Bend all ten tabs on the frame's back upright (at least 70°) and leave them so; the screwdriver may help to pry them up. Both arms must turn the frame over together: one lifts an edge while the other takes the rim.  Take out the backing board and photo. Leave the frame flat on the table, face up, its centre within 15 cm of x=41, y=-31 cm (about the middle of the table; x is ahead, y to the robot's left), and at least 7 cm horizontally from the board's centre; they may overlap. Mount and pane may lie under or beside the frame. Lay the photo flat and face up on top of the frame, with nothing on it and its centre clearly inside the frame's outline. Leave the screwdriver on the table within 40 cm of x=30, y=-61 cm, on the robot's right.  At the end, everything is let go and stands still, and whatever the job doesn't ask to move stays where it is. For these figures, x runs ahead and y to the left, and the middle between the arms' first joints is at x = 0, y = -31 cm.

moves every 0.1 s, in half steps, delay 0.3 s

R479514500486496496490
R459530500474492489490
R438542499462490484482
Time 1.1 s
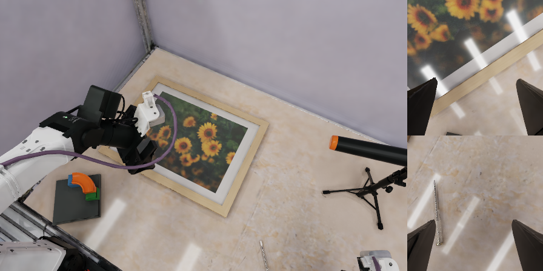C562 R568663250486559580598517505093 L464666322560577522549487414093

R438542499458492482489
R451532502459496479482
R458528507460498476489
R463528507463500477482
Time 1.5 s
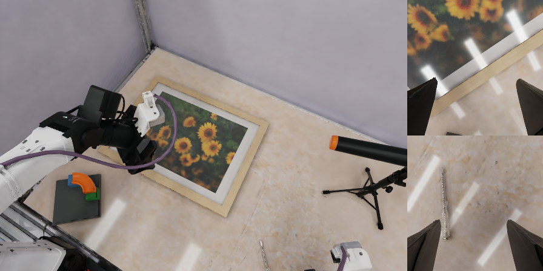C562 R557671249482572567598513512073 L464666322560577522549487414093

R466528505468502479490
R472522504474504482493
R488506507484506488500
R492502511490506490493
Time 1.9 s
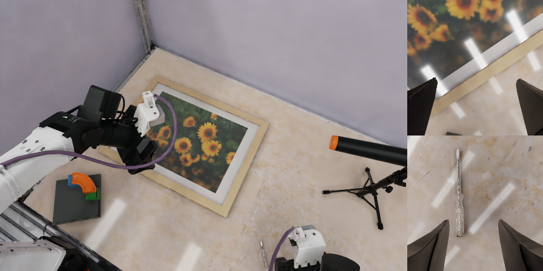C562 R548678249486586549598507517053 L464666322560577522549487414093

R496502514493504492493
R491506514494502494494
R489506513495502496500
R490502515497502495500
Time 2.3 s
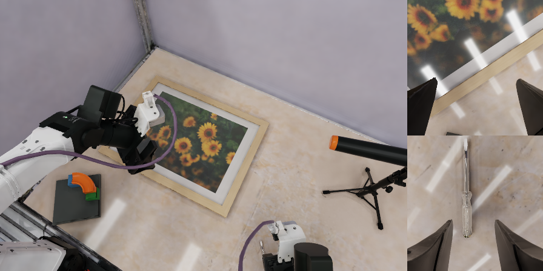C562 R546681248491591541599503516047 L464666322560577522549487414093

R489500517
R490500519500500496500
R493498520500502496500
R495494521
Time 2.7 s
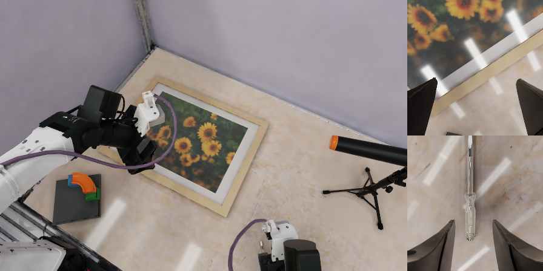C562 R544685247492593536599502517046 L464666322560577522549487414093

R496488522
R498486522506502499500
R498484522506502499500
R498484522506502499500
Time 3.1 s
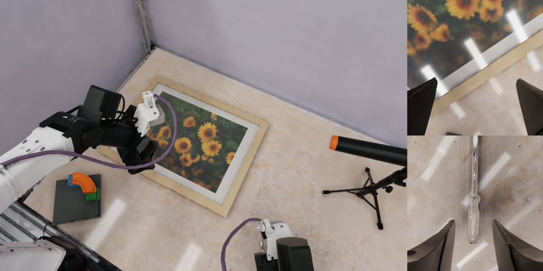C562 R543686246493594533598501517046 L464666322560577522549487414093

R498484522506502499500
R497488520
R499494510
hold
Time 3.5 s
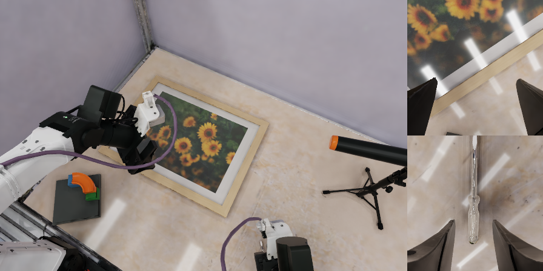C562 R543685248493594535599501517046 L464666322560577522549487414093

hold
hold
hold
R500514496500500500493
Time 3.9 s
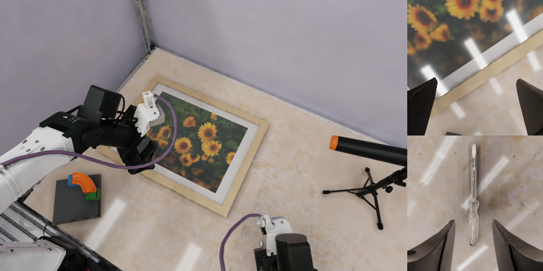C562 R543685249494593536599500516046 L464666322560577522549487414093

R501530490500498500493
R501544486500500500489
R504558478498498501493
R503546480498500501483
R502528487500498500487
R503514496503500501491
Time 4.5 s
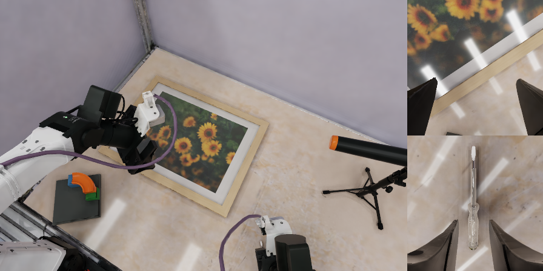C562 R543688248494593536599500516033 L464666322560577522549487414093

R502510495
R502512492
R502512487
R502510487498498501488
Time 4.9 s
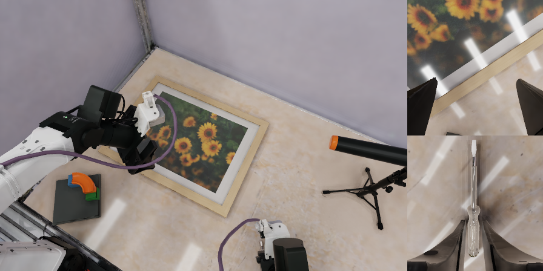C562 R543690248494593536599500516020 L464666322560577522549487414093

R503510489498498501488
R501510488498498501492
R496510488
R496510488
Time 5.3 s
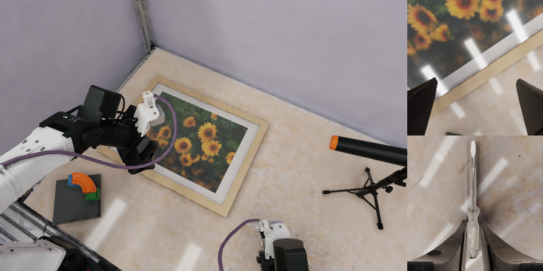C562 R544691248495592538599499516013 L464666322560577522549487414093

R498510488494498501500
R498510488494498501490
R498510488494498501490
R498510488494498501490
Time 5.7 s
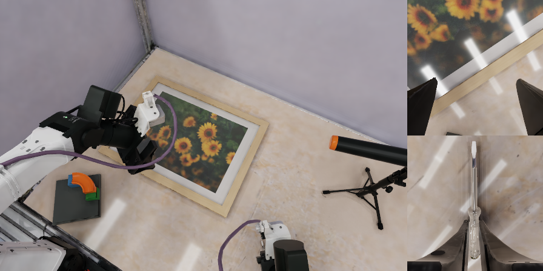C562 R544691248495592538599499516013 L464666322560577522549487414093

R498510488495498503490
R498510488494498501490
R502490487494500501490
R507470487495502503490
R513450486495504503490
R517432486494506501490
R515434499
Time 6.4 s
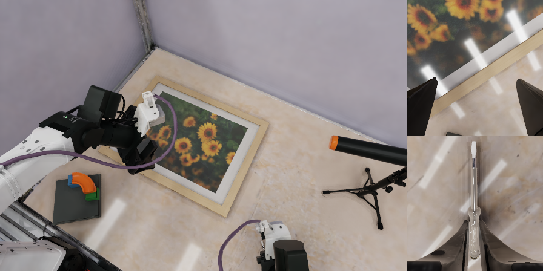C562 R544691248495592538599499516013 L464666322560577522549487414093

R507444510
R505462509
R504472507
R502470512507502501490
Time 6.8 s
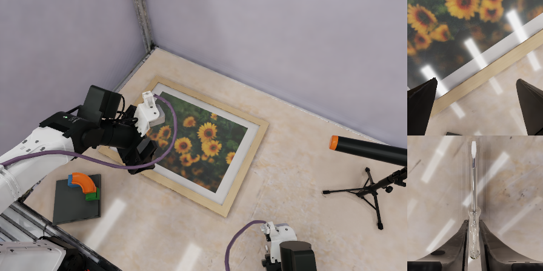C562 R545686245495594534599500514013 L464666322560577522549487414093

R504470516507502501490
R502470517507502501490
R503478514507500501490
R501490506
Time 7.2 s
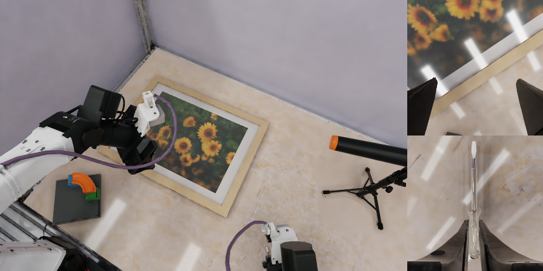C562 R546685244495594533599500514013 L464666322560577522549487414093

hold
R501504497
R499504498
R499504498
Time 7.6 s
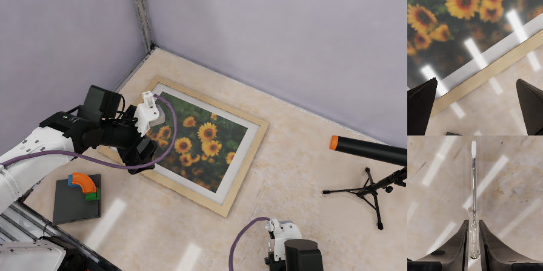C562 R546682247495593536599500513013 L464666322560577522549487414093

R499504498
R499504498
R499504498
R499504498
R499504498
R499504498
R530500493500510500490
R560498488500520500490
R580496484500528500490
R589494479499530498490
R584496475497526499490
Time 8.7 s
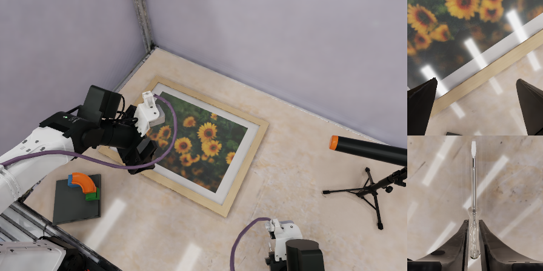C562 R549682247496593537600500510013 L464666322560577522549487414093

R581498472496524500490
R581500470496526502490
R581502470498526501490
R578502472500524500490
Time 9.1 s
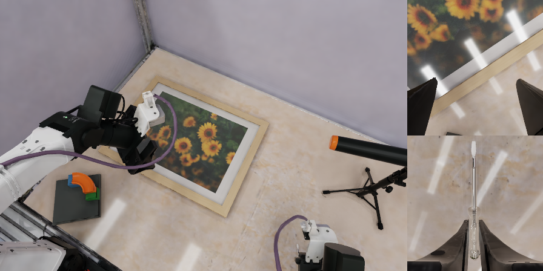C562 R564681244503593537600500491013 L464666322560577522549487414093

R577506470500524500490
R576512468500524500490
R574516469501524502490
R574522469501524502490
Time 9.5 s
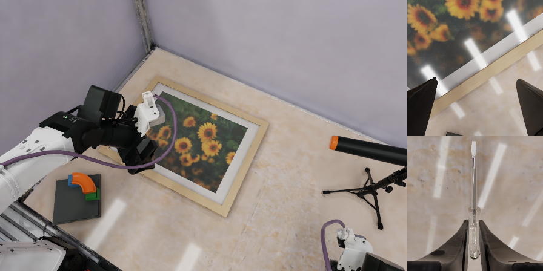C562 R577681240509593535597500476013 L464666322560577522549487414093

R569524472501520502490
R562524476500518500490
R551520481502514499490
R538524491502510499490
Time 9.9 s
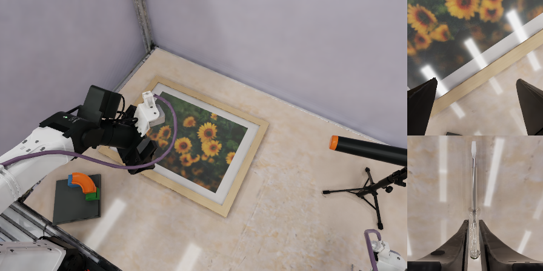C562 R590683234514593533592500461013 L464666322560577522549487414093

R529526495502506499490
R522528499502504499490
R515526499503504501490
R511526499
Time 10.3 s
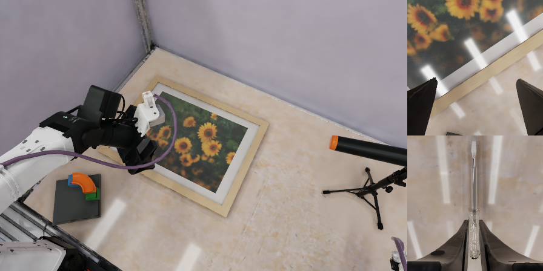C562 R597685231517593531589500454013 L464666322560577522549487414093

R505524502
R504528503
R502528504
R502522504
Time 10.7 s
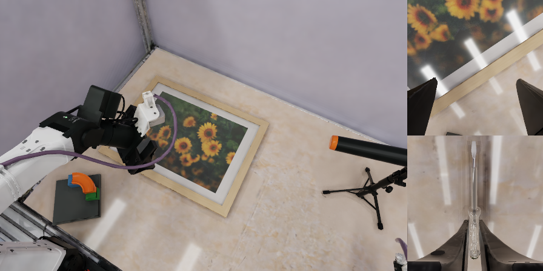C562 R599688230517593531588500452013 L464666322560577522549487414093

R502516504
R502510504
R501510502500500500514
R500510500500500500508
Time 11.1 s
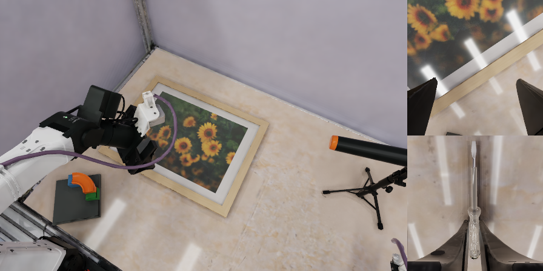C562 R599690230517593532588500453013 L464666322560577522549487414093

R499510498500500500507
R499510498
R497508499
R497508499
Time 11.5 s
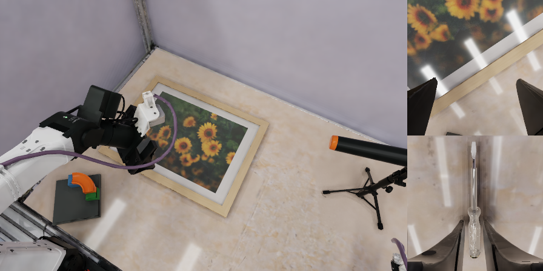C562 R599691230518593532588500453021 L464666322560577522549487414093

R497508499
R497508499501500502514
R497508499501500502514
R499508498500500500511
R500500500500500500500
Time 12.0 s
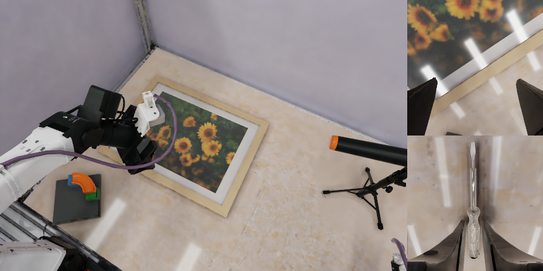C562 R599691231517593532588500453024 L464666322560577522549487414093

R500500500
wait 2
R500470500500500500505 L486506524501490502491
R498440501500500500505 L474512548504482503491
R498414501 L462516568505474504494
R480398513505494488500 L458518586509470504490
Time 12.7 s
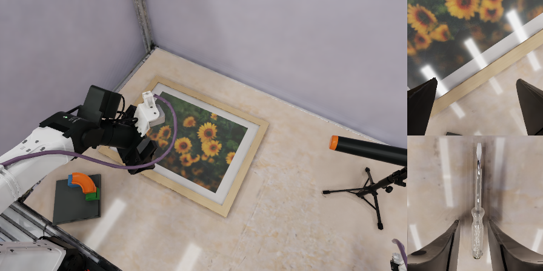C562 R598690231515593534588502453035 L464666322560577522549487414091

R459400520510490481500 L459510597513468502490
R440418514508488482500 L466500600514470501493
R426440515509488479500 L465494608517470502490
R423462510506492478500 L464490615520468503491
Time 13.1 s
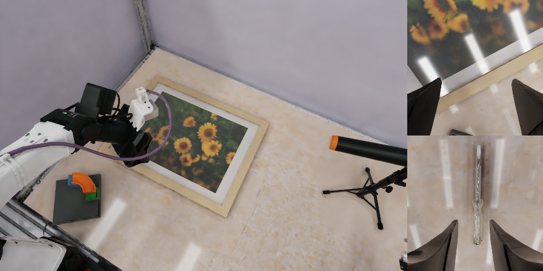C562 R597680233518591537590500456039 L457672329554580528560486422075

R426476506505494479500 L465490608520470503493
R431472512509496475500 L461492610520468503490
R441468516513498473500 L460492610520468503490
R446470518513498473500 L463490609520468503493
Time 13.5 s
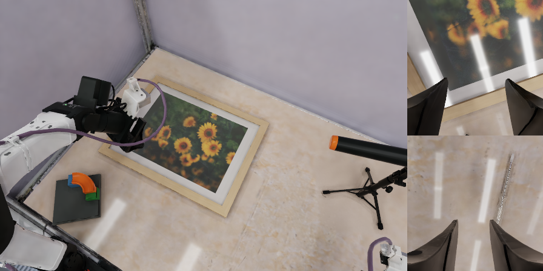C562 R583672237521586546595493469039 L451675341547580537572489431066

R447464524518498470505 L460494608520468503491
R447462529520500469505 L459498609520468503492
R459464525520502473500 L464496597518472504494
R457460526523504472500 L471504586518476504500
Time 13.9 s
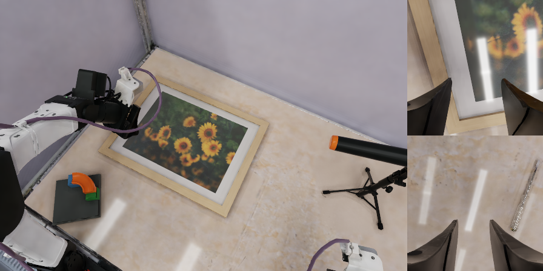C562 R572669240526582552596484478040 L445678352539580545581493442054

R458458527525504471500 L478508573518482504500
R457460526523504472500 L484508563517486502500
R452456528526500472500 L490498553516490500500
R454456532527502470500 L492484545516492500500
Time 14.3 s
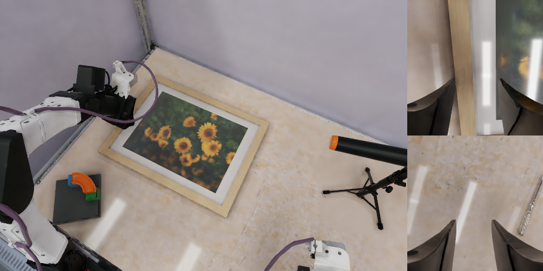C562 R561666244530575559595473486043 L440683360532580550587496452048

R455454534528502471500 L496474539516494500500
R446448538529500470500 L497474536516496500500
R448438542531502474500 L497476533513498500500
R447432545532502476500 L498476530513498500500
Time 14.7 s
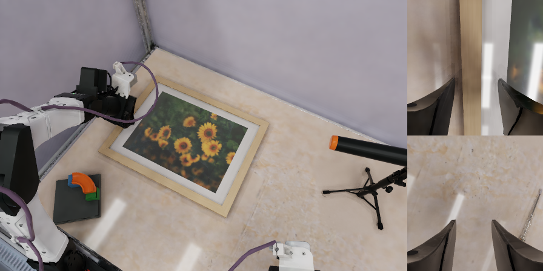C562 R550664247532567567592461494043 L439686363530580552589497454048

R465436537530506484500 L499478528512498501500
R474440532529506487500 L499482523509498500500
R480446527528506489500 L499488514
R474446528527504490500 L499496507
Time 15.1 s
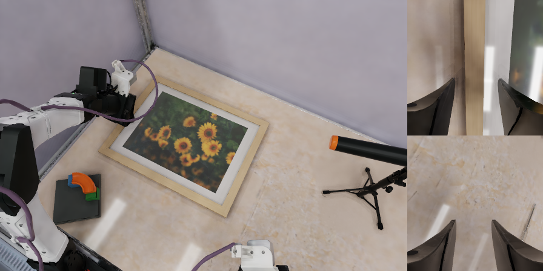C562 R540661251535558573587450498043 L439684365530578555589498455048

R473448526524504489500
R478448526522504490500 L498504496
R482450521520504491500 L501504497
R485454519519504492500 L501504497
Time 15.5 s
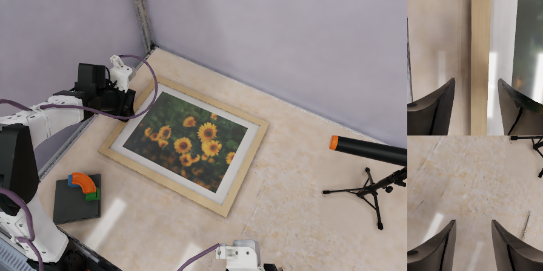C562 R536659253536553577584446497043 L439682367529576558589499455048

R484454517519504492500 L501504497
R483454518519502492500 L501504497
R486456517517504493500 L501504497
R492458515516504496500 L501502497
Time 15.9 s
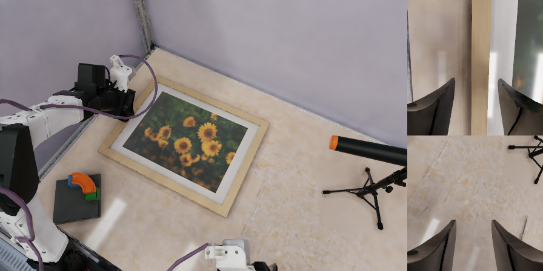C562 R534658254537549579583444497043 L439682367529576558589499455048

R496458514515506499500
R499460512515506499500
R499462510515506499500
R499462510515506499500
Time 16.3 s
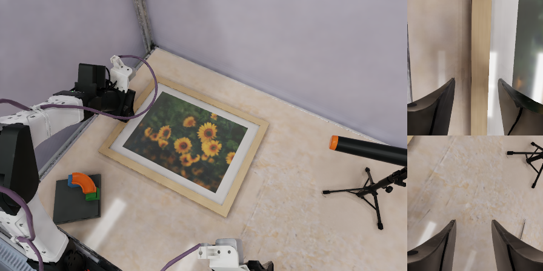C562 R532657255536547580582442497043 L439683367529576558589499455048

R499466507513506500500
R501476506509506500500
R503488501
R504496498
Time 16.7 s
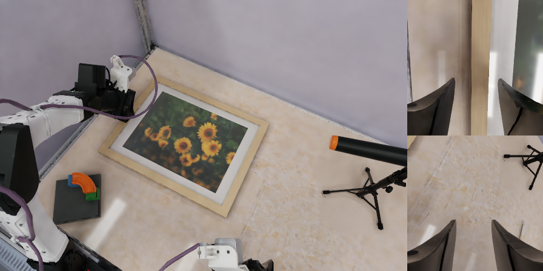C562 R532655256537544581581442494043 L439682367529576558589499455048

hold
R501504497
R501504497
R501504497
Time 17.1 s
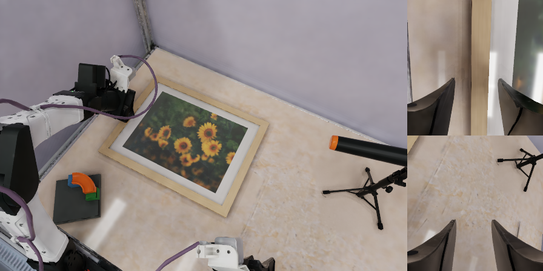C562 R532652257540541582581442490043 L439683367529576558589499455048

R501504497
R499504498
R499504498
hold
hold
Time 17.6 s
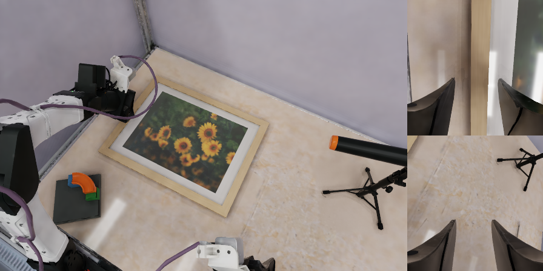C562 R532652257540541582581442490043 L439683367529577557589499455048

hold
L504512498
L505520497
L505528497
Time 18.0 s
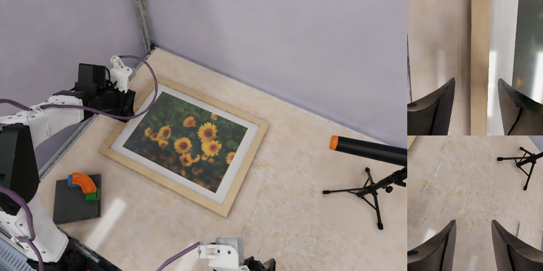C562 R532652256540541582581442490043 L439683367529577557590499455048

L504532498
L500534496
L501536493
L501536493
L501536493
L501536493
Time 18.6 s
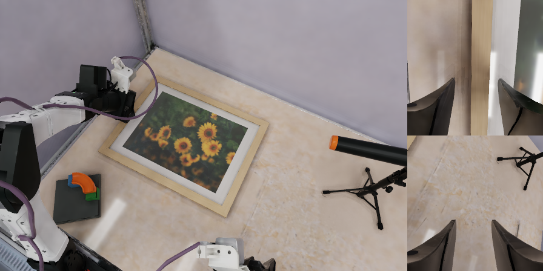C562 R532652256540541582581442490043 L439685368529576557590499456048

L501530493
L501526493
L500526491
L501526488
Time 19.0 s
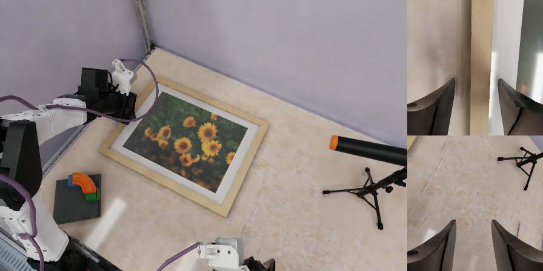C562 R532652256540542582581442491043 L439687368529576558590499456048

L500526487
L500526487
L499526485
L498526483495500503500
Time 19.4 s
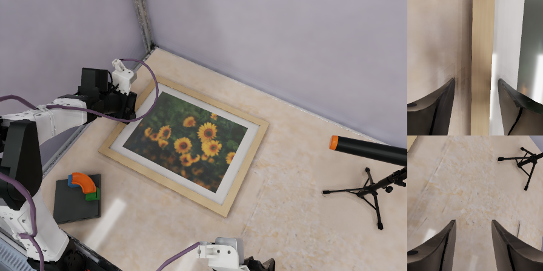C562 R532652256539542582581442491043 L439687369530575559590499456048

L497526481493500504500
L496526480491500505500
L498526479488500504500
L498526479488500504500
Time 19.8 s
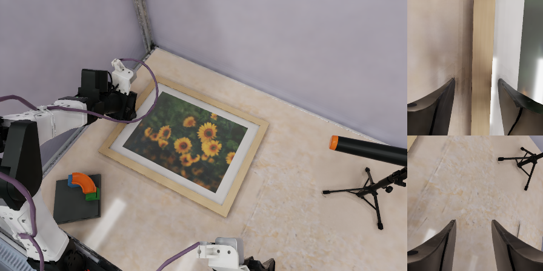C562 R532652256539542582581442491043 L439687370530573561590500456048

L498526479488500504500
R483498507503496494500 L500520479490500503500
R465494512505492488505 L505514479490500503500
R451492519509488484505 L506514481490500503485
R449484523515488481500 L506514481490500503485
R454476525518492479500 L502514483490500503475
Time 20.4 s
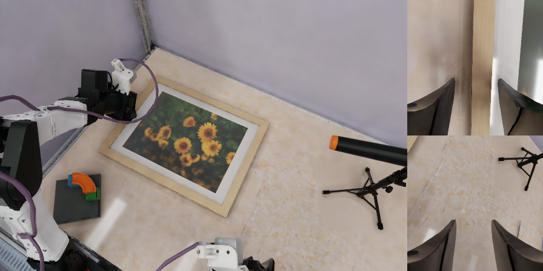C562 R530653257538542582580441493044 L439687370530573561590500456048

R455470526520492478500 L491514484491500505485
R455470526520494478500 L490514485491498505471
R456468528520494478500 L493514483490500503477
R455468526521494480500 L493514483490500503478
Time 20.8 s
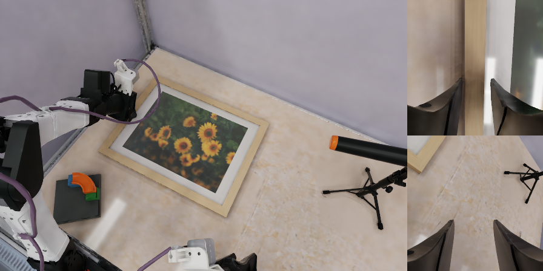C562 R520654259533536587575434498048 L441687369530573561590500456024

R453468527521494480500 L493514483490500503478
R454468525519494481500 L498486480493500508490
R454466525519494481500 L504458478498498513490
R458466523518494483505 L510432472501498518490
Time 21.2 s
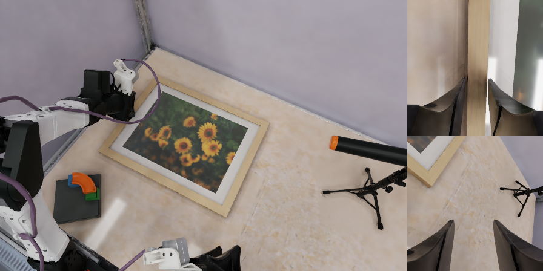C562 R512653263530528591568427499048 L441687369530573561590500456024

R460466522518494483505 L517408468503496523490
R459468520518494483500 L528388471512494523490
R459468520516494484500 L536364483522496520490
R457470521516494484500 L546344496533496519490
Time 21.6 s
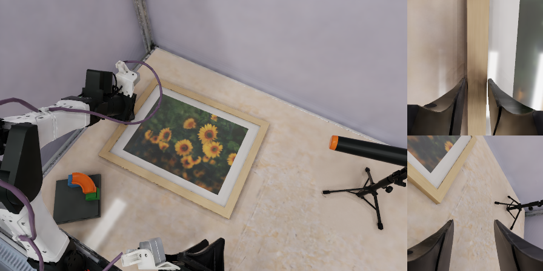C562 R505651266527521594562421499051 L441687365525578557591502458024

R474472514513496491500 L537352518539498509490
R474472514513496491500 L539348526542496507490
R486476508511498494500 L529364541541496500490
R474478514511496492500 L538352536542492502490
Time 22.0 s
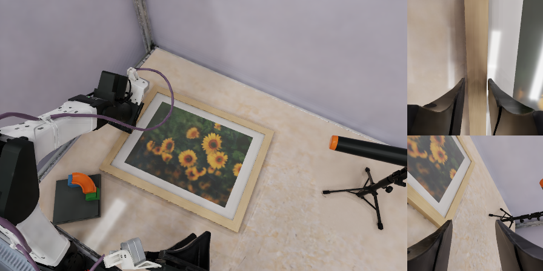C562 R498650269523513596555416498052 L444682354513585550590511458024

R482484510510498493500 L534360543545494499490
R489486508507498496500 L532368546543496495490
R481484510508496493500 L538358541546494496490
R485484510507496496500 L534364545545494494490
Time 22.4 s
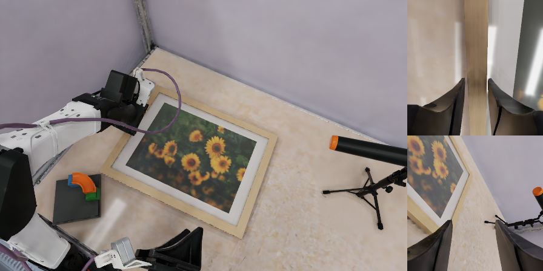C562 R493648271521508597550414496052 L447677350505586550589519459024

R486486508507496496500 L531368549545496494490
R483492511506494494500 L542358539547494495490
R487490509505494497500 L534364543545494491490
R489494508505496497500 L534368545545494491490
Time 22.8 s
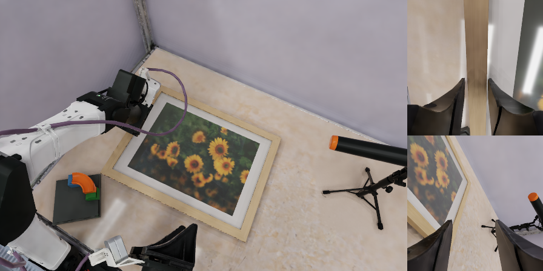C562 R491648272521505598548412495052 L450674348502586551588523459024

R484494513505494497500 L543358538546492493490
R486492512505494497500 L536364542545492491490
R484494516505494497500 L550350530547490495490
R489492513505494497500 L543362534545490491490
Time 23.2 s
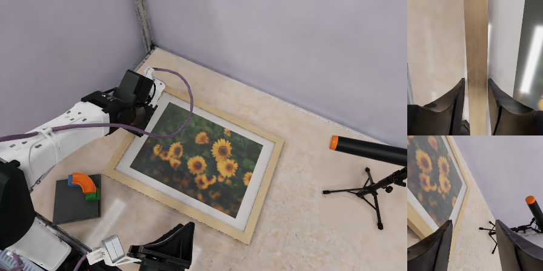C562 R490647273520504598546411494052 L452671347498585552588526460024

R489492517505494497500 L550354525546488493490
R491494514504496500500 L539366531544488490490
R494496519504496500500 L549360523544486490490
R496498522504496500500 L560358515544484492490
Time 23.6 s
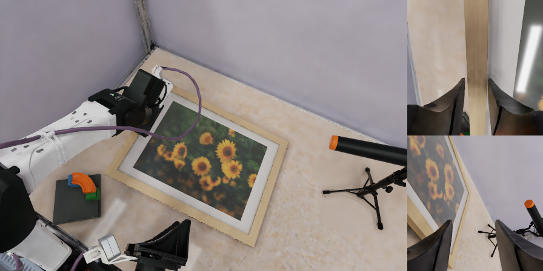C562 R488648274519502598544410494052 L457666344493584555586533461024

R500498521 L550366521543484491488
R502500524 L554380512538482491500
R508500527 L550406500530480493500
R500500500500500500500 L500500500500500500500
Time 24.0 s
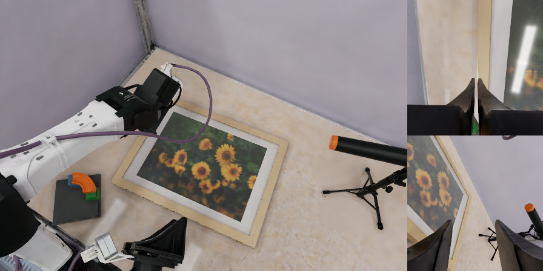C562 R486648275517501599543410494052 L464654343489578562584540464000

R500500500 L500500500500500500500
L489502506
L509466520513496486500
L526454527519498481500
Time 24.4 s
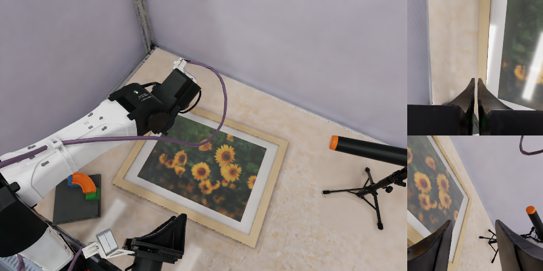C562 R486649277517501599543410494052 L465655338482579559581546463000

L529452528521500480500
L529452528521500480500
L530452529521500480500
L529454528521500480500
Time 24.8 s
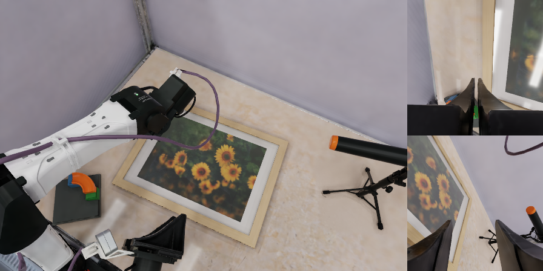C562 R486649277517501599543410494052 L462657338478580556580547463000

L526456527519500481500
L520462521516500484500
L514470513511500487500
L508482507507500492500
L504494503
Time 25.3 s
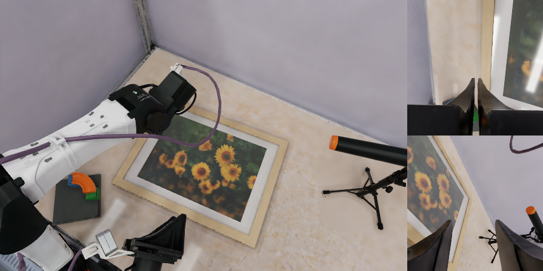C562 R486649277517502599543410494052 L464654340482578560582545465000

L502504499
L499508498
L498508496
L498508496
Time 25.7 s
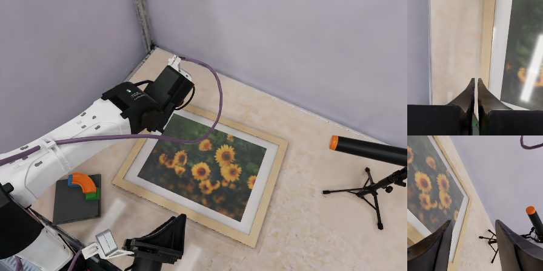C562 R486649277517502599543410494052 L466650342486576564584543467000

R495508491500506500500 L485526497492498489514
R489518483502512499500 L473544496484498475511
R485528476501520497500 L461562496480498463522
R478536471503522496500 L454566495476496456511
R477542469502524495500 L466564496478498451519
R482538467502526495500 L479564495479502448512
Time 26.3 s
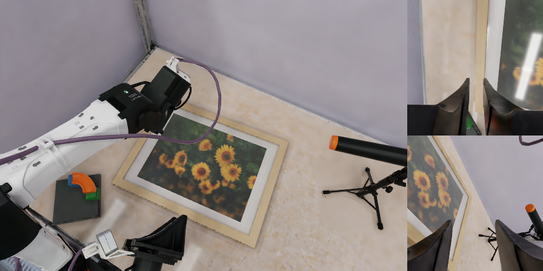C562 R486649276519501598543410493052 L465654341491579561586537466014

R489524476501522497500 L485566494481504451517
R498512483502516499500 L490562494483506457510
R501506490500510500500 L497554495486508462507
R502506495500506500500 L504534495492510473500
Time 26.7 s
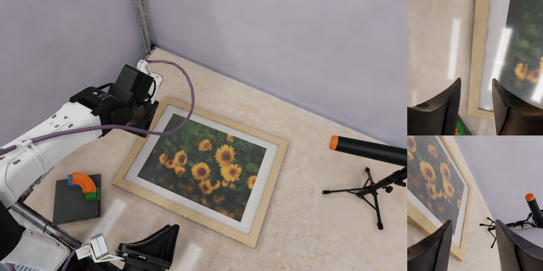C562 R482655272529500596539409488052 L455664341507586550595511469037

R496508497 L507528496496508480500
R496508497 L509528495497508486500
R495508498 L503532494496506488500
R495510498 L500534491495506491500
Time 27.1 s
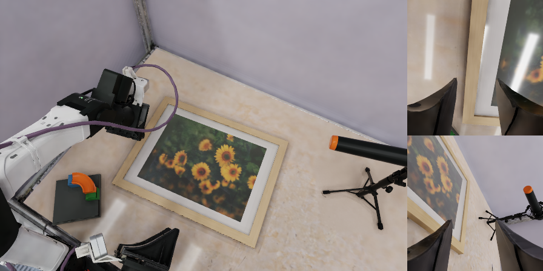C562 R483655271533500594539409486052 L453670341519587546595495470043

R496508497 L496534493496504493500
R496504497 L493536492494504494500
L493538492494504494500
L495534491494504494500
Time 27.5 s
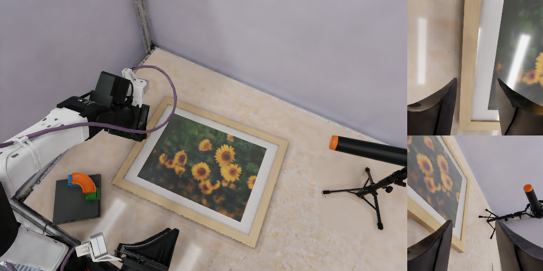C562 R482656271534500594538409486052 L454672341524586545594491468043

L496532493494504497500
L497528490495504498500
L498526492495504498500
L497526490493504499500
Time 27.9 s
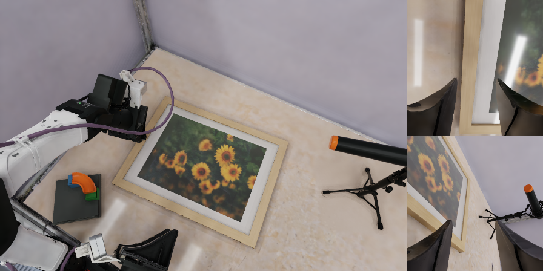C562 R482656271533500594538409486052 L453674341526585545594488468043

L496528488493504499500
L496526488494502501500
L497522490494502501500
L500514496
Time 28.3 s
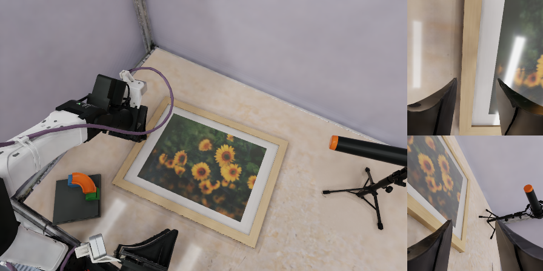C562 R482656271533500594538409486052 L453674341527585545594487468043

L500506500
hold
hold
hold
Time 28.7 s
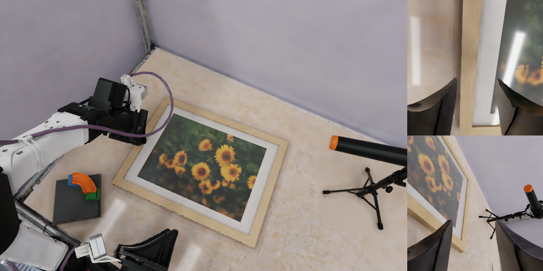C562 R482656271533500594538409486052 L453677339527586542593487467043

hold
L491518491495504507500
L482538480491510512500
L478554476488510516500
L476564472488510516500
L483558482492506511500
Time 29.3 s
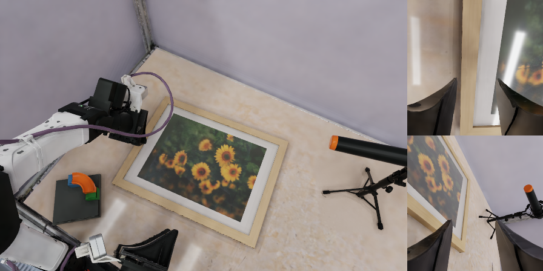C562 R482656271533500594538409486052 L453678339527587542593488465043

L490550494498504508500
L493530504
L495514507
L494510506
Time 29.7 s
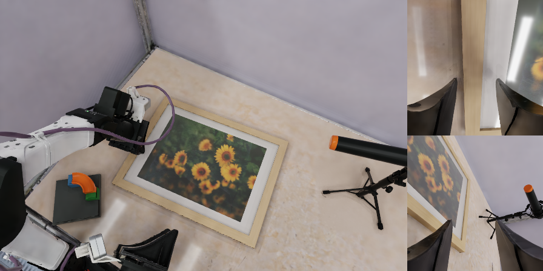C562 R482656271533500594538409486052 L450687335524591534592490462043

L493510499
L492510498
L491510496
L491510496
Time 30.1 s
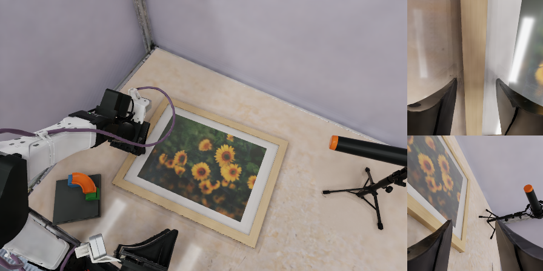C562 R482656271533500594538409486052 L451688336525590536592490461043

L494510497497498504495
L494510497497498504495
L494510497
L491510496
L493510495
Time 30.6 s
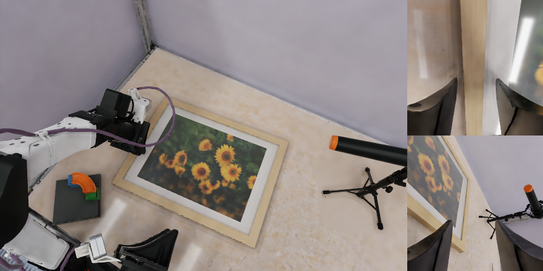C562 R482656271533500594538409486052 L451688336526590536591489461040

L493510495
L493510495498498505494
L491510496498498505494
L491510496498498505495
L489510497498498505500
L491510496
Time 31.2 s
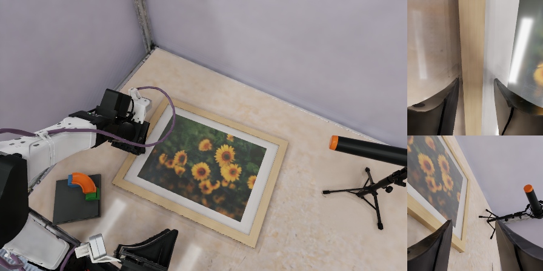C562 R482656271533500594538409486052 L451688336526590536591489461038

L491510496
L491510496498498505483
L491510496498498505483
L492510493498498505486
L496512488496500505495
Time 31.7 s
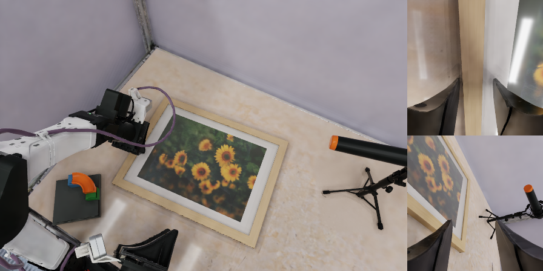C562 R482656271533500594538409486052 L451688337526590536592489461034

L494512489496500505495
L494512489496500505495
L494512489496500505477
L496512488496500505490
L494512489496500505490
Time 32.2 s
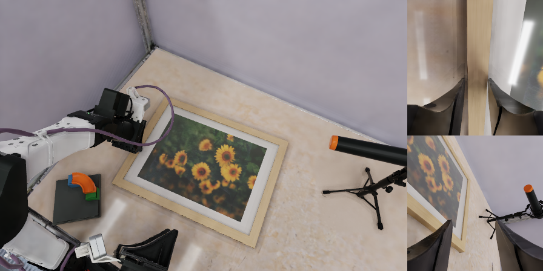C562 R482656271533500594538409486052 L450688337525589537592490462024

L496512488496500505490
L496512488496500505490
L496512488496500505490
L494512489496500505490
L496496488497500506490
L499482489499500510490
L501468488498500513490
L501452488500500516490
L502438487500500516490
L502424492503498514490
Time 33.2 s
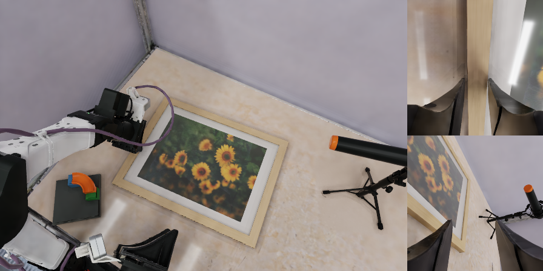C562 R482656271533500594538409486052 L450688337524590538592491462024

L503426501507498510490
L503432505509498504490
L504438507510498501490
L503438510512500501490
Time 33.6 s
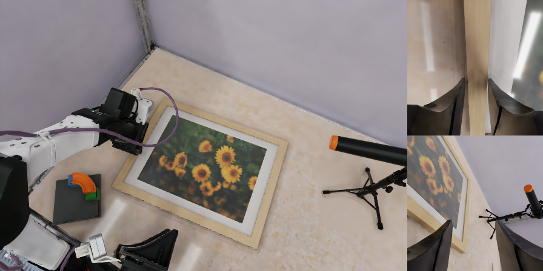C562 R482656271533500594538409486052 L450686335517593534592497462024

L505438513513500500490
L506438515513500500490
L508442514512500498490
L509454516512500496490
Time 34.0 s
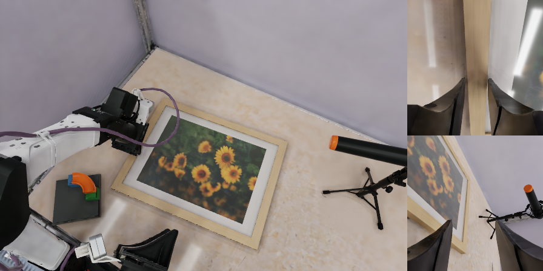C562 R482656271533500594538409486052 L449686334515593533593498462024

L512472514510500493490
L514486513506500490490
L515494510504500491490
L515496510502500492490
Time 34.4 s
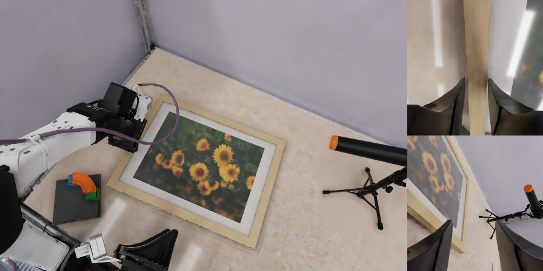C562 R482656271533500594538409486052 L448679334511592537593503462024

L515496510502500492490
L515496510502500492490
L514498509502500492490
L513498507502500492490
L513498507502500492490
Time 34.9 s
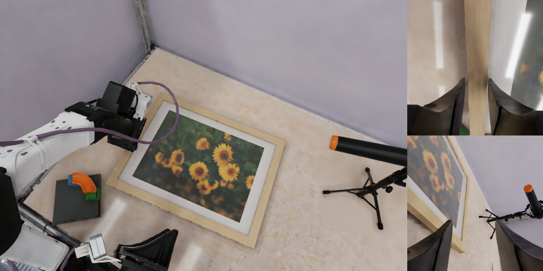C562 R482656271533500594538409486052 L448679335512592537593503462024

L512500505501500493490
L508500502
L506502499
L504502498
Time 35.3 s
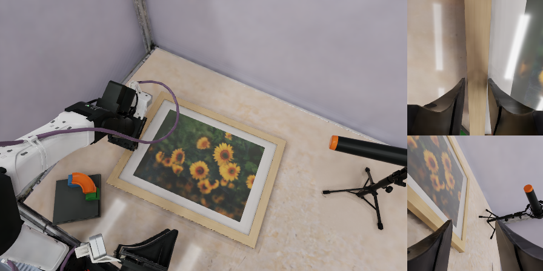C562 R482656271533500594538409486052 L449678336513591539592503462024

L503502496
L500502496
L498504496
L498504496
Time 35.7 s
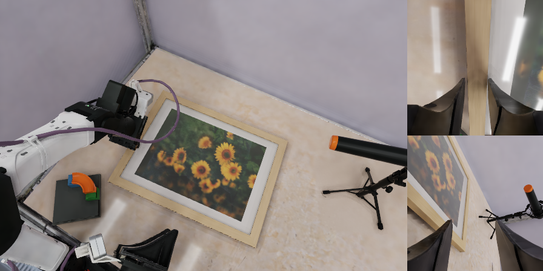C562 R482656271533500594538409486052 L450678336515591539592501462024

L496504497
L496504497
L496504497
L496504497
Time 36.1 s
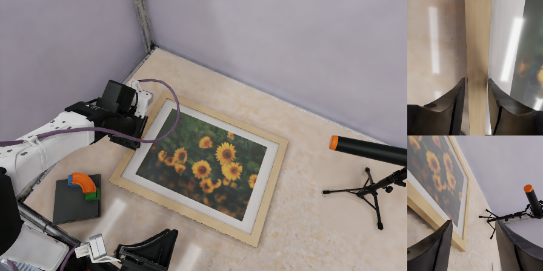C562 R482656271533500594538409486052 L451678336516591539593500462024

L502482495500500509490
L508462493502500512490
L511442492505498518490
L514434488507496521490
L510432481506496524490
L505432479505494527490
L502430478506494528490
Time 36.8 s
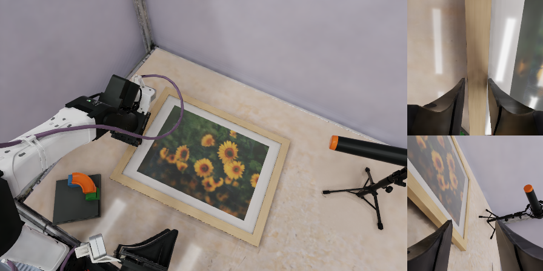C562 R482656271533500594538409486052 L454671337514590541592504461024

L501432477506492528490
L501436477506492528490
L503440476505492529490
R503504510 L503446480505492529490
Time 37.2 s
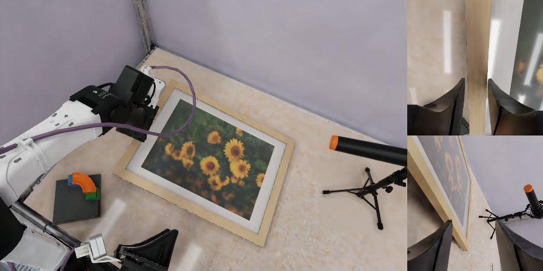C562 R482656271533500594538409486052 L459662336508590544591511461024

R507508517 L504456482503492530490
R508510519 L494476485502492529490
R507512521 L491482487501490527490
R507516526 L486486487501490527490
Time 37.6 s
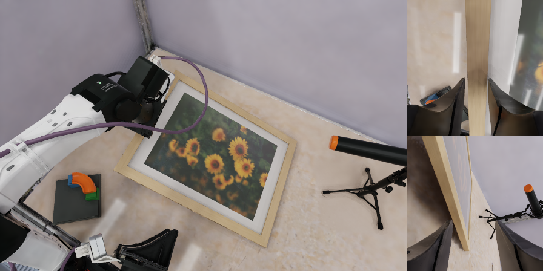C562 R482656271533500594538409486052 L464649334501588548590520462024

R506518528 L487484489502492529490
R504518525 L485490492503494526490
R501520522 L480494493503494526490
R498518522 L479496495503494526490
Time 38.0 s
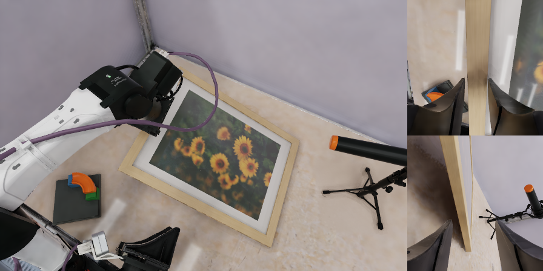C562 R483656272534500594539409486052 L468645332498588548590522464024

R499518523 L480496497504494528490
R500518525 L483494498505494527490
R500518525 L483496498505494527490
R499516523 L478498498505496527490
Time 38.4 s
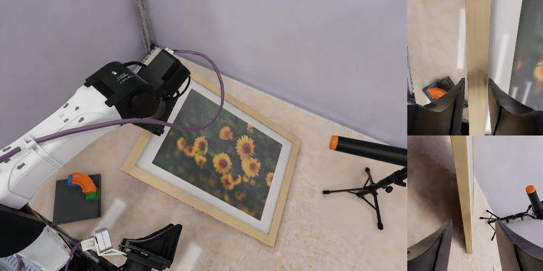C562 R484657274534500594539409486052 L470643332496588548590524465024

R496512518 L473500501504496525490
R495510516 L470504503504496525490
R494508515 L470506503504496525490
R494508515 L470506503504496525490
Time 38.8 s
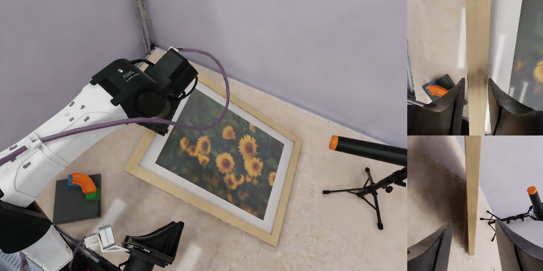C562 R485659275534500594538408486052 L472641331494587548590525465024

R496508514 L470506503504498525490
R495506512 L469506505504498525490
R496502509 L468506508506498524490
R496498505 L470504507505498522490
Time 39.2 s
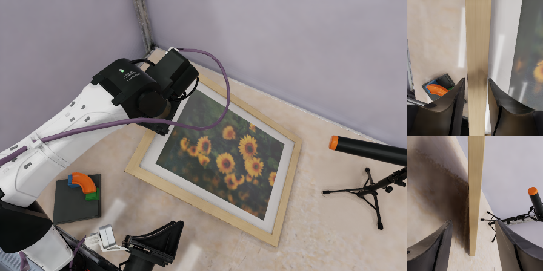C562 R485660276533500594538408487052 L472641330494587548591525466024

R498496501 L470502507504498520490
L472500506505498518490
L473498505504498516490
L475494504505500513490
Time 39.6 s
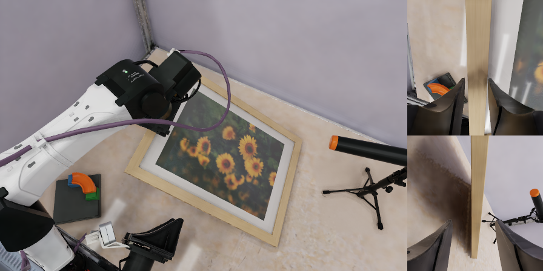C562 R484660277533500594539409487052 L471642331491587548590528466024

L480496504503500510490
L486496503501500506490
L489498501
L495500498
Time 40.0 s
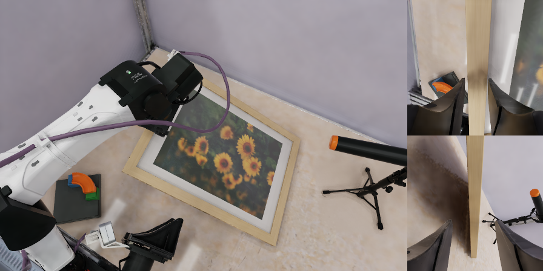C562 R484660277533500594539409487052 L470642331486586549588533467024

hold
hold
hold
R506498519
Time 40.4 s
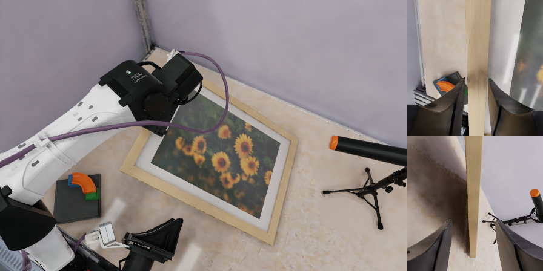C562 R484660277533500594539409487052 L469642331485585550588535467024

R513496541
R520496558501500502500
R519496565
R509502545
R500506538
R497508533
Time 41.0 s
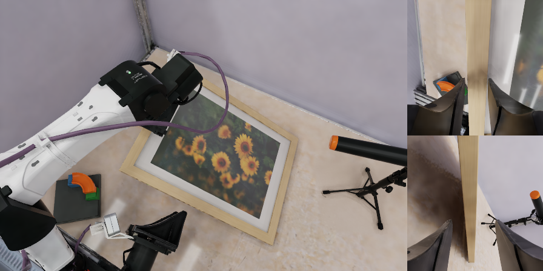C562 R488658284535500594539409485052 L469642331485585550588535467024

R501506536
R502506529
R504506525500498500496
R501506522
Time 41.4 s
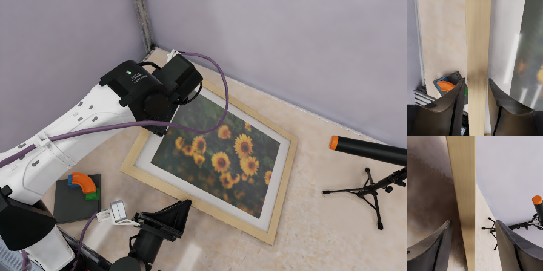C562 R489659289534500594539409486052 L469642331484585550588535467024

R498504522
R499504523
R502504524
R502504524
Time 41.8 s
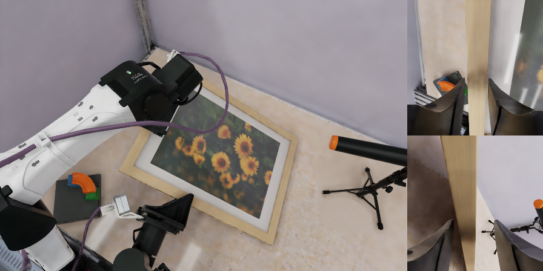C562 R490659292534500594539409486049 L469642331484585550588535467024

R501504518500498500477
R497504511500498500477
R497504506501498502484
R496500505
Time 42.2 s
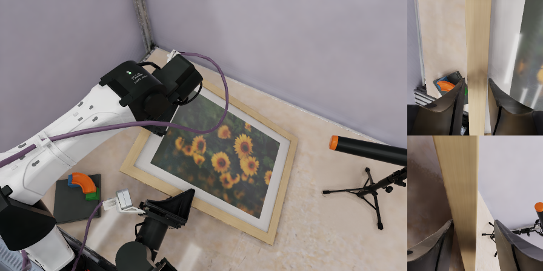C562 R491659295534500594539409486043 L469642331484585550588535467024

R497498504
R497498504
R497498504
R499498503501500502483
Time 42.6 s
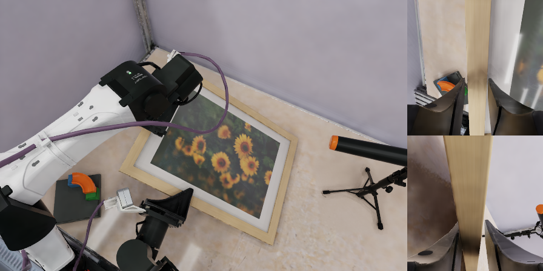C562 R491660295533501594538409487027 L468642331484585550588535467024

R501498502501500502483
R501496502503500501487
R503492501503500501493
R503492501502502499493
R503492501502502499493
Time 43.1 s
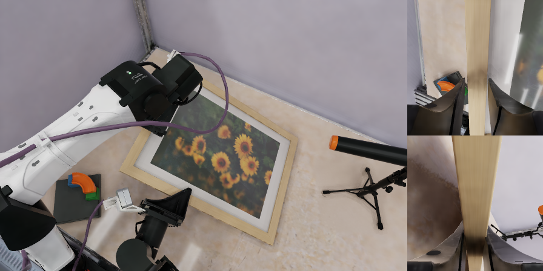C562 R490660295532501595539409487018 L468642331484585550588535467024

R503492501503502501484
R503492501
R503494501
R503494501
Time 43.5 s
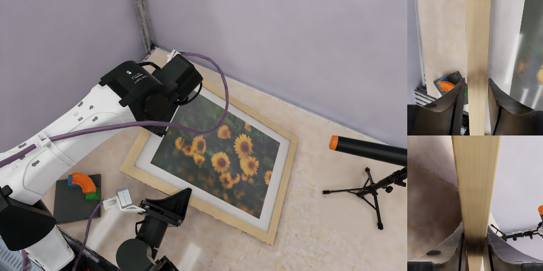C562 R490660295532501595539409487018 L468642331484585550588535467024

R502494499
R500494500
R500494500
R503494501
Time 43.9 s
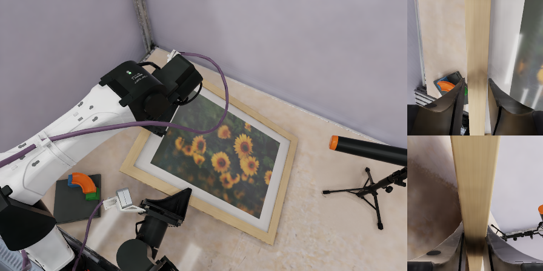C562 R490660295532500595540409487018 L468642331484585550588535467024

R500494500
R500494500
R500496500
R500496500
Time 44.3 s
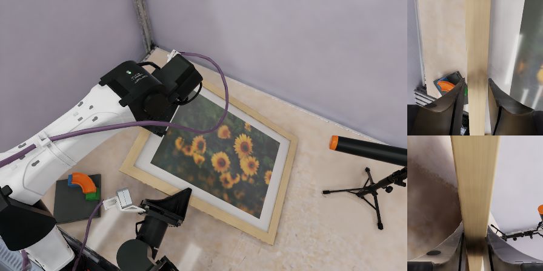C562 R490660295532500595539409487018 L468642331484585550588535467024

R500496500
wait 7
L500498500502500499514
hold
hold
L503504505502498499492
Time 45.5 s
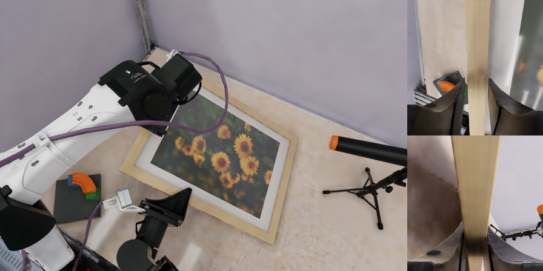C562 R490660295533500595539409486017 L468642331485585550588535467024

L507512510502498499490
L510514510500498500493
L510514510
L508514511
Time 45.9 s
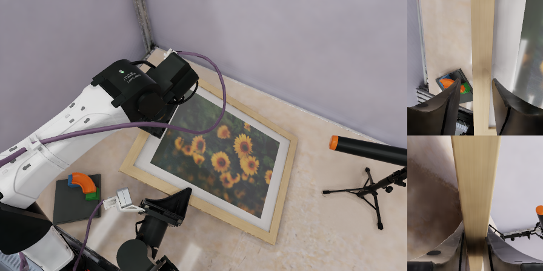C562 R490660295533500595538408487017 L467640330485585550587535466028

L508514511
L507512510500498500518
L508508507502500499518
L505504504502500499513
L501498502
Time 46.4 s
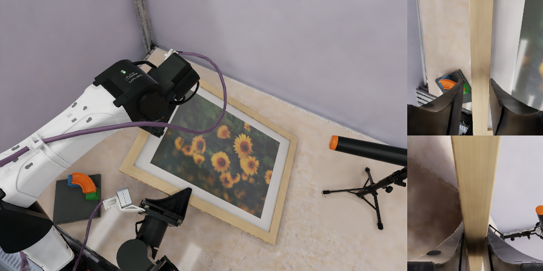C562 R490660295533500595538408487017 L468641331485586549587535466032

hold
L496500497
L498472488
L498442479
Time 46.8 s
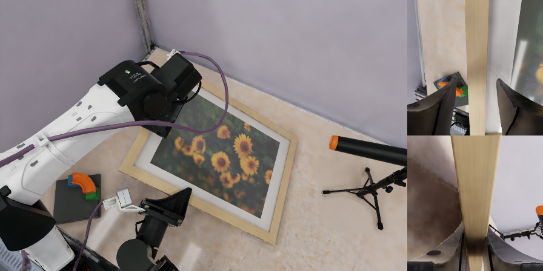C562 R490660295533500595538408487017 L469642331485585550588535466045

L497434477
L475434466
L444454451496500505500
L422462444495498507500
L403456443498496501500
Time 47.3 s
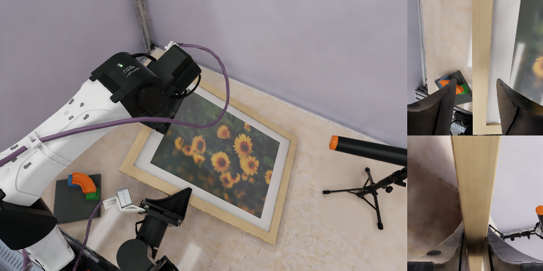C562 R490660295533500595538408487017 L469634331487584552589533468045

L395454450504494495500
L397464456503494494500
L403482468505494488500
L414498483507492483500
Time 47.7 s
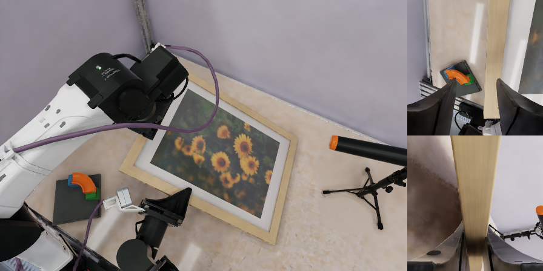C562 R490660295533500595538408487017 L458631324484585550589534470045

L421510493509492479500
R482486483502494508490 L427514503512490475500
R465472464503488514490 L434514513517490473500
R451462451505482518490 L441514516517492473500
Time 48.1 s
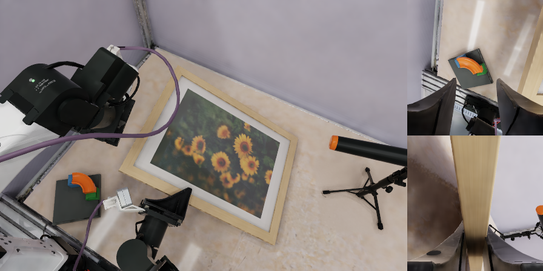C562 R490660295533500594538409487017 L441631320483585550593530479045

R437452438507478521490 L441516521519492472500
R423452430507472521490 L443516524521492471500
R423460433505468518490 L445516525521492472500
R424462434502466517490 L445514525523494472500
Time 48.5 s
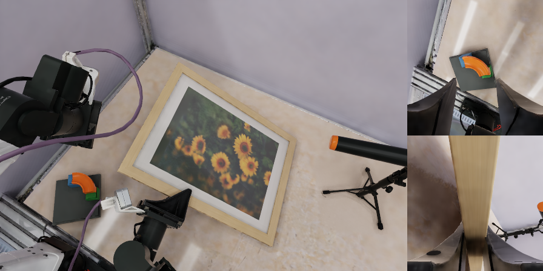C562 R489655292533500595546413484017 L427636320486585552598521492045

R428460439503464519490 L445514528523494472500
R433462443502466517490 L449510528522496474500
R429458441503462523490 L475498525519504481500
R424454439503456526490 L503488523517512489500
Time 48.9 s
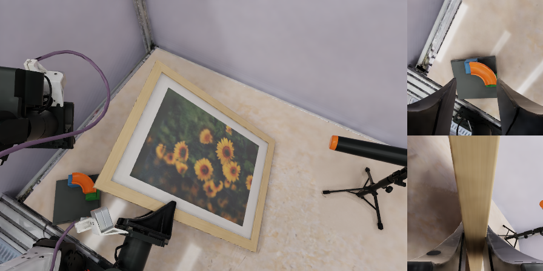C562 R480648283524500597558420486018 L414642321489583555599509507045

R432468450501460518490 L520482521515516494500
R432464455502454521490 L519482515513514495500
R432464457502452524490 L515484510510512497500
R433464461499448528490 L514486509510510497500
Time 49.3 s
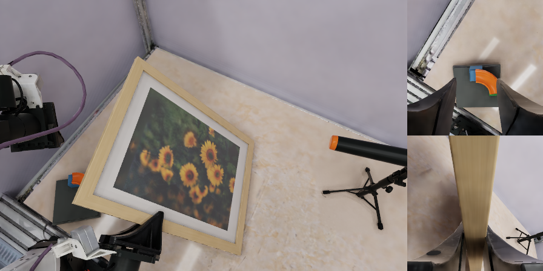C562 R475639275515500599571431489018 L409644322492581558599502511045

R431458465499444532490 L510486506508508498500
R433460473497442536490 L507490505506506499500
R435466481497440536490 L505496502
R443476495494442535490
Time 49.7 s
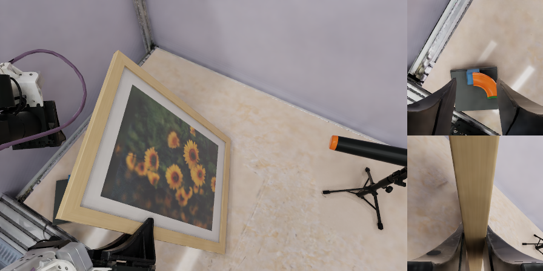C562 R472632272504499600583444496017 L410642323495579561600500508045

R454482507491444534490
R471488522489448535490
R489492531485454535490
R513500527485460535490
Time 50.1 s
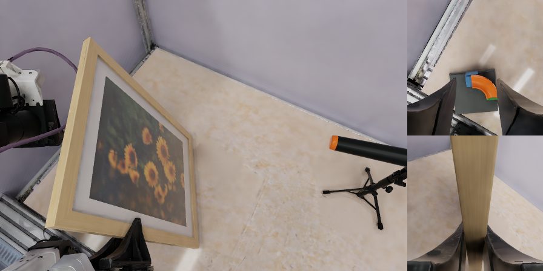C562 R467623271486498599593466513018 L411642324496578562600500506045

R528508521486466533490
R526514511486470525490
R530518509488474525490
R531522511488474525490
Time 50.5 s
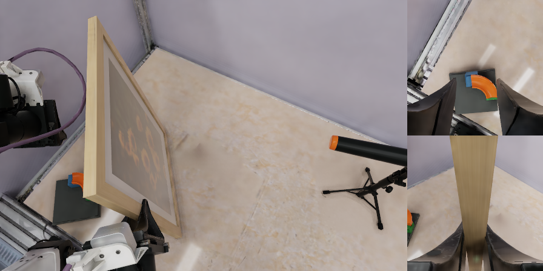C562 R475619279478499597597490522017 L411642324496578562600500506045

R528524510489476522490
R530528509488476525490
R535532511487478527490
R523534506491478521490
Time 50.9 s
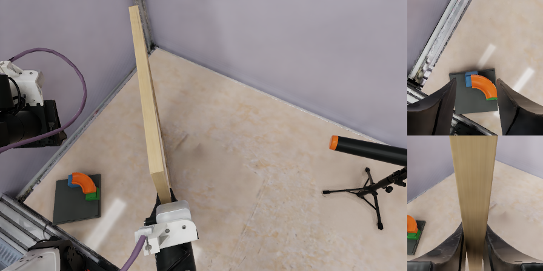C562 R487619284477500597597510522017 L411642324496578562600500506045

R526540502490480524490
R528548501490482528490
R513542495493482520490
R512550493492484523490
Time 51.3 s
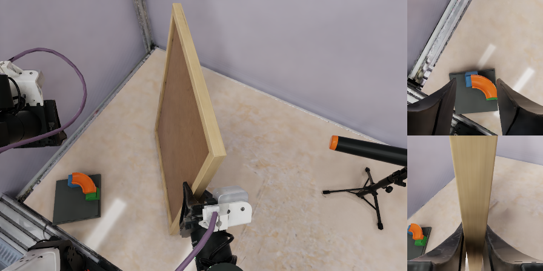C562 R498620288479502598594529520017 L411642324496578562600500506045

R515556490493488524490
R521570484492490532490
R525576480492492536490
R523582476493496538490
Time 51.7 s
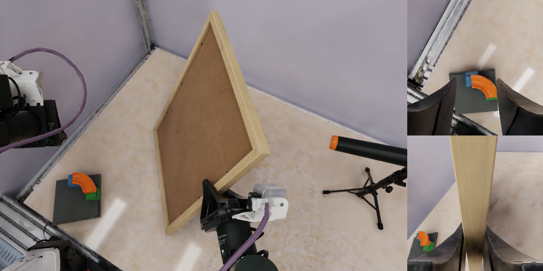C562 R507625289482503598587547514017 L411642324496578562600500506045

R517584473495496537490
R512586471497498536490
R509584470497500536490
R505582472497502536490
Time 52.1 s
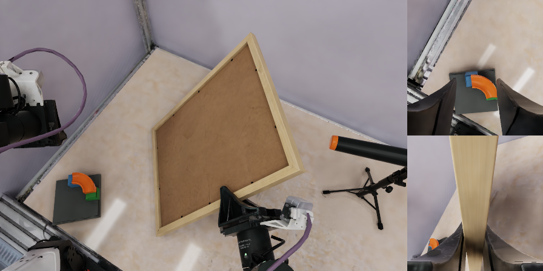C562 R517635287490504599573569505017 L411642324496578562600500506045

R506582474495504537490
R506582474495504537490
R506582474495504537490
R502580474495504537490
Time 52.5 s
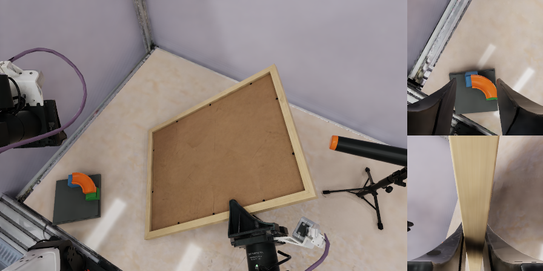C562 R521647283496508600553584496017 L411642324496578562600500506045

R502580474495504537490
R500578475495504537490
R501578477495504537490
R502576478495502537490
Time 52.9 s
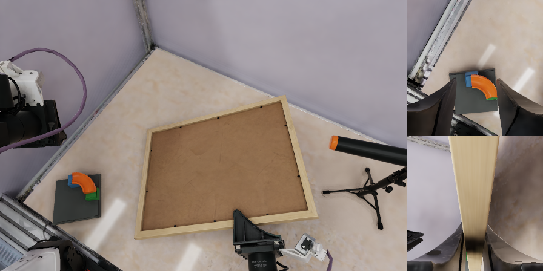C562 R524660280501514599529595486017 L411642324496578562600500506045

R502574478494502535490
R499548482498498522490
R496532484492496507490
R497524486483494498490
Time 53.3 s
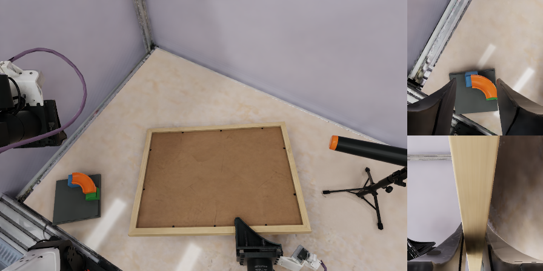C562 R525673277503522598503598478017 L411642324496578562600500506045

R496536484474494498506
R495548482465494498500
R493564483460492497514
R493576483457492496500
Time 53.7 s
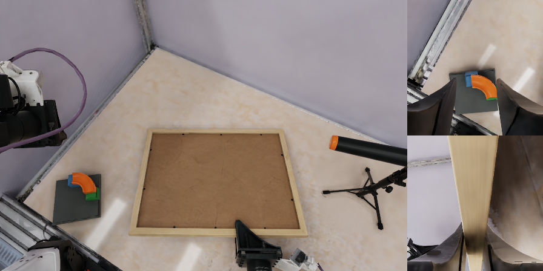C562 R526674277503524597500597476017 L411642324496578562600500506045

R494578481459492492496
R492562481469490489487
R491548484475488488494
R491544487477488487500
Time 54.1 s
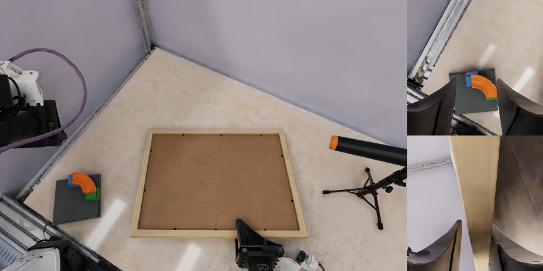C562 R526679276502538592494592462027 L411642324496578562600500506045

R490550485474488489500
R490550485474488489500
R490542485478486489500
R490540482482486487500
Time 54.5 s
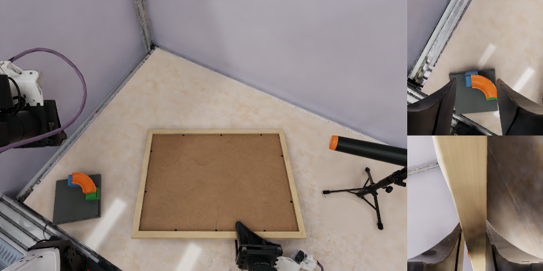C562 R526682276503545589495589455023 L411642324496578562600500506045

R493542479482486487500
R492544477483486486500
R492544477483486486500
R492544477483486486500
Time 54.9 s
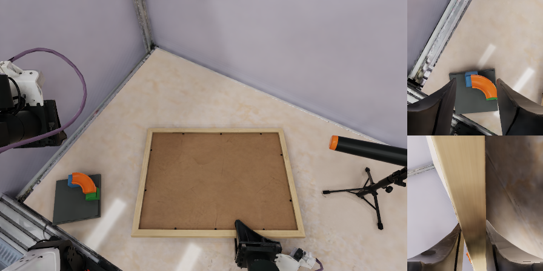C562 R526682277503547588493588454023 L411642324496578562600500506045

R493542479483488486500
R493540479484488488500
R494538481486488487500
R493532483488490491507
R494526485492492493500
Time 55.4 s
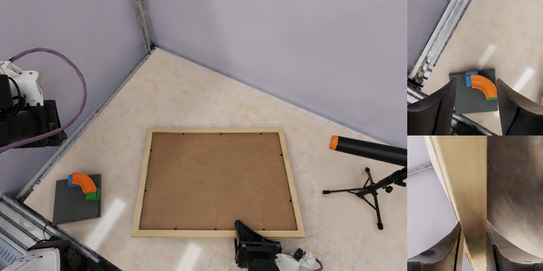C562 R526683277502548588494588452024 L411642324496578562600500506045

R493520488494494497500
R494516489495496498500
R498512492
R498510492
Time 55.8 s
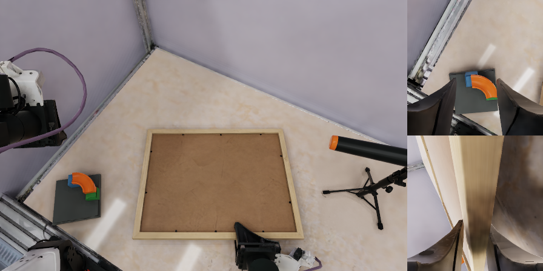C562 R526685276502551586500586449026 L411642324496578562600500506045

R499508494
R499508494
R499508494
R499508494
R499506494
R499506494
R500506496
R502504495
R500504496
R500504496
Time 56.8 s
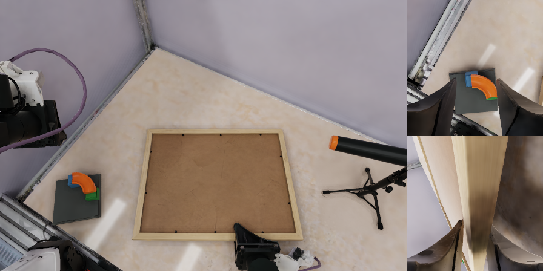C562 R525686275501552586500586448026 L411642324496578562600500506045

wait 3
R501498502499500498514
R502492504499500498511
R504482507502502499518
R506480503502504499509
R507482492499504498507
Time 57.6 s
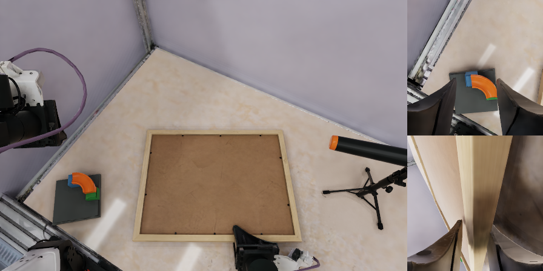C562 R525687274499554584501584446037 L411642324496578562600500506045

R509488479495506498500
R511490469492508498500
R512490464489508497500
R513488466483510498500
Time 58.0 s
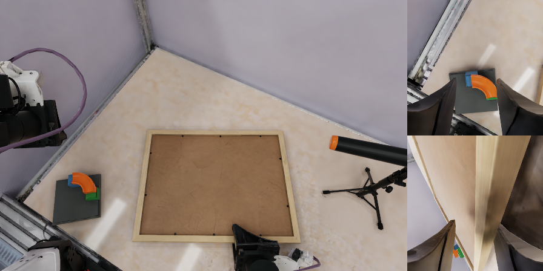C562 R524687272497555583502583445045 L411642324496578562600500506045

R516488466478512498500
R516470480474514498500
R515452494470514498500
R515430510467514497500
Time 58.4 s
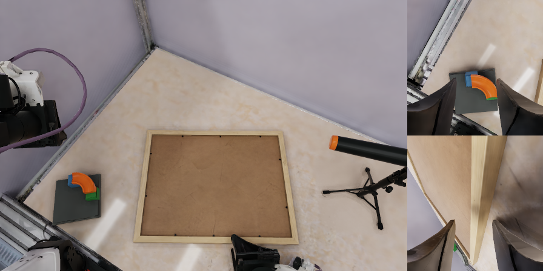C562 R524687264496564577504577436045 L411642324496578562600500506045

R513408520468514499500
R516424521479514500500
R520448516490516499500
R525472512499516498500
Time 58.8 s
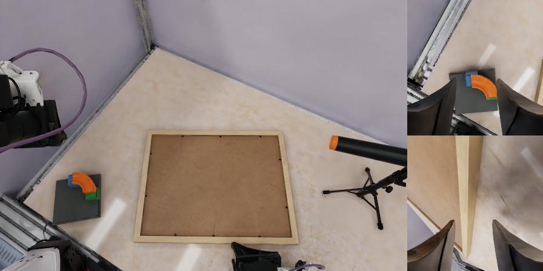C562 R522682261496578562506562422045 L411642324496578562600500506045

R524470523508518498500
R519458540516518500500
R519452549522518502500
R517452548523516501500
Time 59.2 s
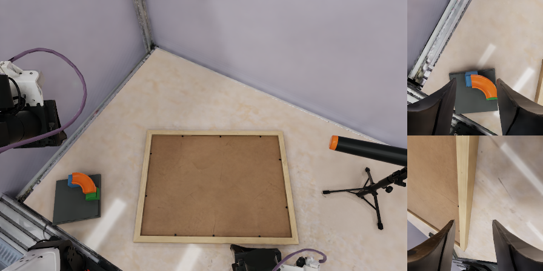C562 R523681257497586551508551415045 L411642324496578562600500506045

R514458543521512500500
R507470530515508499500
R504484520511504499500
R501496511
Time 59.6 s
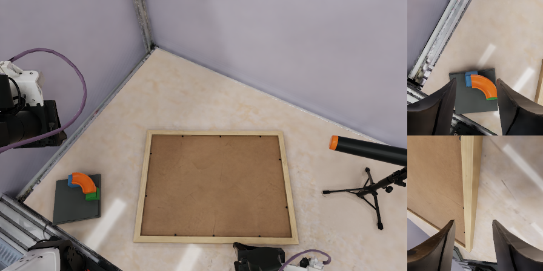C562 R524677261499583555503555417045 L411642324496578562600500506045

hold
R499504498
R499506494
R499508494
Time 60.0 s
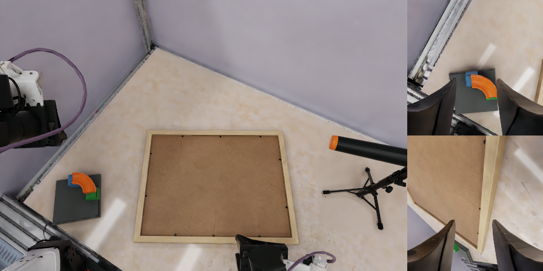C562 R525675264501580560501560420045 L411642324496578562600500506045

R499508494
R499508494
R499508494
R499508494
R499508494
R514510504498486488500 L519518490
R527512513498474476500 L541536480503502501500
R537512523498464467500 L561546469
R539506531500456462500 L565534469511500503500
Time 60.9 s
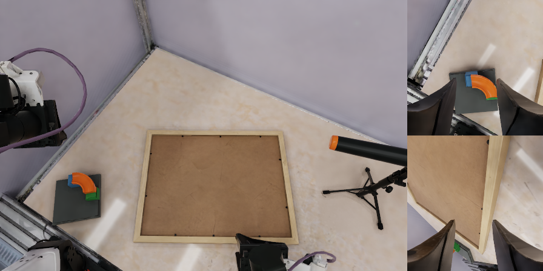C562 R525675264501580560502560420045 L411642324497579562600500506045

R533490539502448462500 L561516478518494504500
R531476545506446460500 L559512484520492503500
R532472546506444460500 L555516484517490502500
R533474544505444459500 L551520486517488502500
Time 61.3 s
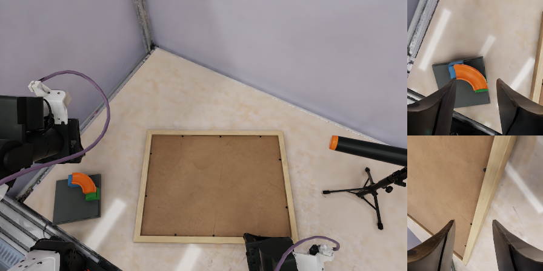C562 R533678266506581558522556420045 L423652315500581559600501499045

R534480543503444460500 L550526487516486500500
R535484540503444460500 L551530486516486500500
R535488540503444460500 L550534487518486499500
R535490540503444460500 L551538489518486499500
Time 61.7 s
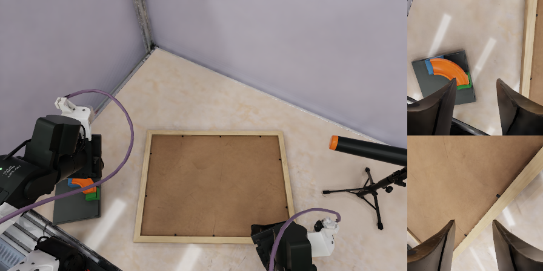C562 R539675272507579561549551429045 L434657310500579561600504496045

R535490545505444459500 L549542489518486499500
R537492548507444458500 L551546493517484498500
R538494550507444458500 L551550493517484498500
R538496550508444459500 L553552492517486498500
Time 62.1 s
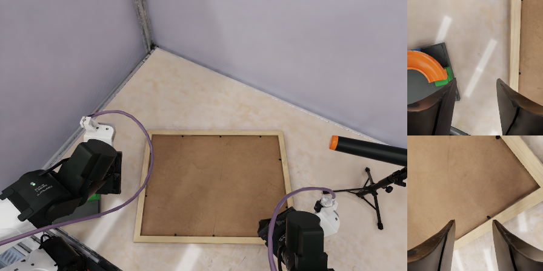C562 R545675276508578561572538442045 L443665304499578563600506494045

R539498552509444459500 L543542500516486496500
R538498554509444459500 L534534504515486494500
R537500555510446460500 L525526512515486494500
R532500555511450465500 L521522509515488494500
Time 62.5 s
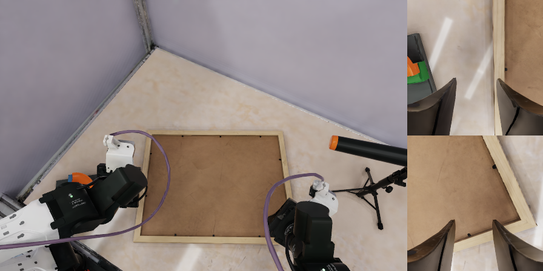C562 R552678280508577563589523460045 L452675299497577564599509494045

R527498549512458471500 L516518509514492497500
R519498544512464475500 L510512510512492498500
R514496543512470480500 L507508512511492499500
R510496540510474485500 L505506513511494499500
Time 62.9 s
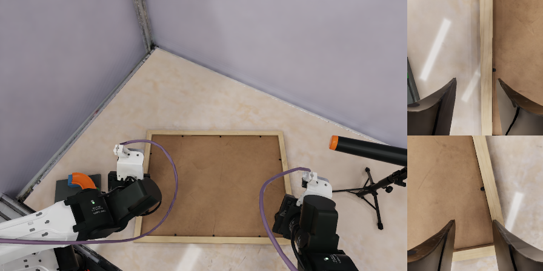C562 R558681283508576564598507480045 L455680298497575566600507497045

R510498535509478488500 L503506510509494500500
R509498534509480491500 L502506508509496500500
R507496535510482490500 L502506508508496502500
R507496535510482490500 L502508508508496502500
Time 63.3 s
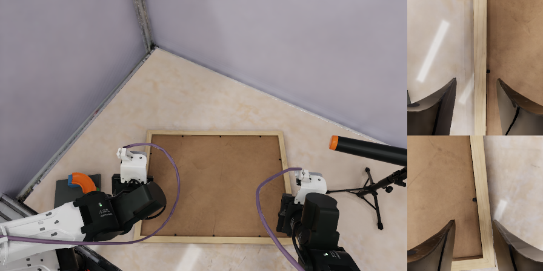C562 R560684286507575566600499490045 L457682298497574567600506498045

R504494532510486493500 L499504510508496502500
R502492529510490497500 L497500511508496502500
R500488525509492500500 L495496512507496501500
R499488523507492501500 L495496512508496502500
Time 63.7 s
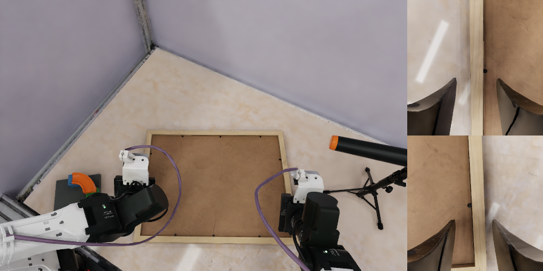C562 R562685287507574567600494495045 L458684298497574567600506498045

R498488522507494501500 L495496512508496502500
R497490520505494502500 L496496509507496501500
R497490520505496502500 L497498506
R498490517505496502500 L496500502
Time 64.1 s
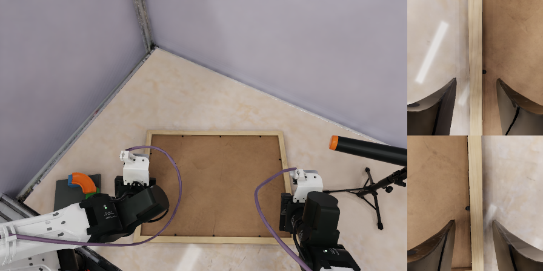C562 R562685288507574567600493497045 L458684298497573568600506498045

R500492509
R499496503
hold
hold
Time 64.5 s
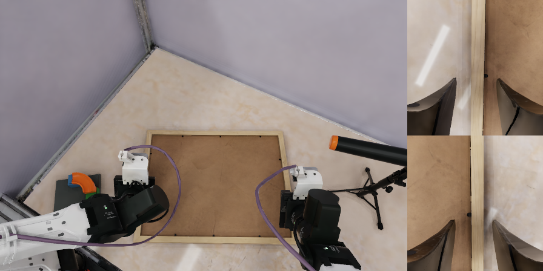C562 R562684290505572569600494499045 L457683299495571570600507500045

hold
R502506504 L507506505
R503510510 L512510509
R504510512 L513512511498498501500
R503512510 L510510510
R502510504 L508506507
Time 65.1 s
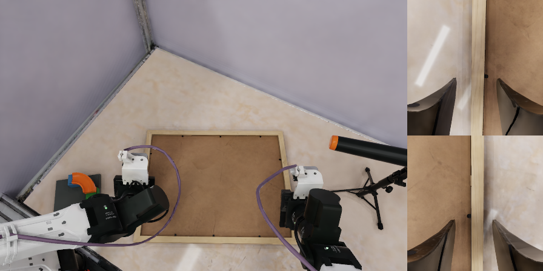C562 R562684291505572570600494500045 L458684299495571570600507500045

R501510502 L509502509
R503514501 L508506507
R503518496 L505510502
R501524490 L503514496
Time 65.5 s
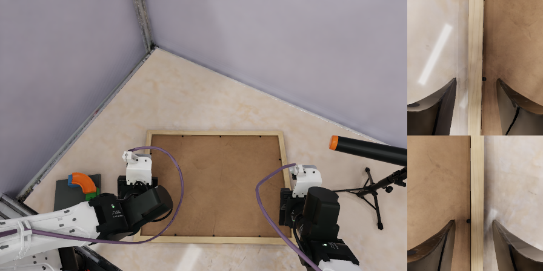C562 R562685292505572570600494500045 L458686300494572569600508500045

R501522488 L501510497
R499520485 L499508498
R498524480 L498508496
R499524478493500499500 L498508496
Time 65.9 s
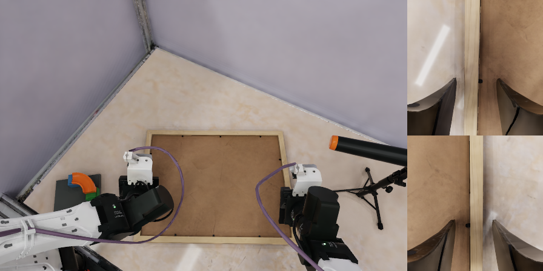C562 R562685293505570571600494499045 L459687300495571570600506501045

R499526478493500499500 L497508495
R499526478493500499500 L497508495
R498522480494500501500 L495508496
R501512488 L495508496
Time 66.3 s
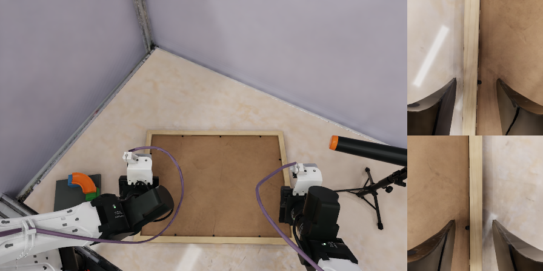C562 R562685294505570572600494499045 L459687300495571570600506501045

R501514488 L495508496
R500514487494502501500 L497508495
R500512487493502499500 L497508495
R500512487493502499500 L497508495
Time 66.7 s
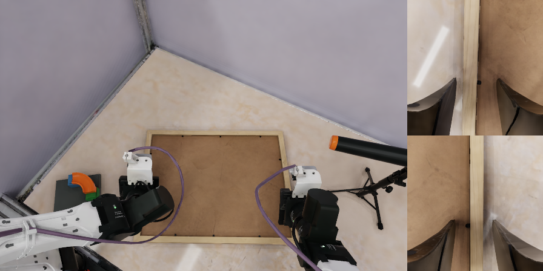C562 R562686293505570572600494500045 L459687300495571571600506502045

R498512488493500499500 L497508495
R498512488494500501500 L495508496
R498512488494500501500 L497508495
R498512488494500501500 L497508495
R499512489494500501500 L497508495
R499510489494500501500 L495508496
R500508491494500501500 L494508494
R500512487494500501500 L496508493
R500516484494500501500 L496508493
R500516484494500501500 L497508495
R500516484493500499500 L494508494
R499516485491500500500 L496508493
R500516484491500500500 L496508493
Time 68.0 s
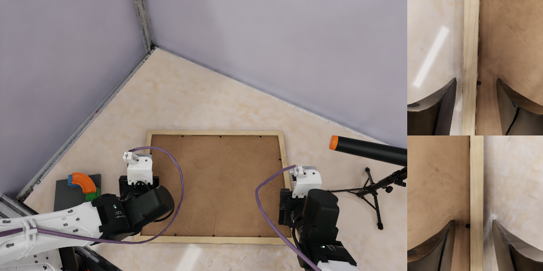C562 R562686293505569572600494500045 L459687300495570571600506502045

R500516484491500500500 L497508495
R500516484491500500500 L494508494
R500516484491500500500 L497508495
R500516484491500500500 L496508493
R500516484491500500500 L494508494
R500516484491500500500 L494508494
R500516484491500500500 L496508493
R500516484491500500500 L496508493
R499516485491500500500 L494508494
R500518484491500500485 L496508493496502502486
R500518484491500500485 L495510491496502502486
R502518483493502499472 L495510491495502503474
R506516485494502497482 L499508489495504503481
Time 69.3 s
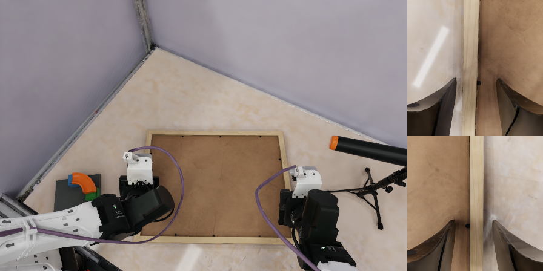C562 R562687293504569572600494500042 L460687301495570571600505502042

R503516485492502498487 L501508488494504501486
R497518486493498499492 L505508488493506499491
R497518486493498499492 L505508488492506498491
R497516486493498499492 L505508488492506498491
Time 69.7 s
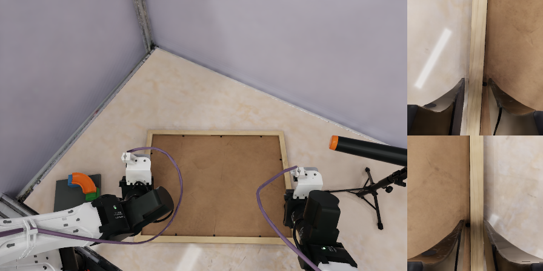C562 R563687292505569572600494499023 L458687301492569572600507503024

R498516488493500499478 L505508488492506498490
R498516488493500499490 L505508488492506498490
R498516488493500499490 L505508488492506498490
R498516488493500499490 L505508488492506498490
R498516488493500499490 L505508488492506498490
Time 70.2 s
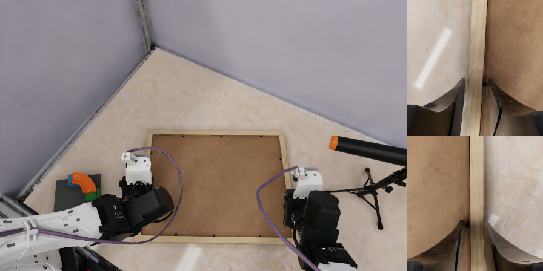C562 R563687292505569573600494499023 L458687301492569572600507503024

R498516488493500499490 L505508488492506498490
R498516488493500499490 L505508488492506498490
R498516488493500499490 L505508488492506498490
R498516488493500499490 L505508488492506498490
R498516488493500499490 L505508488492506498490
R498516488493500499490 L505508488492506498490
R498516488493500499490 L505508488492506498490
R498516488493500499490 L505508488492506498490
R498516488493500499490 L505508488492506498490
R498516488493500499490 L505508488492504498490
R498516488493500499490 L505508488492504498490
R498516488493500499490 L505508488492506498490
R498516488493500499490 L505508488492506498490
R498510492493500508490 L502502492493506490490
R499504494492498515490 L502496495492506481490
R500502496492498523490 L500496496491506475490
R501500497493500529490 L502492495492506473490
R501500497493500533490 L503494494494506472490
R499498498495500532490 L504494495495506473490
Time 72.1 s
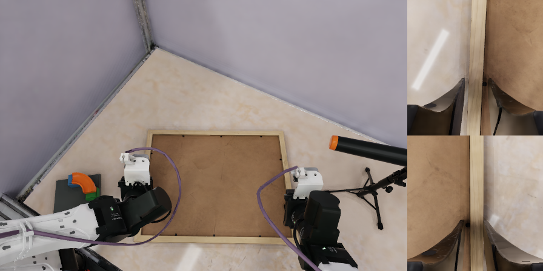C562 R563687292502569572600497500023 L458687301497569572600501502024

R500498500496500534490 L504492498496504472490
R498498501496502534490 L504492498495504471490
R498498501496502527490 L505494497498504479490
R495498503497502520485 L505494497497506486490
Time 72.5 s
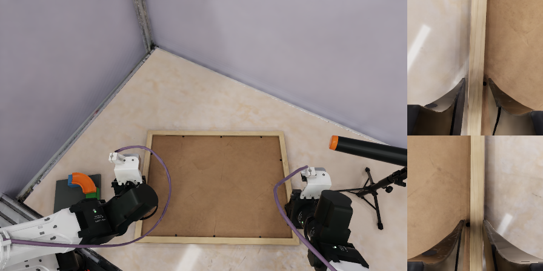C562 R563686292493569572599510501022 L458687300507570571599488502023

R495498503496502518484 L508494498499506494481
R493498504497502515484 L508496498498506496481
R491498500496502514514 L511494494498506496514
R490496499496502514514 L512492493498506496514
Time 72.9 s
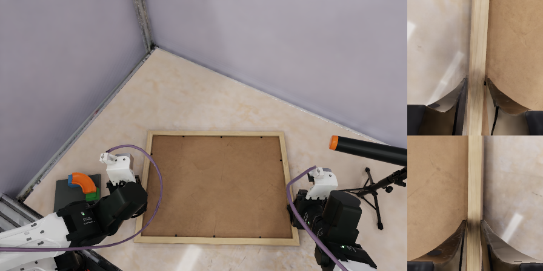C562 R564686292489569571599515501017 L457686300512570571598480503018

R489492497498502513525 L511488492498506496525
R485482501500498509514 L511482492498506496514
R484472509505496504509 L511474494498504496509
R484462513506496503500 L512466498499504494500
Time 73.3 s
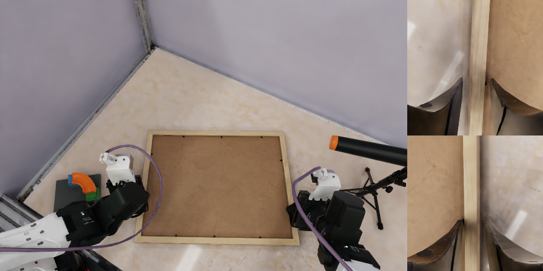C562 R565688289488572569598519497033 L457687300512570570598481503034

R485458515508496498500 L515460503502502495500
R487456518508496493500 L523454508503502496500
R487458523511494478500 L525456514505502509500
R488458529512494464500 L525462516505502522500
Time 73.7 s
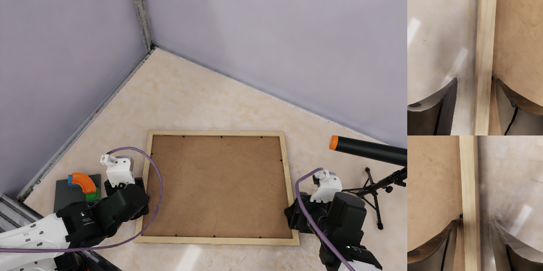C562 R565688288487573567598521495041 L455688298510572568599485502043

R488460532513494452500 L518472517506500536500
R490462533513492445500 L511474517508498541500
R497464531516494457500 L505470518510496527500
R502468529516496471500 L501468518510496515500
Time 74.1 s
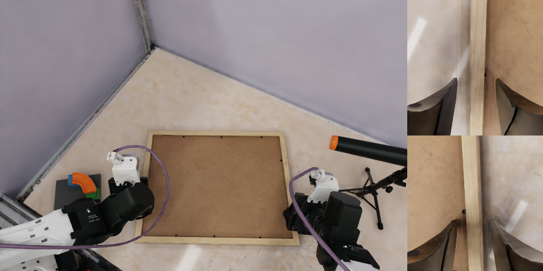C562 R563688288494576565599512495041 L458686298504575566600495499043

R504470528516496483500 L498466517511494503500
R502470529516496487500 L505466518511496499500
R502470529516496487500 L510466518509496495500
R502470529516498487500 L512466518509498495500
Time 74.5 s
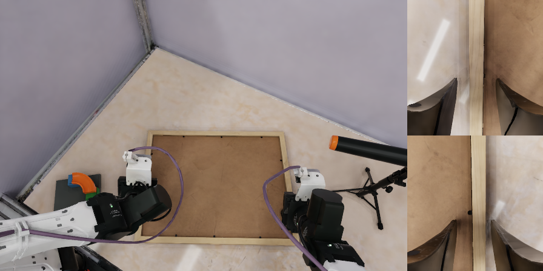C562 R562687288502576565600500498041 L457687298494574566600509499043

R504470528515498490500 L513470516509498495500
R504472528516498491500 L506478511507498496500
R504472528517498493500 L500488504
R504472528517498493500 L498494501
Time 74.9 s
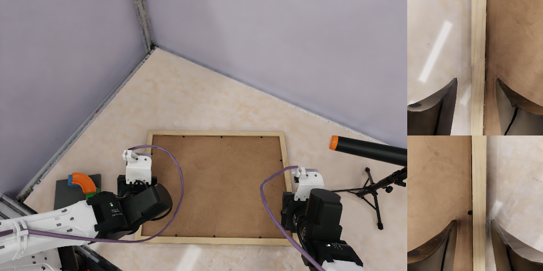C562 R562687288503576565600497498041 L459684300494573568600508500043

R503472526515498494500
R503474526513500495500
R501474522512500498500
R501476522512500501500
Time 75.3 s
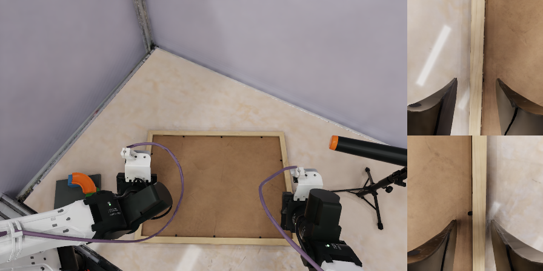C562 R562687288504575566600495499041 L459682300494571570600507501043

R499478519510500501500
R497480515508500502500
R497482511505500502500
R498486508
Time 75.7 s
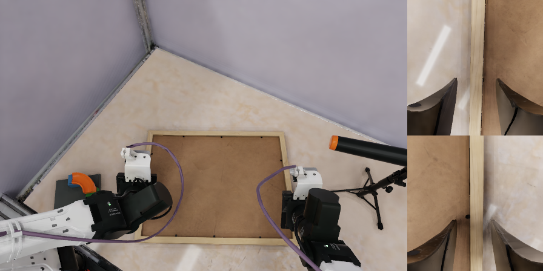C562 R563686290506574567600493499041 L459682300494571570600507501043

R498486508
R498486508
R498486508
R498488508
R498490505
R499494503
hold
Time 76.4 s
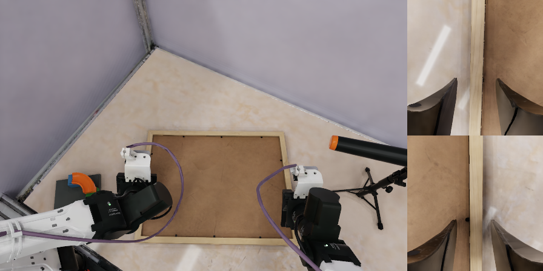C562 R563685291506573569600493499041 L459682300494571570600507501043

hold
hold
R500502496
R500502496
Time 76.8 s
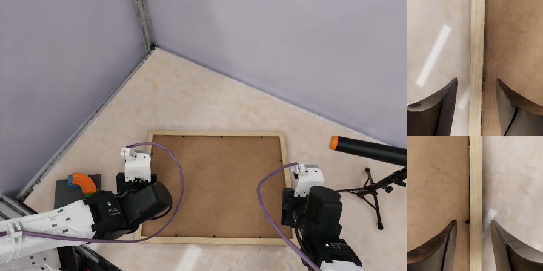C562 R563684292506572569600493499041 L459682300494571570600507501043

hold
R501502497
R500504496
R500504496
R499502498
R500510496 L504510500
R500516496 L506516499
R500518496 L506518499
R500520496 L505518497
R500524496 L503518496
R500528496 L500522496
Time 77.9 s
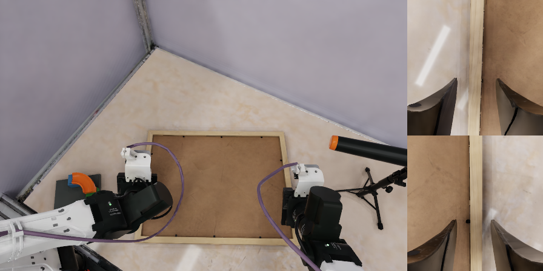C562 R563684291506572569600493499041 L459683301494571570600507501043

R500534496 L497526495
R500538491 L497528490
R500544487 L498526488
R499544485 L499520489
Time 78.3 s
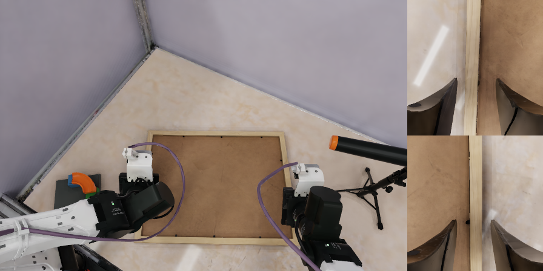C562 R563683292506571570600493499041 L460684301495571570600506501043

R500540487 L498516492
R501536488 L495512496
R500534491 L495512496
R501536490 L493514495
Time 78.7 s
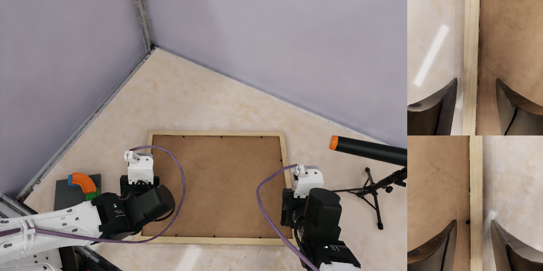C562 R563685291506571570600493499041 L460686300495571570600506501043

R501536488 L493514495
R501534490 L493512495
R501526493 L496506497
R502518495 L496506497
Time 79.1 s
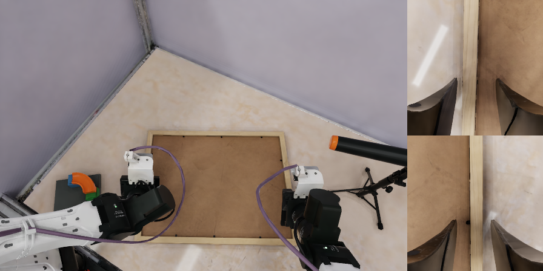C562 R563686291506571571600493499042 L460687300495571570600506501043

R500518491 L496506497
R501518488494500501500 L496506497
R500516487494500501500 L495506496
R500516487493500499500 L495506496
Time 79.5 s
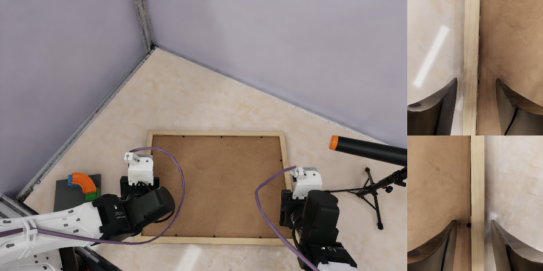C562 R562686292505569572600493499041 L460687300495571571600506501043

R497516486493500499500 L495506496
R499516485491500500500 L495504496
R501516486491500500500 L495504496
R501516486493500499500 L495504496
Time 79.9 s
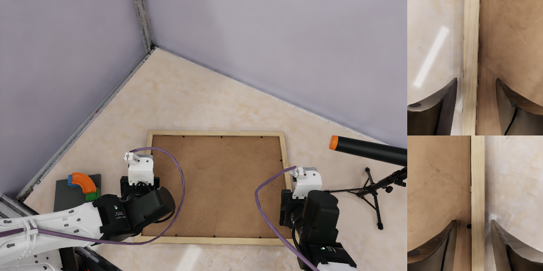C562 R562686292505569572600493499041 L460687300495571571600506501043

R500516487493500499500 L495504496
R500518484493500499489 L495506496496500502488
R504518482493500499489 L496508493496500502488
R504518482493500499475 L493508492496500502475
R507518483492502498482 L498508492496502502481
R504518482490500499486 L502506492496502500486
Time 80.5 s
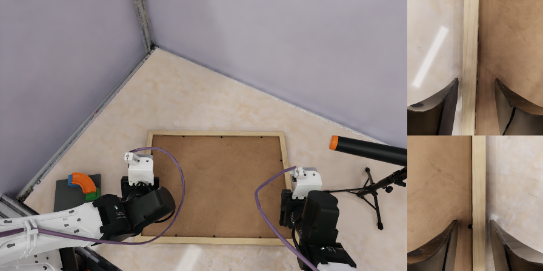C562 R562687292504569573600495499033 L460687300494570571600506502034

R499518482491500500492 L510506493494504497495
R499518482491500500492 L510506493494504497495
R499518482491500500492 L510506493494504497495
R499516482491500500490 L510506493494504497481
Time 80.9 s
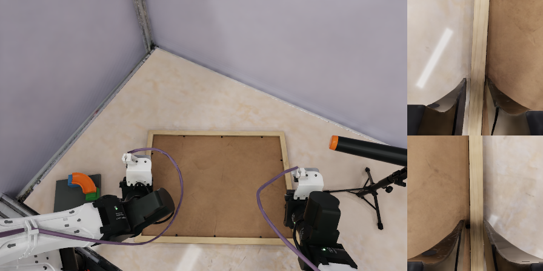C562 R563687292506568573600494498023 L458687300492569572600508503020

R499516482491500500490 L510506493494504497490
R499516482491500500490 L510506493494504497490
R499516482491500500490 L510506493494504497490
R499516482491500500490 L510506493494504497490
R499512485490498507490 L507500496493504488490
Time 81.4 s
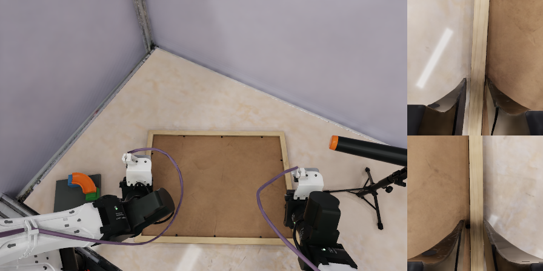C562 R563687292506568573600494498023 L458687300492569572600508503020

R501506488491498516490 L504496498494504481490
R501504488490498524490 L504494500495504473490
R498500492491498530490 L508492498495504469490
R498500492492500532490 L507492496495504469490
R498500492493500533490 L507492496495504469490
R499498494493500533490 L508490498496504468490
R499498494494502535490 L508490498497502465490
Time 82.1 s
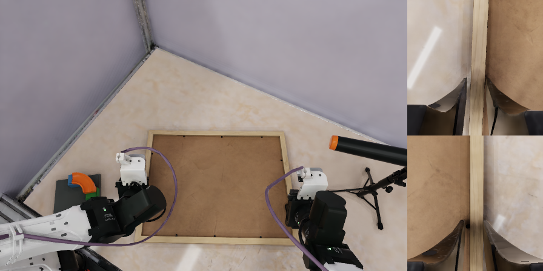C562 R563687292498569573600503500022 L458687300501570571600497502019

R498498492492502527490 L509490500497502474490
R498500492493502520490 L511490499497502481490
R496500493493502513490 L512490501499502489490
R496500493493502508490 L512490501500500491490
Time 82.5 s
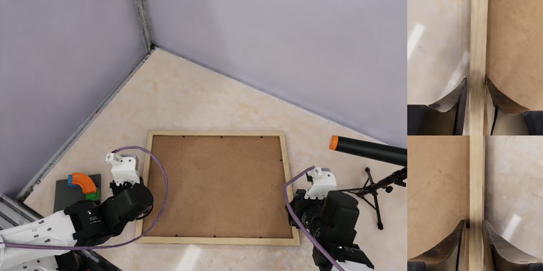C562 R564686292489568572599516500021 L457687300511570570599484501019

R495498491493502508514 L511488499500500491514
R494496489493502508511 L512486498500500491513
R493492488495502507521 L512482496500500491524
R494478497500500504511 L511472499502498492513
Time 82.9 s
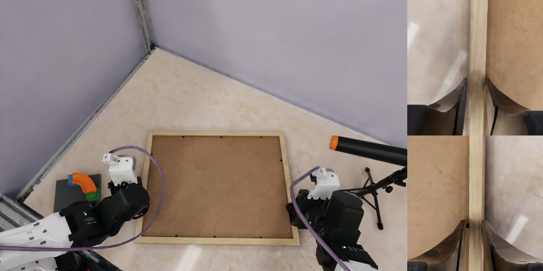C562 R564686292487568572598518500021 L457687300511570570599483501019

R495470498501498502509 L511464503505500493508
R495462503 L515456506507500492500
R496458505504498495500 L517454511507500496500
R495456507506498490500 L520452516508500498500
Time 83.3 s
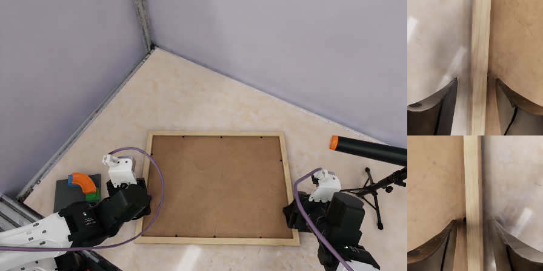C562 R564688290487571569598521497042 L457688298511573568599483502043

R495458512506498477500 L525454521508500511500
R496458518508496464500 L524460523509500525500
R497460520510496451500 L520466524510498535500
R498462522512494446500 L512468526513498541500
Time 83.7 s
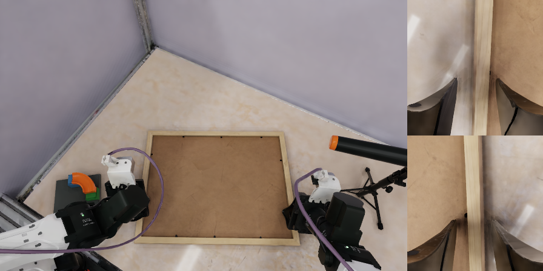C562 R563688288487573567598521496042 L457687297510574566599485501043

R501464522511496458500 L507464526515496528500
R506468519511498469500 L503464526515494515500
R508470519511498483500 L502462524515494503500
R507470517511498487500 L505464522516494500500
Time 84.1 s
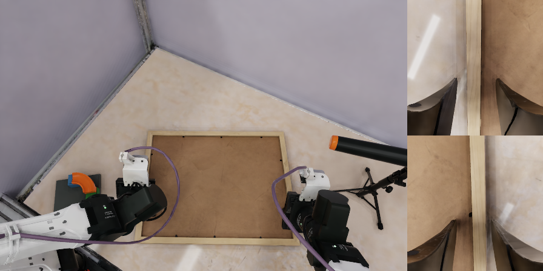C562 R562687289500575566600502497042 L459687297497576564600505498043

R507470517511498487500 L508464523515496499500
R507470517511498487500 L510464522515496499500
R507472517512498489500 L511468521512498496500
R509472516511500492500 L510474515510498497500
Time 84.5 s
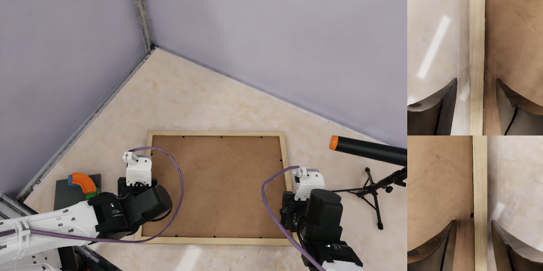C562 R562687289502575566600499498042 L458687297494576565600508499043

R507474517512500496500 L507486508505500497500
R508474514510502497500 L502492504
R506476515511502499500 L502496499
R503476514510502501500
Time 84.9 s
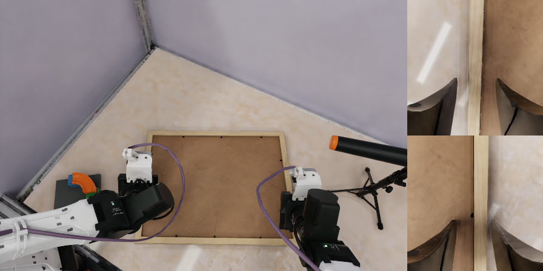C562 R562687289504575566600494500043 L459683300493572569600508501043

R500478516511500503500
R498478517509500504500 L501504497
R497484515508500502500 L501504497
R496490509505500504500
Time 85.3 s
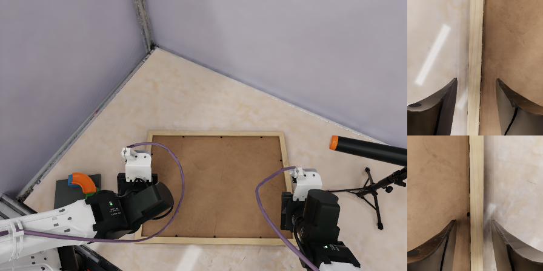C562 R563686289506574567600492499043 L459682300494571570600507502043

R496494509
R497496506
R496496505
R496496505
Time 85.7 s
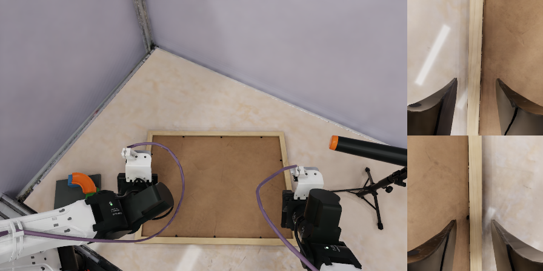C562 R563684290507572569600492499043 L459682300494571570600507501043

R497496504
R500496504
R500496504
R500496504
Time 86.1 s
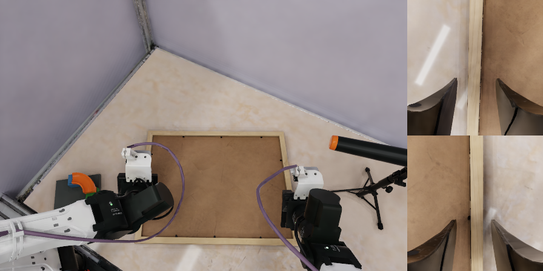C562 R562684290506572569600493499043 L459682300494571570600507501043

R500496504
hold
hold
hold
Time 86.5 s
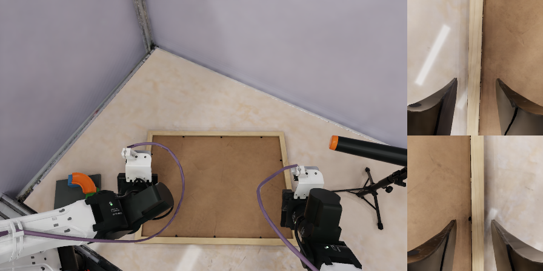C562 R562684291505572569600494499043 L459682300494571570600507501043

R501504497
R501504497
R501504497
R502512499
R502518499
R503518501
R503522501
R504526498
R503532496
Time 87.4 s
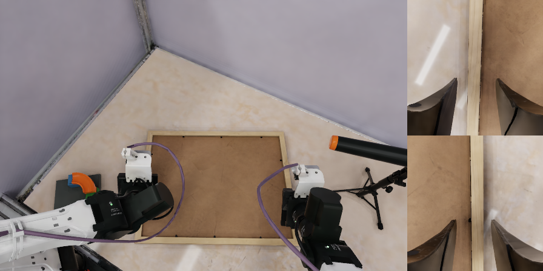C562 R562683291505571570600494498043 L459682300494572570600507501043

R502538495
R503544489
R502548483493500499500
R501546481493500499500
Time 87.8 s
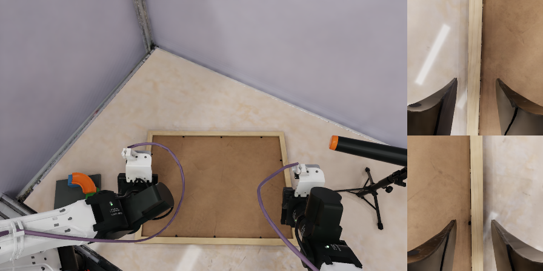C562 R562683292506570571600494498043 L459682300494572569600507501043

R502546478491500500500
R502544478491500500500
R503542480491500500500
R502542478491500500500
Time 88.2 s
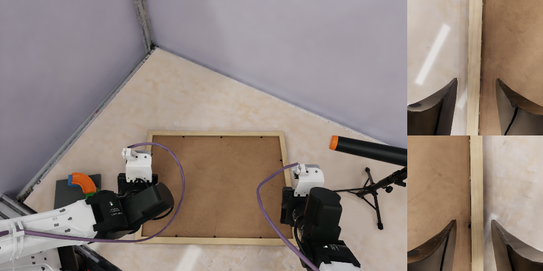C562 R562684293506569572600494498043 L459682300494572569600507501043

R502542478491500500500
R503538480491500500500
R502524487493500499500
R501518490
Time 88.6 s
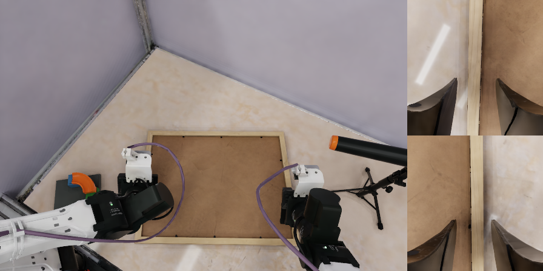C562 R562686292505570571600494498043 L459683300494572569600507501043

R501518488493500499500
R501516488493500499500
R501516488493500499500
R501516488493500499500
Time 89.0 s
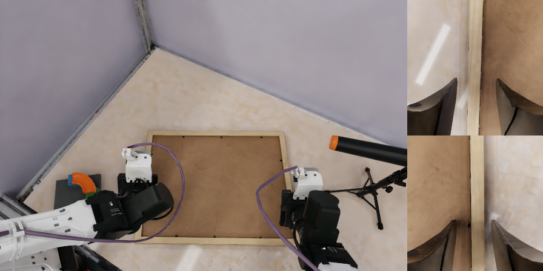C562 R563687292505569572600494498043 L459683300494572569600507501043

R501516488493500499500
R499516489493498499500
R499516489493500499500
R499516489493500499500
R501516488493500499500
R501516486493500499488
R500518484493498499488
R503518485493500499475
R507518483492502498483
R504518482492500498487
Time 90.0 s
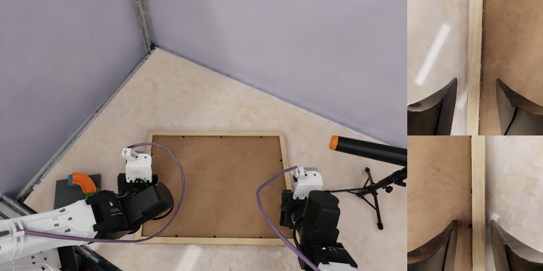C562 R562687292503569572600496500032 L459683300494572569600507501043

R498518483492498498495
R498518483492498498495
R497518481490498499495
R497518481490500499481
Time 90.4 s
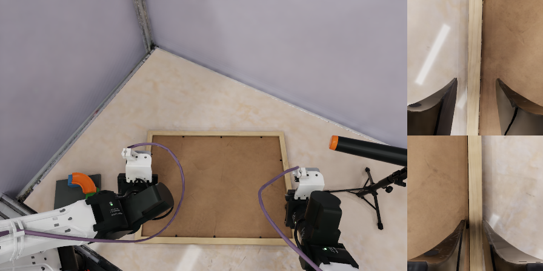C562 R563687292505569573600495498020 L459683300494572569600507501043

R497518481490498499490
R497518481490498499490
R498518483490500499490
R498518483490500499490
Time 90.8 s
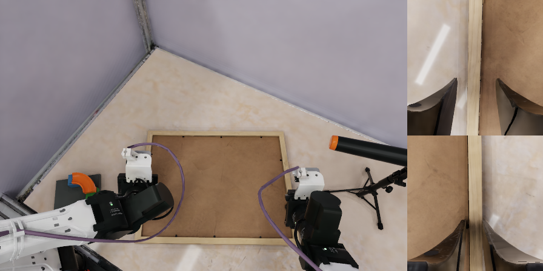C562 R563687292505569573600495498020 L459683300494572569600507501043

R497512486492498507490
R499506489491498514490
R499504489491498521490
R500502491490500528490
R498502492491500530490
R497502490490500533483
R498500492491502534483
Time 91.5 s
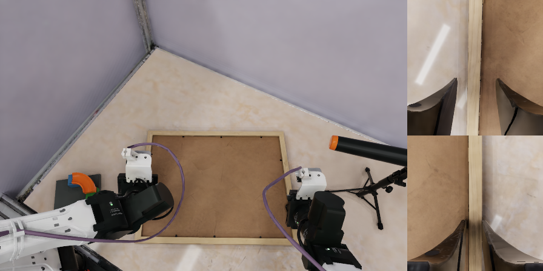C562 R563687292500569573600501500018 L459683300494572569600507501043

R498500492492502536484
R497500490493502529490
R497498490492504523490
R497498490492504515490
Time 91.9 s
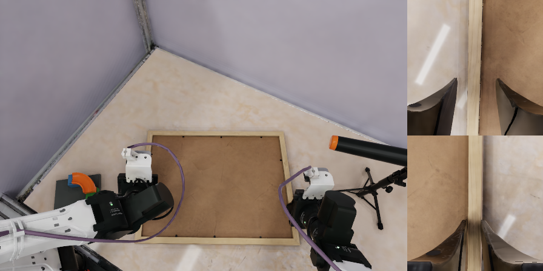C562 R564687292491569572599512501018 L459683300494572569600507501043

R497498490491506514490
R494498489491506512514
R493496488491506512513
R494492485492504511524
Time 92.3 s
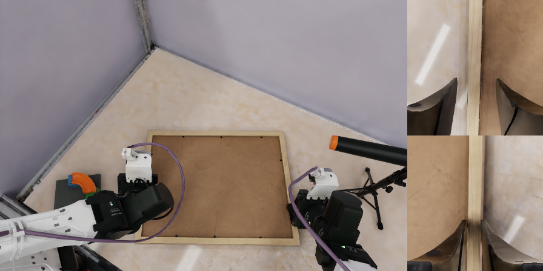C562 R564687292488568572599516502018 L459683300494572569600507501043

R492480493498500505514
R489472497501496502509
R488462502502494499500
R487460505503494494500
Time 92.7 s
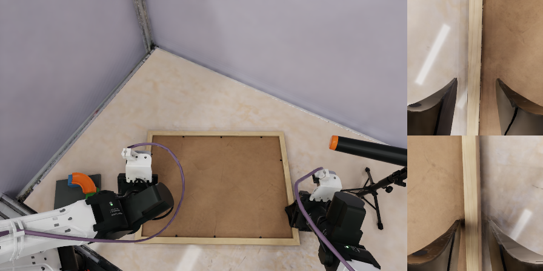C562 R565688290487571569598521496041 L459683300494572569600507501043

R486458508506494490500
R488460511507494476500
R491460516509494461500
R490460519509494450500
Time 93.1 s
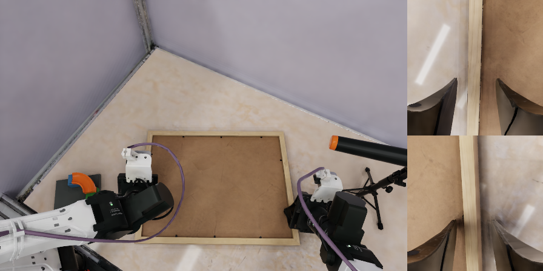C562 R565688289487573567597522495042 L459683300494572569600507501043

R493464520510492442500
R499466519511494453500
R504468516511494467500
R506470515513496477500
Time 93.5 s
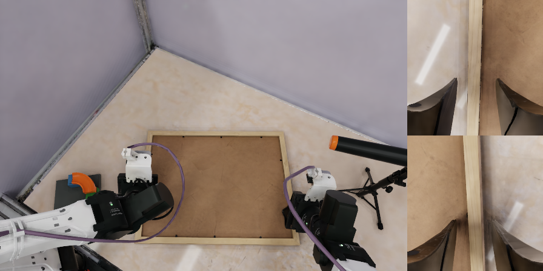C562 R563688289495575566599511495042 L459683300494572569600507501043

R505470513511496483500
R505470513511496483500
R505470513511496483500
R505472513512496484500
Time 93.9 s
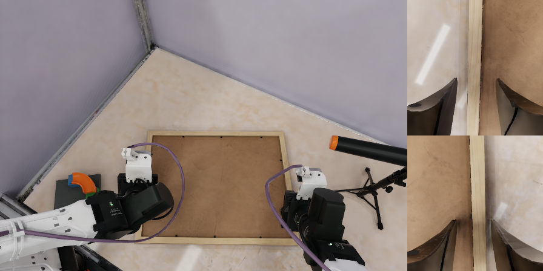C562 R562687289501575566600502497042 L459683300494572569600507501043

R505474513510498490500
R505474513511498494500
R501476515511500499500
R497478515510498501500
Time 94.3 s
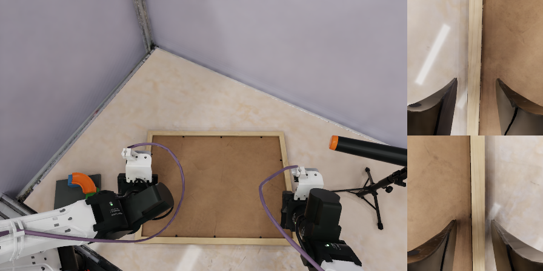C562 R563687289505575566600494498042 L459683300494572569600507501043

R494482515509500504500
R495488512506498503500
R493494508
R494498506
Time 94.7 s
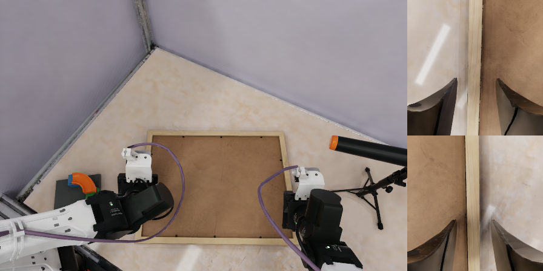C562 R564685290507573568600492498042 L459683300494572569600507501043

R495498503
R495498503
R496500502
hold
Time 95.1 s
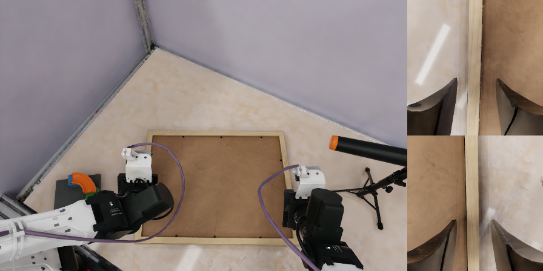C562 R564684290507572569600492498042 L459683300494572569600507501043

hold
hold
hold
R496480509 L500482504
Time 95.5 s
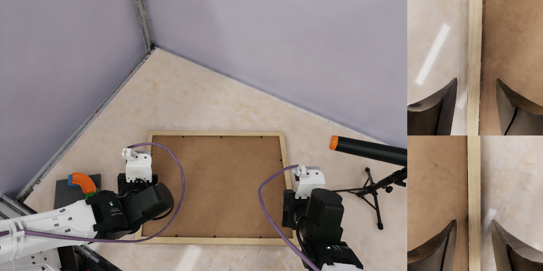C562 R563684290506572569600493499042 L459683300494572569600507501043

R492462518503502501500 L499466507
R479460545505502502500 L499464532
R468466567510502501500 L502462558
R462482577509502500500 L504464580
R475512554 L510472565
R486530558500506500500 L520480566503508496500
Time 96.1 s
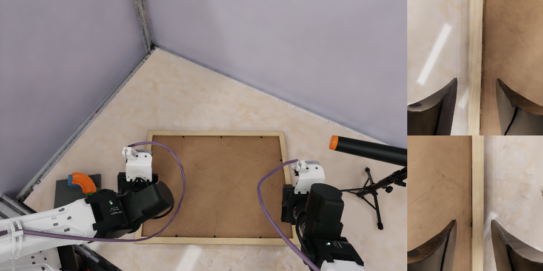C562 R560677297504567574600494500042 L458681302493572569600508502043

R495528566504506500500 L521484573503510496500
R494518590512506498500 L522484588503508494500
R494512574512506498500 L521480577503506494500
R515508569514504497500 L527480574505508493500
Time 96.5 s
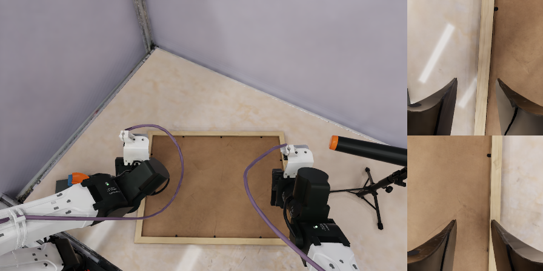C562 R555677306502566575600495501042 L457680311491573568599510503043

R539506568517504498500 L527482574505510493500
R555502577520504498500 L524486578505508493500
R553506565517504498500 L519486569507506492500
R549522549512502498500 L520494558507506492500
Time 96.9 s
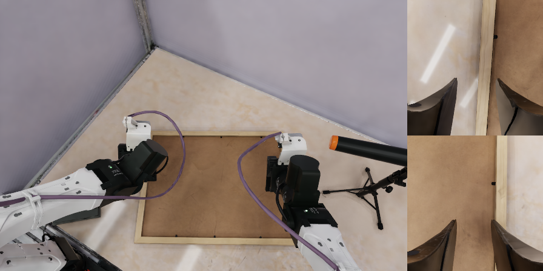C562 R554678316502560580600495501042 L457681320491573567599510502043

R538530536510500497500 L524498548507506492500
R530536534509498495500 L523502547507506492500
R527532529507498496500 L523498542507504492500
R523528522504500495500 L520492537509504491500
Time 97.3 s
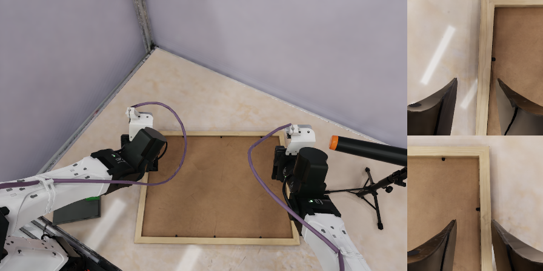C562 R560678324503554584600496499042 L457683327491574567599510502043

R520522516 L523490531509504491500
R517520516 L521490527509504491500
R517522511 L517494523507502492500
R516528509 L513498520505502493500
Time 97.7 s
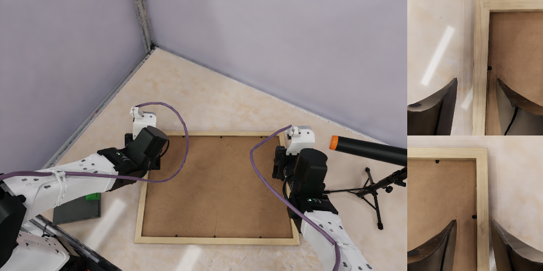C562 R561682326503552585600496499042 L458686329492574567600510501043

R515532508 L511502517504502495500
R516534505 L510506510504502495500
R516538500 L507508505
R516534500 L505506504
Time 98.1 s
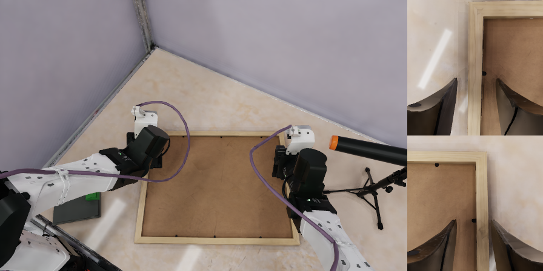C562 R561682327503551586600495499042 L459687331494573568600508501043

R517532498 L500506504
R516534496 L499506503
R515538494494500497500 L498506501
R515538494494500497500 L498506501
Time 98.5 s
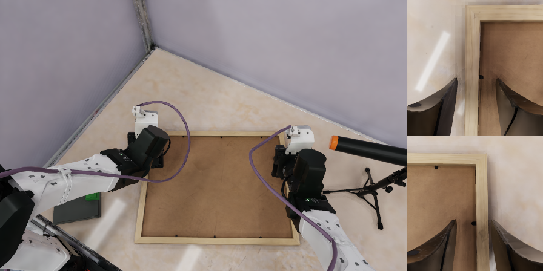C562 R561683327503550587600495499042 L460687332495572570600507501043

R515538494494500497500 L498506501
R515534494494500497500 L498506501
R511524494 L497506499
R505508497 L499506498
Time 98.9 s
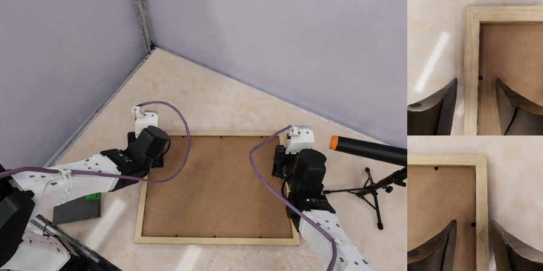C562 R562684327503550587600495500042 L460687332495571570600506501043

R502508495 L500506496
R500510496 L500506496
R500508496 L500504496
R500508496 L498504496
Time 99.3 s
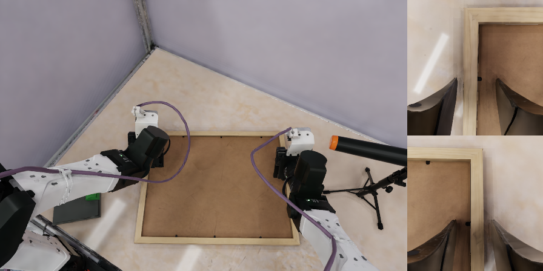C562 R563686327503551586600494500042 L460687332495571570600506501043

R500510496 L500504496
R500508496 L500504496
R500508496 L498504496
R500508496 L498504496
R500508496 L498504496
R500508496 L497498495
R500508496 L497492490
R500508496 L496480500
R500508496 L492468507
R500508496 L492470511
R500508496 L495472512
R500508496 L499478512
R500508496 L499482512
R500508496 L500484513
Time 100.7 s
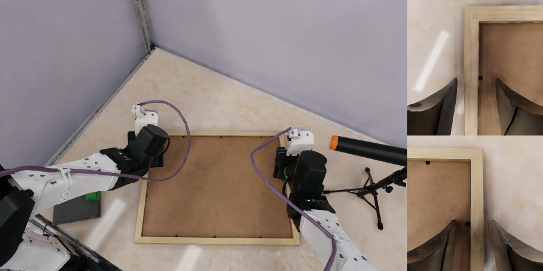C562 R563686327503550586600494500042 L460687332496573568600506499043

R500506496 L500488513
R500506496 L499492512
R500506496 L499498512
R500506496 L500502509
R500506496 L500506504
R500506496 L497506504
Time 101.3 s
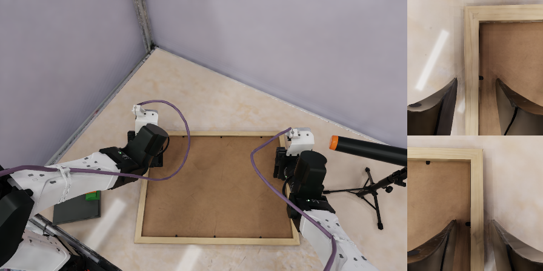C562 R563686327503550586600494500042 L460687332496573568600507499043

R500506496 L496506502
R500506496 L494506501
R498506496 L496506500
R498506496 L496506500
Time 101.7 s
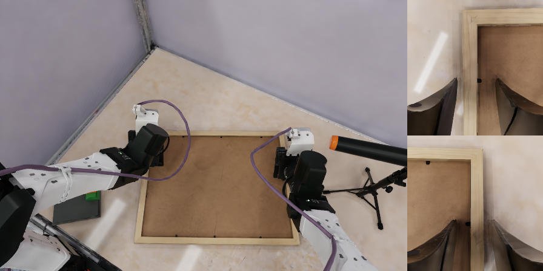C562 R563686327503550586600494500042 L460687333497572569600506499042

R500506496 L495506498
R500506496 L493506499
R498506496 L493506499
R498506496 L493506499
R500506496 L495506498
R498506496 L495506498
R498506496 L495506498
R498506496 L493506499
R500506496498500501488 L493506499499494503488
R500508496498500501488 L492508498499494503488
R502508495498502501475 L491508496499494503475
R506508494497504499483 L494508497498496501482
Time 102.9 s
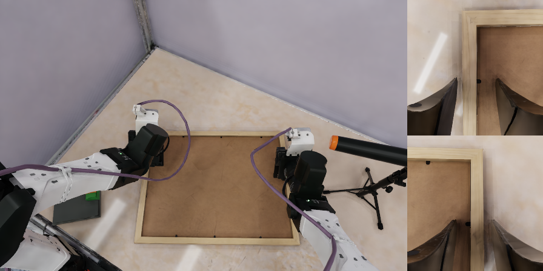C562 R563686327503550587600494500039 L460687333497572570600505499040

R503508496497502499487 L497508495498498501487
R498508496497500499493 L502508495497498499491
R498508496497500499493 L502508495497498499491
R494508497 L502508495497500499491
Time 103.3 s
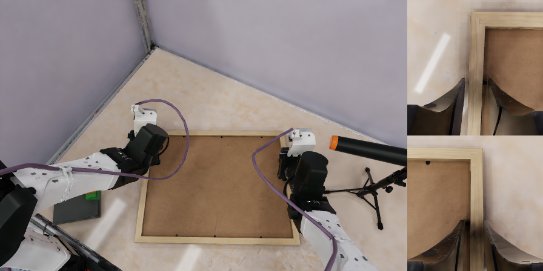C562 R563686327503550587600495500022 L459687333494571570600507502024

R496508497 L502508495
R494508497 L502508495
R496508497 L502508495
R498508496497500499484 L502508495
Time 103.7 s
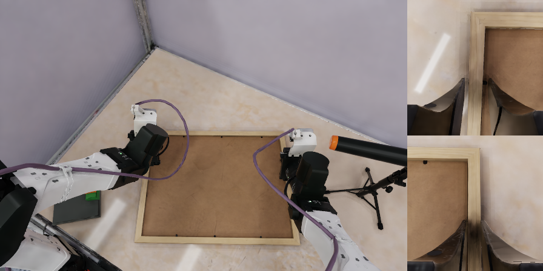C562 R564686327504550587600494499017 L459687333494571571600507502024

R498506496497500499484 L502508495
R498508496497500499485 L502508495
R496506497 L502508495
R498506496 L502508495
R498506496 L502508495
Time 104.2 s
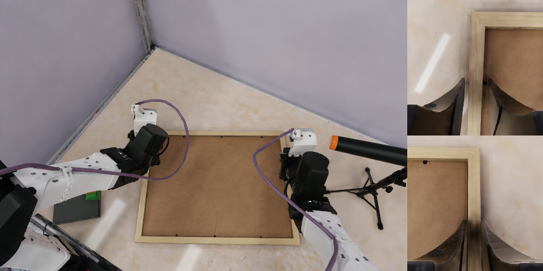C562 R564686327504550587600494499016 L459687333494571571600507502024

R499504498 L502508495
R499504498 L502508495
R499504498 L502508495
R499504498 L502508495
R499504498 L502508495
R499504498 L502508495
R499504498 L502508495
R499504498 L502508495
R499504498 L502508495
R499504498 L502508495
R499504498 L502508495
R499504498 L502508495
R499504498497500499515 L500502496497500490490
R499504498497500499515 L498496496498500483490
R499498494497500499526 L498494496498500476490
R490494490497496504515 L500492496497500470490
R484480495498494505510 L500492496498500467490
R476468502499492507500 L500492496498498467490
R476468506499492507500 L502492495498498467490
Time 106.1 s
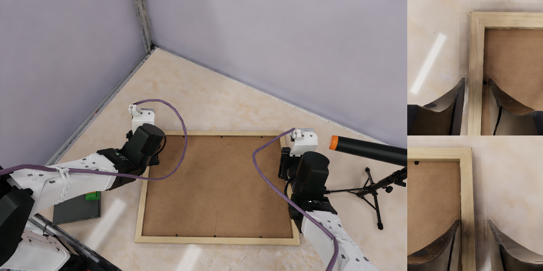C562 R567686327509550586599491495041 L459687333499571570600500501024

R476470511499492507500 L502490495498498467490
R479476511499492507500 L502490495499496473490
R479480511501492506500 L503492496498496480490
R480482513504492507500 L504492495498496488490
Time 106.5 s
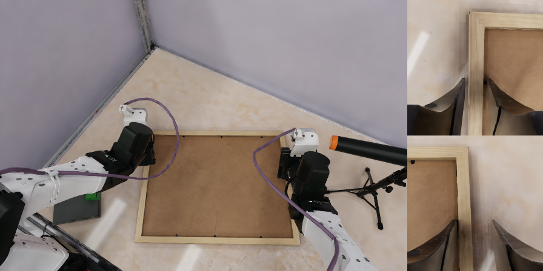C562 R567686327509551586599491495042 L458687333509571570599487500023

R480486513504492507500 L503492496499496489490
R480490513504492507500 L505490493500496491514
R480494513504492507500 L507488492500496491509
R481498510504492507500 L506484490500496491519
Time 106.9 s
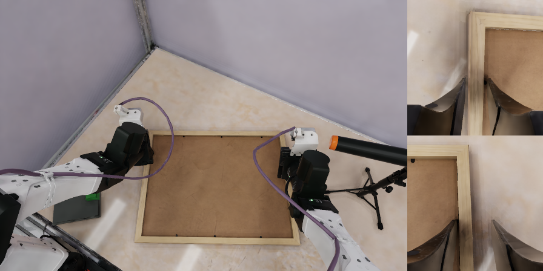C562 R567686327509552585599491495042 L458687333512570570599483500023

R480504509504492507500 L506470499502496492510
R480502509504492507500 L504464500503496494509
R480504509504492507500 L506456503505498493500
R480504509504492507500 L507454505506498494500
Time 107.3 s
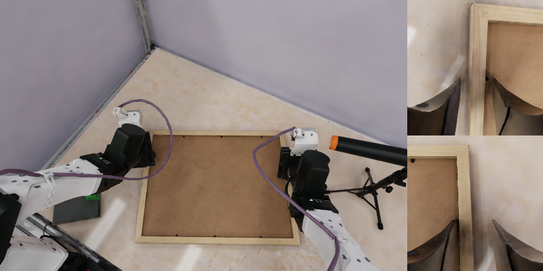C562 R567686327509552585599491495042 L458688332512572568598482502042

R480504509504492507500 L509452509508498498500
R480504509504492507500 L510448515509498500500
R480504509504492507500 L515450519509498513500
R480504509504492507500 L515452524512500526500
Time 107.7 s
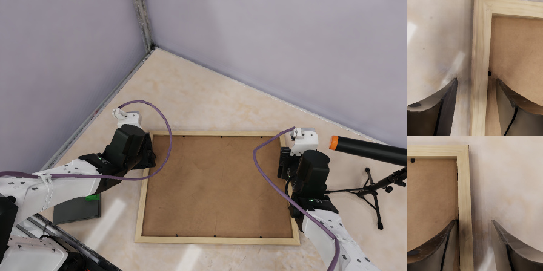C562 R567686327509552585599491495042 L457689330511574566598482503043

R480504509504492507500 L515452528514498538500
R480504509504492507500 L508458532515498544500
R480504509504492507500 L499460528515494533500
R480504509504492507500 L494460526516494521500
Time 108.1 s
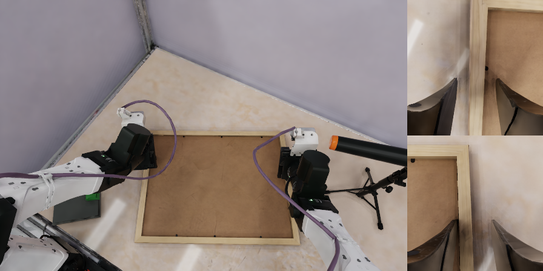C562 R567686327509552585599491495042 L459688329506576564600492500043

R480504509504492507500 L490462524515494510500
R480504509504492507500 L492462523513494507500
R480504509504492507500 L496462522514494504500
R480504509504492507500 L498464522514494504500
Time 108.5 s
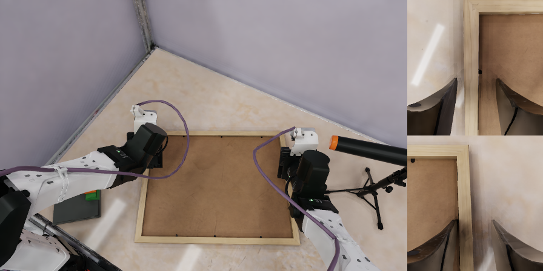C562 R567686327509552585599491495042 L460687330497576565600504499043

R480504509504492507500 L501464522512496501500
R480504509504492507500 L506468519512498498500
R480504509504492507500 L509474513509500495500
R480504509504492507500 L508482507506500494500
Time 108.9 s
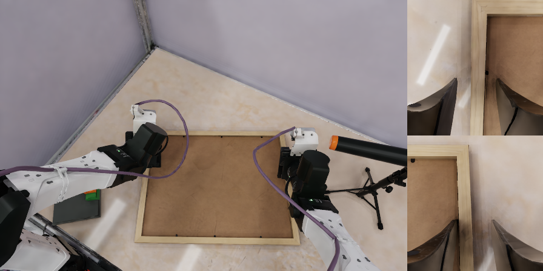C562 R567686327509552585599491495042 L458686331493575566600508501043

R480504509504492507500 L510484506504500495500
R480504509504492507500 L510486506504500495500
R480504509504492507500 L509490504
R480504509504492507500 L503498501
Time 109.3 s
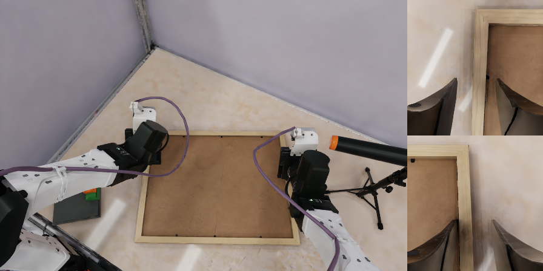C562 R567686327509552585599491495042 L458684332492573568600509502043

R480504509504492507500
R480504509504492507500
R480504509504492507500
R480504509504492507500 L503510501
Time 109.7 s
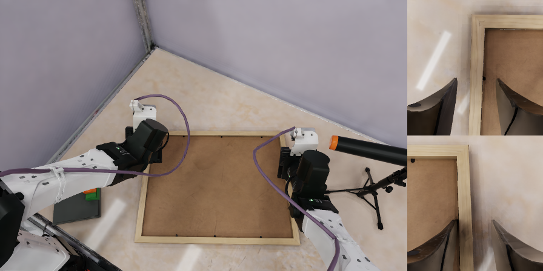C562 R567686327509552585599491495042 L459683333493572569600507502043

R480504509504492507500 L505516502
R480504509504492507500 L505518502
R480504509504492507500 L505522502
R480504509504492507500 L502526499
R480504509504492507500 L501532497
R480504509504492507500 L499538494
R480504509504492507500 L497544490495500503500
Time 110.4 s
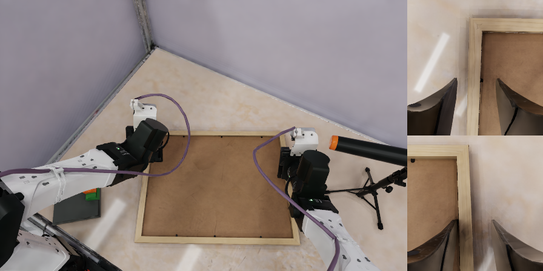C562 R567686327509552585599491495042 L460682334495571570600506502043

R480504509504492507500 L494548485495500503500
R480504509504492507500 L493546483493500504500
R480504509504492507500 L491542484493500504500
R480504509504492507500 L493536488493500504500
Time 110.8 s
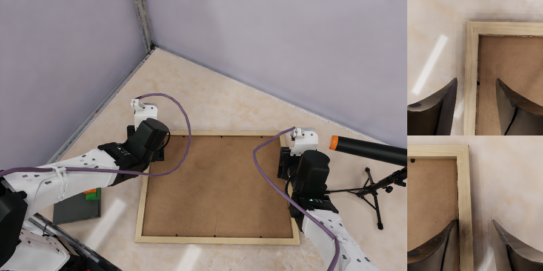C562 R567686327509552585599491495042 L461683335496570571600505502043

R480504509504492507500 L493534488493500504500
R480504509504492507500 L491536487493500504500
R480504509504492507500 L491536487491500505500
R480504509504492507500 L491532487493500504500
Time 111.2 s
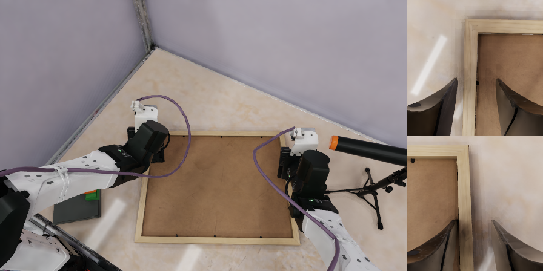C562 R567686327509552585599491495042 L461683334496570571600504502043

R480504509504492507500 L495520491495500503500
R480504509504492507500 L500508496
R480504509504492507500 L497506495
R480504509504492507500 L497506495
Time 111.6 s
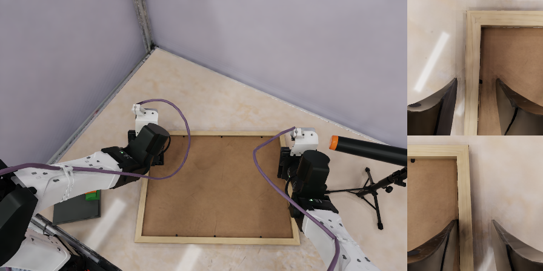C562 R567686327509552585599491495042 L460687333495571570600506502043

R480504509504492507500 L497506495
R480504509504492507500 L497506495
R480504509504492507500 L497506495
R480504509504492507500 L497506495
R480504509504492507500 L498506496
R480504509504492507500 L497506495
R480504509504492507500 L498506496
R477506508504492507488 L499508494498500501488
R474508507504490507488 L498508492498500501488
R476508506504492507475 L496508493497500504475
R483506507503494505484 L498508492496502502481
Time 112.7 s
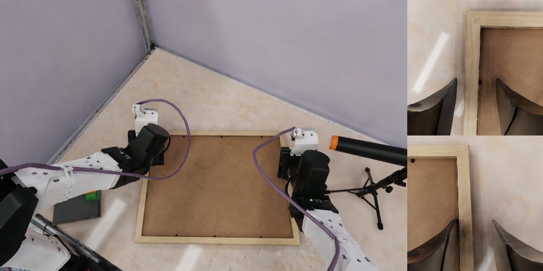C562 R566686327509552585599491495039 L460687333495571570600505502040

R487506505503494505489 L502508492496504502486
R493506504501496506500 L507508492495506498493
R491506505501496506500 L507508492495506498493
R493506504501496506500 L507508492495506498493
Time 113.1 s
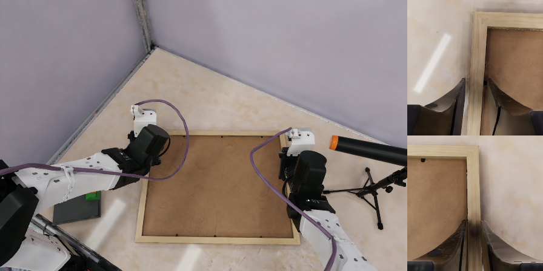C562 R564686327507551586600492497017 L459687333492570571600507504023

R493506504501496506484 L507508492495506498479
R493506504501496506484 L507508492495506498490
R493506504501496506484 L507508492495506498490
R493506504501496506490 L507508492495506498490
R493506504501496506490 L507508492495506498490
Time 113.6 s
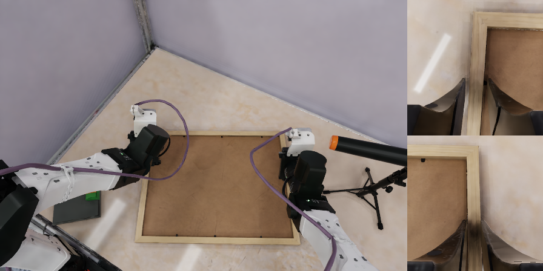C562 R564686327507551586600491497017 L459687333492570571600507504023

R494500506500496513490 L504502495495506491490
R493494508502496521490 L504496498495506482490
R494492510502496529490 L502494499496506475490
R492488511504496537490 L506492499495506469490
R491488512503496544490 L507492496496506468490
R491486512502496546490 L508492498496504468481
R491486512502498546490 L508492498498504467482
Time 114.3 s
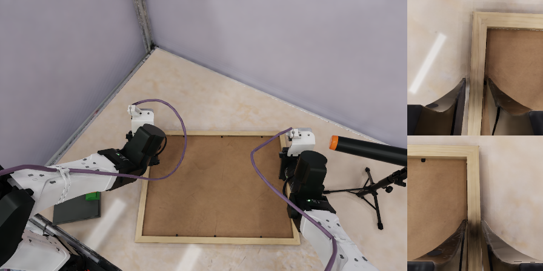C562 R564686327504552586600494498017 L458687333498571571600500503021

R491484512503498548490 L508492498497504465482
R491484512505500543490 L510490497498502471482
R491484512504500537490 L510490497498502479490
R491484512505500529490 L510490497499500485490
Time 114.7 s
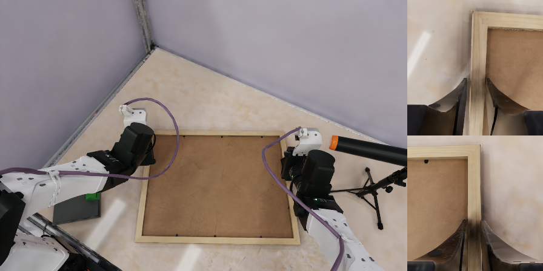C562 R564686327498552585600505499017 L458687333507571570599489502019

R491484512505500527490 L510490497498500488490
R489482508504500525514 L512490496498500488514
R486482508504500525514 L512488493498500488513
R487476505504500525525 L513484491498500488524
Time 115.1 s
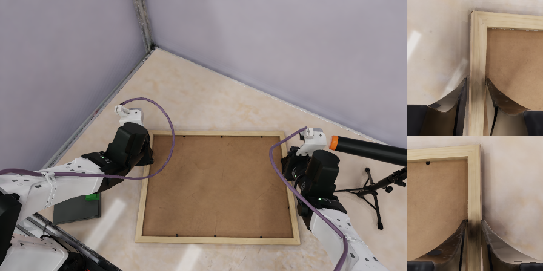C562 R565686327495552585599510499017 L458687333510570570599485501019

R487470505505496518514 L508472498503500494513
R483462507506494515510 L503462505506500499509
R481454508508492511500 L502452512510500501500
R481450510508492507500 L501452518512500505500
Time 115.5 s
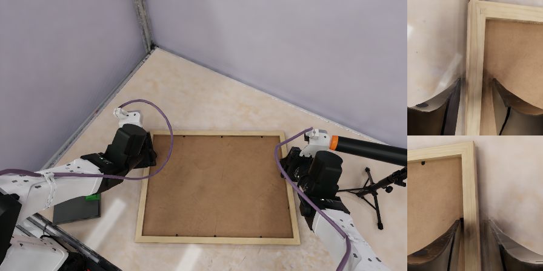C562 R566687326495553585599516495041 L459689330514574566598479503043

R482446512508492502500 L503452523512500509500
R480448513509492488500 L507454530514500522500
R479450516509492475500 L510452535516502534500
R479452516509490461500 L510454540518502545500
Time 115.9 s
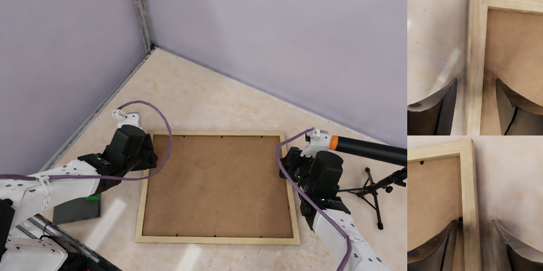C562 R566687326495553584598517495042 L458688328514576564598479504043

R480454518509490454500 L499468537515500553500
R482456517509490466500 L490474533515498544500
R484458516509492479500 L489470531514498531500
R487462514510492493500 L488466529516498521500
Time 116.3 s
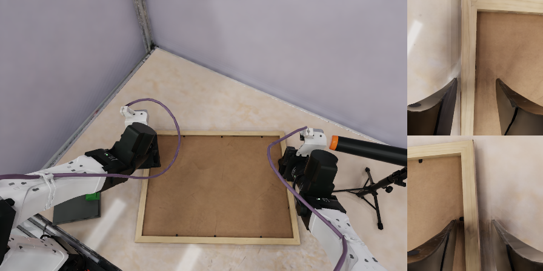C562 R565687326503554584600503495042 L461686329505576564600493501043

R487462514510492497500 L492464532515498515500
R487462514509492500500 L497462533516500512500
R487464514509492500500 L502462533515500510500
R487464514510492501500 L502466529514500509500
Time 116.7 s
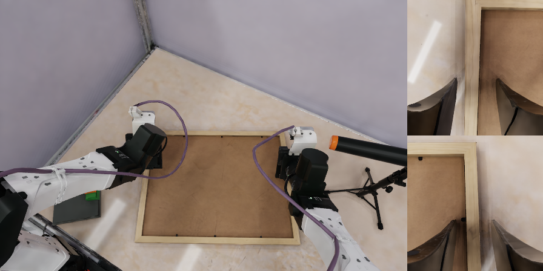C562 R565686326507554584600494496042 L460687329498577564600501502043

R485462515510492501500 L499480519511500508500
R485464515510492501500 L496496505506500506500
R487464514510492501500 L496500500
R487464514510492501500
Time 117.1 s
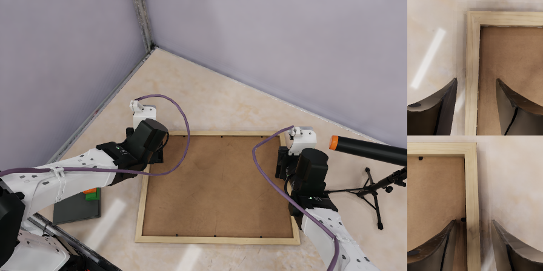C562 R565686326507554584600493497042 L460683333496573568600504501043

R487464514510492501500
R487464514510494501500 L502504499
R487464514510494501500 L502504499
R487464514510494501500
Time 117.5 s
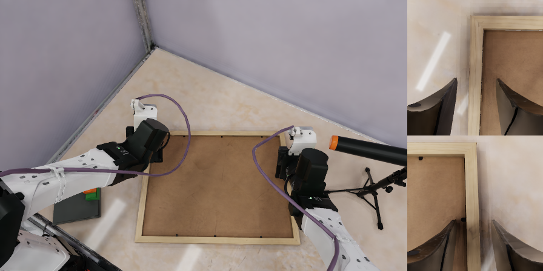C562 R565686326507554584600493497042 L460682333494572569600507501043

R486464512510492501500 L502504499
R486464512510492501500 L502504499
R487464514510492501500 L501504497
R486464512510492501500 L500506496
R487464514510492501500 L500506496
R487464514510494501500 L501504497
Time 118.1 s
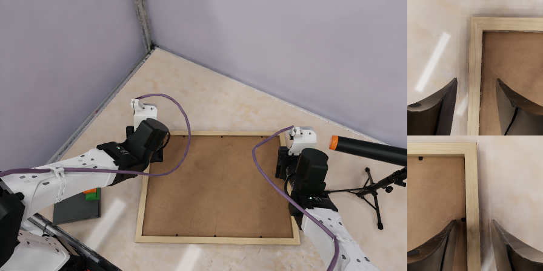C562 R565686326507554584600493497042 L460682334494571570600507502043

R486464512510494501500
R487464514510494501500
R487458500510492501500
R486454491510492501500
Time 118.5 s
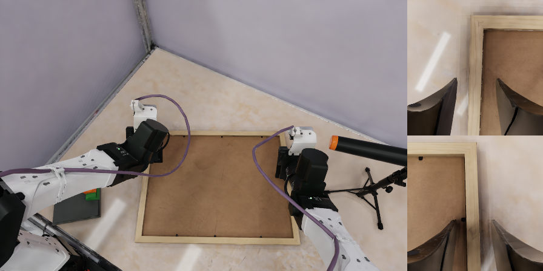C562 R565686326507554584600493497042 L459683333494572570600507501043

R485454490508492502500
R486460496508494502500
R489466506510494501500
R490468507510494501500
R490468515510494501500
R489468522508494502500
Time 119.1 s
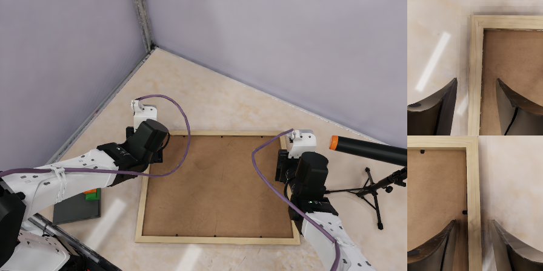C562 R564686324506554584600493497042 L459683333494572570600507502043

R489468526508494502500
R490468533508494502500
R489468531508494502500
R489468531511494503500
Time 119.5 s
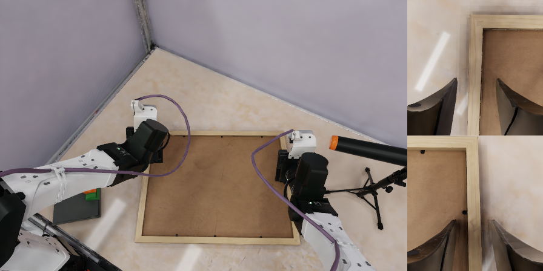C562 R564686324506554584600493497042 L460683333494572569600507501043

R490468528513494502500
R490468528513494502500
R490468528513494502500
R490468528513494502500
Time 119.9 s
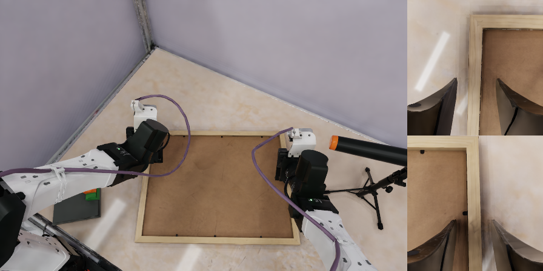C562 R564686324506556583600493497042 L460683333494572569600507501043

R490468528513494502500
R490468528513494502500
R490468528513494502500
R490468528513494502500
R490468528513494502500
R490468528513494502500
R490468528513494502500
R490468528513494502500
R500500500500500500500
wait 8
R499486503 L500488500
R499476503 L500478500
R499462503 L500462500
R499446503 L500448500
R499448503 L502448504
R499448503 L501456502
R499448507 L497468499
R501448511507498501500 L497476499
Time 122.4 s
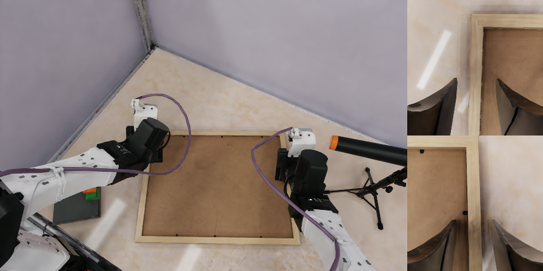C562 R564686324507557582600493497042 L460680333494573569600507501043

R499448512507498501500 L500476500
R499448512510498501500 L500474500
R500448513510498501500 L501474502
R500452516512498501500 L502480504
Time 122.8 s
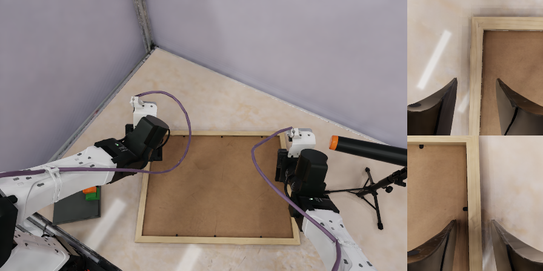C562 R564686323507559580600493497042 L460680333493573568600508501043

R501452522516498500500 L501490502
R501452527518500499500
R502452529518500499500 L497506499
R502454529518500499500 L499506498
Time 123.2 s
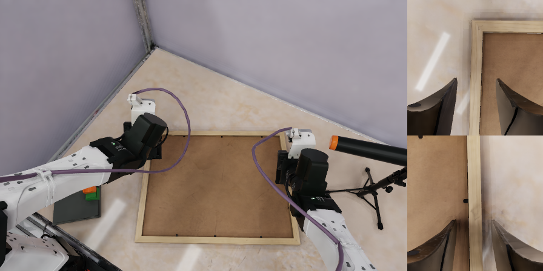C562 R564686321506563578600493498042 L460676334495571570600506501043

R504454528518500499500 L500504500
R503456526518500499500 L500504500
R502458524516500500500 L500504500
R502466521515500499500 L500504500
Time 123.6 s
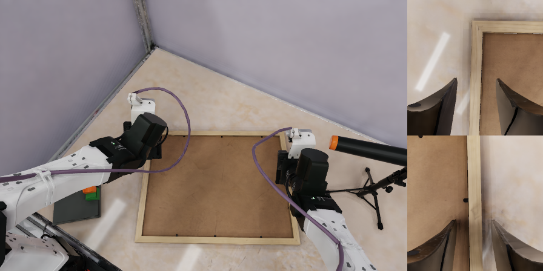C562 R564686321506562578600493498042 L460676333494572570600506501043

R502476517512500501500 L500504500
R500492509 L500504500
L500504500
R501508497 L500504500
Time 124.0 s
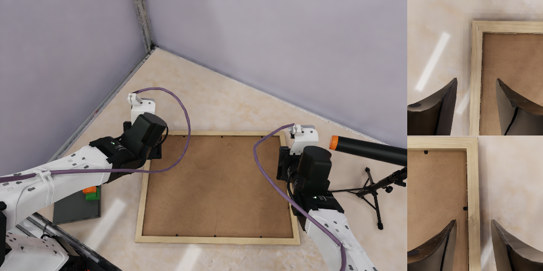C562 R564680324507557582600492497042 L460676333495572570600506501043

R500510496 L500504500
R502510495 L500504500
R500510496 L500504500
R500510496
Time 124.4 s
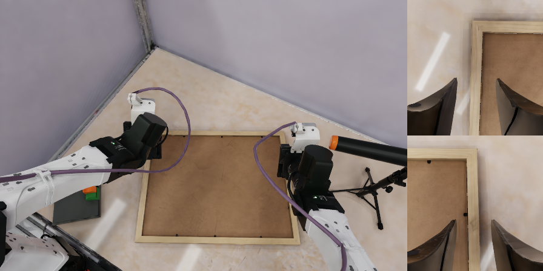C562 R564679325506555583600493497042 L460676333494572570600506501043

R502510495
R500510496
R500510496
R500510496
R502510495
R500510496
R498524488501496502500
R497538481505494504500
R497548481505494504500
R498540492506496503500
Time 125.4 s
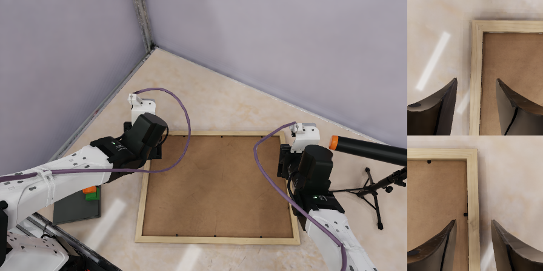C562 R564679325506555583600493497042 L460676333494572569600507501043

R504514507510498501488
R507510508509500500488
R505516502503500501491
R505522497
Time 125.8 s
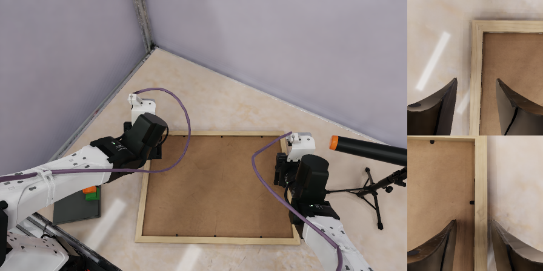C562 R562685322502554584600495500040 L460676333494572569600507501043

R507524496
R507524496
R507524496497500499482
R504524495496500500482
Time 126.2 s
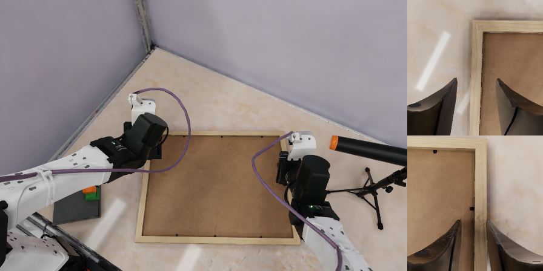C562 R562684323502552586600495501031 L460676333494572569600507501043

R500518496496500500487
R494516494
R494516494
R496516493
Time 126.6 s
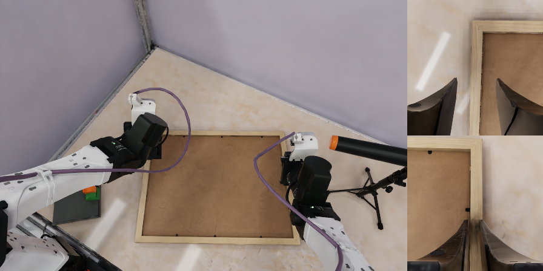C562 R564684323503551586600495500013 L460676333494572569600507501043

R496516493
R496516493496500500488
R496514493496500500488
R500516491493500499493
R504516491493502499500
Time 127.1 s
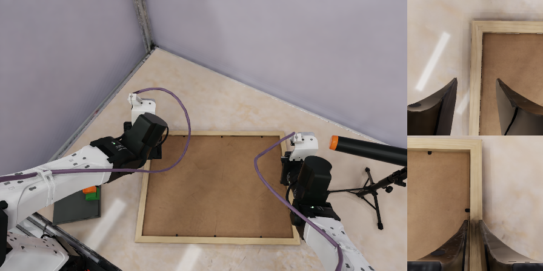C562 R563684323502550586600495501008 L460676333494572569600506501043

R504514491493502499500
R502514492495502498500
R486514487495502498500
R473514483495502498500
R462514480495502498500
R448516476493500499500
R437516472492498502500
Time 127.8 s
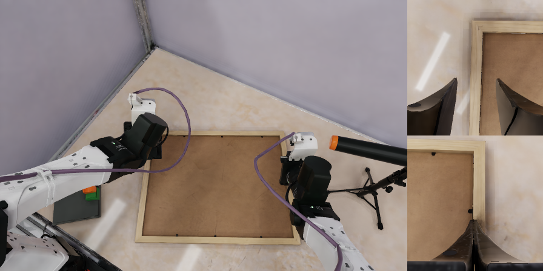C562 R563684324502550587600495501000 L460676333494572569600506501043

R424516468489496506500
R417516465489494506500
R426500476495494507500
R438502474493494508500
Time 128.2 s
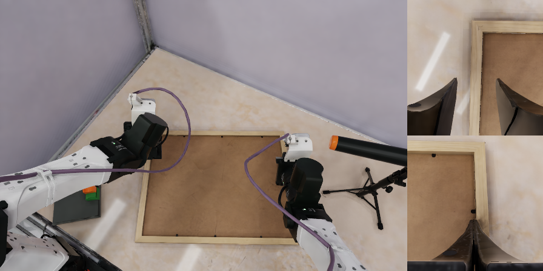C562 R559686322507550587600491497000 L460676333494572569600506501043

R452502478493494508500
R462500480493494508500
R464502481493494508525
R464502481493494508525
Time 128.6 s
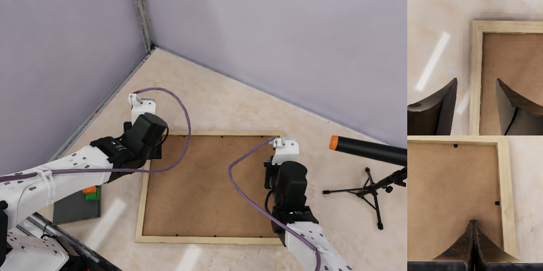C562 R553686321507549587600491497000 L460676333494572569600506501043

R464502481493494508522
R462504480492492507500
R465504482492492507500
R474504485494492506500
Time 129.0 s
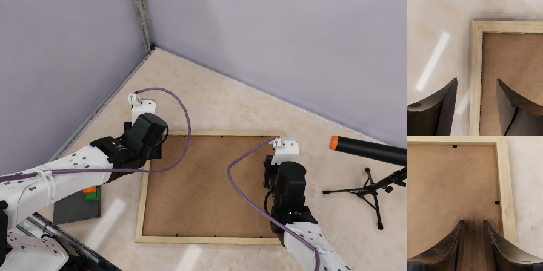C562 R553686321508549587600492496025 L460676333494572569600506501043

R480502488493494504500
R488502491495494503518
R494502494496496502518
R499502498498498501513
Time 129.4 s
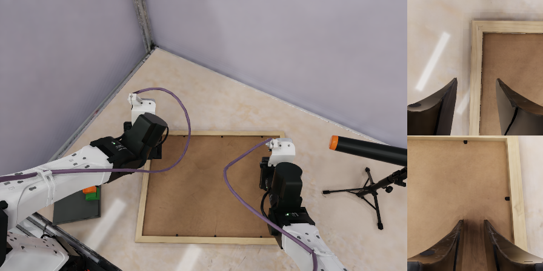C562 R550686319505551586600494498025 L460676333494572569600506501043

hold
hold
hold
R502494499
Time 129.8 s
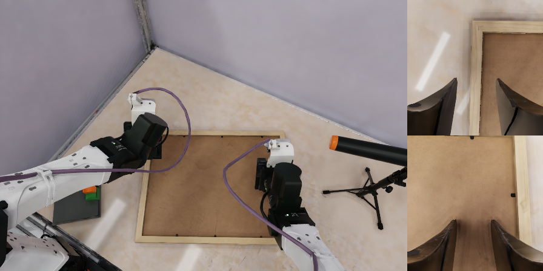C562 R549686319503552585600495500042 L460676333494572569600506501043

R502486495
R502474495
R503462496
R505462502
R508462507507504496500
R512462514512504496500
R514462517512506496500
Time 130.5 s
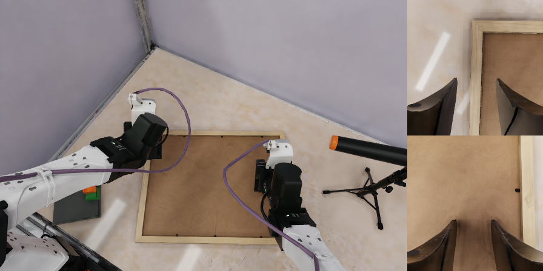C562 R547686316500556583600496502042 L460676333494572569600507501043

R514462517512506496500
R514462517512506496500
R514462517512506496500
R513462520514504497500
R513464520514504497500
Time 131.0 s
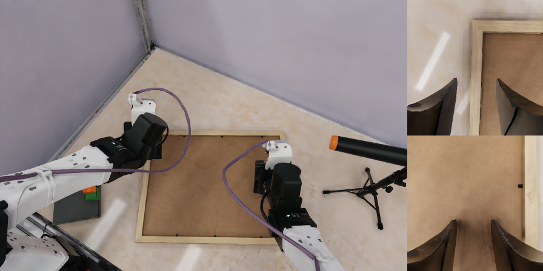C562 R547686315500557582600496502042 L460676333494572569600507501043

R511464521514504497500
R511466521512504498500
R510466519512504498500
R506466519513502500500
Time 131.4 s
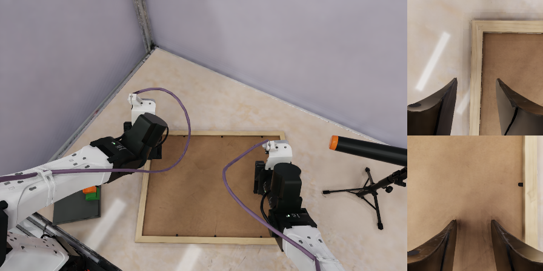C562 R547686315501558582600496502042 L460676333494572569600507501043

R506470519513500500500
R502476517512500501500
R502484512507500501500
R499492507
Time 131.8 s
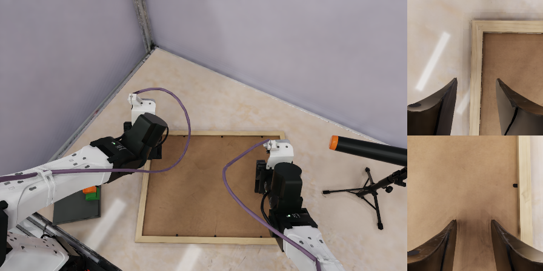C562 R548684316502556583600495500042 L460676333494572569600507501043

R500496504
hold
hold
hold
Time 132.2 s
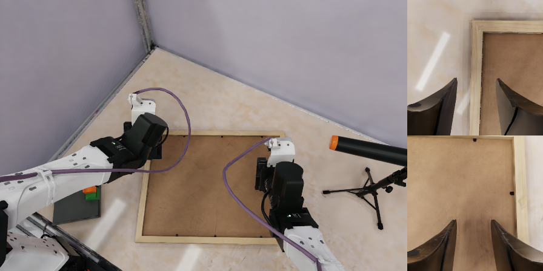C562 R548682317502553585600495500042 L460676333494572569600507501043

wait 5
R499504498
R527500490488500502500
R553496480478500505500
R576498473470502507500
R588504461464502508500
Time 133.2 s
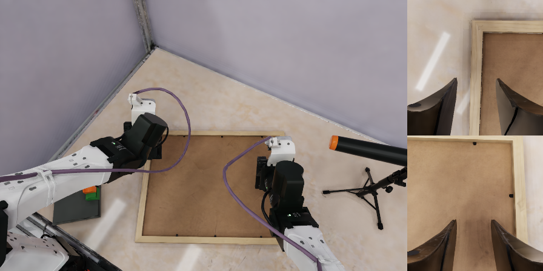C562 R548682318502553585600495500042 L460676333494572569600507501043

R568530457465500507500
R542552455465496507500
R512568459472494506500
R499574469478494505500
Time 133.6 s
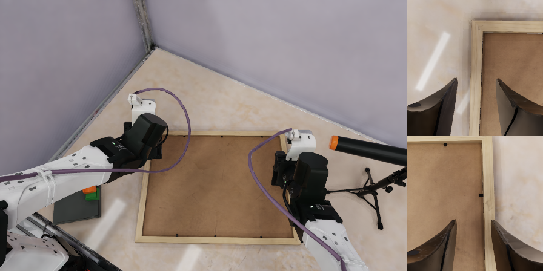C562 R562678318504560580600498496042 L460676333494572569600507501043

R492566477484494504500
R493562479484496504500
R494560481486496503500
R494558481486496503500
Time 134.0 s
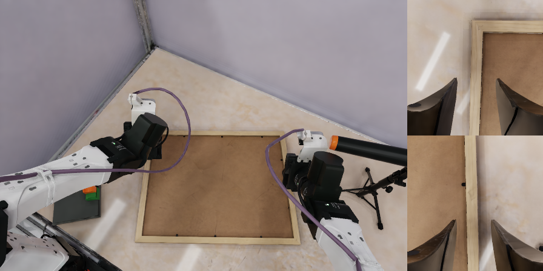C562 R565680315502565576600499498042 L460676333494572569600507501043

R494558481486498503488
R496558480486498503488
R497552481488498502491
R498536483489498501500
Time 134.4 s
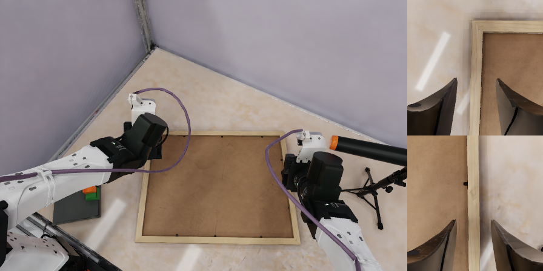C562 R564681315501565576600499499039 L460676333494572569600507501043

R500518487494500501500
R501506493
R501506493497500499482
R501506493497500499482
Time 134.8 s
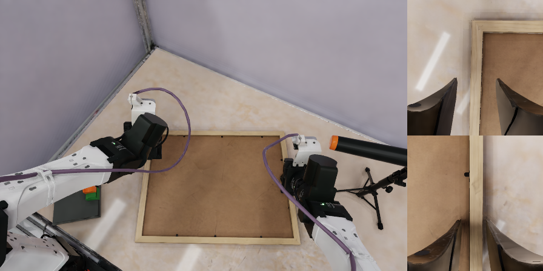C562 R564687313500568573600500500030 L460676333494572569600507501043

R502506495497502499487
R498506492
R499506494
R499506494
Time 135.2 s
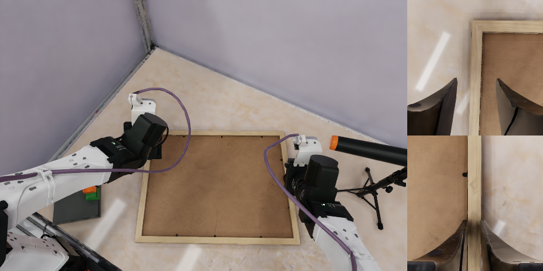C562 R564687313500568573600500500016 L460676333494572569600507501043

R499506494497500499484
R499506494
R499504494
R501506493
R501506493
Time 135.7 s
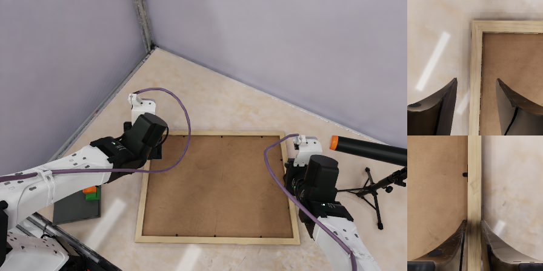C562 R564687313500568573600500500016 L460676333494572569600507501043

R485506490
R470504487
R456504483
R444504480
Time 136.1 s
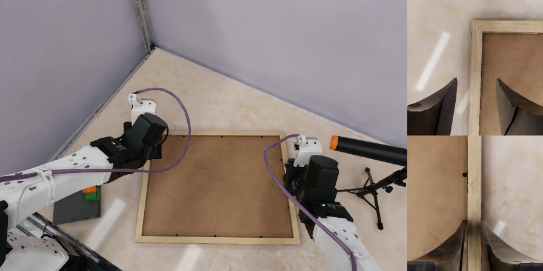C562 R564687313500568574600500500016 L460676333494572569600507501043

R437504480494498501490
R434504483495498503490
R439504483495496503490
R449504486495496503490
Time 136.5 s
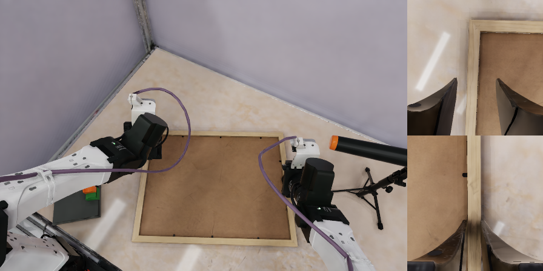C562 R561687312503567574600499497016 L460676333494572569600507501043

R452504487495494503490
R453504489496494505490
R450504488496494505490
R448504487496494505490
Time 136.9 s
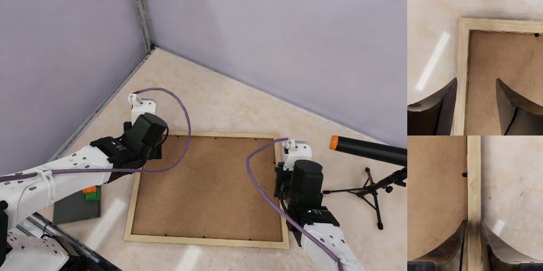C562 R558687311504567574600498496016 L460676333494572569600507501043

R446504488496492505490
R449504489496492505490
R454504491496492505490
R459504491494492506490
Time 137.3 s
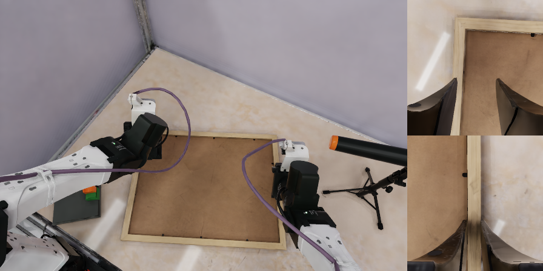C562 R556687310505567574600498495016 L460676333494572569600507501043

R461504491494492506490
R461504491494492506490
R462504493496490505490
R464504492496492505490
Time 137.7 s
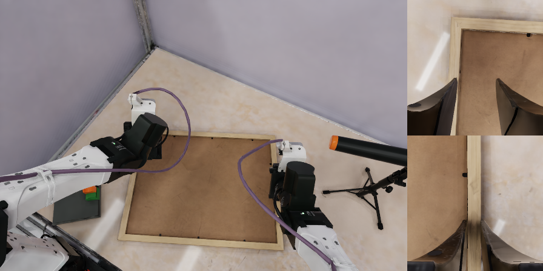C562 R555687310505567574600498495016 L460676333494572569600507501043

R471504493496492505490
R479504495496492505490
R485504494496494505490
R486504496497494504490
R486504496497494504490
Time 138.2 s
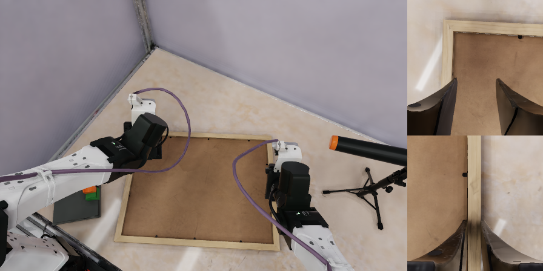C562 R552687309504568573600498496016 L460676333494572569600507501043

R486502496497494504490
R487502498497494504490
R490502499497494504490
R490502499
R493502499
R493502499
R495502498
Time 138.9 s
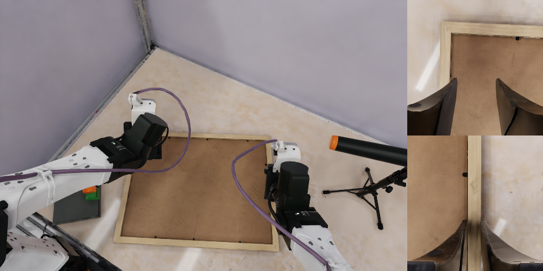C562 R551687309504568573600498497016 L460676333494572569600507501043

R496502500
hold
hold
hold
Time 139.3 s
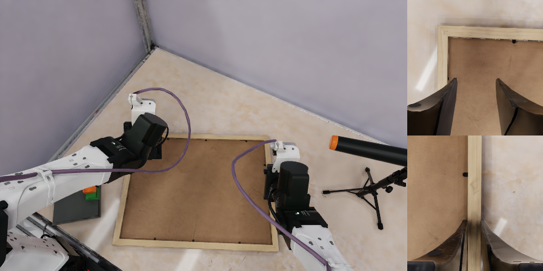C562 R550687309502569573600499498016 L460676333494572569600507501043

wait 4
R503500501500502500514
R503502501500502500511
R503500501500502500510
R511500503503506496500
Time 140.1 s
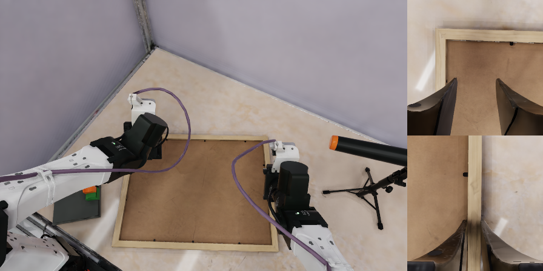C562 R550687309501569572600500499016 L460676333494572569600507501043

R513502502503508496500
R513500502503508496500
R513498500503508496516
R512492498502506495516
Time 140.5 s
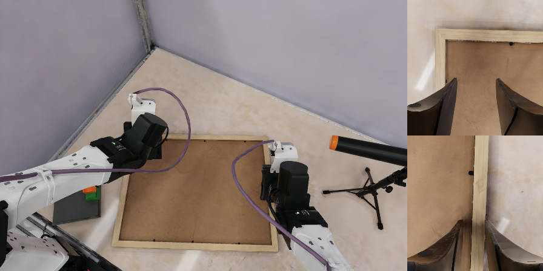C562 R549687309498569572600502502027 L460676333494572569600507501043

R512480498502506495512
R513468500503506496500
R513468500503506496500
R514468501503508496500
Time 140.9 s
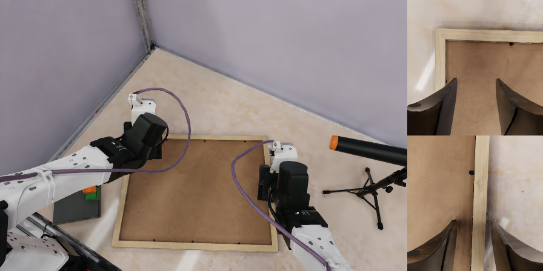C562 R548687308498570572600502502042 L460676333494572569600507501043

R519468506504508495500
R520468507506508494500
R521468509506510494500
R524468510508510493500
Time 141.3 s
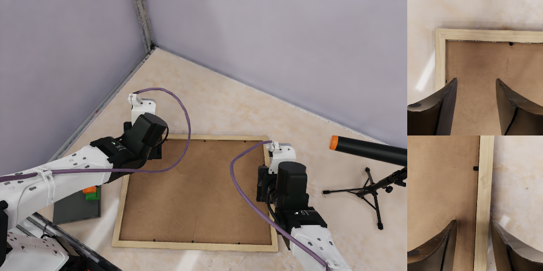C562 R547687307497571570600502503042 L460676333494572569600507501043

R522468511509510495500
R521468514509508495500
R520470516512508496500
R518470520512506496500
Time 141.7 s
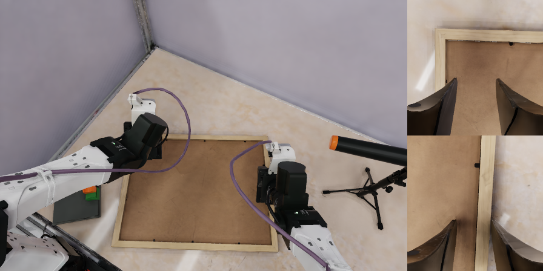C562 R547687306497573569600502503042 L460676333494572569600507501043

R514470522514506497500
R510470522513504500500
R507472521513502500500
R502478521512500501500
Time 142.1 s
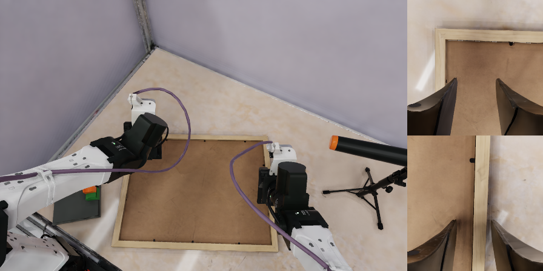C562 R548687305500573568600500501042 L460676333494572569600507501043

R501484518510500501500
R499492512
R499496507
R500498504
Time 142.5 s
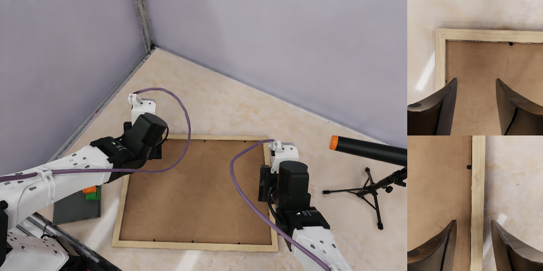C562 R549684307500571571600500500042 L460676333494572569600507501043

hold
hold
hold
R499498498 L505502504500516500500
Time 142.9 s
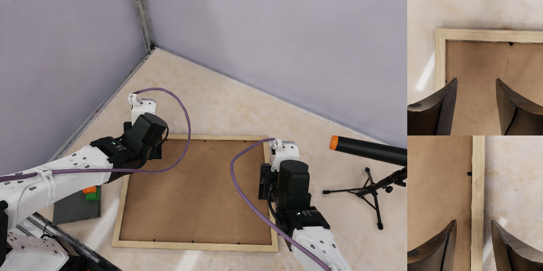C562 R549683308500569572600500500042 L460676333494572569600507501043

R499492498 L509506509500534500500
R499488498 L512506514500548500500
R501486497 L517502518502558499500
R500484496 L522490524504562495500
R500486491 L531484524506566494500
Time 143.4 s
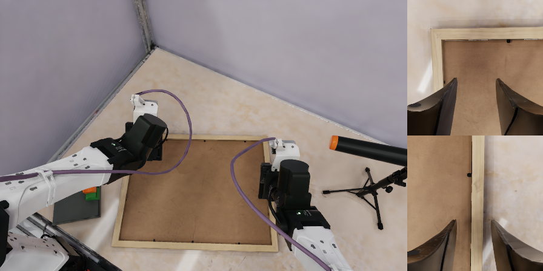C562 R549682309500568573600500500042 L460679333500573568599508492043

R499486498495500498500 L533482523506568494500
R500488504495500498500 L534482520506570494500
R501494515494500497500 L533484519506572494500
R502506520494500497500 L533486519506572494500
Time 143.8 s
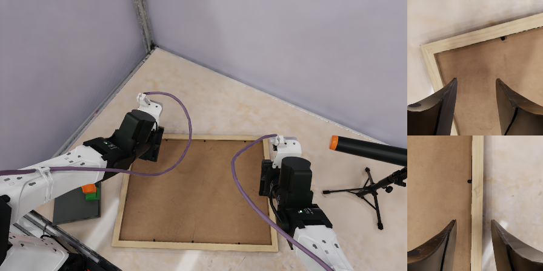C562 R549679310500567574600500499042 L461680336517575564594507467043

R502526521490500494500 L534486520506572494500
R502548520487500493500 L537484523508572493500
R502566517482500492500 L539478526507572492500
R503570514482500492500 L538478525507572492500
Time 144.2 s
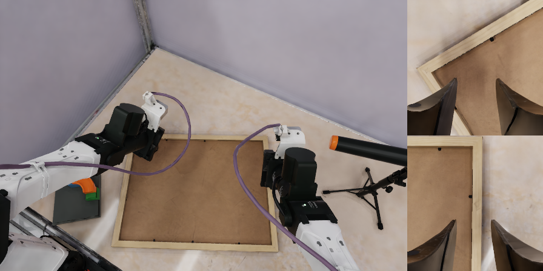C562 R549670316501562579600500499042 L462681337535576555581505442043

R502564512485500492500 L536482517505572493500
R500560509486500491500 L533488510503572494500
R501560502486500491500 L530492504502574495500
R500562500486500491500 L530492504499574494500
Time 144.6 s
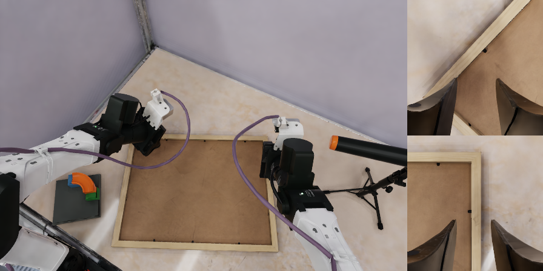C562 R549673322502562578600499498042 L466680341551574545561505421043

R501564497486498491500 L526496502499572494500
R501564497487498493500 L526500497498572492500
R500560496487498493500 L522506490498562492500
R500554496490498494500 L517508486495550491500
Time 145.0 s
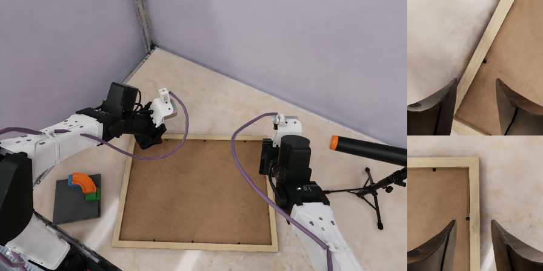C562 R550675324503563578600498497042 L469680345561574528536506407043

R499550498492498493500 L515506485495540491500
R499548498492498493500 L514504488497534490500
R499548498492498493500 L514500492497532490500
R500550496492498493500 L512500493496528488500
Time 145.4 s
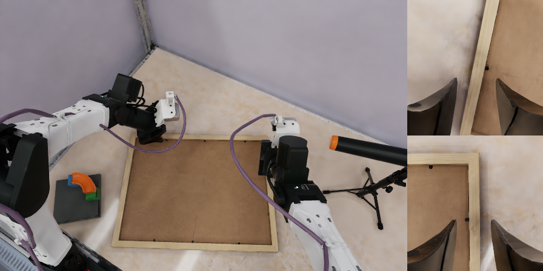C562 R550678324504564577600498497042 L470684345565575513513505401043

R500546496492498493500 L512494493496520488500
R500542496492498493500 L510490493496514488500
R500544496492498493500 L509486491496510488500
R499544494490498494500 L510484493496508488500
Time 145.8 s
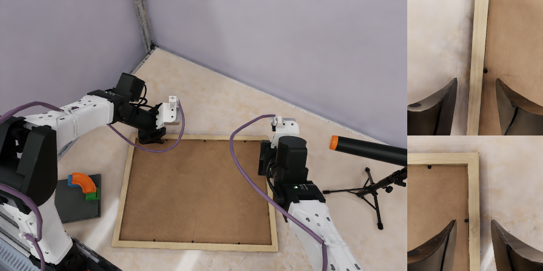C562 R550679324504564577600498497042 L471686345566575506502506400043

R499540494491498496500 L510484493494506489500
R499526494494498497500 L510484493494506489500
R498508496 L509486495494506489500
R497498499 L507490496496504493500
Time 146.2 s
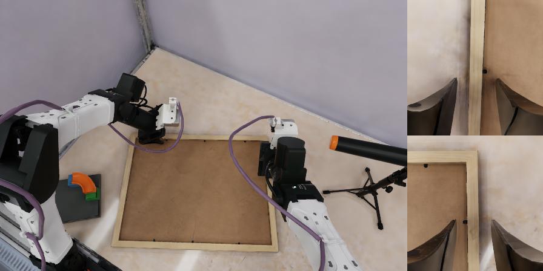C562 R551683324505566575600496497042 L471686345567574504500506400043

R497496499 L504498495497502495500
R496496500 L503502494
R496496500 L503502496
R496496500 L499504498
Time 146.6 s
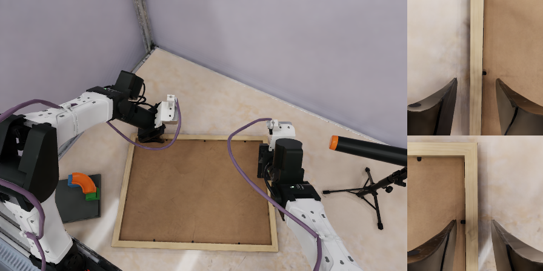C562 R551685323505567574600495497042 L472684345570572502498504400043

R497498499 L499504498
R497498499 L499504498
L499504498
L499504498
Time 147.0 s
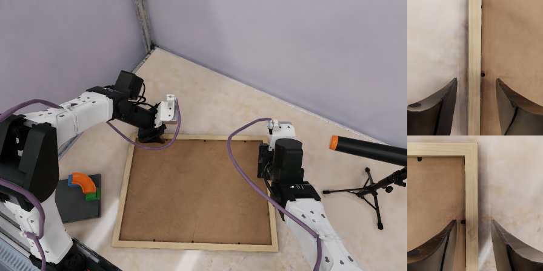C562 R551684324505567574600495498042 L472684344570571501498504400043

L497504499
L497504499
L497504499
hold
hold
L500498504
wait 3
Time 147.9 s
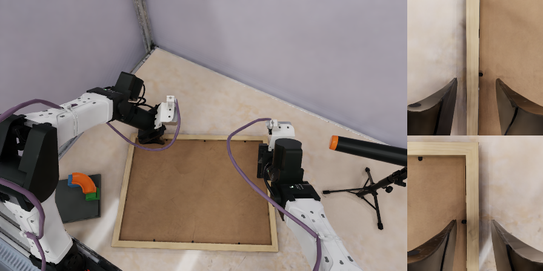C562 R551685323505567574600495498042 L472684344570571501498503400043

R494504501 L503504505
R491508500 L507510508501496502500
R489508501 L507510508
R494512501 L504514507
R498514501 L502518504
R503520501 L500522500
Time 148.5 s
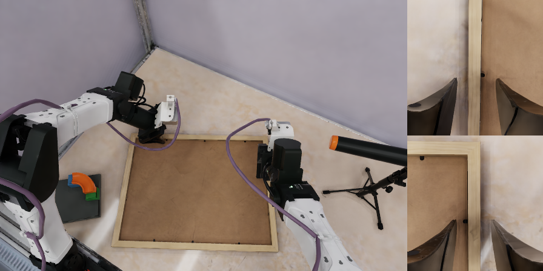C562 R549685323504567574600495499042 L472684345571570503499504400043

R505524502 L499526498
R504528500 L499528498
R504534495 L499526498
R504534495 L499520498
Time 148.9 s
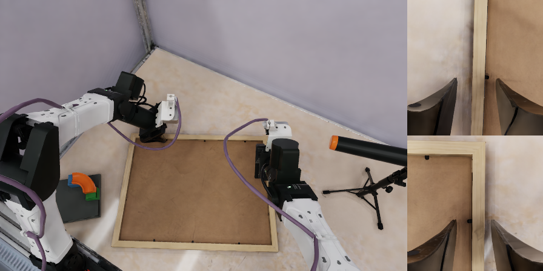C562 R549685323504567574600495499042 L473685346571570503500505400043

R505536493 L499516498
R504536491 L499514498
R504538491 L499514498
R503538489 L499514498
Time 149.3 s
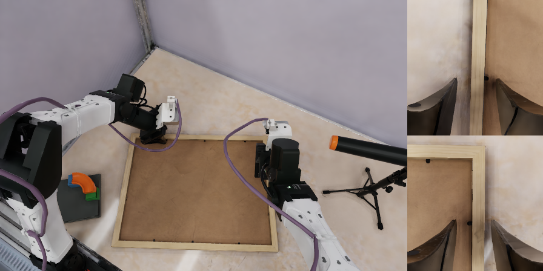C562 R549684324504566575600495499042 L473687346571570503500504400043

R505538488 L499514498
R503536489 L499514498
R503524494 L499512498
R504518495 L499512498
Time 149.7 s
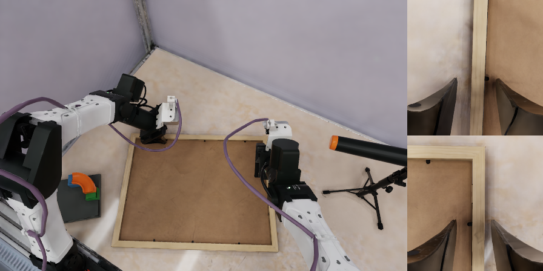C562 R549686324504566575600495499042 L473687346571570503501504400043

R503518494 L498512496
R504518491 L498512496
R504516491 L498512496
R503518489495500498500 L498512496
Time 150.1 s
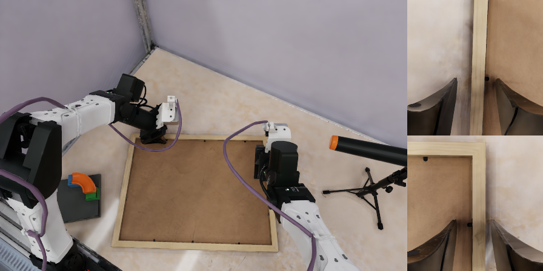C562 R549686324504565576600495498042 L473687346571570503501504400043

R503516489493498499500 L499512498
R503516489493498499500 L498512496
R503516489493498499500 L498512496
R501516488493498499500 L499512498
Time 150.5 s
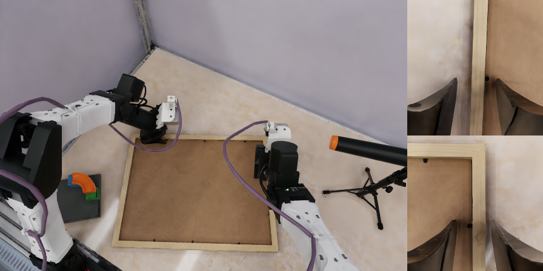C562 R549686324504564576600495498042 L473687346571570503501504400043

R499516489493498499500 L498512496
R501518488493498499488 L500514496499500503488
R504522486493498499488 L502518495499500503488
R506522485493500499475 L503518496499502503475
R506520485495500498482 L499516498500502504482
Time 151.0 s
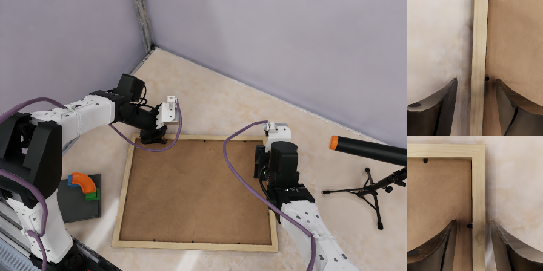C562 R548686324504564577600496498040 L473687346571570503501504400041

R504520486494498497486 L497516499502502504488
R500522484492496498492 L497516499503502505492
R499522485492498498492 L497516499501502506492
R499522485492498498492 L497516499503502505492
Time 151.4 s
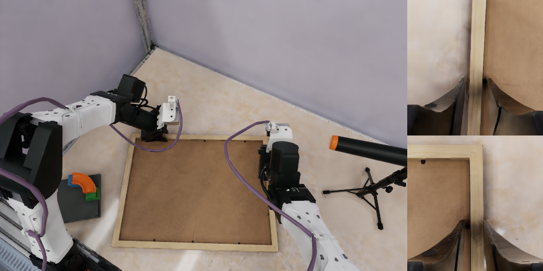C562 R549686325505564577600496497023 L473687345572570503501503400024

R499522485492498498478 L497516499503502505478
R501522486492498498490 L497516499
R503520485492498498490 L497516499
R503522485492498498490 L497516499
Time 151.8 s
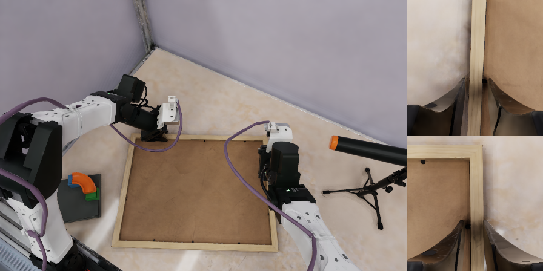C562 R549686325505564577600496497023 L473687345572570503501503400024

R501522486492498498490 L497516499
R501522486492498498490 L497516499
R500520484492498498490 L497516499
R501520486492498498490 L497516499
R501522486492498498490 L497516499
R501522486492498498490 L497516499
R501522486492498498490 L497516499
R500522484492498498490 L497516499
R501520486492498498490 L497516499
R501522486492498498490 L497516499
R501520486492498498490 L497516499
R501522486492498498490 L497516499
R501520486492498498490 L497516499
R501520486492498498490 L497516499
R502516487492498507490 L493512499496502505490
R502510492492496515490 L490508499491502505490
R502508492494496522490 L490506499487502505490
R501506493493496529490 L490504499482502505490
R500506491493498533490 L492502498480502504490
R500504491493498533490 L492502498479502502490
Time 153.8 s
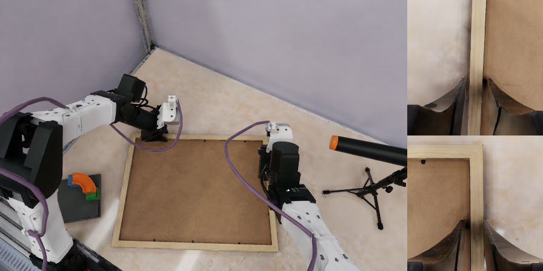C562 R549686325503564577600498498023 L474687345571570501501501400024

R500504491492498536490 L490500499478500501490
R500502491493500538490 L492500498477500499490
R500504491493500529490 L494500497477500499490
R500504491494500522490 L495498496476500497490
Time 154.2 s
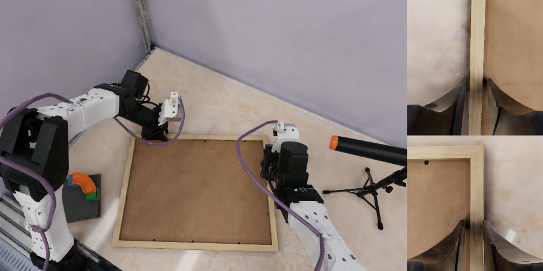C562 R550686325494564577600510499022 L474687345570572495500493400023

R493504492494500515484 L493498495474500498490
R493504492494500515484 L493498495474498498490
R490502490493500513514 L492498493480498497490
R489500488493500513514 L492498493486498496490
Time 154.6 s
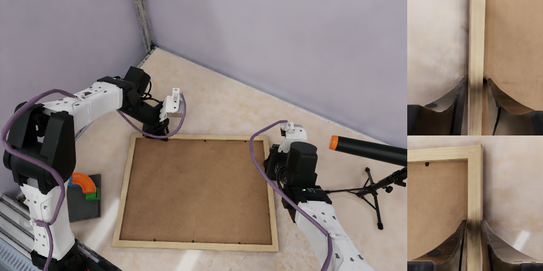C562 R551686325490563577599516499017 L474687346569571488499485401023

R490496485493500513525 L492498493490500499490
R483488486496496509514 L492498493490500499490
R481480490498494505509 L491498491490500499514
R477470494500492504500 L488496491492500498509
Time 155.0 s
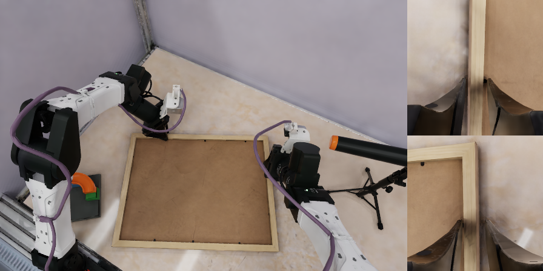C562 R553687324490564576598520496033 L474687346569571485500480402023

R477468494500492500500 L486492491495500498520
R477464494500492496500 L491478496499500498511
R476466497499492482500 L494472497502500499509
R475468500500492470500 L497464499
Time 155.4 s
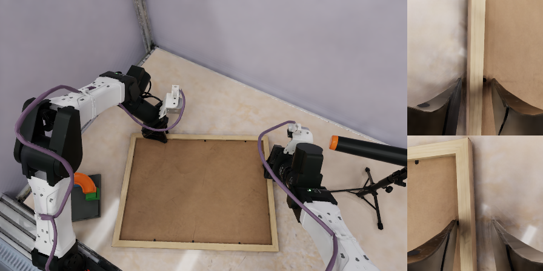C562 R553688323490565575598521494042 L473688345570569483500476403034

R476466502501492468500 L498464501
R475466504501492461500 L498462501507500501500
R478470505502492453500 L500458500512500501500
R481472506502492462500 L502460499525500500500
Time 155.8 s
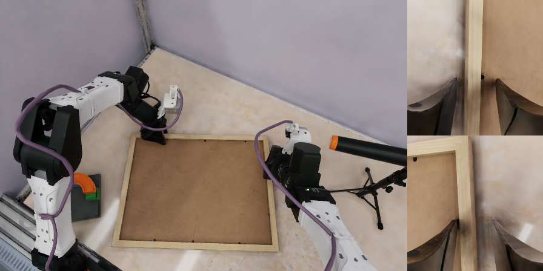C562 R553688323495567574599515494042 L472689345570569482500475403043

R482474505504492473500 L504462498538500500500
R484474504503492485500 L502464499550498500500
R484476504503492489500 L506464511559498500500
R484476504502492492500 L509466513546498500500
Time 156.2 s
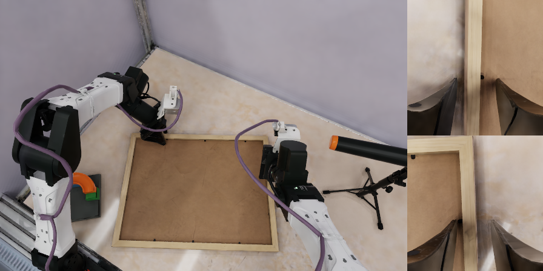C562 R552687323504568574600500495042 L472689344570569484500477403043

R484476504502494492500 L510468515532498501500
R487478505503494494500 L511470517519498501500
R488478504503496496500 L510472515515500499500
R491480505 L510472515515500499500
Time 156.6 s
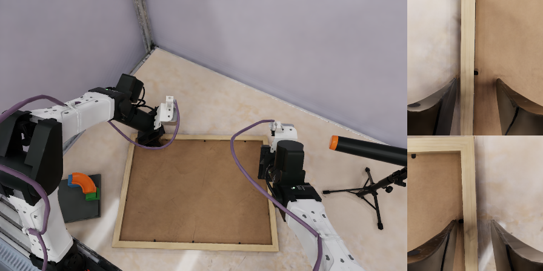C562 R551687323506567574600496496042 L471688343570571498500497400044

R494480506 L510472515515500499500
R497480506 L509472513515500499500
R499482507505500502500 L508474511512500498500
R499482507506500503500 L505474509508500498500
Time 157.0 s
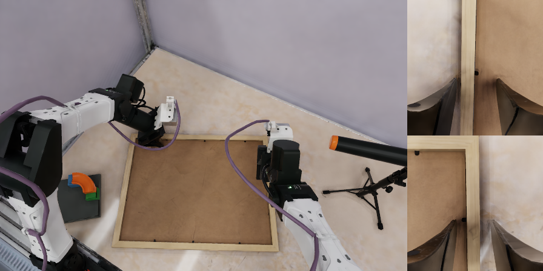C562 R550686323506568573600494498042 L471688343570572499500498400044

R499482507505500502500 L503478505
R499482507505500502500 L501486502
R500482509505500502500 L502492499
R503482510507500501500 L502496499
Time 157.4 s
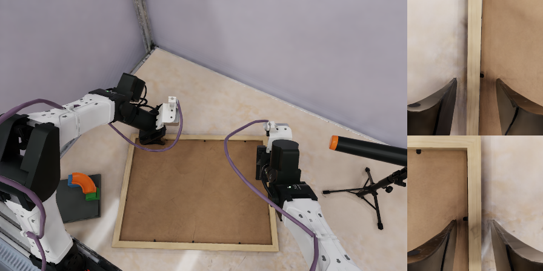C562 R550686322506569572600494498042 L472685344569572503500504400044

R503482510507502501500
R504484512507502501500
R506484511507502501500
R506484511507502501500
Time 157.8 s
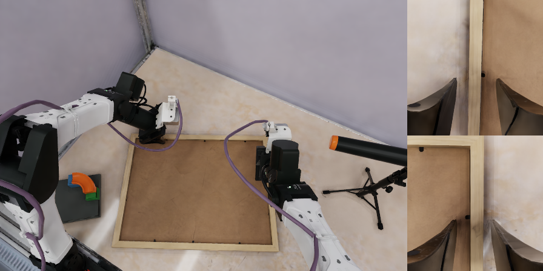C562 R549687322504569572600495499042 L472685344569572503500504400044

R506484511507502501500
R505486509506502499500
R505488509506502499500
R505492509
R504496507
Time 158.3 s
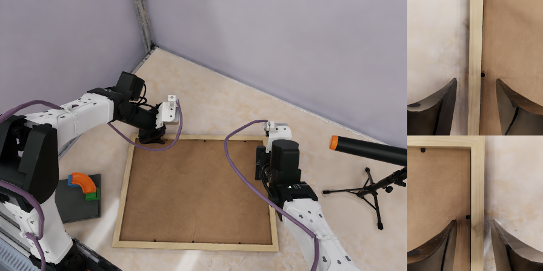C562 R549686322504569573600495499042 L472684345569572503500504400044

R502500504
hold
hold
R504504498
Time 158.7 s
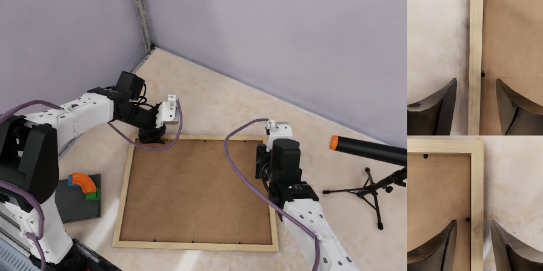C562 R549684323504567574600495499042 L472684344569572503500504400044

R504504498
R504504498
R504504498
R502504499
R502504499
R501504497
R502512499 L499510503
R501518502 L498516505
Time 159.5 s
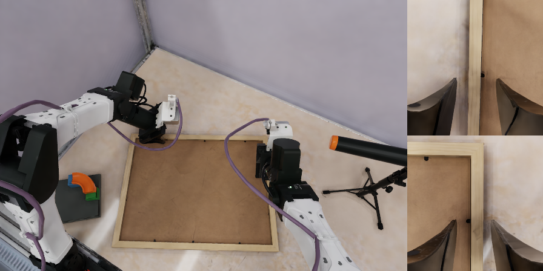C562 R549684324504566575600495499042 L472684344570572502500504400044

R501518502 L498518505
R500522500 L498520505
R500526500 L498522505
R499532498 L498528505
R500538496 L499532503
R501544493 L499538503
R501550488493498499500 L498542501
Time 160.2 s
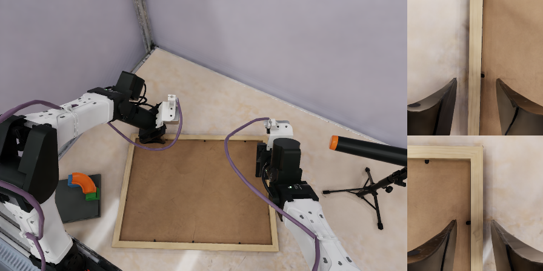C562 R549683324504565576600495499042 L473684345570572503500504400044

R500552487491498500500 L496544497
R500548487491498500500 L494540494
R496546488491498500500 L493538492
R496546488491498500500 L493536492
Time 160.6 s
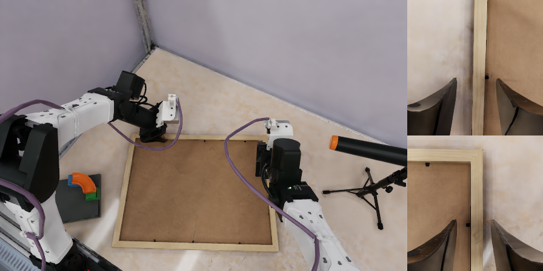C562 R549684325504564576600495499042 L473685346570571504500506400044

R496546488491498500500 L494536489
R498546488491498500500 L494534489
R496544488491498500500 L496524493
R497536490494498501500 L495516496
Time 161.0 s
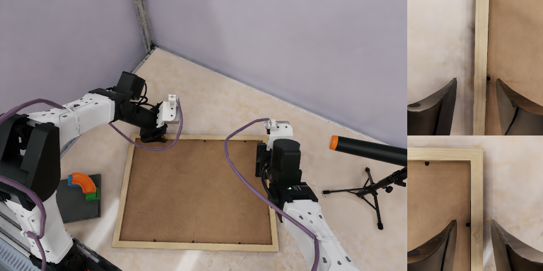C562 R549684325504564577600495499042 L473686346570571504500505400044

R496522493 L494516497
R498522492 L494516497
R499520489493500499500 L494516497
R498522488491500500500 L494514497
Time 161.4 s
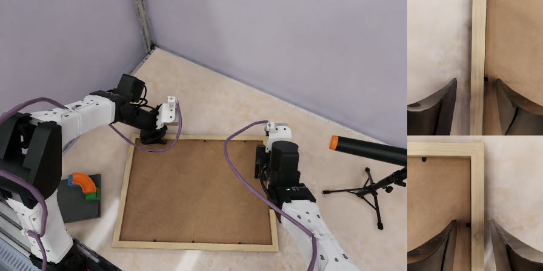C562 R549686324504564577600495499042 L473687345571570503500504400044

R501520488491500500500 L494516497
R501520488493500499500 L494516497
R501520488493500499500 L494516497
R499518489493500499500 L495516496
R501518488493500499500 L495516496
R501518488493500499500 L494516497
R501520486493500499489 L494516497498498505487
R501522486493498499489 L495518496498498505487
R501522486493500499475 L495518498500498504475
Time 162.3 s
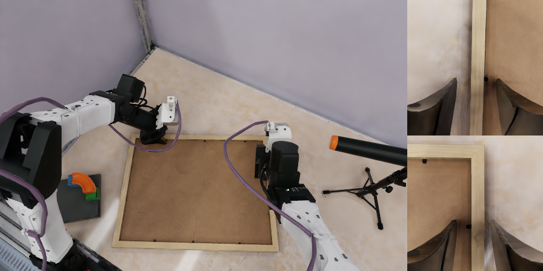C562 R549686325504564577600495499042 L473687345572570503500504400044

R505520484492500498482 L492518502502498508483
R502520483492500498486 L491516505502498508488
R500520484492498498492 L490518499500498509493
R500520484492498498492 L491518500500498509493
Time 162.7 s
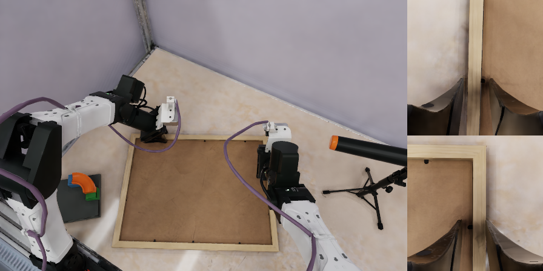C562 R549686325504564577600496498023 L473687345573568503500504400022

R502520483492498498492 L490518499500498509493
R502520483492498498490 L491518500500498509479
R502520483492498498490 L490518499500498509490
R500520484492498498490 L491518500500498509490
R500520484492498498490 L490518499500498509490
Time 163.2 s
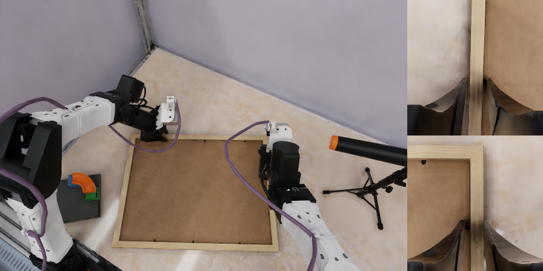C562 R549687325504563577600496498023 L473687345573568503500504400022

R500520484492498498490 L490518499500498509490
R502520483492498498490 L490518499500498509490
R502520483492498498490 L490518499500498509490
R500520484492498498490 L490518499500498509490
R500520484492498498490 L490518499500498509490
R500520484492498498490 L490518499500498509490
R502520483492500498490 L490518499500498509490
R502520483492498498490 L491518500500498509490
R502520483492498498490 L491518500500498509490
R500520484492498498490 L490518499500498509490
R500520484492498498490 L490518499500498509490
R500520484492498498490 L490518499500498509490
R502520483492498498490 L491518500500498509490
R502520483492498498490 L490518499500498509490
R502514487492498507490 L490514499496500509490
R503510489491498514490 L492510498490500510490
R501508490492498523490 L490506499485500510490
R500504491493498529490 L490504499480500509490
R499504489493498533490 L490504499479498507490
R499504489491498534490 L492502498479498507490
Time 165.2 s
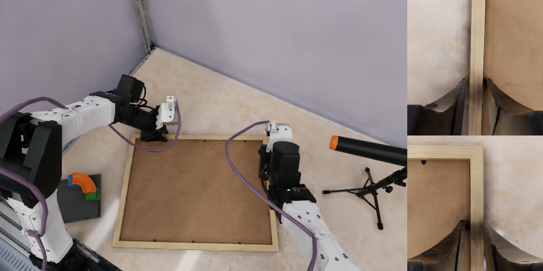C562 R549687325503563577600498499023 L473687345573569501500501400022

R499502489492498536490 L494502497479500507490
R499502489492500536490 L493502495478500505490
R497502490492500527490 L491502496478500505490
R497504490493500520490 L493502495478500505490
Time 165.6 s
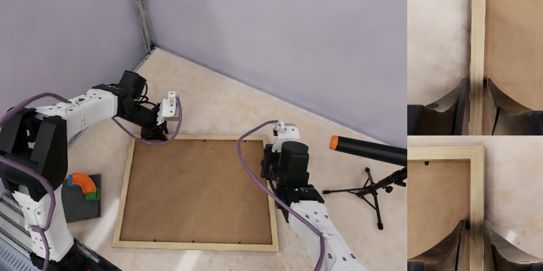C562 R550686325493563577599510500022 L473687345572569495500493400021

R497504490491502514490 L493502495476500506490
R497504490492502511490 L492502493477500508483
R494502489491502509514 L492502493482500505483
R492502486491502509510 L493500492487500505483
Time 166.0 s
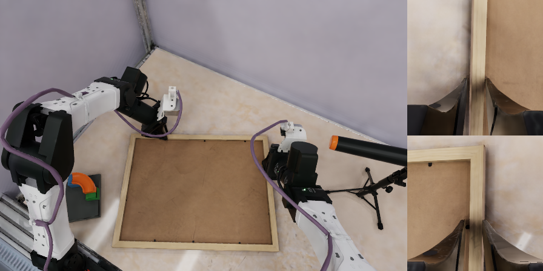C562 R550686325488562577598518501021 L474687346572569489500484401019

R494496485492502507520 L493500492490500503490
R493482490497500504511 L495500491490498503490
R495476491498500501508 L493500490490498503514
R492466493 L490498490493498504513
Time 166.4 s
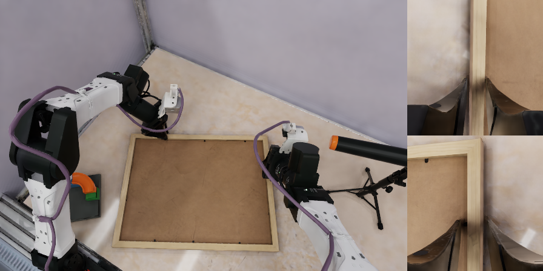C562 R551688324487564575598522499034 L474687346571569485499480402019

R493464495500498496500 L490494490495498503524
R491462496499498494500 L489480497499500503513
R490462499498498480500 L492472498501500502509
R489462501502498470500 L495466503
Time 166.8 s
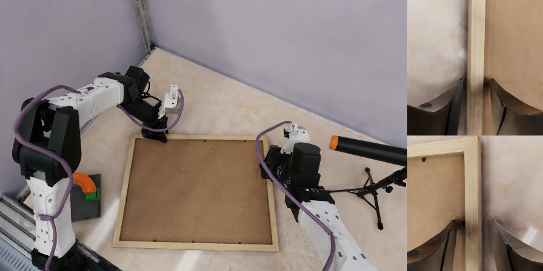C562 R551688324487565575598522498042 L473688345571569483500476403034

R489464501503498467500 L495464507507500501500
R490466503503498460500 L499462510513500500500
R488470504502496453500 L500460509516502500500
R491470505501496461500 L502462508531502499500
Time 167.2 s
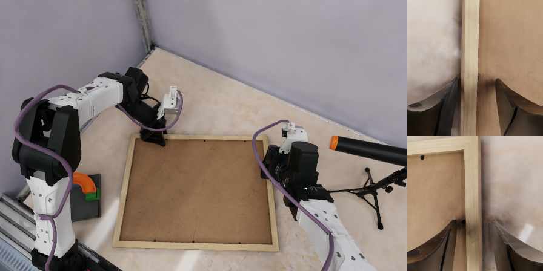C562 R551688323491567574599516497042 L472688343570569481501473404042

R493472504503496471500 L504464507546500500500
R495474503504498482500 L502464508556500499500
R495476503503498489500 L504464512560500502500
R495476503503498489500 L507466517547500502500
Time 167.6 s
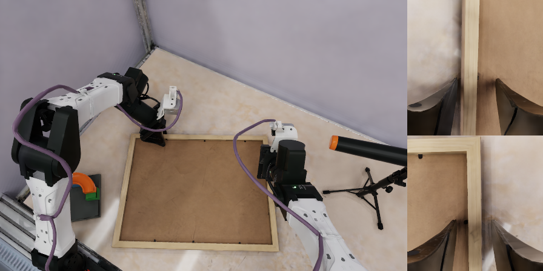C562 R550687323502568574600500498042 L472689343571569485500478402043

R496476502504498491500 L508468519536500503500
R496476502504498491500 L507470517524500503500
R496476502504498491500 L507472517522500502500
R495476503504498491500 L507472517521500500500
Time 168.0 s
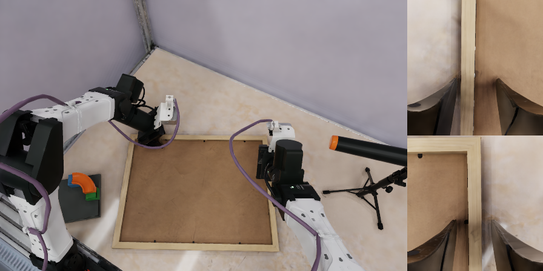C562 R550687323502568574600499498042 L471688342571571496501494400044

R496476502502498492500 L507472517519500501500
R496478502502498495500 L507472517519502501500
R497480504 L506474515513500500500
R497480504 L503476510510500497500
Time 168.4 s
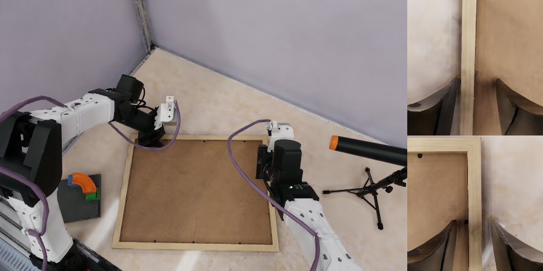C562 R550687323504567574600496498042 L471688342570572499501497400043

R497480504 L501480506505500497500
R497482504 L500490500
R498482505
R500482509506500503500
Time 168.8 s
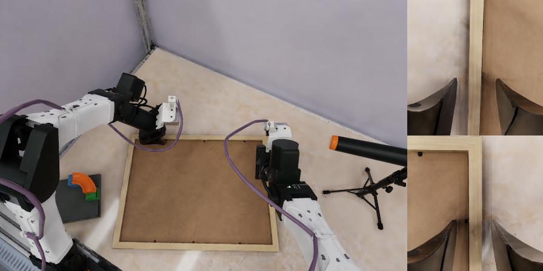C562 R549686323505568573600494499042 L472684345569572504501504400043

R499482512508500502500
R499482512508500502500
R502482512508500502500
R501476502508500502500
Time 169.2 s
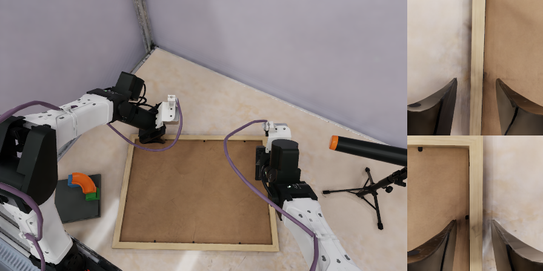C562 R549686322505569572600494500042 L472684345569572504501505400043

R501472493508500502500
R501472490508500502500
R503482496507502501500
R503494505509502500500
R504506507507502501500
R502506512507502501500
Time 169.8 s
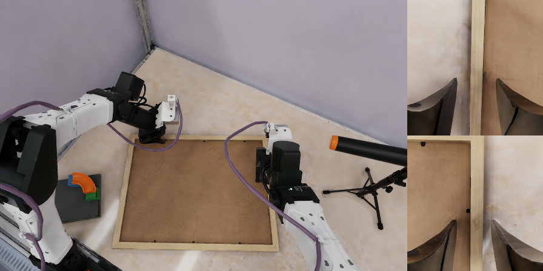C562 R549684320504569572600494500042 L472684344569572504501504400043

R502500524509502500500
R503498530510502501500
R503498535510502501500
R502498533510502501500
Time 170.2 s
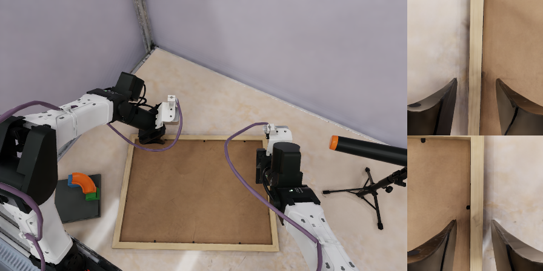C562 R549685319504570571600494500042 L472684344569572503501504400043

R504504528507502501500
R502514521
R503516519
R503516519
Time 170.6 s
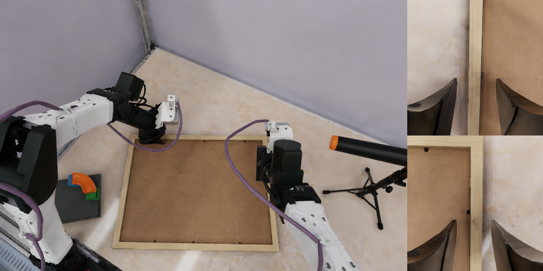C562 R549683321504568573600494500042 L472684344570572503501504400043

R502514517
R503504514505502502500
R503492514507502501500
R504488512507502501500
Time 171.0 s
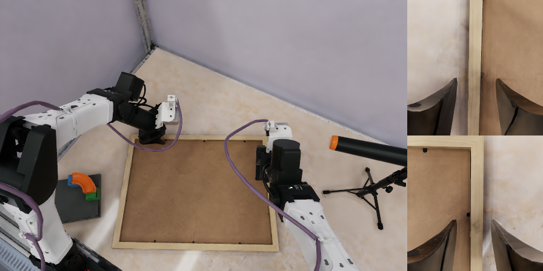C562 R549686322504569572600494500042 L472684344570572503501504400043

R504492507
R502496504
hold
hold
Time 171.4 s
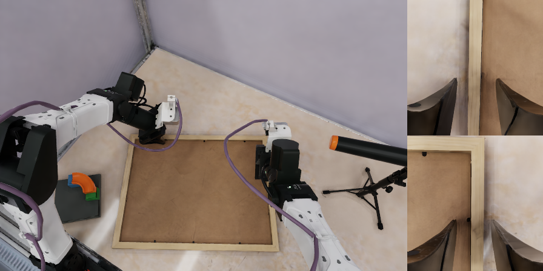C562 R549685323504567574600495500042 L472684344570572503501504400043

hold
hold
R500506500
R501510502
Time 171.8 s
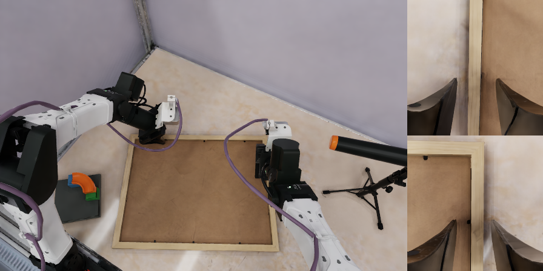C562 R549685324504567575600495500042 L472684344570572503501504400043

R501514502
R500516500
R500518500
R500518500
R500522496
R500526491
R499524489
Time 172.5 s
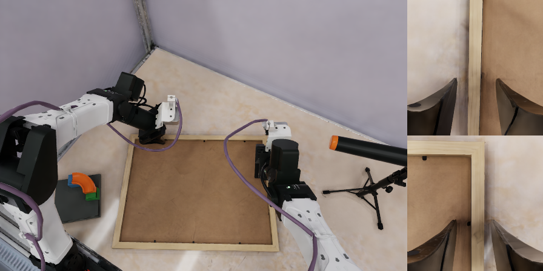C562 R549686324504566575600495500042 L472684344570572503501504400043

R500526487
R500528484493500499500
R499530482493500499500
R499530482493500499500
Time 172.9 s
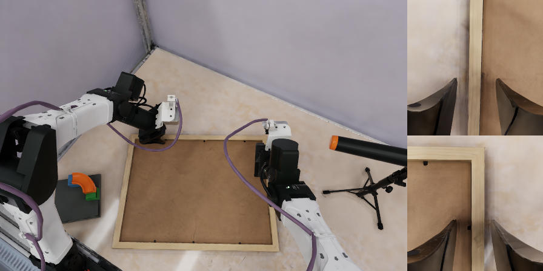C562 R549686326504564576600495499042 L472684344570572503501504400043

R499530482493500499500
R500528484493500499500
R501522486493500499500
R500522484493498499500
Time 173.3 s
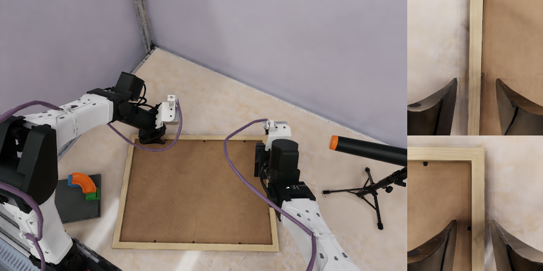C562 R549686325504564576600495499042 L472684344570572503501504400043

R500522484490498499500
R500522484490498499500
R499520482490498499500
R500520484490500499500
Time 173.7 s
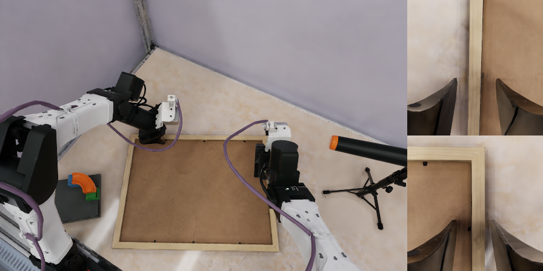C562 R549686326504563577600495499042 L472684344570572503501504400043

R500520484490500499500
R500520484490500499500
R500520484490500499500
R500518484490500499500
R501518486491500500500
R502516487493500499500
R501518486493500499500
R500516487493500499500
R500516487493500499500
R502516487493500499500
R502516487493500499500
R502516487493500499500
R500516487493500499500
R500516487493500499500
R501516488493500499500
R502516487493500499500
R502518483493498499488
R503518480493498499488
R503518480493498499475
R506518481492500498482
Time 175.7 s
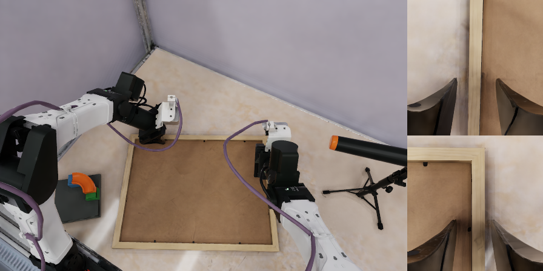C562 R549686326503563577600496499041 L472684344570572503501504400043

R502518483492500498487
R500518484492498498494
R500518484492498498494
R500518484492498498494
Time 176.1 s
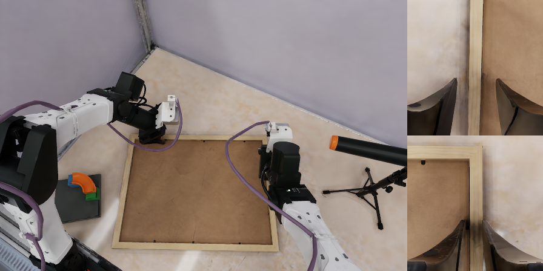C562 R549686325503563578600496499021 L472684344570572503501504400043

R500518484492498498480
R500518484492498498490
R500518484492498498490
R500518484492498498490
R500518484492498498490
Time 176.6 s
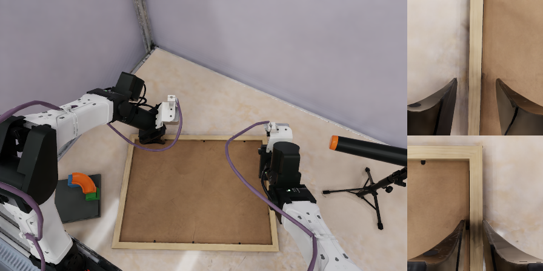C562 R549686325503563578600496499021 L472684344570572503501504400043

R501512488492498507490
R501508490491498514490
R501506490494498522490
R498502492492498527490
R498502492492498532490
R498502492493498533490
R498502492494498535490
R496500493495498537483
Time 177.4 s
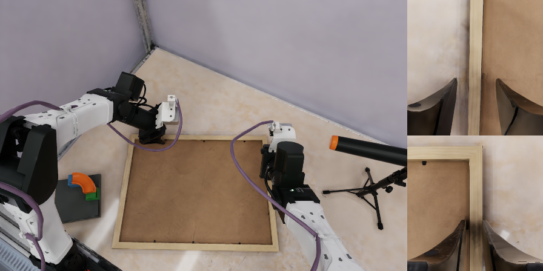C562 R550686325498564577600503500019 L472684344570572503501504400043

R494500494496500530483
R493500495494500523483
R494500497496502518490
R494500497497502515490
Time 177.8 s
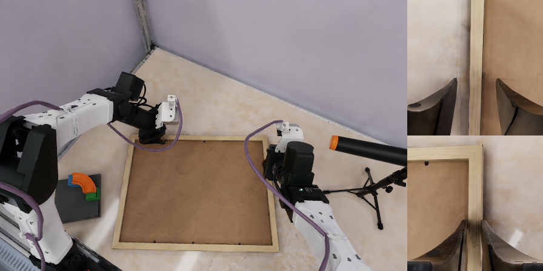C562 R550686324490564576599514501018 L472684344570572503501504400043

R493498495497502515514
R490498494497502515513
R489494492496500514524
R487480500504498507514
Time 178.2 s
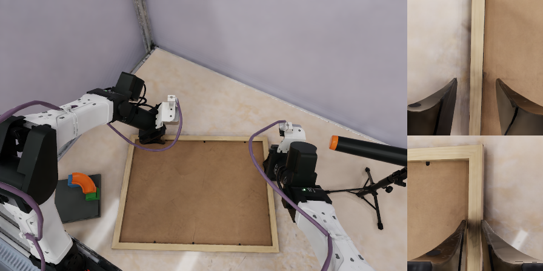C562 R550686324489564576599516501018 L472684344570572503501504400043

R488472504505498502509
R483464507507496501500
R484460509507494496500
R482458510507494492500
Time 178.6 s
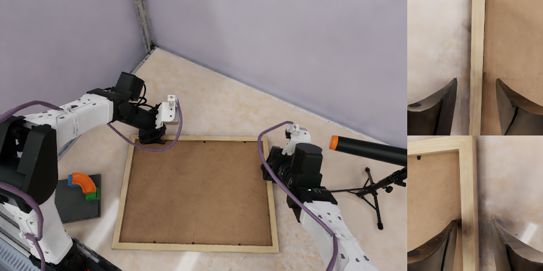C562 R552688322488567573597522496042 L472684344570572503501504400043

R482460512508494477500
R483460518509494466500
R484462520511494453500
R482464521511492444500
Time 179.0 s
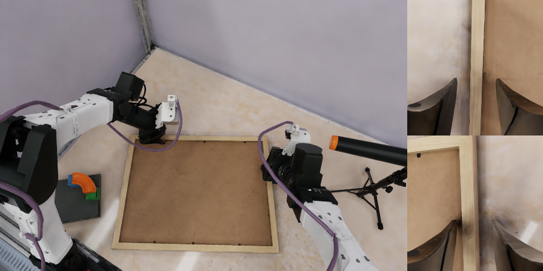C562 R552688321488568572598522496042 L472684344570572503501504400043

R485466522512492455500
R486468521511492469500
R486470521511494483500
R486472521511494487500
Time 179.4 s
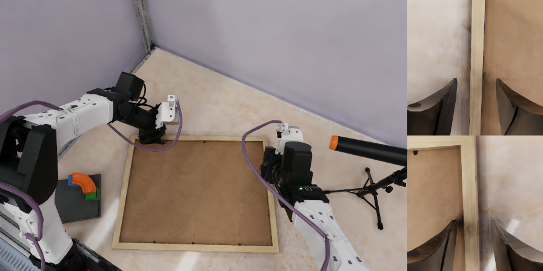C562 R551687321499570572600505496042 L472684344570572503501504400043

R486472521510494490500
R486472521510494490500
R486472521511494492500
R486472521511494492500
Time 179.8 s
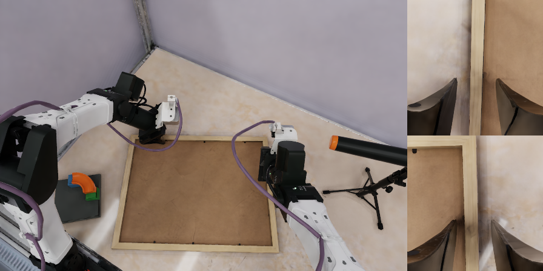C562 R551687321503570572600499497042 L472684344570572503501504400043

R486472521511494492500
R486472521511494492500
R486472521511494492500
R486472521511494492500
R486472521511494492500
R485468506511494492500
R485462494511494492500
R486462491511492492500
R486470496510494493500
R489478508511494492500
R490478515511494492500
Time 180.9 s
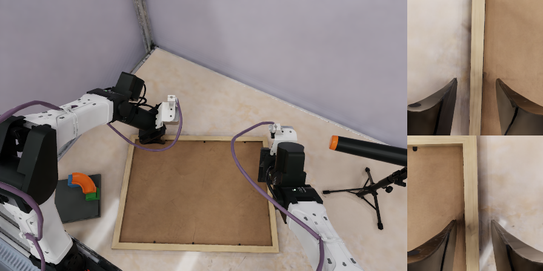C562 R551687319503570572600499497042 L472684344570572503501504400043

R491478521511494492500
R489478526511494492500
R490478533511494492500
R490478540511494492500
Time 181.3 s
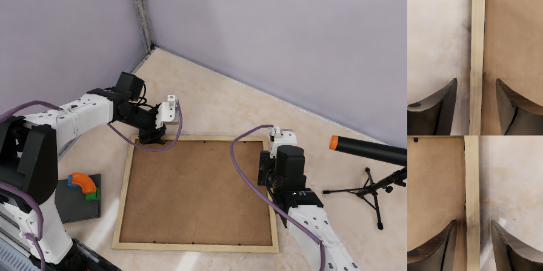C562 R550687318503570572600499497042 L472684344570572503501504400043

R490478544511494492500
R491478541514494492500
R491478541516494491500
R490478540517494493500
R490478540517494493500
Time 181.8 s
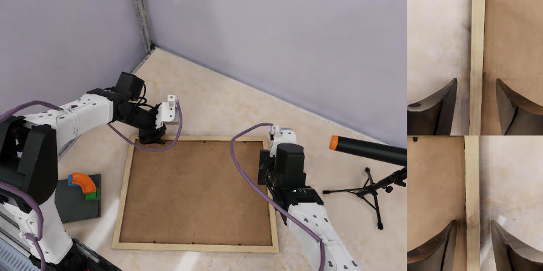C562 R550687318503572570600498498042 L472684344570572503501504400043

R490478540517494493500
R490478540519494492500
R490478540519494492500
R490478540519494492500
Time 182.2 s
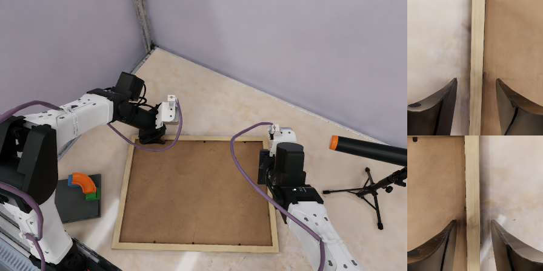C562 R550687319503572569600498498042 L472684344570572503501504400043

R490478540519494492500
R490478540519494492500
R490478540519494492500
R490478540519494492500
R490478540519494492500
R500500500500500500500
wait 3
R497498504
R497498504
R497498504
R499498503
R499498503
R499488503 L500490500
R497476504 L500478500
R497462504 L500464500
R497446504 L499452498
R498448505 L499460494
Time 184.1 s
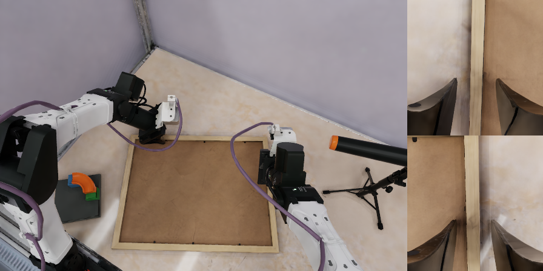C562 R550687318503572569600499497042 L472684344570571503501504400043

R499448512507498496500 L497468490
R501448518512498496500 L496476488
R501448522514498497500 L496478488
R502446524516498496500 L498478492
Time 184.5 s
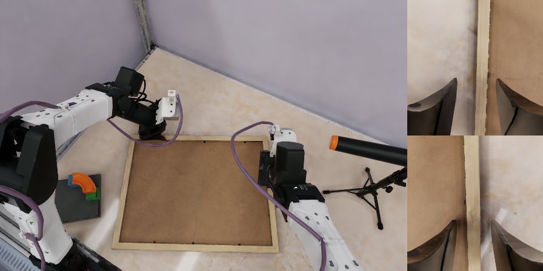C562 R550687316503575566600499497042 L473681346570571503501504400043

R502446524516498496500 L499476494
R502448524516498496500 L497478495
R501450527517498498500 L499480498
R499450532519498497500 L500486500
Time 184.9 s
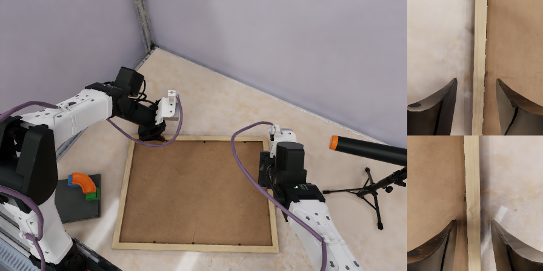C562 R550687315503577564600499497042 L473681344569572502501502400043

R500452534520498498500
R500452534520500498500 L500504500
R500454534520500498500 L500506500
R499456532519502501500 L500506500
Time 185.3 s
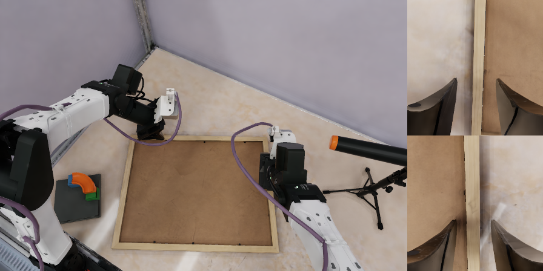C562 R550687314502578562600498498042 L473677344570571503501504400043

R499464528516502500500 L500506500
R500480521512502501500 L500506500
R499496510 L500506500
R499506503 L500506500
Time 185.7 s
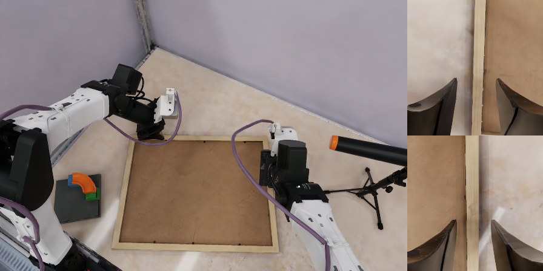C562 R550683316502575566600498498042 L473677344570571503501504400043

R499510498 L500506500
R498512496 L500504500
R499512494 L500504500
R499512494 L500504500
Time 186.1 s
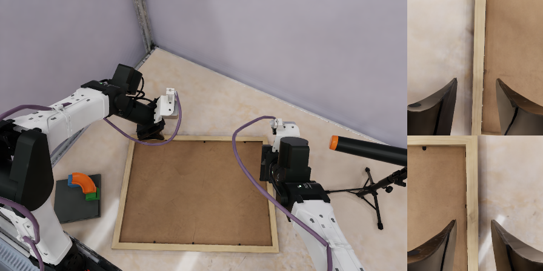C562 R551680319503571570600498498042 L473677344570571503501504400043

R500512496 L500504500
R500512496 L500504500
R500512496 L500504500
R500510496 L500504500
R497494490496496500500 L512506501
R493476483496490500500 L525510500
R485476465496474500500 L538510500
R475474445496458502500 L547512499
R467474431496446502500 L550512500
R465480428496440502500 L548510504
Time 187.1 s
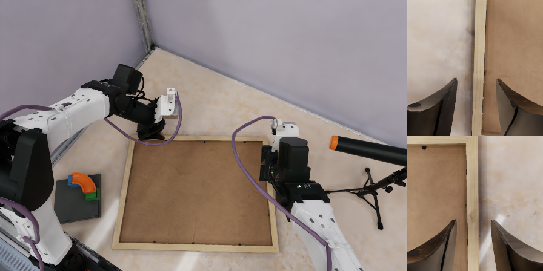C562 R550680318502572569600498499042 L474677344570571503500504400043

R464486429496436502500 L544506510
R466498425495434503500 L546502514
R468502420495434503500 L546502514
R470502419495434503500 L546502514504498503500
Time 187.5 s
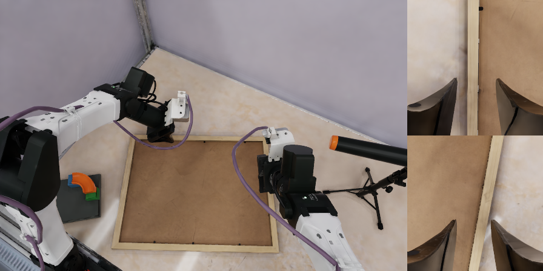C562 R544676309485572568597499523042 L481678342571571501499502400043

R467500418496432505500 L547504511
R464500417496432505500 L547504511
R464504413494432506500 L546504509
R464508408494432506500 L546504509
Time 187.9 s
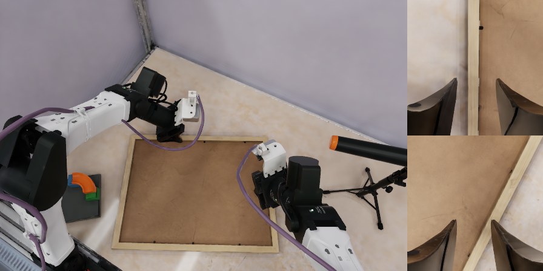C562 R540676300468573560588499548042 L488678343571571500498502400043

R465510405492432507500 L547506511
R465510405492432507500 L548508513
R464510404493432508500 L541512512
R463512402491432509500 L532514512
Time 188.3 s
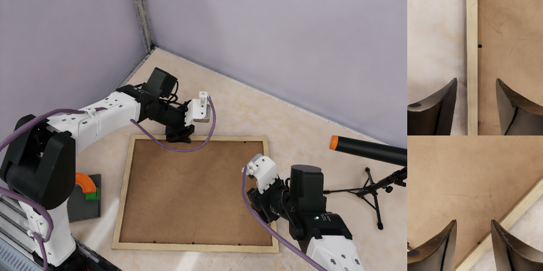C562 R536677291453574547570500571042 L495678342571571500498502400043

R463512397491432509500 L525514512504496503500
R460512397490434510500 L522514515505496502500
R462516400491436512500 L520514516505496502500
R462518405489442513500 L519516515505498502500
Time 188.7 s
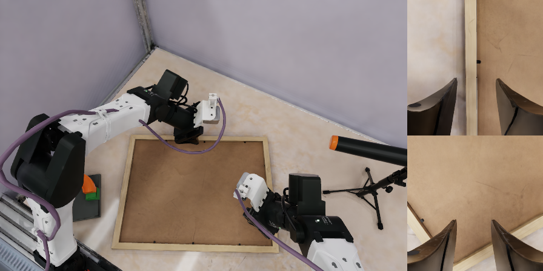C562 R532678282442575531548500588042 L499680342570571499498501400043

R462518414489450513500 L518514513505498502500
R467516427487462514500 L514510513505498502500
R471518434486470512500 L514508513507498501500
R475522441484474513500 L513506511507498501500
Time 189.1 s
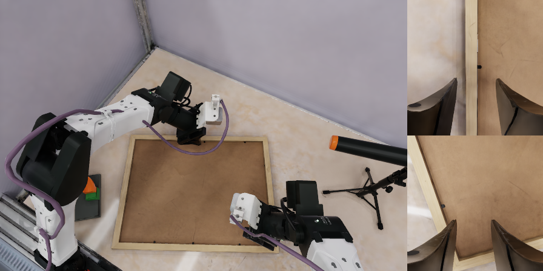C562 R530680274437576517525499597042 L501682342570571499498501400043

R475524441484478513500 L513508511505498502500
R474526444483478514500 L512510509
R476528443482480512500 L511512508
R474528444482480512500 L510512510
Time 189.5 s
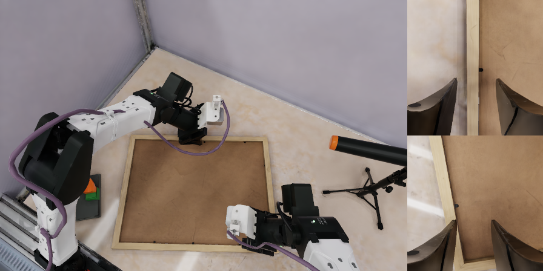C562 R528681270436576511514498599042 L502682342570571500498502400043

R476526443482482512500 L512510509505498502500
R478522446480486513500 L510506510505498502500
R481520451480490513500 L510506510505498502500
R482516455480492513500 L509506509
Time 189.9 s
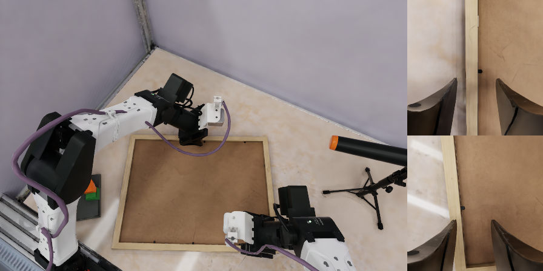C562 R527683268435576506507498600042 L502684342570571500498501400043

R482514458480492513500 L509506509
R482514458480494513500 L507504508
R483514459480494513500 L506502506
R484510463483496511500 L502498508
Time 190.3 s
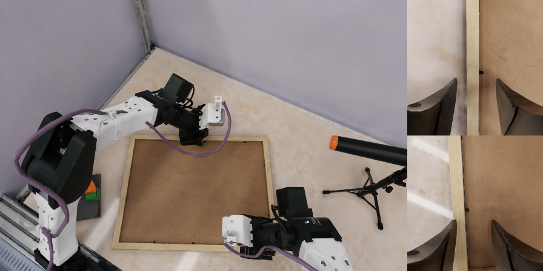C562 R527683267435576505505498600042 L502684343570572500498502400043

R489504472487496509500 L501496506
R492500481492498507500
R496498493
hold
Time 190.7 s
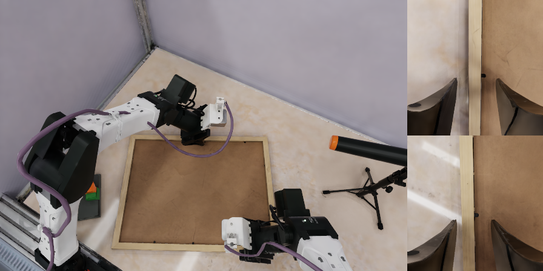C562 R525685264432573499503504600042 L503685343569572502499504400043

hold
R503500505
R503500505
R503500505
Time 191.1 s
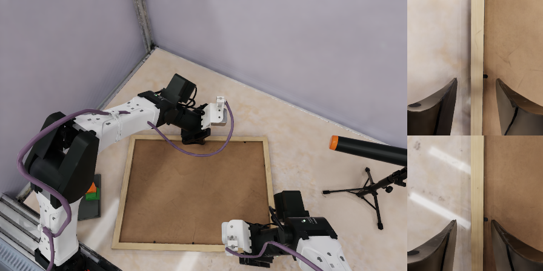C562 R524685262430571496501507600042 L503684344570572502499504400043

R503500505
R503500505
R502500504
R503500505
R503500505
R499506507 L499508498
R497510511 L499512498500498500500
R497510511 L499514498
R497510511 L499516498
R497506511 L498520496
R497510511 L497526495
R497516511 L495532491
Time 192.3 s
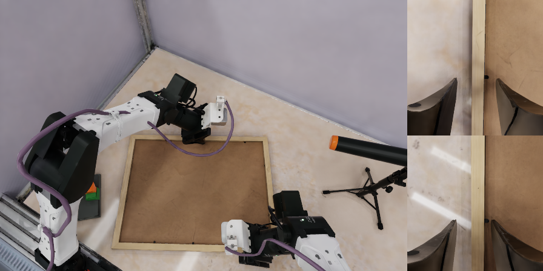C562 R524686262430571495501508600042 L504684344570571503499505400043

R499520510 L493534492
R500524509 L493534492
R502524508 L494528494
R501524506 L494522494
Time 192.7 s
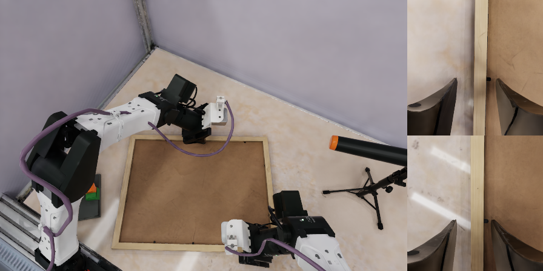C562 R524687262430571496501508600042 L504686345570571503499505400043

R502524504 L493518492
R504524503 L493516492
R504524503 L493516492
R504524503 L493516492
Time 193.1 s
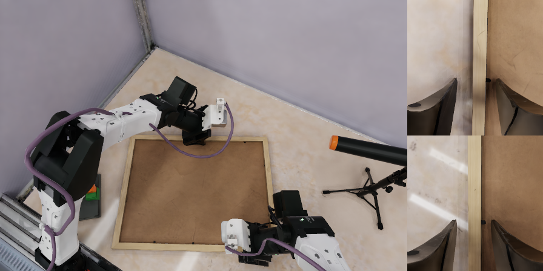C562 R524687263429571496501507600042 L504687345570571503499505400043

R504522503 L493516490
R504522500 L493516490
R504522500499500494500 L493516490
R504522500499500494500 L493516490
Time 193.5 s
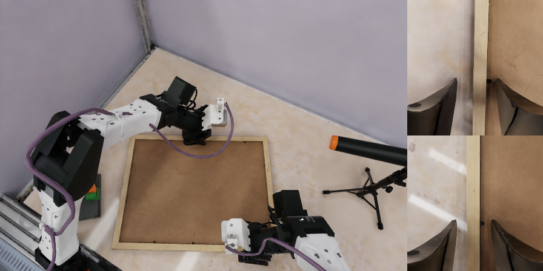C562 R523687263429570497501506600042 L504687345571571504500505400043

R505522502499500494500 L493516490
R505522502 L493516490
R504522500 L493516490
R505524502499500494488 L493516490496500505488
R506524503499500494488 L493518490496500505488
R507524501499500494476 L491518491497500504475
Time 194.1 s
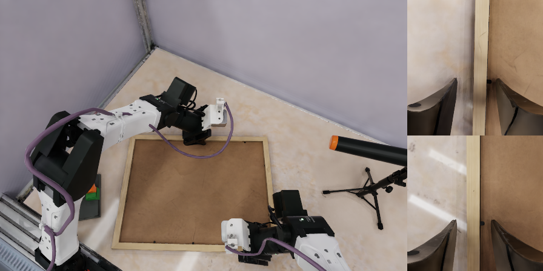C562 R523687263429570497501506600042 L504687345571570504500505400043

R506524494494500494484 L490516494498500505483
R506524494494500494486 L491516496501498506488
R508522498498500492492 L490516499501498506492
R508522498498500492492 L490516499501498506492
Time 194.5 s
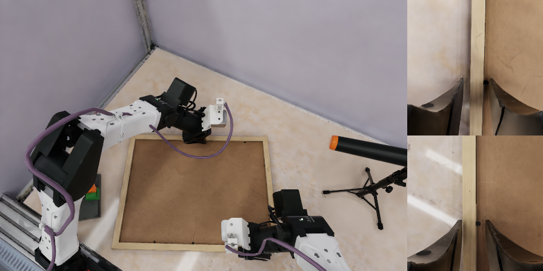C562 R523687264429570497501505600023 L505687344572569502500503400024

R508522498496500493492 L490516499499498507492
R508522498498500492490 L490516499499498507478
R508522498498500492490 L490516499499498507490
R508522498496500493490 L490516499499498507490
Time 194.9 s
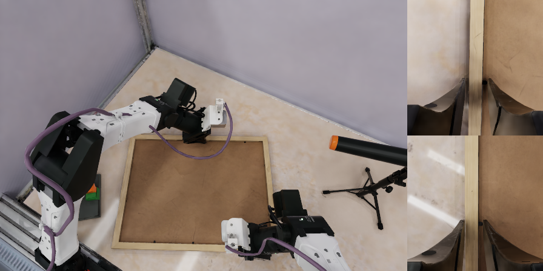C562 R523687264429570497501505600023 L505687344572569502500504400024

R508522498496500493490 L490516499499498507490
R508522498498500492490 L490516499499498507490
R508522498496500493490 L490516499499498507490
R508522498496500493490 L490516499499498507490
R508522498496500493490 L490516499499498507490
R508522498496500493490 L490516499499498507490
R508522498496500493490 L490516499499498507490
R508522498496500493490 L490516499499498507490
R508522498496500493490 L490516499499498507490
R508522498496500493490 L490516499499498507490
R508522498496500493490 L490516499499498507490
R508522498496500493490 L490516499499498507490
R508522498496500493490 L490516499499498507490
R508522498496500493490 L490516499499498507490
R507522496496500493490 L490516499499498507490
R506516494503500494490 L492512498493498508490
R507512492510500493490 L494506497488498507490
R504510491517500493490 L495504498481498508490
R504508491521500493490 L495502498474500507490
R505508493521500493490 L495500498472500506490
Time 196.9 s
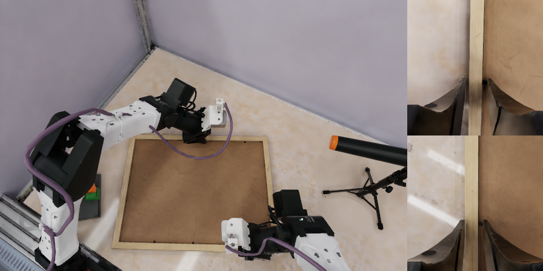C562 R523687264428570498501504600023 L505687344572569502500504400023

R505506493520500491490 L495500496470500503490
R505506493520500491490 L497500495470500500490
R505506493520500491490 L497498495470500498490
R505506493522500490490 L497498495470500498490
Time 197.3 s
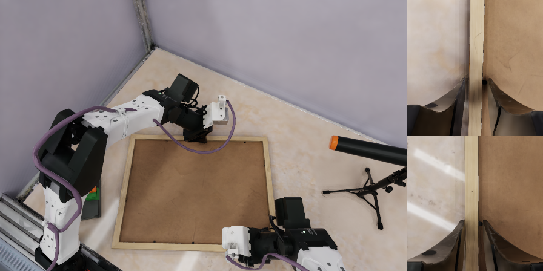C562 R523687263428569506502493600022 L505687344569572496500495400023

R505504493522500490490 L497498495468500499490
R505506493516500491490 L497498495474498498490
R506506494509500491490 L498498492481498499490
R505504497505502493484 L498500492487498498490
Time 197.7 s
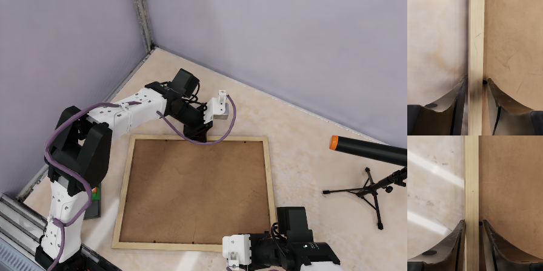C562 R523687263428568512502484599022 L505687344569572489499486401023

R505504497504502491484 L497500490488500499484
R506504499504502491514 L493498490488500499514
R510502501502500492514 L491498487488500499514
R512498501502500495525 L490492485488500499525
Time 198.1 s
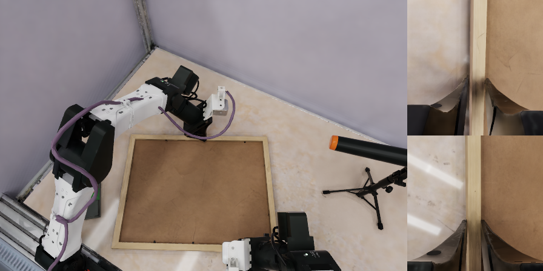C562 R523687262428568515502480598017 L505687345569571486500481402018

R514488509504500495514 L487488484488500499514
R512480509504500498509 L492474489492500498509
R509472509 L495466491495500496500
R504466507499500503500 L500460496502500495500
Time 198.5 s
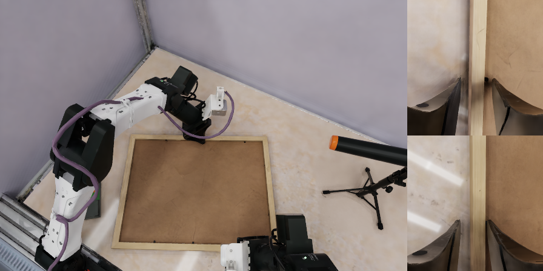C562 R524688261431571515501480598041 L503688344568571485501478402042

R501462511496500505500 L504456498506502494500
R498462513482500505500 L508458498521502493500
R496468514471500505500 L511458499535502493500
R494480510457500505500 L511460503548500492500
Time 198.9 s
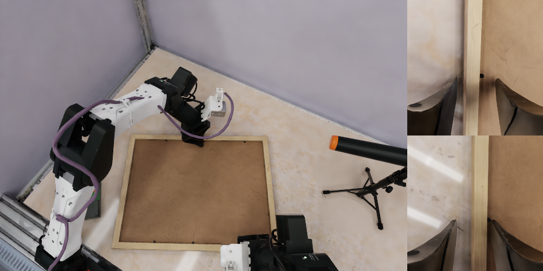C562 R525688261432572514501482598042 L502689343567572483501476403042

R494494497448502505500 L517462507556500495500
R494494485458502507500 L519464510546500496500
R496488480472502506500 L521466514532502496500
R495480482483502507500 L519470515520502496500
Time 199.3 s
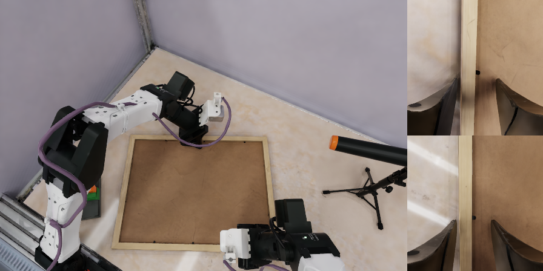C562 R524686266433574505500494600042 L501688341568573493501490401043

R495478491490502507500 L514470513515502494500
R495478498492502507500 L511470512513502495500
R496478500495504507500 L511470512513502495500
R495480503497504506500 L510472510513502495500
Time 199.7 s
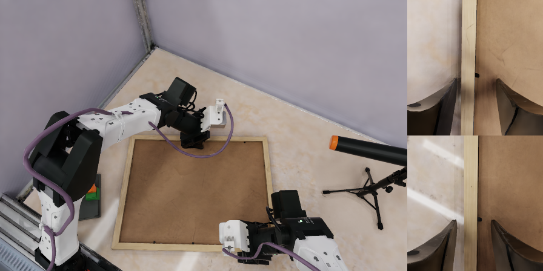C562 R524687263433574498500503600042 L502688341568573499501498400043

R496488500497502506500 L509472509511502494500
R494490501497502506500 L506474506507502496500
R495492503 L506476506504500495500
R496496502 L505482504
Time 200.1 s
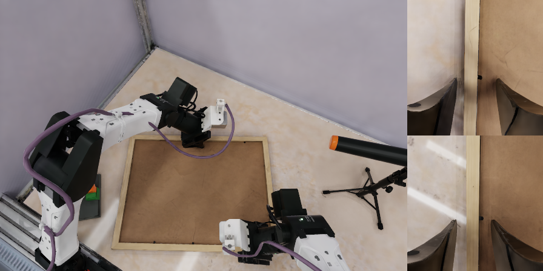C562 R524685263433574496501506600042 L503687342568573501501501400043

L504488503
L501494502
hold
R501504502
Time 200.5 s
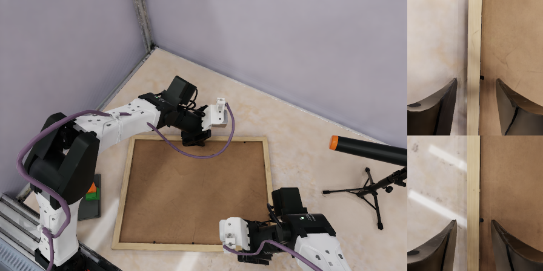C562 R523684263431572496501506600042 L503685343569572503500504400043

R503504501
hold
hold
hold
hold
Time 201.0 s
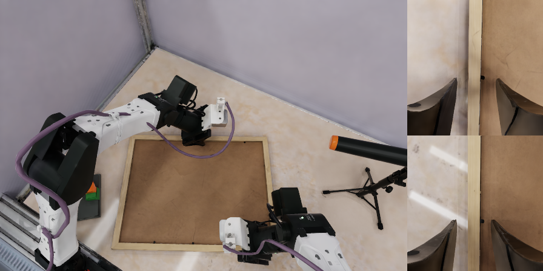C562 R523684263431572496501507600042 L503685343569572503500504400043

R504508503 L499502503
R504516503 L500504504
R504516503 L500506504
R502516499 L500508504
R502514499 L500510504
R502518499 L500516504
R501522497 L500520504
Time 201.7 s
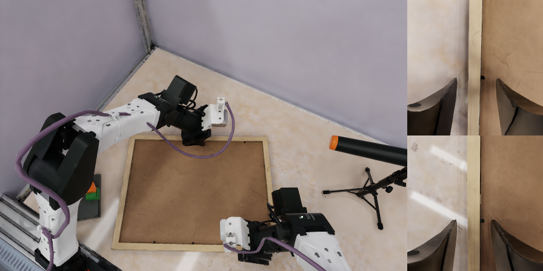C562 R524685263431572495501508600042 L503685343569572503500504400043

R503526496 L502526504
R505528493 L501530502
R505522493 L497532499
R504520491 L496534497
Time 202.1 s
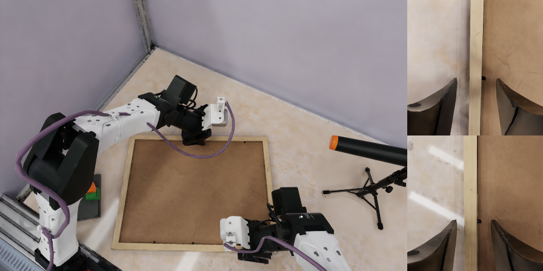C562 R524686264431572496501507600042 L504684344570572504500505400043

R504520491 L495534496495500503500
R504520491 L494536494495500503500
R504520491 L493536492493500504500
R504520491 L492536493493500504500
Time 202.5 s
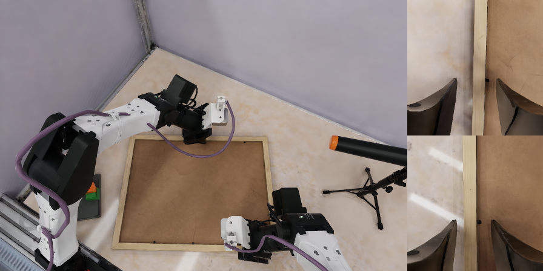C562 R524687264430571496502507600042 L504684344571571505500507400043

R505520493 L493536490493500504500
R505520493502496495500 L493536490493500504500
R507520492501498493500 L495528491493500504500
R505520493501496493500 L497514495
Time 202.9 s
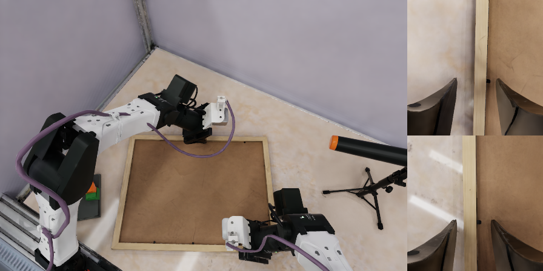C562 R524686264428570497502507600042 L505684344571571505500507400043

R505520493500496491500 L499506498
R508520493500496491500 L497506499
R508520493500496491500 L499506498
R508520493500496491500 L499506498
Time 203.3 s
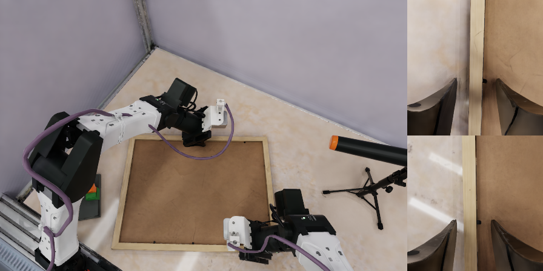C562 R524686264428569497503507600042 L504687344570571504500504400043

R507520492500496491500 L499506498
R508520493500496491500 L497506499
R508520493500496491500 L497506499
R508520493500496491500 L497506499
R508520493500496491500 L498506501
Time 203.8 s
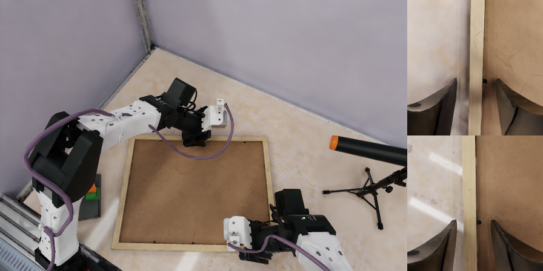C562 R524686264428569497503507600042 L504687344570571503501504400043

R508520493500496491500 L497506499
R506522494500496491489 L497506499499500503488
R506524494500496491489 L497508499501500502488
R505522493499496489475 L496508502501500502475
R505522488497498490481 L496506505504500503483
R507522492497498490486 L496506505504500503487
R505522497499500489493 L495508498500500504493
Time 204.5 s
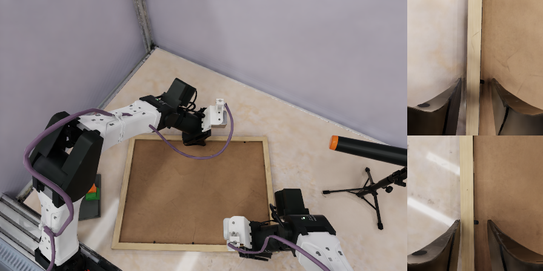C562 R524687264427569498502505600029 L504687343571570502501502400028

R505522497499500489492 L496508497500500504493
R505522497499500489492 L496506497502500504493
R505522497499500489478 L496508497500500504479
R505522497499500489490 L495508498
R505522497499500489490 L495508498
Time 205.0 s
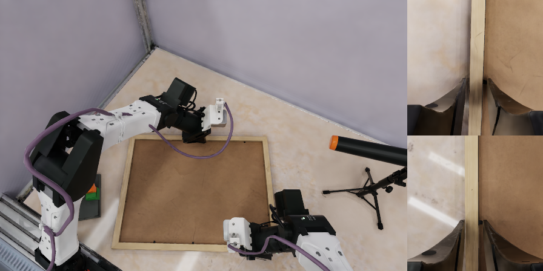C562 R524687264427569497501506600023 L504687344571570503501503400022

R505522497499500489490 L496508497
R505522497499500489490 L496508497
R505522497499500489490 L495506498
R505522497499500489490 L495506498
R505522497499500489490 L496508497
R505522497499500489490 L496506497
R505522497499500489490 L496506497
R505522497499500489490 L495506498
R505522497499500489490 L495508498
R505522497499500489490 L495506498
R505522497499500489490 L495508498
R505522497499500489490 L496508497
R505522497499500489490 L496508497
R505522497499500489490 L496506497
R505522497499500489490 L495508498
R504516495506500490490 L494502497496500505490
R502512492512500489490 L494498497488500504490
R502510492518500490490 L494496497482500505490
R502508492519500490490 L494494497479500502490
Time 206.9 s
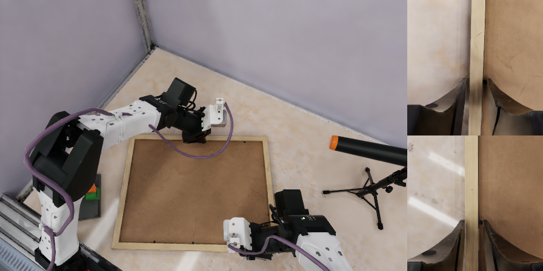C562 R524687264427569497501506600023 L504687344571570503501503400022

R502506492518500490490 L498492492476502502490
R502506492518500490490 L498492492475502500490
R502506492518500488490 L498492492474500498490
R502506492519500490490 L498492492474500498490
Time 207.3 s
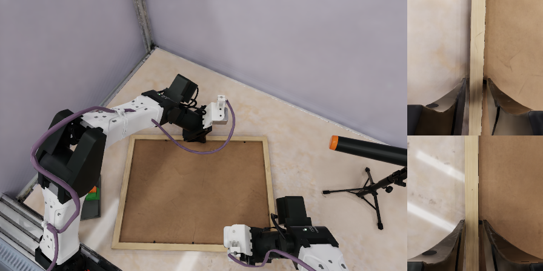C562 R524687263427569505502495600022 L504687344569572497501496400022

R503506494519500490490 L498492492474500498490
R503504494519500490490 L498490492472500499490
R502506495512500489490 L499490489478500498483
R502506495508500489490 L499492489485500497483
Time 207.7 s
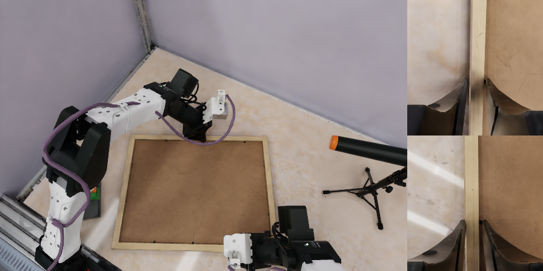C562 R524687263428568513502484599022 L504687345569572490500485401019

R503506496501500490490 L499490489489500497483
R502506495500500491490 L499490489491500496490
R504504495500500491514 L495490487491500496514
R506502499500500491511 L492488486491500496513
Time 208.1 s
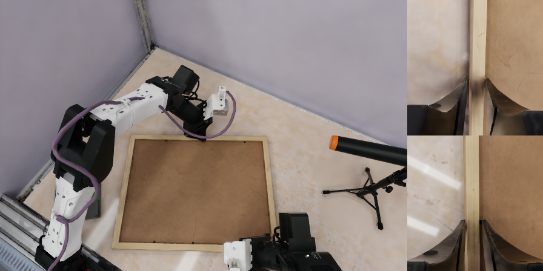C562 R524687263428568516502479598021 L504687345568572486500480402018

R508498498500500491522 L490484485491500496524
R506488499502500495511 L489474488494500494513
R504480498501500497508 L493462488496500493509
R502472499 L499454489498502492500
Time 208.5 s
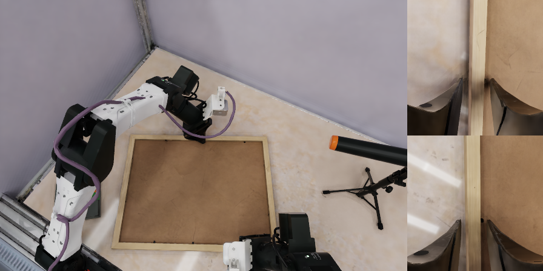C562 R525687263430570516502479598034 L503688344568572485501478403034

R501468502499498498500 L501450490503502494500
R498464505496498497500 L503446489508502493500
R495464512486498499500 L508448489521502493500
R494468515475498500500 L510450490536502494500
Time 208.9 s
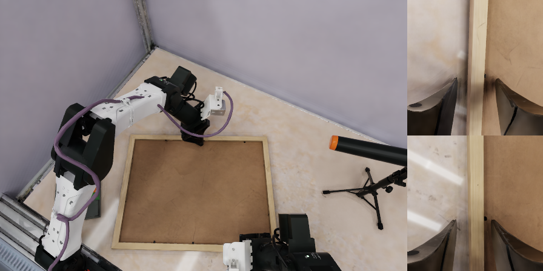C562 R525688261431570514502482598042 L502689344568572484502476403042

R492480511462498500500 L511452494549502494500
R492490498453500501500 L520454503558502494500
R492488489462500500500 L521456509549502494500
R493482483476500502500 L520458512536502494500
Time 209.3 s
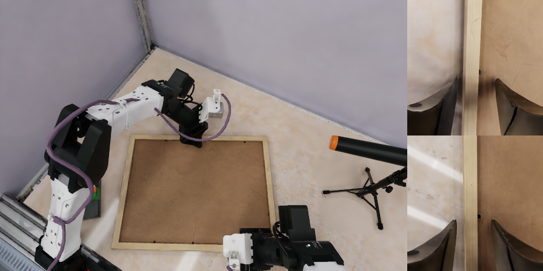C562 R525686265431572508502490600042 L500688342568573488502482402042

R492476481487500500500 L520460512524502494500
R492478486492500502500 L516460512519502494500
R493478490494500501500 L512462509518502495500
R493478492 L512462509518502495500
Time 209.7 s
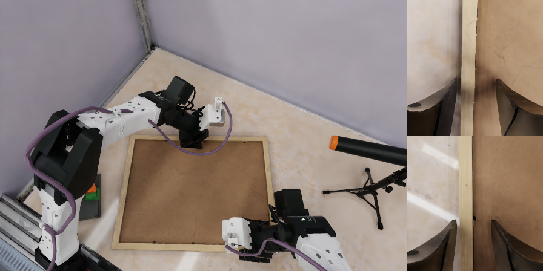C562 R525687265431572499502503600042 L502688342568573498502495400043

R493480495 L512462509518502495500
R492482502 L509464509513502495500
R494486506 L507466510511502494500
R498488508 L503474510506500494500
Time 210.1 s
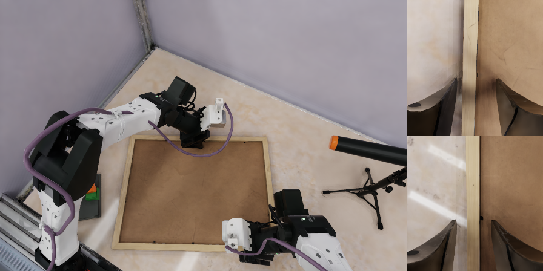C562 R525686263431572496502508600042 L502687342568574500501499400043

R500490509 L501486506
R499492507
R501492506
R500494504
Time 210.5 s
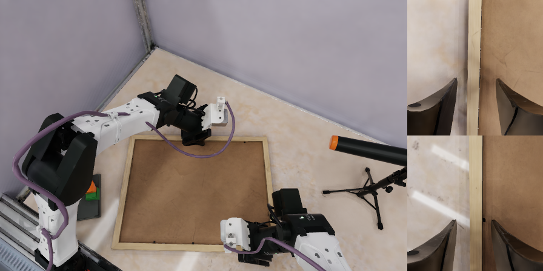C562 R524685263431572495501508600042 L504683343569572504501504400043

R500496504
hold
hold
L501502497
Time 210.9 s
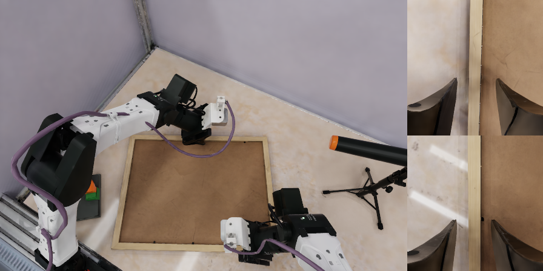C562 R524684263431572496502507600042 L504683343569572504501504400043

L503502496
L501502497
hold
R499510503 L499510503
R499516503 L499516503
R499518503 L500518504
R498520501 L500520504
R498522496 L500522504
R499528494 L502528504
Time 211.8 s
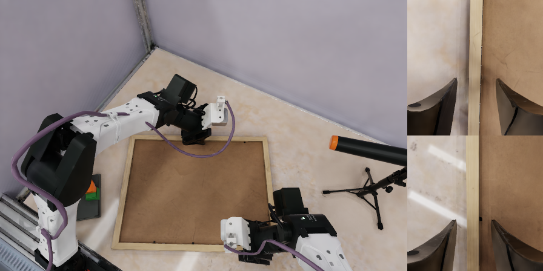C562 R524684264431572497502505600042 L504683343569572504501504400043

R500532491 L501532502
R501536488494500501500 L501538502
R501540486491500500500 L500542500
R502540483491500500500 L498544496
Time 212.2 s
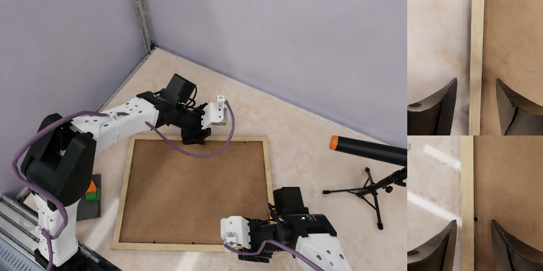C562 R524684265431572499502503600042 L504683344570571504501505400043

R499538482491498500500 L497544495495500503500
R501536481489498501500 L496540493495500503500
R499534482489498501500 L496538493495500503500
R501532481488500499500 L496536493495500503500
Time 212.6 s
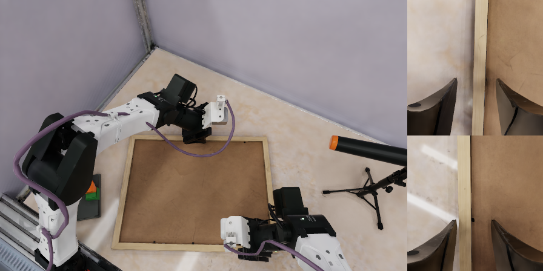C562 R524685266431572500502502600042 L504683344570571505501506400043

R499530482491498500500 L496536493495500503500
R500526484491498500500 L496534493495500503500
R501518488494500501500 L497524495
R502518487495500498500 L499508498
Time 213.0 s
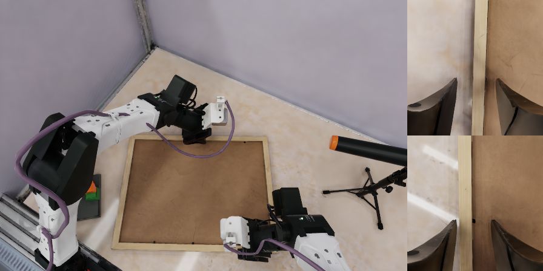C562 R524687265431572498502504600042 L504685344570571505501506400043

R502518487494500497500 L497506499
R503518489495500496500 L497506499
R506518490494498494500 L496506497
R505518488494500494500 L498506496
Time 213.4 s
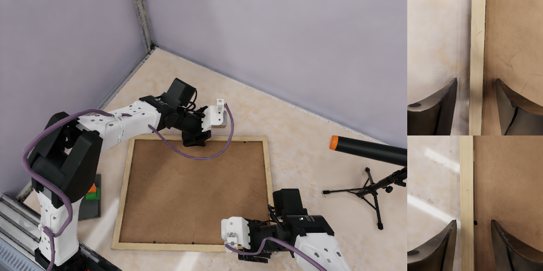C562 R523687265429570499502504600042 L504687344570571504501505400043

R506518490494500494500 L498506496
R506518490494500494500 L496506497
R505518488494498494500 L497506499
R506518490494500494500 L497506499
R506518490494500494500 L497506499
R505518488494500494500 L497506499
R507520487494498494488 L497508499498500501488
R507522487494498494488 L496508497498500501488
R507520487493498492475 L497508499499500503475
R509520488493500492482 L496508500500500504483
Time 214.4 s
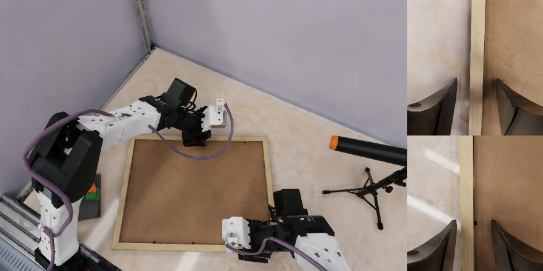C562 R523687265429570499502503600039 L504687344571571504501504400040

R509520491493500492486 L496508500500500504488
R510520497497500490494 L493508495498500505500
R510520497497500490494 L493508495498500505500
R510520497497500490494 L493508495
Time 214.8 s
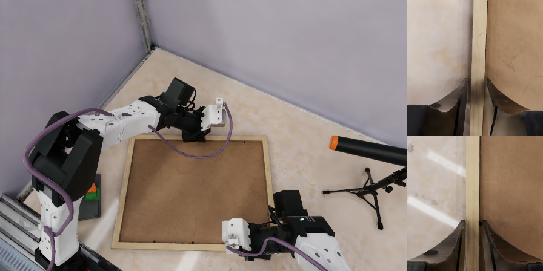C562 R523687264428569497501505600021 L504687345572570504501505400019

R511520499497500490480 L493508495498500505483
R510520497497500490490 L493508495
R510522497497500490490 L493508495
R510520497497500490490 L493508495
R510520497497500490490 L493506495
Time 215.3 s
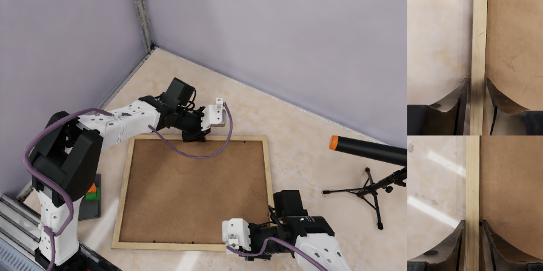C562 R523687264428569497501505600020 L504687345572570504501505400018

R509516495504500491490 L495502496493500504490
R508512493510500490490 L495496496486500503490
R505510493515500490490 L495494496480500504490
R505508493519500490490 L495492496474498503490
R506508494519500490490 L496492493471498502490
R506506494519500490483 L498490492470498498490
R507506496521500489483 L498490492469498497490
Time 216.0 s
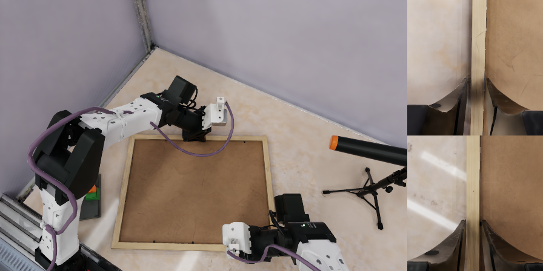C562 R523687263427569502501498600018 L504687345569572500500500400018

R507506496521500489483 L498488492467496493490
R506504494521502489490 L498488492467496493490
R507504496521502489490 L498488492467494493490
R507504496514500488490 L498486492471494493490
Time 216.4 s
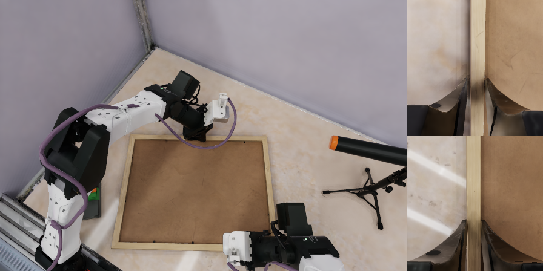C562 R523687263427568508501489599018 L504687345567574494499493400018

R505504497509500488490 L498486492477494492490
R507504496502500487490 L499486494483494493490
R507504496502500487490 L499486494485494494490
R508502498502500487514 L496486493485494494514
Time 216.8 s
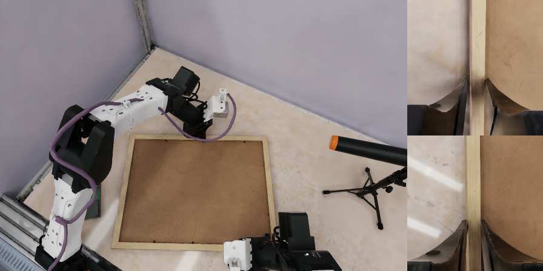C562 R523687263427567515502480598018 L504687345568572487498484401019

R509500500502500487513 L494484489485494494513
R511496499502500487524 L490480490485494494524
R513486502503500489514 L496470497495498491513
R512478505504500491509 L507460501501502490509
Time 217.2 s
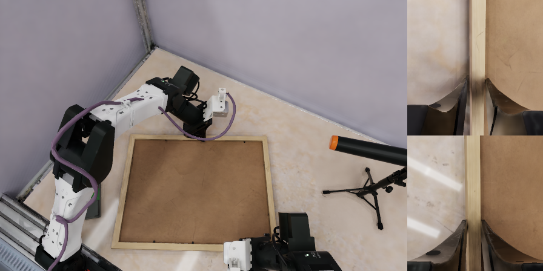C562 R523687262428568515502481598029 L502688344567573485501479402030

R510470506505500493500 L515452506508504489500
R509464509501500493500 L519450506512504489500
R508462511498502492500 L521446509518504488500
R506464515485502494500 L524448507532504487500
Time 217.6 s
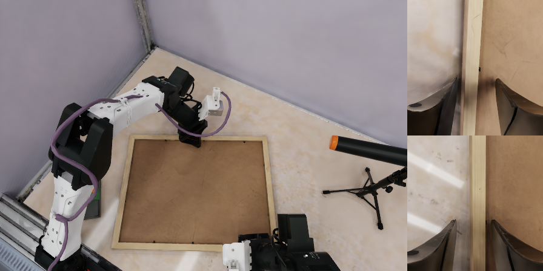C562 R524688261429569514501481598042 L500689342566573482504472404042

R503470519477502494500 L525450509546504489500
R502480517465500494500 L525452509558504489500
R501490506456500494500 L533452514566504492500
R500488496465500494500 L535454518556504490500
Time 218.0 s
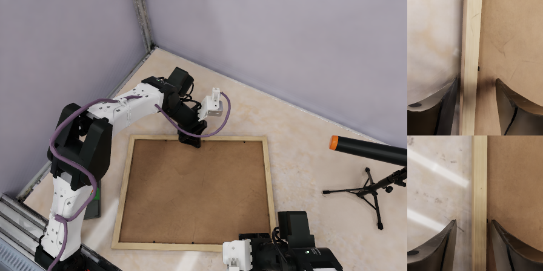C562 R524685262429570510501487599042 L499689342567572485504476403043

R501482490478500496500 L535456522543504491500
R501478488491500496500 L534458525533504489500
R502480495495500496500 L532458526528504489500
R502480499 L534458525528504489500
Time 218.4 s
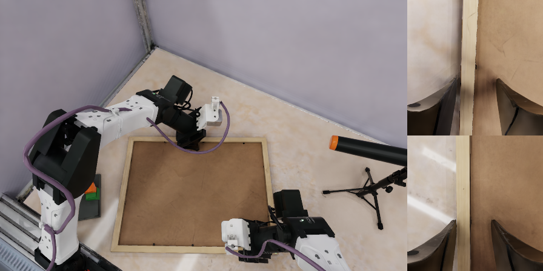C562 R524687264429571497500504600042 L499688340566575496504491400044

R501480502 L534458525528506489500
R502482504 L531458524527504490500
R500484509 L525460525524504489500
R501490506 L522460524521504489500
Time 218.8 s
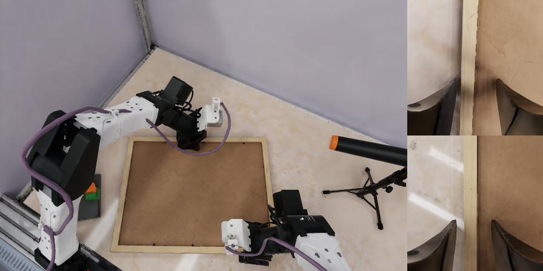C562 R524686262429571495500508600042 L500688340566575497503493400043

R503492505 L517462523519502490500
R503492505 L513464520515502490500
R501492506 L509470516510500493500
R501492506 L506480511504500495500
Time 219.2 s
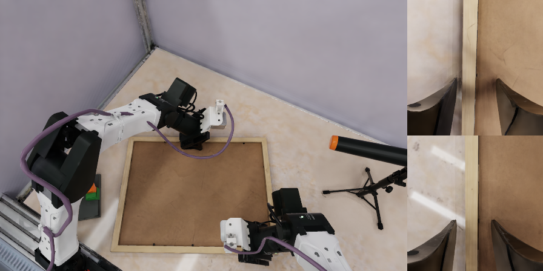C562 R524685263430572494500508600042 L502687341567574500502499400043

R500492504 L502494504
R500494504
hold
hold
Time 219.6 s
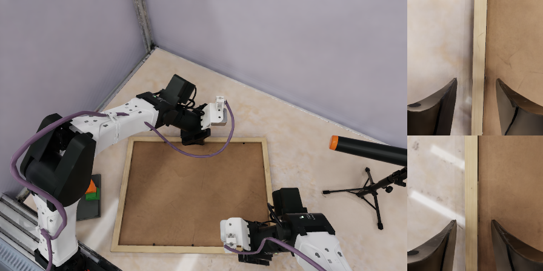C562 R524684263431572495500507600042 L503683343569572504501504400043

hold
hold
R498486501 L503484501
R496470500 L504470500
R466468500 L532470496496500497500
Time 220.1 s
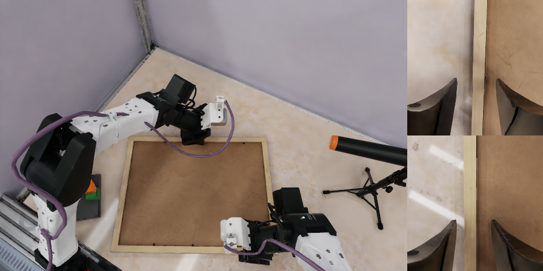C562 R524684263431572496500506600042 L503683343569572504501505400043

R437470493 L559476491495502496500
R424482489 L571488484495502496500
R416494491 L584510479492502498500
R418504499 L586536478488498499500
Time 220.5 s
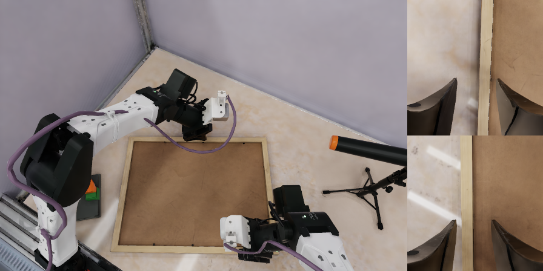C562 R521680264431572496500505600042 L506677346571570506501507400043

R427508503499506498500 L577550488488496502500
R422514503500506500500 L578552492489494501500
R428520505500506500500 L575542500493494499500
R438522506500506500500 L568536504496494497500
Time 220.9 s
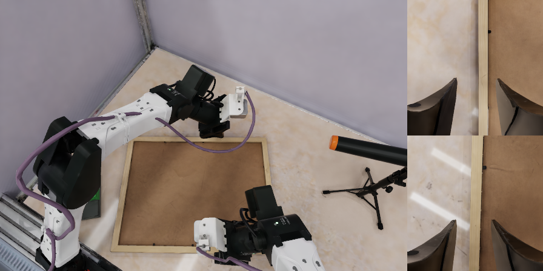C562 R509678262431572494498507600042 L519673343574567504498508400043

R450536504499506498500 L555546505497494499500
R466548505498506496500 L540554503496494500500
R475556504496506497500 L531560503496494502500
R487558500495504496500 L522554504496494502500
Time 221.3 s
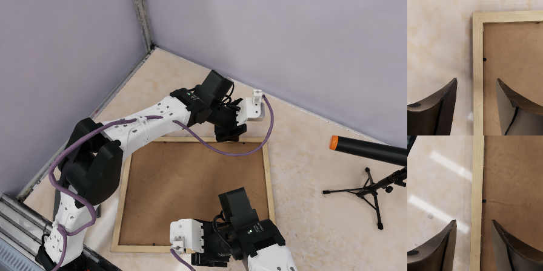C562 R496677262430571495498505600042 L531675342576565502498505400043

R495558498494502497500 L516548505
R500554500 L513542507
R501552497 L510540506
R502552495 L507544505
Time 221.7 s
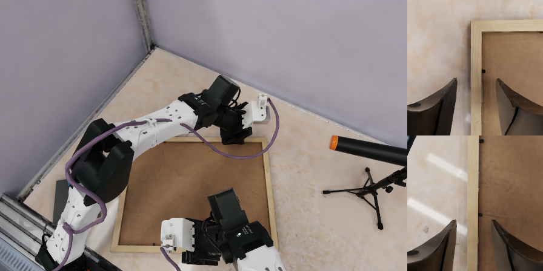C562 R493680263430571497500504600042 L533680342576565502499504400043

R503552494 L506550503
R502554492 L504554500
R505554493494500497500 L503558501497496504500
R507554492494500497500 L502560499498496505500
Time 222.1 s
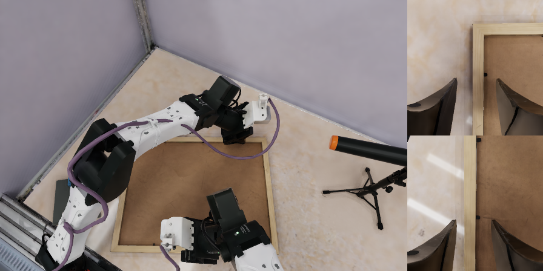C562 R493682264430571497500504600042 L534680343577564503499505400043

R507548492 L500558496497496506500
R507544492 L496560493495496507500
R507542492 L495560491493498508500
R507540492 L495560491493498508500
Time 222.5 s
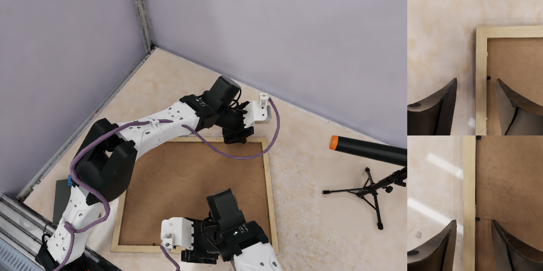C562 R493684264430572497500505600042 L535680344578563504500507400043

R507536492 L495560491493498508500
R503522496 L495558491493496508500
R504518495 L495552491495498507500
R503518494 L495536491496498505500
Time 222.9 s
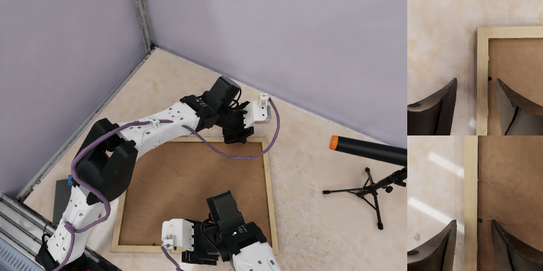C562 R493687263430572496500506600042 L535681344577563504500507400043

R505518493 L500512496
R505518493 L501506497
R505518493 L498506496
R505518493 L498506496
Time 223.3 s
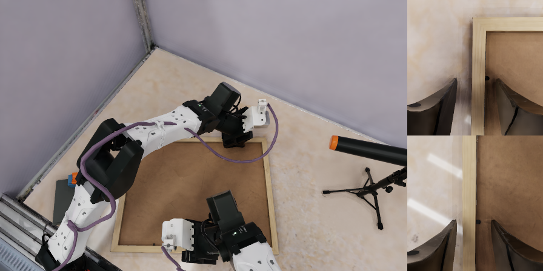C562 R492687263430571496500505600042 L535687343576565503501504400043

R505518493 L497506495
R505516493 L498506496
R507518492 L498506496
R505518493 L497506495
R507518492 L496506497
R505518493 L496506497
R505518493 L498506496
R505518493495500496488 L499508494499498503488
R505520493495500496488 L500510491499498503488
R506520490495500496476 L499510494499498503475
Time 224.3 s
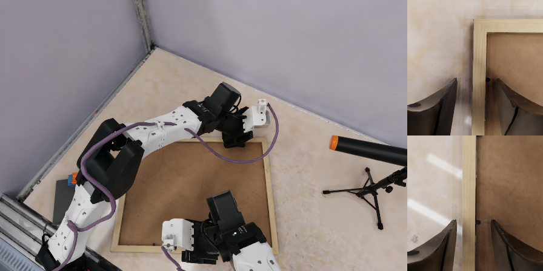C562 R492687263430571496500505600042 L535687343576565504501504400043

R508520489494502494481 L495510498499498503483
R509520491494502494486 L493510499500498504488
R509520495498502492492 L492510498497498504492
R509520495498502492492 L492510498497498504492
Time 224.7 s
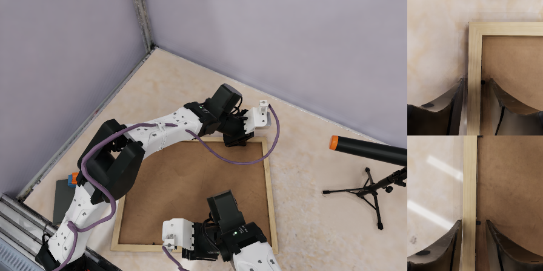C562 R492687263428570496499506600023 L536687343577564504501505400023

R510520497498502492492 L492510498497498504492
R510520497498502492490 L492510498
R510520497498502492490 L492510498
R510520497498502492490 L492510498
R510520497498502492490 L492510498
R510520497498502492490 L492510498
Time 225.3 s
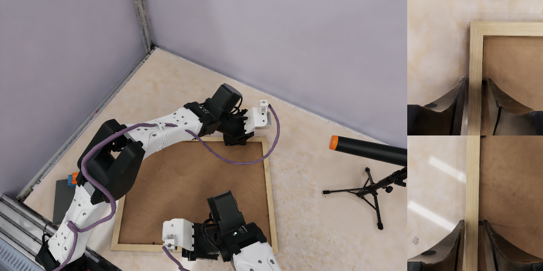C562 R492687263428570496499506600023 L536687343577564504501505400023

R510520497498502492490 L492510498
R510520497498502492490 L492510498497498504478
R510520497498502492490 L492510498
R510520497498502492490 L492510498
R510520497498502492490 L492510498
R510520497498502492490 L492510498
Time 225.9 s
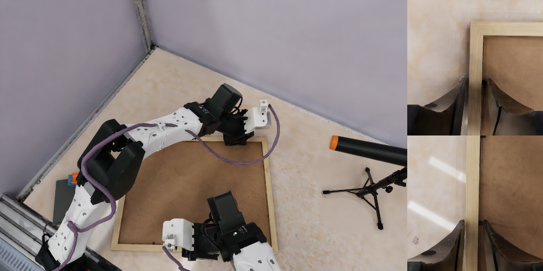C562 R492687263428570496499506600023 L536687343577564504501505400023

R510520497498502492490 L492510498
R510520497498502492490 L492510498
R510520497498502492490 L492510498
R510520497498502492490 L492510498
R510520497498502492490 L492510498
R510520497498502492490 L492510498
R510520497498502492490 L492510498
R510516493504502491490 L491506496491498505490
R510510490511502492490 L489500497486498503490
R509508491516502491490 L489498497480498504490
R509506491520502491490 L489494497474498503490
R509504491521500489490 L489494497468498504490
R509504491521500489490 L489494497466498500490
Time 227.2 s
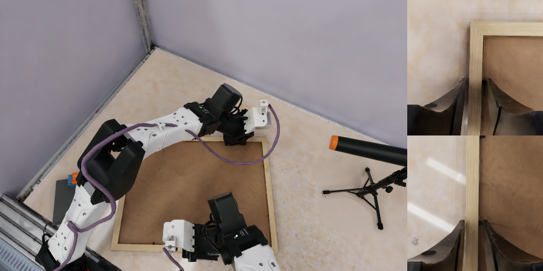C562 R492687263427568499500502600023 L536687343576565504501504400023

R509504491521500489490 L491494496463500499490
R509502491523500488490 L492494493463500499490
R509502491524500489490 L492492493463500499490
R509502491523500488490 L492492493463500499490
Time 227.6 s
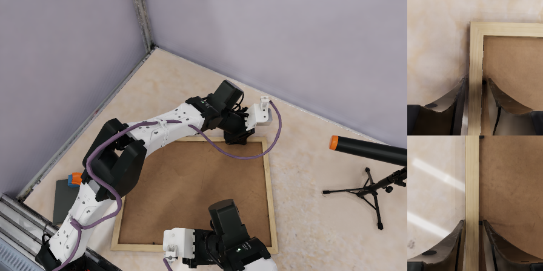C562 R492687263427568506501492600022 L536687343575566498501495400023

R509502491517500489490 L490494494471498497490
R508502493510500490490 L490494490477498499484
R508502493504500491490 L490494490480498497484
R508504493501500490490 L492494489480498497484
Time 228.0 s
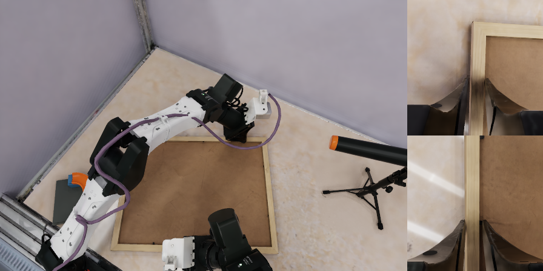C562 R492687262428568514501481598021 L536687344575566491501486401018

R512498498503502489514 L487492489480498497514
R515496499503502489514 L484492488480498497514
R517490498502500492524 L483486484480498497525
R513480500503500494513 L484478491489500497514
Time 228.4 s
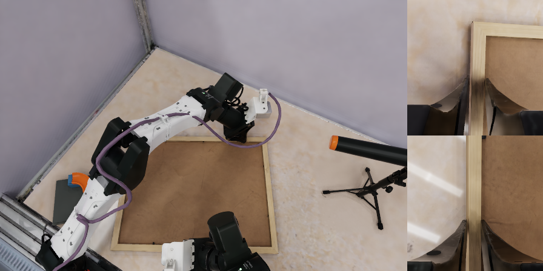C562 R492687262428568515501480598018 L536687344575566491501485401018

R513472500503500496509 L488466495493502495509
R510464501 L491456500497502495500
R509460500498500496500 L492452502503502494500
R507456501494500497500 L496448502509502495500
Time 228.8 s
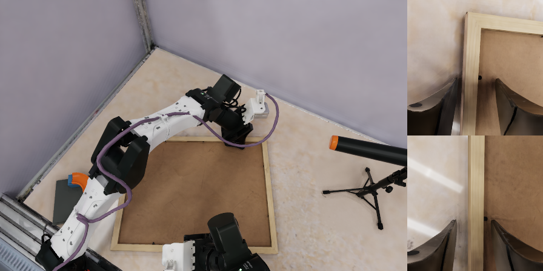C562 R493688262430570514500480598042 L534688341574566487504477403042

R504458503480500497500 L500450500522504495500
R498460508470500500500 L504452503536502494500
R491464514463502504500 L505454504550502496500
R490470507457500505500 L513456507559502495500
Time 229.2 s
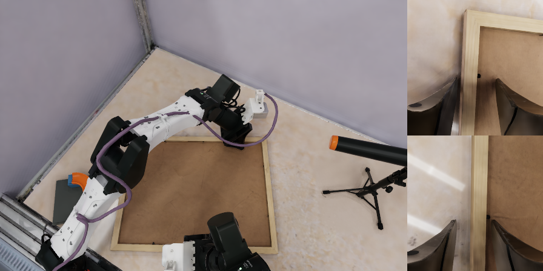C562 R494688260432572511499485599042 L534689341574566487504476403042

R490468494465500507500 L515458510548504497500
R493470488476500506500 L514460513537504496500
R495472482485500506500 L514462513525504496500
R496472484489500506500 L512462514520504496500
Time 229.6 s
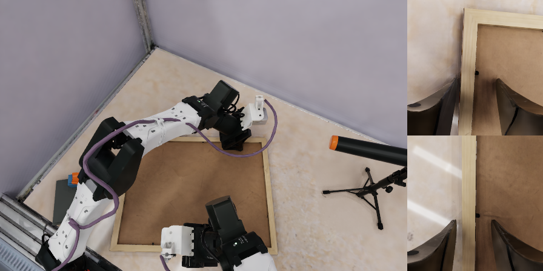C562 R493687264433574500500500600042 L533688340574567498504493400044

R494472485489500506500 L509464513518502495500
R494472485489500506500 L508464514518502495500
R494472489491500505500 L508464514518502495500
R495474498 L507466512513502495500
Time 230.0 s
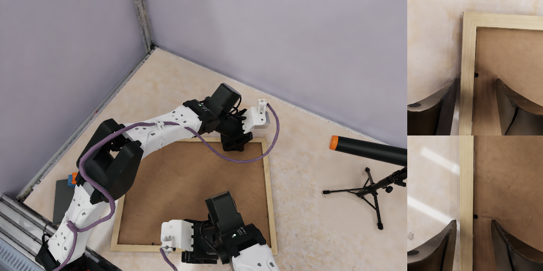C562 R493687264433574498500503600042 L533687340574567500503496400043

R493476508503500505500 L505468513511500494500
R495482512507500505500 L505468513505500493500
R497488511507500505500 L506470511505500493500
R497488511508500502500 L507472508502500492500
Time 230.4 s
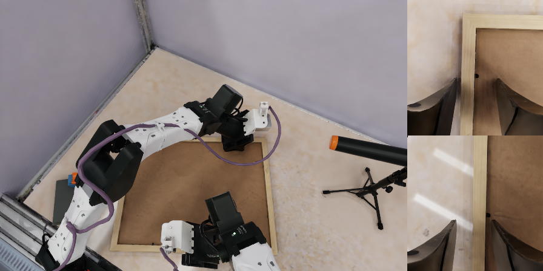C562 R493685261432573493500510600042 L534687340573568502501502400043

R499490510508500502500 L504478507502500495500
R499490510508500502500 L503488505
R499490510507500501500 L501496502
R499494507
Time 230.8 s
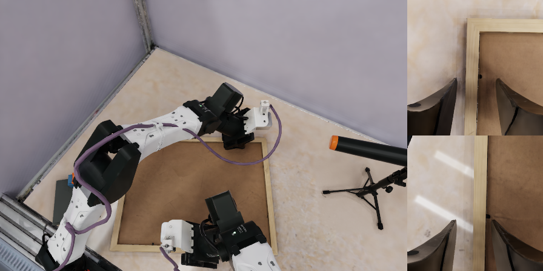C562 R493685261432573493500510600042 L534684341574567504501505400043

R500498504
hold
hold
hold
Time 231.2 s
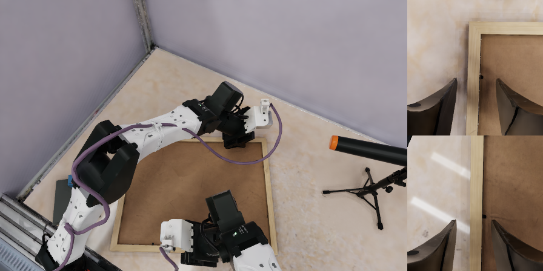C562 R493683262431572495500507600042 L535683341575566504501505400043

hold
L501504497
L498506496
L498508496
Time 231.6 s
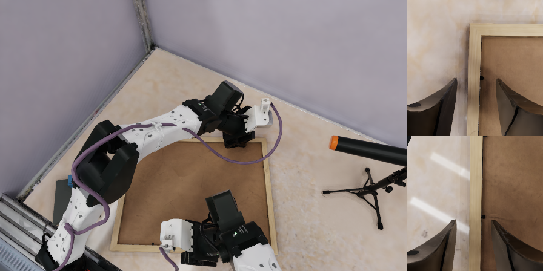C562 R493683262431572495500507600042 L535682341575566504501505400043

L498508496
L498508496
R501508502 L495518503
R499514503 L493526504
R497516504 L492532507498498501500
R497518504 L494534506
R498520501 L496536505
R497524499 L496540502
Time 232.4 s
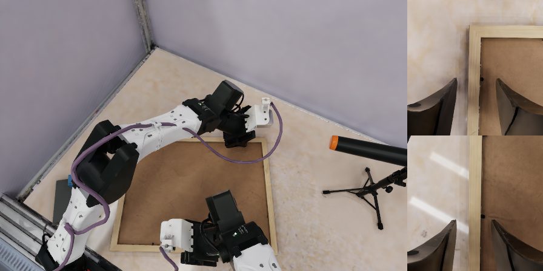C562 R493683262431572496500506600042 L535682341576565504501505400043

R498530496 L495546498
R500534496 L495552498
R503540494 L494558497
R504544491494500497500 L494562497496498505500
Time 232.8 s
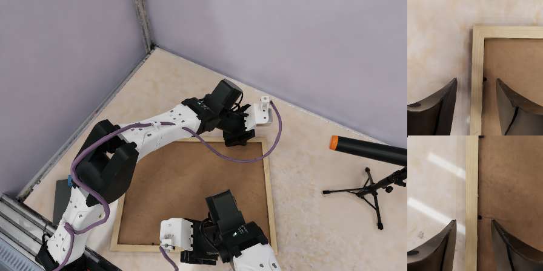C562 R492683263430572497500504600042 L535682342576564505501506400043

R505544488492500498500 L491560496494498506500
R506542485492500498500 L491560496494498506500
R507538483491500496500 L490556494494500506500
R507536483491500496500 L490554494494500506500
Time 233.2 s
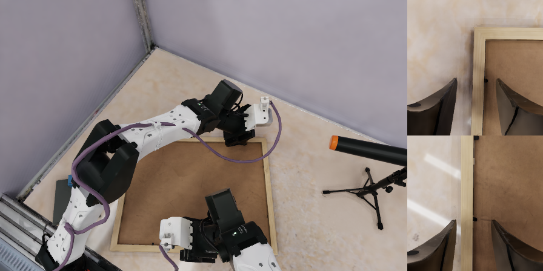C562 R492684265430571498500503600042 L536682343577564505501507400043

R507536483489500497500 L490554494494500506500
R507536483491500496500 L491552496494500506500
R507532483491500496500 L491548496496500505500
R505520488495500498500 L494532497
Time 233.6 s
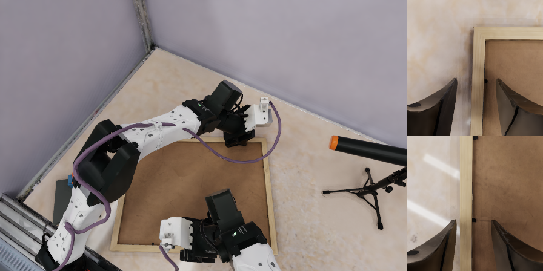C562 R492685265430571498500502600042 L536683342577564505501506400043

R504514491 L496518497
R504514491 L494518497499498507500
R504514491 L491518500499496507500
R504514491 L489518501499496507500
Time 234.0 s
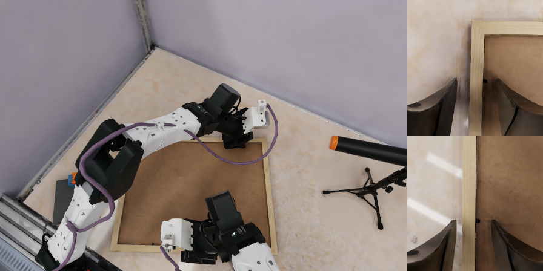C562 R492687264430571497500504600042 L535687342578563503501504400043

R504514491 L491518500499496507500
R504514491495500496500 L491518500499496507500
R504514491495500496500 L490516499499498507500
R504514491 L490516499499498507500
R504514491 L492516498499498507500
R504514491 L492516498499498507500
R505514493 L492516498499498507500
R505514493 L492516498499498507500
R505514493 L492516498499498507500
R505514493 L493514499499498507500
R505514493 L493516499498498505500
R505514493 L492516498499498507500
R505514493495500496488 L492516498499498507488
R506516490495500496488 L493518495499498507488
R505516488495500496475 L492518498499498507475
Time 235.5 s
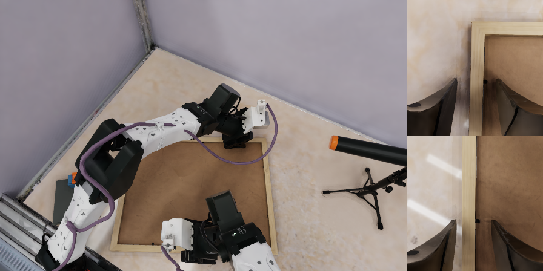C562 R492687264430571497500504600042 L535687342578563503501504400043

R507516487494502497481 L491518500501498506482
R508516489495502496485 L489518501501498506487
R509516495497502495493 L491518496498500505493
R509516495499502494493 L489518497498500505493
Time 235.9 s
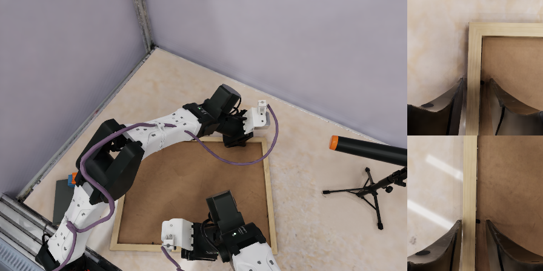C562 R492687263429570496500505600022 L536687342577563504502504400023

R509516495498502492493 L491518496498500505493
R510516497498502492479 L489518497498500505479
R510516497498502492490 L491518496498500505490
R509516495499502494490 L491518496
R509516495497502495490 L491518496498500505490
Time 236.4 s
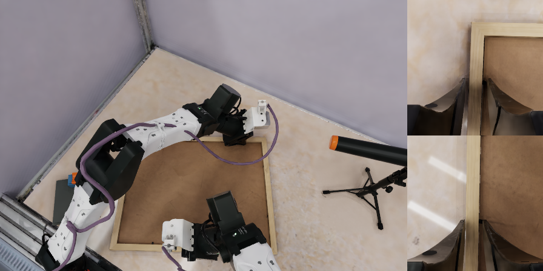C562 R492687263429570496500505600022 L536687342577563504502504400023

R509516495499502494490 L489518497
R508510493503502494490 L491514496492500507490
R507506492510502493490 L491508496485500506490
R504504491517502493490 L491506496481500506490
R504502491520500491490 L492504493473500505490
R504502491522500490490 L493502492470500503490
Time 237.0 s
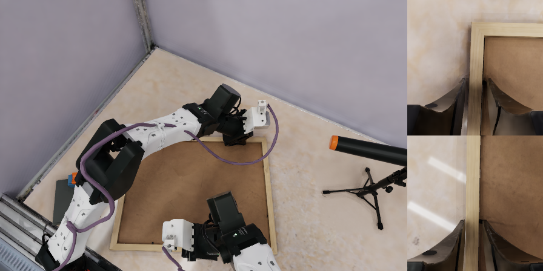C562 R492687263428569498501504600022 L536687342577563504502504400023

R505502493522500490490 L493502492469500501490
R505502493522500490490 L493502492466500500490
R505500493522500490490 L492502493466500500490
R505500493522500490490 L493502492464500501490
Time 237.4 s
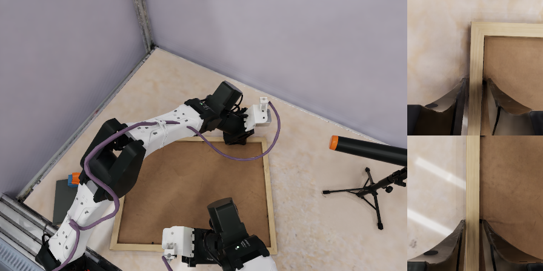C562 R492687263428569505501494600020 L536687343576565499501497400022

R506500494523500492490 L493502492464500501490
R504500495517500493490 L493502492471498502490
R504500495511500492490 L493502490479498500490
R504500495507500492490 L493502488485498501482
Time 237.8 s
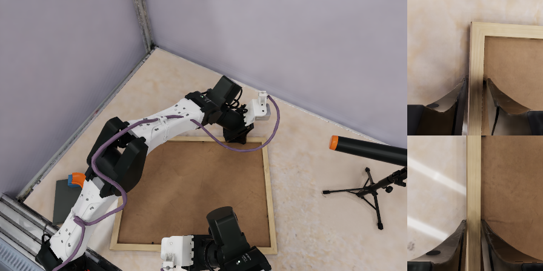C562 R492687262428569512502484599018 L536687343576565491501485401020

R504500495505500493490 L493502488487500500483
R507498496504498491514 L491502487487500500513
R511496499504498491513 L487500484487500500513
R512492498504498491525 L483496484488500502525
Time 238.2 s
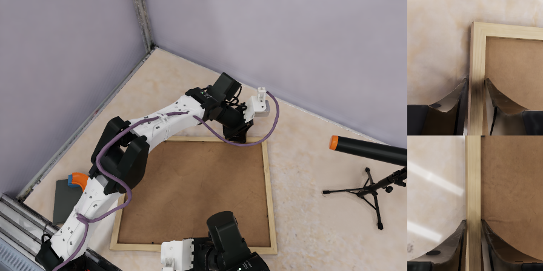C562 R492687262428568515502481598018 L536687343576564489501482402018

R507480501505498497514 L486482487493502499514
R508472502504498498509 L490474485495504498509
R506464503 L491464487
R504460503500498500500 L492460486504504498500
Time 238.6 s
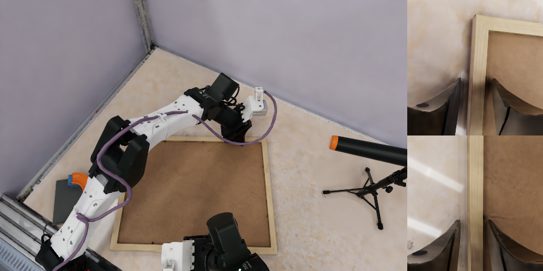C562 R493688261431571515501481598042 L533688344576564488504478403042

R501456502496500500500 L497456486508504498500
R497458506482500501500 L502458483521504498500
R492460511471500502500 L508460489536504499500
R486462517464500506500 L513462491549504498500
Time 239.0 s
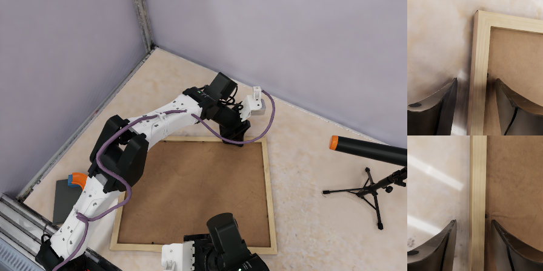C562 R494688261431572514500481598042 L533688344576564488505477403043

R485470510456500508500 L524464494557506496500
R487468498466500509500 L523466497546508498500
R488468491476500511500 L524468498532508496500
R490470485487500509500 L522472499522508495500
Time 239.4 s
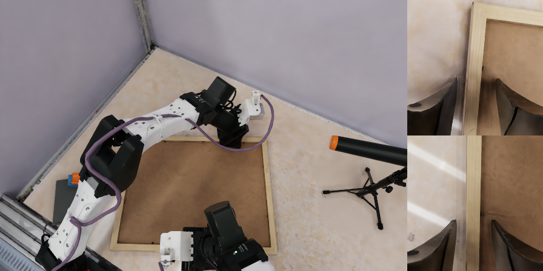C562 R494687263434575503500496600042 L531688342574567498506490401043

R489472488490500507500 L521472498518508495500
R490472490493500508500 L523470497517508493500
R489472492493500508500 L523470497517508493500
R490472494495500507500 L523470497517508493500
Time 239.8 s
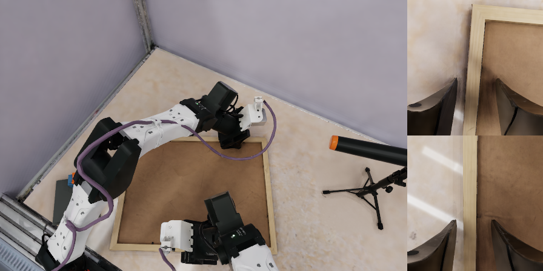C562 R494687264434575499501502600042 L531687342574567502506496400043

R491474500498500505500 L523470497517508493500
R491476509504500507500 L523470497517508493500
R490480515507498505500 L523470497517508493500
R492484515509498504500 L523470497517508493500
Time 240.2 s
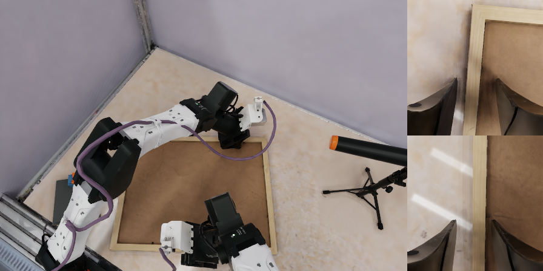C562 R493686260433574493501510600042 L531687342574567502506496400043

R496488514508500502500 L523470497517508493500
R499492510508500502500 L523470497517508493500
R499494507505500502500 L523470497517508493500
R499494507505500502500 L523472497517508493500
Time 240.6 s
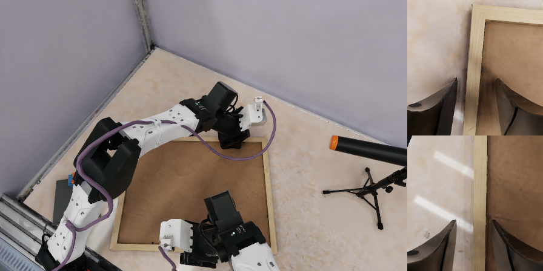C562 R493685261432573494501509600042 L531687342574567502506496400043

R500496504 L523470497517508493500
R500496504 L523470497517508493500
L523472497515508494500
L523470497515508494500
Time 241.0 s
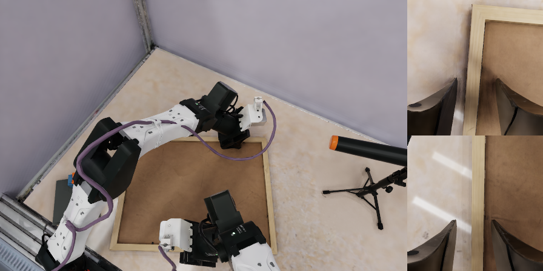C562 R492684262431572495501508600042 L531687342574567502506497400043

R501504497 L523470497515508494500
R503504496 L523470497515508494500
R503504496 L523470497517508493500
R503504496 L523470497517508493500
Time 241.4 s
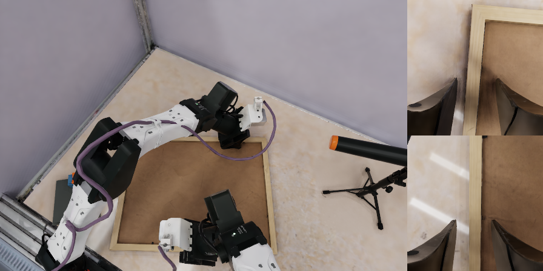C562 R492683263431572496501507600042 L531687342574567502506497400043

R503504496 L523472497515508494500
R503504496 L523470497515508494500
R503504496 L507466496515508494500
R503504496 L495460496517508493500
R501504497 L493460495515508494500
L494470497514508497500
L497478499512508498500
L497478499511506499500
L502476499511506499500
L507476501511506499500
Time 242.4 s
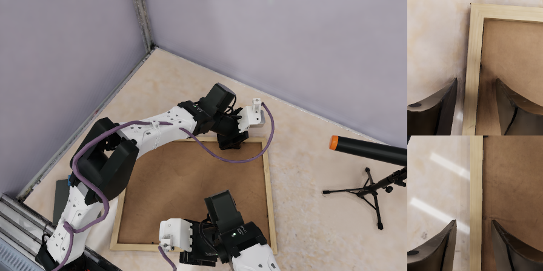C562 R492683262431572496501507600042 L531687342575566503505499400043

L513476500511506499500
L518478499510506497500
L525478500510506497500
L529478498510508497500
L527478499510506497500
L525478500510506497500
L525478500512506496500
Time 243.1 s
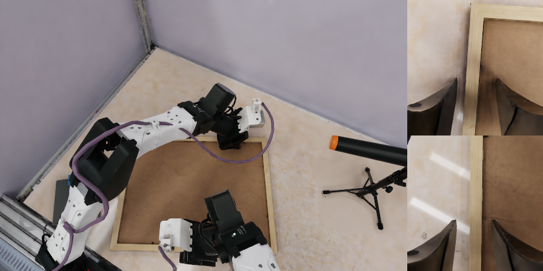C562 R492683262431572496501507600042 L531687342575566504505500400043

L525478500511506494500
L525478500511508494500
L522478499509508495500
L521480500508506493500
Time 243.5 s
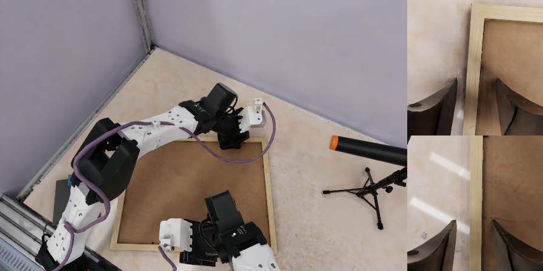C562 R492683262431572496501507600042 L531687342574567504505500400043

L513480500506504494500
L507482501502502495500
L504482503
L504482503
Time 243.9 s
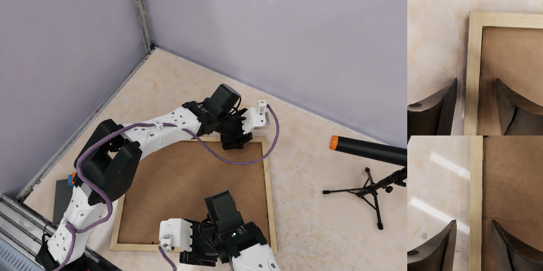C562 R492683262431572496501507600042 L533687341574567504503503400043

L505482502
L504484503
L504484503
L505484502
L505484502
L504484503
L504484503
L504486503
L503486505
L503488505
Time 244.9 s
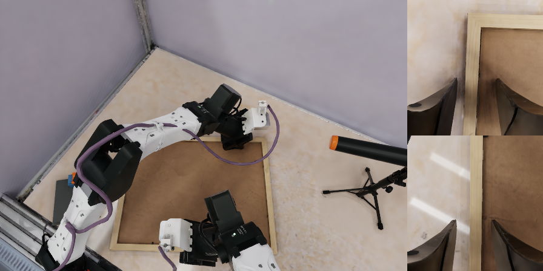C562 R492683262431572496501507600042 L534687341574567504502503400043

L503488505
L503488505
L503488505
L501488506
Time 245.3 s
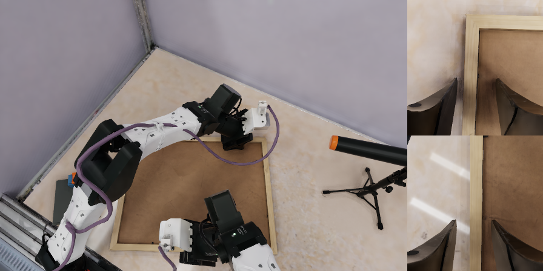C562 R492683262431572496501507600042 L534687341575566503502503400043

L501488506
L500490504
L502490504
L501492502
L501494502
L498494501
L500494500
L500494500
L500496500
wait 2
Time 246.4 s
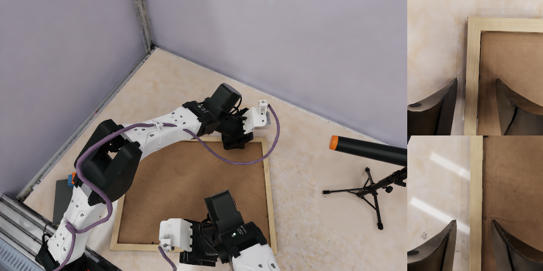C562 R492683262431572496501507600042 L534686341575566504502503400043

hold
hold
hold
L496482497
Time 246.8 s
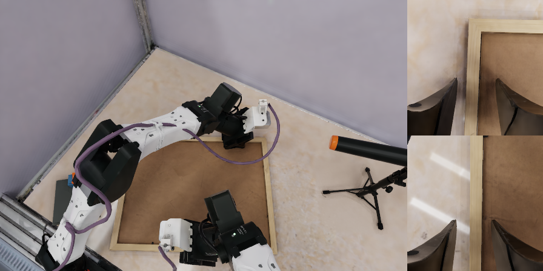C562 R492683262431572496501507600042 L534685341575566504502503400043

L492464498501498502500
L466460487497484504500
L438464474492472507500
L431484469490468510500
L420504470488462511500
L419522476487458514500
L422538478487460514500
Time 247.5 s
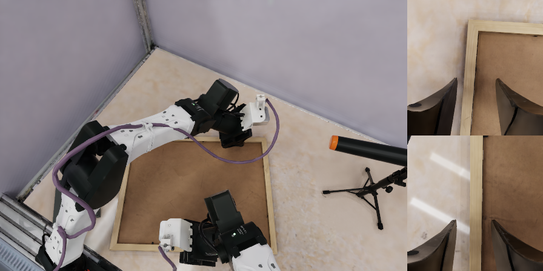C562 R492683262431572496501507600042 L529676337576565508509502400043

R496484500 L421536479488458516500
R491468500 L418528483489454513500
R489462501 L423528485491458512500
R462462505 L423528485491458512500
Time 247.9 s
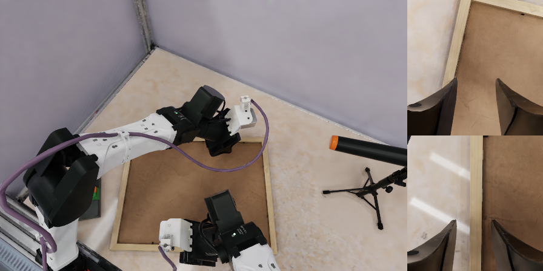C562 R492683262431572496501507600042 L520675332572568516524497403043

R430464506 L427528487493460513500
R409470504 L422534481491458514500
R398482505 L415536478488458516500
R399498511 L411534478488456516500
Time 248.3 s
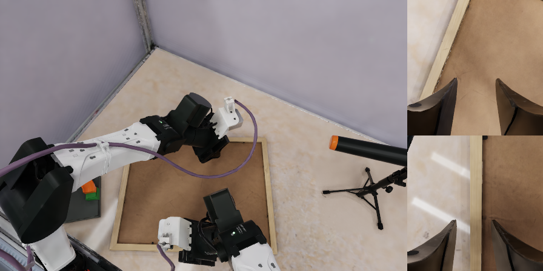C562 R489681262431572495501507600042 L510674328567570525540494409043

R408506515 L414534480490456515500
R424516519 L404538474486454517500
R438522520504506503500 L399542468484452517500
R457520521505504502500 L410542472485458519500
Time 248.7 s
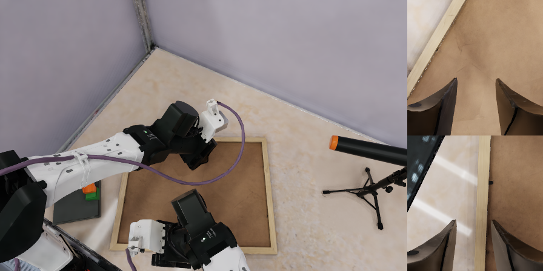C562 R475680261432573493498508600042 L500673324560573533556491417043

R469514523506504503500 L402544466484456520500
R477506524506502503500 L398546462482454521500
R478498523507502505500 L403552464480458522500
R481496519507502505500 L395550461479456525500
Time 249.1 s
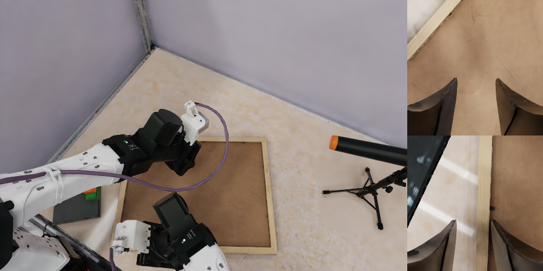C562 R469686261433574492500510599042 L490672321553574540569489429043

R483498518506502503500 L392548460479454525500
R484498516506502503500 L399554461479460525500
R486502512 L392552456479456525500
R488506511 L391550454478454526500
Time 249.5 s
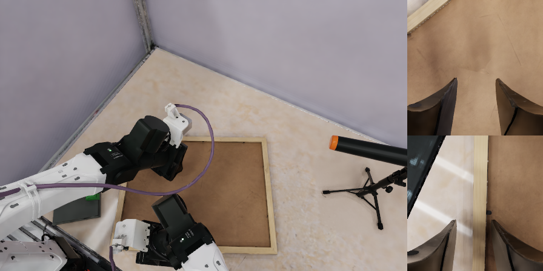C562 R468686262432573494500509600042 L480672316545577545581486443043

R489508508 L398552455479460525500
R490512507 L393550453478458526500
R494516506 L387550452476456527500
R495516503 L397550453476460527500
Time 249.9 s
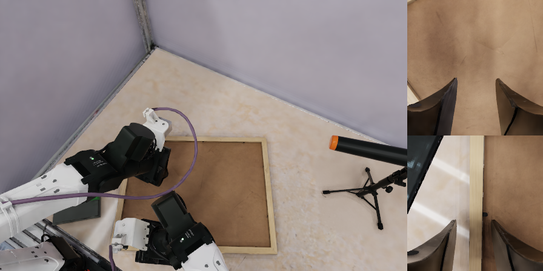C562 R468686263431572495500507600042 L469672312535581547590485459043

R496514502 L398554450478460526500
R496514500 L406558453478464526500
R497514499 L409562454478468526500
R497514499 L420556461479472525500
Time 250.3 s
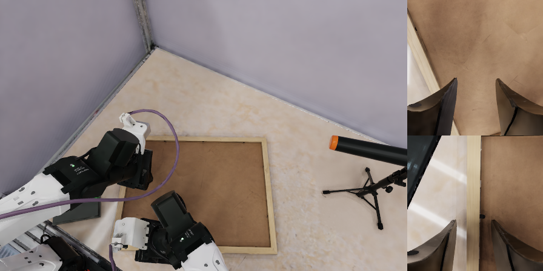C562 R467687263431572496500506600042 L459673308525584549596485476043

R497514499 L431556465481478524500
R499514498 L439556467483482523500
R500512496 L443558470483484523500
R502512495 L445556470483486523500
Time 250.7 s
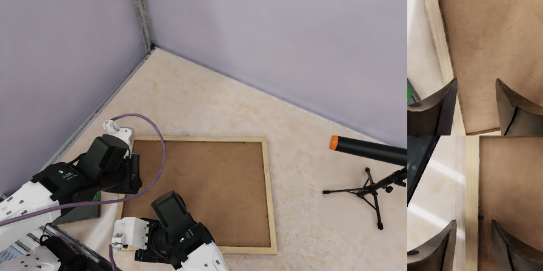C562 R467687264430572497501505600042 L452675304518586547598485488043

R503512494 L449552473485486522500
R503512494 L449552473485488522500
R503512494 L449550473487488523500
R503512494 L450548475487488523500
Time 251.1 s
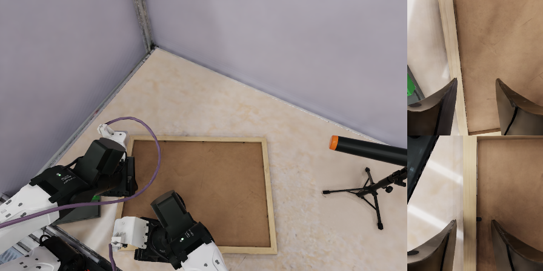C562 R467687264430571497501505600042 L449678303515588546599486494043

R503512494 L456542478488490520500
R503512494 L462538480488492520500
R503512494 L463536482488494520500
R503512494 L464536481488496520500
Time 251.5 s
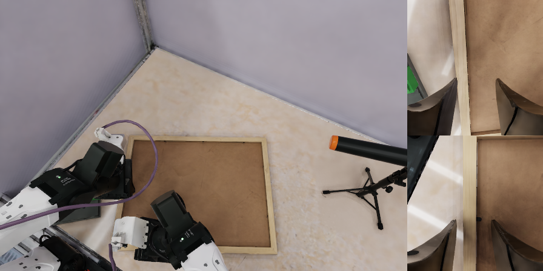C562 R467687264430571497501505600042 L447680302513588545599487497043

R503512494 L464536481488496520500
R503512494 L464536481488494520500
R503512494 L469534480489496517500
R503512494 L475526484490498515500
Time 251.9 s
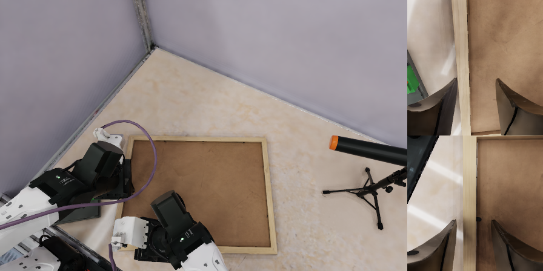C562 R467687264430571497501505600042 L446680302512588545599488498043

R503512494 L485514490493498508500
R503512494 L494504497
R503512494
R503512494
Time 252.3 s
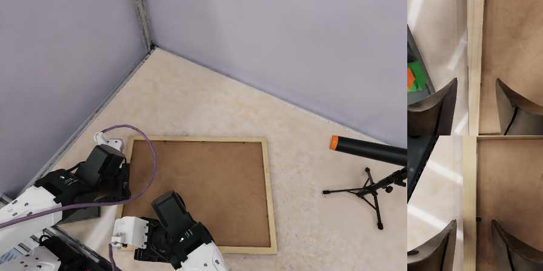C562 R466687264430571497501505600042 L443685299504591541600495500043

R503512494
R503512494
R503512494
R503512494
R503512494
R503512494
R503512494
R503512494
R508506493
R512500493
R507488492
R501476490
R500476491
R500476491
R496478493
R493478492
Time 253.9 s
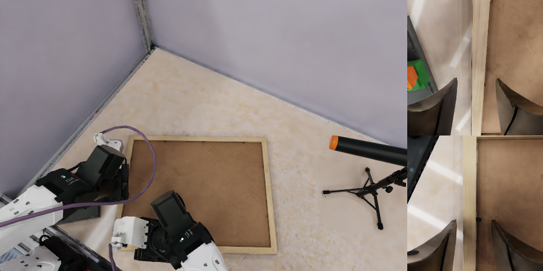C562 R466687264430572497501505600042 L442685299503591541600496501043

R493484492
R494488494
R494492494
R494494494
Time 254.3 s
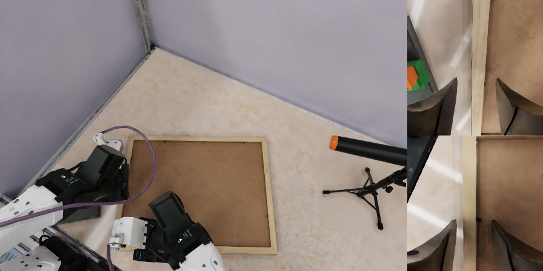C562 R466687264431573498501504600042 L442685299503591540600496501043

R494498494
R494504494
R496508493
R499512494
R499512494
R500512491
R501512490
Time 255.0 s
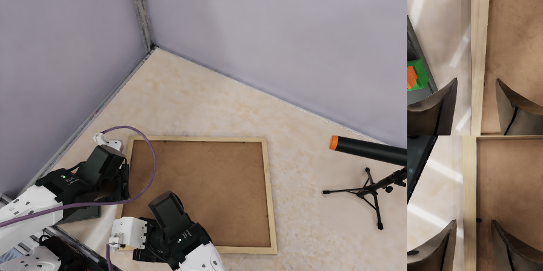C562 R466687264431572498502504600042 L442685299504591540600496500043

R501512490
R501512490495498498500
R501512490495498498500
R501512490495498498500
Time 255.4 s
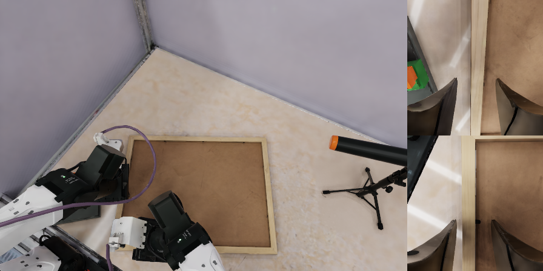C562 R466687265431572498501504600042 L442685299504591541600496500043

R501512490495498498500
R501512490
R501512490495498498500
R501512490495498498500
R501512490495498498500
R501512490
R503514489495498498488
R504516491495500498488
R505516488495500498475
R509514486494500497482
R509514488494500497486
R511514492495500496492
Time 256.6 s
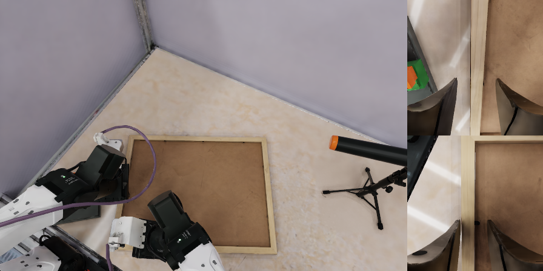C562 R465687265430571498501503600029 L442685299504591541600496500043

R511514492494500494492
R511514492495500496492
R511514492495500496490
R511514492495500496490
R511514492494500494490
R511514492494500494490
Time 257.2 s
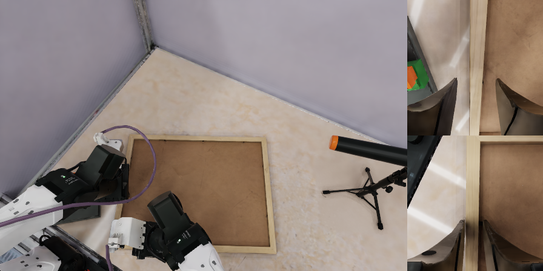C562 R465687264429571498501504600023 L442685299504591541600496500043

R511514492495500496490
R511514492495500496490
R511514492495500496490
R511514492494500494490
R511514492494500494490
R511514492495500496490
R511514492495500496490
R511514492495500496490
R511514492495500496490
R511514492494500494490
R511514492494500494490
R511514492495500496490
R511514492495500496490
R511514492495500496490
R510508490502500495490
R511504487511502494490
R511502487518502495490
R509498486524500494490
R509498488526500493490
R509498488526500493490
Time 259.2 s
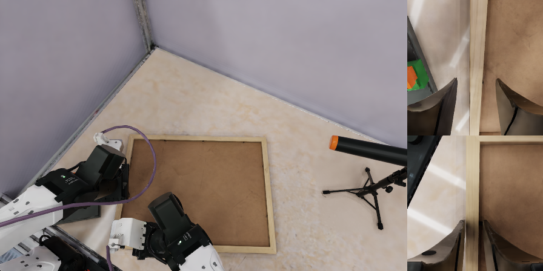C562 R465687264429570501502500600022 L442685299504591541600496500043

R509498488527498492490
R509496488527498492490
R509498488520496491490
R510498490512496493490
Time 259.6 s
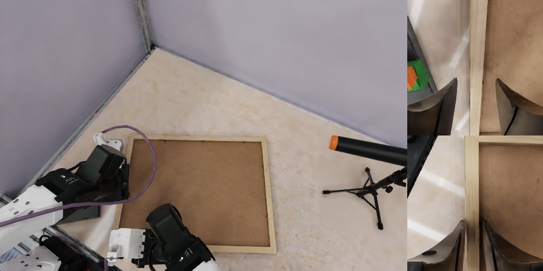C562 R465687264429570511504487599022 L442685299504591541600496500043

R510498490505496493490
R510498490503494494490
R513496491503494494514
R516494491502494495510
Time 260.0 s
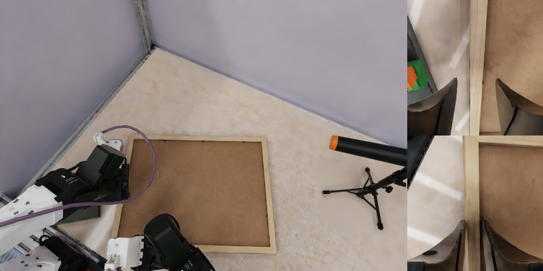C562 R465687264430569517504480598022 L442685299504591541600496500043

R520490491502496495520
R518478499503496496510
R520470498503498496508
R518462499
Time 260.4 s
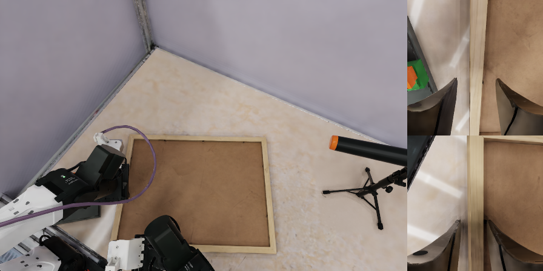C562 R465688263431570516502480598034 L442685299504591541600496500043

R516458500499500498500
R516456500495500498500
R511456503479500500500
R505458504466500500500
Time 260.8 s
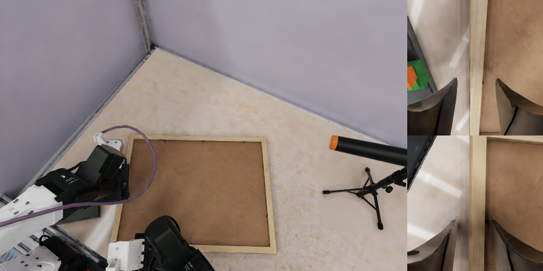C562 R466688262431571515501480598042 L442685299504591541600496500043

R498460508459500504500
R494464510454500507500
R498466501464500508500
R502468495474500507500
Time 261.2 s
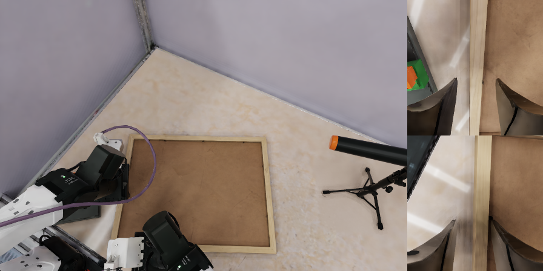C562 R466688262434575507500491600042 L442685299504591541600496500043

R503470489485498506500
R503470489489498506500
R502470492489498506500
R503472494492500507500
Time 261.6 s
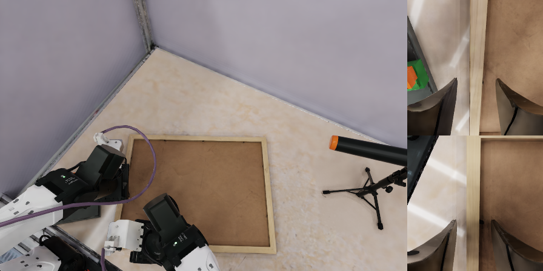C562 R465687264433574499501502600042 L442685299504591541600496500043

R501472497494500506500
R498474505498500505500
R498474508
R493476513506500506500
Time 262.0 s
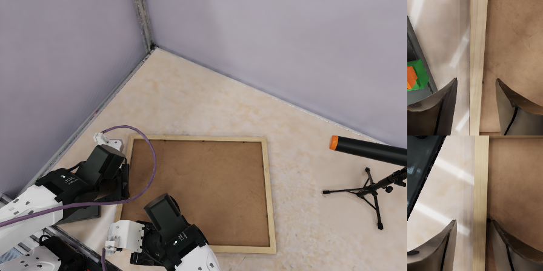C562 R466687262433574495501507600042 L442685299504591541600496500043

R493482513507500505500
R495486512507500505500
R494486510509500504500
R494486510507500505500
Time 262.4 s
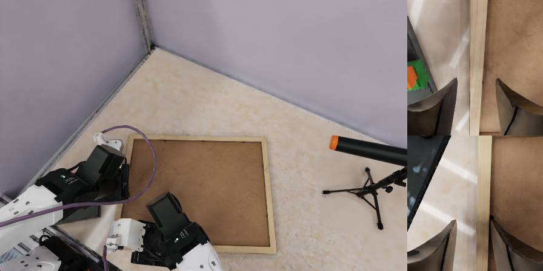C562 R466685261433574493501510599042 L442685299504591541600496500043

R494486510506500503500
R497488506506500503500
R498490505
R497492504
hold
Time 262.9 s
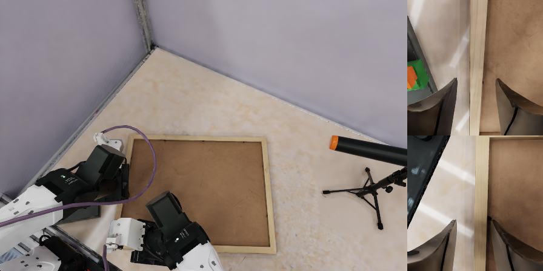C562 R466685262432573494501509600042 L442685299504591541600496500043

R503506496
R504510495
R504510495
R504510495
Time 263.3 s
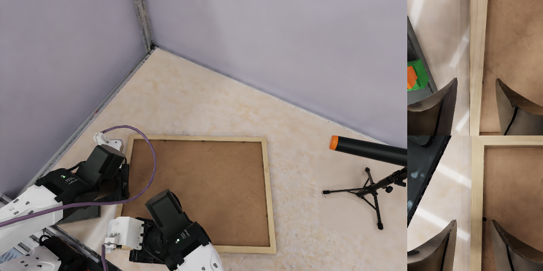C562 R465683263430572496501506600042 L442685299504591541600496500043

R504510495
R504510495
R504510495
R503508496
R503506496
R502506499
R502506499
R502512504
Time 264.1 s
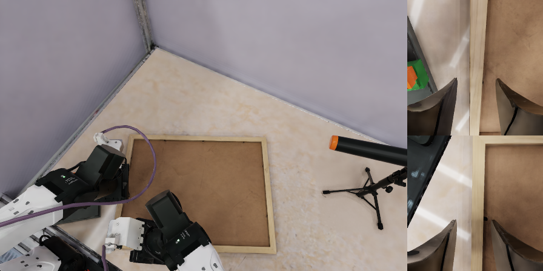C562 R465683263431572496501506600042 L442685299504591541600496500043

R502518508
R501520511
R500522509
R499524507
R497526506
R497528506
R498532505
R501534506
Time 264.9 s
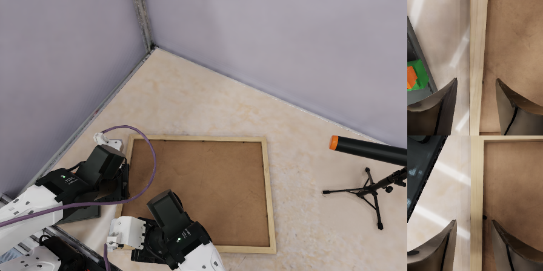C562 R466684263431572496501507600042 L442685299504591541600496500043

R502530504
R500526504
R500520504
R499520503
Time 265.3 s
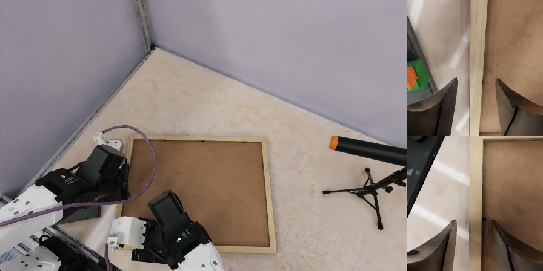C562 R466686264431572496501507600042 L442685299504591541600496500043

R499520503
R499520503
R499518503
R501514502
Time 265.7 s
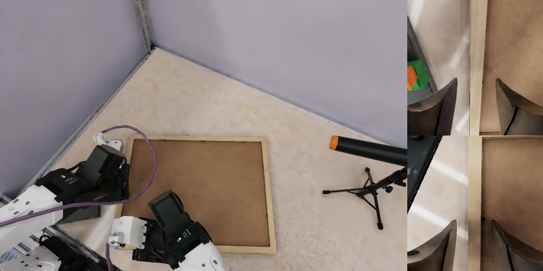C562 R466686264431572496501506600042 L442685299504591541600496500043

R502514499
R501514497
R503514496
R503514496
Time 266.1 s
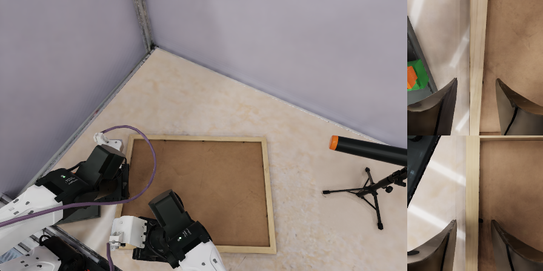C562 R466687265430571496501506600042 L442685299504591541600496500043

R504514495497502495500
R504512495497502495500
R504512495497502495500
R504512495
R505512497
R505514497497502495488
R505516497497504495488
R505514493497502495475
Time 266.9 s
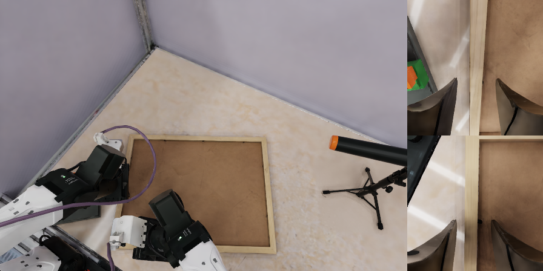C562 R465687265430571496500505600042 L442685299504591541600496500043

R509514491494504494482
R510514493496504493487
R510514497498504492493
R510514497498504492493
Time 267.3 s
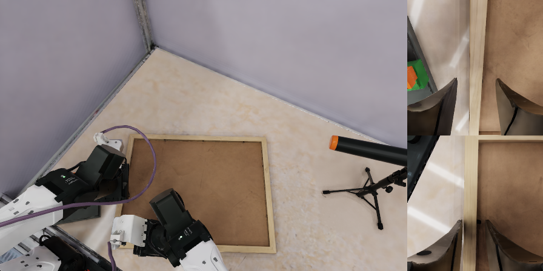C562 R465687265429570496500505600022 L442685299504591541600496500043

R509514495496504493493
R509514495496504493479
R509514495496504493490
R509514495496504493490
R509514495496504493490
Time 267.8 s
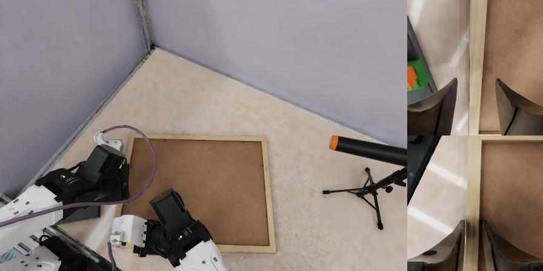C562 R465687265429570496500505600022 L442685299504591541600496500043

R509514495496504493490
R508508493505504493490
R507502492514504492490
R507502492521504493490
R504500491526502493490
R504498491526502493490
R505498493527500492490
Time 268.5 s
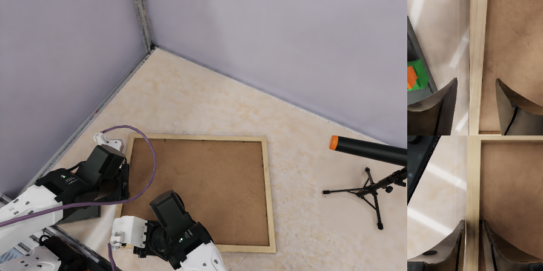C562 R465687265429570500502501600021 L442685299504591541600496500043

R505498493528500494490
R505498493528498494490
R506498494522498495484
R506498494517496493484
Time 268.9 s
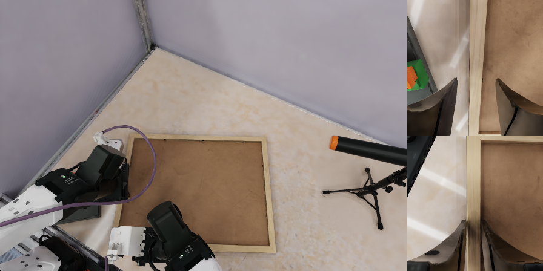C562 R465687264430570510503489599018 L442685299504591541600496500043

R506498494511496494484
R506498494508496493490
R509496495508494493514
R512494496508494493514
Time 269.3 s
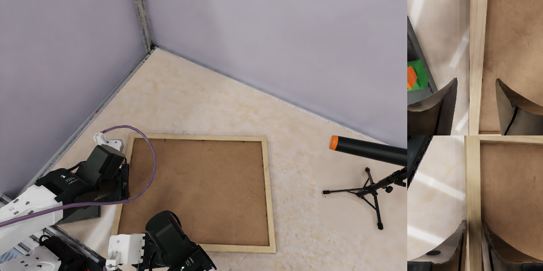C562 R465687264430569516505482598018 L442685299504591541600496500043

R514490497508494493525
R511478499505496497514
R510470497502496499509
R507460496
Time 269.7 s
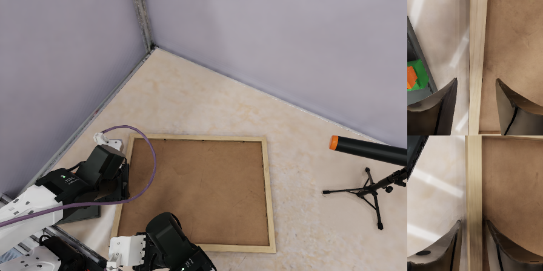C562 R466688264431571517503480598033 L442685299504591541600496500043

R504458495498496501500
R503454494494496501500
R498454496479498502500
R493456499466498505500
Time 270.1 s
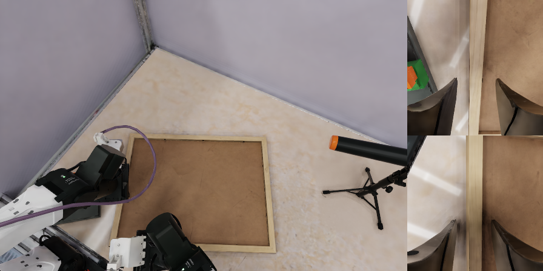C562 R467688264432571516502479598042 L442685299504591541600496500043

R486460503456498508500
R482462501452498512500
R484464491462498514500
R487466480473496513500
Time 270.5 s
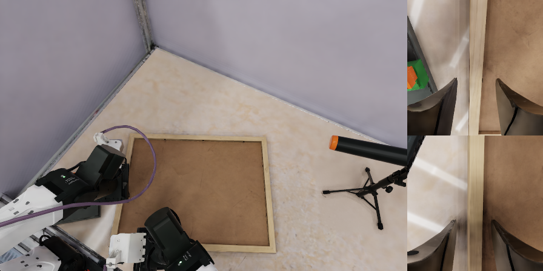C562 R467688265435576510502489599042 L442685299504591541600496500043

R489468479483496511500
R489468479485496510500
R489468479485496510500
R489468479485496510500
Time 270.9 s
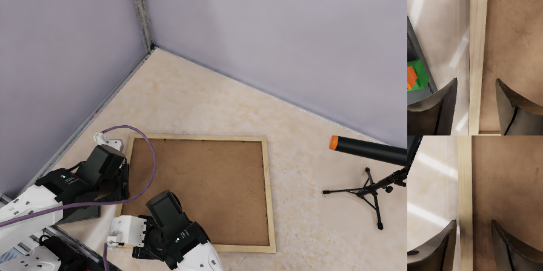C562 R467687267434575502503500600042 L442685299504591541600496500043

R489470483490496510500
R487472493497496511500
R487474505501498511500
R488474511507498508500
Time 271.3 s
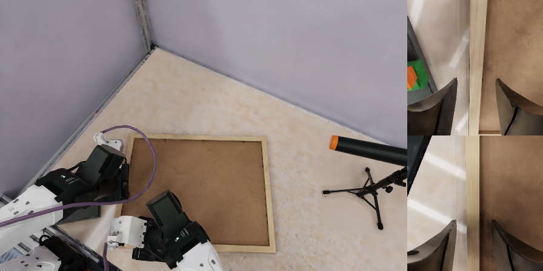C562 R467687264434575497503507600042 L442685299504591541600496500043

R488476516508500507500
R491480516510500506500
R494486515509500504500
R496488514508500502500
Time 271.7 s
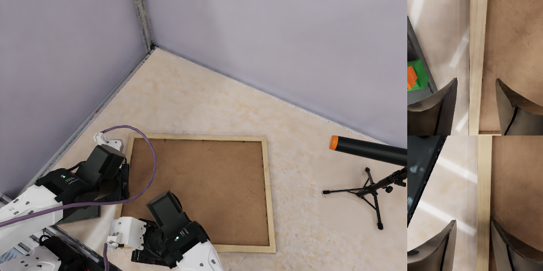C562 R466685262433574494502510599042 L442685299504591541600496500043

R497488511506500503500
R497490511506500503500
R498490508505500502500
R498490505
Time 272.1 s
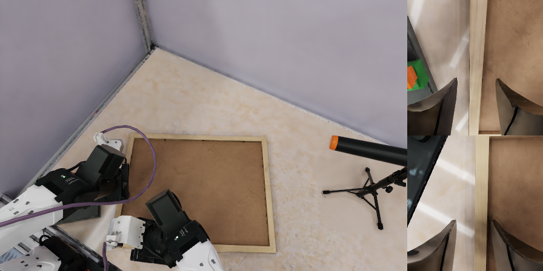C562 R466685263432573494502509600042 L442685299504591541600496500043

R499492503
R499492503
R501494502
R501496502
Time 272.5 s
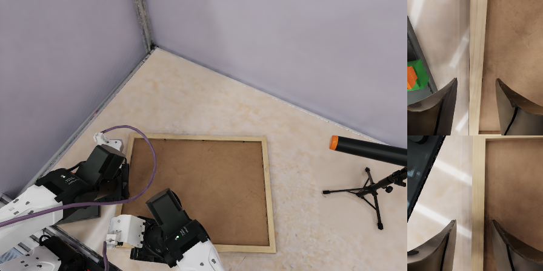C562 R466685264432573495502508600042 L442685299504591541600496500043

hold
hold
hold
hold
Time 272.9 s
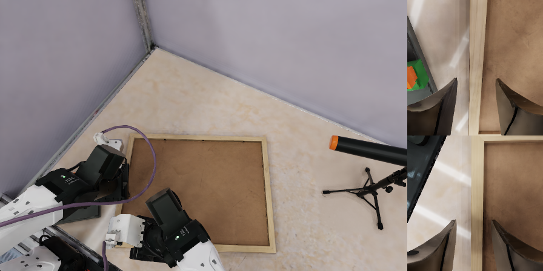C562 R465683264431572496502507600042 L442685299504591541600496500043

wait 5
R502480499502502499500
R503456496
R510442493516510496500
R516434487527516492500
R526444481537524489500
R525464475541528487500
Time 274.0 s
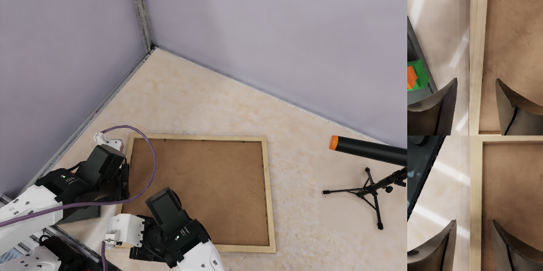C562 R466681265431573498502505600042 L442685299504591541600496500043

R523484479540530485500 L500512504503502501500
R524494489542534484500 L500524509505502502500
R526494497543536488500 L499536512507502501500
R527492499546538489500 L494548510505502502500
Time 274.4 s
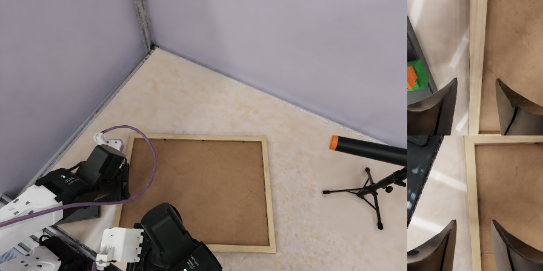C562 R470669261435574520511483598042 L443684300504591541600495500043

R527488499549538489506 L492538507
R526486502550538491506 L494524506
R528488501550538491505 L494516501
R530490502550538491500 L493516495
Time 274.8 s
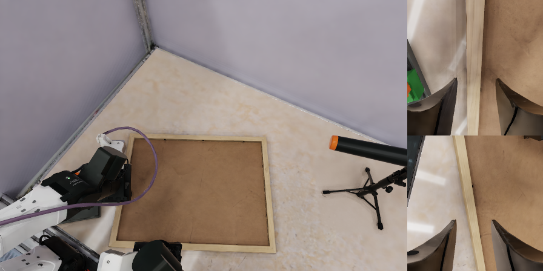C562 R474666258445571543520461590044 L443688301505590543600494499043

R532490501551540493500 L491516491
R532488501553540494500 L490516490
R536486499553540494500 L490516490498500505490
R536482499556540495500 L489516488498500505490
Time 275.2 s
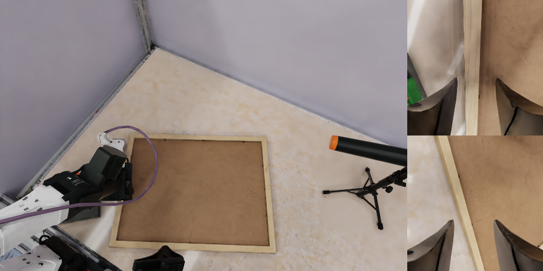C562 R477664256455562564526441576048 L444689303507589545600493499043

R538478498556538495500 L487516489497500506479
R539476497558538494500 L483516486495500507483
R542480493555538493505 L485516485495500507468
R543486491554540491505 L490516482494500506477
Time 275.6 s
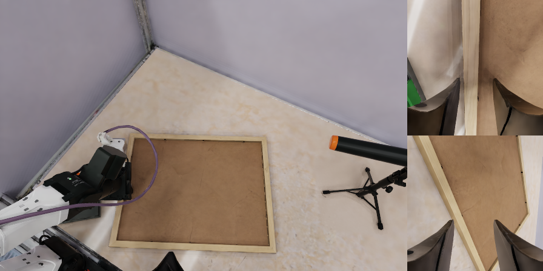C562 R480663254468547582532423556048 L444688304507588546600493499033

R543492488552538490505 L492516481493502504484
R544492485552538490500 L494516481492502502484
R542490484548534492500 L498494480492502507484
R541486483543532495500 L501472481492502511490
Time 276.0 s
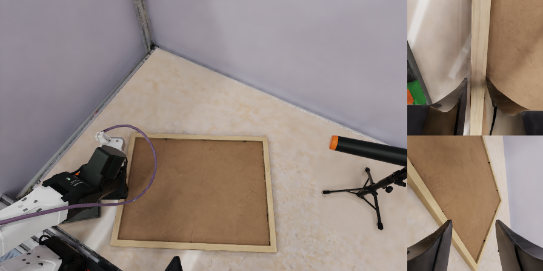C562 R483659253481525595534411530053 L443688304505588548600495500018

R534486484531524499500 L507450483491500516490
R528488485520518503500 L512430489493498520490
R523496488510512506500 L519416501497496520490
R518508488504508503500 L524416503499496519490
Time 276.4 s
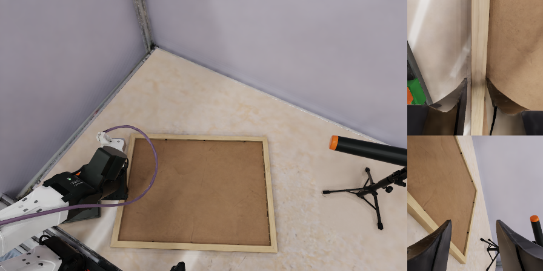C562 R486658252493506600530405507054 L443687302503589545600498498018

R514518488 L528420501501494518490
R509524488 L530420502501494518490
R508524489 L533422503502492517490
R505520493 L532422505502492517490
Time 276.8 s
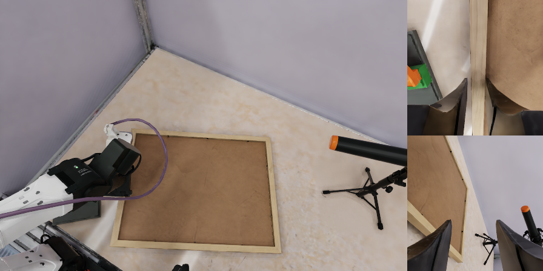C562 R488655252498500600534406501054 L447677304494590544600508497018

R503510496 L532426505503492514490
L531426503503492514490
R499504510 L531428503503490514490
R498510522 L534430504505490513490
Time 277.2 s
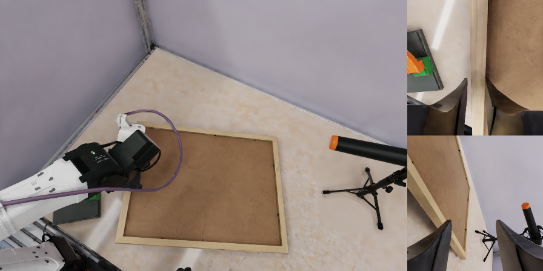C562 R490658251499501600532405501054 L453668305486589544598517496018

R497510520 L522446502505490509490
R495510525 L517450502504490507490
R495504528 L513452500506492506490
R494500531503496505500 L517450502507492508490
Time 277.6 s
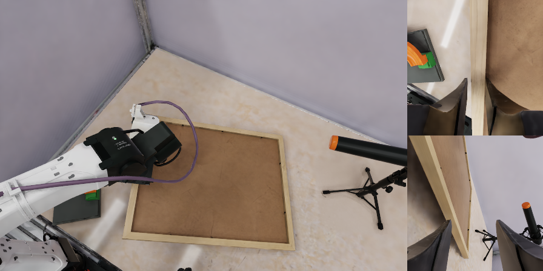C562 R490659251499501600530405502054 L460661306480588543597524496018

R492498527503496505500 L513458502507492505490
R488494525501496506500 L511462503506492503490
R487492523501496506500 L509464504506492503490
R487492523503498505500 L509462504508494502490
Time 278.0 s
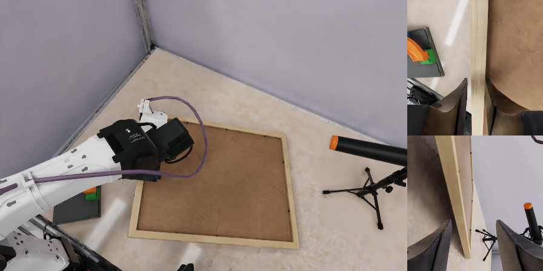C562 R491661253500502600530404502054 L463658307476587542596528497018

R488494525503498505500 L512464505508494502490
R488496525503498505500 L512464505508494502490
R488496525503498505500 L513464507508494502490
R489490522501498506500 L509468504508494502490
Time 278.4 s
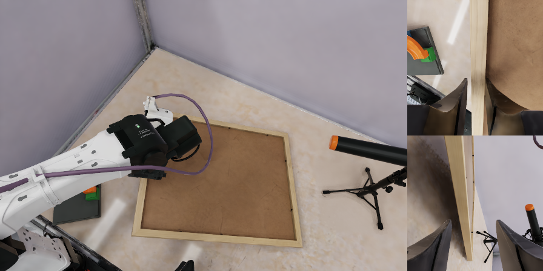C562 R490662254500502600530405502054 L465657307475587542596529498018

R488488520501498506500 L504470503509494500490
R489488517503496505500 L498470501509494500490
R488488516503496505500 L496472502509494500490
R490488515503498505500 L496472502509494500490
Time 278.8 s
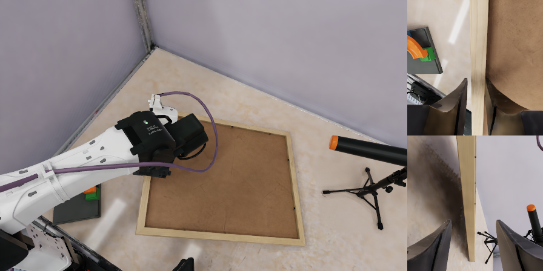C562 R490663256500502600530405502054 L467656308473587541595530498018

R490490515 L496472502509494500490
R491490514 L496474502509496500490
R493494508 L496478505508496498490
R497500504 L499486507508496498490
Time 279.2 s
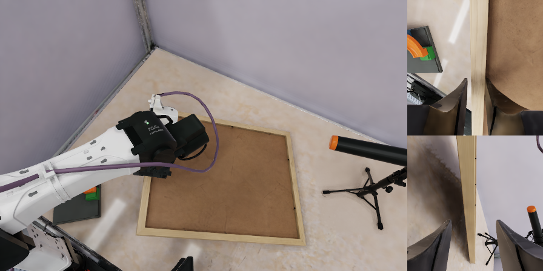C562 R490662257499501600531405501054 L467655307473587541595531498018

L500488509507498496490
L502490508507498496490
L502492508507498496490
L502494508505498497490
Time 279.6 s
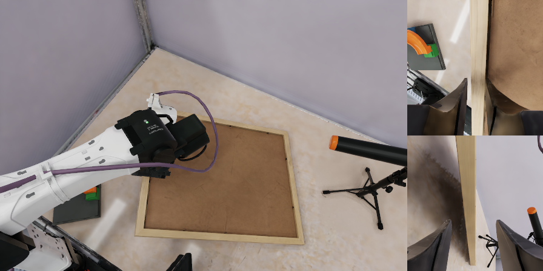C562 R489661258499500600532405501054 L466653307471586542595532500018

L504494507504498495490
L503494505
L505496504
L504496503
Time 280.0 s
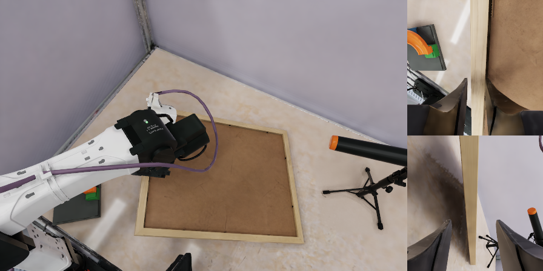C562 R489661258498501600532405501054 L466653307471586542595532500018

L504496503
L504496503
L504496503
L505498502
L505500502
L505500502
L505502502
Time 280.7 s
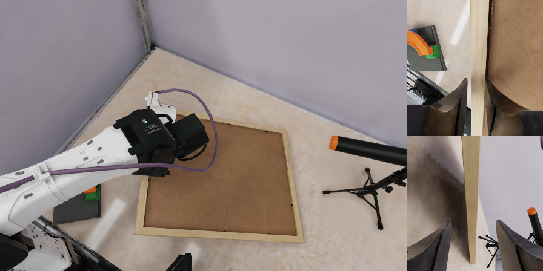C562 R489661258498501600532405501054 L466652307471585543595532501018

L507502501
R489496517 L507502501
R477494533498502501500 L504502500
R475494550
R478502555
R486512537494498494500
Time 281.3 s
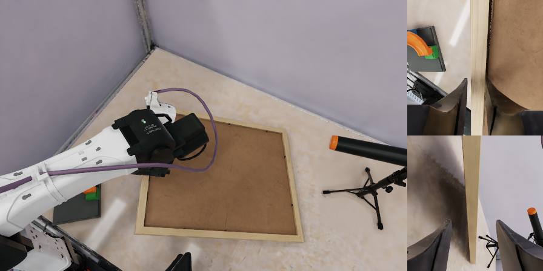C562 R488660260500500600534406500054 L466652308472585544595531501018

R490518533493496492500
R490516528494494494500
R490512533495494496500
R493510524496496497500
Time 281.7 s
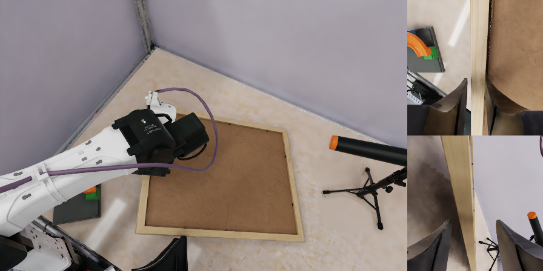C562 R486659267502499600534406499054 L467652308472585544595531501018

R493510520496496497494
R491512516496494497494
R492512518496496497495
R493510520496496497500
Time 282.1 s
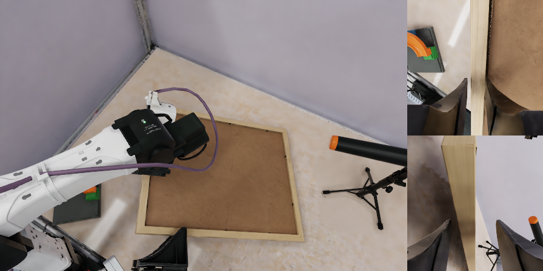C562 R486659271502499600534406499053 L467652308472585544595531501018

R493510520
R493508517496496497500
R493510513496496497478
R494510506496496497478
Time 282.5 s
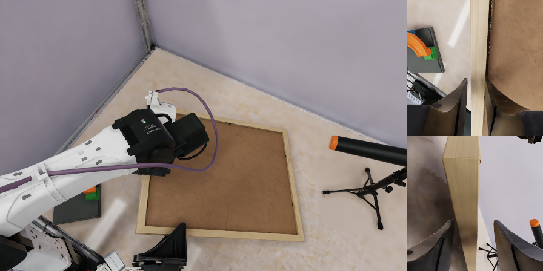C562 R486659274501499600534406499049 L467652308472585544595531501018

R494510501496496497484
R494510501
R494508501
R496508500
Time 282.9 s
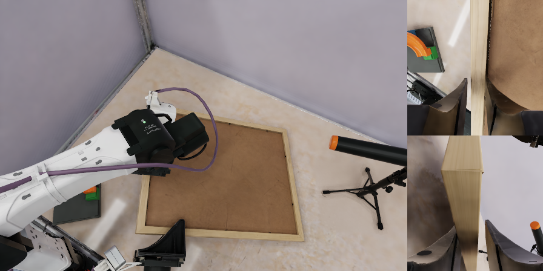C562 R486659276501499600533406499027 L467652308472585544595530501018

R496508500
R497506499497498499483
R497504499498500501483
R499502498498500501487
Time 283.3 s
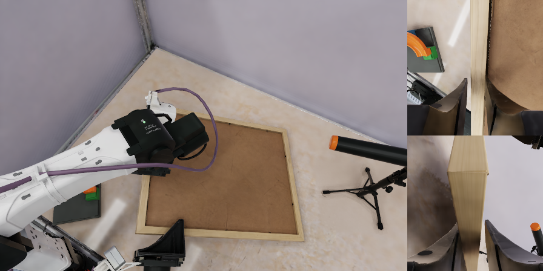C562 R485660276500500600532405500027 L467652308472585544595530501018

R500500500500500500492
R499500498499500498493
R499500498499500498493
R500500500499500498484
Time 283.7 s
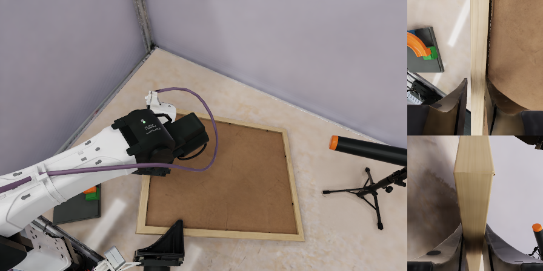C562 R485660276500501600533406501017 L467652308472585544595530501018

hold
hold
hold
hold
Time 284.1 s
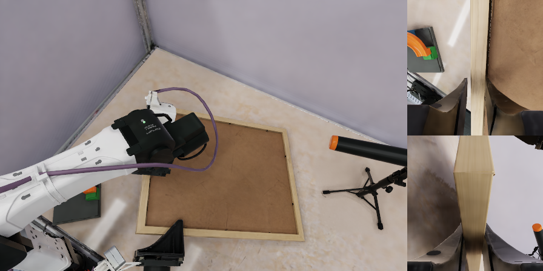C562 R485660276500501600533406501017 L467652308472585544595530501018

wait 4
L499502498499502503514
L499502498501500502510
L499502498500500500509
R500488500504500507490 L492504498497504506500
R502478499509502513490 L488508495494504510500
R503476501510504515490 L488510495493506513500
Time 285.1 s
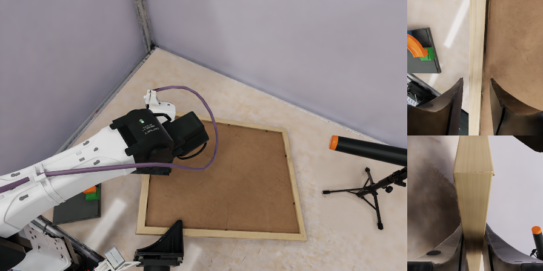C562 R484663276498505600526404506017 L468651309475585546597526504028

R503476501510504515490 L488510495492504511518
R504476500510504515490 L490510494492504511518
R503478501510504515490 L490510494494504510513
R503482501508502511490 L493510495496502509500
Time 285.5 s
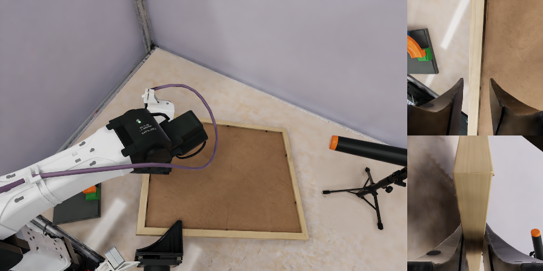C562 R484663276498506600526404506017 L468651309476585546597526504032

R503486501505502509490 L496508497497502506500
R500494500 L497506499
L491474505
L488442511
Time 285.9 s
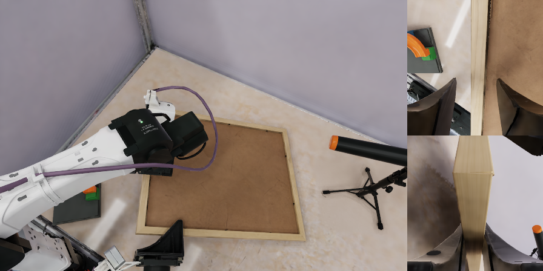C562 R485661276500502600532405502017 L467652308473585545596529502045

L485426515
L462432518
L434450517
L414460517
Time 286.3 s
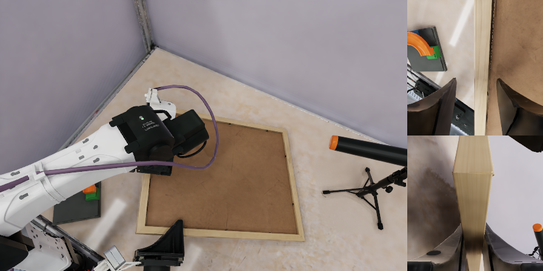C562 R485661276500501600533406501017 L467646309474585545596529501045

L433462511
L433472493501504490500
L427490478498508488500
L417504472497508486500
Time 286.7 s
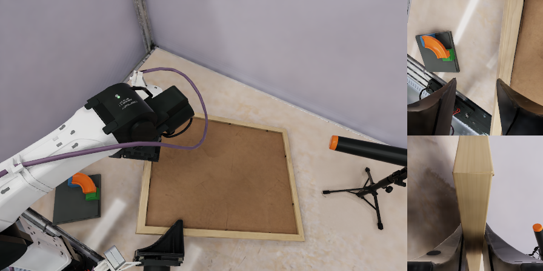C562 R485661276500501600533406501017 L457640314470585543595531503045

L423510471500506479500
L439520467503508476500
L450532463500512475500
L474526478502512478500
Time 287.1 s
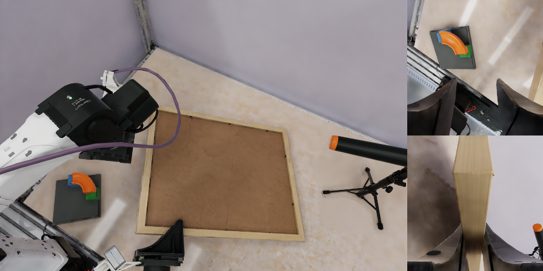C562 R485661276500501600533406501017 L442640309472588539596529502045

L478526480504512478500
L477530478504510478500
L463542465503510476500
L473526476505508479500
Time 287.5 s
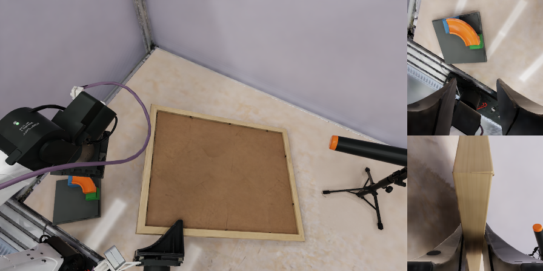C562 R485661276500502600533405502017 L433644302480591537597522499045

R481476494501498506490 L476526477506510477500
R464456488501496515490 L477530478506512477500
R453440484502494520490 L469542471501512477500
R440420478503492530490 L464538472504512478500
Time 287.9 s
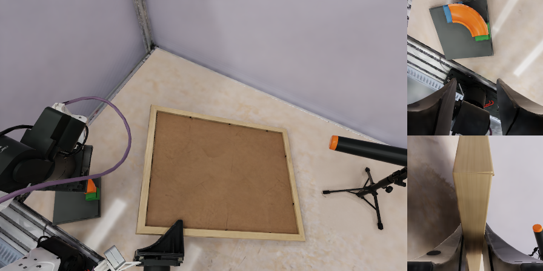C562 R485661276500502600532405502017 L425649295487593535599515498045

R431408474503488535490 L472532477506516478500
R435416476502488533490 L481528485506520481500
R433416477502486533490 L496518497508520485500
R433416477499484532490 L510508510508520489500
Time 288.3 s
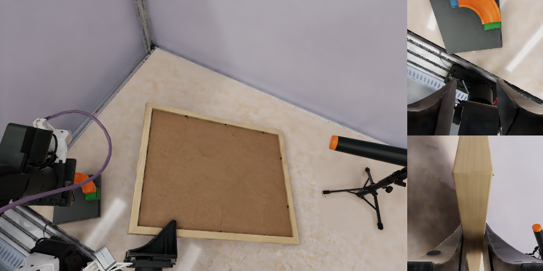C562 R479654274500503600540408502017 L417656288494595532600507500045

R439424480500486530490 L516504516510516493500
R438416479498484535490 L514502517510510493500
R438408479499482539490 L511502517511506494500
R441414480499482537490 L511502517511504494500
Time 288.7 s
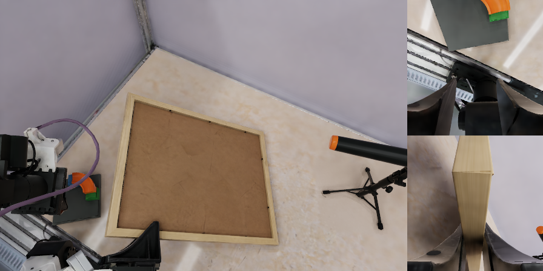C562 R471644272497503600552414504017 L414658285499595531600503495045

R442408481499480544490 L510502515509504495500
R440404482499480548490 L507498512507502496500
R449420485498480542490 L505498509
R449414486496478548490 L502500504
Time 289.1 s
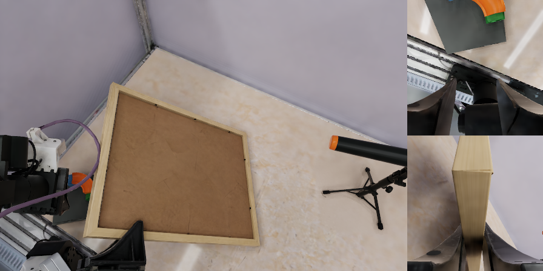C562 R465633271494503600563423506017 L415658286501594533600501493045

R450412488496474552490
R454408495495472557490
R456406499495470566490
R466412509492470570490
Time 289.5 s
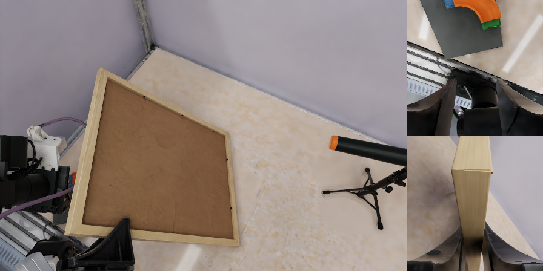C562 R462624270492503600574434508017 L416658287503594535600500492045

R476420518491470571490
R500432525489472572490
R521446530486472571490
R539462526488474566490
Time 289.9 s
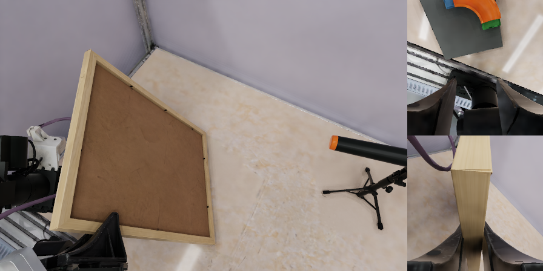C562 R460614271487503599586450513018 L416658287503593535600500492045

R544476522488476561490
R532494512490476549490
R533506510489478542490
R536512512490478540490
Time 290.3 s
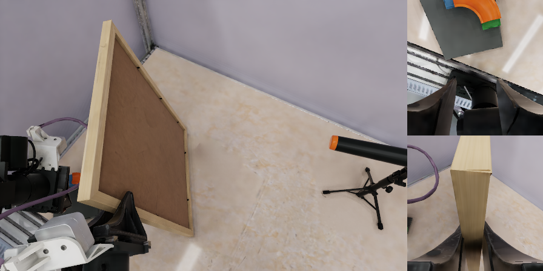C562 R472604279484502599597480516018 L416658287503593535600500492045

R531516511489476535490
R535520511489476538490
R538526511489478538490
R532528508489480535490
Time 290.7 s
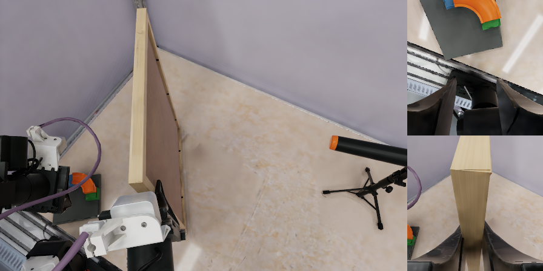C562 R484602282484502599599498516018 L416658287503593535600500492045

R534536509488480536490
R535542511489482538490
R533546510488482536490
R533554507489482538490
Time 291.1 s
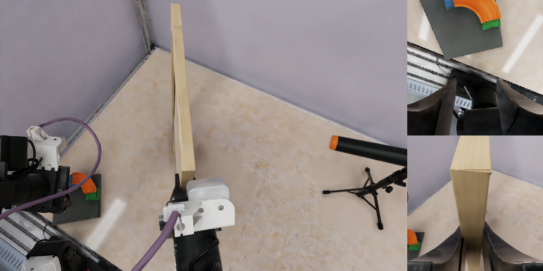C562 R496602285484502599598514516018 L416658287503593535600500492045

R533560507487484539490
R528562505488484536490
R529568503488484536490
R530574500489484538490
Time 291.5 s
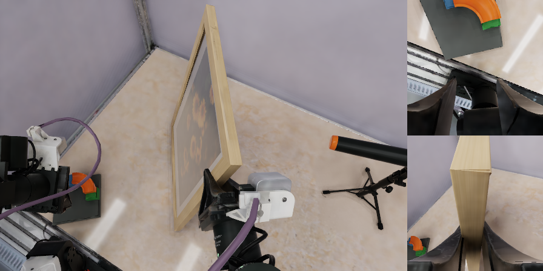C562 R507604287485501599595529514018 L416658287503594535600500492045

R526574497489486533490
R524578494489486535490
R525580491490486537490
R521580489491486534490
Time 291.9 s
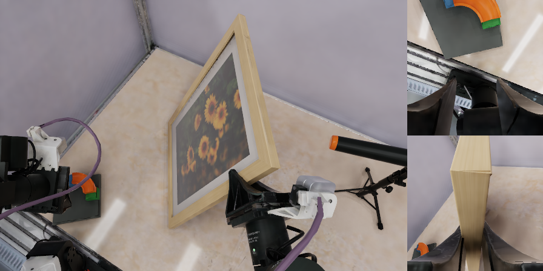C562 R518610289488501599589545510018 L416658287503594535600500492045

R518584488489486535490
R517586486492488536490
R514584483493488533490
R516588483491490534490
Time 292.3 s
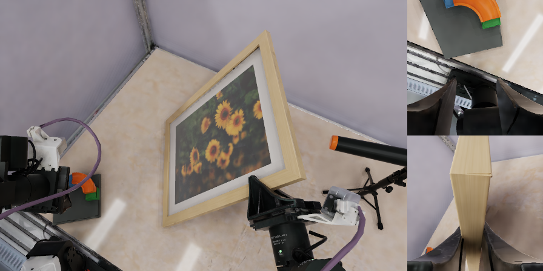C562 R529620289492502600578563505017 L416658287503594535600500492045

R516588483492490536490
R510580485492490532490
R506588485491488534490
R507592487492490536490
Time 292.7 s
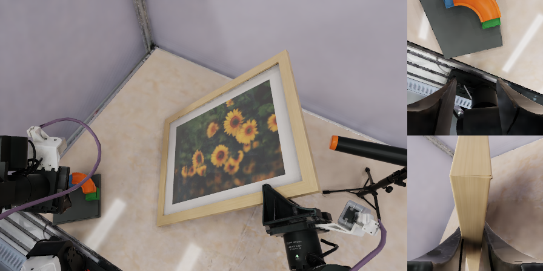C562 R537630287496504600565576500017 L416658287503594535600500492045

R504584486492490532490
R500590484491490534490
R501590481491490534490
R497582481493490529490
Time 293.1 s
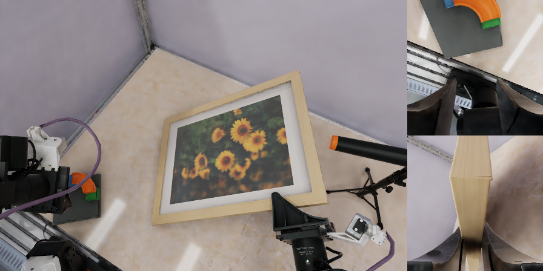C562 R543641286499507600550586495017 L416658287503594535600500492045

R496586480492490532490
R495590478490492533490
R493578479492492527490
R490586478492492532490
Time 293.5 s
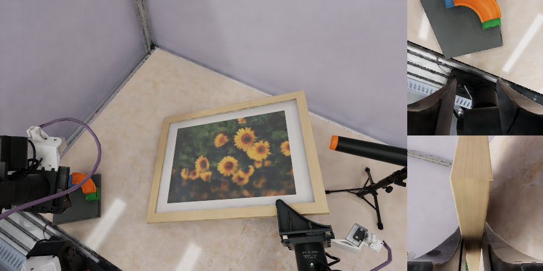C562 R547651284501511599534593489017 L416658287503594535600500492045

R492588477492492532490
R490576478494492526490
R488578474492492527490
R486572474491492525490
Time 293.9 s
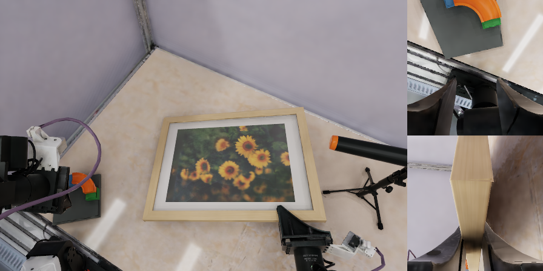C562 R549663283502516599517597484017 L416658287503594535600500492045

R485560476493492520490
R483550477485490510504
R483538477479488500500
R483546477470490498508
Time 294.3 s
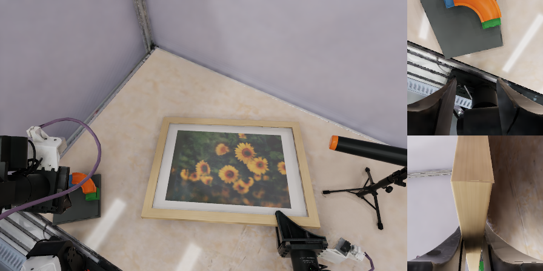C562 R551674282502521598499598479018 L416658287503594535600500492045

R483556477461490499500
R486568478456490499514
R487570480458492498500
R489570479461492499496
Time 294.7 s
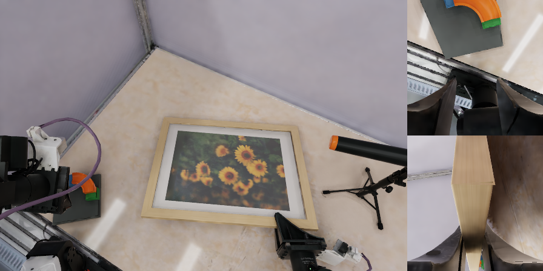C562 R550674281501525597499597475018 L416658287503594535600500492045

R488552482471492497490
R492534489479492495493
R493530490481492494500
R493538488479492495500
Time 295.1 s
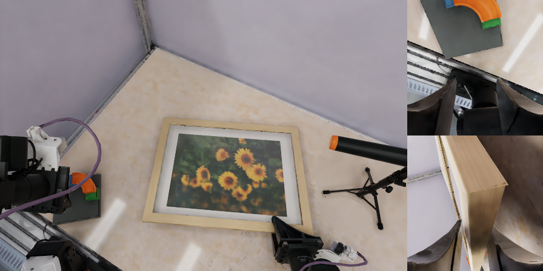C562 R550683279499543590498590457024 L416658287503594535600500492045

R492536486479492495500
R492530486484492495506
R492526486487492493500
R492524486490494494500
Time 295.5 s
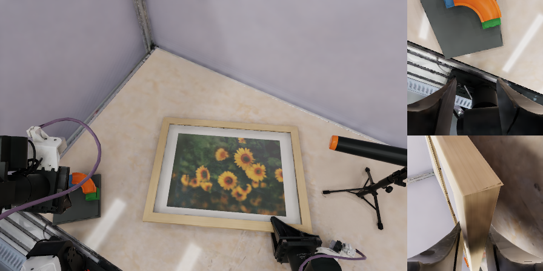C562 R550684280498548588497588452025 L416658287503594535600500492045

R492522486490494494500
R494522485490494494500
R494522485490494494500
R494522485492494493500
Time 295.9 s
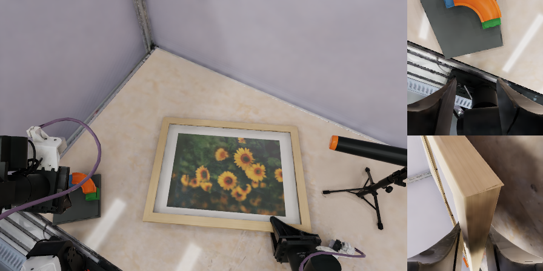C562 R550685280498549587497587451025 L416658287503594535600500492045

R495520487492494493500
R496518488494496494500
R497514490495496496500
R498512492
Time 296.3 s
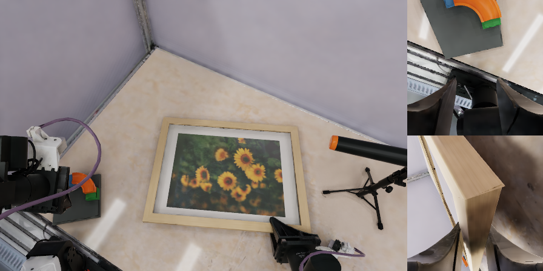C562 R549686279497550586498586449026 L416658287503594535600500492045

R499510494
R499508494
R499508494
R499508494
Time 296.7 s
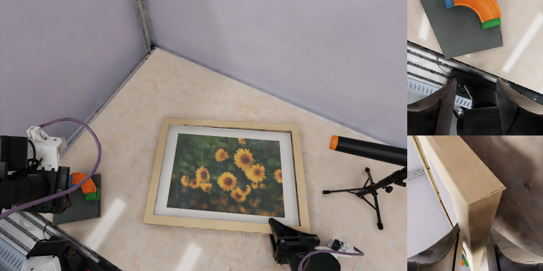C562 R549686279497551586501586449026 L416658287503594535600500492045

R499508494
R497508495
R498506496
hold
hold
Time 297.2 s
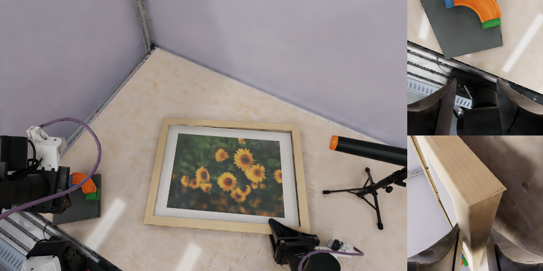C562 R549687278497552585501585448026 L416658287503594535600500492045

hold
R500496504498502501514
R501490506500502500512
R502484504499502503518
R503486496496504505509
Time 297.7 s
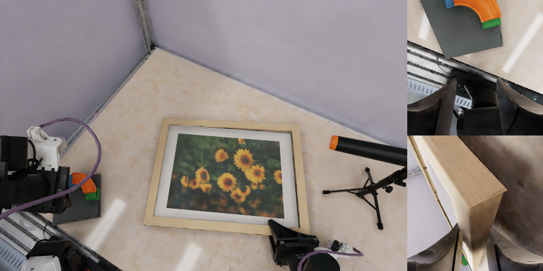C562 R549688278497553585502585447028 L416658287503594535600500492045

R502488483493504504507
R503494469489504506500
R505496459485506506500
R505498454481506508500
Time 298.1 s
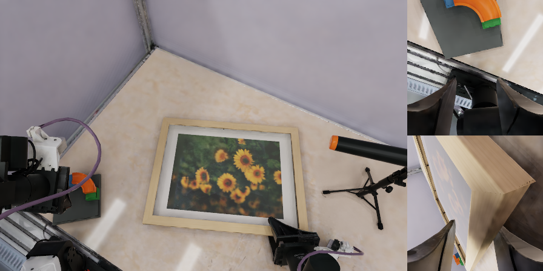C562 R548686278497552585505585448046 L416658287503594535600500492045

R508494455473508508500
R508490457468508508500
R508472468463508507500 L530502497502514499500
R510450485460510506500 L561508494504526495500
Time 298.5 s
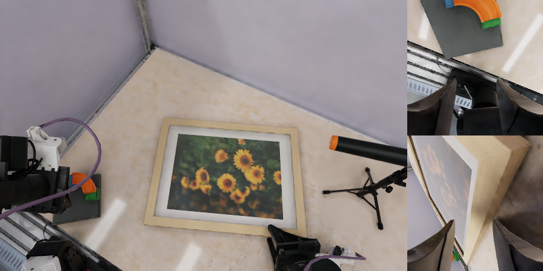C562 R548686271496559581507581441046 L416658287503594535600500492045

R511450499469510505500 L558508494504524495500
R514452488476500497500 L562508496506524494500
R514464467476490490500 L566506501508522493500
R513470470482490492500 L557506505506518494500
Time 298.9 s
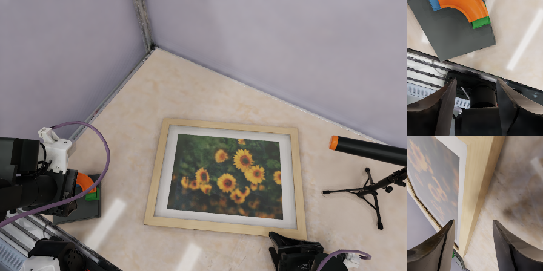C562 R548681269497570571508571430046 L424659285509594534597499477045

R514460479495484487500 L566506505508522493500
R519460481505480484500 L570506508510520493500
R516466484507482487500 L564506509510518493500
R516466484513478486500 L575508507509524491500
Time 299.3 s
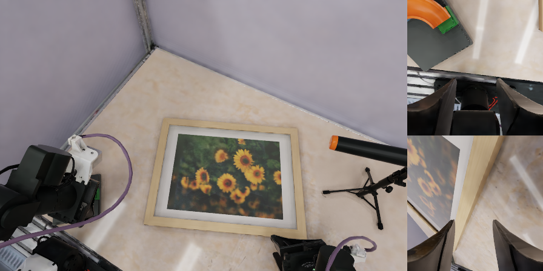C562 R549679264496578563520562424046 L432661283516593533593497464045

R513470482515474485500 L579508512510522490500
R510476481512478489500 L571508514510520493500
R508480477513476486500 L583508510510526490500
R508480477513474486500 L586506512512526489500
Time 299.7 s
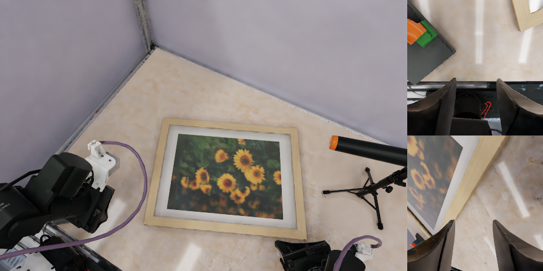C562 R551677261496576565537561430046 L442662282524592532586496450045

R509484479512478489500 L577504513510522490500
R509480479514476488495 L587502510511528487500
R508480477516472487495 L590504511511530487500
R506480481513476491500 L583502510511528487500
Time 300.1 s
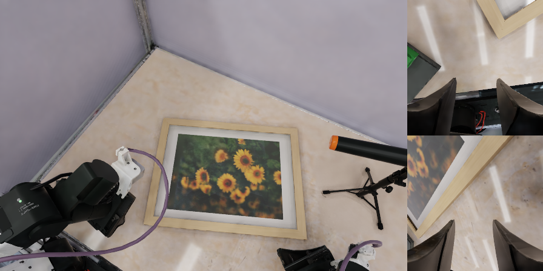C562 R553676257495573568553559440046 L453664280530591528576495435045

R506480478515472490500 L591502508510532485500
R506480477514470488500 L597500507510536485500
R502484478513474491500 L588498507510532485500
R501482477512472489500 L598494504509538484500
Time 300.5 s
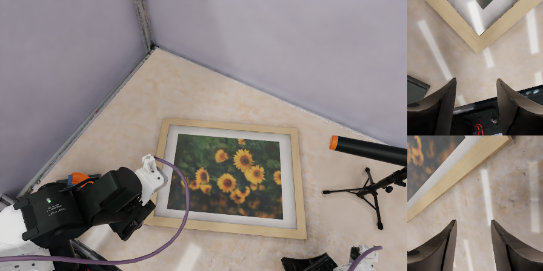C562 R555675254492570571567556451042 L463666280535590526567495426045

R500482475514470488500 L607486504512540480500
R501484477511474492500 L600482505509536479500
R502484474513472491500 L610480502511540478500
R499484473514468488500 L617478503510542476500
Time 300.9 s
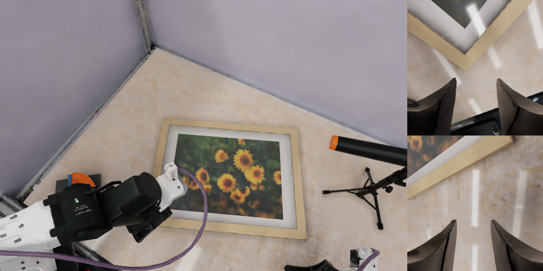C562 R556674250488568572579551466042 L472670279539590521554496416045

R498486476511472492500 L608476503508540477500
R497484474513470491495 L614480500508542477500
R497482474512468489495 L615480499508544477500
R497484474511472492500 L606478498508540477500
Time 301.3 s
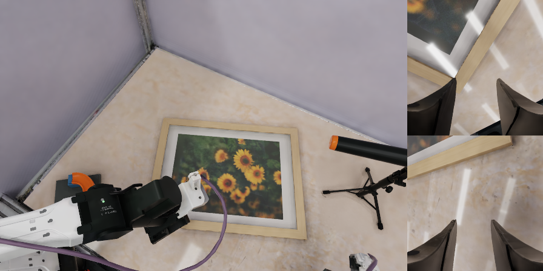C562 R558673246485566574588543480042 L484672278545588515539497408045

R496484472513470491500 L611484495508544477500
R496484472513468491500 L606488495508542477500
R493484474512472493500 L600486496506538478500
R492484473512470493500 L591494496505534479500
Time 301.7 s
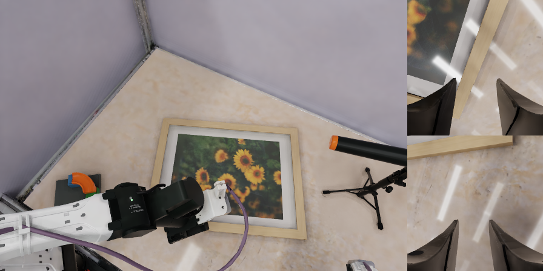C562 R560672243480564574594534496037 L495674277549587509523497403045

R491482475512470493500 L580494497505530479500
R491482475512470493500 L574496499505526479500
R489482483509478500500 L563490498503522480500
R489478488510482501500 L558488498503518480500
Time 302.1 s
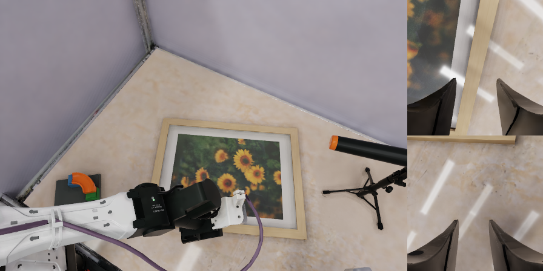C562 R561672239476563574596524511037 L504677277552585503509498400045

R491474491511486503500 L556484499503516480500
R494470494511488503500 L555488500502516483500
R495468496511488503500 L552490499503516485500
R494468497511488503500 L552490499501516486500
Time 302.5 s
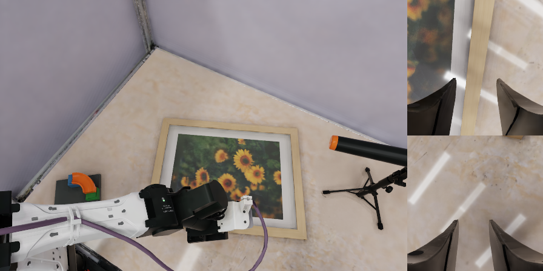C562 R561673236471564572596517523037 L507679276554584500503499400045

R495466498511490503500 L551488497502514483500
R496466500512490505500 L549486498502514483500
R495466503511496508500 L545484499502512483500
R494466506510498510500 L540482499501510486500
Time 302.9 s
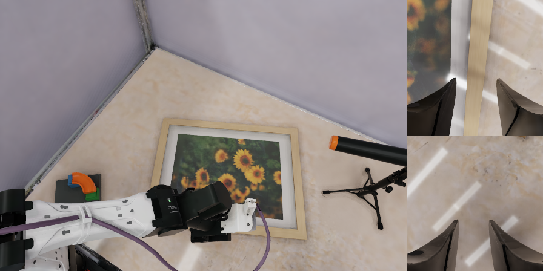C562 R562674234469564571595512530037 L509682276554584498499499400045

R493466508507502512500 L536480499500508487500
R493466508507504512500 L534480500500508487500
R494466510507504512500 L534480500500508487500
R495472507505504513500 L534480500500508487500
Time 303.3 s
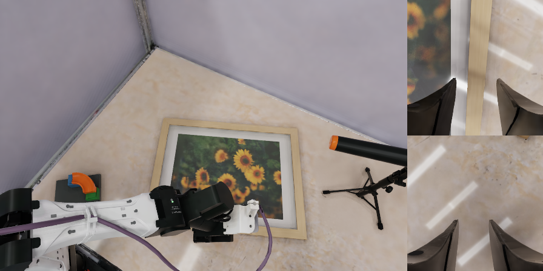C562 R562674233468563570593510534037 L511682276555584498497500400045

R493482504502504512500 L532480501501506488500
R494492501500504509500 L523486501500504491500
R495500498498502505500 L512492501
hold
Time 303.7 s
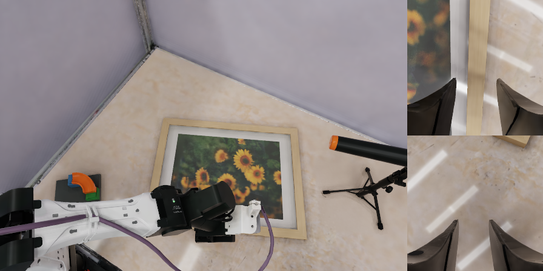C562 R562670234466560573593511534037 L514681276558581497495499400045

L497502499
L496502500
L496502500
L496502500
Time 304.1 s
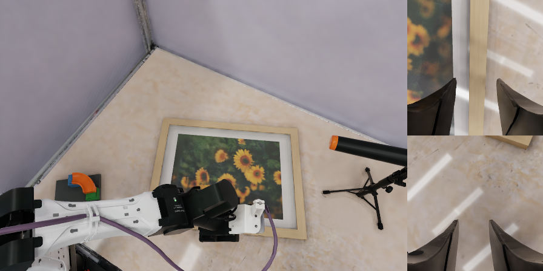C562 R561669234465559573593514533037 L516680276560580496494499400045

L496502502
L496502502
L496502502
L496502502
L496502502
L496512500
L493522499
L491532500
L488540499
L486546499
L487546500501500502500
L491534500
L494522501
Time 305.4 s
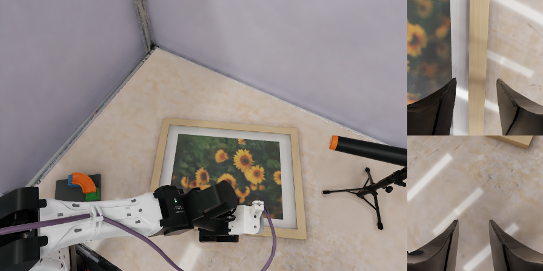C562 R561669234465559573593515533037 L515683276560580495493499400045

L495512503
L494510501
L491512500
L491512500
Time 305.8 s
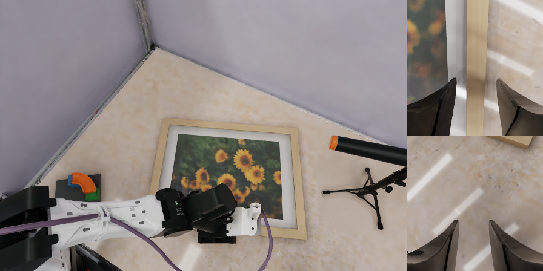C562 R561669234465559573593515533037 L515686276560580496493499400045

L491510500
L494506501500500500482
L496502502500500500482
L498500501500500500487
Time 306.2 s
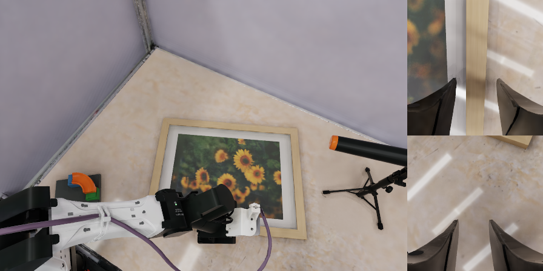C562 R561669234465560573593514533037 L514687275560580495493499400045

hold
hold
hold
L500500500500500500482
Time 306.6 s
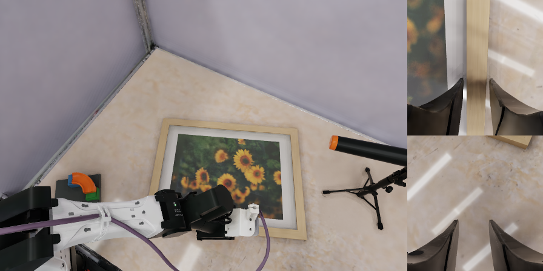C562 R561669234465560572593514533037 L514687275560580496493500400028

L500500500500500500482
L499498498500500500487
L500500500500500500487
L500500500500500500487
L500500500
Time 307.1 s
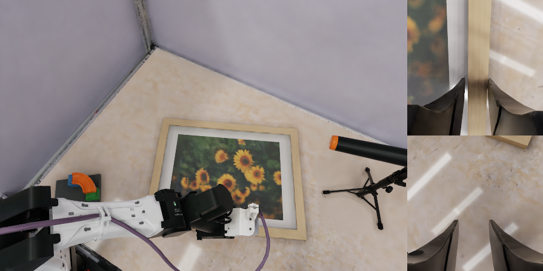C562 R561669234465560572593514533037 L514687276560580496493500400024

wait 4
L496500480500504500490
L492500461500508500490
L489502442500512500490
L485502426498514501490
L481502419499516503490
L480502420497516504490
L478504421497516504490
L479504423497514504490
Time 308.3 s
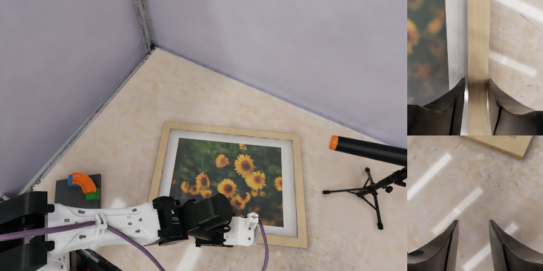C562 R561669234465560572593514533037 L513687269561579494488501401024

L479504423497514504490
L478504421497514504490
L479504432497514504490
L479504443497512504490
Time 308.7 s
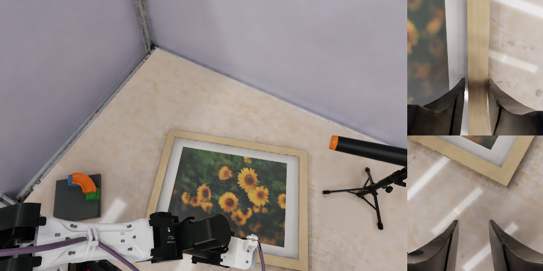C562 R561669234465560572593514533037 L512687259560579490482501402024

L482504462497508504490
L484504475497504504490
L489492479
L491478480497500504490
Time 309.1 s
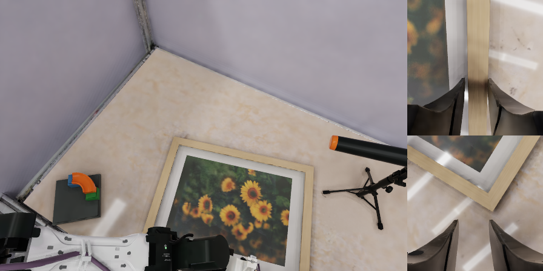C562 R561669234465560572593514533037 L511687252559579487477501403024

L497468490497498504490
L501458502
L512460530
L517464557
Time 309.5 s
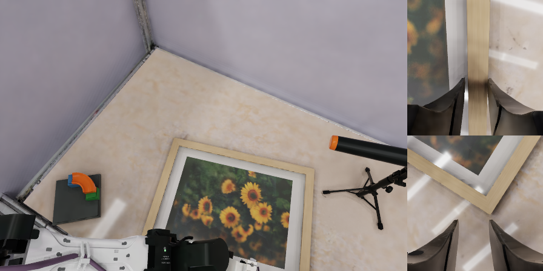C562 R561669234465560572593514533037 L510687251559580487476501403024

L523470576
L525478589
L530484589
L532486589505502497490
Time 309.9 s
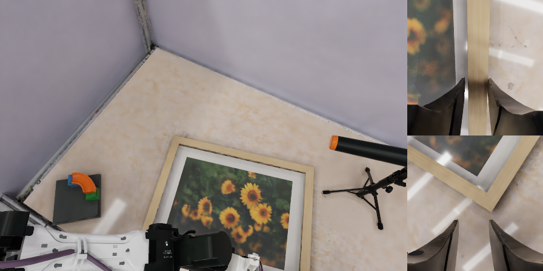C562 R561669234465560572593514533037 L511684256558580484477497403024

L526486561505504497490
L525484555505506497490
L524484548504506495490
L528482551504506495490
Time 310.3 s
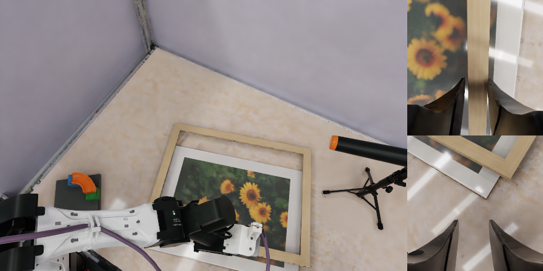C562 R561669234465560572593514533037 L513684269557581486480497402024

L525482541504506495490
L522486536504506495490
L522488529504506495490
L522490529503504494490
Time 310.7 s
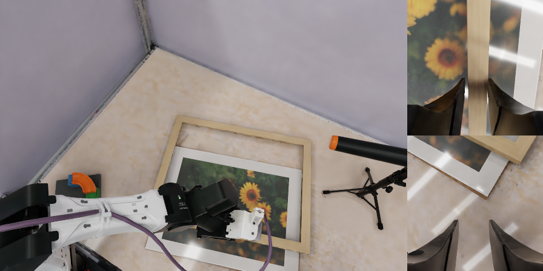C562 R561669234465560572593514533037 L515684276557581486480497402024

L523490526503506494490
L520488521503504494490
L520492516502504495490
L521496509502504495490
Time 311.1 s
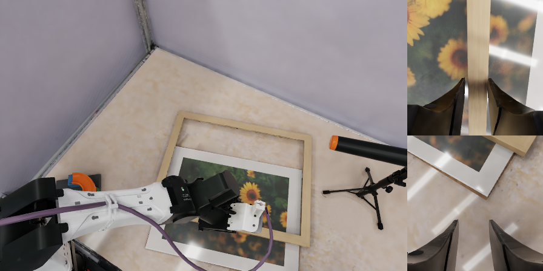C562 R561669234465560572593514533037 L515685279556581486479498402024

L520500507502504495490
L519500506502502495490
L519500506502502495490
L519500506502502495490
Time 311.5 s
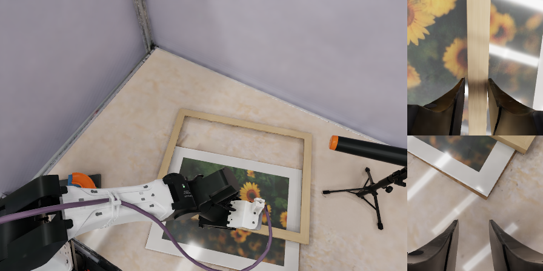C562 R561669234465560572593514533037 L515686280556581486479498402024

L519500506501502493490
L519500506502502495490
L519500506502502495490
L516500505502502495490
L512500505
L505502504
L503502505
L502502504
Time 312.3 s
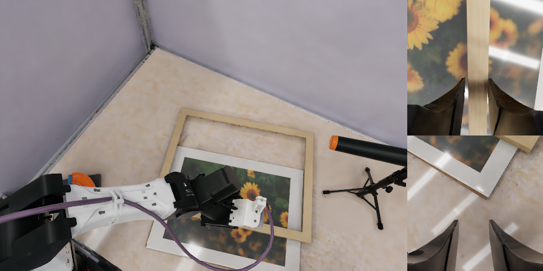C562 R561669234465560572593514533037 L517686281558580486479498402024

L502502504
hold
hold
hold
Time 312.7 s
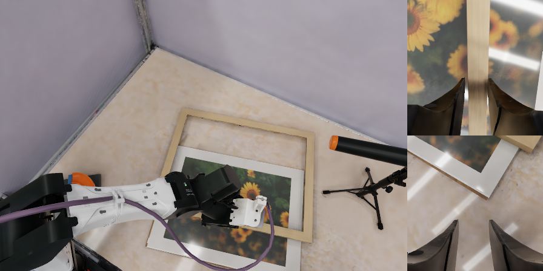C562 R561669234465560572593514533037 L518686281558580485478498402024

hold
hold
hold
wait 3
L496502502501500502522
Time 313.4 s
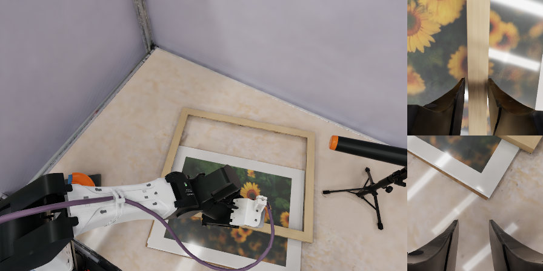C562 R561669234465560572593514533037 L518686281559580486478498402024

L496500502501500502522
L496500500501500502519
L492492493
L491490491494498501500
L491490491492498502500
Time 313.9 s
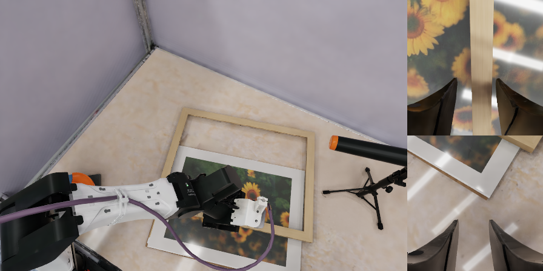C562 R561669234465560572593514533037 L519687283559580487477502403045

L491490491492498502500
L491480491494498501500
L493470492494498501500
L489442488496490500500
L483418486496480497500
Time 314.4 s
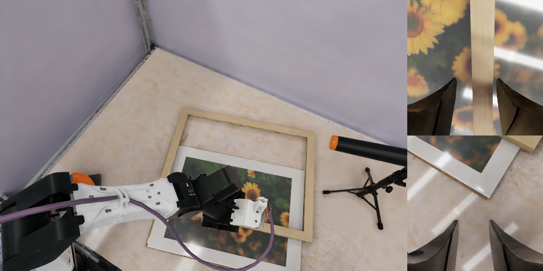C562 R561669234465560572593514533037 L518688282558581487477501403045

L474426482496466497494
L465446478499456498494
L453482473499448503490
L439516472496444509494
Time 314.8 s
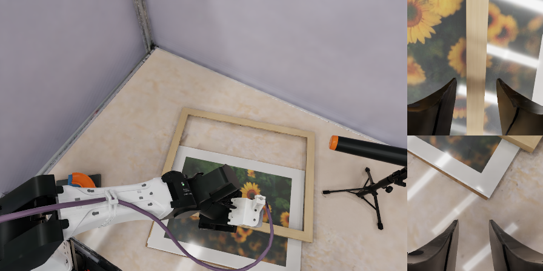C562 R561669234465560572593514533037 L516679281559580490483499401043

R472506511503494496500 L447522481498444508490
R444512523503488494500 L459512491501444502494
R436514525505488493500 L474502498504452498500
R438512533506492490495 L475498495503452496494
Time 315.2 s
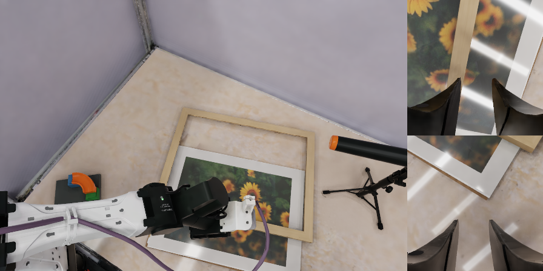C562 R561670234466560573593514533037 L507678275557582501505498400032

R447512540508498489495 L474500494503452496494
R454510541506500490500 L472504495504456498500
R449508544508498489500 L469504494504456498494
R451506549509500488500 L468506495504456500495
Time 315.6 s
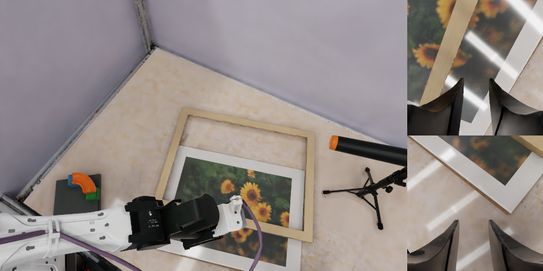C562 R548673237458560568588509546033 L502678272555583512525498403023

R450508550511500487500 L463508495503456501500
R441512550509498488500 L460510494504458503494
R441512555511500487500 L457512496503456505494
R435506560516498487500 L454514495503456505500
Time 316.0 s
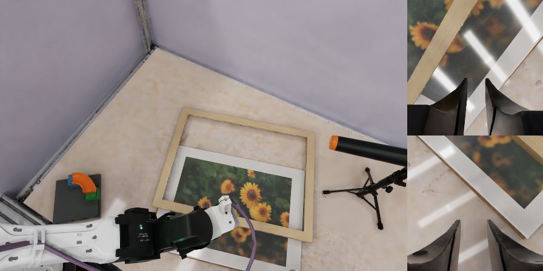C562 R536675240454560565583503555032 L499678269553582522541498409018

R458498552516502491500 L461512499503466505500
R457498555519502492500 L453514498504462507500
R453494560521502493500 L451512497504458507500
R446500556519498494500 L452514496506460506500
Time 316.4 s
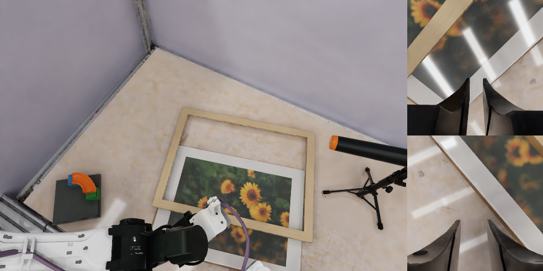C562 R524682243453565560578499563032 L495678267548583529555497417012

R451506552518498495500 L447518495507456508494
R465498557520502498500 L444520498507456508495
R470494557522504502500 L445520500507456508500
R477486549518504504500 L454516507507466508500
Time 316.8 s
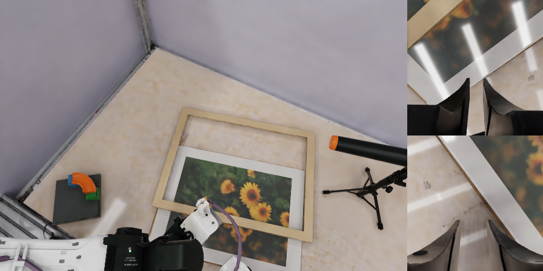C562 R518687246453567558574494567032 L491678264543583535567497426009

R483478541516506505500 L459518508508470507496
R491478530513506502500 L464520508508474507500
R494478526510506501500 L465524507508476507500
R493480524510506501500 L464526508508478507500
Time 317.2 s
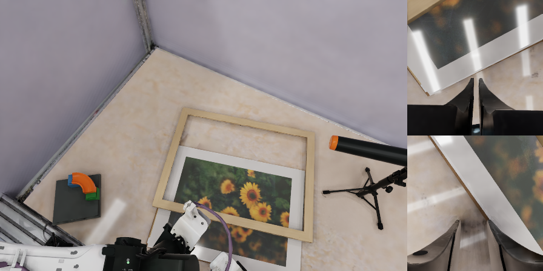C562 R515689249453564561574491567032 L487680262536584540578497437000

R494480523508506502500 L465526510509480509500
R494480522508504502500 L465526510509480509500
R494484519506504503500 L466526509510482510500
R496488514 L469524510510484510500
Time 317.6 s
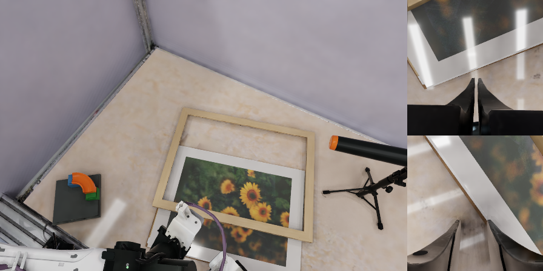C562 R515688250454563562574489566032 L484682261533585542583496444000

R497494506 L471522513513488511500
L475520516513492511500
L476518518513494511500
L476518518511496512500
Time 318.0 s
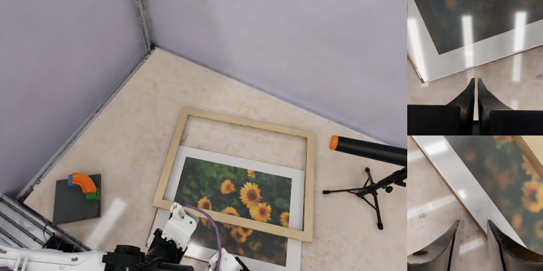C562 R514686253454561565576488564032 L483683260531585543586495449000

L475518516511496512500
L478516514510498510500
L485510510508498507500
L494502506
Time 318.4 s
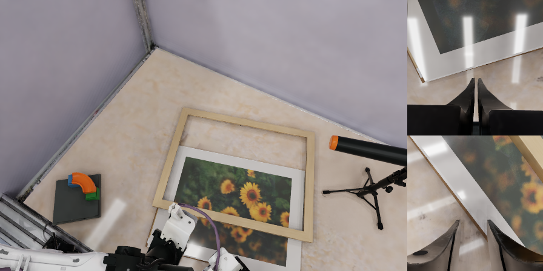C562 R514686253454561565576488564032 L482684260528584546587498451000

hold
hold
hold
hold
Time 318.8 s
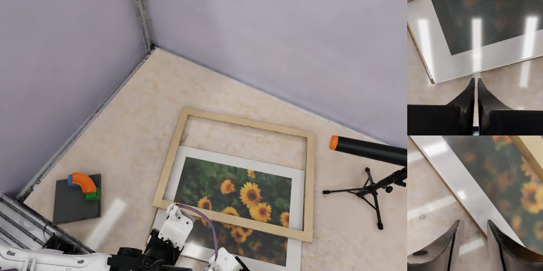C562 R514686253454561565576488564032 L480685262525583549587502452000

R502508504 L503504505497502499500
R500514509 L502510512
R500518509 L502510512
R500514509 L507506508
R501512506 L512500501498506496500
R504516503 L512500498497506495500
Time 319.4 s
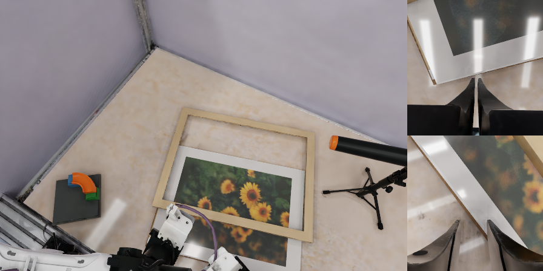C562 R514688253455562564576489565032 L479686263524583550588504452000

R506516499 L512500498495504496500
R508516493 L511500499495502496500
R508514493 L510498497495502496500
R510514497 L509498495
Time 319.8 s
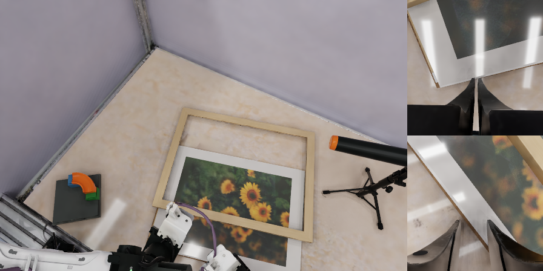C562 R513688255454559566576488564032 L479686263524583550587504451000

R511514499 L506498494
R511512503 L503498496
R512512505
R512512505
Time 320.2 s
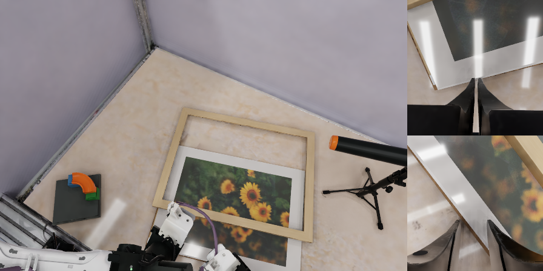C562 R513688256454559566576488564032 L480686263526583549587503450000

R512512505
R512512505
R512512505
R513512507
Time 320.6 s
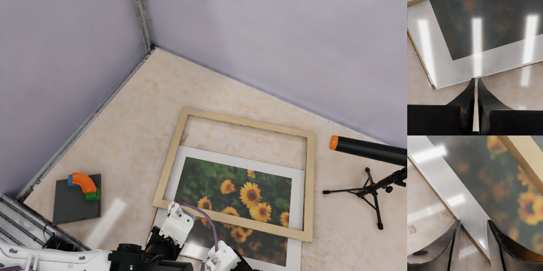C562 R513688257454559566576488563032 L480686263526584548587502450000

R514510509
R516512509497500495500
R516512509497500495500
R519512510497500495500
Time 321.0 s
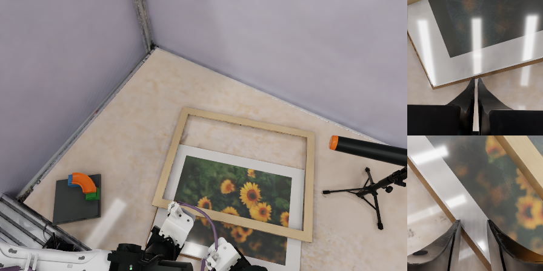C562 R513688259453559566576489564032 L480686263526584548587502450000

R519512510497500495500
R519512510496500493500
R519512510498500492500
R520512512498502492500
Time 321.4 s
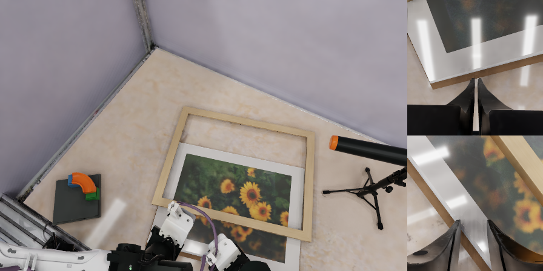C562 R513688261452559565576490565032 L480686263526584548587502450000

R522512511498502492500
R522512511496502493500
R522514511496502493500
R522514511496500493500
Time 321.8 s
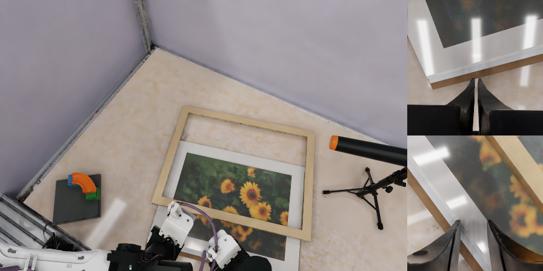C562 R513687263452558565576490565032 L480686263526584548587502450000

R522514506496500493500
R519514501496500493500
R519516497496500493500
R518516495496500493500
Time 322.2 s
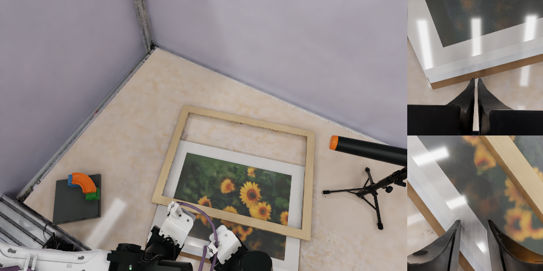C562 R513687265452558566576490564032 L480686263526584548587502450000

R518516495496500493500
R518516495496500493500
R518516495496502493500
R516516496496502493500
R514516492495502496500
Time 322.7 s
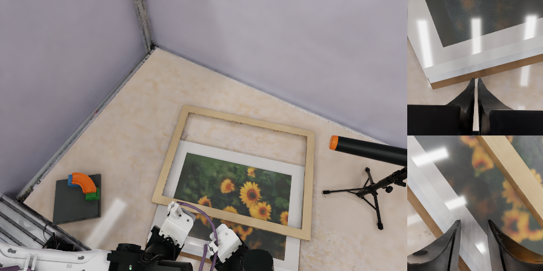C562 R513687265452558565576490565032 L480686263526584548587502450000

R511516492495502496500
R511516492495502496500
R509516491495502496500
R509514491495502496500
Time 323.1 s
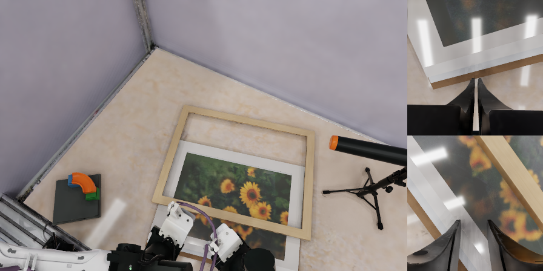C562 R514687266452558566575489565032 L480686263526584548587502450000

R509514491495502496500
R509514491495502496500
R509514491495502496500
R509514491494502497500
R509514491494502497500
R509514491494502497500
R509514491494502497500 L502508504
R507514492494502497500 L502516508
R509514491494502497500 L504518507
R507514492495502496500 L503518505
R507514492494502497500 L500520500
R509514491494502497500 L496524500
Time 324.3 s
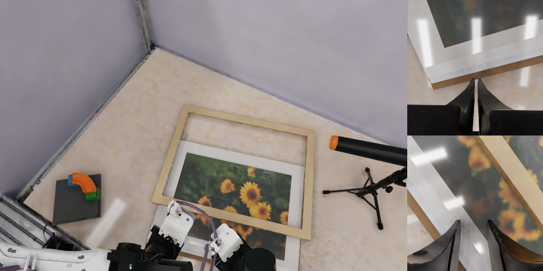C562 R514687266452558566575488565032 L480686264526584548587501451000

R509514491494502497500 L493526499500504504500
R509514491494502497500 L493530499501504506500
R507514492495502496500 L490530499501504506500
R507514492494502497500 L488530499501504506500
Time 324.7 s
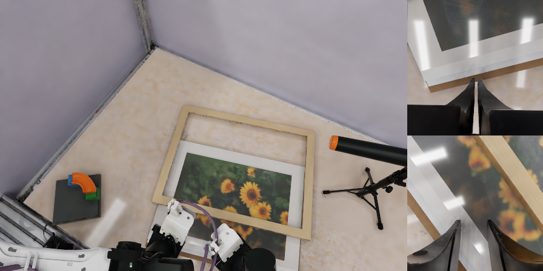C562 R514687266452558566575488565032 L481686264527583548587499451000

R509514491494502497500 L485530497
R509514491494502497500 L483528498
R507514492495502496500 L482528496
R507514492494502497500 L482526496
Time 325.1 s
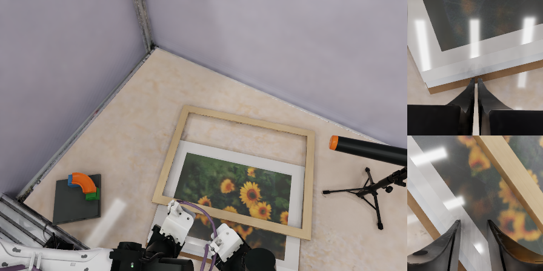C562 R514687266452558566575488565032 L480688264526584548587501451000

R509514491494502497500 L486522496
R509514491494502497500 L491516496
R507514492495502496500 L494516497
R507514492494502497500 L494516497
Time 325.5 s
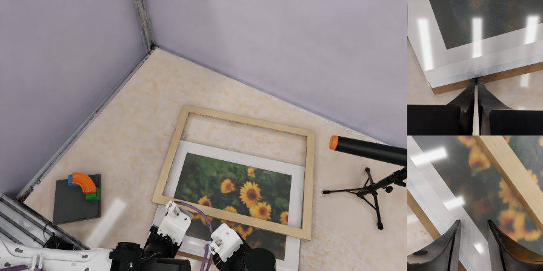C562 R514687266452558566575488565032 L478690264525584548587502451000

R509514491494502497500 L494516497
R509514491494502497500 L494516497
R507514492495502496500 L494514497
R507514492495502496500 L494514497
R507514492494502497500 L494514497
R509514491494502497500 L494516497
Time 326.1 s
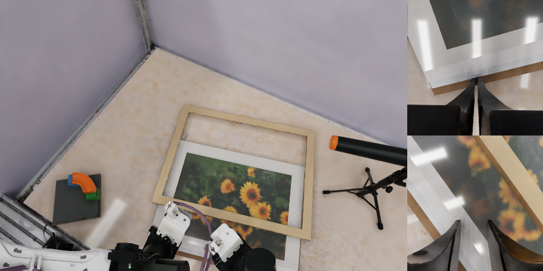C562 R514687266452558566575488565032 L478690264526583549587501451000

R509514491494502497500 L494514497
R507514492495502496500 L494514497
R507514492494502497500 L494516497
R509514495494502497500 L494514497
R509514500494502497500 L494516497
R510514506494502497500 L494514497
R511514508494502497500 L494514497
R508514507494502497500 L494516497
R507514505494502497500 L494514497
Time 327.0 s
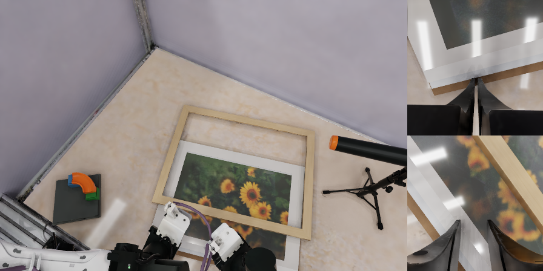C562 R515687267452558566575488565032 L478690264526583549587501451000

R506514506494502497500 L494516497
R505514504493500499500 L494516497
R503514505493500499500 L494516497
R502514504493500499500 L494514497
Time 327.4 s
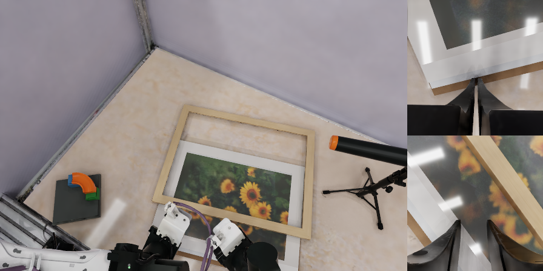C562 R516687269453558567576487564032 L478690264526583549587501451000

R500514504493500499500 L494514497
R500514504493500499500 L494514497
R500514504491498500500 L494516497
R499514503491498500500 L494516497
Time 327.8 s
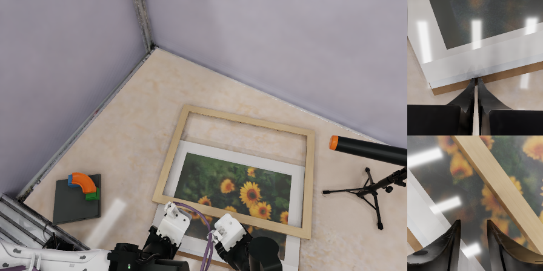C562 R517687272454558567576486564032 L478690264526583549587501451000

R499514503492498502500 L494516497
R498514501492498502500 L494514497
R496514502492498502500 L494514497
R497514504491498500500 L494514497
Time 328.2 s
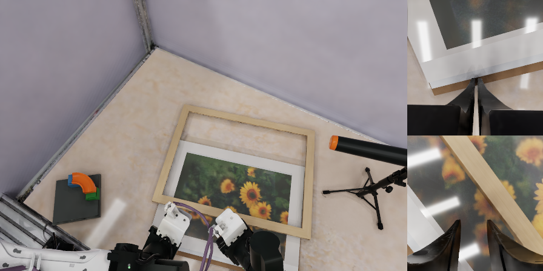C562 R518687275454558567576486563032 L478690264526583549587501451000

R496514505491498500500 L494514497
R497514504491498500500 L494514497
R496514502492498502500 L494514497
R496514502492498502500 L494514497
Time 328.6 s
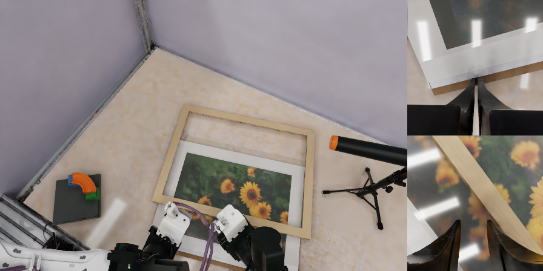C562 R518687277454558567576486563032 L478690264526583549587501451000

R495514498492498502500 L494516497
R495514496492498502500 L494516497
R495514491492498502500 L494514497
R494514489492498502500 L494514497
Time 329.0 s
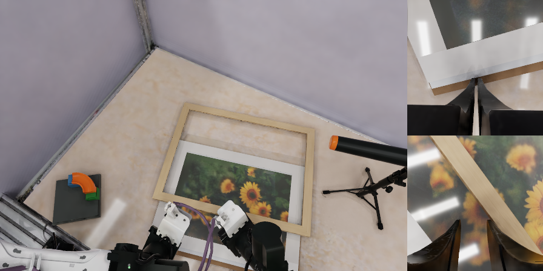C562 R519687279454558567576486564032 L478690264526583549587501451000

R494514489491498500500 L494514497
R494514489491498500500 L494514497
R494514489492498502500 L494516497
R494514489492498502500 L494516497
R494514489492500502500 L494514497
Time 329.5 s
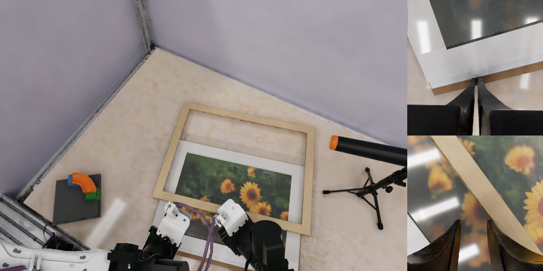C562 R519687279454558567576486564032 L478690264526583549587501451000

R494514489492498502500 L494514497
R494514489492498502500 L494516497
R494514489492498502500 L494516497
R494514489492498502500 L494514497
R499506489492498502500 L494514497
R502500492492498502500 L494516497
R502492492492498502500 L494516497
R501482490494498501500 L494514497
R499472489 L494514497
R497464490 L494514497
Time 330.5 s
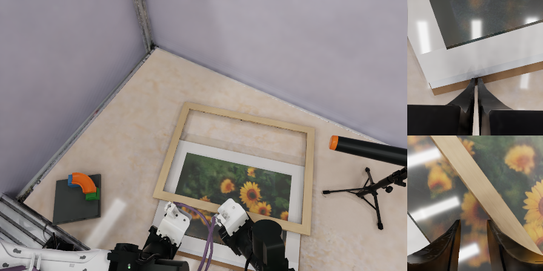C562 R519687279454559566576487564032 L478690264526583549587501451000

R484468466496508509487 L494514497
R469472442496518518487 L494516497
R459472436499522523490 L494516497
R449474432500524530489 L494516497
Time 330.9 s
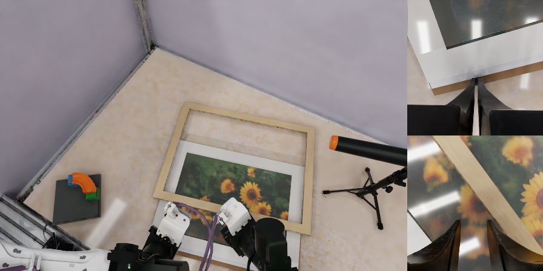C562 R522687278457563565577487563029 L478690264526583549587501451000

R446476443501524531490 L494514497
R449476448502522533493 L494514497
R452478453501520531500 L494514497
R455476467502514529500 L494514497
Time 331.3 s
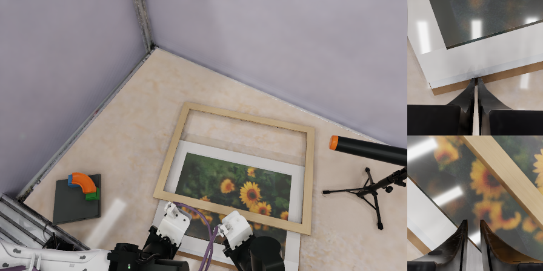C562 R521688267464564568584491553008 L478690264526583549587501451000

R456476474502510529493 L494514497
R457478475503506526493 L494516497
R456480474503504526500 L494516497
R459482474503504523500 L494514497
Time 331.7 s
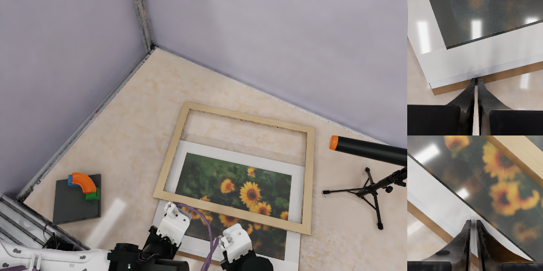C562 R519688262468563571590496544003 L478690264526583549587501451000

R456484474502502524500 L494514497
R457484471502502524500 L494516497
R457486471499500523500 L494514497
R459486474499498523500 L494514497
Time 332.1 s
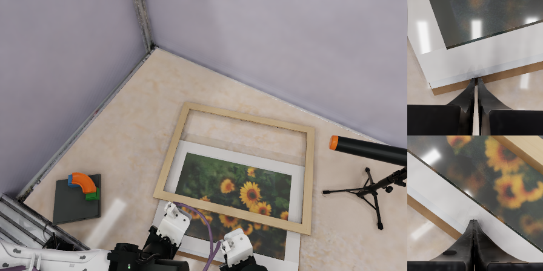C562 R518688260471562573592497539000 L478690264526583549587501451000

R459486479500496521500 L494514497
R461486482500494521500 L494516497
R461486482499492519500 L494514497
R461486482499490519500 L494514497
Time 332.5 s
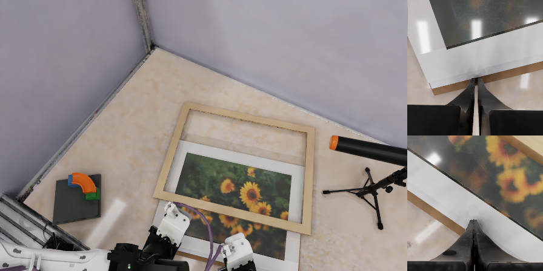C562 R518688258472561574593499536000 L478690264526583549587501451000

R461486482499490519500 L494516497
R464486483501490518500 L494514497
R471484493501492515500 L494516497
R480484502503496510500 L494514497
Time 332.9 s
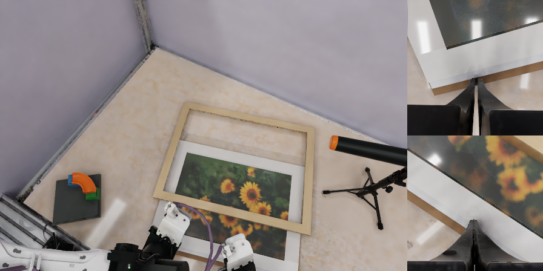C562 R517688257471561574593501536000 L478690264526583549587501451000

R488482511506498506500 L494514497
R494482515508500502500 L494514497
R497482515507500501500 L494514497
R500482516509502500500 L494514497
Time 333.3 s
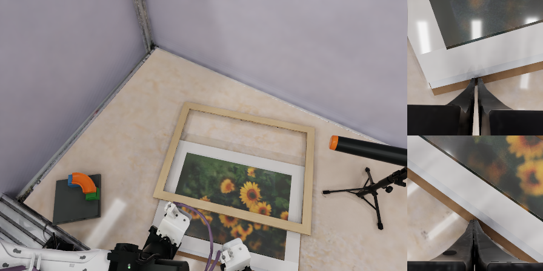C562 R513689254465561571592508539000 L478690264526583549587501451000

R500484516509502500500 L494514497
R500486516507502501500 L494514497
R499488514507500501500 L494514497
R498488513507500501500 L494516497
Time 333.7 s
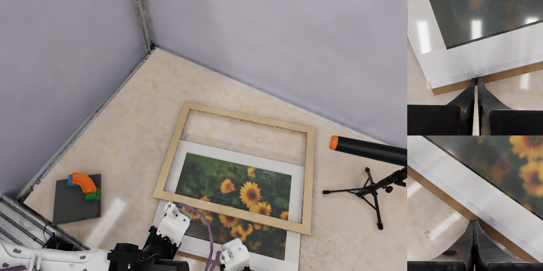C562 R513688254464561571592508539000 L478690264526583549587501451000

R499490512 L494516497
R500492509 L494516497
R501496506 L494514497
R502498504 L494514497
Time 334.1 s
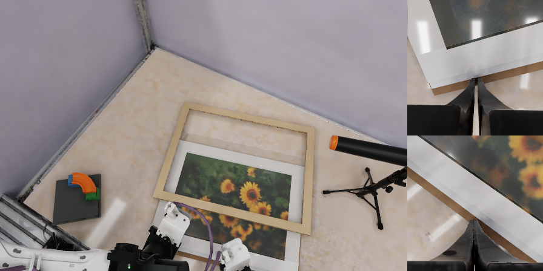C562 R513687255464559572592508539000 L478690264526583549587501451000

R504500503 L494516497
R504502500 L494514497
R503502501 L494514497
L494514497
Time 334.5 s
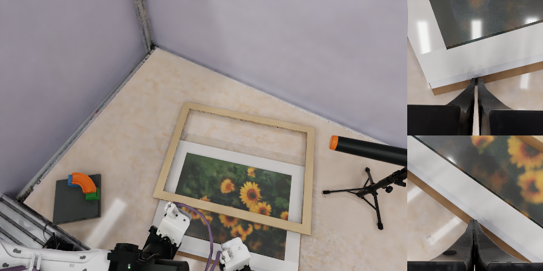C562 R512686256463558573591508540000 L478690264526583549587501451000

L494516497
L494516497
L494514497
L494514497
L494514497
R503506501 L494516497
R502510504 L494516497
R501512502 L494516497
R501514502 L494514497
R501512502 L494516497
R501514502 L494516497
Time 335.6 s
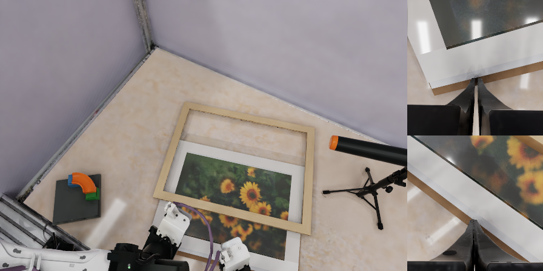C562 R512687256464558573591507540000 L478690264526583549587501451000

R504516498 L494516497
R505520493 L494516497
R507522487 L494514497
R511528483 L494514497
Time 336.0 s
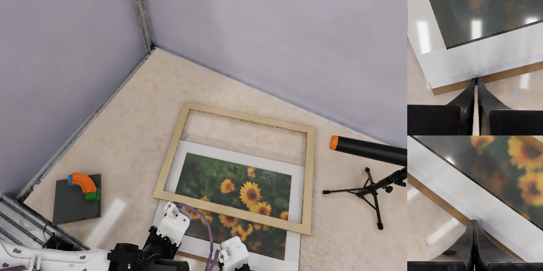C562 R512688257464558573591507540000 L478690264526583549587501451000

R514536475495500498500 L494516497
R516540471492500498500 L494516497
R515534474494500497500 L494516497
R515534474492500498500 L494516497
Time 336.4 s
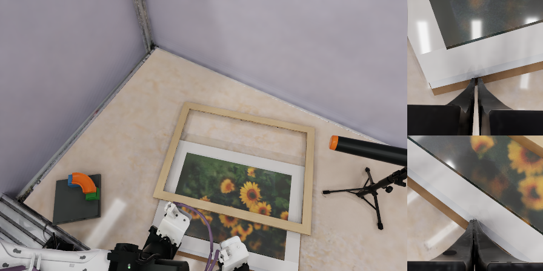C562 R512688257463556574591507540000 L478690264526583549587501451000

R516534475491500496500 L494514497
R515534478489500497500 L494514497
R516534480488500495500 L494514497
R516534483488500495500 L494516497
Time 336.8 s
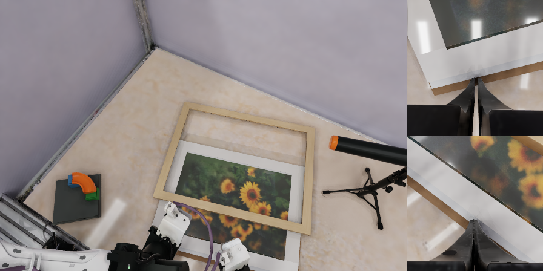C562 R512688257463554575591507540000 L478690264526583549587501451000

R516534483488500495500 L494516497
R514534483488500495500 L494516497
R514534483488500495500 L494516497
R515534485486500496500 L494516497
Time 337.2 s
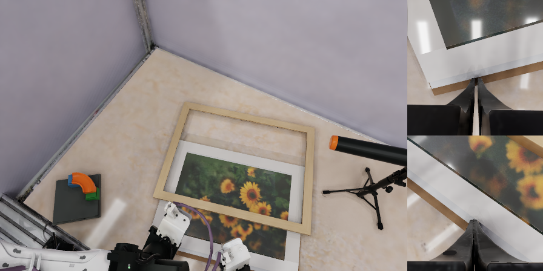C562 R512688258463554576591507540000 L478690264526583549587501451000

R515534485486500496500 L494514497
R515534485485500494500 L494514497
R513534486485498494500 L494514497
R514534488485498494500 L494516497
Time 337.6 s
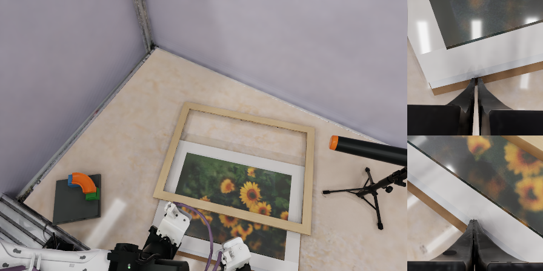C562 R512688258463553576592507539000 L478690264526583549587501451000

R514534488485500494500 L494516497
R514534488487500493500 L494514497
R516534487487500493500 L494514497
R516534487487500493500 L494516497
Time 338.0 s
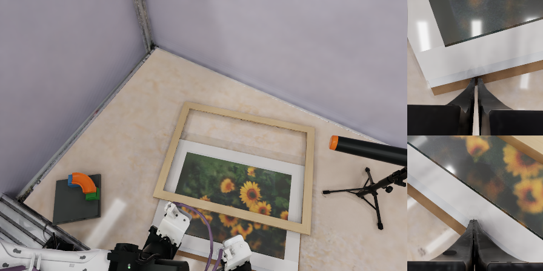C562 R513688260462553576591508540000 L478690264526583549587501451000

R517534489485500494500 L494514497
R517534489487500493500 L494514497
R517534489487500493500 L494514497
R517534489487500493500 L494516497
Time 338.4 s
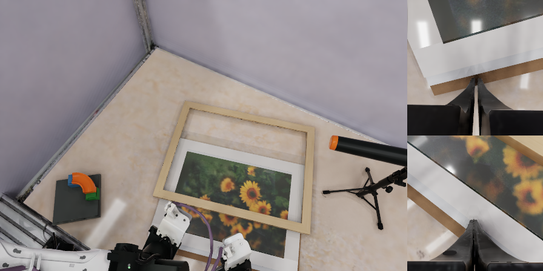C562 R513688260462553576591508540000 L478690264526583549587501451000

R517534489487500493500 L494516497
R517534489485500494500 L494514497
R517534489485500494500 L494514497
R517534489485502494500 L494514497
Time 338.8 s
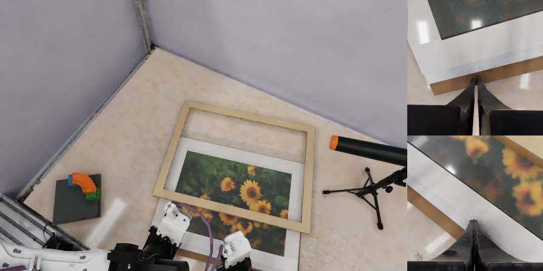C562 R513688262462553576591508540000 L478690264526583549587501451000

R517534489487502493500 L494514497
R517534489487502493500 L494516497
R517534489487500493500 L494516497
R518534490487500493500 L494514497
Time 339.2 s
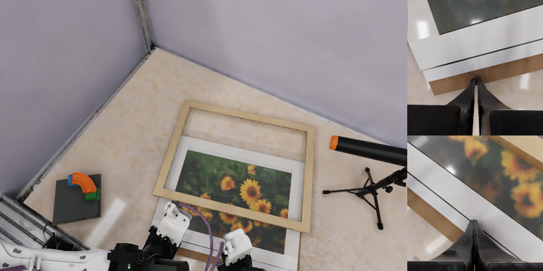C562 R513688263462553576591508540000 L478690264526583549587501451000

R518534490487500493500 L494514497
R517534489485502494500 L494516497
R516534487485502494500 L494516497
R516534484485502494500 L494514497
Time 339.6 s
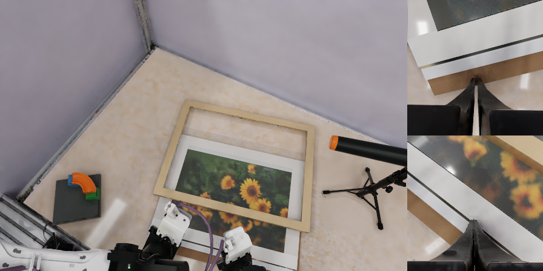C562 R513688264462553576591508541000 L478690264526583549587501451000

R516534483485502494500 L494514497
R515536481485502494500 L494516497
R516534483485502494500 L494516497
R515534481487500493500 L494514497
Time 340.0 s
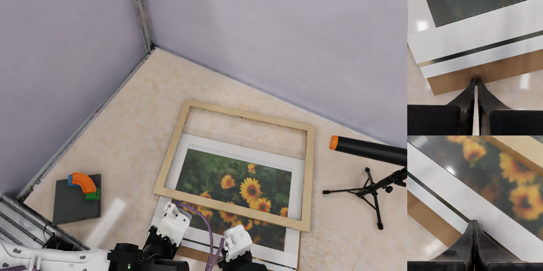C562 R513688264462553576591508540000 L478690264526583549587501451000

R515534481487500493500 L494516497
R514532479487502493500 L494516497
R514532479487502493500 L494514497
R514532479486502491500 L494514497
R514532479486502491500 L494516497
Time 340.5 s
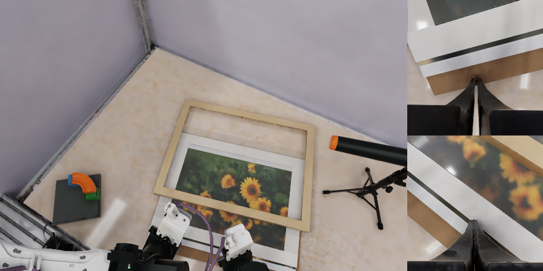C562 R513688265461553576591509541000 L478690264526583549587501451000

R514532479486502491500 L494516497
R514532479487502493500 L494514497
R500500500500500500500 L494514497
L494514497
L494516497
L494516497
R499498489495502496500 L494516497
R497492481489502492500 L494514497
R498496480490502494500 L494514497
R502498483493504495500 L494516497
R495502487 L494516497
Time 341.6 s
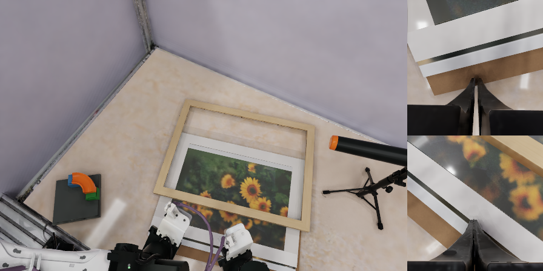C562 R513688265462554575591508540000 L478690264526583549587501451000

R492504489 L494514497
R492508486 L494514497
R494512485 L494516497
R496516480 L494516497
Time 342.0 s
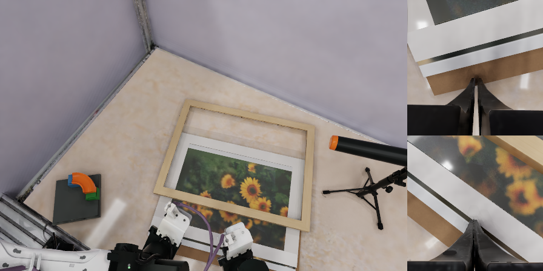C562 R515688264465557574592507538000 L478690264526583549587501451000

R498522476 L494514497
R499524473 L494514497
R500526470 L494514497
R500526470 L494516497
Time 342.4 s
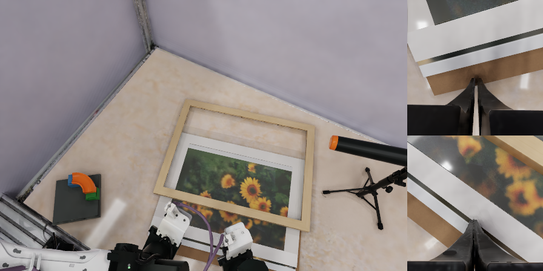C562 R515688264465556575592507538000 L478690264526583549587501451000

R500526470493498499500 L494516497
R499528473492498498500 L494514497
R500528475492498498500 L494514497
R501528477492498498500 L494514497
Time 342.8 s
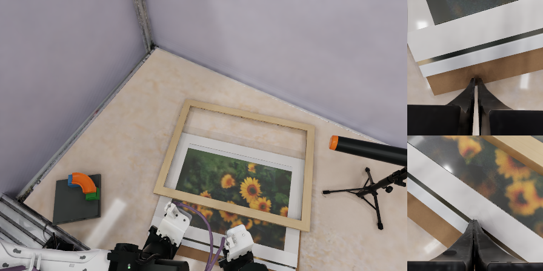C562 R515688264464554576592507538000 L478690264526583549587501451000

R502528478490498499500 L494516497
R502528478489498497500 L494516497
R500528479489498497500 L494516497
R499526482489498497500 L494514497
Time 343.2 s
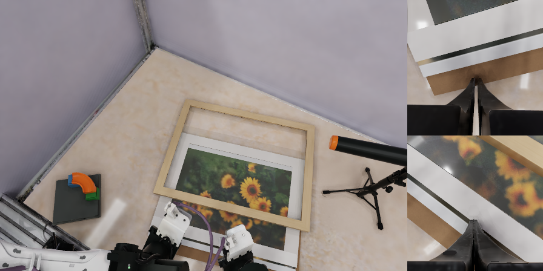C562 R514688265464553577592507538000 L478690264526583549587501451000

R500526484489498497500 L494514497
R501526486489498497500 L494516497
R502528487489498497500 L494514497
R504528486489498497500 L494514497
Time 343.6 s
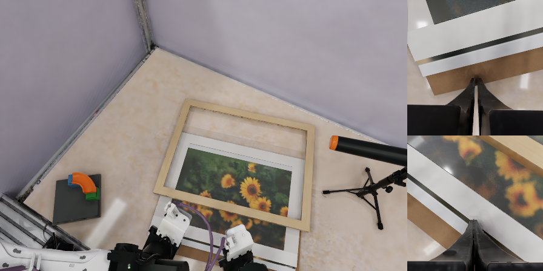C562 R514688265464553577592507539000 L478690264526583549587501451000

R504526486489498497500 L494516497
R504526486489498497500 L494516497
R505526488489498497500 L494514497
R505528488489498497500 L494516497
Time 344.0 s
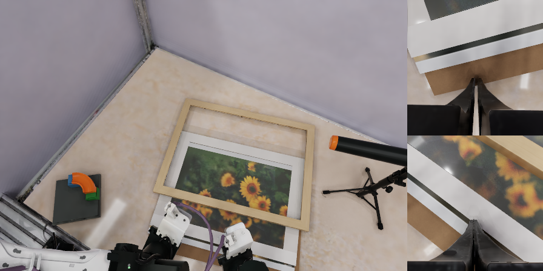C562 R514688266464553577592507539000 L478690264526583549587501451000

R507528487489498497500 L494514497
R507528487488498495500 L494516497
R507528487488498495500 L494514497
R508528489490498494500 L494516497
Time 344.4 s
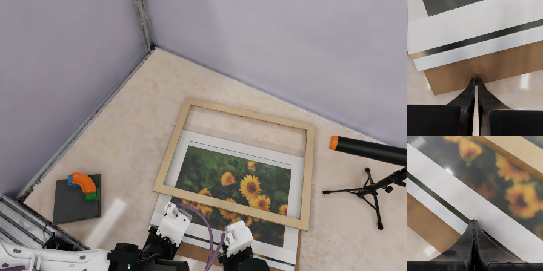C562 R514688267463552577592508539000 L478690264526583549587501451000

R509528488488498495500 L494514497
R509528486488498495500 L494514497
R509528488488500495500 L494514497
R509528488490500494500 L494516497
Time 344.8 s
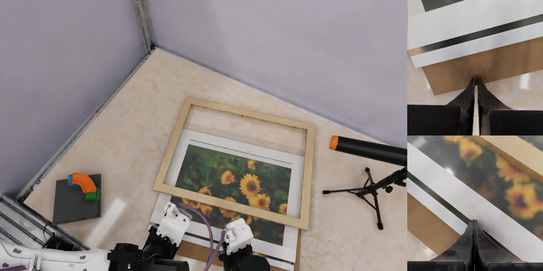C562 R514688268463552577592508539000 L478690264526583549587501451000

R509528488490500494500 L494516497
R509528488490500494500 L494514497
R510528490490500494500 L494514497
R510528490488500495500 L494514497
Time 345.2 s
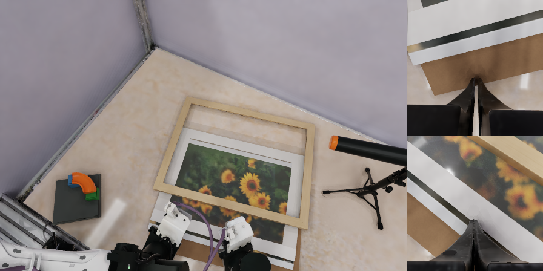C562 R514688269462552577591508540000 L478690264526583549587501451000

R510528490488500495500 L494516497
R510528490488500495500 L494516497
R511528487490500494500 L494514497
R511528487489500492500 L494514497
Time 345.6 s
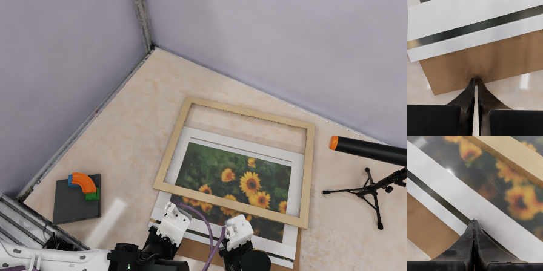C562 R514688270462552577591508540000 L478690264526583549587501451000

R511528487489500492500 L494514497
R511528487489500492500 L494514497
R511528487488500495500 L494516497
R509528484488500495500 L494516497
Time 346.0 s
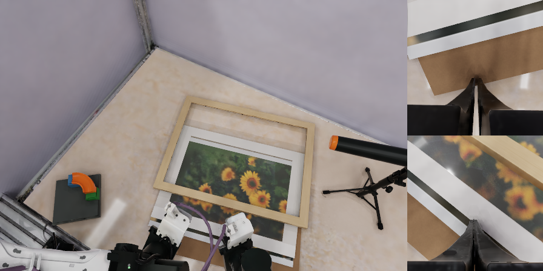C562 R514688271462552576591508540000 L478690264526583549587501451000

R509528484488500495500 L494514497
R511528483490502494500 L494514497
R511528483490502494500 L494516497
R509528484490502494500 L494516497
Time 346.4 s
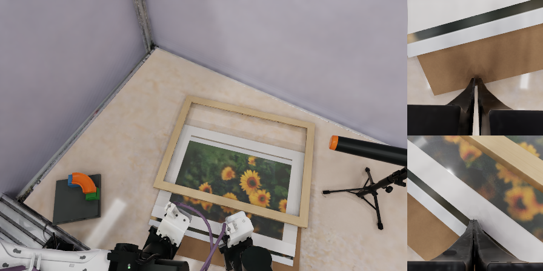C562 R514688272462552576591508540000 L478690264526583549587501451000

R509528484490502494500 L494516497
R511528483490502494500 L494514497
R511528483490502494500 L494514497
R511528483490502494500 L494514497
R509528484490502494500 L494516497
R509528484490502494500 L494514497
R504514491490502494500 L496506497
R500502500490502494500 L498496501
R502494499490502494500 L498488501
R503486496491502496500 L498480501
R502476495495500496500 L499454498
R503466494 L501430497
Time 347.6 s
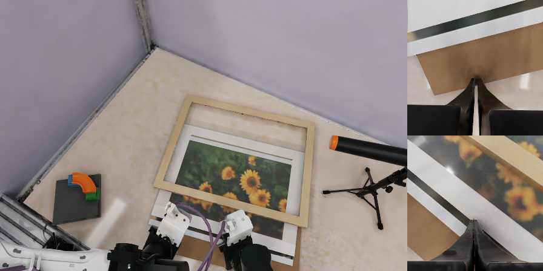C562 R514688272462554575591508540000 L478690264526583549587501451000

R500466491504496491514 L514430526497504499500
R495466491512492484506 L517446557500506500500
R489464497519488481506 L512470582500508504500
R487464500521488484500 L512482560498512505500
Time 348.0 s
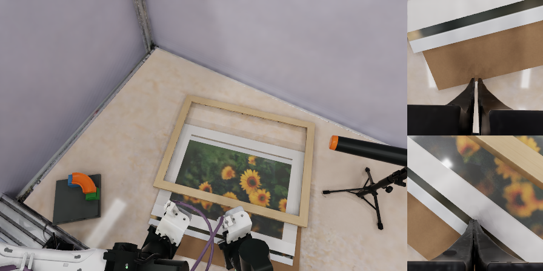C562 R515688271465560572592507539000 L479685264527583549587501451000

R481462499524484485500 L531476554497518499500
R482460496525484484500 L545472558497520495500
R481460494526482481500 L553468576499520494500
R482462496524486485500 L545476562499516494500
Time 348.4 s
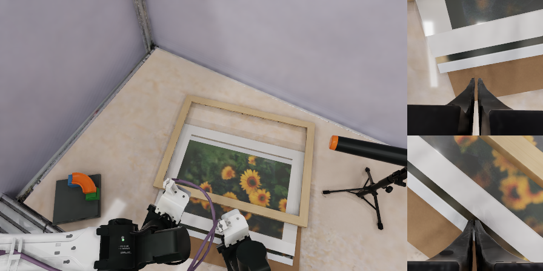C562 R517688270469562572590496543003 L478681276523583550588505452000

R481462499525484484506 L547478561499520494500
R485464497525484484506 L548476563499520494500
R482464492526482481505 L554472580499520494500
R480460497525486487500 L550474566500516491500
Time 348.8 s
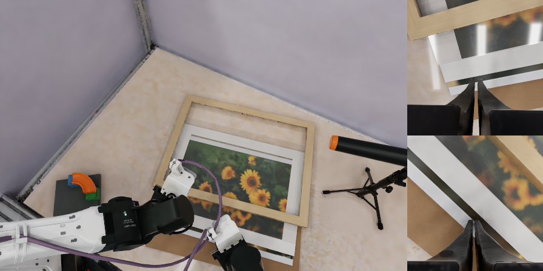C562 R516687269471562573586484548005 L480679287525583549586504450000

R479458500527486487500 L553476565500518491500
R482458501528484485500 L554478566500520491500
R480458497529482482500 L563476582501520490500
R480456502528486489500 L553478569501516490500
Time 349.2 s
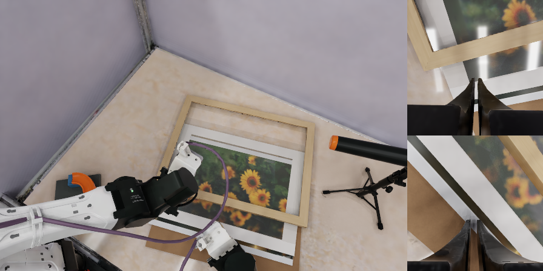C562 R516688267473563573580472553008 L483678297526584548585504447000

R478452505531486490505 L557480567501518490500
R480454504530486488505 L564482568501518490500
R479454502533482485500 L573484581503518489500
R477454503529486491500 L561486567503514489500
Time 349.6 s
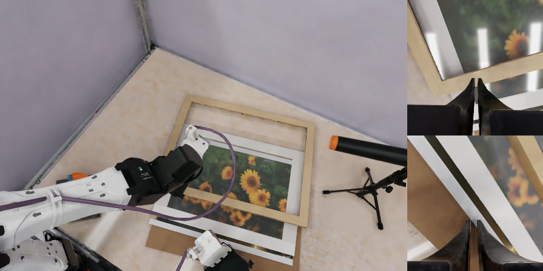C562 R516688265475563574572461557010 L487677308527584547583504445000

R480454504529486491500 L558488566504514491500
R478454505531486490500 L564486568503516489500
R478454501532482487500 L577484583503516489500
R477454503529486491500 L565488565501514490500
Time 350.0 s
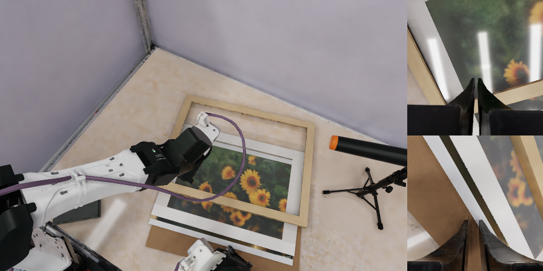C562 R516688263477561575563451560013 L493677317530584546581504442000

R477454503529486491505 L559488568502514492500
R478454505531486490506 L558490566501514493500
R478458501532484487500 L568488579502516492500
R479460500527486492500 L551494561499514494500
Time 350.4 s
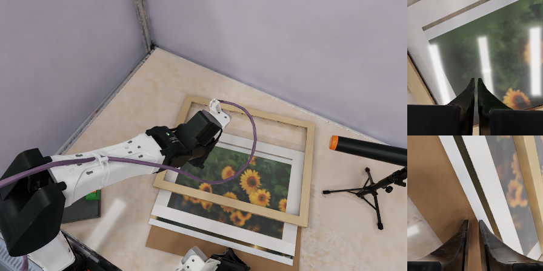C562 R516688262478560577553441561014 L501677327532583546579503439000

R479462502527486492500 L544502556498514496500
R478464501529486491500 L545504558496514497500
R477466499528484489500 L555502568497516495500
R478470498525486491500 L547502557497514495500
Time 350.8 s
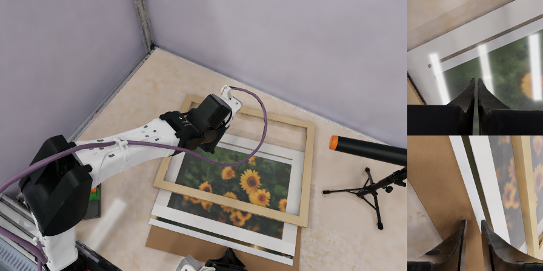C562 R515687261479557579542432560019 L508677338535581547577503436000

R480472497526484488505 L533512544496512497500
R480472497527484487505 L527516533496512497500
R478474494526484486500 L530516534498512496500
R478472498523488492500 L524512523497510495500
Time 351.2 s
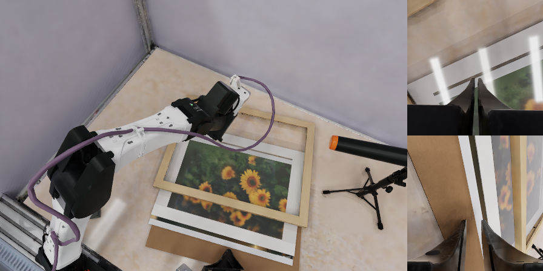C562 R515686260479554581531425558020 L514679348537581546575503434000

R480468502523488497500 L519512522497510495500
R482468501522490499500 L516508521497508495500
R483472498521490498500 L520504524499508494500
R480472497520490498500 L520508521499508494500
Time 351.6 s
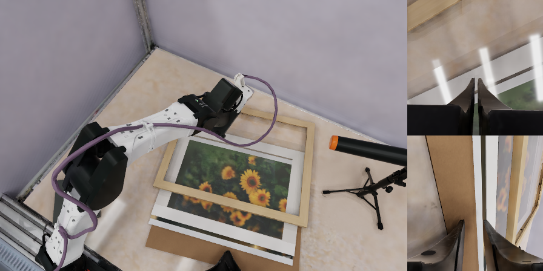C562 R514687259479553582519420557023 L517682351538581545574503433000

R478472498521490500500 L518510517497510495500
R480472497519492501500 L518508517497510495500
R480474497519492501500 L519506519499510494500
R481470499517494507500 L517502514499508494500
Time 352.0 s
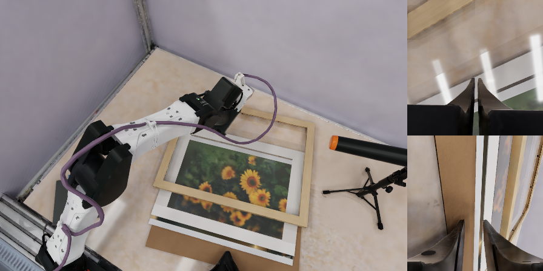C562 R514687259480551583511417554023 L518684353538581545574503432000

R482470501516494509500 L515500510499508494500
R482470501514496513500 L514496509499508494500
R482472501514496513500 L516494509499508494500
R484474500511498512500 L516494509499506494500
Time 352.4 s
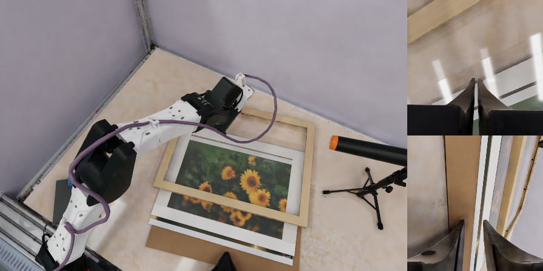C562 R514687258480550584505415552023 L518686354538581544573503432000

R485474501511498512500 L514494509499506494500
R488476502510498510500 L510496506500506496500
R491480505507500510500 L505500502
R495484503506500506500
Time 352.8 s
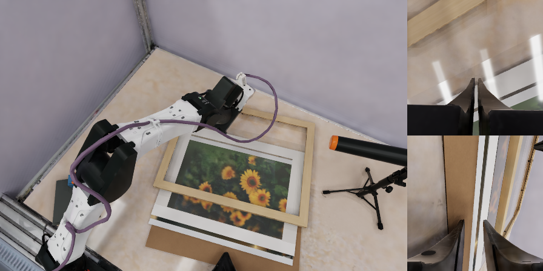C562 R513686258478548585505414550023 L520685355540580544572502431000

R496488505
R498492501
hold
hold
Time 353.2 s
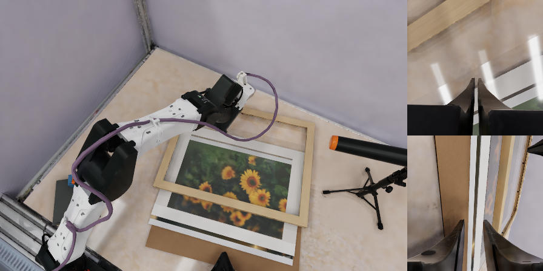C562 R512684258476544586508412547023 L520685355541581542571501429000

hold
hold
hold
hold
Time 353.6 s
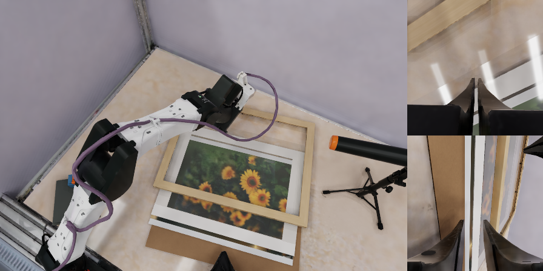C562 R512683258476543587509412546023 L520685355542580542571501429000

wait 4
R503510514500506500500 L499504503
R505516527502512499500 L499510503
R503516526502512499500 L499512503
R500512530503510501500 L497518499
R499502532507506505500 L496524497
R497498533507504505500 L494530494
R501502531506504506500 L491538491
R498504526505502504500 L486544487496498505500
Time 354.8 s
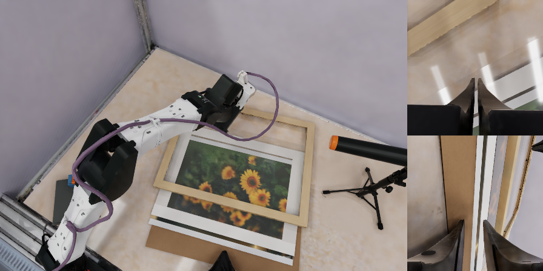C562 R512687259480545587508412547023 L521684356543579544571501429000

R497508524 L483546484494498506500
R495506521 L483540486494498506500
R496510518 L483536486
R496512514 L483534486
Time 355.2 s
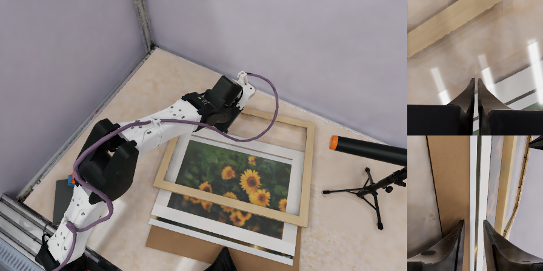C562 R513687262481543588510411545023 L521687356543579544571501429000

R495512512 L485534485
R497512511 L485528485
R497512511 L485526485
R497512511 L483528484
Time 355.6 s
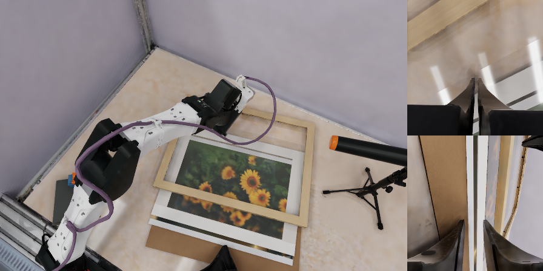C562 R513687262481541589511411544023 L520689356543579544571501429000

R497512511 L482526483496498505500
R498512508 L482522483494498506500
R499512503 L482522483494498506500
R501512497 L479522482492498507500
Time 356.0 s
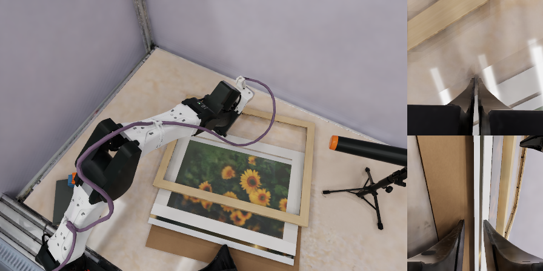C562 R513687264481541589512411543023 L520690356544578544571501429000

R500512496495498498500 L479522482492498507500
R500512496495498498500 L479520482492498507500
R500512496495498498500 L481520481492500507500
R502510495 L481520481491500509500
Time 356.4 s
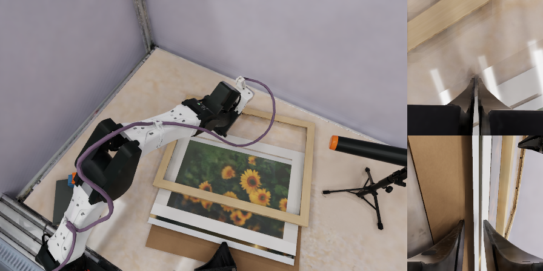C562 R512687264481540590512410543023 L521690356544578545571501429000

R502510495 L482520483491500509500
R502510495 L483520482491500509500
R502510495 L484518484491500509500
R502510495 L485518485493500508500
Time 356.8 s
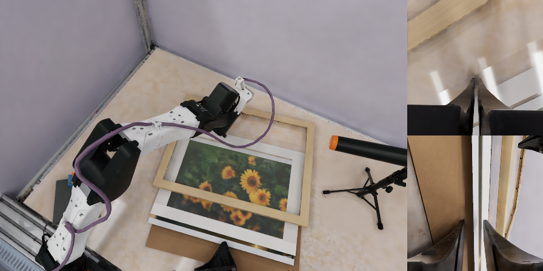C562 R512687265481540590512410543023 L520690356545577546571501429000

R502510495 L484518488492500507500
R502510495 L487518489492500507500
R502510495 L489518488494500506500
R502510495 L490518490494500506500
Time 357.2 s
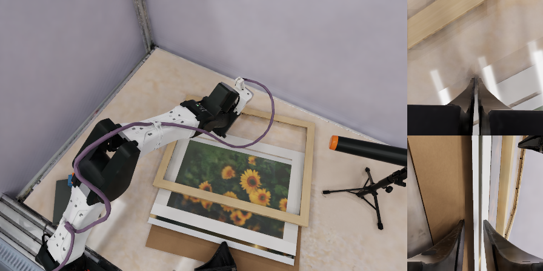C562 R512687265481540590512410543023 L520690356545577545571501429000

R502510495 L490516490494500506500
R502510495 L491516491494500506500
R502510495 L491516491496500505500
R502510495 L493516492496500505500
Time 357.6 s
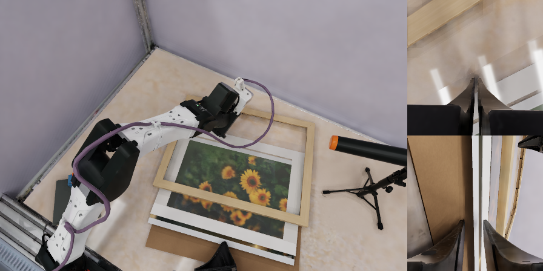C562 R512687265481540590512410543023 L520690355544578545571501429000

R502510495 L493516492496500505500
R502510495 L493516492496500505500
R502510495 L492516493496500505500
R502510495 L492516493496500505500
R502510495 L492516493496500505500
R502510495 L493516492496500505500
R502510495 L493516492496500505500
R503510501 L493516492496500505500
R505510509 L492516493496500505500
R508510514 L492516493496500505500
R509510516 L492516493496500505500
R510510515 L493516492496500505500
R510510515 L493516492496500505500
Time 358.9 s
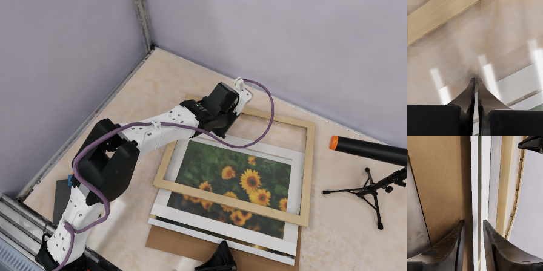C562 R512687266479540589512411543023 L519690355544578545571501429000

R512510509 L493516492496500505500
R512510509497502495500 L492516493496500505500
R512510509497502495500 L492516493496500505500
R514510509497502495500 L492516493496500505500
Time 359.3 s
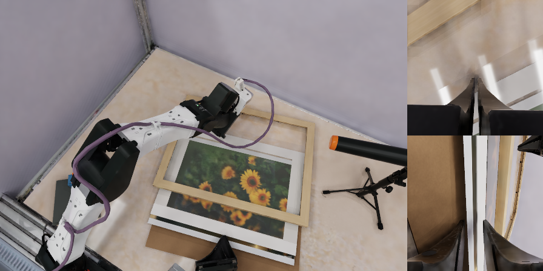C562 R512687269479540589512411544023 L519690355544578545571501429000

R512510505497504495500 L493516492496500505500
R514510501497504495500 L493516492496500505500
R513510500497506495500 L494516494
R513510500495506496500 L494516494
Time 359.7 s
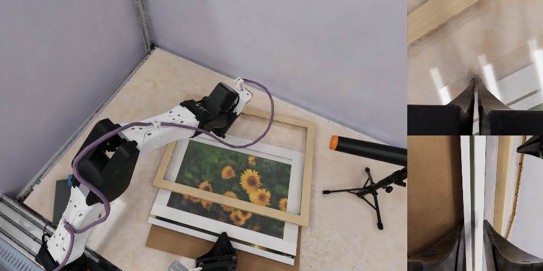C562 R512687271477540589511411544023 L519690355544578545571501429000

R515510499495506496500 L494516494
R515510499497506495500 L494516494
R515510499497506495500 L494516494
R515510499497506495500 L493516495
R512510498498504496500 L493516495
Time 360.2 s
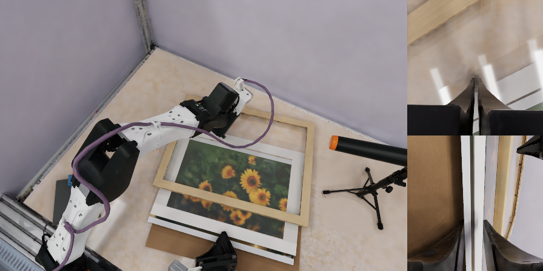C562 R512687271478541589511411544023 L519690355544578545571501429000

R512510498496504497500 L494516494
R512510498496504497500 L494516494
R514510497495504496500 L494516494
R514510497497504495500 L494516494
R514510497497506495500 L494516494
R514510497497506495500 L494516494
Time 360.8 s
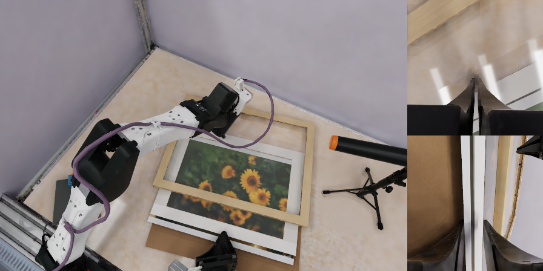C562 R512687271477540589511411544023 L519690355544578545571501429000

R513506495495504496500 L494516494
R511504494495504496500 L494516494
R511502492495504496487 L494516494
R510502490495504496487 L494516494
R510500490498504496481 L494516494
R510494490502506499488 L494516494
R510494490502506499489 L494516494
R510492490502506499489 L494516494
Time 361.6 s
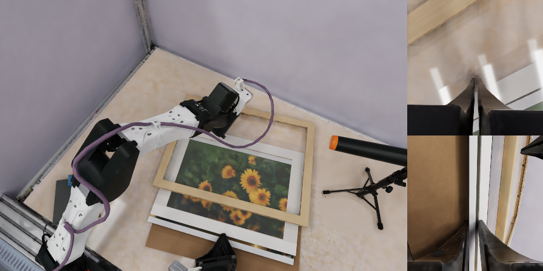C562 R512689270477543588510412546012 L519690355544578545571501429000

R510492490502506499490 L494516494
R510494490502506499490 L494516494
R510494490502506499490 L494516494
R510492490502506499490 L494516494
R511494492502506499490 L494516494
R514494492502508499490 L495516496
R512494496502506499490 L495516496
R508496498502506499490 L495516496
R507496501 L495516496
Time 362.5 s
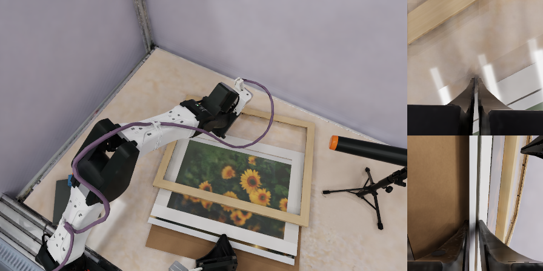C562 R513688270478543588510412546012 L519690355544578544571501429000

R504496503 L495516496
R504496503 L495516496
R499496503 L495516496
R499496503 L495516496
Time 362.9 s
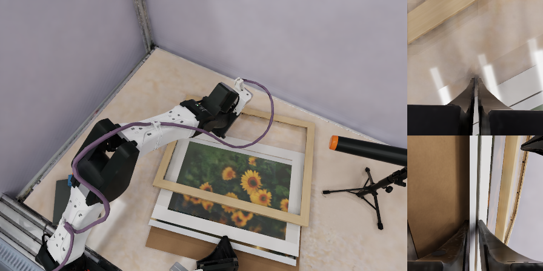C562 R514688269480543588509411545012 L519690355544578544571501429000

R499496503 L495516496
R499496503 L495516496
R499496503 L495516496
R499498503 L495516496
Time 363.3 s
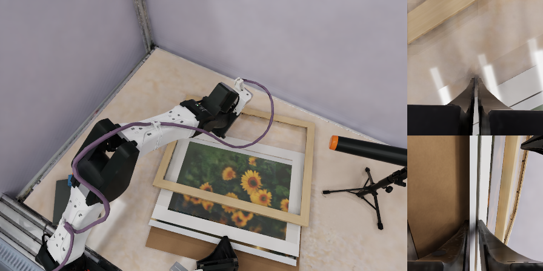C562 R514688269480543588509411545012 L519690355544578544571501429000

L495516496
L495516496
R498498505501500502514 L495516496
R499498507501500502509 L495516496
R498498505501500502507 L495516496
R495502503 L495516496
R494502501500494496500 L495516496
R495502498500494496500 L495516496
R495502498500494496500 L497516495
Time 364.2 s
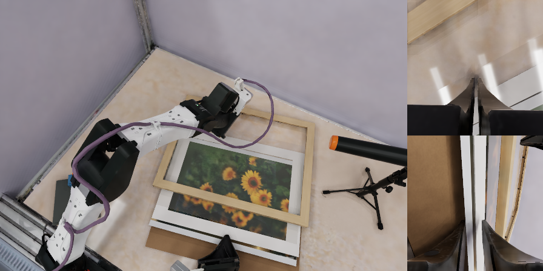C562 R514688269481542589513411545020 L519690355544578544571501429000

R495502498500494496500 L495516496
R494500497500494496491 L495516496
R493500495500494496491 L495516496
R492498493500494496484 L495516496
R490496494503494496488 L495516496
R493494495504494498489 L495516496
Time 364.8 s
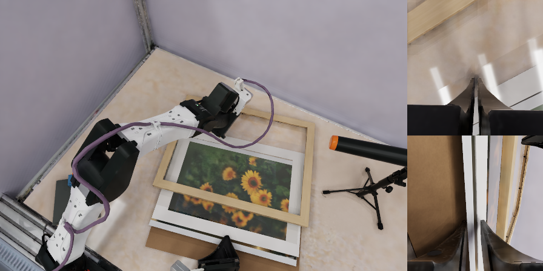C562 R515689269482543588513412546013 L519690355543578544571501429000

R493496495502496499489 L497516495
R492494498 L495516496
R492494498 L495516496
R492494498 L495516496
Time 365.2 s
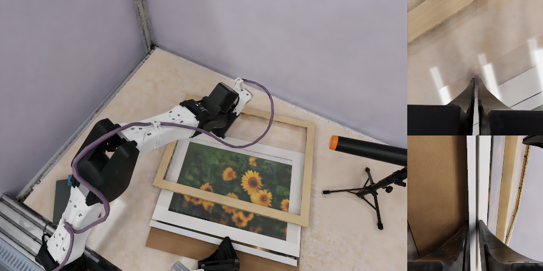C562 R515689268482543588511412546012 L519690355543578544571501429000

R492494498 L496516497
R492496498 L495516496
R492496498 L495516496
R491498500 L495516496
R491498500 L495516496
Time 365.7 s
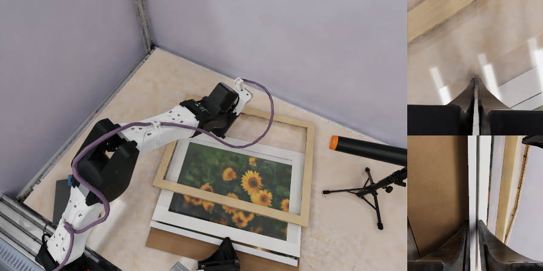C562 R515688268482543588510411545012 L519690355543578544571501429000

R491498500 L498516496
R491498500 L498516496
R494498501 L498516496
R494498501 L496516497
R494498501 L496516497
R494498501 L496516497
R494498501 L496516497
R496498500 L498516496
R496498500 L498516496
R496498500 L498516496
R496498500 L496516497
R496498502 L496516497
R496500502 L496516497
R496500502501498502514 L498516496
R496502502501498502511 L498516496
R496504502501498502510 L496516497
R503508501 L496516497
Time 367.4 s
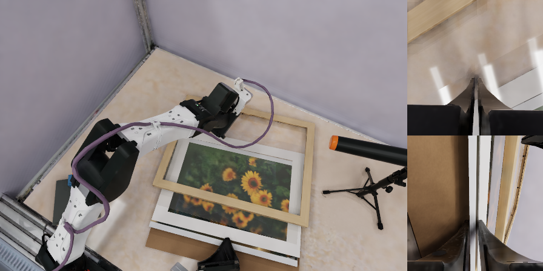C562 R515688268482543589510411545012 L519690355543579544571501429000

R507508501499502494500 L496516497
R509510500500502491500 L498516496
R510510497500502491500 L496516497
R510510493500502491500 L498516496
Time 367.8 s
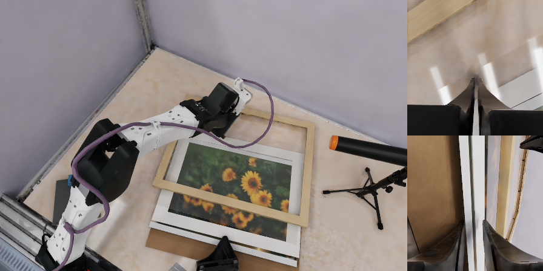C562 R513687268479542588514412545022 L519690355543579544571501429000

R509510491500502491500 L496516497
R512512489501504488500 L498516496
R513512491501504488500 L496516497
R517512493501506488500 L496516497
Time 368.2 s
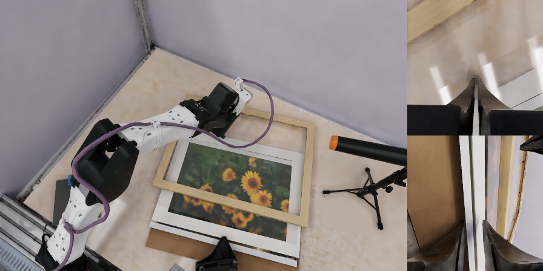C562 R512687268477541588514412545022 L519690355543579544571501429000

R520512496501506488500 L496516497
R521512498499506489500 L498516496
R521512498501506488500 L498516496
R521512498501506488500 L498516496
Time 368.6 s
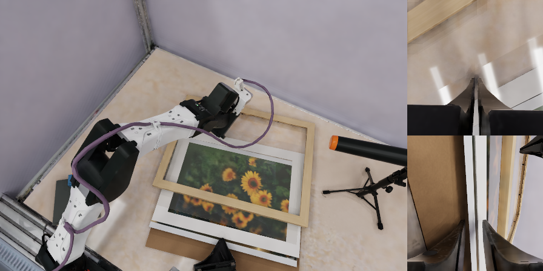C562 R511687267476541588514412545022 L519690355543579544571501429000

R520512498499506489500 L496516497
R519510497499506489500 L496516497
R517512498497504490500 L496516497
R514510497497504490500 L498516496
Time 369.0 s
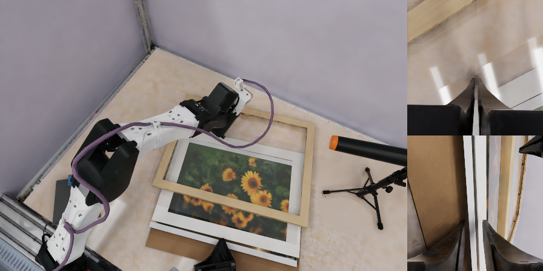C562 R511687267477540589514411544022 L519690355543579544571501429000

R512510496496502493500 L498516496
R509510495495502496500 L498516496
R505510497 L496516497
R503510496 L496516497
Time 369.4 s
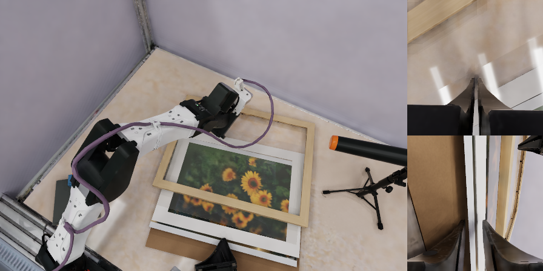C562 R512688267479540589512411543022 L519690355543579544571501429000

R503508496 L496516497
R503508496 L498516496
R503508496 L498516496
R502508495 L498516496
R502508495 L496516497
R503508496 L496516497
R503506496 L496514497
R501506497 L496516497
R501506497 L496516497
R501506497 L496516497
R501506497 L496516497
R501506497 L498516496
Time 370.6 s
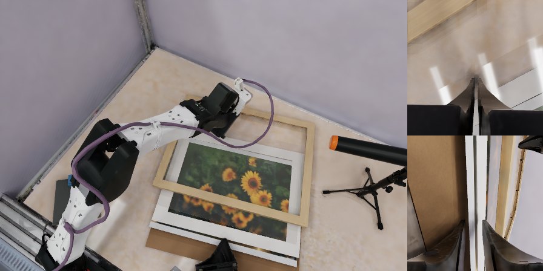C562 R513688267480541589512411543021 L519690355543579544571501429000

R501506497 L498516496
R501506497 L498516496
R501504497 L496516497
R501504497 L496516497
R501506497 L496516497
R499506498 L496516497
R499504498 L496516497
R500502500499500498491 L496516497
R500500500499500498491 L498516496
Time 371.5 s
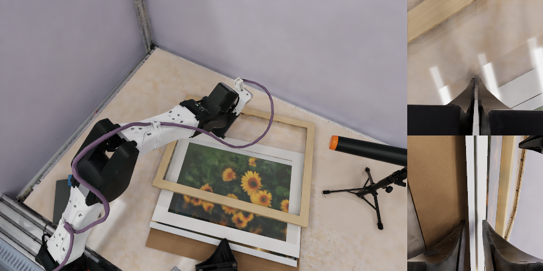C562 R513688267480541589511411544021 L519690355543579544571501429000

R501498502500500500482 L498514496
R498490505503500501489 L496516497
R497486506504500503494 L496516497
R497486506504500503494 L496516497
R497486506504500503494 L498516496
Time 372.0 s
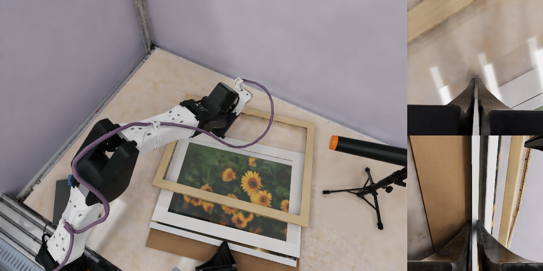C562 R513689266481544588510412546007 L519690355543579544571501429000

R497486506 L496516497
R497486506506500503494 L496516497
R497486506506500503494 L497516499
R497486506505500504494 L497516499
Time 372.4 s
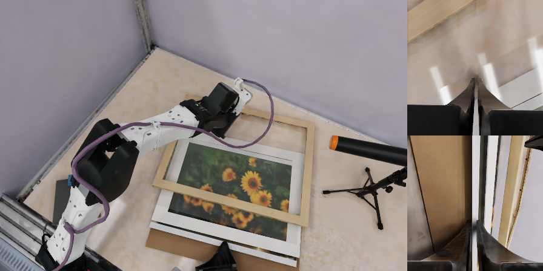C562 R513689266481544588510412546007 L519690354543579544571501429000

R497488506 L498516496
R497488506 L498516496
R497490506 L498516496
R497490506 L497516499
R497490506 L497516499
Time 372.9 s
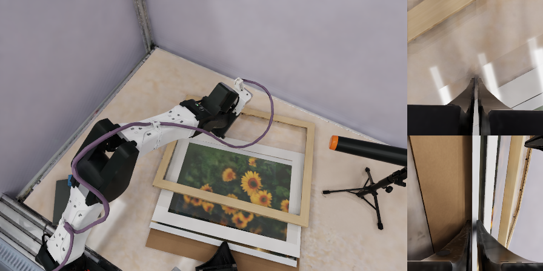C562 R513689266481544588510412546007 L519690354543579544571500430000

R497490506 L497516499
R497490506 L499516498
R497490506 L499516498
R497490506 L499516498
R497490506 L497514499
R498492505 L497516499
R498492505 L497516499
R498492505 L499516498
R498492505 L499516498
R498492505 L499516498
R498492505 L497516499
R498492505 L497514499
R498490505504500503515 L499516498
R497490504504500503515 L499516498
R497490504503500501514 L499516498
R495498498 L499516498
R494500501 L499514498
R496500505 L499514498
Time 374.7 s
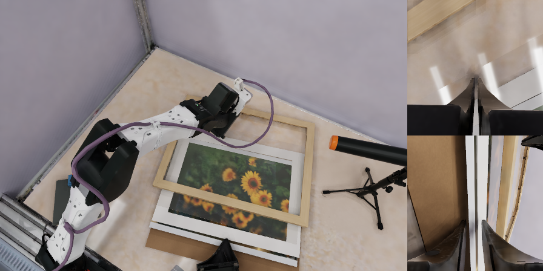C562 R514688267481542589512412545021 L519690354543579544571501430000

R496500505 L497514499
R496500505 L497514499
R496500502 L499514498
L499514498
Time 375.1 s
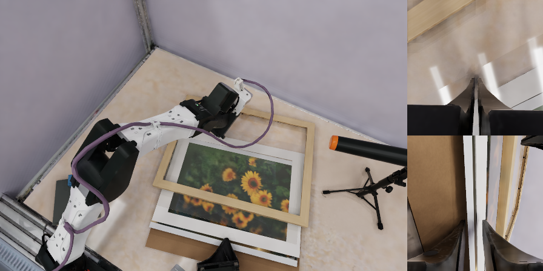C562 R514688267481543588512412545021 L519690354543579544571501430000

L499514498
L497514499
L499514498
L499514498
L499514498
L497514499
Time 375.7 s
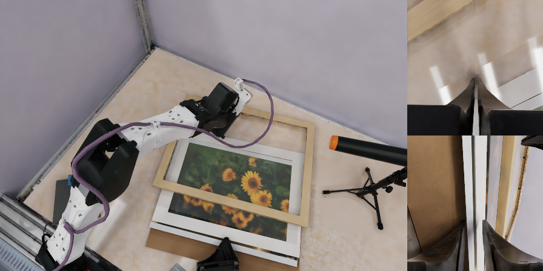C562 R514688267481543588512412545021 L519690354543579544571500430000

L497514499
L499514498
L499514498
L499514498
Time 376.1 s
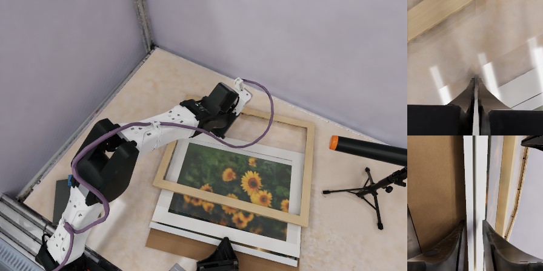C562 R514688267481543588511412545021 L519690354543579544571500430000

L497514499
L499514498
R498500496 L499514498
R498500496 L499514498
L497514499
R501500497501500502491 L497514499
R501500497501500502491 L499514498
R501500497503500501493 L499512498
L499514498
L499514498
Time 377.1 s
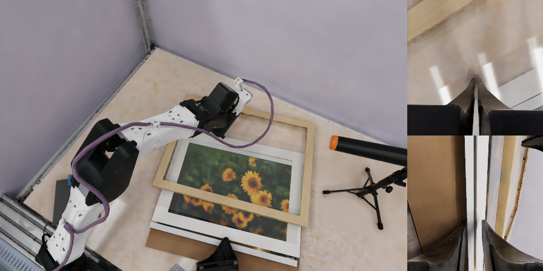C562 R513688267480544588510412546013 L519690354543579544571501430000

L499514498
R502496499503502501488 L499514498
R501498502503502501488 L497512499
R501498502501502502492 L497514499
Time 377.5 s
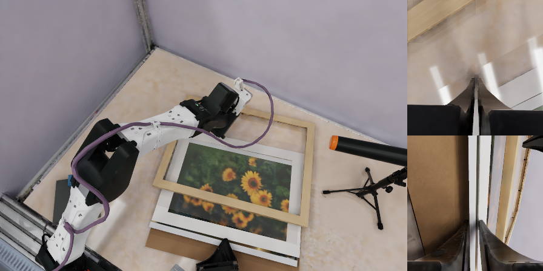C562 R514688267480543588510412546013 L519690354543579544571501430000

R501498502500502500493 L499514498
R501500502500502500493 L499514498
L499512498
L497512499
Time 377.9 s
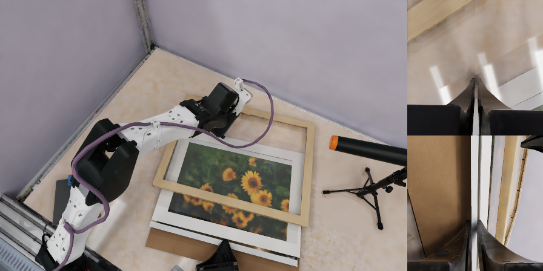C562 R513688267480543588510411545009 L519690354543579544571501430000

L497514499
L497514499
L499514498
L499512498
L499514498
L499512498
L499514498
L499514498
L497514499
L497514499
L497514499
L499514498
L499514498
L499512498
L497512499
L499484498
L499454498
L499424498
L505422504
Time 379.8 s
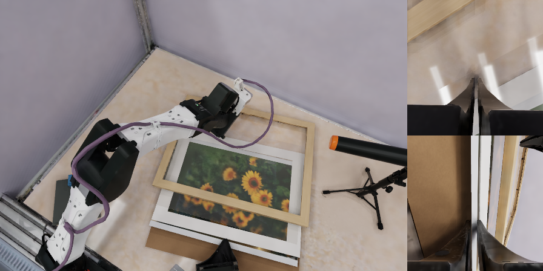C562 R514687267481542589510411545008 L519690354543579544571501430000

R500490496502498499493 L506394515509498491514
R498476492504498500493 L511366528516496484506
R497464490508498498493 L512340535521494480505
R500466491508498498493 L523340542525496475500
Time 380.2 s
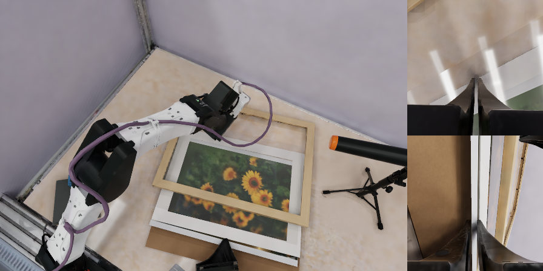C562 R514687267481542589511411544008 L513690349534587535571501430001

R500474491506498499493 L539344552532498467505
R500488491 L550348559537498464506
R501494490 L556350561540498460506
R501494490 L559350563540498460500
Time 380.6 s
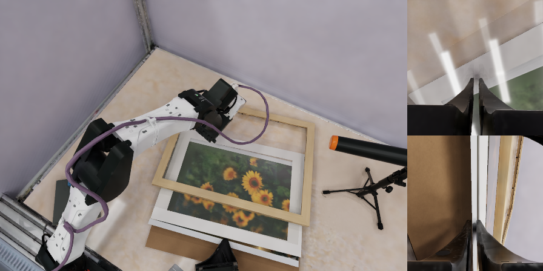C562 R513684268482540590512410542007 L508689346526592528572501430003

R501494490 L562350564542498459500
R501494493 L559356563540498460500
R499494494 L553376556536500465500
R496486493503496496495 L514404543529494473500
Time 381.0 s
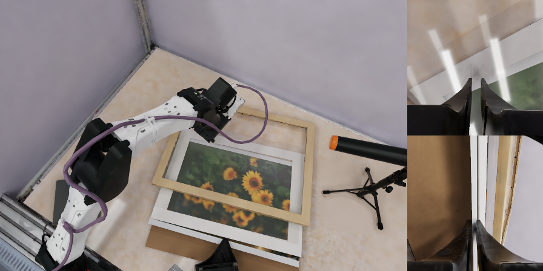C562 R513684267482539590512410542007 L508686346527592529572501430007

R496476488505498497495 L475438529519488481500
R494468485507498496495 L438468515510484490500
R493476488505498497495 L445496507504486495500
R494478489504498495496 L444504505503486496505
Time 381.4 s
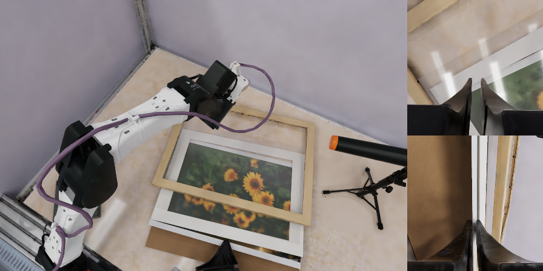C562 R514682266482538591510409541006 L511668351538583541573500432007

R496478488 L443506504504486498505
R495472487504498495497 L428508498502484499500
R497478490 L446504502504488498500
R499480494 L441496509507486496505
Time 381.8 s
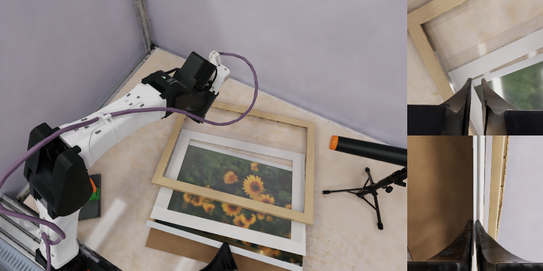C562 R513677264482535592510408537004 L499665351535583544578500438012

R501482497501500497498 L438500506505486497505
R500472500503500496499 L423508501502484499500
R499476503 L443508504502486499500
R497476499499500498499 L438506504502486499505
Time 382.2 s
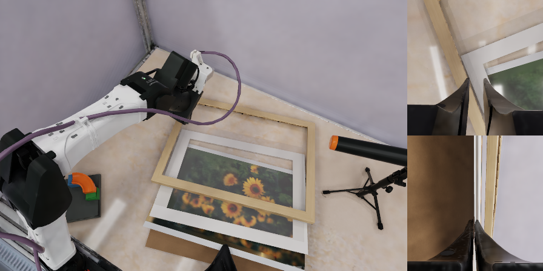C562 R512672263481533593509407535002 L488662349532583546583500444016

R495474496 L436508498503486501505
R493468492495500498500 L421514493499484503500
R492472498 L441514496501488502500
R489476497492502502500 L434510499499488503505
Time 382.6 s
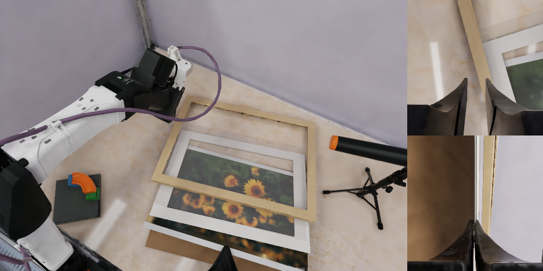C562 R513669262481532593508406534002 L478659349529582549587499450019

R489478492490502503500 L431514494497488504505
R486476487488502502500 L417518490495486503500
R490482490490500503500 L435522490495490503500
R490482490488500502500 L433518489495490503505
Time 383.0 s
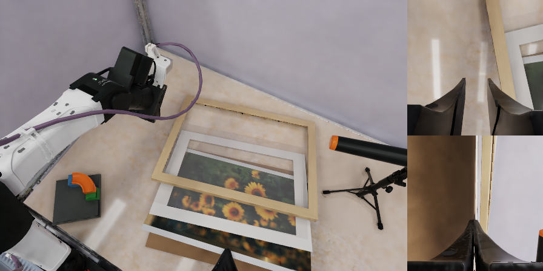C562 R513665260481534592508407536001 L466655348525581553591499458025

R491480491488502502500 L433520489494492506505
R490476490486502503500 L422522483492490507500
R491482491488502502500 L438522486491494505500
R492476489486502503500 L463528490493498504500
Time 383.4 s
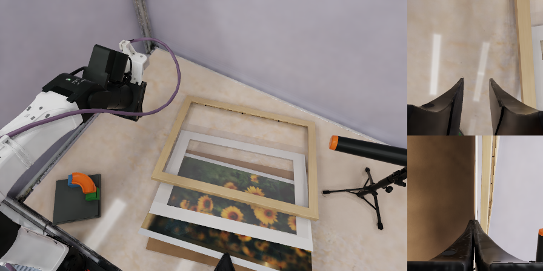C562 R512662257481538591509409540001 L454652347519581555594500467030

R491468487481502503500 L494532494492506502500
R490456485476502506500 L511538494492510502500
R490450482472500506500 L511540494492510502500
R490446482470500507500 L512538496494508501500
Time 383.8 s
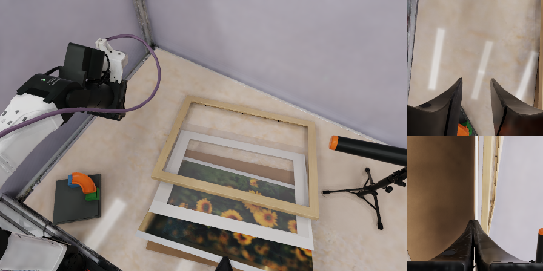C562 R511658255480542589510411545001 L444650346514581557597501474030

R490446478468500508500 L512538496494508501500
R489442476466500509500 L512532501496508500500
R490442473463500511500 L511520508
R491440471460500510500 L510512510
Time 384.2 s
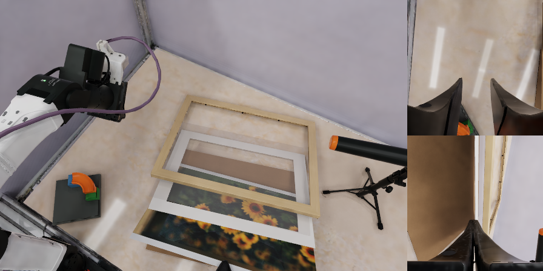C562 R510650253479552583513418555001 L444653345514583554596501473030

R493440470459500508500 L506510511
R493448470459502508500 L504510507
R495460471462502505500 L502506504
R499470473465502503500
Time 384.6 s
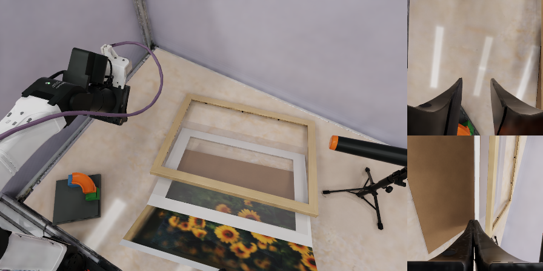C562 R508639249475563573518429568001 L445654345517583554595500470030

R503482485475502500500
R501484490480502502500
R502486492482502501500
R499486494482502501500
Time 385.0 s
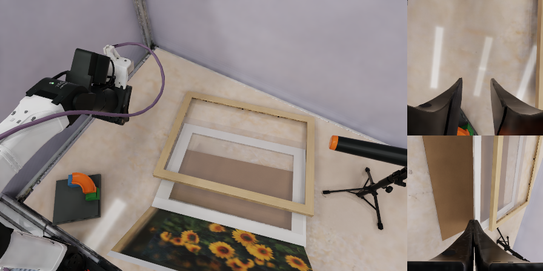C562 R506632244471573562520441579001 L446655346517583553595500470030

R496486493482502501500
R495492491482502501500
R497492490480502502500
R497492490481502503500
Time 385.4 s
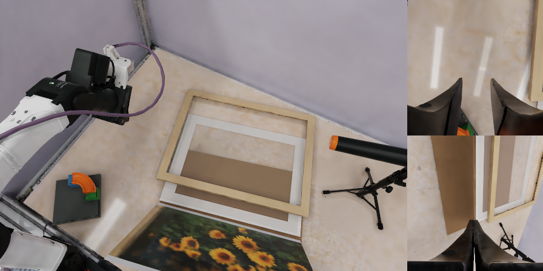C562 R506629242471576558520446581001 L446655346517583553595500470030

R497494495485502501500
R497500499489502501500
R498504501491502500500
R497504504493502499500
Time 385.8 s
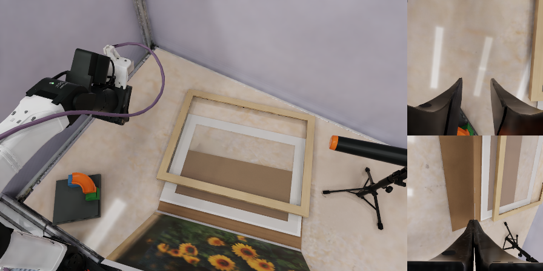C562 R506627240470579554521451584001 L446655346517583553595500470030

R497504506493502499500
R497502506
R495502507
hold
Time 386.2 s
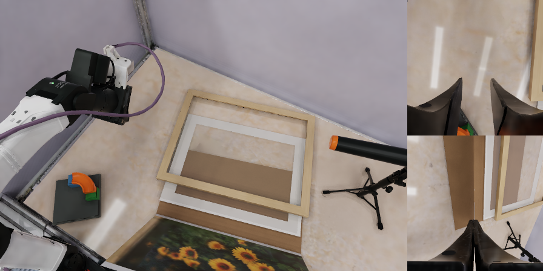C562 R506628240471580552521452585001 L446655346517583553595500470030

hold
R503502496
R503502496
R503502496
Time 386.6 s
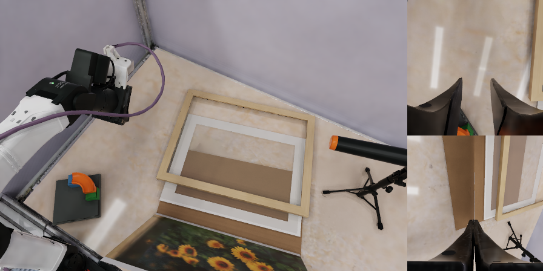C562 R506627241471581552522453586001 L446655346517583553595500470030

R501502497
R502504499
hold
hold
hold
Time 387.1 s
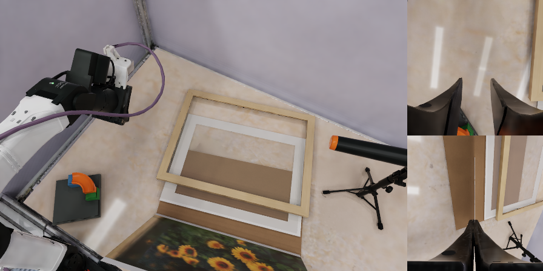C562 R506627241471581551522454586001 L446655346517583553595500470030

R506474515510498497500
R513446532518498495500
R522452558527494492500
R529466582539492492500
R527486579536492492500
R521498584540488494500
R517494591546486496500
R511490583543486500500
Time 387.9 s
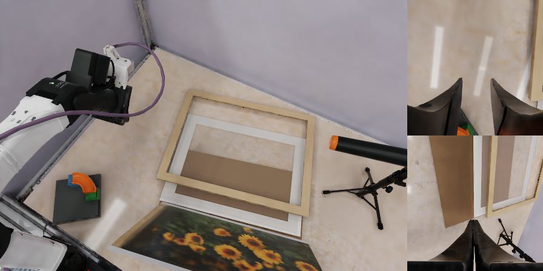C562 R511625248474579556519448583001 L446655346517583553595500470030

R508490587546484500500
R505492593548482501500
R502490583545484503500
R501492586545486503500
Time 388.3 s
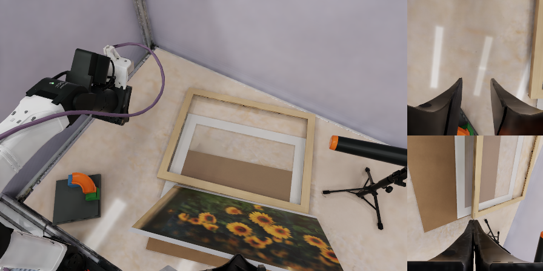C562 R515630257475574562514439578001 L446655346517583553595500470030

R497498588547484502500
R496492577543486500500
R501502586545486494499
R507510592546486493499
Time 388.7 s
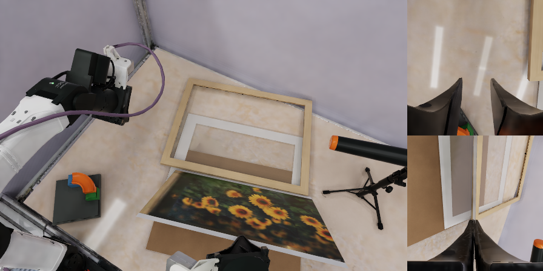C562 R517636265471568568513433573002 L446655346517583553595500470030

R502502579544486492499
R504506582544486492500
R499506582544486492500
R499500569539488492500
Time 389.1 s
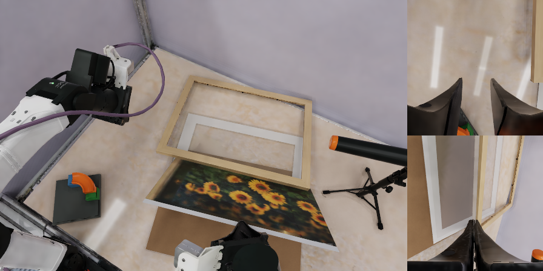C562 R520643274469561573511426567001 L446655346517583553595500470030

R501508572539488492500
R502514572540486494500
R502508558536488494500
R500522541534488495500
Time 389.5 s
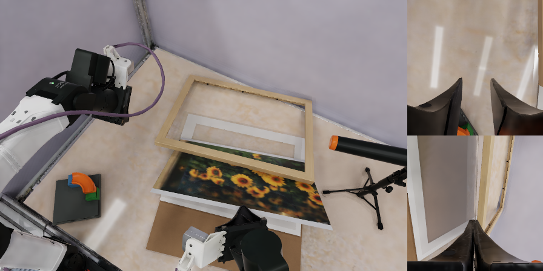C562 R521649282469555578508420560001 L446655346517583553595500470030

R494536522530490497500
R491528514526490497500
R490540503521492498500
R491548491517494498500
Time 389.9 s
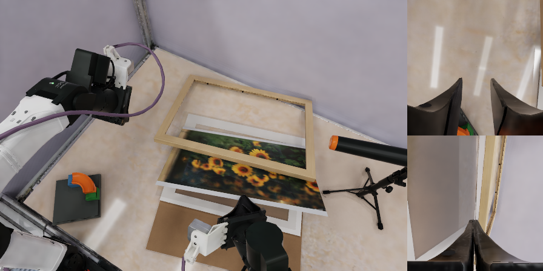C562 R522655288467547582506415552001 L446655346517583553595500470030

R493544488513494500500
R490560482511494499500
R493572479506496499500
R490566478
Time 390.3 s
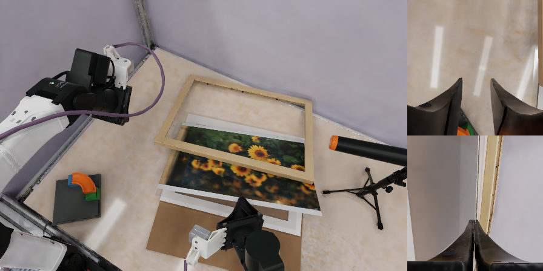C562 R522661289466542584504411546002 L446655346517583553595500470030

R494576476
R493580474
R495588473
R494592472493498499498
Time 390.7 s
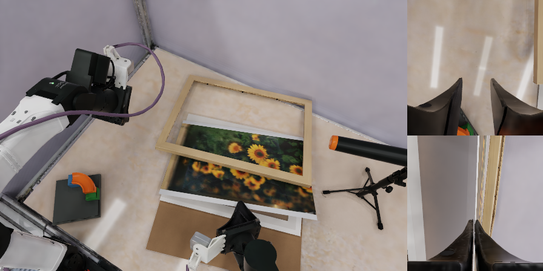C562 R522670288466538586503409541003 L446655346517583553595500470030

R495578473493498499498
R494564476493498499497
R496548475491498500496
R496538475491498500496
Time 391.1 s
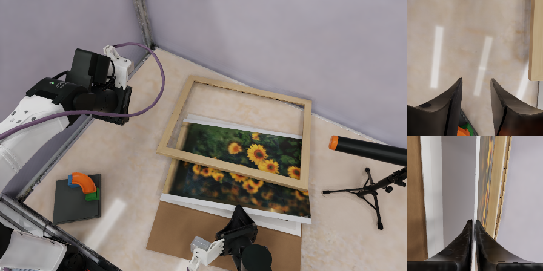C562 R522680287466536587503408540005 L446655346517583553595500470030

R496532475488498499514
R496532475488498499508
R496530475488498499506
R494508485
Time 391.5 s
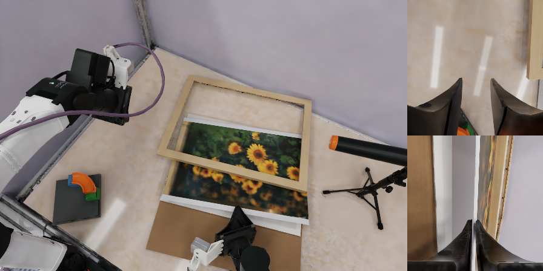C562 R522682287466536587503408539006 L446655346517583553595500470030

R490490494506498503500
R491484500508498502500
R492482502508500502500
R496484505506500503510
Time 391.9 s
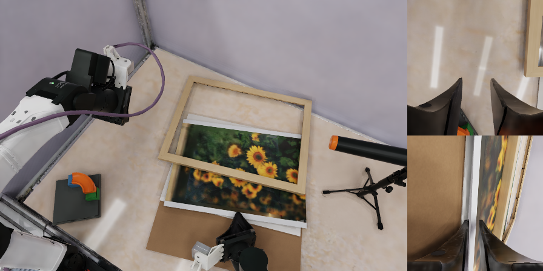C562 R523688284466543584501411546013 L446655346517583553595500470030

R498486505506500503510
R501488506505502502508
R502494504
R502496504
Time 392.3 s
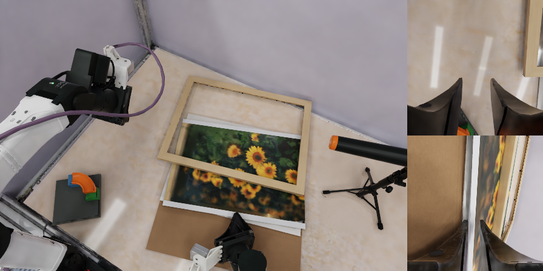C562 R521687284465541584502410544022 L446655346517583553595500470030

R502496504
R501496502
R501496502
R500496484
R498496467
R497494452
R497490447
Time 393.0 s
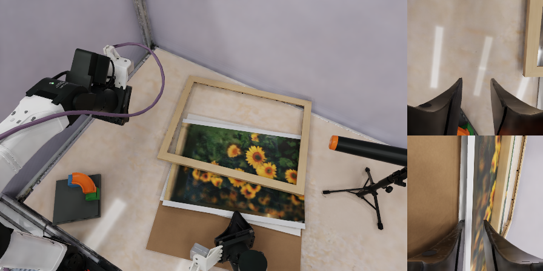C562 R521686284465540585503410544022 L446655346517583553595500470030

R499472453498502501500
R502460458495504503500
R505446468488504502500
R507448471479504500500
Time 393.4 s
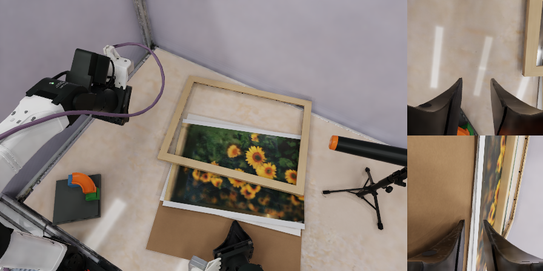C562 R520686275464541584502410544022 L446655346517583553595500470030

R510460467468502495505
R508468468460502494505
R505466468456502494507
R505466463453500493500
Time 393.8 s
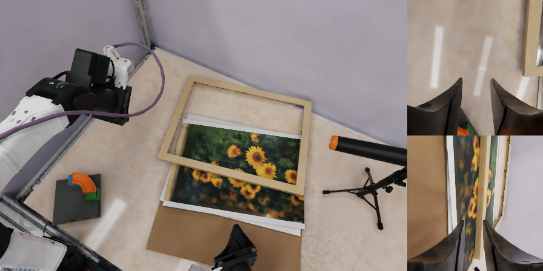C562 R519672273462537585506409542024 L446655346517583553595500470030

R508494464457500492500
R510520467463500490500
R508542468470500491500
R505542475476498493500
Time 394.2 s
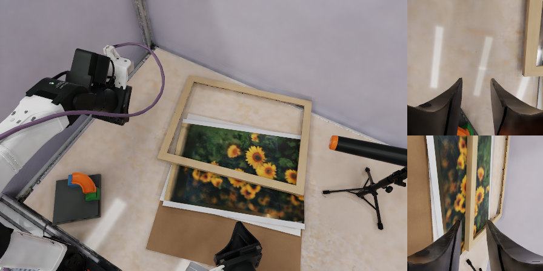C562 R519659272463544582508414550030 L446655346517583553595500470030

R503526485484498495500
R501518490489498497500
R501512493492498498500
R498504496
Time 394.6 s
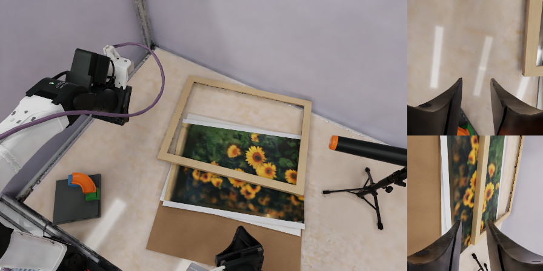C562 R520663269465553577505419558030 L446655346517583553595500470030

hold
R499496503
hold
hold
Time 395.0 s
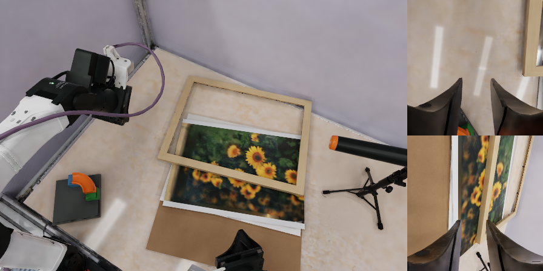C562 R520664267465556575504421561030 L446655346517583553595500470030

hold
hold
R496512497504502500500 L529506503500504500493
R493526495506504499500 L557512505500510500493
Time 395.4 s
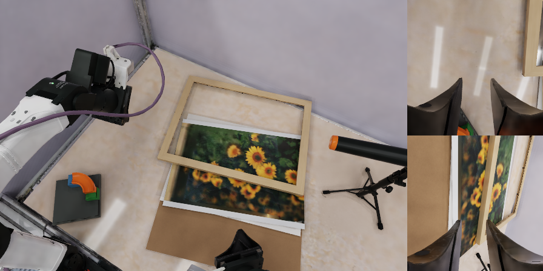C562 R520664268464556575504421561030 L446655346517583553595500470030

R491538491509508500500 L584518509500514500495
R492552486510510497500 L594524518502516499493
R497552486512512498500 L596526530504514498493
R499542489517514498500 L593520538505512497495
R499534494519514501500 L598512543509512495493
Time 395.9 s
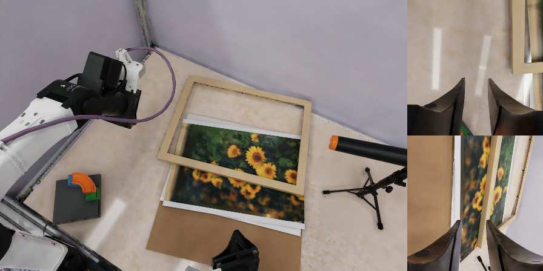C562 R517669266464556575503420561030 L456657343521584550592500462022

R499530494521514500500 L600508542509512495493
R500528496522514502500 L599512540510512497495
R499528494522514502500 L600516537510514497500
R501526493522516502500 L600518537509514495500
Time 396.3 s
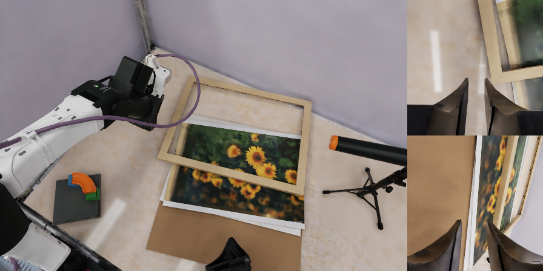C562 R515677264467554578503418558030 L470661344525584548589499454011

R501524493522516502500 L600520537507514496500
R504508495520514503500 L601520539507512496491
R511492499516512505500 L601522536507514496491
R514480501515510506500 L601526532507514496500
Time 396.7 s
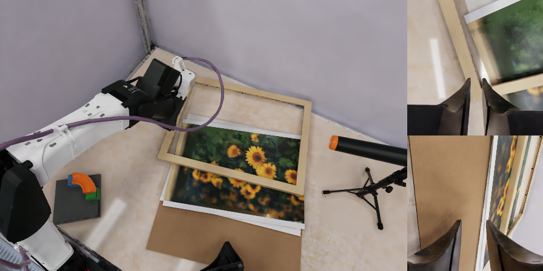C562 R513685263470551581503416554030 L484664346530584546584500446010

R513480500512508505500 L600528530507514496500
R514488497508508502500 L601530532507514496500
R517494493505508502500 L601532532507514496500
R514496492504506500500 L600534530507516496500
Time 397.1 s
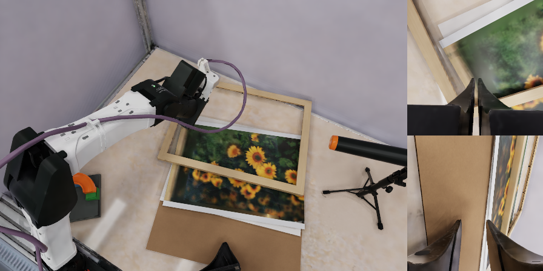C562 R512685263471546584505413550030 L498668348534583544579500439000

R507496496 L599536528505516497500
R502494499 L596536526505516497500
R498494501 L568528520504514498500
R498496501 L551536514503512501500
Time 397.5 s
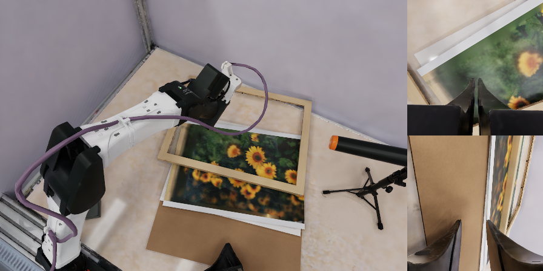C562 R515685262474545585507413548030 L512672351538582543575500434000

L540540510501512502500
L543542513501510502500
L539542509501510502500
L532542505499510503500
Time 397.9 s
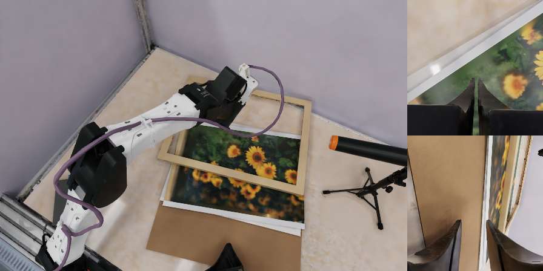C562 R515684263474544586508412547030 L521675353541580543572500431000

L524538503499510503500
L524532507500508500500
L522532506500508500500
L523532506500508500500
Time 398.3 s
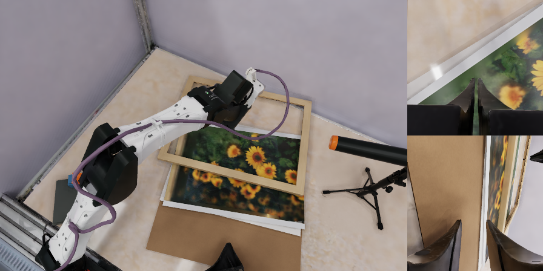C562 R515684263474544586508412547030 L525679353542581542570501429000

L526532506502508499500
L526530506501508497500
L523526508501508497500
L521520509503506496500
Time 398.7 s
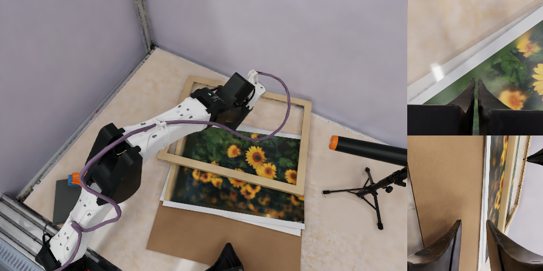C562 R515684263474544586508412547030 L526682353541581541570501428000

L520514512503506496500
L520512512503506496500
L520512512503506496500
L519514510503506496500
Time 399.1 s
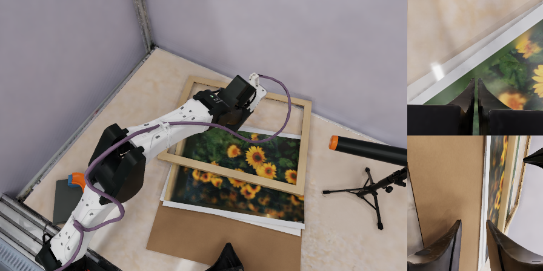C562 R515684263474544586508412547030 L527683353541582540569501428000

L513516507
L508512502
L506502503
L504496503
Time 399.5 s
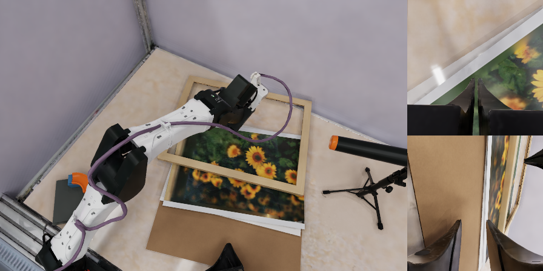C562 R515684263474544586507412547030 L528685354542581540568501427000

L504494503
L501496502
hold
hold
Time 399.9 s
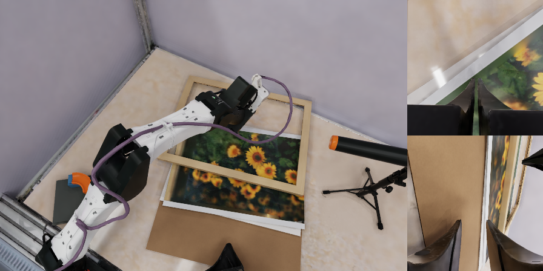C562 R515684262474544586507412547030 L529685354544581540567501426000

hold
L499506503
L500514504
L500518504
L500522504
L497522504
L496522500
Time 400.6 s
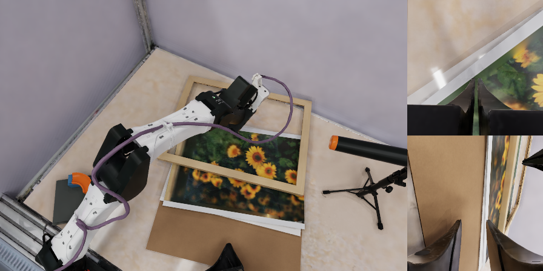C562 R515684262474544586507412547030 L529686354544580540567501426000

L492524498
L485532492
L480534488
L482530487
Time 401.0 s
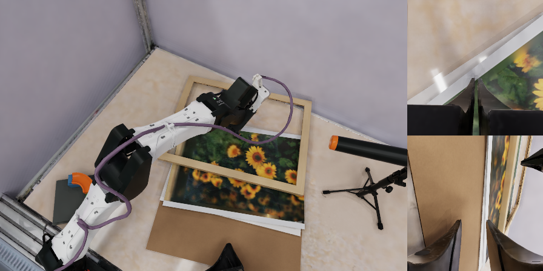C562 R515684262474544586507412547030 L530687355545579541567501426000

L483522489
L479524486496498505500
L476526477494500506500
L472526470495500507500
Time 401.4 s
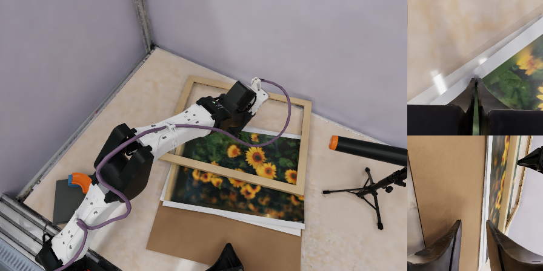C562 R515684262474544586507412547030 L530689355546578542567501426000

L470526462493502508500
L469526455491502509500
L467528447489502513500
L466528441487504514500
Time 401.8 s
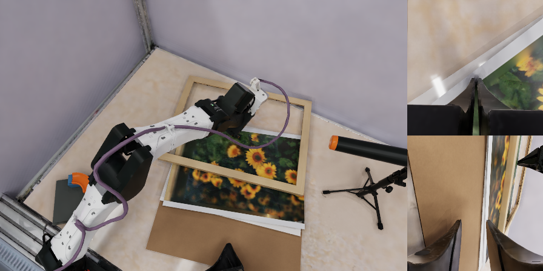C562 R515684262474544586507412547030 L530689355548576544567501426000

L466530437487504514500
L466530437487504514500
L465530435486504517500
L466530437486504517500
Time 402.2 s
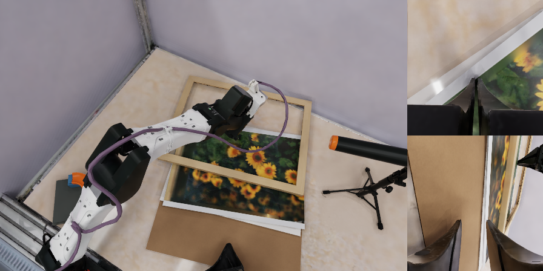C562 R515684262474544586507412547030 L530689353549575545566501425000

L466530437486504517500
L464530438485504515500
L466530441485504515500
L464530442485504515500
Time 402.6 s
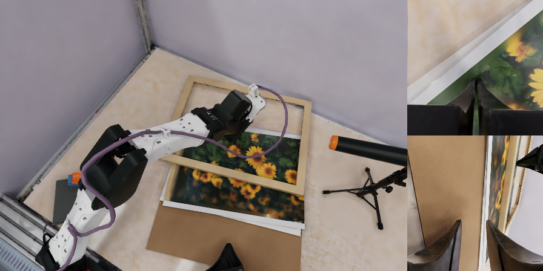C562 R515684262474544586507412547030 L529689349550575544565501424000

L464530442487504514500
L464532442485504515500
L467530447485502515500
L468532454485502515500
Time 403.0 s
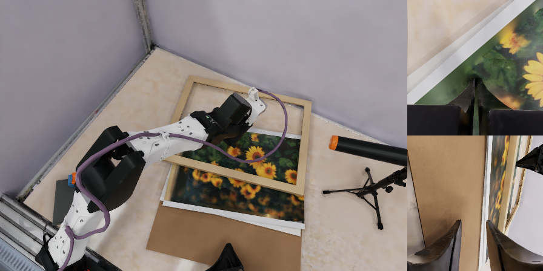C562 R515684262474544586507412547030 L529689347551574544564501423000

L467532456485502515500
L467530456485502515500
L467530456485502515500
L469530460486502517500
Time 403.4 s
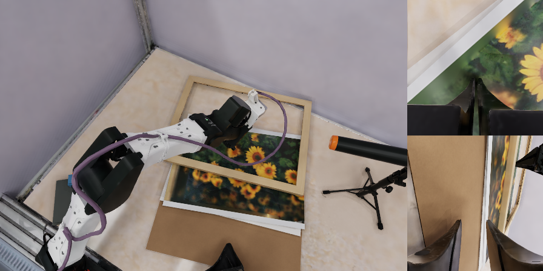C562 R515684262474544586507412547030 L529689346551574543564501423000

L473530467487500514500
L475530475489500513500
L478528480491500512500
L480528484491500512500
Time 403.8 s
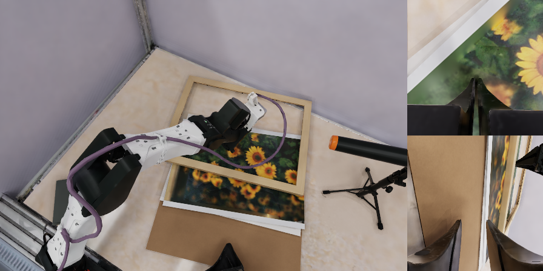C562 R515684262474544586507412547030 L528689343550576542563501422000

L482526487491498509500
L483526489491498509500
L483524489491498509500
L484524488493500508500
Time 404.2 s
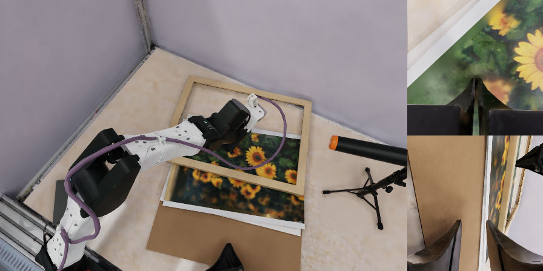C562 R515684262474544586507412547030 L527689342550576541563501422000

L483526489493500508500
L484524488493500508500
L483526489491498509500
L484526491493498508500
L485524490493500508500
L485524490493500508500
L485526490493500508500
L491512496493498508500
L498496501493498508500
L498488501493498508500
L503480505496498505500
L511470517
L518460524505498493500
L524456537508512485514
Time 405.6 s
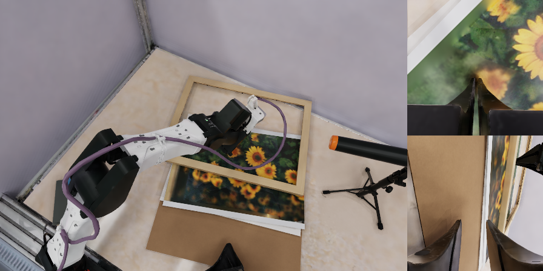C562 R515684262474544586507412547030 L524689338544582536562501422000

L531454549510524476510
L536450562511536467518
L540448569513544461507
L540444578517546459515
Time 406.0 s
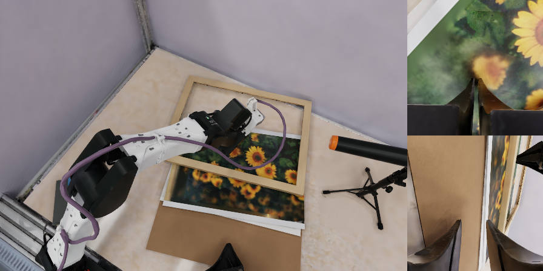C562 R515684262474544586507412547030 L522689336542585530559499420012

L545444583518548458510
L549444583521550455516
L549446578521550455510
L544452574522550456516
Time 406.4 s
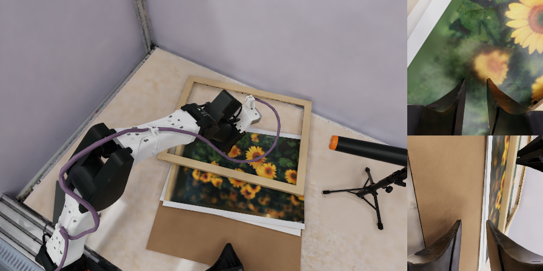C562 R515684262474544586507412547030 L521689338554582516543488411028

L543456570521546459510
L539458568523540463507
L536464562522536465510
L531468561520534466510
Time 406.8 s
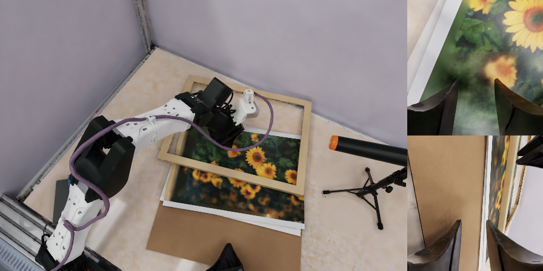C562 R515684262474544586507412547030 L524688343566575501522482404046

L529472562520532466507
L525474559521526471500
L520476553521516475500
L519476549521510480500
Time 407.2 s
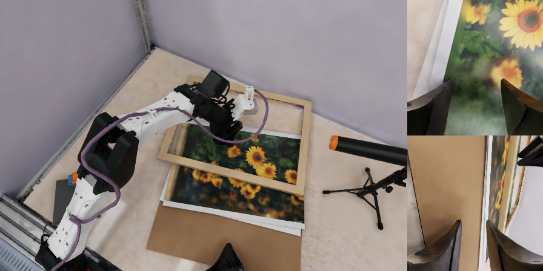C562 R515684262474544586507412547030 L525687345572568490506479402056

L519476549522504481500
L519476549520502482500
L519476549520502482500
L521476548520502482500
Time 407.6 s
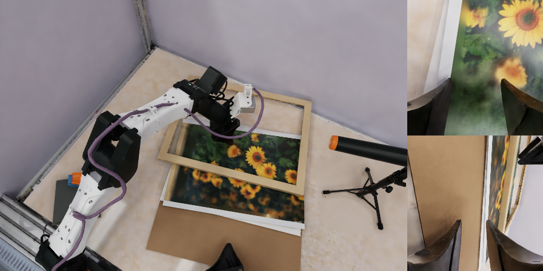C562 R515684262474544586507412547030 L525687346574566485499479402056

L518478542519500485500
L516476534516500487500
L516476525513500491500
L516478516510500493500
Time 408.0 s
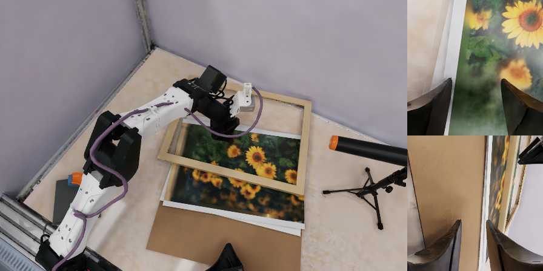C562 R515684262474544586507412547030 L526687349576564486497482402056

L511484508506500494500
L505494502
hold
L497500495
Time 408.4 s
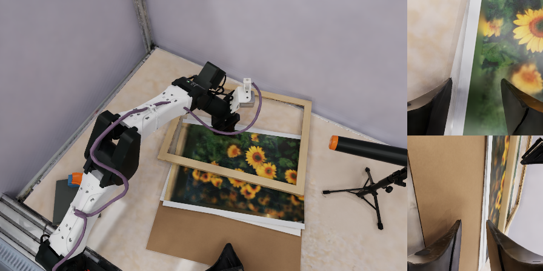C562 R515684262474544586507412547030 L528685352578561490497488401056

L497500495
L497500495
L497500495
L497500495
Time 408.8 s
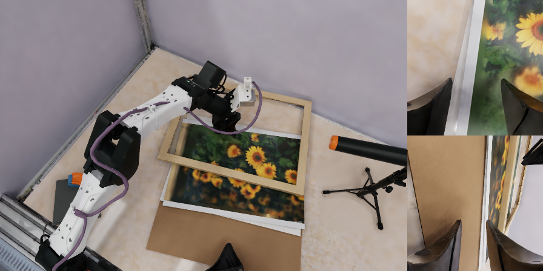C562 R515684262474544586507412547030 L528685353579561490497489401056

L495500496
L495500496
L495500496
L497500495
L498498496
L499496498
L499496498
L498500496
L499506494
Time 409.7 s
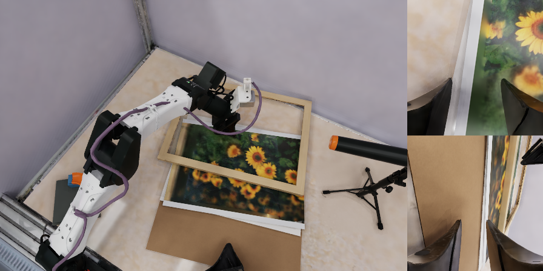C562 R515684262474544586507412547030 L528685352578561490497488401056

L500510496
L503506501
L504500507507500496500
L504506507507500496500
L500510504506500499500
L497514504
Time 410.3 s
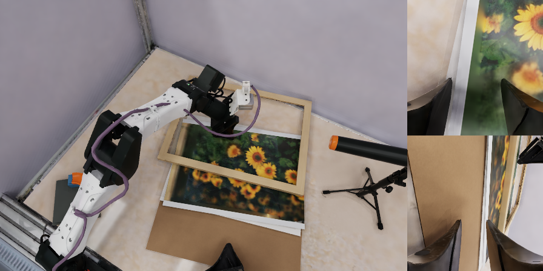C562 R515684263474544586507412547030 L527688351578562489497486401056

L495520503
L492524502
L491526500
L489530501
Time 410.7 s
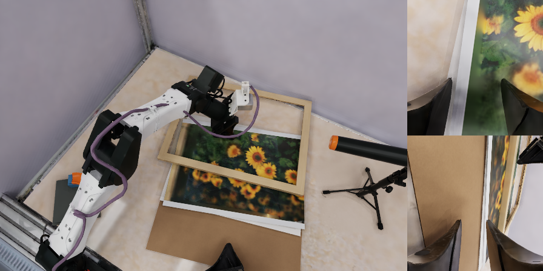C562 R515684263474544586507412547030 L527688351579560489496487401056

L489530497
L489530492501498506500
L487530489501498506500
L486530487499498507500
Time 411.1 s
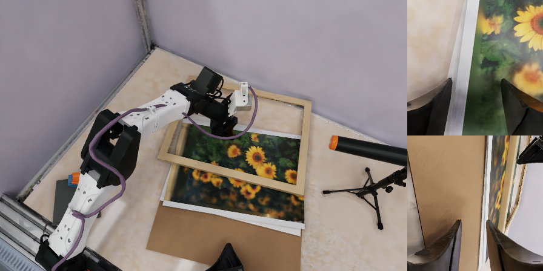C562 R515684263474544586507412547030 L527688351580559489496488401056

L486528483498498508500
L487528480495498512500
L485528476495498512500
L486528474495498512500
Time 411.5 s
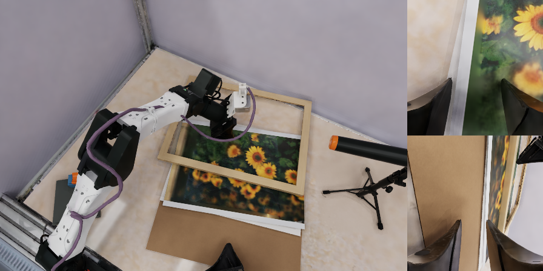C562 R515684263474544586507412547030 L527688351582557491495491401056

L485528472493498513500
L487528471493498513500
L487528468493496513500
L485530465493496513500
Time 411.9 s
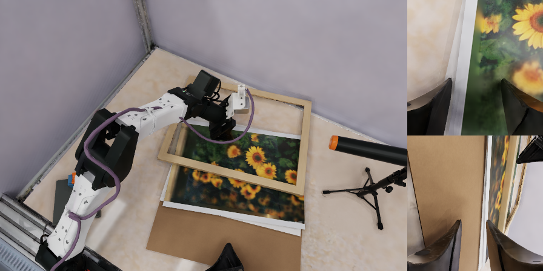C562 R515684263474544586507412547030 L526688350582557491495492400056

L486528462493496513500
L489530463493498513500
L491530462493498513500
L491530462491498514500
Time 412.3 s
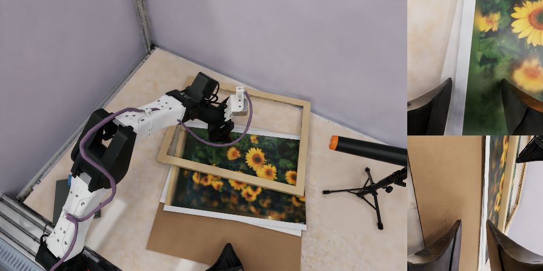C562 R515684263474544586507412547030 L525688348582557492495492400056

L490530460491496514500
L489530458491496514500
L491530457491496514500
L491530457491496514500
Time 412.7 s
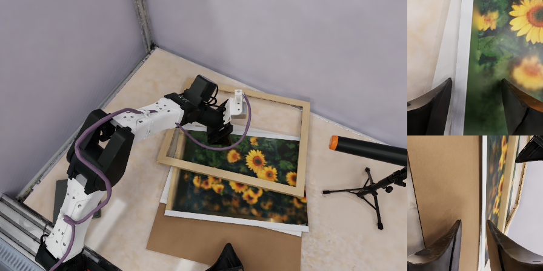C562 R515684263474544586507412547030 L525688346582557492495492400056

L490530460491498514500
L490530460491498514500
L490530460491498514500
L489530458491496514500
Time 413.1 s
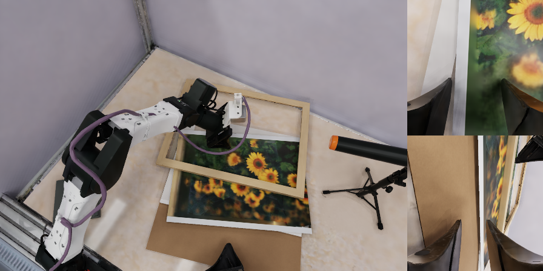C562 R515684263474544586507412547030 L524688343582557492495492400056

L490530456491496514500
L490532456491496514500
L492530464491498514500
L491532471491498514500
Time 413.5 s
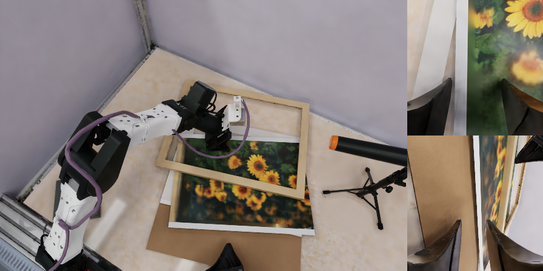C562 R515684263474544586507412547030 L523688340582557492495492400056

L494530476491498514500
L492530477491498514500
L492530477491498514500
L492532477491498514500
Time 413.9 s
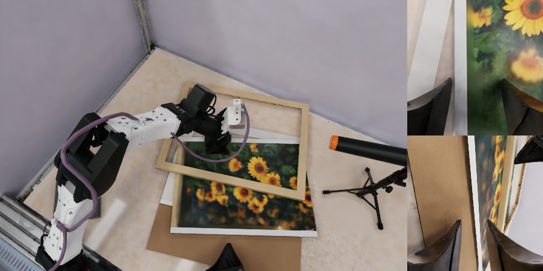C562 R515684263474544586507412547030 L523688339582557492495492400056

L492530477493498513500
L492530477492498511500
L493528479491498509500
L491526480490500507500
L492526481489500506500
L492526481489500506500
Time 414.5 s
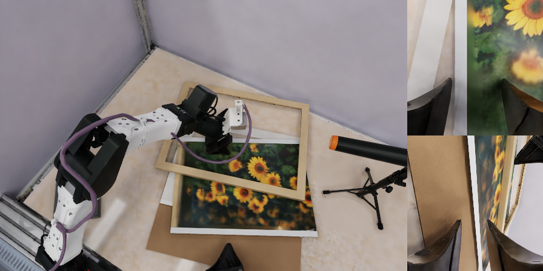C562 R515684263474544586507412547030 L523688338581559494497494400056

L492526481489500506500
L492524481489500506500
L492526481489500506500
L492524481489500506500
L492524481489500506500
L490526482489500506500
L492526481489500506500
R515504503500494500500 L492526481489500506500
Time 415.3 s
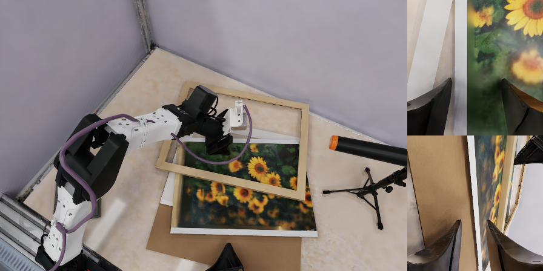C562 R515684263474544586507412547030 L523688338581559494497494400056

R532506508500488500500 L492524481489500506500
R544508510503482501500 L490524482489500506500
R557512508502480499500 L490524482489500506500
R533510498502480499500 L492526481489500506500
R521508498502478499500 L492524481488500507500
R516510496500478500500 L492524481488500507500
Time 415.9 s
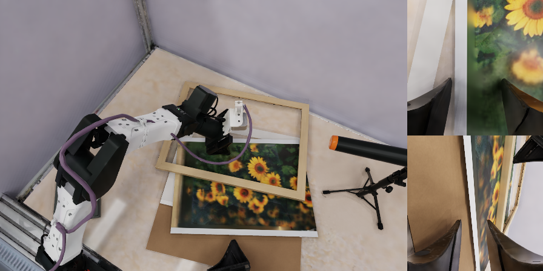C562 R521684265471544585506412547030 L523688338581559494497494400056

R521514493500478500500 L492524481488500507500
R520516491497486499500 L492524481488500507500
R506522490497488499500 L490524482488500507500
R496526493496490500500 L492524481489500506500
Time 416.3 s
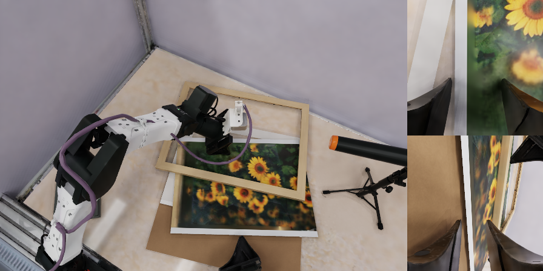C562 R525684267465541584503411545030 L523688338581559494497494400056

R500530496495494498500 L492524481489500506500
R503528496495496498500 L492524481488500507500
R505520502 L490526482488500507500
R506518506 L490524482488500507500
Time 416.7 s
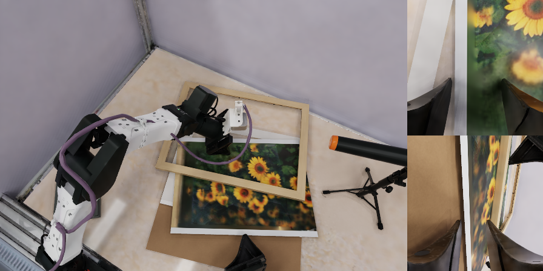C562 R525685267461542582501411546030 L523688338581559494497494400056

R506518506 L492524481488500507500
R506514506 L492524481489500506500
R505516502 L492524481489500506500
R506516499 L490524482488500507500
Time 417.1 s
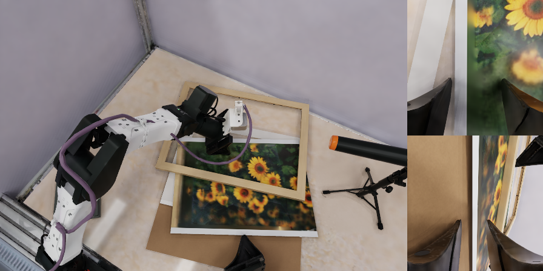C562 R525687268460542582500411546030 L523688338581558494497494400056

R505516497 L490526482489500508500
R505516497 L492524481488500507500
R507516496 L492524481488500507500
R505516497 L492524481488500507500
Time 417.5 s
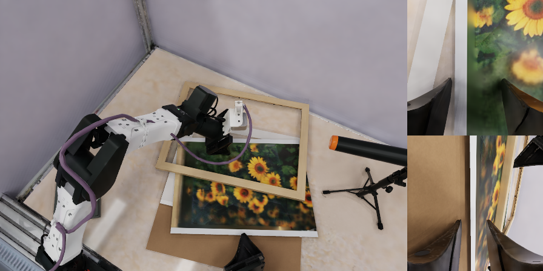C562 R525687269460541582500411545030 L523688338581558494497494400056

R504516495 L490524482488500507500
R503516494493502499500 L490524482489500508500
R503516494493502499500 L492524481489500506500
R503516494493502499500 L492524481489500506500
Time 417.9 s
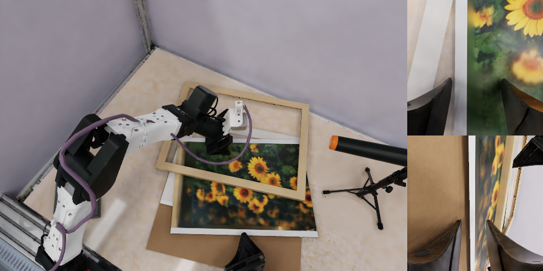C562 R526687269460540582500410544030 L523688338581558494497494400056

R503516494493502499500 L490524482488500507500
R503514494493502499500 L490524482489500508500
R505514493493502499500 L492524481489500508500
R503514494493500499500 L492524481488500507500
R504512500493500499500 L490524482488500507500
R504510507493500499500 L490524482488500507500
R504510512493500499500 L492526481488502507500
R503508514 L492524481488502507500
R500508513 L490524482489500506500
R500508513 L490524482489500506500
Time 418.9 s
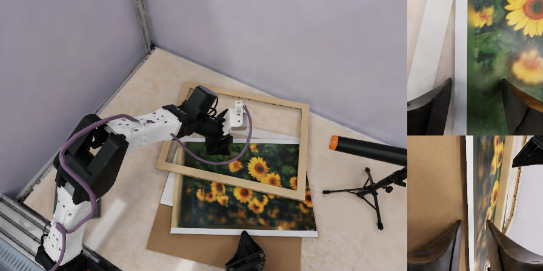C562 R526687271460540582501410544030 L523688338581559494497494400056

R498508513 L492524481488502507500
R498506513 L492524481488502507500
R498506513 L492524481488500507500
R499506519 L492524481488502507500
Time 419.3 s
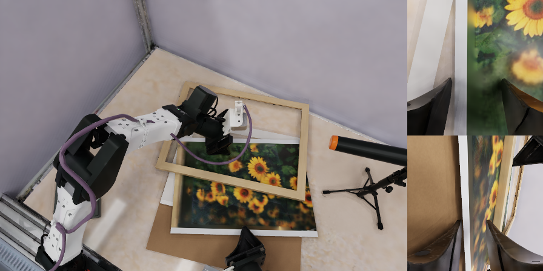C562 R526687274461541582501411545030 L523688338581559494497494400056

R498506513 L490524482488500507500
R498506508 L490526482490502507500
R499508503499500498490 L490524482490502507500
R498510501499500498490 L490524482490502507500
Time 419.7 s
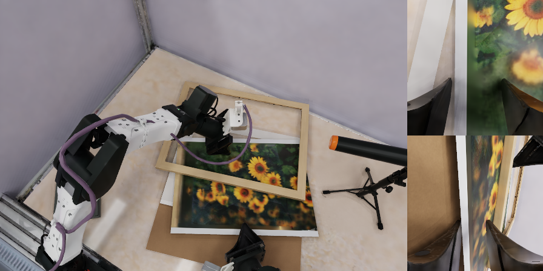C562 R526687275460542582501411546030 L523688338581558495497494400056

R499510498499500498483 L490526482490502507500
R499506498502500499490 L490524482490502507500
R499502498502500499483 L490524482490502507500
R498496501504500500489 L490526482490502507500
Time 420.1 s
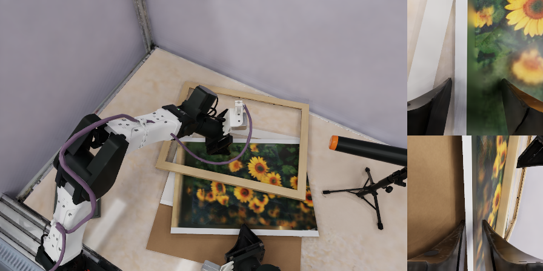C562 R526688275460543581501412547018 L523688338581558495498494400056

R498496501503500501490 L490524482490502507500
R500496500503500501490 L490526482490502507500
R500496500503500501490 L490524482490502507500
L490524482490502507500
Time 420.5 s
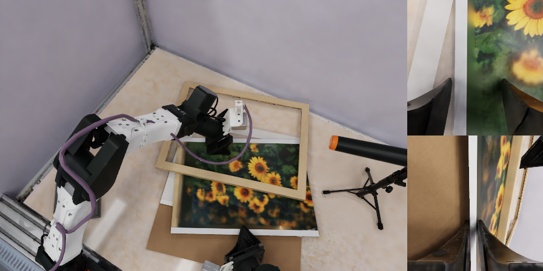C562 R526689275460543581500412547011 L523688338581559495498494400056

L490524482490502507500
L490524482490502507500
L490524482490502507500
L490526482490502507500
L490524482490502507500
L490524482490502507500
L490524482490502507500
L490524482490502507500
L490524482490502507500
L490524482490502507500
L490524482490502507500
L490524482490502507500
L490524482490502507500
L490524482490502507500
L490524482490502507500
L490524482490502507500
L490524482490502507500
L490524482490502507500
L493510492490502507500
L497496504490502507500
L499488503490502507500
L501480502492504502500
R492488489503504501491 L500462500
R482478476505506502491 L503442501
R478474468505508502491 L487418505498502496500
R479468466506510503491 L474394512501500493500
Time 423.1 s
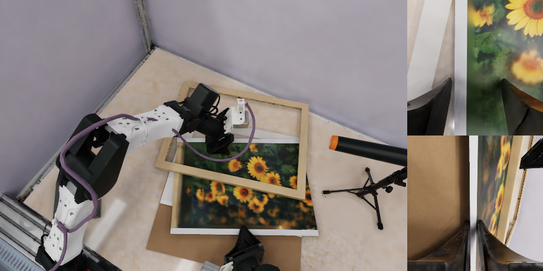C562 R526689275459543581499412547011 L523688338578562493499490400057

R484466470506510503491 L467376523506498490500
R486460474508512502491 L451370536512486489500
R485458472508514502491 L442366552519476485500
R491466475506512503492 L459378563526478481500
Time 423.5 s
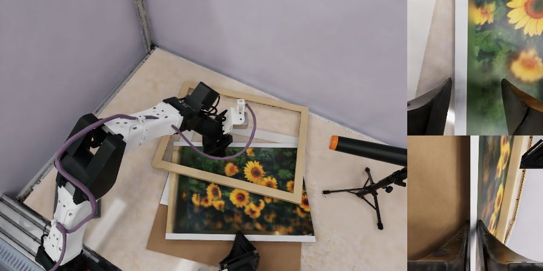C562 R522688271461543581499412547010 L519687334573567487500481402057

R496474480506510503492 L467394573529478482500
R492470477506512503493 L461410576529472487494
R483462468506512503493 L441420573527464492494
R484462470506512503493 L449420569529468491495
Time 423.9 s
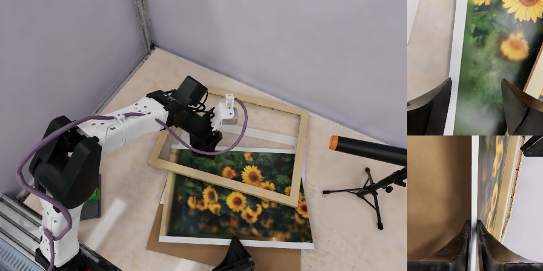C562 R519683268464541584500410544008 L509677332571569490510476403057

R483458468506512503494 L444404582535462490500
R482460467505514502494 L438400588536460492500
R487466471505512502495 L449412582536464492500
R487456471506512503495 L441410584536462494494
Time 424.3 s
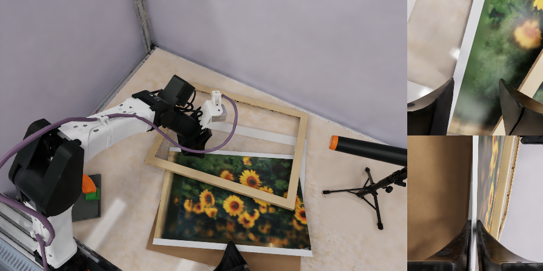C562 R516680265466540585501410543007 L501677331567574495522474406051

R487450473506512503496 L434414584534460495494
R488454477505512504496 L443418579533466494500
R485444476505512504496 L434416579534462495500
R484438479504512503497 L429414579535460497500
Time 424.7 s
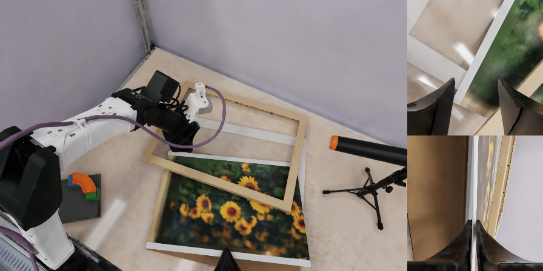C562 R513676259469539587502409542005 L490673333562578508540477411045

R488444482504510503497 L440420574533466498500
R490442481500508504498 L432418576534462500494
R491446480496506505498 L425416577534460500494
R492452481496506505499 L434422572534464500500
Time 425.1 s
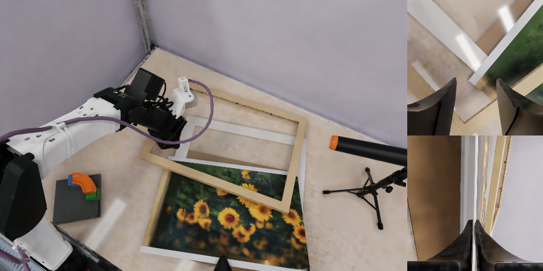C562 R510669256472539588504409541003 L479670335555582518556480419045

R491450480494504506499 L425420572532462501500
R493452479489504506499 L419418573533460503500
R493458483492502507499 L432424571532466501500
R494454481488502507500 L423422571533462503495
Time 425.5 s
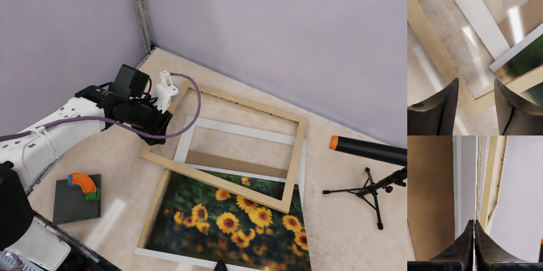C562 R509664253474541587505410544002 L469667337546585526569485429039

R493454479486500508500 L415420571532460505495
R491458480488500507500 L428424569534464504500
R493454479483498507500 L419420569533462507500
R490450478480496509500 L414416572535460506500
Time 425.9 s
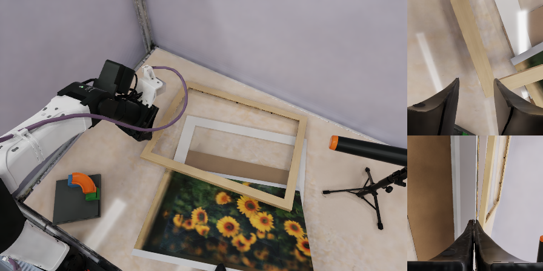C562 R509658252476546585507413549002 L459665338536588532580489441035

R490456481481496508500 L425416572534466504500
R491450480477494508500 L446418572537476501500
R494448481473492508500 L471418573540486499500
R491436480465492510500 L487418573541492496500
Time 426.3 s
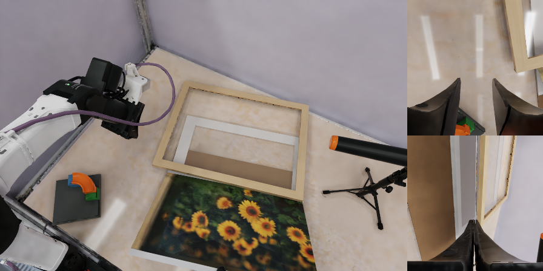C562 R508651250477552582510418556001 L448665338524591534589493455035

R494436481462492509500 L493416575543494495500
R492458481470492507500 L494416574543496495500
R496466480470492507500 L495416575545496494500
R496468480473492508500 L497422570542498493500
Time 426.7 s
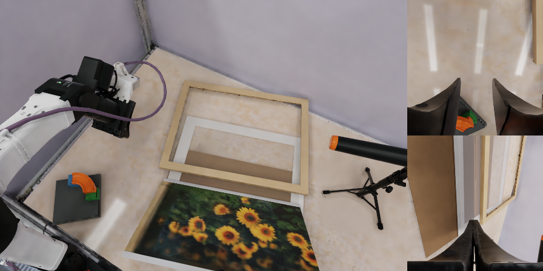C562 R507642249474563573512427567001 L444665338520592534592495460035

R495464482473492508500 L500440559534500495500
R492474481479492507500 L501468547523500497500
R491478480481492508500 L503490535515502499500
R492482481483492507500 L503504523509502500500
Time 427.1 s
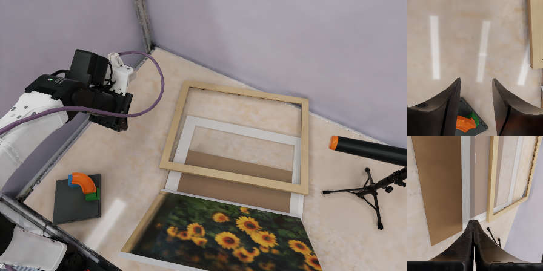C562 R508637249473571565514436576001 L444656343521586546592498461035

R492478481481492508500 L503508514
R491478484481492508500 L501512506
R490480482481490508500 L500514500
R490482482483490507500 L500516496494500501500
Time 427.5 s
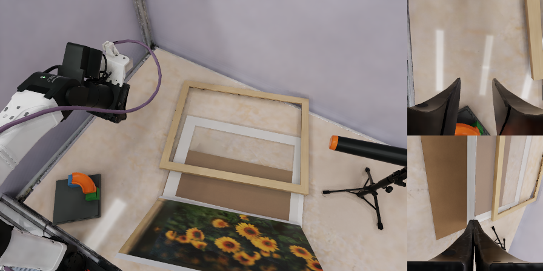C562 R508634248472575559515442580001 L444652347522582552592501461035

R490488482488490507500 L499518494494500501500
R490492482492492507500 L499518494494500501500
R491494484495492507500 L499514494494500501500
R490494485495492507500 L499508494
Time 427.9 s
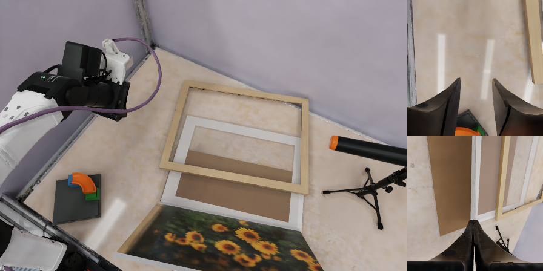C562 R508632248471578555515447584001 L445652348522582553592501460035

R490494485495492507500 L500504496
R490494485495492507500 L500502496
R491494487497492506500 L500500496
R492496489498494505500 L500500496
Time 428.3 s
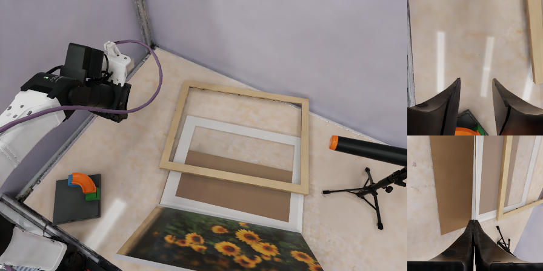C562 R508631247470579553515448584001 L445654348522583552592501460035

R493496490498494505500 L500500496
R492496493500496504500 L500500496
R492496498
R493498499
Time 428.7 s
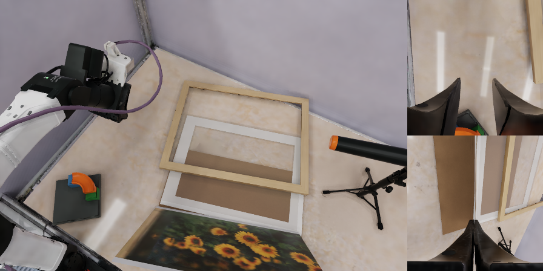C562 R508631246469580552514450585001 L444654348522583552592501460035

R495498503
R495498503
R495498503
R496498505
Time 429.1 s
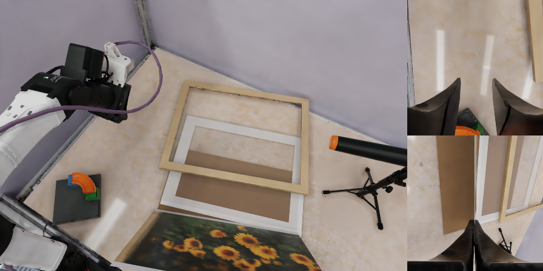C562 R508631246468580551513450586001 L444654347521583551592501460035

R496498505
R496498505
R497498504
R497498504
R497498504
R497498504
R497498504
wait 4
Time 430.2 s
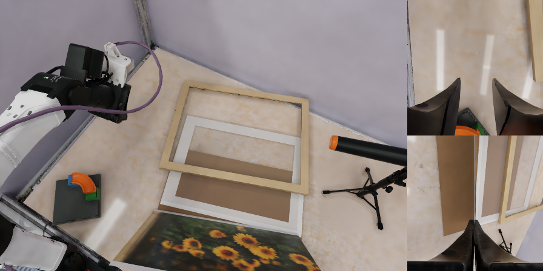C562 R507631246467579551514450586001 L444654347521583551592501460035

R501488493 L527504487502514499500
R500476487 L555512475501526497500
R499472485 L560514472501530497500
R501462477505502497500 L579516464503540496500
R506458474509502495500 L583510464506544494500
R511462478510502493500 L573506472506538494500
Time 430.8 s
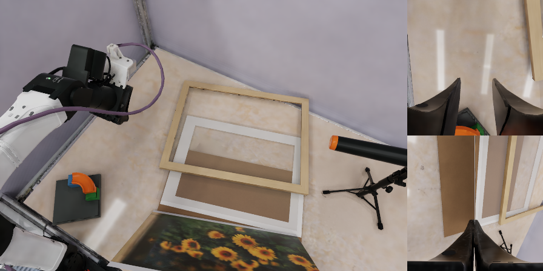C562 R505630244465579550514451586001 L448656345524584548589500455035

R518458479515506490500 L579506469508542493500
R523454479519508490500 L583504469510542493500
R524458482520508487500 L573506472508538493500
R531462495518508488500 L579508466508542493500
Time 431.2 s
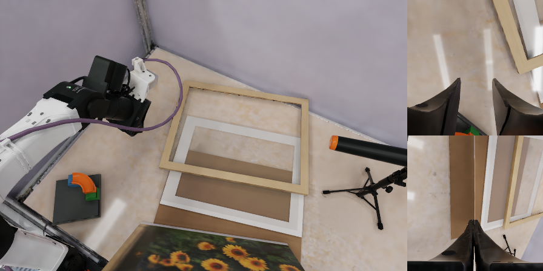C562 R502627239462579548513453587001 L458659340533585542580499440035

R534468509517510489500 L582508467508544493500
R534472516517510489500 L572510470506540494500
R532474517516508487500 L581516465503542494505
R529474516515508490500 L583522464502544495505
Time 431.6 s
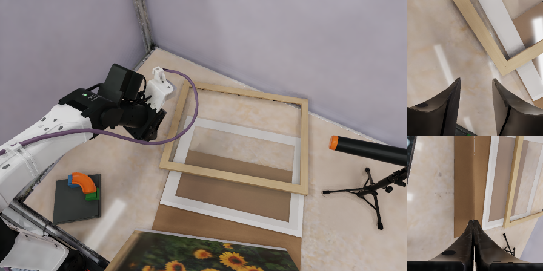C562 R501625235462578550512451586001 L469661335541583537568499427035

R529474516515506490500 L574524469502540495500
R525476514515506490500 L581524465502542495500
R522482511511504492500 L586520465503544494500
R516490509509502491500 L578514472503540494500
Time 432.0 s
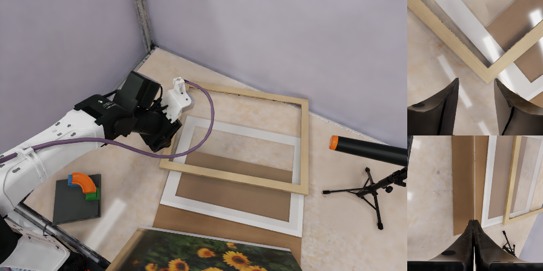C562 R502624235463578552514450585001 L480663329548583529553499415039

R508496507503500494500 L585514468503544494500
R502500504 L590506469504544491500
L583498478506540490500
R496504502 L591500471505542488505
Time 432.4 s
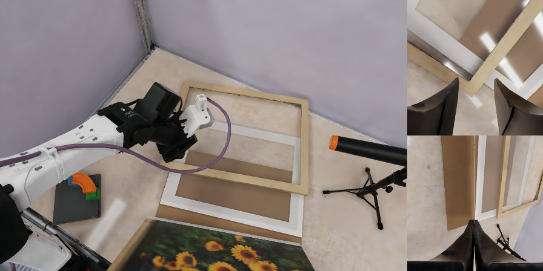C562 R505622237467576556514445582001 L489668323551584518537498407039

R496506502 L592504468505544488505
R496506502 L583502473503540489500
R496506502 L587510467503544489500
R496506500 L583514469503542489500
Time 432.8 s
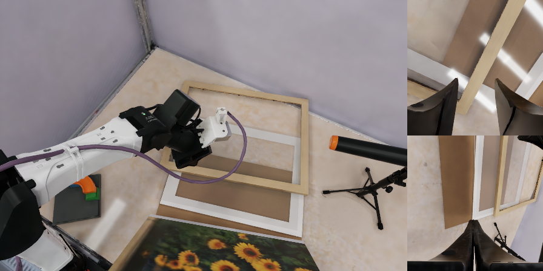C562 R506621237467576556513444582001 L499669319555583510520498402043

R496504500 L572512473503536489500
R497502499 L565518474501532490500
L557518479501528490500
L552516483501524490500
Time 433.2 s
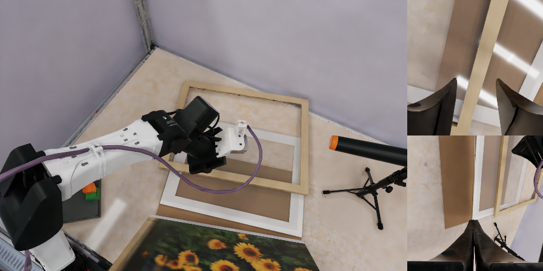C562 R505622237468576556513445582001 L509673315556583500503498400044

R496502497 L543508486501520490500
L539506488501518490500
L537502489503516489500
L538504491503516489500
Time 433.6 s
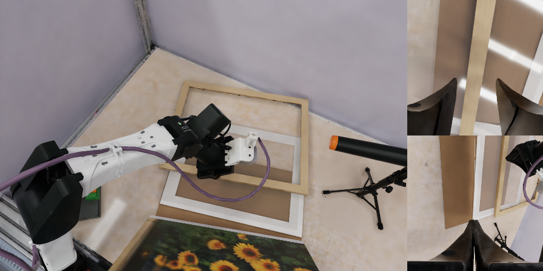C562 R505622237468576556513445583001 L514678312556583494494497400044

L537506489501514490500
L535508488500514491500
L535508488500514491500
L535504490500514491500
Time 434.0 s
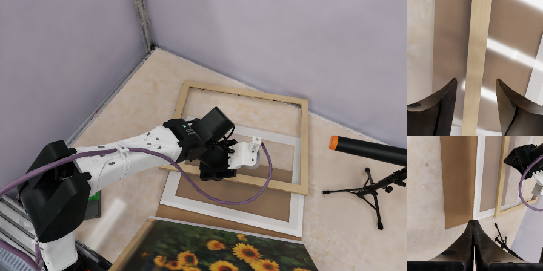C562 R505622237467576556512445583001 L516679312556582493490499401044

L531498490501512490500
L529494491501510490500
L524492494501510490500
L521492493500508491500
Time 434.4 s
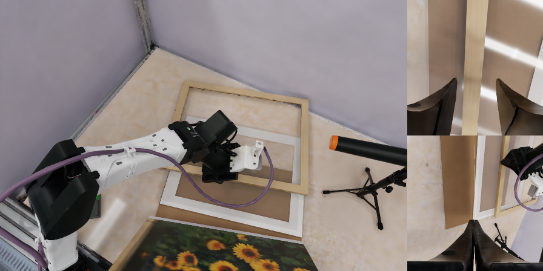C562 R505622237467576556512445583001 L517682311556582491487498401044

L520494491500508491500
L520492491498508492500
L519494492499508494500
L513496495500506496500
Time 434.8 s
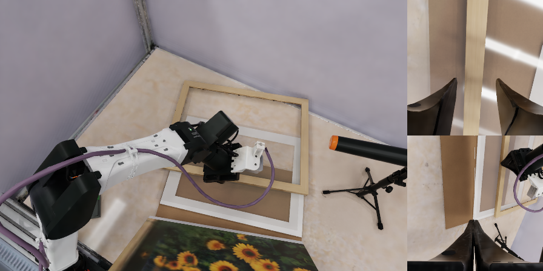C562 R505622237467576556512445583001 L518682311557582491486499401044

L508498498
hold
hold
hold
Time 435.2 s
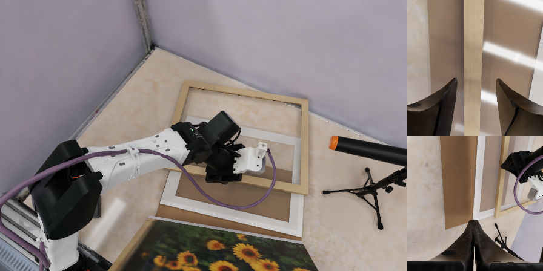C562 R505622237467576556513445583001 L520681310559580489483499402044

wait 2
L498510505
L498522508
L497532511
L496538514
L492530511
L489522506
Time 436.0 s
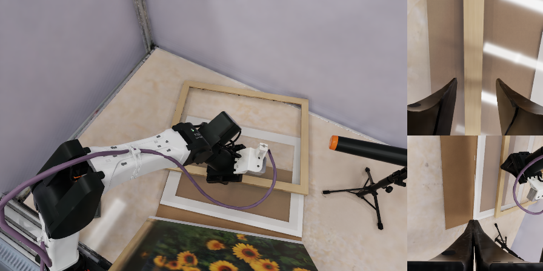C562 R505622237467576556512445583001 L521682311559580489482500402044

L489514501
L488512499
L486512499
L486512499
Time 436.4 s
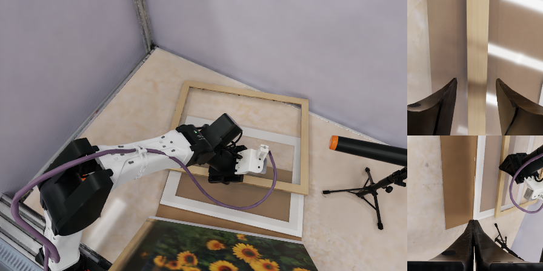C562 R505622237467576556512445583001 L522685311560579489481501402044

L485512497
L487510498
L493504499
L498498501500500500483
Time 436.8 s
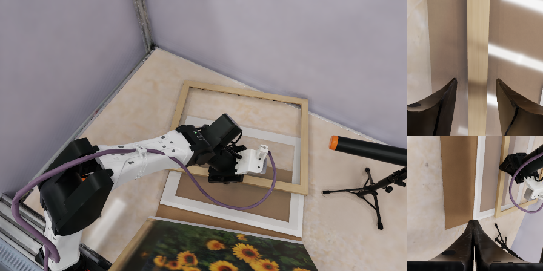C562 R505622237467576556512445583001 L522686311559580489482500402044

L500498500500502500483
L500498500500502500488
hold
hold
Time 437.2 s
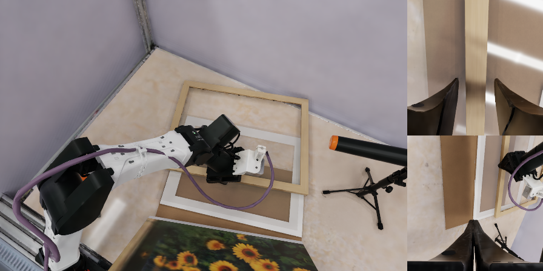C562 R505622237467576556512445583001 L521686311559580489482499402028

hold
L500498500498500501483
L499498498498500501483
L499498498498500501487
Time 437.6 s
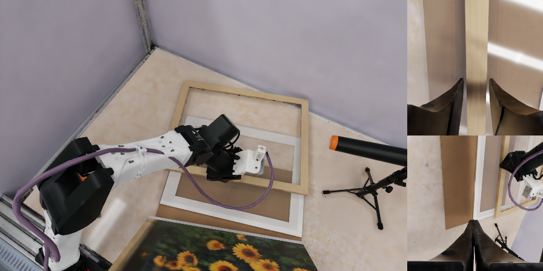C562 R505622237467576556513445583001 L521686311559580488481500402027

L499498498498500501487
L499498498498500501487
hold
hold
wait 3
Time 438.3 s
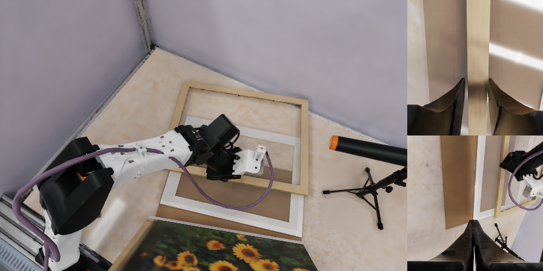C562 R505622237467576556513445583001 L521686311559580488481500402024

hold
hold
L500490496
L497482490
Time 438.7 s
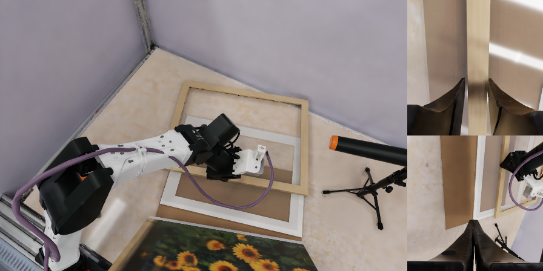C562 R505622237467576556513445583001 L520686311559580488481499402024

L490482473
L483484459
L472486445
L470484432
L477482433
L480484438504498495490
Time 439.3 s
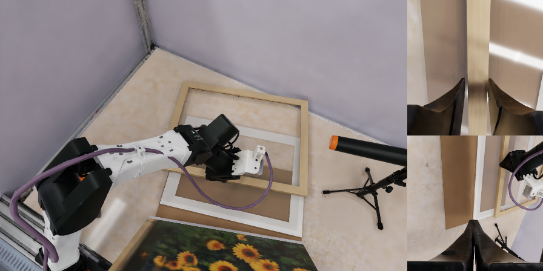C562 R505622237467576556513445583001 L518686309558581487481498402024

L482488446506496494490
L482490450506496494490
L492496468506494494490
L499502485506494494490
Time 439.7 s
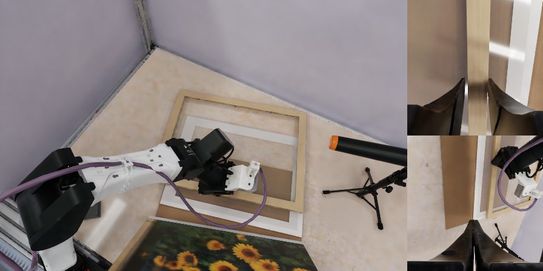C562 R505622237467576556513445583001 L514686298557581484478496402024

L503502496506494494490
L502500499504494495490
L500498500505494497522
L499498498505494497522
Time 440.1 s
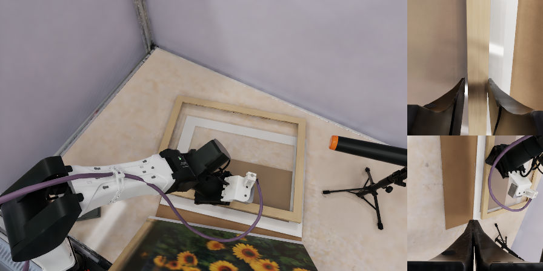C562 R505622237467576556513445583001 L513686294557580485478497402024

L500498500505494497519
L500498500505496497500
L504492503507496496500
L507488510509498495500
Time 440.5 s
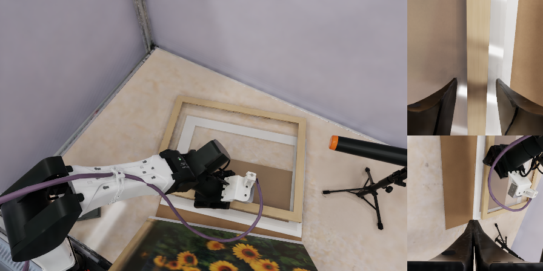C562 R505622237467576556513445583001 L512687293557581484480496402045

L508486511509498495500
L506476511507498496500
L501468506
L495432516500496500500
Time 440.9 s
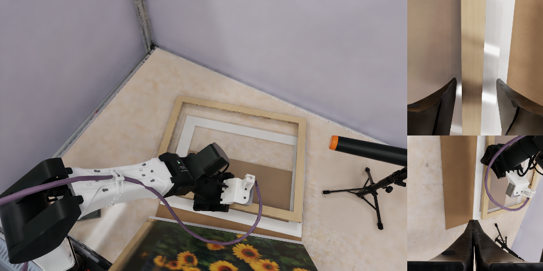C562 R505622237467576556513445583001 L513686293558580486481498402045

L490398528498494501500
L471400547497482504500
L449422562497472504500
L432462555493468508500
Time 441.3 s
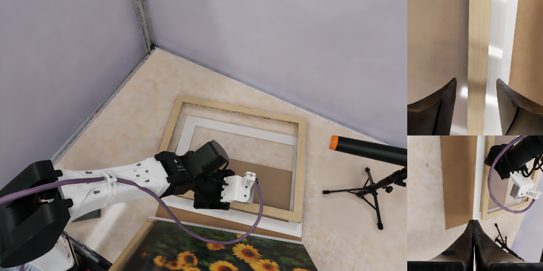C562 R505622237467576556513445583001 L513680294560579489481500402045

L422490553491464512500
L424500553491462512500
L429502545491464512500
L427500546490464510500
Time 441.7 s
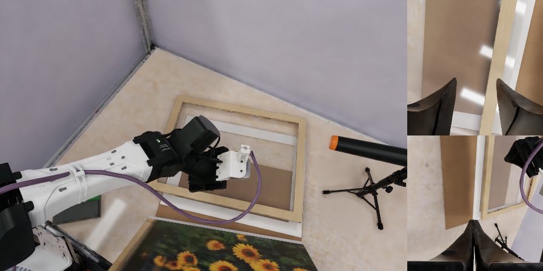C562 R505622237467576556513445583001 L509668304564577498494503400045

L424498553491460509500
L429502545491464509500
L425502547491462509495
L424500548491462509495
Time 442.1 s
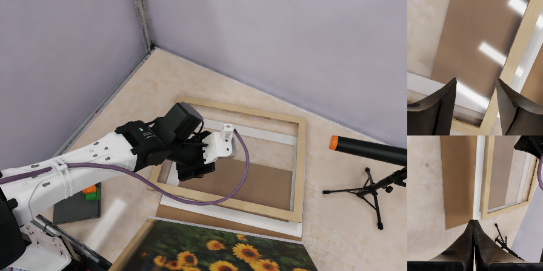C562 R505622237467576556513445583001 L501665312562578508511502401045

L431504544490466507500
L424500545490462507500
L424498548490460507500
L431496540490464507500
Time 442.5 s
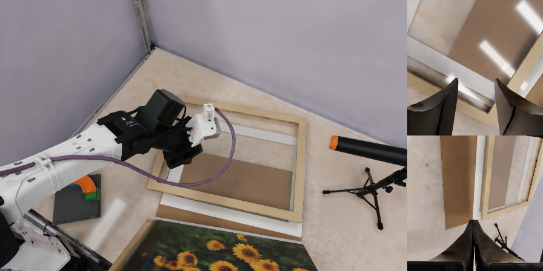C562 R505622237467576556513445583001 L490663322558579521532501405040

L427490542492462507500
L424484545494462506500
L433480541496466505500
L426474544497462504495
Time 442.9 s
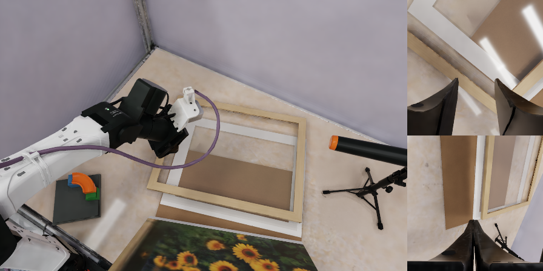C562 R505622237467576556513445583001 L480663329552580529549500413040

L424470544497460504495
L431472537496464502500
L426470540496462502500
L421472538496460502500
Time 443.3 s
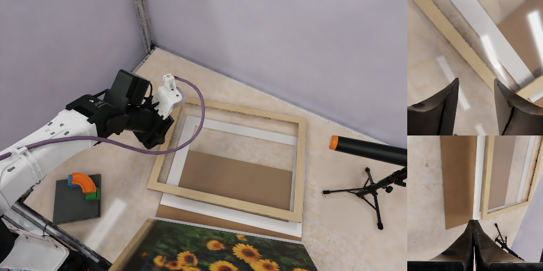C562 R505622237467576556513445583001 L470661335545581537564499423036

L429474534496466502500
L425474534497462504500
L429472532497464504500
L430472531496466505500
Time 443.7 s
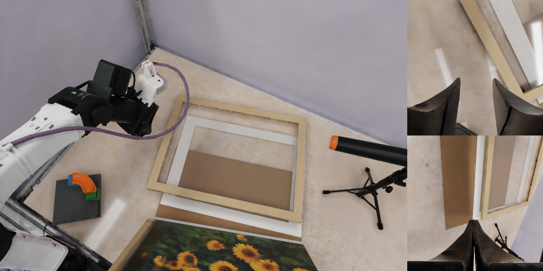C562 R505622237467576556513445583001 L461659340538582543575499434036

L448478521496474502500
L453484518495478503500
L459492513495480503500
L460492515495482503500
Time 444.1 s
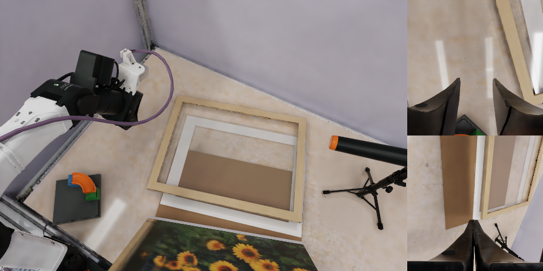C562 R505622237467576556513445583001 L450654346529581550586500450036

L466490516495484503500
L466492516495484503500
L471494513495486503500
L473502513493488504500
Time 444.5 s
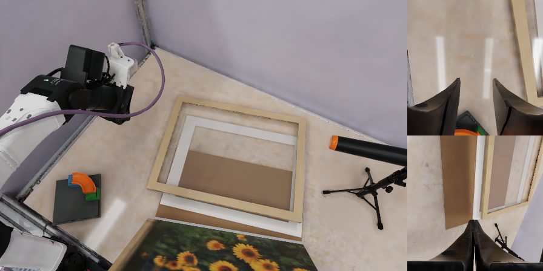C562 R505622237467576556513445583001 L446653347525582552590500456036

L472504511493488504500
L473504513493488504500
L476506511492490502500
L482508510492492502500
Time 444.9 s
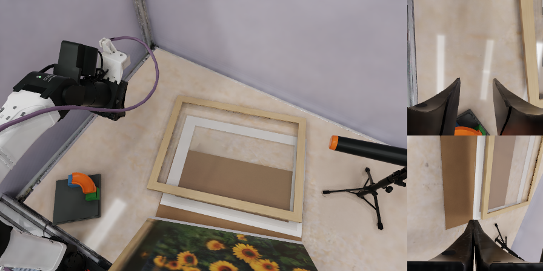C562 R505622237467576556513445583001 L443651348522581554592500461036

L486510508492496502500
L489512506492496502500
L489512506493498504500
L490512507492498502500
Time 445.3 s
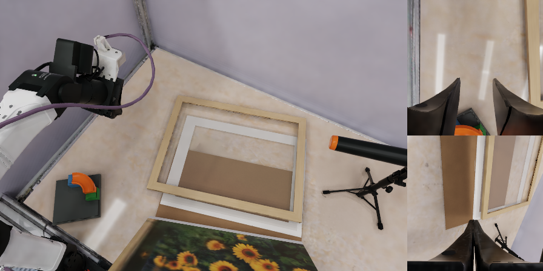C562 R505622237467576556513445583001 L441650349521581555593500464036

L490510507493498504500
L493510504495498503500
L496506497
hold
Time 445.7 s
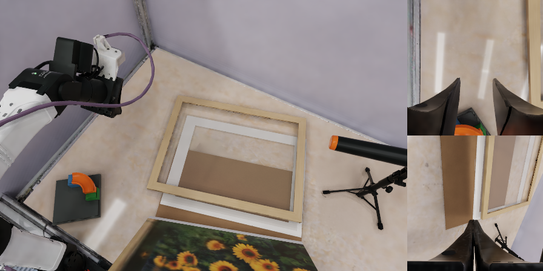C562 R505622237467576556513445583001 L440651350520582553594500465036

hold
hold
hold
R506482524506498499500
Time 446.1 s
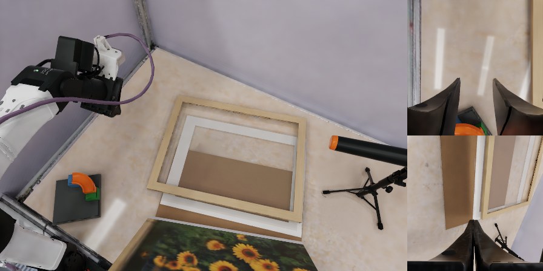C562 R505622237467576556513445583001 L440652350519583552594500465036

R512464548511496499500
R518462575517492498500
R514464593522488499500
R500478571517484498500
R493496572517480498500
R492510577519480497500
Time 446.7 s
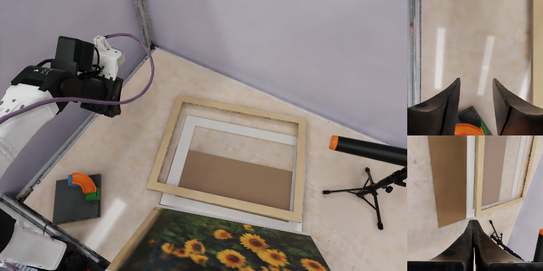C562 R510619245470574560514441579001 L440652350519583552594500465036

R492516570517482498500
R497522579519484497500
R490522583522480499500
R489518572519482501500
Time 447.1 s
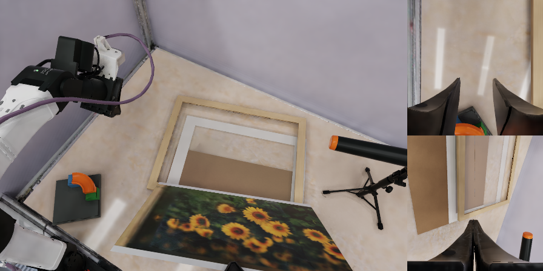C562 R513620255469570565511435575001 L440652350519583552594500465036

R492524577521482500500
R489522581521482500500
R492530591523482501500
R493536597525482500500
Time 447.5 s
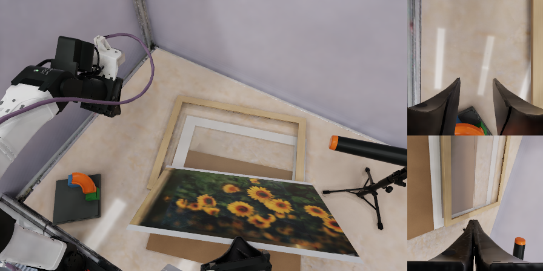C562 R514624264467566568507430571001 L440652350519583552594500465036

R491536598526480502500
R491532598528480501500
R491530589530482502500
R489532576530482502500
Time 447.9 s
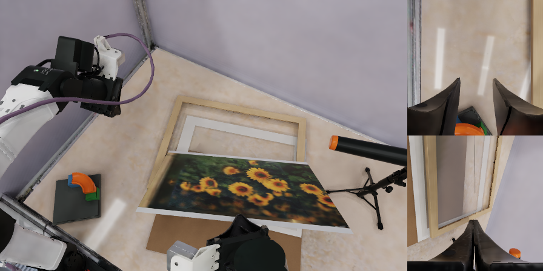C562 R516630274466562571505426567001 L440652350519583552594500465036

R485520551524484503500
R482516539524486503500
R484514529522488504500
R487522523520490503500
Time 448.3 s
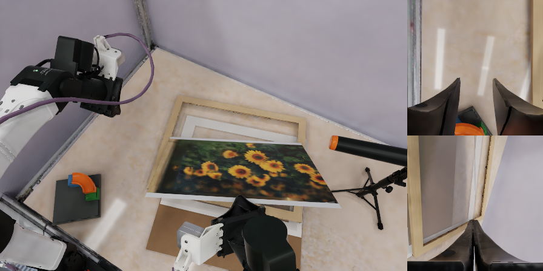C562 R518640285463555575501420560001 L440652349519583552594500465036

R490516519514492501500
R490510519514494501500
R491506516514494501500
R491514514512494501500
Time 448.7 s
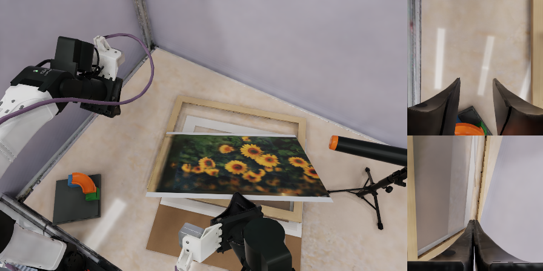C562 R517644287461550577500416554001 L440652349519583552594500465036

R492520511511494499500
R493518513509494500500
R493518513509494500500
R493512513509494500500
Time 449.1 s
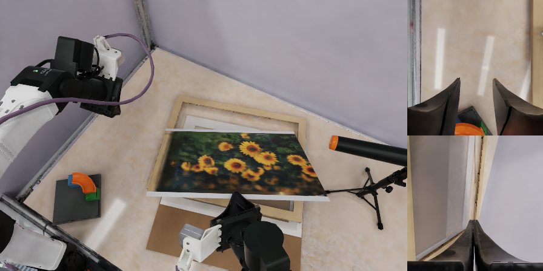C562 R517646288460546579501414551001 L440652349519583552594500465035

R492508511509494500500
R494504510506496499500
R494502510504496500500
R495502507504496500500
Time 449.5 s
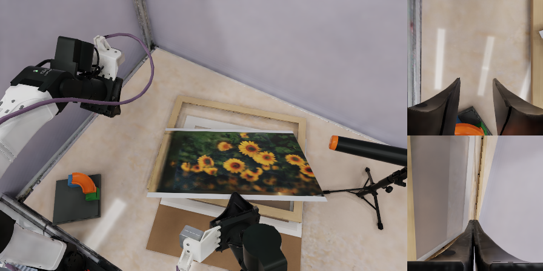C562 R517648288460544580501413549001 L440652350519583552594500465035

R495504507
R494504506
R497502504
R498502501
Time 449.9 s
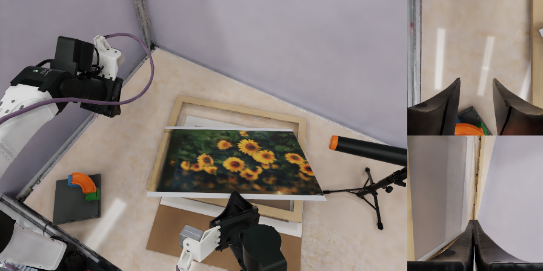C562 R516648289460543581501412547001 L440652350519583552594500465035

hold
hold
hold
hold
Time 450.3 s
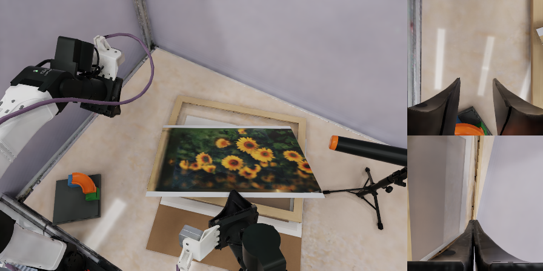C562 R516648289459542581500411546001 L440652350519583552594500465035

hold
R503524494
R507548487502500499500
R509568484504500500500
R508572485507500501500
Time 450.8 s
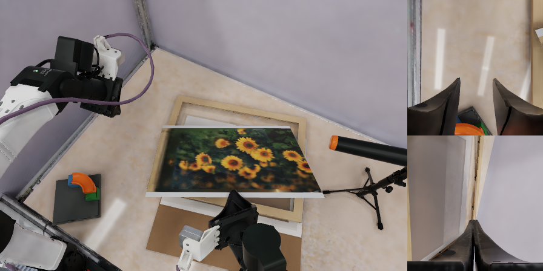C562 R516648289458542581500411546001 L440652350519583552594500465035

R504570486507500501500
R503582480
R503594476
R502604474494500497500
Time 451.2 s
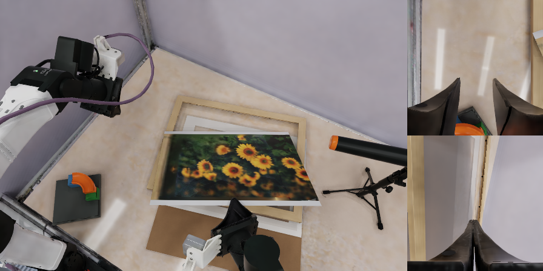C562 R517658286458539582500410543001 L440652350519583552594500465035

R502612474491500496500
R501616472488500495500
R503614471484502495499
R504610473479502495499
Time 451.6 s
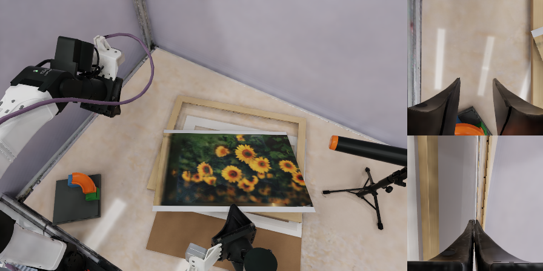C562 R517667285457532584501407536002 L440652350519583552594500465035

R505602475475504495499
R505602472472504495499
R507594471470504496499
R506588469468502495499
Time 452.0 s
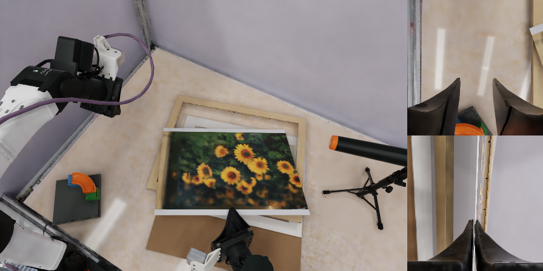C562 R517674285457527586501405531002 L440652350519583552594500465035

R506582469467502493514
R506582469465504494513
R506578469468502495511
R504548482478504498500
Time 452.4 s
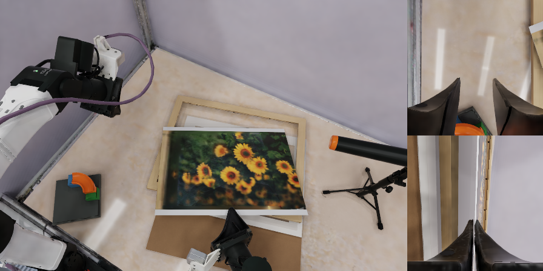C562 R517676285457526586501405530003 L440652350519583552594500465035

R500524491488502499500
R498508496
R497502499498502501509
R496500502501500502509
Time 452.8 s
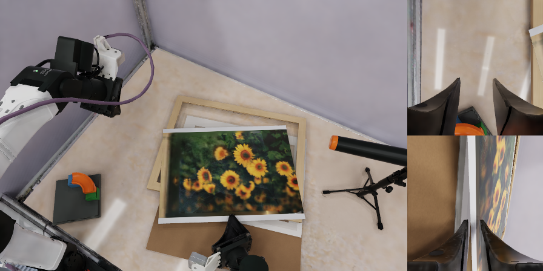C562 R518686281458540582499410543015 L440652350519583552594500465035

R497498504503500501506
R498498505
R498496505
R498494505
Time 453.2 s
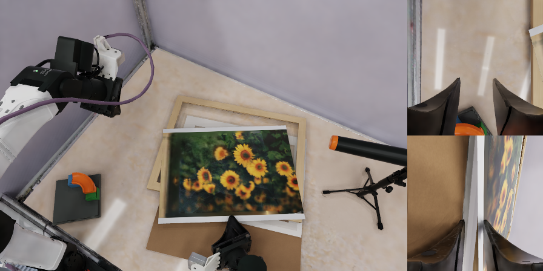C562 R518687280458541581500411545023 L440652350519583552594500465035

R500494487
R499494469
R499494453
R499492444
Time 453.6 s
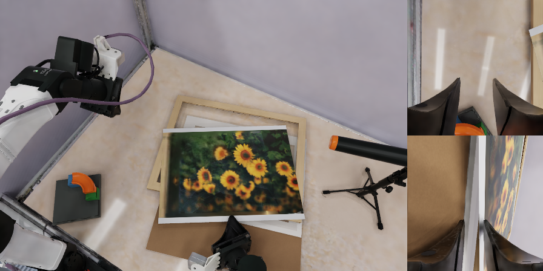C562 R518687280458541581500411545023 L440652350519583552594500465035

R501482443498500501500
R502470444496500500500
R502448458489502501500
R503428469487502500500
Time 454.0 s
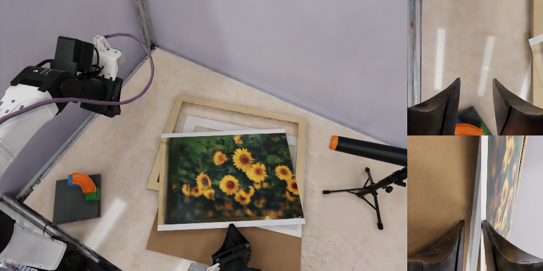C562 R518687274459540582499410544023 L440652350519583552594500465035

R505422475479502500505
R505430472474502498505
R503434471466500496506
R504438461460500494500
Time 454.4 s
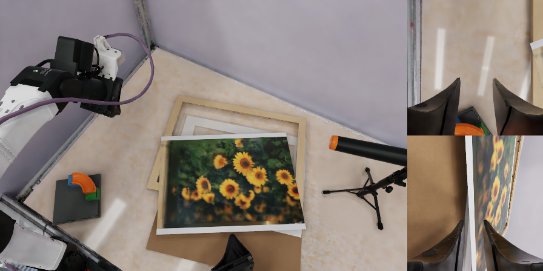C562 R517676267457542580501411546024 L440652350519583552594500465035

R506466465467500493500
R507492471476500493500
R507520476481500494500
R504520486488498495500
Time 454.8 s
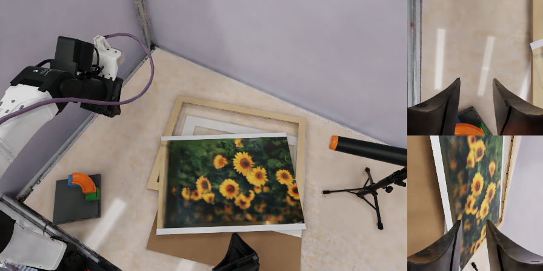C562 R517662265458549576502416554030 L440652350519583552594500465035

R500502496
R498494501
R499492503
R498490505
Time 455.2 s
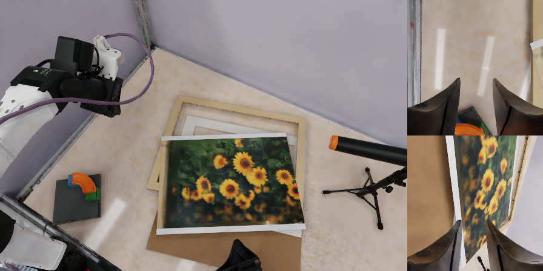C562 R518665262459556572500421562030 L440652350519583552594500465035

R497488506
R497488506
R497488506
R498490505
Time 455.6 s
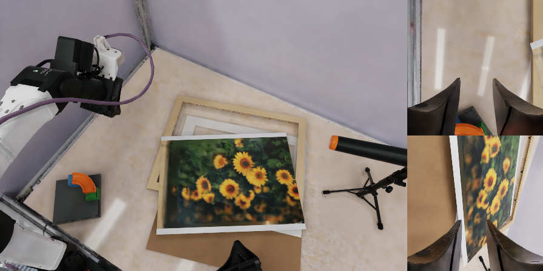C562 R518666262459557571499422562030 L440652350519583552594500465035

R497490504
R497492504
R496494502
R498496501
hold
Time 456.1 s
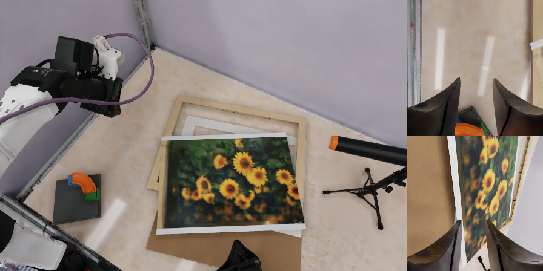C562 R518665262459556572499421562030 L440652350519583552594500465035

hold
hold
hold
hold
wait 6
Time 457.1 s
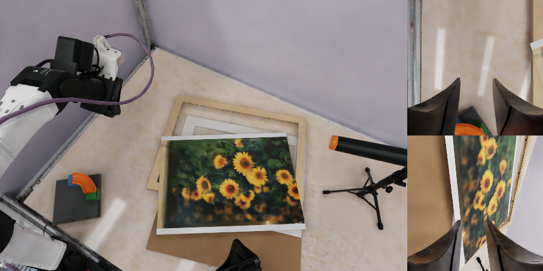C562 R518664262458556572499421561030 L440652350519583552594500465035

hold
hold
hold
hold
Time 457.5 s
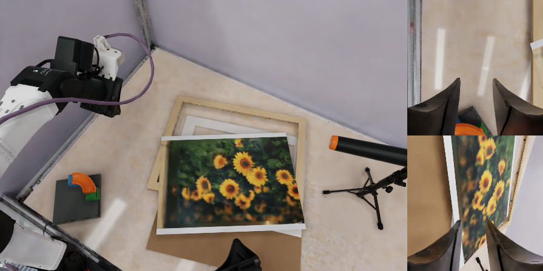C562 R518664262458555572499421561030 L440652350519583552594500465035

done
